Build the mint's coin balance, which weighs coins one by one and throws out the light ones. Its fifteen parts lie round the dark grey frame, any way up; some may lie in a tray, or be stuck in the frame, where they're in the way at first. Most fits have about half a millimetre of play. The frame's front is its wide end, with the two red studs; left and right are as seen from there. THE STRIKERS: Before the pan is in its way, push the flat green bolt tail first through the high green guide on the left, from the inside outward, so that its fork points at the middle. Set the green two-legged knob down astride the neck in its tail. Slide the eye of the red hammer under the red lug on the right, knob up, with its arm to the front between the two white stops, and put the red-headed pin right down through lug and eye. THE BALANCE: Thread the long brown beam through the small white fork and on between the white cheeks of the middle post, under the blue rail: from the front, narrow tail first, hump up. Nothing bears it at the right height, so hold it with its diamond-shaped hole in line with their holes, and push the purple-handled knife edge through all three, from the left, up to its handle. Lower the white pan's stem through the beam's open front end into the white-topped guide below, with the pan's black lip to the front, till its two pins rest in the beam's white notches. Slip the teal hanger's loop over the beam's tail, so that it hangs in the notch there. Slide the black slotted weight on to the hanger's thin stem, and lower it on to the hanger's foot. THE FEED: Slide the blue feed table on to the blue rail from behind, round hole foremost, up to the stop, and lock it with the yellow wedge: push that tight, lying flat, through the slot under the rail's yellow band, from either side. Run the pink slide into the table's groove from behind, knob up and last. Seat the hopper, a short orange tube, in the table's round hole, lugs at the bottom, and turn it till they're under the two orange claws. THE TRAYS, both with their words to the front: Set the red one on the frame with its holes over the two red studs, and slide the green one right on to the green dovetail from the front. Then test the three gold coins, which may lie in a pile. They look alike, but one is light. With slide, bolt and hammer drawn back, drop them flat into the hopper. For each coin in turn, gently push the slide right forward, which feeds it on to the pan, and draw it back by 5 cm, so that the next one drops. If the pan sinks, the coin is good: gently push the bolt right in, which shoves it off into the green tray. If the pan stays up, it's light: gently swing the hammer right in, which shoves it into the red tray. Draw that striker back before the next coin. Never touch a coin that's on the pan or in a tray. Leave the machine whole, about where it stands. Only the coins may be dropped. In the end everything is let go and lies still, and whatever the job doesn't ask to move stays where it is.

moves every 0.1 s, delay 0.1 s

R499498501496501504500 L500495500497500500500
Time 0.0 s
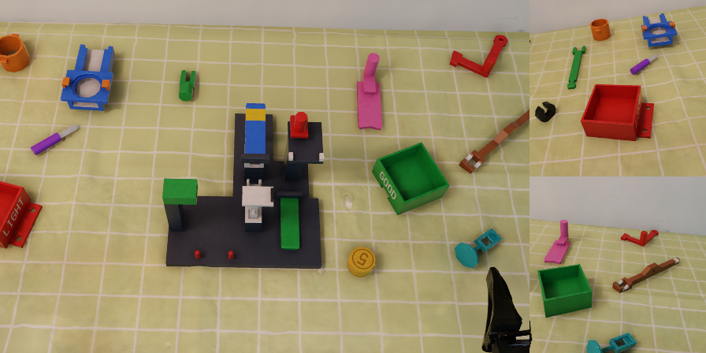C561 R572638303501527596599489502100 L426644297501538593598516493100

R498497502493501508500 L500491500494500499500
R496494506486503515500 L501483502489499498500
R495492509482505520500 L502476504486498497500
R494492514477508523500 L502472509482498497500
R493494518474510524500 L502470513480497497500
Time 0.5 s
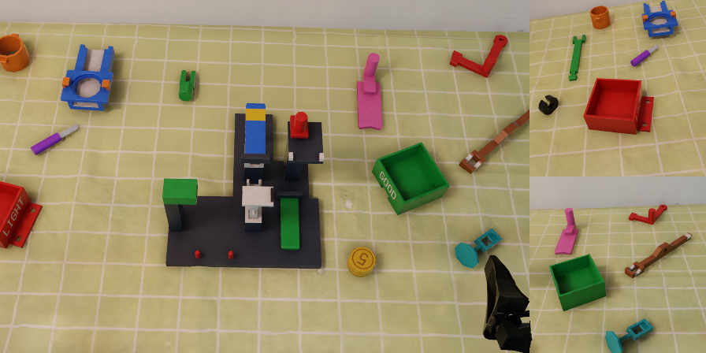C561 R571636304499542591600505499100 L426638297500549587599515492100

R491498523473514524495 L502473519478496496500
R490501526472516522495 L501475523478495496500
R489506530472520519482 L501481524480496496500
R490509532472522515484 L501485523482496497500
R489516533474523512476 L502491519486497498500
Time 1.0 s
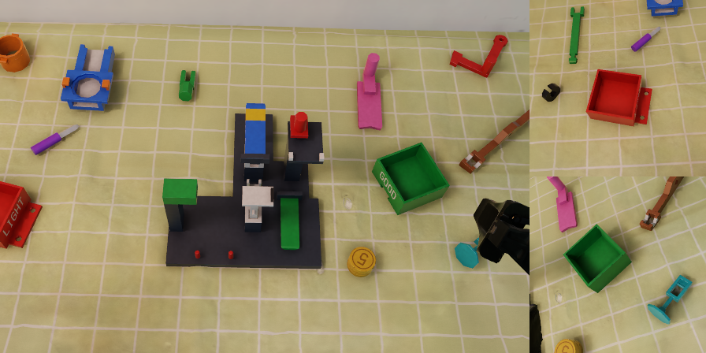C561 R566635314496573569590532471085 L426627305498572570599509493100

R488520533474523509484 L502494515489497498500
R485527532476525506477 L501498509494498499500
R484531531476526503484 L501499504497499499500
R483537529478527500476 L501500502
R483540527479528497483 L501499501
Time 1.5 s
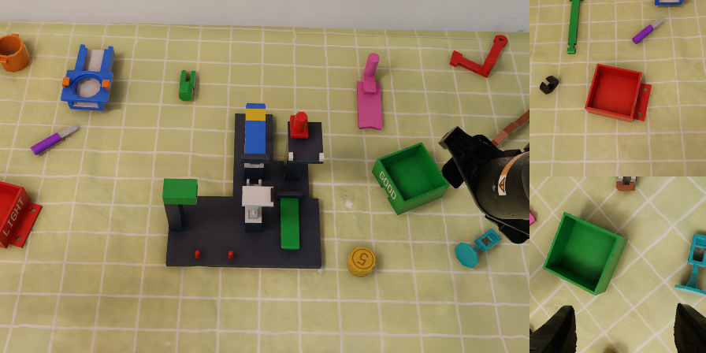C561 R559645328505593538569524432048 L426625310498579561600507495100

R484541522482526494482 L501499501
R486540517485523492489 L501499502
R491533510489518492494
R495526506492513493500
R499514502495508495500
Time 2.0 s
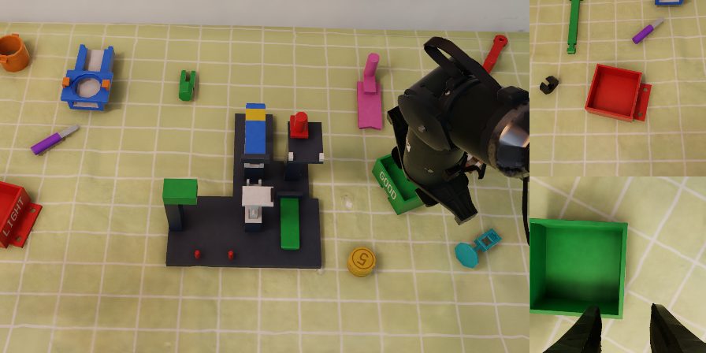C561 R552661337519597513544503410026 L426625310498579561600507495100

R501506500498503496500
R502501499499501497500
R503500499499500497500
R503501499499499497500
R503501499499499497500
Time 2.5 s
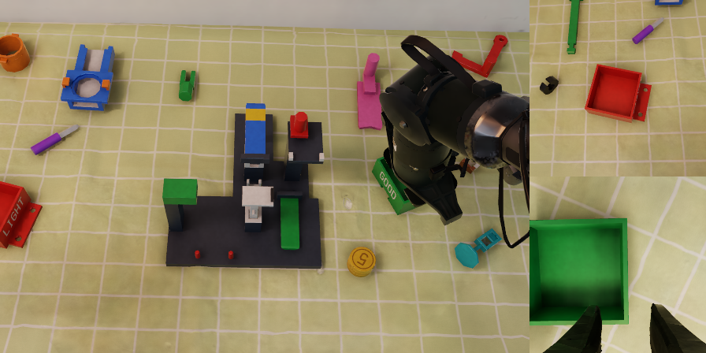C561 R551663338521597510539501408026 L426625310498579561600507495100

R502501499
hold
hold
hold
hold
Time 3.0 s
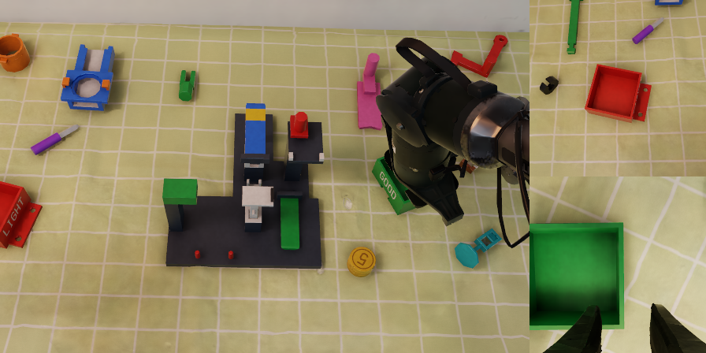C561 R552663337524597509540499408026 L426625310498579561600507495100

R501506502
R503513503
R504518504
R505519505
R505515503
R506513502
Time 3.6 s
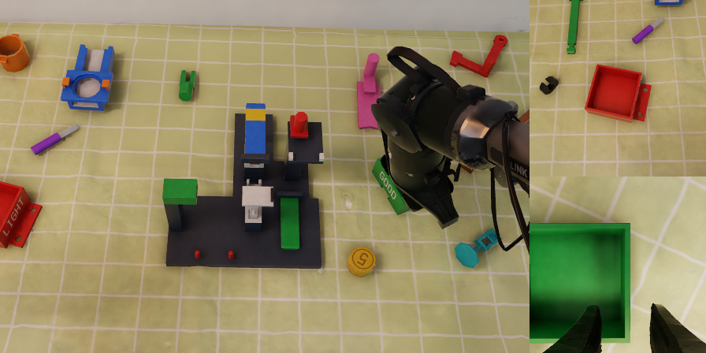C561 R552668338524597509541498409026 L426625310498579561600507495100

R505511502
R505511502
R505511501
R505512501
R504512501
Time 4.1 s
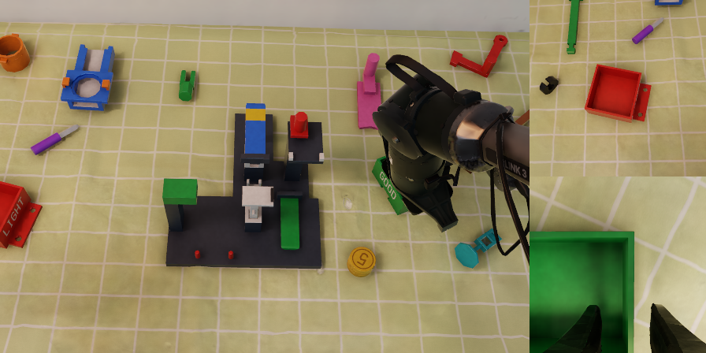C561 R553672339524597509541499409026 L426625310498579561600507495100

R504508501
R503505500
R503503500
R503503500
R503503499501501501475
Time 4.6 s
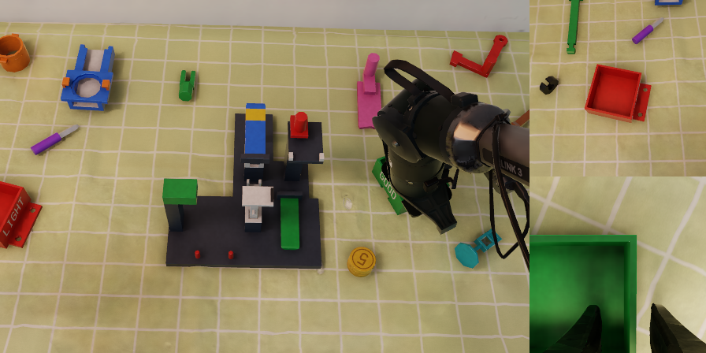C561 R554674339524597509541499409026 L426625310498579561600507495100

R503503499501501501475
R502502500501501500488
hold
hold
hold
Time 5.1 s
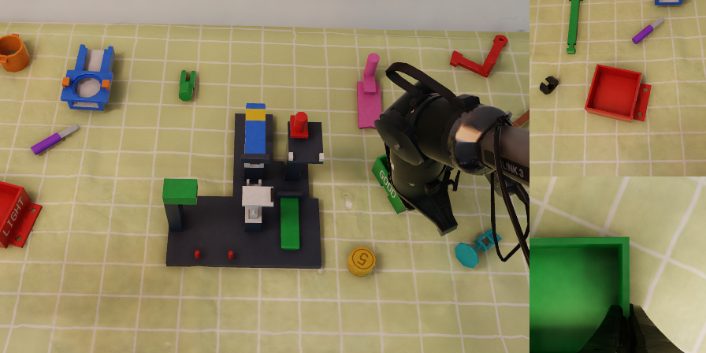C561 R554674339524597510540499408003 L426625310498579561600507495100

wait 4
R501496499 L508502504499498494500
R501491499 L516504508497496489500
R499486499500498500498 L531508514495492479500
R497482498 L541509519493488473500
R493480497500495501498 L549511522490484468500
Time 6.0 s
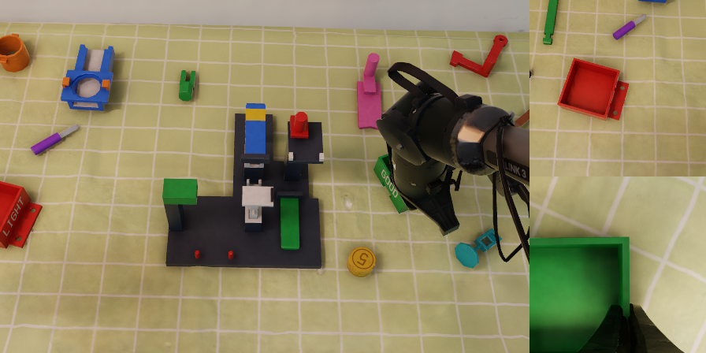C561 R555674339524596510540500408003 L431627312504582557600496499100

R489480496500494501498 L554512523488481465500
R486482496500492501498 L556513522486478465500
R484483494500491501498 L556514521484477466500
R483485494500491502498 L555514519482476468477
R483486493499491502498 L553515517480475469477
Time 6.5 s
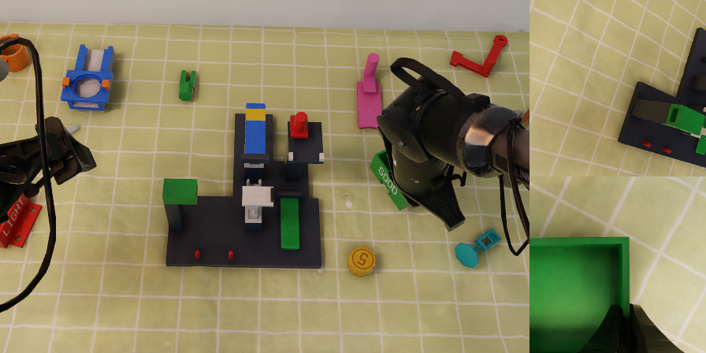C561 R553668338524596512548500412003 L455634321531584544581453534095

R478486489499487502498 L549516515480476472467
R474485485499483501498 L546516513480477476477
R464485477499474501498 L536514510484481482475
R456487471499466502498 L528511508488485486485
R451492465500460502498 L518508506492489491485
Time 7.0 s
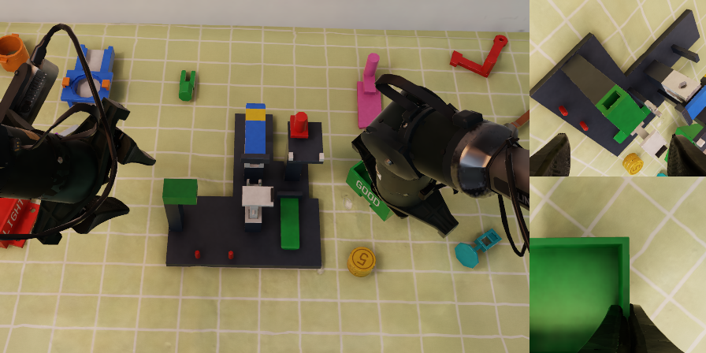C561 R545665332521597516566498425003 L473642326548582533546445570046

R449496462500457503498 L513505505495492494491
R455498465501461503498 L511504505496494495486
R462499469501466503498 L510504504497495496490
R471498477501475503498 L510506504497495496481
R478497484502481503498 L510506504497495496485
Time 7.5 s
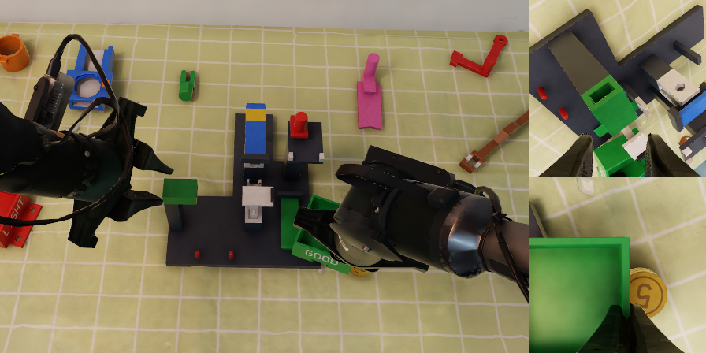C561 R531666317510597521595497468003 L479645328551580530534449579022

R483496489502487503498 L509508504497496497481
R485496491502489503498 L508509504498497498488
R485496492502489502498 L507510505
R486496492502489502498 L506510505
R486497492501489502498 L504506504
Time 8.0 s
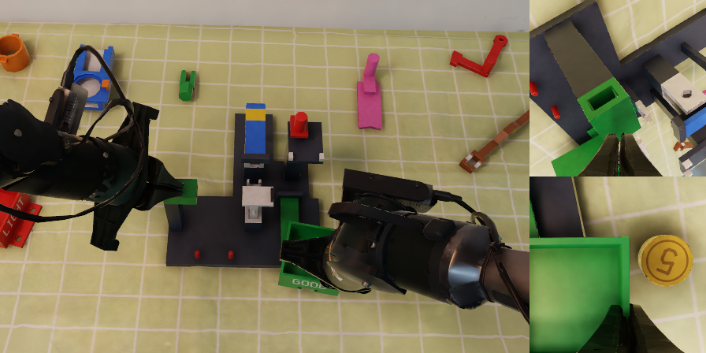C561 R527668312506597523599498483003 L482649329552580529528452583000

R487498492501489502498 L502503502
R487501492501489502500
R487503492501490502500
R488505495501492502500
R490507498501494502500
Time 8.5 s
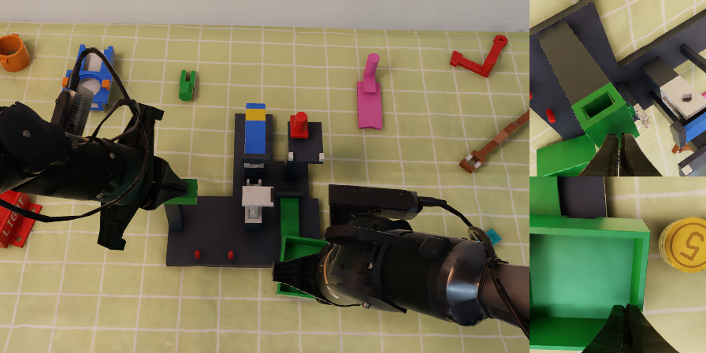C561 R524669309502597523600499494000 L483650330553580530527451583000

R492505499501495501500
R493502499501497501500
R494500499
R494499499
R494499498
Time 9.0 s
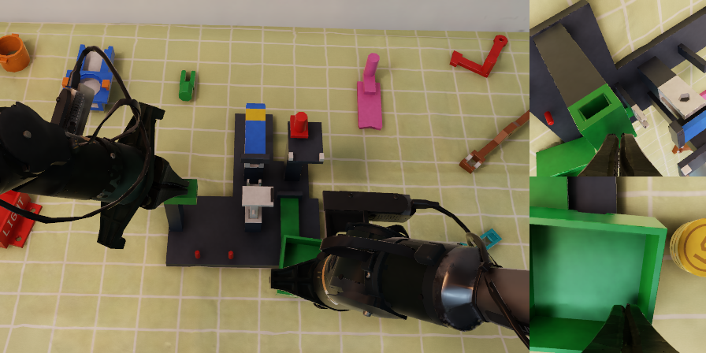C561 R524671309501597524600500498000 L483650330552580530528450582000

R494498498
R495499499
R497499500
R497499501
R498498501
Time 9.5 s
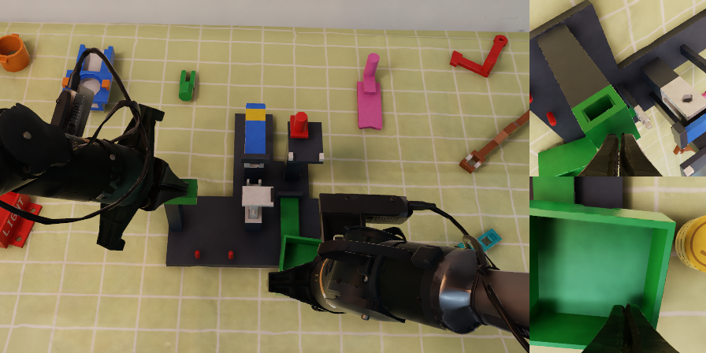C561 R523671308500597524600500499000 L483650330552580530528451582000

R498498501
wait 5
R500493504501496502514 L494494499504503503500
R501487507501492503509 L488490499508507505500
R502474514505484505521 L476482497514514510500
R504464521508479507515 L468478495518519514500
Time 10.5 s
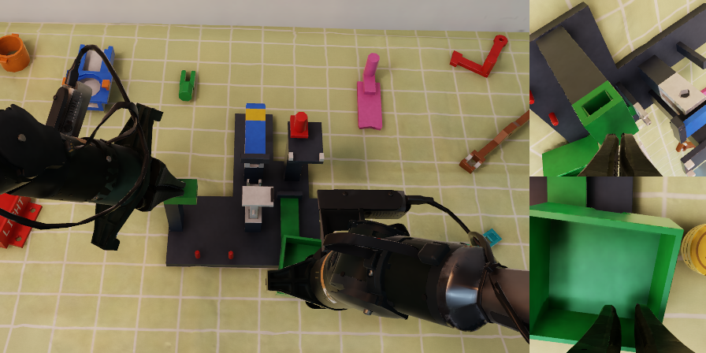C561 R522669309497597525600502505013 L482648329551580532533447578000

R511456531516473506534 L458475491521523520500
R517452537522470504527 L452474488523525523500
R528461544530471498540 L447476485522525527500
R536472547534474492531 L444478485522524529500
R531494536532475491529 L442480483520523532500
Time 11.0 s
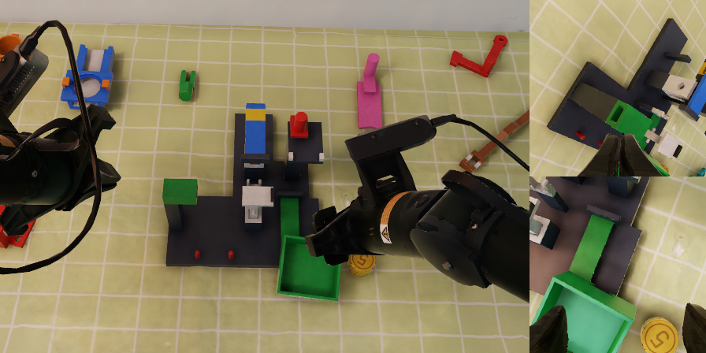C561 R527654321479589540593505537061 L467638326543581541565441548000

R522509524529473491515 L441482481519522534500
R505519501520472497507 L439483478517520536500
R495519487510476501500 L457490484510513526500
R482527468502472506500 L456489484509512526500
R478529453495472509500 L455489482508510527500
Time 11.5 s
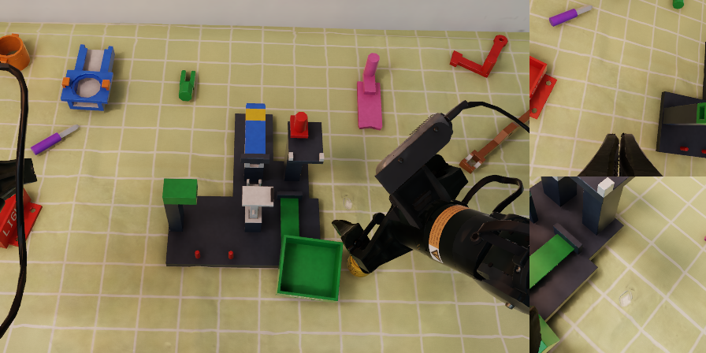C561 R534657328464573559573482566090 L444630318520582553595470510000

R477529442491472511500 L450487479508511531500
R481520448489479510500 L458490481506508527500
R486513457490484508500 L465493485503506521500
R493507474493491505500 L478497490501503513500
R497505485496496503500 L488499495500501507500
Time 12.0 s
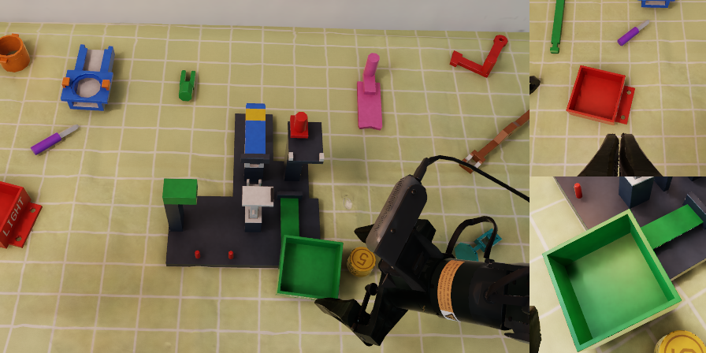C561 R527665311440571537550497586090 L429625311501580560600502496000

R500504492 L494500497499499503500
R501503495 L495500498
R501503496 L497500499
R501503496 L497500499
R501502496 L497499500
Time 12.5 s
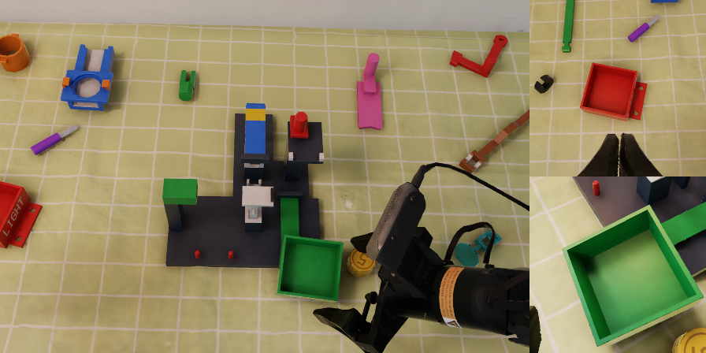C561 R526666308439571534549500587090 L427626310498580560600506495000

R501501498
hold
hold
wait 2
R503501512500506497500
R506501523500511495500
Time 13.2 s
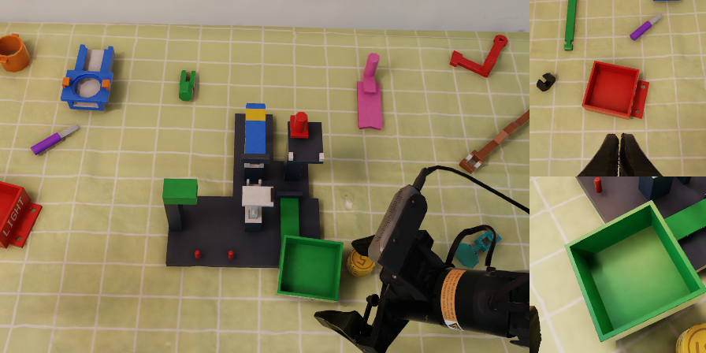C561 R527666308439571534549501587090 L427626310498580559600506495000

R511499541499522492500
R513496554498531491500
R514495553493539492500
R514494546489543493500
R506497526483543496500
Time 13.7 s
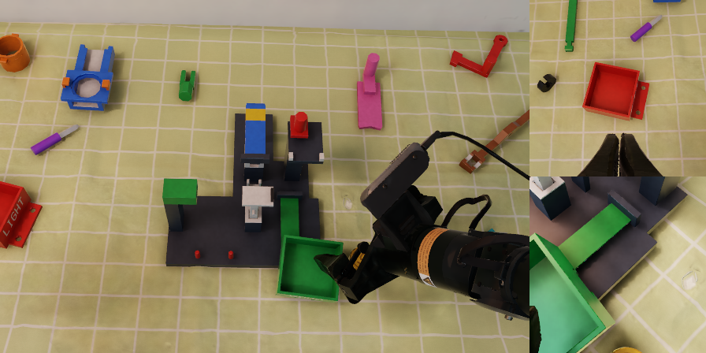C561 R530666324461578549574496567090 L427625310498580560600506495000

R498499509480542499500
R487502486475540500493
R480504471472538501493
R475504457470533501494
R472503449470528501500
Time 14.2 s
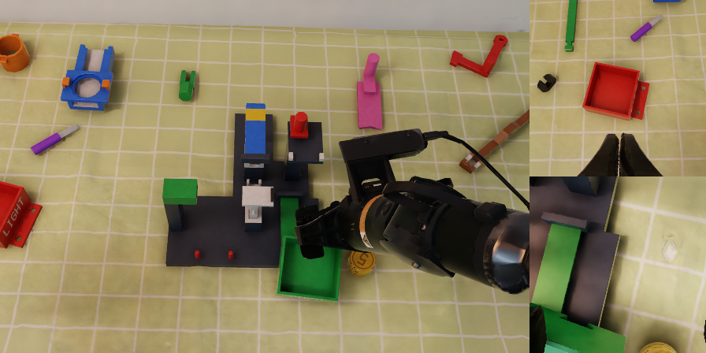C561 R526666325488592537598505518084 L427625310498580560600506495000

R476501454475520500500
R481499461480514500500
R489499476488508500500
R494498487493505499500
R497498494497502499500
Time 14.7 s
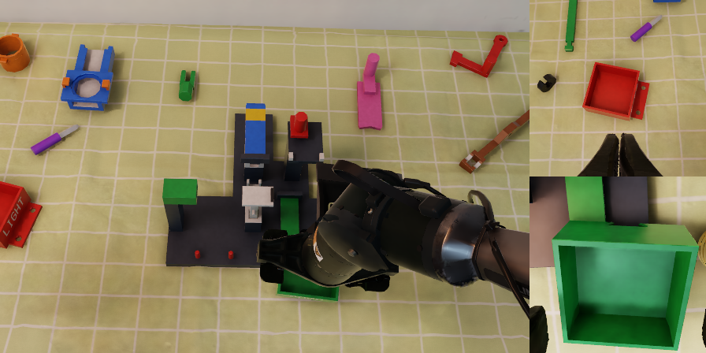C561 R519667311494599513600507494082 L427625310498580560600506495000

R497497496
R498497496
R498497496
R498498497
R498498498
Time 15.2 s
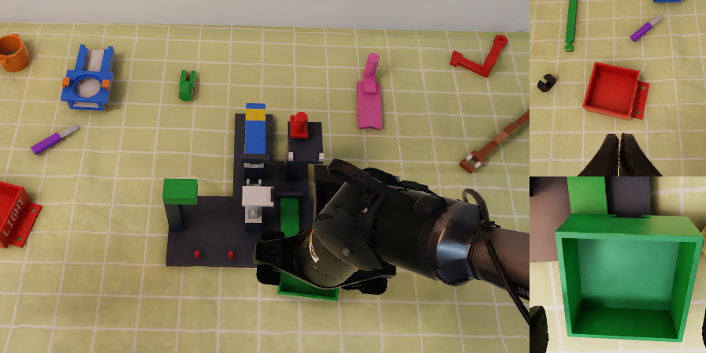C561 R518666310495599511600506493082 L427625310498580560600506495000

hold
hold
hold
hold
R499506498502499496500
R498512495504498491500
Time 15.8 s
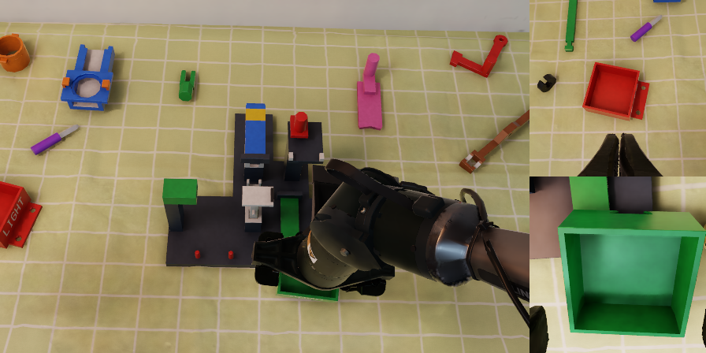C561 R518666309495599511600506492082 L427625310498580560600506495000

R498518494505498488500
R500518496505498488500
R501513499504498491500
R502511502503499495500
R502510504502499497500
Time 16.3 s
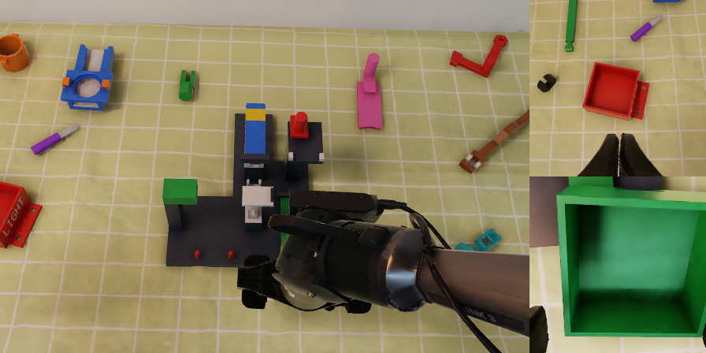C561 R517672307507599515600494494082 L427625310498580560600506495000

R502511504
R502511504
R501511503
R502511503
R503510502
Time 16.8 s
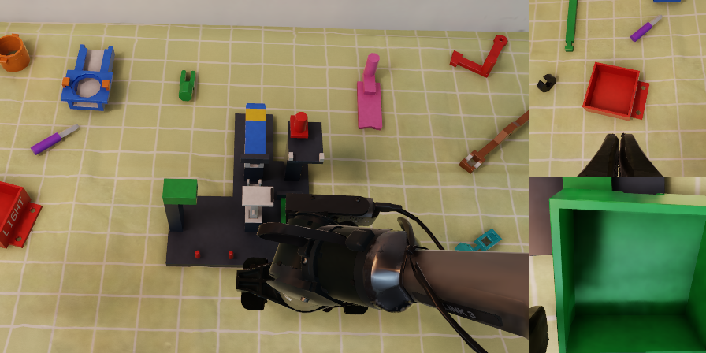C561 R517674307509598516599492494082 L427625310498580560600506495000

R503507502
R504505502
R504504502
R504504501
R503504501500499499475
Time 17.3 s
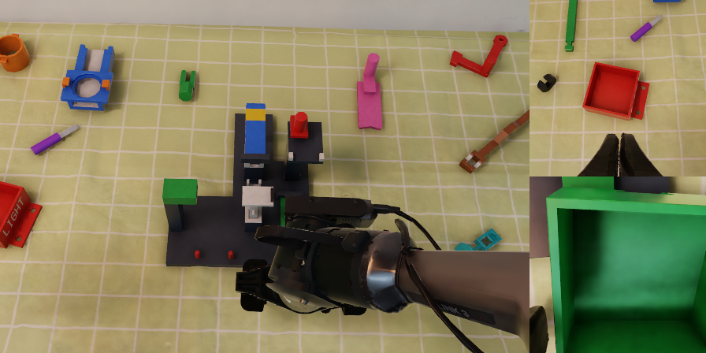C561 R517676307509598516600492494082 L427625310498580560600506495000

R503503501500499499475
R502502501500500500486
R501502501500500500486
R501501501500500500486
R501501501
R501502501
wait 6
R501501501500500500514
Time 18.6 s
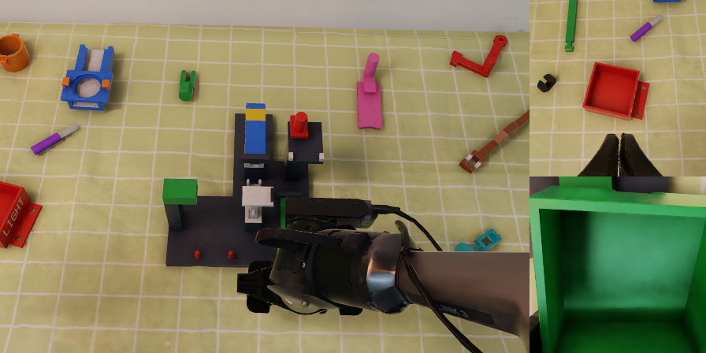C561 R517676307509598517600492495072 L427625310498580560600506495000

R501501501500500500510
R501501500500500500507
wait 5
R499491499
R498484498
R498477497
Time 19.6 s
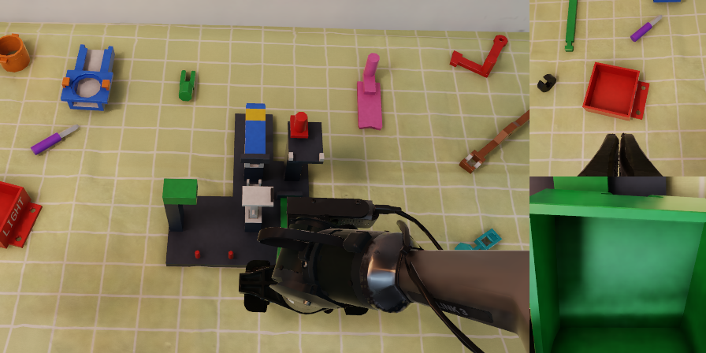C561 R518677308509598517600492495082 L427625310498580560600506495000

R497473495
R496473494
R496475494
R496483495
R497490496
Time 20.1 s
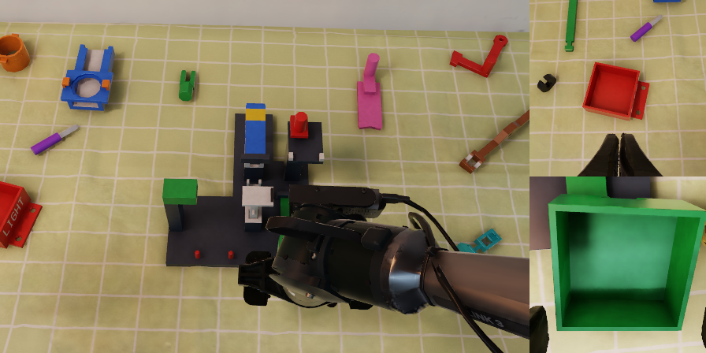C561 R517668307509598517599492494082 L427625310498580560600506495000

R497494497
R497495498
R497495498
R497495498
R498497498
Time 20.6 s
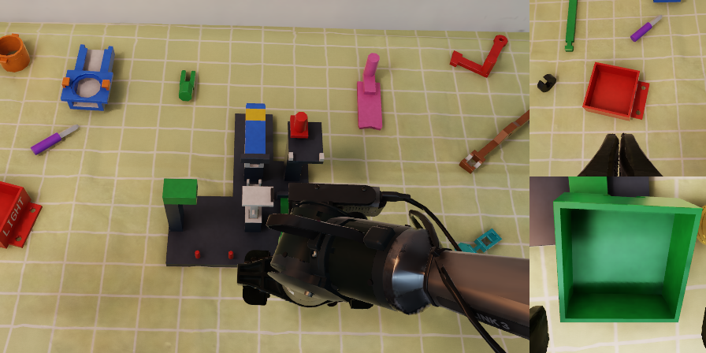C561 R517667307509598517599492494082 L427625310498580560600506495000

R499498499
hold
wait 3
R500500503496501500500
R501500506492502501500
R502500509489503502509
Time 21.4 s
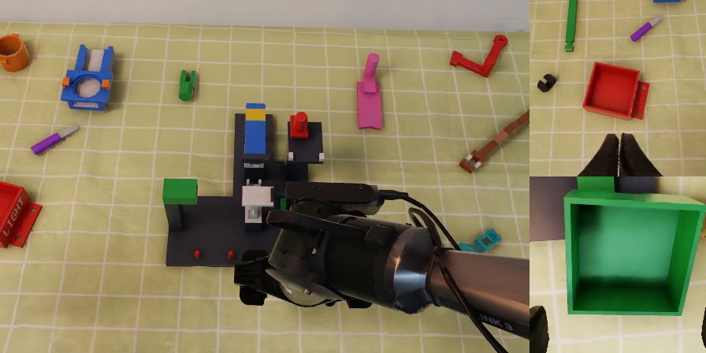C561 R516665306508598515600493495082 L427625310498580560600506495000

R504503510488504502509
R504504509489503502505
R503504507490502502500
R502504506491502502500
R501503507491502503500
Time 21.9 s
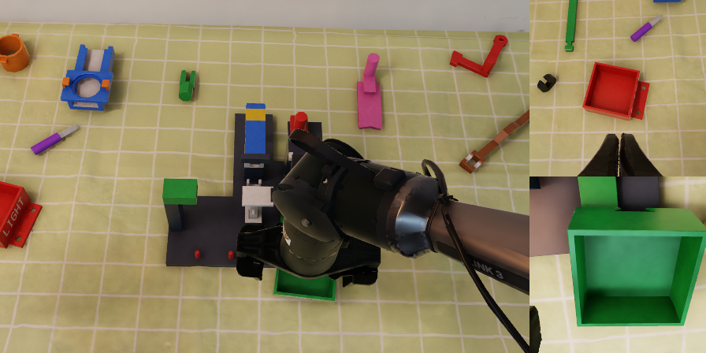C561 R516664310504600502600496492090 L427625310498580560600506495000

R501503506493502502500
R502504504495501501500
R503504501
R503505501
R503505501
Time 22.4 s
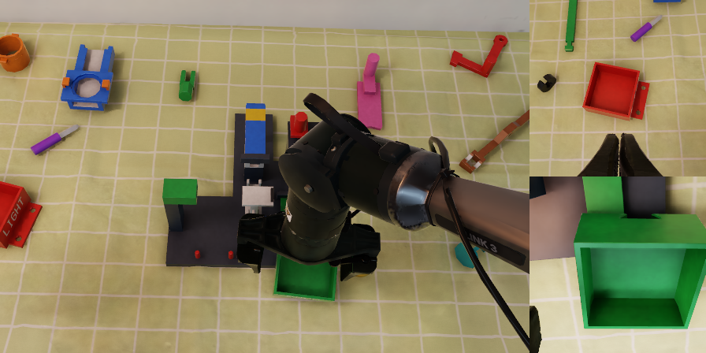C561 R515664311501600495600499492090 L427625310498580560600506495000

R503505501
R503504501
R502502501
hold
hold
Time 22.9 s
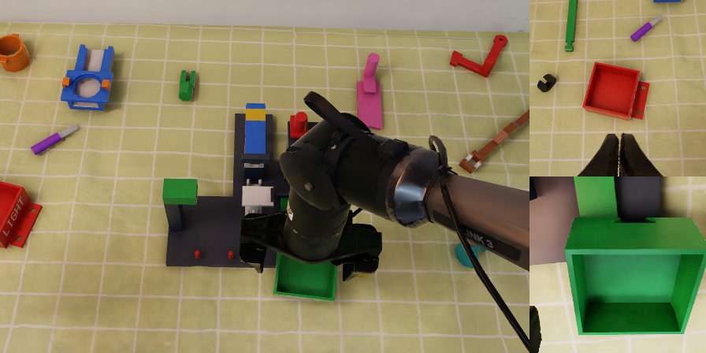C561 R516665312502600494600498491090 L427625310498580560600506495000

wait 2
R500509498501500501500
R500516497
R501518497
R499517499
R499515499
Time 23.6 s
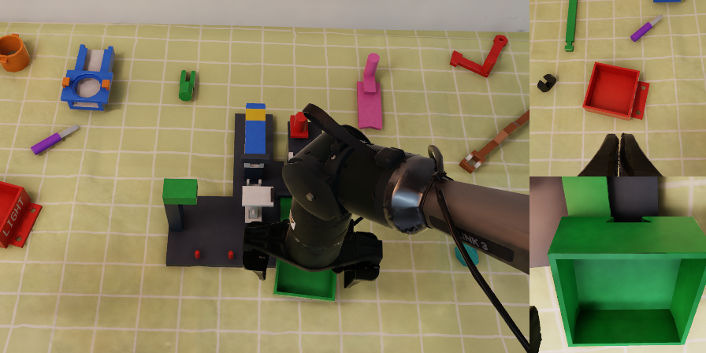C561 R517669311502600494600498491090 L427625310498580560600506495000

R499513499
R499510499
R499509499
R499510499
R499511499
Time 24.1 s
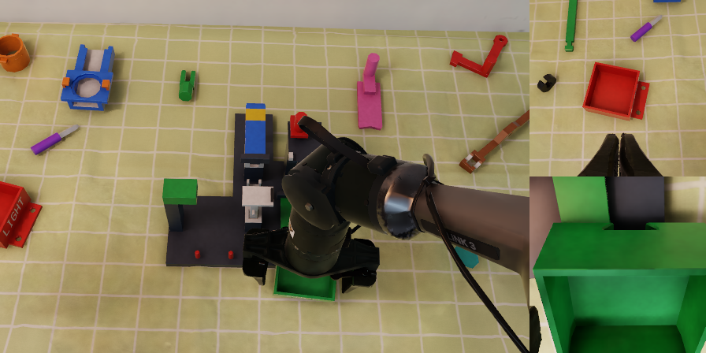C561 R517673311501600494600498491090 L427625310498580560600506495000

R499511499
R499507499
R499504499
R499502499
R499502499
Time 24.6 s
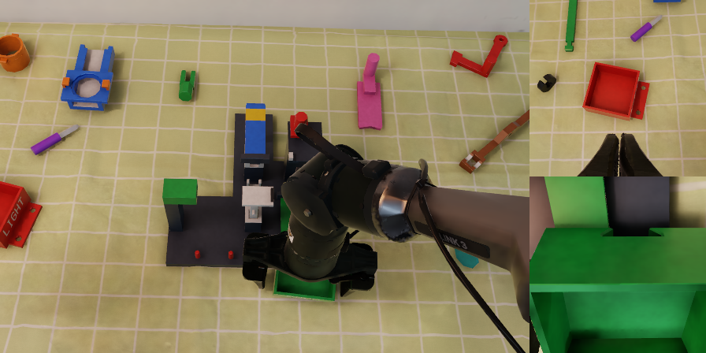C561 R517675311501600494600498491090 L427625310498580560600506495000

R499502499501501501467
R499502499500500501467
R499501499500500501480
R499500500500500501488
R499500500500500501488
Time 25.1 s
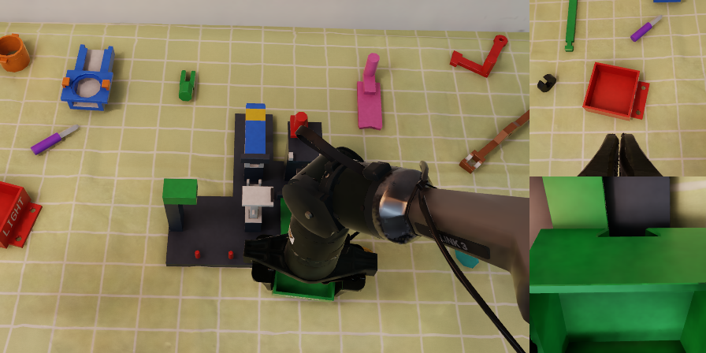C561 R517676311501600494600499491070 L427625310498580560600506495000

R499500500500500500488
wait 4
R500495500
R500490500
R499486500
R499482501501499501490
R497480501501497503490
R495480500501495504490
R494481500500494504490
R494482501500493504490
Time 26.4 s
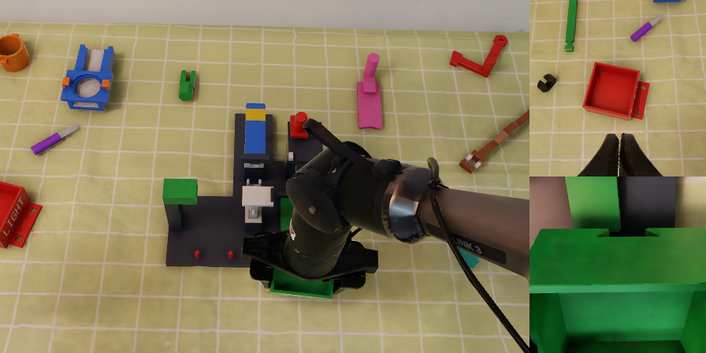C561 R516672310498600494600502493070 L427625310498580560600506495000

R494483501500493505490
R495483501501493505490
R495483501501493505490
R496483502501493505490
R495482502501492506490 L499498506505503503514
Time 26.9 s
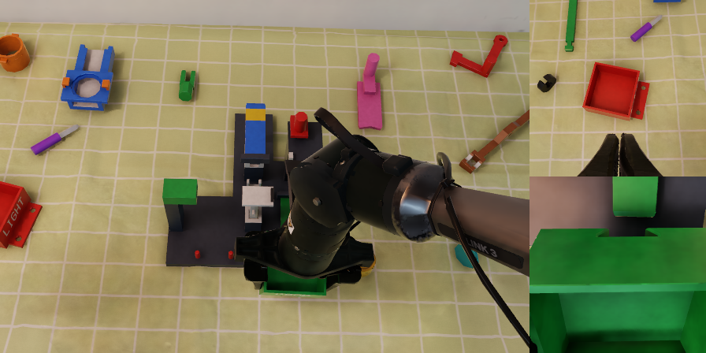C561 R513668309492599493600508502070 L427625310498580560600506495000

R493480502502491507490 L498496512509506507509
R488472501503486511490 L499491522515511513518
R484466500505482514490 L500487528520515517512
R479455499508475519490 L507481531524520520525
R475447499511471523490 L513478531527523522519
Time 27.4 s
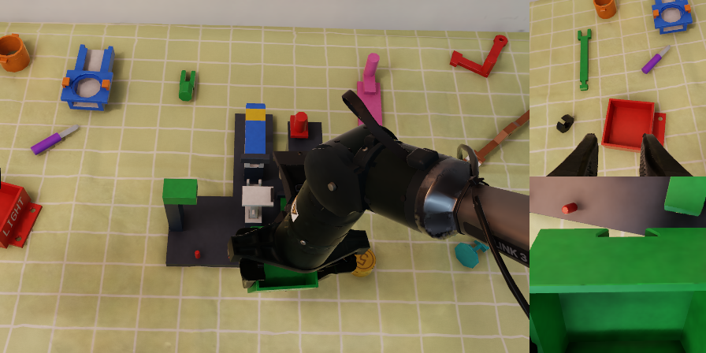C561 R508661308479598493596522519070 L425622317495569572597521486025

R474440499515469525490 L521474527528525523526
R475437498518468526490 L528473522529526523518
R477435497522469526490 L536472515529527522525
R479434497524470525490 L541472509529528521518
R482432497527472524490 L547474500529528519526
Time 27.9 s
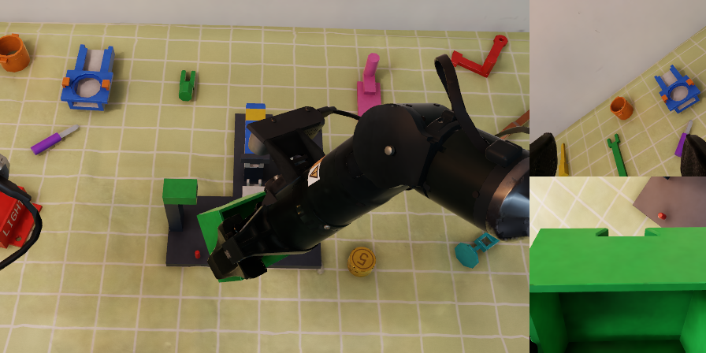C561 R499643307452588496571542556070 L432614328505541591578555471064

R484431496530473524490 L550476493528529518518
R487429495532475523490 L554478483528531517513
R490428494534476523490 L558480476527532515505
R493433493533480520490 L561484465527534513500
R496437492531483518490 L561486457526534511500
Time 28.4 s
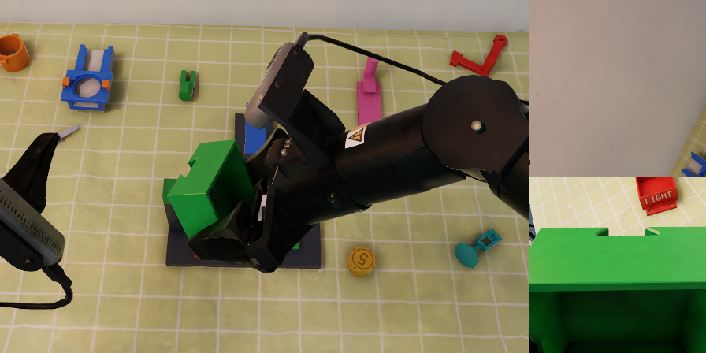C561 R492616305424565505529528592070 L454603326539508592543586474093

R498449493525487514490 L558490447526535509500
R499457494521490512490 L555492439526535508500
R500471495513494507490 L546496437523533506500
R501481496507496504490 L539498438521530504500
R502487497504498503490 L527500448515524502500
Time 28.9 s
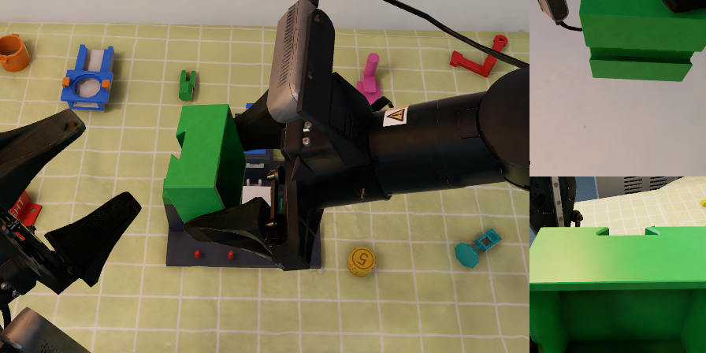C561 R491603304414550509513505599070 L476599306576488563522597492093

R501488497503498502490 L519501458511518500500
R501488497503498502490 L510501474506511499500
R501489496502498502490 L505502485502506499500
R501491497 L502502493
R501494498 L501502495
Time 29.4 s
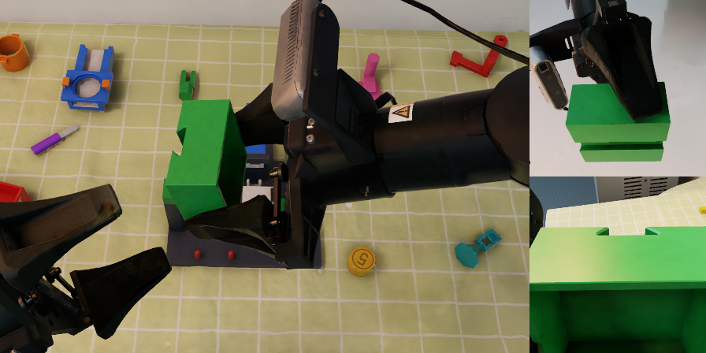C561 R491601304413549509513503599070 L482598295587482546520598501093

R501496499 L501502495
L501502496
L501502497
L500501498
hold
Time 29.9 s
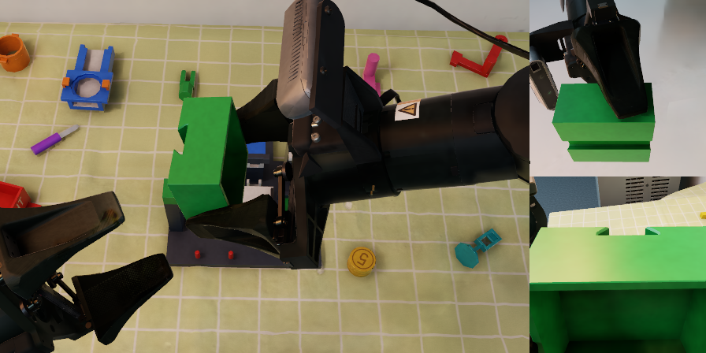C561 R491599304412548509511502599070 L483599293588482545520598500093

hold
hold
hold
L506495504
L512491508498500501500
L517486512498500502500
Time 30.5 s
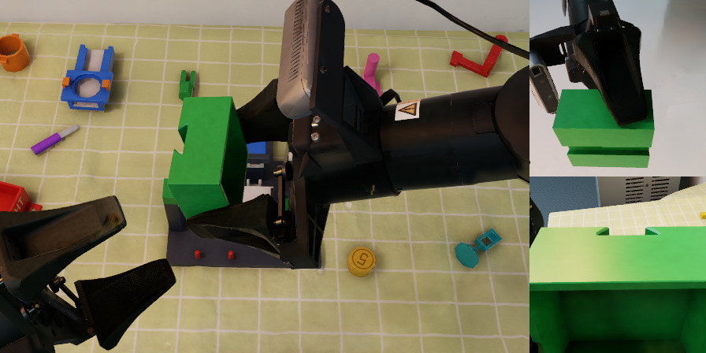C561 R491599304412548509512502599070 L483599293588482544521598499093

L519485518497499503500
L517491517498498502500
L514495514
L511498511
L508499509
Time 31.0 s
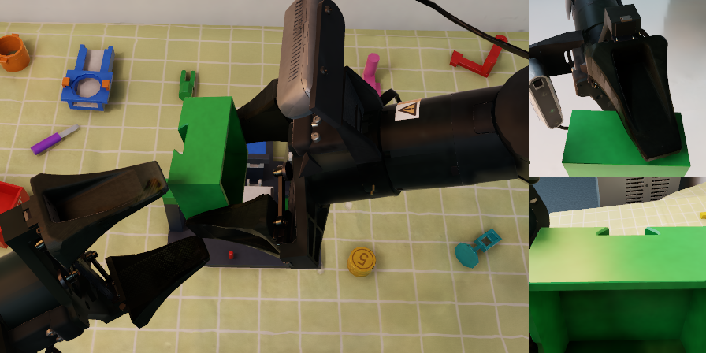C561 R491599304412548509512502599070 L490594296589483543520598497093

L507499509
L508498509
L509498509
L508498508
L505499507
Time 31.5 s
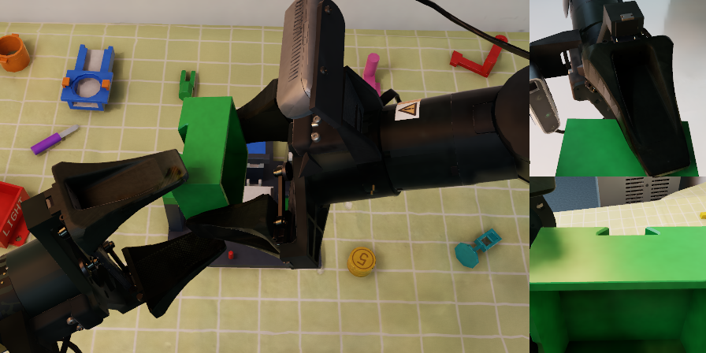C561 R491599304412548509512502599070 L493593298589483543520598496093

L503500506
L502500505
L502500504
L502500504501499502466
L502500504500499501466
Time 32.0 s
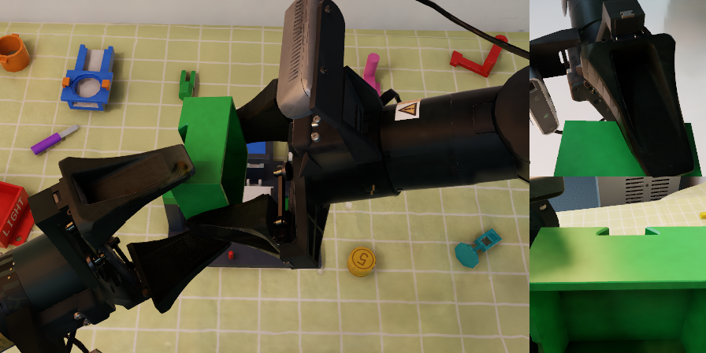C561 R491599304412548509512502599070 L493593298588483544520598497093

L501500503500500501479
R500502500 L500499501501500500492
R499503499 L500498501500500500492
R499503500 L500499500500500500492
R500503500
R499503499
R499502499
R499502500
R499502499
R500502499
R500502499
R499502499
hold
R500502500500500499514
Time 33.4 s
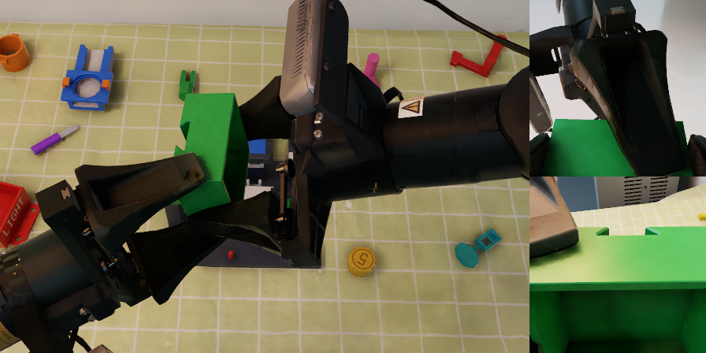C561 R492599304412547510512502599071 L494593299589485544519598496068

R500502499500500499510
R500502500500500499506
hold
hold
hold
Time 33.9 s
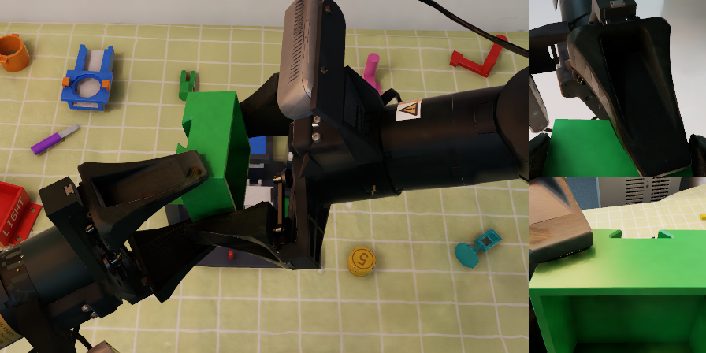C561 R492599303412547509511502599080 L494594300588486544518598496068

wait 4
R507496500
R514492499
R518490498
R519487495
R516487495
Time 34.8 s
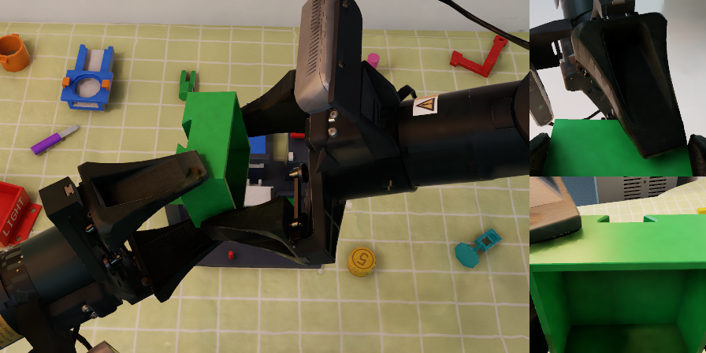C561 R495599304413548509512503599080 L494594300588486544518598496068

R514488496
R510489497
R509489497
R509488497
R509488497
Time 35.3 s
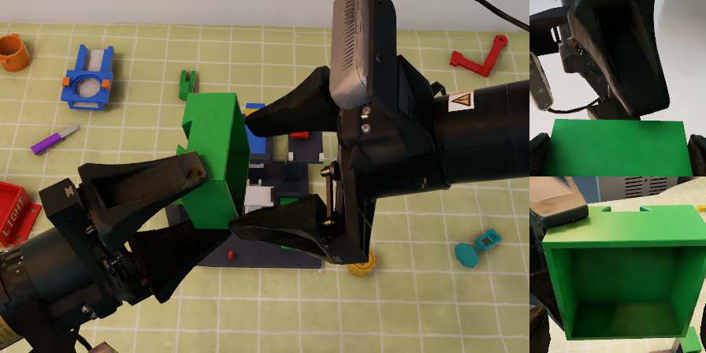C561 R499597304413549509512504599080 L494594300589486544518598496068

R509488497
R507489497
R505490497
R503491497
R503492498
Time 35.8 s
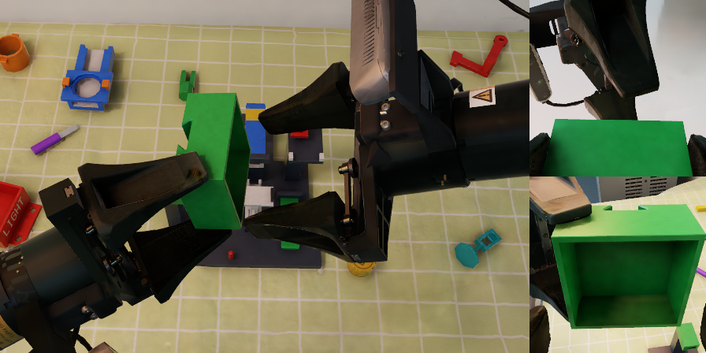C561 R501596303413549509512504599080 L494594300589486544518598496068

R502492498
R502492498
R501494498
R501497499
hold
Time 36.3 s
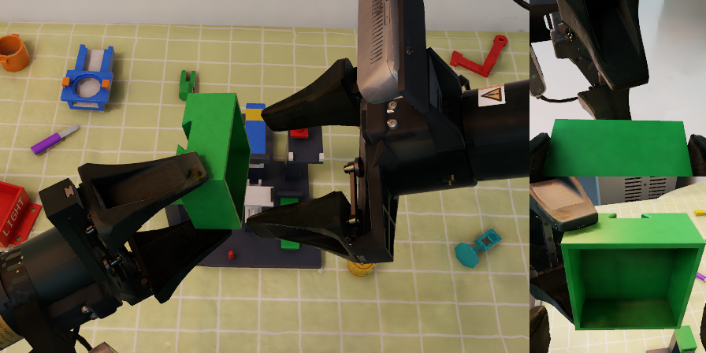C561 R502594303413548509512502599080 L494594300589486544518598496068

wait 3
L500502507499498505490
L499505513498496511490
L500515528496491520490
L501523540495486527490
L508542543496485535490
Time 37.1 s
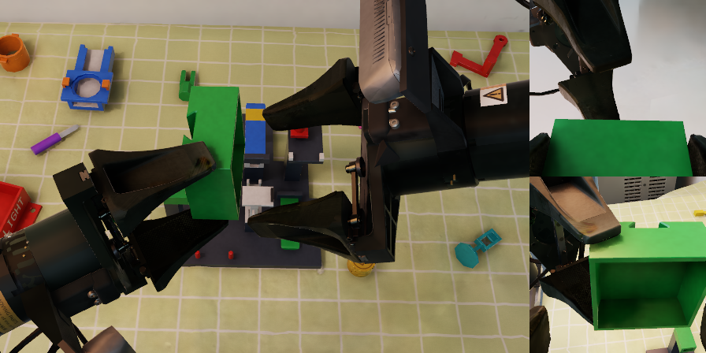C561 R502594303413548509512502599080 L494596304587498548505600494068

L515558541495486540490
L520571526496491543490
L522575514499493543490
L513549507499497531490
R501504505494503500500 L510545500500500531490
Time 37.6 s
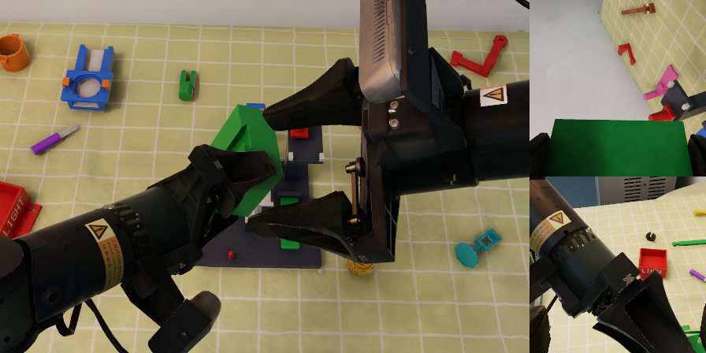C561 R502594303413548509512502599080 L500619314571541557458590487068

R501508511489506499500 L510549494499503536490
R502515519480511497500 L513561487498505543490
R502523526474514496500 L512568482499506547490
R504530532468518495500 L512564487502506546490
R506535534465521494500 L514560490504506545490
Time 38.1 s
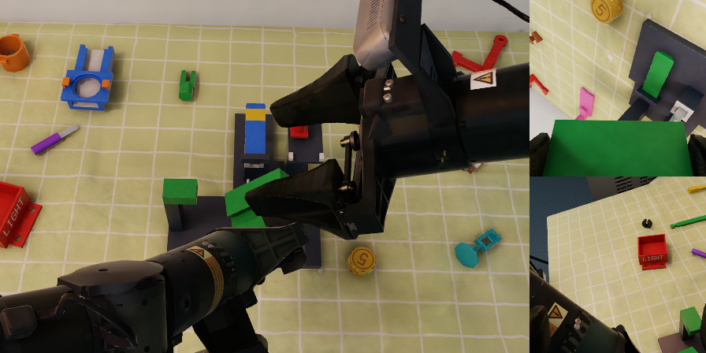C561 R503596307414550510522518596080 L506641311545572553420559488068

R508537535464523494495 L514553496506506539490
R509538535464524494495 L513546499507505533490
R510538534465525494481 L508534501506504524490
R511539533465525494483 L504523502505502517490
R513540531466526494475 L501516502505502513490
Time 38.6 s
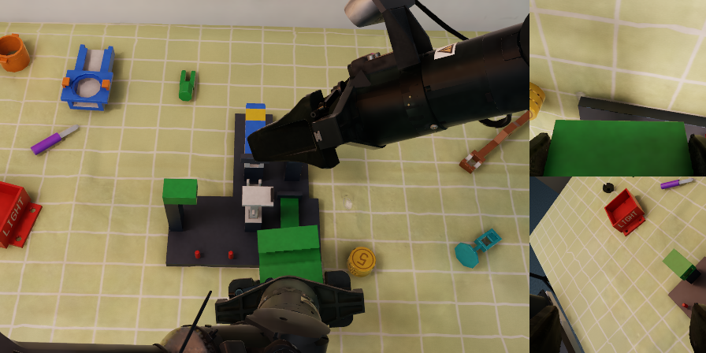C561 R505611321422563507553559560064 L513664307510584553401513497068

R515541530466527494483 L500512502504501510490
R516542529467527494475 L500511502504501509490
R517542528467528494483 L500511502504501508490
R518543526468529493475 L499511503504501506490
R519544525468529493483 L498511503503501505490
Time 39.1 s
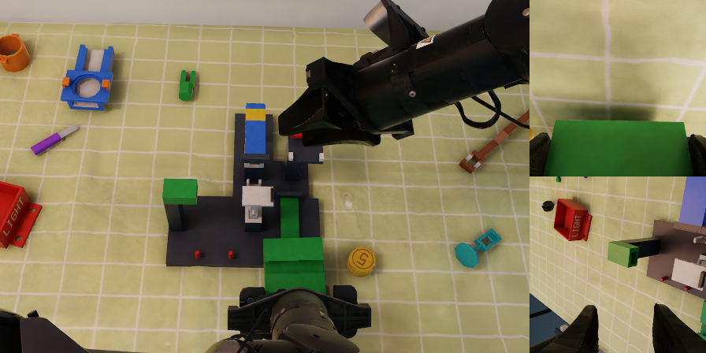C561 R511626333430572503572570504025 L514671307502584554400503500068

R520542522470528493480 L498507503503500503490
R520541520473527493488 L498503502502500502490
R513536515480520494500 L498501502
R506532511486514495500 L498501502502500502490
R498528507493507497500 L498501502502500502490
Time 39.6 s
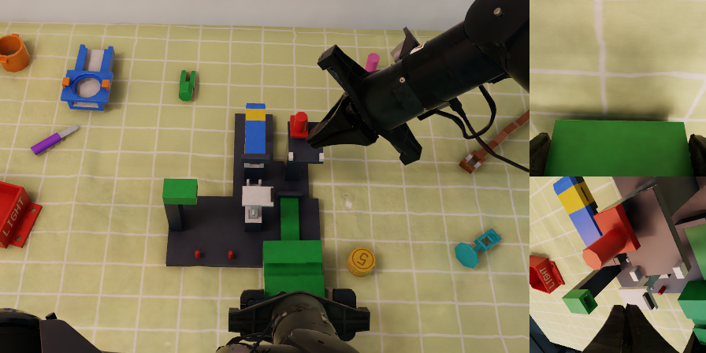C561 R517641340437578498570555454000 L514673307501583555400502500068

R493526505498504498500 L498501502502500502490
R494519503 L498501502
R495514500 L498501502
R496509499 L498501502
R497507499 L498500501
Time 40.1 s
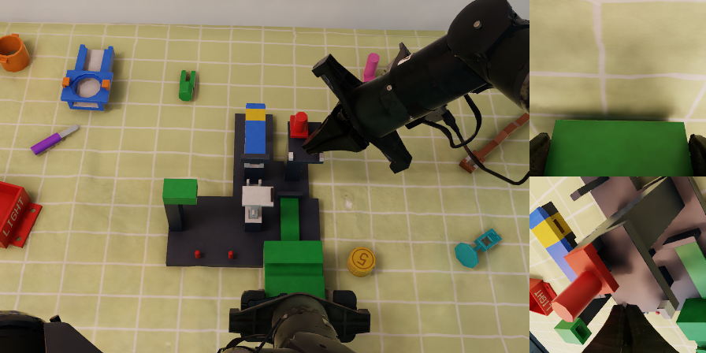C561 R517647342439579499568552448000 L514673307501583556400501501068

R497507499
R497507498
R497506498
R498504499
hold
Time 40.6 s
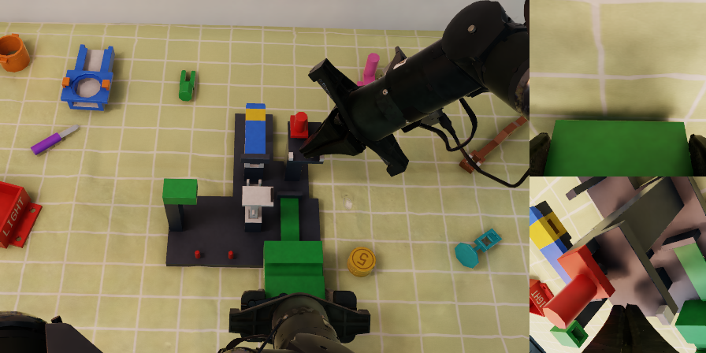C561 R516648341439579499568551448000 L514673307501583556400500501068

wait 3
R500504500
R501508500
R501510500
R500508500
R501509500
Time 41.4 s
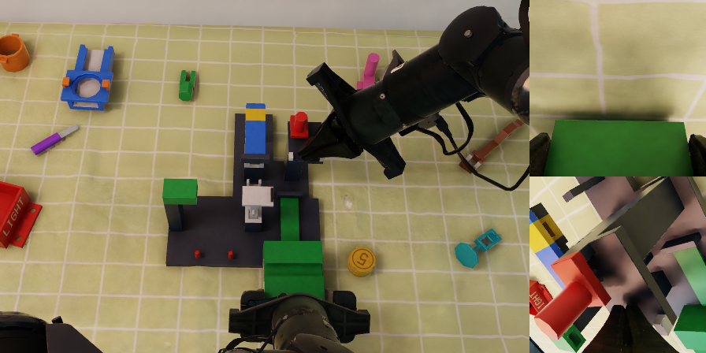C561 R516650342439579499568552449000 L514673307500582557400500501068

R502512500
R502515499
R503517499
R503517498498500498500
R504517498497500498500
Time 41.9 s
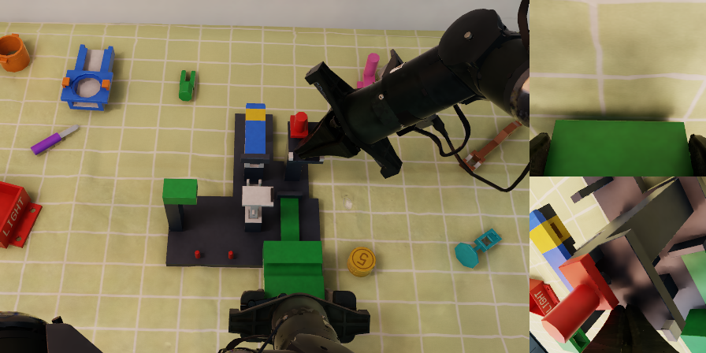C561 R515650342437578500567555450000 L514673307500582557400500501068

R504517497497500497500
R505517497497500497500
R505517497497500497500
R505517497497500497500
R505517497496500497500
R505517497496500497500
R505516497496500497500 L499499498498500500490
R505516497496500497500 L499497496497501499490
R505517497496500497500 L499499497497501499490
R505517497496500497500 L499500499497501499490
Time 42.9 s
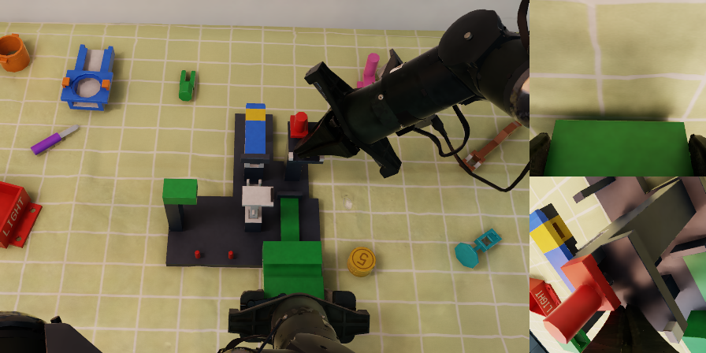C561 R515650342437578501567555450000 L514673307500583556400500500068

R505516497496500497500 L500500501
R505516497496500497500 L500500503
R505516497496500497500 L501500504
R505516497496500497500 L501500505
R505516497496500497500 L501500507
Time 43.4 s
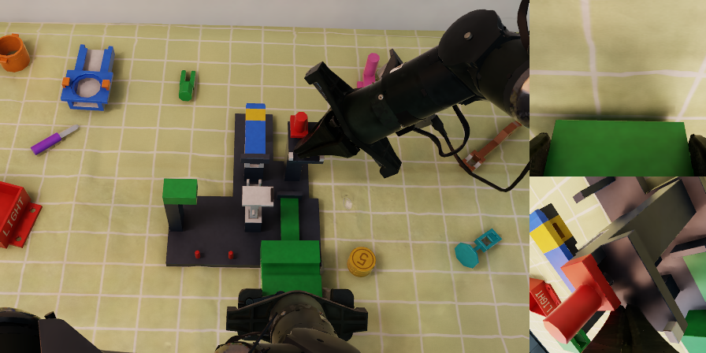C561 R515650342437577501567555450000 L513673307500584555400499501068

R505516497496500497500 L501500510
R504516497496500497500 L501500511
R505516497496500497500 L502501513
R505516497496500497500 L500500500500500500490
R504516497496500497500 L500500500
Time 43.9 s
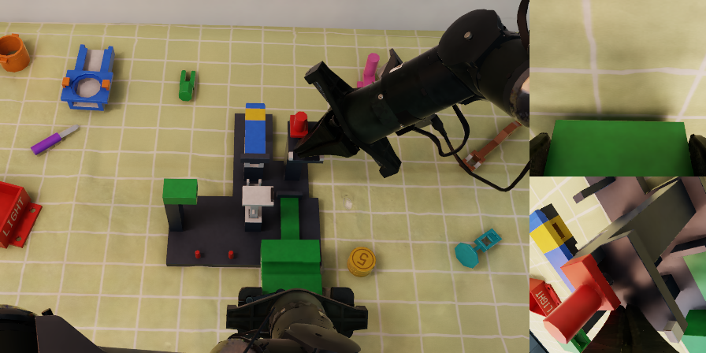C561 R514650342437577501567555450000 L514673307500584554400500501068

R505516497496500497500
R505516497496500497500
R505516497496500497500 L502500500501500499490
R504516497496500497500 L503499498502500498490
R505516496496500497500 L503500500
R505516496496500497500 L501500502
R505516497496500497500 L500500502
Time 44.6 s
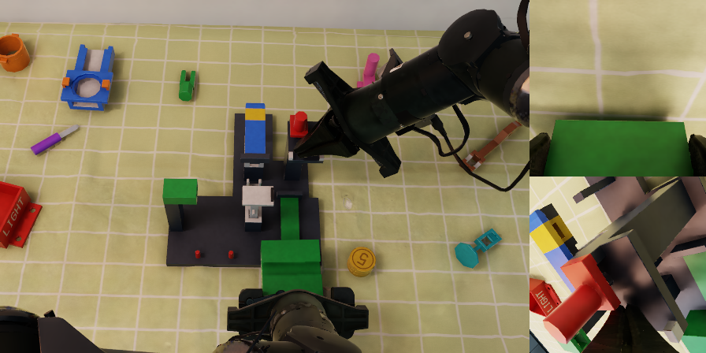C561 R514650343437577501567555450000 L514673307500584554400501499068

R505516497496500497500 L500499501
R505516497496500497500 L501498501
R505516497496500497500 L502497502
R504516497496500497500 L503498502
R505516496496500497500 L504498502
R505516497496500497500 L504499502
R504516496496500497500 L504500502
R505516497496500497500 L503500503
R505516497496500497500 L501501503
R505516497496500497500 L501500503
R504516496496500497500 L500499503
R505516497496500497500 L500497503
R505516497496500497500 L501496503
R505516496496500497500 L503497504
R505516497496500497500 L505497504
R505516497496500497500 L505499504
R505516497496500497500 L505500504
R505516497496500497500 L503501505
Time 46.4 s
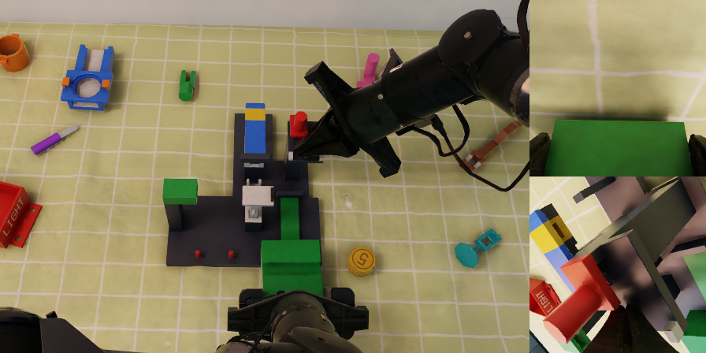C561 R514650343437577501567555450000 L514673307500584555400500499068

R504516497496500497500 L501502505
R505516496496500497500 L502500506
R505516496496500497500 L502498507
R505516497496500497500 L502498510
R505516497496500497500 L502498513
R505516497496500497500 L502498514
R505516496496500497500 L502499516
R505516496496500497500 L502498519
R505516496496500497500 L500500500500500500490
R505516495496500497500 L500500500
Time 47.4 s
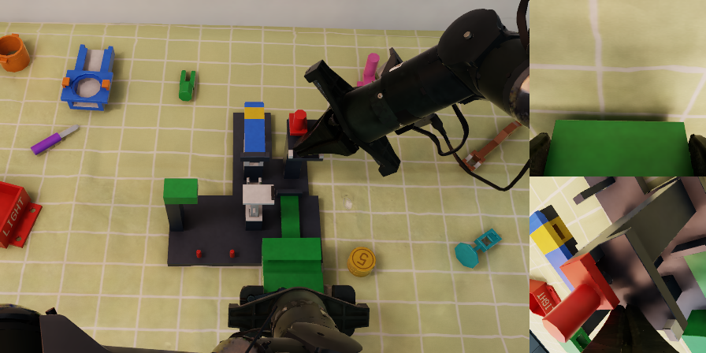C561 R514650343437577501567555450000 L514673308500584554400500500068

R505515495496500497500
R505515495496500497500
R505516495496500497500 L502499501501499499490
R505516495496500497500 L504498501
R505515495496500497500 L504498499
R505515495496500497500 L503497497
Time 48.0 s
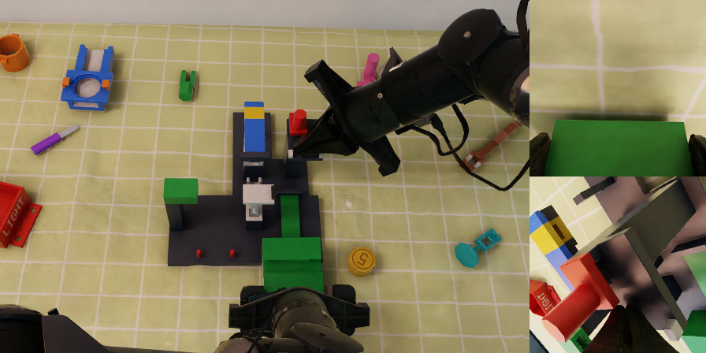C561 R514650343437577501567556450000 L514673308500584555400500499068

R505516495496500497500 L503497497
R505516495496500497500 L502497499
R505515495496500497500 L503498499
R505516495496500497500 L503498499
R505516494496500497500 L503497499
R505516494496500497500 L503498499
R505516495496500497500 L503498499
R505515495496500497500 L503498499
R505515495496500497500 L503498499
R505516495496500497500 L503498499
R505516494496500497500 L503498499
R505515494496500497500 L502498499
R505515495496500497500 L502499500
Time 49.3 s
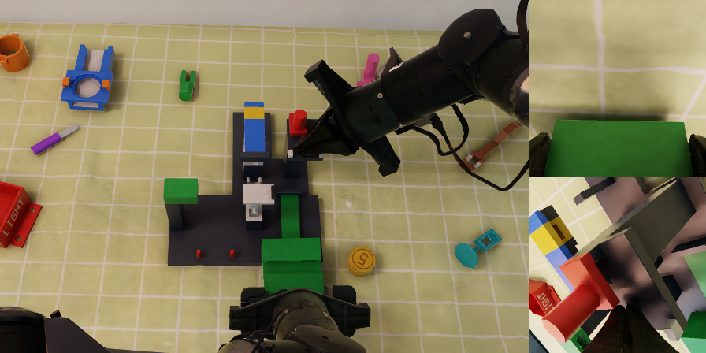C561 R514650343437577501567556450000 L514673308499584555400500498068

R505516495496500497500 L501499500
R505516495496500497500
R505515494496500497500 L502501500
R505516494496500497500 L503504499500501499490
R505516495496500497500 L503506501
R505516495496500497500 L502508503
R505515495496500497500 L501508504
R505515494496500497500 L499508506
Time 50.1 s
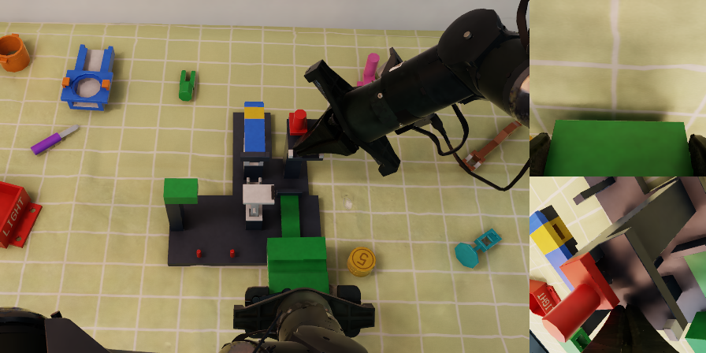C561 R514650343437577501567556450000 L516672308501583556400502499068

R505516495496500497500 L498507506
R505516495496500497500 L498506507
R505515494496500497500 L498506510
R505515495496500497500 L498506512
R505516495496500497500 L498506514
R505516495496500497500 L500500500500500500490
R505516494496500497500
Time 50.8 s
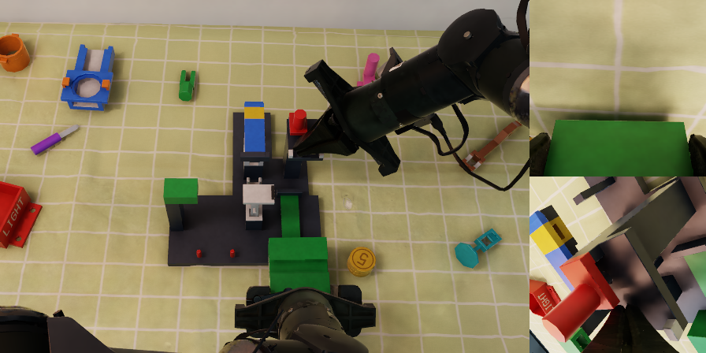C561 R514650343437577501567556450000 L516673308502583555400502500068

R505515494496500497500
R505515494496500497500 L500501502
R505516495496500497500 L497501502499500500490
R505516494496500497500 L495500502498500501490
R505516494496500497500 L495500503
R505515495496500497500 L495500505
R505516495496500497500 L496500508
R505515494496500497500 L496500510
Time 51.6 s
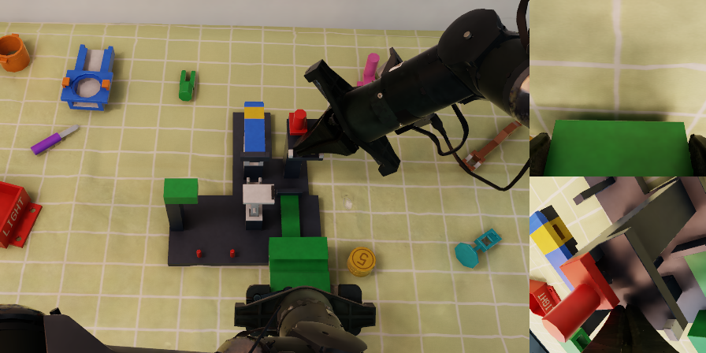C561 R514650343437577501567556450000 L516672308502584554400502501068

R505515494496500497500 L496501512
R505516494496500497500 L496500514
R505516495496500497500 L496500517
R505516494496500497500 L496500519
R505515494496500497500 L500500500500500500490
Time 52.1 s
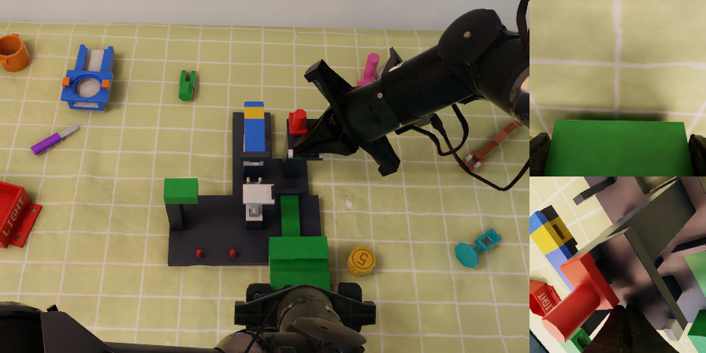C561 R514650343437577502567556450000 L516672308502585553400502501068

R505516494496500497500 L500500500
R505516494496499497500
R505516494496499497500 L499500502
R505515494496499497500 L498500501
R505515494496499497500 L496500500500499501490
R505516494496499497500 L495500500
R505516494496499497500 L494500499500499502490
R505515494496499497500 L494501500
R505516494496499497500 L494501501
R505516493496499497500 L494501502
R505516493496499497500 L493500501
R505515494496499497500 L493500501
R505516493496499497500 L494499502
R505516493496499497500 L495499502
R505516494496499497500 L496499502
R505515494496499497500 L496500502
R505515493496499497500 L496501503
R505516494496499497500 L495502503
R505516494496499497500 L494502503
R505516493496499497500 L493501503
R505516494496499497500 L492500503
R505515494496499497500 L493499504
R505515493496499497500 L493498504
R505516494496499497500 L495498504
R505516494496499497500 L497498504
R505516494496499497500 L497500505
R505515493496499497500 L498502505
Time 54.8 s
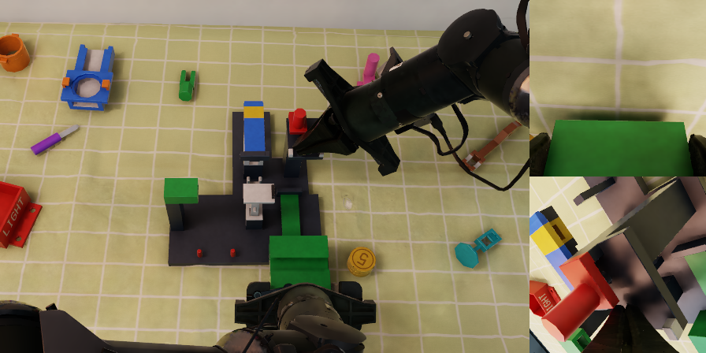C561 R514650343437577502566556450000 L516672308502585553400502501068

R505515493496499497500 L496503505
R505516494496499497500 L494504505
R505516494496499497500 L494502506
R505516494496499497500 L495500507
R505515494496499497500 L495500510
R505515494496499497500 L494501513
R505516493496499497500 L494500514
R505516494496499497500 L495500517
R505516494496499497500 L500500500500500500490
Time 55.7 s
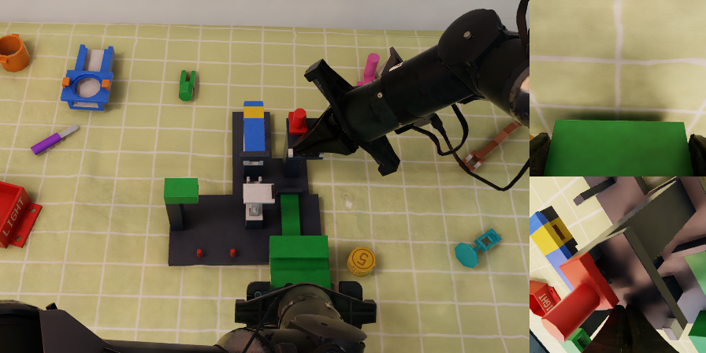C561 R514650343437577502566556450000 L516672309502585552400502501068

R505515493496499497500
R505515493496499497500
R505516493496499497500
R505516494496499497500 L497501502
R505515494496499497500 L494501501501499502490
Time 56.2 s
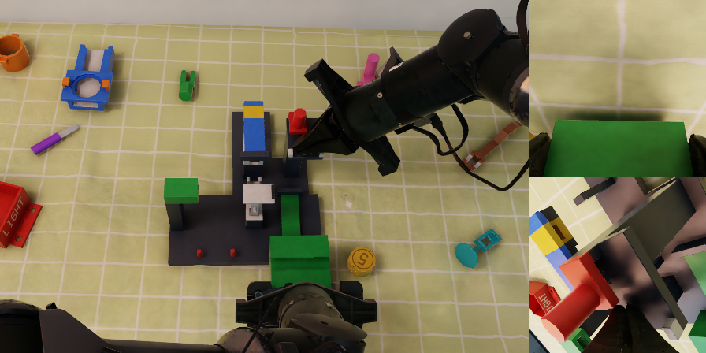C561 R514650343437577502566556450000 L516672309502585552400502500068

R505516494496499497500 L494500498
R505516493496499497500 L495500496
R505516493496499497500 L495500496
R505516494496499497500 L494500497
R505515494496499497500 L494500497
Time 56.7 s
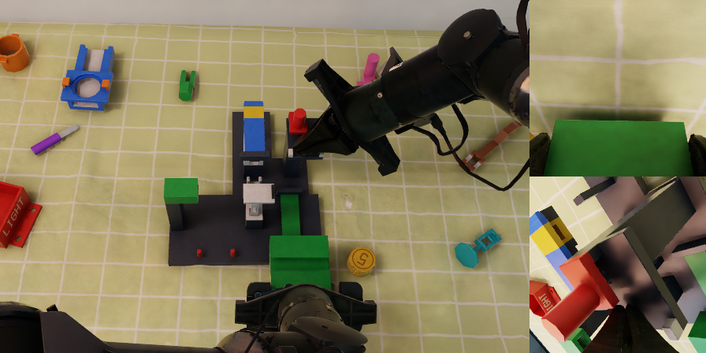C561 R514650343437577502566556450000 L516672308502585553400502501068

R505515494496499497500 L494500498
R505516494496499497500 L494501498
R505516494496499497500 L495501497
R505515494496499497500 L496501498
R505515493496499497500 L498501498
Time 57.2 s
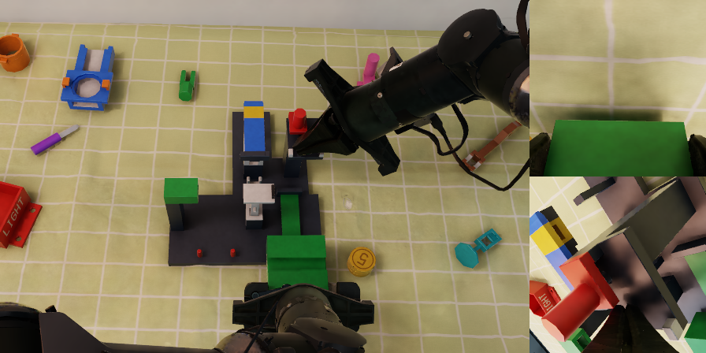C561 R514650343437577502566556450000 L515672308501584554400501500068

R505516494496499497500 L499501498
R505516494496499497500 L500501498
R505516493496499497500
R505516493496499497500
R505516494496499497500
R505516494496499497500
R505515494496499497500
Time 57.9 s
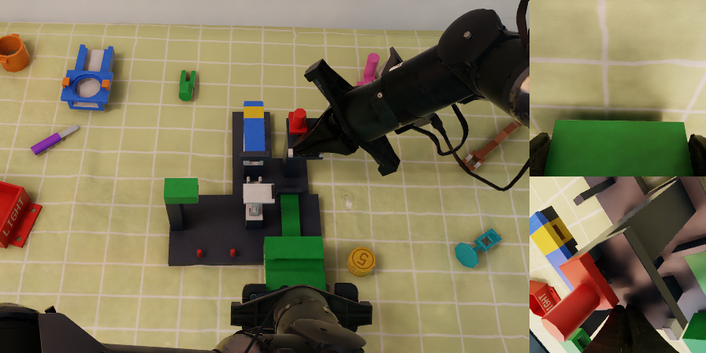C561 R514650343437577502566556450000 L515672308500584554400500500068

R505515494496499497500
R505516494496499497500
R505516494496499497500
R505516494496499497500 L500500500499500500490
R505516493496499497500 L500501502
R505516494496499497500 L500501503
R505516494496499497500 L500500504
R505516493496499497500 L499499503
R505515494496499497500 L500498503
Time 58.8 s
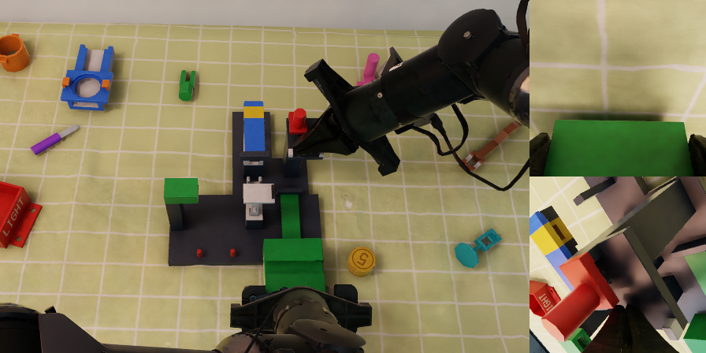C561 R514650343437577502566556450000 L514672308500585553400500499068

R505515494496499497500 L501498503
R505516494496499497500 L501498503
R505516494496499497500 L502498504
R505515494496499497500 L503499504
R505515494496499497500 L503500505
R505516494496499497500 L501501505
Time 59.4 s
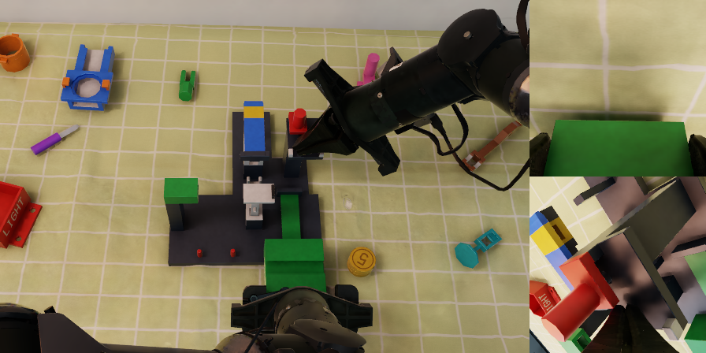C561 R514650343437577502566556450000 L515672307500585553400500500068

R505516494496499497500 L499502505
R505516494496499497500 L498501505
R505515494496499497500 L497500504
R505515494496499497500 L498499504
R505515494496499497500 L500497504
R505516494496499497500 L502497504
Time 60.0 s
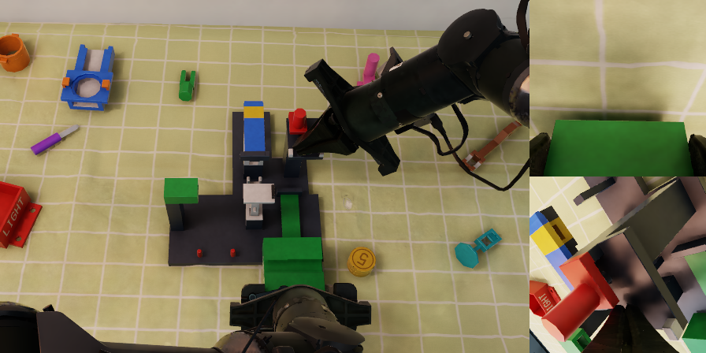C561 R514650343437577502566556450000 L514672308500585552400500499068

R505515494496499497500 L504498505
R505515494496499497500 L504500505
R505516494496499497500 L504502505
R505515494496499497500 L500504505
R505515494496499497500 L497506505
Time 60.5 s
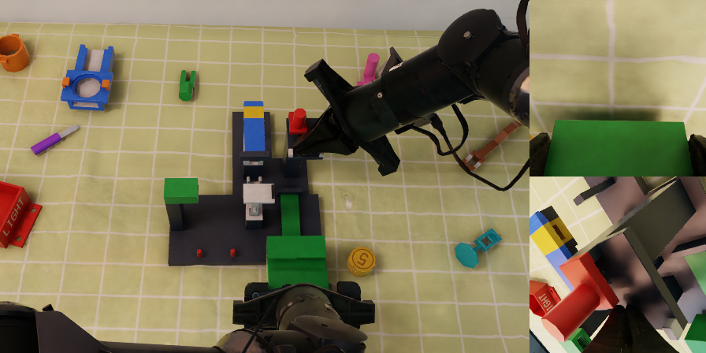C561 R514650343437577502566556450000 L515671308501585553400501500068

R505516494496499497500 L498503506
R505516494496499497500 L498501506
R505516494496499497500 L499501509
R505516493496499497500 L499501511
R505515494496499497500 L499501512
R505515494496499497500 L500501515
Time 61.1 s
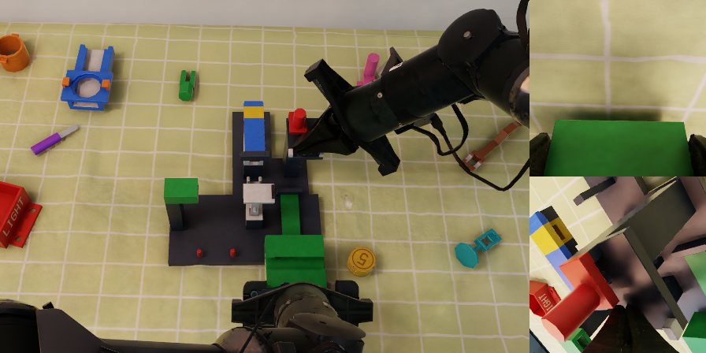C561 R514650343437577502566556450000 L515672309500585552400500500068

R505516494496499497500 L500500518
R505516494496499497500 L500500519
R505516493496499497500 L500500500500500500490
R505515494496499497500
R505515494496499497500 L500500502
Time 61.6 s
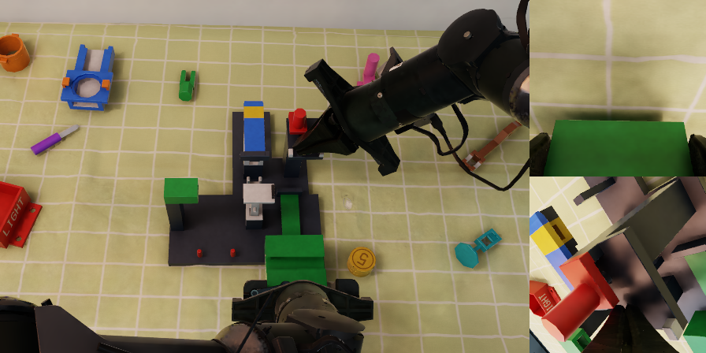C561 R514650343437577502566556450000 L515672309500586551400501499068

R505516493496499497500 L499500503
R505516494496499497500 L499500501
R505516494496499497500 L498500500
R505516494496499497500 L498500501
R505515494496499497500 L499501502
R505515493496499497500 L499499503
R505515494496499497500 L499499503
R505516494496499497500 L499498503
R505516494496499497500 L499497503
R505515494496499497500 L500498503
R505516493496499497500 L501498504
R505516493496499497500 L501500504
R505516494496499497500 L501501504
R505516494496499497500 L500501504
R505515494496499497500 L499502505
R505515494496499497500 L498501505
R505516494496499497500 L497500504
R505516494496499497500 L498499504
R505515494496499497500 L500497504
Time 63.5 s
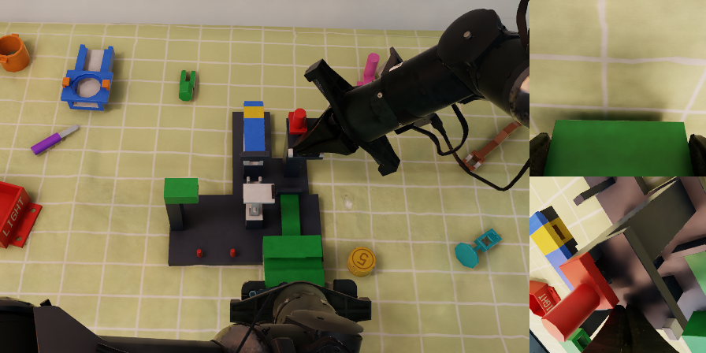C561 R514650343437577502566556450000 L514672308500586551400500499068

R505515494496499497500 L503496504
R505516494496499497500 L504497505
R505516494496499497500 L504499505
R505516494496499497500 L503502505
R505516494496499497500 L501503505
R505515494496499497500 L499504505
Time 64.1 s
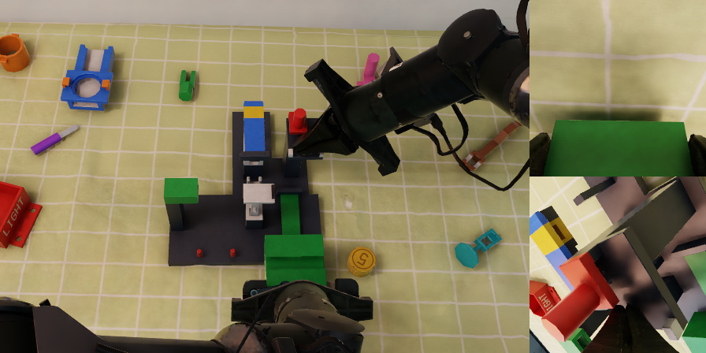C561 R514650343437577502566556450000 L515672309500586551400501499068

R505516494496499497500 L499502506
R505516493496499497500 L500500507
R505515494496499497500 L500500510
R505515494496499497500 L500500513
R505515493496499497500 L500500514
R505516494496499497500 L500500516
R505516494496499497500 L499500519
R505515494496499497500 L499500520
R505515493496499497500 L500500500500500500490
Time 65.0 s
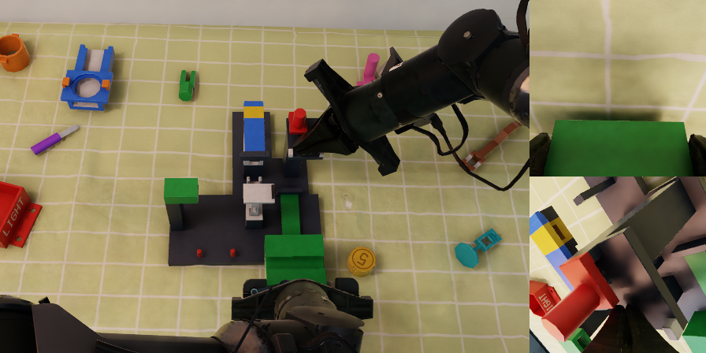C561 R514650343437577502566556450000 L515672309500587550400501499068

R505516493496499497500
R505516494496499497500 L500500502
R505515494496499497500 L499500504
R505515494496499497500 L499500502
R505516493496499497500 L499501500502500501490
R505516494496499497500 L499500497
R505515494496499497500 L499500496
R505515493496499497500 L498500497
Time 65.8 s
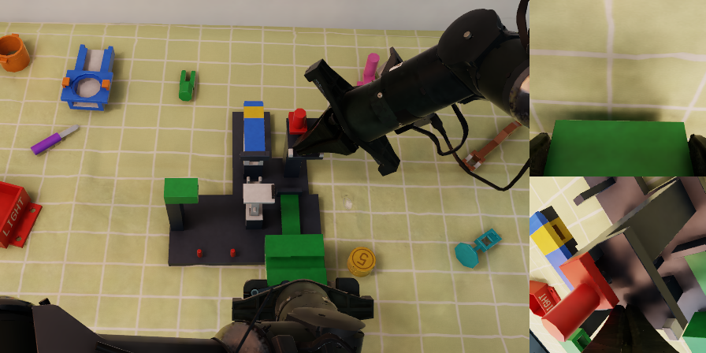C561 R514650343437577502566556450000 L515671308500586551400501499068

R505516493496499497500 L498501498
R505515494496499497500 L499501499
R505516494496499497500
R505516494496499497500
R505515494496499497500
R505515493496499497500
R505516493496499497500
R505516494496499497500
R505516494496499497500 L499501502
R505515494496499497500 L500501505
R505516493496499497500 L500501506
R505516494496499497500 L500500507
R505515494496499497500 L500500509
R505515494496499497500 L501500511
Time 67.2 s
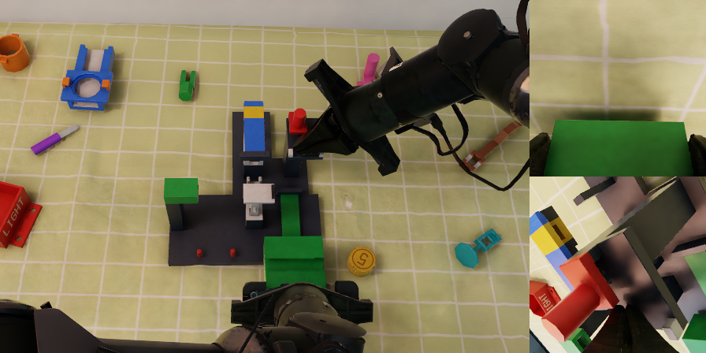C561 R514650343437577502566556450000 L514671308499586551400500499068

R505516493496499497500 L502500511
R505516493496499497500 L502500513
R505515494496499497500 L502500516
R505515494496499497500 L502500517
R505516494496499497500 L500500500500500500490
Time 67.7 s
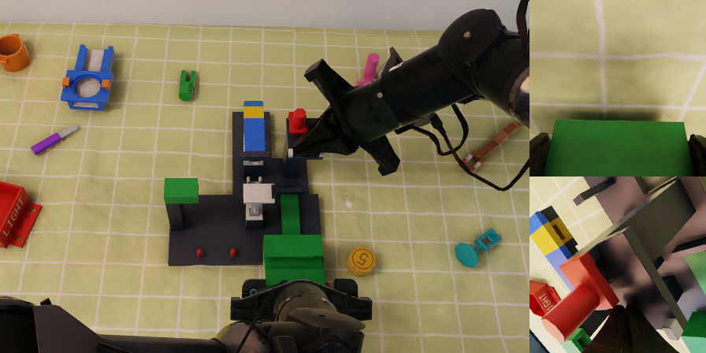C561 R514650343437577502566556450000 L514672309499586550400499500068

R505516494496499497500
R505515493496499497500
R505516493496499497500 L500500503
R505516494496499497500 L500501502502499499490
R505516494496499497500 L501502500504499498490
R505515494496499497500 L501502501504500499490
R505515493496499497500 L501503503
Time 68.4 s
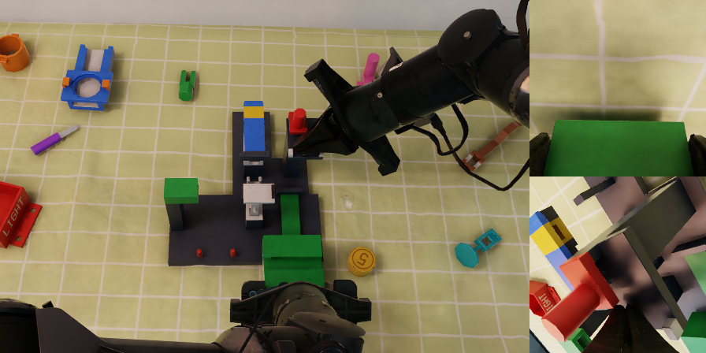C561 R514650343437577502566556450000 L514672308499585553400500499068

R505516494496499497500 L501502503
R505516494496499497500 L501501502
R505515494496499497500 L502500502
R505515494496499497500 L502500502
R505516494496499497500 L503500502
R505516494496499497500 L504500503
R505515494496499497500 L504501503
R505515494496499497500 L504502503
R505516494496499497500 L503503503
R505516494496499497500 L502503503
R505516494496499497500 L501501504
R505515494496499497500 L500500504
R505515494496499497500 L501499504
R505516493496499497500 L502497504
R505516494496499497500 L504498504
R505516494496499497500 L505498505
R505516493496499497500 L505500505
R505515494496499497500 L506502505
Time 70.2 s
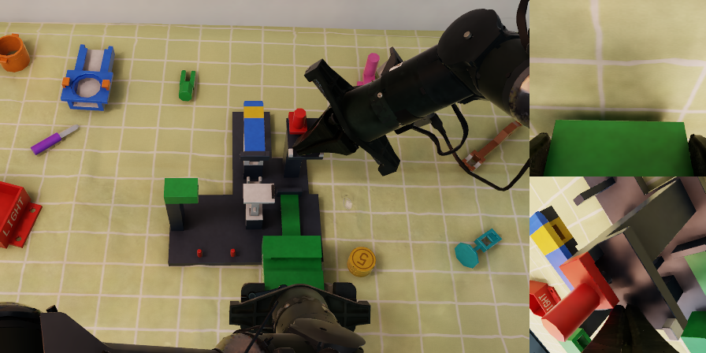C561 R514650343437577502566556450000 L514672308499584554400499500068

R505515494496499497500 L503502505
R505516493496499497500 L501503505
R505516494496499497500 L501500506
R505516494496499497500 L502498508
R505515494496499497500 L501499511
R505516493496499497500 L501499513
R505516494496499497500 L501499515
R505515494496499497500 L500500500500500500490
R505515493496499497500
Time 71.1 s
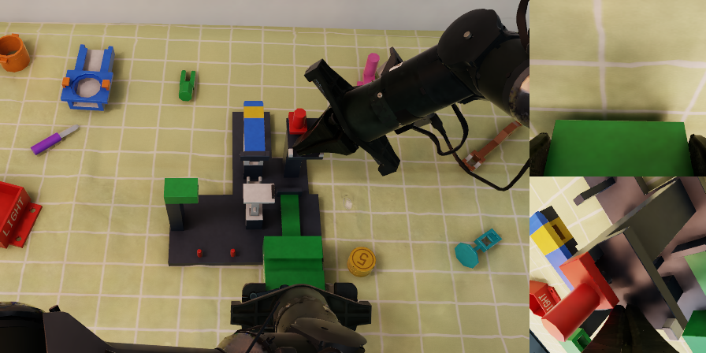C561 R514650343437577502566556450000 L514672308499584554400499500068

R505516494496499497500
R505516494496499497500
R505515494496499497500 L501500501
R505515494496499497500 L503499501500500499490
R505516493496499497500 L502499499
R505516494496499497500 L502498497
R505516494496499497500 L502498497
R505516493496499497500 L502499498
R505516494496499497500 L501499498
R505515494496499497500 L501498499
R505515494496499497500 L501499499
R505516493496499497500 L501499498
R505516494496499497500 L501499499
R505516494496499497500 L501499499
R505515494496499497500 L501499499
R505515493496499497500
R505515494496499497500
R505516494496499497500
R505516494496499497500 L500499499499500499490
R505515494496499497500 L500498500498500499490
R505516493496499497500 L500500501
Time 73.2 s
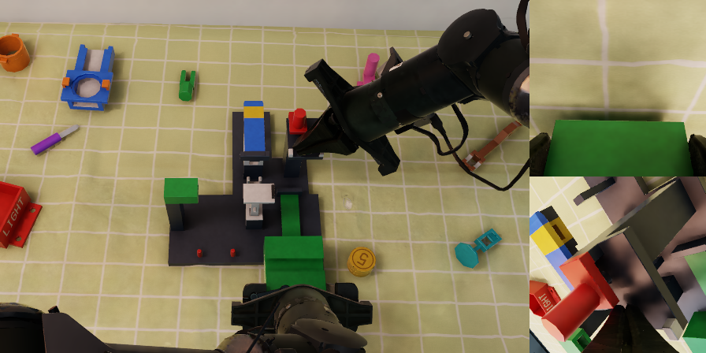C561 R514650343437577502566556450000 L515672308499584554400500499068

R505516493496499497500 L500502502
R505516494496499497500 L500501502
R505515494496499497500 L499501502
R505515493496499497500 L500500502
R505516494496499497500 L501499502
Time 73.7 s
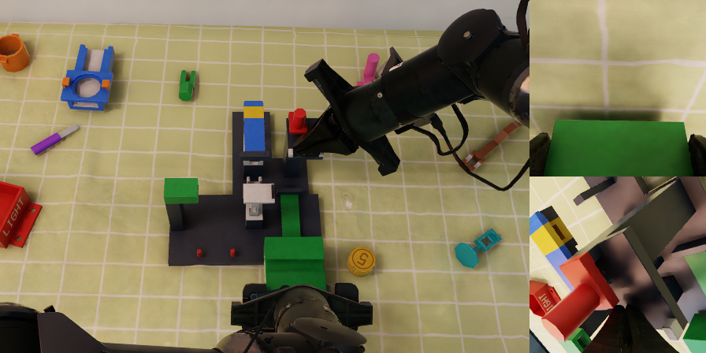C561 R514650343437577502566556450000 L515672308500585553400500500068

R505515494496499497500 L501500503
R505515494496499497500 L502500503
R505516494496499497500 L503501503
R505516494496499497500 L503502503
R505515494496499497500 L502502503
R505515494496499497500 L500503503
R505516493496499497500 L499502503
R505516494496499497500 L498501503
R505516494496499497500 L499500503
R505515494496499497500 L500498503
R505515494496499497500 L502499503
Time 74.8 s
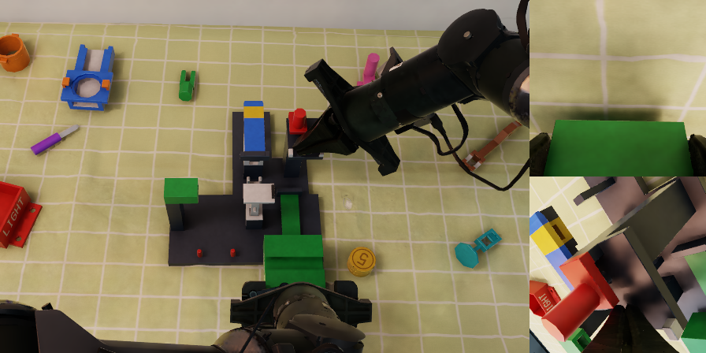C561 R514650343437577502566556450000 L514672308500585553400500500068

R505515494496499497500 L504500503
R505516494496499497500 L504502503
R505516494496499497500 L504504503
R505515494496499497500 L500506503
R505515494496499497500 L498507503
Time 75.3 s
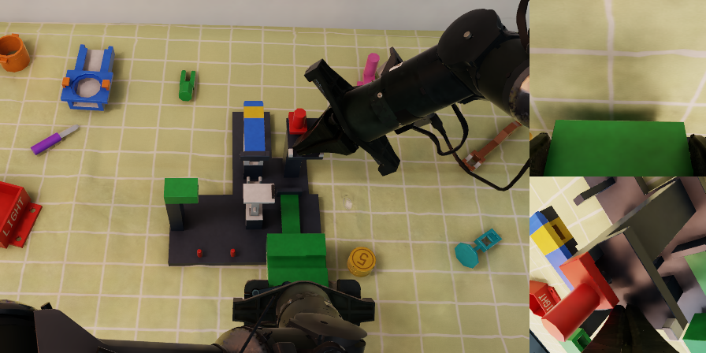C561 R514650343437577502566556450000 L515671309501585553400500500068

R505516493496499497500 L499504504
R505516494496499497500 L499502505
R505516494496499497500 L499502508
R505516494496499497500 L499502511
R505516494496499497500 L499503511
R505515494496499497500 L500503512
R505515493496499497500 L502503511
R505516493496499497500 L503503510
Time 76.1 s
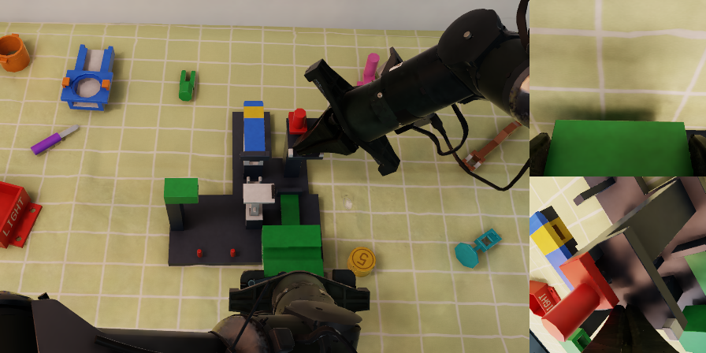C561 R514650343437577502566556450000 L514671312500585553400500499068

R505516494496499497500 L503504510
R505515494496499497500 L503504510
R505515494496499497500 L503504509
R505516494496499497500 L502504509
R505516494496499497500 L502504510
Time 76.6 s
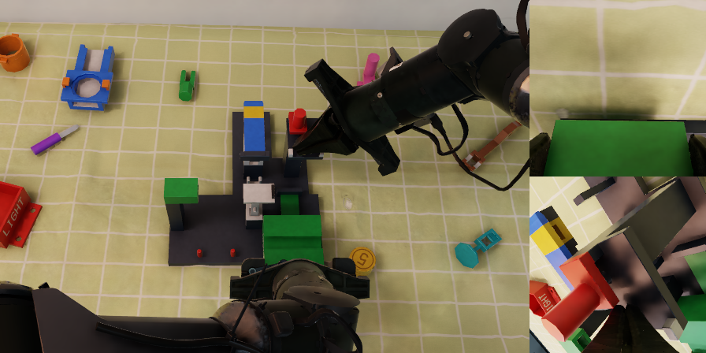C561 R514650343437577502566556450000 L514671315500585553400500500068

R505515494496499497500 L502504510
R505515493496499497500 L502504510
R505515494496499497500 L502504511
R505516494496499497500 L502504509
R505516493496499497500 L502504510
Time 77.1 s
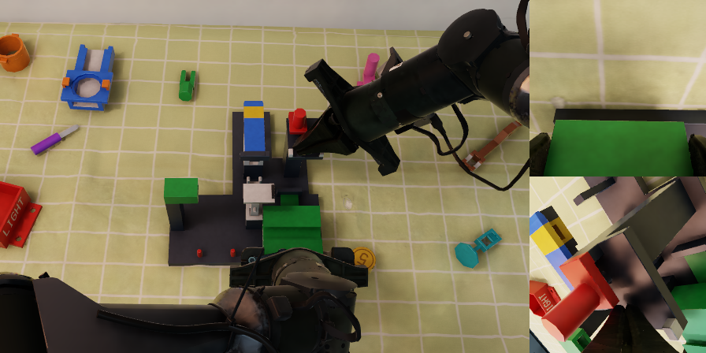C561 R514650343437577502566556450000 L514671318500585553400500500068

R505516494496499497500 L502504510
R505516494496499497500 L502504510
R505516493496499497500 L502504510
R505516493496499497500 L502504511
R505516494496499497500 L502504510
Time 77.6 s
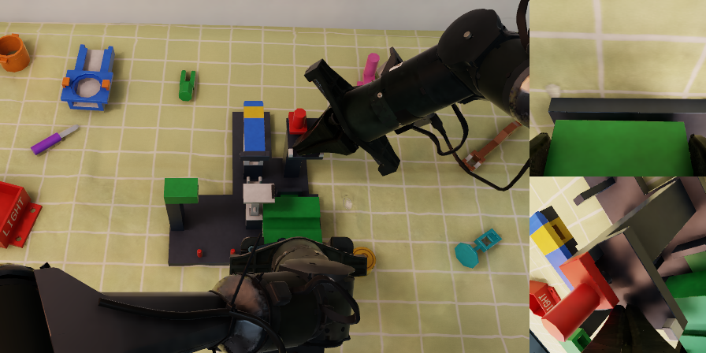C561 R514650343437577502566556450000 L514671321500585553400500500068

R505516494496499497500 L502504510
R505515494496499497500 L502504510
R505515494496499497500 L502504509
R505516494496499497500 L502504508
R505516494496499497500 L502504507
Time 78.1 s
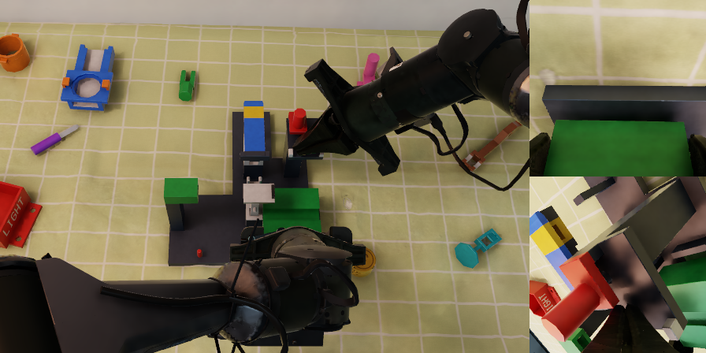C561 R514650343437577502566556450000 L514671324500585553400500500068

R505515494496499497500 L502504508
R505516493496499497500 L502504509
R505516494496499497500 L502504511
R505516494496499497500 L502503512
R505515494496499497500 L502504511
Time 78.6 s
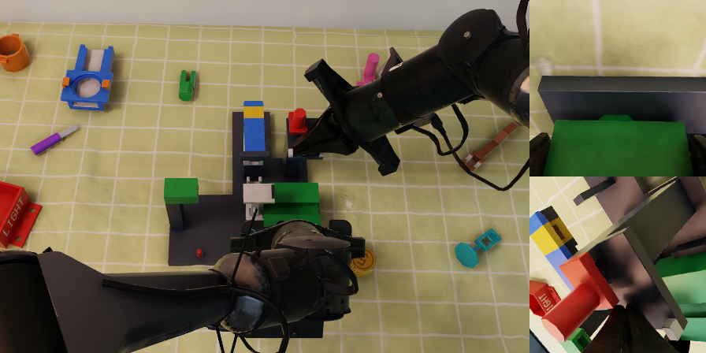C561 R514650343437577502566556450000 L514671326500585552400500500068

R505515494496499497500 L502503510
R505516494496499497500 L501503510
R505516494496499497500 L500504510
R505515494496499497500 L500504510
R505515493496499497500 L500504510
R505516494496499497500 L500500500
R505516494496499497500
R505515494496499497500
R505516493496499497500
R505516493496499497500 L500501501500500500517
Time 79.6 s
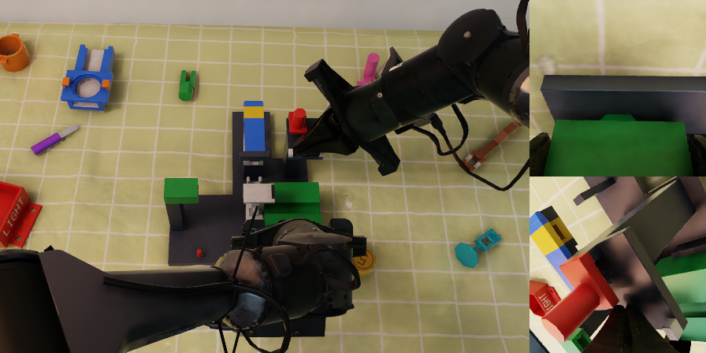C561 R514650343437577502566556450000 L514671326499586551400500499068

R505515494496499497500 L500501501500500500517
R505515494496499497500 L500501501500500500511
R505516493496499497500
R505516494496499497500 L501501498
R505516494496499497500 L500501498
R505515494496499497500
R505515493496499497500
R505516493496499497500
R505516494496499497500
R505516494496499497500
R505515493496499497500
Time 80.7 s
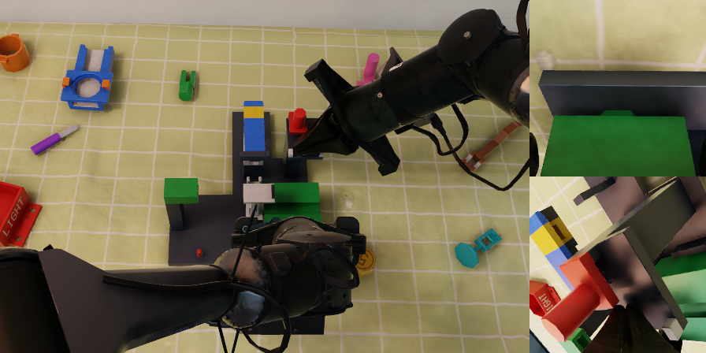C561 R514650343436577502566556450000 L514671326500585552400500499083

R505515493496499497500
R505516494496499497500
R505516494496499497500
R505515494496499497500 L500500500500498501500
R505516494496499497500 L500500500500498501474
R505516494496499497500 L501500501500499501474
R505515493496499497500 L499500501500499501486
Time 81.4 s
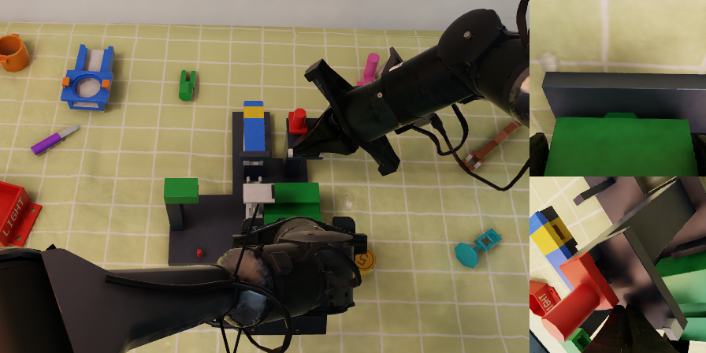C561 R514650343436577502566556450000 L514671326499586552400500498070

R505515493496499497500 L499499500500499501490
R505516494496499497500 L499499500500500501490
R505516494496499497500 L499500500500500501490
R505516493496499497500
R505515493496499497500
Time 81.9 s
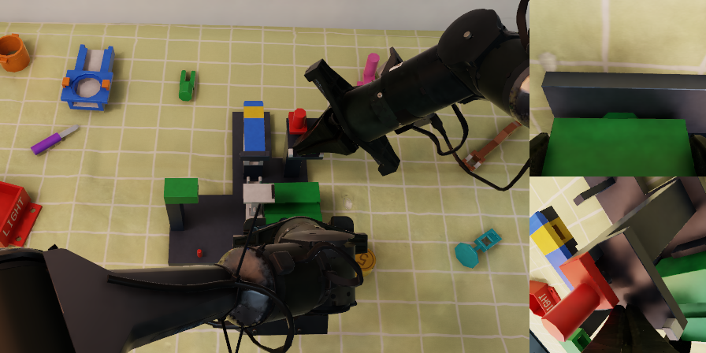C561 R514650343436577502566556450000 L514671326499586551400500498068

R505515494496499497500
R505516493496499497500
R505516493496499497500
R505516494496499497500
R505516494496499497500
R505516494496499497500
R505510494496499497500 L500497491
R505505494496499497500 L501494481
R505501494496500497500 L501491469
R505497494496499497500 L501489461
R505492495497499498500 L489474467498496496490
R504488495 L478461474495492493490
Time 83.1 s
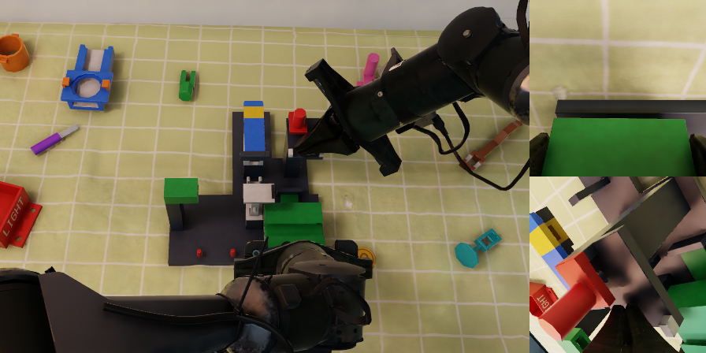C561 R515650343438578500567553448000 L514669317498586551400498498068

R506485498500499498514 L465451476489484487490
R509482500502499498505 L455449475483478484490
R511482502505499498500 L460455474478475480490
R512484503507498497500 L468462473476475478490
R512485505508498497505 L481468475476475476490
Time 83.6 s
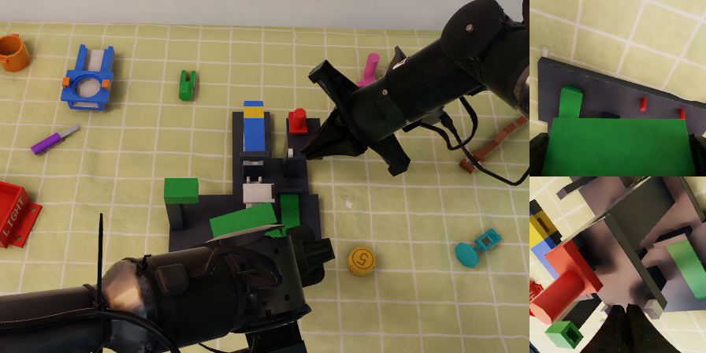C561 R517648342441580498570550449001 L501650307505594535405515471068

R513488505509498496506 L489470477476475474490
R512489506509498496506 L498468482477475472490
R512490506510498495505 L504465486478476471490
R512490507510498495500 L509459491479477469490
R512491507510498495500 L511454494480477468490
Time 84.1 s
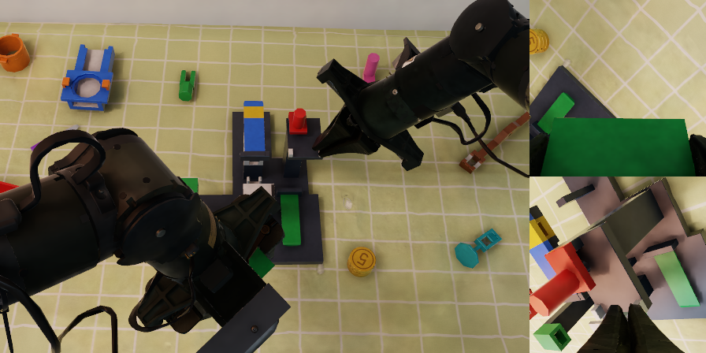C561 R520647342445584502574550456004 L498637300531594510432530434068

R512491507510498496500 L512447497482477466490
R512491507510498496500 L511442500483477465490
R513490508512497494500 L509435504485478464490
R515490509514496493500 L507430509486478463490
R521490512520493489505 L504430511489481465490
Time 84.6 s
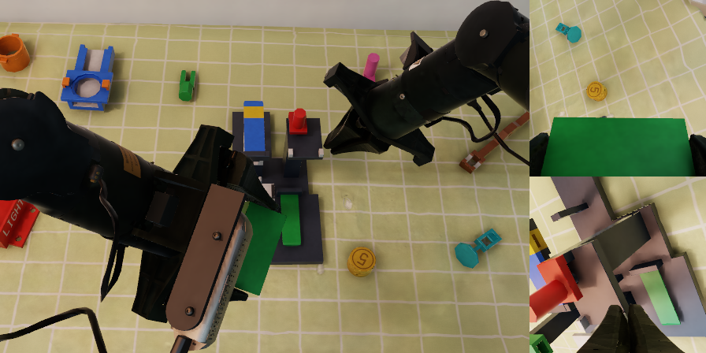C561 R524648344450586508579549464004 L502616299568573505471533410068

R526490515525491485505 L500433511491482467490
R531486519531487480505 L498446509494486474490
R533483521535484477500 L497458507496489480490
R530477521536481475500 L498475506498493487490
R526473520537479475500 L498486505499495493490
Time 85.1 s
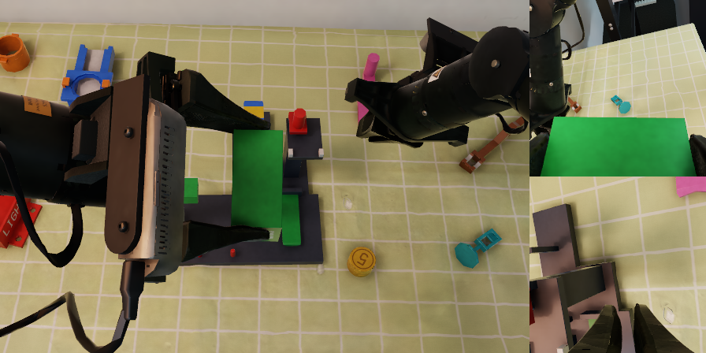C561 R534648348465589528591539488009 L502595302587547513499528404068

R521468519537478475500 L499493504500496496490
R518464517536477475500 L499495503500497498490
R512460514536477474500 L499495503500497498490
R507457511536476474500 L499495503500497498490
R501455507535475475506 L499496503500497498490
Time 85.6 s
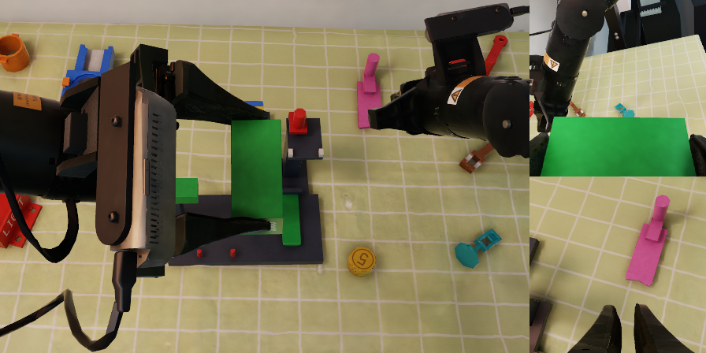C561 R543641354481577561595498532010 L502592303589543515503528404068

R497454504535475476506 L499498502
R491453499535475476500
R486452495535474476500
R481452489535474477500
R477452484535474477500
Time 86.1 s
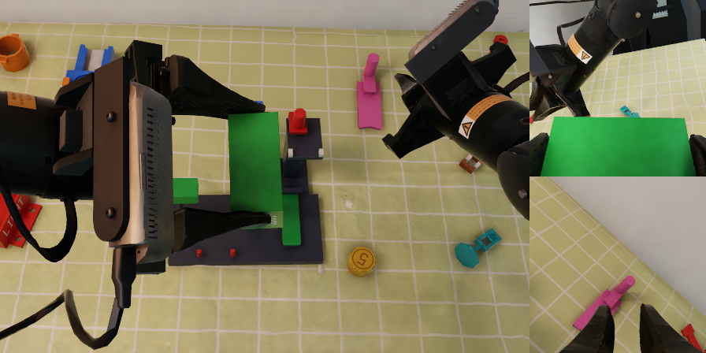C561 R541629354476552582570451552015 L502592303589542517505528404068

R473454477536473478500
R470456472536473479500
R468459464535472480500
R466461459535472481500
R464465451535471483500
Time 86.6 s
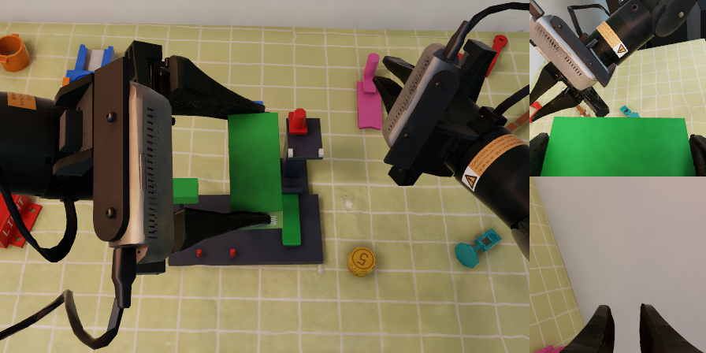C561 R531617344454525585531414541015 L502592303589542517505528404068

R463469445536471484500
R464474437536470485500
R466477432536470486500
R470482431533471489500
R474485432530473491500
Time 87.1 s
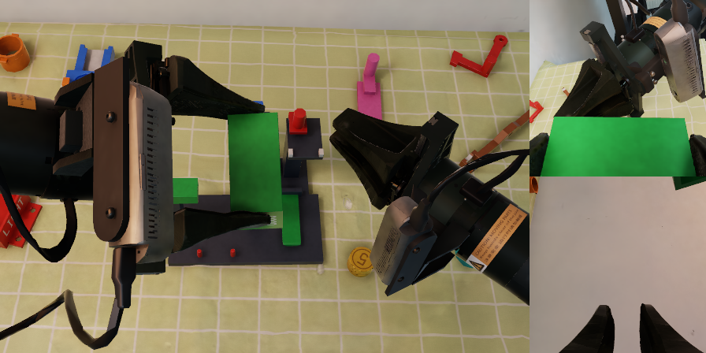C561 R518610321425503566499400504015 L502592303589542517505528404068

R481488444524478494500
R486490454519483496500
R493492472512490499500
R497492485507495500500
R499491493504498501500
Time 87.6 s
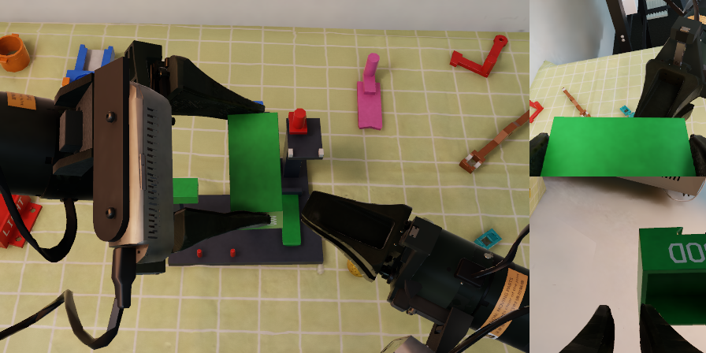C561 R512608304411496545493403477015 L502592303589542517505528404068

R500491496503499502500
R500491497503499502500
R500491497503499502500
R500493498
R501495499
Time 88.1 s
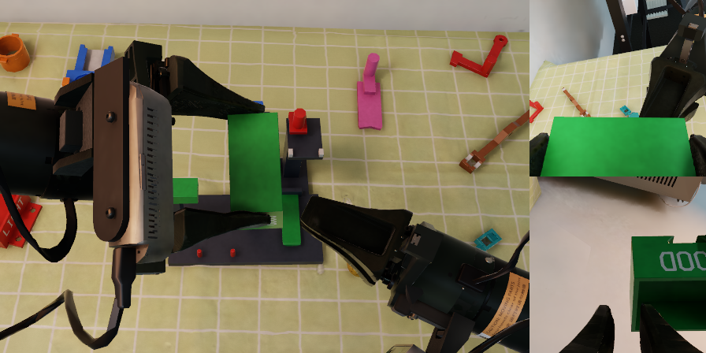C561 R511607302410495543494403475015 L502592303589542517505528404068

R501496500
R500497501
hold
hold
hold
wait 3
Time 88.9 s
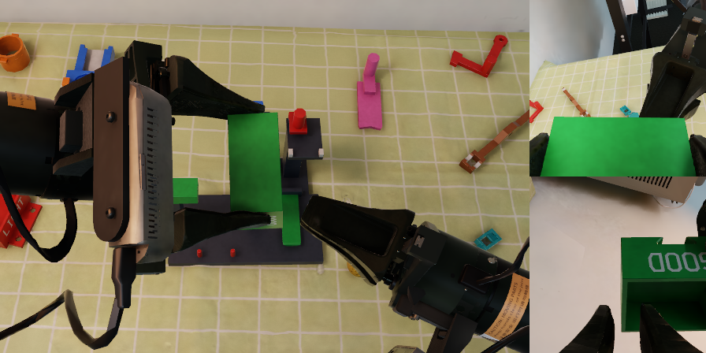C561 R511606302410493543495404474015 L502592303589542517505528404068

hold
R493500505499502500500
R487500509
R487500510499503499500
R488502510498503499500
R489503509
R490502508
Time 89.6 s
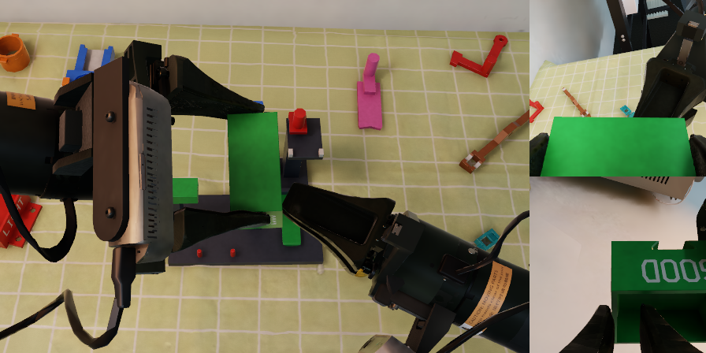C561 R507604304411492545495404473015 L502592304589542518506528404068

R491502505 L502499498
R491501503 L503499496
R489500502 L504498494
R488500502 L504498493498503498490
R487499501 L505498492498503498490
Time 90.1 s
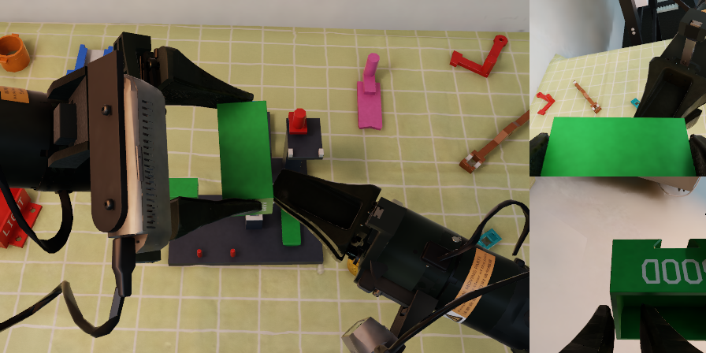C561 R505605307412494547493403475015 L500592306588543521508530405068

R489498499 L506497492498503498490
R491498497501497500500 L507497491497503498490
R493499497 L507497490497503498490
R496500497 L504498494497502499490
R498501498500499500485
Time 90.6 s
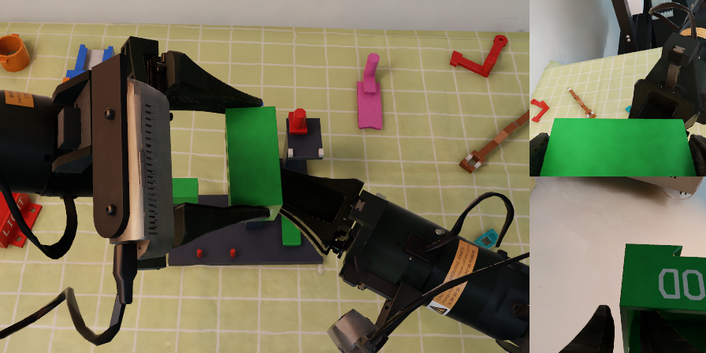C561 R503605308411494546493403475015 L502591304589541518507528404068

R498501498500499500485
R498501498 L499500502
R498501499 L499500502
R499502499 L499500502
R499501499
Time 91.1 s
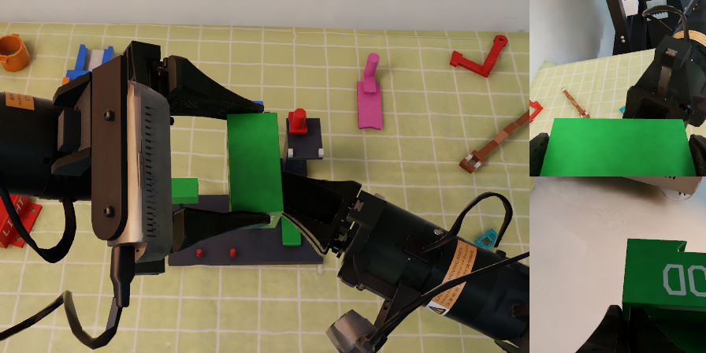C561 R502605308411494546494403475004 L502592303589542517506527404068

hold
hold
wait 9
L500500501501500500514
L500500501501500500510
L500501501500500500506
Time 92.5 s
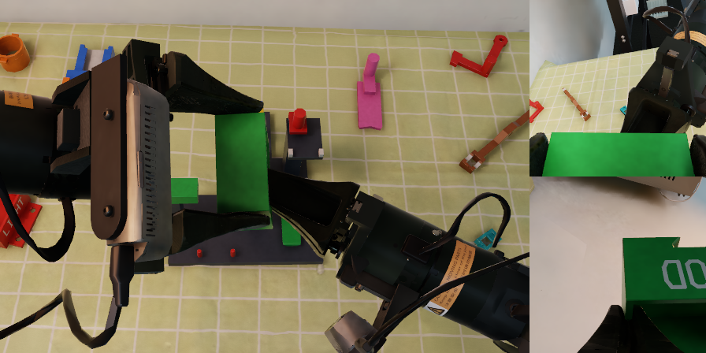C561 R502605307411494545494403475003 L502591303589542517505528404074

R503499502
R503499502
R502499502
R502498502
R502498502
R502499502
R501498501
R501498501
R501498501
R501498501
R501498501
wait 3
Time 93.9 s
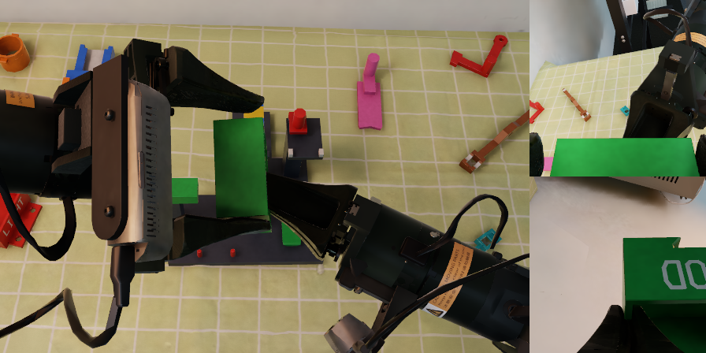C561 R502606307411495545493403475003 L502591303589542517505528404078

hold
L494497498
L489495497
L487493496
L488492495
L490492495
L490492494
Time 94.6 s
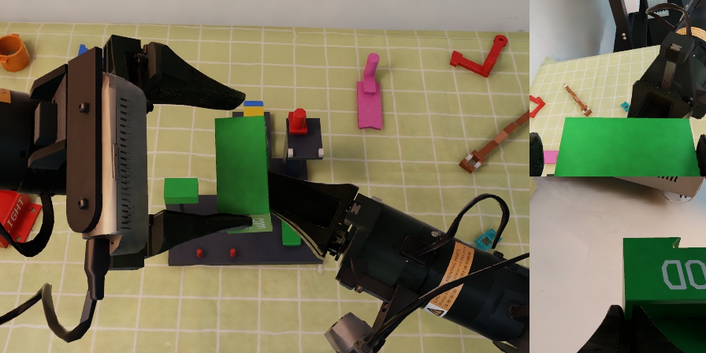C561 R502606307411495545493403475003 L499591304589542517506526404078

L490492494
L490491495
L491491494
L493492495
L496492495
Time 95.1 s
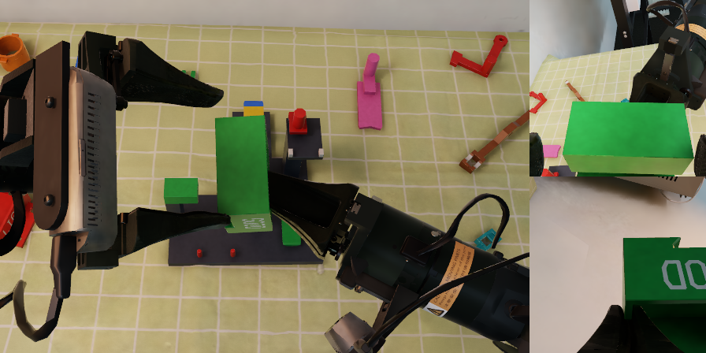C561 R502606307411495545493403476003 L495590303589542518507526404078

L498493495502502499500
L499493495503502499500
L499493496503502499500
L499494496503501500500
L499495496
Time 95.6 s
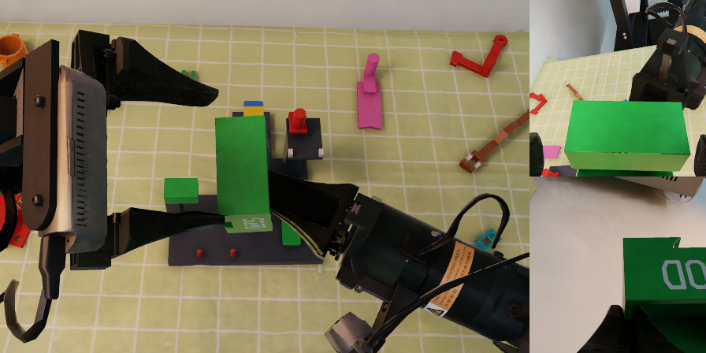C561 R502606307411495545493403476003 L494589303589542517507526404078

L500496497
hold
hold
hold
hold
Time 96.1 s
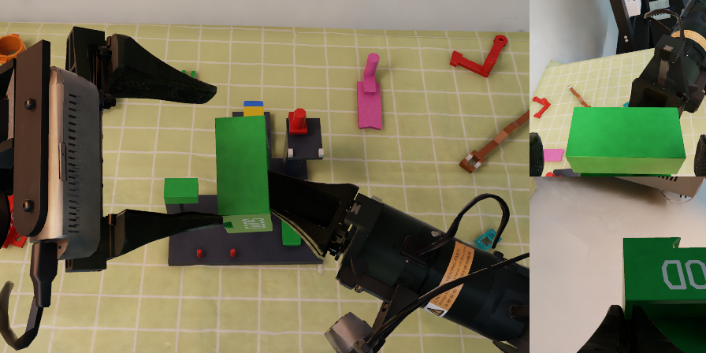C561 R502606307411495545493403475003 L494588302589541518507528404078

hold
hold
hold
R497511503499501495498 L500509507495497501500
R495522507497502489498 L499517515490493502500
R494544514494504479498 L497534527481485503500
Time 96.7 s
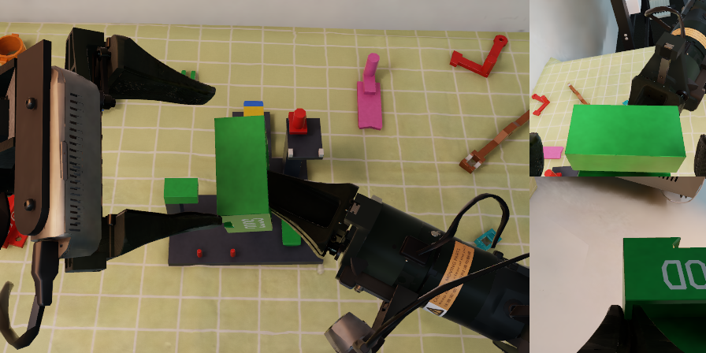C561 R502606308411496546492404475003 L494588302589542518507526404078

R493563518490506471498 L496549539474479505500
R498579517489507462498 L492564547469473506500
R503587515489507457498 L489572548467470507500
R513586511490506455498 L485578545467467508493
R520583507492505454498 L482581542468466508493
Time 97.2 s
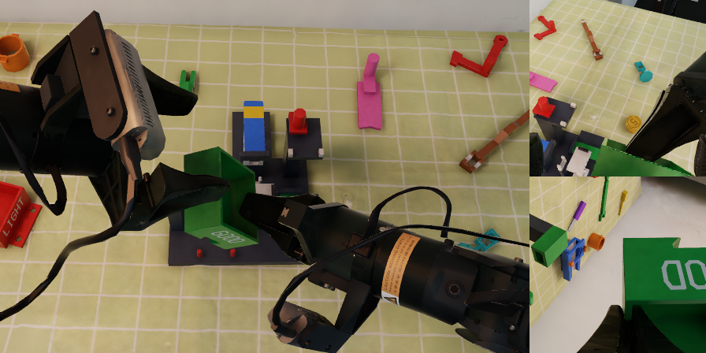C561 R501630313422537550451414487003 L491608316579555526536492407076

R529575503493504453498 L481576535472468507478
R534568500494503453498 L481570528476471507481
R538557498495503456498 L485555520482478505479
R539548496495503459498 L488543514487483504488
R533536495496502468498 L491532508492488503487
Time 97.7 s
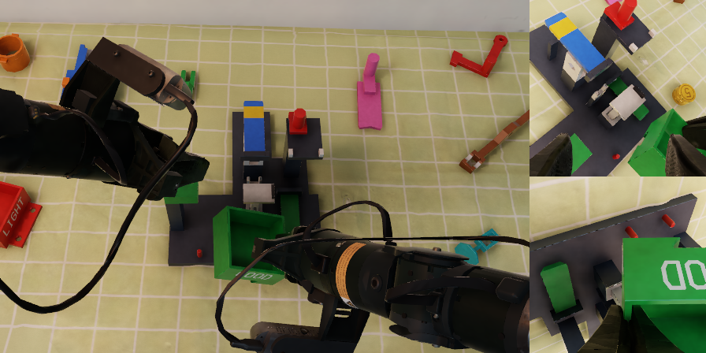C561 R511656315460578549410457494003 L485633328562571532569468435045

R528526496498501474498 L493526506494491503492
R521518497499500481498 L494523504495493503488
R517514498499500485498 L494523504495494503491
R515513499499500487498 L494523503495494503485
R515512499499500487498 L494524503495494503489
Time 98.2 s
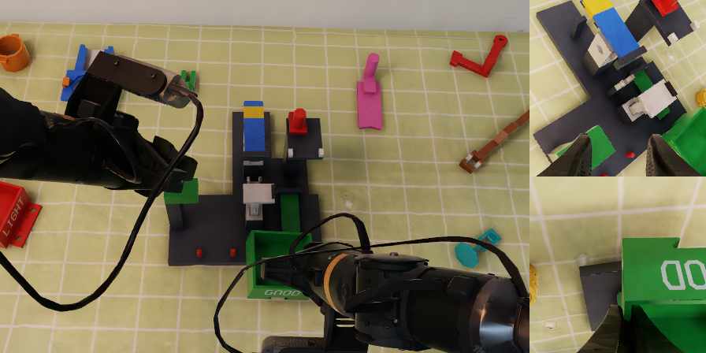C561 R519663314483586547402483496003 L483640330557575533577465446025

R515513499500500487498 L495524503496494503478
R515514499500500487498 L496523503496495503483
R513516499500500489498 L499522503498497502500
R511517500500500492498 L501521503498498502500
R509513500500500494498 L501517502
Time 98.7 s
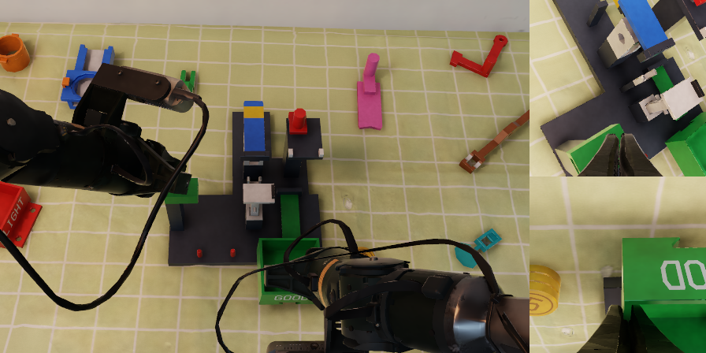C561 R522667314492588548400493495003 L483647331554577533580464453000

R508509499499500495498 L499512501
R508508497499500496498 L498509500
R508507497499501496498 L498508500
R508507497499501496498 L498507500
R508507497499500496498 L498508500
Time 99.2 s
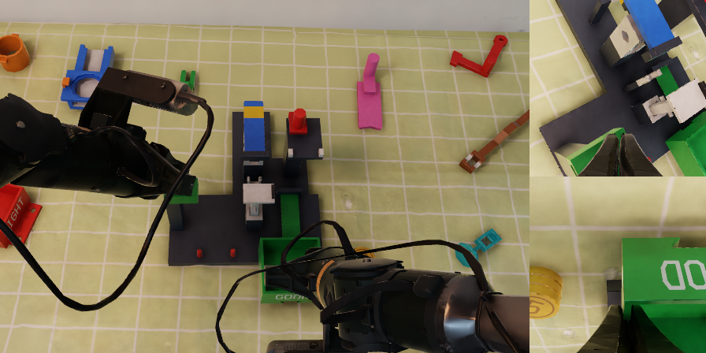C561 R522668315493587548400495495003 L483648332554578533581464453000

R507506497499500496498 L498506499
R505504498 L499504499
R504503499 L500502499
R504502499
R503502499
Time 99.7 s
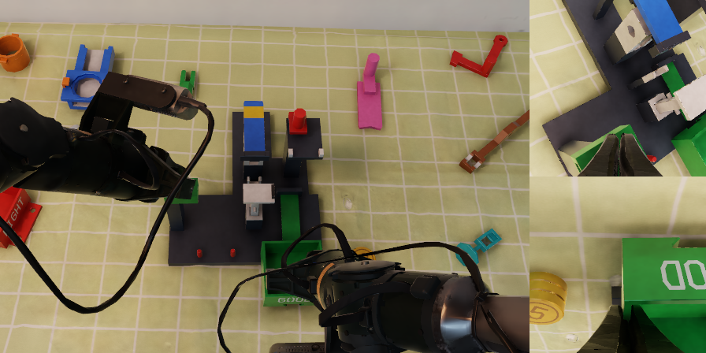C561 R523669314494588548400497495003 L483650332553578533581465454000

R503502499
R503502499
R503502499
R502502499
R502502499
R502502499
R502502499
R502502499
R502501499
R502501500 L500505500
R502501500 L500509500
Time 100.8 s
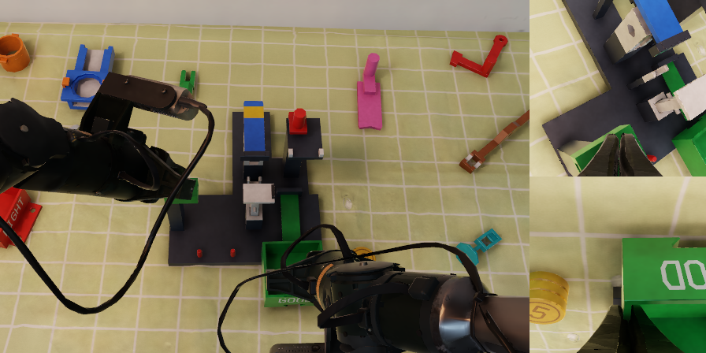C561 R523669314495588548400497495003 L483650331553579533581465454000

R502501500 L500510500
R502501499 L500507501
L500507501
R502501499 L499510500
L499513499
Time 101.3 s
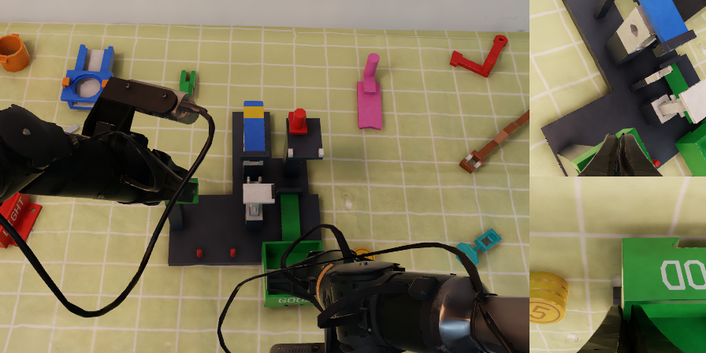C561 R523669314495588548400497494003 L483652332553578534581465453000

L498515498
L497514497
L497514496498501502500
L496514495497501502500
L496514495497501502500
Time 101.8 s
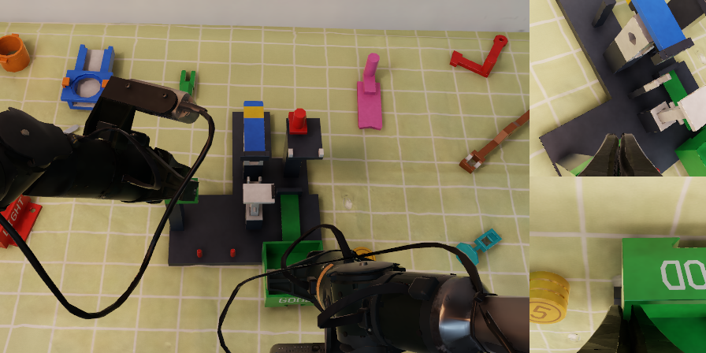C561 R523669314495588548400498495003 L484652333555576536580464452000

L496514495497500502500
L496514495496500503500
L496514495496500503500
L495514495497500503500
L496514495497501503500
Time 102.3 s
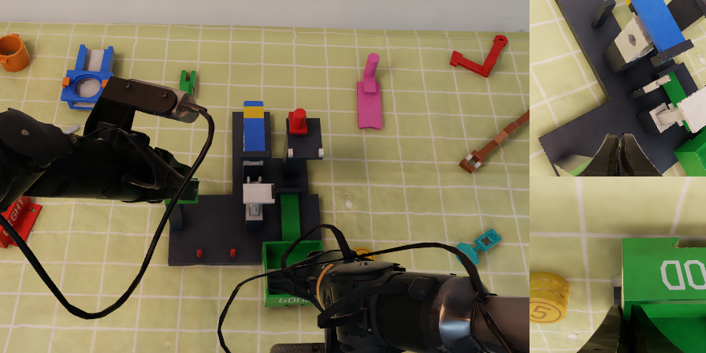C561 R523669314495588548400498495003 L484652333555576536581464453000

L496514495497501503500
R501501500501501500498 L496514495497501503500
R502500501503502500498 L496514495497501503500
R502501503503502500498 L496514495497501503500
R501502506 L496514495497501503500
R500502506 L496514495497501503500
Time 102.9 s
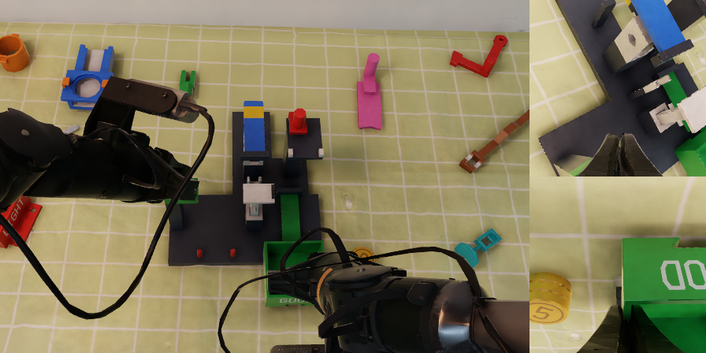C561 R524669314496587549400498496003 L484652333555576536581464453000

R500501506 L496514495497501503500
R499501508 L495514495497501503500
R499501510 L496514495497501503500
R500500500 L496514495497501503500
R500500500 L496514495497501503500
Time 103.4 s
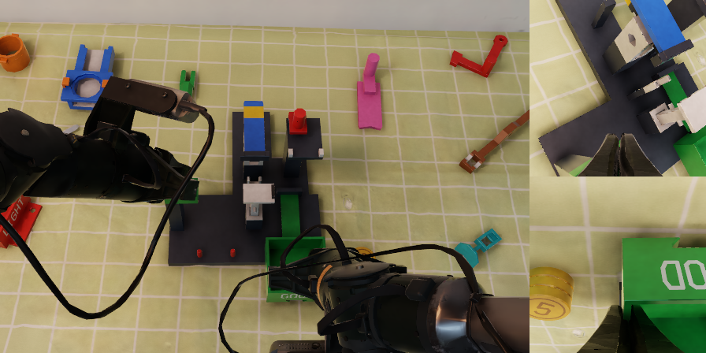C561 R524669315497586550400498496003 L484652333555576536581464453000

L496514495497501503500
L496514495497501503500
R498500499 L496514495497501503500
R497501497 L495514495497501503500
R497501498 L495514495497501503500
R498502500 L496514495497501503500
R497501500 L496514495497501503500
R497501501 L496514495497501503500
R497500501 L496514495497501503500
R497499501 L496514495497501503500
R498499501 L496514495497501503500
R499499501 L495514495497501503500
R499500501 L495514495497501503500
R499502502 L496514495497501503500
R497502502 L496514495497501503500
R496503501 L496514495497501503500
R495502502 L495514495497501503500
R494500502 L496514495497501503500
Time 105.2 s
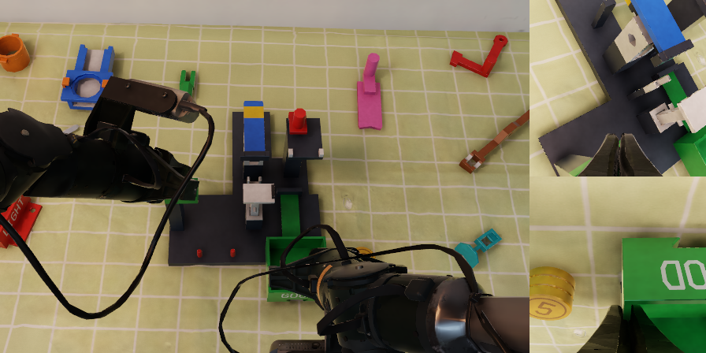C561 R524669316497586551400499497003 L484652333555576536581464453000

R500500500500500500498 L496514495497501503500
L496514495497501503500
L496514495497501503500
L496514495497501503500
R498501500 L496514495497501503500
R497501500500499501498 L496514495497501503500
R497500498 L495514495497501503500
R498500496 L496514495497501503500
R498500496 L496514495497501503500
R498500497 L496514495497501503500
R497499498 L496514495497501503500
R496499498 L496514495497501503500
R496499498 L495514495497501503500
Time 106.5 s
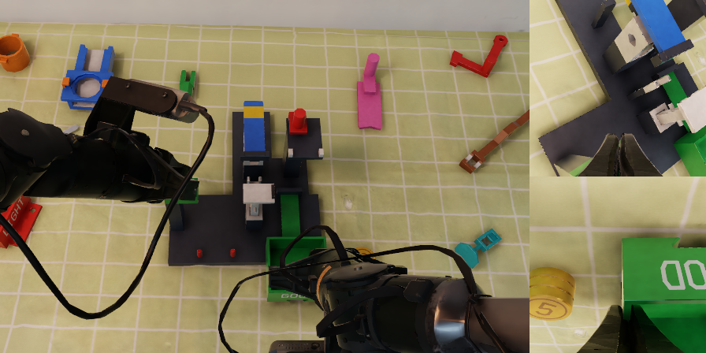C561 R524669315497586551400499497003 L484652333555576536581464453000

R497499498 L496514495497501503500
R497499498 L496514495497501503500
R497499499 L495514495497501503500
R496500501 L495514495497501503500
R496501502 L496514495497501503500
R496500504 L496514495497501503500
R497501505 L496514495497501503500
R497501507 L496514495497501503500
R497501510 L495514495497501503500
R500500500500500500498 L496514495497501503500
R500500500 L496514495497501503500
R500499500 L495514495497501503500
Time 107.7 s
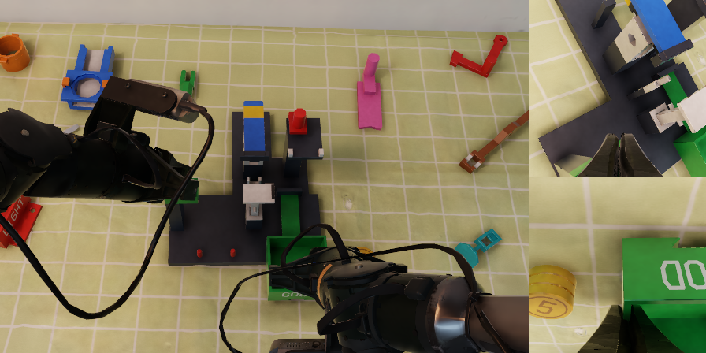C561 R524669316497586551400499497003 L484652333555576536581464453000

L496514495497501503500
R499500499 L496514495497501503500
R497500499500500501498 L496514495497501503500
R497500500 L496514495497501503500
R497501501 L496514495497501503500
R496500501 L496514495497501503500
R496500501 L496514495497501503500
R496499501 L495514495497501503500
R496498502 L495514495497501503500
R497498502 L496514495497501503500
R498498502 L496514495497501503500
R498500503 L496514495497501503500
R498501503 L496514495497501503500
R497501502 L495514495497501503500
R495502502 L496514495497501503500
R494501502 L496514495497501503500
R494500503 L496514495497501503500
R495498503 L495514495497501503500
R496497504 L496514495497501503500
R497497504 L496514495497501503500
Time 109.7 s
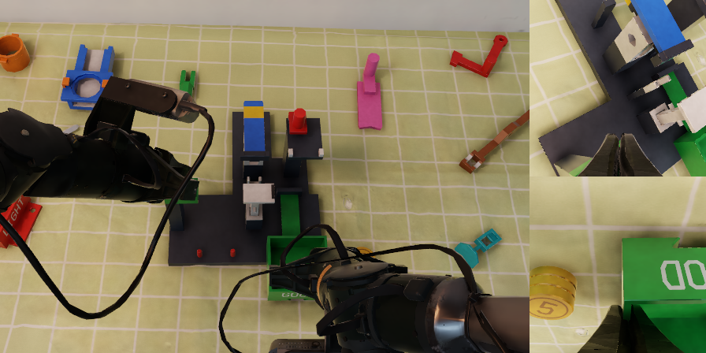C561 R525669316498586551400499497003 L484652333555576536581464453000

R499498504 L496514495497501503500
R499499504 L496514495497501503500
R499501504 L495514495497501503500
R497502504 L495514495497501503500
R500500500500500500498 L496514495497501503500
L496514495497501503500
L496514495497501503500
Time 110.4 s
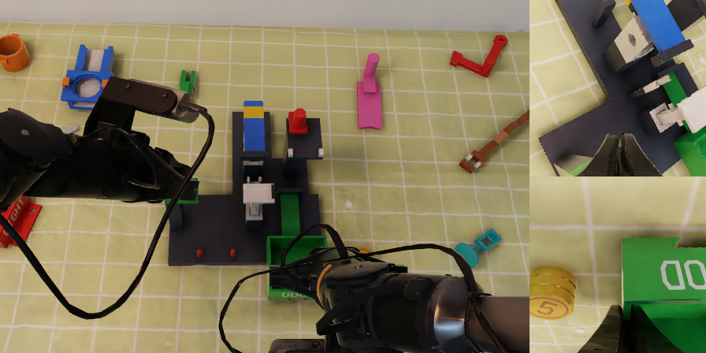C561 R525669316498586551400499497003 L484652333555576536581464453000

L496514495497501503500
R498500501 L496514495497501503500
R497501501500499501498 L495514495497501503500
R497500499 L496514495497501503500
R497500496 L496514495497501503500
R497500496 L496514495497501503500
R497500497 L496514495497501503500
R496499498 L496514495497501503500
R496499499 L496514495497501503500
R496499499 L496514495497501503500
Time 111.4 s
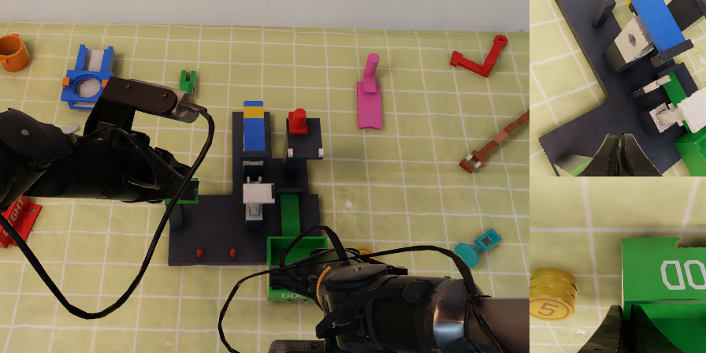C561 R525669315498586551400499498003 L484652333555576536581464453000

R496499499 L495514495497501503500
R496499499 L496514495497501503500
R496499499 L496514495497501503500
R496500499 L495514495497501503500
R497501499 L496514495497501503500
R496501500 L496514495497501503500
R496502501 L496514495497501503500
R496501501 L496514495497501503500
R500500500500500500498 L495514495497501503500
L496514495497501503500
R500499500 L496514495497501503500
L496514495497501503500
R498500499500499500498 L496514495497501503500
R497500498499498501498 L495514495497501503500
R497500499 L495514495497501503500
R496501500 L496514495497501503500
R496500501 L496514495497501503500
R496500500 L496514495497501503500
R496499500 L495514495497501503500
R496499500 L496514495497501503500
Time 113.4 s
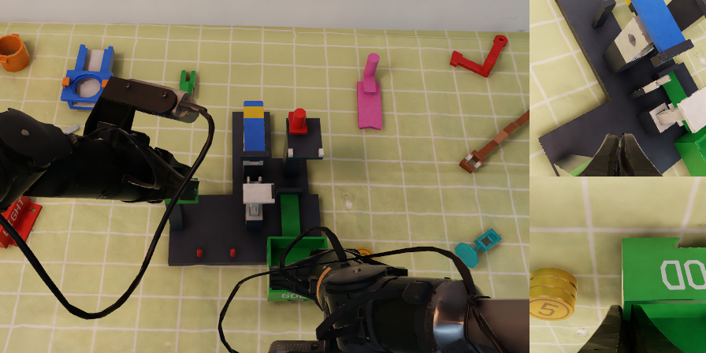C561 R525669315498586551400499498003 L484652333555576536581464453000

R498499501 L496514495497501503500
R498499501 L496514495497501503500
R498500501 L496514495497501503500
R498501501 L496514495497501503500
R497502501 L495514495497501503500
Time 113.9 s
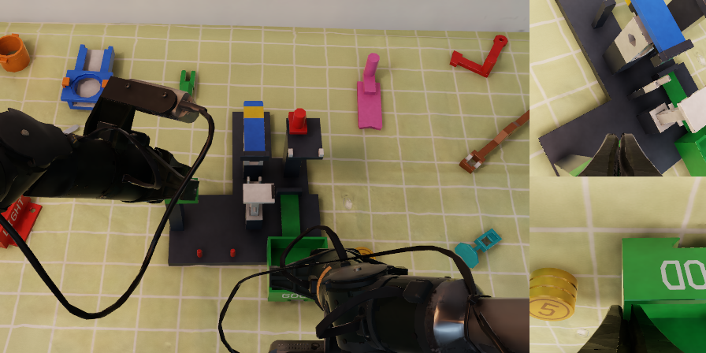C561 R525669315498586551400499498003 L484652333555576536581464453000

R496503501 L495514495497501503500
R494501501 L496514495497501503500
R494500501 L496514495497501503500
R495499502 L496514495497501503500
R496497502 L496514495497501503500
R497498503 L496514495497501503500
R499498503 L495514495497501503500
R499500503 L495514495497501503500
R499502503 L496514495497501503500
R497503503 L496514495497501503500
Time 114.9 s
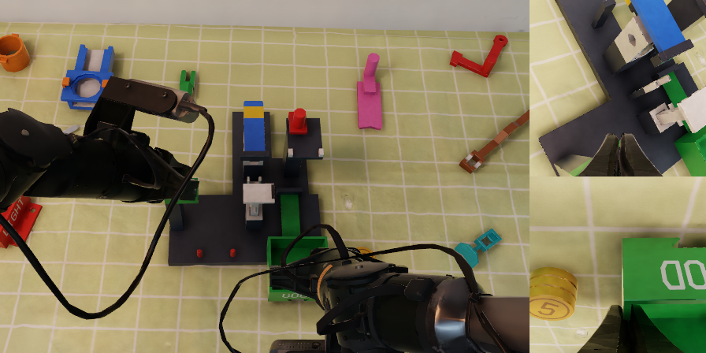C561 R525669316498586550400499498003 L484652333555576536581464453000

R495504502 L496514495497501503500
R496502504 L495514495497501503500
R496500505 L496514495497501503500
R496500508 L496514495497501503500
R496500510 L496514495497501503500
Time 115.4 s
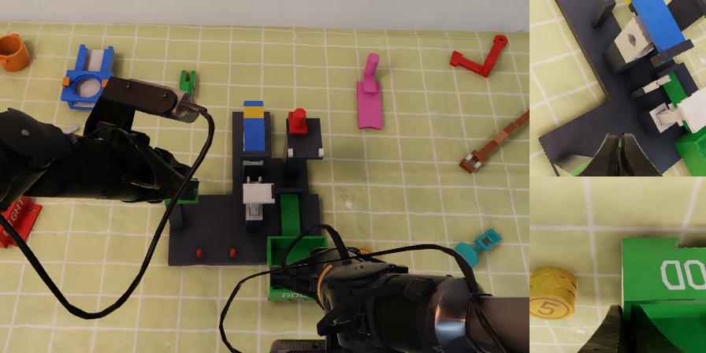C561 R525669316498586551400499497003 L484652333555576536581464453000

R496500512 L496514495497501503500
R500500500500500500498 L496514495497501503500
L496514495497501503500
L496514495497501503500
L496514495497501503500
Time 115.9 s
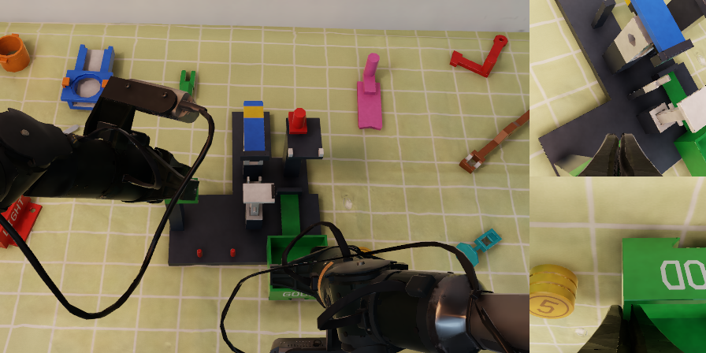C561 R525669316498586550400499496003 L484652333555576536581464453000

R499501501 L496514495497501503500
R497501500 L496514495497501503500
R497501498 L496514495497501503500
R497500495 L496514495497501503500
R497500496 L496514495497501503500
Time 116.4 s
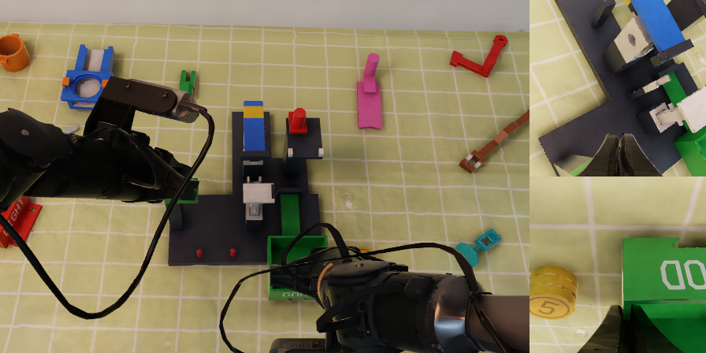C561 R525669316498586550400499497003 L484652333555576536581464453000

R497500497 L496514495497501503500
R497500498 L495514495497501503500
R497500498 L496514495497501503500
R497500498 L496514495497501503500
R497500499 L496514495497501503500
R497500499 L495514495497501503500
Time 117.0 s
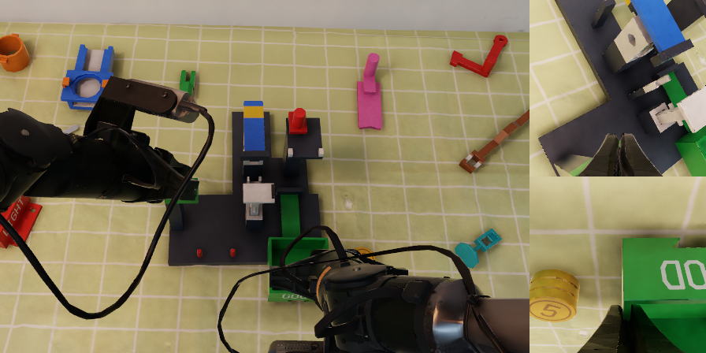C561 R525669315499586551400499499003 L484652333555576536581464453000

R497500499 L495514495497501503500
R496500501 L496514495497501503500
R495501503 L496514495497501503500
R496501504 L496514495497501503500
R496500506 L495514495497501503500
R495500508 L496514495497501503500
R495500509 L496514495497501503500
R495500512 L496514495497501503500
R500500500500500500498 L496514495497501503500
R500500500 L495514495497501503500
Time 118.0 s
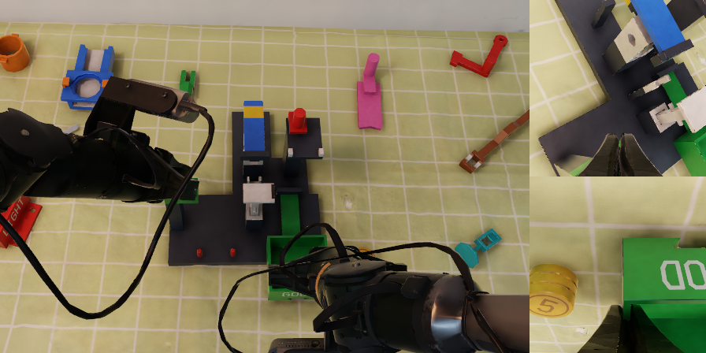C561 R525669316499586550400500497003 L484652333555576536581464453000

L496514495497501503500
L496514495497501503500
L496514495497501503500
R499501500500499501498 L495514495497501503500
R497501499 L496514495497501503500
R497501500 L496514495497501503500
R496501501 L496514495497501503500
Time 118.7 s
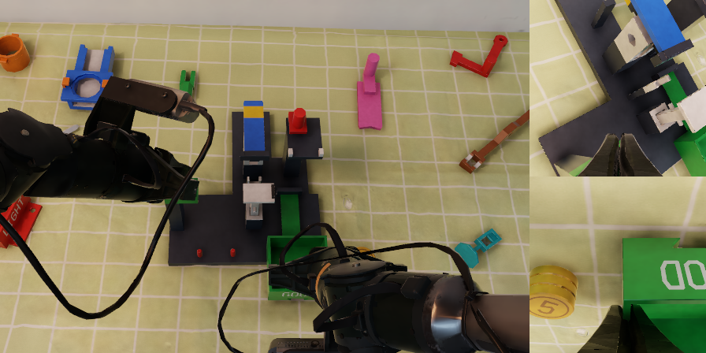C561 R525669316499586550400500498003 L484652333555576536581464453000

R496501501 L496514495497501503500
R496501501 L496514495497501503500
R496500502 L496514495497501503500
R497499502 L496514495497501503500
R498500502 L496514495497501503500
R498500502 L495514495497501503500
R498501503 L496514495497501503500
R499502503 L496514495497501503500
R498502503 L496514495497501503500
R496503502 L496514495497501503500
R495502502 L496514495497501503500
R494501503 L495514495497501503500
R495499504 L496514495497501503500
R496498504 L496514495497501503500
R498498504 L496514495497501503500
R499499505 L496514495497501503500
R499501504 L496514495497501503500
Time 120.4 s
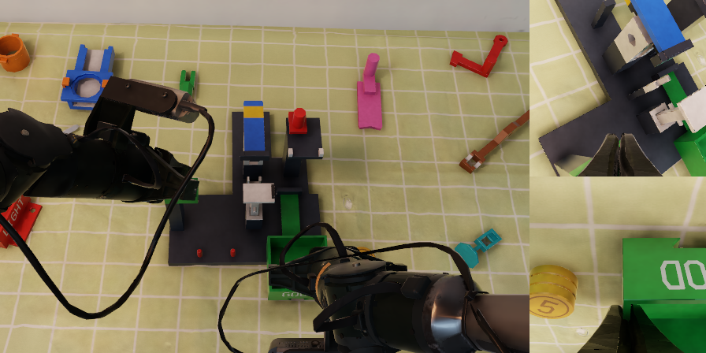C561 R525669316499586550400500497003 L484652333555576536581464453000

R499502504 L496514495497501503500
R497503504 L496514495497501503500
R495504504 L496514495497501503500
R500500500500500500498 L496514495497501503500
L496514495497501503500
R499500500 L496514495497501503500
R500499500 L496514495497501503500
L496514495497501503500
R498499500 L496514495497501503500
R496499501500499502498 L496514495497501503500
R496499498 L496514495497501503500
R497499496 L496514495497501503500
R497499496 L496514495497501503500
R496498497 L496514495497501503500
R496498499 L496514495497501503500
R496498499 L496514495497501503500
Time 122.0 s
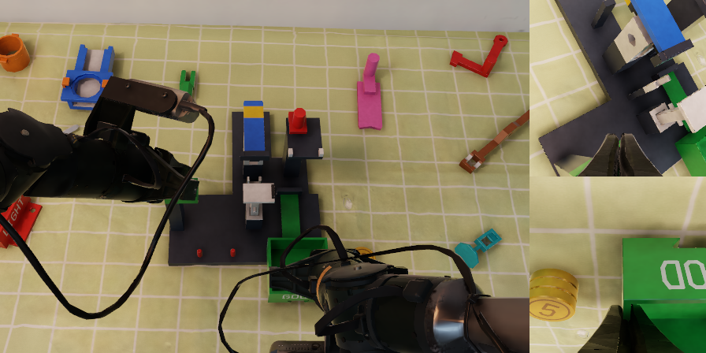C561 R525669315498586550400500498003 L484652333555576536581464453000

R496498499 L496514495497501503500
R496499499 L496514495497501503500
R496499499 L496514495497501503500
R496499499 L496514495497501503500
R496499499 L496514495497501503500
R496499499 L496514495497501503500
R496500500 L496514495497501503500
R495500501 L496514495497501503500
R495500501 L495514495497501503500
R495499501 L496514495497501503500
R495499502 L496514495497501503500
R495498502 L496514495497501503500
R496498502 L496514495497501503500
R497498503 L496514495497501503500
R497499503 L496514495497501503500
R497500503 L496514495497501503500
R496501503 L496514495497501503500
R495501503 L496514495497501503500
R494500503 L496514495497501503500
R493499503 L496514495497501503500
R494498504 L496514495497501503500
R495496504 L495514495497501503500
R496497504 L496514495497501503500
R498497505 L496514495497501503500
R498499505 L496514495497501503500
R498501504 L496514495497501503500
R496502504 L496514495497501503500
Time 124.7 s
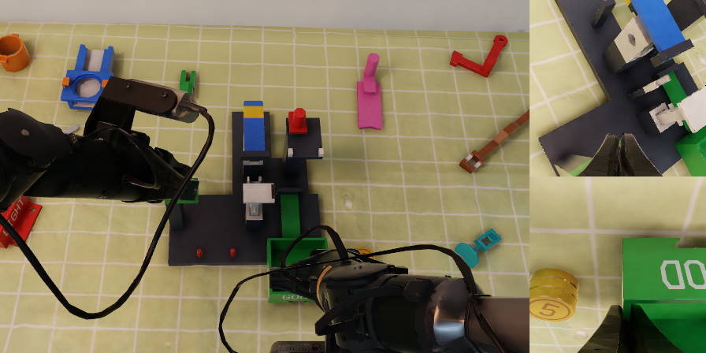C561 R525669315498587550400500497003 L484652333555576536581464453000

R494503504 L496514495497501503500
R500500500500500500498 L495514495497501503500
L496514495497501503500
L496514495497501503500
L496514495497501503500
R498500500 L495514495497501503500
R495500499500499501498 L495514495497501503500
R496501500 L496514495497501503500
R496502501 L496514495497501503500
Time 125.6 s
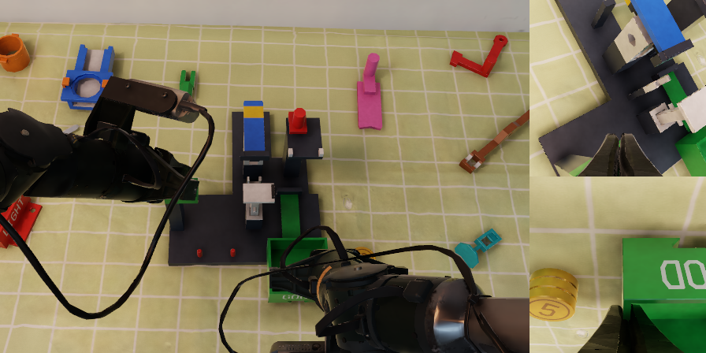C561 R525669315498586550400500497003 L484652333555576536581464453000

R495501501 L496514495497501503500
R495501501 L496514495497501503500
R495500502 L496514495497501503500
R495499502 L496514495497501503500
R496499502 L495514495497501503500
R497500503 L496514495497501503500
R497501503 L496514495497501503500
R498502503 L496514495497501503500
R496502503 L495514495497501503500
R495503503 L496514495497501503500
R494502503 L496514495497501503500
R493501503 L496514495497501503500
R494499504 L495514495497501503500
R495498504 L496514495497501503500
R497498504 L496514495497501503500
R498499505 L496514495497501503500
R498501505 L496514495497501503500
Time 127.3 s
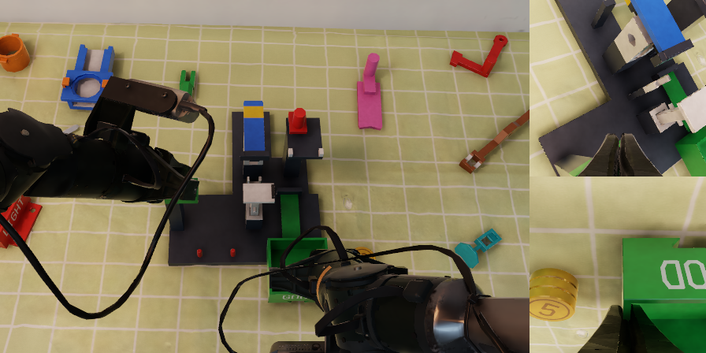C561 R525669315498586550400500497003 L484652333555576536581464453000

R498503504 L496514495497501503500
R496503504 L495514495497501503500
R495504504 L495514495497501503500
R496502505 L496514495497501503500
R496500506 L496514495497501503500
R496500509 L496514495497501503500
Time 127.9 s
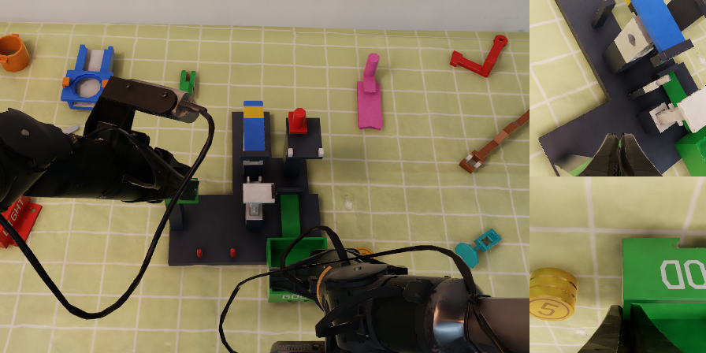C561 R525669315498586551400500497003 L484652333555576536581464453000

R495500511 L496514495497501503500
R495500512 L496514495497501503500
R495500513 L495514495497501503500
R500500500500500500498 L495514495497501503500
L496514495497501503500
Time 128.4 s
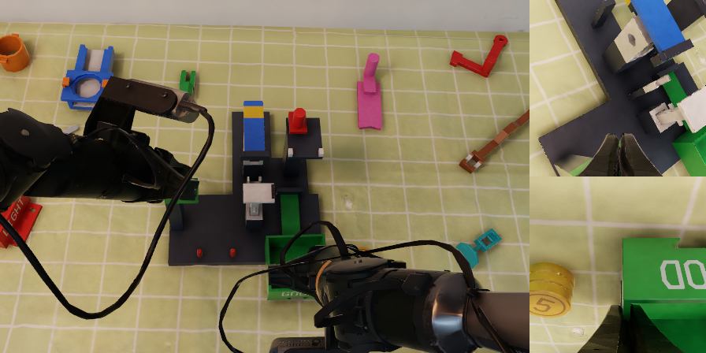C561 R524669316498587550400500495003 L484652333555576536581464453000

L496514495497501503500
L496514495497501503500
R499501500 L496514495497501503500
R498501500500501501498 L496514495497501503500
R498501497 L496514495497501503500
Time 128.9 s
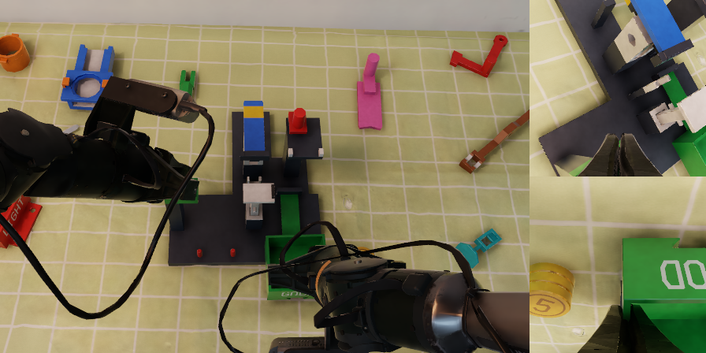C561 R524669316498587550400500496003 L484652333555576536581464453000

R498500495 L496514495497501503500
R499500495 L496514495497501503500
R498500497 L496514495497501503500
R497499499 L496514495497501503500
R497499499 L495514495497501503500
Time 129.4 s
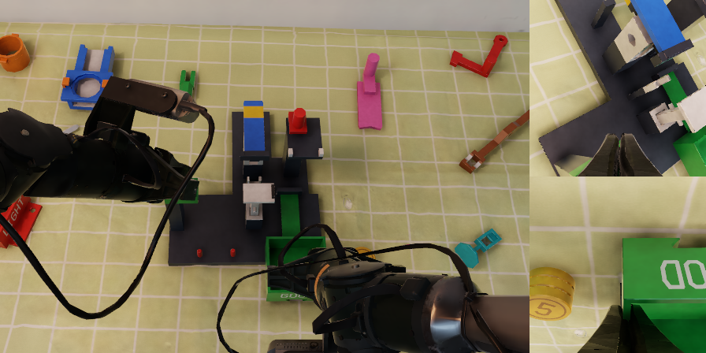C561 R524669316498586550400500497003 L484652333555576536581464453000

R497499499 L496514495497501503500
R498499499 L496514495497501503500
R497499499 L496514495497501503500
R497499499 L496514495497501503500
R498500501 L496514495497501503500
R499501503 L496514495497501503500
R498501504 L496514495497501503500
R498501506 L496514495497501503500
R498501508 L496514495497501503500
R499502510 L496514495497501503500
R500500500500500500498 L496514495497501503500
R500500500 L495514495497501503500
L495514495497501503500
L496514495497501503500
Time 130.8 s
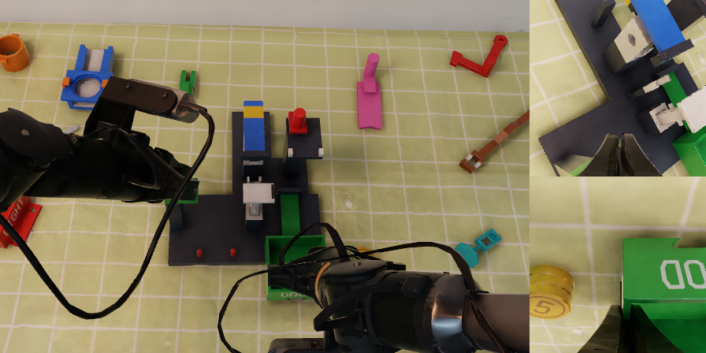C561 R524669316498586550400499496003 L484652333555576536581464453000

R500499500 L496514495497501503500
R499497499 L496514495497501503500
R499497500 L496514495497501503500
R499497500 L496514495497501503500
R499497501 L495514495497501503500
R499497501 L495514495497501503500
R499497501 L496514495497501503500
R499497501 L496514495497501503500
R499497501 L496514495497501503500
R499497501 L496514495497501503500
R499496501 L496514495497501503500
R499494501 L496514495497501503500
R499493501 L496514495497501503500
R499492501 L496514495497501503500
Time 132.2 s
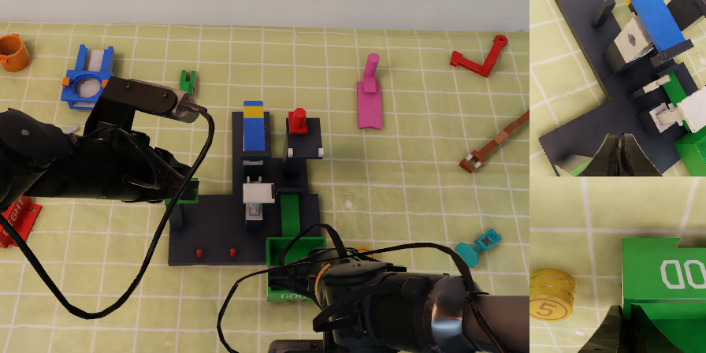C561 R524669315498587550400500498003 L484652333555576536581464453000

R498492502 L496514495497501503500
R498492503 L496514495497501503500
R497492504 L496514495497501503500
R497493504 L496514495497501503500
R497493504 L495514495497501503500
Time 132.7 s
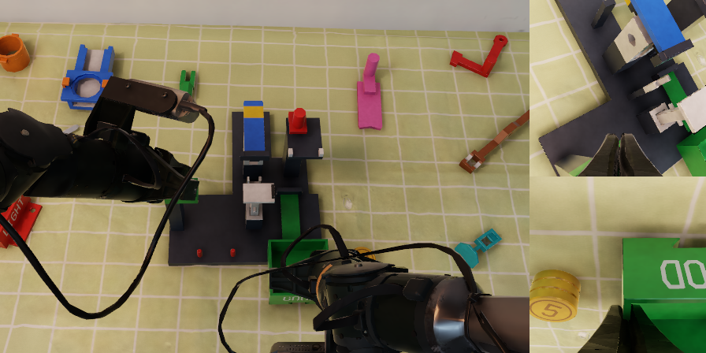C561 R525669315499587549400501497003 L484652333555576536581464453000

R497493504 L496514495497501503500
R497493504 L496514495497501503500
R497494504 L495514495497501503500
R496494504 L496514495497501503500
R495495503 L496514495497501503500
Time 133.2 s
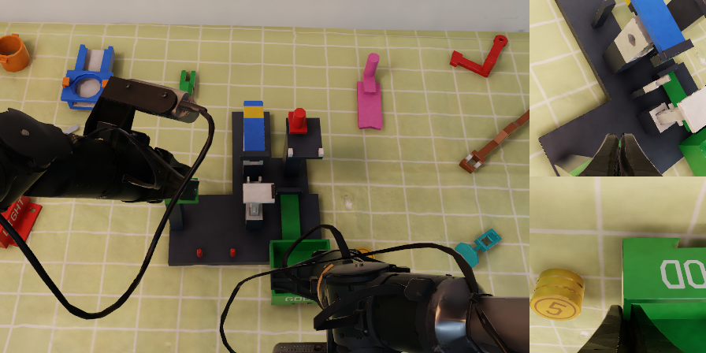C561 R525669314500587549400502497003 L484652333555576536581464453000

R495495503 L496514495497501503500
R495496503 L496514495497501503500
R496497502 L496514495497501503500
R497498501 L495514495497501503500
L496514495497501503500
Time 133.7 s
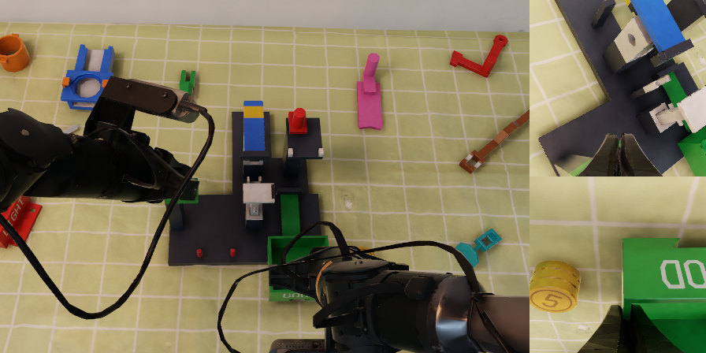C561 R525668315499587550400501497003 L484652333555576536581464453000

L496514495497501503500
L496514495497501503500
L496514495497501503500
R498502499499499501498 L495514495497501503500
R497503497 L496514495497501503500
R498504498 L496514495497501503500
R499505499499499501498 L496514495497501503500
R499505499 L496514495497501503500
R500505499 L496514495497501503500
R502505499 L496514495497501503500
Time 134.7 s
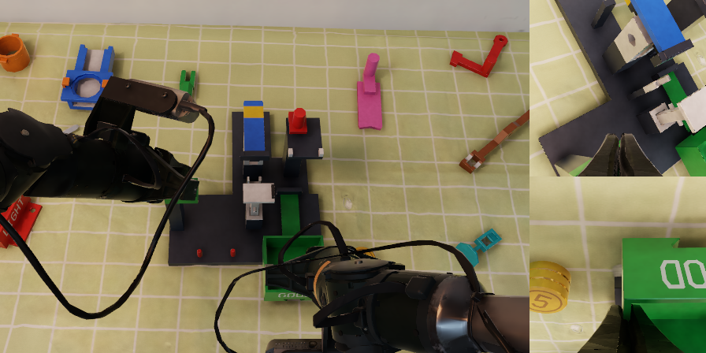C561 R523668315497587550400499497003 L484652333555576536581464453000

R503505499 L495514495497501503500
R503505499 L496514495497501503500
R503505499 L496514495497501503500
R503505499 L496514495497501503500
R503504499 L496514495497501503500
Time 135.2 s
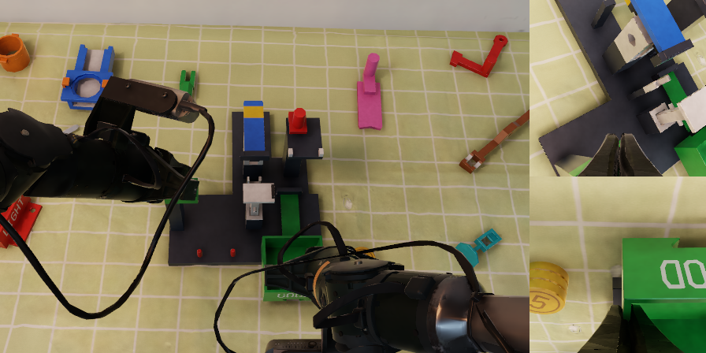C561 R523668315497587550400498496003 L484652333555576536581464453000

R502503499 L495514495497501503500
L496514495497501503500
L496514495497501503500
L496514495497501503500
L495514495497501503500
R500500501 L496514495497501503500
R500501503 L496514495497501503500
R500501504 L496514495497501503500
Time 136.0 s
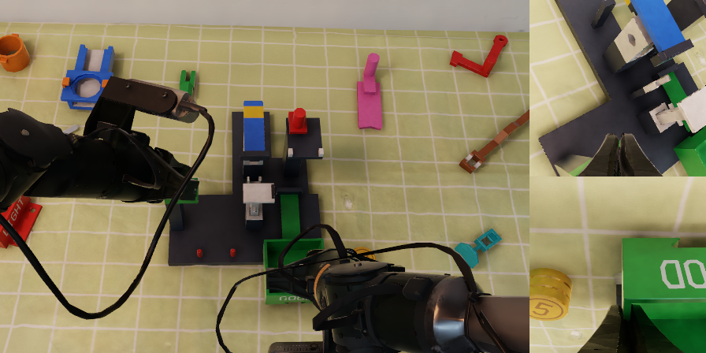C561 R524669315497587549400499496003 L484652333555576536581464453000

R499500505500500501498 L495514495497501503500
R499500505 L496514495497501503500
R499500505 L496514495497501503500
R499500506 L496514495497501503500
R499499507 L495514495497501503500
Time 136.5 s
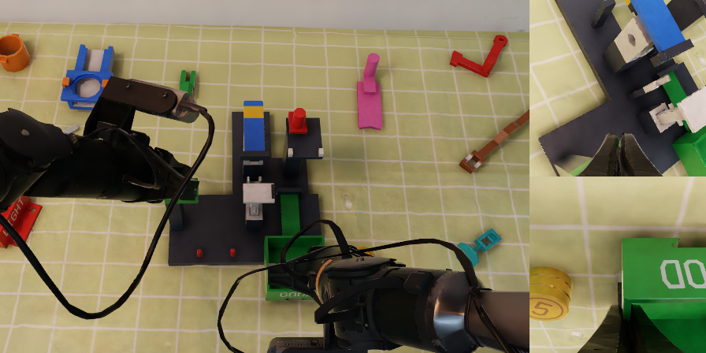C561 R524669316497587549400498497003 L484652333555576536581464453000

R498499509 L495514495497501503500
R499499510 L496514495497501503500
R499499509 L496514495497501503500
R499499509 L496514495497501503500
R498499509 L496514495497501503500
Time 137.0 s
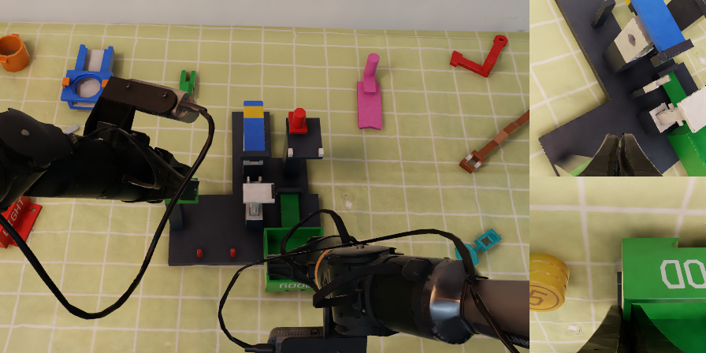C561 R524669319497587549400499495003 L484652333555576536581464453000

R498499509 L496514495497501503500
R499500509 L496514495497501503500
R499500509 L495514495497501503500
R499500508 L496514495497501503500
R498499509 L496514495497501503500
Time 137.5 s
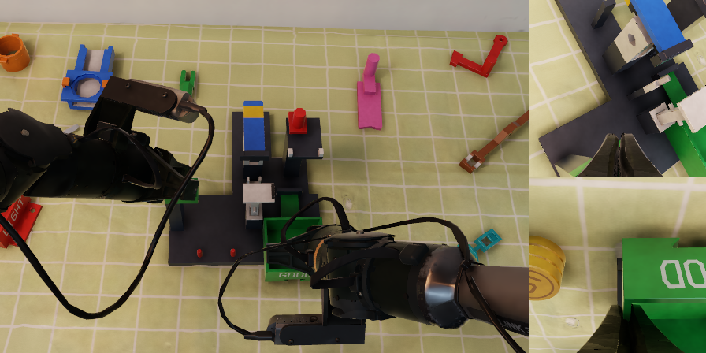C561 R524669322497587549400499495003 L484652333555576536581464453000

R498499509 L496514495497501503500
R499500509 L496514495497501503500
R499500509 L495514495497501503500
R498499509 L496514495497501503500
R498499508 L496514495497501503500
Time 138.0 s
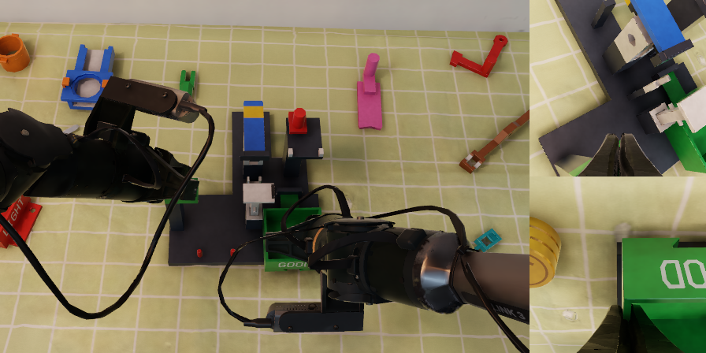C561 R523669325497587549400499496003 L484652333555576536581464453000

R498499508 L496514495497501503500
R498499509 L496514495497501503500
R498499509 L495514495497501503500
R498500509 L496514495497501503500
R498499509 L496514495497501503500
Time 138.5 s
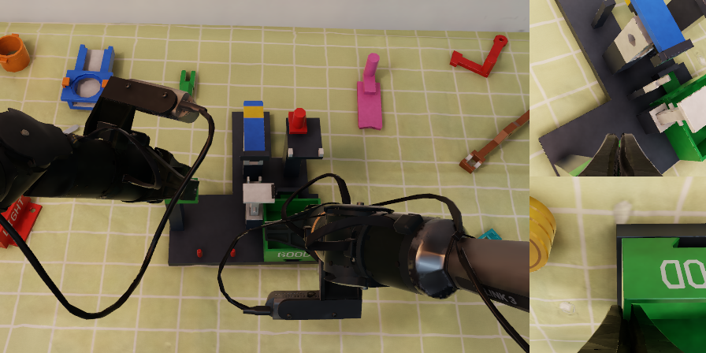C561 R523669328497587549400499496003 L484652333555576536581464453000

R498499508 L496514495497501503500
R498499509 L496514495497501503500
R498499509 L496514494497501503500
R498499508 L496514495497501503500
R498500506 L496514495497501503500
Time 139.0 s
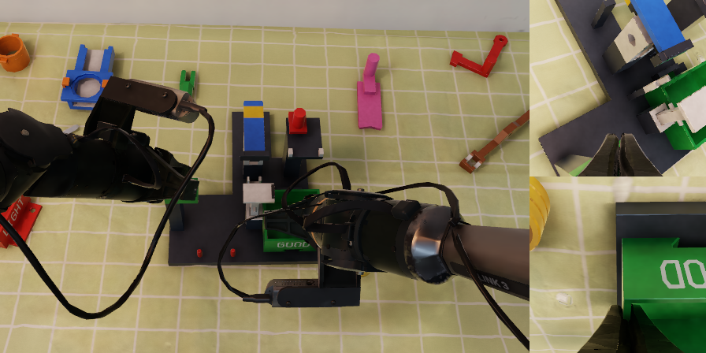C561 R523669332497587549400499496003 L484652333555576536581464453000

R498499506 L495514495497501503500
R498500506 L496514495497501503500
R498499506 L496514495497501503500
R498499508 L496514495497501503500
R498499510 L496514495497501503500
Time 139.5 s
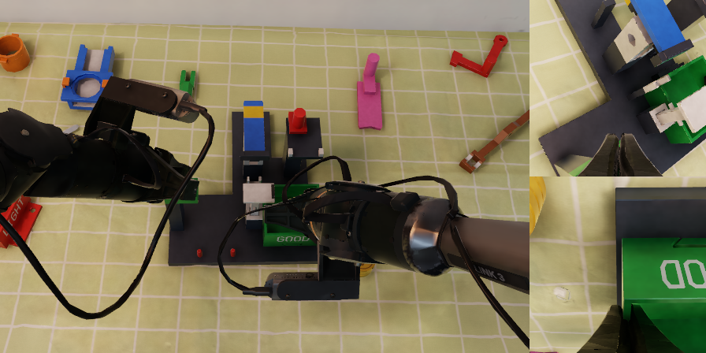C561 R523669333497587549400499496003 L484652333555576536581464453000

R500500500 L496514495497501503500
R500500500500500500498 L496514494497501503500
L496514494497501503500
L496514494497501503500
R500500500500500500517 L496514494497501503500
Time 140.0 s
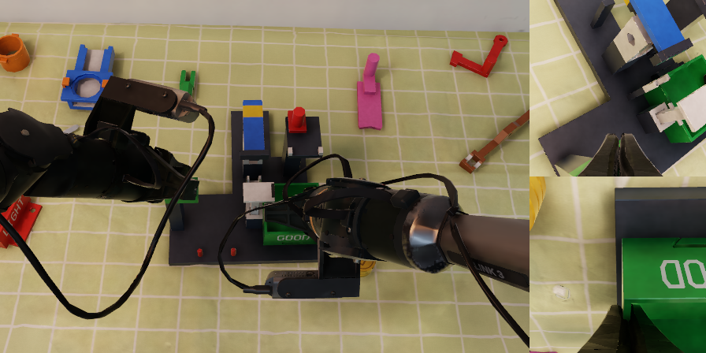C561 R523669333497587548400499495003 L484652333555576536581464453000

R500500500500500500517 L496514494497501503500
R500500500500500500512 L496514494497501503500
L496514494497501503500
L496514494497501503500
L496514494497501503500
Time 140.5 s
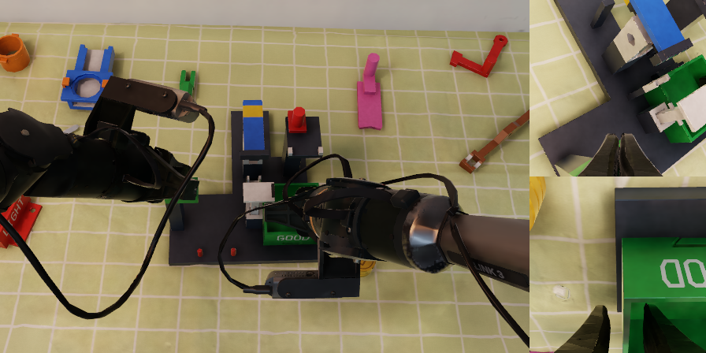C561 R523669333497587548400499495019 L484652333555576536581464453000

L496514494497501503500
L496514494497501503500
L496514494497501503500
L496514494497501503500
L496514494497501503500
L496514494497501503500
L496514494497501503500
L496514494497501503500
L496514494497501503500
R501490495500501500500 L495510494497501503500
R502480491500503501500 L495506494497501503500
R510471490500513507500 L496501494497501503500
R517467491500523512500 L496497495497501503500
R523468492499532517500 L497493496498501502500
R527470494499538520500 L498488496
R529472494499540521500 L498485496
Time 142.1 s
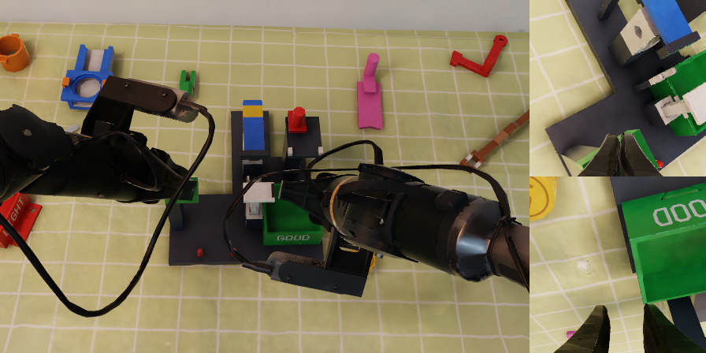C561 R527659331497587550403485519019 L482652332552578534582465455000

R528474494499540522500 L497481497501503500500
R527476493499540522500 L498482497502504501514
R526477493499540523500 L499484496503506502509
R525478492499540524500 L500487497503507503508
R524479491499540524500 L501489497503507503500
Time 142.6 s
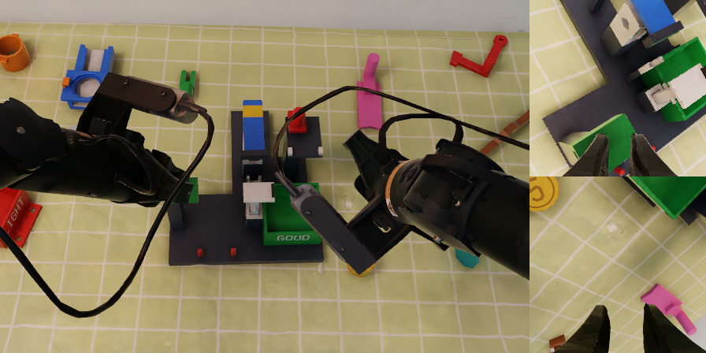C561 R537650330499586551430463562019 L482649330552579532581467452010

R523480489499540524500 L501490497503507503505
R523480489499540525500 L502491497503508503500
R522480488500539525500 L503491496504508503505
R521480487500539526500 L504492496504508503500
R519481486500538526500 L504492496504509504500
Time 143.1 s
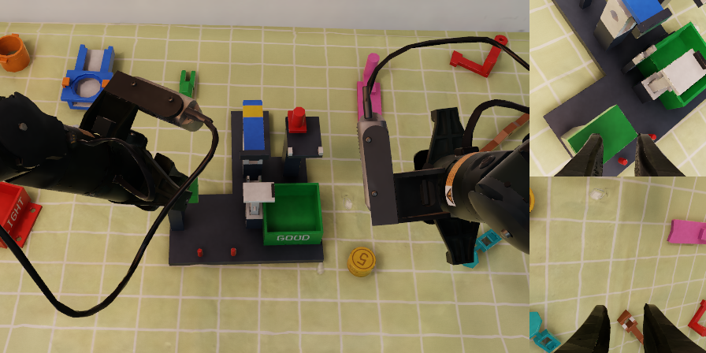C561 R548641327500586551493449586019 L482648328551581529578472444016

R518481485500538527500 L503492497504509504500
R517482484500538527500 L503492497504509504505
R516482484500538527500 L503494496504509504505
R515483483500537528500 L503494496504510504507
R514483483501537528500 L504495495505512505505
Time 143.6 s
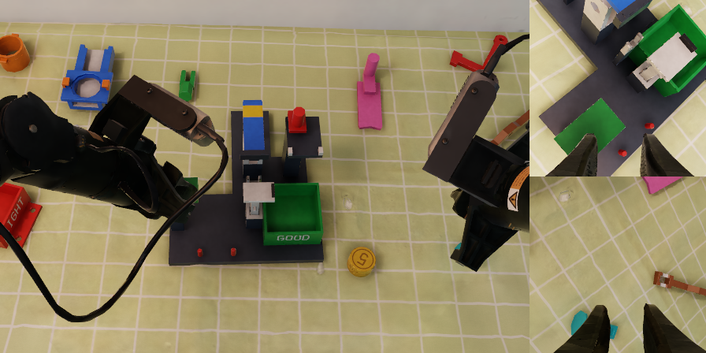C561 R555634322498585553554456572019 L483648326549583526572477435023

R512484482501536529500 L505496493507518509509
R510484482501536529500 L506498491508523512507
R509485483501532527500 L507500489510530517513
R507487484501529526500 L506503488511535520510
R504490487501522521500 L505505489513537522513
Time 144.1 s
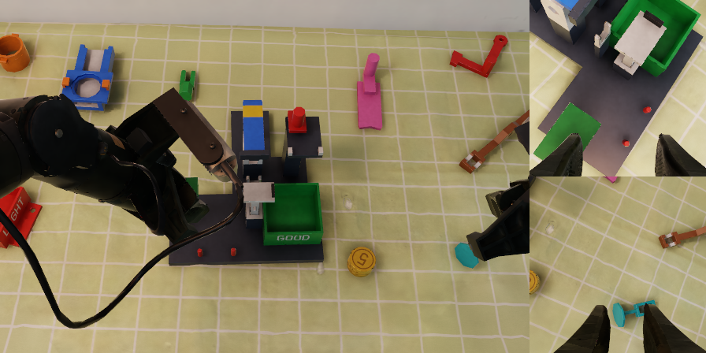C561 R561628316494582556592483534019 L486648323543588521553494415039

R502492489500517516500 L503505491513538523509
R500495493500510510500 L502505495514538523512
R499497495500505506500 L501505497514538524508
R498497497500502503500 L501504500515538524505
R498497497 L501504502515537524500
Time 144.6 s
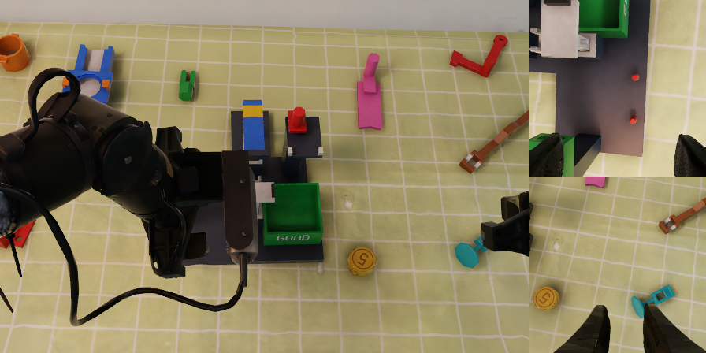C561 R562626314492581558599498516019 L487651319525595518500518402057

R498497498 L502502505515537524500
R498497498 L503501507516537524500
R498497499 L505500509516537524500
R498497499 L507499511517536524500
R499498500 L510497512517536524500
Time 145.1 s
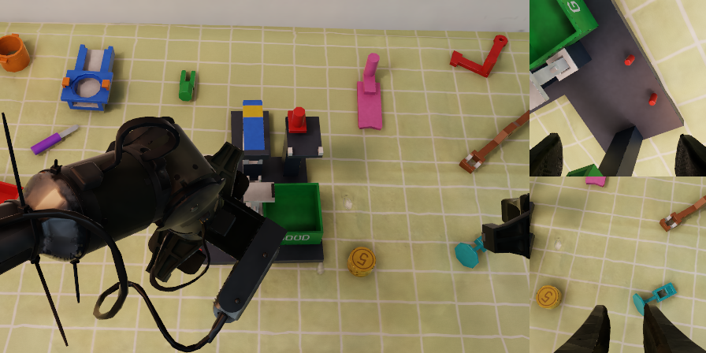C561 R562626313492582557599499515019 L490653321506596529444527422058

L513495513517536524500
L516493512518535524500
L519492512518535524500
L521491510518532523500
L521490509517530521500
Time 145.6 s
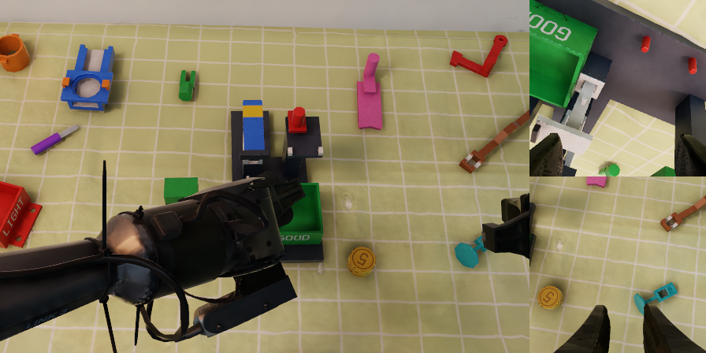C561 R562625313491581557599500515019 L496653324498589546409518462058

L517489508514523517500
L514489507511518513500
L507491506507510508500
L502493506505504504500
L500494505503501502500
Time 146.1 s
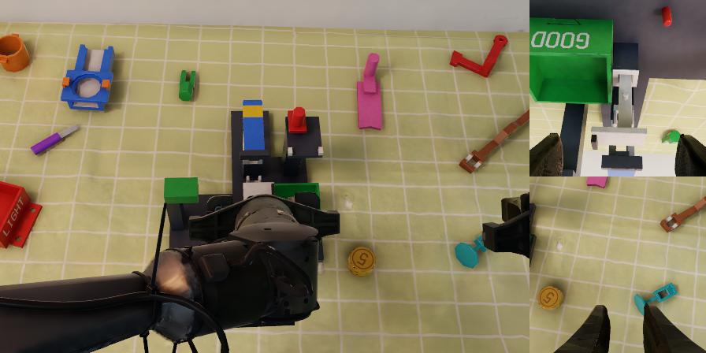C561 R562625313491581558599500515019 L504652325498580560400500496058

L499494505
L499494504
L499494504
L499495503
L499497502
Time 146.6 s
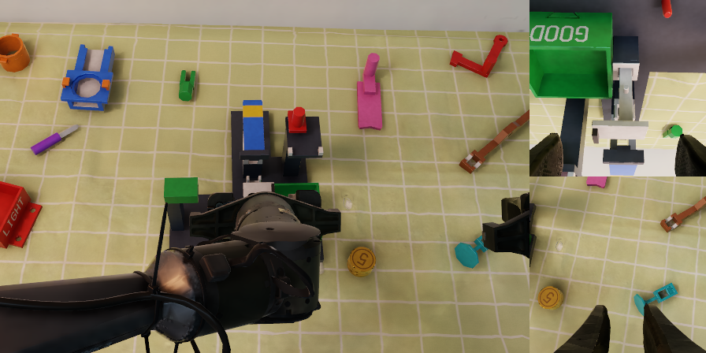C561 R562625313491581558599500515019 L504651326497579561400499496058

L499498501
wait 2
L500506506
L501511511498500500500
L501512512
L501513512
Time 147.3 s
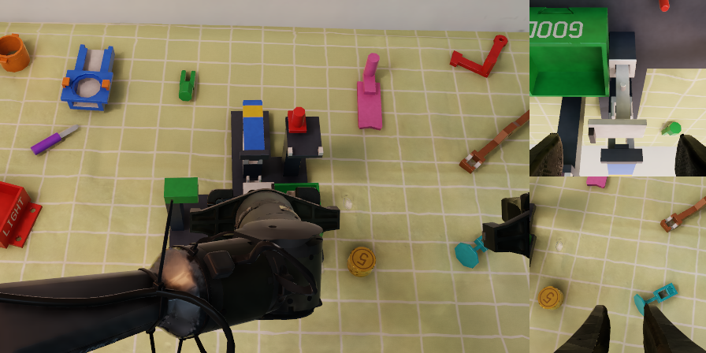C561 R562625313491581558599500515019 L503652328496579562400497496058

L501512509
L502512508
L502509507
L501508507
L501507507
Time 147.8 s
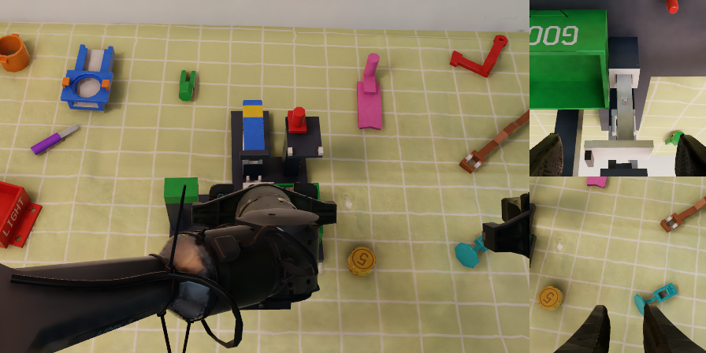C561 R562625313491581558599500515019 L504656331496579561400497497058

L501508508
L501508507
L501506506
L501503504
L501502503
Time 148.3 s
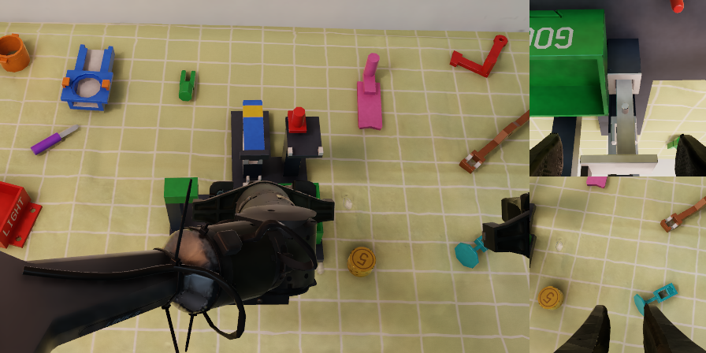C561 R562625313491581558599500515019 L503658333496579561400497498058

L501502502
L501502502500499498467
L501502502500499498467
L501501502500500499480
L501501501499500499491
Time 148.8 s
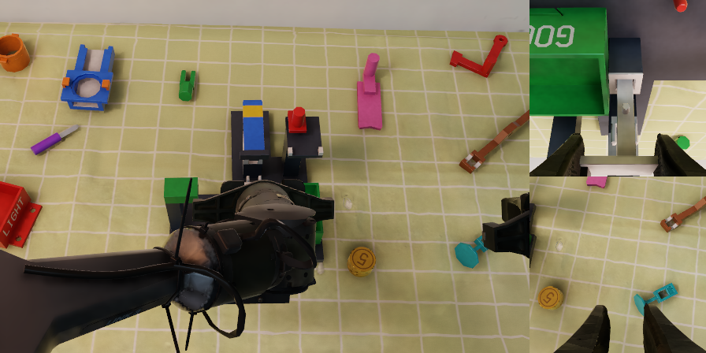C561 R562625313491581558599500515019 L504658333496579561400498497035

L500501501499500500491
L500501501500500500491
hold
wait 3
L500499500500500500508
L500497500
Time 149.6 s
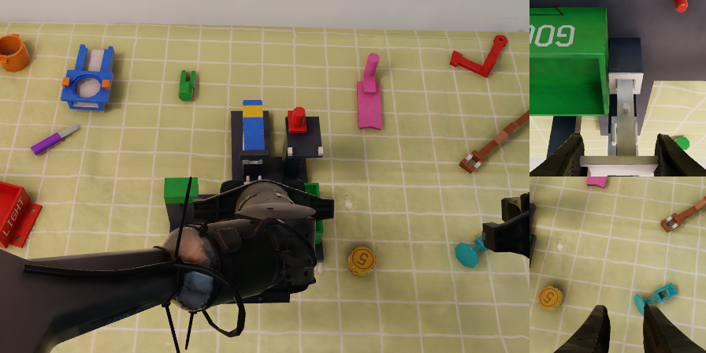C561 R562625313491581558599500515019 L504658333496580560400498497035

L500495500
L500493500
L500490500
L500487500
L501486500
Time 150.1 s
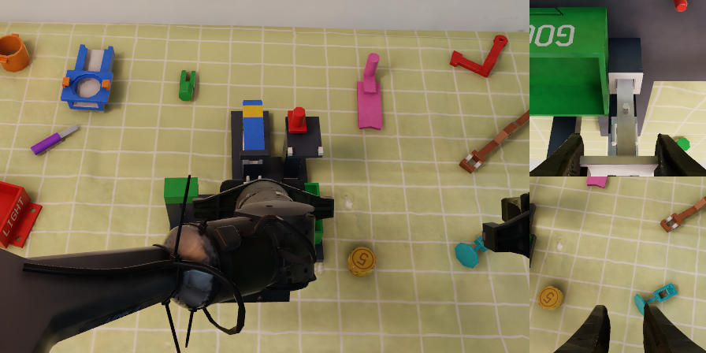C561 R562625313491581558599500515019 L504658333496580560400498497035

L501483500
L501481500
L501480499
L501479499
L501478499
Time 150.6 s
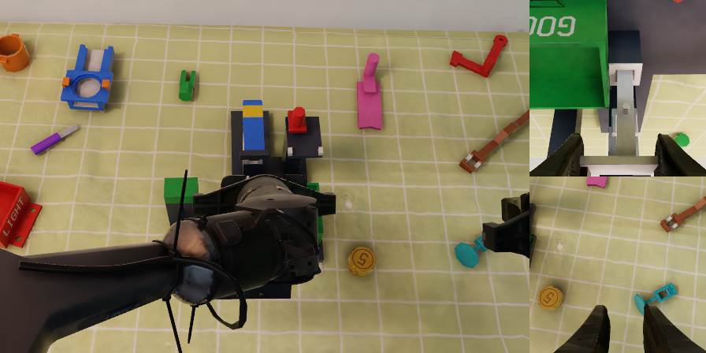C561 R562625313491581558599500515019 L504656333496580559400497497035

L501479499
L501482499
L500486498
L500488498
L500488497
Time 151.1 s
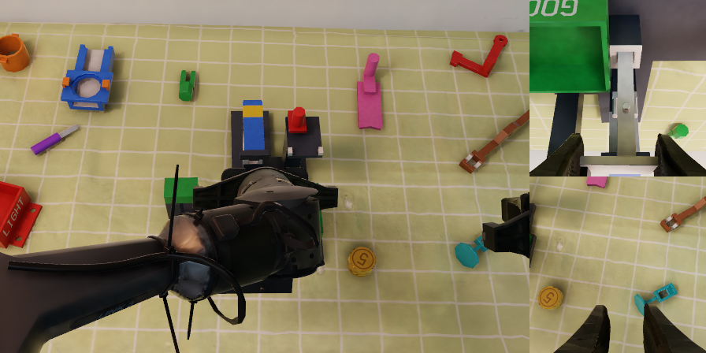C561 R562625313491581558599500515019 L504654334496580560400497497035

L501489497
L501489497
L501491497
L499496498
L498500498
L499501498
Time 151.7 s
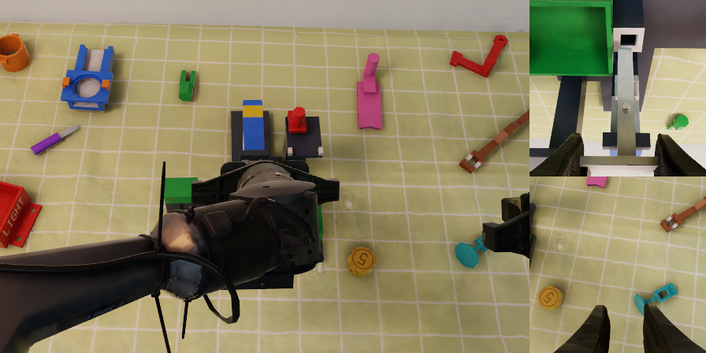C561 R562625313491581558599500515019 L504650334497579561400499497035

hold
hold
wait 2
L506494496499500494490
L511487494499500488490
L520474489498500477490
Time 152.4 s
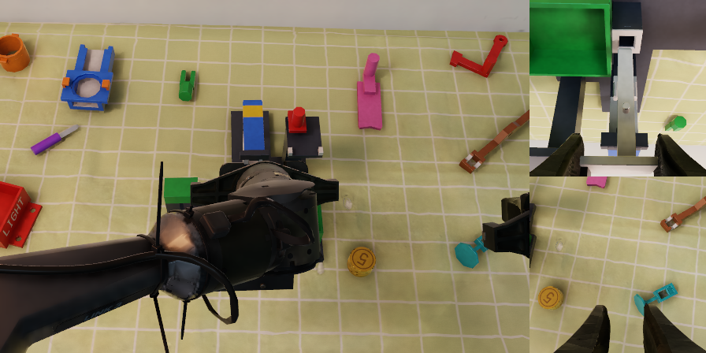C561 R562625313491581558599500515019 L504649333498580560400500496035

L527465485497500469490
L531458479494499462490
L533455476492498458490
L532459471489496457490
L531465469485494457490
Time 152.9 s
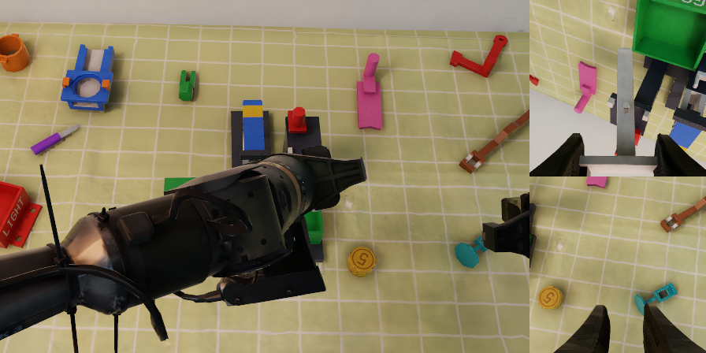C561 R562625313491581558599500515019 L513635327528577557407538495035

L528475467481492459490
L526483466478491460490
L523493466474488463490
L521500466471487465490
L517509468469484469490
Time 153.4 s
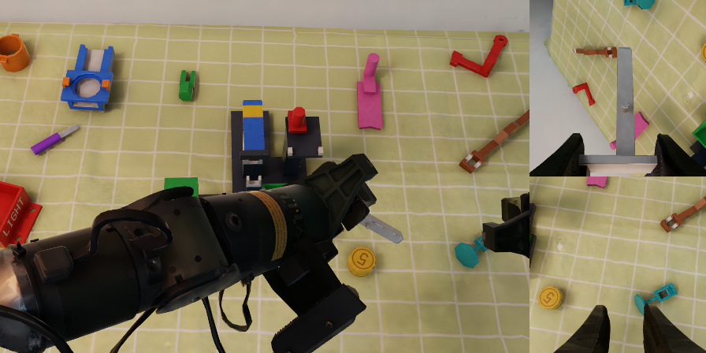C561 R562625313491581558599500515019 L524626313561565546441576472035

L514515471467482471490
L509522475466480475490
L505526479466478477490
L499530484466476479490
L494534488466474481490
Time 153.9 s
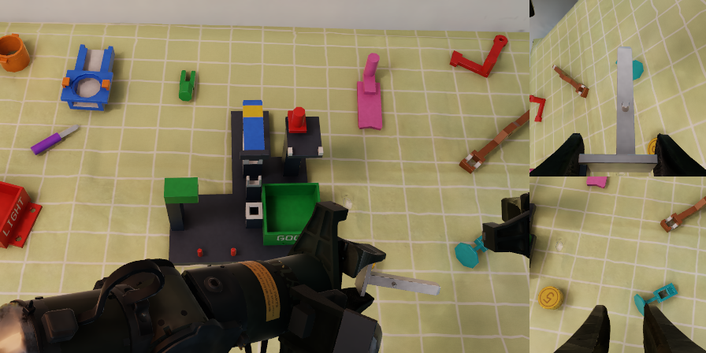C561 R562625313491581558599500515019 L528633300573558536481568429035

L489536492467472482490
L485536494469471484490
L478536499470468485490
L472537504472466486490
L463537509475463487490
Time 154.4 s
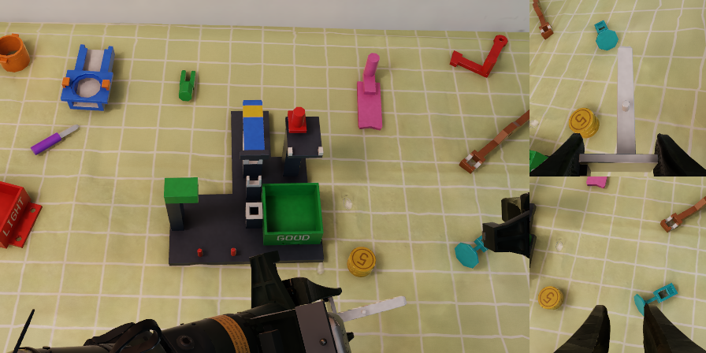C561 R562625313491581558599500515019 L522649294571558540529527408035

L457537511478462488490
L447535516482459489490
L441534520485458490490
L432530525490457492490
L426527527494456494490
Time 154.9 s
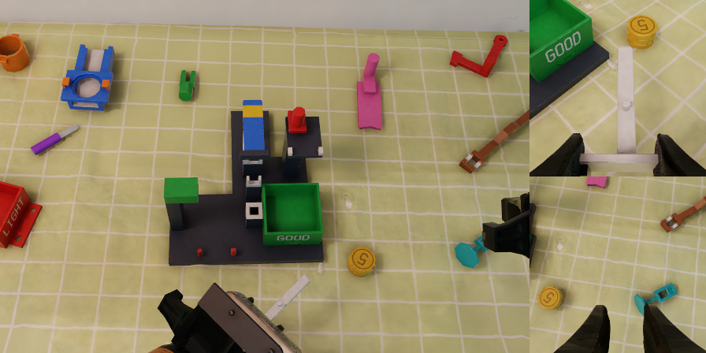C561 R562625313491581558599500515019 L503663297554562557575496433035

L421521529498458498490
L418517530501459502490
L423515527503464505490
L427515524504467507490
L445516517503476506490
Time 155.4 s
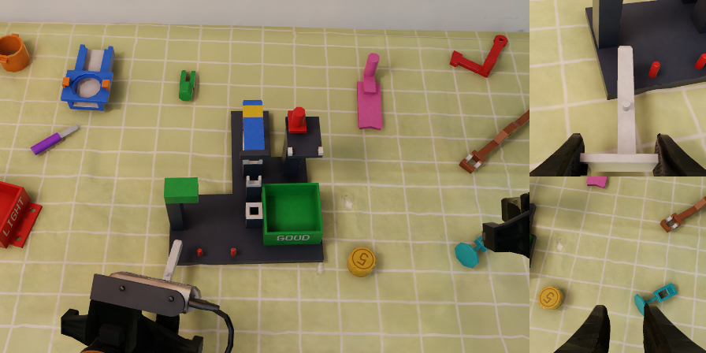C561 R562625313491581558599500515019 L477670305522564573597493477035

L461516511503483505490
L477510507503491503490
L485504505503495502490
L490500504503497502490
L491500504502498502490
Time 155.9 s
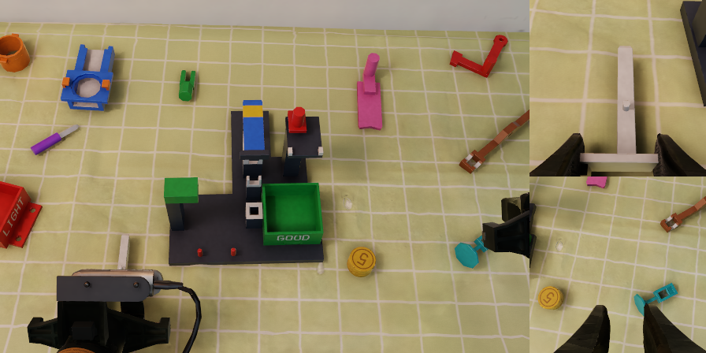C561 R562625313491581558599500515019 L464675309503564577600497499035

L492500504502499502490
L493500503502499502490
L494499502
L496499502
L498500501
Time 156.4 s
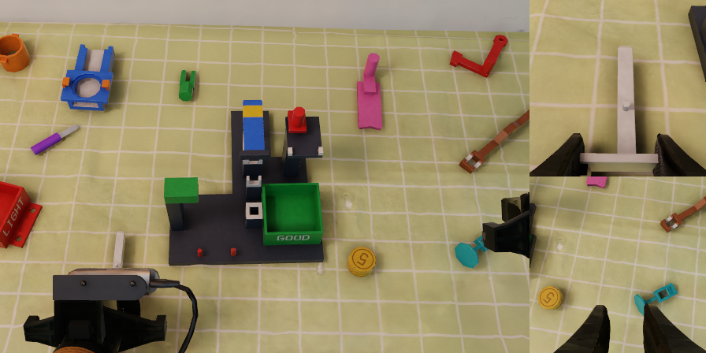C561 R562625313491581558599500515019 L462675310501563578600499500035

hold
hold
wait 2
L500503499496500501490
L500506497493499502490
L500506496493500503490
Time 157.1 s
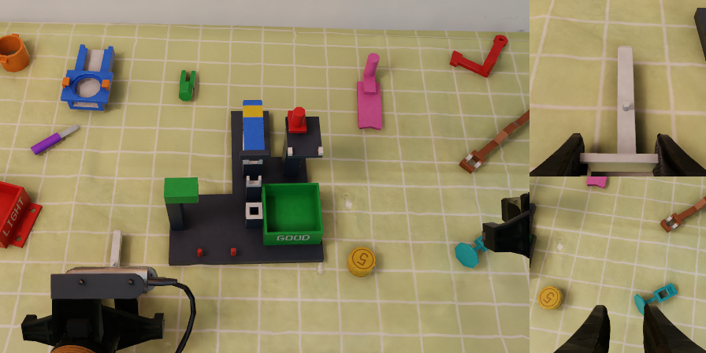C561 R562625313491581558599500515019 L462675310500563578600499501035

L503505497495500500490
L504506498497500499490
L504505498497499498490
L504505498497500499490
L504505497497500500490
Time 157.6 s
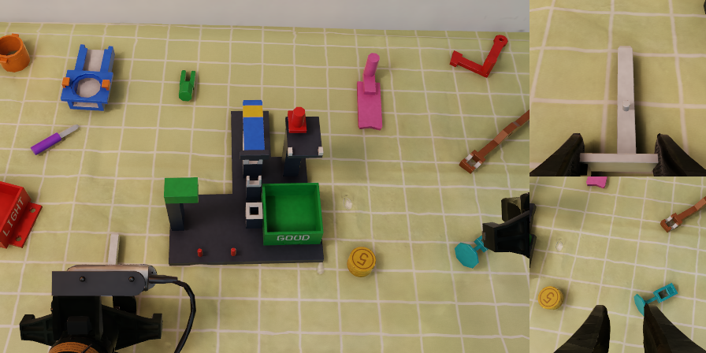C561 R562625313491581558599500515019 L460676310498566575600502501035

L504505497497500500490
L504505497497500500490
L504505497497501499490
L500500500500500500490
L500500500
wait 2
L500500500500500500517
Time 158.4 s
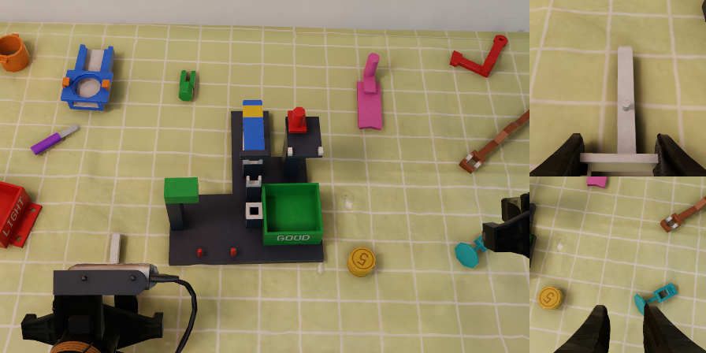C561 R562625313491581558599500515019 L461676310498566575600501501035

L500500500500500500517
L500500500500500500511
L501498501
L501497502
L500497502
L500498502
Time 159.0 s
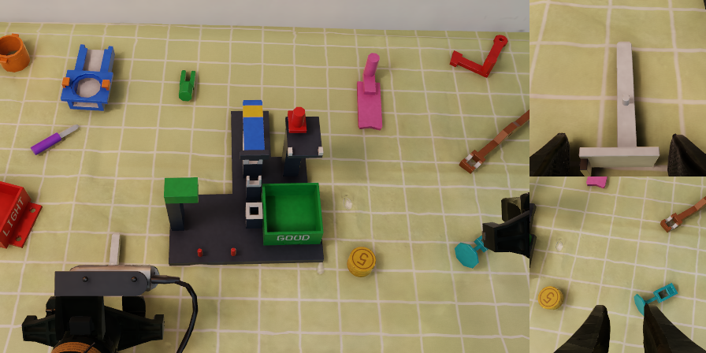C561 R562625313491581558599500515019 L461677309498567574600502501050

L500498501
L500498501
L500498501
L500498501
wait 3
R501502504500496495500 L500496496
R503505508499493491500 L500493492
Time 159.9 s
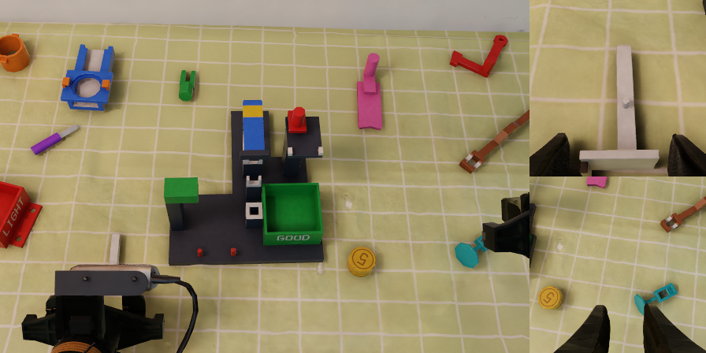C561 R562625313491581558599500515019 L461677310498566575600502501050

R505508515497485483506 L500492490
R508511522496480476506 L499493490
R510516527494474471508 L498494490
R510518530493471469505 L497494490
R510521531492469468507 L501496491498501499500
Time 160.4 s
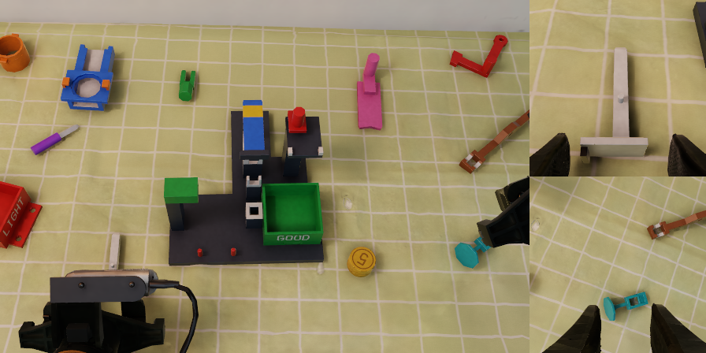C561 R564628318498585553592481533026 L462673307498566575600500502050

R510522531492468468505 L504497492498500497500
R509523530491467469507 L507499493497500495500
R508523530491466470505 L509501494496500494500
R507525529489465471507 L512502495496501492500
R507526529489465472500 L514502496495500491500
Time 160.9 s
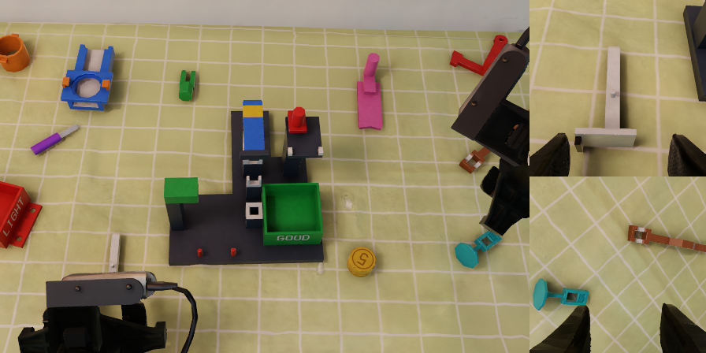C561 R568639331515589543551455574038 L463671305501566575600495503050

R506528528488465473500 L515502496495500491500
R506529527487465473500 L515501497496501492500
R505531526486464474500 L515501497496501492500
R505531526486464474500 L515500498496501491500
R504533525485464475500 L520499498494500488500
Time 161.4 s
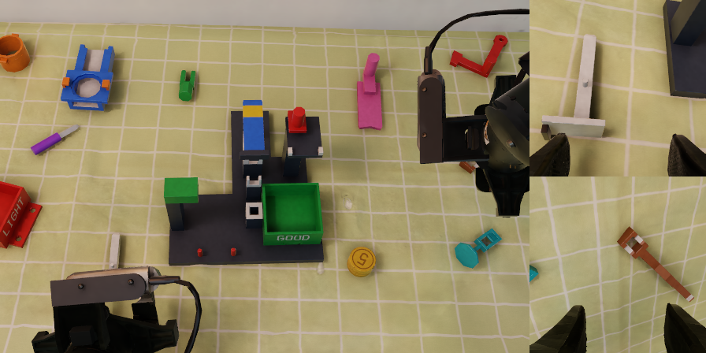C561 R571650341527589538495462593041 L468671304508569572599484504050

R503534523484464476500 L525498498493500485500
R502532520485466479500 L536493498489499477500
R502530518486468481500 L545489498486499471500
R501524514489475485500 L552481499481498466500
R501519511491480488500 L554474499478497463500
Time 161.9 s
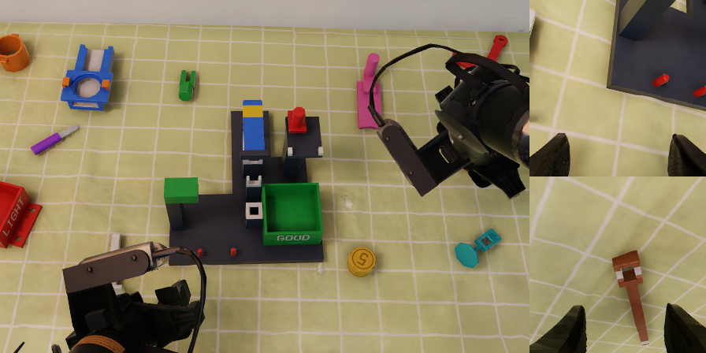C561 R572663350535587534447489584041 L480668305526572565590457512050

R500511506495488492500 L545466502474495465500
R500506503497493496500 L534461503471493469500
R500503501498496498500 L508461509471489479500
R500502501499497498500 L486463513472485487500
R500503500 L459471520475477497495
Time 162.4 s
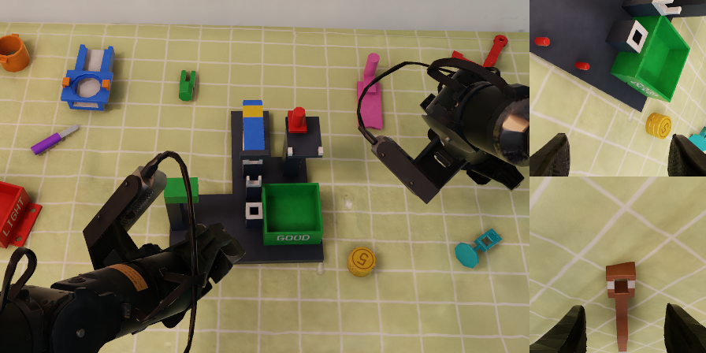C561 R572666352537586534436497577041 L494652310552572546558431542050

R500503500 L440477526477470504495
R500503500 L428488532479464508494
R500502499 L425495535480461508500
L432508536478461503495
L439520538476462498500
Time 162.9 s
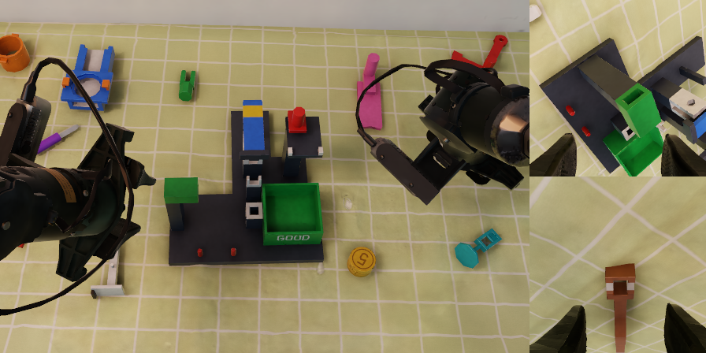C561 R572666352538586534435498576041 L471643323531585543528448581042

L447533540474464491500
L452539542475465485500
L452540543478466480495
L450540543481467478495
L451536537485471478500
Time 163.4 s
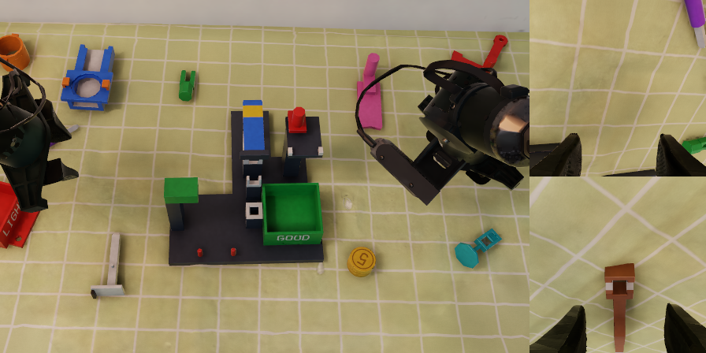C561 R572666352538586535435498576041 L447655343526591531473476593037

L453532532489474479500
L464524522492481483500
L473518515494486487500
L487510506496493492500
L497505500497498495500
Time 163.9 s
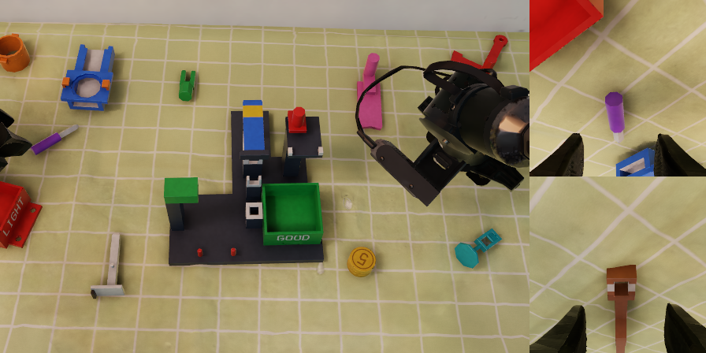C561 R572667352538586534435498576041 L428666355536588533439495579036

L503502497498501497500
L504502496498502497500
L504502496498502498500
L504503496498502498500
L503503497
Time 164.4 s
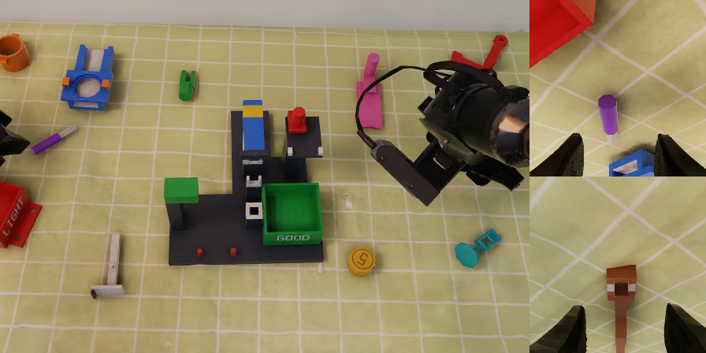C561 R572667352538586534435498576041 L428666356537587533438497579036

L502502498
hold
hold
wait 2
L503506502498498501500
L507512504496496503500
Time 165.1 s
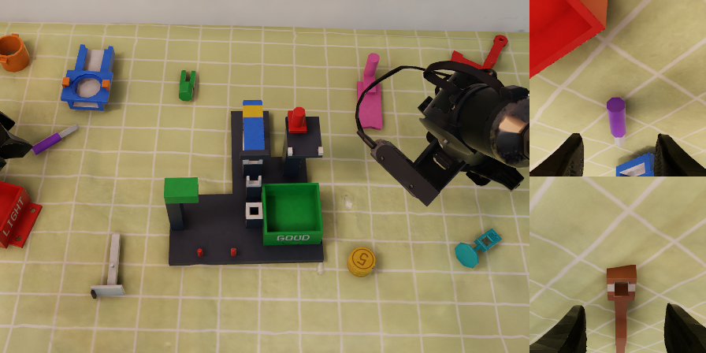C561 R572667352538586534435499576041 L429667355539587531439499579036

L508516505495495503500
L509517505495496504500
L506513505497497504500
L504510505499498503500
L503509505
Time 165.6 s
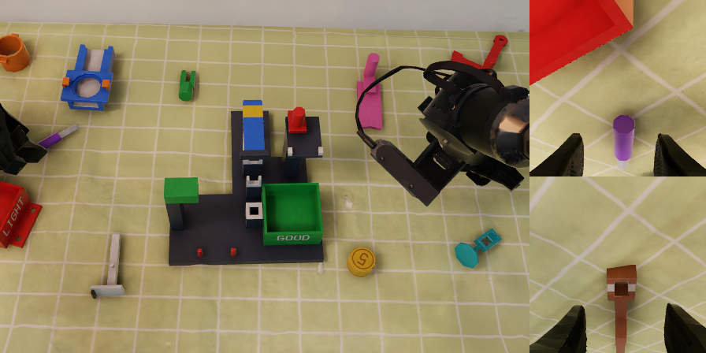C561 R572667352538586534435499576041 L432673356536589527435503576036

L503509505
L503509505
L504508505
L505508505
L504505504
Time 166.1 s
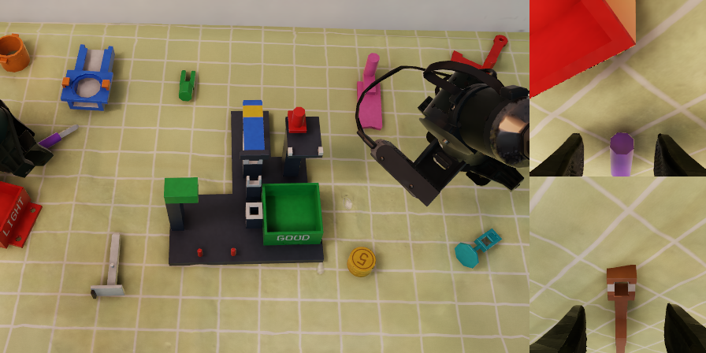C561 R572667352538586534435499576041 L433676357535590526435503576036

L503502504
L502500503
L501501502
L501501502501500501470
L501501502501500501470
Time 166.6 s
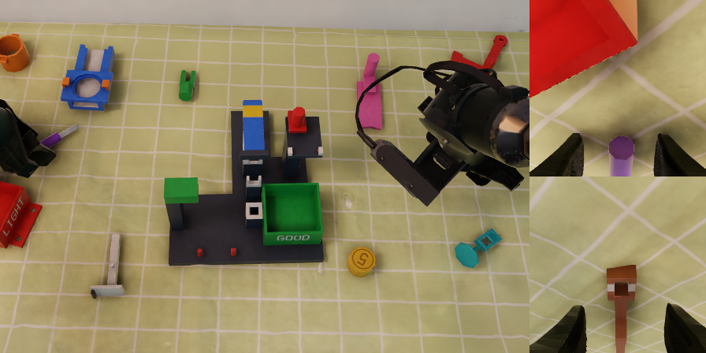C561 R572667352538586534435499576041 L433677357535590526435503576036

L501500502501500501484
L501500501500500501495
L501500500500500500495
L500500500500500500495
hold
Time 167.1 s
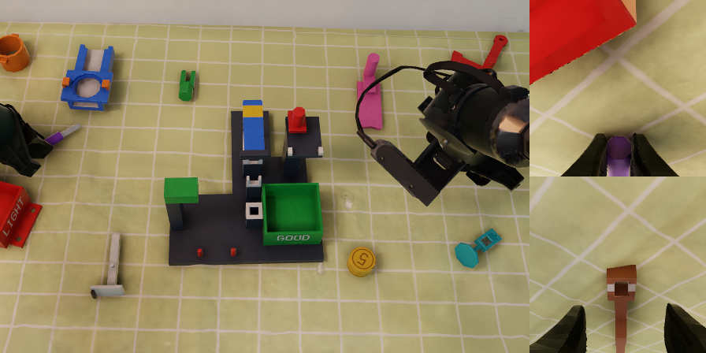C561 R572667352538586534435499576041 L434677358534590527435502576011

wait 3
R504508502499500501500
R507514504
R508516504
R509516504
R509514504499501500500
R508512504
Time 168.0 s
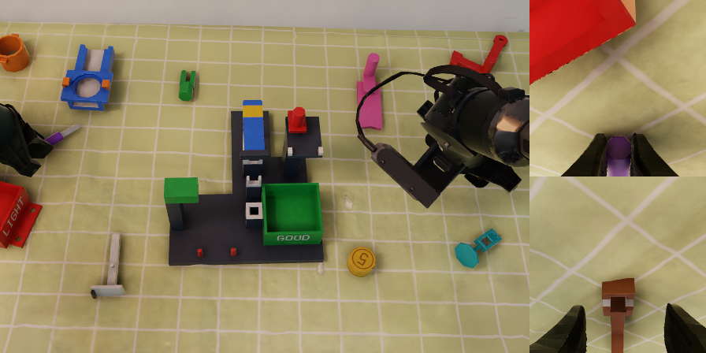C561 R573671353537587534434498575041 L434677358534590527435502576011

R507509503
R507508503
R507508504
R507509504
R507509504
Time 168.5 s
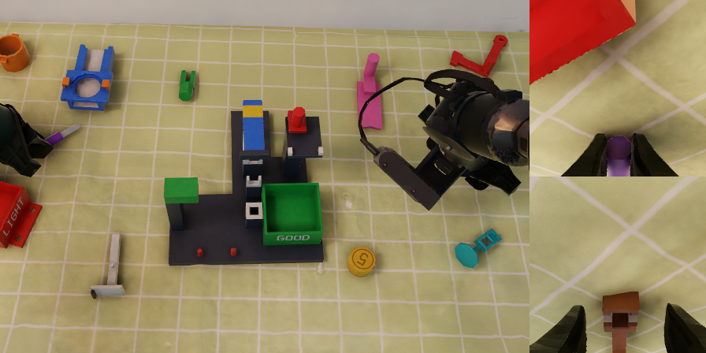C561 R575674354536587534434499575041 L434677358534590527435502576011

R506506503
R505504502
R504502502
R504502502
R504502501499501500468
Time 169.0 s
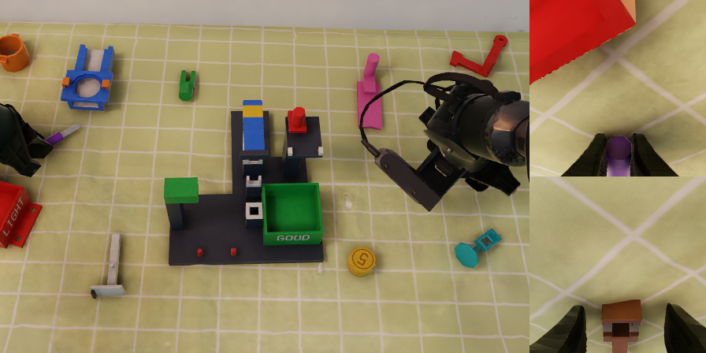C561 R575676355536587534434499575041 L434677358534590527435502576011

R504501501500501500468
R503500502500501501481
R501500502500501501490
R501500501500501500490
R500500500500500500490
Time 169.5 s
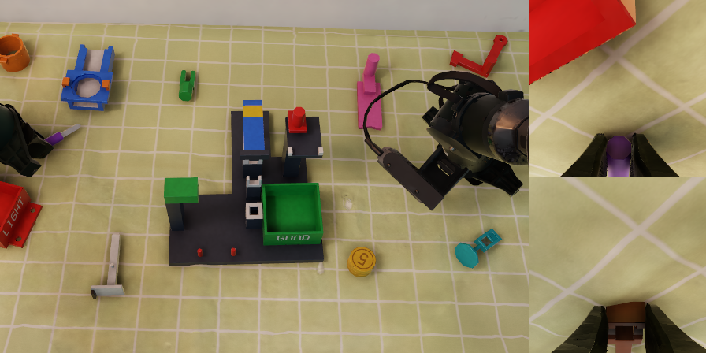C561 R576676355537587533435499576020 L434677358534590527435502576011

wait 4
R499495500 L501496500
R499490500 L501491500
R496486500 L503488500500501500490
R495483500501499500490 L506485501501502500490
R494481501502499500490 L510484500501504499490
R492481501503498500490 L514485500501505499490
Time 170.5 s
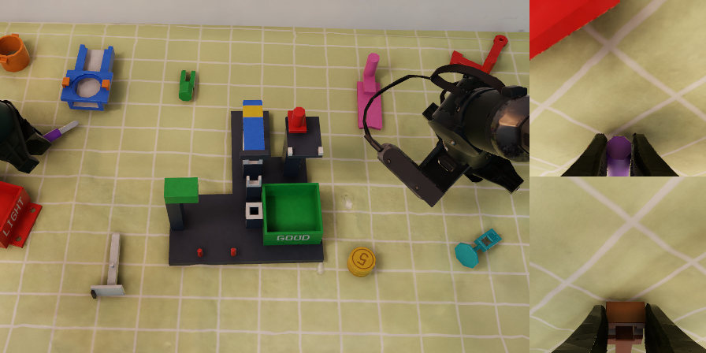C561 R576674355536587533435498576020 L434675359534590527435501576011

R490481501503498500490 L516487499500506499490
R489482501503497500490 L516488499500506499490
R489482500502497500490 L516488499501506499490
R489483499502497500490 L516488499501506499490
R484479498503497500490 L516488499501506500490
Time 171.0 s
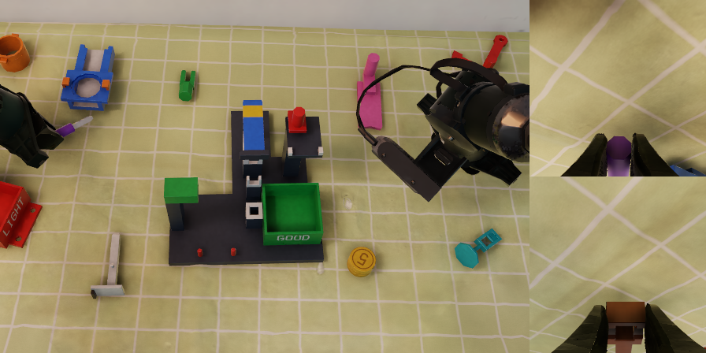C561 R572669355534587537432495573020 L439672359536590525441501580011

R480475498505496500490 L516488499501506500490
R468465496507493501490 L519487498501508499490
R459458493509491502490 L521487497501508499490
R449451486510488504490 L533483495501513499490
R443449480511486505490 L543479493501518499490
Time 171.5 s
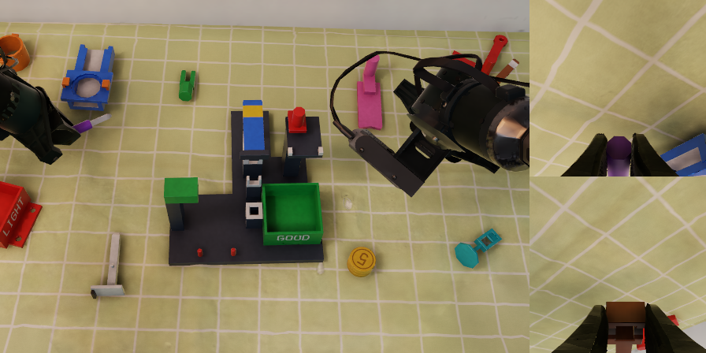C561 R560658355528584547425488565020 L445670359539589522448501585011

R440450472510485506490 L557474488502524499490
R440452467510484507490 L566471483502529499490
R442456459508484508490 L565472478502529499490
R444459455507483508490 L560474476501527499490
R447464448506482508490 L545480478501521499490
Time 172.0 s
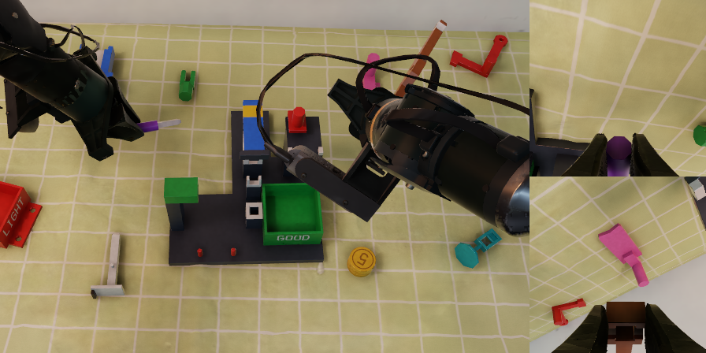C561 R535638343506578563414472543020 L469661355545589510479500598011

R449467444505481508490 L533484482501516500490
R451480439502480506490 L518490489501510500490
R452490436499480503490 L507493494501505500490
R458515438495481496490 L502495497
R464534441493482490490 L501496497
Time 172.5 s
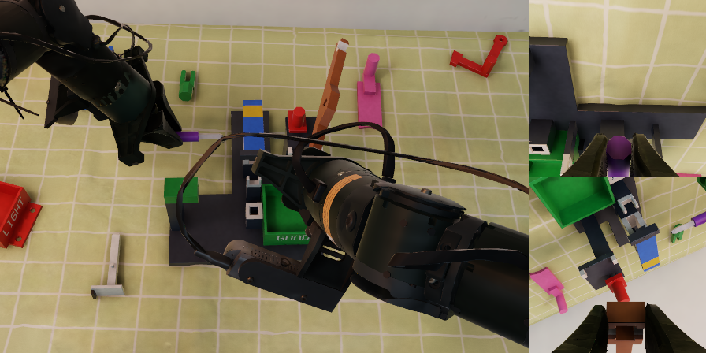C561 R513629320482575563408464515020 L479657350547588503495499600011

R475549452492486484490 L501496497
R484558461492489480490 L501496497
R493551473493493482490 L501496498
R498542480495495485490 L501497498
R501531485497497489490 L501499498
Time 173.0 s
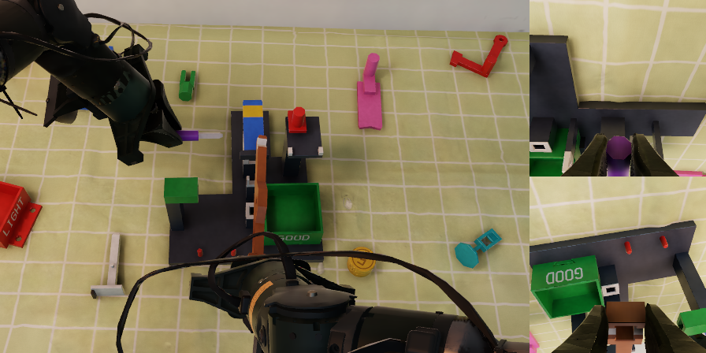C561 R504648303486584552401484499020 L479656350547588504496498600011

R501526487498497490490
R502524489498498491490
R503523491499498492490
R504522495499498493490
R504522499500498495490
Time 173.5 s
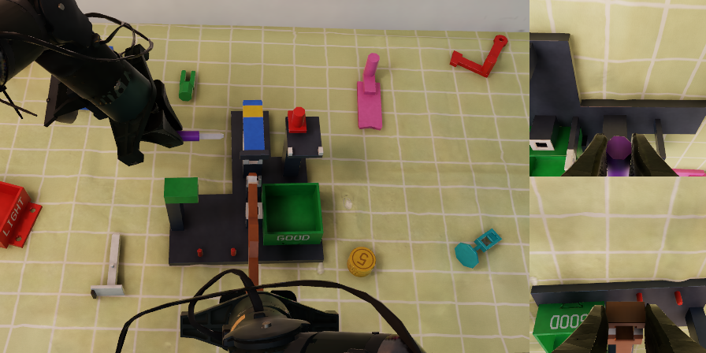C561 R503658299495587548400496496020 L480656350547588503496498600011

R502514500500498497490
R500507501
R500502501
hold
hold
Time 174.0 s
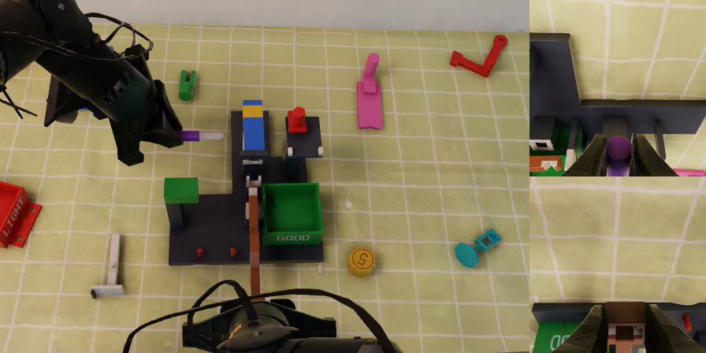C561 R504662298497588547400499495020 L480656350547588503496498600011

R502501503
R503501504502499500490
R503501504
R503501505
R501500505
R501499506
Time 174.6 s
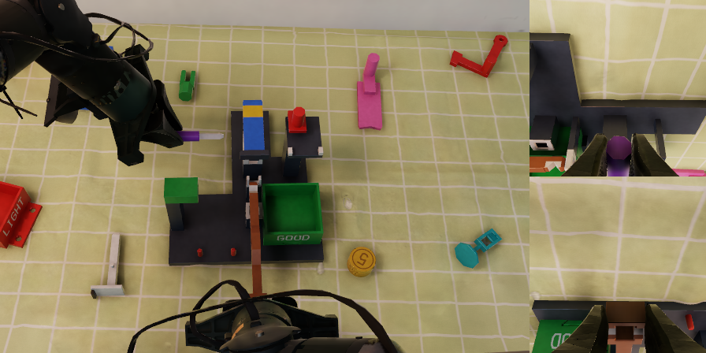C561 R504663299497587548400500494020 L480656350547588503496498600011

R501499506
R501499506
R500499507
R500499508
R499499509
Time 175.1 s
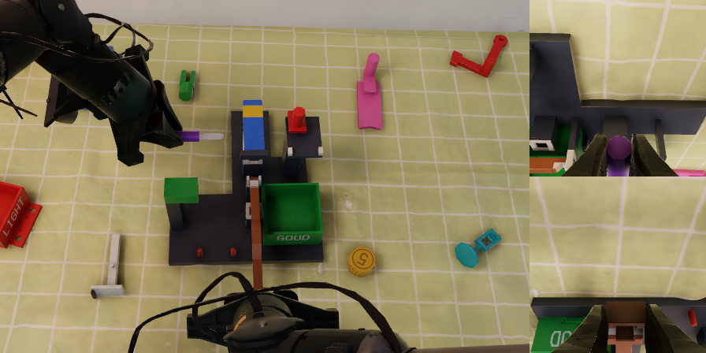C561 R505663301496587548400499494020 L480656350547588503496498600011

R499499510
R499499511
R499499511
R499499510
R499499510
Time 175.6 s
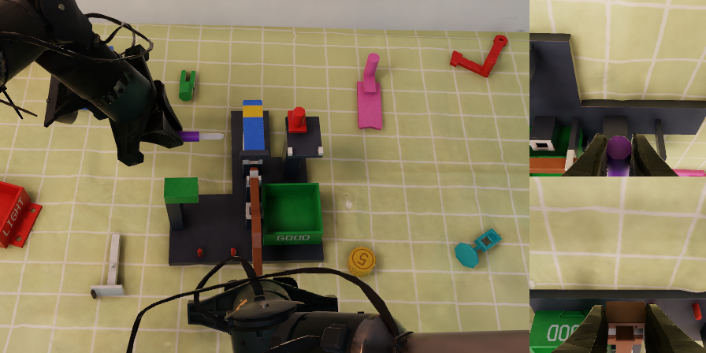C561 R505663304497587548400499494020 L480656350547588503496498600011

R499499507
R499499505
R499499503
R499499502
R499499502
R499499502
R499499501
R499499501
hold
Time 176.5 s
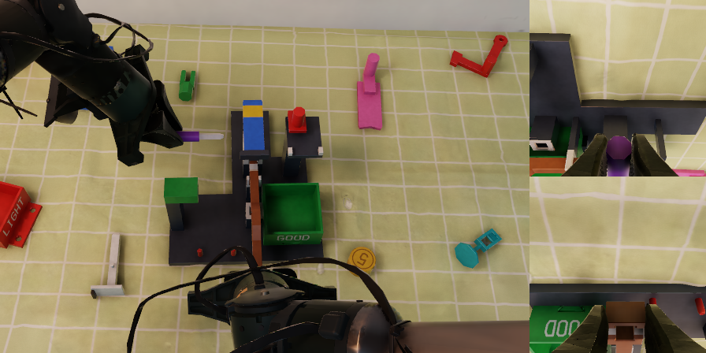C561 R505663306497587549400499494020 L480656350547588503496498600011

hold
R500499502
R500499504
R500499505
R500500505
R500500504
R500500504
R500500506
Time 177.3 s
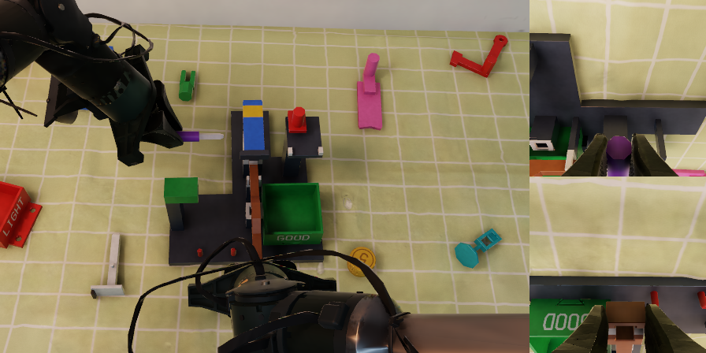C561 R505663308497587549400500494020 L480656350547588503496498600011

R500500507
R500500505
R500500505
R500500506
R500500507
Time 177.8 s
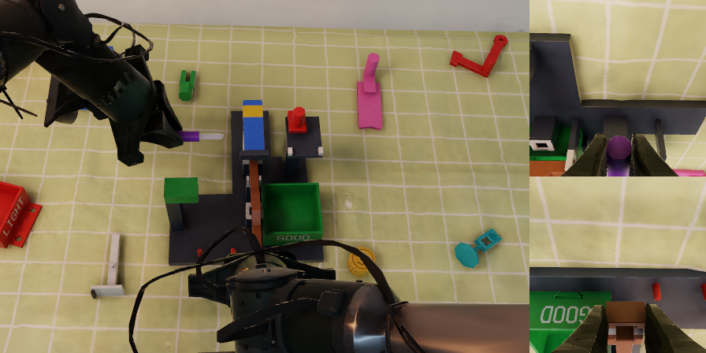C561 R504662311497587549400500494020 L480656350547588503496498600011

R500500507
R500500507
R500500507
R500500507
R500500508
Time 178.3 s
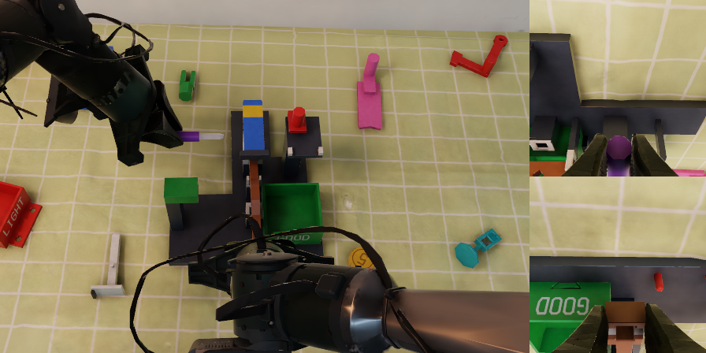C561 R504662314497587549400500494020 L480656350547588503496498600011

R500500507
R500500508
R500500508
R500500507
R500500507
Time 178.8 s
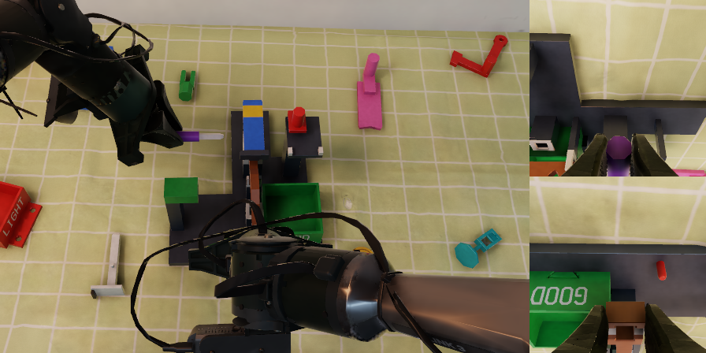C561 R504662318497587549400500494020 L480656350547588503496498600011

R500500508
R500500508
R500500508
R500500508
R500500507
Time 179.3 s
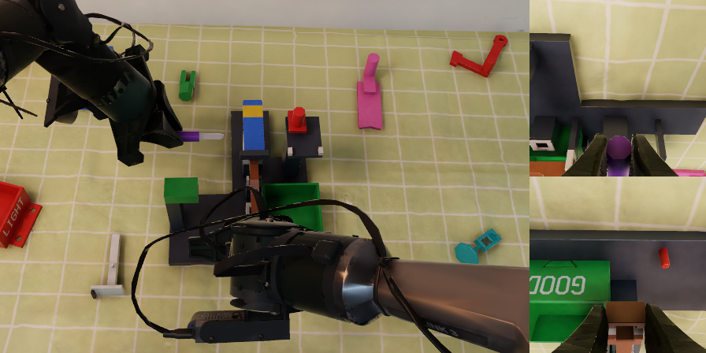C561 R504662321497587549400500494020 L480656350547588503496498600011

R500500507
R500500508
R500499508
R500499508
R500499508
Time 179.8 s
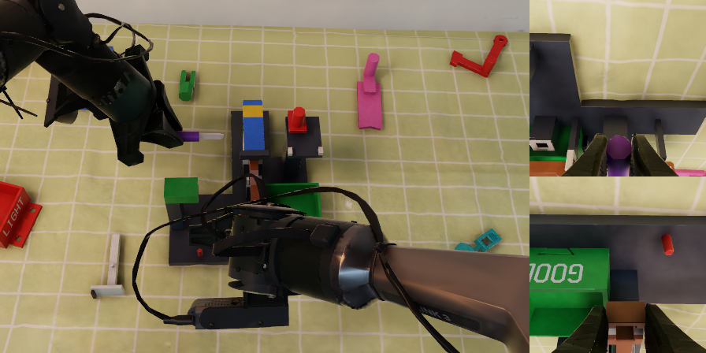C561 R504662324497587549400500494020 L480656350547588503496498600011

R500499507
R500499508
R500499508
R500499508
R500499508
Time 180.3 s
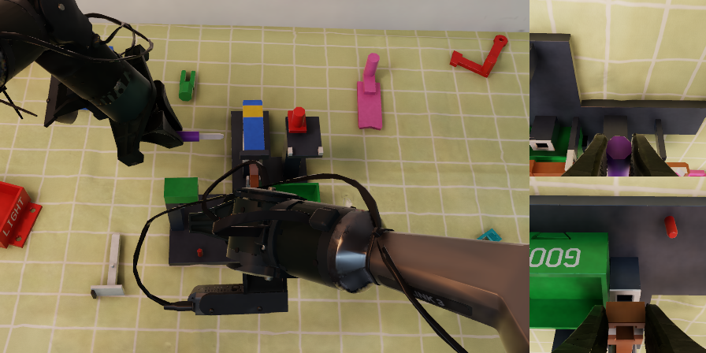C561 R504662327497587549400500494020 L480656350547588503496498600011

R500499508
R500499507
R500499507
R500499507
R500500505
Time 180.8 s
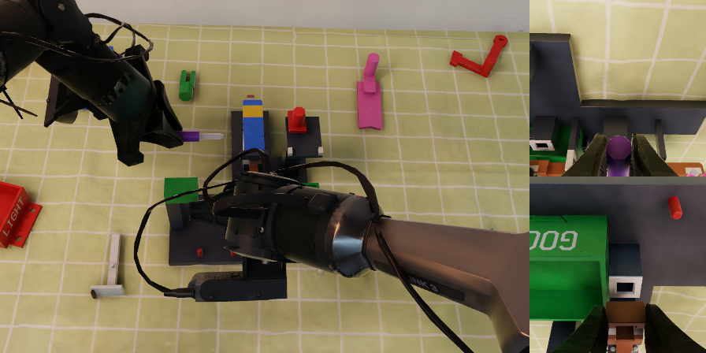C561 R503662331497587549400500494020 L480656350547588503496498600011

R500500502
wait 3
R500499499
R500498497
R500498497
R500498497
R500498497
R500498498
R500498498
R500498499
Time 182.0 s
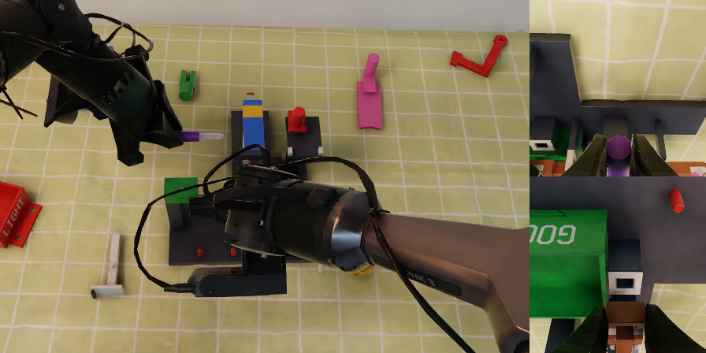C561 R503662331497588548400500494020 L480656350547588503496498600011

R500498499
hold
hold
hold
hold
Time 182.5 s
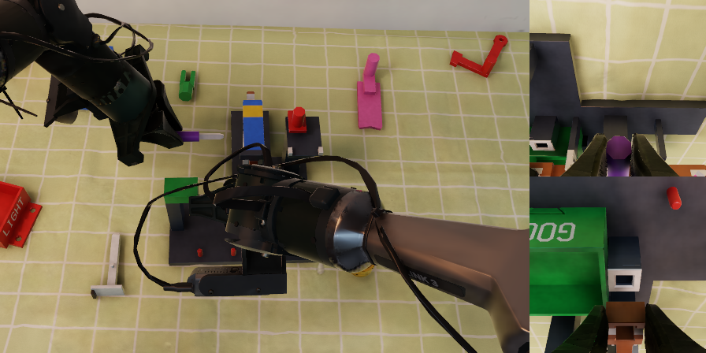C561 R503661331496587548400499494020 L480656350547588503496498600011

hold
R500501498
R500501497
R500501497
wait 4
L502505500
L503510499
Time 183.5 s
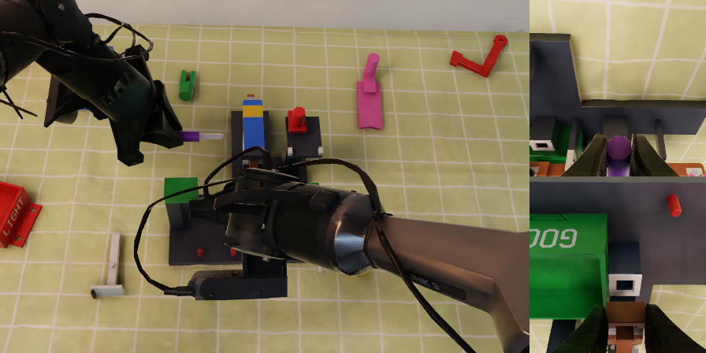C561 R503662330496588548400499494020 L480656350547588503496498600011

L504510499
L505511500
L506511501
L506511501
L507508501
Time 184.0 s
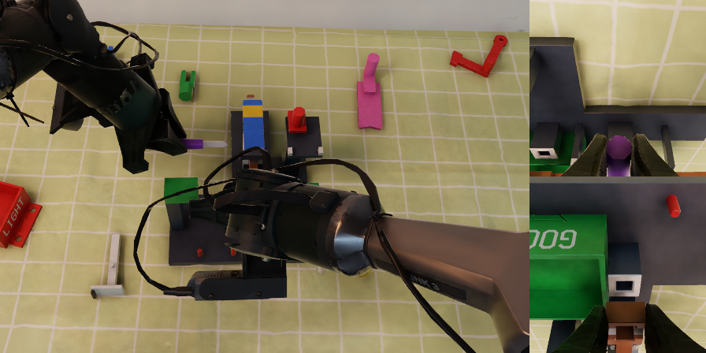C561 R503662330496588548400499494020 L481659348547588503497498600011

L507506501
L508505502
L509504503
L507503503
L505501504
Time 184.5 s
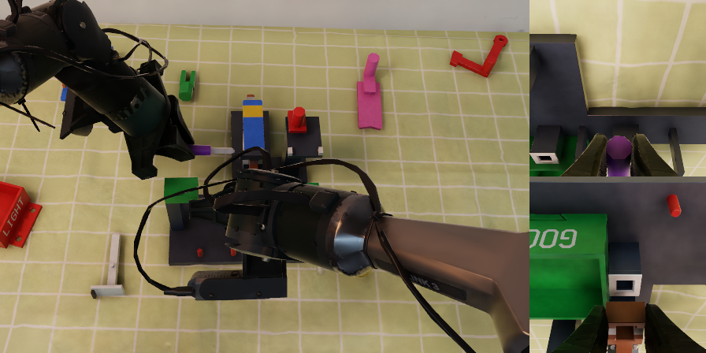C561 R503662330496588548400499494020 L483661348546589502498499600011

L503500505
L502500505
L502500505
L502500504
L501501503
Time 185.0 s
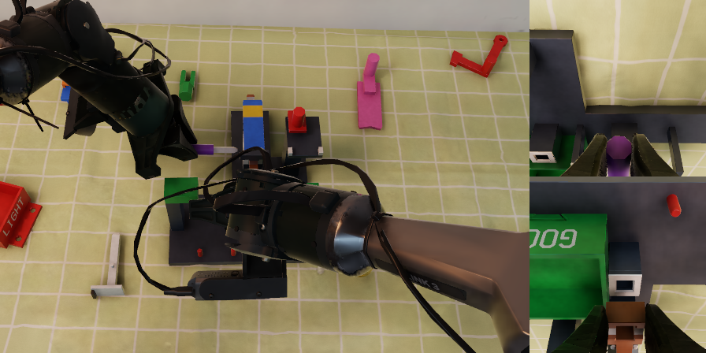C561 R503662330496588548400499494020 L484661348547588502498499600011

hold
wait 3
L501499501
L502499503
L502499502
hold
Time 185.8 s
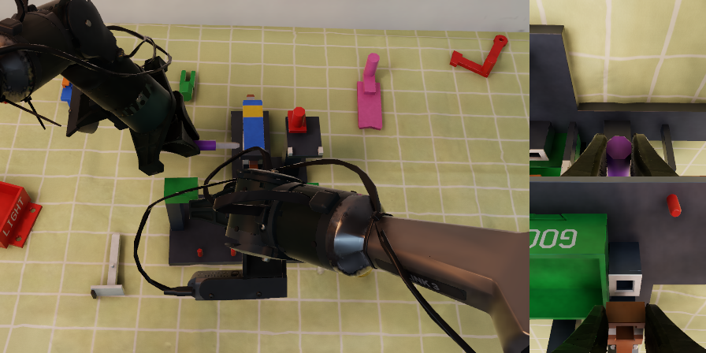C561 R503662330496588548400499494020 L485661349547588503497498600011

hold
L500501498
L500501498
L500501498
L501501498
L501502498
L501502498
L501502498
L502502498
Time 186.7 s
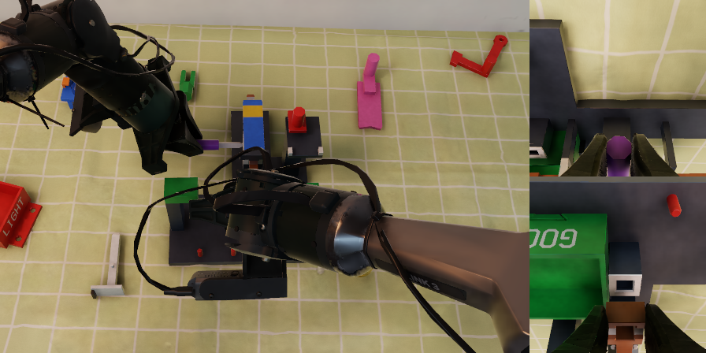C561 R503662330497588548400499494020 L486661350547588503497498600011

L503502498
L503501499
L503501500
L502501500
hold
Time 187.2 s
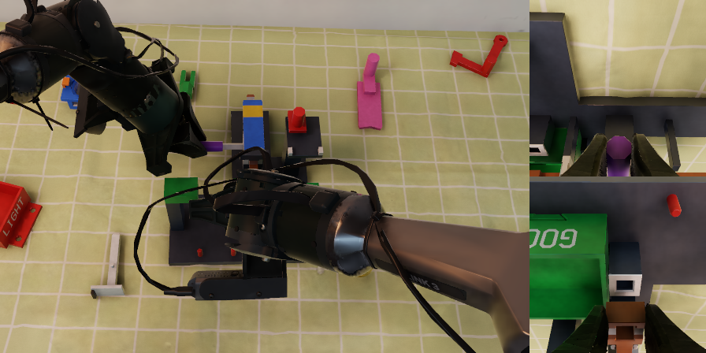C561 R503662330497588548400499494020 L487661349547588503497499600011

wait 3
L500502500
L501502500
L502502500
L503502500
L503502500
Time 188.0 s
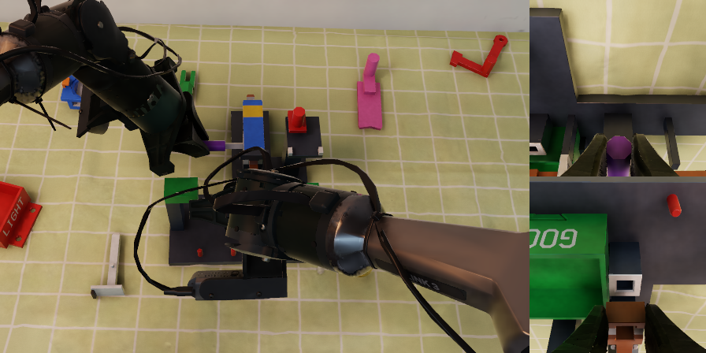C561 R503662330497588548400499494020 L488661349547588503497498600011

L504502500
L504501499
L505501499
L506502499
L506502499
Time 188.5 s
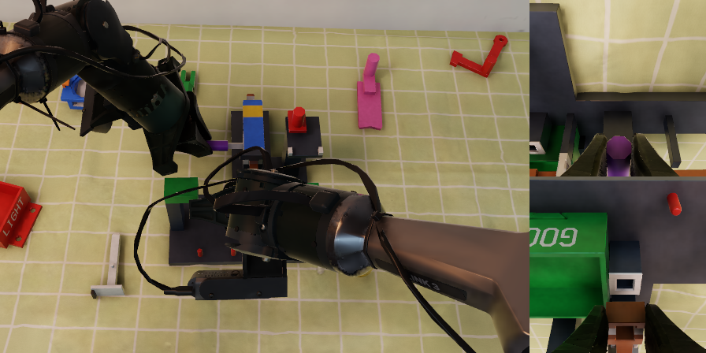C561 R503661330496587548400499494020 L488661349547588503497498600011

L507502499
L500500500500500500490
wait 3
L502500499
L503500499
L504500499
L505500499
L506500500
L507500500
L508500500
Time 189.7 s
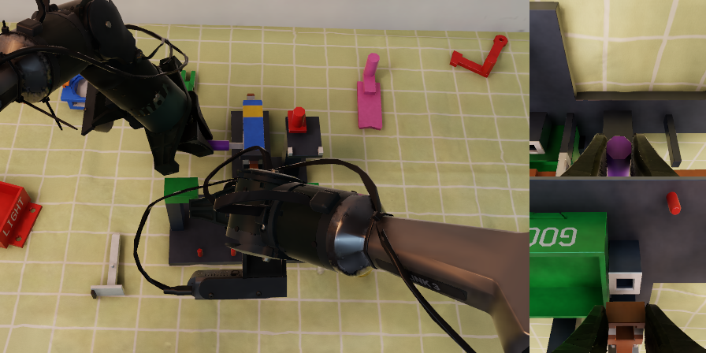C561 R503661330496587549400499494020 L489661350546589503498498600011

L509500499
L510500499
L500500500500500500490
hold
hold
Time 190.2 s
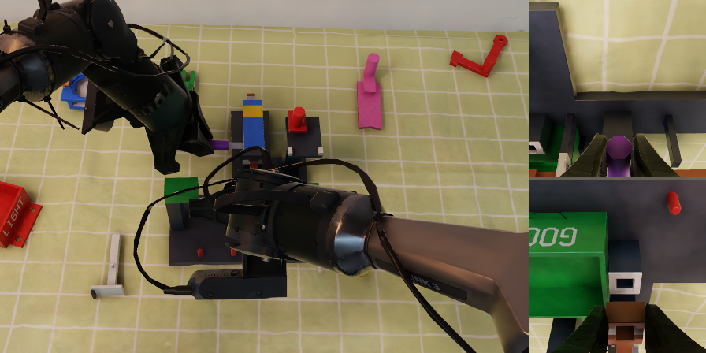C561 R503661331496587549400499494020 L489661350545589503498498600011

hold
R500500501
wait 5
R500499501501501500507 L502500500500500500507
L503500500
L504500500
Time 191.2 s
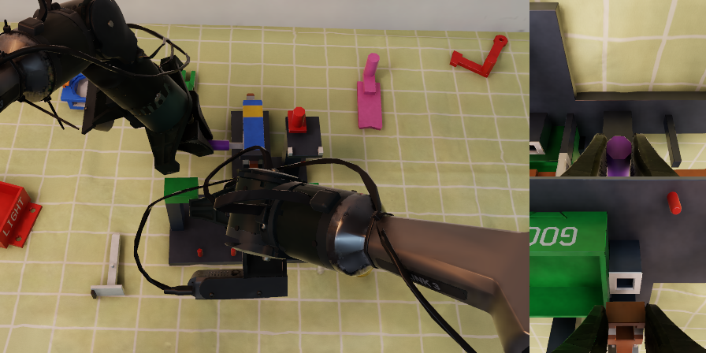C561 R503661331496587548400499494020 L489661350545589503498498600012

L505500500
L506500500
L504500500
L503500500
L503499500
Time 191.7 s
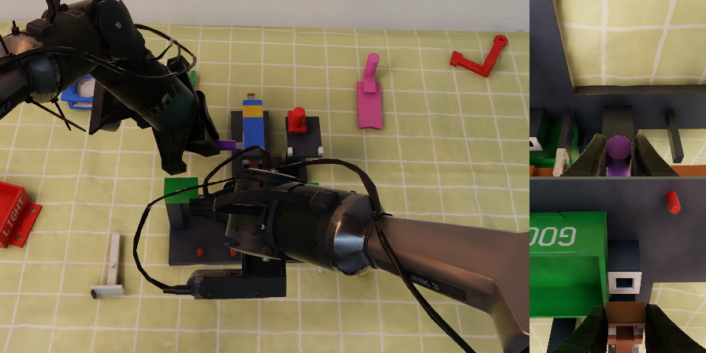C561 R503661331497587549400499495020 L491661350546589503498497600012

L503499500
L504499500
L504500500
L504499500
L503499500
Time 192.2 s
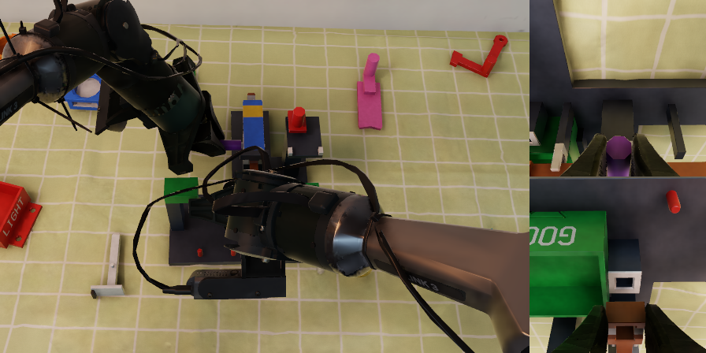C561 R503661331497587549400499495020 L492661350546589503498498600012

L502499500
L503499500
L504499500
L503499500
L503499500
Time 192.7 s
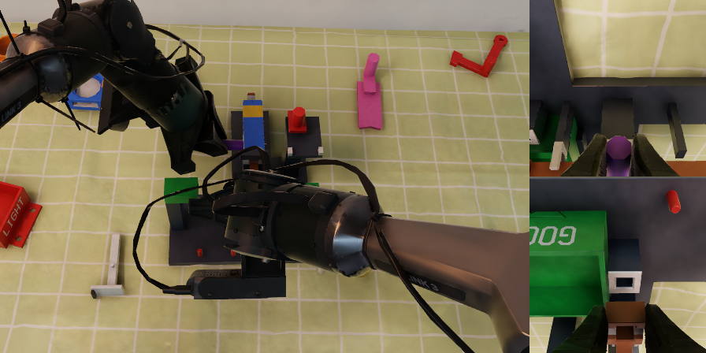C561 R503661331497587549400499495020 L493661350546589503498498600012

L503499500
L503499500
L503499500
L503499500
L503499500
L503499500
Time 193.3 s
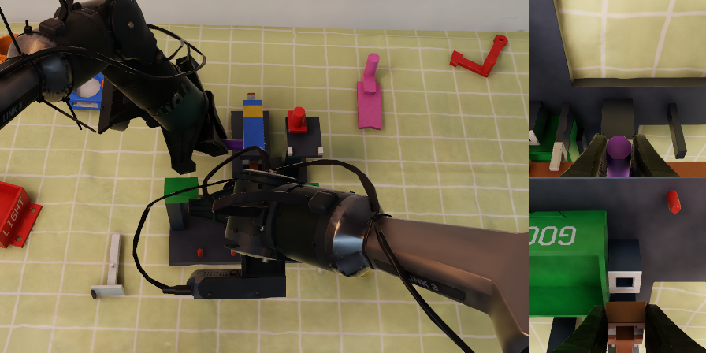C561 R503661331497587549400499495020 L493661350545589503498498600012

R500500501500500500514 L503499500500500499514
R500500501500500500513 L503499500500500499513
R500500501499500500508 L502499500500500499507
L497498502
L496498503
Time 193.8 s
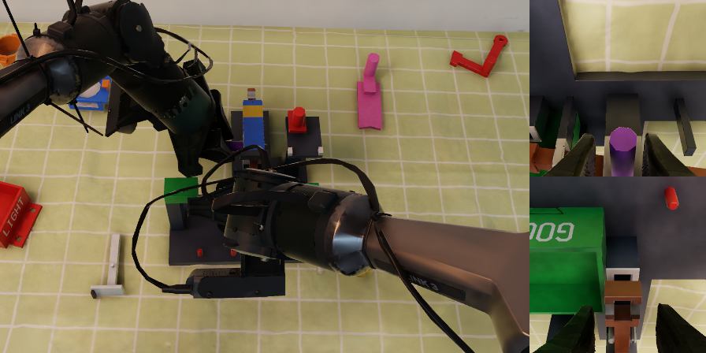C561 R503661331496587549400499494032 L495661349546589502499498600023

R502502499 L496498502
R501502499 L497498501
R501502499 L497499501
L498499501
L499499500
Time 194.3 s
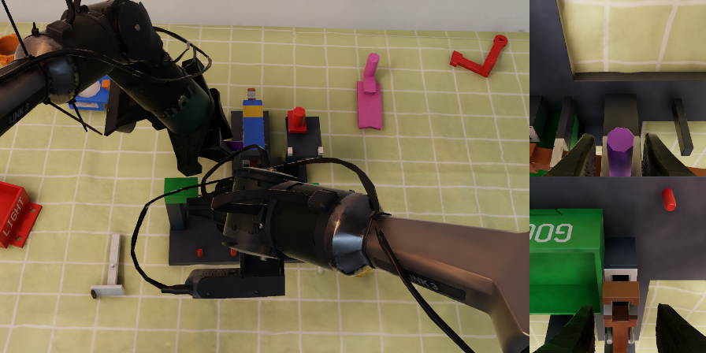C561 R503661331496587549400499494032 L495661349546589502498498600023

hold
hold
R502491495500501501500 L496493499
R503481490500502501500 L493486499
R514472491499512507500 L487485502502502501500
R523468493499522513500 L484487504504504502500
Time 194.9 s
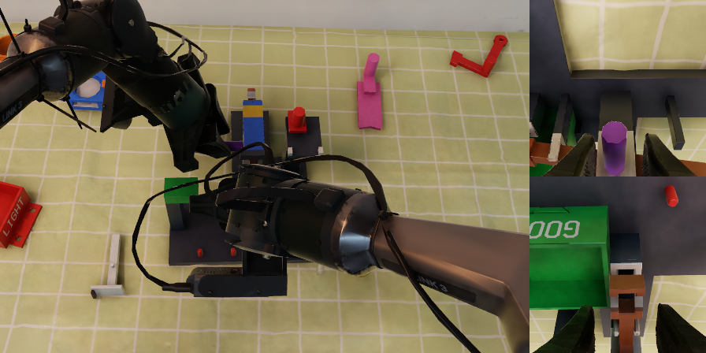C561 R504659330497587548400499496032 L494660350546589503497497600023

R531470496498531518500 L481492507506507503500
R536473499497537521500 L479496509508508504500
R538477500497539522500 L478499509508509504506
R537479499497540522500 L478500510509510505506
R536481498498540523500 L478503509508510505500
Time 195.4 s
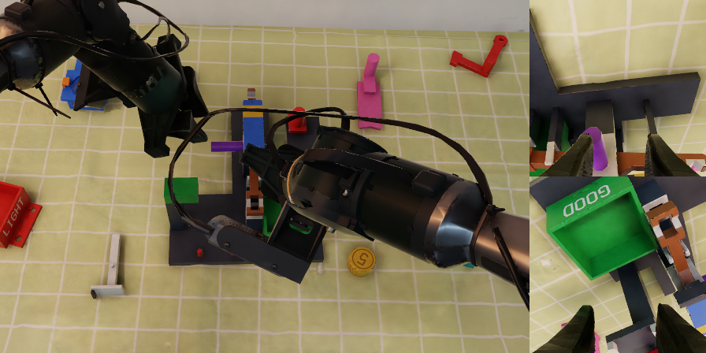C561 R517646329497588548411475539032 L486656354545589508506489599027

R535482497498540523500 L478504508508510505500
R535482495498540523500 L473505511510512506500
R533483495498539523500 L469506513512513507500
R532484493499539524500 L457508519516519510505
R532485492499539524500 L448510522519523513505
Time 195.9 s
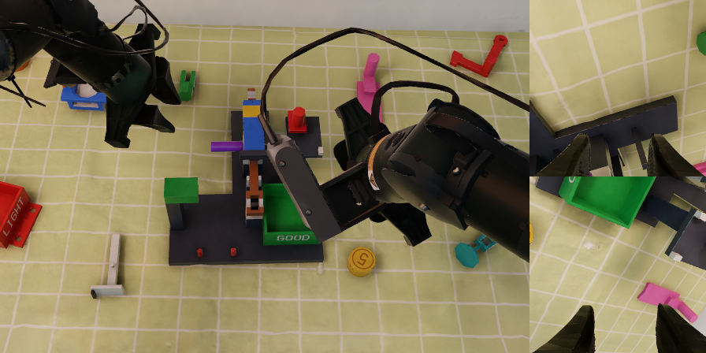C561 R532639328497588547456457579032 L476657358541590512522477595030

R530485491499540524500 L437512524522528517505
R529485490500539525500 L431514524523531520500
R528486489500539525500 L429513521522534522500
R527487488500539525500 L428512519521534523500
R525488487500539525500 L428512515518535525500
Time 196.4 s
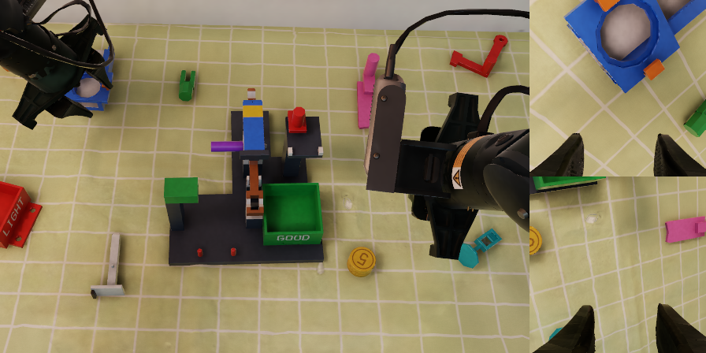C561 R545633324495588548518453587032 L451661367529593525562462569035

R525488486500539525500 L428512512517535526500
R524489485501538526500 L429511508514535527500
R523490485501538526500 L429511504512535527500
R521491485501537527500 L435510501510532526500
R520491485502537527500 L441510498507529524500
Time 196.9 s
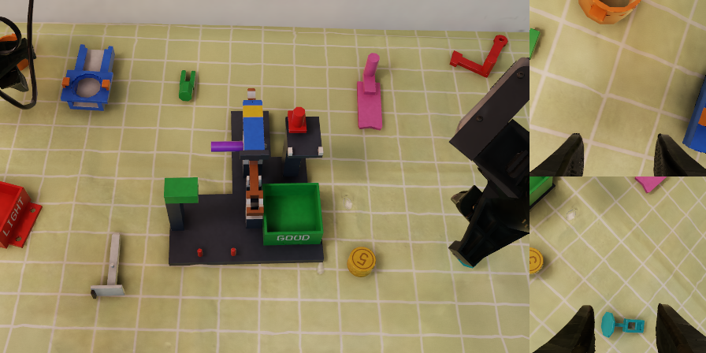C561 R555629319493585551573469561032 L421665370513593535595478524035

R517493485502534525500 L456508497505523520500
R514494486502532523500 L467506497503518516500
R510496489502525518500 L481505498501511509500
R508497492502519514500 L491504499501506505500
R504498496501511509500 L496503499500503502500
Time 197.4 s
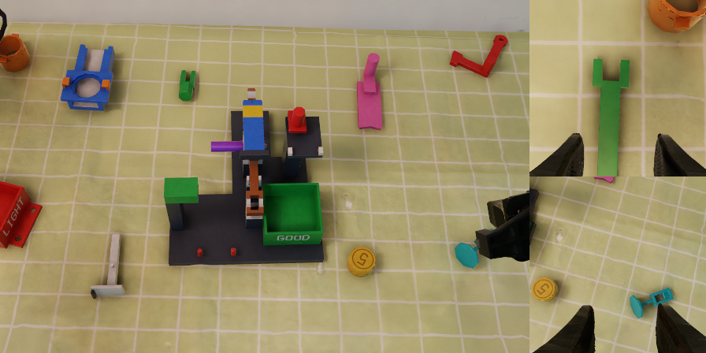C561 R561626313491582556597495523032 L406667369503592539600498496035

R501498499501505505500 L499503499
R500498500501502502500 L499503499
L499503499
L500503499
L500503499
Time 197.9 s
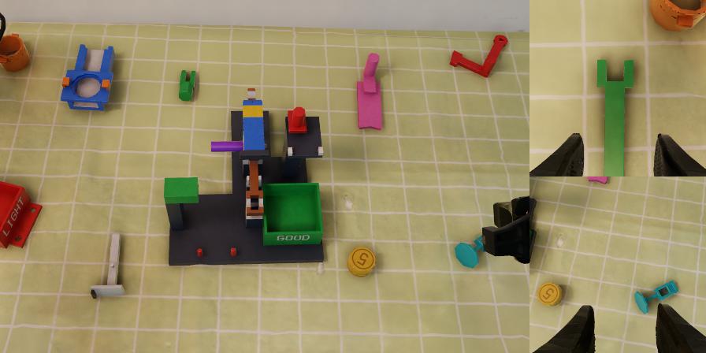C561 R562626313491582557599500516032 L405667369503592539600499495035

L500503499
L500502500
hold
hold
hold
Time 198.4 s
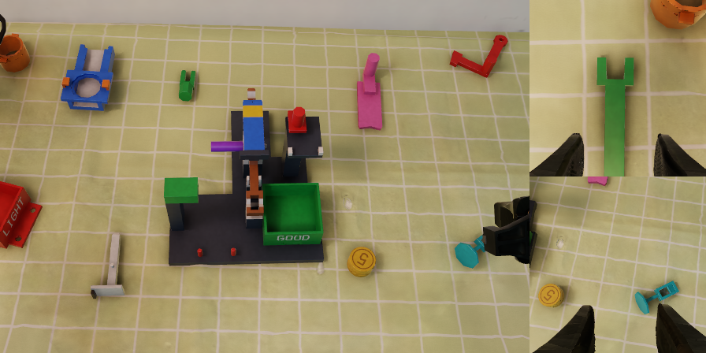C561 R562626312491582557599500516032 L405667369503592539600499495035

hold
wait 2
L499506503
L499513505501500501500
L499517508
L500516508
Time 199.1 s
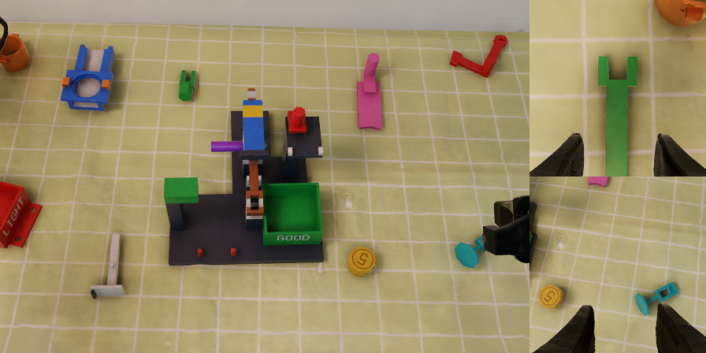C561 R562626313491581558599500516032 L405670370502592539600500495035

L501512506
L501509506
L501506507
L501505507
L502504508
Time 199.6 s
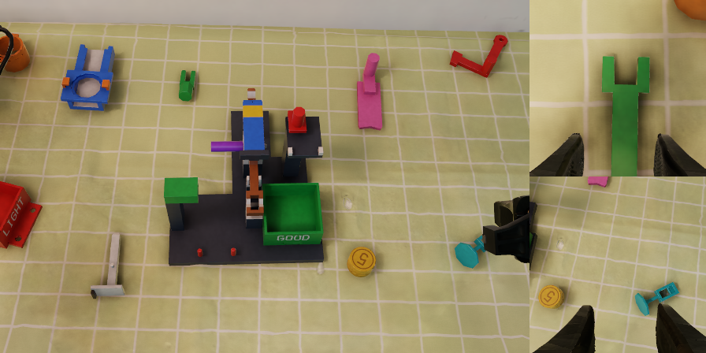C561 R562626313491581558599500516032 L404676371502592538600500495035

L502504508
L502504508
L503502507
L503499506
L504499504
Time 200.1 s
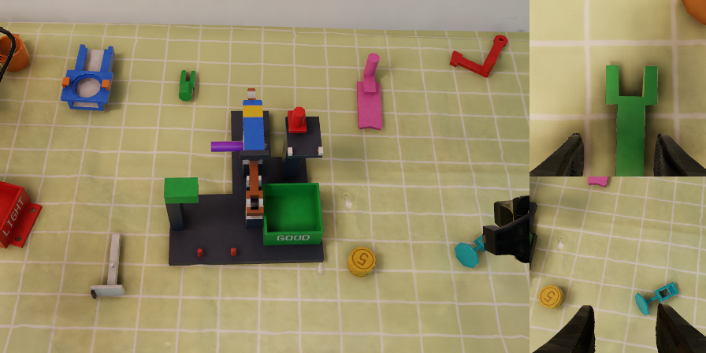C561 R562626313491581558599500516032 L404679372502592539600500496036

L504499503
L504499503501500500471
L504499503501500500471
L504500502501500500484
L502500500500500500494
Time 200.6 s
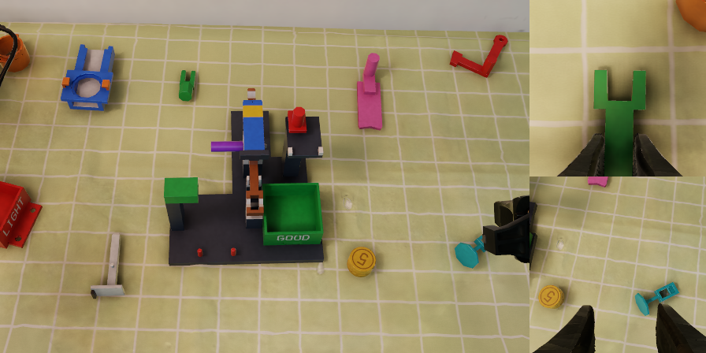C561 R562626313491581558599500516032 L404678373501592539600501495013

L501500500500500500494
L501500500500500500494
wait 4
R496504498498503505500 L499495500
R492508497496507510500 L500490500
R486514495492512519509 L502487500
R481518494489517525509 L504483501501502500490
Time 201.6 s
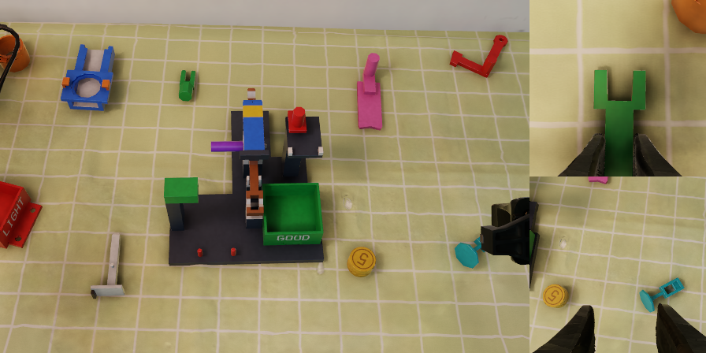C561 R561627312489582556599506511034 L405678373502592539600500496013

R477520492487521530511 L507481502501504501490
R475520492485524533507 L509480503501505501490
R476520492483526534510 L510481503501505501490
R476519493482526533507 L511482502501506501490
R477516494481527533510 L510483502501506501490
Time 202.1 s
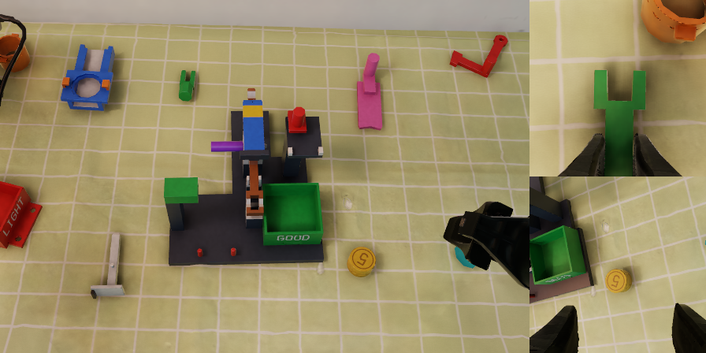C561 R552634308471583547587544478051 L408675374503592539600500493013

R478515495481527532507 L511483502501506501490
R479513496481528532509 L511483502501506501490
R480511497480528531506 L512483502501506501490
R482509498479529531509 L512483502501506501490
R483508499479529531506 L512483502501506502490
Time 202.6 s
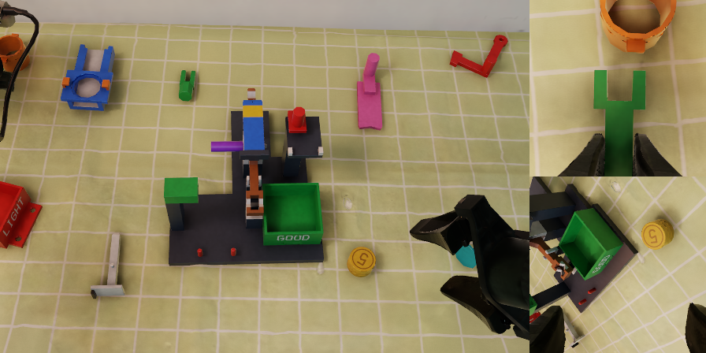C561 R544639306453578541547562437065 L413671374506592539599499487013

R485507500479529530500 L519480502502509502490
R486506501479529530500 L526477502502512502490
R488505502478529530500 L542470500502517502490
R489504503478529530500 L555465499502521502490
R490504504478529530500 L567462494502525501490
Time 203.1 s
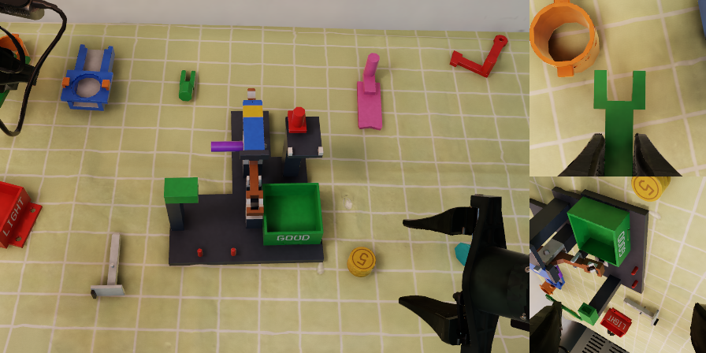C561 R539641306440568542493548413069 L425665375510592539596500474013

R492503505477529530500 L573462490502527502490
R494503505479527527500 L575465484502528502490
R496502505480525525500 L575467480503528501490
R497502505484519520500 L574470475503529501490
R498502504487515517500 L573471472504529500490
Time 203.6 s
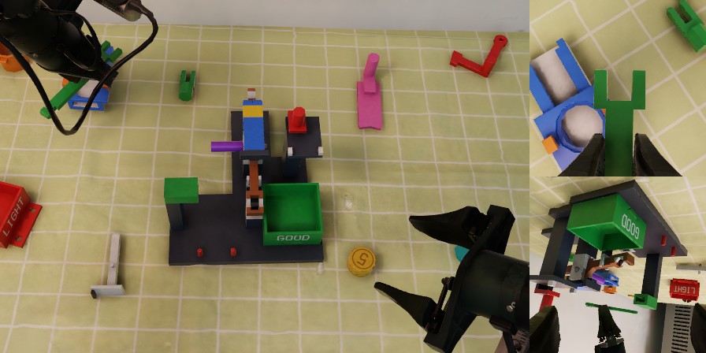C561 R538642308436559548452517414069 L452655372521591535583502444013

R498501502492509511500 L572472467504529500490
R498501501495505507500 L571472463504529500490
R498501500497502504500 L569474459505530500490
R498501500498501503500 L567475455505530499490
R498501500498500502500 L564477451504530499490
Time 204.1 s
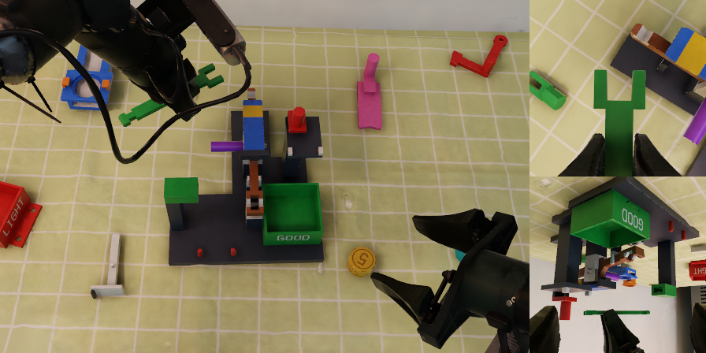C561 R538642309435556551440503420069 L485646358535590526550506414013

R498501500 L562479448503530499490
L554484449503528499490
L548489451502526499490
R498499499 L534495462501519500490
R498499499 L523500471499514501490
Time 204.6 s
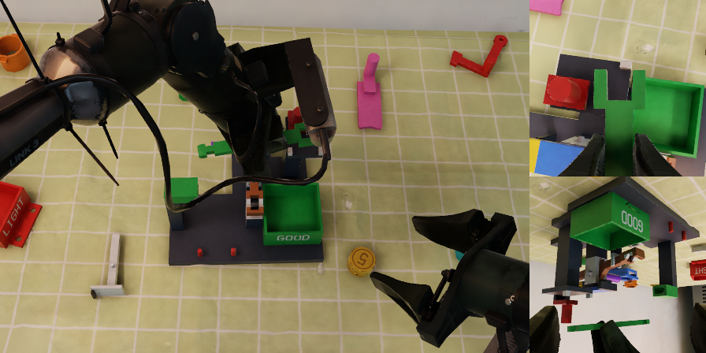C561 R538643309435556551439501421069 L508643340543589515517508402013

R499499499 L512505483498509501490
L506508491498506501490
L502511496497504502490
L500512498497502502490
L499512498497502502490
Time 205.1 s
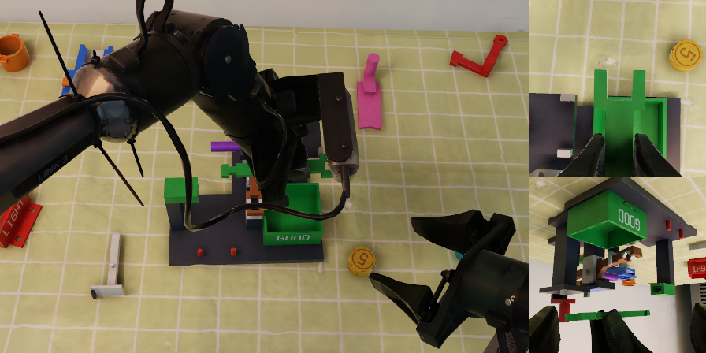C561 R538643309434556551439500420069 L514646333543590507505506400013

L498512498497501502490
L497512498497501502490
L496513498497501502490
L494513498497501502490
L492514498497501502490
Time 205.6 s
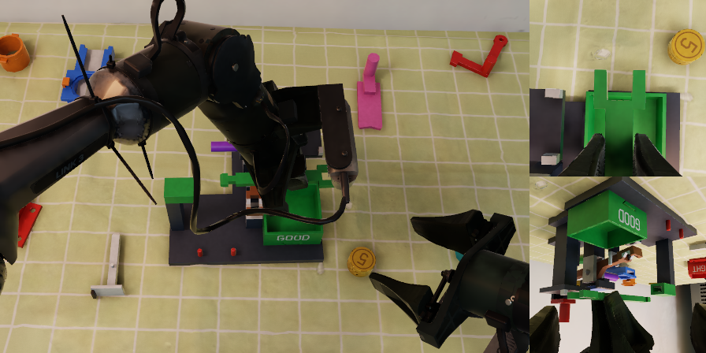C561 R538643309434556551439500421069 L514651333541591504504503400013

L489512498498501502490
L487510499
L489506501
L492501503
L495497503
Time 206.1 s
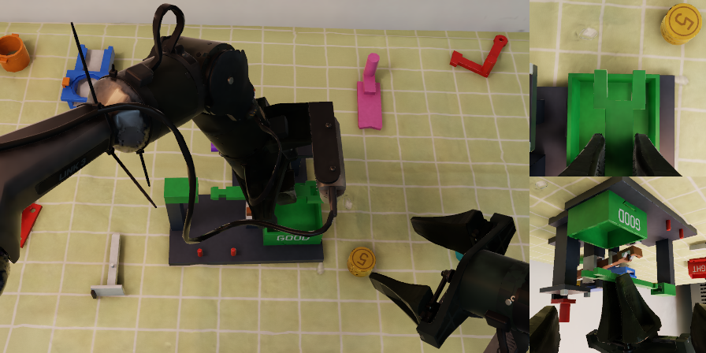C561 R538643309434556551439500421069 L511656331538592501503500400013

L497496502
L497496502
L496496502
L497496501
L498497501
L499498500
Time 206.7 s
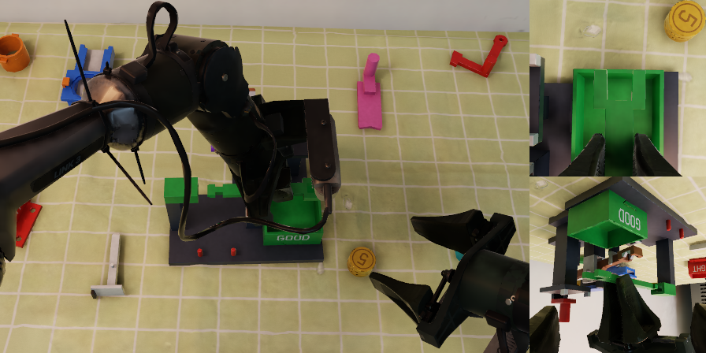C561 R538643309434555551439500421069 L510656332539592501503500400013

hold
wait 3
L498500500500500500508
L497500500
L495500500
L495500500
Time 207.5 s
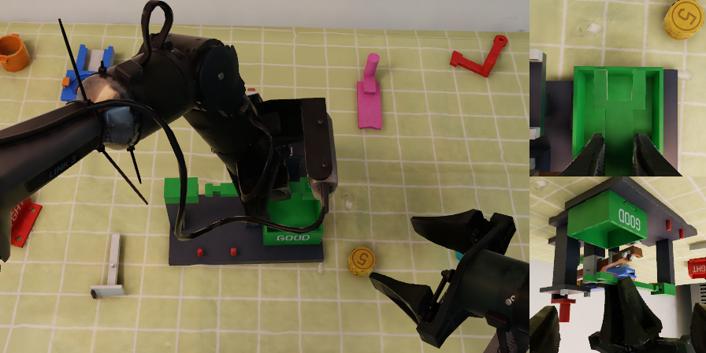C561 R538643309434556551439500420069 L510655332539592501503500400014

L495500500
L496500501
L497500501
L497500501
L497500501
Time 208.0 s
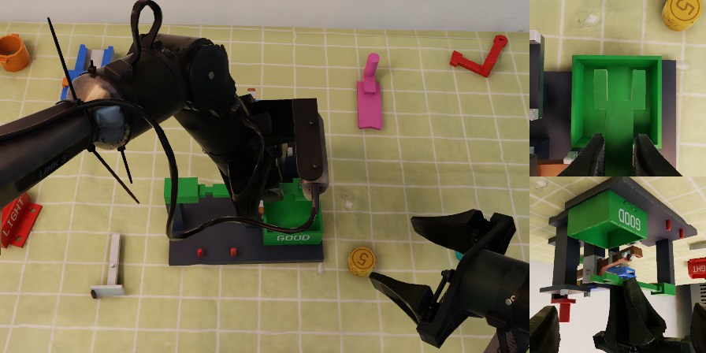C561 R538643309434556551439500420069 L508655331539592501503500400014

L496501501
L495501501
L494501501
L495500500
L495500500
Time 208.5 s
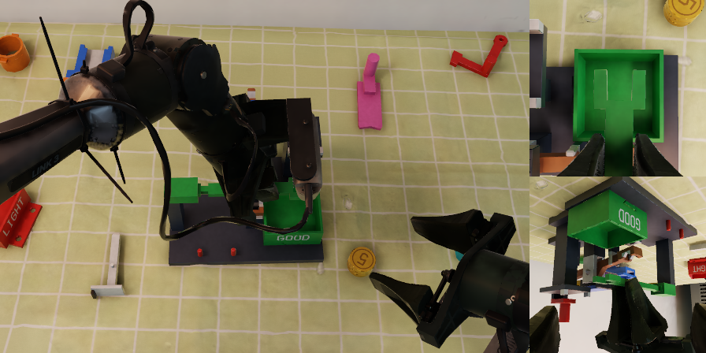C561 R538643309434556551439500420069 L506655331539592502503501400014

L497500500
hold
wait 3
L498500500
L497500500
L496500500
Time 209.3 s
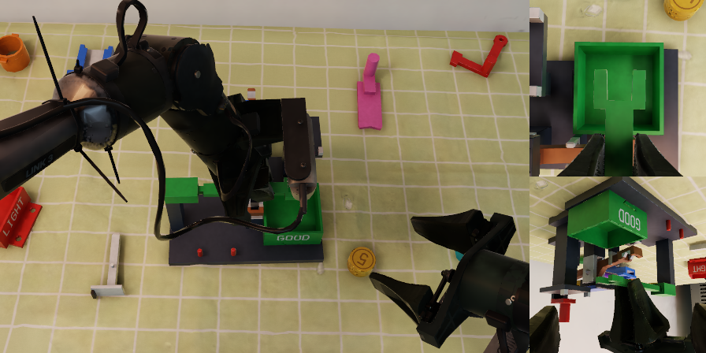C561 R538643309434556551439500420069 L505655331539592501503500400014

L496500500
L496500500
L496500500
L495500500
L494500500
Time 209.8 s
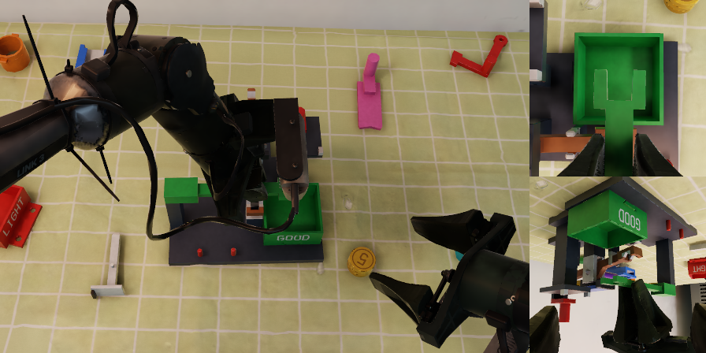C561 R538643309434556551439500420069 L503655331539592501503500400014

L493500500
L492501500
L492501500
L492501500
L492501500
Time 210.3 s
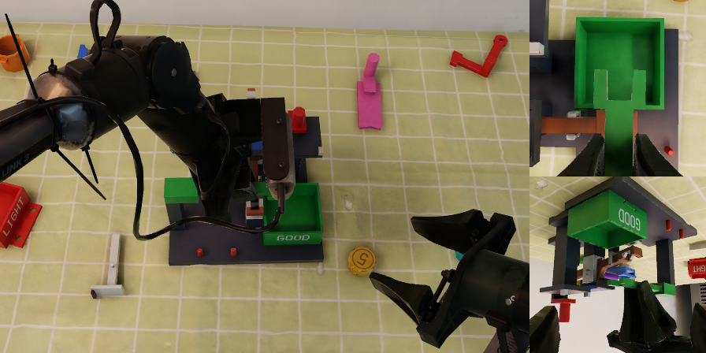C561 R538643309434556551439500420069 L500655331539592502503500400014

L491501500
L489501499
L500500500
L500500500500500500500
hold
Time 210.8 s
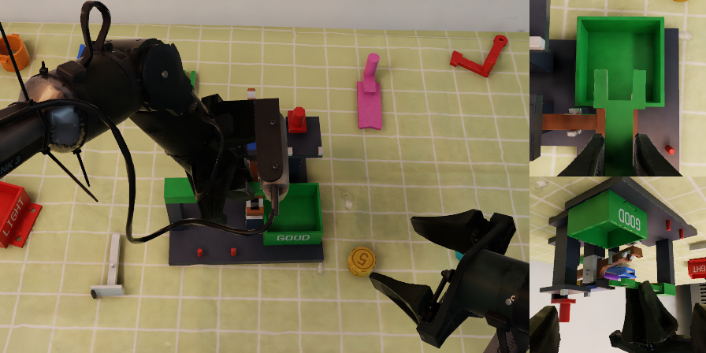C561 R538643309434556551439500420069 L500655331541591502503501400014

hold
L498501500500500501509
L497501500
L496501500
L495501500
L493501500
L491501500
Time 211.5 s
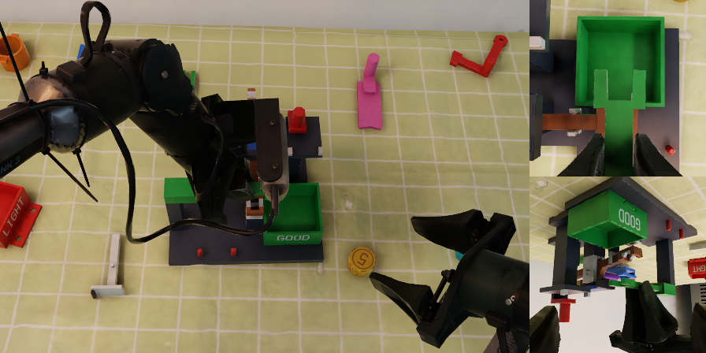C561 R538643309434556551439500420069 L500655331541591503503501400014

L489501500
L500500500500500500500
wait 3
L497500500
L496500500
L494500500
L492500500
L491500500
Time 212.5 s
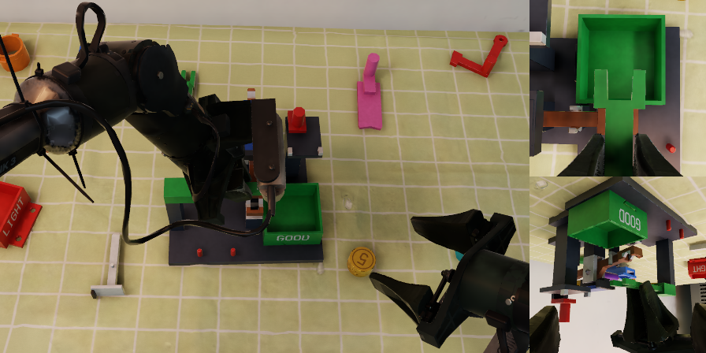C561 R538643309434556551439500420069 L499655331542591503503502400014

L491501500
L490501500
L491501499
L492501499
L493501499
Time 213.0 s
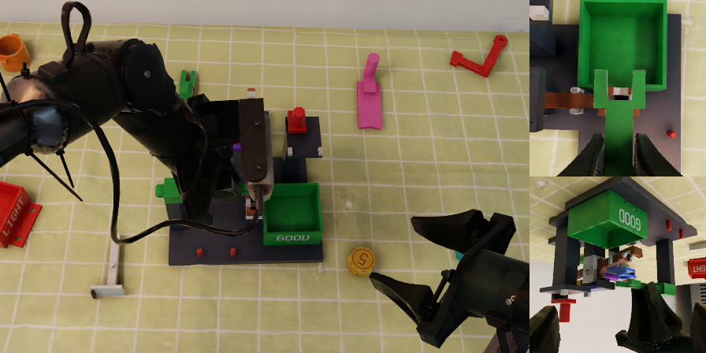C561 R538643309434556551439500420069 L496655331541591503504502400014

L494501498
L494500498
L494501498
L494501498
L493501499
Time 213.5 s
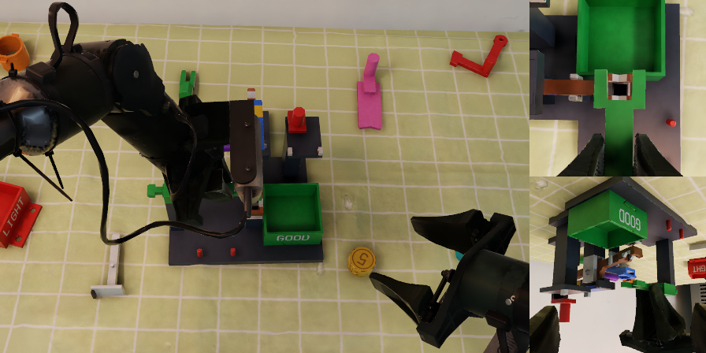C561 R538643309434556551439500420069 L494655331541591503503502400014

L492501499
L495501499
L498501499
hold
hold
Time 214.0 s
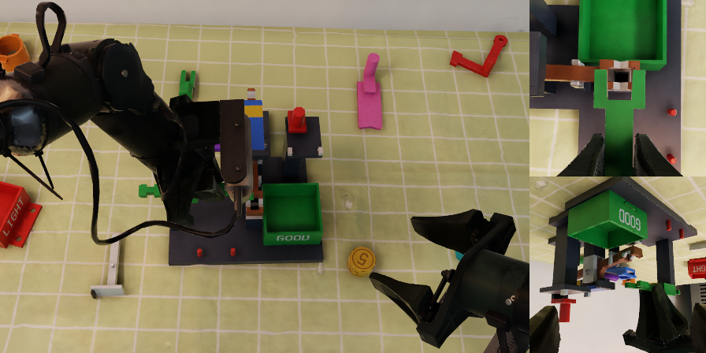C561 R538643309434556551439500420069 L491655331541591503504502400014

hold
hold
hold
hold
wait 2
L500501499500500500514
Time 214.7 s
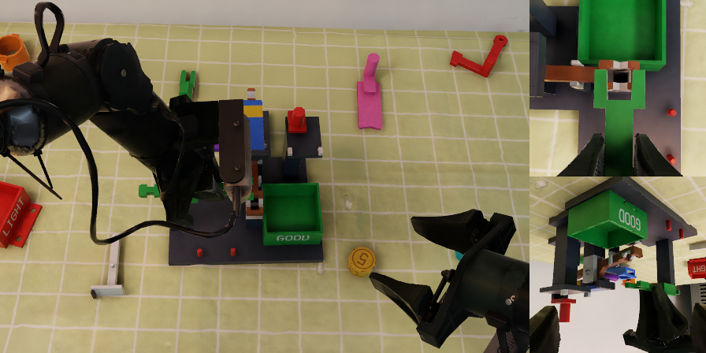C561 R538643309434556551439500420069 L491655331541591503503502400014

L500501499500500500506
hold
hold
hold
hold
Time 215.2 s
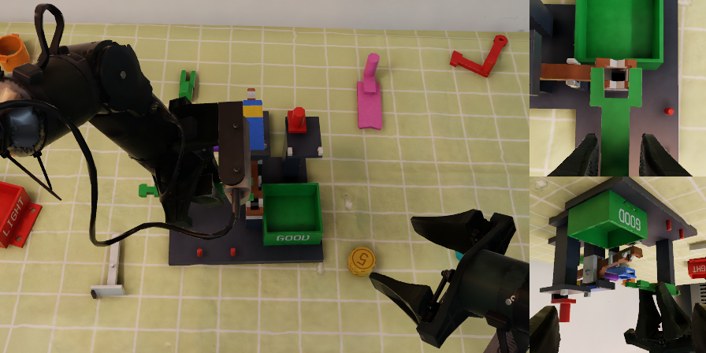C561 R538643309434556551439500420069 L491656331541591503503502400020

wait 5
R500500499503496496500 L498496500
R500499498506492493500 L496491499
R500499497511485486500 L494488499
R500498495515480481500 L493486500
R502497495518475477500 L492486501
R503497494520472474500 L492486502500499501500
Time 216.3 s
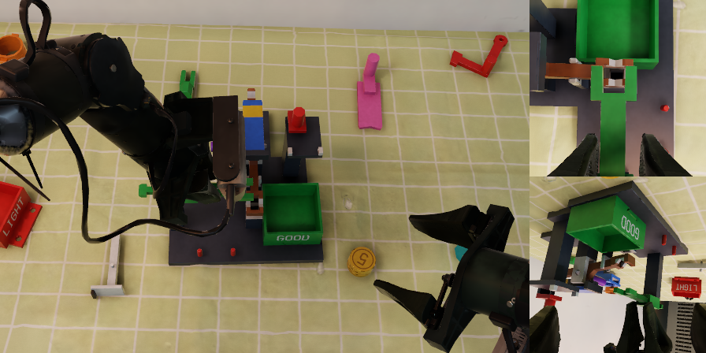C561 R538643309435560547453517413069 L490652330542591503503502400020

R504497494521471472500 L491488504500496503506
R506496495522470472500 L490491506499494504506
R508495497522470471500 L490494508499493504506
R510494498522470471500 L490495508499493504500
R512493499522470471500 L491497508500493505500
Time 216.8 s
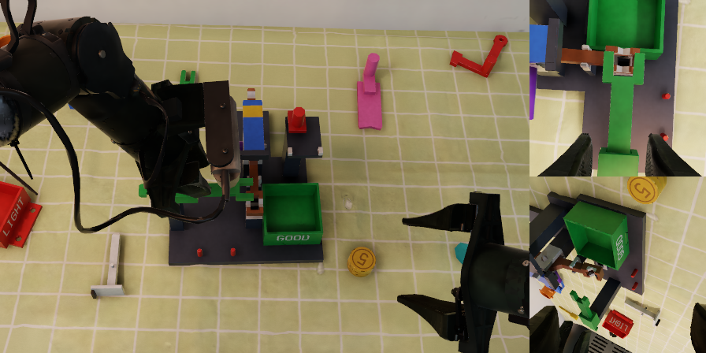C561 R540642307441570540496548412069 L488649331540592504507501400027

R513492500521470471500 L491497508500492505500
R515490501521470470500 L491497509500492505500
R516489502521470470500 L492497509500492504500
R518488504521471469500 L493497508500493504506
R518486505520471469500 L493499508501493504506
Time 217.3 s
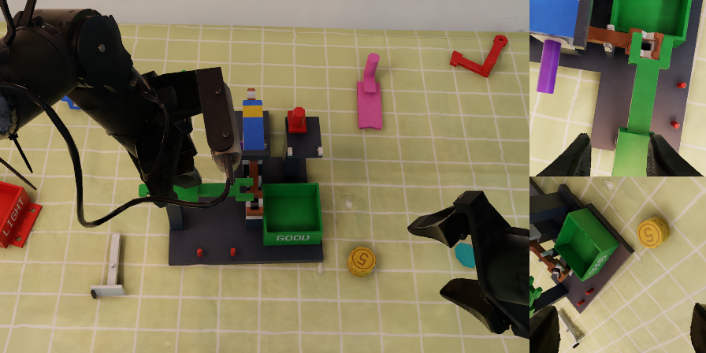C561 R546639307456581539555559441069 L484648334534594508518501402029

R520483507520471468500 L492499509501492505500
R521482508520471468500 L492500510501492505500
R522479509519472467500 L490501514501488506500
R523477510519473466500 L488504516502485507500
R522476510517475468500 L484508521503479508506
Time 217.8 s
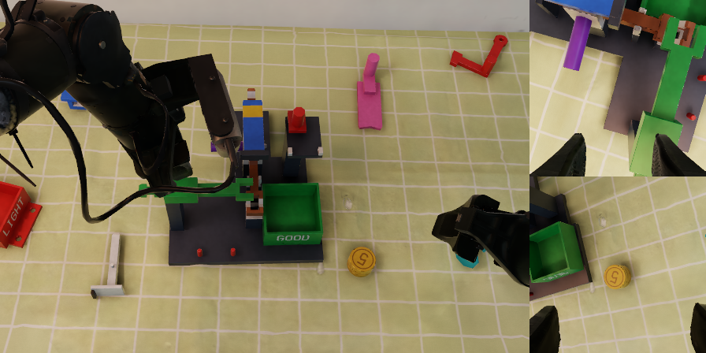C561 R553635309472585545589540479069 L481648336528595511528503404033

R521476509516477470500 L482511525504476509506
R516479507513482477500 L482512531507473508505
R512482506510487482500 L482512533509473507500
R506487504507492489500 L482514539512469506500
R502491503505495494500 L482515543515466505500
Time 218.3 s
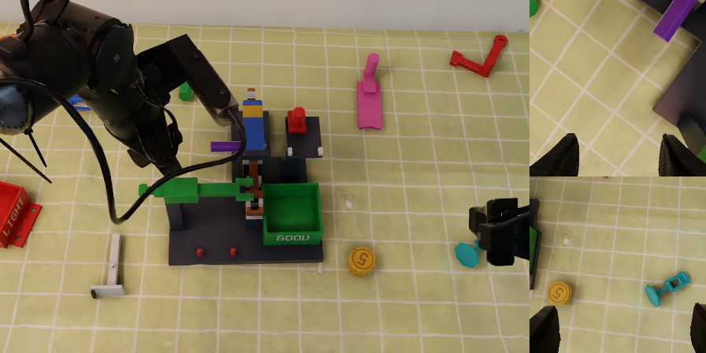C561 R561628312490583555599505512069 L473652345510597524560514421041

R500494501504497498500 L486516547519464501500
R499494501503498499500 L490515549522465498500
R499494501503499500500 L498514547523468492500
R499495501503499500500 L504516543523472489500
R499495501 L513518536521477484500
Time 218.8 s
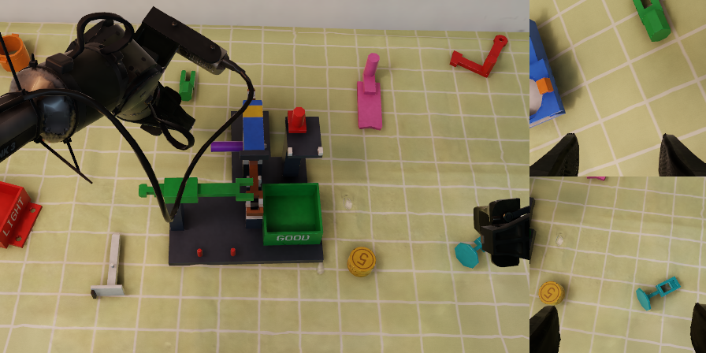C561 R562627312491583556599501514069 L467657361493589546587528459041

R499496502 L520520532519481481500
R499498502 L526520524515486479500
R499498502 L529520518511489479500
R499499502 L526518510507493483500
L522516505504496486500
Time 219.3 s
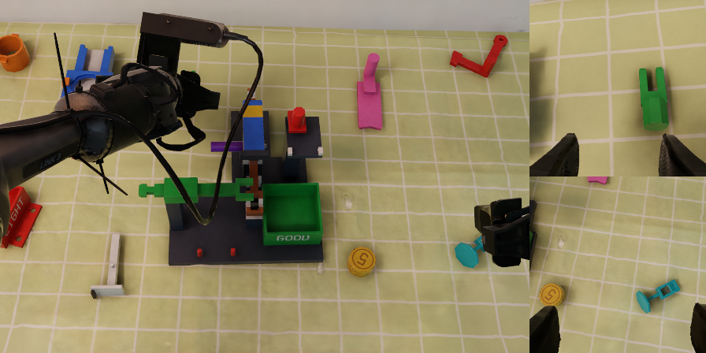C561 R562626312491582557599501515069 L473665373496576565599512492041

L514511502502499492500
L508507501501500497500
L505505500
L504505500
L503505500
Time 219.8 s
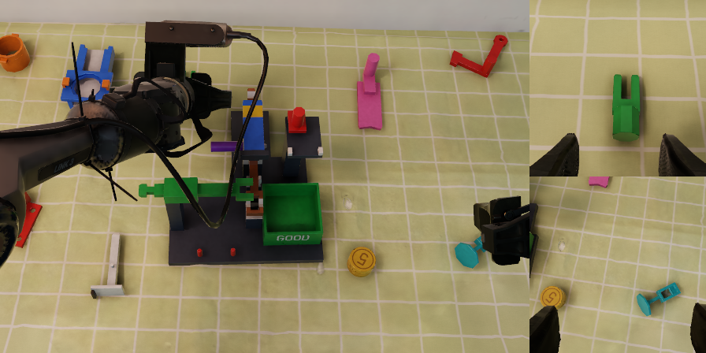C561 R562626313490581558599501515069 L478668374501573568600500498041

L503504500
L502503500
L502501500
hold
hold
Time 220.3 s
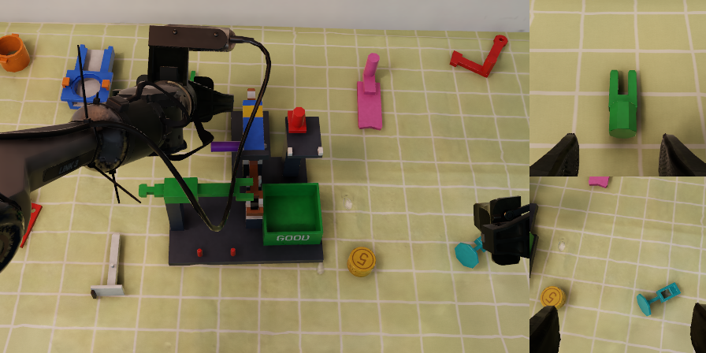C561 R562626313490581558599501515069 L478669374501574568600501497041

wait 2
L501505505
L502510510
L502513513
L501512513501501500500
L501508510
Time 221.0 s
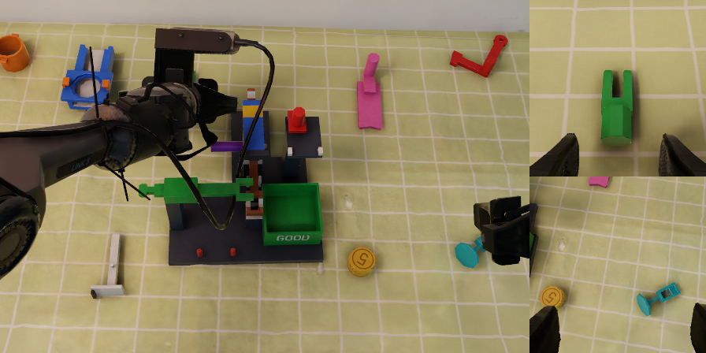C561 R562626313490581558599501515069 L480673376501574567600502496041

L499506510
L498504510
L498504510
L498504509
L498504509
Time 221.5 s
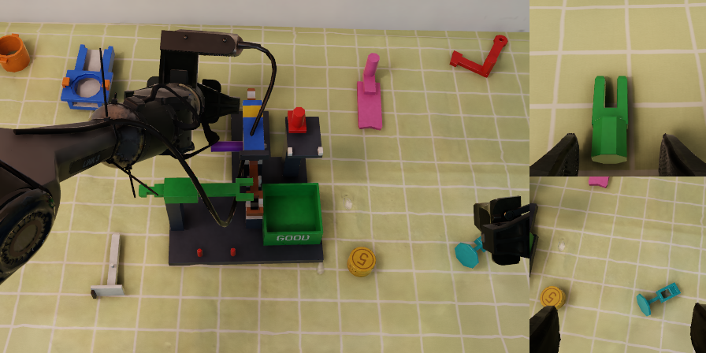C561 R562626313490581558599501515070 L480676379502574568600502495041

L498504509
L497502507
L497500505
L497498504
L498498504
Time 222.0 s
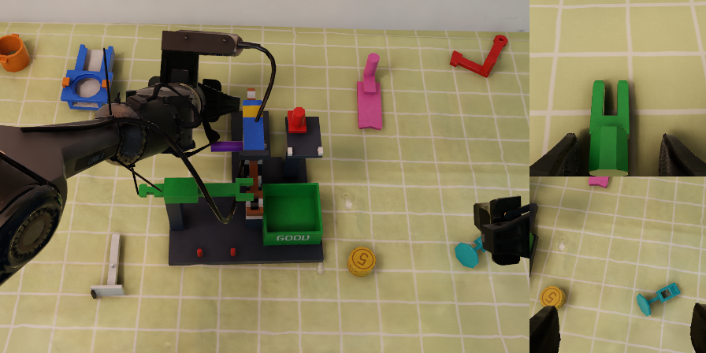C561 R562626313490581558599501515070 L480678381502574568600502495041

L498498504501499500468
L498498503500500500468
L498499501500500500482
L498500500500500500491
L500500500500499500491
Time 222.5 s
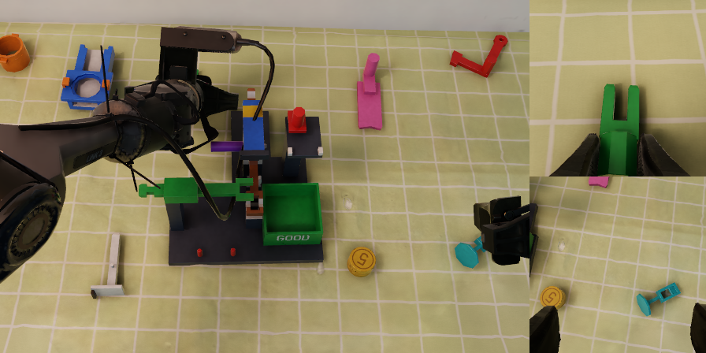C561 R562626313490581558599501515070 L480677382502573568600502495019

L500500499500499499491
hold
hold
hold
hold
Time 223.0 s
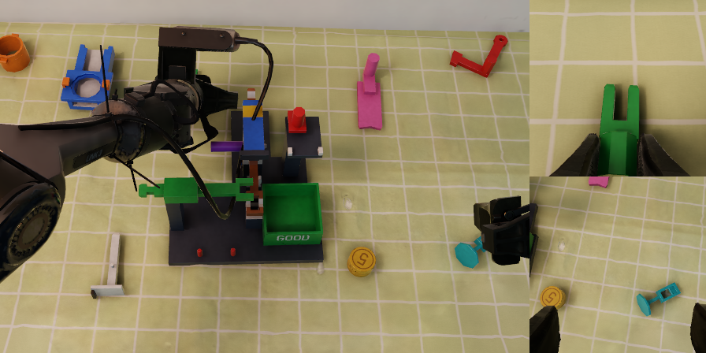C561 R562626313490581558599501515070 L480677382502573568600501496019

R491500505500497501500 L500489499
R481500511500493503500 L500478498
R463499519501488505500 L486470495497491496490
R450499525502484507500 L472465493495480490490
R435500528502481509500 L458466486492470485490
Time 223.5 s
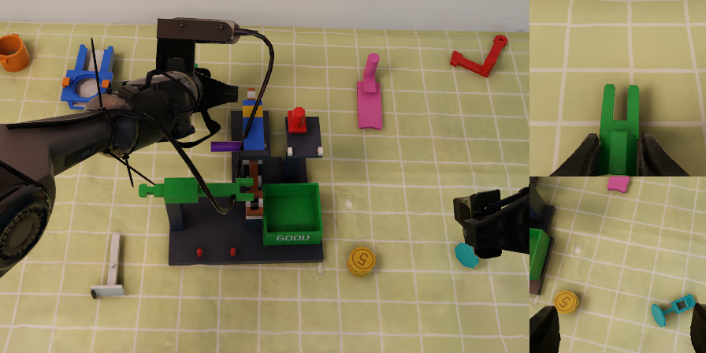C561 R555626316484581557597503524070 L479672381502574567600499499019

R428502528502480510500 L450470480489464482490
R423505524502481510500 L453474471487463480490
R422508520502482510500 L460476465485464478490
R421509515502484510500 L470478458484466476490
R422512512502485509500 L478478455483467474490
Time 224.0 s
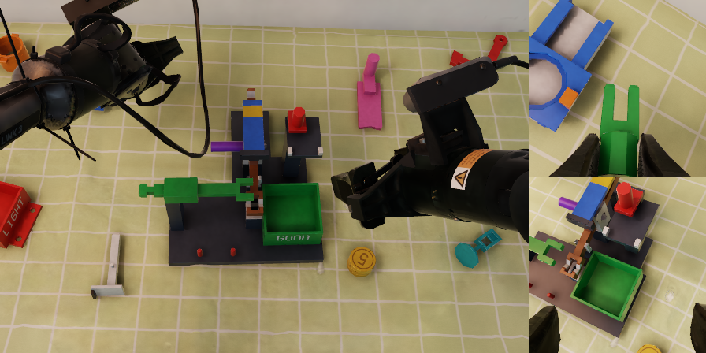C561 R529630324462578550588512547070 L463660373491583556588480543019

R429513507501487507500 L489478451482469472490
R436513503501489506500 L496477449481471470490
R451510501501492505500 L507477447479474469490
R463508500501495504500 L514477446478476467490
R478503501501497503500 L522478448477479467490
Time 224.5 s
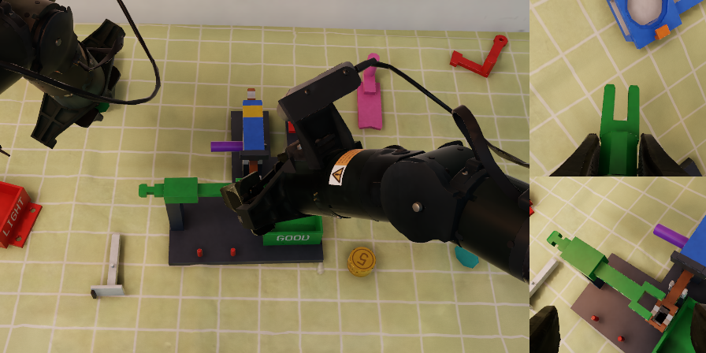C561 R500638325447574541576519562070 L459648353509594532546468583019

R489499502 L526479450476481467490
R495496503 L526485459478486472490
R496496503 L524489466480489476490
R497496503 L519494477485493483490
R497497502 L514496484488495487490
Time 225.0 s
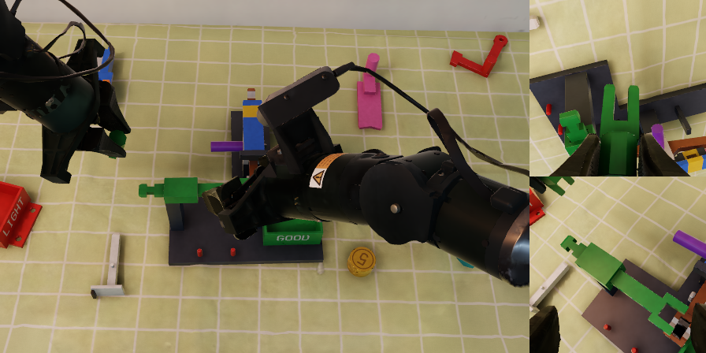C561 R497639325445573540574520564070 L468642338540591511514482597019

R498497502 L510497489491496490490
R499498501 L508499490492497492490
L508500490492498493490
L508500491492498493490
L508501491492497493490
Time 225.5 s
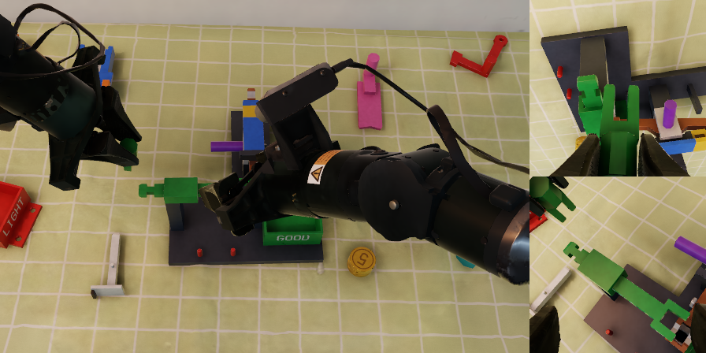C561 R496639325445573541574521564070 L471640335549587506507489599019

L508502492492497493490
L508503492492498493490
L508502492492498493490
L508503492492498493490
L508503492492498492490
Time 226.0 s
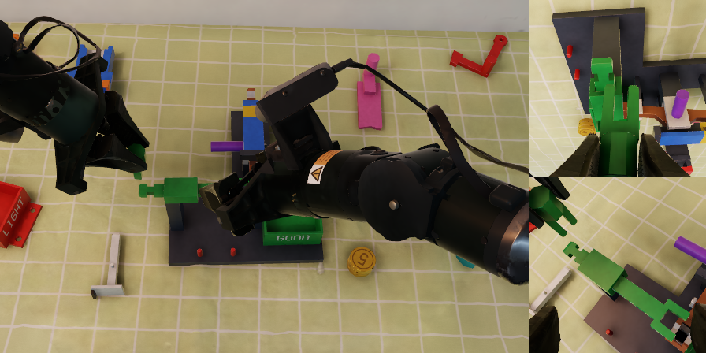C561 R496639325445573541574521564070 L473640333555583502503496600019

L507507493493498493490
L506510494494499494490
L504508496496500496490
L503505498497500498490
L502502499
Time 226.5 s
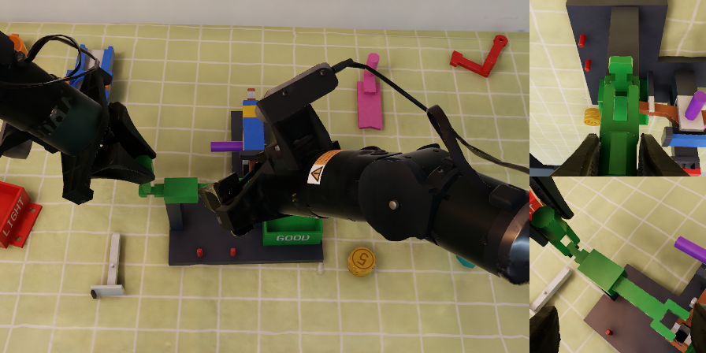C561 R496639325445573541574521564070 L475642331560580498501502600019

L502502499
L502502499
L502501500
hold
hold
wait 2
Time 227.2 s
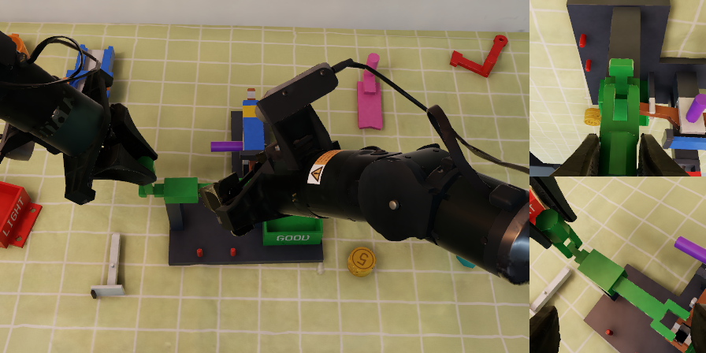C561 R496639325445573541574521564070 L475643331561579497500504600019

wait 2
L499501499
L499503500
L499504500
L499506499
L499506499
L499506500
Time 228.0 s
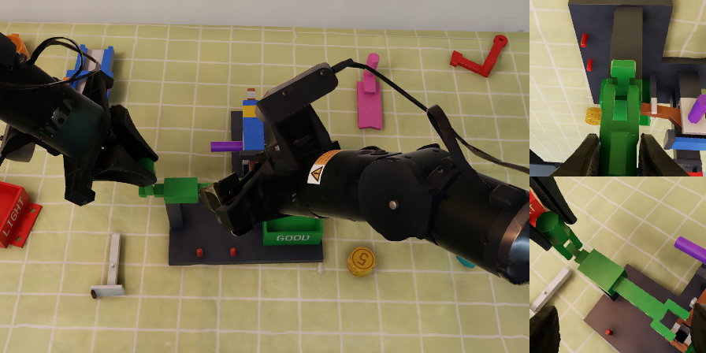C561 R496639325445573541574521564070 L475643331561579496501504600019

L499506501
L499506502
L499508502
L499509502
L499512502
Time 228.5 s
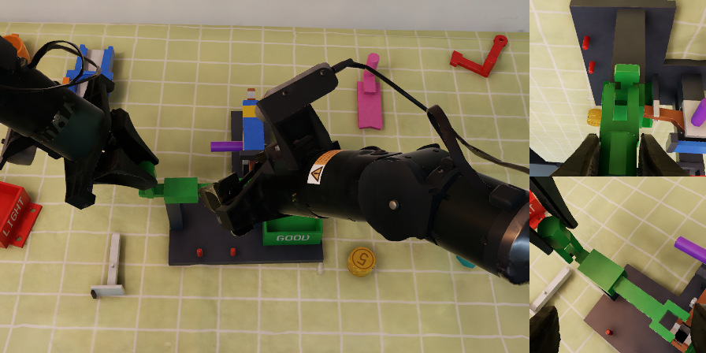C561 R496639325445573541574521564070 L476644330562579496501505600019

L499514501
L499516500
L500500500500500500490
L500500500
hold
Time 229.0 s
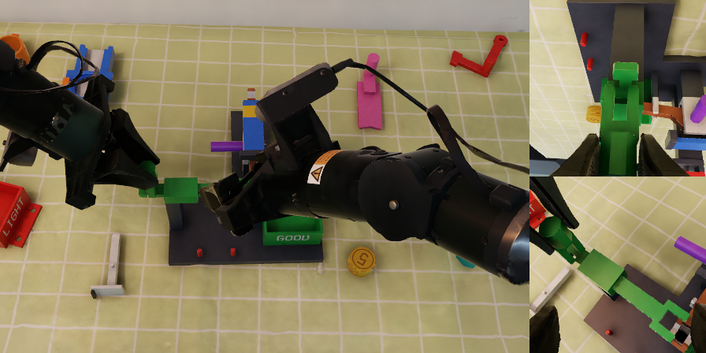C561 R496639325445573541574521564070 L476644331563577496501504600019

L500502501
L499501501
L499500501
L498500502
L497500503
L497500502
L498500502
L498500501
L498500501
L498500501
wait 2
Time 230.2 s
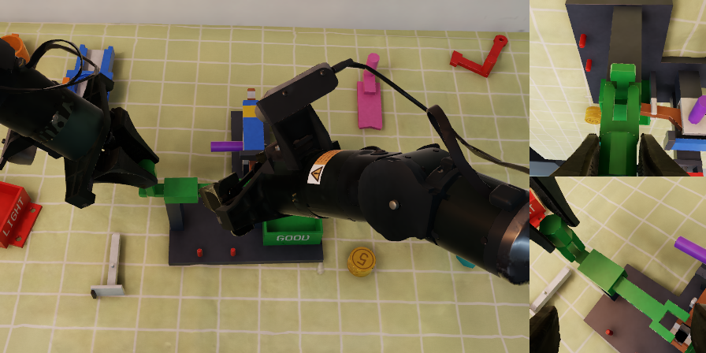C561 R496639325445573541574521564070 L476644331563578497501504600019

hold
hold
hold
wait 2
L501501500500500499507
L501503500
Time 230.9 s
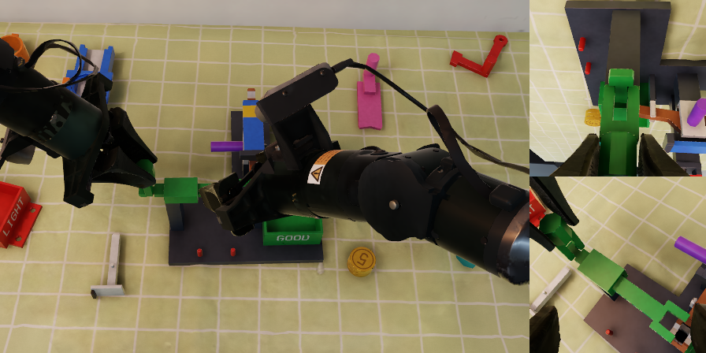C561 R496639325445573541574521564070 L475645331562578497501504600019

L501504500
L501505500
L501506500
L501508500
L501509500
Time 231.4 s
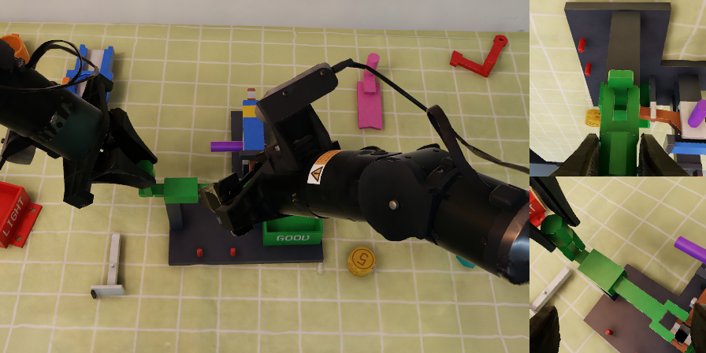C561 R496639325445573541574521564070 L475645331563578496502504600019

L501510500
L500511499
L500513499
L500514499
L500515499
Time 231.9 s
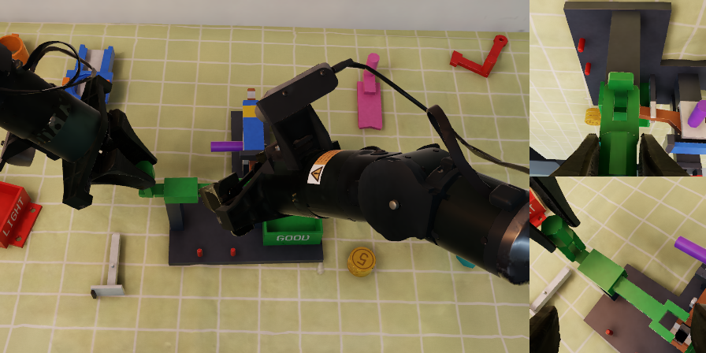C561 R496639325445573541574521564070 L475645331564577496501504600019

L499515499499499502500
L500500500500500500500
L500500500
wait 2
L501502500500500500508
L502502500
L502503500
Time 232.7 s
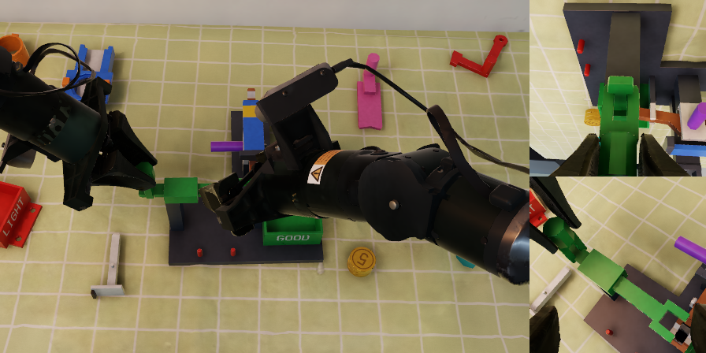C561 R496639325445573541574521564070 L475646331564577497501504600019

L501505500
L501506500
L501507500
L501508500
L501509499
L501511499
L501512499
L501513499
L501514499
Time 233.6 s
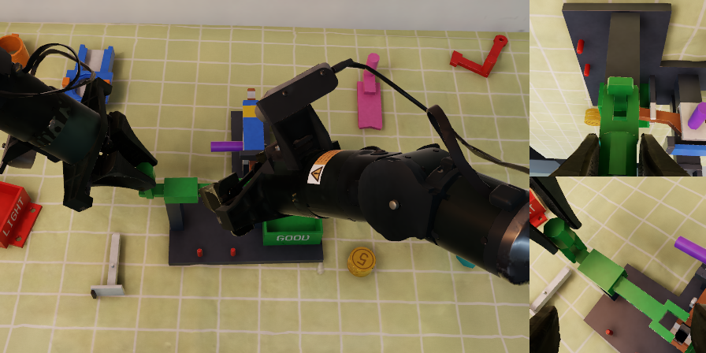C561 R496639325445573541574521564070 L475646331564576497501503600019

L501514499
L501513499
L501512499
L501510499
L501508499
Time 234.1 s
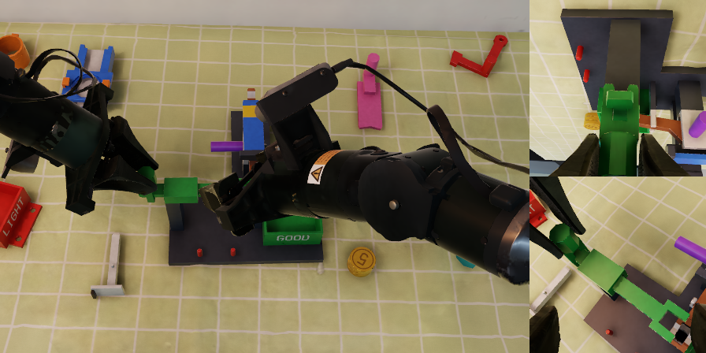C561 R496639325445573541574521564070 L475649331565576496501504600019

L501507499
L500506499
L500504499
hold
L500500500
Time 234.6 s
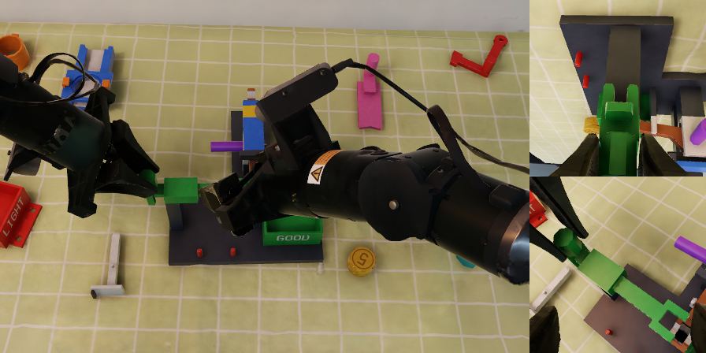C561 R496639325445573541574521564070 L475650331564577496501504600019

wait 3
L500499500500500500505
L500497499
L497497499
L494497499
L493497500
L491498500
L489498500
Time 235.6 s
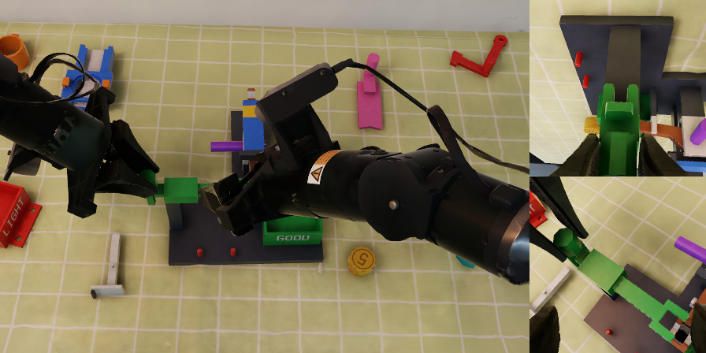C561 R496639325445573541574521564070 L475650331564577496502504600019

L487498500
L486498500
L485498500
L485498499
L484498499
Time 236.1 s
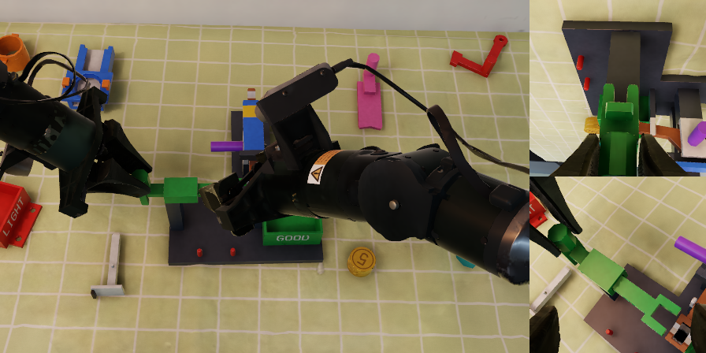C561 R496639325445573541574521564070 L473650331565576496501504600019

L484498499
L484498499
L484498499
L483498499
L485498499
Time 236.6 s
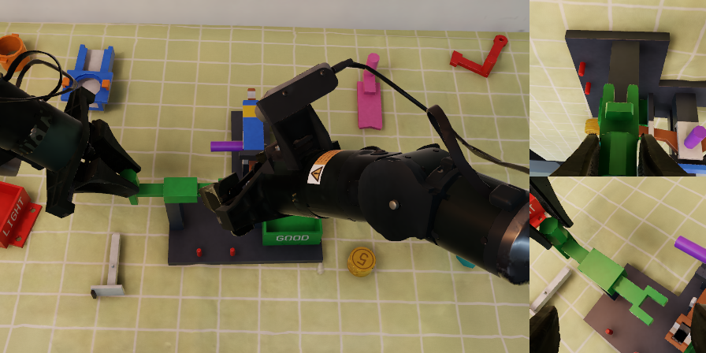C561 R496639325445573541574521564070 L470650331565576496501504600019

L486499499
L486499499
L488499499
L489499499
L491499499
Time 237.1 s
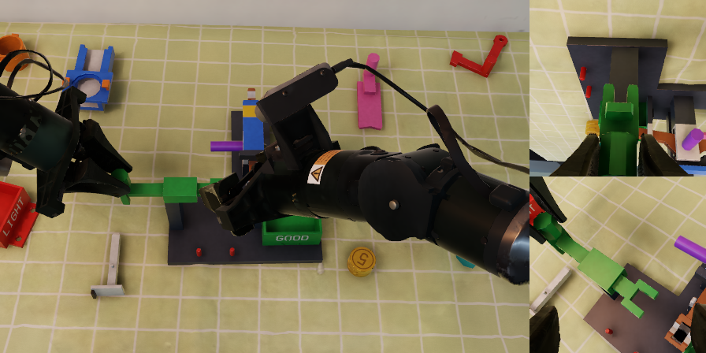C561 R496639325445573541574521564070 L468650331565575496501504600019

L491499499
L491499499
L491499499
L492498499
L495498499
L498499499
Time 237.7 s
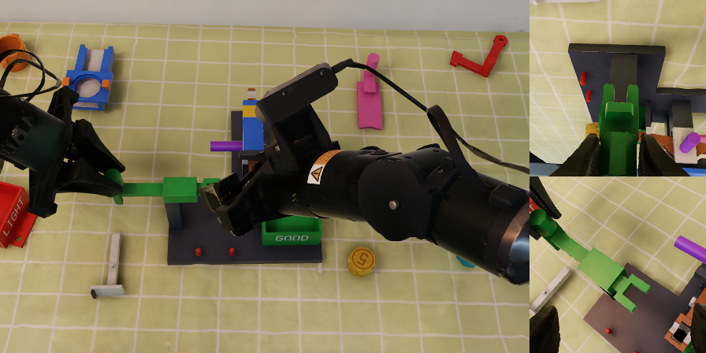C561 R496639325445573541574521564070 L465650331564576497501503600019

hold
L502499499
L502499499
L502499499500500500517
L502499499500500500517
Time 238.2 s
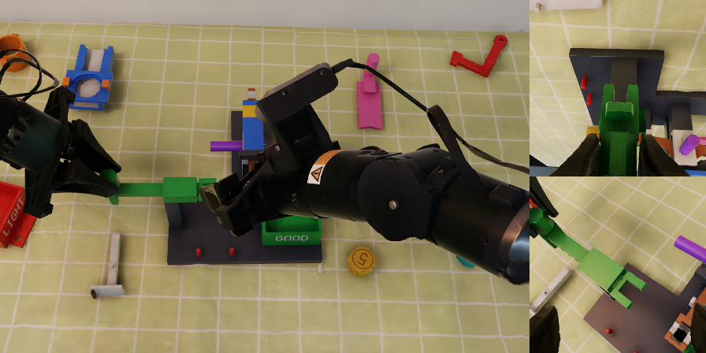C561 R496639325445573541574521564070 L465650331564577497501503600022

L502499499500500500510
L503498500
L503498501
L502499501
L502499501
L501499501
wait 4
R510496501500502499500 L494492504501499500500
R520492502500504499500 L487484507503499500500
R538486502500507498500 L500472505512503500507
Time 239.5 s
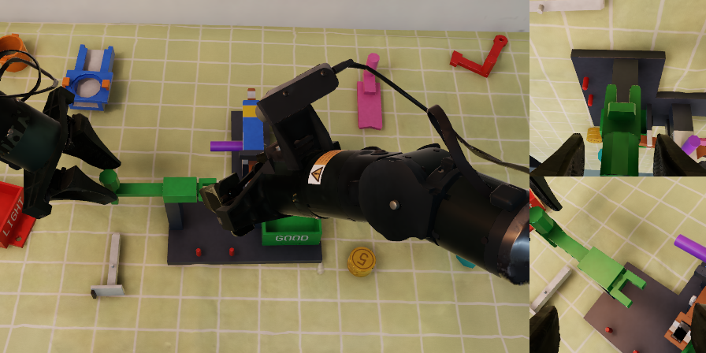C561 R497638325445573541575521563070 L464649331564577497501503600035

R553482502501509496500 L514464501520507500507
R566482498500511494500 L535461498531510500509
R574483494500513493500 L550463497538511499505
R578486488499515492500 L561477492541511500507
R578489484499516491500 L564489490542510501505
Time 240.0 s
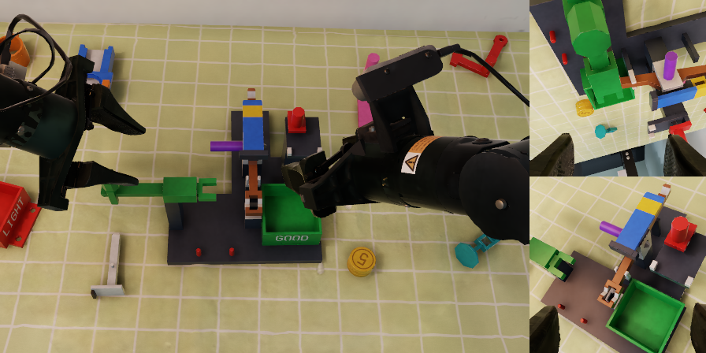C561 R520630326455575549584517551070 L475635330565574517511469594047

R578492478498518490500 L557514482538509507507
R577495474498519489500 L547532477534508512505
R570498472498519490500 L526547470532507521505
R563500471498518491500 L510552467531506527500
R548502476498515493500 L489550467530506532500
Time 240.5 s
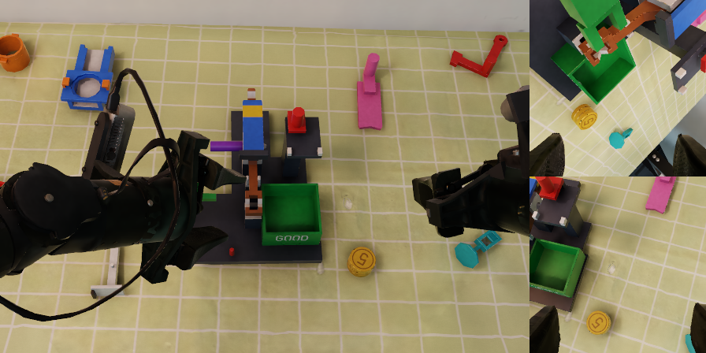C561 R550625319478579557596507528070 L497644319559569541532433566056

R536503480498512494500 L476545470530507534500
R521503488499507496500 L463543475527508537500
R511503493499503497500 L455541479525508539500
R505503497 L451536484523509541500
R504503498 L448532488522509542500
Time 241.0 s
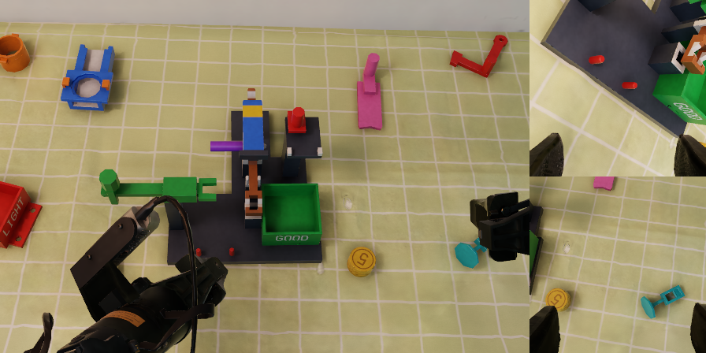C561 R560625313489581558599502516070 L487662305532572561570438536057

R503502498 L448524493521510542500
R503502498 L448518496521511542500
R502502498 L454509499520511538500
R501501499 L459502501519511535500
L469497503515509528500
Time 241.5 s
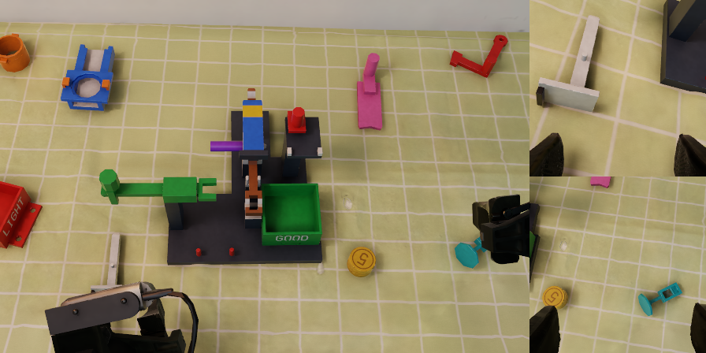C561 R561625313490581557599501515070 L470671301506566575596475514057

L476495504513507522500
L485496504508504514500
L491497503505502508500
L493498502503501505500
L495498502503501504500
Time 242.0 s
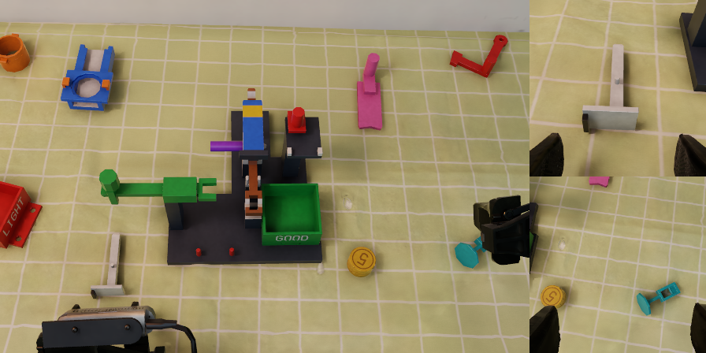C561 R561625313491581557599501515070 L463671301498556583600497504057

L495498502503501504500
L495499503503501504500
L496499502502501503500
L498499501
hold
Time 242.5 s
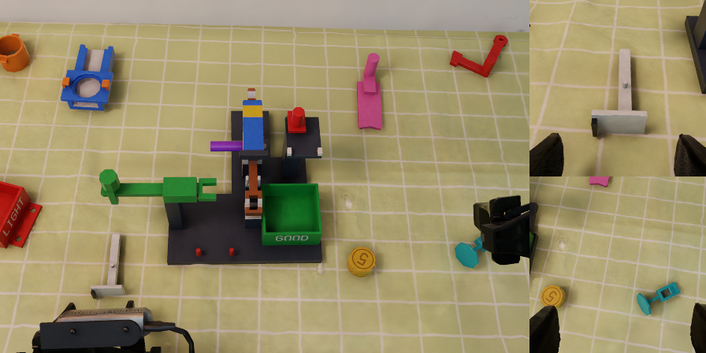C561 R561625313491581557599501515070 L461670301497554584600500504057

hold
hold
hold
L500505505
L500509511
L501511515
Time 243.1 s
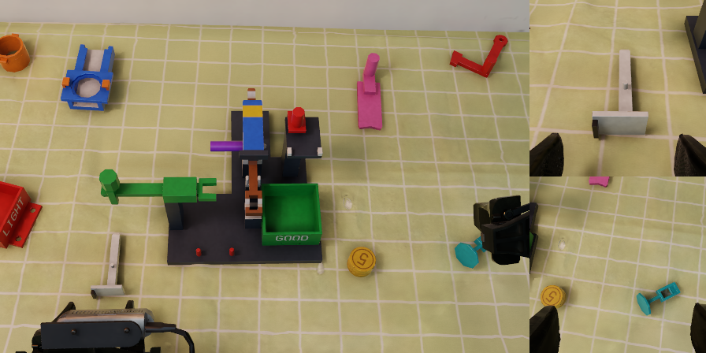C561 R561625313491581557599501515070 L461671302497554584600501503057

L501511515
L501508511500500498500
L502506510
L502505509
L500505509
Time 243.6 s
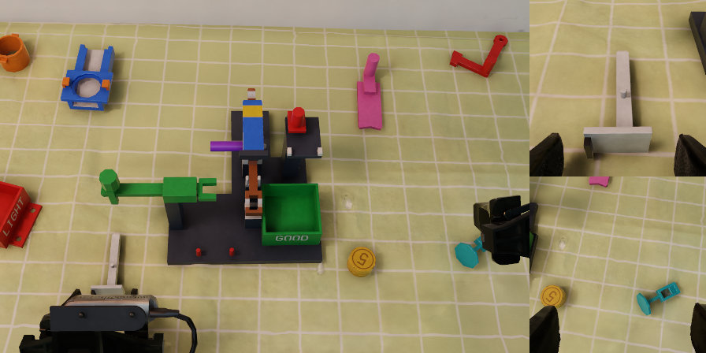C561 R561625313491581557599501515070 L461675307498554584600502501057

L501505508
L501504509
L502504509
L503503507
L503501504
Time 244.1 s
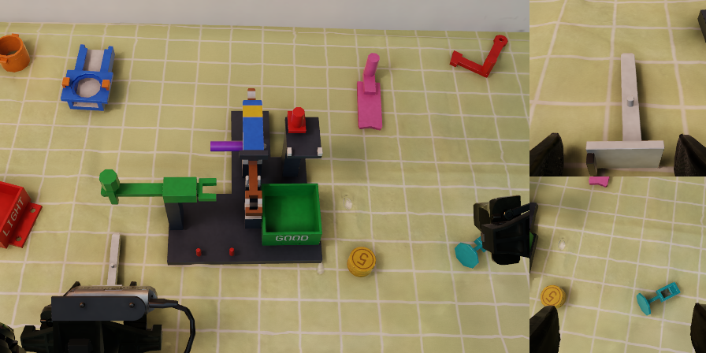C561 R561625313491581557599501515070 L460677309498554584600503501057

L503500503
L502500502
L503500502500499498468
L503500502500499498468
L502500502500499498481
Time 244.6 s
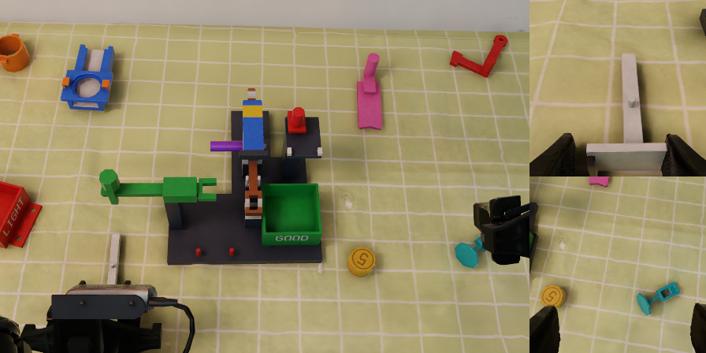C561 R561625313491581557599501515070 L460677310498554584600503501040

L502500501500500499490
L501500501500500499490
L501500500500500500490
hold
hold
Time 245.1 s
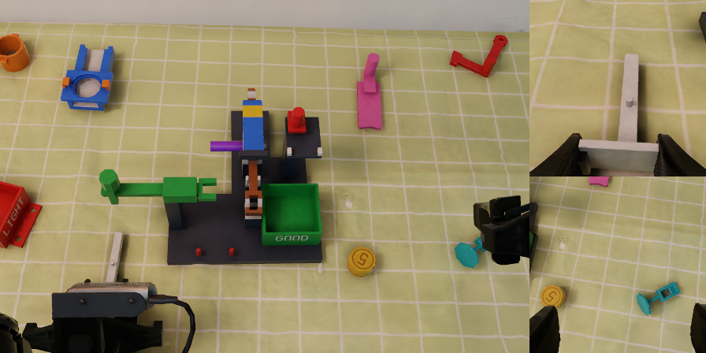C561 R561625313491581557599501515070 L460677310498554584600502502036

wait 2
L499497500
L499493500
L500491500
L501489499499499499490
L503490499499500497490
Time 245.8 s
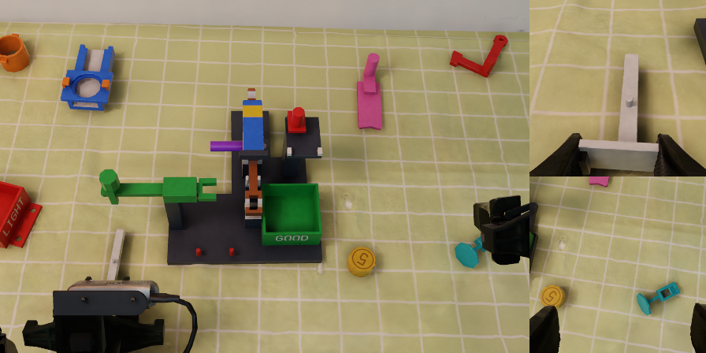C561 R561625313491581557599501515070 L461675310498554584600502501036

L506490498499500496490
L509490498499500494490
L511490497499501493490
L519486495499502489490
L528483493498503485490
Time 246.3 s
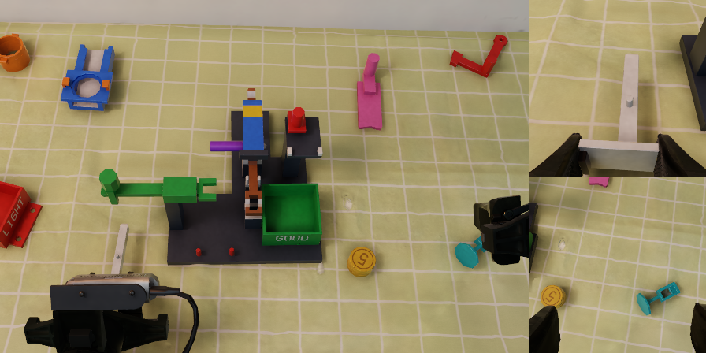C561 R561625313491581557599501515070 L463672310500554584600497501036

L543474487497505477490
L553468483496507471490
L561460477494511468490
L565456474492513468490
L566461480494520482490
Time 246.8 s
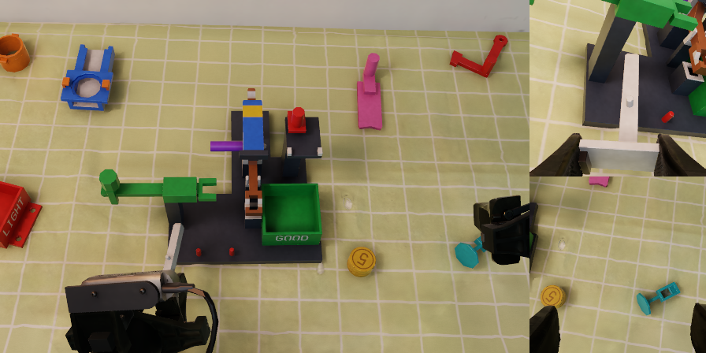C561 R561625313491581557599501515070 L479661306522553582594467495036

L566468486498526495490
L566484501493526501490
L565497513486522501490
L557501515475511492490
L548501511468502486490
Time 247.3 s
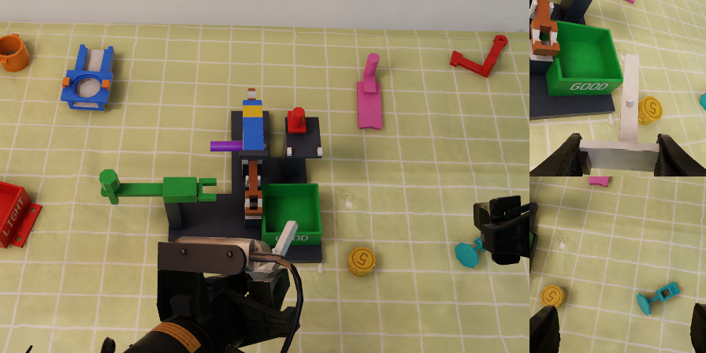C561 R561625313491581557599501515070 L509651305553557563583449477036

L537497509464494482490
L531494508462490481490
L523491510461487483490
L519490511460486485490
L512488513460484488490
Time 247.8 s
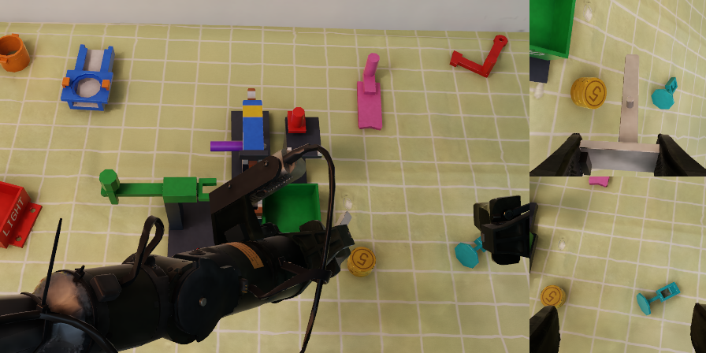C561 R561625313491581557599501515070 L523649311562568539568428517036

L507488514459482490490
L498488516460481494490
L491488517461480497490
L483488518461478500490
L477489518462477503490
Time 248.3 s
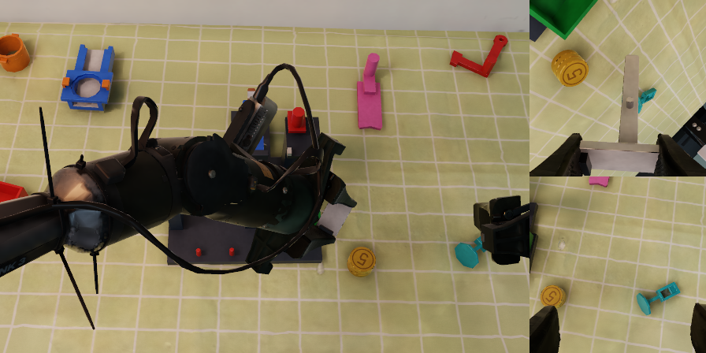C561 R561625313491581557599501515070 L524644320564575518545445570036

L471491516465477506490
L468492515467477507490
R490502504500502507500 L471494510474481507490
R480504509499504513500 L475496507480485507490
R462508516497507523500 L482498503486490505490
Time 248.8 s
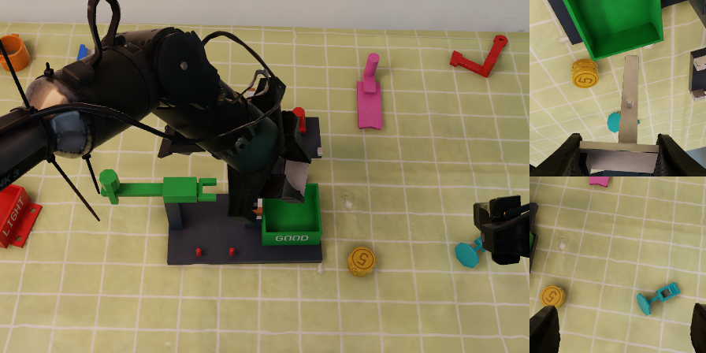C561 R561625313490581558599502515070 L514641328556583503519484597036

R448510520495510532500 L487499501490493504490
R440514522491515538500 L489499501492494503490
R438514522488518540500 L490499501493495503490
R441515521485522540500 L490499501493495503490
R444517520483524539500 L489500500493495503490
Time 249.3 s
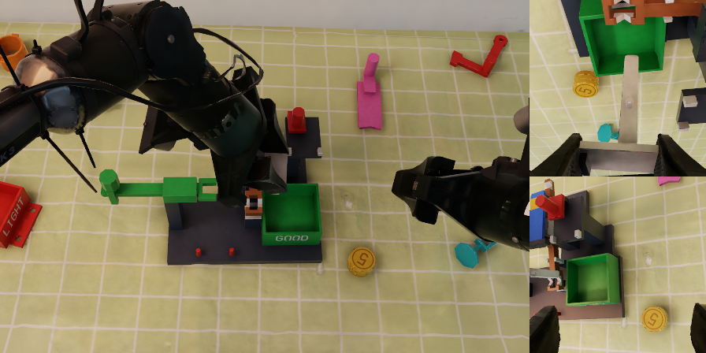C561 R541630320465577553590544496070 L509641330552585499508496600036

R450521518481527536500 L489501500493495503490
R455522517480529534500 L489502500494495503490
R463524514480529529500 L492506500495497503490
R470525512481527525500 L494509499496498502490
R479522508485522518500 L496507498497499501490
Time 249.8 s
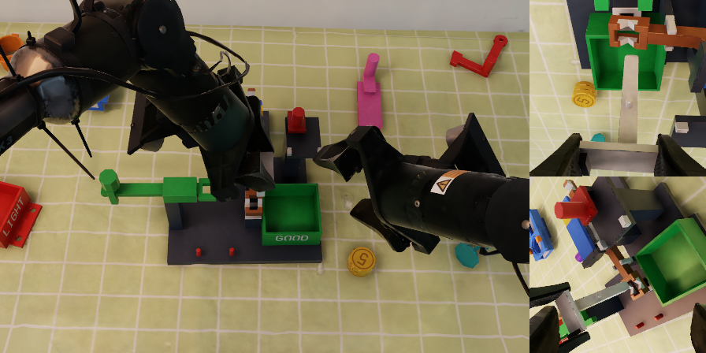C561 R523637325450572548558569457070 L506643332550587497502503600036

R485519506488518514500 L497503498
R492512504493512508500 L498501496
R496507502496507504500 L498501496
R498504501498503502500 L498501496
R499504500 L498501496
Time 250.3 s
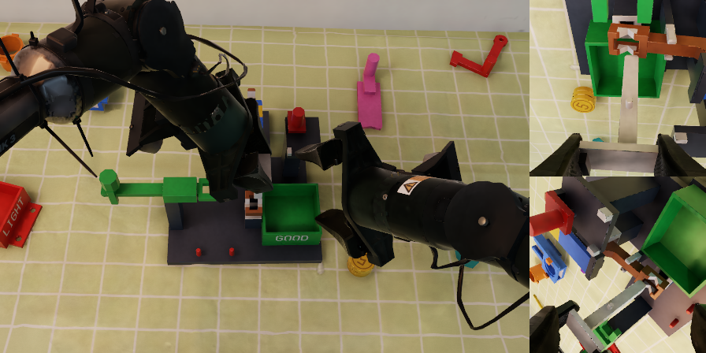C561 R517643328448570549533569436070 L506644332549587496501504600035

R499504500 L498501496
R500504500 L499500497
R500504500 L499499498
R500503500 L500499498
hold
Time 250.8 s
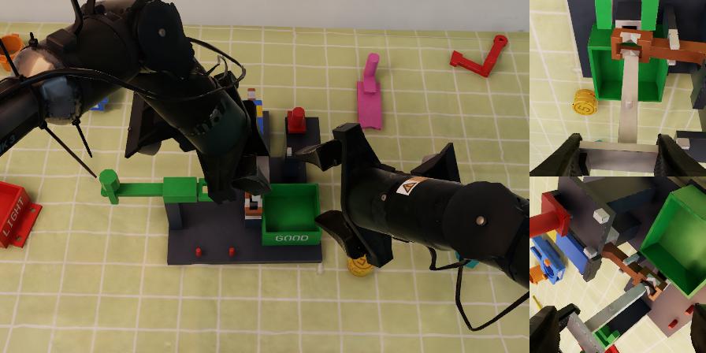C561 R517643328449570549532569435070 L505645331549587495501505600035

hold
hold
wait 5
L500500500
L499501500
L499502500
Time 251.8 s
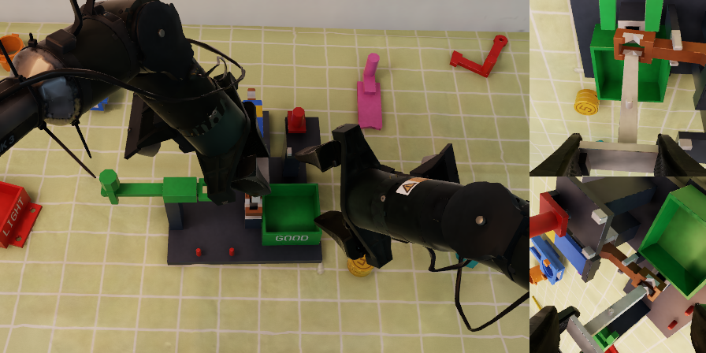C561 R517644328449570549532569435070 L505645331549587495501506600035

L499502501
L499503502
L499503502
L499502502
L500501503
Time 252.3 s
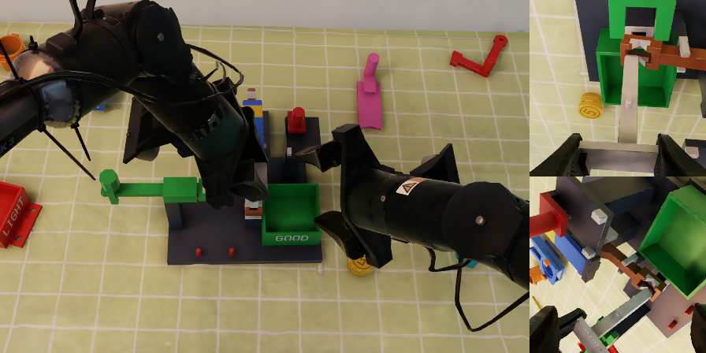C561 R517644328449570549532569435070 L505646330548587493501507600035

L500500503
L500500503
L500500503
L500500503
L500500503
L500500502
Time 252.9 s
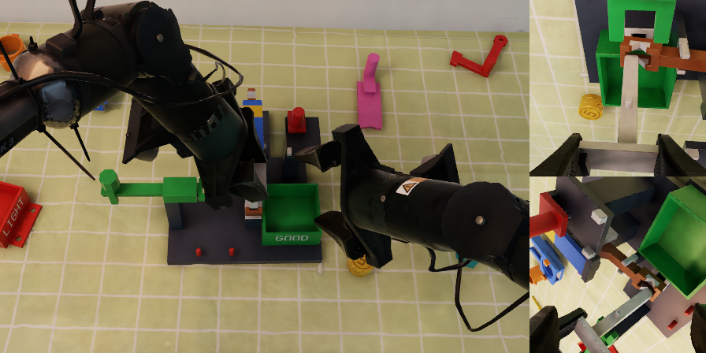C561 R517644328449570549532569435070 L504646330548587494501507600035

hold
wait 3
L500501500
L501503500
L501504500
L500505500
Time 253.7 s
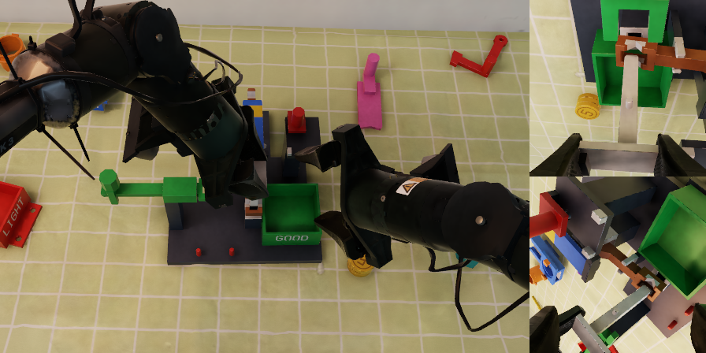C561 R517644328449570549532569435070 L504646331549587494501506600035

L500506500
L500507500
L500507500
L500509500
L500510500
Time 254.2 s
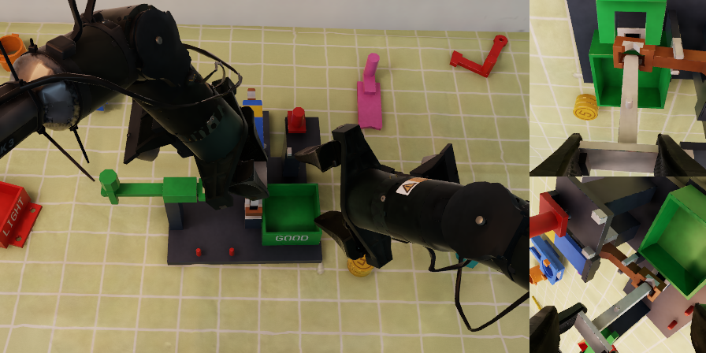C561 R517644328449570549532569435070 L505647331549587495501505600035

L500511500
L500511500
L500511501
L500509500
L500507500
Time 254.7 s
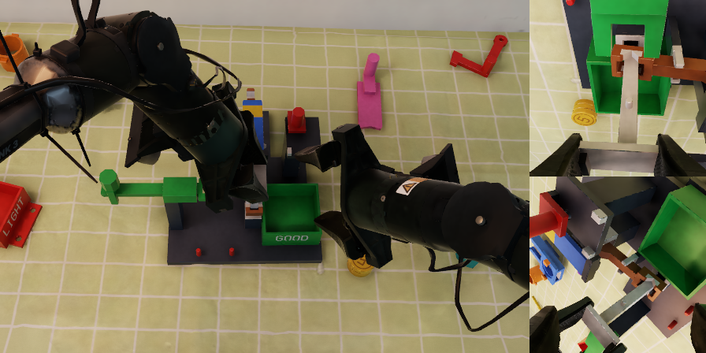C561 R517644328449570549532569435070 L505649331549587495501505600035

L500505500
L500505500
L500505500
L500505500
L500504500
L500502500
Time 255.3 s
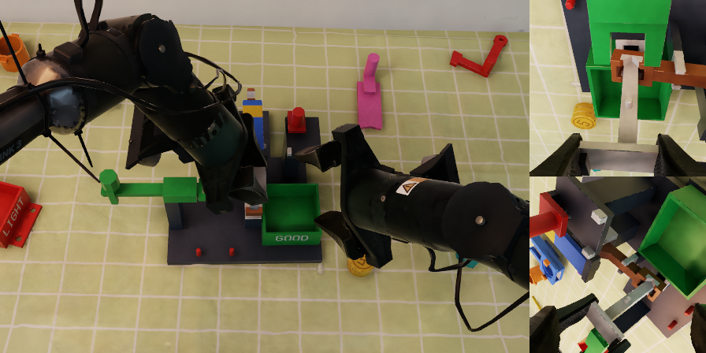C561 R517644328449570549532569435070 L505650331549587494501506600035

hold
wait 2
L500501500500501500507
L500503500
L500504500
L500504500
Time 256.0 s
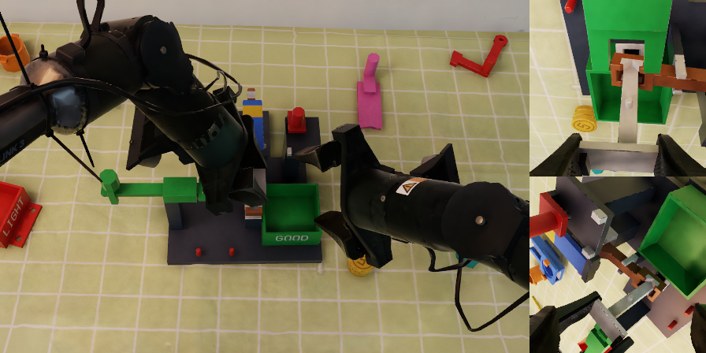C561 R517644328449570549532569435070 L504651331549587494502506600036

L500504499
L500505499
L500505499
L500505499
L500505499
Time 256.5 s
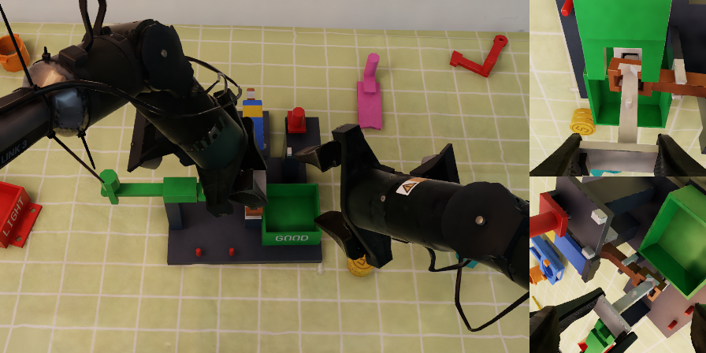C561 R517644328449570549532569435070 L505652331549587494502506600036

L500506499
L500507500
L500509500
L500509500
L500507499
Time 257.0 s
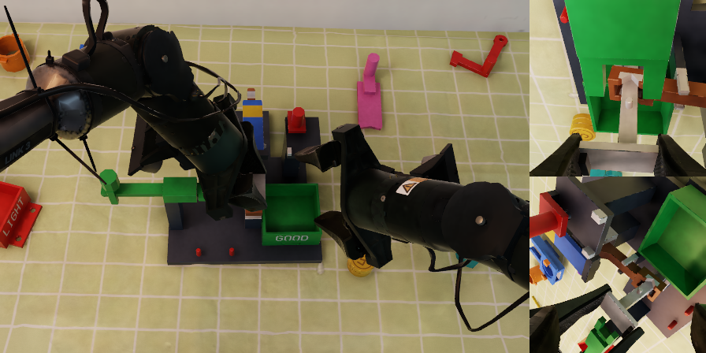C561 R517644328449570549532569435070 L504654331549587494502506600036

L500507499
L500507500
L500507500
L500507499
L500505499
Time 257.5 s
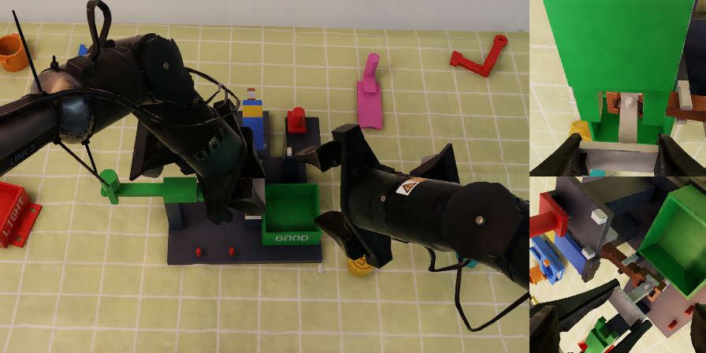C561 R517644328449570549532569435070 L504657331549587494502506600036

L500503500
hold
hold
hold
hold
L501501499501500501517
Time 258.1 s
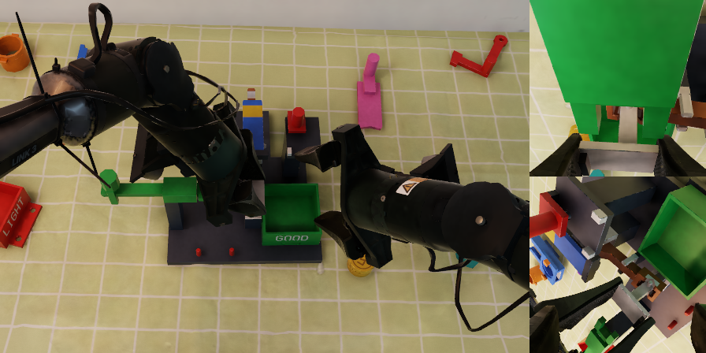C561 R517644328449570549532569435070 L504658331549587494502506600036

L501501499501500501517
L500501499500500500510
hold
L499500498
hold
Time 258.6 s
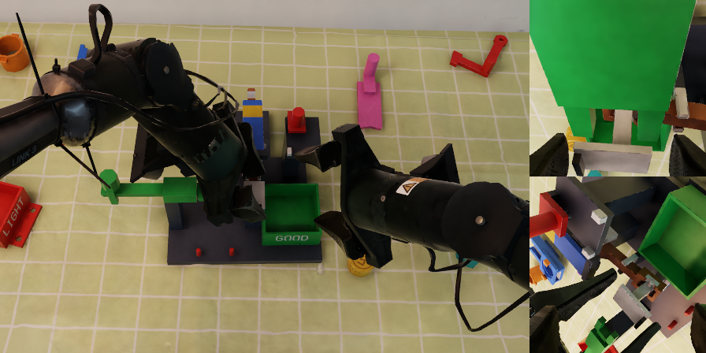C561 R517644328449570549532569435070 L504658332549587495501506600051

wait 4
R505507498498499496500 L498495500
R511515497495497492500 L495491501
R527529494490496484500 L494488500
R541539491485495477500 L492485501
R559541491483497471490 L492484502
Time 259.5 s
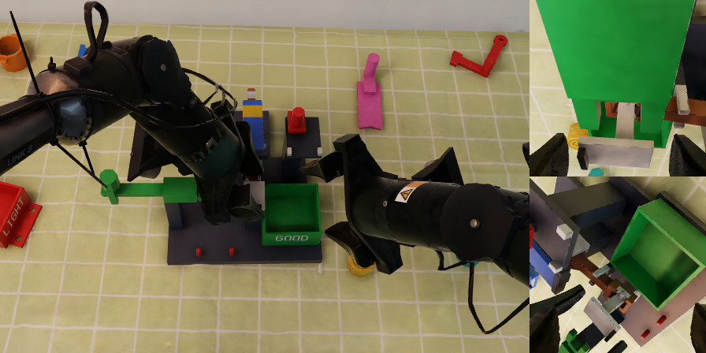C561 R521650326455579542542561432070 L504657331549587494502506600051

R571541492483500467490 L492483502502501500500
R581534494485503465484 L495484503503503499500
R586527496487505464489 L497486504505505498500
R584516499490507466487 L498488505505506498500
R580509501492507468491 L499488505506507497500
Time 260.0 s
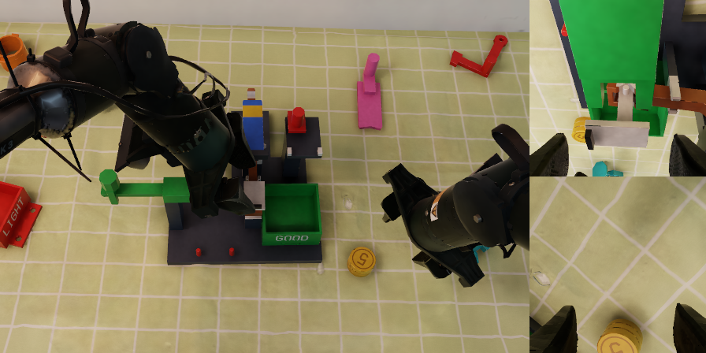C561 R550665323495597523560521423049 L501653332549587495504504600051

R564502502495506475493 L500488505506507497500
R551498502497505480500 L501487504506507497500
R531497502499504488500 L502487504505507496500
R517497502500503493500 L502487504505506496500
R509497502500502496500 L502487504505506496500
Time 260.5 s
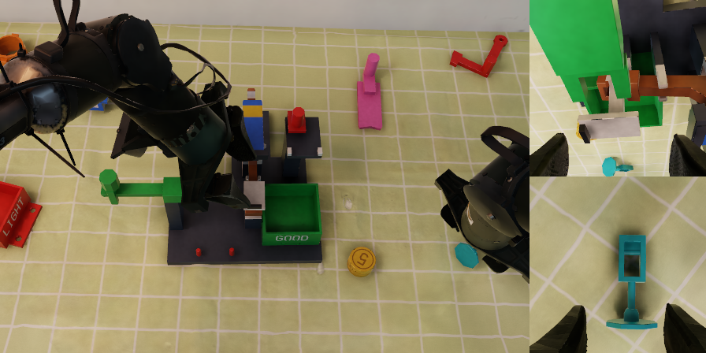C561 R569667323522596518560501420041 L501651332550586495513498599051

R507497501500502497500 L501488504506506496500
R506497501 L501488505506507496500
R506497501 L502487505506507496500
R504498501 L502488504506506497500
R503499501 L502488504506506497500
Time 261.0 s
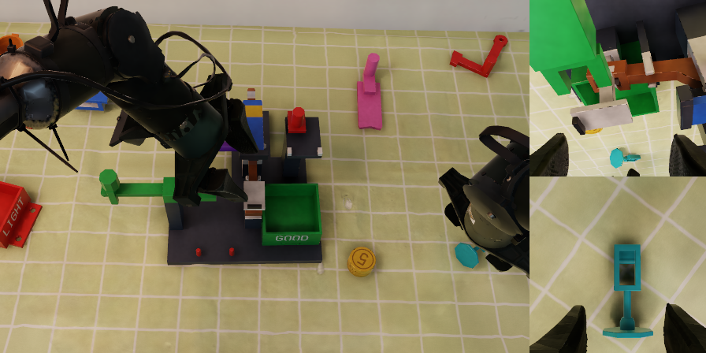C561 R570667324525595518558500419041 L501649334553585496522491597051

R502500500 L502488504506506496500
L502487505506507496500
L502487505507507496500
L501486505507507496500
L501484507511511495500
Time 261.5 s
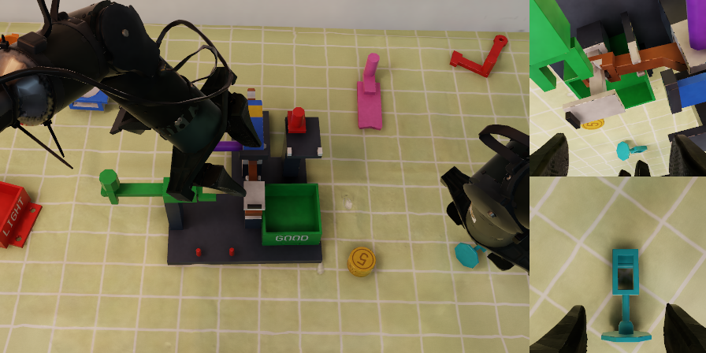C561 R571667324526595517558499418041 L501647334555583497530483594051

L502481508514514493500
L502475511521521492493
L502470513526525490493
L502467515531528490493
L502465516533529490500
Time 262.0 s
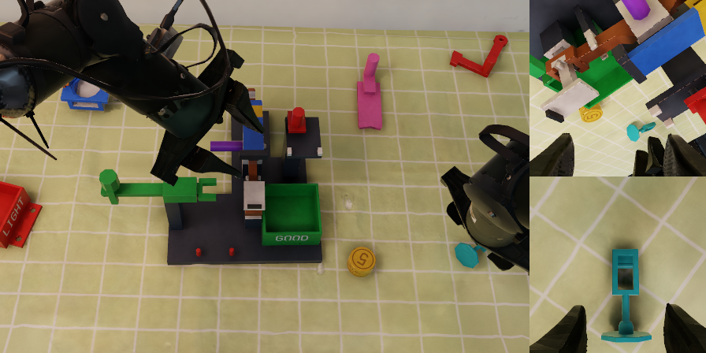C561 R571667324526595517558499418041 L501641337562579501549460577045

L501465516535529490500
L501464515536529491500
L500464515537528492495
L500463514538527492495
L499462514540525493495
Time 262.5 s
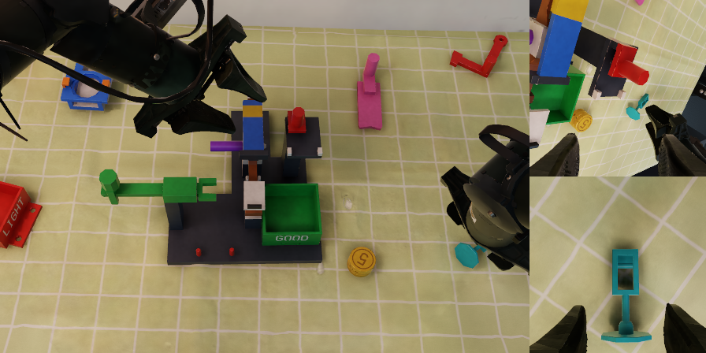C561 R571667324526595517558499418041 L500631343572569509565429527039

L498462514540524493500
L498461513541523494500
L497461514542522495500
L497462511540519496500
L497464510537517497500
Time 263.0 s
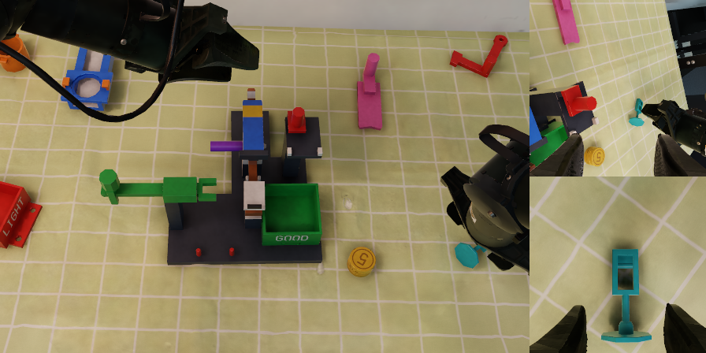C561 R571667324526595517558499418041 L499621348579559516561425472036

L497469508529513497500
L498474506523510498500
L499481503514506498500
L500486501508503498500
L501488500504501498500
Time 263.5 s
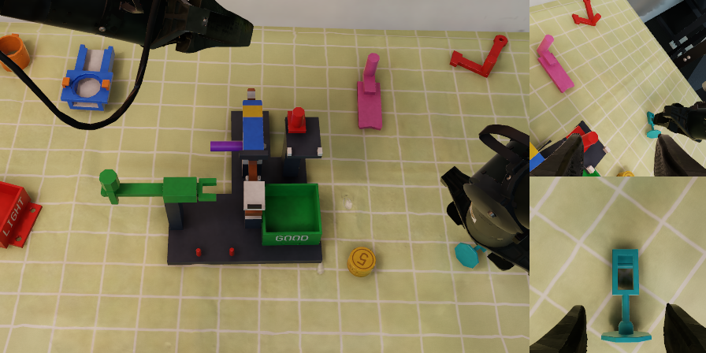C561 R571667324526595517558499418041 L497613351584550522552442437036

L501489500503501498500
L500490500
L501490500
L500491500
L500494500
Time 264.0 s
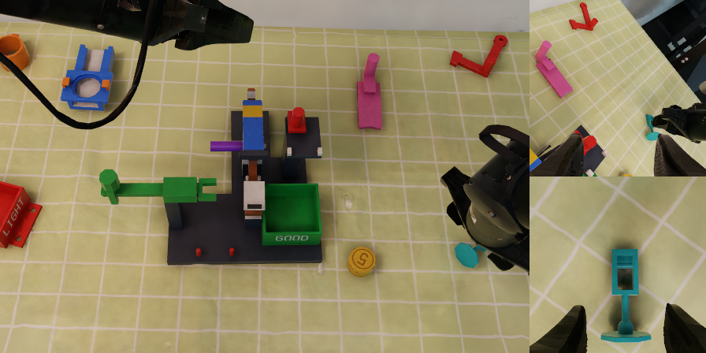C561 R571667324526595517558499418041 L498612352584549522551443435036

L500497499
hold
hold
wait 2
R502506502501500501500
R504513503501501501500
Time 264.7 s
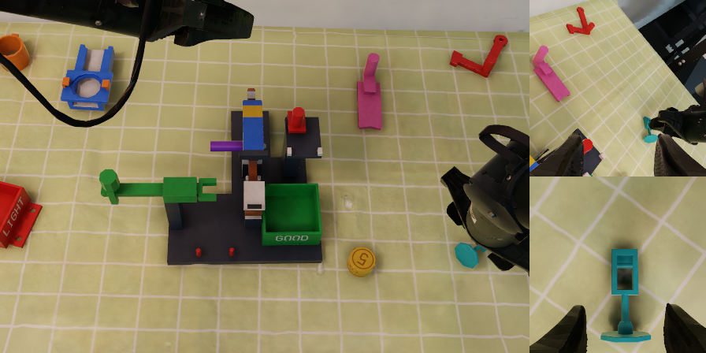C561 R571667324526595517558499418041 L498610351585548523550443435036

R505518504
R503518505502501501500
R502513505
R501510505
R501509504
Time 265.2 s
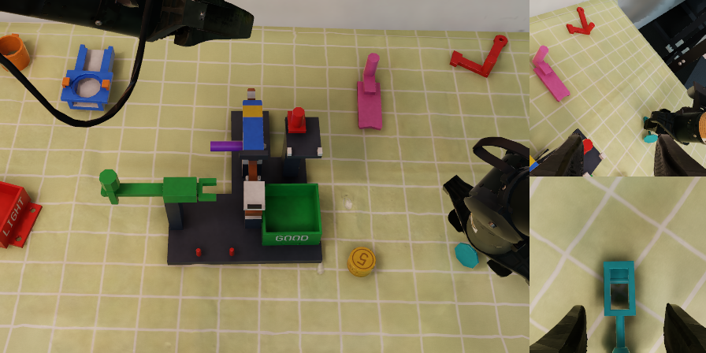C561 R573673325526595517556500417041 L498610351585548523550443435036

R501509504
R501509504
R501509504
R500509504
R500506503
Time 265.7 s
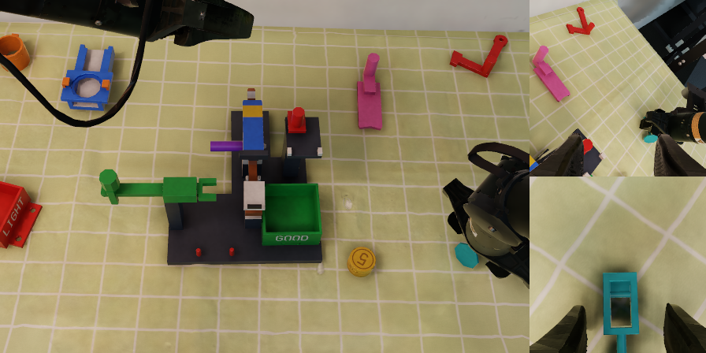C561 R574676325526595518556500417041 L498610351585548523550443435036

R499503502
R499501501
R498501501
R498501501
R498500502501500501468
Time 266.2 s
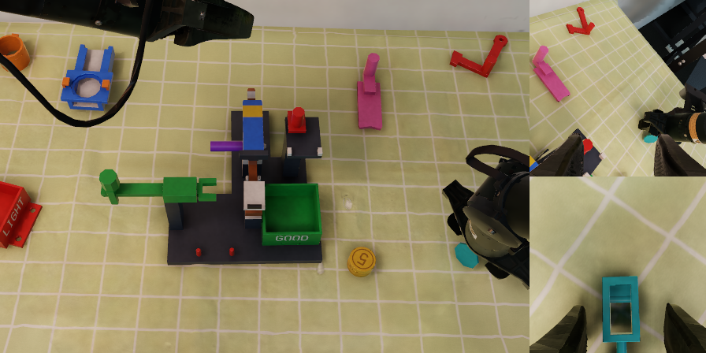C561 R575678326526595518556500417041 L498610351585548523550443435036

R498500501500500501468
R499500501500500501481
R499500501500500501491
R499500501500500501491
R499500500500500501491
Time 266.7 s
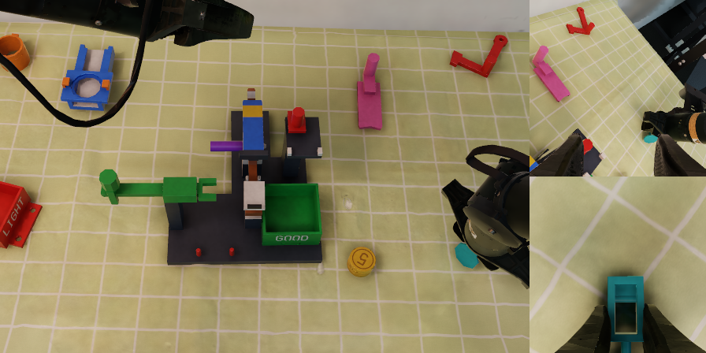C561 R574678326526595518556501417018 L498610351585548523550443435036

R500500500
hold
hold
hold
R500495500
R500491500
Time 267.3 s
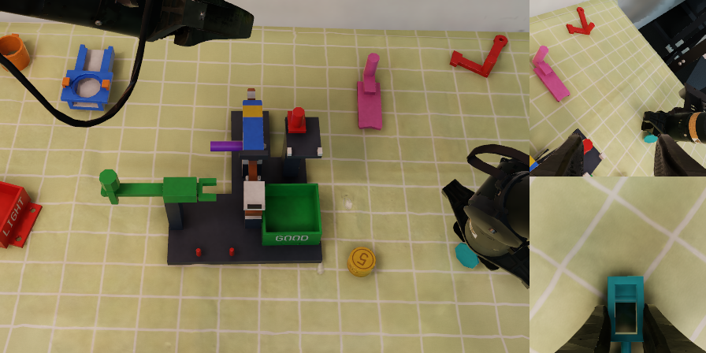C561 R575678326525595518557501418018 L498610351585548523550443435036

R498488504501498500490
R497486508503496500490
R497486512504494500490
R495487513504493500490
R494488515505493500490
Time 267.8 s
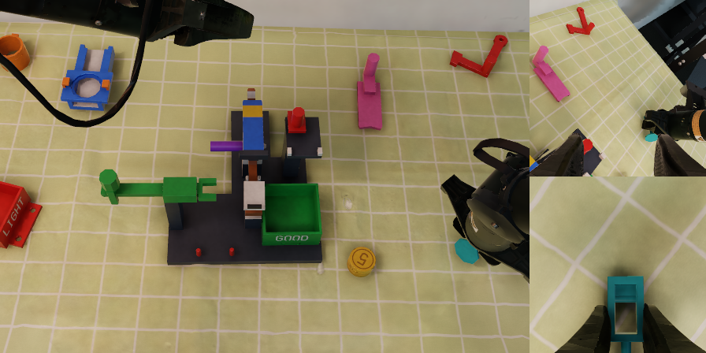C561 R574675327524595520560502420018 L498610351585548523550443435036

R493488516506492501490
R492488516506492501490
R492488517506491501490
R492488517506491500490
R493488517506491500490
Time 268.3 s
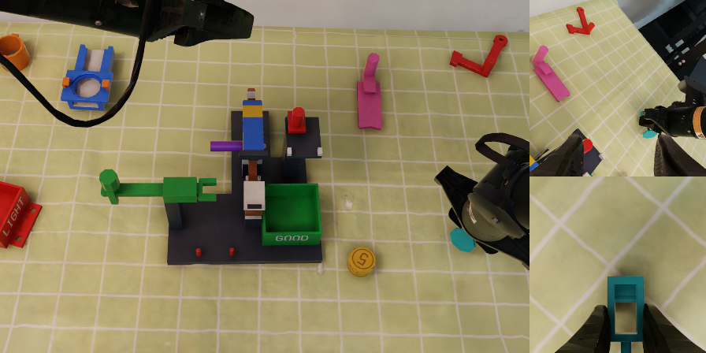C561 R572674331521595525567505426018 L498610351585548523550443435036

R493488517506491500490
R492487517506491500490
R492487517506491500490
R492487516507491499490
R492487517507490499490
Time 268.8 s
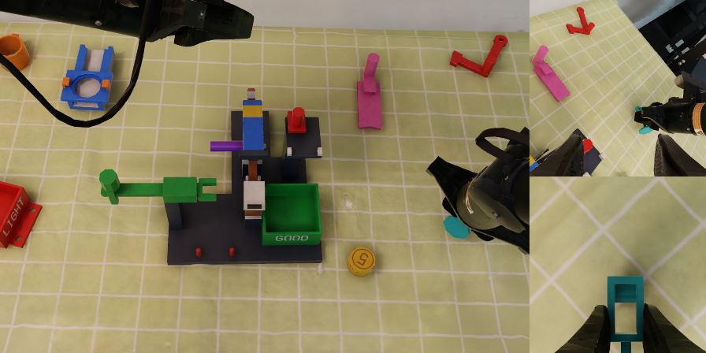C561 R569672335517594531573509433018 L498610351585548523550443435036

R491486517507490500490
R487483522509486500490
R483481526511483499490
R475474535515475498490
R468469541518469498490
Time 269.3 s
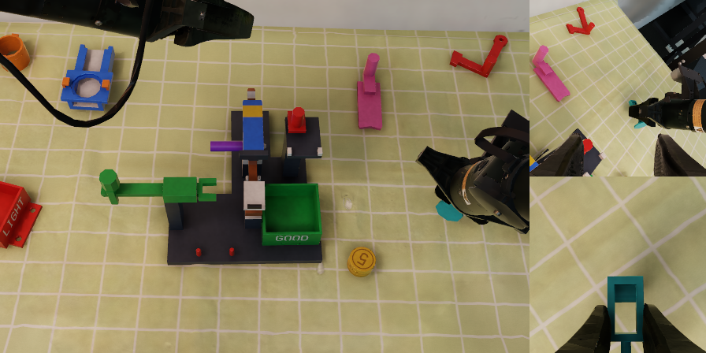C561 R566669341512591541583513446018 L498610351585548523550443435036

R459462544522462496490
R454458544524460495490
R451455539525459494490
R448454534526460494490
R449456525525462494490
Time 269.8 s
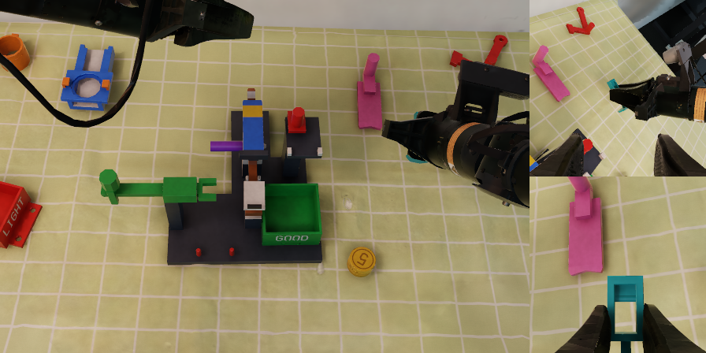C561 R551658356489577563598517497018 L498610351585548523550443435036

R463466517521473495490
R464465515522475495490
R459460511524472494490
R450455509527466493490
R447452503530464492490
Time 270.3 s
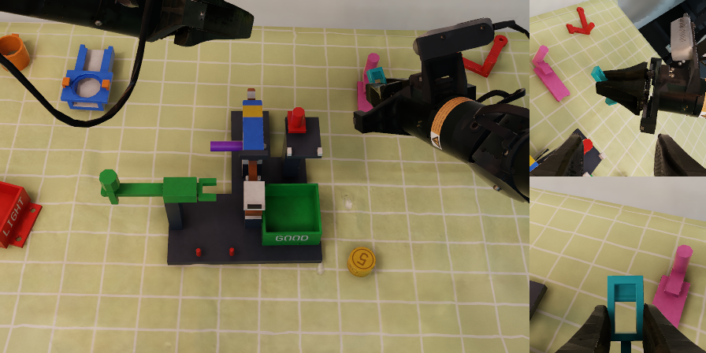C561 R536646363465559573592505540018 L498610351585548523550443435036

R446452498531464492490
R448453490532464492490
R450453486533465492490
R455457481532468493490
R460461479530471495490
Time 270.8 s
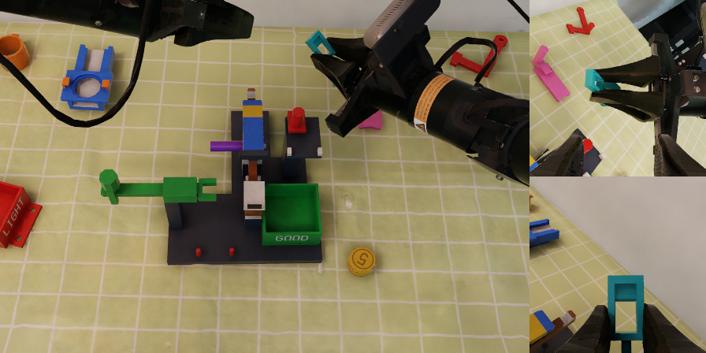C561 R518630361435535568562473573018 L498610351585548523550443435036

R469469481524478497490
R475475484519483498490
R484483490511489499490
R489488494506494500490
R493492496503496500490
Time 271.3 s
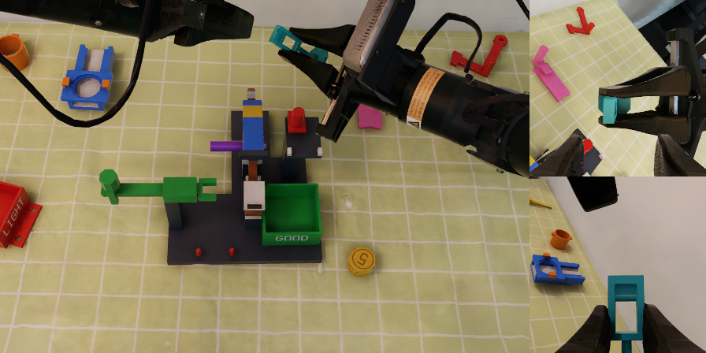C561 R509622356421522558543452576018 L498610351585548523550443435036

R495493497503498500490
R495493498502498501490
R495493498502498501490
R495493498
R497495499
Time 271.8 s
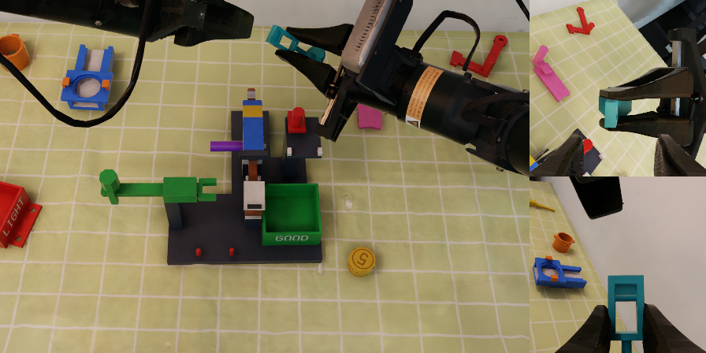C561 R508621355420521556541450577018 L498610351585548523550443435036

R498497499
R499498499
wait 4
L506505504498500499500
L511509506497500499500
L512510507497500498500
L513509507
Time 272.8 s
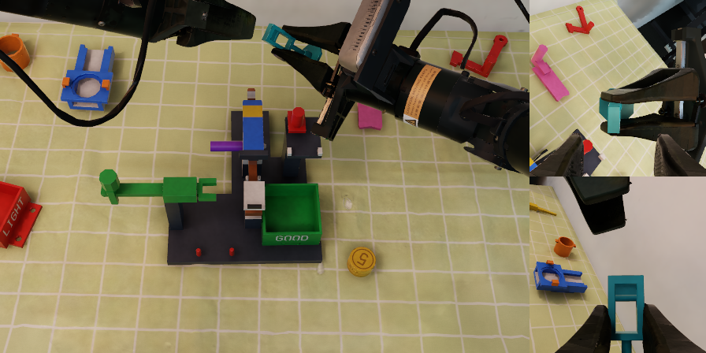C561 R507620355419520556540450577018 L499612352585548522549442435036

L513507507
L512505507
L510504507
L509504506
L509504506
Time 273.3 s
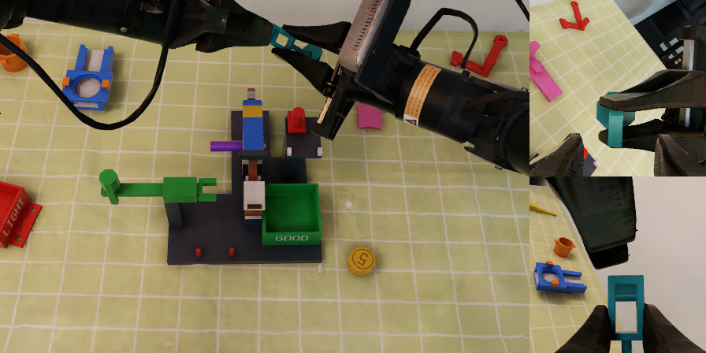C561 R507620355419520556540450576018 L502614352586548520548440436036

L510504506
L510504506
L508503506
L505502505
L503501505
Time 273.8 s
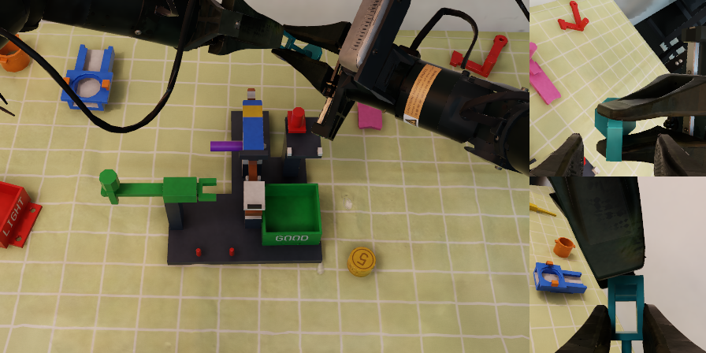C561 R507620355419520556540450576018 L505616353586548520548440436036

L503501505
L503501505500499500465
L503501504500499500465
L502501503500499500479
L502500501500500500494
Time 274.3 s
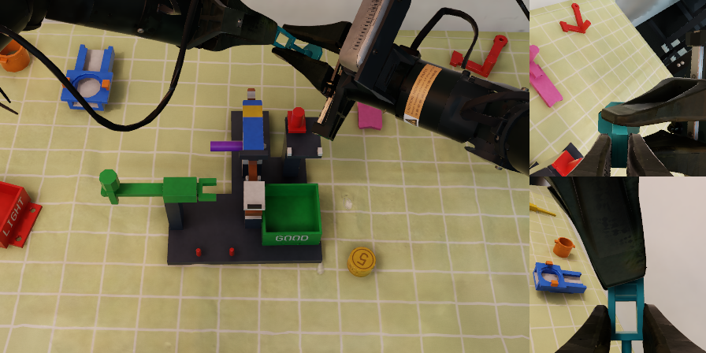C561 R508620355419520556540450576018 L505616354586548521548440436007

L502500501500500500494
L501500501500500500494
hold
hold
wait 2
R499500500500500500514
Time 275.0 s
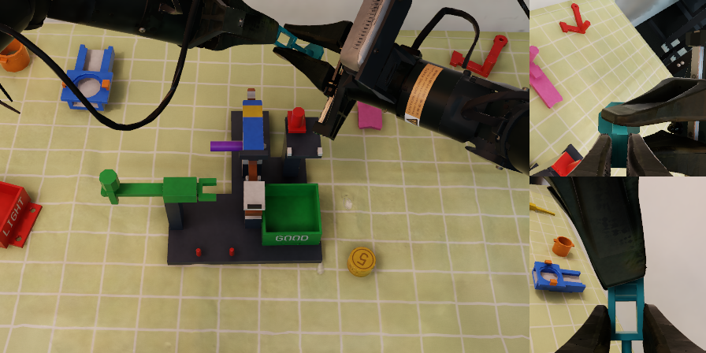C561 R508620355420520556541450576018 L506616354586547520548440436007

R499500500500500500510
R499500500500500500506
R502500501
R503500502
R503500502
R502500501
R502500501
R502500501
R502500501
hold
R507499496
R513498492
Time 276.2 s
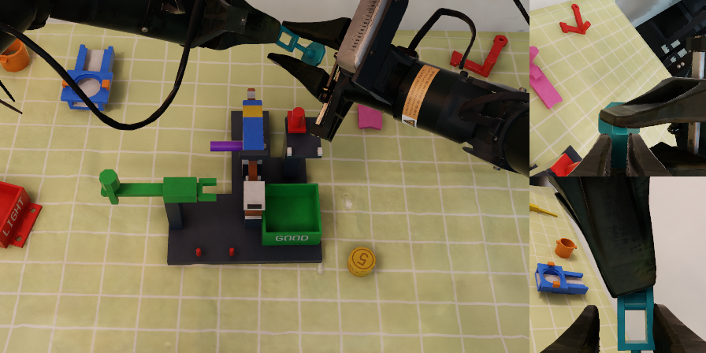C561 R507620355419520555540450577027 L506616354586547521549440436007

R516497490
R514497489
R511498489
R509499491
R506500493
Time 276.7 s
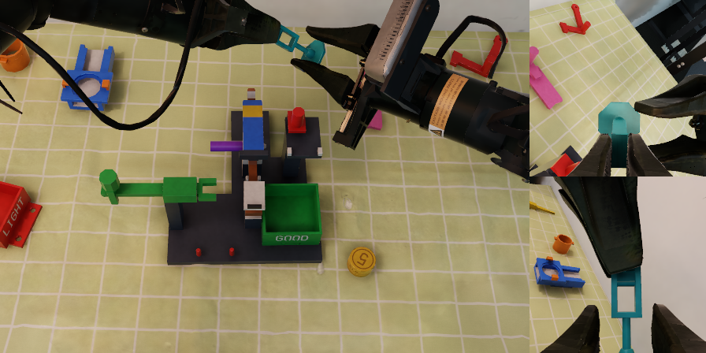C561 R513618352420519557541449576027 L506616354586547521549440436007

R506500494
R506500493
R507500493
R506500493
R504500495
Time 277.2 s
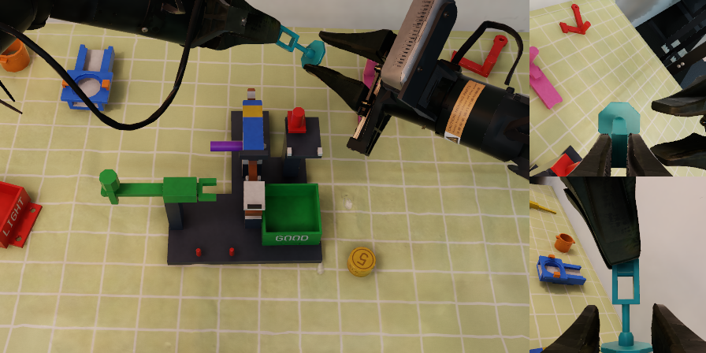C561 R516617350420519557541449575027 L506616354586547521549440436007

R501501496
R500501497
R500502498
R500501498
R500501498
R500501499
R500501499
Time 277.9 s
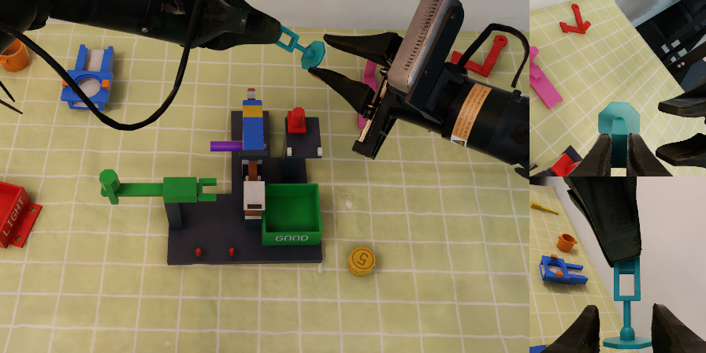C561 R517617349419519556540449576027 L506616354586548521549440436007

hold
hold
L495510499501502505494
L490520499503504511494
L478537499505507522494
L468550499506510529494
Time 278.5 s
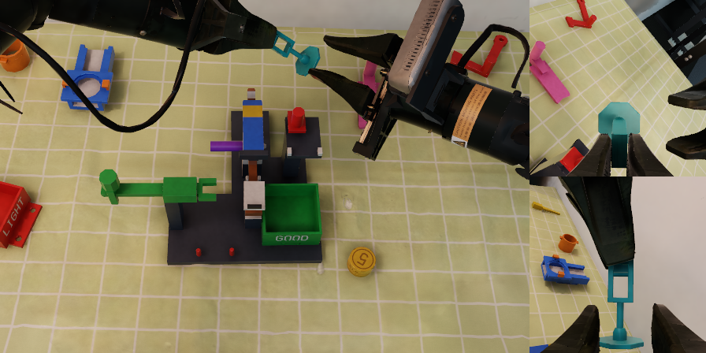C561 R517617348419520556540449576027 L505618354584550520550443435007

L454560501507512536494
L445564504507512540494
L437562508507513541494
L433560510507513541494
L441557509505512534494
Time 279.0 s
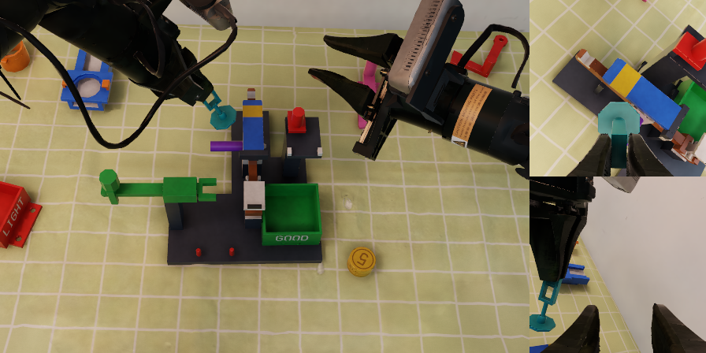C561 R517617348419520556540449576027 L485642354551585515557479421007

L449556507504511528494
L465549504502507519494
L477541504501505512494
L488525504501502506494
L493513503501501503494
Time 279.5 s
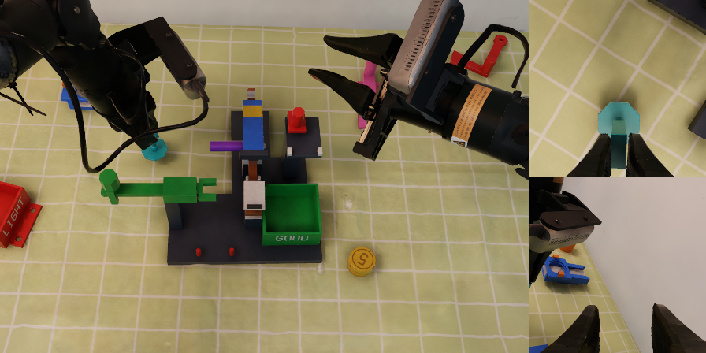C561 R517617348419520556540449576027 L469660354525596513550498413007

L496507503
L496505502
L496504502
L496504502
L497504501
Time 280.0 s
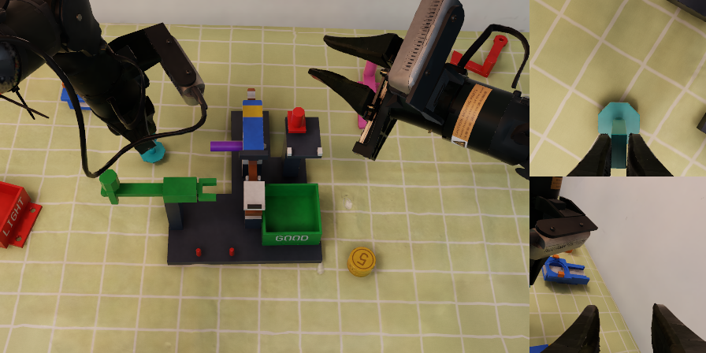C561 R517617348419520556540449576027 L469661355524596513549500413007

L498503501
L499502501
hold
hold
hold
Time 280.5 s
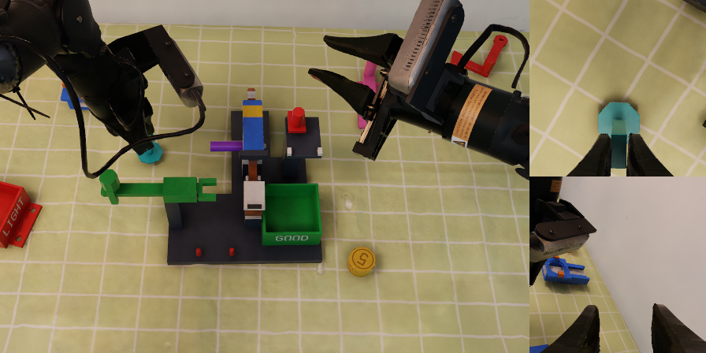C561 R517617348419520556540449576027 L468662355523596513549500413007

hold
L501502500500499501494
L501505501499498501494
L502505501
L502505500
L503504501
L502503501
L502504500
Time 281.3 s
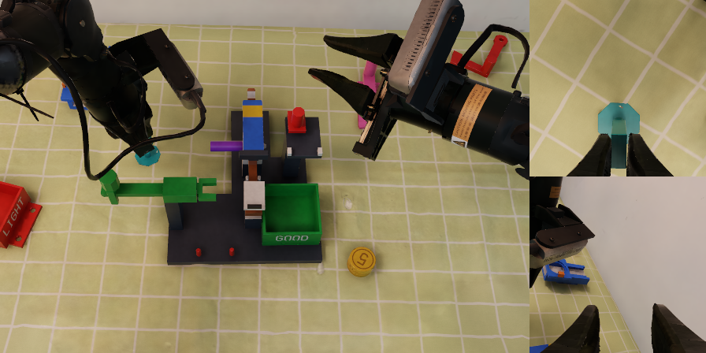C561 R517617348419520556540449576027 L467664355522597512551500414007

L502504499
L502503498
L502503498
L502504498
L502503498
L502503498
L500500500
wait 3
L500500500500500500517
L500500500500500500517
L500500500500500500512
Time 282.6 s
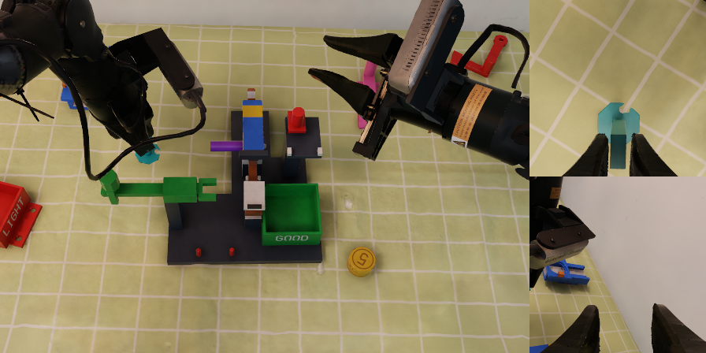C561 R517617348419520556540449576027 L467665356522597513551500414010

L500497500
L501496501
L501496501
L500496501
L500496501
L500497500
L500497500
L500498500
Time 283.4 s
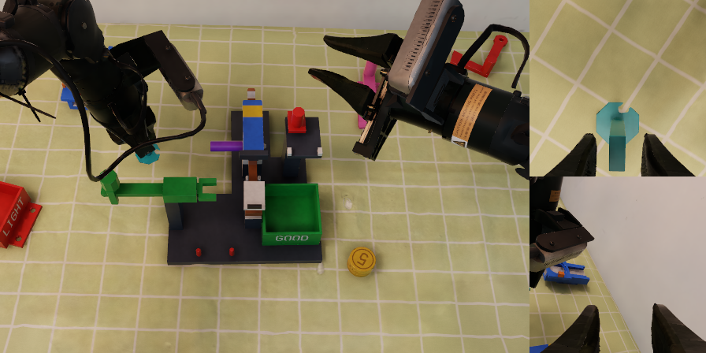C561 R517617348419520556540449576027 L467665356522597513551500414022

hold
hold
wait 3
L497490500
L494481498
L475482499499498502505
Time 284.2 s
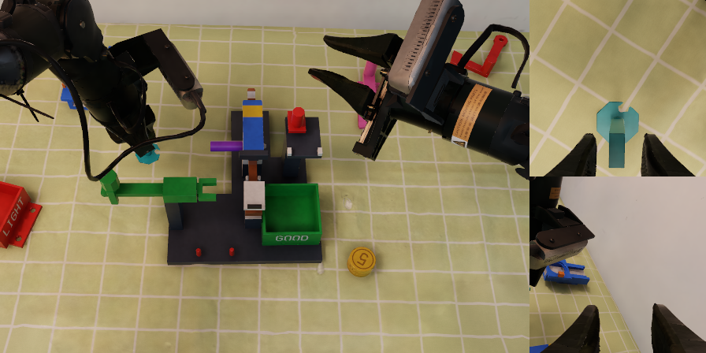C561 R517617348419520556540449576027 L467664355522597514551501414022

L457486500498495504505
L437495502498493506506
L426502500497492508500
L423508493495492508500
L422510489494492508500
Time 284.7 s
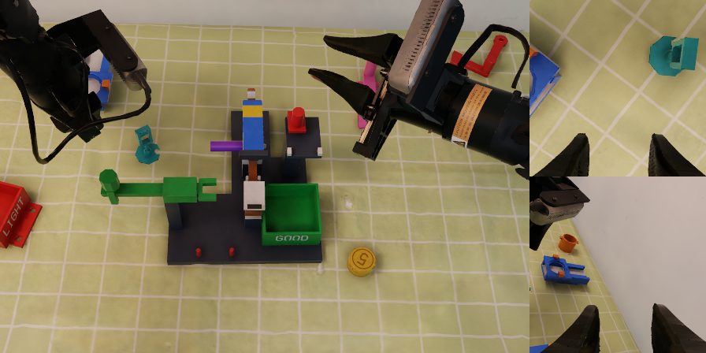C561 R517617348419520556540449576027 L448660356516598515559503419030

L423511484494492508500
L424511480494492507500
L427511475494492507500
L428510472493492506500
L437509472494493506500
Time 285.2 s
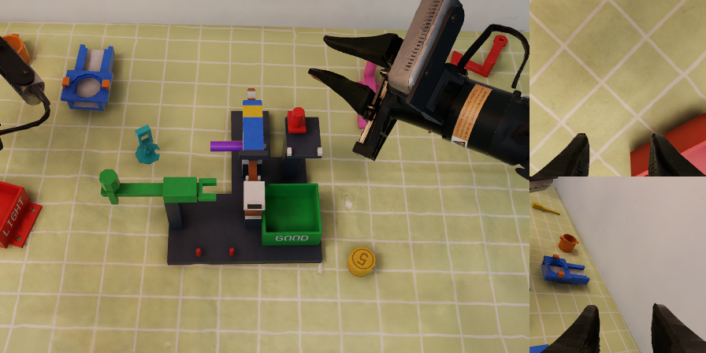C561 R517617348419520556540449576027 L418664349506599509569502427030

L444508472494494505500
L458506476495496504500
L468505480496497503500
L481503488497499502500
L490502493
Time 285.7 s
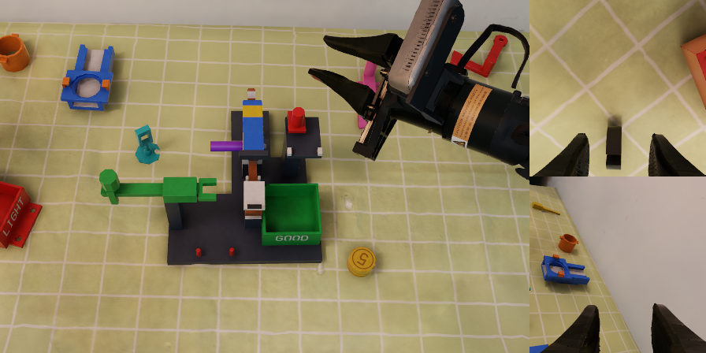C561 R517617348419520556540449576027 L400666339501600503574501433030

L495501496
L497501497
L497501497
L497501497
L497501498
L498501498
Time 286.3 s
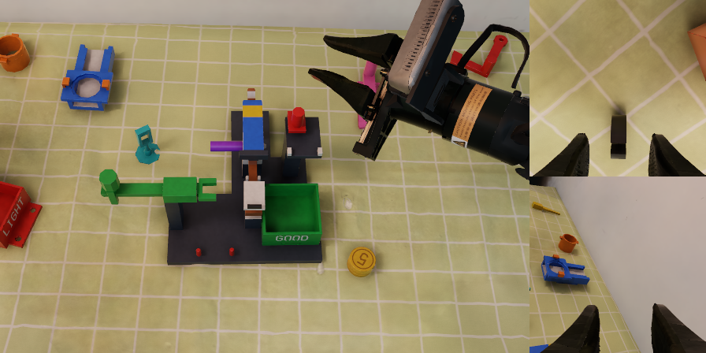C561 R517617348419520556540449576027 L398666339500600502574502433030

hold
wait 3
L500507500
L500514500499499499500
L499519500
L499521501
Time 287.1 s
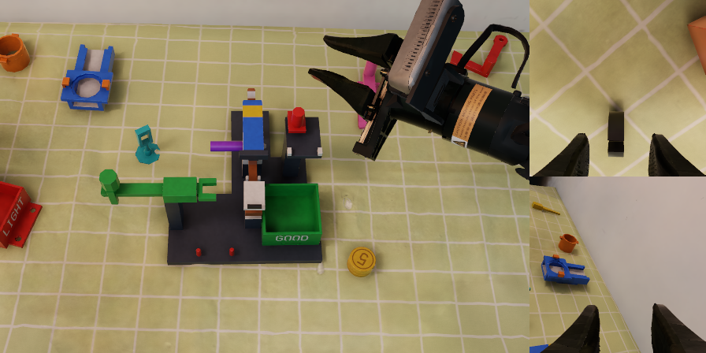C561 R517617348419520556540449576027 L398667338500600501574501433030

L500516501
L501513502
L501512502
L501512502
L502512502
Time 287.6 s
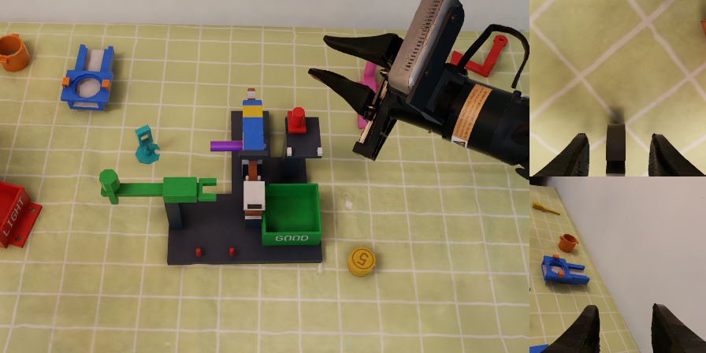C561 R517617348419520556540449576027 L398673337500600500574500433030

L502512502
L502512503
L502509503
L502506502
L502504502
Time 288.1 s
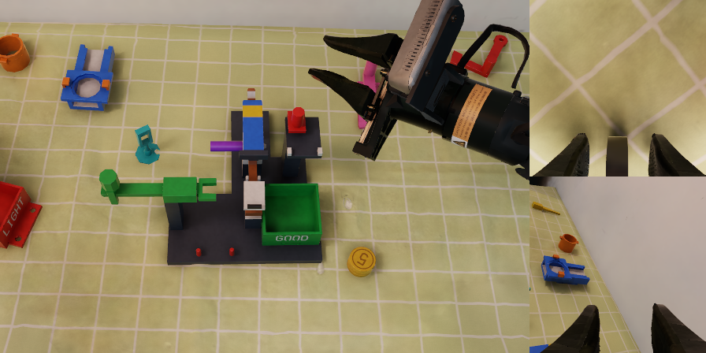C561 R517617348419520556540449576027 L397676337500600500574500433030

L503504502
L503504502500499499470
L502504501500499499470
L502503501500500499484
L502502501500500499491
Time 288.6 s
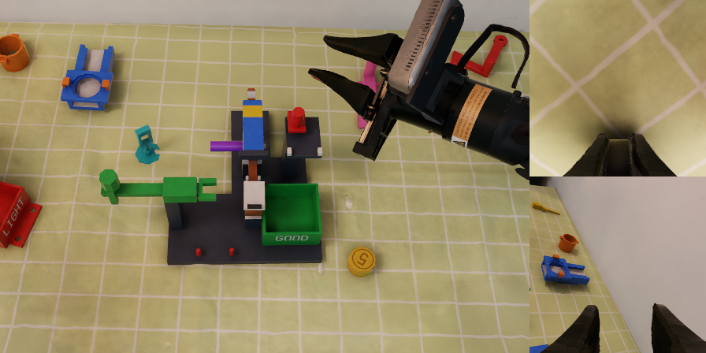C561 R517617348419520556540449576027 L397677337500600500574500433010

L502502501500500499491
L501502501500500499491
hold
hold
hold
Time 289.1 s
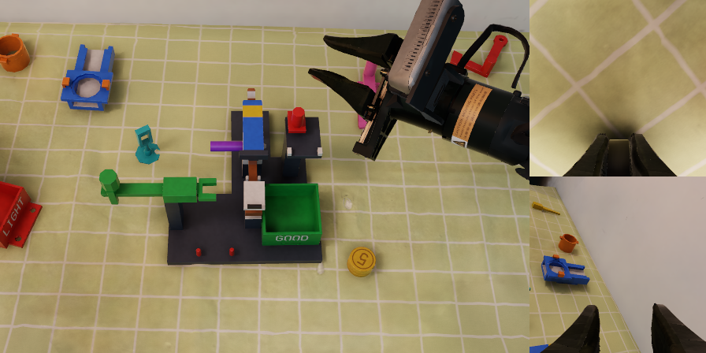C561 R517617348419520556540449576027 L397677337501600501575500433010

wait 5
L501497501
L501492501
L500489503
L498486506500502501491
L498485508500504501491
L497486509500505501491
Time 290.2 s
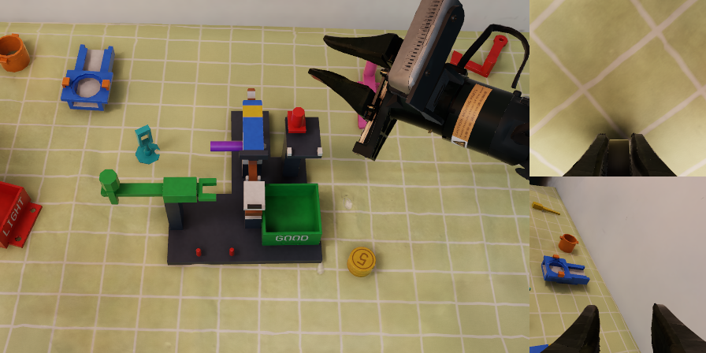C561 R517617348419520556540449576027 L397675339501600501575500433010

L497488510500507501491
L497490510499507501491
L497490512499509501491
L496490514499510501491
L494490523500516502491
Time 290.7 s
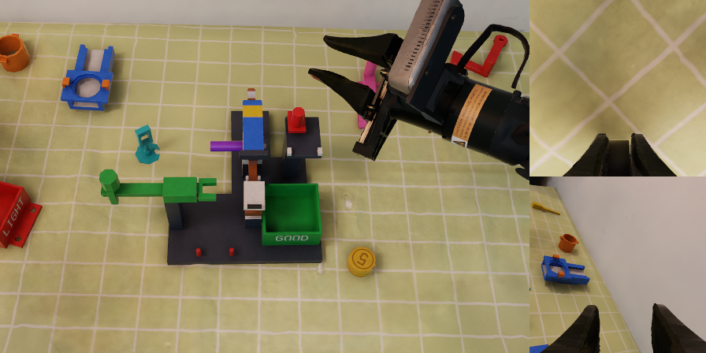C561 R517617348419520556540449576027 L396673343502600501569499428010

L492490531500521502491
L492493536500525502491
L492496537499527502491
L494503528499522502491
L495508519499517502491
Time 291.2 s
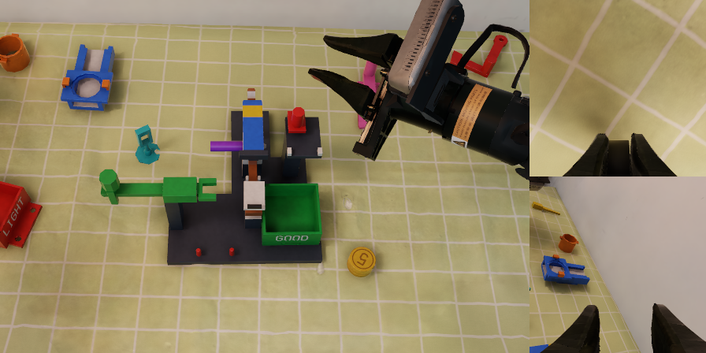C561 R517617348419520556540449576027 L393673357502600501547500412010

L497504509499510502491
L498499504499506502491
L498493501500503502491
L499493500
L499493500
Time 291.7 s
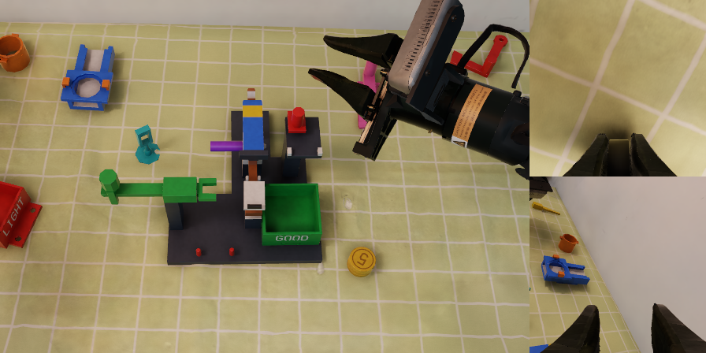C561 R517617348419520556540449576027 L392677361502600501537500407010

L499493500
L499494500
L499494500
L499495501
L500495501
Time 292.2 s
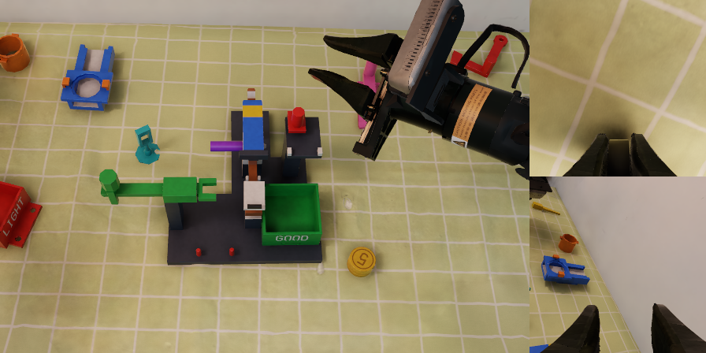C561 R517617348419520556540449576027 L392676360501600500536499407010

L500496501
L500498501
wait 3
L498503499
L497506499
L497506499
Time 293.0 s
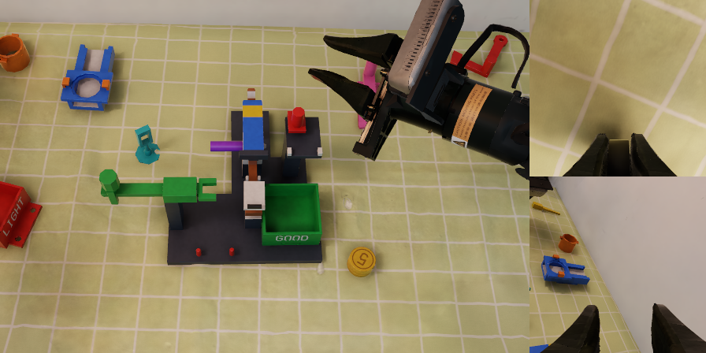C561 R517617348419520556540449576027 L392675361501600500536500407010

L498507499
L498509499
L498509499
L498509498
L499508498
L499508498
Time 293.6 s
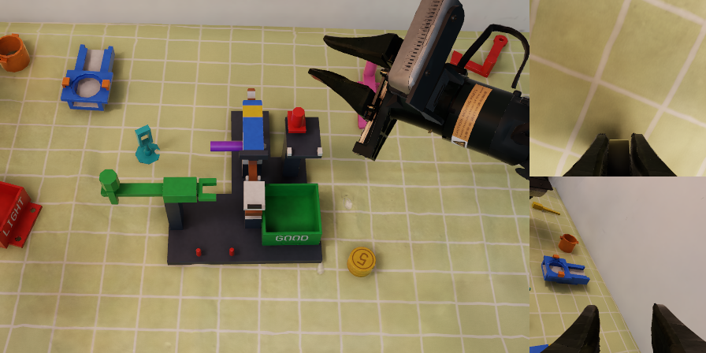C561 R517617348419520556540449576027 L392675361501600501535500406010

L499508498
L499508498
L499507498
L499505498
L499503499
L499502499
L500500500
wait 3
L500500500500500500517
L500500500500500500517
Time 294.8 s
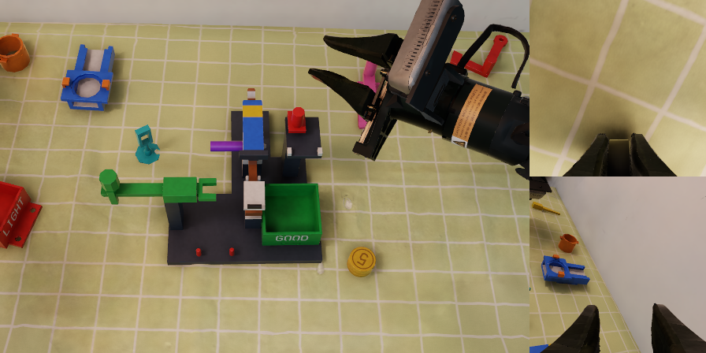C561 R517617348419520556540449576027 L392677360501600500535500406011

L500500500500500500513
hold
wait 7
L500489501
L499479502
L500472504504496501500
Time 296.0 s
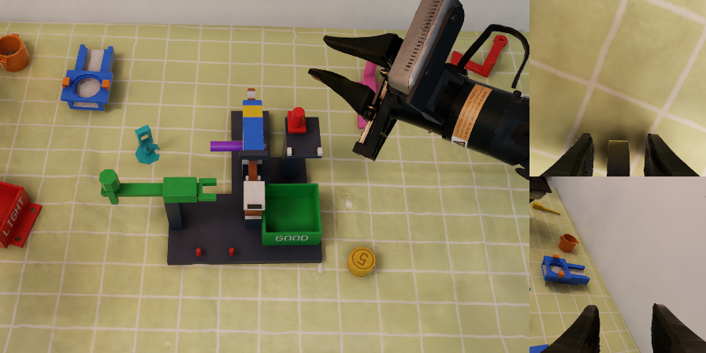C561 R517617348419520556540449576027 L392677360501600500535500406025

L501468504506492501500
L501472507509488501505
L502480508510485500505
L503485510514481499506
L504486513517478499500
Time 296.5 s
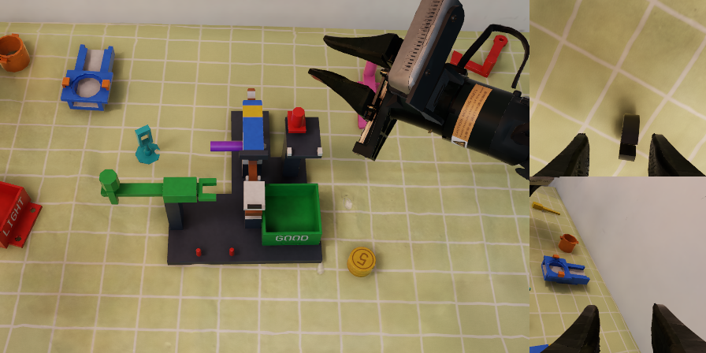C561 R517617348419520556540449576027 L392668362499600507544506410030

L505485515522473497508
L506485517525468495506
L507488515528465492509
L506491512530464491506
L504494506530464490508
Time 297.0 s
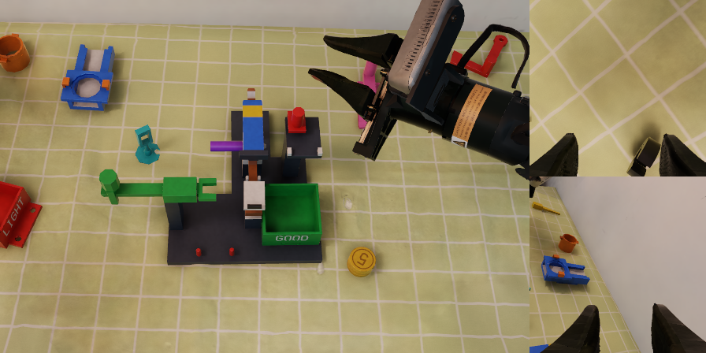C561 R517617348419520556540449576027 L393665366493593535577527443043

L502495501531465489506
L498498494532465488500
L491499492526469493500
L493498493523476493500
L495501488525479491500
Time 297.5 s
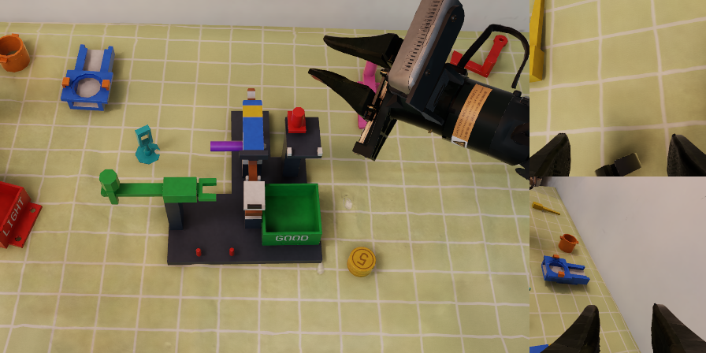C561 R517617348419520556540449576027 L393668362479578560596528496049

L500505482530478488500
L506506479531481486500
L507504479529484486500
L508502484523489489500
L509499488518494491500
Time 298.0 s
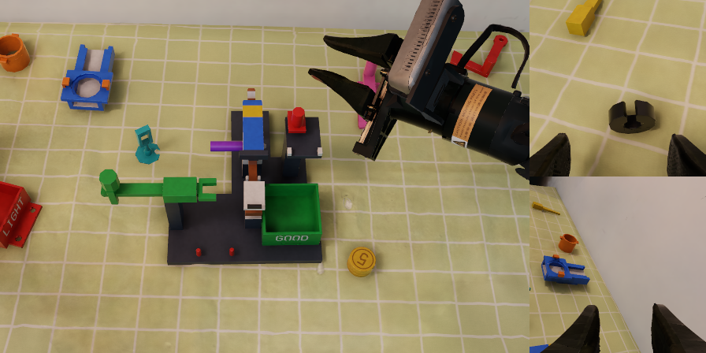C561 R517617348419520556540449576027 L392672353468558575594511531049

L508497495511498495500
L506497500506500497500
L504498503503501499500
L504499503
L504499502
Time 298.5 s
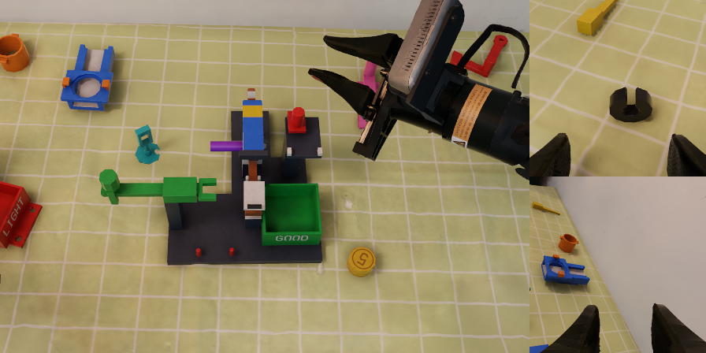C561 R517617348419520556540449576027 L393671351468551580593502537049

L504499502
L503500502
L502500501
hold
hold
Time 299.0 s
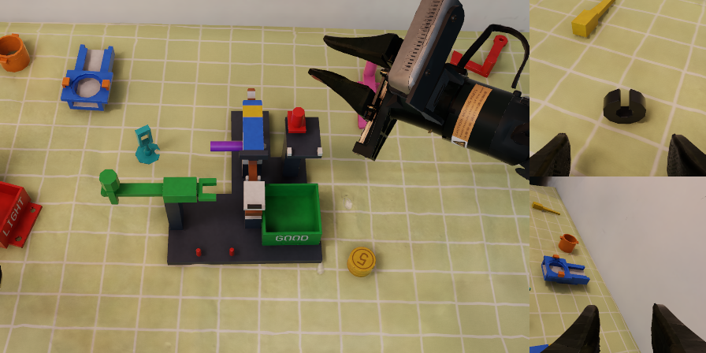C561 R517617348419520556540449576027 L394671351468550581593501536049

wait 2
L498504506
L497507512
L496509517
L495506519502500499500
L496504516
L496503513
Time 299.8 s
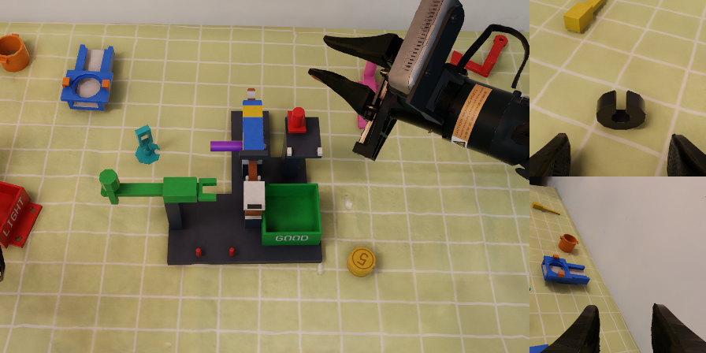C561 R517617348419520556540449576027 L394675355469551581594501535049

L495502512
L494501511
L494501511
L494501511
L494502510
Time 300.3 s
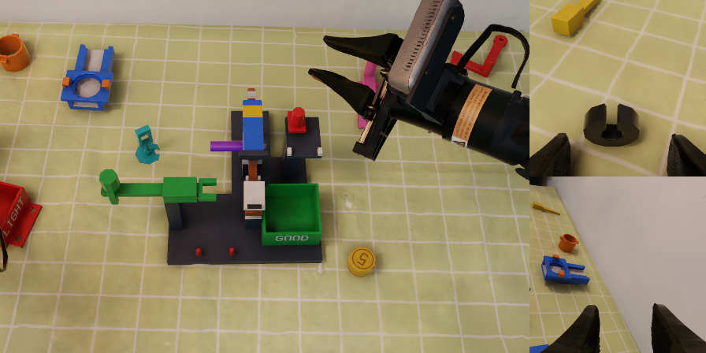C561 R517617348419520556540449576027 L393677359470550581594500534049

L494501507
L495501504
L495500503
L495499502
L495499502
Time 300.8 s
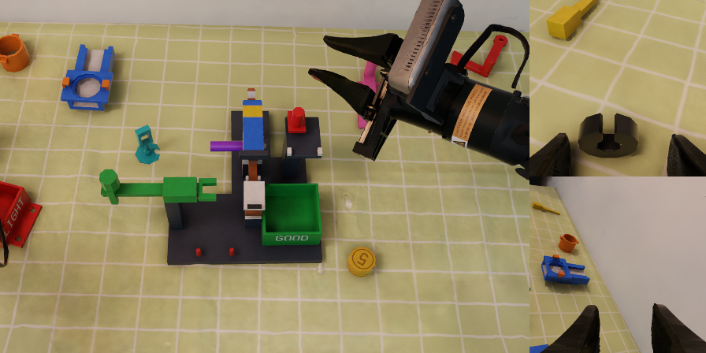C561 R517617348419520556540449576027 L393677360470550582594500534049

L495499502500499500468
L496499502500499500468
L498500501500500500482
L499500500500500500490
L499500500500500500490
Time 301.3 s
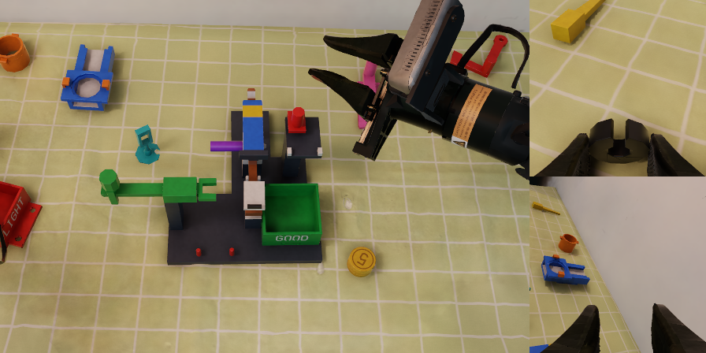C561 R517617348419520556540449576027 L392677361470549581594500535029

L500500500500500500490
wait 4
L500495500
L500490500
L500487501499499499490
L500485502
L501485505500498498490
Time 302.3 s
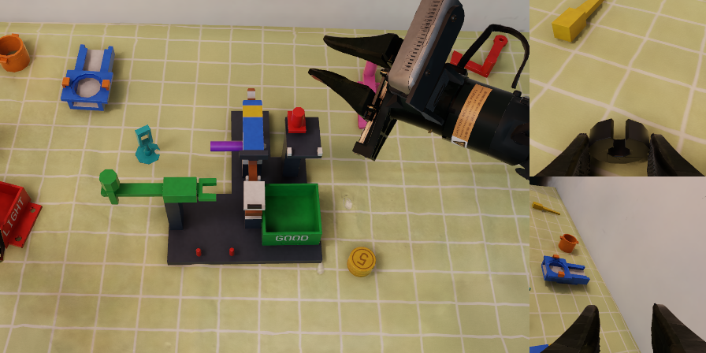C561 R517617348419520556540449576027 L392676360470552580594500535029

L501485507501497496490
L502487508500495494490
L504488508500495493490
L510487511499493488490
L515486514498491483490
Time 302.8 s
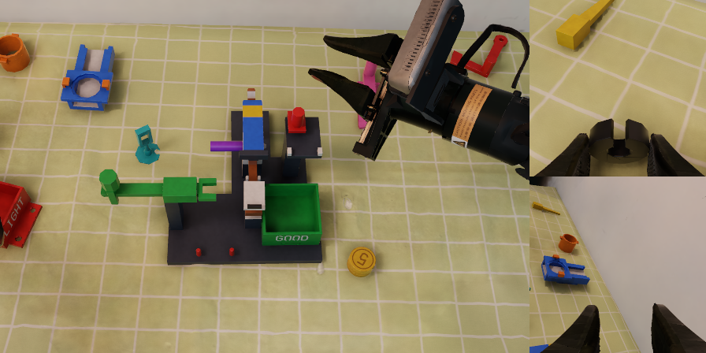C561 R517617348419520556540449576027 L392674362469555578592496539029

L529484519497488474490
L541484521496487467490
L558484520494487461490
L569485518492488458490
L578485513490489457490
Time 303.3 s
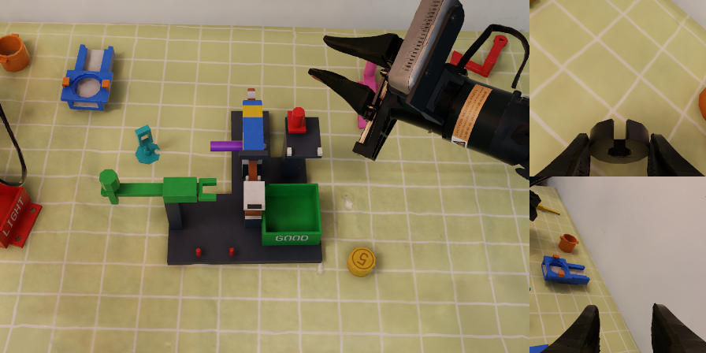C561 R517617348419520556540449576027 L406670370482571569575465556029

L582484510488489457490
L586483504486489458490
L588482499483489459490
L588483490479489462490
L588485484475490465490
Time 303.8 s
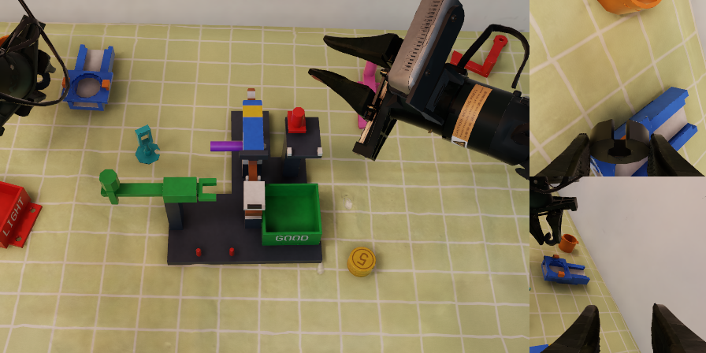C561 R517617348419520556540449576027 L435664375512582557540444572029

L586484476471490468490
L584483470469491471490
L579491462464491476490
L575498456461492480490
L549522463467494488490
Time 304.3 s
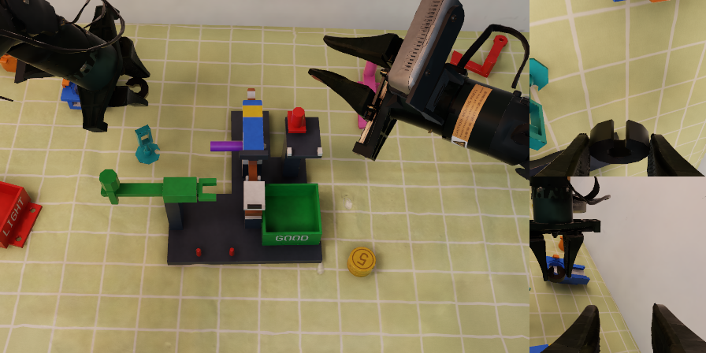C561 R517617348419520556540449576027 L471658366544586525504470595029

L524542472474497495490
L505544484484499499490
L496536492491500500490
L497517496497500499490
L500505498
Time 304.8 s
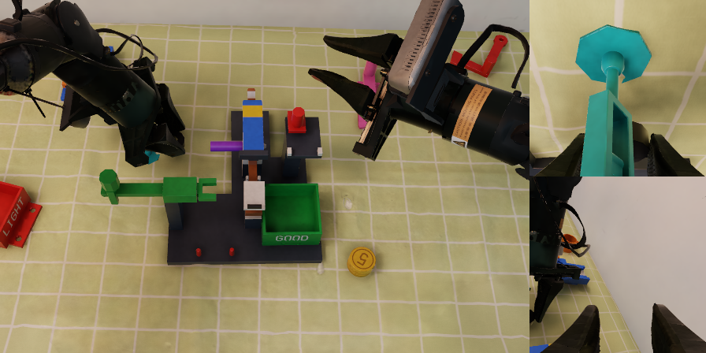C561 R517617348419520556540449576027 L479672358548588502498499600029

L501500498
L502500498
L502500498
L502500498
L501499498
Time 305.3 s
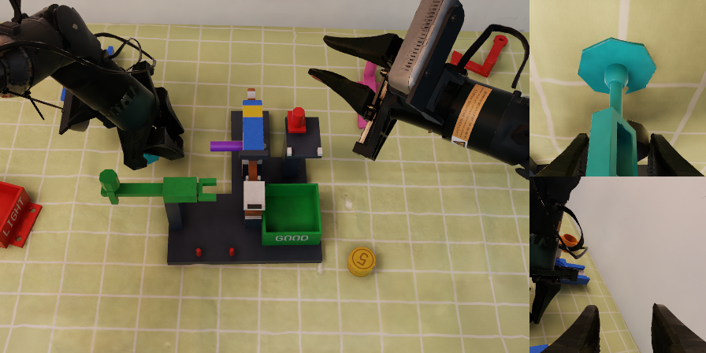C561 R517617348419520556540449576027 L479673357549587501498499600029

hold
hold
hold
L500498501
L500498501
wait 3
L498498501
L495498501499499500490
L493499501
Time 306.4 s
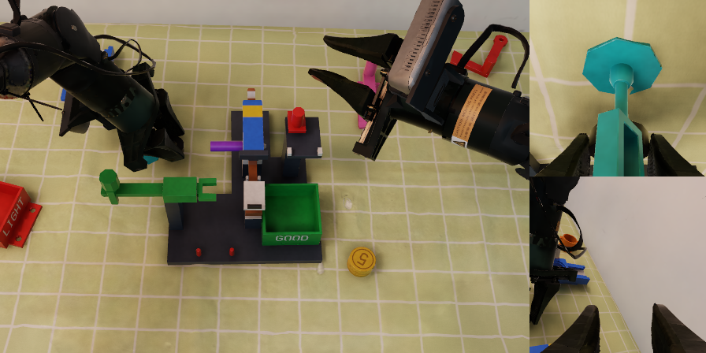C561 R517617348419520556540449576027 L478673357549587501498500600029

L492499501
L493499500
L493499499
L495500497
L497501496
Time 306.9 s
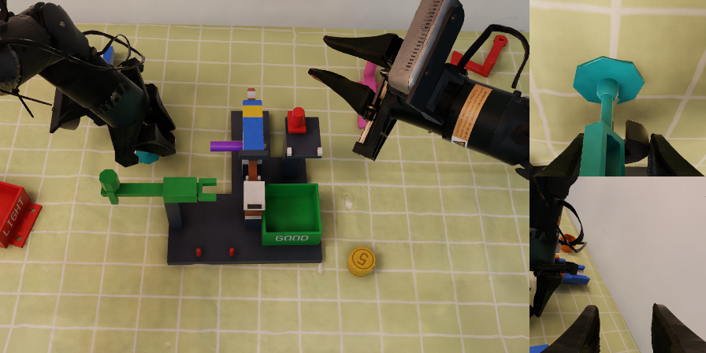C561 R517617348419520556540449576027 L475672359549587503496499600029

L499501496
L500501496
L500501496
L500501497
L500501497
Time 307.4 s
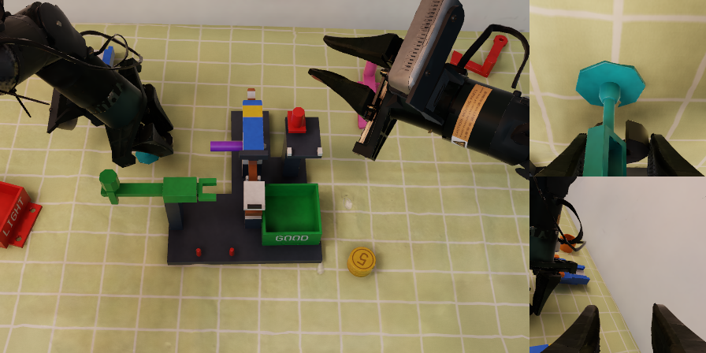C561 R517617348419520556540449576027 L475672358549587503496499600029

L500501498
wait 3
L499500499
L497501498
L497500498
L498499500
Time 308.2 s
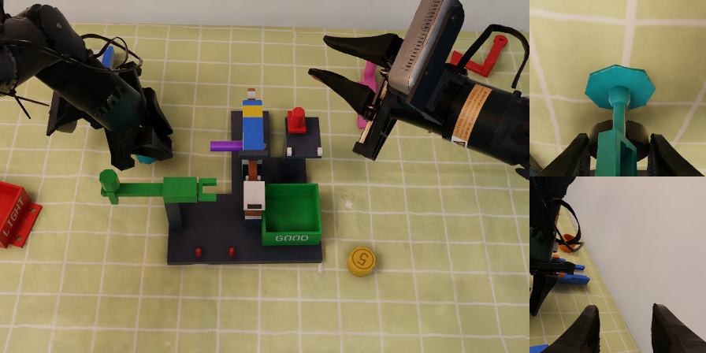C561 R517617348419520556540449576027 L475673357549587501497500600029

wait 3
L499499501
L497499501
L496499501
L496500501
L496500500
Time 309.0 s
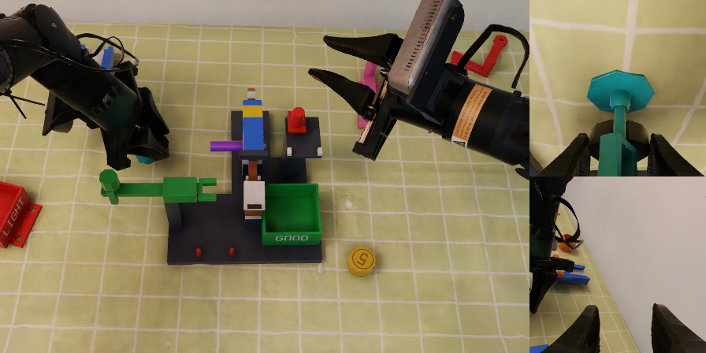C561 R517617348419520556540449576027 L474673357549587501497500600029

L496500500
L496500500
L496500499
L498500499
hold
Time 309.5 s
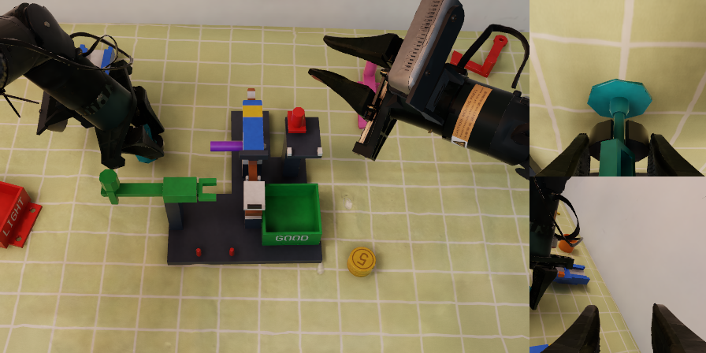C561 R517617348419520556540449576027 L472672357549587502497500600029

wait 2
L499501499
L497501499
L496501499
L496501500
L496500500
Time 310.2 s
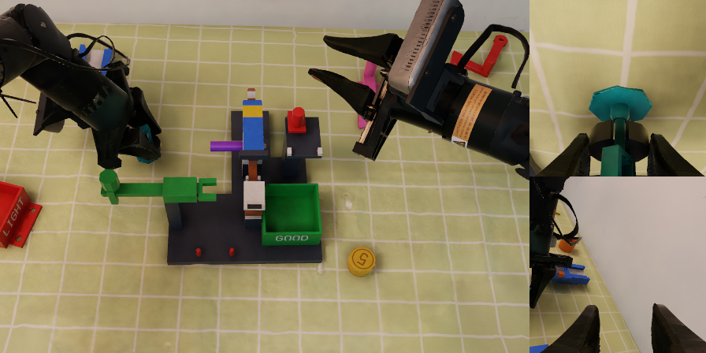C561 R517617348419520556540449576027 L471673357549587502497500600029

L496500500
L497500499
hold
hold
hold
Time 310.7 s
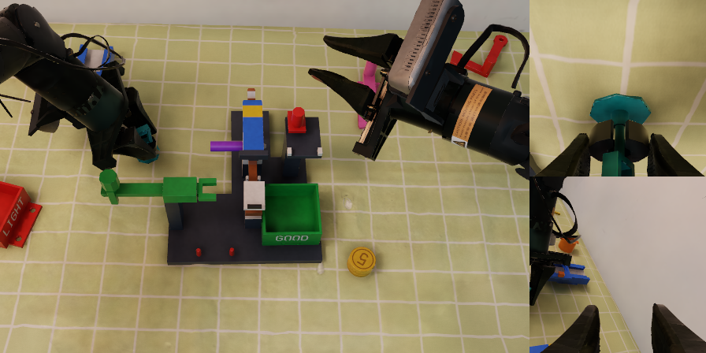C561 R517617348419520556540449576027 L470673357549587502497500600029

hold
L501503500
L501506500
L501508500
L501510501
L501510502
L500509502
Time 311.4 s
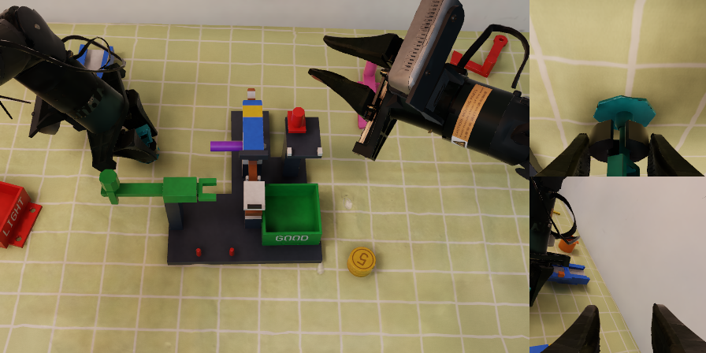C561 R517617348419520556540449576027 L470673356550587501498500600029

L500507502
L500506502
L500506502
L500506502
L500505502
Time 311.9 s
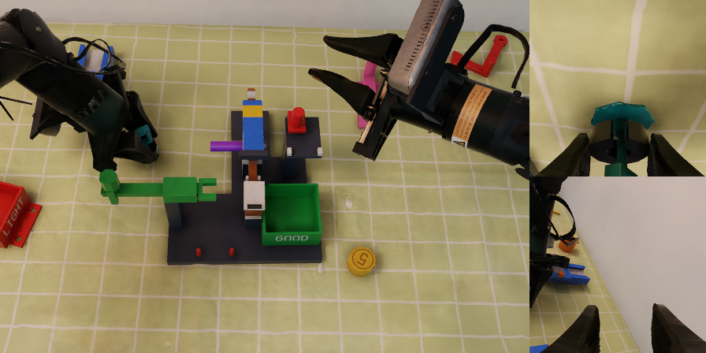C561 R517617348419520556540449576027 L470674357550587501498500600029

L500503501
hold
hold
hold
hold
L501500500500500500517
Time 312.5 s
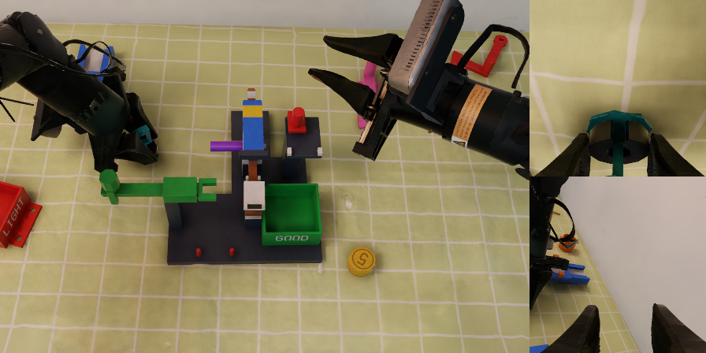C561 R517617348419520556540449576027 L470675357549587501497500600029

L501500500500500500517
L501500500500500500512
hold
hold
hold
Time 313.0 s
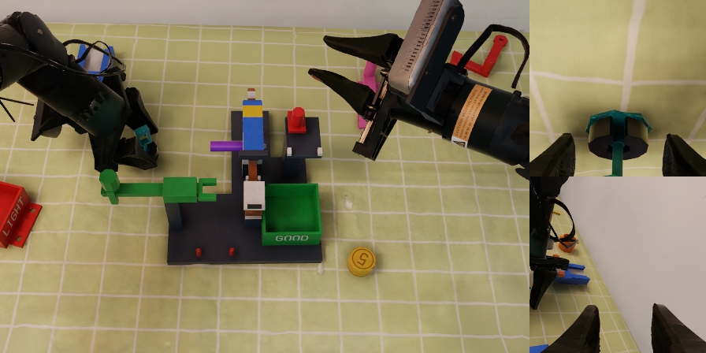C561 R517617348419520556540449576027 L470675357550587502497500600045

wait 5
R498500511499503500500 L494491500
R496500521498506499500 L489482500
R492502540496513499500 L484472499
R488503553493518499500 L479463499
R481509563488524500507 L477455498502501500509
R475514567484527501507 L476451496504501499509
R465526557478529501508 L474441490510501497517
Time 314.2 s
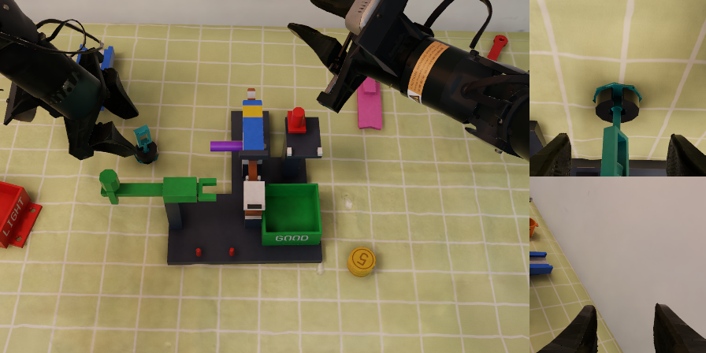C561 R511619366432526569554453570031 L464665357550586503496499600051

R458535546474529502505 L473434484515500495513
R451544522470526501500 L473431474520500493511
R448549503468522500500 L475431468522500492505
R448550483469518499500 L479439466523500494500
R449548472470515499500 L482446467524499496500
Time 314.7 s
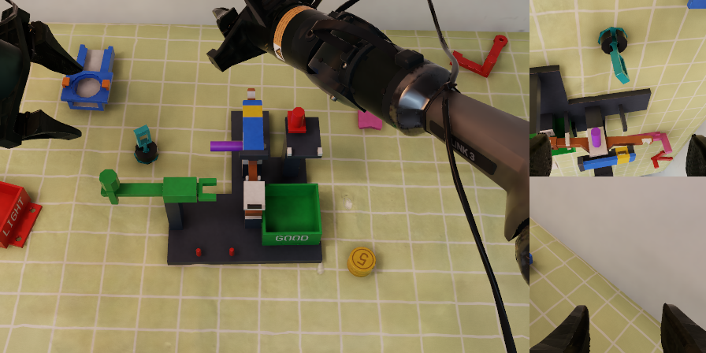C561 R494632379457551575575475561038 L454640350556581520494479598069

R453544462472511497500 L488461473520499498500
R454542455472508497500 L491472479516498499500
R461535453476505496500 L495484488509499499500
R466530454479503496500 L497492495505499500500
R475522462484502497500 L498497498
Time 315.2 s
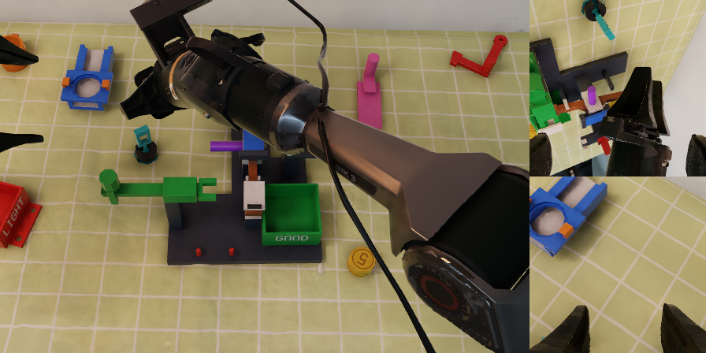C561 R475650364470578555584494554038 L449624339558571540492456590069

R481515470488502498500 L499498499
R489508482493501499500 L499498499
R495503491496501499500 L499498499
R498500496
R498499498
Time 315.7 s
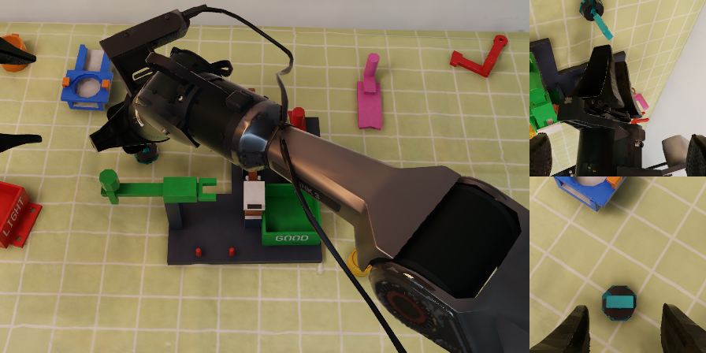C561 R469656354474586543585499553038 L449624339558570541492455589069

R498499498
R498500498
R498500498
R498500498
R499500498
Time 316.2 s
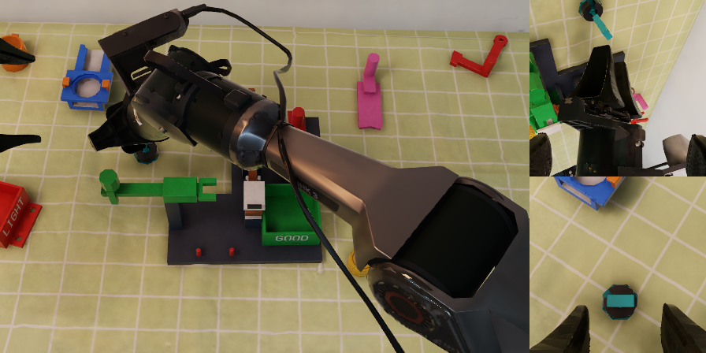C561 R468656353474587543585499553038 L449624339558570542492454589069

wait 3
R498506502
R497513505500501501500
R495517507
R495516508501502501500
R495510509
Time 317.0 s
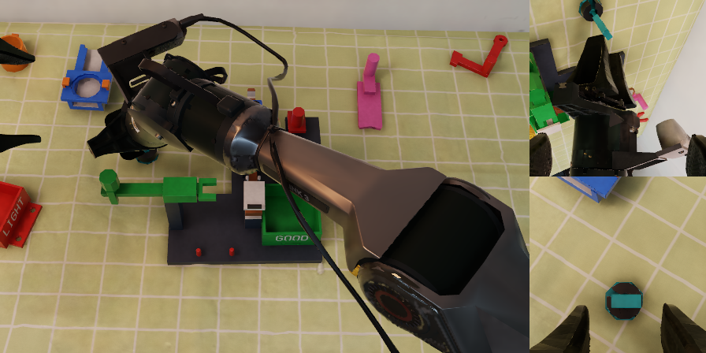C561 R467661353475588542585499552038 L449624339558570542492454589069

R496506509
R496503509503500501500
R496503509503499501500
R496504509
R497505509
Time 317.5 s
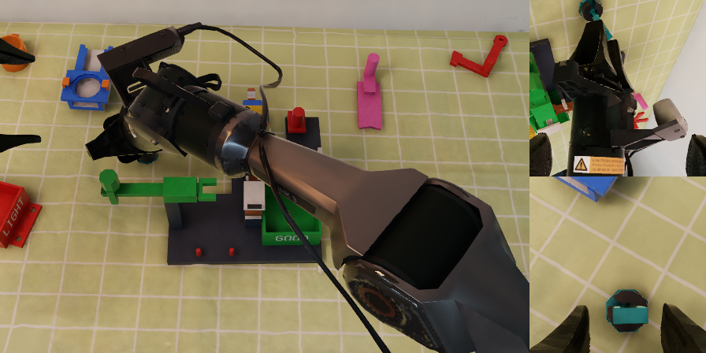C561 R466665355476587542586500551038 L449624339558570542492454589069

R497505509
R498502509
R499499508
R500497507
R501497507
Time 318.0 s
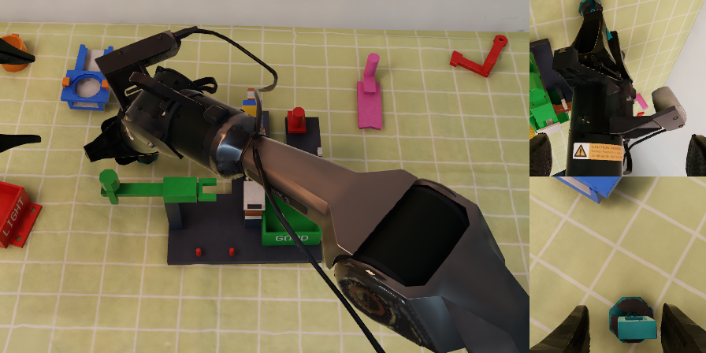C561 R465667355475587542586500551038 L449624339558570542492454589069

R501497506502500501471
R501497506502500501471
R500497505502499501483
R501498504501500500491
R501499503501500500491
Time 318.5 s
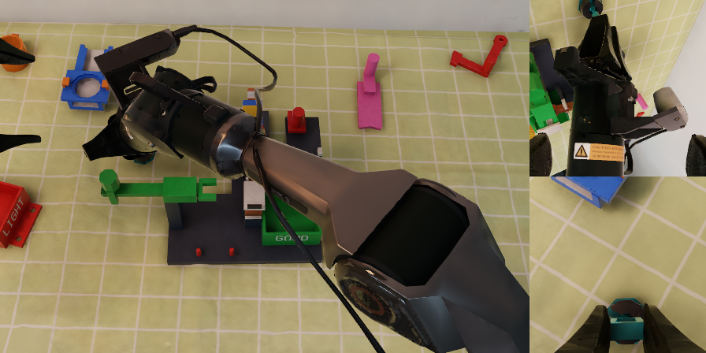C561 R465667356474587543586500551018 L449624339558570542492454589069

R501499502501500500491
hold
hold
hold
hold
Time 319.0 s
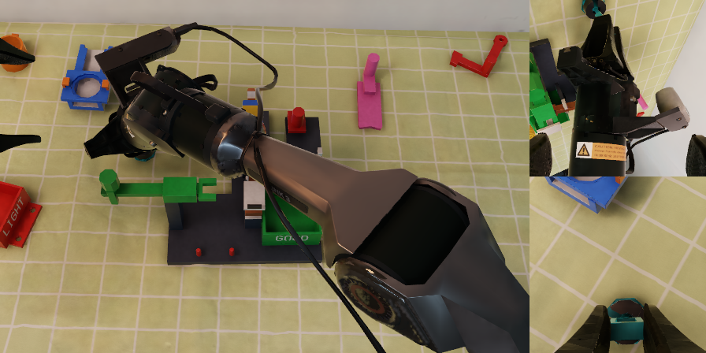C561 R465666357474586544586500551018 L449624339558570542492454589069

R501495500
R501490499
R504487501499501500490
R506484503499502500490
R509484505499504500490
R510485506499505500490
R511487506499506501490
R512489507499506501490
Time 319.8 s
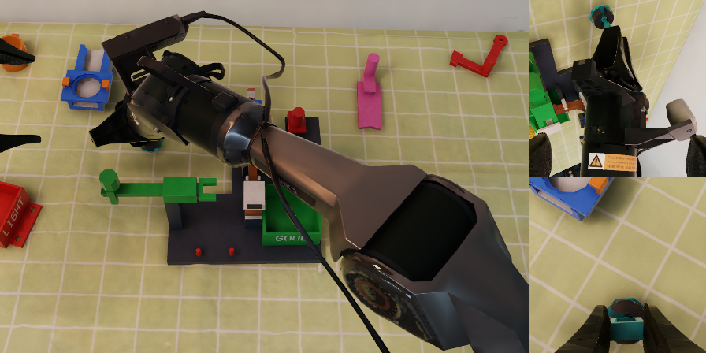C561 R468663359476587544587499549018 L449624339558570542492454589069

R513489507499507501490
R514491507499507500490
R514491507499507500490
R514491508500506500490
R514490508500506500490
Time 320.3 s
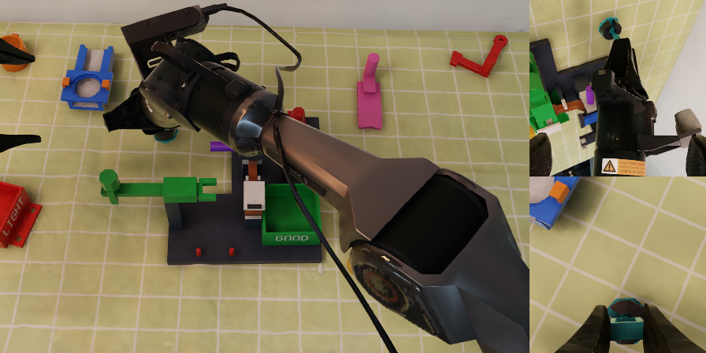C561 R472662362480587545591500541018 L449624339558570542492454589069

R514490508500507500490
R514492507499507500490
R514492507499507500490
R518491510500508500490
R521491512500510500490
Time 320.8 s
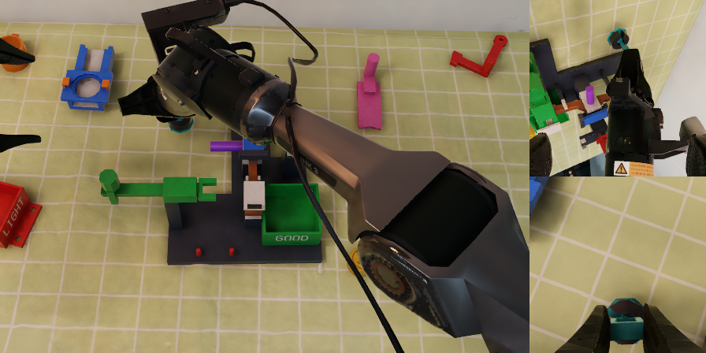C561 R477661366484587546594500534018 L449624339558570542492454589069

R524490512500511500490 L505503504502505500500
R525491512499511500490 L510506508505511500500
R522491510500510501490 L519513514510519500500
R519492508500509500490 L526519518514525500500
R517492506500508500490 L535524522520530500500
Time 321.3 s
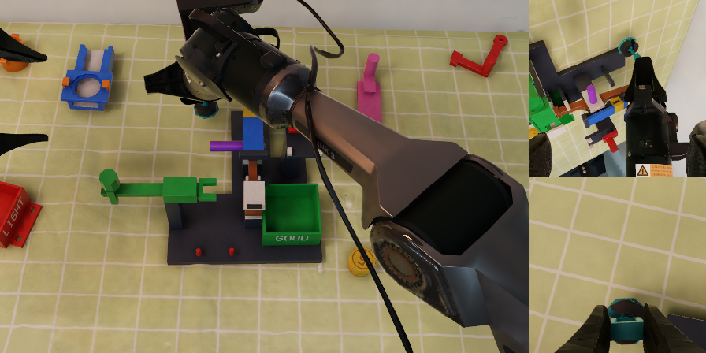C561 R486659371489587547598500521018 L451626341562568539502449586069

R516494504499507500490 L538527525525532500500
R516494504499507500490 L537527524526530500500
R517494504499507500490 L534526522525526500500
R517495503499507499490 L527520517520520499500
R518496503499507499490 L521516513516515499500
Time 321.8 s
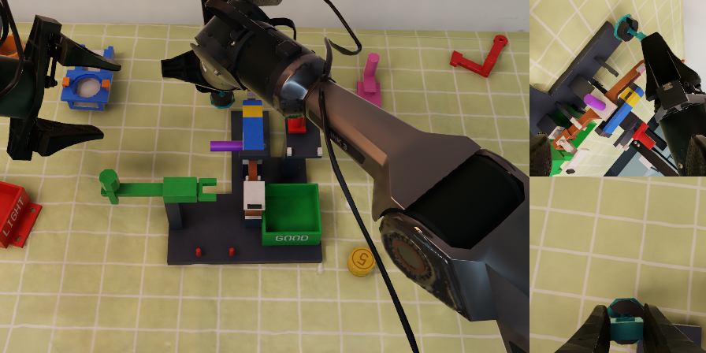C561 R491658374493587548599501512018 L464638350576557531531426560069

R518497502500507499490 L513508508510509499500
R518497501500508499490 L508503504506505500500
R517497499500507500490 L506500502503503500500
R515497497500506500490 L505499502
R511499495499504500490 L504500501
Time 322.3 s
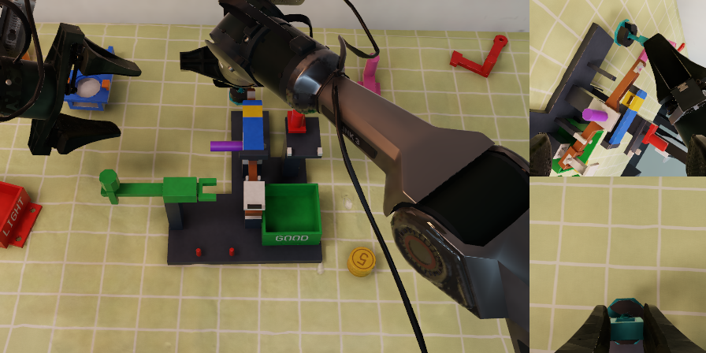C561 R497658375498587548600500503018 L467641352579554530536420548069

R505499494 L504500501
R502498495 L504500501
R500497497 L503500500
R499496499
R499496499
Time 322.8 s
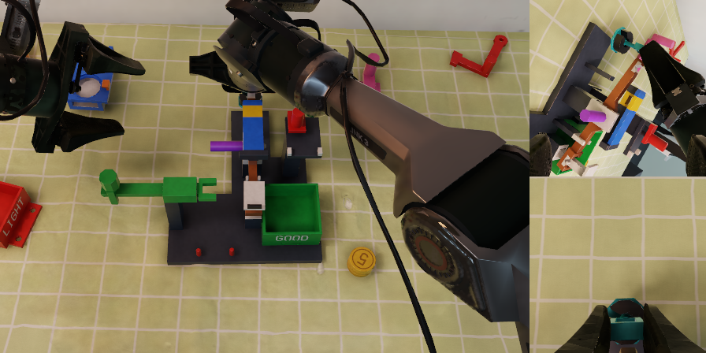C561 R500658374500588548600500501018 L468641352579554529537420547069

R499496499
R499496499
R500497499
hold
hold
hold
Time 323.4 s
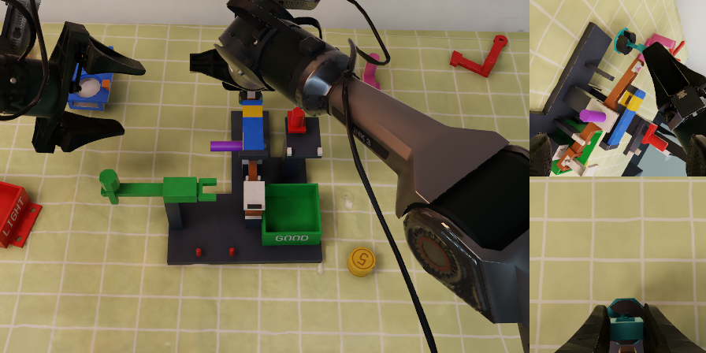C561 R500657374500588548600500500018 L468641352579554529537420547069

hold
R500502498
R499503497
R499502496
R498501495
R498500496
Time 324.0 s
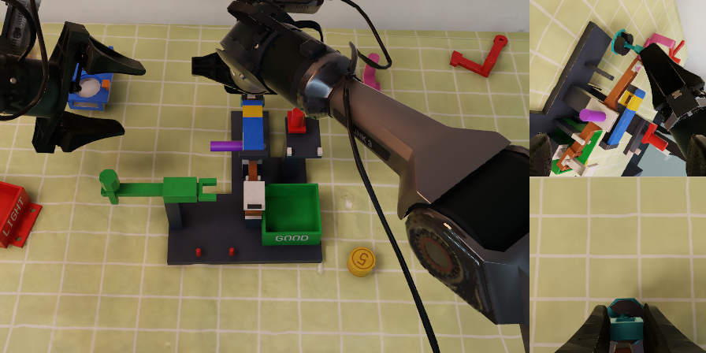C561 R501658373500588548600500499018 L468641352579554529537420547069

R497500497
R496500498
R496500498
R497500498
R497500498
R497500499
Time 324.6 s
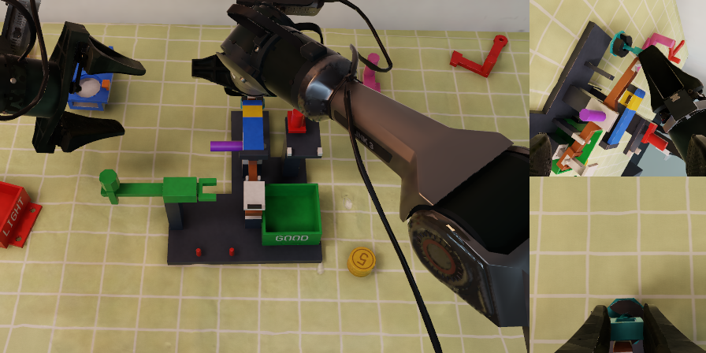C561 R501658372500588548600500500018 L468641352579554529537420547069

R498500499
hold
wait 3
R500500499
R500500498
R500500496
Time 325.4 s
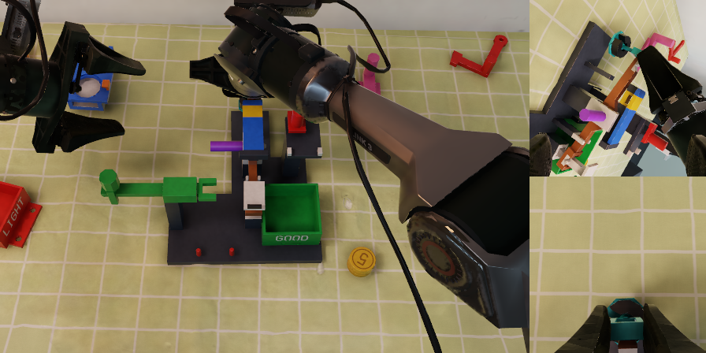C561 R500658372500588548600500500018 L468641352579554529537420547069

R500500496
R500499496
R500499496
R500500495496500500490
R500501495492500500490
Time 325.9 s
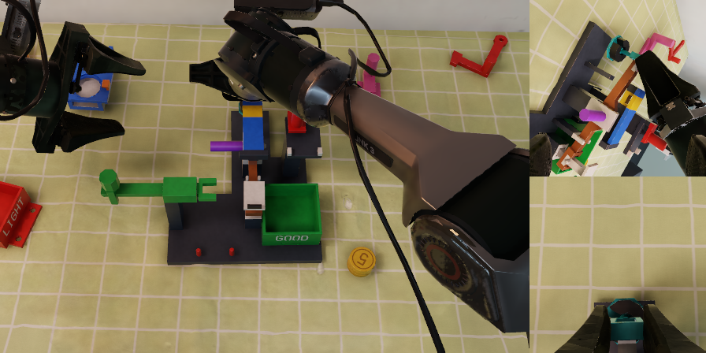C561 R500658370500588548600500500018 L468641352579554529537420547069

R501502494489500500490
R501505494487501500490
R501505495490501500490
R501505496493500500490
R501504497496500500490
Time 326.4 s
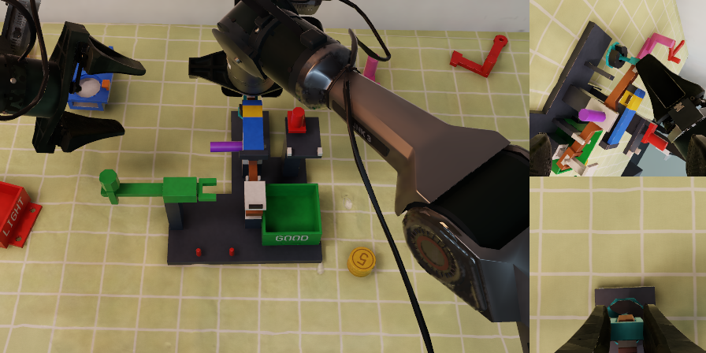C561 R500657369500592539600500499018 L468641352579554529537420547069

R501504498497500500490
R501504498
R501504498
R501503499
R501503499
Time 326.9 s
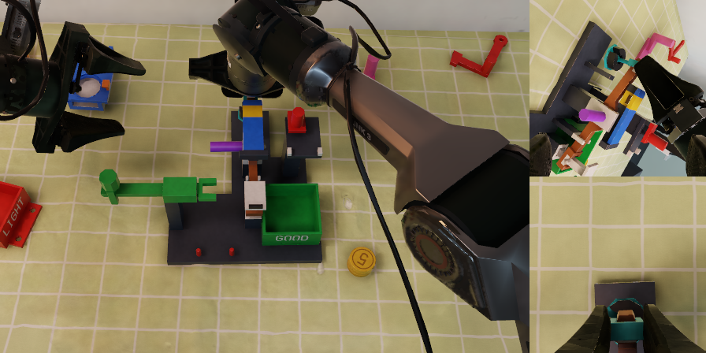C561 R500658369500593537600500500018 L468641352579554529537420547069

R501502500
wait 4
R500502500
R500503500
R500505500
R500506500
R500507500
R500507500
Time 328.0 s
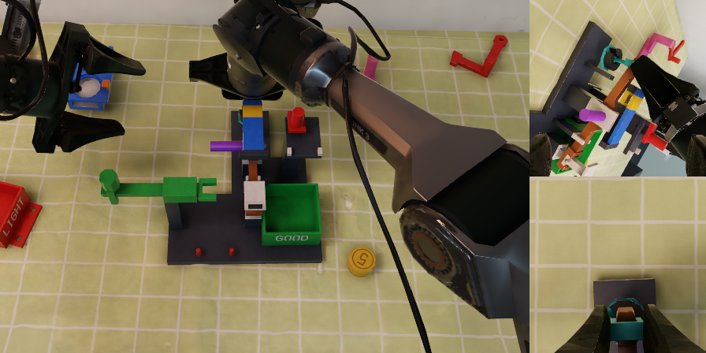C561 R500659368500593536600500500018 L468641352579554529537420547069

R500506500
R500504501
R500503501
R500503500
R500503500
R500503501
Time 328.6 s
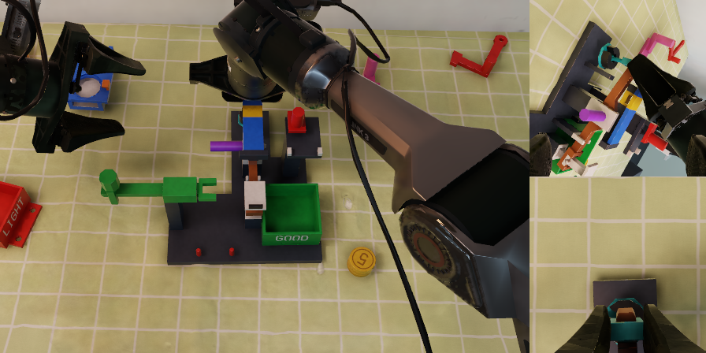C561 R500660368500593536600500500018 L468641352579554529537420547069

R500502500
hold
hold
hold
hold
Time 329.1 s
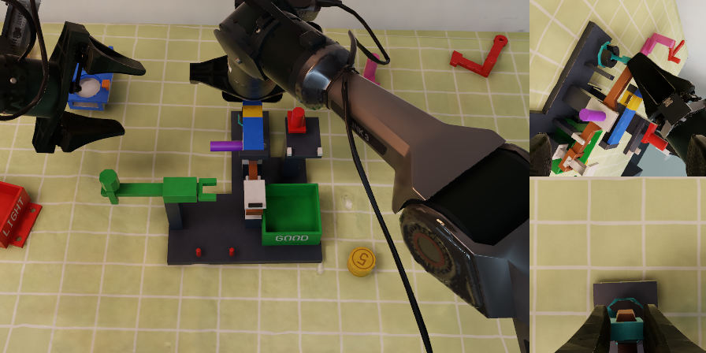C561 R500660369500593536600501500018 L468641352579554529537420547069

hold
hold
R500501499500500499514
R500501499500500499506
hold
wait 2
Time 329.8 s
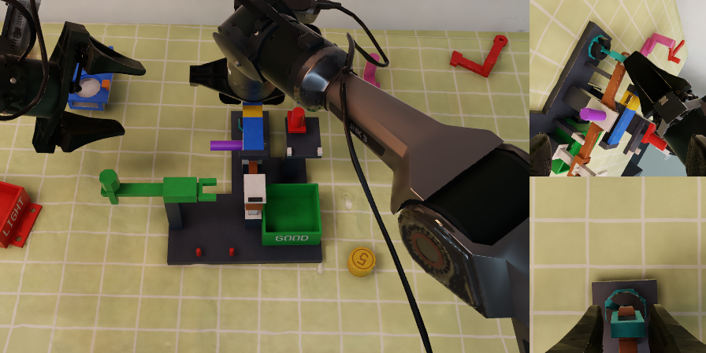C561 R500661368500593536600500499024 L468641352579554529537420547069

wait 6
R500489496 L497508500499501505500
R501480493 L494516499499502510500
R505473496503499501500 L487528501499504520500
R509469500506498502500 L480537504500505527500
R521474512512494502500 L471540510504506534500
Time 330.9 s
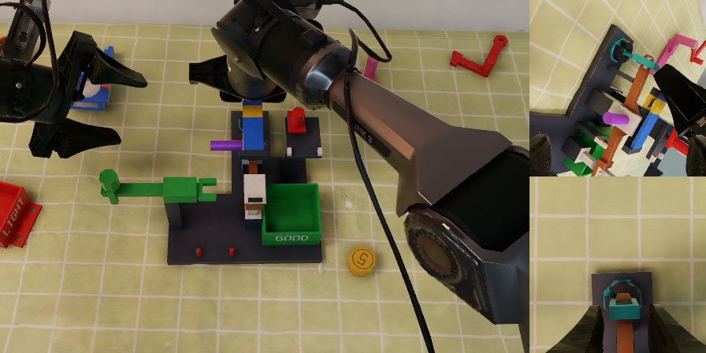C561 R501656366501593536600499500024 L467647351574563525548425546069

R532480523518491502500 L464540516506506538500
R539483526523487503505 L459534525511506540500
R541482523525485503505 L457528532514506539500
R536481511525483504506 L459518541519507537500
R531480502524481504500 L462511548522508536500
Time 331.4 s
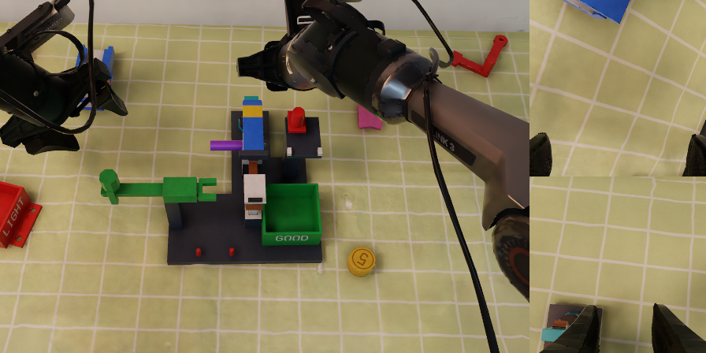C561 R512651371493584554599501512028 L456661355542588523581452535069

R525481487523479505505 L471503554525510533500
R520482477522478506500 L479497557527512531500
R512486464520477508500 L491493554527513525500
R506488456520476510500 L500491550525514520500
R499490454521476512500 L506492540521513514500
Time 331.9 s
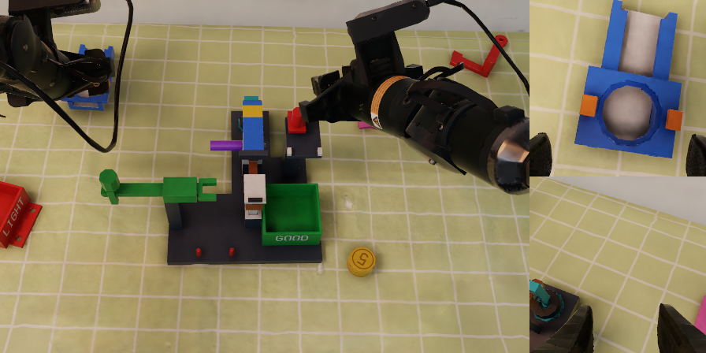C561 R524647362467564569590500543034 L445666374505588547599490508069

R493490454520476515500 L509493531517511509500
R489488460520479515500 L506493521511507504500
R489486466519482515500 L504492514507503502500
R492484478516488513500 L502492510505501500500
R496486486513493511500 L502492508505500500500
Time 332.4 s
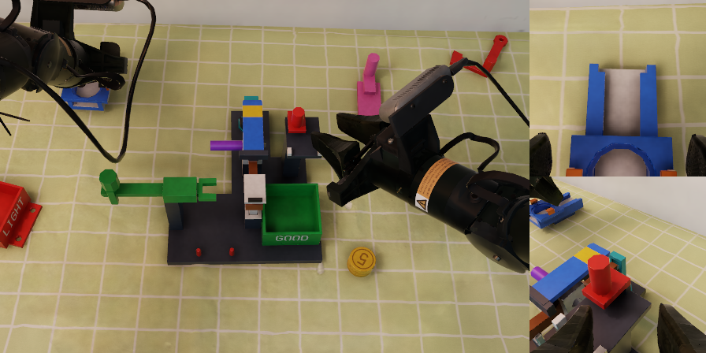C561 R521645345437539567574504567034 L446666382502581558600500496069

R499492493508496507500 L502493507504501500500
R502496497504499504500 L502493507504501499500
R503498500 L501494506503501499500
R503499501 L501496504
R503499501 L499497502
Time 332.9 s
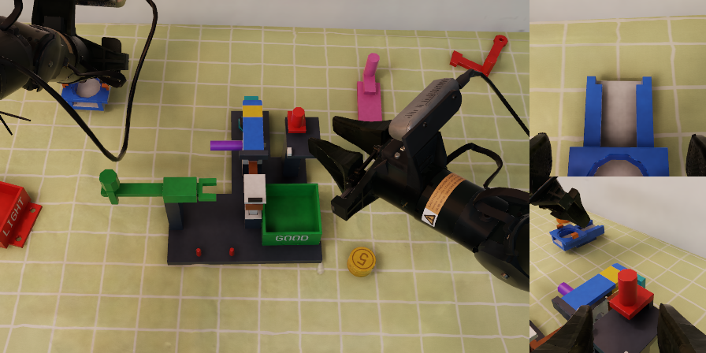C561 R520642342431529566570503571034 L447665384503580560600501494069

R503499501
R502499500
hold
hold
hold
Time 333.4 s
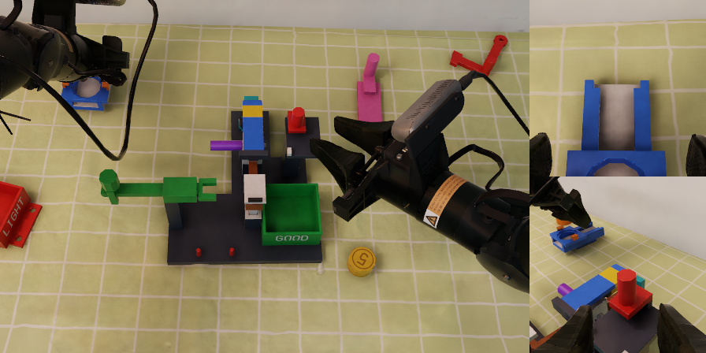C561 R521642342431528567570503571034 L447664384503579561600500494069

hold
R496502506502501499500
R491503511503501499500
R488503514503501499500
R486499515504501500500
R488497512503500500500
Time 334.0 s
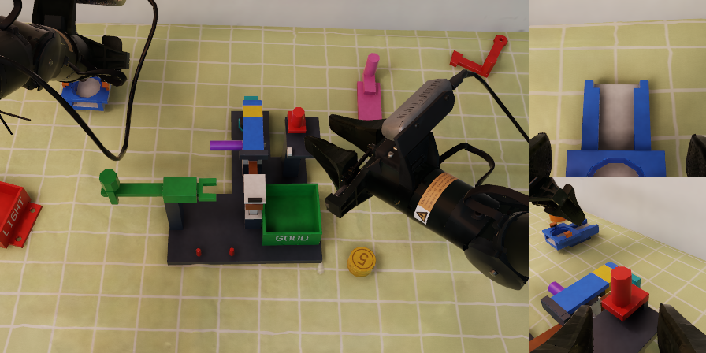C561 R519644345432528568571501571034 L447665384503579561600500494069

R490497510
R490497509
R491499508
R491499508
R491500508
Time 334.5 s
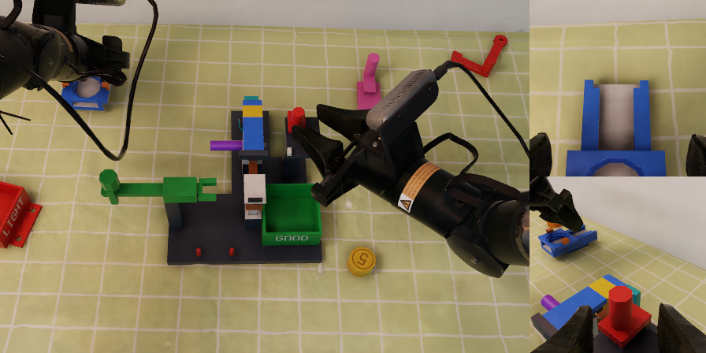C561 R516645348432527568571500571034 L447665384503579561600500494069

R491500508
R493500506
R496499504
R497499502
R497499502
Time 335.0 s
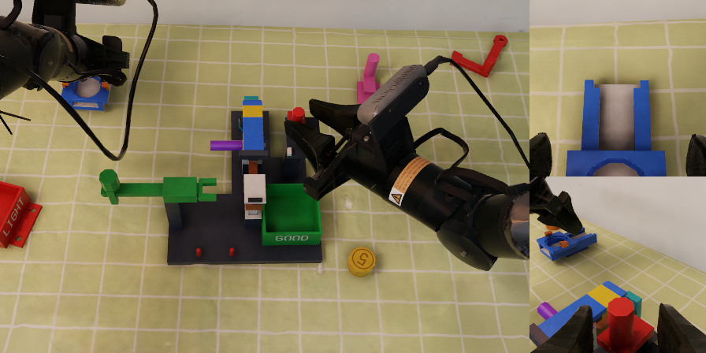C561 R514645350432526568571500571034 L447665384503579561600500494069

R497499502500500500472
R497499502500501500472
R498499501500501500485
R500499502500501500495
R500500501500500500495
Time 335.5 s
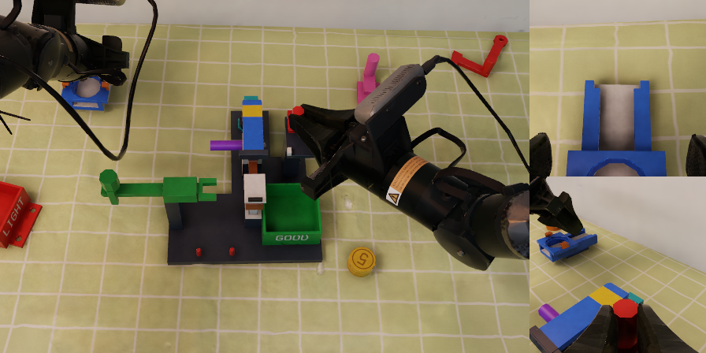C561 R513645350432526568571500571012 L447664384503579561600500494069

R500500501500500500495
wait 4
R500497501500500500507
R500495500
R501493500
R501490500
R501487500
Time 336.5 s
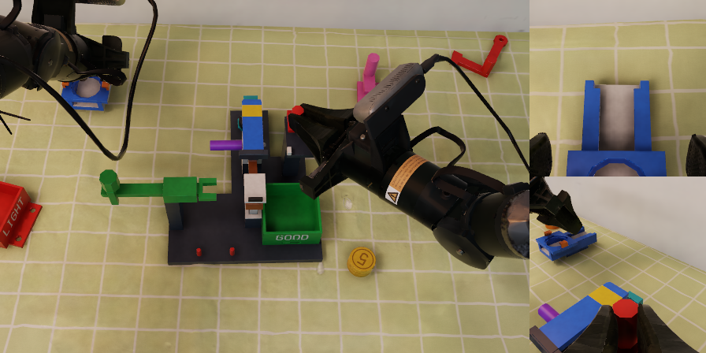C561 R513645350432527568571500570013 L447664384503579561600500494069

R500484500
R500484499
R500481499503499502500
R500479499504499502500
R500480499503499502500
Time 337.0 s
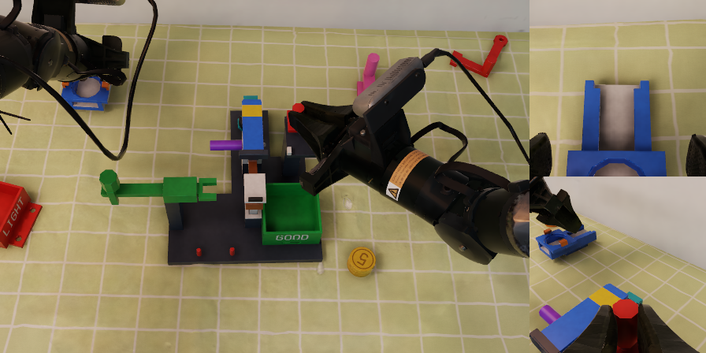C561 R513643350433529568571500570013 L447664384503579561600500494069

R500482500503499502500
R500482500502499502500
R500483499502499502500
R500484500503500502500
R500487500503500502500
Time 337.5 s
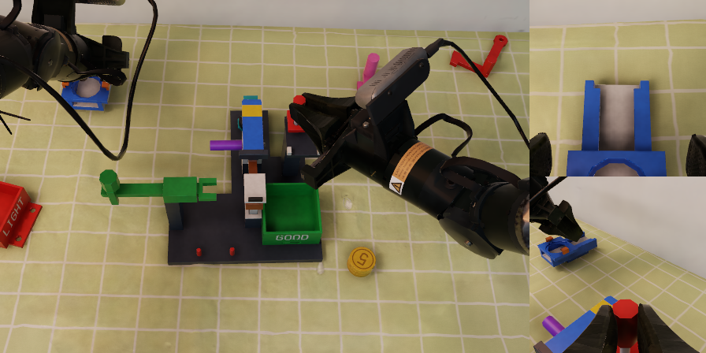C561 R513639350433529568571500570013 L447664384503579561600500494069

R500492498
R501494498
R501494498
R501494498
R501496498
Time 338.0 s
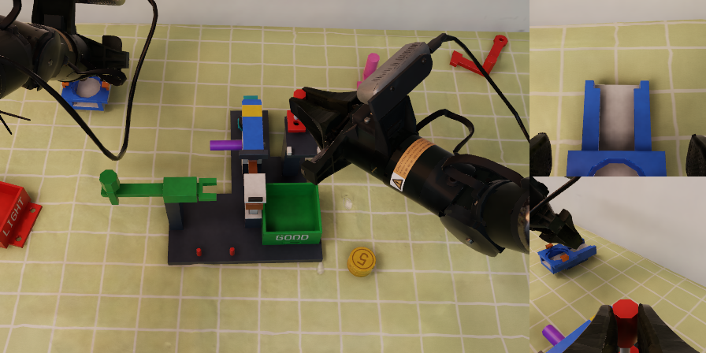C561 R513637350433527569571500570013 L447664384503579561600500494069

R501498499
hold
hold
hold
hold
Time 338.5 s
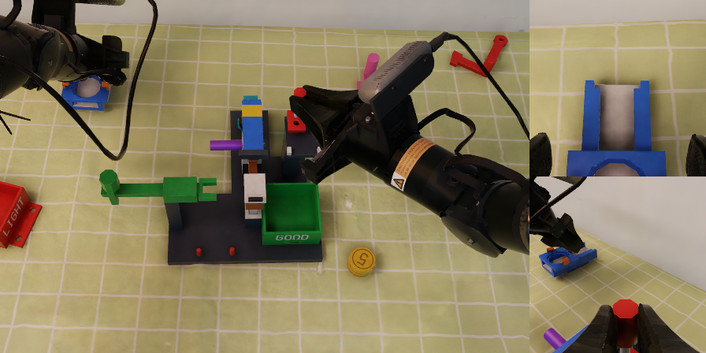C561 R513637350432526569571499570013 L447664384503579561600500494069

hold
hold
R509499502496503501490
R517498505493507502490
R531505515485516505490
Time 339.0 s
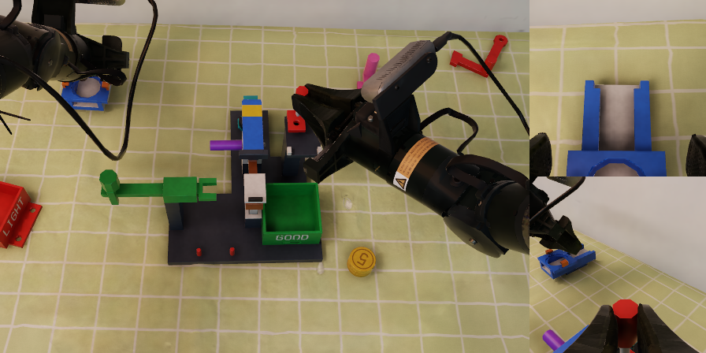C561 R514636351433526570572501569012 L447664384503579561600500494069

R540515524479522506490
R548523531474529510490
R553524534472533512490
R554526531472535515490
R554531526471535516490
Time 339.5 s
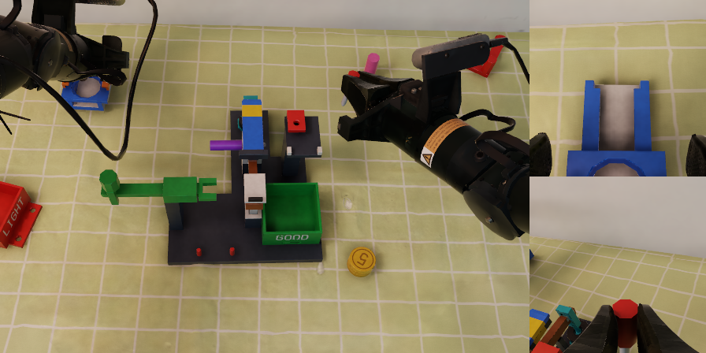C561 R528639359451539578587522543012 L447664384503579561600500494069

R551534519472536517490
R549534513472536518490
R546534507473536519490
R543533502474535520490
R538533497474535521490
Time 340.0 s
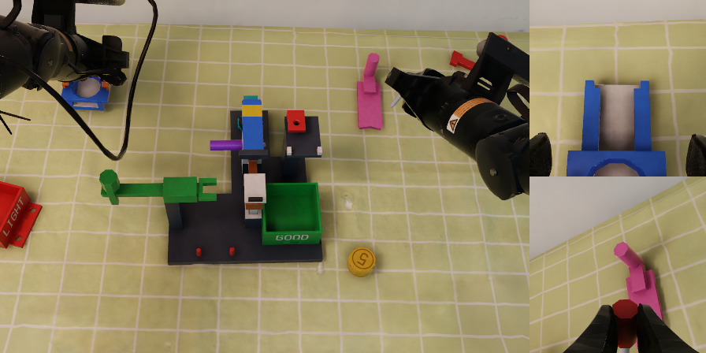C561 R550651367482562576585549480012 L447664384503579561600500494069

R534533493475535522490
R526530489476533521490
R517523490482525514490
R517522488482526513490
R517523485480528515490
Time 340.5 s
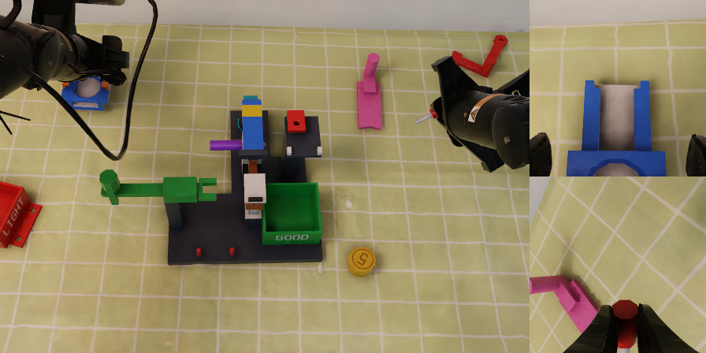C561 R562660365493579560551555434012 L447664384503579561600500494069

R516525481477533519490
R511525476475535521490
R506523474475535522490
R500521473474535523490
R496519472474535523490
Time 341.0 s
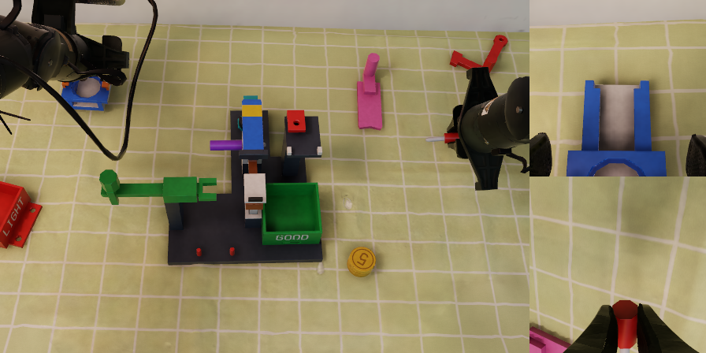C561 R568667358494592539502539408012 L447664384503579561600500494069

R491517473475532522490
R489515474476529520490
R489514480480522516490
R490515484484517513490
R492511489489510508490
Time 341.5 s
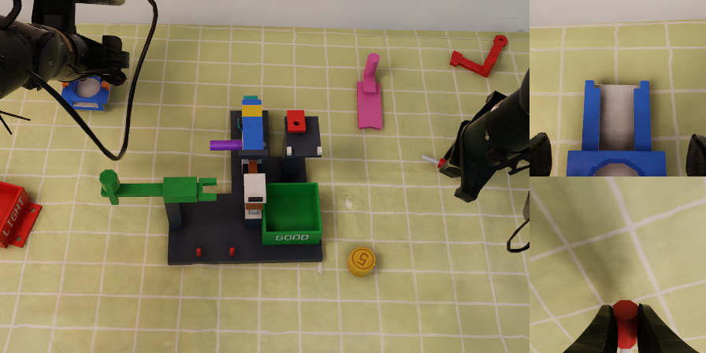C561 R566672351482597519461510408012 L447664384503579561600500494069

R495508492493505504490
R497504495495502502490
R497504495496501502490
R497504495496501502490
R497504495496501501490
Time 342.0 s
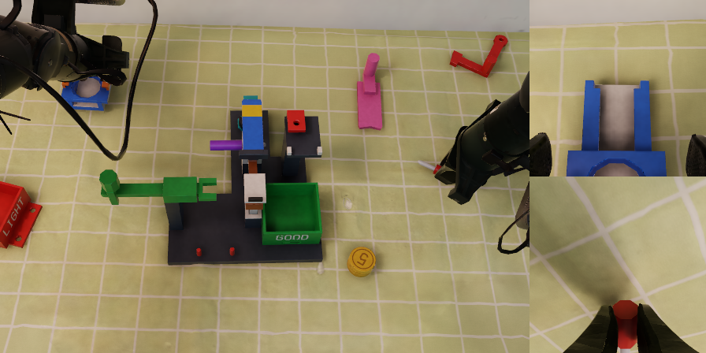C561 R565673350478596515454503411012 L447664384503579561600500494069

R498503496496501501490
R499502498
hold
hold
hold
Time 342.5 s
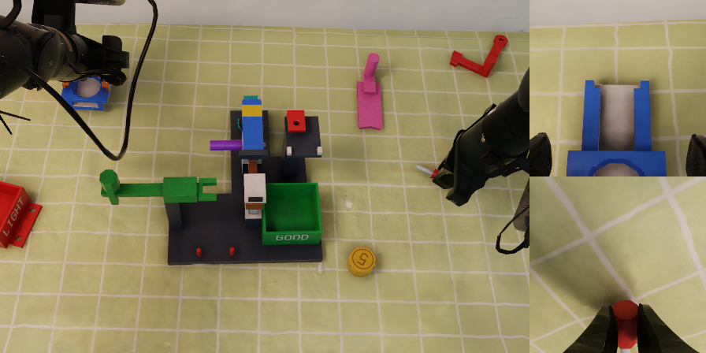C561 R564674348477597511452499412012 L447664384503579561600500494069

hold
R500503500
R500506500501500501490
R500506500
R501506500
R501507500
R501506500
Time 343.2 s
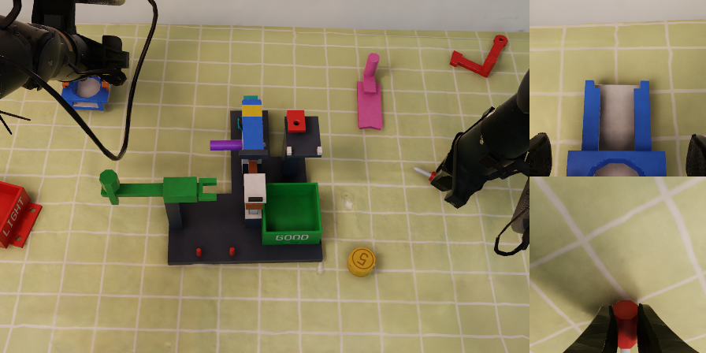C561 R564676348476596510452498412012 L447664384503579561600500494069

R501505499
R501503499
R501503499
R501502500
R501502500
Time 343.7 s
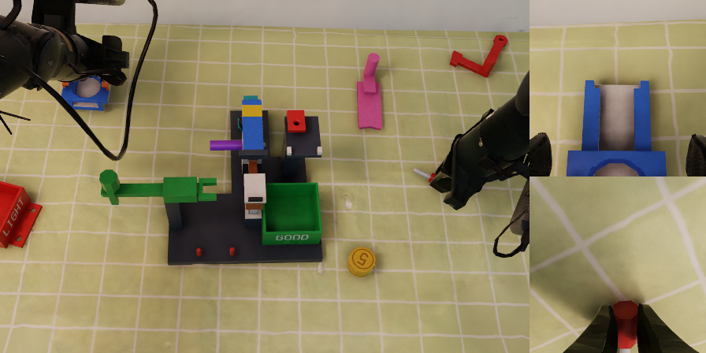C561 R564677348476596511452498412012 L447664384503579561600500494069

R501502500
R500500500
hold
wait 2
R500500500500500500517
R500500500500500500517
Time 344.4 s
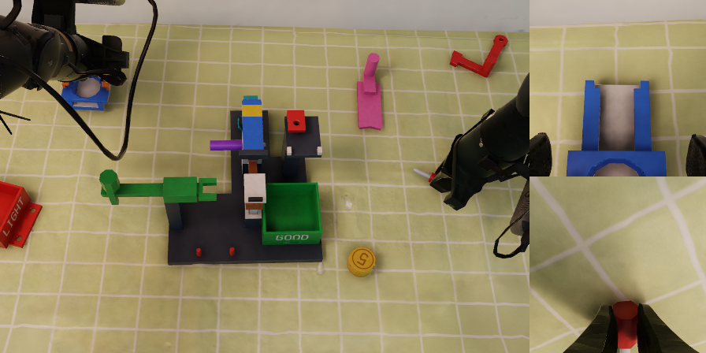C561 R564677348476596511452498412012 L447664384503579561600500494069

R500500500500500500513
hold
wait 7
L500506505
L500511509500499499500
L499515512
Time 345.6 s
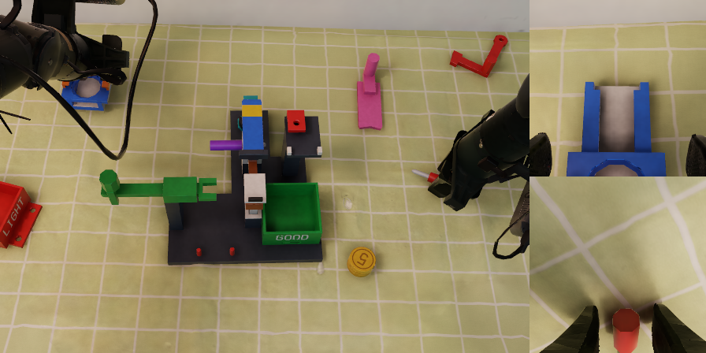C561 R564677348476596511452498412028 L447664384503579561600500494069

L499519512
L499516509499499499500
L500513508
L501511508
L501510507
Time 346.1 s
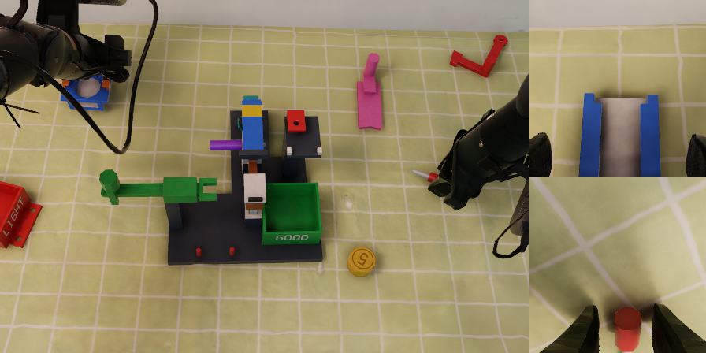C561 R564677348476596512452499412028 L446669388503579561600499496069

L501511507
L501511507
L501511507
L500509504
L500507503
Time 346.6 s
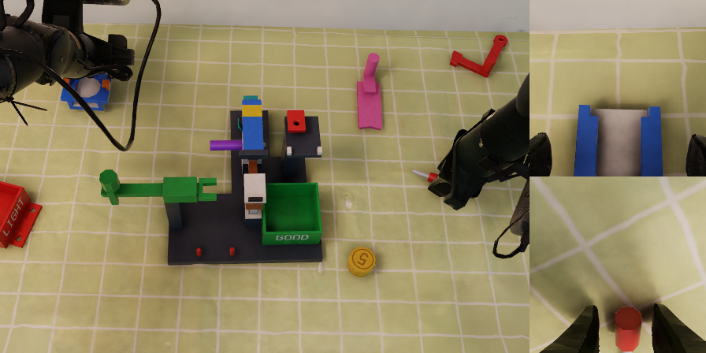C561 R564677348476596512452499412028 L447671390503579561600499496069

L500505502
L500505502
L500505502501500499466
L500505501500500499466
L500504501500500500479
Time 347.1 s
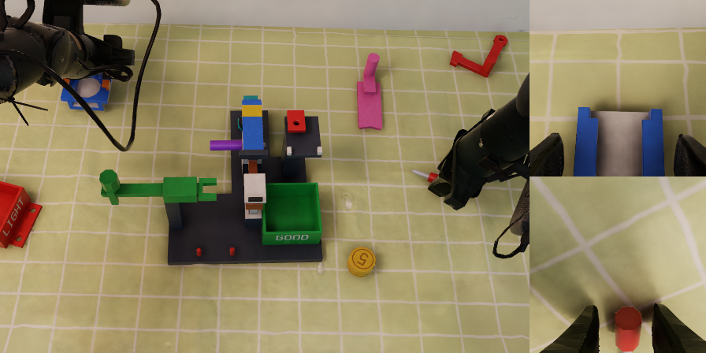C561 R564677348476596512452499412028 L447672391504579561600499496056

L500503500500500500491
L500503499500500500491
L500503499499500500491
L500503499
L500503499
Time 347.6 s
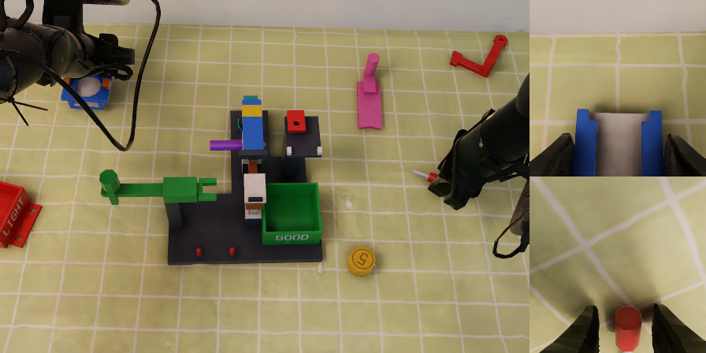C561 R564677348476596512452499412028 L447672391504579562600498496045

L500503499
L500503498
L500503498
L500502498
L500502498
L500502498
L500502498
L500502499
L500502499
L500502499
L500502499
L500502499
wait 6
R501495499 L500496499
R502491499 L500491499
R503487498 L501487499
R504483499501499500500 L503483500
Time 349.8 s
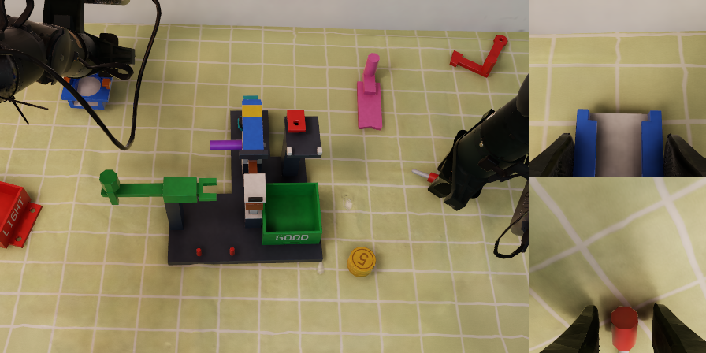C561 R564676348475596511452498412028 L447672391504579561600498496045

R502483499502497501509 L507480501
R500485498502495501509 L510478502502501500490
R497487498502493502510 L513477504
R496488499503492502506 L517474505503502499490
R495489499503492503507 L519472507504502499490
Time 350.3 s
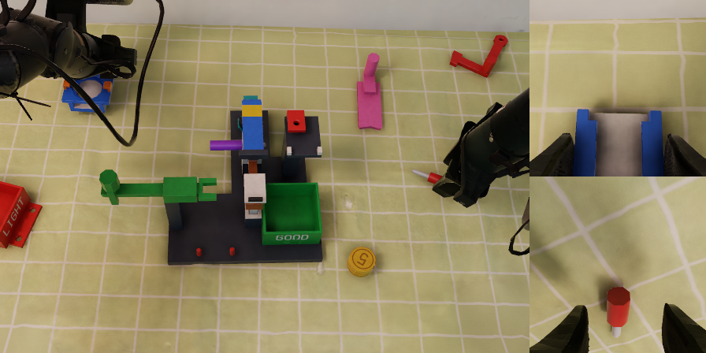C561 R564672347473596510457498410040 L448672389503583556600499496045

R495489500503493503500 L519471508505501499490
R494490500503493503506 L522469509505501498490
R494490500504493503500 L524467509505501498490
R493489500504492503506 L537462508504502499490
R493489499505491503500 L549458506504501499490
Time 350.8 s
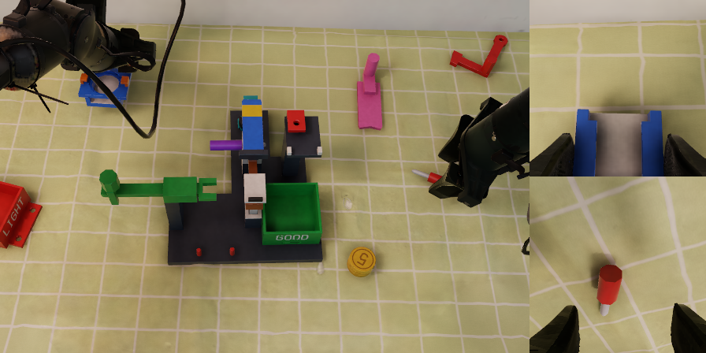C561 R562669347469594510467499406049 L455668389504584554600499495045

R490488497506487505509 L563452499504500500490
R487486497507484506507 L571448493504499500490
R480482495511478508513 L570450487504498500490
R475479495514473510510 L566452484504496499490
R471474496519469512507 L552460485505495499490
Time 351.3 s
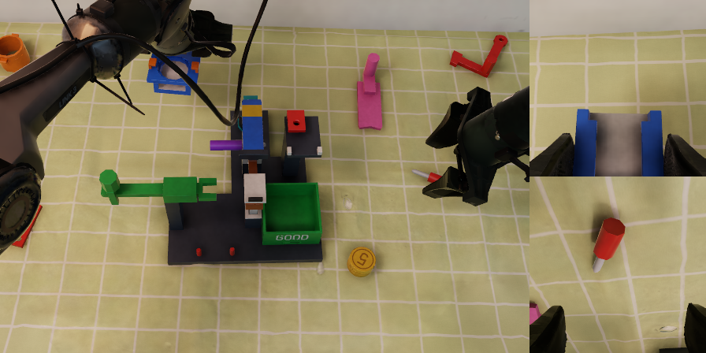C561 R556664346459590511487507401065 L481657386502585552600501495045

R469472497522467513500 L540466487506495499490
R469469498526467512500 L527471492506496498490
R469468499529468512500 L519474496506497498490
R471466500531470511500 L514475498506497497490
R473464501533472511500 L516475497507498496490
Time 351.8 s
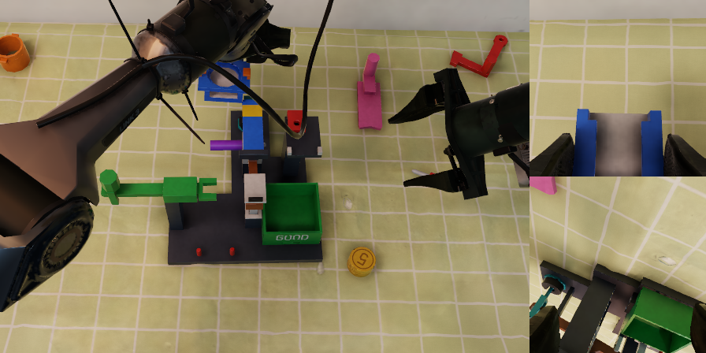C561 R544653346438577515527539412069 L493652380496585552600505500045

R477465502532476510500 L521475496507498496490
R481467502531479508500 L525476494507499495490
R486473501525485506500 L527478492507499494490
R490478501520489505500 L530481491507500493490
R494486500512494503500 L530486491506500492490
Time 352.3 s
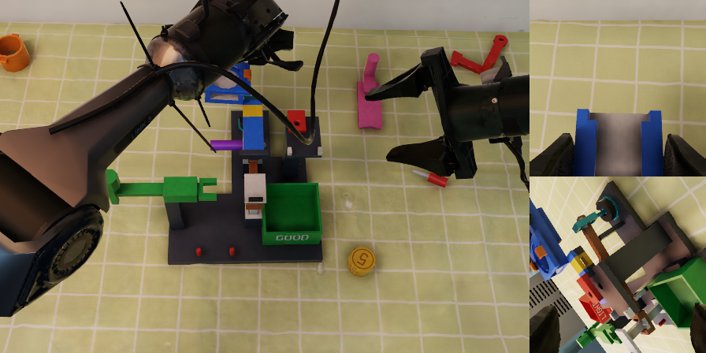C561 R536642347424561522542572445069 L493651379490584554599510504045

R497491499507497502500 L530490491505501491490
R499495498503499501500 L529489492505502490490
R499496498 L529486494505502490490
R499496498 L529482496506503490490
R499496498 L529480496506503490490
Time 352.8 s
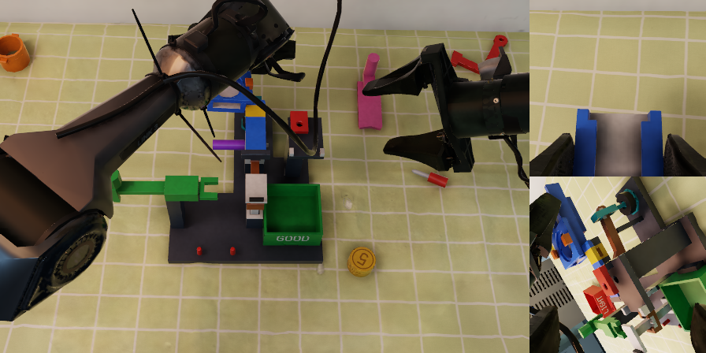C561 R535640347422558523543576452069 L493654378488584553599511506045

R500497498 L528480497506503490490
R500498498 L528480497506503490490
L528480497506503490490
L526481497505502491490
L523482497505502492490
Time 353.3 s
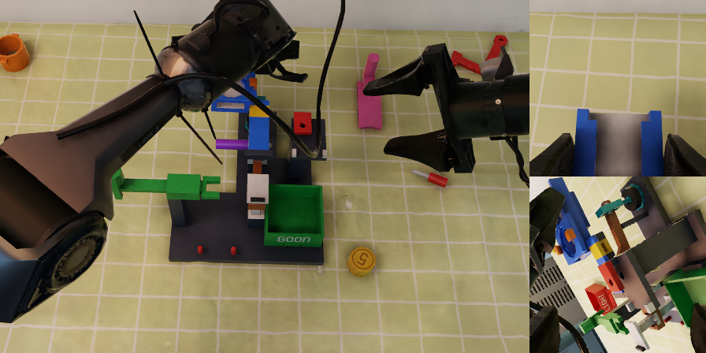C561 R535639347421557523542577452069 L494654378489583554599509505045

L521482497505502493490
L520482498504502493490
L518484498504502494490
L515484499504501494490
L513485499504501495490
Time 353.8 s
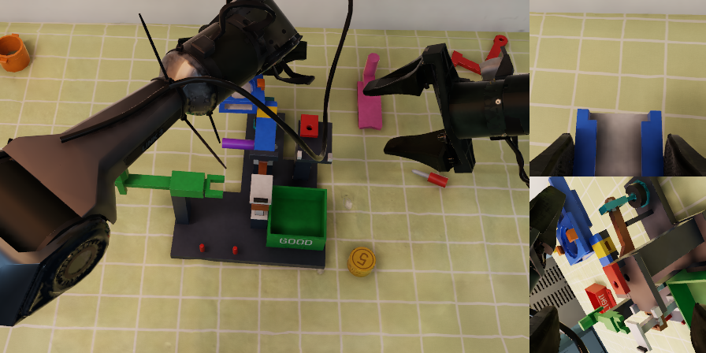C561 R535639347421557523542577452069 L497653377491583555600507505045

L511486500503501495490
L509487500503501496490
L506489501502501497490
L504492501502500498490
L503494502
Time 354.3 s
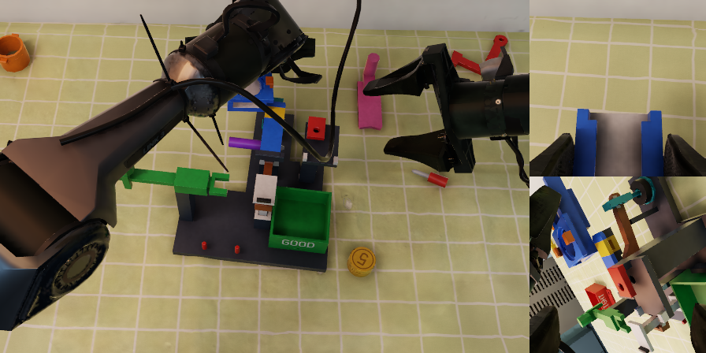C561 R535639347421557523542577452069 L499651377494582557600504504045

L492501503
L482506506499499505490
L479508507498498506490
L482507505498499505490
L489505502499499504490
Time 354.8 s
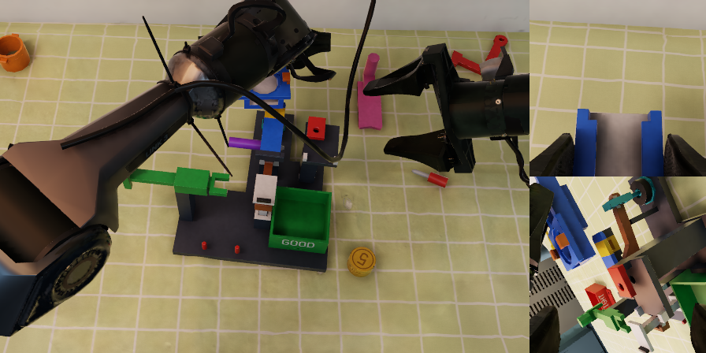C561 R535639347421557523542577452069 L504648376500581559600498503045

L495505500
L499504499
L501503498
L501503499
L501502499
L500502500
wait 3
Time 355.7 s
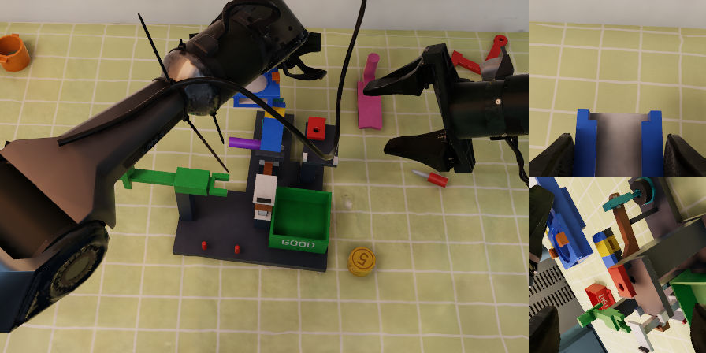C561 R535639347421557523542577452069 L501649377497581558600501504045

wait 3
L506499499501503499490
L512499498502506499490
L517497498503509498490
L521493499503510497490
L519491499503509497490
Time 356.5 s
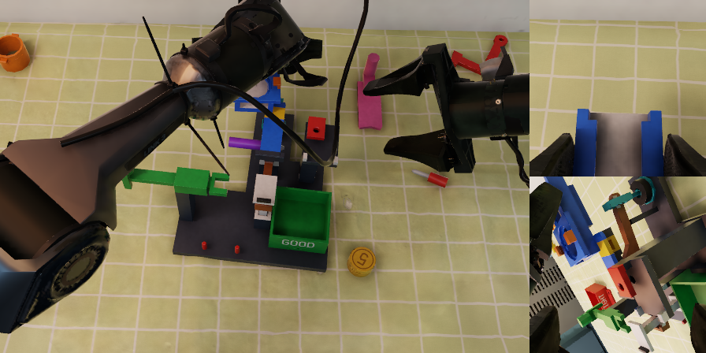C561 R535639347421557523542577452069 L503651376499581558600502500045

L517492498503507497490
L516491498503507497490
L516491498503507497490
L515491498503506497490
L514494496502505497490
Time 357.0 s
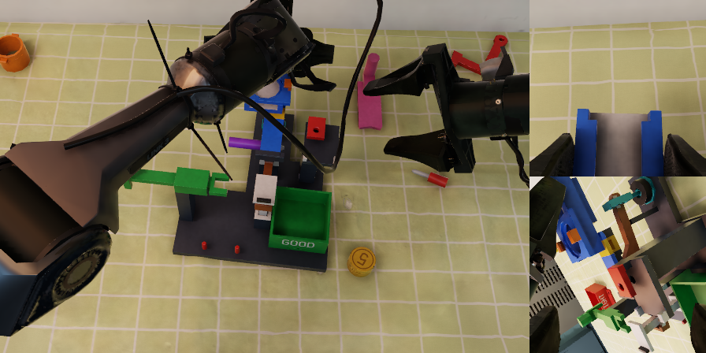C561 R535639347421557523542577452069 L507650376504580560600501492045

L513496495502503497490
L511496495501502497490
L509496496501502498490
L507496497
L506496498
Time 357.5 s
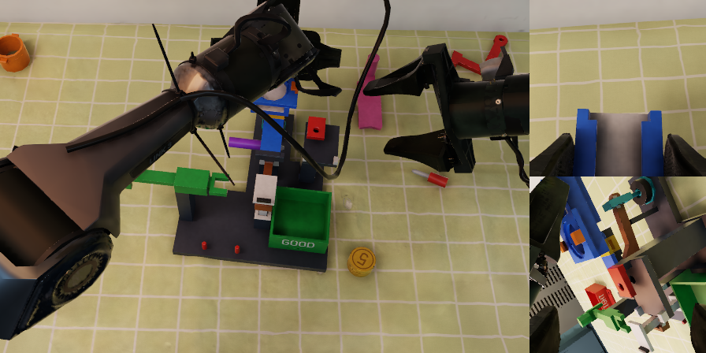C561 R535639347421557523542577452069 L509650376507579561599500490045

L506496498
L506496498
L505496498
L504496499
L502496500
L501497501
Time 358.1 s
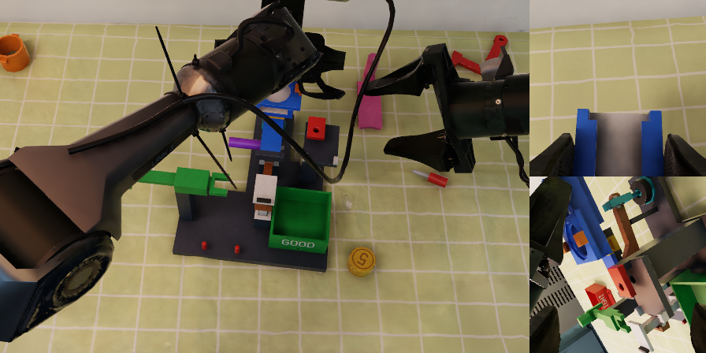C561 R535639347421557523542577452069 L510650375508579561599499489045

L500497501
L500497501
L500497501
L500498501
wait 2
L500500500
L500501499
L500502497
L499502496
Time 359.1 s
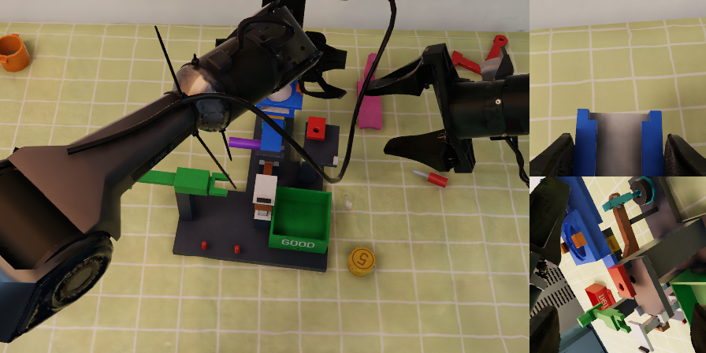C561 R535639347421557523542577452069 L511650375508579561599499488045

L499503496
L499503497
L500503498
L500503498
L500503498
L499503499
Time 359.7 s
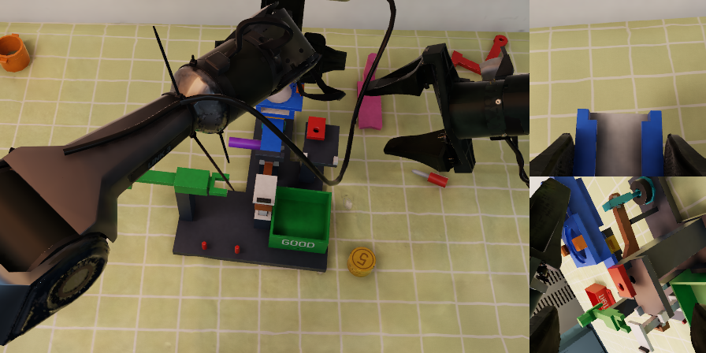C561 R535639347421557523542577452069 L511650374509579561599498488045

L499502499
hold
hold
hold
hold
L501500499
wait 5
L500500498
L500500496
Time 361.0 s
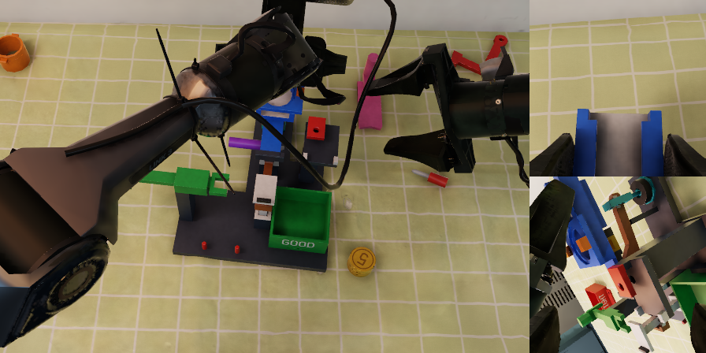C561 R535639347421557523542577452069 L511650373508579561599498488045

L500501495
L500501495
L500500496
L500500496
L500500495
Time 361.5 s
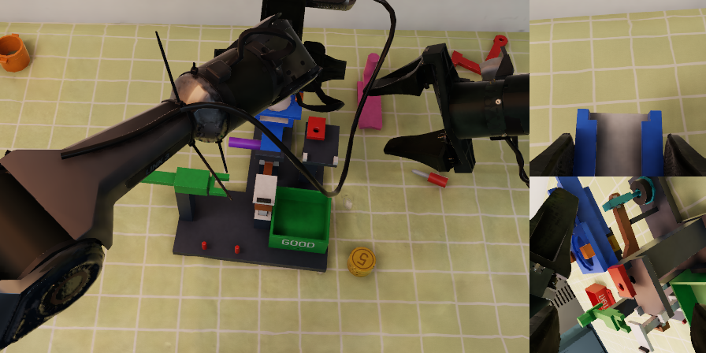C561 R535639347421557523542577452069 L510650372508579561599499488045

L500501494
L500500493
L500500493
L499501492
L499501492
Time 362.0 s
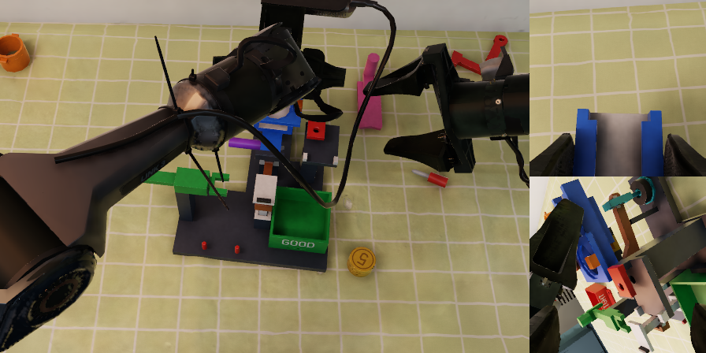C561 R535639347421557523542577452069 L510650369508579561599499488045

L499501492
L500500493
L500501495
L500501498
hold
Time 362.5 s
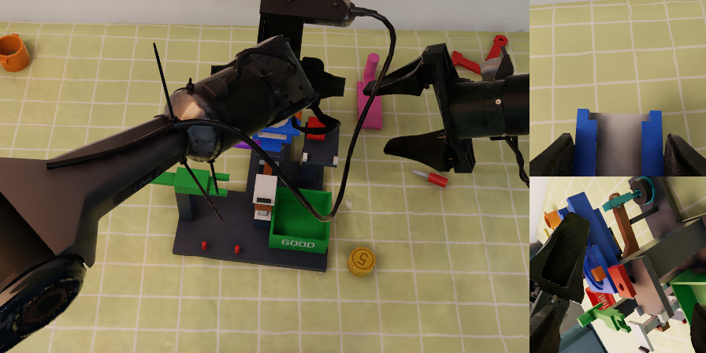C561 R535639347421557523542577452069 L510650366508579561599499488045

hold
hold
L500501497
L499501494
L499501492
L500501491
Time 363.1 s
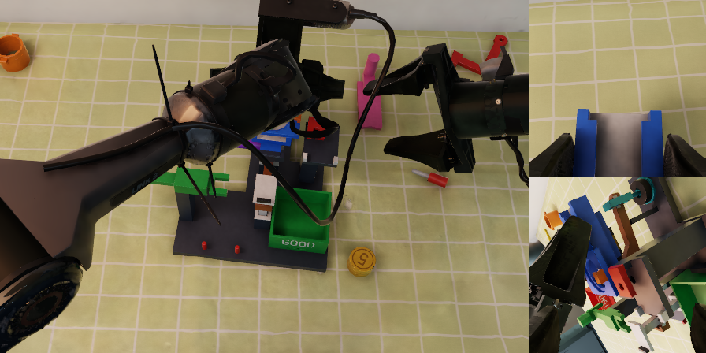C561 R535639347421557523542577452069 L510650365508579561599498488045

L499501491
L499501491
L499501493
L499501493
L499501492
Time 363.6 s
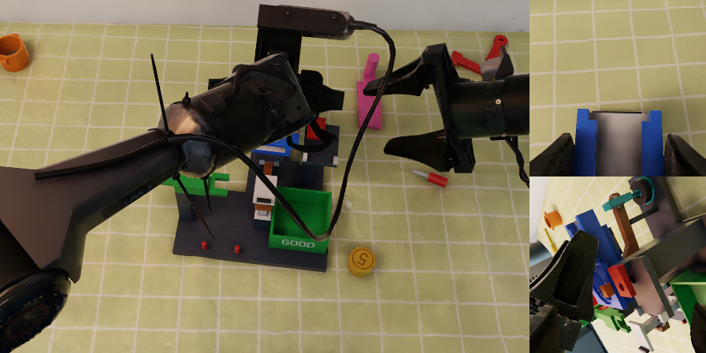C561 R535639347421557523542577452069 L509650361508579561599498488045

L499501493
L499501492
L499501492
L499501493
L499501493
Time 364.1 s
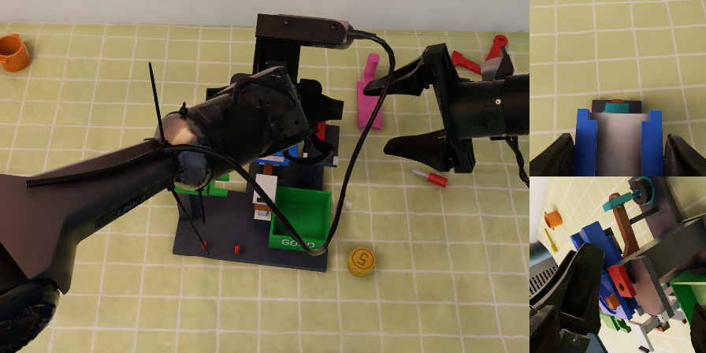C561 R535639347421557523542577452069 L509650359508578561599498488045

L499501492
L499501493
L500501494
L499501495
L499501495
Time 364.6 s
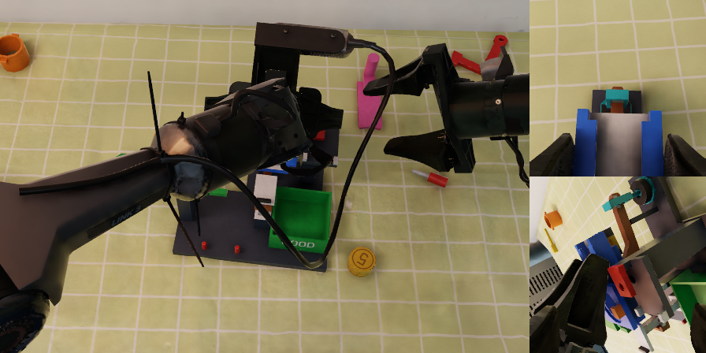C561 R535639347421557523542577452069 L509650356508578561599498488045

L499501494
L499501496
L500501496
L500500500500500500490
hold
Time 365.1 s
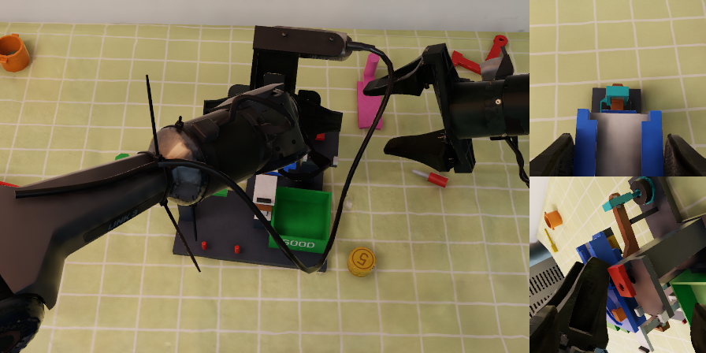C561 R535639347421557523542577452069 L508650355509578562599498488045

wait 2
L498500499500499500490
L496500499500498500490
L493501499500496500490
L491501498500495500490
L490501498499494500490
L488501498499493501490
L487500498498493500490
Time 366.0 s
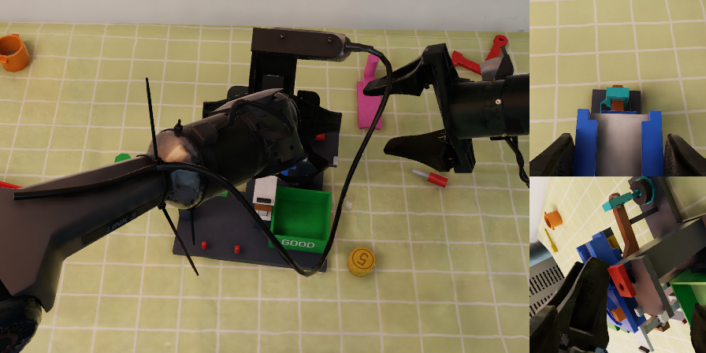C561 R535639347421557523542577452069 L508650355509577563599497489045

L485500497498492500490
L483501497498491501490
L482501497498491501490
L484500498498491501490
L485500498498492501490
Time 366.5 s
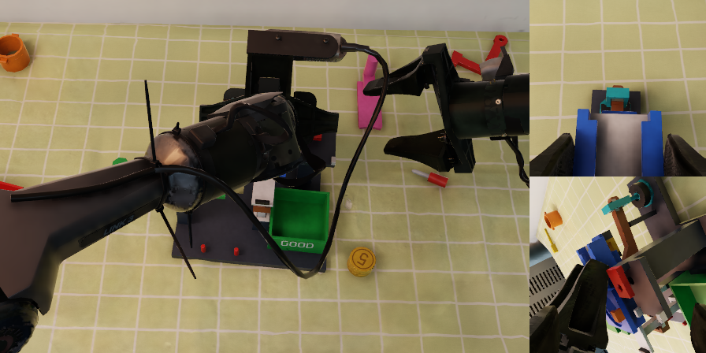C561 R535639347421557523542577452069 L507650355508577564600497492045

L486500498498493501490
L487500499498494501490
L487500499498494501490
L488500499498494501490
L488500498498494501490
L488500498498494501490
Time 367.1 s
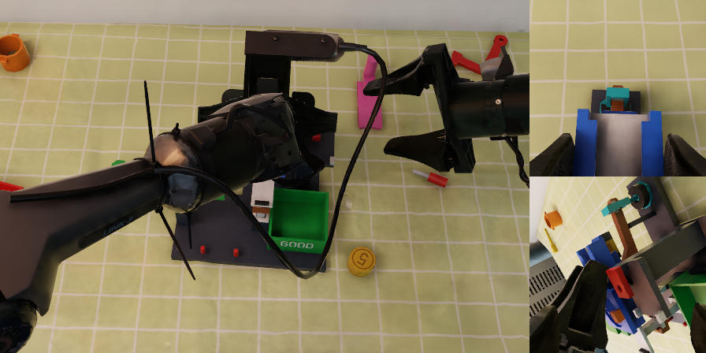C561 R535639347421557523542577452069 L507650354507577564600496493045

L489500498499495501490
L491500499499496501490
L494500500
L496500501
L497500501
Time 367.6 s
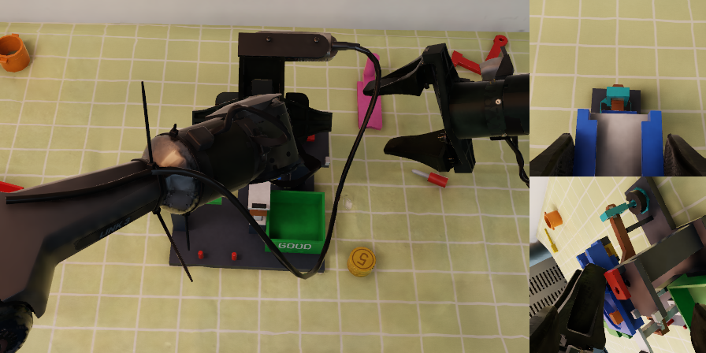C561 R535639347421557523542577452069 L505650354504578563600497497045

L497500501
L498500501
L498500501
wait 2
L500500500500500500514
L502500499500501500506
L502500500
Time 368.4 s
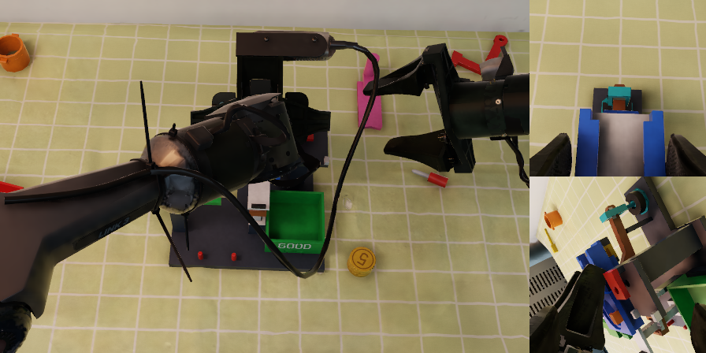C561 R535639347421557523542577452069 L503649354502578563600498499051

L508503500500503499500
L513505499500504498500
L513506499500504498500
L513505499501504498500
L512505499501504498500
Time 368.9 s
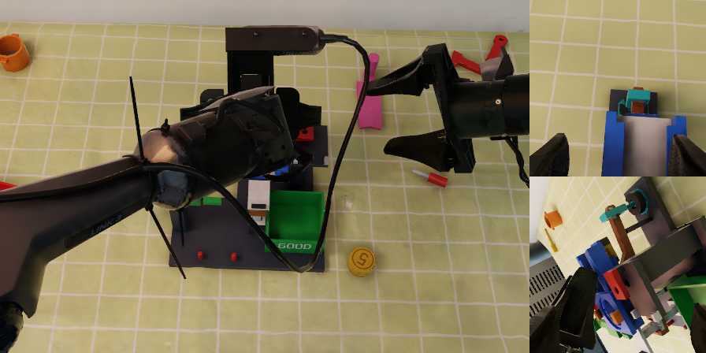C561 R535639347421557523542577452069 L501649354500578562600499502051

L510505500500503499500
L507505499
L504504499
L503500499
L502500500
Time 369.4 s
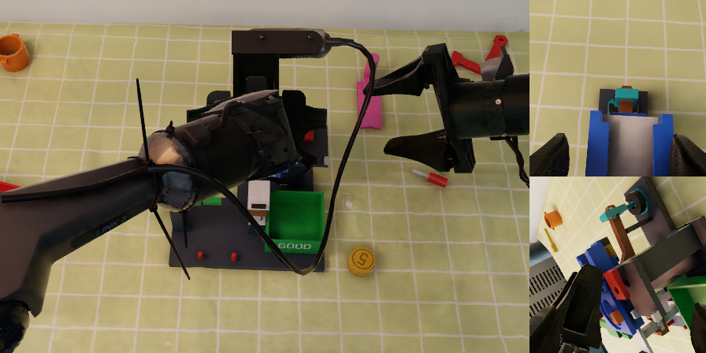C561 R535639347421557523542577452069 L503650354502578563600497500051

hold
hold
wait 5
L499493493
L499484487
L497474482
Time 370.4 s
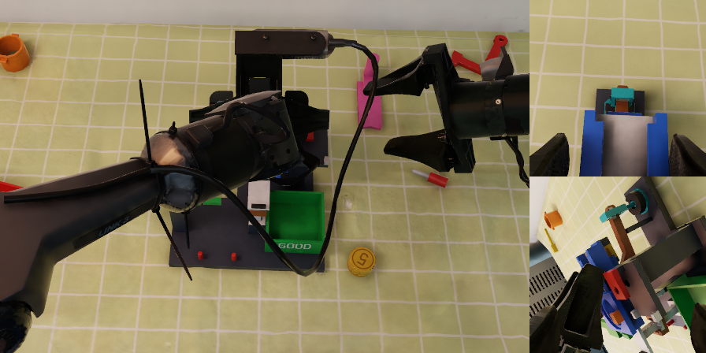C561 R535639347421557523542577452069 L504650354503578563600497499051

L494465480
L476476498496500503500
L460490516492500506500
L444505532489501506500
L435514540488500506500
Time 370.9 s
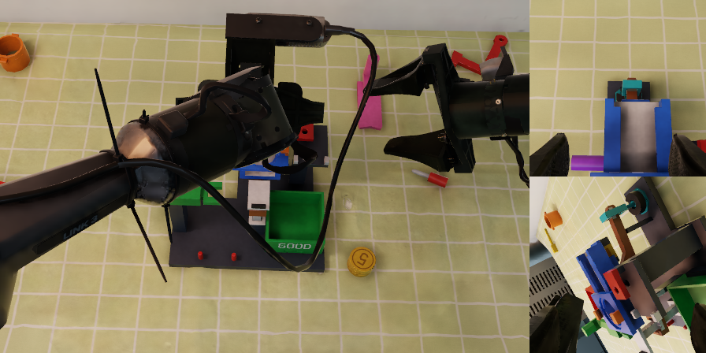C561 R535639347421557523542577452069 L501642350503580560600499497051

L432519540488501504500
L434521538489502503500
L433521536491504500500
L433519535493504499500
L431517533495504497495
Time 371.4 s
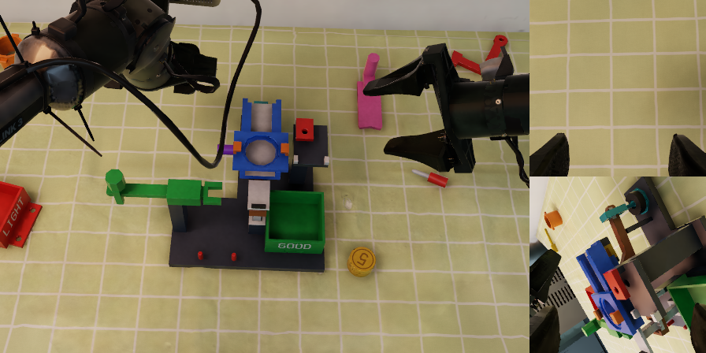C561 R535639347421557523542577452069 L470650366498590544600505494051

L431516530497503496495
L429514527499502495495
L428513526501502495500
L426512523503501496500
L425511520504500497500
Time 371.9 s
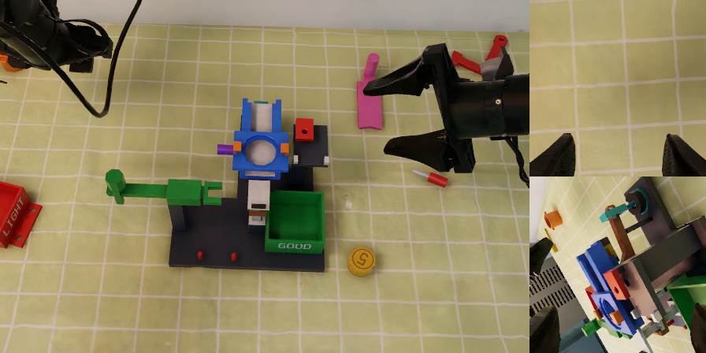C561 R535639347421557523542577452069 L441658377505592539600498491044

L423510516506499497500
L422509513507499498500
L421509509508498499500
L421509505508497500500
L421509500508496501494
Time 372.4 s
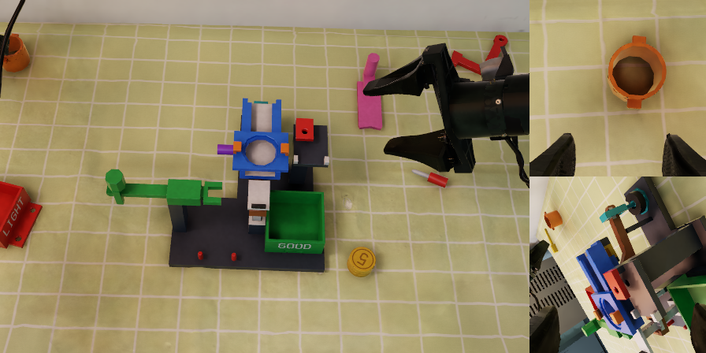C561 R535639347421557523542577452069 L410663382508589545600496491044

L420509496508495502494
L427508492507495502500
L434507489506495503500
L449505490504496502500
L462504491503497502500
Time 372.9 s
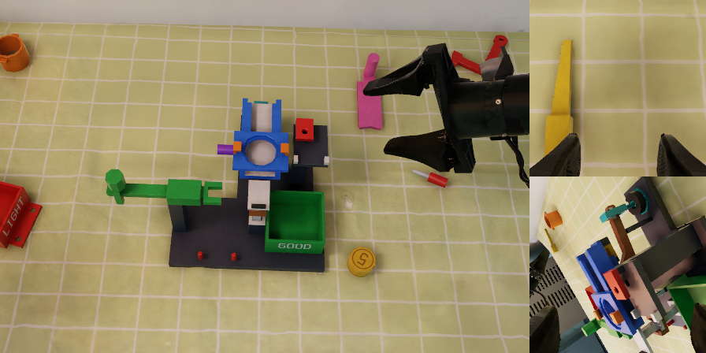C561 R535639347421557523542577452069 L380667380503584554600499496039

L478503494502498501500
L489500497
L495498499
L497499498
L497499498
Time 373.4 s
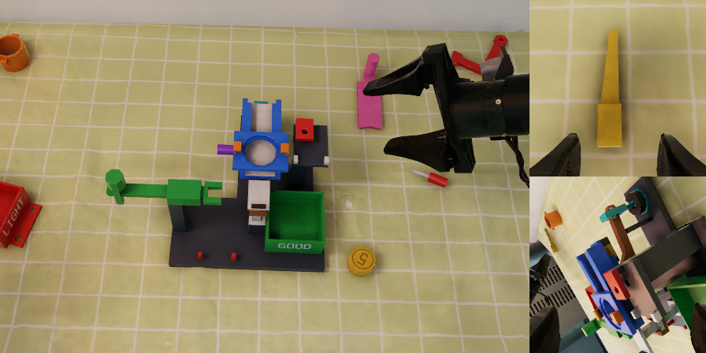C561 R535639347421557523542577452069 L374668378501583555600501497039

L497499498
L497500498
L497500498
L499499499
hold
hold
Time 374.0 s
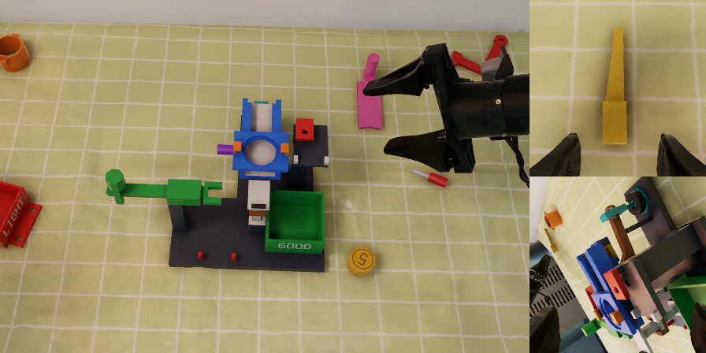C561 R535639347421557523542577452069 L373668378500583556600501498039

hold
L499505503500500499500
L498511506
L498515509
L497516510
L498512509501500500500
L499508509
L500506510
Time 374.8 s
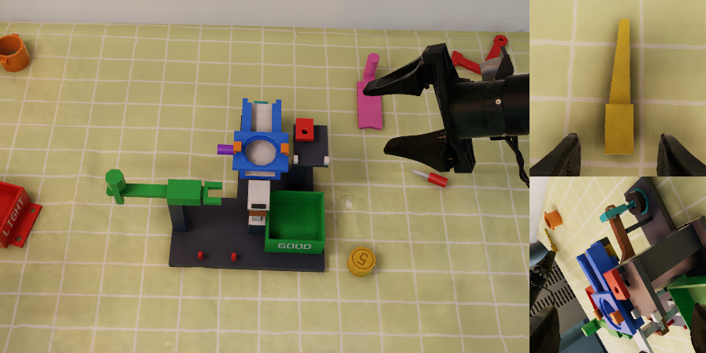C561 R535639347421557523542577452069 L372674379501583555600499500039

L501506510
L501507509
L501508509
L502507509
L503505508
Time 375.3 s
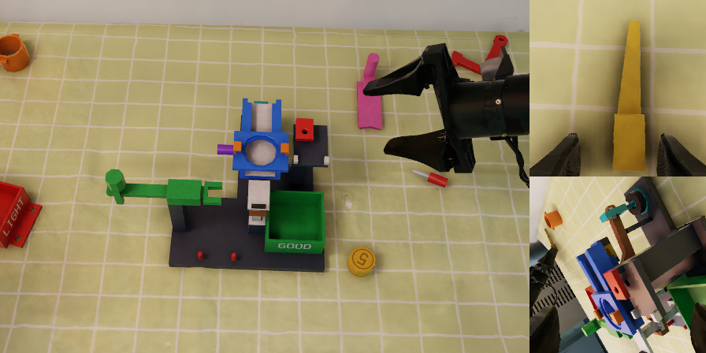C561 R535639347421557523542577452069 L371677381501583556600499501039

L503502506
L503500505
L503500505
L503500505501501500469
L503500505501501500469
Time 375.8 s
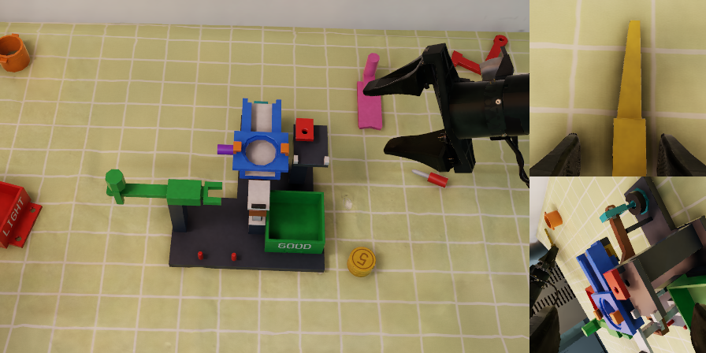C561 R535639347421557523542577452069 L371677382501583556600499501032

L503500504500501500483
L502500502500501500493
L501500501500501500493
L500500500500501500493
hold
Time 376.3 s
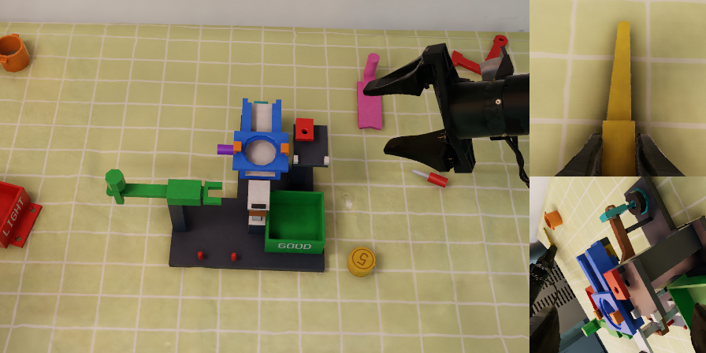C561 R535639347421557523542577452069 L372677383501583556600499500015

hold
hold
hold
R495503500501497495500 L501489499
R490506499503495491500 L501478499
R483507501507491483500 L511467494499502500490
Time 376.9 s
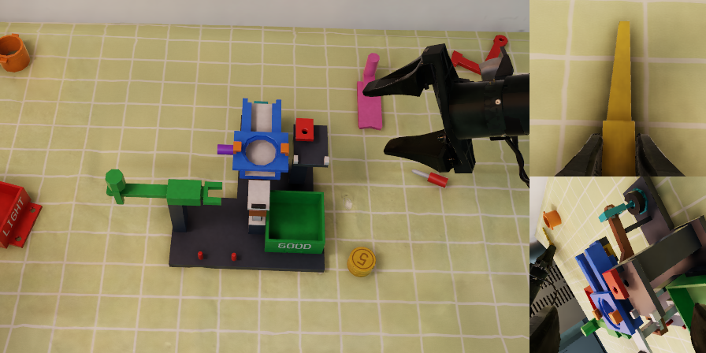C561 R535639346422558523544577453069 L372677383502583556600498499015

R478507503511488477500 L520458489500503501490
R475503508515487474492 L543464490499512501490
R475500511518487474492 L564476492498520501490
R478497512518490480480 L580489493497528501490
R481495513516492484484 L585495491496532501490
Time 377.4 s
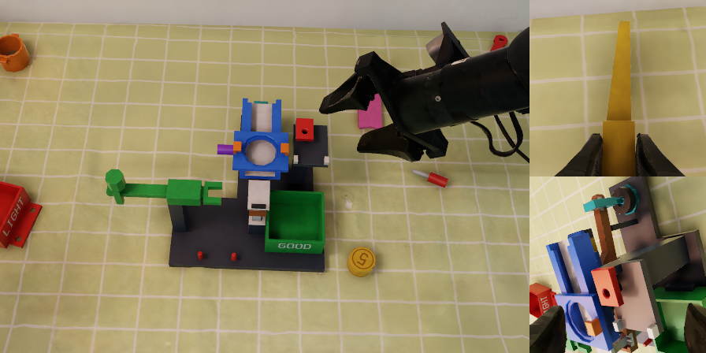C561 R525642346438576520571565475059 L385664382508583555599500485015

R487494512513495490482 L585495489497533500490
R490494511511497492489 L584494486498533499490
R491495510509498494483 L582493482500533499490
R490495510509498495488 L582493478501533499490
R489496510509498496476 L581492473501534498490
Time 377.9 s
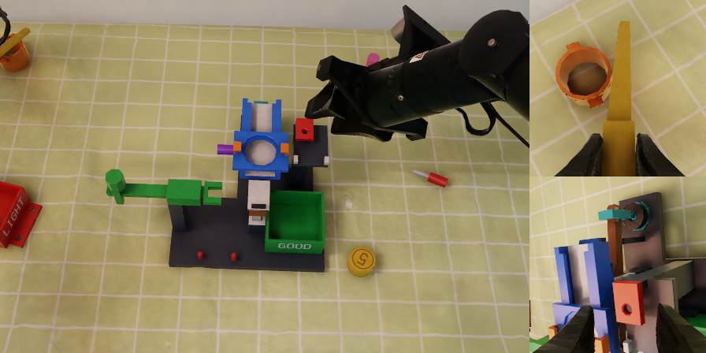C561 R520642348445580525580558488032 L416662379530584545584499446015

R489498510509498496481 L580492470501534497490
R491502509507498497483 L577492466502534497490
R493507509505499498493 L574492463502533496490
R495511508503499498500 L568492463502532496490
R495514507 L562492463502530496490
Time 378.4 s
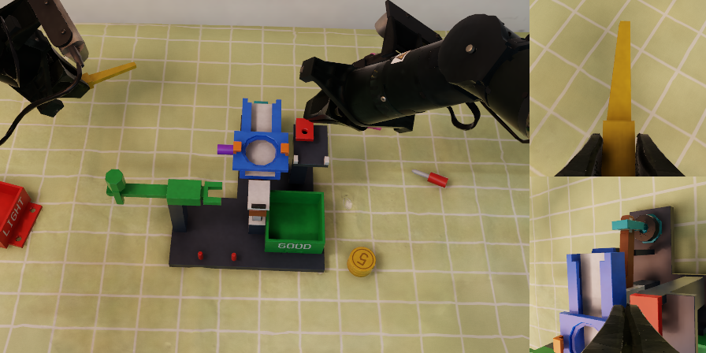C561 R517642350448580530583556496000 L450659368551582526546499411015

R495511505 L555493466502528496490
R496507504 L551493469502527496490
R497504503 L543495478501523496490
R497503503 L537497487501521497490
R497504503 L527500494500515498490
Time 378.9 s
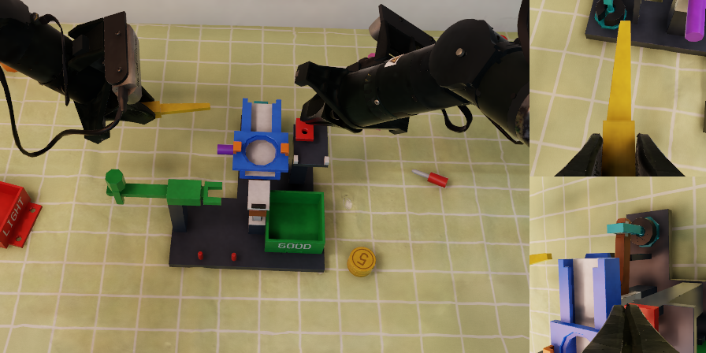C561 R516644351448580530583555496000 L470657358561579509513501401015

R497503503 L519503496499512499490
R498503502 L510503497499507500490
R499501502 L504503497499504501490
L501502496
L500502496
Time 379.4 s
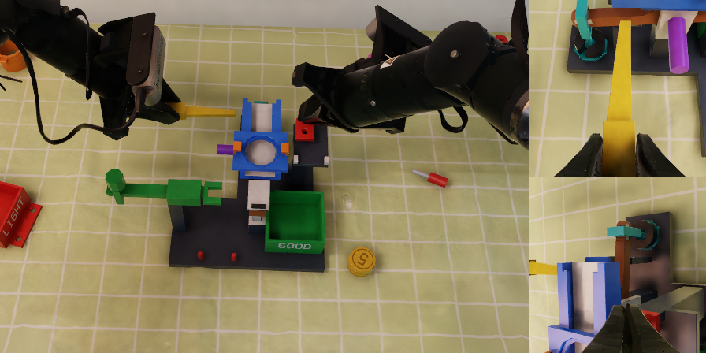C561 R515645351448580531583555497000 L478657358563577501498502400015

L501502496
L501502496
L500502497
L500501498
hold
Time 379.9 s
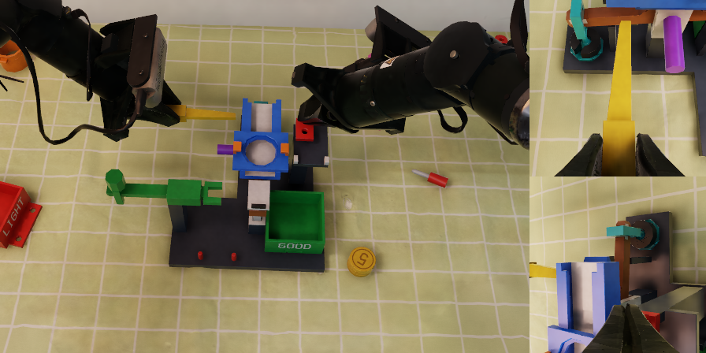C561 R515645351448580530583555497000 L478657357563578500497502400015

hold
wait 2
L502501500500499502490
L504501500500499505490
L506500500500498504490
L507499502501498502490
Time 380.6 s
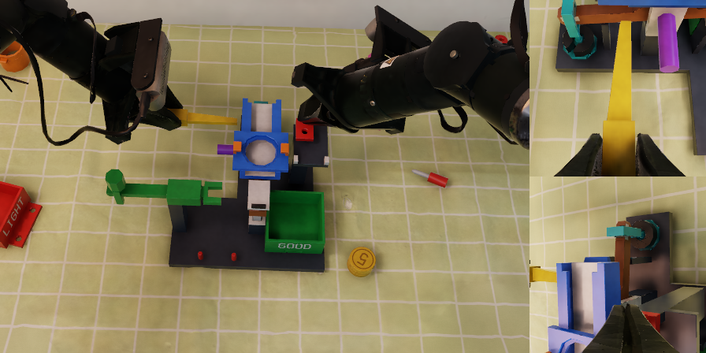C561 R515645351448580531583555497000 L479658356561579498496500400016

L506498503
L506497504
L504497505
L502497505
L501497505
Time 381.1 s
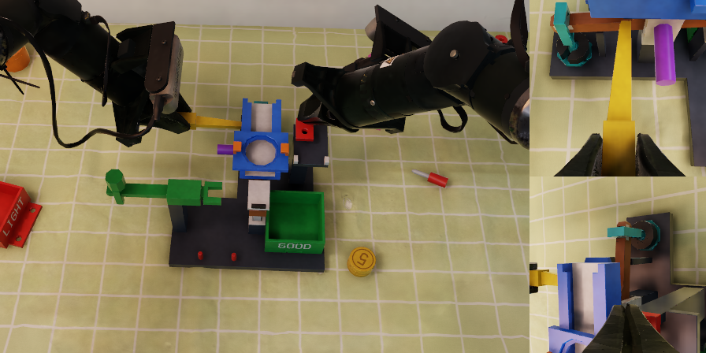C561 R515645351448580531583555497000 L481658355560580498496500400016

L500498505
L500498505
L500498505
L500498504
L500498503
L500498502
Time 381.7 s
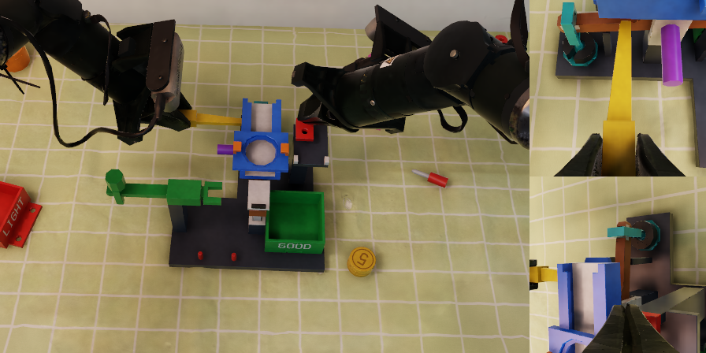C561 R515645351448580531583555497000 L481658356560580499498501400016

L501498501
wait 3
R500503500 L501499500
R500506501 L502499500
R500508501 L504499499
R500510500 L504499499
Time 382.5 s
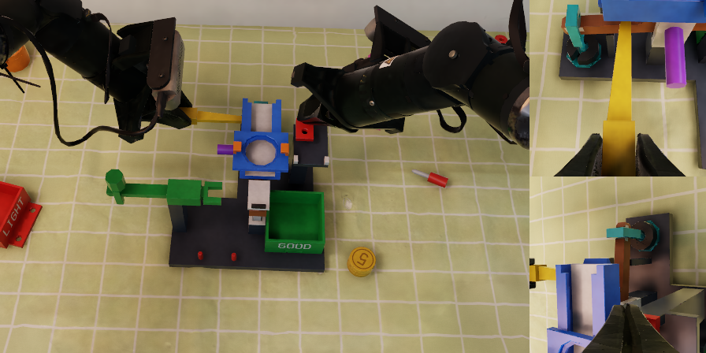C561 R515646352448580531583555497000 L481657357560580500498501400016

R501511499 L504499499
R501512498 L503499500
R501509498 L503499500
R501508497 L503498500
R501508496 L503499500
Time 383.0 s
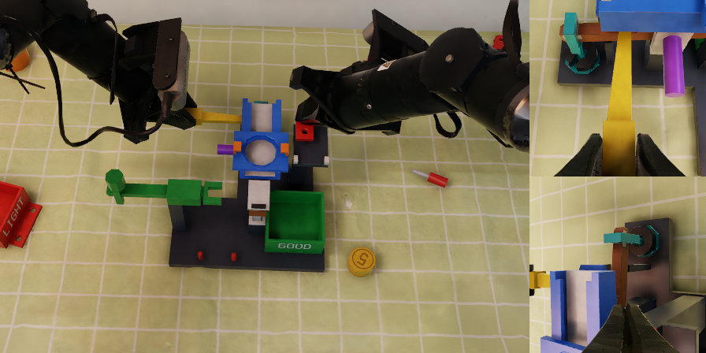C561 R515647353448579532583556497000 L483657357560580500498501400016

R501507496 L502499500
R501507496
R501507495
R501507496
R501506496
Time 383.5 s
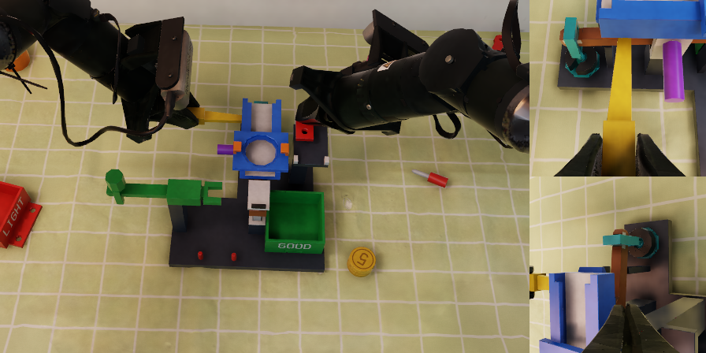C561 R515647353448579533583556497000 L483657357560580500498501400016

R501506495
R501506495
R501505496
R501505496
R501504496
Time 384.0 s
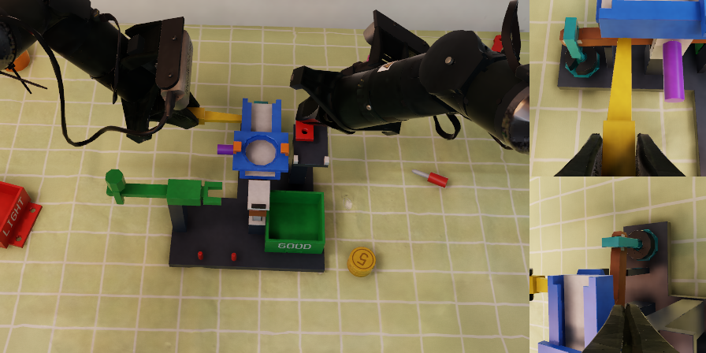C561 R515648353448579533583556497000 L483657357560580500498501400016

R501504496 L501500500
R501504496 L503500500
R500504496 L504500500
R500504496 L505500500
R500504497 L505500500
R500504496 L506501500
R500504496 L508501500
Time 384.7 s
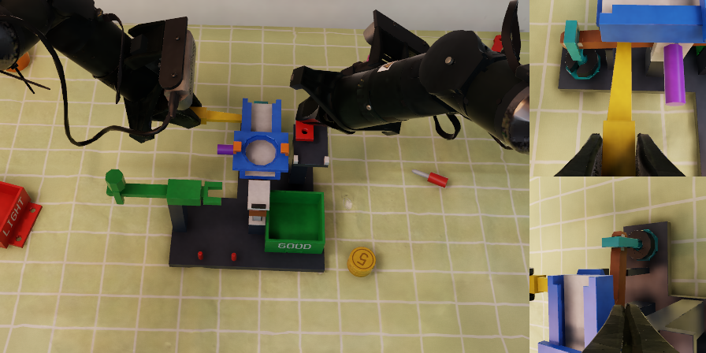C561 R515648353448579533583556497000 L484657357559581500498502400016

R500504497 L510501499
R500504496 L512501499
R500504496 L514501498
R500504496 L500500500500500500490
R500504496 L500500500
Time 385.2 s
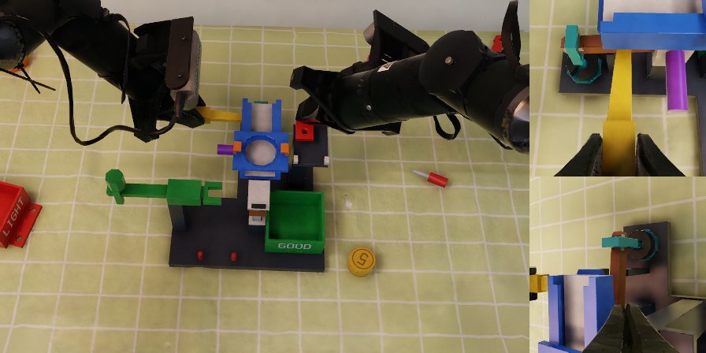C561 R515648353448579533583556497000 L486657357558581500498502400016

R500504496 L498500501
R500504496 L498500501
R500504496 L498500501
R500505496 L499501501499499499490
R500507496 L500502501498499498490
R500509495 L501502501498499498490
R501510495 L502501501
R500511494 L504501500
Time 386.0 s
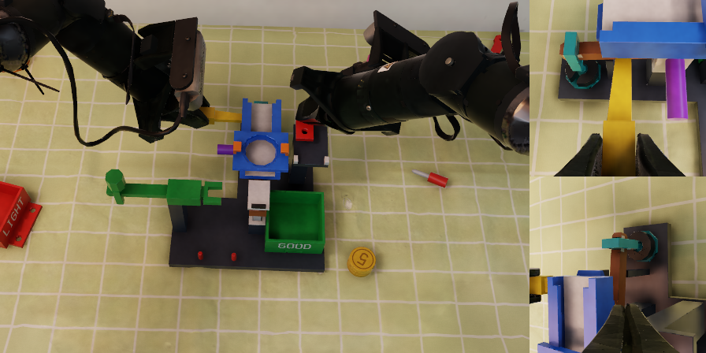C561 R515648353448578534583556497000 L486657357559581500498502400016

R500512493 L504501500
R500512493 L504501500
R500512493497499499500 L503501500
R500512492497499499500 L502501500
R500511492497499499500 L502501501
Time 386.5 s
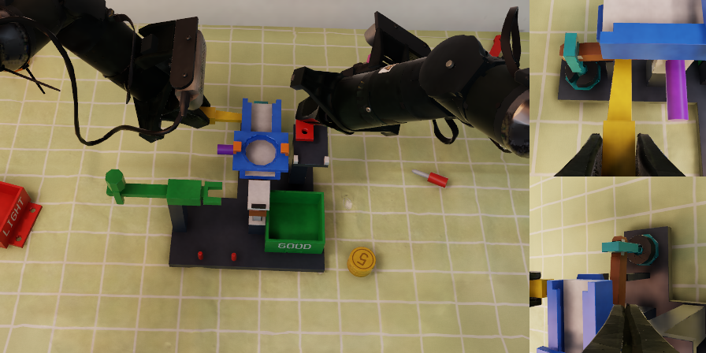C561 R515648354448578535582557497000 L487657357559581500498501400016

R500511492497498499500 L502501501
R500510492497498499500 L502501501
R500510492496498499500
R500510492496498499500
R500510492496498499500
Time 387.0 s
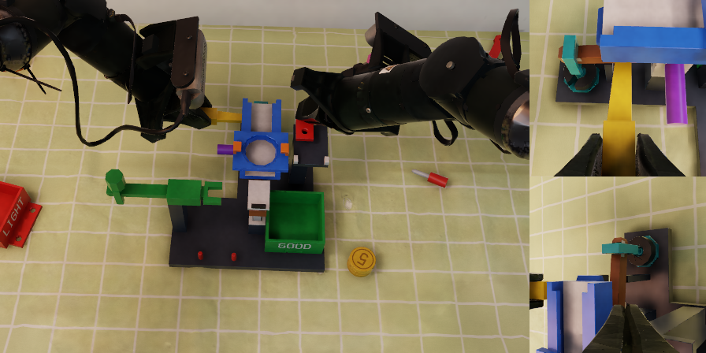C561 R515648354448577536582557497000 L487657357560580499498500400016

R500511491496498499500 L502500500
R500511491496498499500 L504500499
R500511491496498499500 L505500499
R500511491496498498500 L506500499501500500490
R500511491496498498500 L506500499
R500511491496499499500 L506500499
R500511491496499499500 L506500500
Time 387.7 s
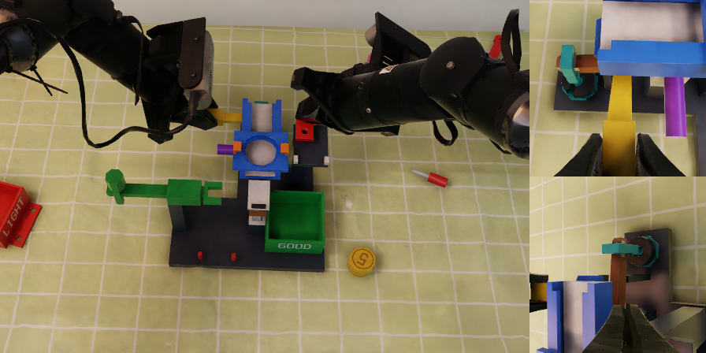C561 R515648354448577536582557497000 L489657356560580499499500400016

R500511491496498498500 L506500500
R500510492496498498500 L506500500
R500510492496498499500 L506500500
R500511491496498498500 L505500500
R500511491496498498500 L505500500
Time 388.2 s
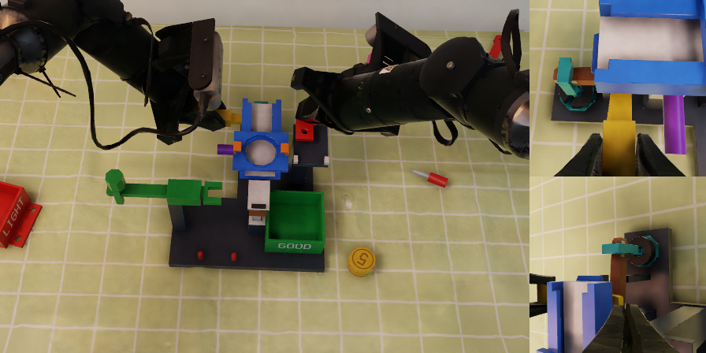C561 R515648354448577536582557497000 L492657356560580499499500400016

R500511491496498498500 L504500500
R500511491496498498500 L506500500
R500511491496498498500 L507500500
R500511491496498498500 L508500500
R500511491496498498500 L508500500
R500511491496498498500 L507500500
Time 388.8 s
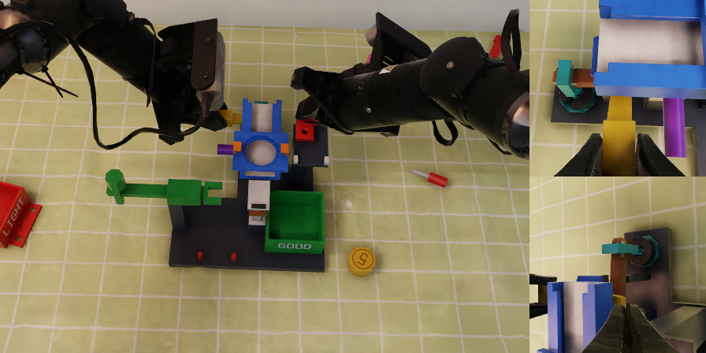C561 R515648354448577536582557497000 L492657356560580499498500400016

R500511491496498498500 L507500500
R500511491496498498500 L507500500
R500511491496498498500 L507500500
R500511491496497498500 L507500500
R500511491497497498500 L507500500
R500511491497497498500 L507500500
R500511491497497498500 L509500500
R500511491496498498500 L510500500
R500511491496498498500 L512500499
R500511491496498498500 L513500499
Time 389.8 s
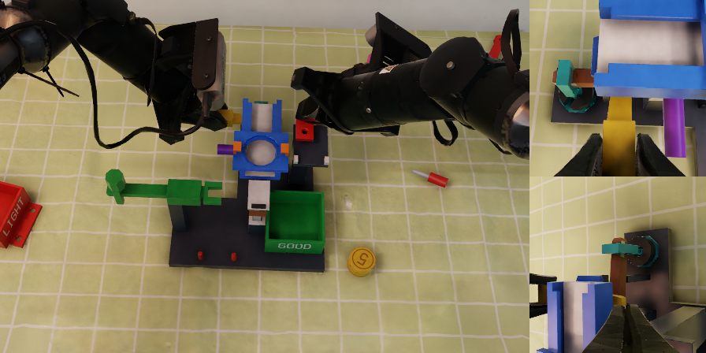C561 R515648354448577536582557497000 L492657356559580499498500400016

R500511491496498498500 L514500499
R500511491496498498500 L515500499
R500511491496498499500 L515500498
R500511491496498499500 L514500499
R499511491496498498500 L514500498
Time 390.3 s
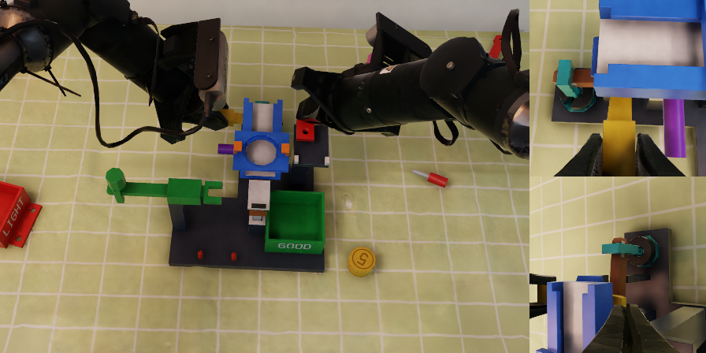C561 R515648354448577536582557497000 L492657356559581499498500400016

R499511491496498499500 L514500498
R499511491496498499500 L514500498
R499511491496498498500 L514500498
R499511491496498499500 L514500498
R499511491496498499500 L514500498
R499511491496498498500 L511500499
R499511491496498498500 L508500499
R499511491496498499500 L505500499
R499510491496498499500 L503500500
R499511491496497498500 L503500500500500500515
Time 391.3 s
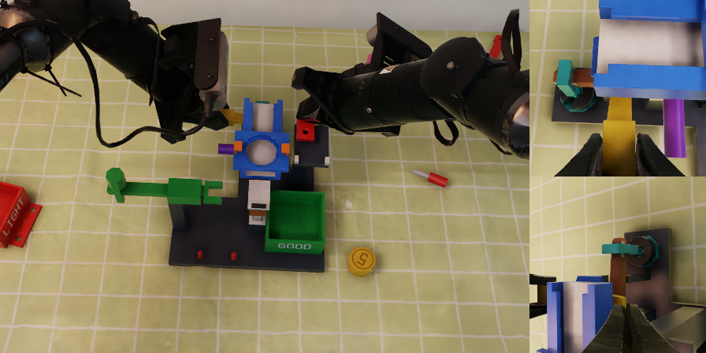C561 R515648354448577536582557496000 L492657356559581499498500400016

R499511491496497498500 L503500500500500500515
R499510491496498499500 L504500499500500499511
R499511491496498499500 L501502497
R499511491496497498500 L500503497
R499511491496497498500 L499504496
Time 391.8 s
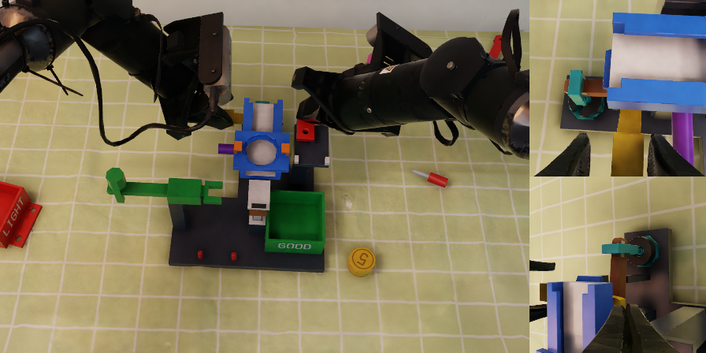C561 R515648354448577536582557497000 L494656358560580501500501400029

R499511491496498499500 L499504496
R499511491496498499500 L499504497
R499511491496497498500 L499503497
R499510491496497498500 L499502498
R499511491496498499500 L499502499
R499511491496498499500
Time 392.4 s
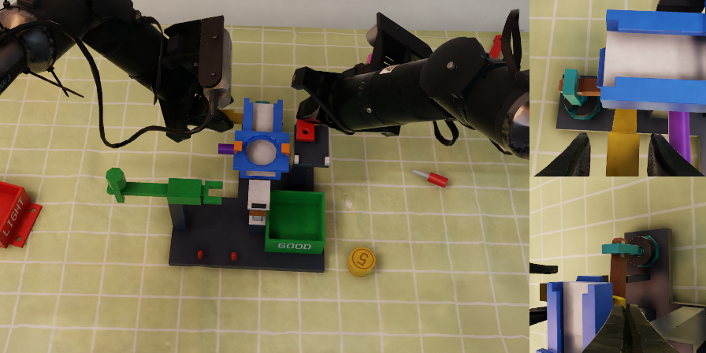C561 R515648354448577536582557497000 L494657357560580500499501400029

R499510491496497498500
R499511491496497498500
R499500491496498499500 L490498499500499501500
R499488491496498499500 L481495500500498501500
R502476490497497498500 L476492499498491500508
R504465489498497499500 L474487501497484498508
R511471508507490497524 L480485502490475496516
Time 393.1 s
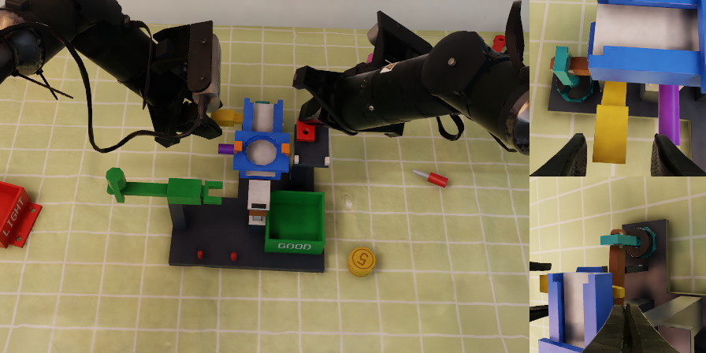C561 R516647351449580531583555495000 L489657355559581500502498400034

R517476532517485496524 L487484504485468494513
R525487554527481494529 L493483504480464492515
R529500562530479492515 L495483504477462492509
R533509562531479490509 L496483504475462491511
R536512563533480488500 L496483504474462490508
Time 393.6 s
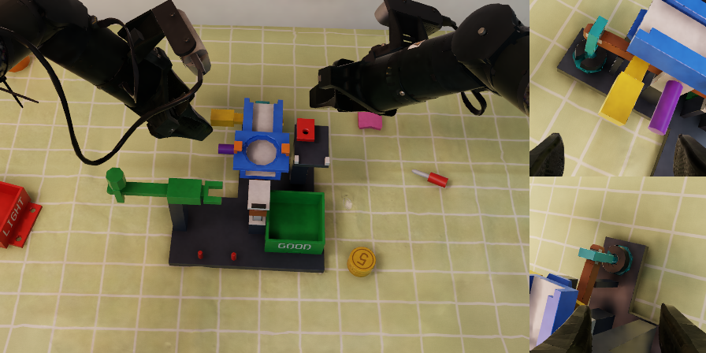C561 R524650360447579530585546527036 L485653354562578506541474413058

R538510559531484488500 L496483504474463490510
R538508554529487488500 L496483504474463490507
R535505547525490489500 L496483504475465490500
R533502542523492490500 L496483504475466490500
R529499536520494491500 L496484504476469490500
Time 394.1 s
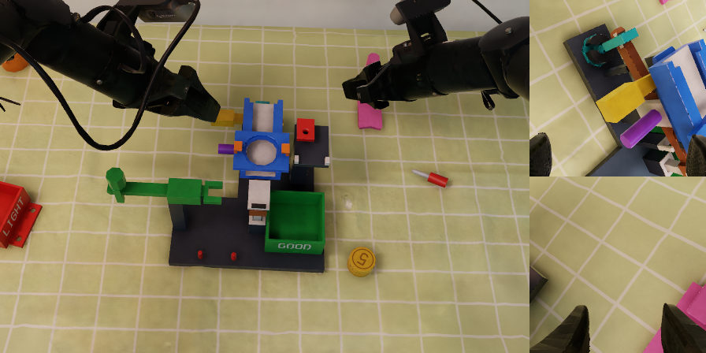C561 R537663375449576540578521559038 L485649353567574508569442457069

R527496533518496492500 L497484504477470490500
R524493530515498493500 L497485504479472491500
R522491527514499494500 L497485505480474491500
R516487523511501496500 L497485505481475491500
R512483520509502498500 L497486505482477492500
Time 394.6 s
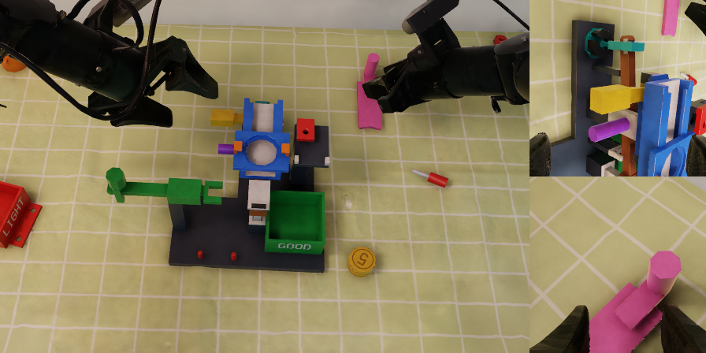C561 R544669381451574546573506568038 L485646353570570511571429501069

R508481518507503499500 L497487504483478492500
R507480517507504499500 L497487504483479492500
R507480516506504500500 L496487504484480492500
R507480516506504500500 L496487505485482493500
R506482513505503500500 L497487504486483493500
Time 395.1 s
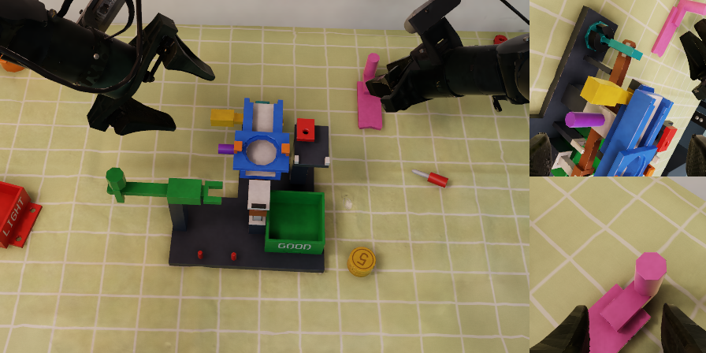C561 R545669384452573548573502568038 L485643354573567513557429541069

R504487509504502500500 L497487504487484493500
R502491505 L497487503488485494500
R501495502 L497488503488486494500
R500497501 L497488503489486494500
L497489503489487494500
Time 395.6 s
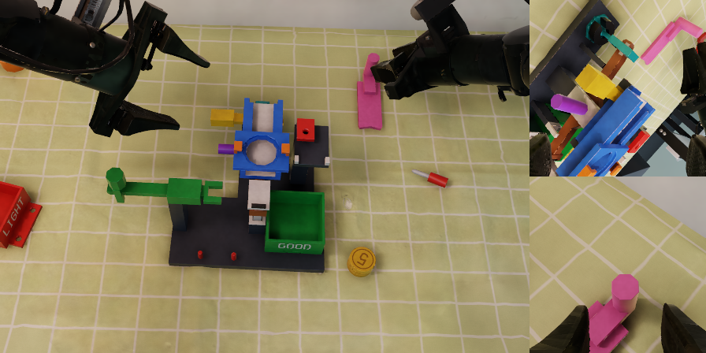C561 R547665386453571552574500567038 L485641354575564515543435563069

L497489503490488494500
L497489504491488495500
L497489503491489495500
L497489503492490495500
L497490503493490495500
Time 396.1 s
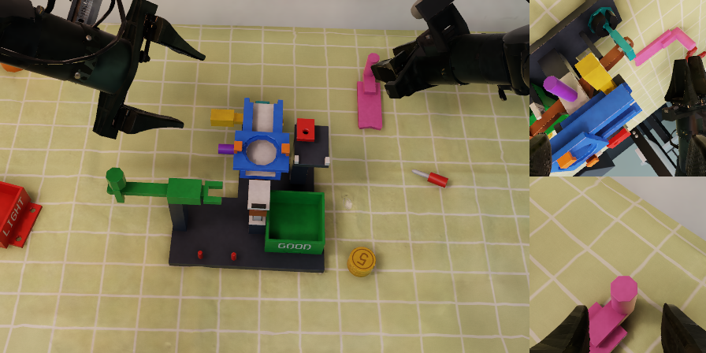C561 R547665387453571552574499567038 L485639354576563516531443576069

L497491503493491495500
L497491503494492496500
L497490503494492496500
L497491503496494497500
L497492503498496498500
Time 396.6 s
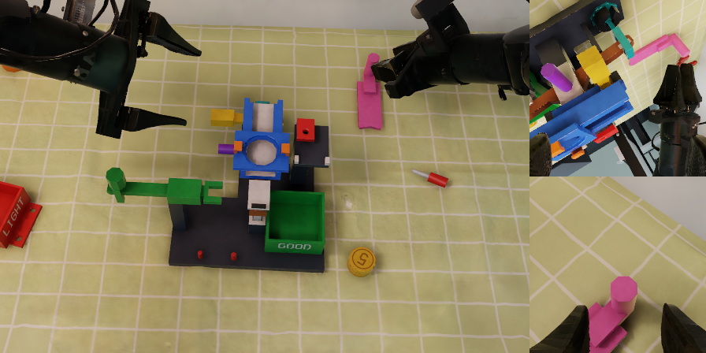C561 R547665387453571553574499567038 L484638355577561518520451585069

L497492503500497498500
L497492503
L497492502
L498493502
L498494502
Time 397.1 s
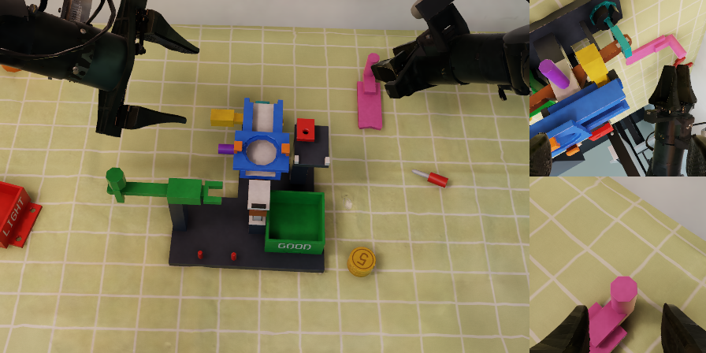C561 R547665387453571553574499567038 L484637355577561519517452586069

L499496501
hold
hold
hold
hold
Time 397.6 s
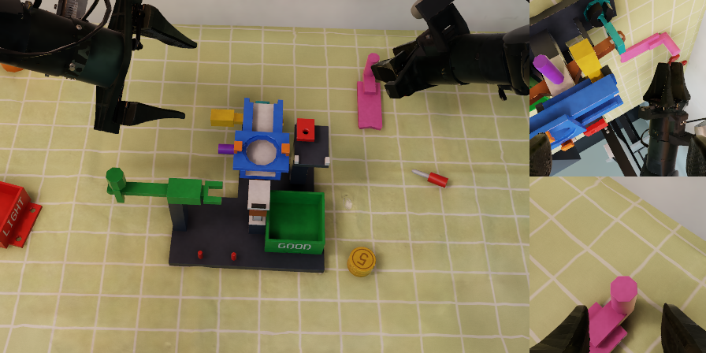C561 R547665387453571553574499567038 L484636355578560520516451586069

hold
R496507504500501500500
R492512507501501500500
R492513508
R491517507
R491516507500501501500
R491514506
R492512505
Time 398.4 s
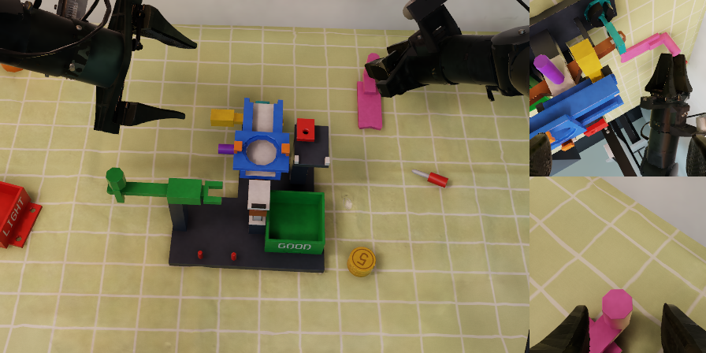C561 R545668390455570555575498566038 L484636355578560520516451586069

R492511504
R492511504
R493512504
R493513504
R494511502
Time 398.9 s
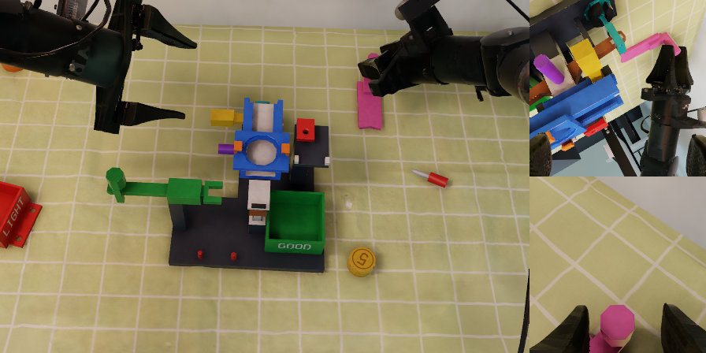C561 R543670392455570555576498565038 L484636355578560520516451586069

R495509501
R496507500
R496506500
R496506499499500500470
R496506499499500500470
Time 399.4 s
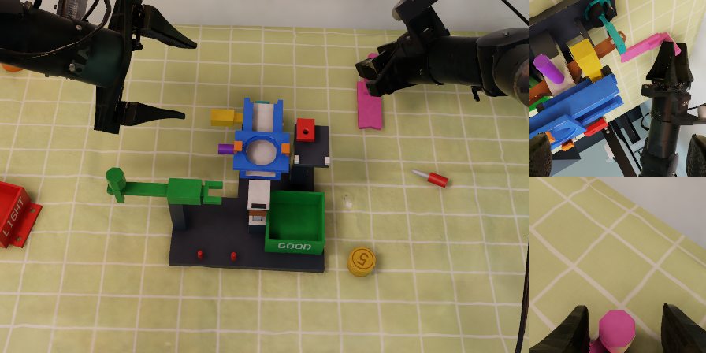C561 R543671392455570555576498565032 L484636355578560520516451586069

R497506499499500500482
R498505499499500500492
R499505499499500500492
R499504499499500500492
R499504498
R499504498
R500504498
R500504498
R500504498
R500503498
R500503498
R500503499
R500503499
R500503499
R500503499
R500502499
R500502499
R500502499
R500502499
R500502499
R500491499
R500480499
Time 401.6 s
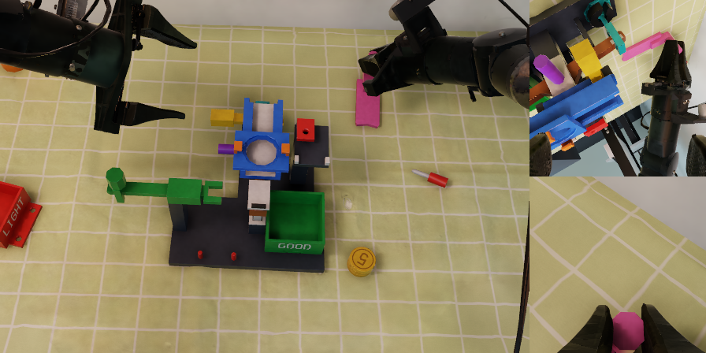C561 R542672393455570555576498565016 L484636355578560520516451586069

R498465499
R497451499
R484434503504498501490
R473419508508498502490
R457413509510498502490
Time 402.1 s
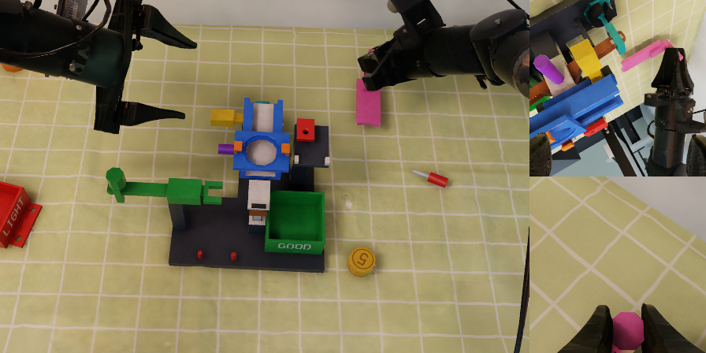C561 R540666391456574551576501565016 L484636355578560520516451586069

R448414507510497503490
R444428504508498503490
R444440501506498503490
R452459499504500502490
R458473499502500502490
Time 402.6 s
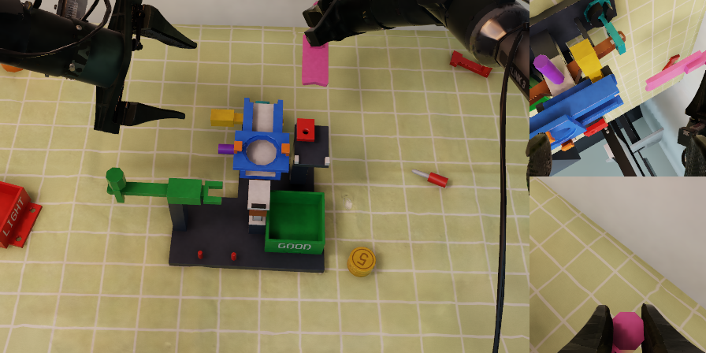C561 R518647391452571552573499569016 L484636355578560520516451586069

R468485498
R474489497501501502490
R482487495503502502490
R487483495505502502490
R494479500506502502490
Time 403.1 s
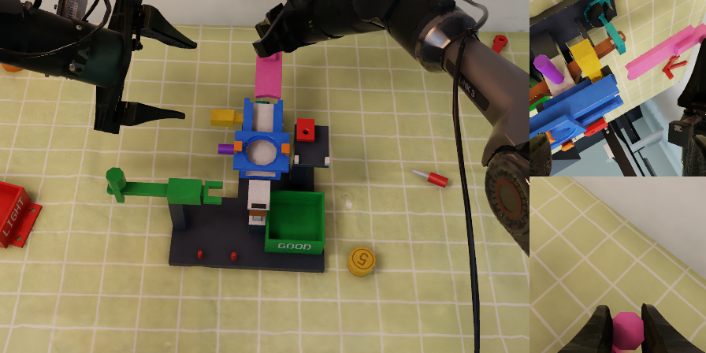C561 R504651387452574548572502569016 L484636355578560520516451586069

R499472504507502502490
R501467507507502503490
R502467508507502503490
R502467507507502503490
R502467507507502502490
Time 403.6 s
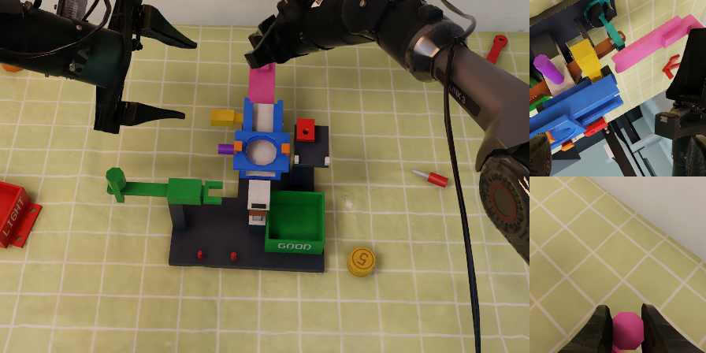C561 R503653385452574547572503569016 L484636355578560520516451586069

R502471506506501502490
R502481505504501502490
R501491503
R501497502
hold
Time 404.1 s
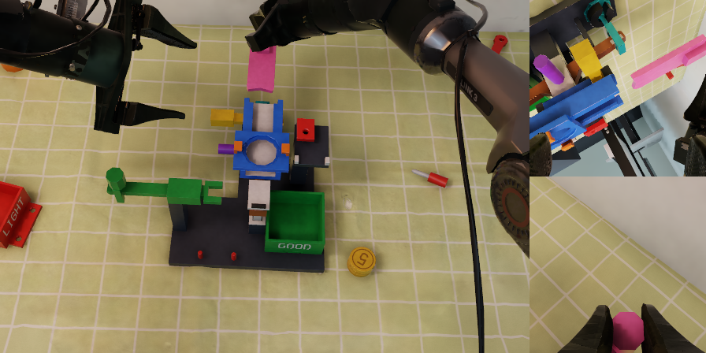C561 R503645387452570552573500568016 L484636355578560520516451586069

hold
hold
hold
hold
R502501498
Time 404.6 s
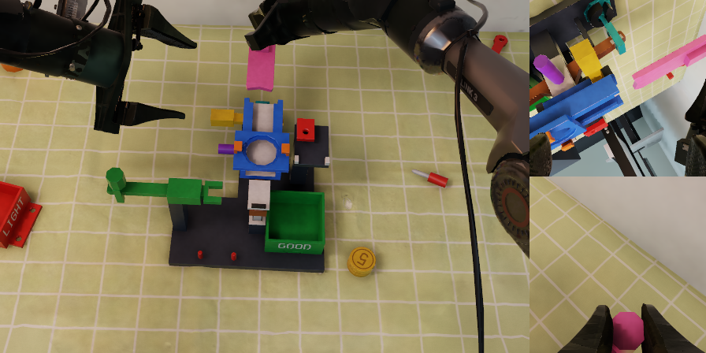C561 R503645387451570552573500568016 L484636355578560520516451586069

R503501496501499499490
R503502493
R503503492
R502504491
R501504491
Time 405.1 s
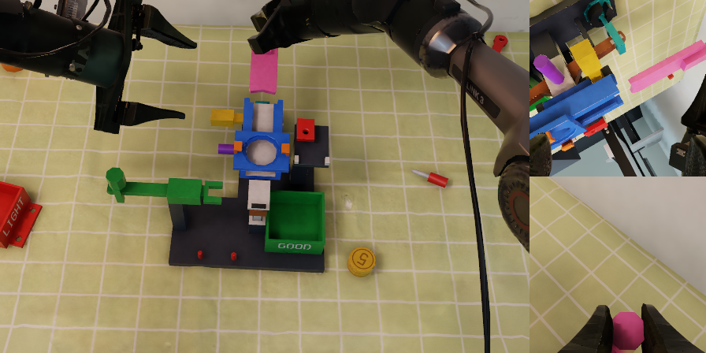C561 R503645385451569553572499569016 L484636355578560520516451586069

R501503493
R500502496
R500502497
R499503497
R499503497
R499503497
R500503498
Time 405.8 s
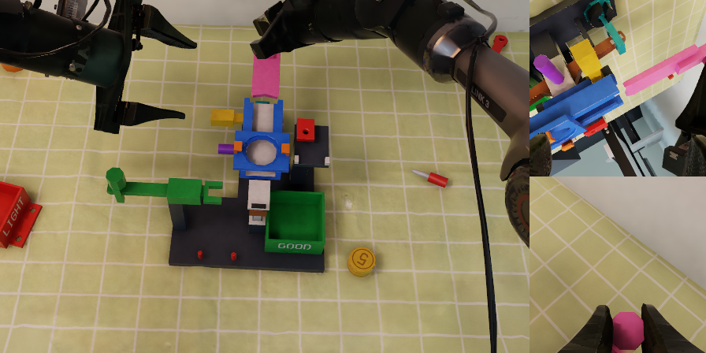C561 R504645384451569553573499569016 L484636355578560520516451586069

R500502499
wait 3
R499500499
R499500498
R498500497
R498500497
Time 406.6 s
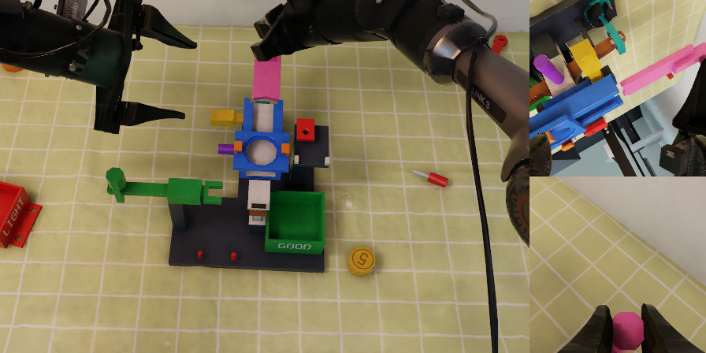C561 R504645384451570553573499569016 L484636355578560520516451586069

R497499497
R497499498
R497499499
R498500499
R498500499
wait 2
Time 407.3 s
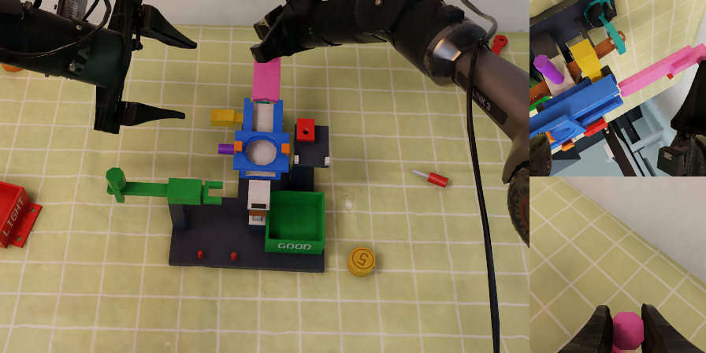C561 R504645383451570553573499569016 L484636355578560520516451586069

hold
hold
hold
R500500498500500500507
R499500496
R499500495
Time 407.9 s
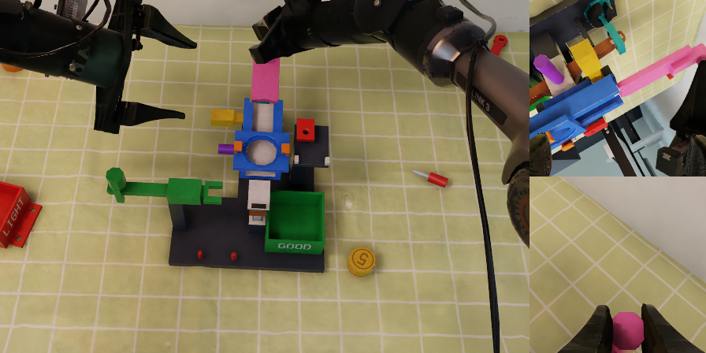C561 R504645383451570553573499569016 L484636355578560520516451586069

R499501495
R499501495
R499501495
R499501494
R499501493
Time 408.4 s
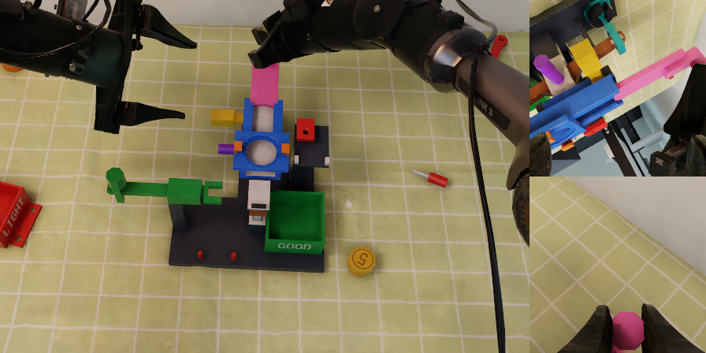C561 R504645381451570553573499568016 L484636355578560520516451586069

R499501492
R499501492
R499501492
R499501491
R499501494
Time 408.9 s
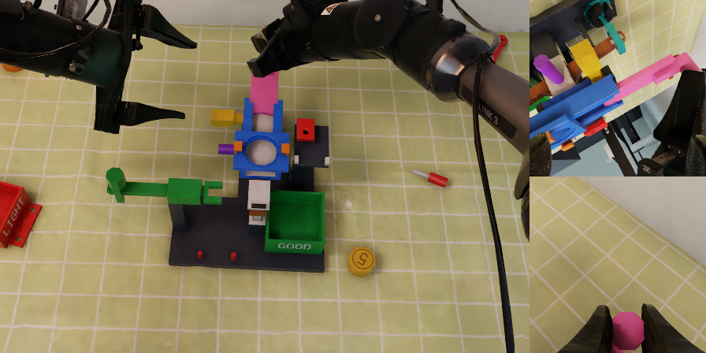C561 R504645378451570553573499568016 L484636355578560520516451586069

R499501493
R499501493
R499501493
R499502493
R500501492
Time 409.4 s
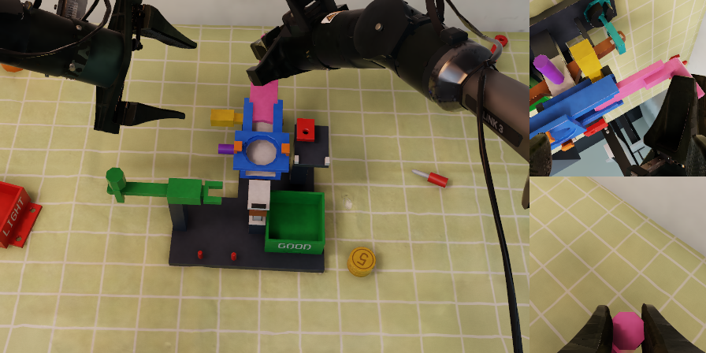C561 R503645375451570553573499568016 L484636355578560520516451586069

R500501493
R499501492
R499502492
R499501493
R499501493
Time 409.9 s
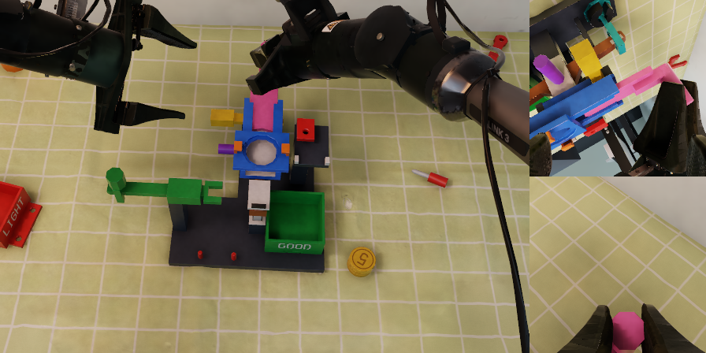C561 R503645372451570553573499568016 L484636355578560520516451586069

R500502492
R500502493
R500501496
R500501498
hold
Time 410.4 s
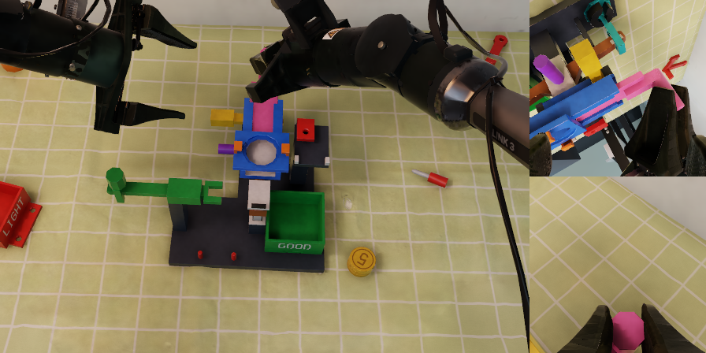C561 R503645370451569553573499568016 L484636355578560520516451586069

hold
R500501500500499500517
R500501500500499500517
R500502500499499500511
hold
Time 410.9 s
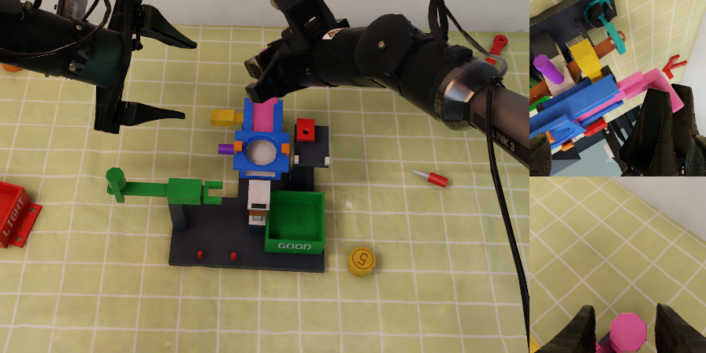C561 R503645370451569553573499569031 L484636355578560520516451586069

R501502500
hold
hold
hold
hold
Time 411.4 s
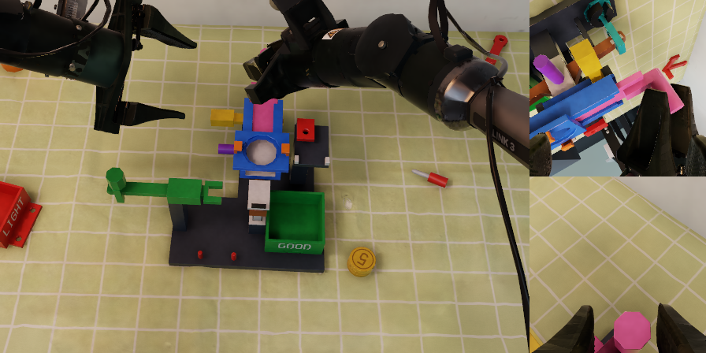C561 R503645369451569552572499569033 L484636355578560520516451586069

hold
hold
R501502500
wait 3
R505494495
R510487489
R516481486500501499500
R520477486
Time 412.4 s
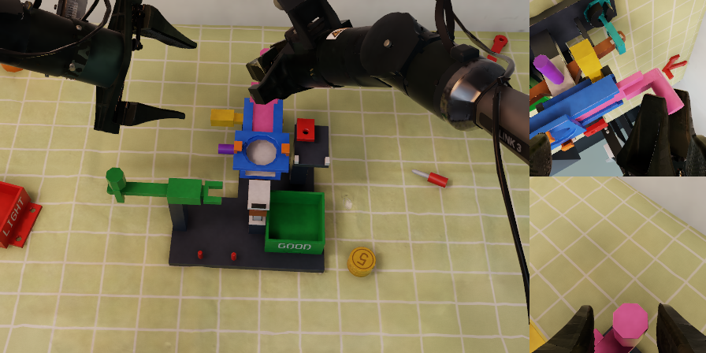C561 R504644368450570552572500569033 L484636355578560520516451586069

R525483496500503498500
R529492505499504498500
R531501512498505498500
R531503516498505498500
R537507522498507497500
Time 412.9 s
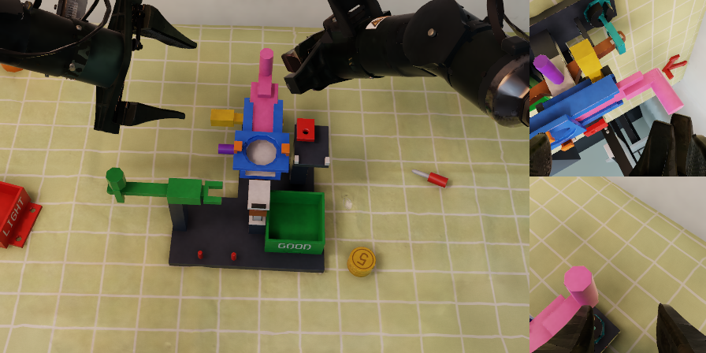C561 R515639369455572553576500565033 L484636355578560520516451586069

R543513525497508496500
R555519529495510496500
R563523531494512496500
R569525529494512496500
R571526526494513496500
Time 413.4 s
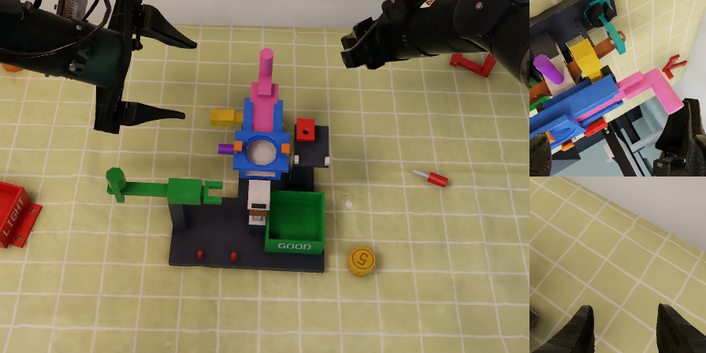C561 R536646381465577554584500554033 L484636355578560520516451586069

R569525521494512496500
R566524517494511496500
R560521512495509497500
R554519508495508498500
R547516505496507498500
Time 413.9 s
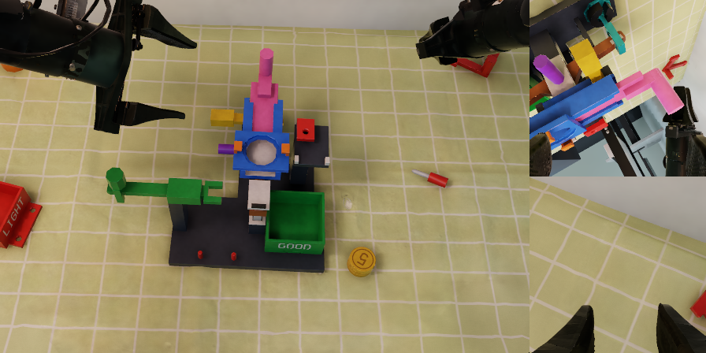C561 R564657389478583552592500539033 L484636355578560520516451586069

R541514504496507498500
R535512502497506498500
R532510501497505498500
R528509500497504499500
R526508500498504499500
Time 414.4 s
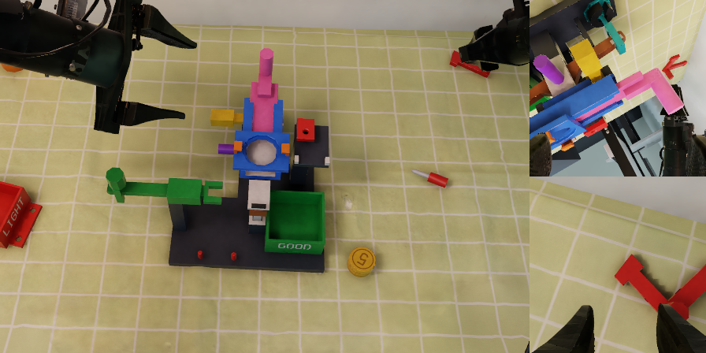C561 R579662391484585550595500530033 L484636355578560520516451586069

R522507499498503499500
R518506499498503499500
R511503500
R505501500
hold
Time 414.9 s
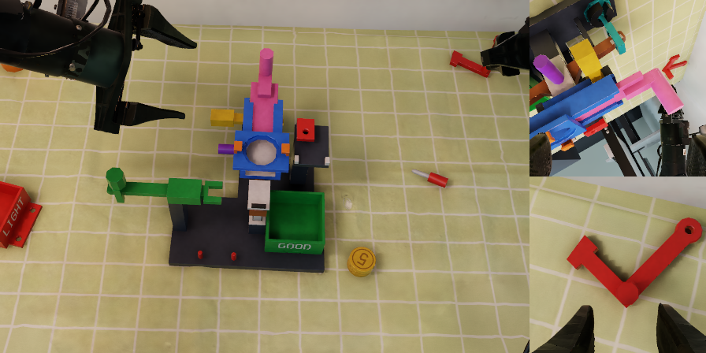C561 R587666391487587548597500525033 L484636355578560520516451586069

hold
hold
R499505503
R499511506
R498516508
R497516509501500500500
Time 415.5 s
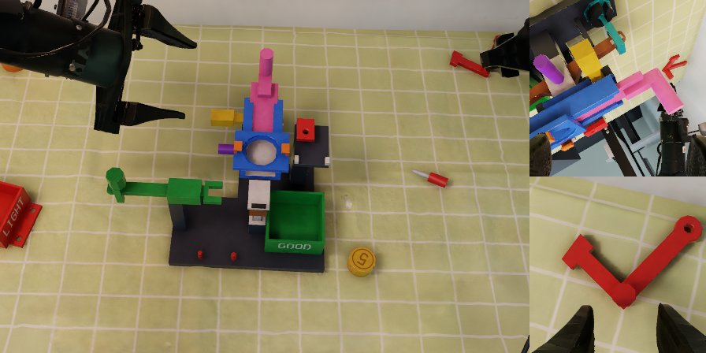C561 R588668391487588547597500525033 L484636355578560520516451586069

R498510508
R498506509
R497504510503500499500
R496504510503500499500
R494505509
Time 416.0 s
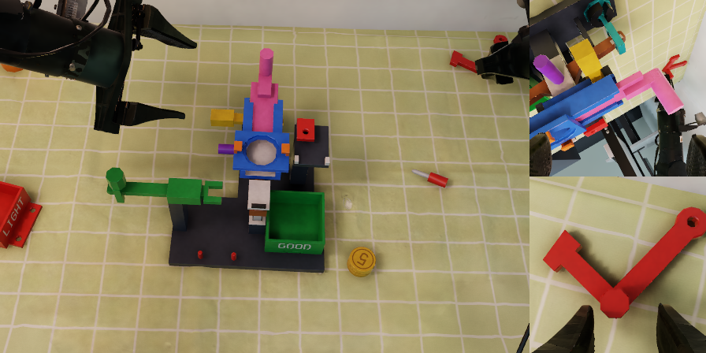C561 R589673393488588546597500524033 L484636355578560520516451586069

R494505509
R495505509
R496502507
R496499505
R496498505
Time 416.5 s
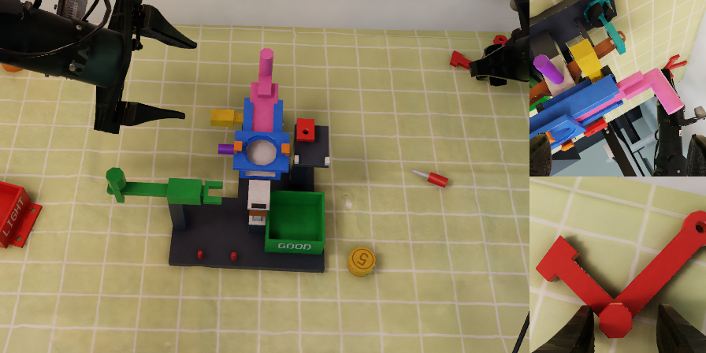C561 R588676394488588546597500525033 L484636355578560520516451586069

R496498505
R496497504502500500474
R496497504502500500474
R497498503502500500486
R498498502501500500494
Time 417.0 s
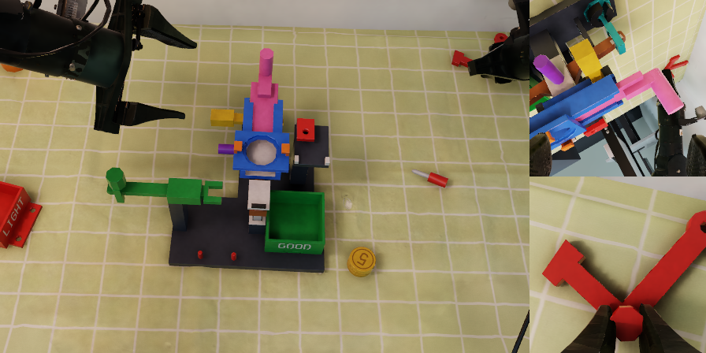C561 R588676395489587547597499525014 L484636355578560520516451586069

R499499501501500500494
R499499500500500500494
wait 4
R500489496
R500479492
R497469482
R494464474
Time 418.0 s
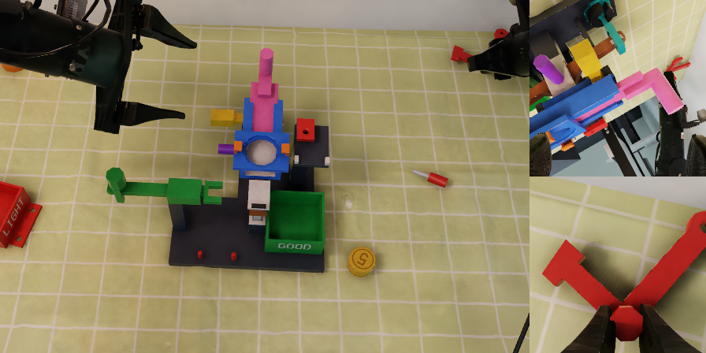C561 R587672394488587548597499524014 L484636355578560520516451586069

R481462468499496500490
R468462466499492500490
R451464464498487499490
R440465461498483499490
R436468457498481499490
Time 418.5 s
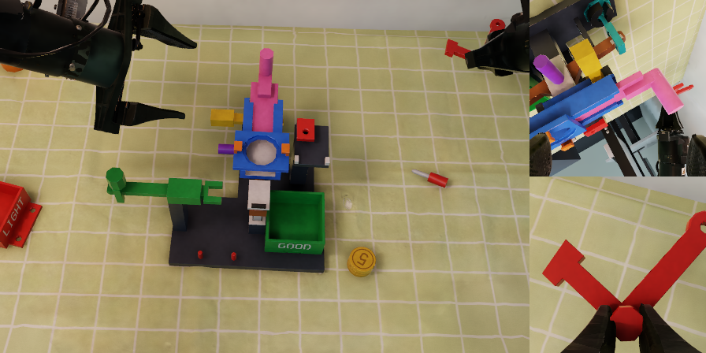C561 R575656382484586548595500531014 L484636355578560520516451586069

R437471454498480498490
R440474449498479498490
R442478445498478498490
R445482440499477498490
R448486437499477498490
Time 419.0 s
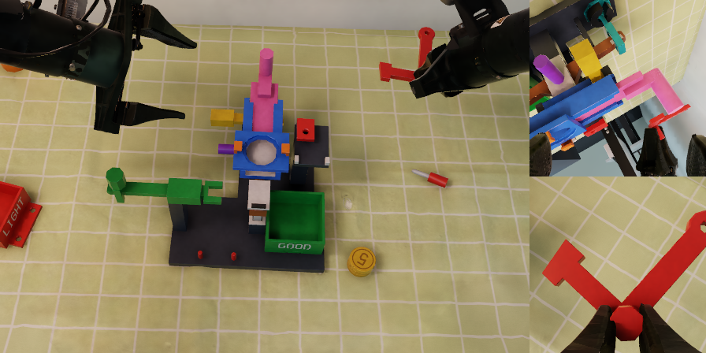C561 R550644363473587541583499556014 L484636355578560520516451586069

R453491434499478498490
R456494432499478499490
R465498440499481499490
R473501448499484499490
R482503463499489500490
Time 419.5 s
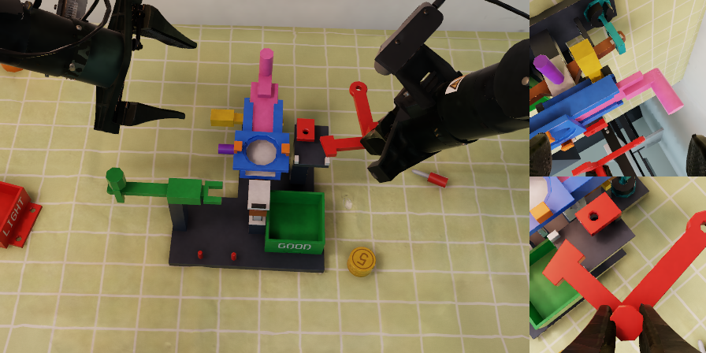C561 R533640339464588533564498577014 L484636355578560520516451586069

R488503473499492500490
R492503481499494500490
R493503484499495500490
R493504485499495500490
R493505485500495500490
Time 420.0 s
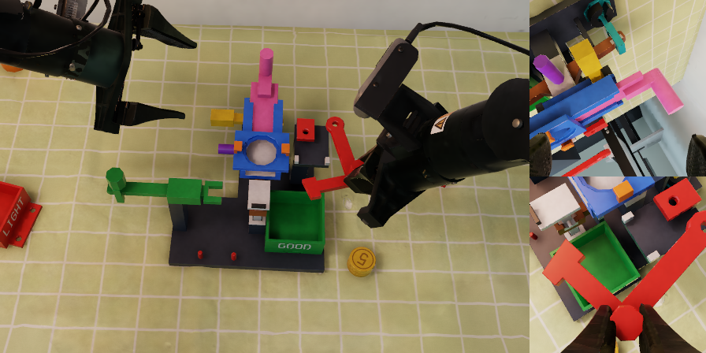C561 R528641327461588527555498584014 L484636355578560520516451586069

R493506487500495500490
R493507489500496500490
R493509493
R493511496
R495508498
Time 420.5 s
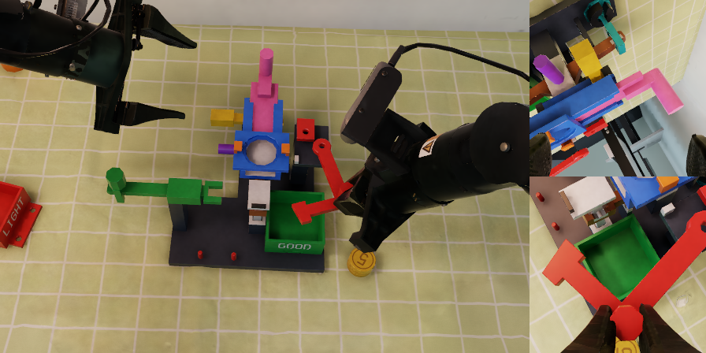C561 R525644323460588525550499586014 L484636355578560520516451586069

R497505499
R499503500
R500503500
R500503499
R500503500
R500503500
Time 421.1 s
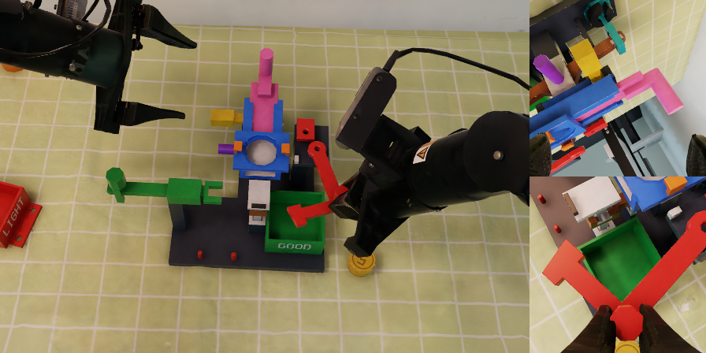C561 R525645322460588525550498586014 L484636355578560520516451586069

R500502500
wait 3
R500503500
R499506500500500502490
R499508501499500503490
R499508501499501503490
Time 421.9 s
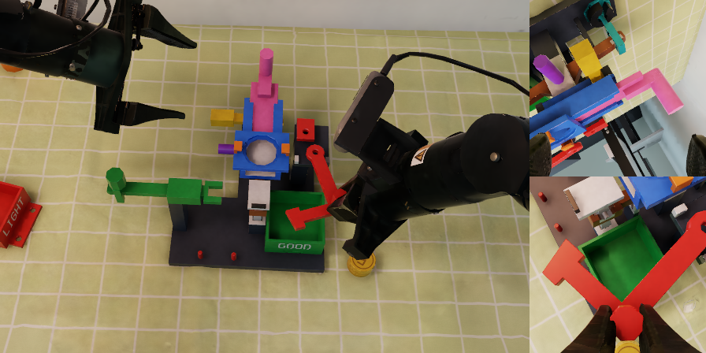C561 R524646322459588525550499587014 L484636355578560520516451586069

R500506502
R501505503
R501505503
R502504503
R502503502
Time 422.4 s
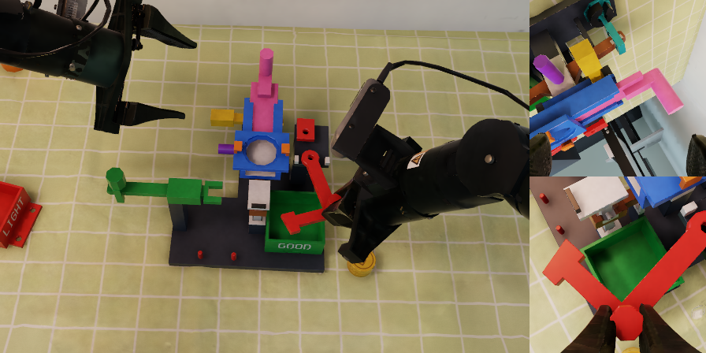C561 R523649322457587524550501587014 L484636355578560520516451586070

R502501502
R502501501
R502501501
R502501501
R502501500
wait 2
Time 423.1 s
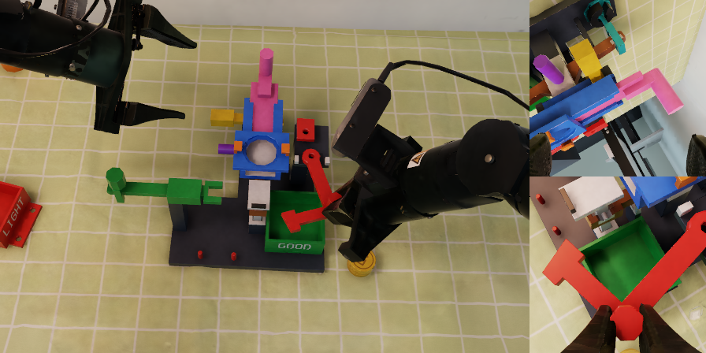C561 R523649323457587524550501586014 L484636355578560520516451586070

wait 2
R500501501
R499501503
R499501504
R499501505
R499501506
R498501506
R498501506
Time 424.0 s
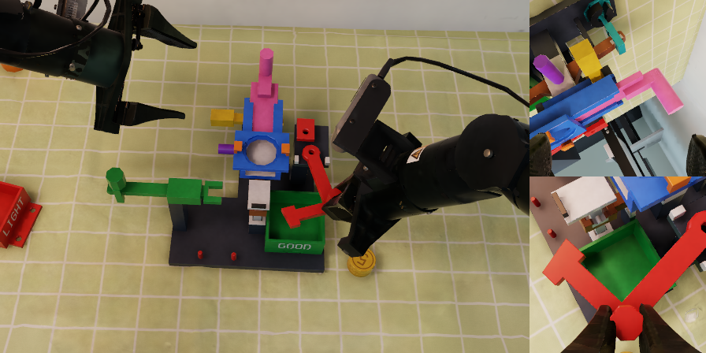C561 R523649324457587525551501586014 L484636355578560520516451586070

R498501506
R498501506
R498501506
R498500506
R498500505
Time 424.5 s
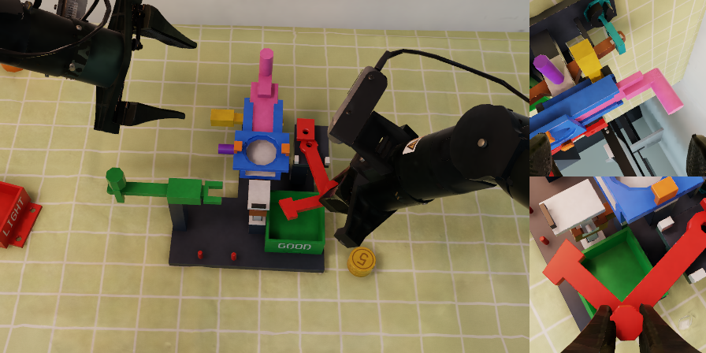C561 R523649327457587525551500586014 L484636355578560520516451586070

R498501506
R498500506
R499500504
R499501503
hold
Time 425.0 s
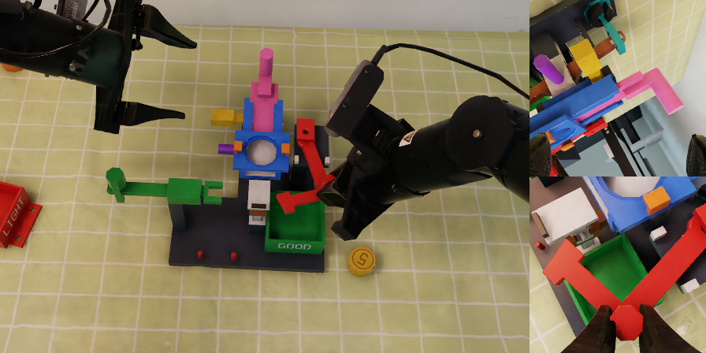C561 R522649328457587525551501586014 L484636355578560520516451586070

hold
hold
hold
hold
hold
hold
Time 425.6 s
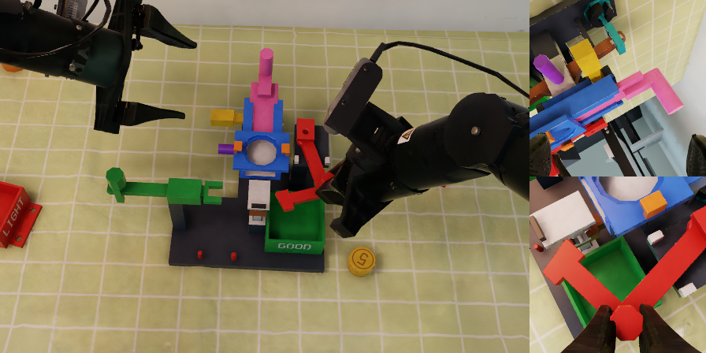C561 R522649329457587525551501586014 L484636355578560520516451586070

hold
R502500499500498500490
R502500500
R503500500500497500490
R504499500499497500490
R503499500
R502499500
hold
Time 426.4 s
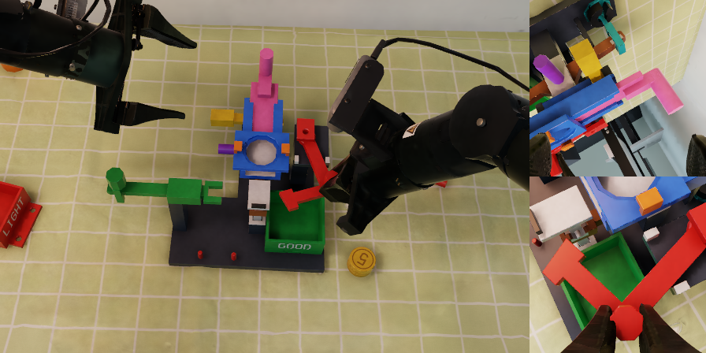C561 R523649330457587523548501588014 L484636355578560520516451586070

hold
hold
hold
R498498500
R498498499
R498498499
R499498499
R499498499
R498498500
R499499499
hold
hold
hold
R498499500
R498499500
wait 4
R498499500
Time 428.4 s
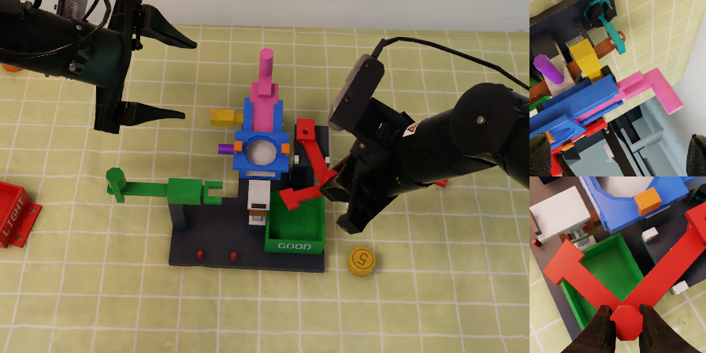C561 R523649330456587523548501588014 L484636355578560520516451586070

R497499501
R497500501
hold
hold
hold
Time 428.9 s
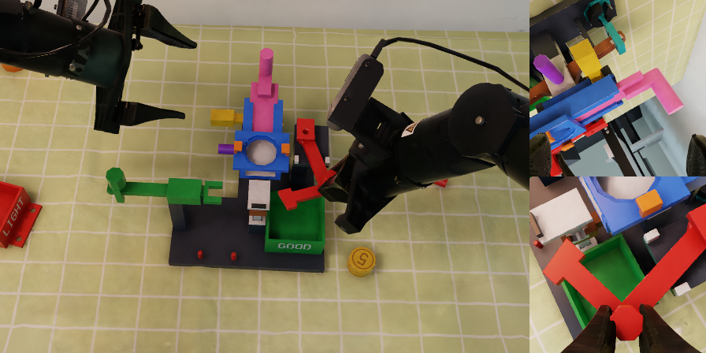C561 R523649329456587522549502587014 L484636355578560520516451586070

hold
R499500500501499500517
R499500500501499500517
R499500500501499500513
hold
R502500502
R502500502
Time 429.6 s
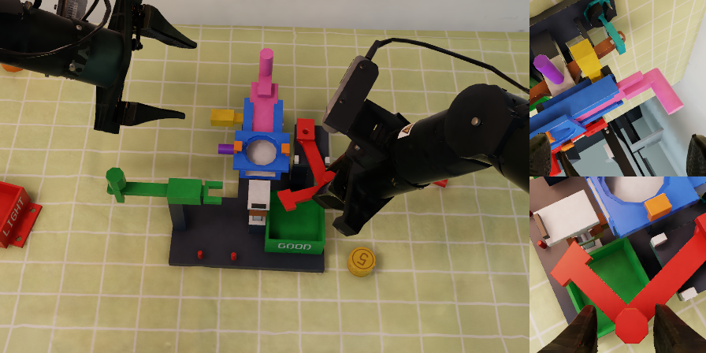C561 R522649329456587522547501588030 L484636355578560520516451586070

R502500501
R502500501
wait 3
R506491498
R510483495
R513477495497505501500
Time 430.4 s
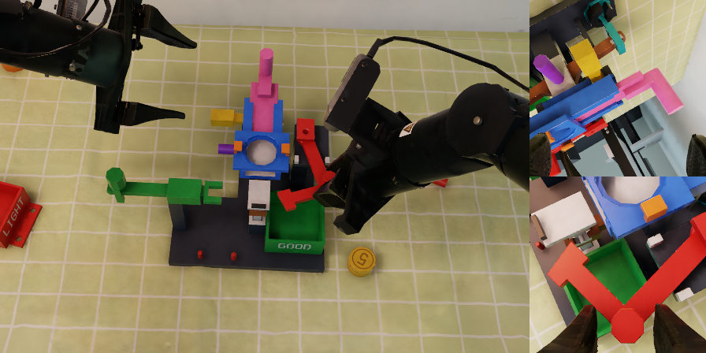C561 R522648330456587523547501588030 L484636355578560520516451586070

R515475495494508503500
R514480499491512504500
R513484501490514504500
R511488502490515504500
R510491502490515504500
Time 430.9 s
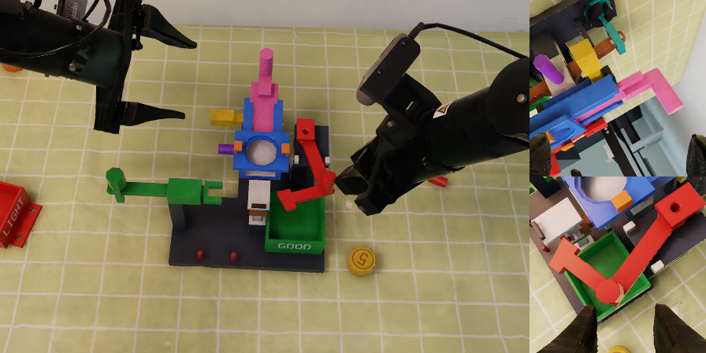C561 R527641330455587521559511580030 L484636355578560520516451586070

R511493503488518505500
R512495505486521506500
R514500507482527508505
R516505508479531510505
R517509509477534512500
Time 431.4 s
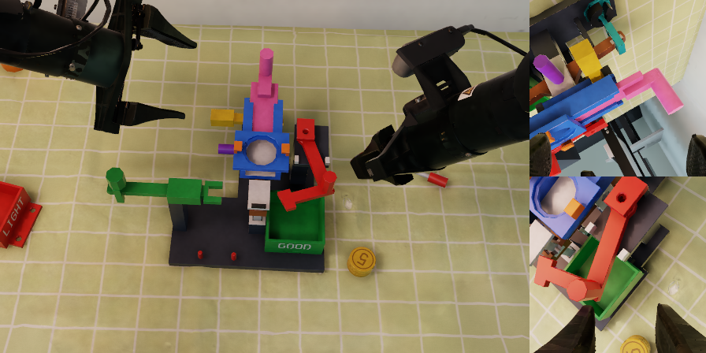C561 R531639332455587520576526560032 L484636355578560520516451586070

R518511509476535513500
R518513510476536514500
R518514509476536514500
R518515508476536514500
R519517507475536514500
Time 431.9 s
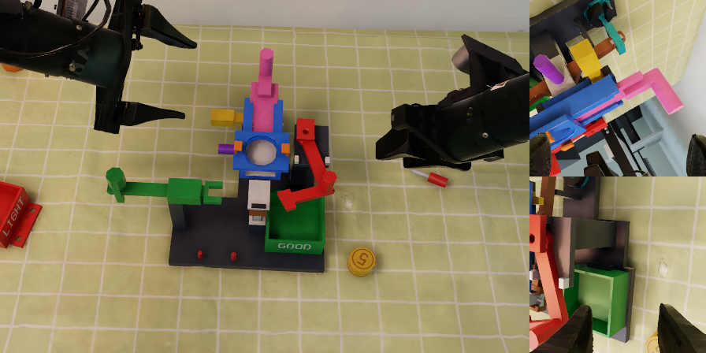C561 R540645338450585518586551499034 L484636355578560520516451586070

R519519505475536514500
R520520504475536515500
R520520503475536515500
R521520503475536515500
R520519502476535515500
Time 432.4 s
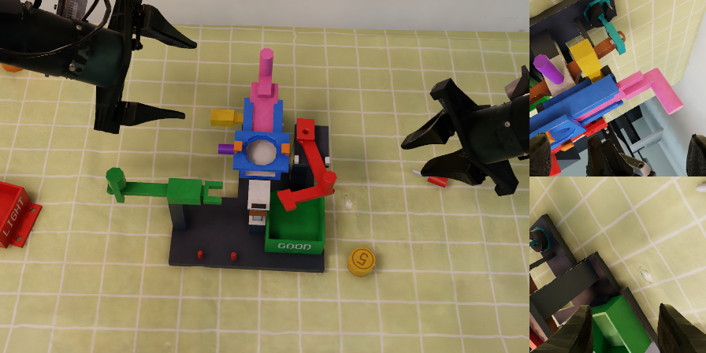C561 R549652343444581519560555442034 L484636355578560520516451586070

R519518502477533515500
R518516501479531514500
R517515501480529513500
R516514499482527513500
R515514499483525512500
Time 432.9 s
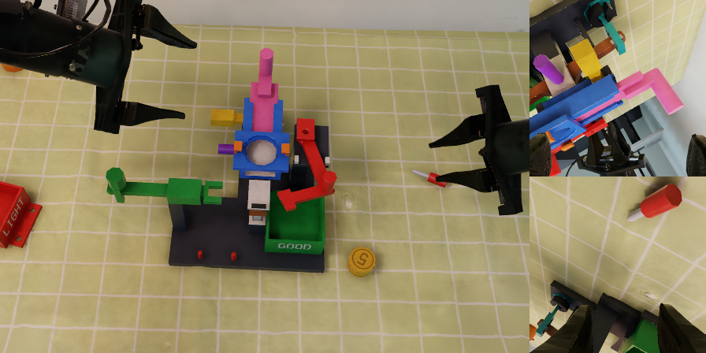C561 R558658345440577523517541410034 L484636355578560520516451586070

R513512499484522511500
R512511499485521510500
R511510498487519510500
R510510498488518510500
R509509498489516509500
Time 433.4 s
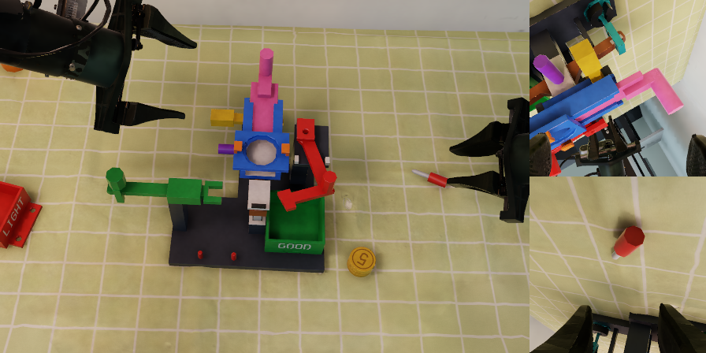C561 R564663346438574528484523404034 L484636355578560520516451586070

R508508498489515508500
R507508498490513507500
R506507497491513507500
R505507497491511507500
R505506497492510507500
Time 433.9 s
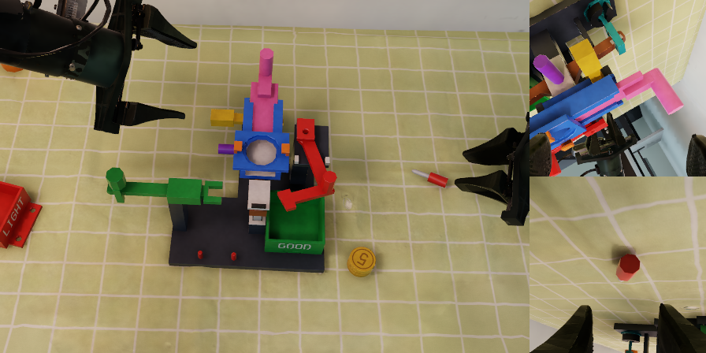C561 R568665346438572531466511407034 L484636355578560520516451586070

R504506497493509506500
R503505497493508506500
R500503497495506505500
R499502497496503503500
R498501497498501502500
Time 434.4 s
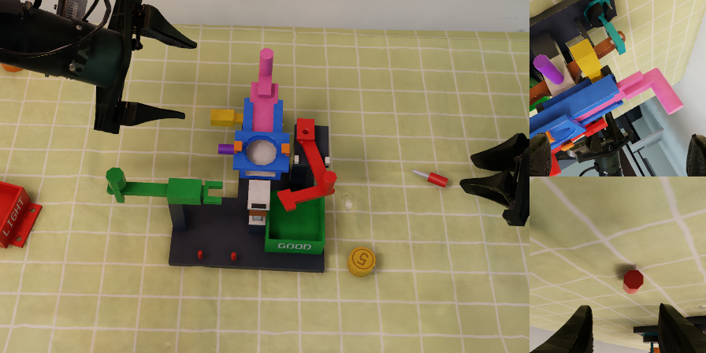C561 R571667346438571533454502411034 L484636355578560520516451586070

R498501497
R498501497
R498501497
R498501497
R498501497
R498500498
R498500499
R498499499
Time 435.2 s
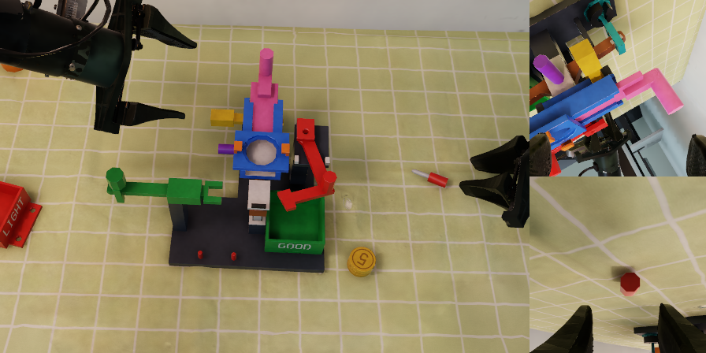C561 R571668346438571533453500412034 L484636355578560520516451586070

hold
hold
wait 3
R495504503499501498500
R489509505498503496500
R487513508497504495500
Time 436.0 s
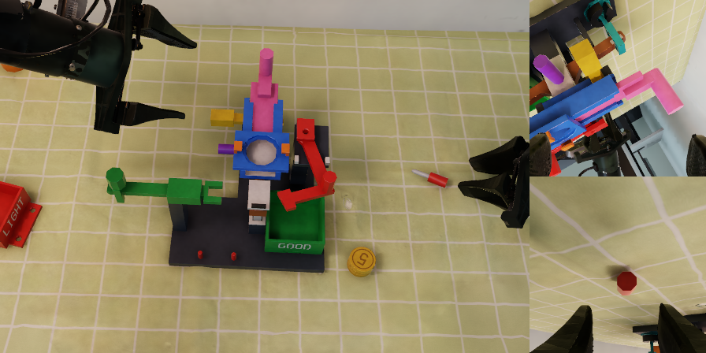C561 R570668346437571532453499412034 L484636355578560520516451586070

R487514509498504494500
R492511508499503495500
R494510507500502496500
R496510506
R496509505
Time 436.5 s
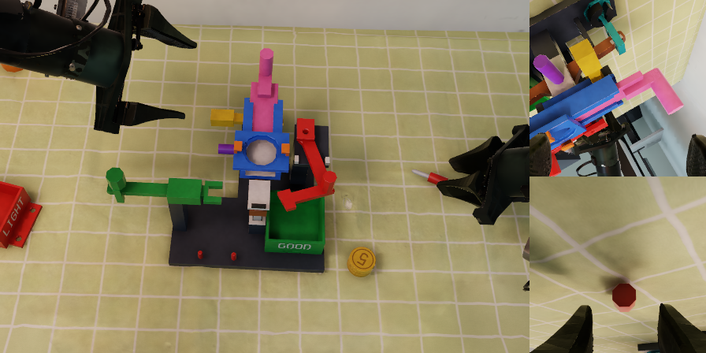C561 R565672348442575533450499413034 L484636355578560520516451586070

R496509505
R495509505
R495509505
R497507505
R499504503
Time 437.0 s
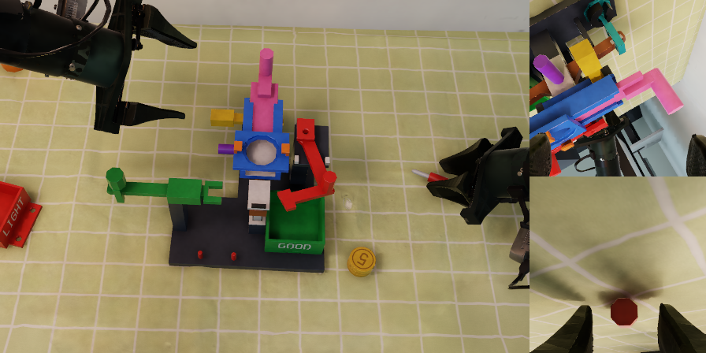C561 R563675349442575533449498414034 L484636355578560520516451586070

R501503503
R501502503
R501502503
R501501503501499498472
R501501502501500499472
R501500502501500499484
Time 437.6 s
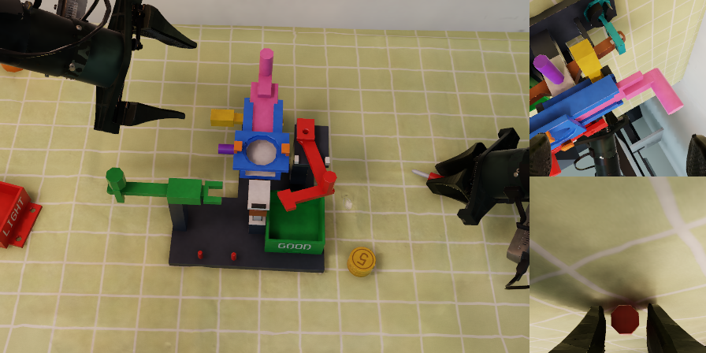C561 R563676349443575533449498414017 L484636355578560520516451586070

R500500502501500499494
R500500501500500500494
R500500501500500500494
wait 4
R500489500
R500478499
R497465501504494497490
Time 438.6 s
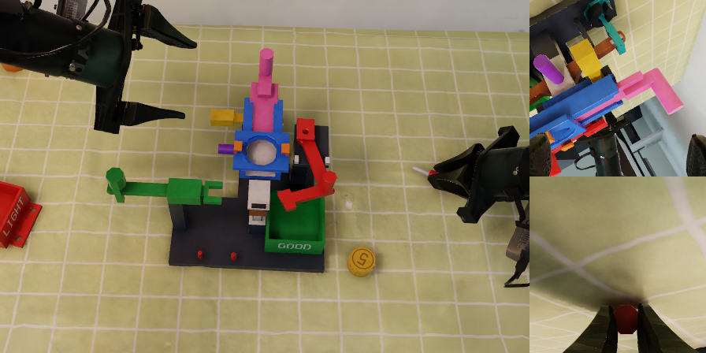C561 R563675350443575533448499414013 L484636355578560520516451586070

R493456501508488495490
R486458502515478491490
R481464503519471488490
R478470503522466486490
R478472502524465485490
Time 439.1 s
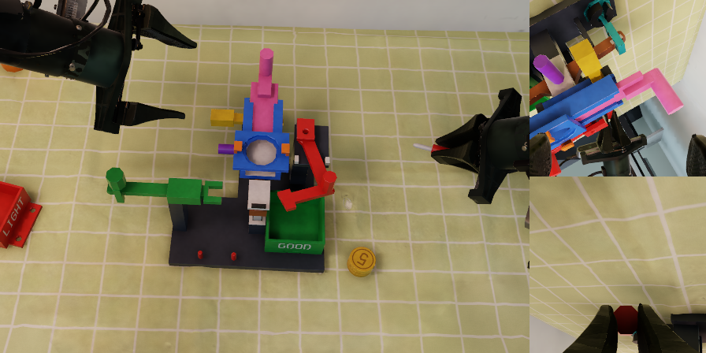C561 R559662352444576533470518407013 L484636355578560520516451586070

R478473501525464485490
R478473501526464485490
R477474501526464485490
R477474500526464484490
R477475499526464484490
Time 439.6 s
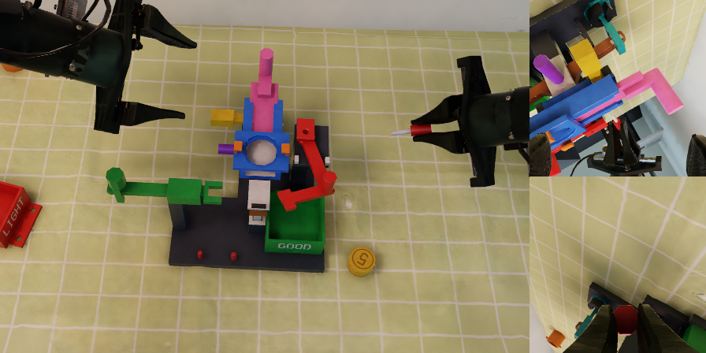C561 R551654353444576532515548414013 L484636355578560520516451586070

R477476499526464484490
R477477498527465485490
R477477497527465485490
R477478497527465485490
R478478498528466484490
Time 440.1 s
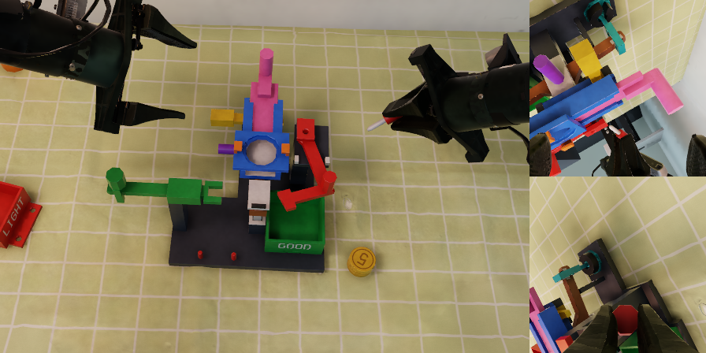C561 R540646353443576531563565458013 L484636355578560520516451586070

R479479497528467485490
R479480496527468485490
R481481497526470486490
R483482498525472487490
R485484498524474488490
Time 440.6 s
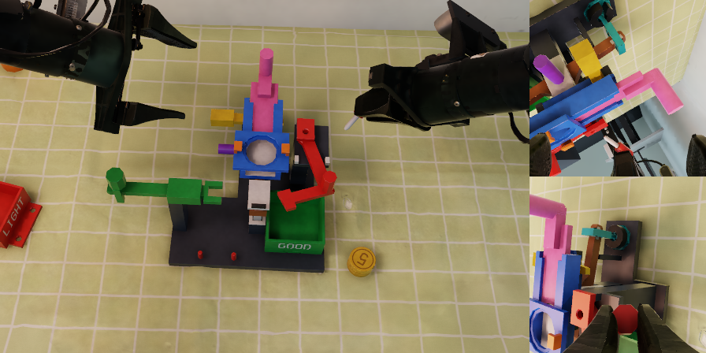C561 R531641350442575531581557513013 L484636355578560520516451586070

R485485497523476489490
R486486497522478490490
R487486497520479490490
R488487497519481491490
R488488498518482492490
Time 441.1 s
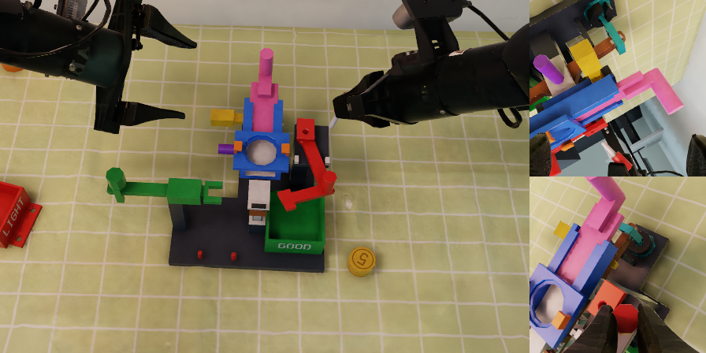C561 R525638349441574532576538552013 L484636355578560520516451586070

R489489498517483492490
R490489498516484493490
R490490498516486494490
R491491498515487494490
R491492498514488495490
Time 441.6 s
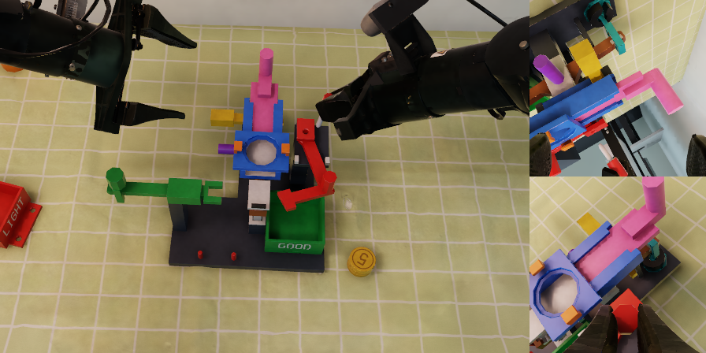C561 R520637347441574533564519574013 L484636355578560520516451586070

R491495497512489496490
R492501497509492497490
R492505497507494498490
R495504498504497499490
R498502499
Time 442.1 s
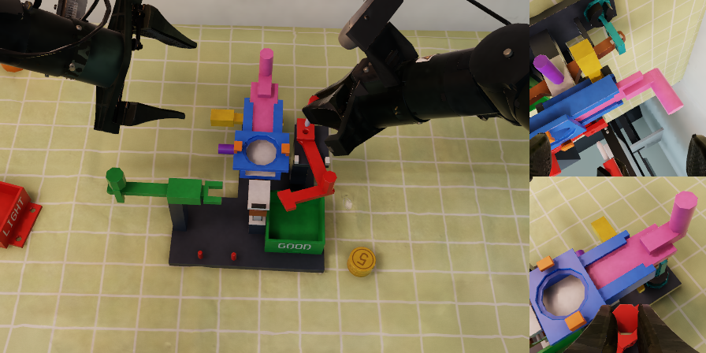C561 R517637347440572534555506583013 L484636355578560520516451586070

hold
hold
hold
R500503499500500498490
R500504500500501495490
R500505500500501493490
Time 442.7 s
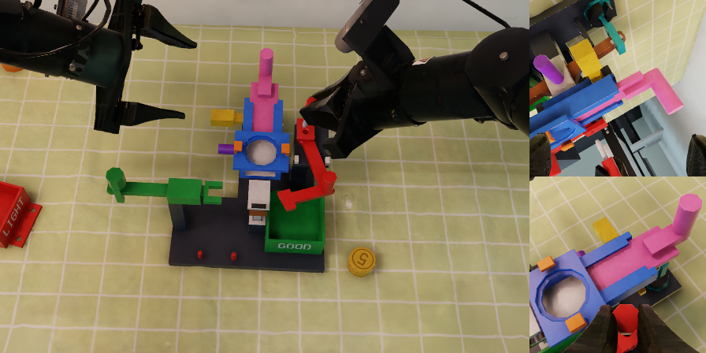C561 R516638346440572535554504584013 L484636355578560520516451586070

R501506501500502492490
R501502502501502494490
R501500503501501497490
R501498503
R501497503
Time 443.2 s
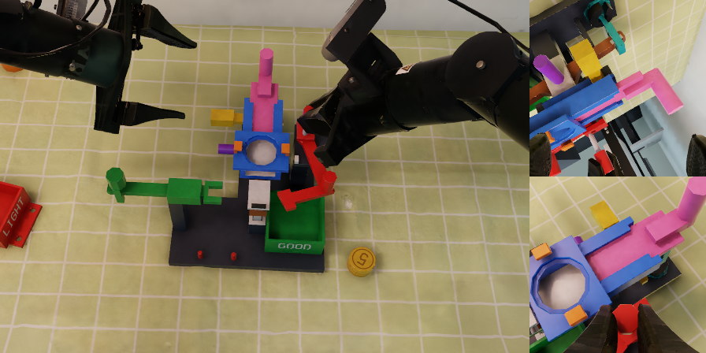C561 R516640346446577535555501583013 L484636355578560520516451586070

R501497503
R501497503
R501498502
hold
hold
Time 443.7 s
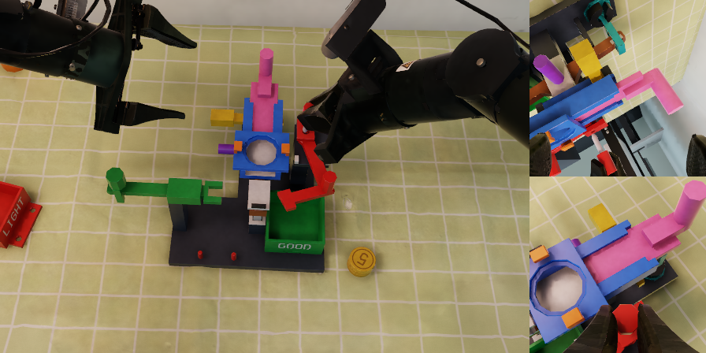C561 R516640346446577535555500584013 L484636355578560520516451586070

hold
R501502501
R501504502
R501506501
R501506501
R500507501
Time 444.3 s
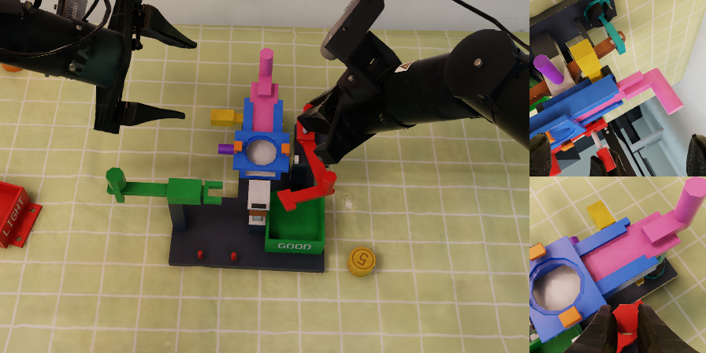C561 R516640347447577535554500584013 L484636355578560520516451586070

R500509500
R500510499
R501511500
R501511500
R500500500500500500490
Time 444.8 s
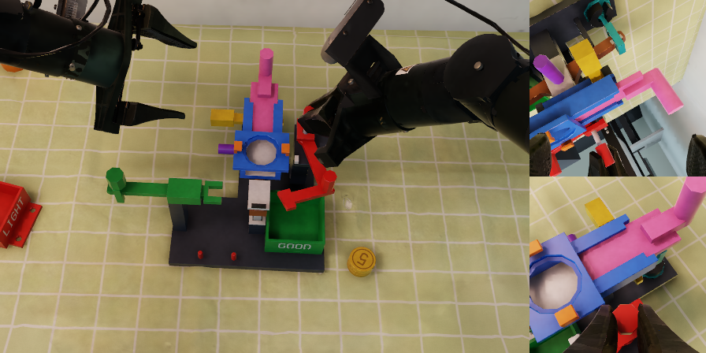C561 R516642347446577535554499584013 L484636355578560520516451586070

hold
hold
hold
R499500500497500499490
R499499501494500498490
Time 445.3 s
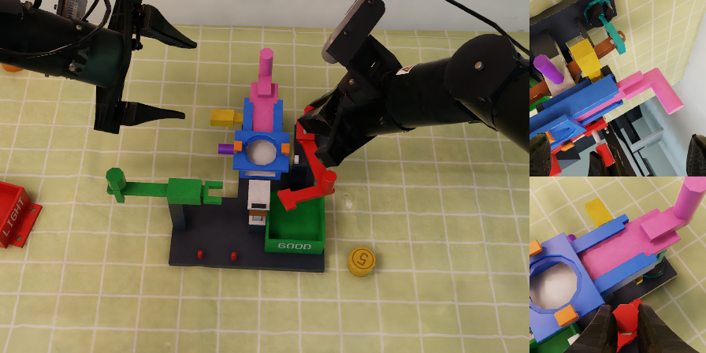C561 R516642347446577535554500584013 L484636355578560520516451586070

R499499502491500498490
R499499502490500498490
R499500501490500498490
R499500501490500498490
R500502500493500499490
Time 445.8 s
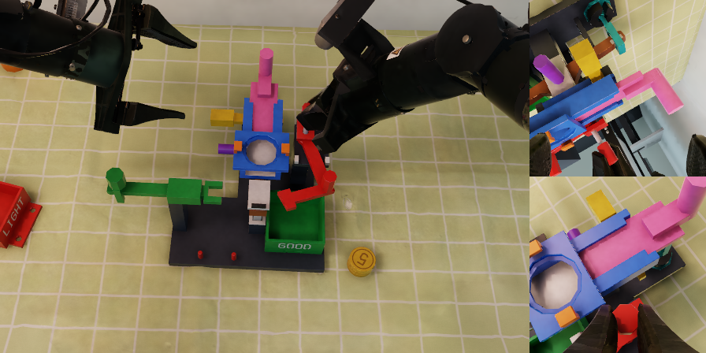C561 R516642348449582526554507584013 L484636355578560520516451586070

R500504500496501500490
R500504499501501501490
R500504498504500502490
R500504498507500503490
R500504498510500503490
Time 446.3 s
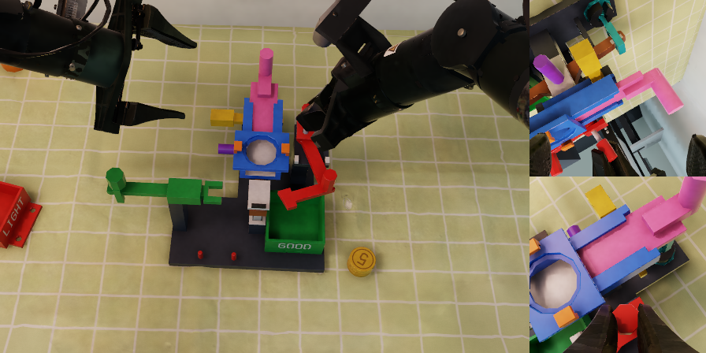C561 R516643347450583524554508584013 L484636355578560520516451586070

R500503498511501504490
R500500498512501504490
R500499498508500503490
R500497499505500502490
R500496499
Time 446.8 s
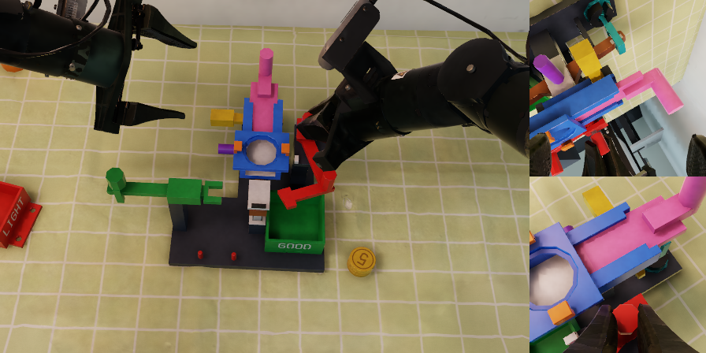C561 R516645347447578533554501584013 L484636355578560520516451586070

R500495499
R500495499
R500496499
R500496500
R500498500
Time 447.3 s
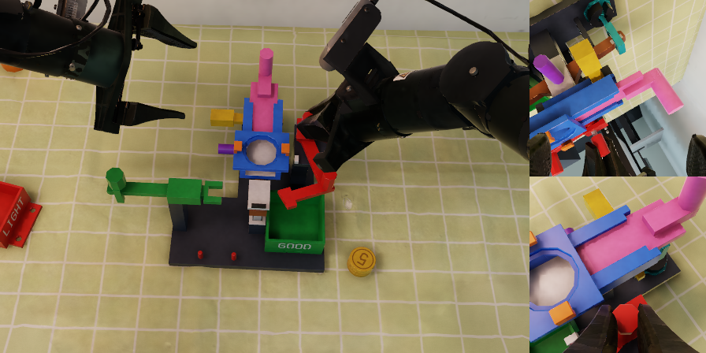C561 R516645347446577535554500584013 L484636355578560520516451586070

hold
hold
R500501500
R500502500
R500504500
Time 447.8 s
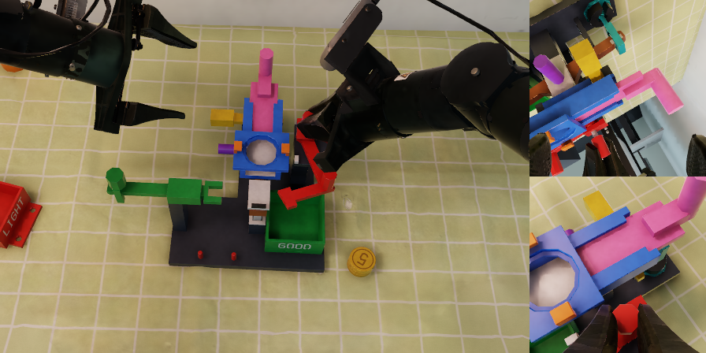C561 R516644347446576535554499584013 L484636355578560520516451586070

R500505500
R500506500
R500507500
R500506500
R500506500
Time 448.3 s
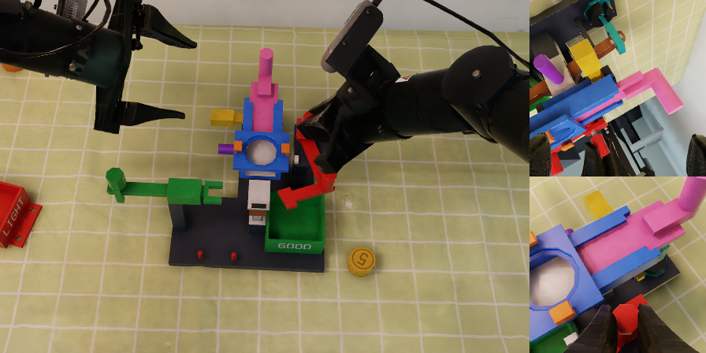C561 R516645347446576536554499584013 L484636355578560520516451586070

R500505500
R500505500
R500505500
R500505500
R500504500
R500503500
hold
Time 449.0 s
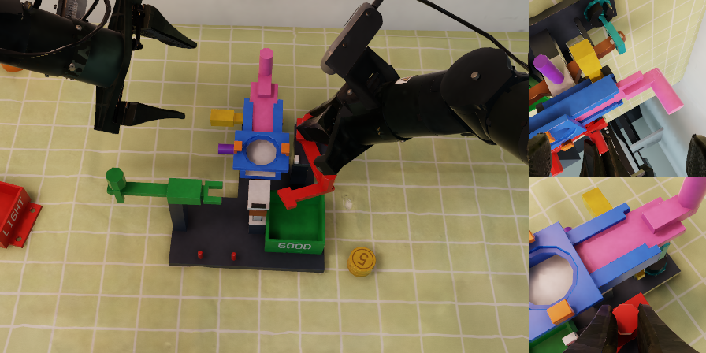C561 R517646347446576536554499584013 L484636355578560520516451586070

hold
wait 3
R500500500500500499514
R500500500500500499513
R500500500500500500510
hold
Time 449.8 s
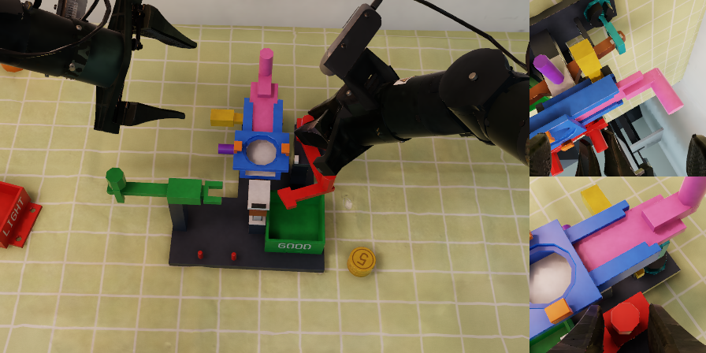C561 R517646347446576536554499584024 L484636355578560520516451586070

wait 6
L492503508498496500500
L485505515495492500500
L470509528491485500500
L460513537489479501500
L447517543486474500500
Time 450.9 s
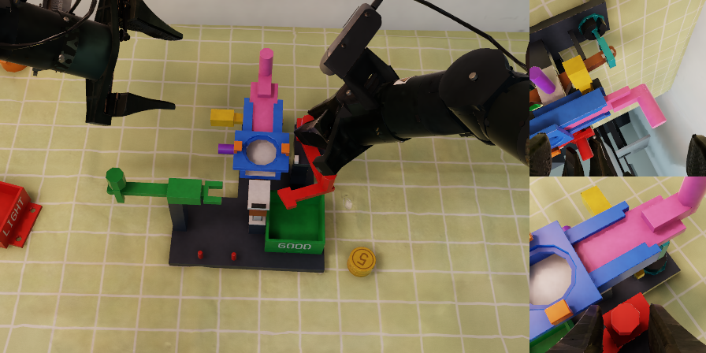C561 R517646347446576536554499584024 L480636358577560523510454588070

L440519546485471500500
L435521545485470499500
L433523543485469498500
L435524537486471497500
L437524533487472497500
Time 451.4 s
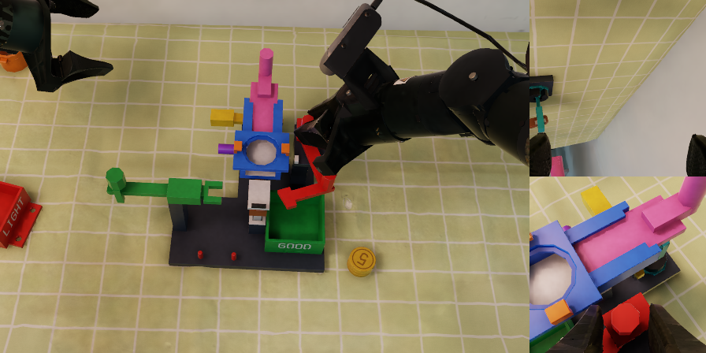C561 R517646347446576536554499584024 L454644376565565539470475592070

L442524527489475497500
L447524523491477497500
L453523519492481497495
L457523516493483497495
L462522513494485498500
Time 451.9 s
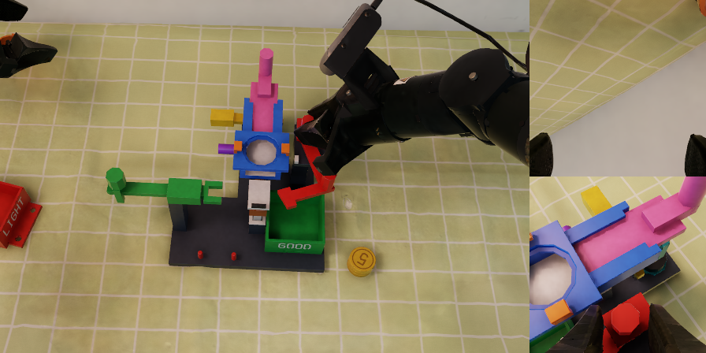C561 R517646347446576536554499584024 L432653386554569549441490580067

L466522510495486498500
L469520509496488498500
L472519508497489498500
L475518507497490499500
L478517506497491499500
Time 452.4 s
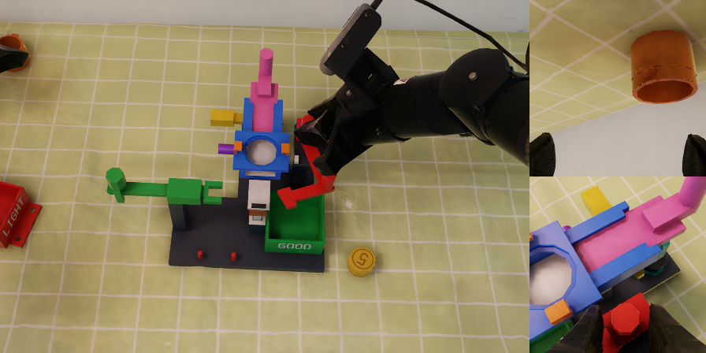C561 R517646347446576536554499584024 L420661388548571552428497570065

L482515505498492499500
L483514504498493499500
L488510504499495499500
L493507503499497499500
L496503503
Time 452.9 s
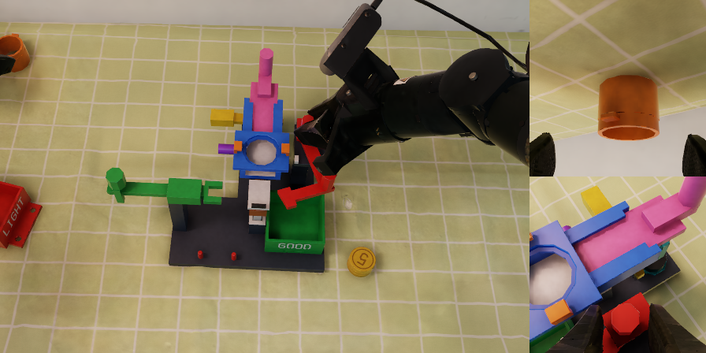C561 R517646347446576536554499584024 L414666389544572554423499564065

L497501503
L497501503
L497502502
L497502502
L498501501
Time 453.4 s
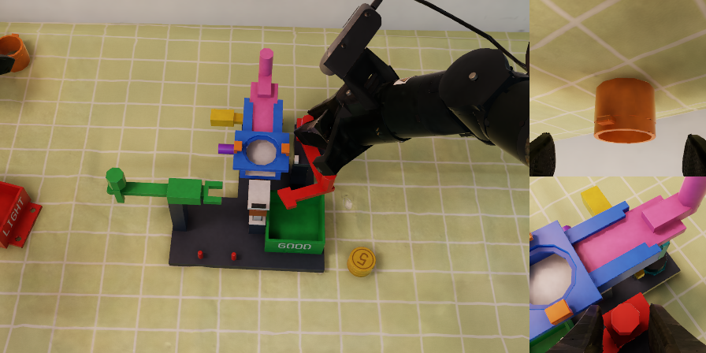C561 R517646347446576536554499584024 L414667389544572554422500563065

hold
hold
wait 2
L503505504
L505510509501502500500
L508513511
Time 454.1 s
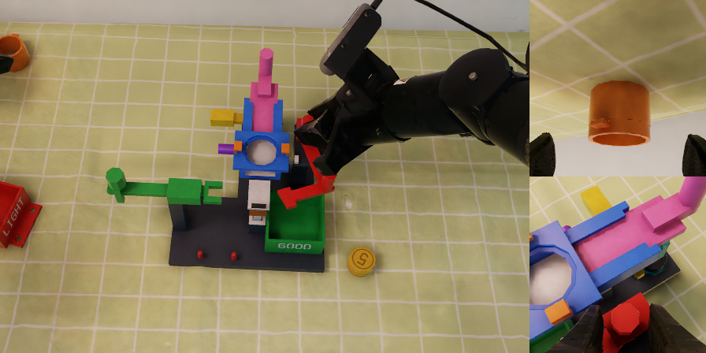C561 R517646347446576536554499584024 L413667390544572554422500563065

L510513511
L511510508500503501500
L511507507
L509506505
L508507504
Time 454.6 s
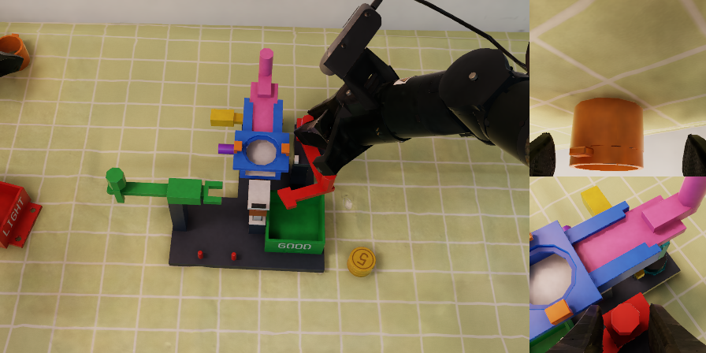C561 R517646347446576536554499584024 L415672394544571555422500563065

L508508504
L509508504
L509507504
L508505503
L506503501
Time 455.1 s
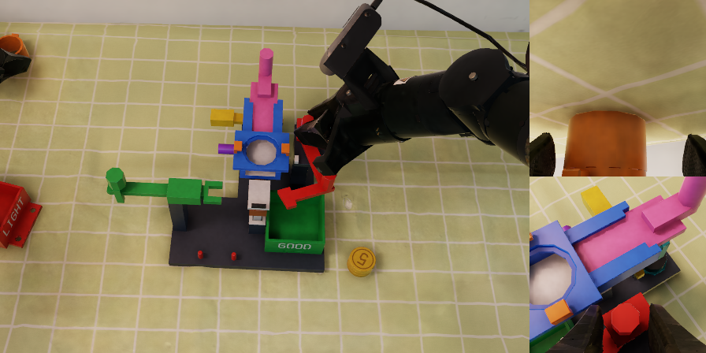C561 R516646347446576536554499584024 L416674396544571554423500563065

L505501500
L505501499
L505500499500501501464
L504501499500501501464
L504501499500501501478
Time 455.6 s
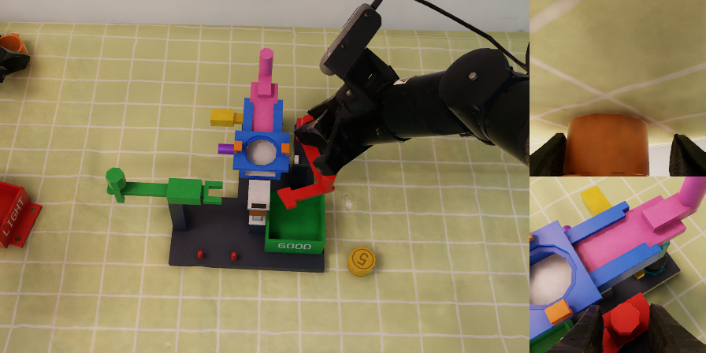C561 R516646347446576536554499584024 L417675396544571554422500563052

L503501499500501500491
L502500499500501500491
L502500499499501500491
L502500499
hold
hold
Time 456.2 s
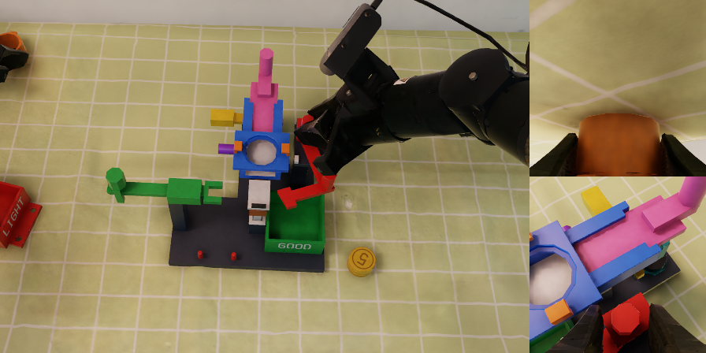C561 R516646347446576536554499584024 L417675397544572554423499563040

hold
hold
R503494497 L500489499
R507488495 L500478499
R509482493 L505464498504505502490
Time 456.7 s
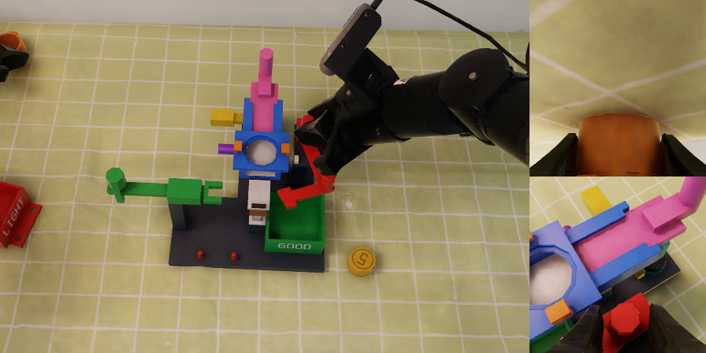C561 R516646347446576536554499584024 L417675396543572554423499563040

R510477492499501501500 L508452498508509505490
R503477493497503504514 L517447496515518511490
R497477496496504507514 L524449492519526515490
R492478498495505509514 L529454487522531519490
R490478499495505510508 L531459484523533520490
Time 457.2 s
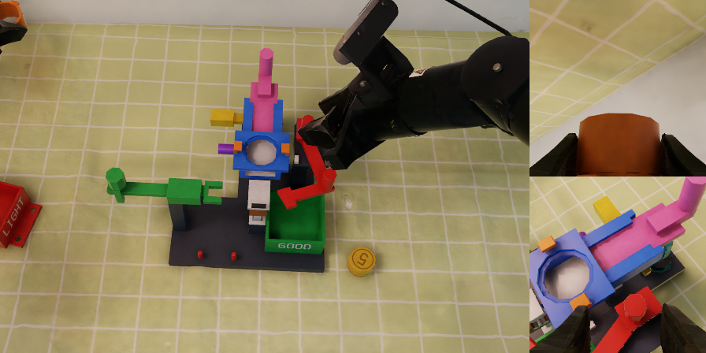C561 R517639344444575533556505583039 L423657395546570555439480576040

R487477499494506511509 L531461483525533520490
R486476499494506512506 L531461483526533519490
R481471499492507515512 L530462483527532519490
R476467498489507519510 L530463482527531519490
R468459496485508523511 L529463480528531519490
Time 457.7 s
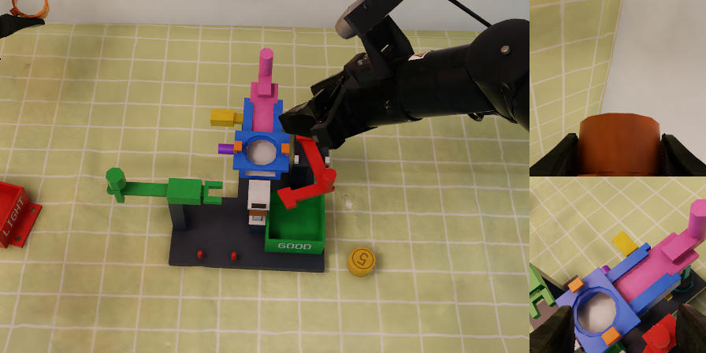C561 R512632344435570531561523576055 L436643389552566555489442580040

R462454494482508527507 L529464479528531518490
R462455493480507527500 L529465477529530518490
R464458493480505525500 L528465476529530518490
R469461493481503523500 L528466475530529518490
R472463492482502521500 L527466475531529518490
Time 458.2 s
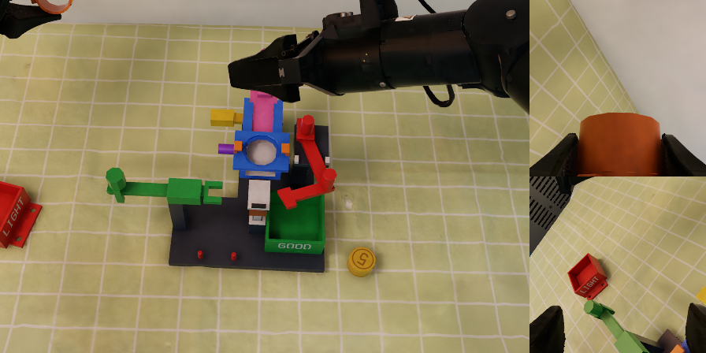C561 R499615343418551525555559559064 L448630380559560554538421548040

R476466492484501519500 L527467473532528518490
R478468492485500517500 L526468472532528518490
R480471492487499515500 L525469471533527517490
R482472492488498513500 L525470470533527517490
R485475492489498512500 L524471469533526517490
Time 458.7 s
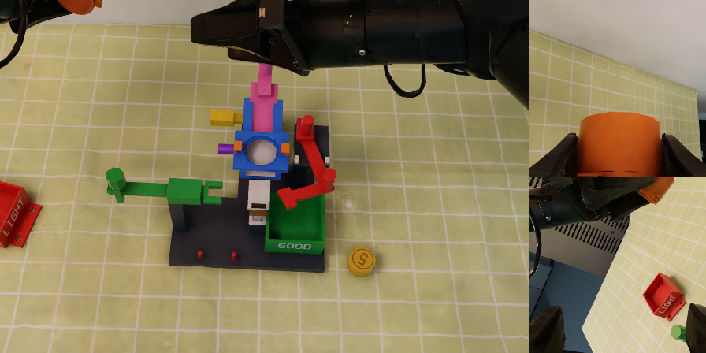C561 R491603341408535518540581543064 L459618369565554553568427492040

R487476492490498511500 L524472468534526517490
R488479493491498510500 L522474468533524515490
R489481493492498509500 L520475469532523514490
R492488495495498506500 L518478472529520512490
R495493496497498503500 L516480473527518511490
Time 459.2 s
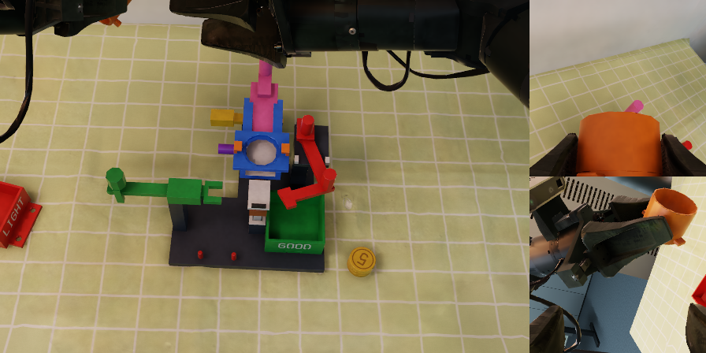C561 R487595340404525514528590532064 L468609356571548552570460440040

R497496496 L514483476524516509490
R497496497 L512484477522515508490
R497497497 L511486480520513507490
R498497497 L510487481518511506490
R498498497 L508488483516510505490
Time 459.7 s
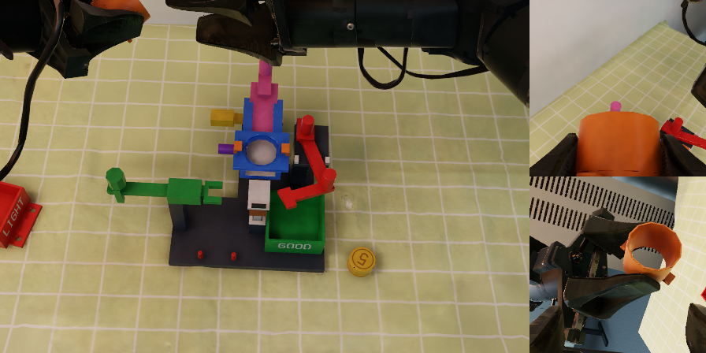C561 R486594340404523513526592530064 L473603348575543549557493418040

R499499498 L507489484515509504490
L506490486513508503490
L506491487512507502490
L505492488510506502490
L505493490509505501490
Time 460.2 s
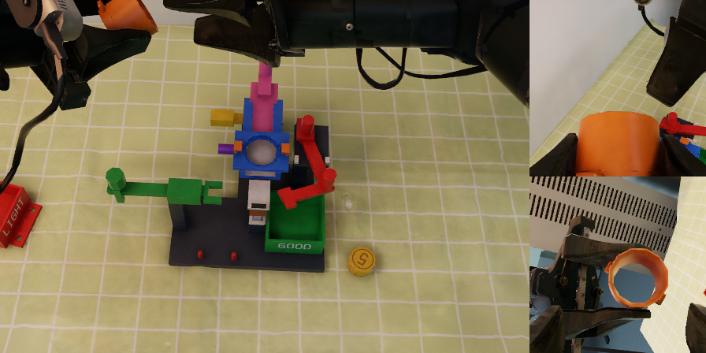C561 R486594339403523512526592531064 L476600342578540548547514413040

L504494493506503500490
L502495496503502499490
L501496498
L500496499
L500496499
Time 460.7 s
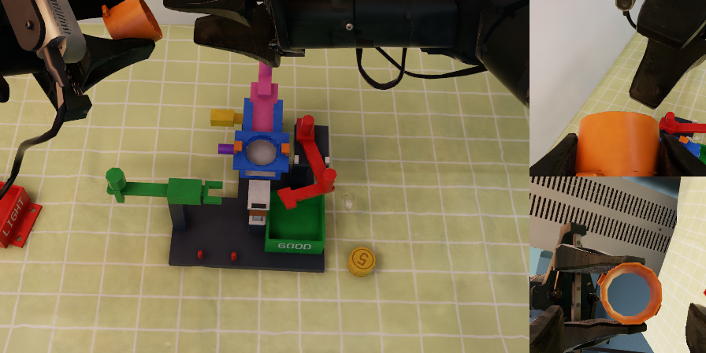C561 R486594339403523512526592531064 L477600341579539547543520412040

L500496499
L500497499
L500498499
hold
hold
hold
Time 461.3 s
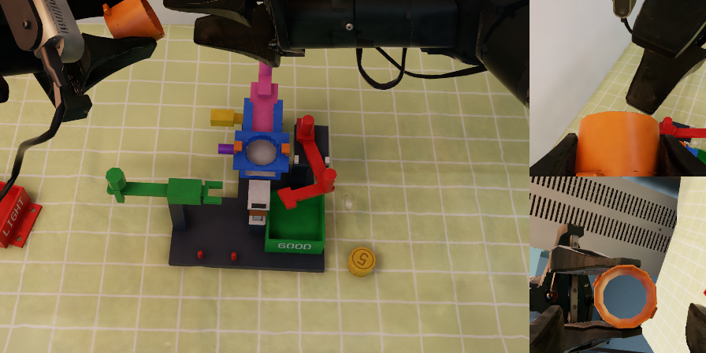C561 R486594339403523512526592531064 L477599340580538547543520412040

hold
R492502501
R485504502501501501500
R484504502
R486504505
R488504507
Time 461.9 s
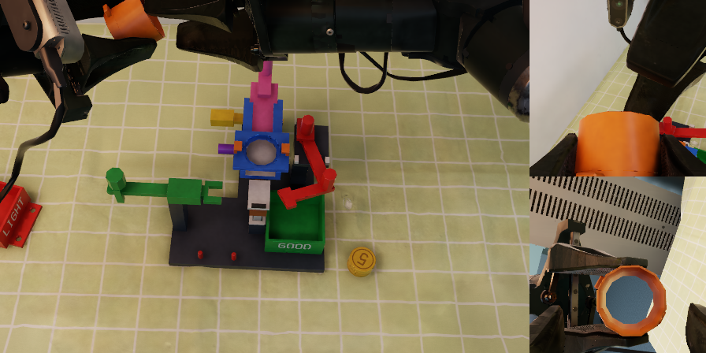C561 R482594338403523511525592531064 L477599340580538547543520412040

R490503507
R492502506
R493502505
R493501505
R492502505
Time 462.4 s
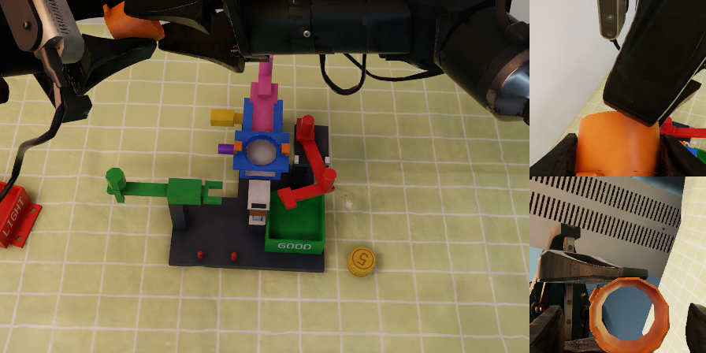C561 R478596339403523511525592531064 L477599340580538547543520412040

R492501506
R495501505
R498501505
R500500504
R500500504
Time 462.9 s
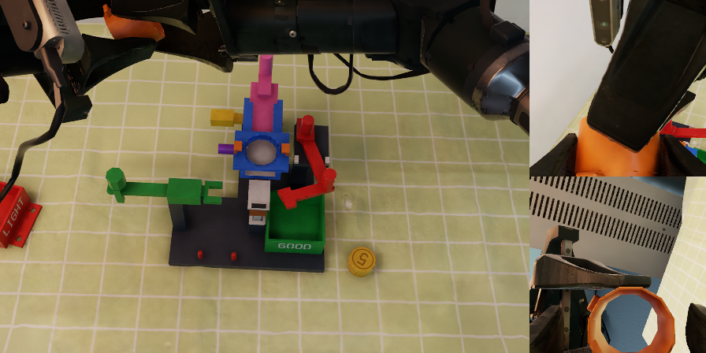C561 R475596339403523511525592531064 L477599340580538547543520412040

R500500504500502500465
R500500504500502500465
R500500504500501500478
R500499502500501501490
R500499502500501501490
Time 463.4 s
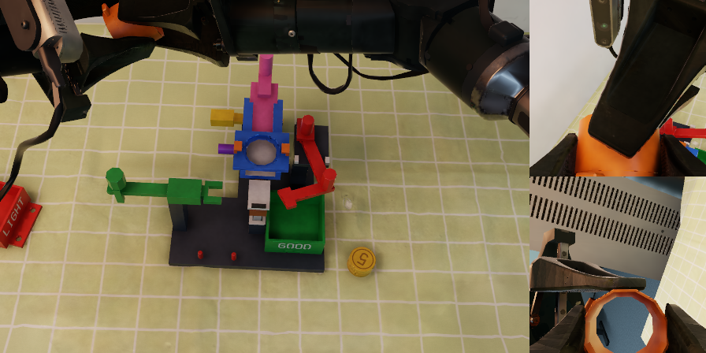C561 R475596340403523512526592531040 L477599340580538547543520412040

R500499502500501500490
hold
hold
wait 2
L500500500499499500514
L500500500500499500510
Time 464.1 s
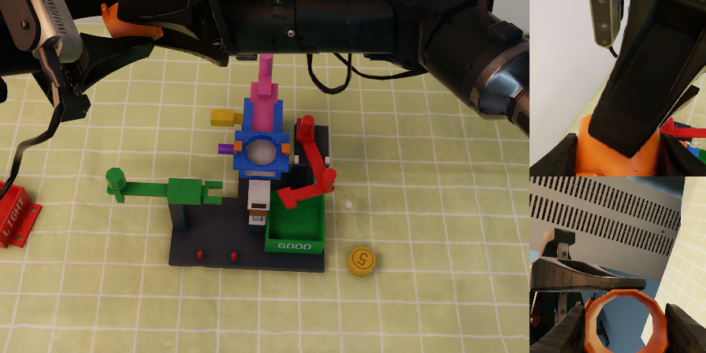C561 R475596340403523512525592531040 L477599340579538547543520412041

L500500500500500500506
R500501498
R500501497
R500501497
R500501497
R500501497
R500501497
R500501498
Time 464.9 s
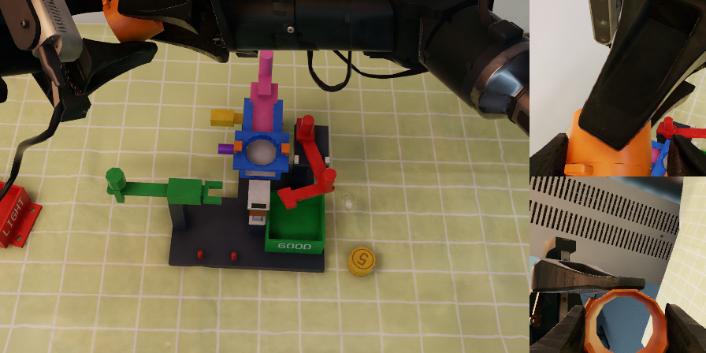C561 R475596341404523514526592530040 L477599340579538547543519412049

R500501498
hold
hold
hold
hold
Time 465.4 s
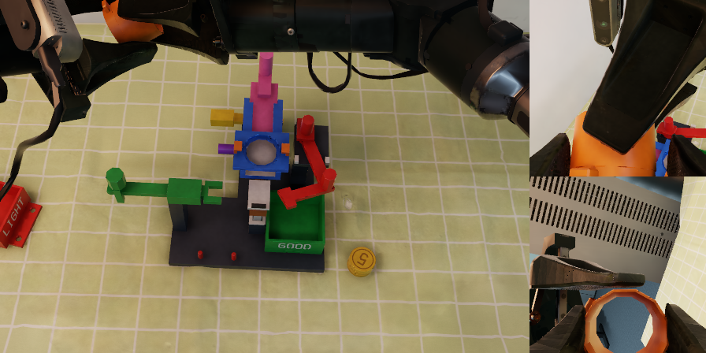C561 R475596340403523513526592531040 L477599340579538547543520412049

hold
L494498497
L488495494
L485493491
L485494490
L488496491
L490498492
L492499494
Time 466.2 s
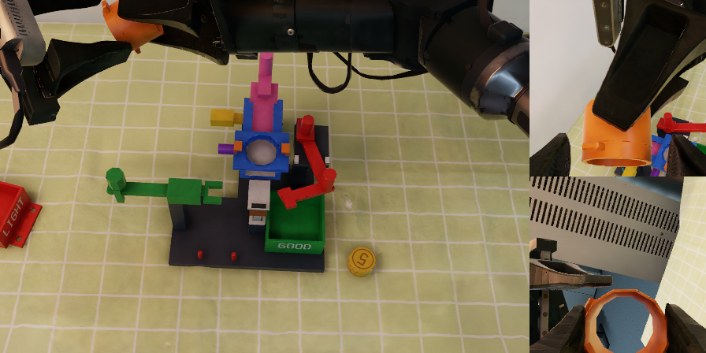C561 R475596340403523513526592531040 L472596337580537548543521412049

L492499495
L492499495
L492499494
L493499494
L495500496
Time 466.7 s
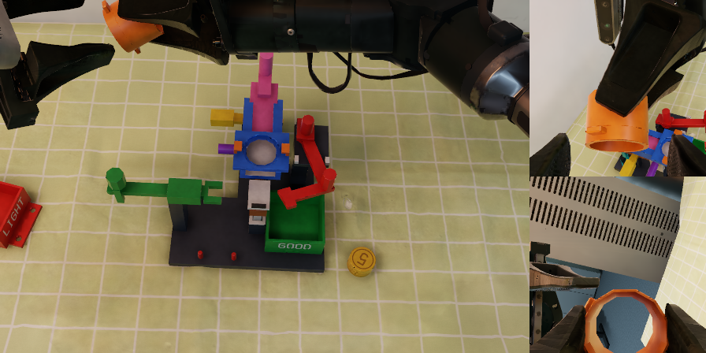C561 R475596340403523513526592531040 L470594336580537548543521412049

L497501497
L498501498
L498501499
L498501499
L499501499
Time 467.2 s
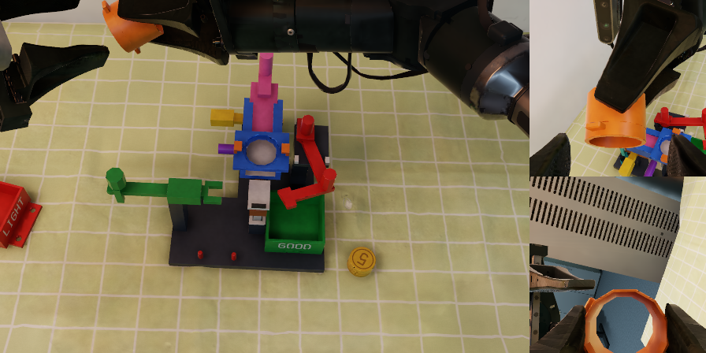C561 R475596340403523513526592531040 L469594335580537548543521412049

hold
hold
hold
R501506498504498496490 L500504500494498497500
R502512496508496492490 L500508501489496495500
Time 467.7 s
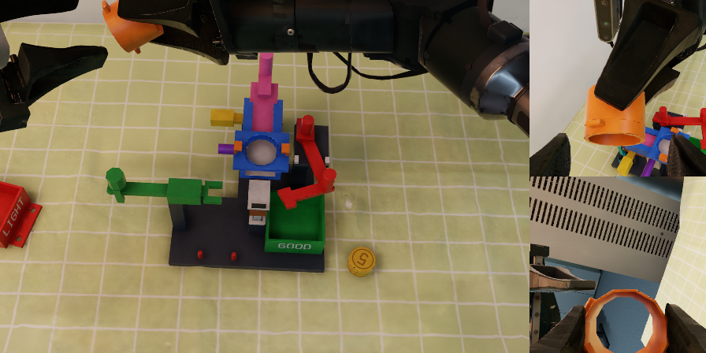C561 R475596340404523513526592531040 L469594335580538547543519412049

R505523492514492485490 L501515503480492490505
R508531491519489479490 L501520504473490487505
R514537492523487474490 L502526506467487484507
R519540494526486471490 L502528508463486482505
R523540498525485471490 L503528508463485482507
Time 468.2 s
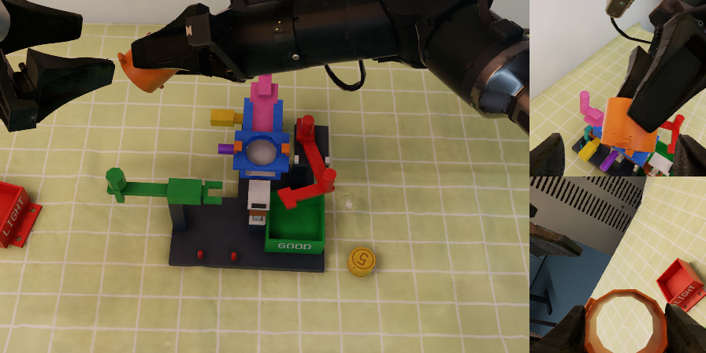C561 R478606337409540508538578550040 L469600334580540545552490415056

R526537501524486471490 L504528507463485483505
R527533504522487473490 L504526506466485485506
R528531507521488474490 L504525504467486486500
R528526509519488477490 L504523504470487487505
R528522511518489478490 L504523503471487487500
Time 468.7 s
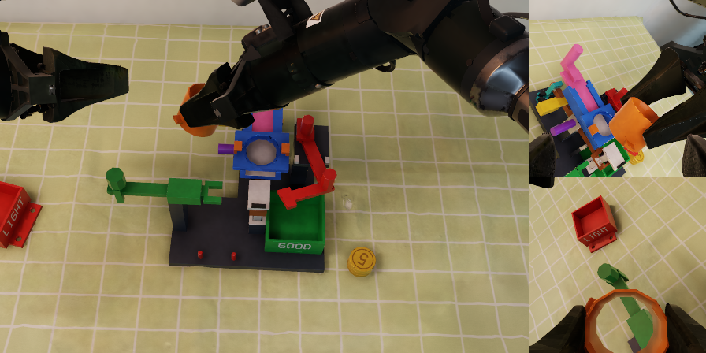C561 R488622336428569507547541578040 L469610335581543541559441445065

R528519511516490480490 L504522503473488488500
R527517512515491481490 L503521502474489489500
R525517512513492483490 L503519502476490491500
R524519512512492484490 L503518502477490491500
R516521509508495489490 L504517502479490492500
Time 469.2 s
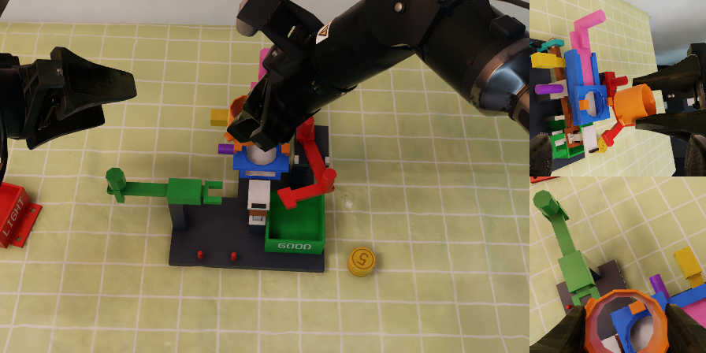C561 R499630338448584513541511591040 L470618334581544537553418481068

R509524507505498494490 L503517501480491493500
R503523507503500498490 L503516501482491493500
R501522507 L503515501483492494500
R499516507 L503514501484492494500
R498510507 L503514501484493495500
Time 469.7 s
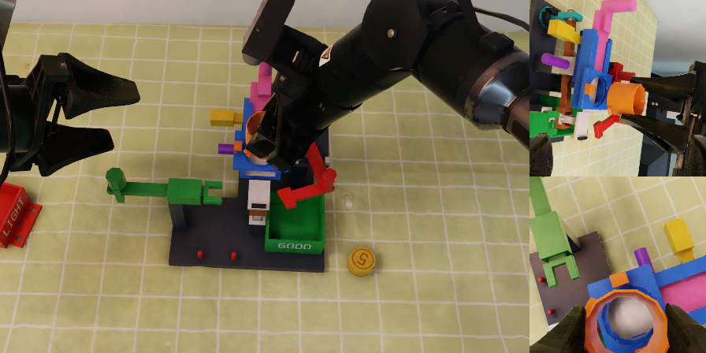C561 R504639339455588516535501594040 L471623333582546535544411513068

R498506507 L503513501485493495500
R499504506 L503513501486494496500
R498504506 L503513500487494496500
R498504506 L503512500487494496500
R499504505 L503511501489495496500
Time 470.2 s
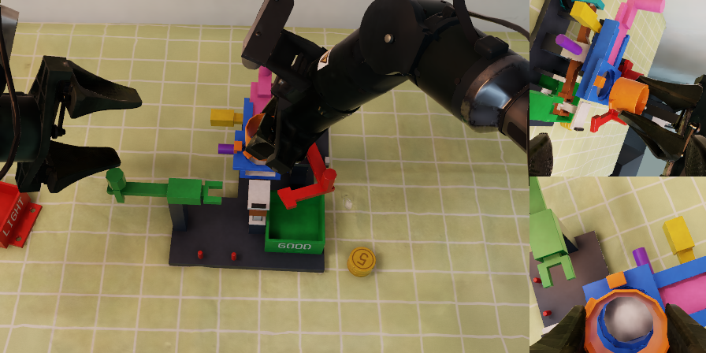C561 R503640340455588516536501593040 L472627333582547533536413534068

R500502503 L502510501490495497500
L502510501491496497500
L502510501491496498500
L502508501494497499500
L502506502497498499500
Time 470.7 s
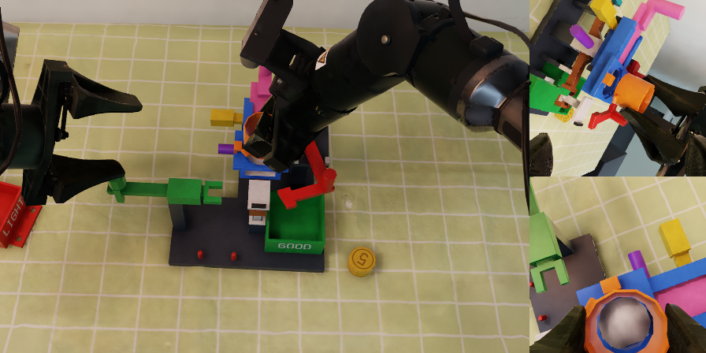C561 R503641340455588517536501593040 L472629332582547532529417547068

L502505502
L502504502
L502504502
L502504502
L501503502
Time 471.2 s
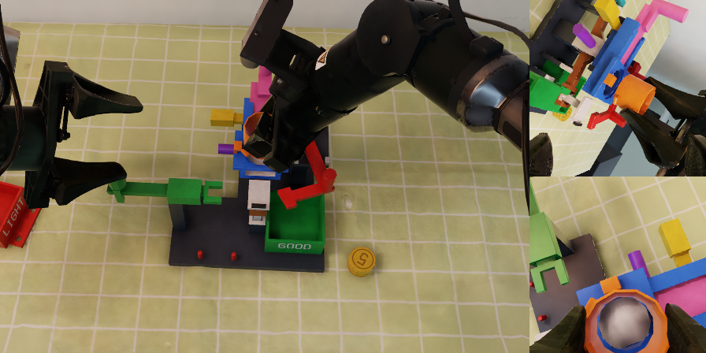C561 R503641340455588517536501593040 L472630332582547533528417549068

L501502501
hold
hold
hold
hold
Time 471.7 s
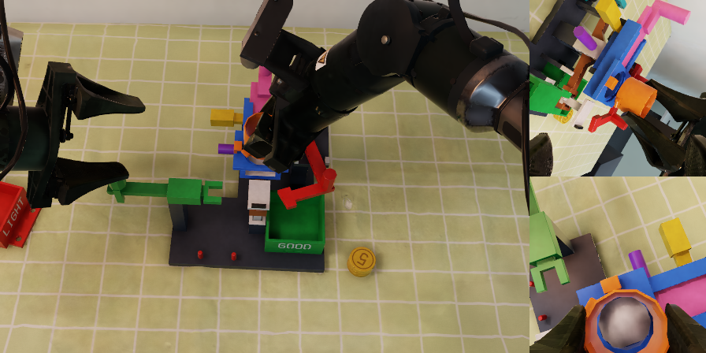C561 R503641340455588517536501593040 L472631333582547533528417549068

R499502500
R499504500
R500506500
R500507501
R500508501
R500508501
R500508500
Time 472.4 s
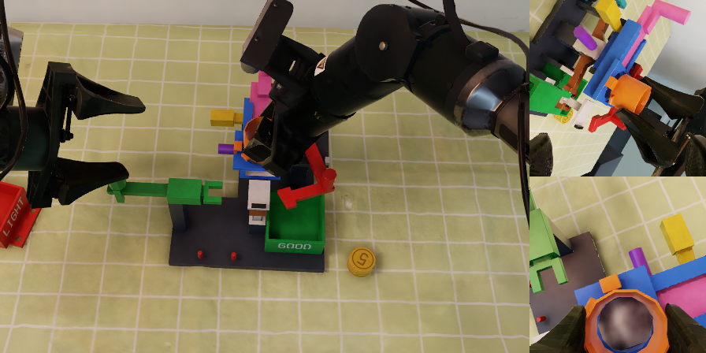C561 R503643340455588517537501593040 L472631333582547533528417549068

R499507501
R499505501
R500503500
R500502500
R500502500
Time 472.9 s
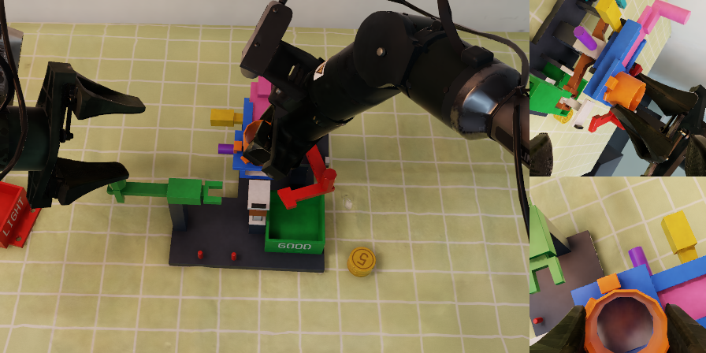C561 R503644340455588517537501593040 L472631333582547533528417549068

R500502500
R500502500
hold
R501502500
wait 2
R500500500
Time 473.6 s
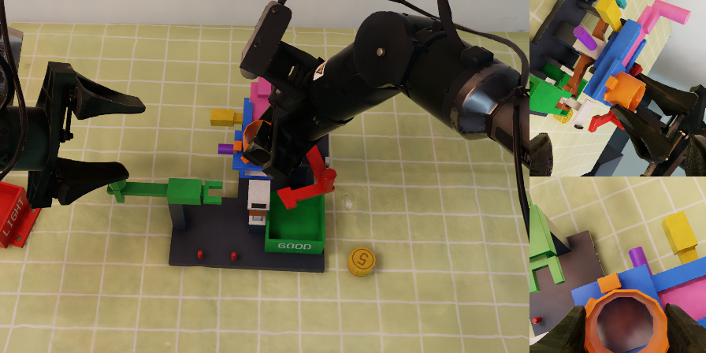C561 R503644340455588517537501593040 L472631333582547533528417549068

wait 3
R500500500500506500490
R501500500500512500490
R501500501500516500490
R500500501500518500490
R500500501500518500490
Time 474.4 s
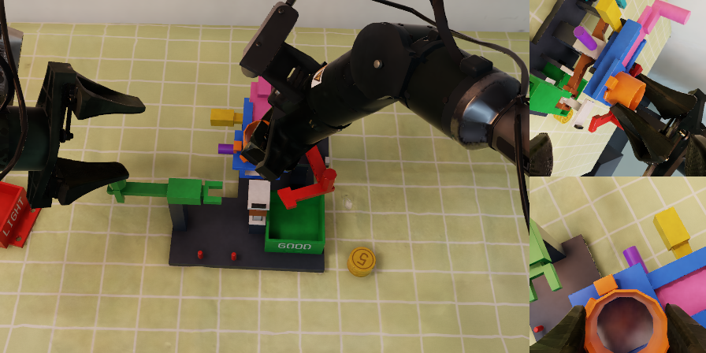C561 R503644341457587522547501588040 L472631333582547533528417549068

R500500501500519500490
R500500501500519500490
R500500501500519501490
R500500501500518501490
R501500501500518501490
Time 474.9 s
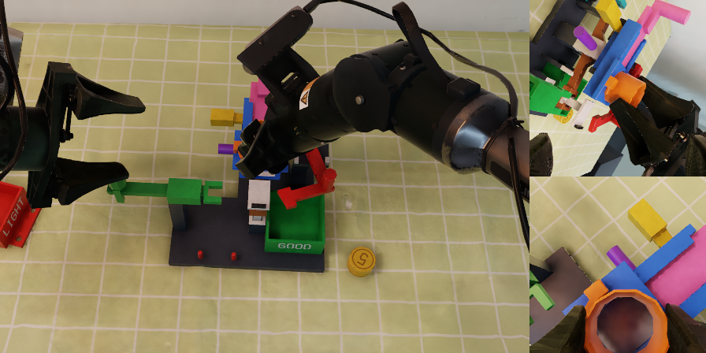C561 R503644341464588532568501573040 L472631333582547533528417549068

R501500500500519500490
R500500500500519500490
R500500501500519500490
R501500500500518500490
R500500500500512500490
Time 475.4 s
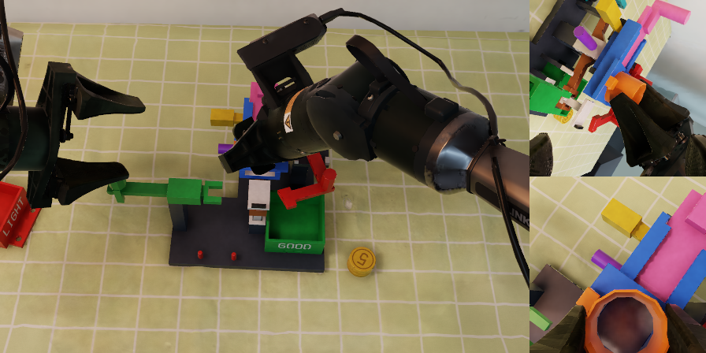C561 R503644341473588540584501554040 L472631333582547533528417549068

R500500500501506500490
hold
hold
hold
hold
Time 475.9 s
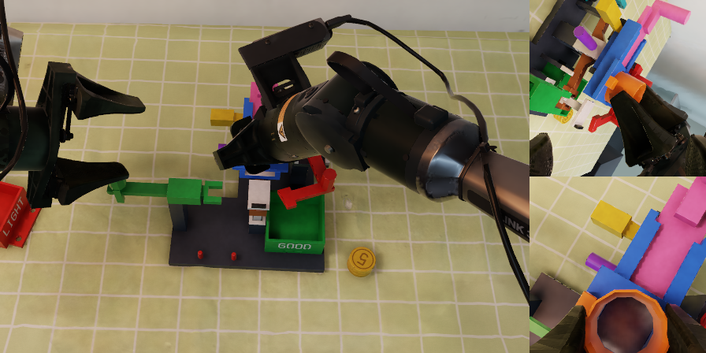C561 R503644341476587542588501547040 L472631333582547533528417549068

hold
R501499499
R501499499500500500517
R501499499500500500517
R500499500500500500512
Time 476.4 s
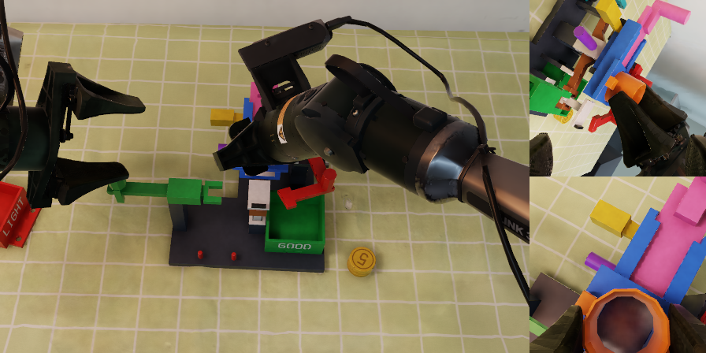C561 R503645341477587542588501547049 L472631333582547533528417549068

R500497501
R499496501
R499496501
R499496501
R499496501
R499496501
R499496501
R500497501
R500498500
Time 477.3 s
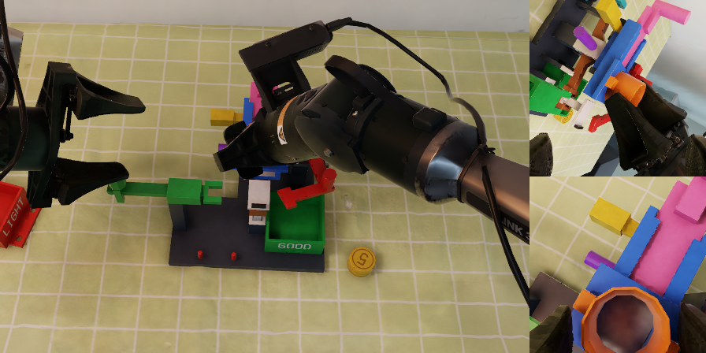C561 R503645341477587542588501547055 L472631333582547533528417549068

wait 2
R501494498 L492502495502502506500
R502490496 L485503490504503512500
R503487495 L469506483508504522500
R503485494 L455506479512504529500
R501485494 L440508477514503536500
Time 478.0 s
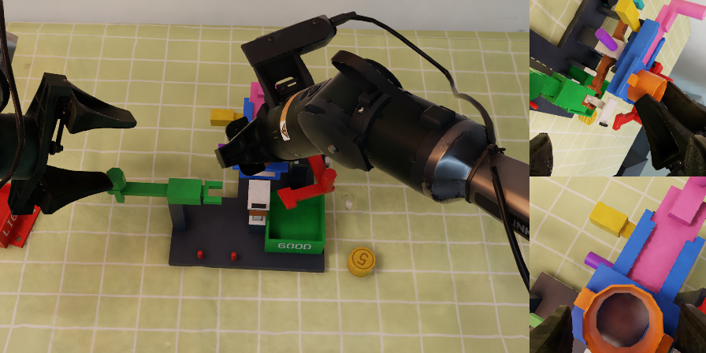C561 R504643341477587543588501547055 L469632330578554531538419545068

R499485494 L432508477515503541500
R496486496500498501506 L425505478514501543500
R494486497501497501506 L420501479514499544500
R492486497501496502506 L420495480513496543500
R491487497502496502500 L421491481512495542500
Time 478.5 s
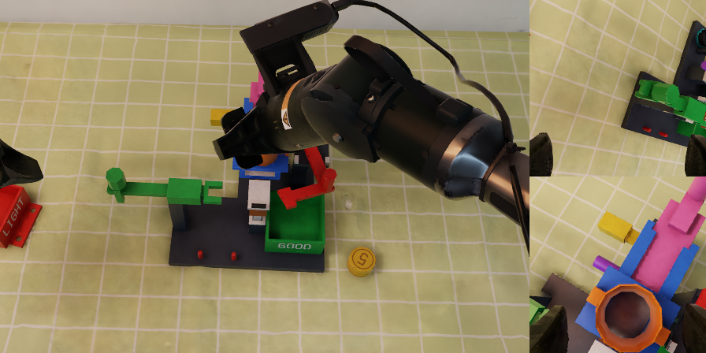C561 R503637340476587543588501548061 L444634319544581540578444528068

R490487498502496502500 L430487483510494537500
R490487498502496502500 L437484485509494533500
R490486499502496502505 L447483486508494527500
R489487498501496502505 L454482487507495524500
R487484498502495502506 L462483489506495520500
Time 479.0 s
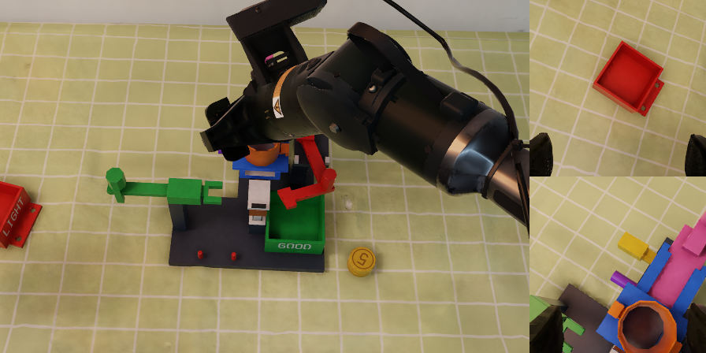C561 R499631340471584545585502552067 L417630311497586551595486528068

R484482498503494503500 L467483490506496518500
R476474498505492504507 L473484492505496515500
R469467498507489506505 L476485493505496513500
R455458496509484507511 L483489496504497509500
R444455495511480508509 L489492499503498506500
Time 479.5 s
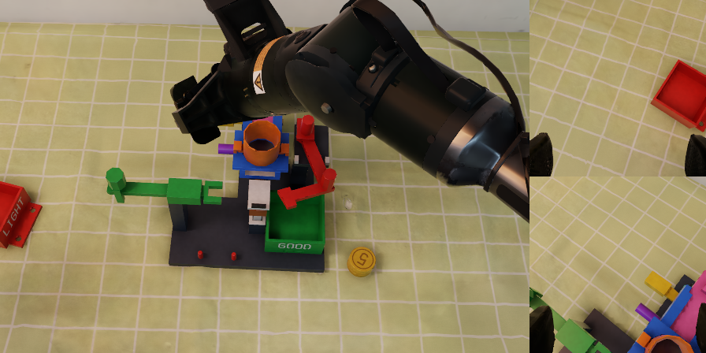C561 R492621340462579548580502559075 L407626307480582554595503531068

R431472494509477505513 L493494500503498503500
R424492493507476502509 L495494501503498503500
R427525494503478497505 L495495501503498502500
R433549494499480494500 L495494501503498502500
R443566494496483492500 L497495501
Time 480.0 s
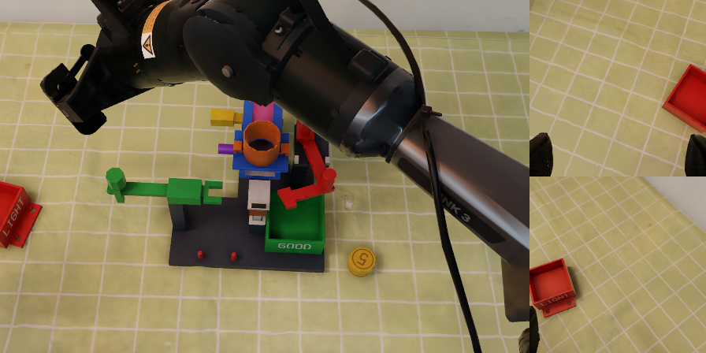C561 R462612338442570542557498582092 L405625306476580555594506533068

R450573493495485491500 L498497501
R457573491496487492500 L499498501
R462570489496487492500
R468562488496489494500
R473554488497490495500
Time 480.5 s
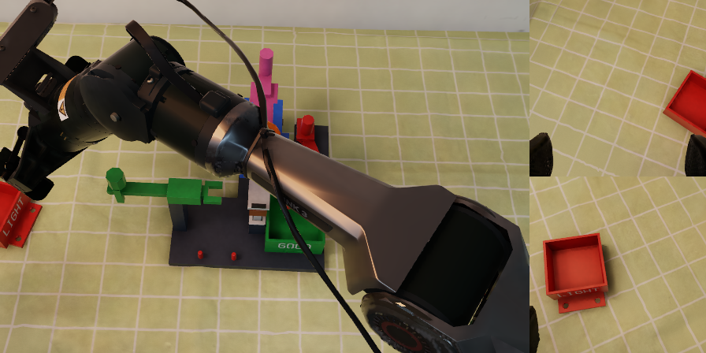C561 R444641335444579526539497592092 L405624306475579556594507533068

R479546488497492496500
R483540488498493497500
R487535489498494497500
R488531490498495498500
R489525492498496498500
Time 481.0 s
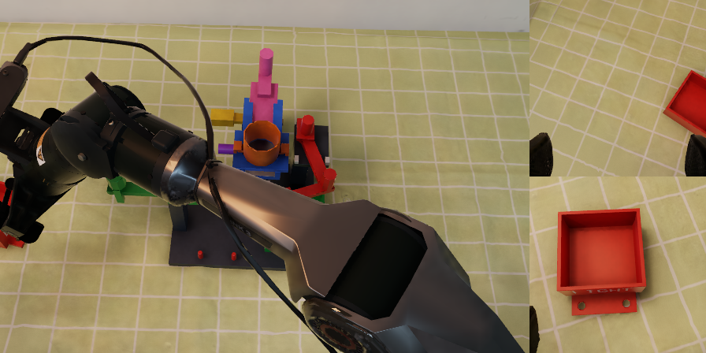C561 R437658331447583518529498596092 L405624306475579556594507533068

R491521493498496499500
R495514494499497499500
R498508496
R498504497
R499504497
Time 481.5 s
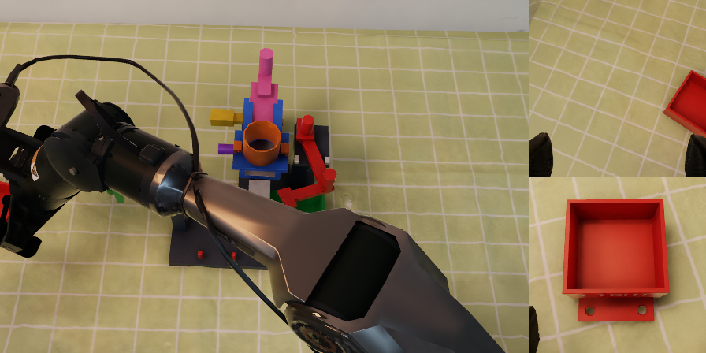C561 R434664329447583516526498597092 L405624306475579556594507533068

R499504497
R499504497
R499504498
R500504498
R500502499
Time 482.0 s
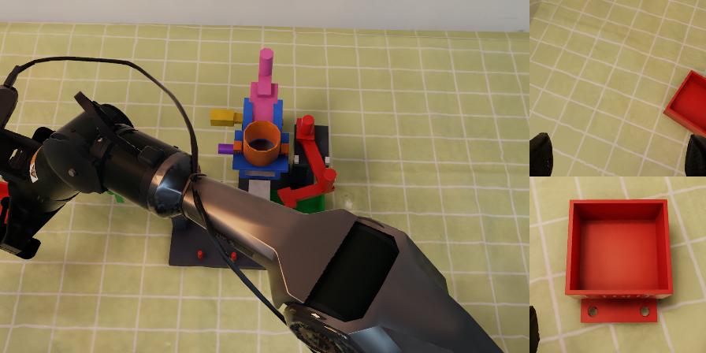C561 R434664329447584515525499597092 L405624306475579556594507533068

hold
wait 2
R496506501
R493512501499501501500
R490516501
R490515502499501502500
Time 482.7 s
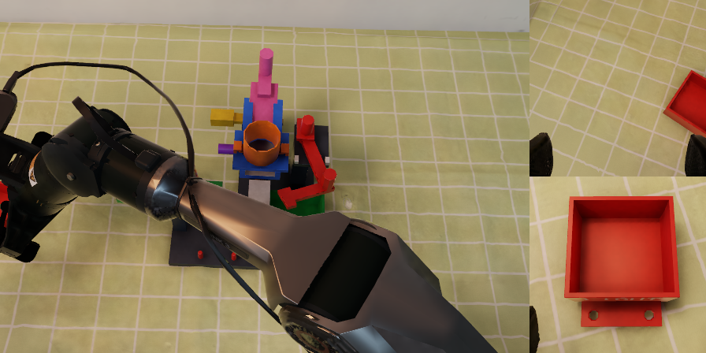C561 R433666329447584515525499597092 L405624306475579556594507533068

R491509502
R492505503
R492502504
R492501504
R493503503
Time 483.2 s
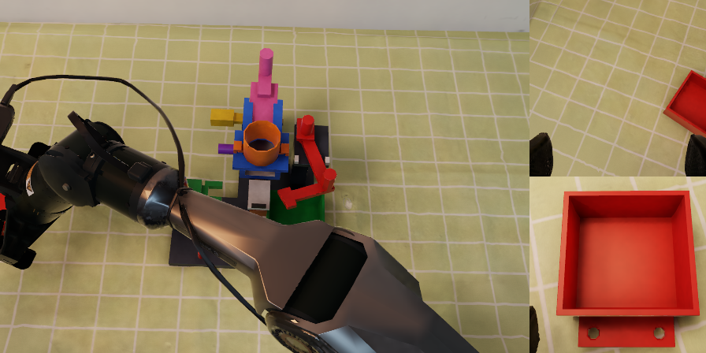C561 R430673329446583514525500597092 L405624306475579556594507533068

R494505502
R496506501
R498504501
hold
hold
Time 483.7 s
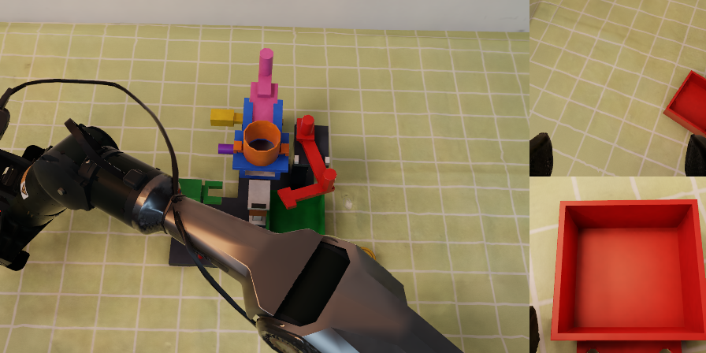C561 R428675329445583514525501597092 L405624306475579556594507533068

R501498501
R501498501501501500467
R501499501501501500467
R500498501501500500480
R499496502501500501490
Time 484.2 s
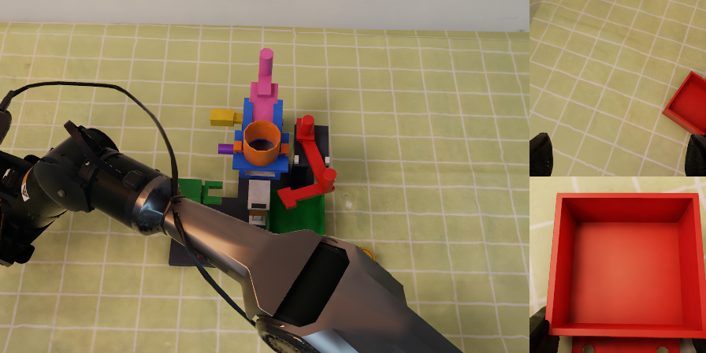C561 R428676329446583514526501597071 L404624306475579556594507533068

R499496502501500501489
R499496502501500501489
R499496502
R499497501
R499497501
R499497501
R499497501
R500498501
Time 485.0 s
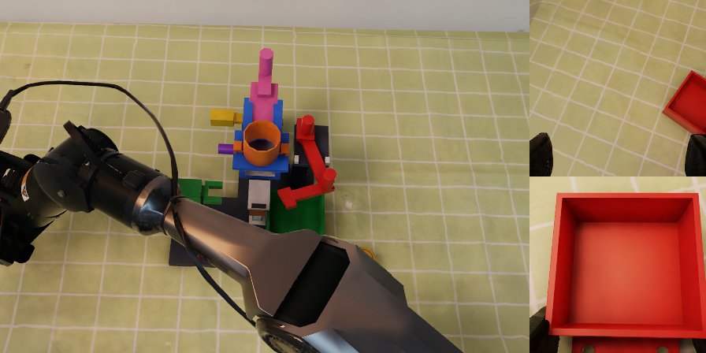C561 R428675329446583514526500597071 L404624306475579556594507533068

R500498500
hold
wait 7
R500489500
R500479500
R505461494497508499490
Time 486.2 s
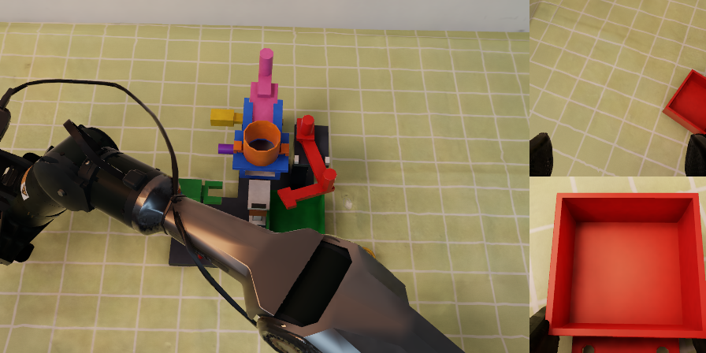C561 R428674329446583514526500597071 L404624306475579556594507533068

R511449489494516497490
R521444479491527497490
R529444472489535497490
R539448469490539500490
R545452470491541502490
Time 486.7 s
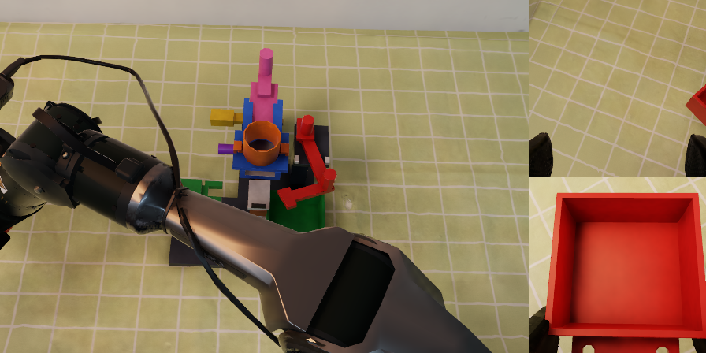C561 R434652323453585523552506585071 L404624306475579556594507533068

R552456472494541505490 L508509502497502495500
R554457475496540508490 L517517504495504491500
R558470476498539509490 L535531506492507482500
R559483478499538509490 L549543506488509474500
R556514481500534504490 L565551504485510465500
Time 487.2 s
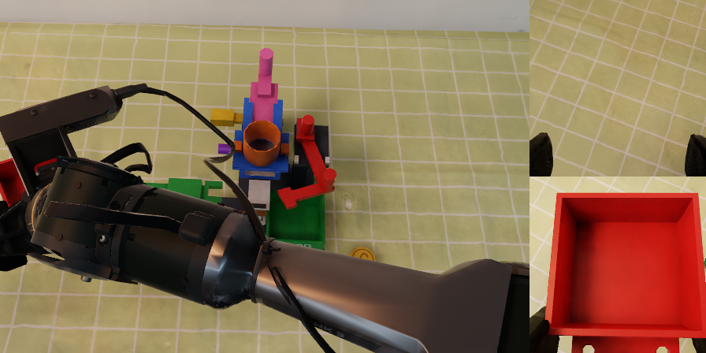C561 R456634311465585540588516544071 L410628308485582555595498530068

R551538483500531499490 L574552501483510461500
R542554487500524494490 L580545498483508457500
R535558490500519491490 L582538496483506456500
R530552494501514491490 L578528496484501456500
R528550497502511490490 L573521497485498458500
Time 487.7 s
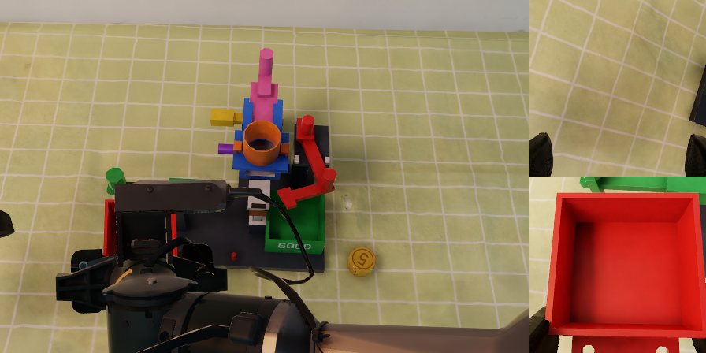C561 R475648304484585549599513510071 L438646311536586536584453527068

R527545499503509491490 L560514500488495463500
R527540501503507491490 L549510501489494468500
R525532505502506493490 L537506502491493474500
R524527508502504494490 L530504501492494478500
R522521513502503495490 L524503500494495483500
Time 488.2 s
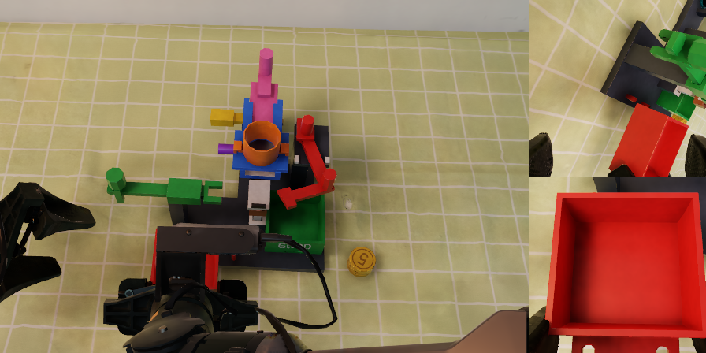C561 R484662303495585552600505501071 L457651313567568531554427542068

R520517516502502496490 L519503500494495486500
R515512514501502496490 L514502498496497490500
R511508509501502496490 L510501496497500493500
R508506505501502497490 L508500494498502496500
R507505504501502497490 L507500493499502497500
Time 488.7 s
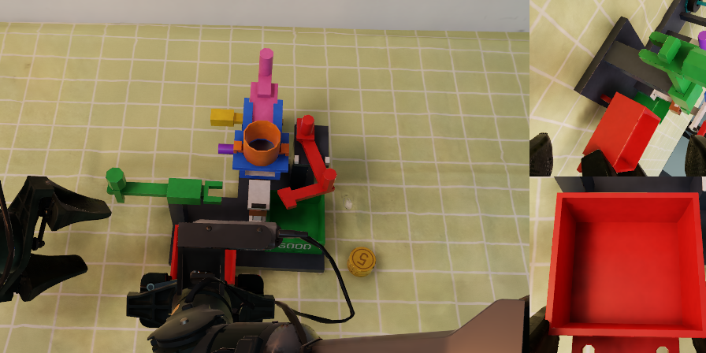C561 R488666307496585552600504500071 L461652315572561533542423549068

R507505504501502496490 L506499493499502497500
R507505504501502496490 L506499493499502497500
R506505504501502497490 L505499495499501497500
R506503503501502498490 L504500497
R504501503 L502500498
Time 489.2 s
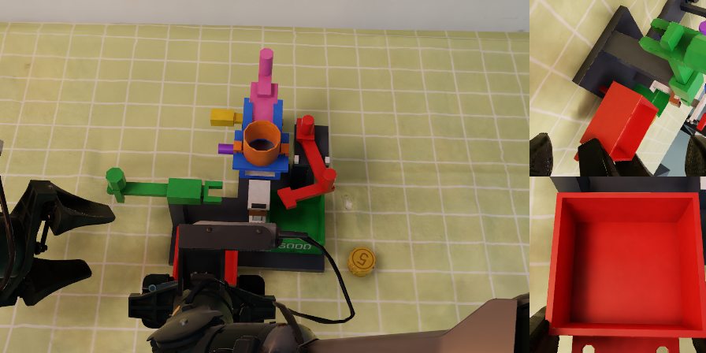C561 R489667307498585552600503500071 L463652314574559532540423549068

R503500501
R502501500
hold
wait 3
R501501503501500500490
R502502505
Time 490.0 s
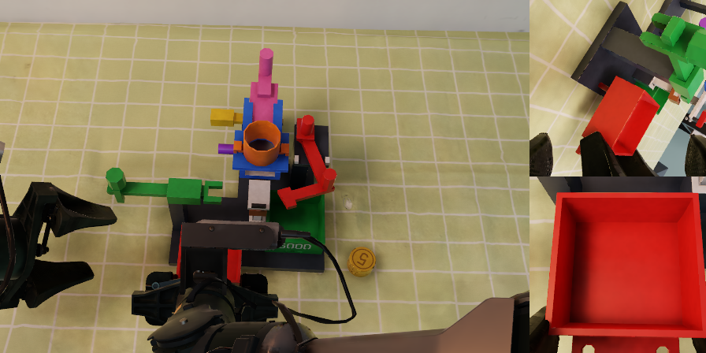C561 R490667307499585553600501499071 L463652313574559532540423549068

R502503507502500500490
R501503507
R500503508502499501490
R499502507
R498502507
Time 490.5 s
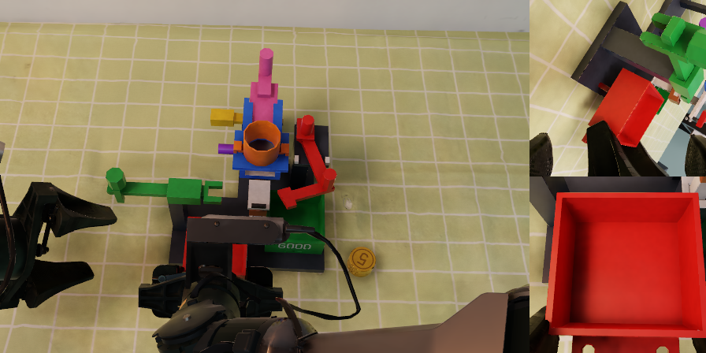C561 R491668310501583556600500498071 L463652313574559532540423549068

R497501507
R497501507
R497501508
R500500500500500500490
R500500500
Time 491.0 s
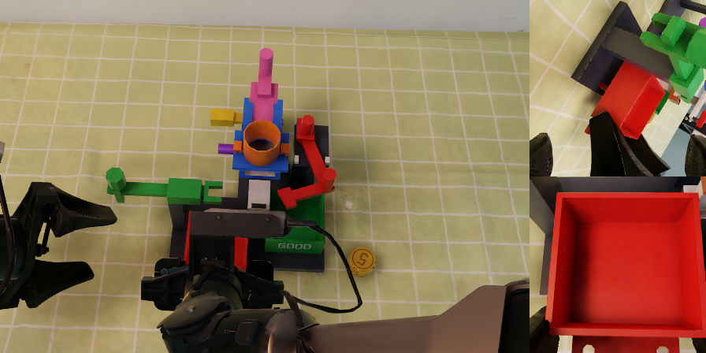C561 R491668312500583555600501498071 L463652313574559532540423549068

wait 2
R499499502
R498499505
R498499508
R497499509
R497498509
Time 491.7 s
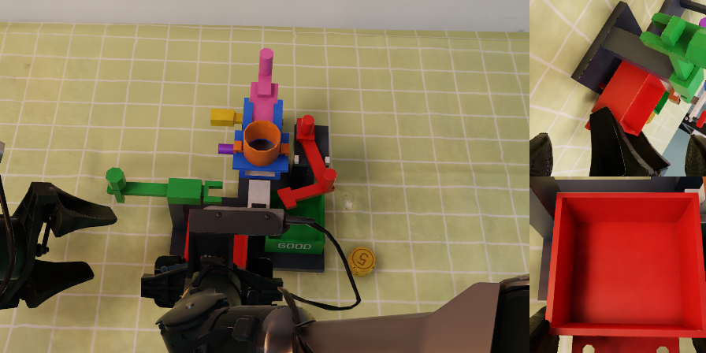C561 R491669314501583556600501498071 L463652313574559532540423549068

R498498509
R498498509
R497498508
R498498509
R498499510
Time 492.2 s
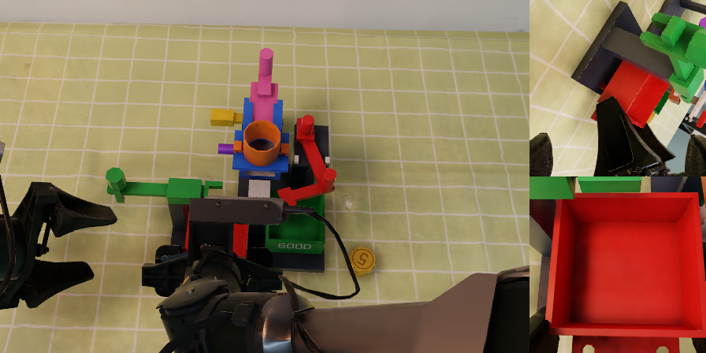C561 R491669316501583556600500498071 L463652313574559532540423549068

R498499509
R498499510
R498499511
R498498510
R498498510
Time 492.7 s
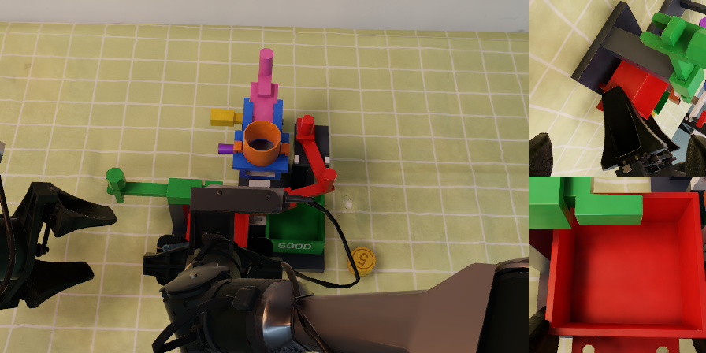C561 R491669319501583556600500498071 L463652313574559532540423549068

R498498510
R498499509
R498499506
R498499504
R498498503
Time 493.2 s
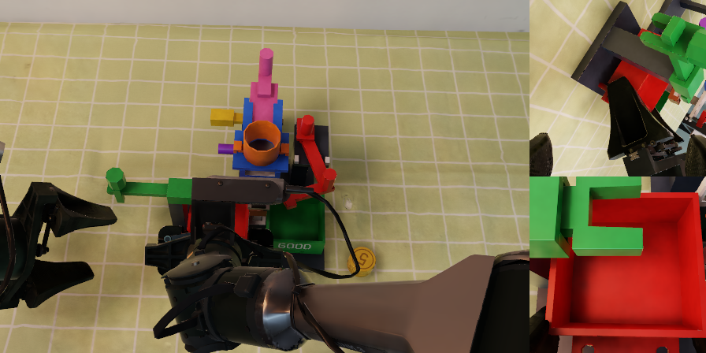C561 R491669322501583556600500498071 L463652313574559532540423549068

R498498503
R498499503
R498499501
R498499500
R498499500
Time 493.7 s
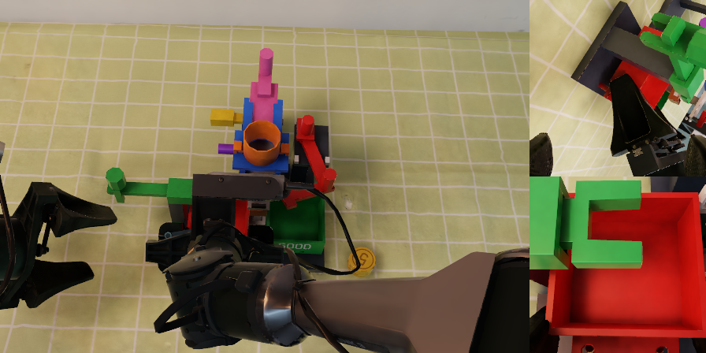C561 R492669323501583556600501498071 L463652313574559532540423549068

R498499500
R498499499
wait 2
R498502500500500502490
R498504500500500503490
R498506500
R501509500
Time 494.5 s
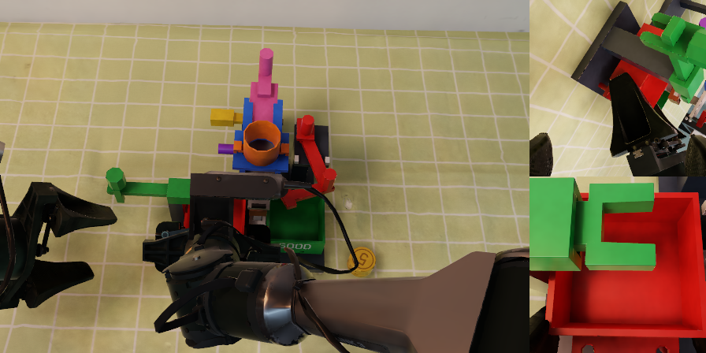C561 R490669323499583556600503499071 L463652313574559532540423549068

R502510499
R502510499
R502512498
R502514497
R500500500500500500490
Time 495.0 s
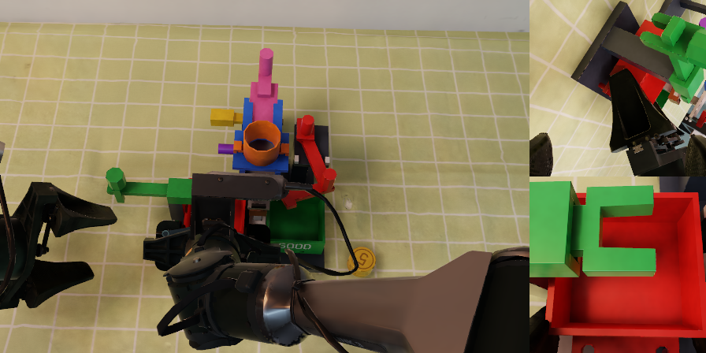C561 R490669324498582557600504498071 L463652313574559532540423549068

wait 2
R499502499
R500501498
R501501497
R502501497
R503501496
R504501496
R504501497
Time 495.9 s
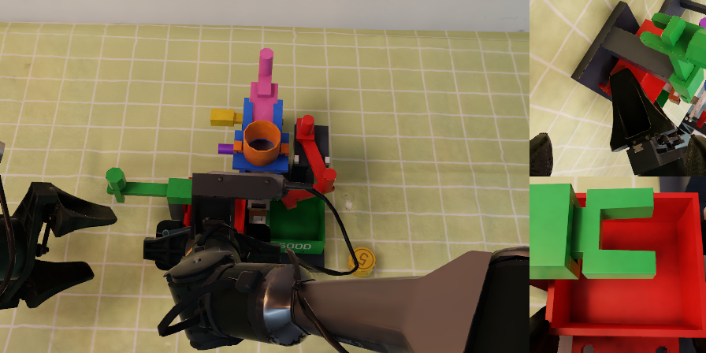C561 R490669324498582557600504498071 L463652313574559532540423549068

R504501497
R503501497
R504501498
R504501498
R503501498
R503501499
R502501499
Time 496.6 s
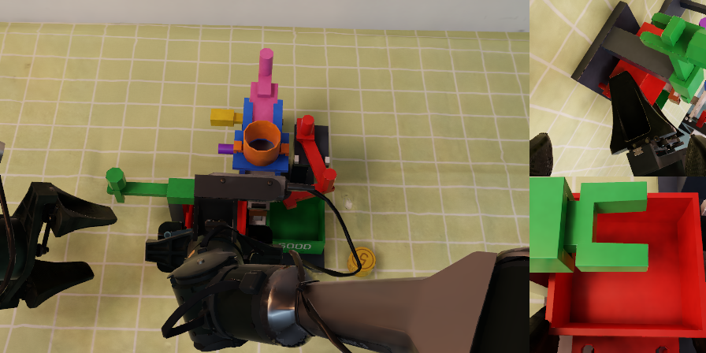C561 R491669323497582557600504499071 L463652313574559532540423549068

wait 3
R501500500
R502500499
R502501499
R502500499
hold
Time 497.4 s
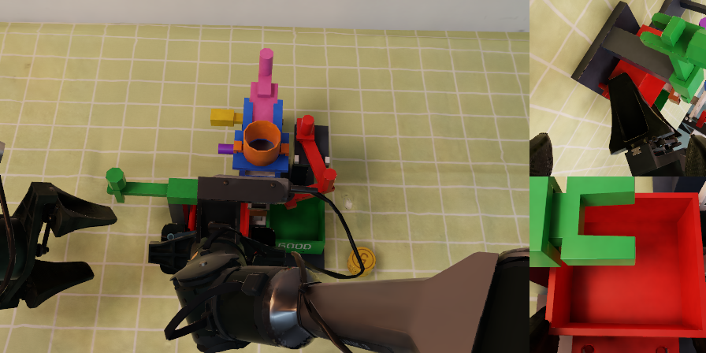C561 R492670323498582557600504498071 L463652313574559532540423549068

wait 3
R500500500
R500502501
R500504501
R500505501
R500507500
R500508500
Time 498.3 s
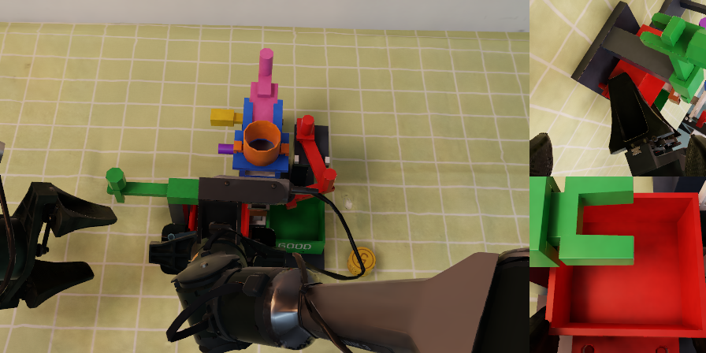C561 R492670323497582557600504498071 L463652313574559532540423549068

R500509500
R500510500
R500509500
R500507500
R501506500
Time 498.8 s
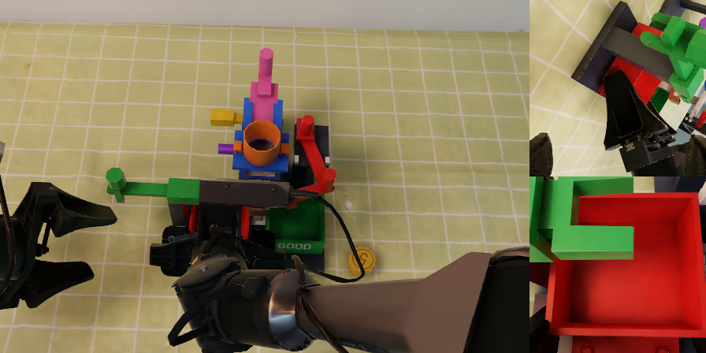C561 R492672323497582557600505498071 L463652313574559532540423549068

R501505500
R500505500
R500505500
R500505500
R500503500
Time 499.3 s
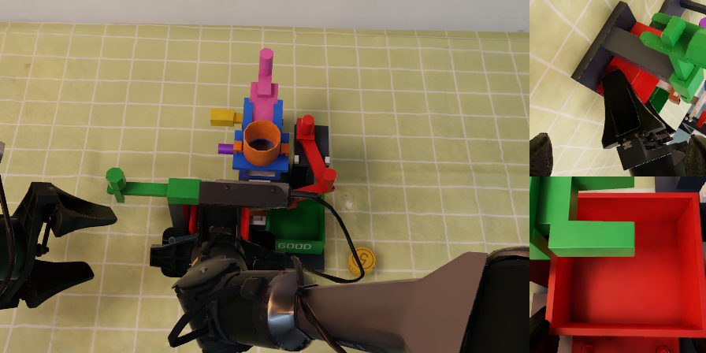C561 R492672323497582557600504498071 L463652313574559532540423549068

R501502500
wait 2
R500501501
hold
R500501501500500500514
R500501500500500500510
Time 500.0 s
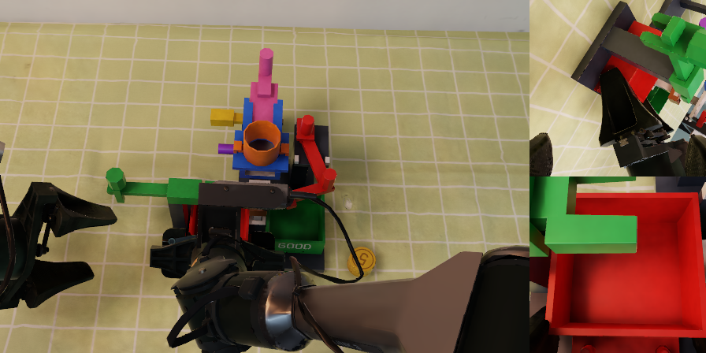C561 R492673323498582557600504498072 L463652313574559532540423549068

R499500500500500500506
R499498501
R499498501
R499498501
R499498501
R499498501
R499498500
R499498500
R499498500
R499498501
R499498501
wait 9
R500496497
R500493494
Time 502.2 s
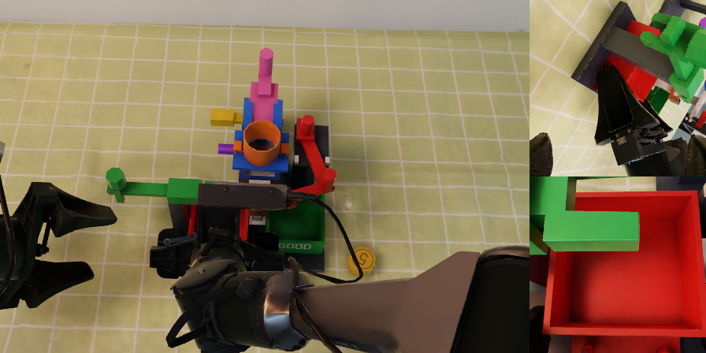C561 R491673323498582557600504498080 L463652313574559532540423549068

R501490492
R502489490
R502490489
R503491488
R504491488
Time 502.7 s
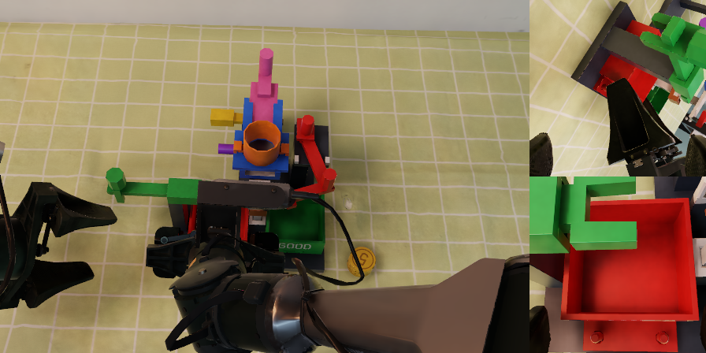C561 R491668321497582557600506497080 L463652313574559532540423549068

R505492488
R509494489499499497500
R513496490498498496500
R515498492497498495500
R517499493497498495500
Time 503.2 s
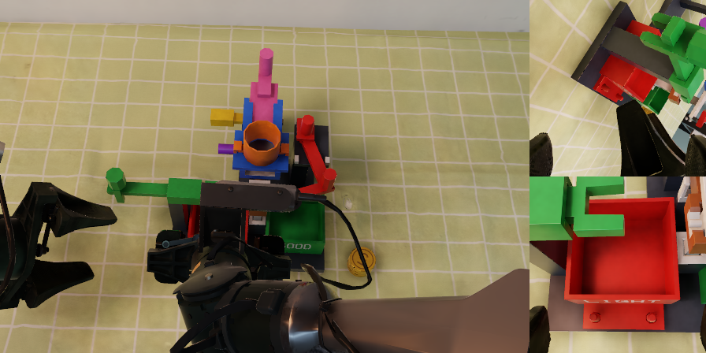C561 R492664318497582557600505498080 L463652313574559532540423549068

R520500494496497494500
R524500493495497494500
R536499491493495493495
R546498488491493492495
R555503486487488491489
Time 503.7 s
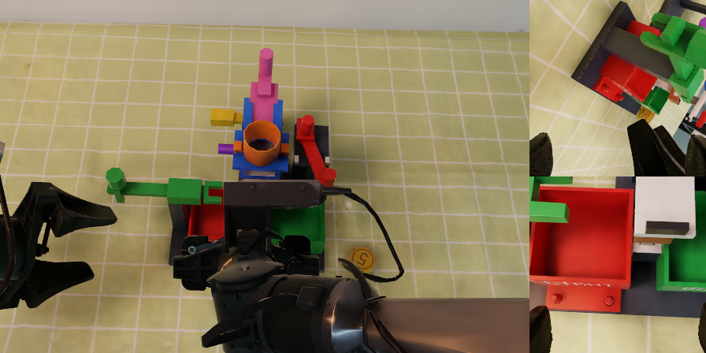C561 R501661315499586551600499502077 L463652313574559532540423549068

R559507484483483491491
R554511487483480494489
R546513490485478497493
R536512497490479501491
R529510501494480503494
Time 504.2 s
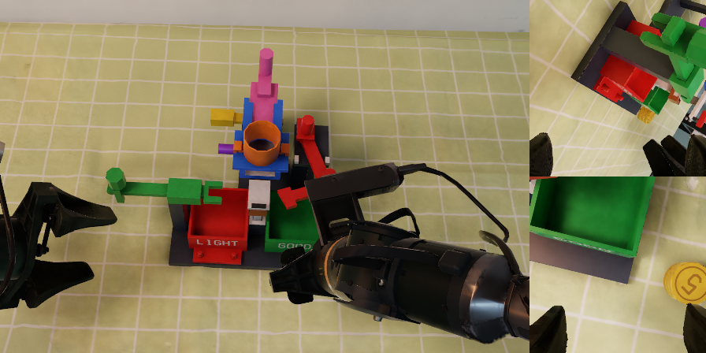C561 R524663311499595533597493524060 L463652313574559532540423549068

R523507504498483504494
R518504506500485504500
R515503506502489504500
R513502506503491503500
R510502505503493502500
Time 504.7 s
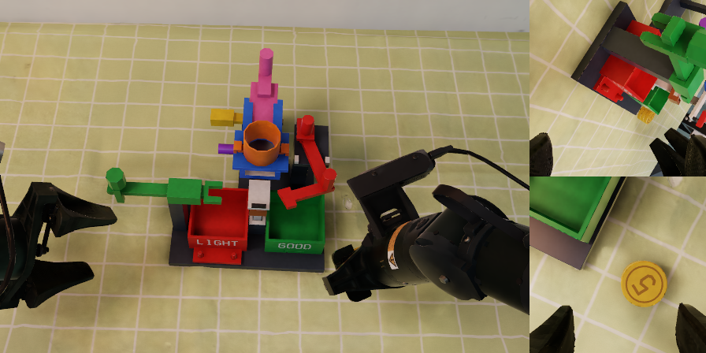C561 R534664313488595528590499543054 L463652313574559532540423549068

R509502505503494502500
R505502503502496501500
R502502501
hold
hold
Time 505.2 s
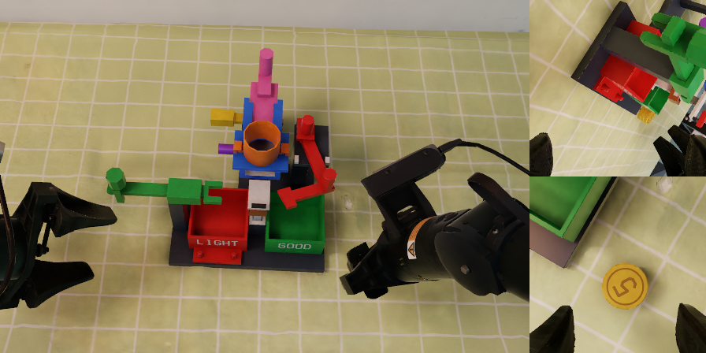C561 R537664315485594529588499548054 L463652313574559532540423549068

hold
hold
hold
hold
hold
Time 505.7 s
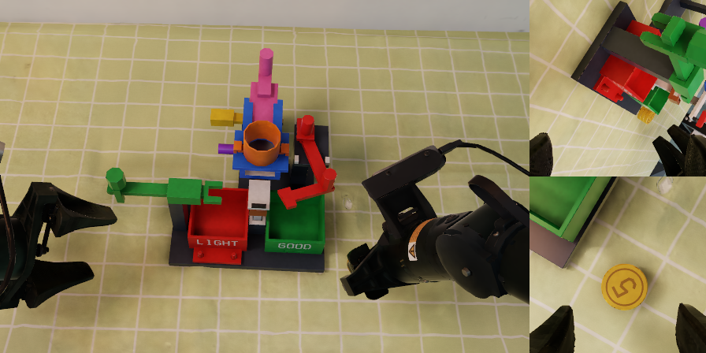C561 R537664315485594530587499549054 L463652313574559532540423549068

R499508503
R497516505
R496522507
R496523506
R497519506
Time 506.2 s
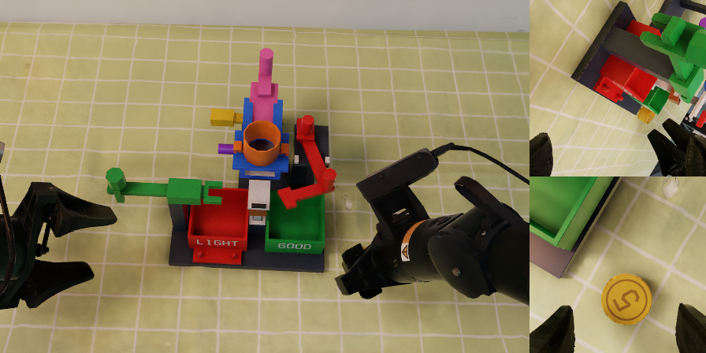C561 R536669316484594530587499549054 L463652313574559532540423549068

R498517505
R499514504
R499513503
R500510501
R500509501
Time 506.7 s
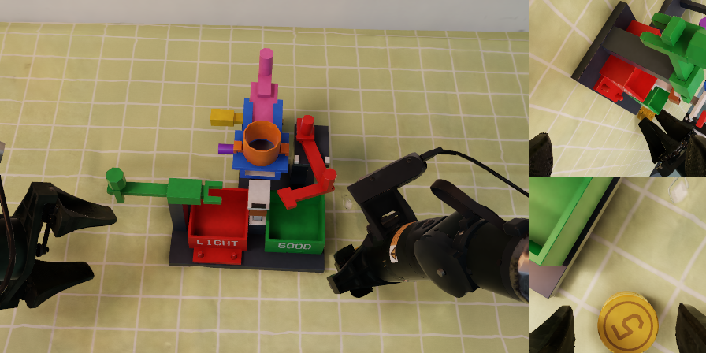C561 R535674318484594531587499549054 L463652313574559532540423549068

R500510501
R499511502
R499510502
R500507500
R500505500
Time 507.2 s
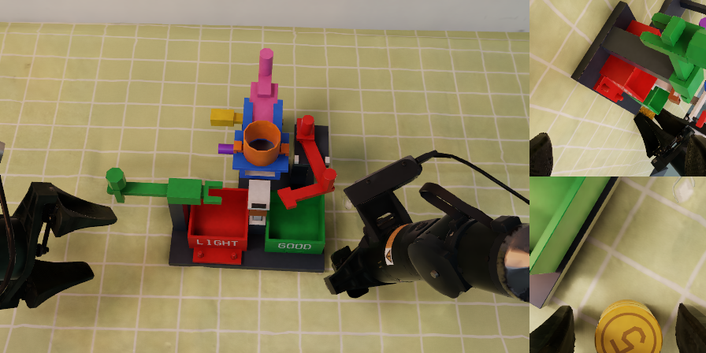C561 R534676319484594530587499549054 L463652313574559532540423549068

R500504500
R501504499
R501503499499500500468
R501503499499500500468
R501503499500500499481
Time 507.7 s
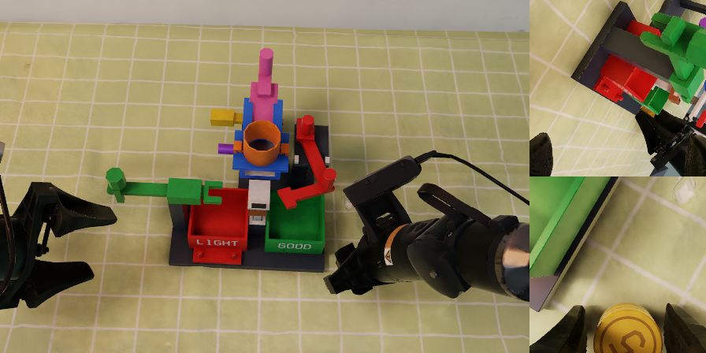C561 R534677319484594531587499549036 L463652313574559532540423549068

R500502499500500500490
R500502499499501500490
R500502498499499499490
R500502498
R501502498
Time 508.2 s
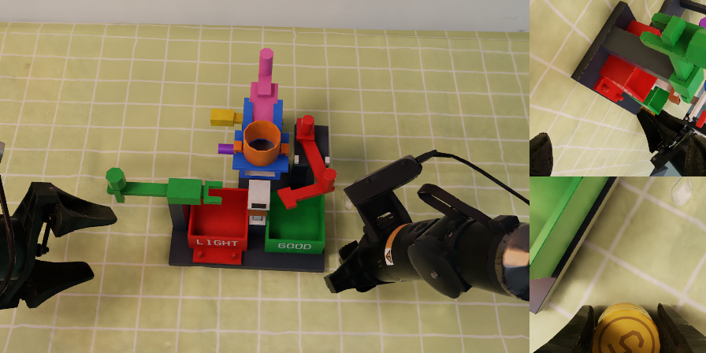C561 R534677320484594531588499548032 L463652313574559532540423549068

R501502498
R501502499
R501502499
R501502499
R501502499
R501502498
R501494498
R501486498
R501480498
R499473501
R496475506503500502490
R495480508504500502490
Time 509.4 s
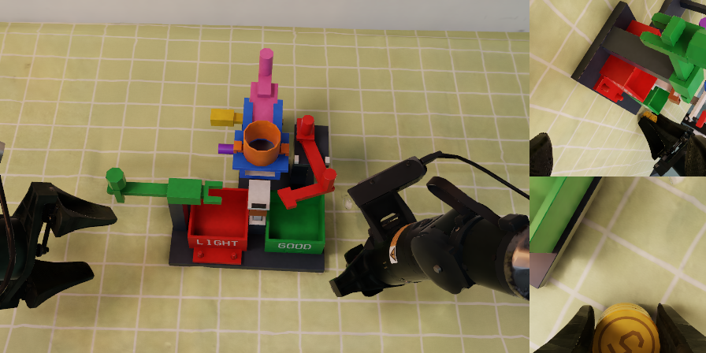C561 R536675317487595527588499548032 L463652313574559532540423549068

R496485507504500502490
R496487506504500502490
R495487507504500502490
R495488507504500502490
R496490506503500502490
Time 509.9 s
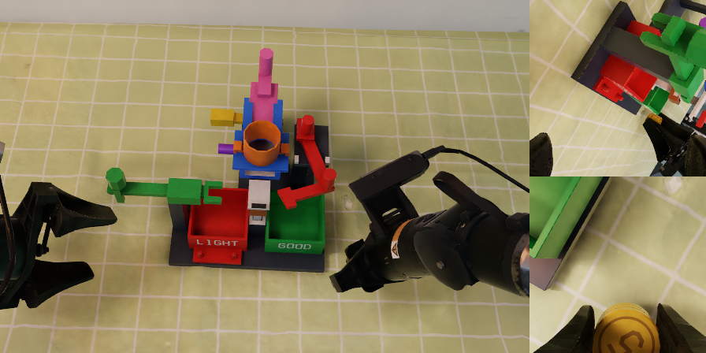C561 R536673318486595528588499548032 L463652313574559532540423549068

R497493503
R499497501
hold
hold
hold
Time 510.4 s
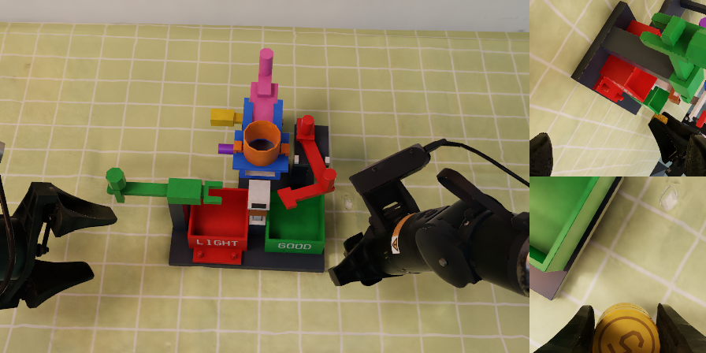C561 R535670319485594530588499547032 L463652313574559532540423549068

R500490504500497500490 L502492507500500499500
R500479507500495500490 L504484514501500498500
R500462513501492501490 L509471524501500496500
R501451517501491501490 L513462530501501495500
R501439516501491501490 L515460529501501494500
R500431514500492500490 L516462526500501494500
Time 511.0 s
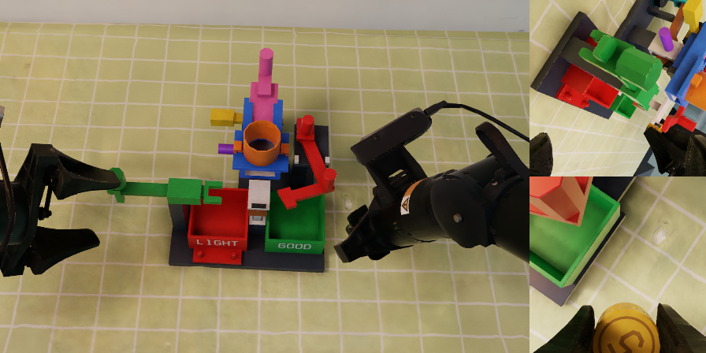C561 R534657324481593530583499556032 L465643321576555533536420549068

R496438525499496500490 L516469522499502495500
R492448537 L515473520499502496500
R483467539 L514482517499502496500
R476483535 L514488515500501496500
R472495522 L510494510
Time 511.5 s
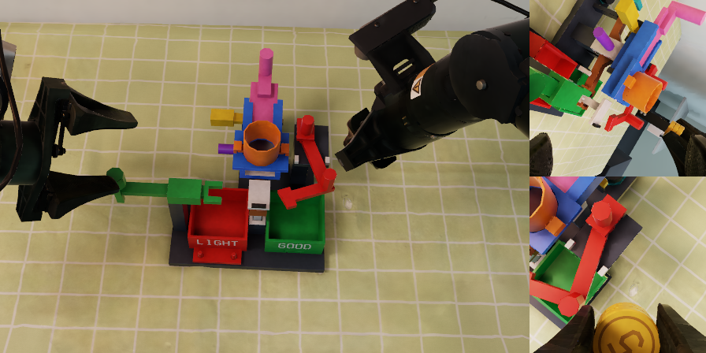C561 R530634336478593531579498561032 L470633330580550533531419549068

R468501511 L506495506
R468503505 L503495504
R468502504 L502495503
R469502505 L502495503
R469502505 L502495504
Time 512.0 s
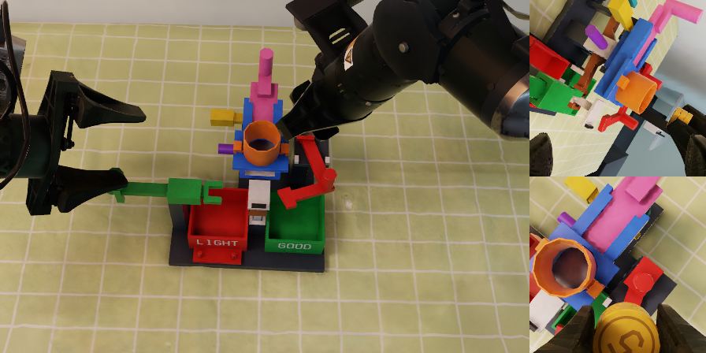C561 R515632341478593528579500561032 L472633331581549531530418549068

R473508503 L501496503
R477513502 L500498502
R481516501
R483515502
R489509504
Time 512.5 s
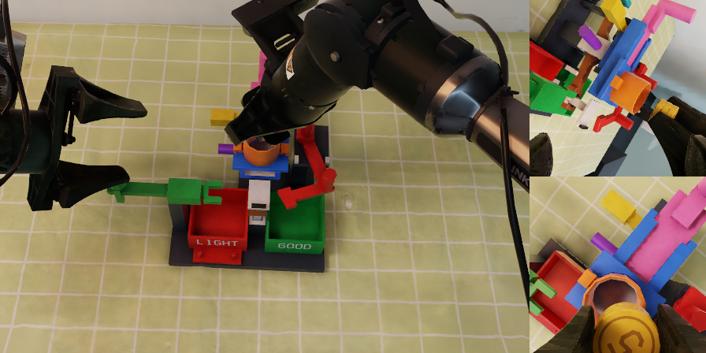C561 R505636340480594527579500561032 L473632332582548532530418549068

R494504505
R497501505
R498501505
R498501505
R499501504
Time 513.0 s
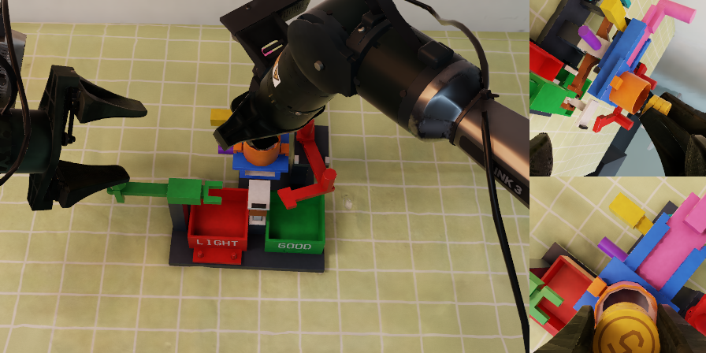C561 R503637340480594527580500561032 L473632332582548532530418549068

R499501503
hold
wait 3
R500502500
R500504500
R501506500
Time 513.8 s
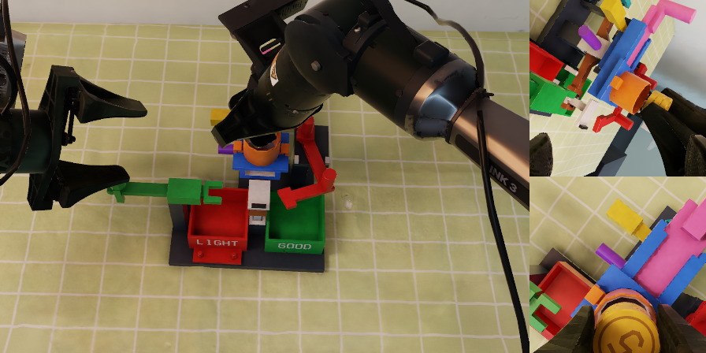C561 R502637342480594528580499560032 L473632332582548532530418549068

R501508499
R502508498
R502506498
R502505498
R502504498
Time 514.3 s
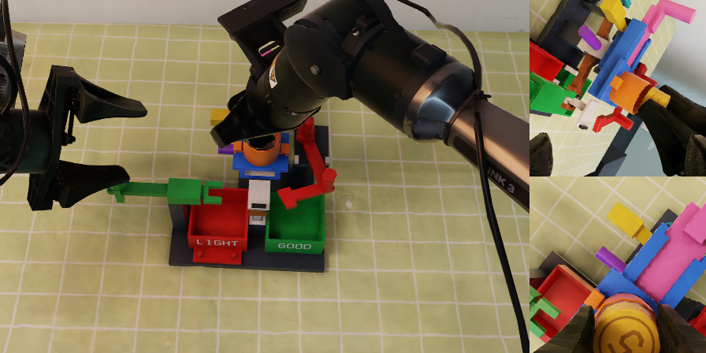C561 R502638342479593529580499560032 L473632332582548532530418549068

R502504498
R502503498
R502502499
hold
hold
hold
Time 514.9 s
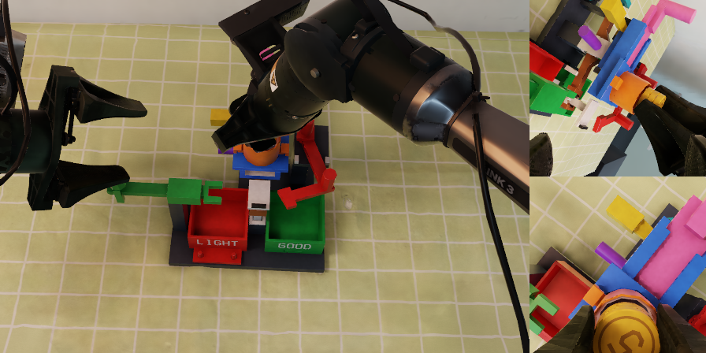C561 R502639341480594528580499560032 L473632332582548532530418549068

hold
R500500500500500501514
R500500500500500501509
R500500500500500501505
hold
hold
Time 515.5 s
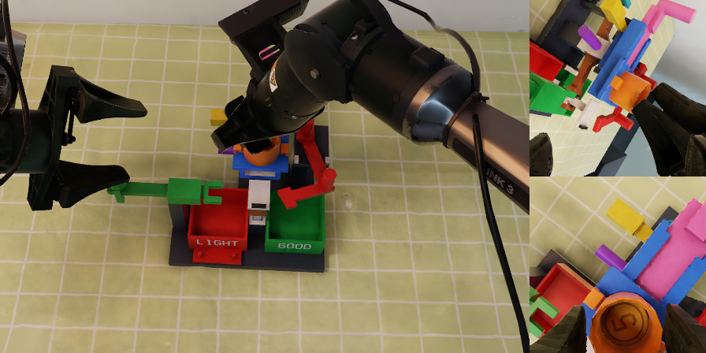C561 R502639342479594529580499560041 L473632332582548532530418549068

hold
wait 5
R502495499
R503491498
R503488499500498500500
R504487499500497500500
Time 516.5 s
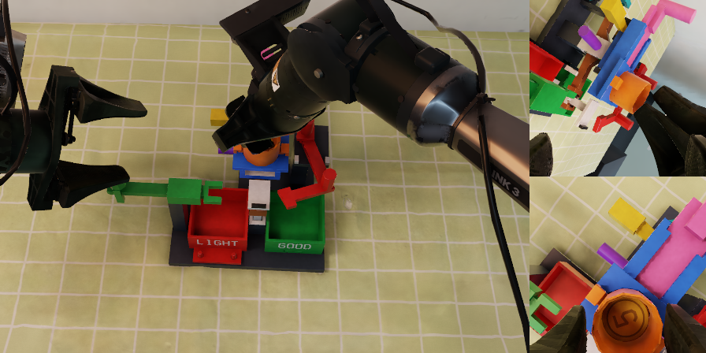C561 R502638341479593529579500561041 L473632332582548532530418549068

R503488502500495501500
R502490503500495502500
R501492504500494502500
R501493504500494502500
R501493505500494502500
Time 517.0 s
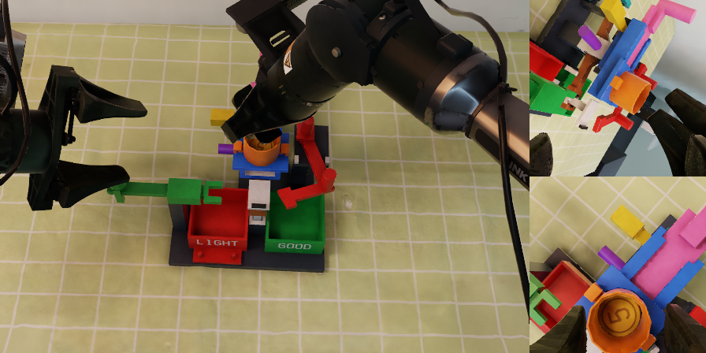C561 R503635342474593528575501566041 L473632332582548532530418549068

R501494506500493502500
R501493512502490503500
R500493517503486505500
R502497527505481507500
R503501534507478508500
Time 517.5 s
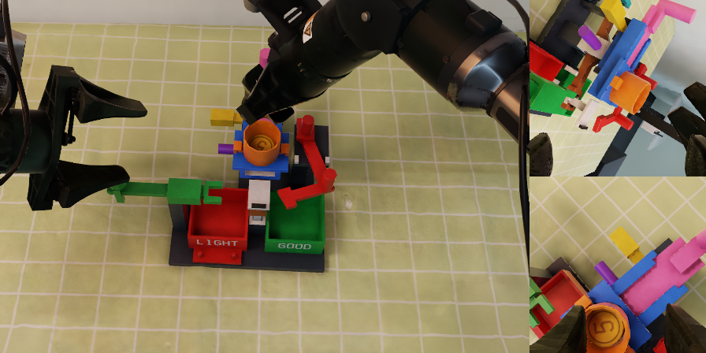C561 R504631346467590527568503574041 L473632332582548532530418549068

R504508538508479508494
R505513538509481508494
R505516533507485507495
R505517529506488505500
R504515523505491504500
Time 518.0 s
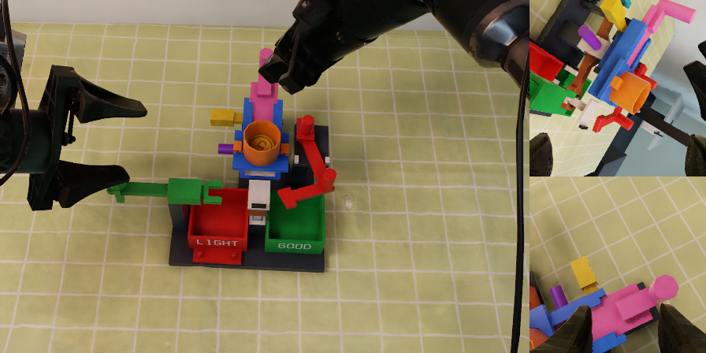C561 R507635361449583524544501590034 L473632332582548532530418549068

R503514519504493503500
R501509512502496502500
R500505507
R498502504
R498501502
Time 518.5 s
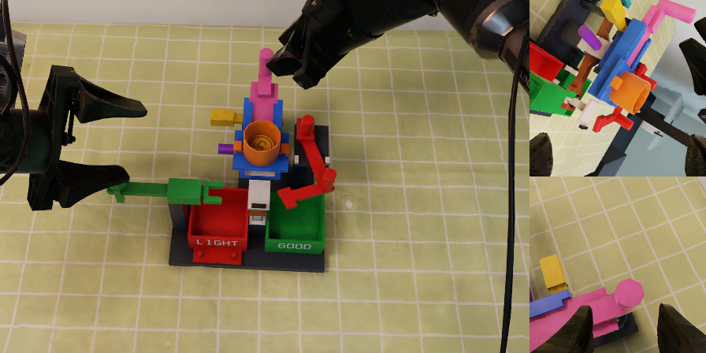C561 R508639366445580523537499593034 L473632332582548532530418549068

R498502502
R499502502
R499502502
hold
hold
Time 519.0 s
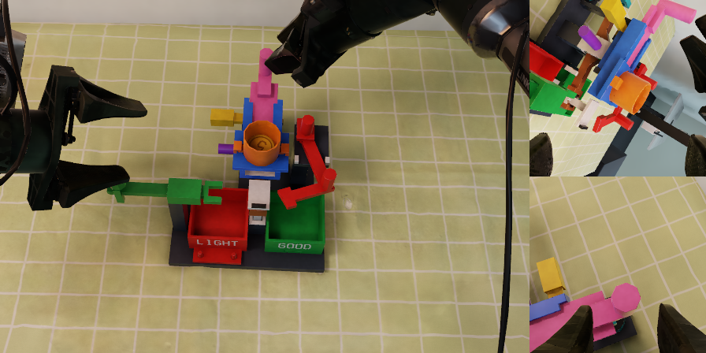C561 R508639367444580523537499593034 L473632332582548532530418549068

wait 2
R496505501
R493509502
R493509502
R492508503
R491506503
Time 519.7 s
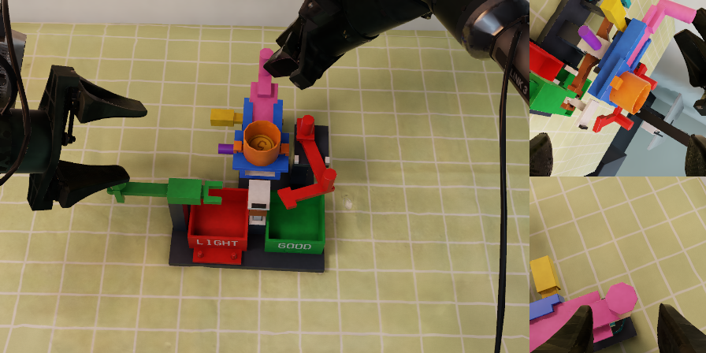C561 R508642368445580523538500593034 L473632332582548532530418549068

R490506502
R492504501
R492504501
R491505502
R490506502
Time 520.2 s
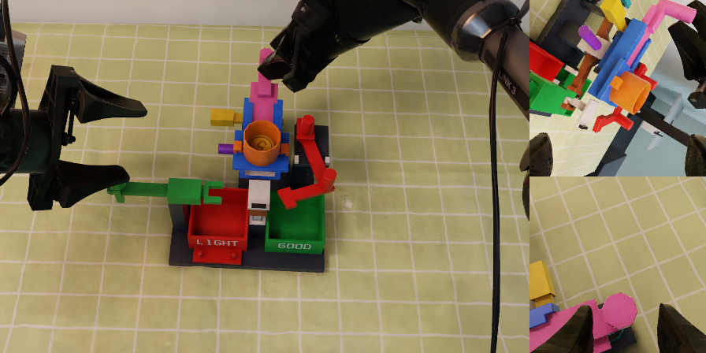C561 R506644368445580523538500592034 L473632332582548532530418549068

R491505501
R494502500
R495500500
R496499500
R496499500
R496499500
R496499500
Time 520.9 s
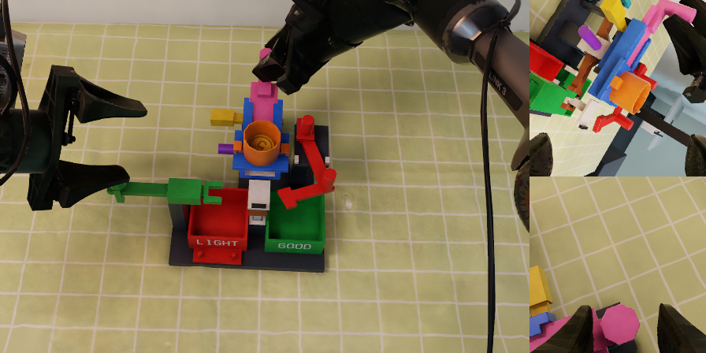C561 R505646369445580523538500592034 L473632332582548532530418549068

R497500500
hold
hold
hold
hold
R500500497501500499489
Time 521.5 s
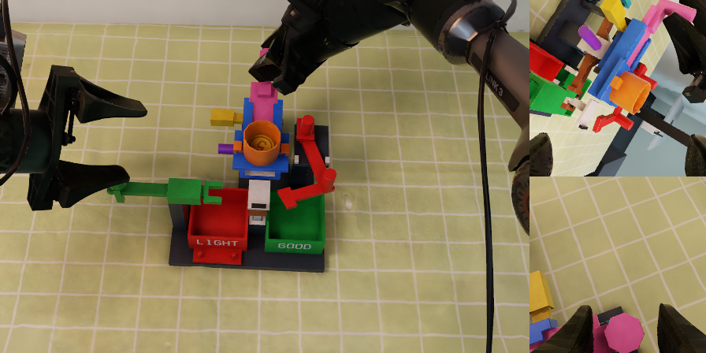C561 R504645369444580523538499593034 L473632332582548532530418549068

R500500494501500499489
R501501492500500499494
R501499490
R501497490
R501497491
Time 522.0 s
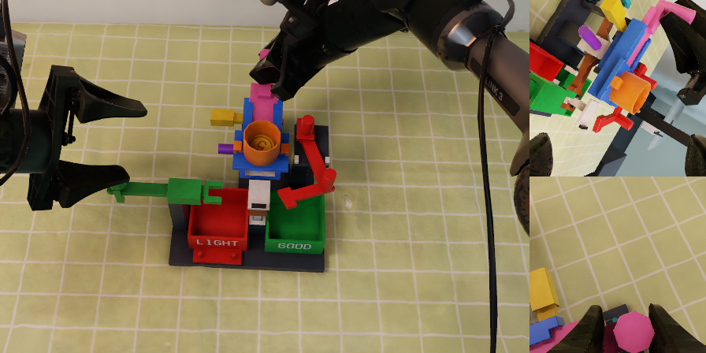C561 R503646367445580523538499592023 L473632332582548532530418549068

R501497490
R501498489
R500498490
R499498489
R499498488
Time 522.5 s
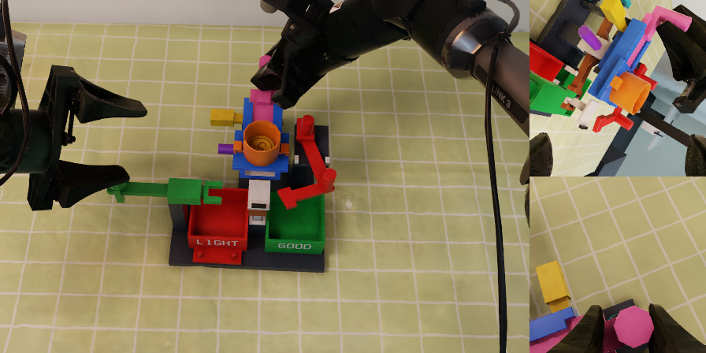C561 R504646365445580524538498592023 L473632332582548532530418549068

R499498488
R499499487
R499499486
R499499487
R499499486
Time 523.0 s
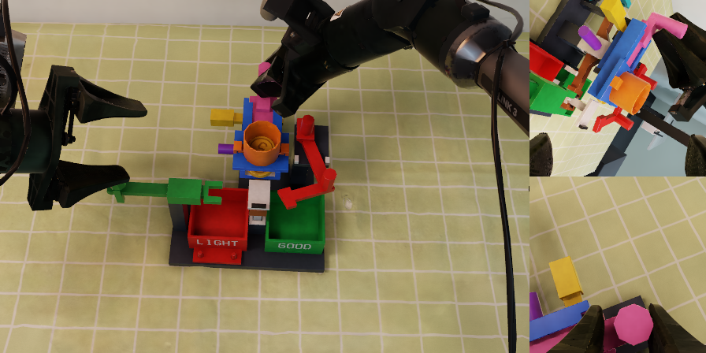C561 R504646362445580525539498592023 L473632332582548532530418549068

R499499486
R499499487
R499499486
R499500486
R499500486
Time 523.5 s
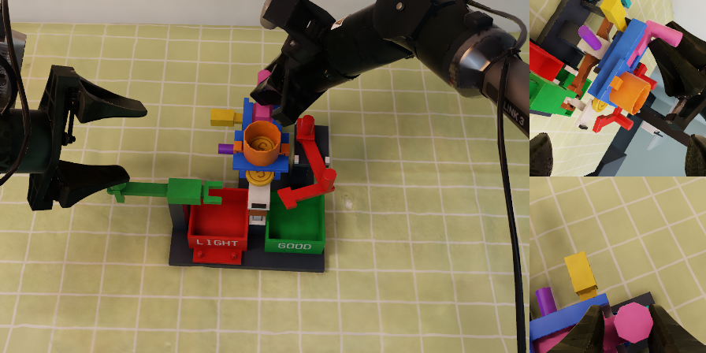C561 R504646359445580525539498592023 L473632332582548532530418549068

R499500487
R499500486
R499500486
R499500486
R499500489
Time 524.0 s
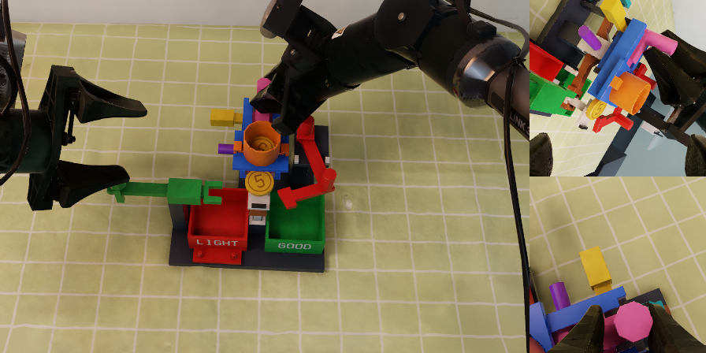C561 R504646357445580525539497592023 L473632332582548532530418549068

R499500491
R499500492
R499500492
R499500493
R499500492
R499500494
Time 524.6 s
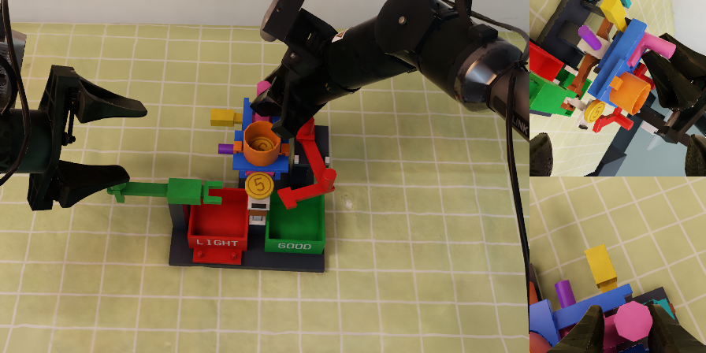C561 R504646356445580525539497592023 L473632332582548532530418549068

R499500495
R499500497
R499500498
hold
hold
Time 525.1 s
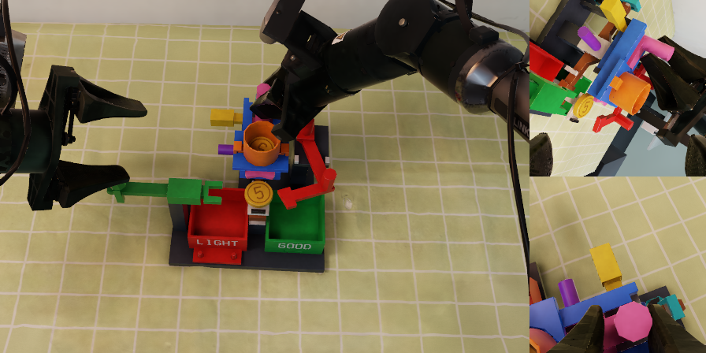C561 R504646355445580525538498592023 L473632332582548532530418549068

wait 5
R500500503
R500500506
R500500507
R500500510
R501501512
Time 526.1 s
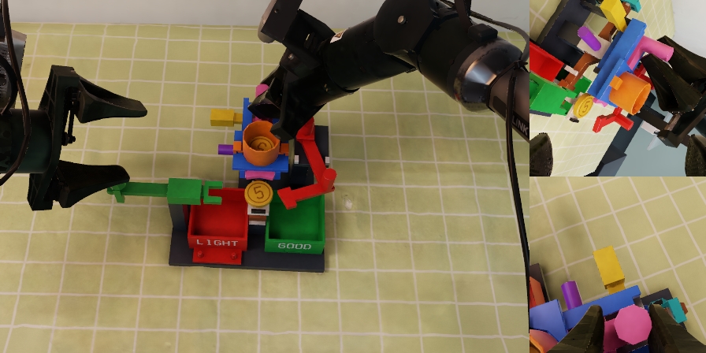C561 R503645355445580524537498593023 L473632332582548532530418549068

R502501513
R504502515
R505502517
R506502517
R507502518
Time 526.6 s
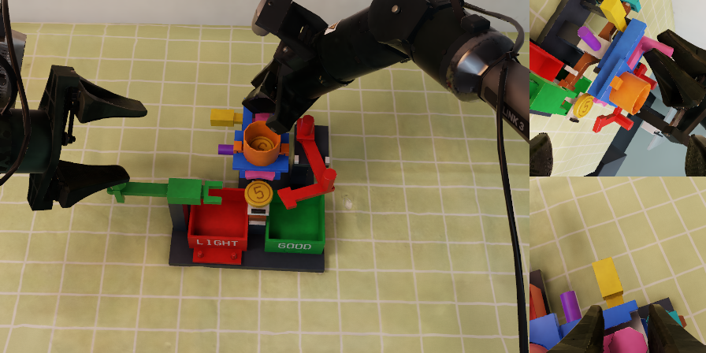C561 R501645356444580522535500594023 L473632332582548532530418549068

R508503518
R509503518
R510503519501503499500
R510502520502503499500
R511503520502503499500
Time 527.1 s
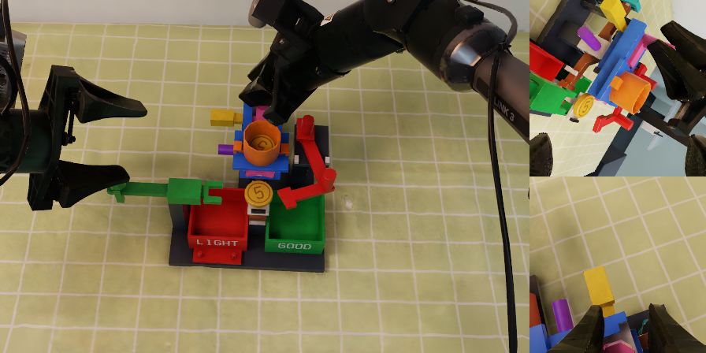C561 R500645358443580520534500594023 L473632332582548532530418549068

R511503521502504499500
R511503522502504499500
R512503522502504499500
R512503522502504498500
R512503522502504498500
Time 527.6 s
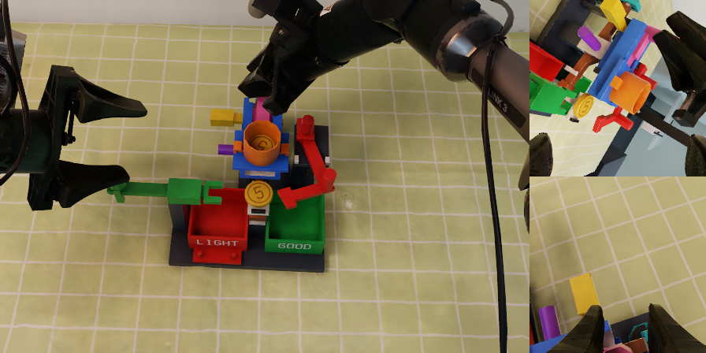C561 R500645361443579520534501594023 L473632332582548532530418549068

R512503522502504498500
R513503522502504499500
R513503522502504499500
R512503521502504499500
R512504521502504498500
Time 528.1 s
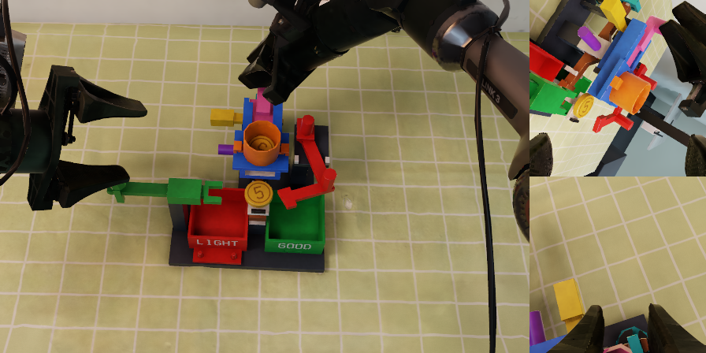C561 R500644365443579520534501594023 L473632332582548532530418549068

R512504517502504498500
R512504515502504498500
R512503514501504499500
R512503513501504499500
R512503513502504499500
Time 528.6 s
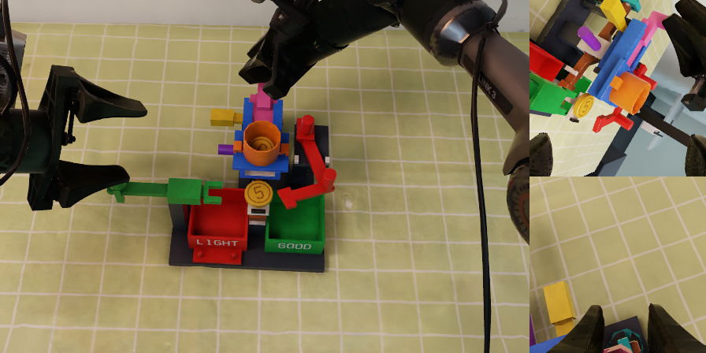C561 R500644366443580520534500594023 L473632332582548532530418549068

R512503513502504499500
R511503513502503499500
R509503512502503499500
R509502510502503499500
R500500500500500500500
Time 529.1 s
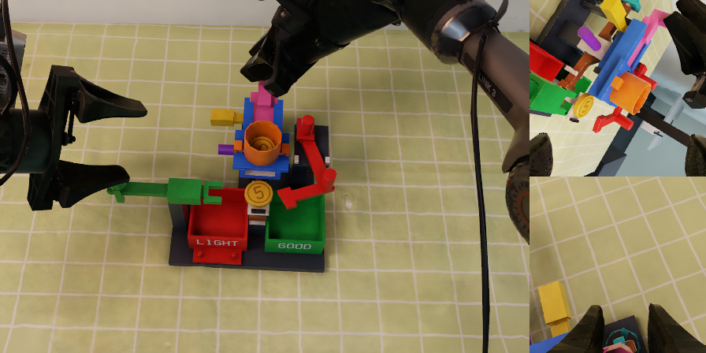C561 R500645367443579520535501594023 L473632332582548532530418549068

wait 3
R500500498
R499500496
R501501495
R503501495
R504499494
R503497493
R501495494
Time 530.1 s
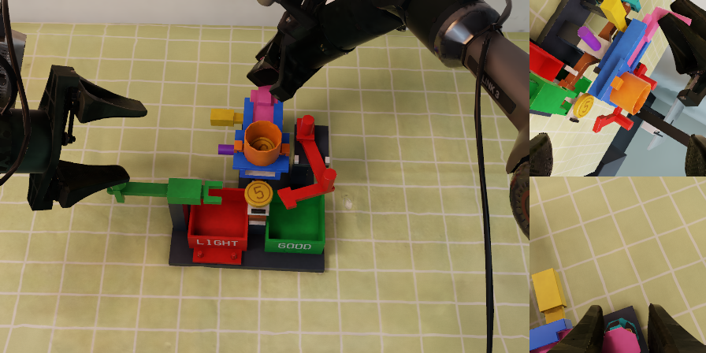C561 R503647367444580520536501593023 L473632332582548532530418549068

R498494495
R496493495
R496493495
R495493495
R495494496
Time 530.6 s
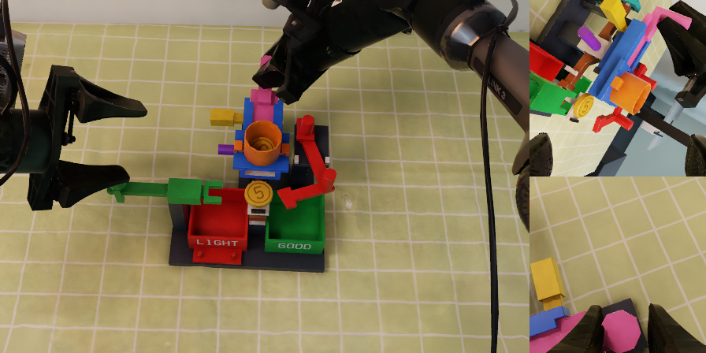C561 R504647366445581521536500593023 L473632332582548532530418549068

R494495496
R495497496
R495499496
R497501497
R498501497
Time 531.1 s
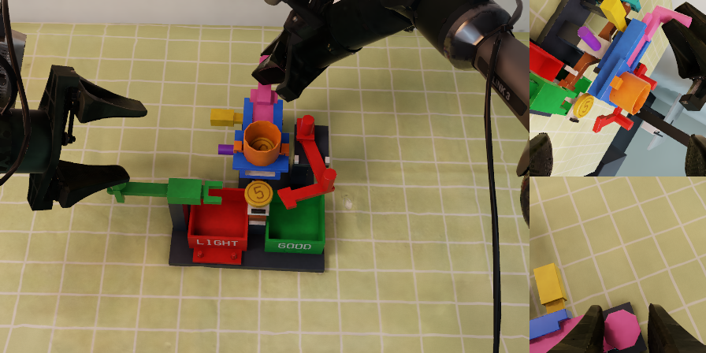C561 R504645366444580522536500593023 L473632332582548532530418549068

R498501498
R498501498
R498500498
R498500498
R499500498
R499500499
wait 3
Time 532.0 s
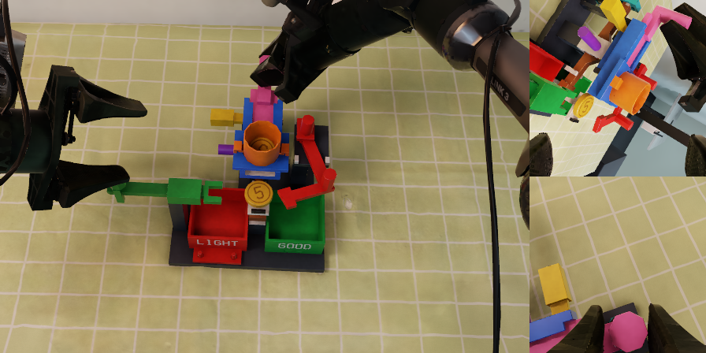C561 R503645366444580521535500594023 L473632332582548532530418549068

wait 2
R500500503
R501500505
R501501507
R502504508
R503506508
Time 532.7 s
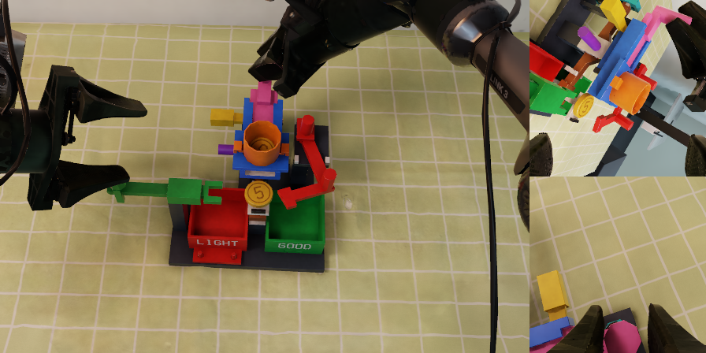C561 R503644367443579522535499594023 L473632332582548532530418549068

R504506508
R504505509
R505505510
R506505508
R507506506
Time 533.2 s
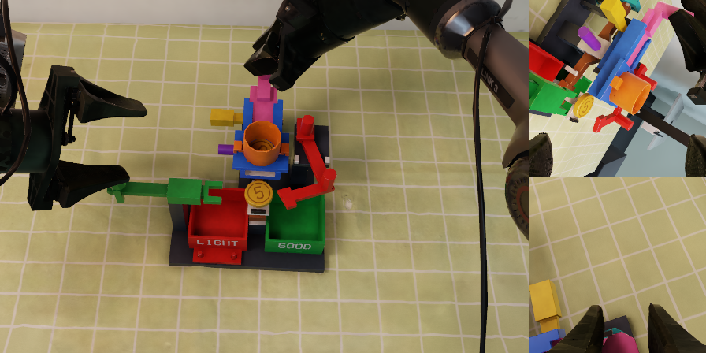C561 R501644369442579520534500594023 L473632332582548532530418549068

R507505505
R507505505
R507505505
R507506504
R506505504
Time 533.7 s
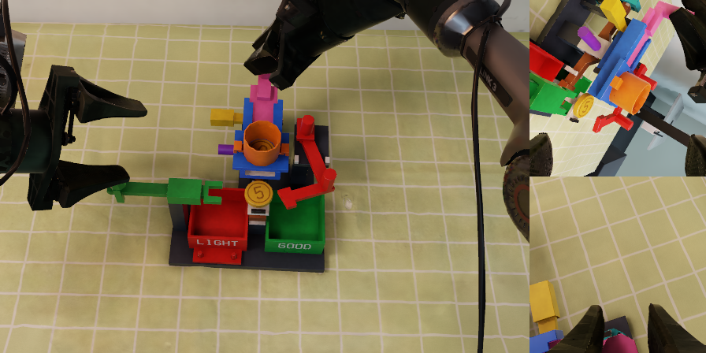C561 R502644369442579520534501594023 L473632332582548532530418549068

R505504503
R505504503
R504503503
R504503503
R504503503
R503502503
R503502503
R503502502
R503501502
R503501502
R502501501
R502501499
R502501498
R501500497
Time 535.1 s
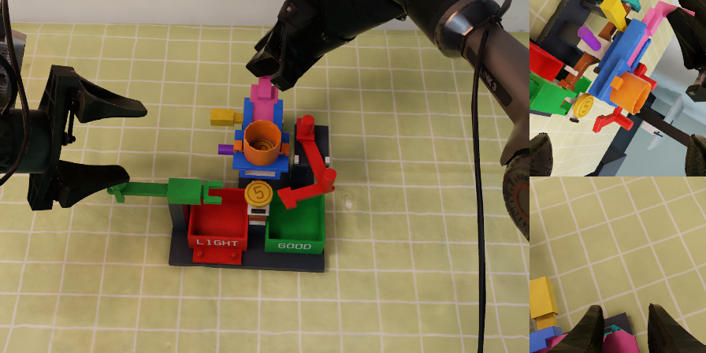C561 R502645369443580519535502594023 L473632332582548532530418549068

R499496497
R498494498
R497492498
R496491498
R496491499
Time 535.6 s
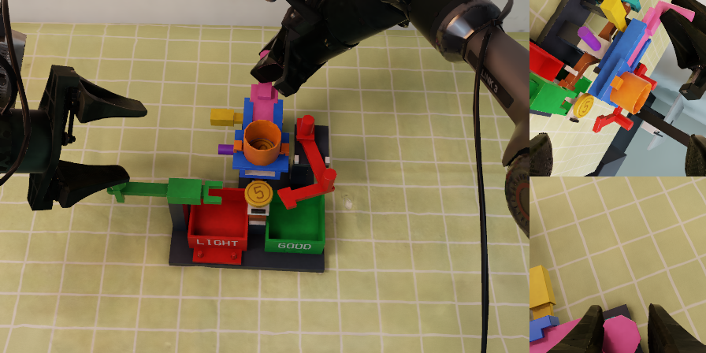C561 R504647369444580519535502593023 L473632332582548532530418549068

R496491499
R496491499
R496492499
R496493499
R496494498
R495497495
R494500494
R495501495
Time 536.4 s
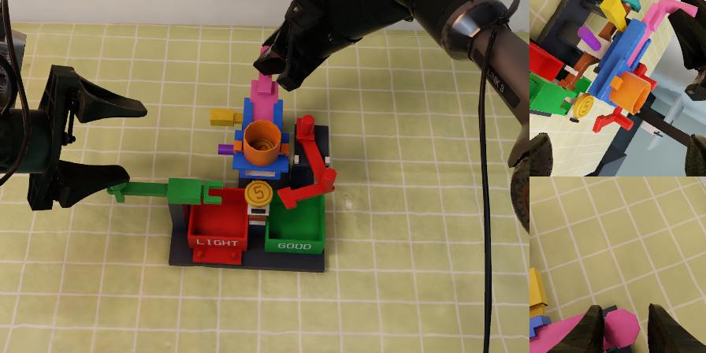C561 R504645370444580523536499593023 L473632332582548532530418549068

R496501495
R496501496
R497501496
R497501497
R497501498
R498501499
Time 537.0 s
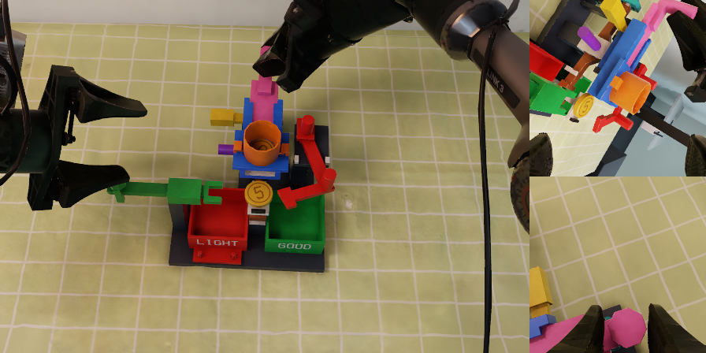C561 R504645369444580522536500593023 L473632332582548532530418549068

hold
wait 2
L500500498504503504500
L500501496508507508500
L498501493515512515500
L497501490521516520500
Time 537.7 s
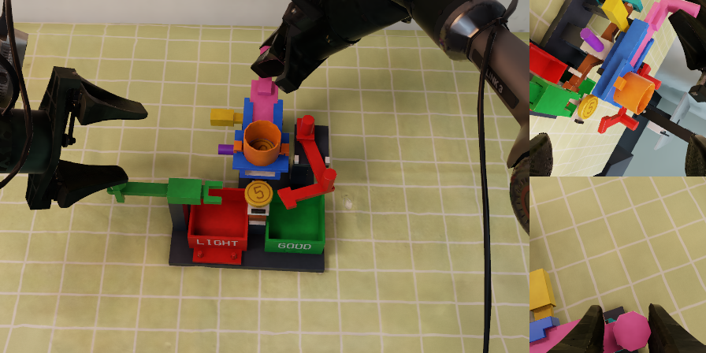C561 R504645369444580521535500594023 L472632332581551531535417545068

L495501490526520524500
L493502491529522526500
L491503493529522526500
L490503495528521525500
L491503497526520523487
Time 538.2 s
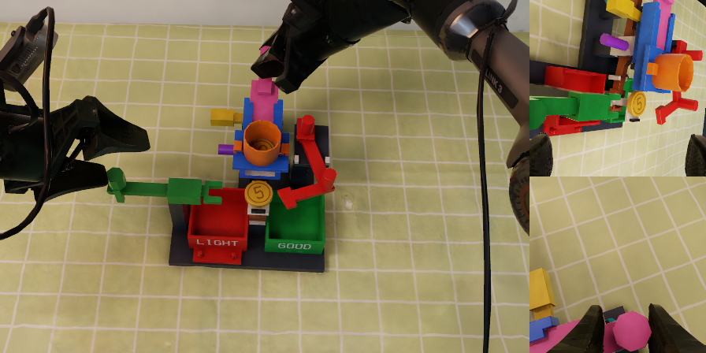C561 R504645369444580521535500594023 L470634328570565529567426504068

L491503498525520522487
L491504500523518520487
L491505501522517519493
L492506501520516518491
L492508500518515517494
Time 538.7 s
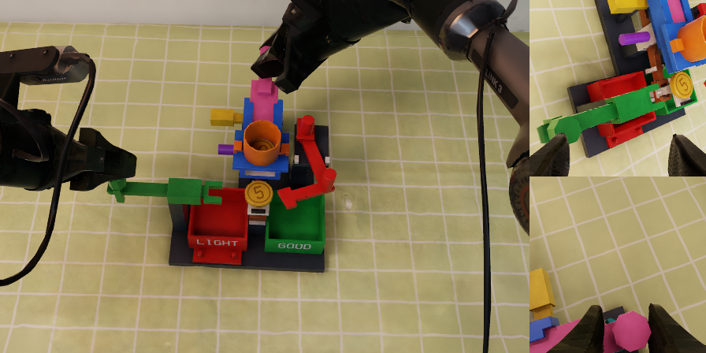C561 R504645369444580521535500594023 L467636327560573533580451464049

L492509499515514515493
L493509499514513514495
L494508499513512513494
L494508499513512512500
L494507499511511511495
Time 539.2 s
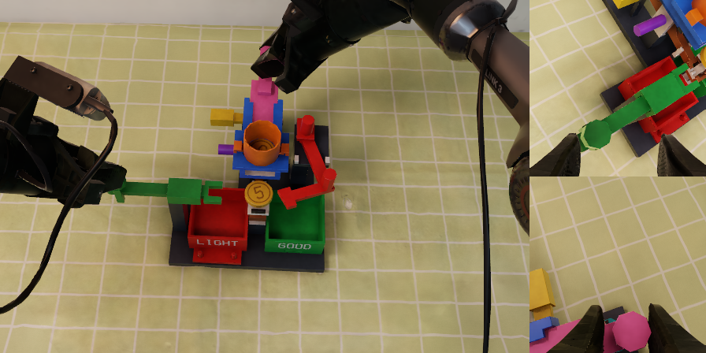C561 R504645369444580521535500594023 L464640328552577537578475442038

L495507499511510511500
L495506499510509510500
L495506499509508509500
L496505499508508508500
L496505498507507508500
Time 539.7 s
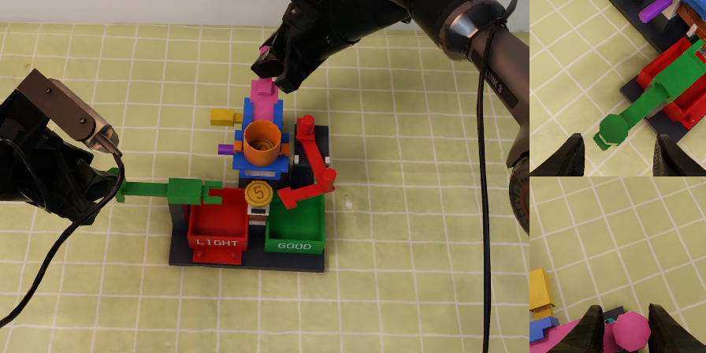C561 R504645369444580521535500594023 L462642328547579540571492430035

L497503498505505505500
L498502498503502503500
L499500498
hold
L499500498
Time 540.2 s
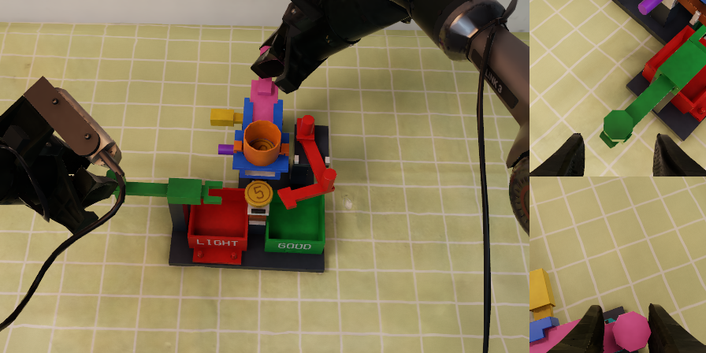C561 R504645369444580521535500594023 L462643328546579541567499426035

L499500498
hold
hold
hold
hold
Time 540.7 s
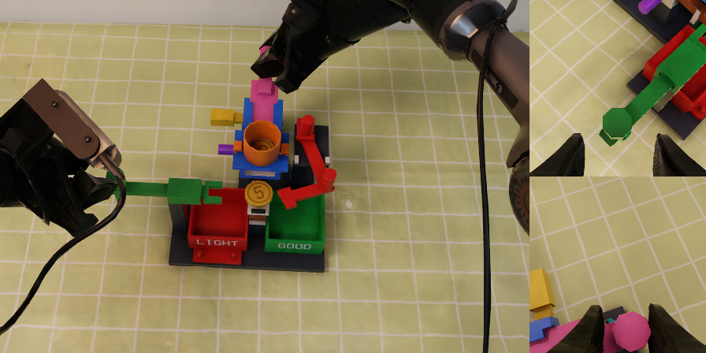C561 R504645369444580521535500594023 L462643328545579541568500426035

hold
L503505504
L506509507
L506509507
L506511506
L505510506
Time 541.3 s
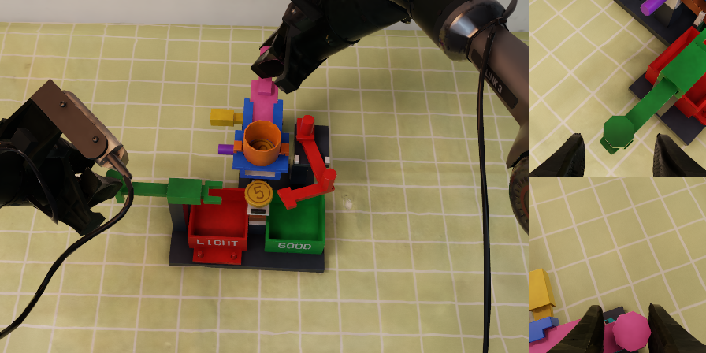C561 R504645369444580521535500594023 L463645329545579542568501426035

L505510505
L504509504
L505509504
L505509504
L505510504
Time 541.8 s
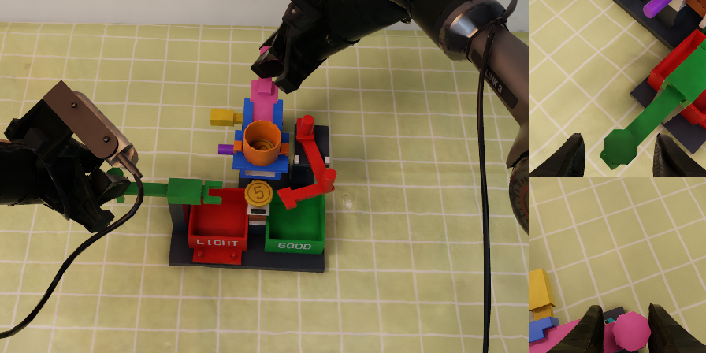C561 R504645369444580521535500594023 L464647331545579542568501426035

L504508503
L503506502
L502505501
L501504501
L501504500
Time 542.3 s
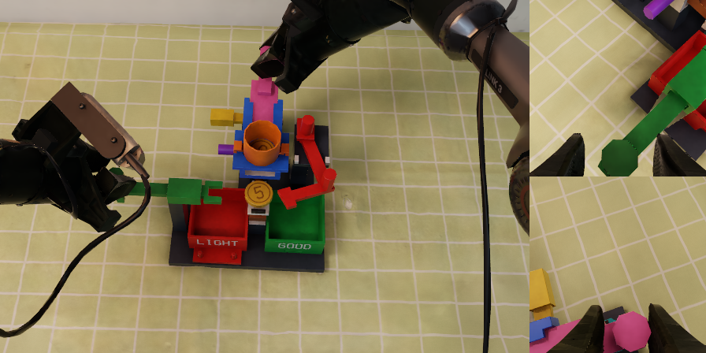C561 R504645369444580521535500594023 L465649332545579542568501426035

L501504500499501500479
L501503500500501500479
L500502500500500500489
hold
hold
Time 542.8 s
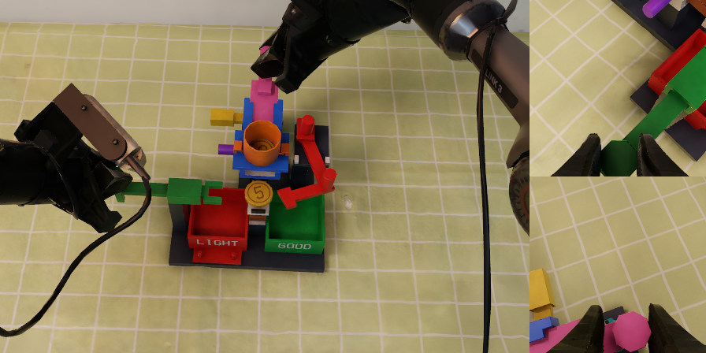C561 R504645369444580521535500594023 L466650332545579542567501426018

hold
L500501500499500500506
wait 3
L500499500
L500497500
L502496500
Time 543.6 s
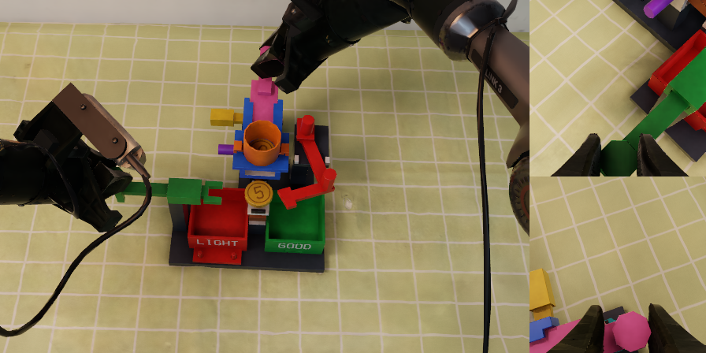C561 R504645369444580521535500594023 L465650332545579542568500427018

L504496501
L507496500
L510496500
L511496500
L513496499
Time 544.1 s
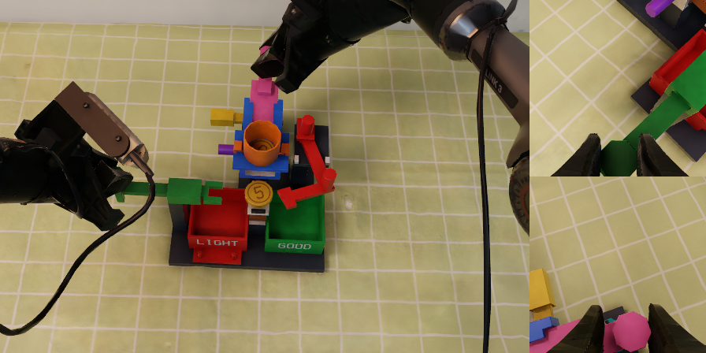C561 R504645369444580521535500594023 L466650332544580542568501427018

L516496498
L500500500500500500500
L500500500
hold
hold
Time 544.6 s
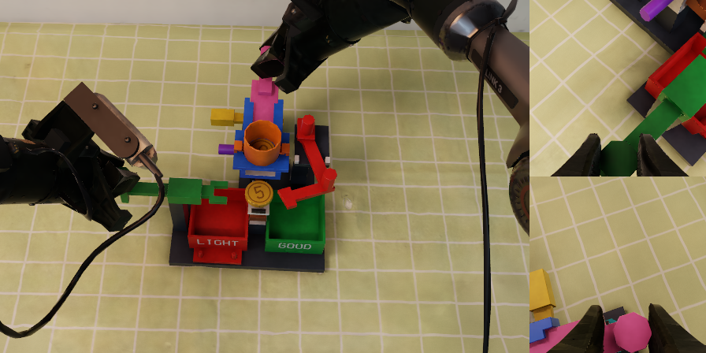C561 R504645369444580521535500594023 L467649332543580542568501427018

L499498499
L499497499
L499496499
L499495500
L499495500
L499495500
L499495501
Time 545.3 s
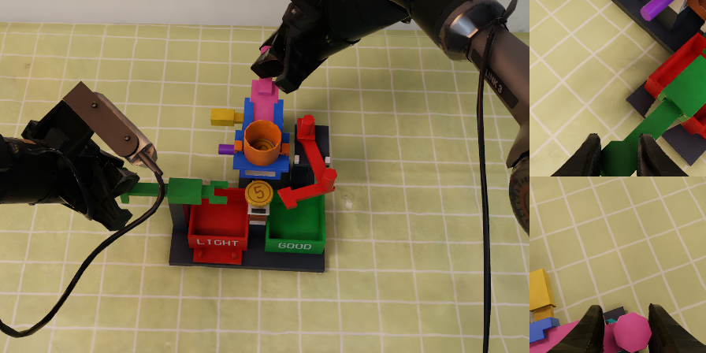C561 R504645369444580521535500594023 L467649332543580542569500428018

L499495501
L499495501
L499495501
L499496501
L500496501
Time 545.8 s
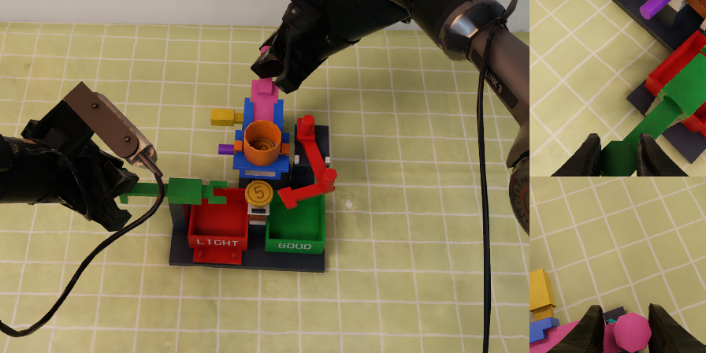C561 R504645369444580521535500594023 L467649332543580541568501427018

L501496501
L501497501
L501498501
L501498501
L501498501
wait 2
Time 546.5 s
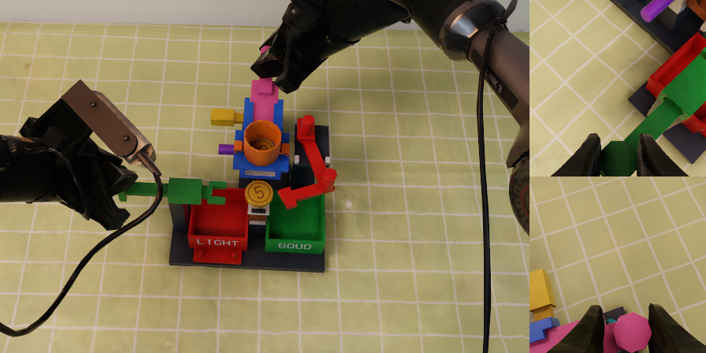C561 R504645369444580521535500594023 L467648332543580542568502427018

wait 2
L502500500500501499500
L504500500501501498500
L507500499
L508501499
L507502498
L508502499
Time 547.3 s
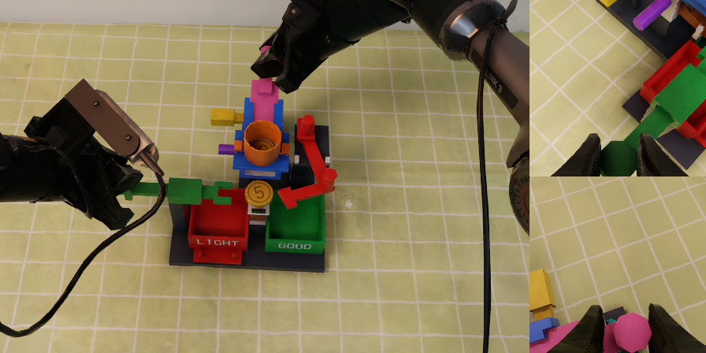C561 R504645369444580521535500594023 L469648332545579542567501426018

L509502500
L509502500
L509503500
L508504500
L508505500
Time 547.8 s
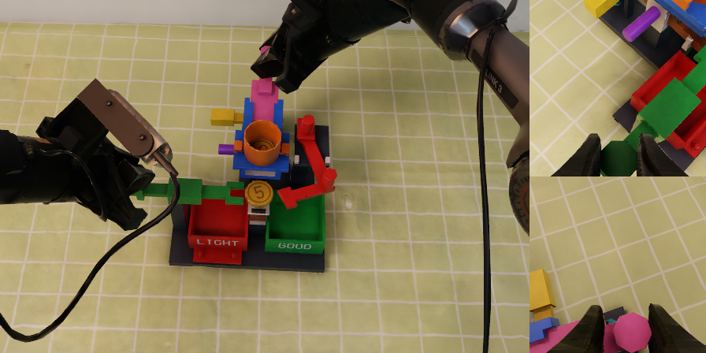C561 R504645369444580521535500594023 L472647331546578543568501426018

L508505500
L509505500
L508505500
L509505500
L509505500
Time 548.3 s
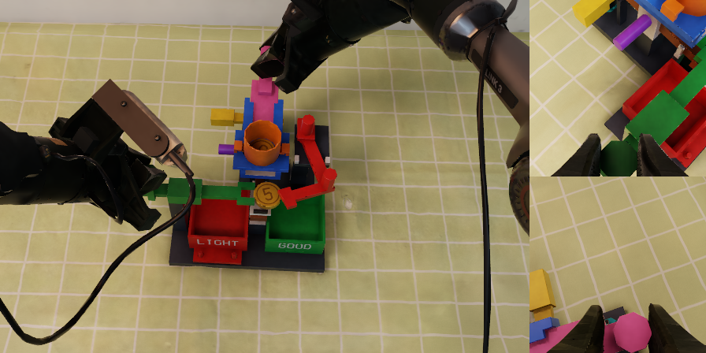C561 R504645369444580521535500594023 L475647331546578543568501426018

L508505500
L507505500
L507505500
L505505500
L503505500
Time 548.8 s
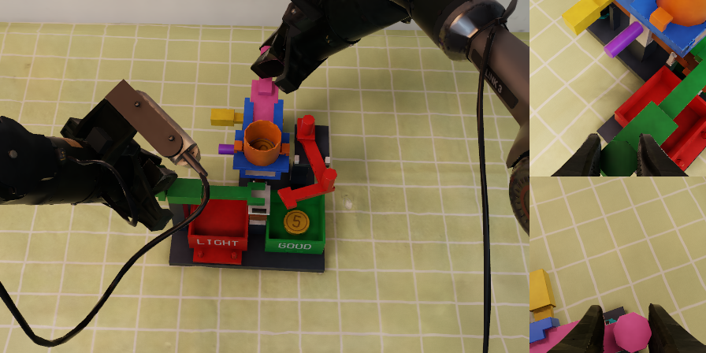C561 R504645369444580521535500594023 L478647331545578543568501426018

L502505500
L501505500
L501505500
L501505500
L501505500
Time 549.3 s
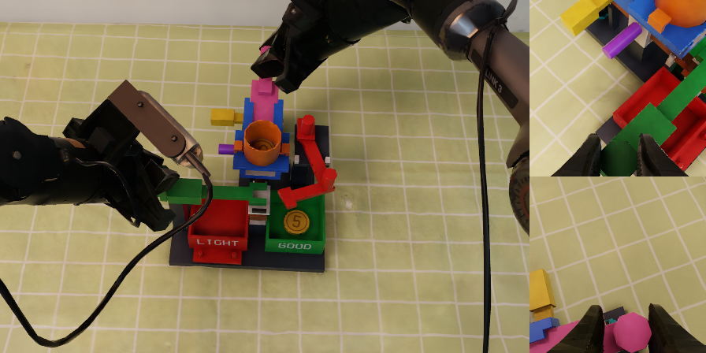C561 R504645369444580521535500594023 L478647331545578542568501426018

L501503500
hold
hold
hold
hold
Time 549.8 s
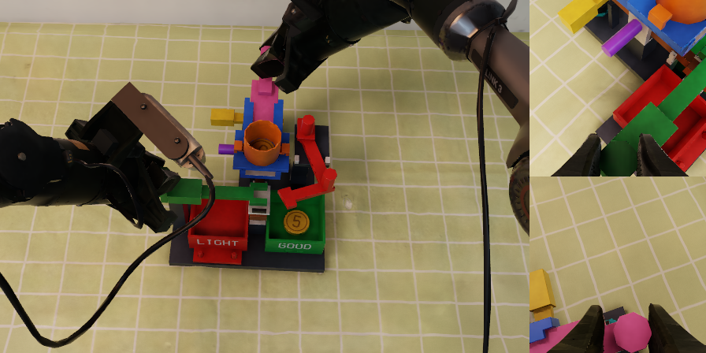C561 R504645369444580521535500594023 L479648331545579542568501426018

L499501500
L497502501500501499500
L494502501
L492502501
L491502500
L489502500
L487502500
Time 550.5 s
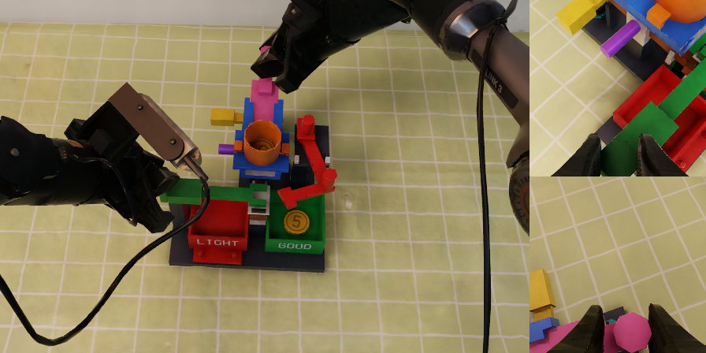C561 R504645369444580521535500594023 L478648331546578542566501425018

L487502500
L487501500
L486500500
L487499500
L486499500
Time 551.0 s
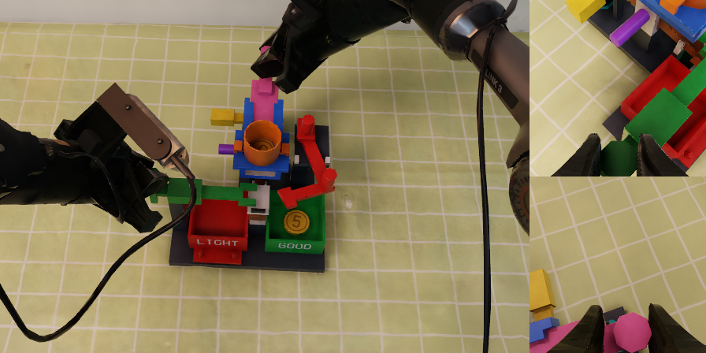C561 R504645369444580521535500594023 L475649332546579541566500425018

L486498500
L487498500
L487498500
L487498499
L488498499
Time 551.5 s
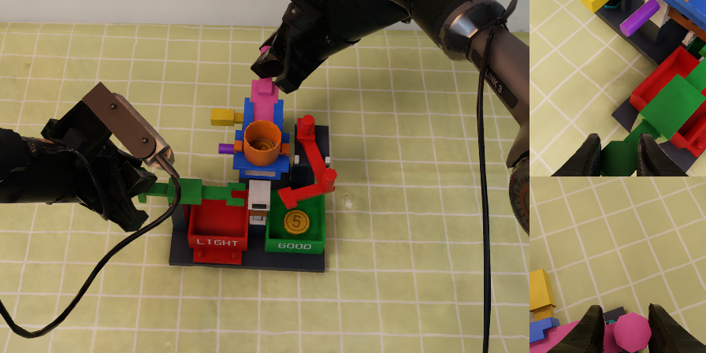C561 R504645369444580521535500594023 L472649332546579541566500425018

L488498499
L488498500
L488498499
L488499499
L488499499
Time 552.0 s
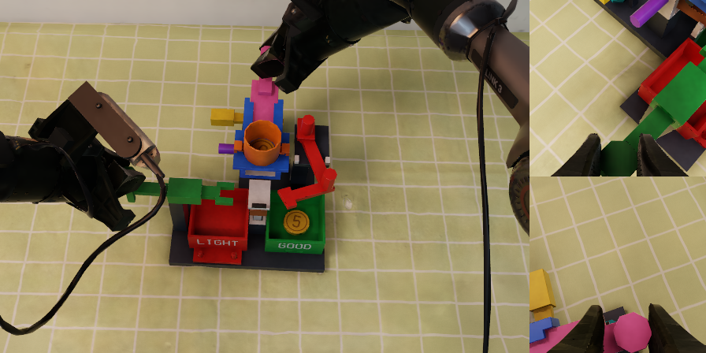C561 R504645369444580521535500594023 L469649332546579541566500425018

L489500499
L489500499
L491500499
L492500499
L493499499
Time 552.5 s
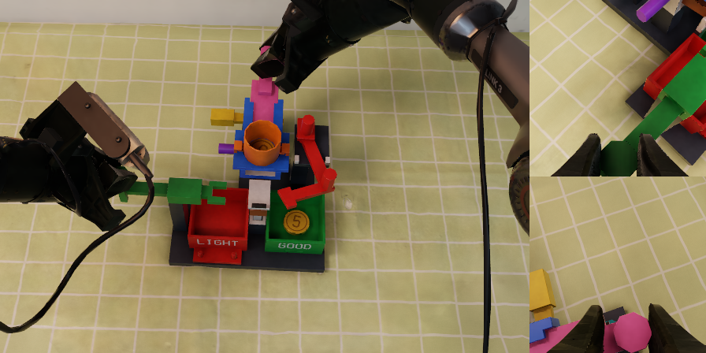C561 R504645369444580521535500594023 L467649332547578541566500425018

L493500499
L494499499
L495500499
L498499499
hold
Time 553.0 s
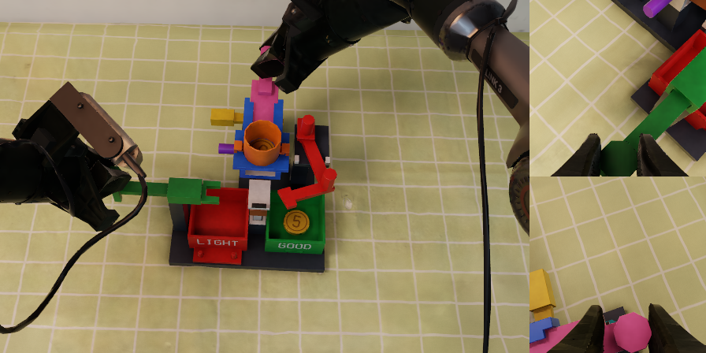C561 R504645369444580521535500594023 L465649332546578542567500426018

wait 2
R500500497500501499500
R500501494501503499500
R500502493501503499500
R500500492
R500498491
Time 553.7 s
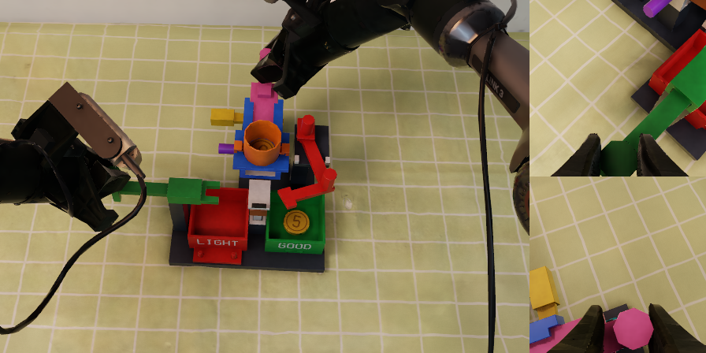C561 R504646368444580522537500593023 L465649332546578542567501426018

R500498492
R499498492
R498498491
R498498491
R498498489
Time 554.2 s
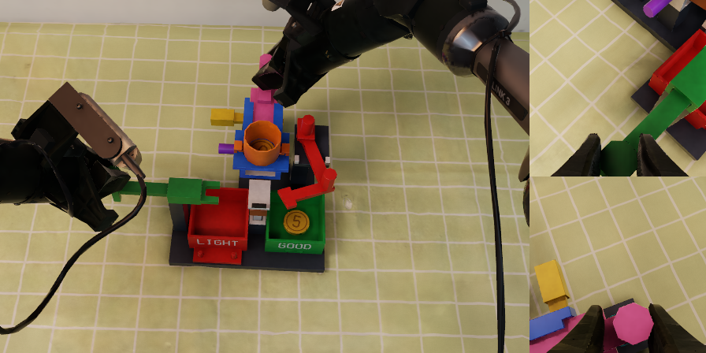C561 R504646365445580523539500592023 L465649332546578542567501426018

R498498489
R498498490
R497498489
R497498488
R497498489
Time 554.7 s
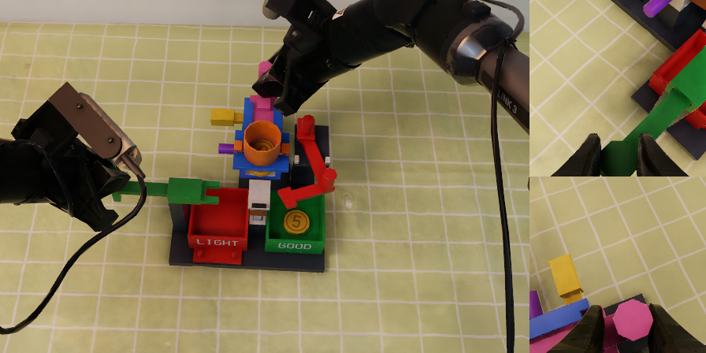C561 R504646362445580523539500592023 L465649332546578542567501426018

R497498489
R497498489
R497498489
R497498489
R497499488
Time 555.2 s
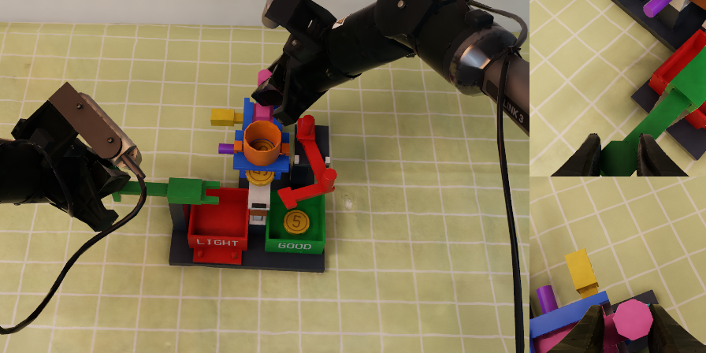C561 R504646360445580523539500592023 L465649332546578542567501426018

R497499489
R497499489
R498498489
R498498489
R497499489
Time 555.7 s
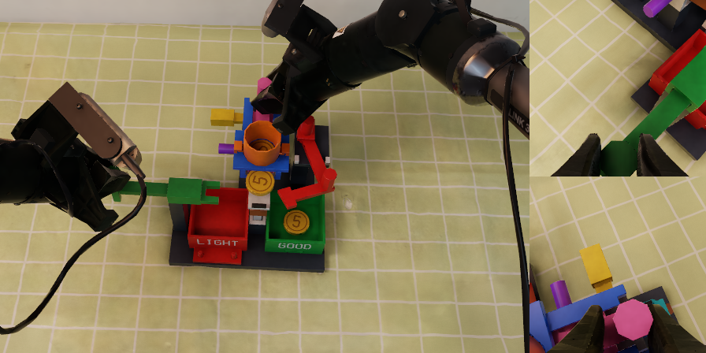C561 R504646356445580524539500592023 L465649332546578542567501426018

R497499492
R498499494
R498499495
R498499495
R498499495
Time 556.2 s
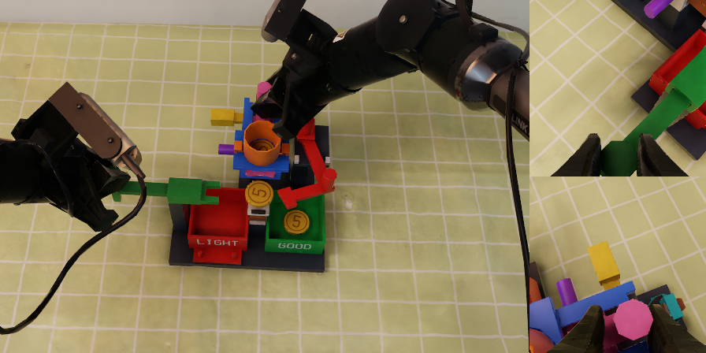C561 R504646355445580524539499592023 L465649332546578542567501426018

R498499495
R498499496
R499499498
R499499499
R499499499
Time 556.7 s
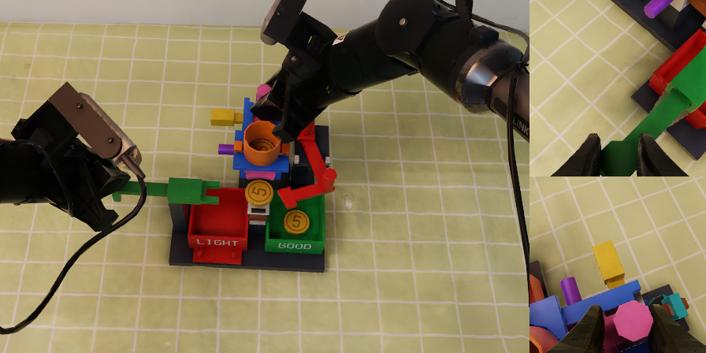C561 R504646354445580524538499592023 L465649332546578542567501426018

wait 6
R500500501502497499500
R500499503505494498500
R500499506506492498500
R501499508507492498500
R502500510506493498500
R503503512505495498500
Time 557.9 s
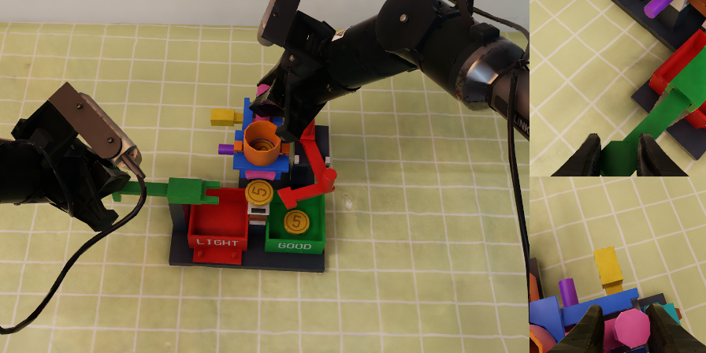C561 R503645355444579524530492595023 L465649332546578542567501426018

R504505512504497498500
R505505513502498498500
R506505515
R507504515501500499500
R508505514
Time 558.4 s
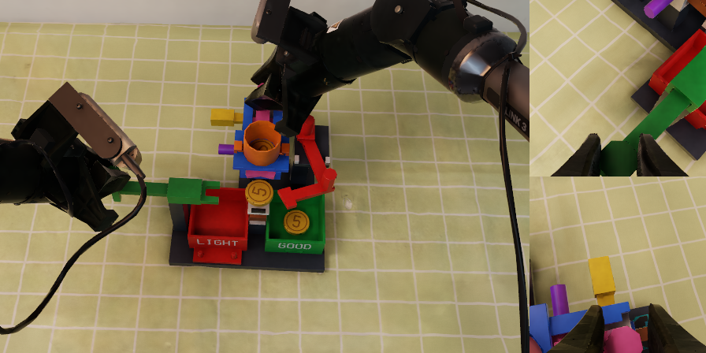C561 R502645357443579524524488596023 L465649332546578542567501426018

R509505516
R510505516
R510505517
R510505517
R510505516500503498500
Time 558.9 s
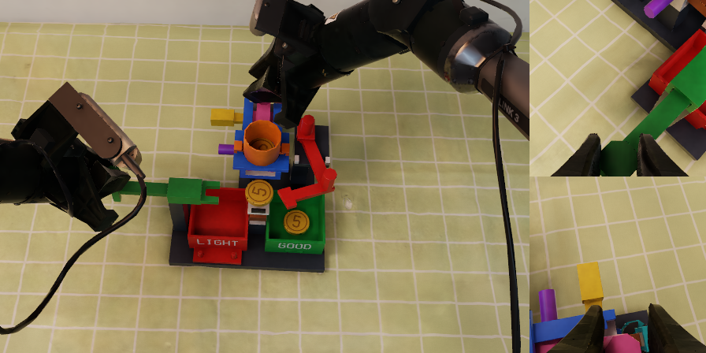C561 R501644360443578523522487597023 L465649332546578542567501426018

R511506516500503498500
R512506517500503498500
R512507516500503498500
R512507517500503498500
R512507517500503498500
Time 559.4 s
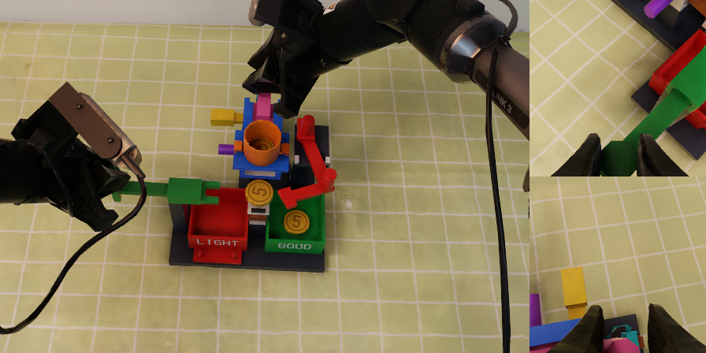C561 R501644363442578524522487597023 L465649332546578542567501426018

R512506517500503498500
R512506517499503498500
R512507517499503498500
R512507516500503498500
R512507515500503498500
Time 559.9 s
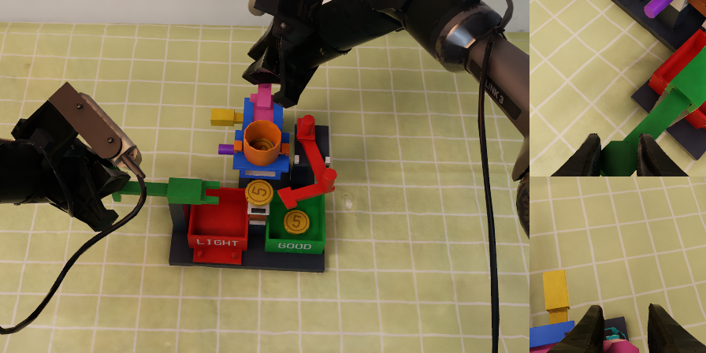C561 R501644366443578523521487597023 L465649332546578542567501426018

R512507513500503499500
R512506511499503499500
R512506510500503498500
R512506510500503499500
R512506510500503499500
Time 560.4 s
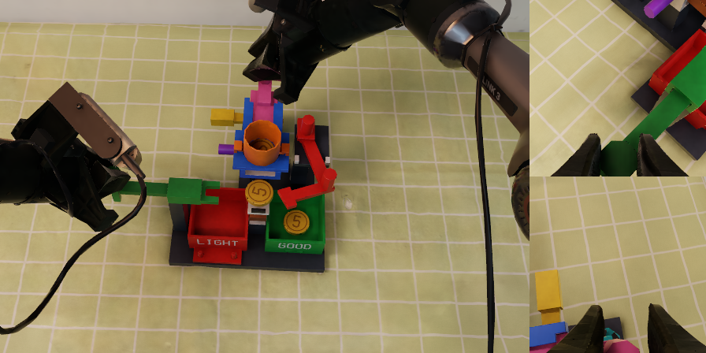C561 R501644367443579523521487597023 L465649332546578542567501426018

R512506510500503499500
R511505509500503499500
R510505509500503499500
R509505508501503499500
R500500500500500500500
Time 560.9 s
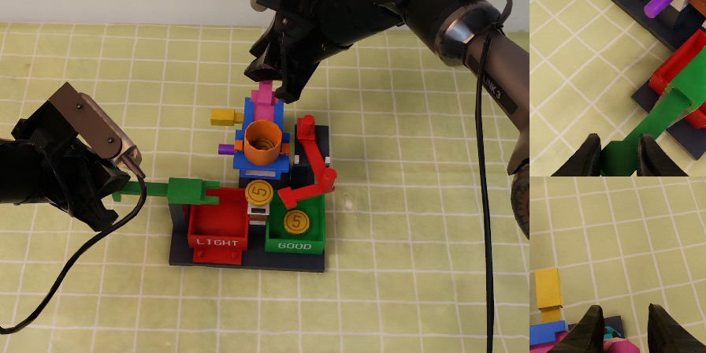C561 R501644367443579522521488597023 L465649332546578542567501426018

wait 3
R500499501
R499498501
R499498502
R498498503
R498497504
R498497504
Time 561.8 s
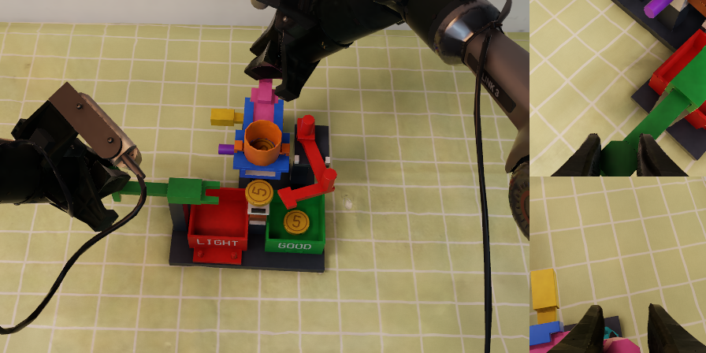C561 R501645368443579523522488597023 L465649332546578542567501426018

R497497501
R497497499
R497497498
R497496498
R497497498
R497497498
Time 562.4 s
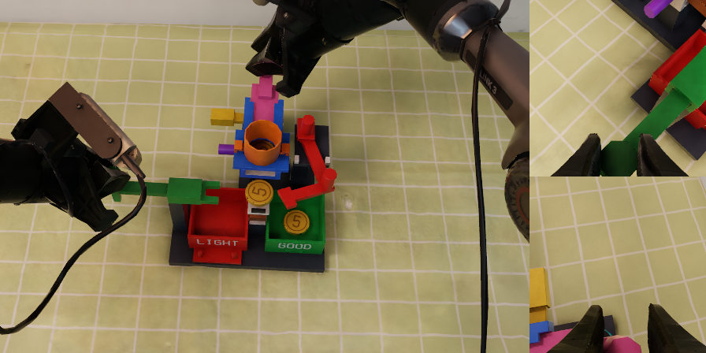C561 R502645369443579523522488597023 L465649332546578542567501426018

R497497498
R497497498
R497497498
R497498498
R497498498
R498498498
R499498498
R499499499
R499499499
R499499499
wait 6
L500499500
L501497500
L504497500
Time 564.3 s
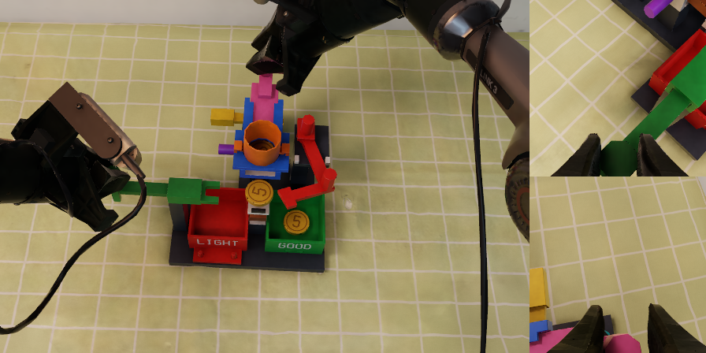C561 R502644369443579523522488597023 L465649332546578542567500426018

L507497500
L506498501
L509498501
L511498500
L511498500
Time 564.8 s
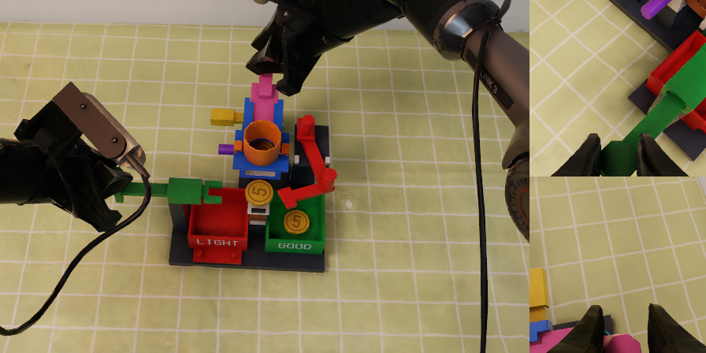C561 R502644369443579523522488597023 L466649332546579542567500426018

L511498500
L511498500
L511499501
L512500500
L512500500
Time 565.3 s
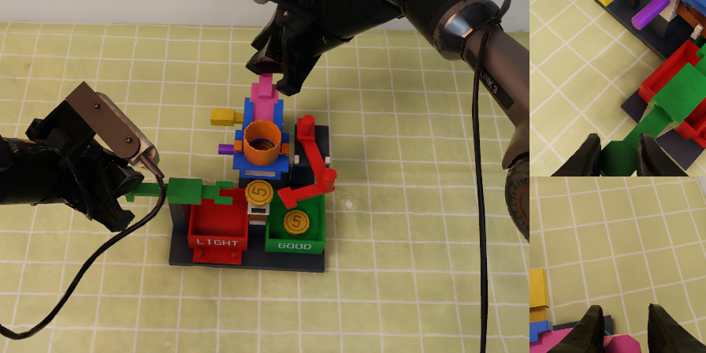C561 R502644369443579523522488597023 L469648331546578542567501426018

L511501501
L511501500
L511502501
L511502501
L511503500
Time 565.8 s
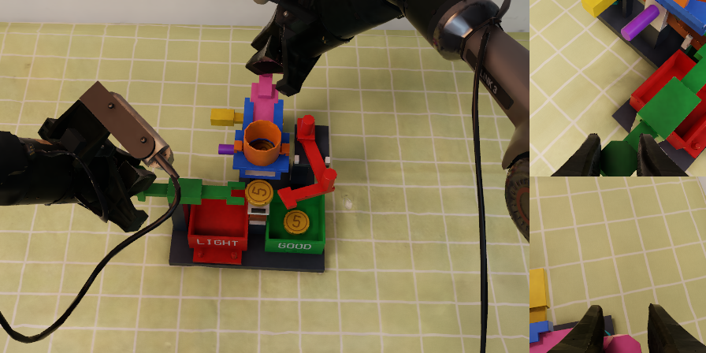C561 R502644369443579523522488597023 L472648331546578542567501426018

L512502500
L511502501
L511502501
L512502500
L510502500
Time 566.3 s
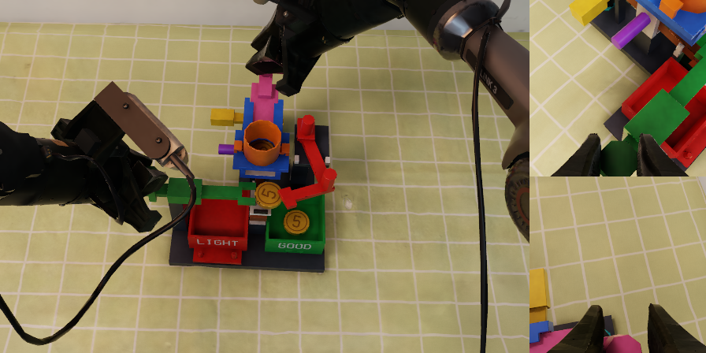C561 R502644369443579523522488597023 L476648331546578542567501426018

L509502501
L508503501
L507503501
L506502501
L505502501
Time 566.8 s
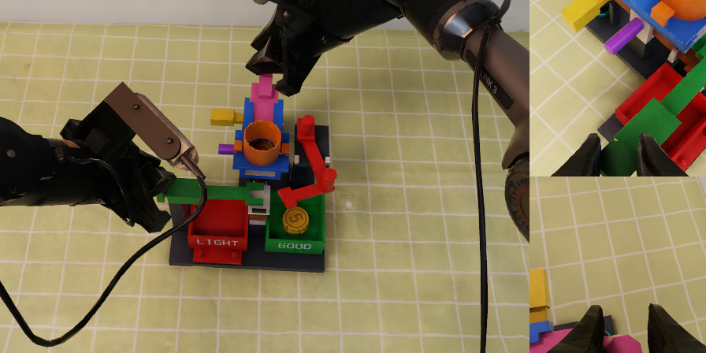C561 R502644369443579523522488597023 L477648331546578542567501426018

L504502500
L504502501
L504502501
L503502500
hold
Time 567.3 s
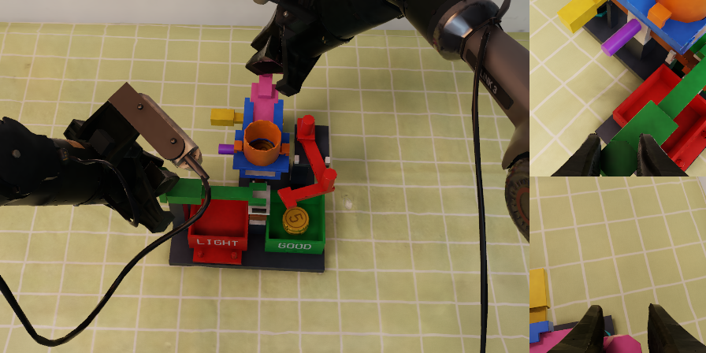C561 R502644369443579523522488597023 L478648331546578542567501426018

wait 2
L499501501
L497502501
L494502501
L491501501
L492501500
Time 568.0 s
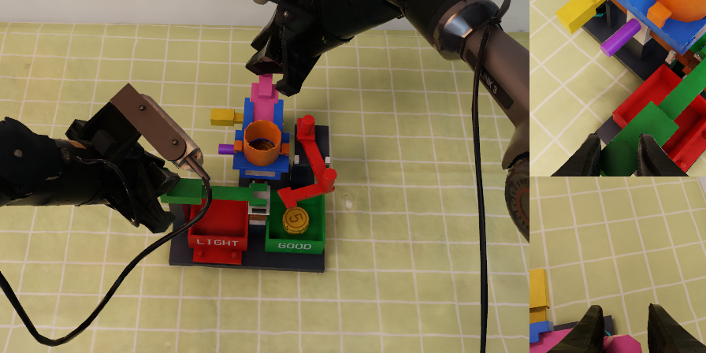C561 R502644369443579523522488597023 L478648331546578542566501425018

L489501500
L487501500
L487502500
L486501500
L485500500
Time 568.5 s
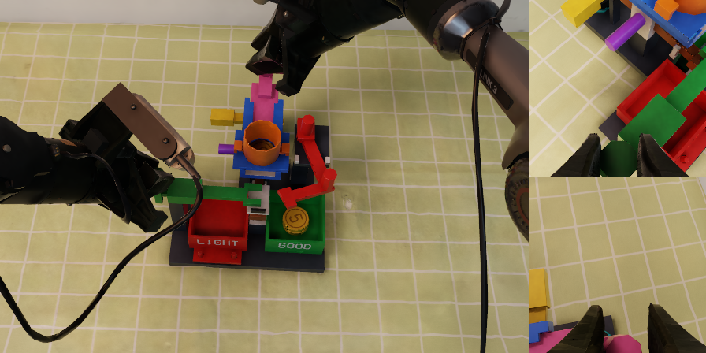C561 R502644369443579523522488597023 L477649332547578541566500425018

L486500500
L486499500
L486499500
L487499499
L487499499
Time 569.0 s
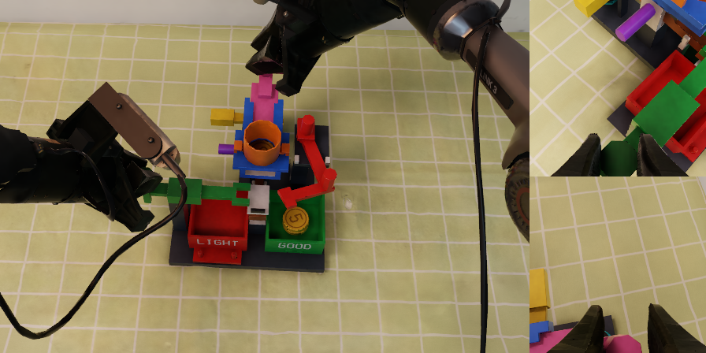C561 R502644369443579523522488597023 L473649332546579541566500425018

L486499499
L488499499
L487499499
L487499499
L488499499
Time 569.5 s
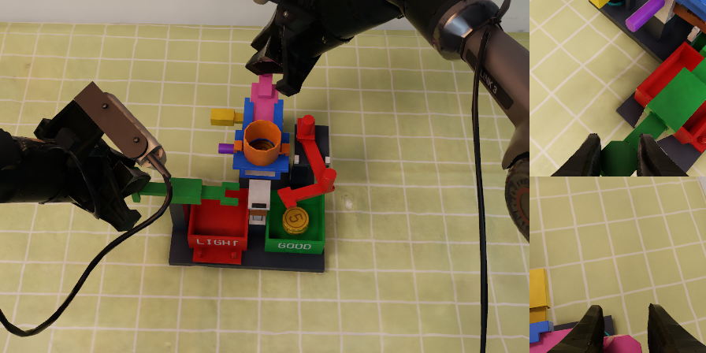C561 R502644369443579523522488597023 L470649332546579541566500425018

L488499499
L488500499
L488500499
L489500499
L491500499
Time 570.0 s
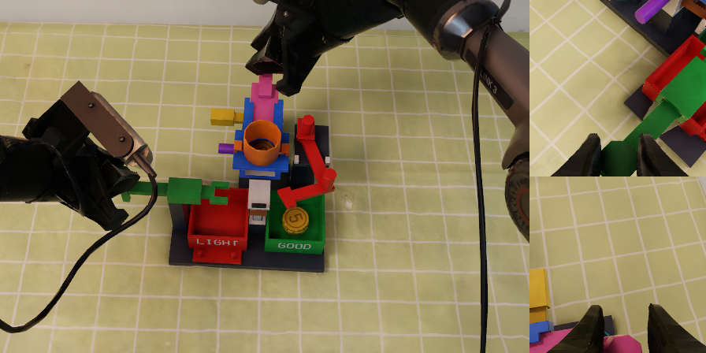C561 R502644369443579523522488597023 L467649332547578541566500425018

L492500499
L493500499
L493500499
L493500499
L494500498
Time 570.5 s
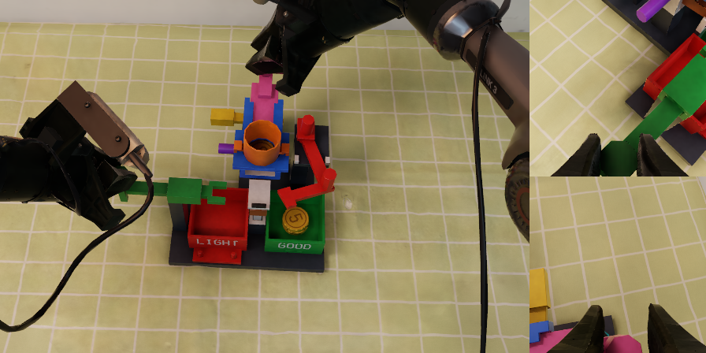C561 R502644369443579523522488597023 L467649332547578541566500425018

L495500498
L498500499
hold
hold
hold
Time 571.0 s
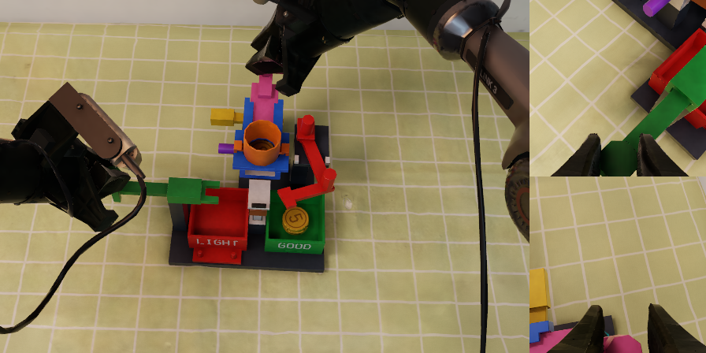C561 R502644369443579523522488597023 L465649332546578542567500425018

L501500499499500500519
L501500499499500500519
L501499500500500500511
hold
hold
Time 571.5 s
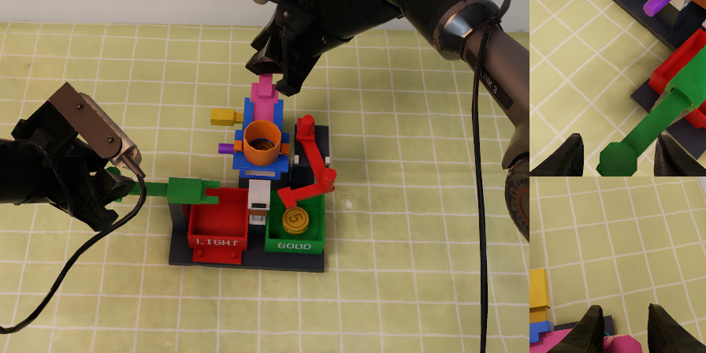C561 R502644369443579523522488597023 L465649332546578542567500426036

hold
hold
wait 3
R501501499498502501500 L495490496
R502502499497505501500 L489481491499499500500
R503503499495507501500 L491476492493491493521
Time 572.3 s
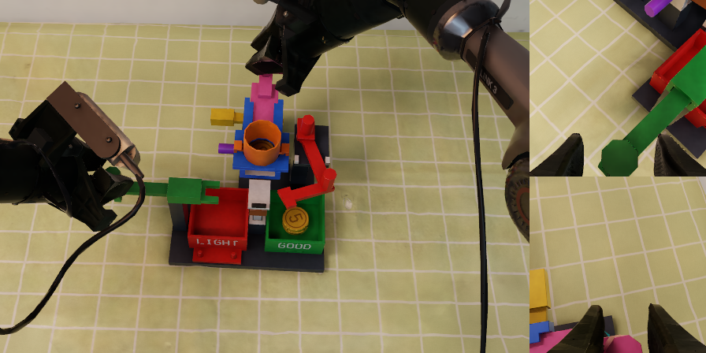C561 R502644369443579523522488597023 L465649332546578542567501426036

R504502500495508501500 L495475495486484486521
R505501502496508501500 L502480502481478480521
R506501502497508501500 L506484506478476477512
R506502502497508501500 L508489508478476477509
R507502503497508501500 L509492510478477478500
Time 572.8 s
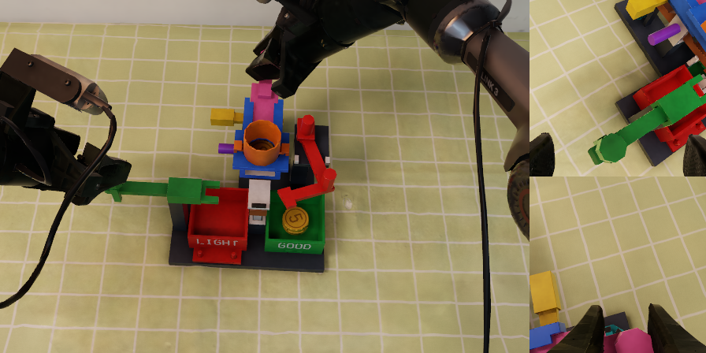C561 R502645368444580522532497595023 L463639331551576540580474447067

R506502503498506500500 L509494510480479480500
R505501504499504500500 L509495510481481481500
R505500504 L508495509482483482500
R505499504 L507495509483485483500
R504499504 L507496509484486484500
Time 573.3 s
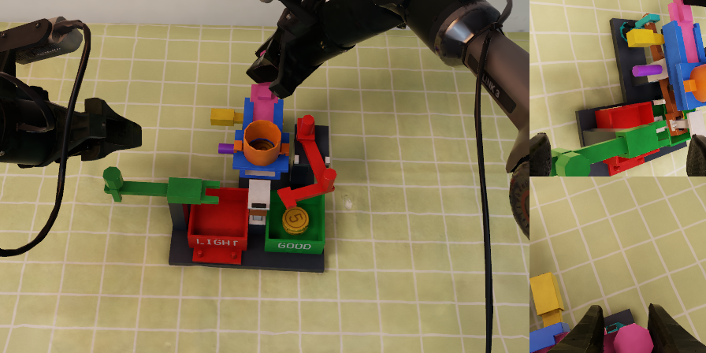C561 R502646368444580521536501593023 L466636335559572538581446478070

R504500504 L506496508485488486500
R504500503 L506496508487489487500
R503499503 L505496507488490488500
R503500503 L505497507489491488500
R502500501 L504497507489491489500
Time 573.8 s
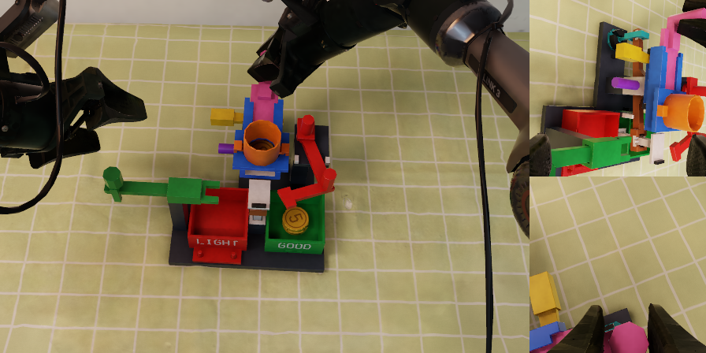C561 R503646368444580522537500593023 L468633338565567536570429505070

L504497507490492490500
L504497506490493491500
L503498506491494492500
L503498505492495492500
L502500504495497494500
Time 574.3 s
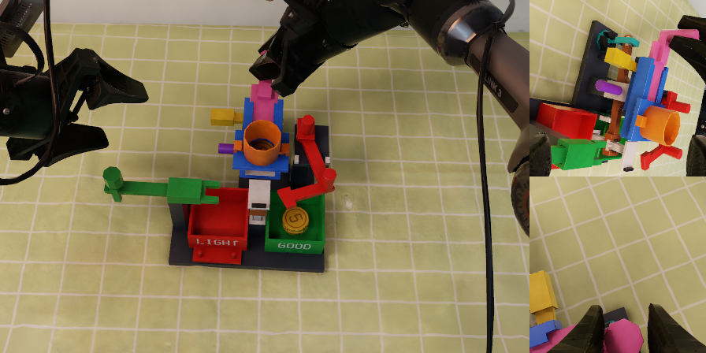C561 R503646368444580523537499593023 L469632340569564535561423521070

L502500503497498496500
L502501502
L501501501
L501501501
L501501501
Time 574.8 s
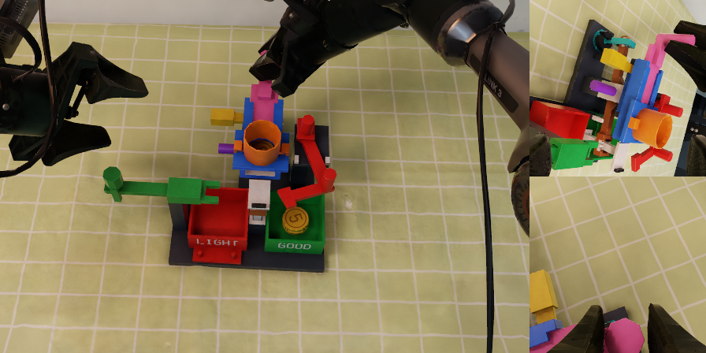C561 R503646368444580523537500593023 L469631341570562536557422524070

hold
hold
hold
hold
hold
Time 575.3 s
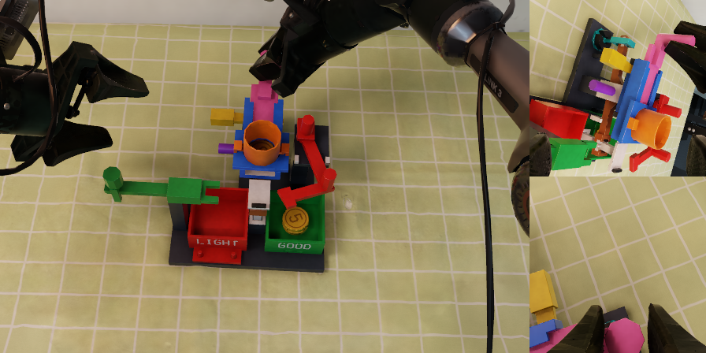C561 R503646368444580523537500593023 L470632341570562535556421525070

R500500497
R499500494
R499499493
R498499493
R498499492
R497500492
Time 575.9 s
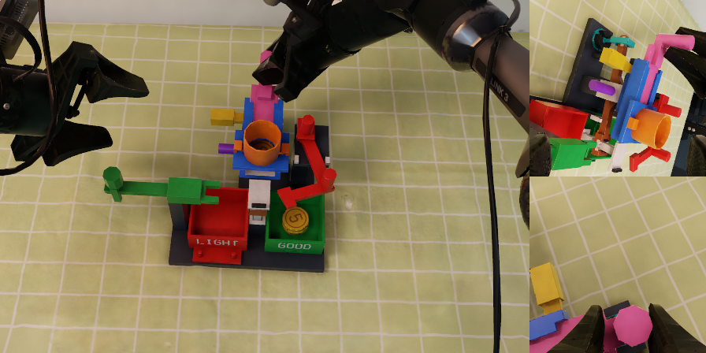C561 R504646367445580523539500592023 L470632341570562535556421525070

R496500490
R495500489
R494499489
R493500489
R493500489
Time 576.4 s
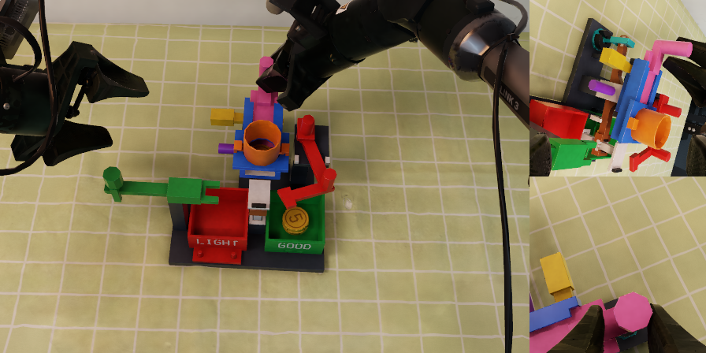C561 R505646364446581524539499592023 L470632341570562535556421525070

R493500489
R493500488
R493500488
R493500488
R493500488
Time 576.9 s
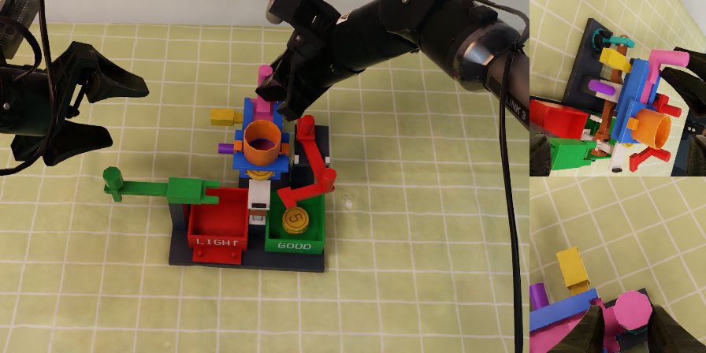C561 R505646361446580524539499592023 L470632341570562535556421525070

R493500488
R493500489
R493500488
R493500488
R493500489
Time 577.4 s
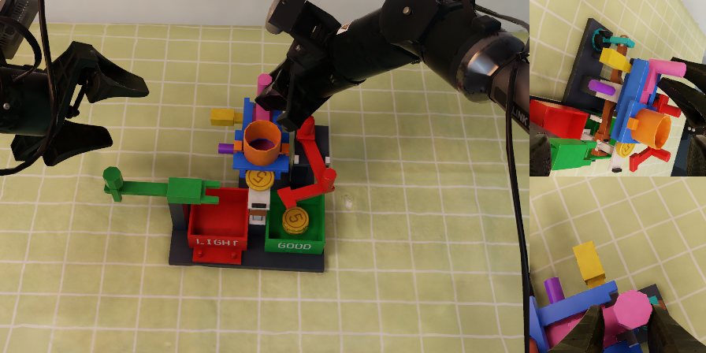C561 R505646357446580524539499592023 L470632341570562535556421525070

R493500491
R493500491
R493500493
R493500494
R494500495
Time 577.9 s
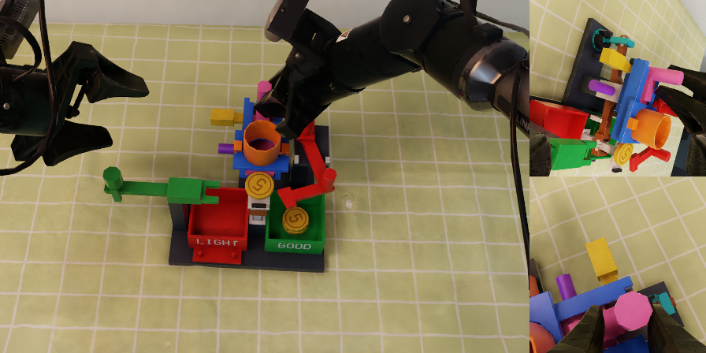C561 R505646355446580524539499592023 L470632341570562535556421525070

R494500495
R494500496
R494500496
R494500496
R496501497
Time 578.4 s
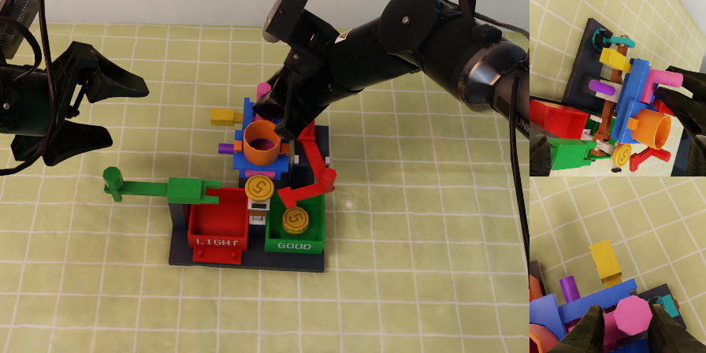C561 R504646355445580524539499592023 L470632341570562535556421525070

R498501498
R499501498
R499501498
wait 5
R500501501502497499500
R500501503504494498500
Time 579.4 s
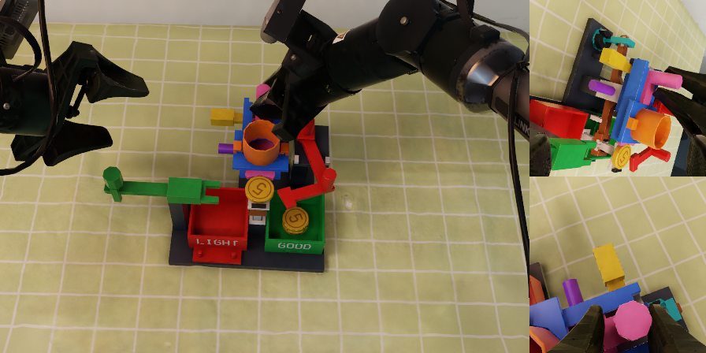C561 R504646354445580524538498592023 L470632341570562535556421525070

R501501505506493497500
R501501507507492497500
R501500510507493498500
R501500512506494498500
R502500513505496498500
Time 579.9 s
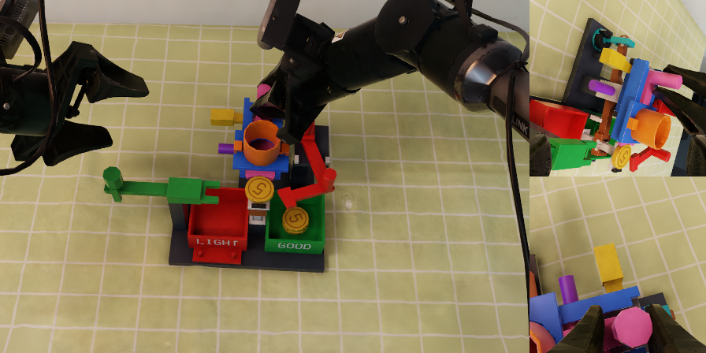C561 R503646355444580524529491595023 L470632341570562535556421525070

R502499514504497499500
R503498515503498499500
R504499514
R505498515
R506498516
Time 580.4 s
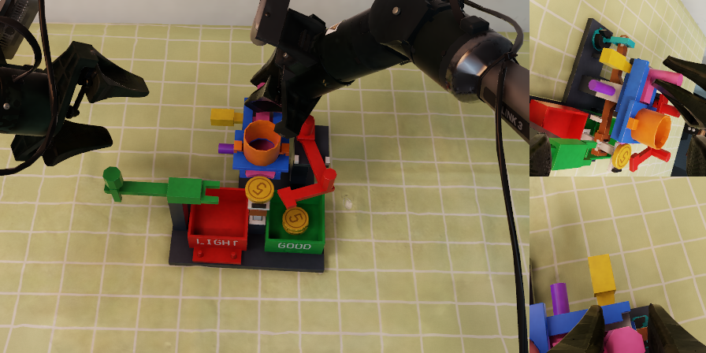C561 R502646357443579523524488596023 L470632341570562535556421525070

R506499515
R507499516
R508499517
R508499516501502499500
R509499517501503499500
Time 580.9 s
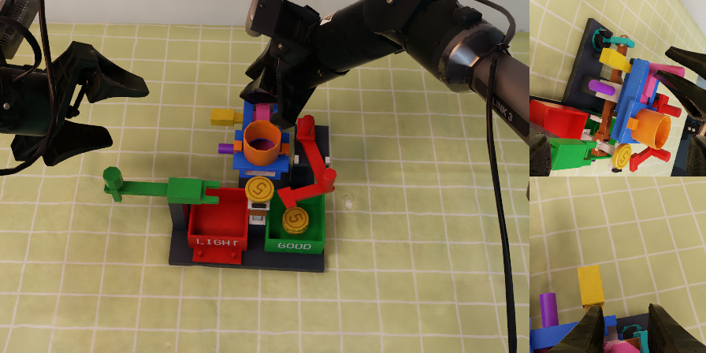C561 R500645360443579523522488597023 L470632341570562535556421525070

R509499518501503499500
R509499517501503498500
R509499517501503498500
R509499517501502499500
R509499516
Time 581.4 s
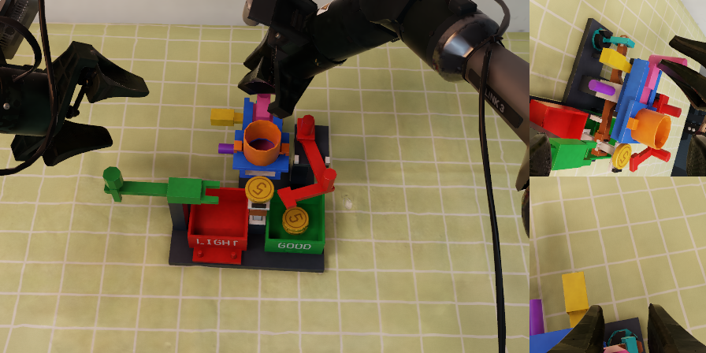C561 R499644363443579523522488597023 L470632341570562535556421525070

R509499517501503499500
R509498518501503499500
R509498516501503499500
R510499515501503498500
R510499515501503498500
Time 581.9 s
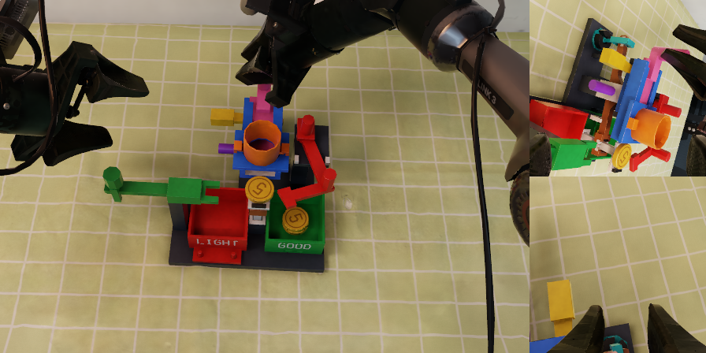C561 R499644365443579523522488597023 L470632341570562535556421525070

R510500513502503499500
R510500511502502499500
R510500511501502499500
R510500511501503499500
R511500510501503499500
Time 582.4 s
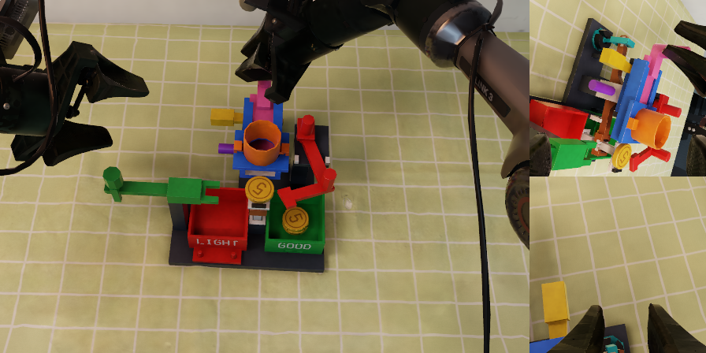C561 R499644366443579523522488597023 L470632341570562535556421525070

R509501508
R507500507
R507500507
R506500506
R506500506
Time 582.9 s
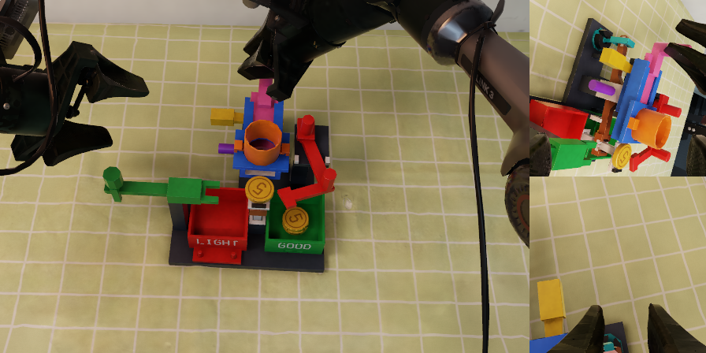C561 R499644367443579523523489597023 L470632341570562535556421525070

R506500506
R505500506
R500500500500500500500
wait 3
R500500498
R500500495
R503501494
R506502495
R506502495
R506503495
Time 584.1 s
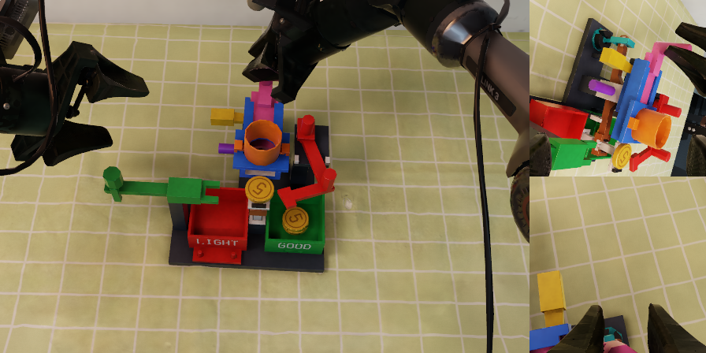C561 R501644367444579523524489597023 L470632341570562535556421525070

R507503495
R506502495
R500499494
R496497494
R491496492
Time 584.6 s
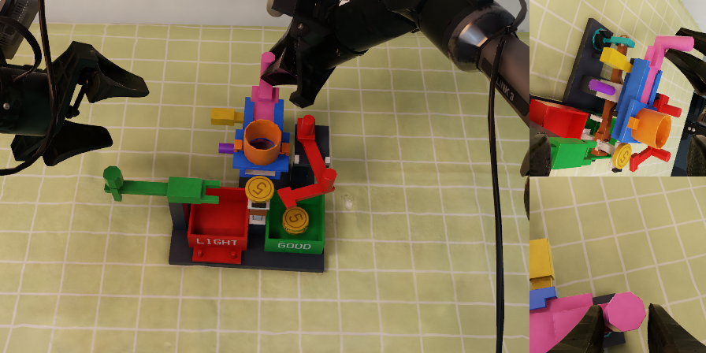C561 R506647367445580524524488596023 L470632341570562535556421525070

R490495492
R490495492
R491496492
R491497493
R493499494
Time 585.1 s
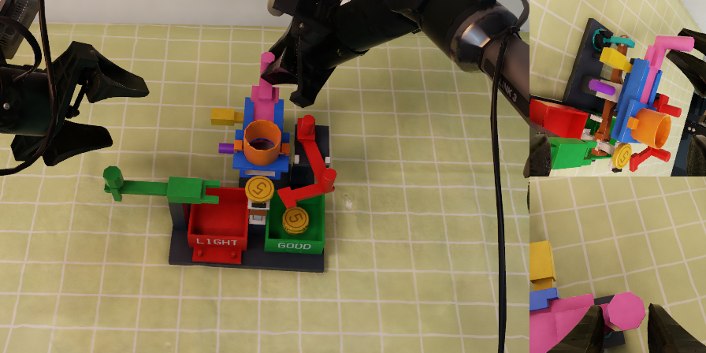C561 R506646367445580525525487596023 L470632341570562535556421525070

R494500495
R495500496
R497500497
R499500498
hold
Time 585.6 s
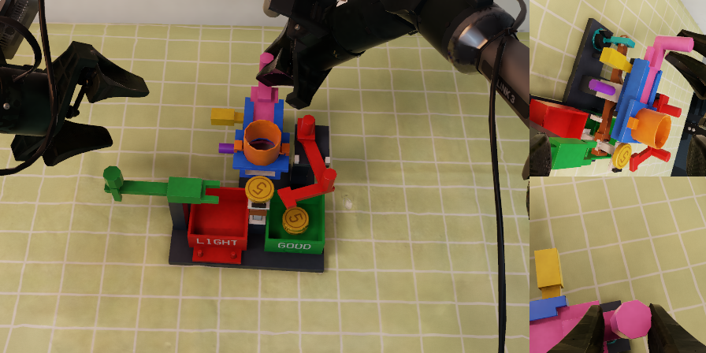C561 R505645366444579524524488596023 L470632341570562535556421525070

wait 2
R500500501
R500499504
R500499506
R501500509
R502503509
R503505510
R504505508
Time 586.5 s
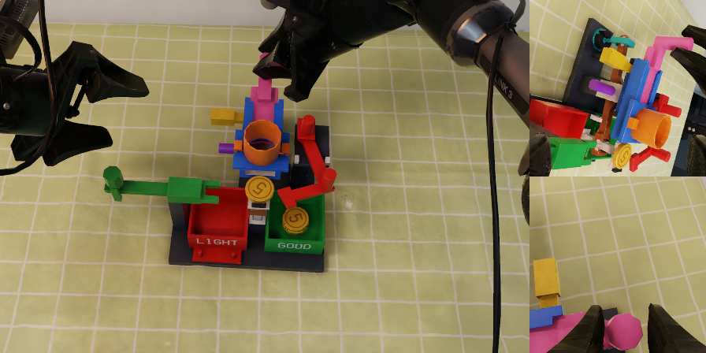C561 R504643367443579524522487597023 L470632341570562535556421525070

R505506506
R505506505
R505506505
R505506505
R505506505
R504505504
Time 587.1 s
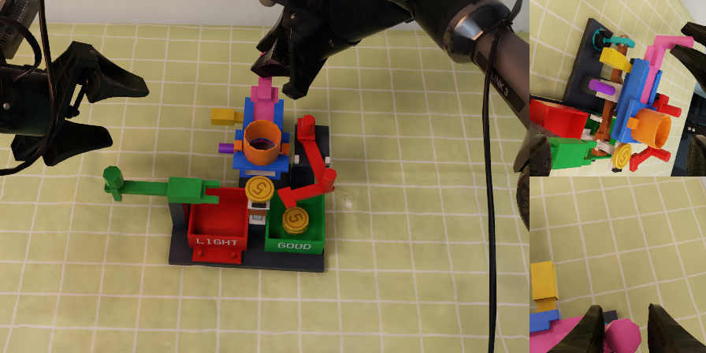C561 R503644368443579523522488597023 L470632341570562535556421525070

R504503504
R503501503
R503500502
R503500502
R502500502
R502500502
R502500502
R502500502
R502500502
R502500501
R501500501
R501500502
R501500501
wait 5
R504497499500500500513
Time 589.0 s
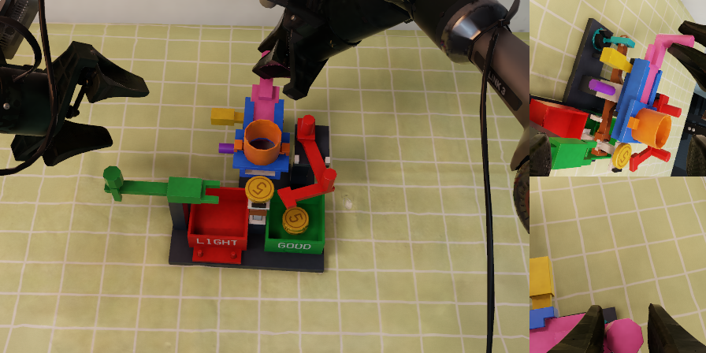C561 R504645368443579522523489597023 L470632341570562535556421525070

R506493497500500500513
R507489494500500500507
R504486491
R503484489
R501483487
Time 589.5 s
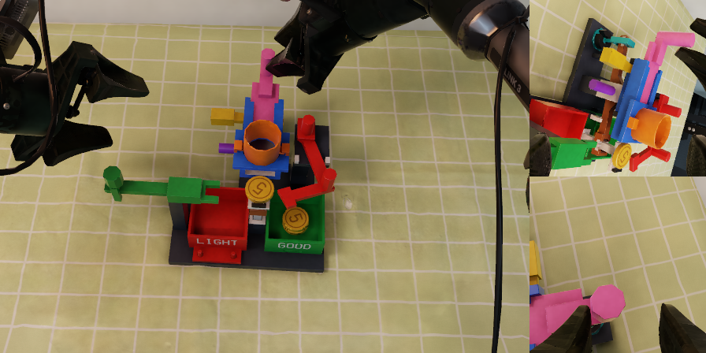C561 R509643370445579525526487596036 L470632341570562535556421525070

R499485482498497500500
R497487478497497499500
R495489475495498499500
R495491474495498499500
R494492473495498499500
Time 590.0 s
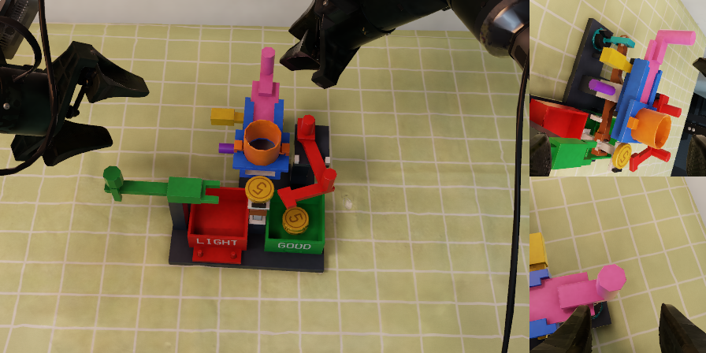C561 R512638368446580526527487595036 L470632341570562535556421525070

R493492473495498499500
R495491468494499498500
R496490462492500497500
R499491453491502496500
R500492447490503495500
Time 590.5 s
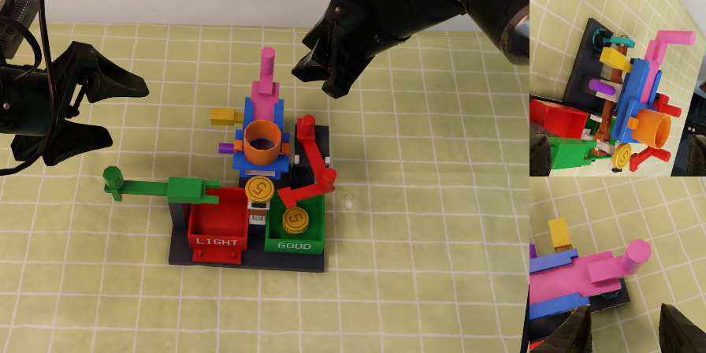C561 R515636362450583525531490595036 L470632341570562535556421525070

R502493444491504494500
R504499444491504494494
R505505447492504494494
R505508453492504495500
R501506465495502497500
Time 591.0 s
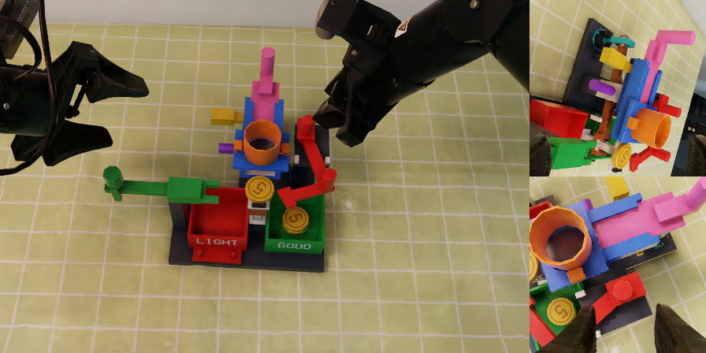C561 R521634343460589521541497591030 L470632341570562535556421525070

R499506472497501498500
R498507476498500498500
R497507477498500498500
R496506479498499498500
R495504482
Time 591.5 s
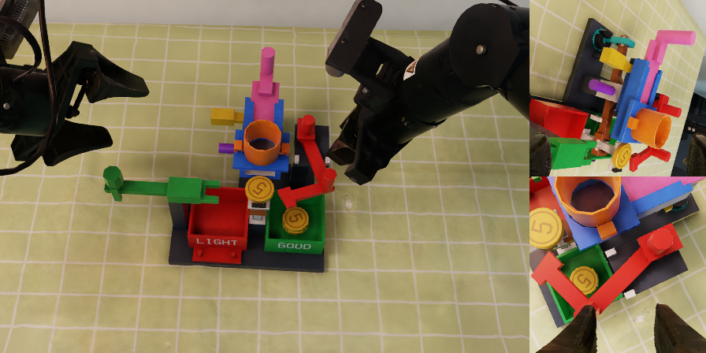C561 R525638336465592520546498589030 L470632341570562535556421525070

R494503484498498500500
R494503484
R494504484498498500500
R494504484
R494503484498498499500
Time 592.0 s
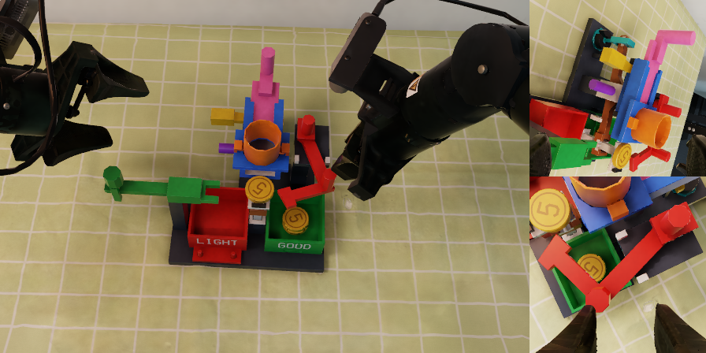C561 R526640333467592519547499588030 L470632341570562535556421525070

R493501486
R492500488
R492500490
R492499490
R492499490
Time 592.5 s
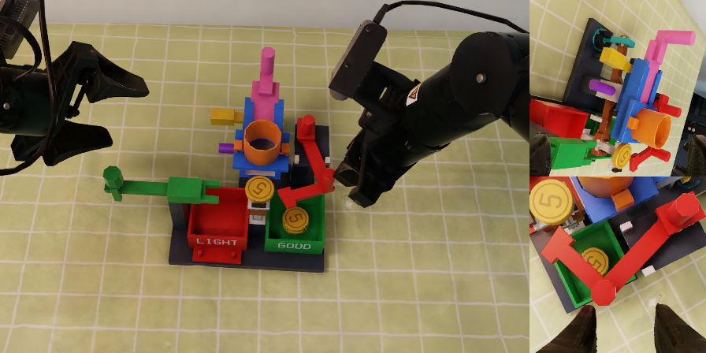C561 R527641331468593519547499588030 L470632341570562535556421525070

R492499490
R493499491
R496500494
R498500496
R500500497
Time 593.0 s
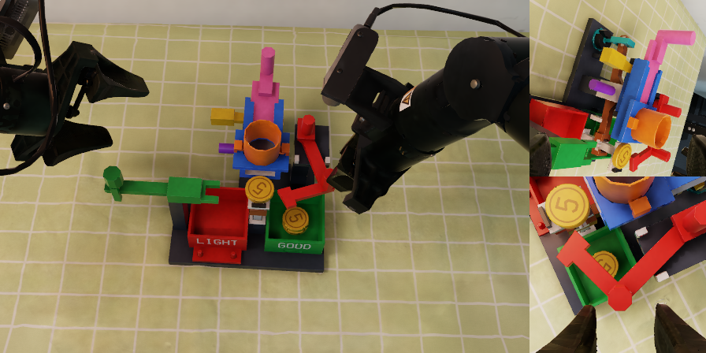C561 R525640330467593518545499589030 L470632341570562535556421525070

R500500498
hold
hold
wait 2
R497506501501501501500
R494511502
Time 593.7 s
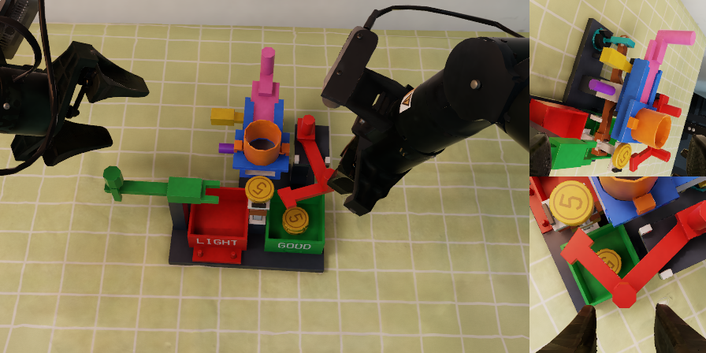C561 R525641329468593517545499589030 L470632341570562535556421525070

R494511503
R494510506
R494512506
R494513506
R496511505
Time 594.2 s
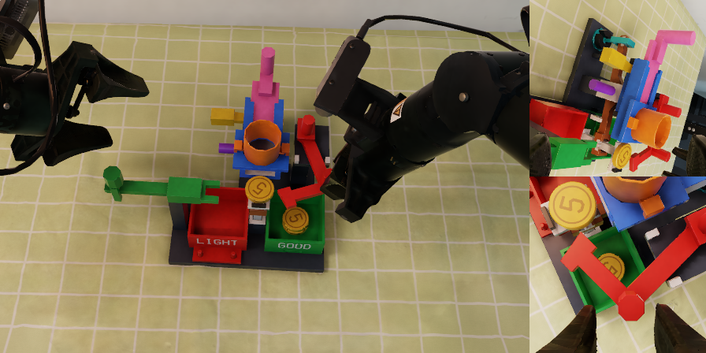C561 R523644329467593518545499589030 L470632341570562535556421525070

R496510505
R496510505
R495511505
R496510505
R497508504
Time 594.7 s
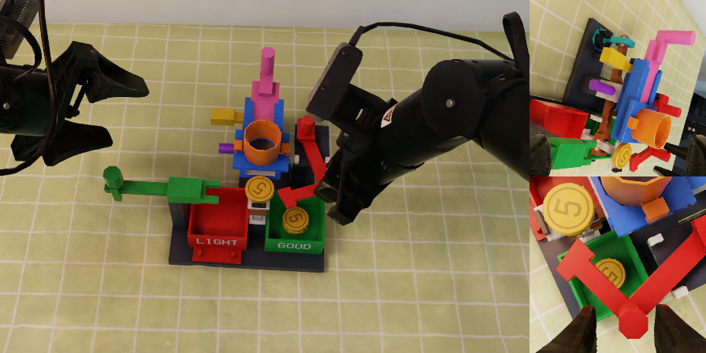C561 R522647329467593518546499589030 L470632341570562535556421525070

R498506504
R499504504
R499504503
R499504503500500500479
R499504503500500500479
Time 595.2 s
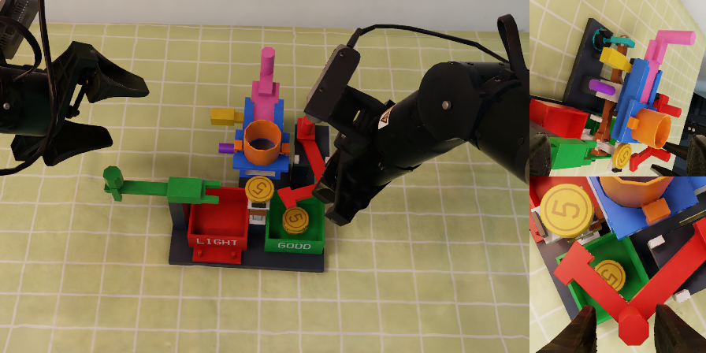C561 R522647330467593518546499589030 L470632341570562535556421525070

R499503503501500500489
R500502502
R500502502
R500502502
R500502502500500500505
R500502502
R500502502
R500502502
R500502502
R500502502
R500502502
R500502502
R498500501500503500500
R496498500500506501500
R493498500500511501500
R491499500501513500500
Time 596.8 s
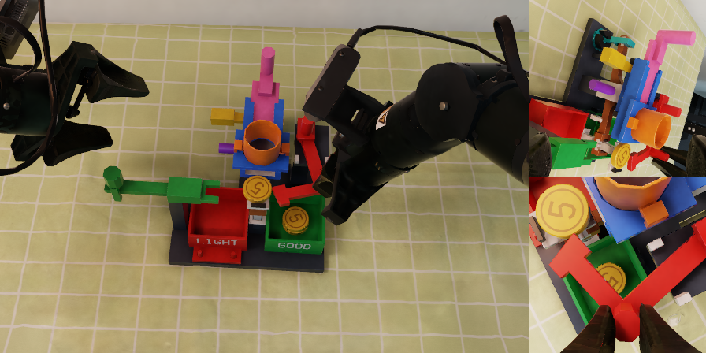C561 R521648330467593518549500587014 L470632341570562535556421525070

R494499500502510500500
R494499500502510500500
R493499501501511500500
R494499501501509500500
R493499501501510500500
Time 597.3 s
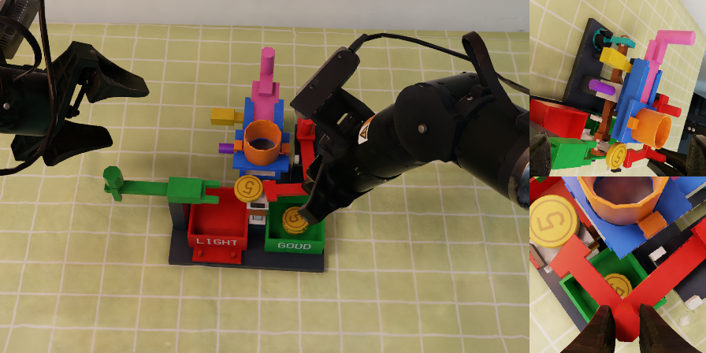C561 R518648329470593523561500579014 L470632341570562535556421525070

R493499501501511500500
R494498501501509500500
R494499501501509500500
R494499501501509500500
R495498501501507500500
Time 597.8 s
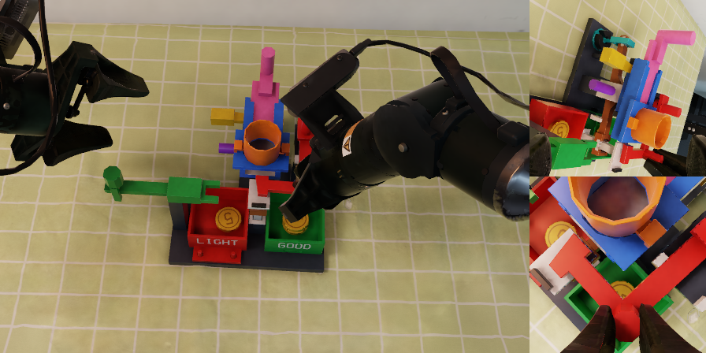C561 R516648329474593527572500569014 L470632341570562535556421525070

R496498502501505501500
R496498502501503501500
R496498502
R496498501
R496498502
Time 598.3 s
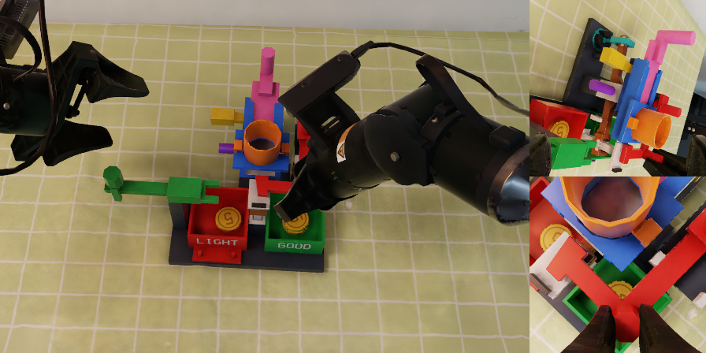C561 R516648329476593529575499566014 L470632341570562535556421525070

R496498502
R496498501
R499498501501496501500
R501497500501492501500
R502497500501491501500
R504497500501489500500
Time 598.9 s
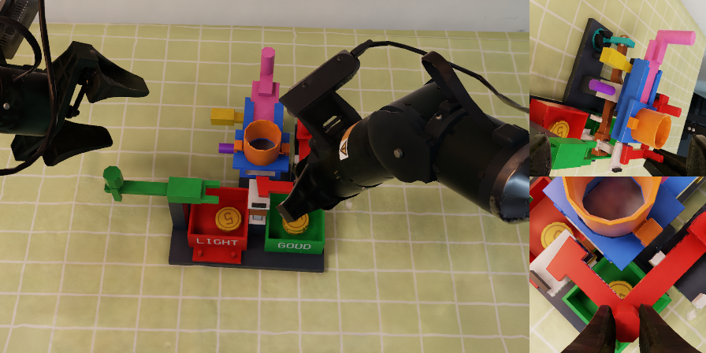C561 R516648329475593528573499569014 L470632341570562535556421525070

R506497500501487500500
R505497500501488500500
R505497500501487500500
R506497500501486500500
R505497500501488500500
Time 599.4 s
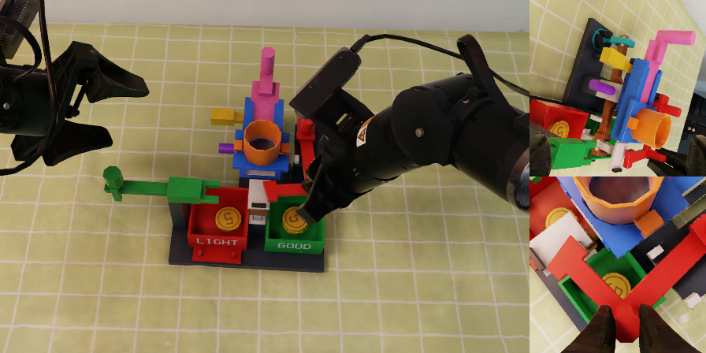C561 R518648329471593524563500577014 L470632341570562535556421525070

R505497501501488500500
R506497501501487500500
R505497501501488500500
R504497501501488500500
R504497501500488499500
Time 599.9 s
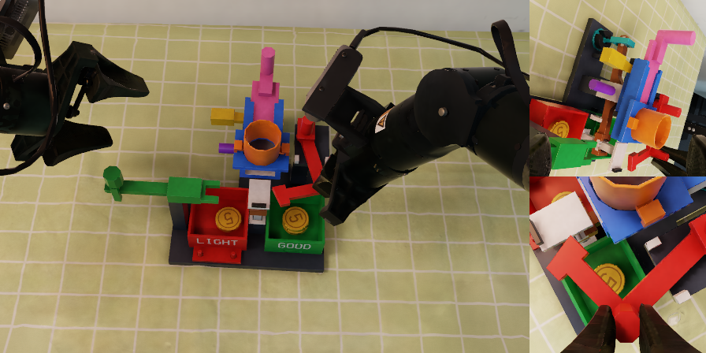C561 R521648330467592519549499587014 L470632341570562535556421525070

R503497501500491499500
R501497500500494500500
R499497500
R499497499
R499497499
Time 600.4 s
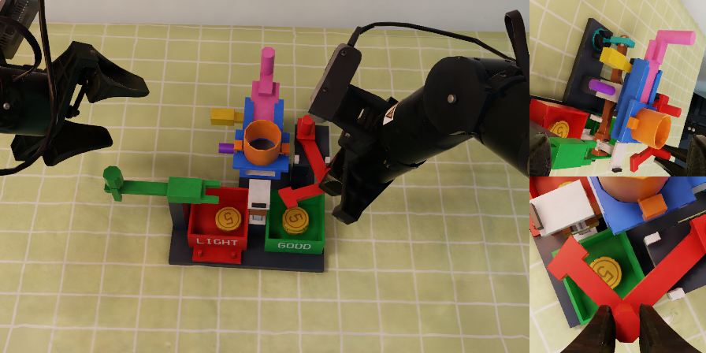C561 R523648330466593517542499591014 L470632341570562535556421525070

R499497499
R498497499
R498497499
R498497499
R498498499
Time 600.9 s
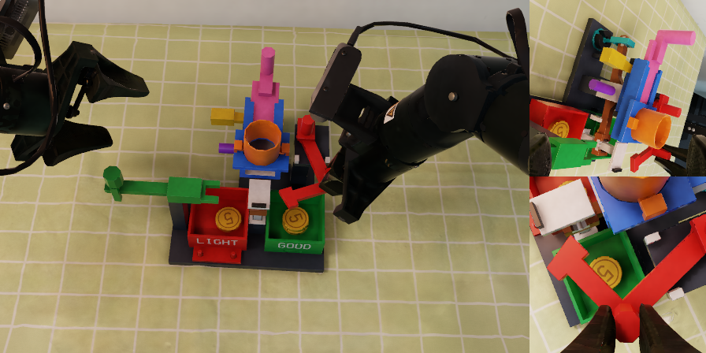C561 R523648330466593516542499591014 L470632341570562535556421525070

R498498500
R499498500
R499498500
R499498500
R499498500
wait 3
R499499500
R500500501
R500500500501500500520
R500500500501500500520
R503501501500501499513
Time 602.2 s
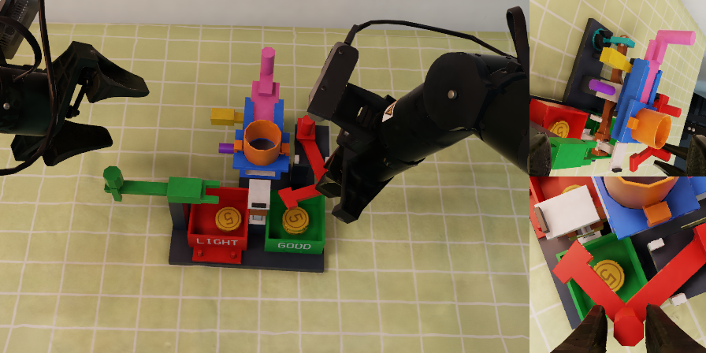C561 R521647330465592516540500592026 L470632341570562535556421525070

R506503502
R507503502
R506503501
R505503501
R504503501
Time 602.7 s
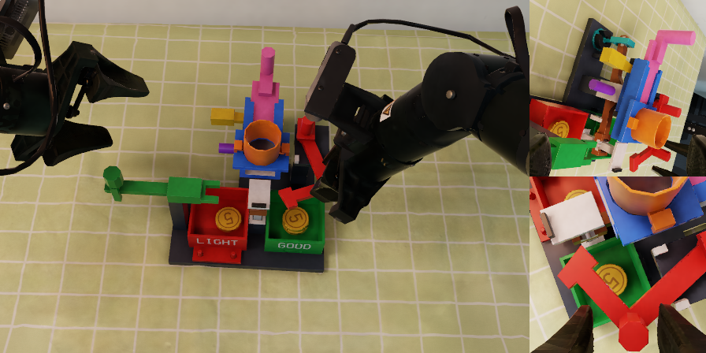C561 R521647330465592516540499592034 L470632341570562535556421525070

R503502500
R502502500
R501502500
hold
hold
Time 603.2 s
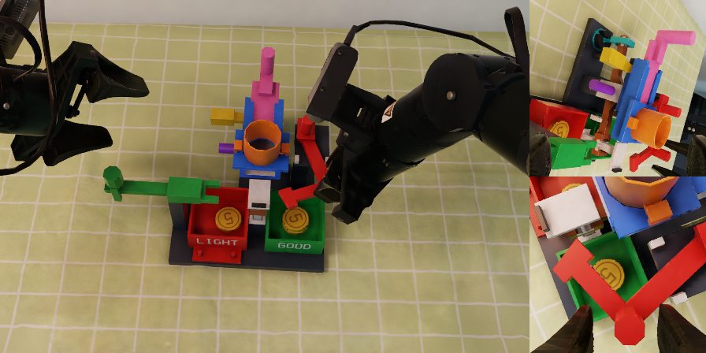C561 R522647330466593516540499592034 L470632341570562535556421525070

hold
R504491498
R508481497
R511475497496508504515
R511472499493515507515
R508479503488525512519
R504485506484531516512
R501490509482534518515
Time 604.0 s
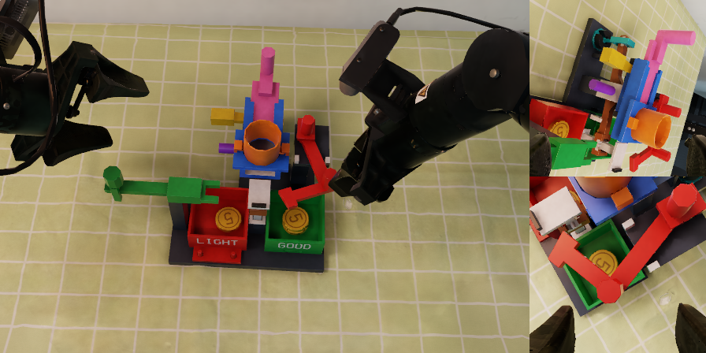C561 R527640331463592516557509582056 L470632341570562535556421525070

R500493510482534518510
R500496511482533517507
R500497512482531517500
R501498512483529516500
R502499512483527516500
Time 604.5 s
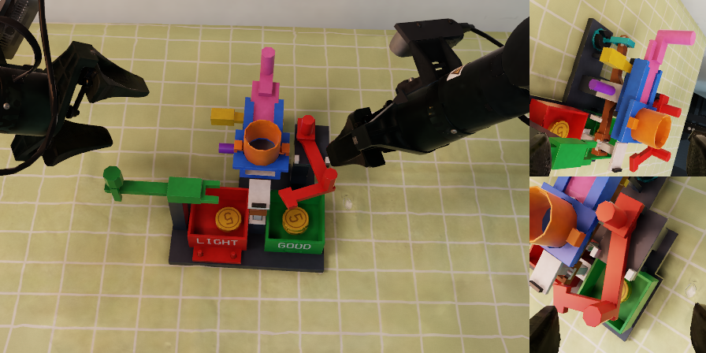C561 R529638336451586516582539541069 L470632341570562535556421525070

R502499511485525515500
R502499510485523514500
R502499509486521513500
R502500509487519512500
R502500508488518511500
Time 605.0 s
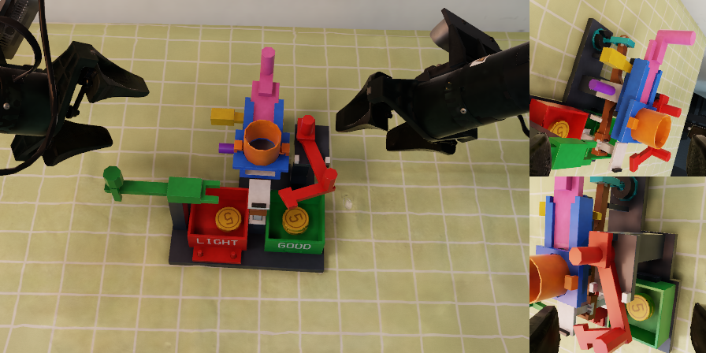C561 R531637341443580519582557503069 L470632341570562535556421525070

R502500508489517511500
R502500508490515511500
R503500508490514510500
R503500508491513509500
R502500507491513509500
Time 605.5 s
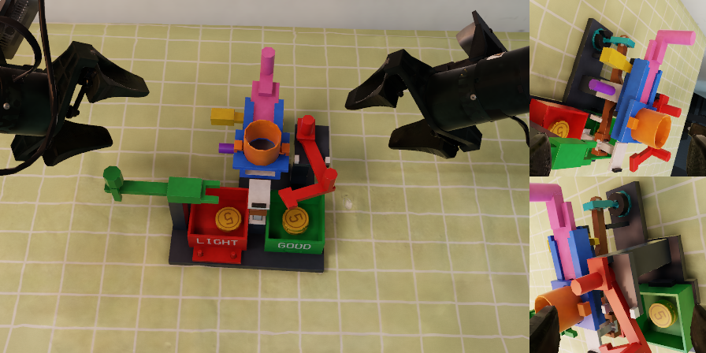C561 R533637344438576522572565477069 L470632341570562535556421525070

R502500506492512509500
R502500506493511508500
R502501506493510507500
R502501506494509507500
R502501506494508507500
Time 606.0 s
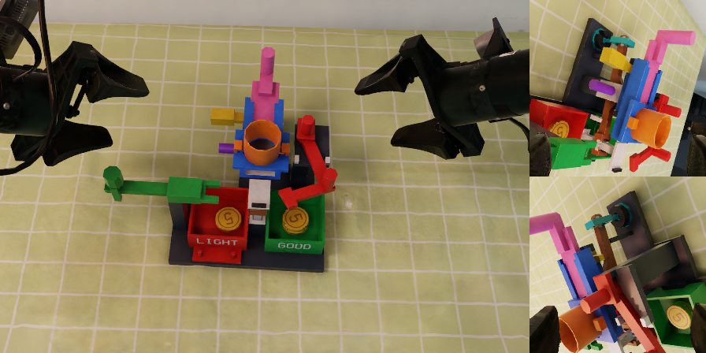C561 R534636347436573525562568461069 L470632341570562535556421525070

R502500505495508506500
R500501504496505504500
R498501502498502503500
R498501501
R498500501
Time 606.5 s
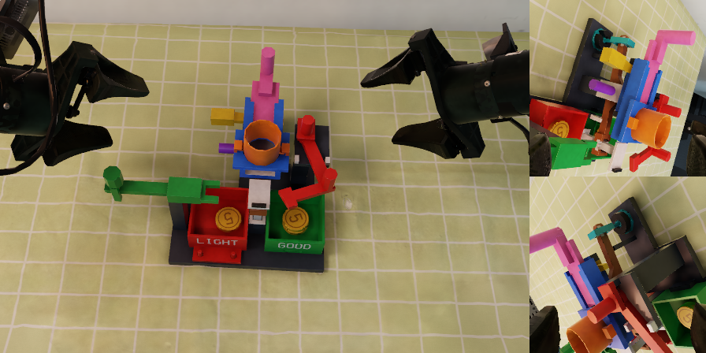C561 R536636348435571527555569452069 L470632341570562535556421525070

R498500501
R498501501
hold
hold
hold
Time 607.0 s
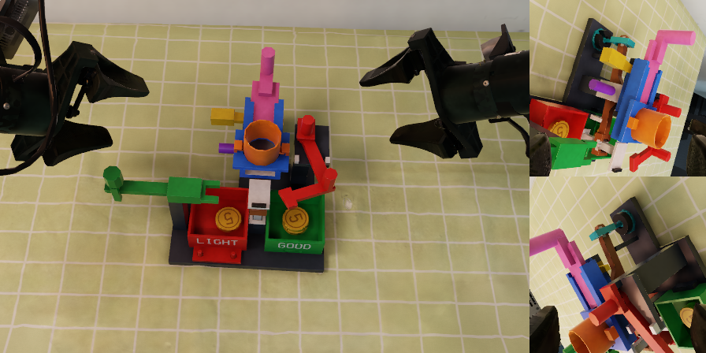C561 R535637349434570527554569451069 L470632341570562535556421525070

hold
hold
hold
hold
hold
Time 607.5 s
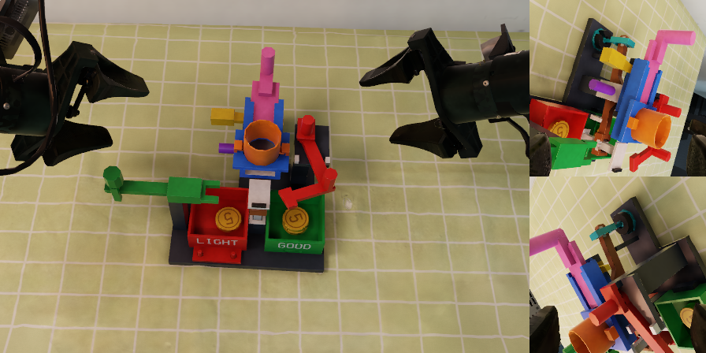C561 R535637349434570527554569452069 L470632341570562535556421525070

hold
hold
hold
hold
hold
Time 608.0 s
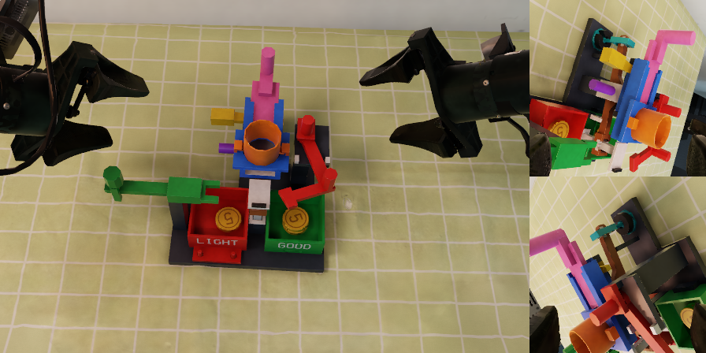C561 R535637349434570527554569452069 L470632341570562535556421525070

hold
hold
hold
hold
hold
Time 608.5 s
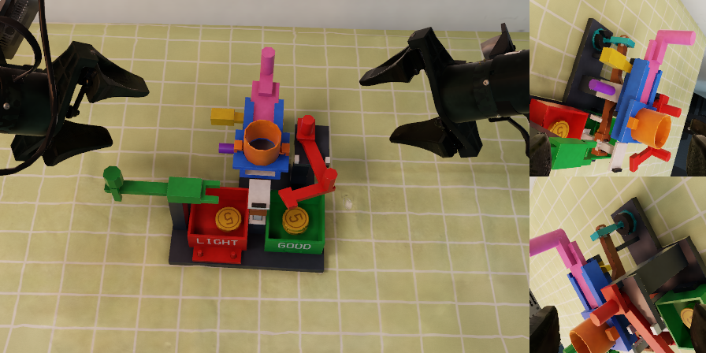C561 R535637349434570527554569452069 L470632341570562535556421525070

done
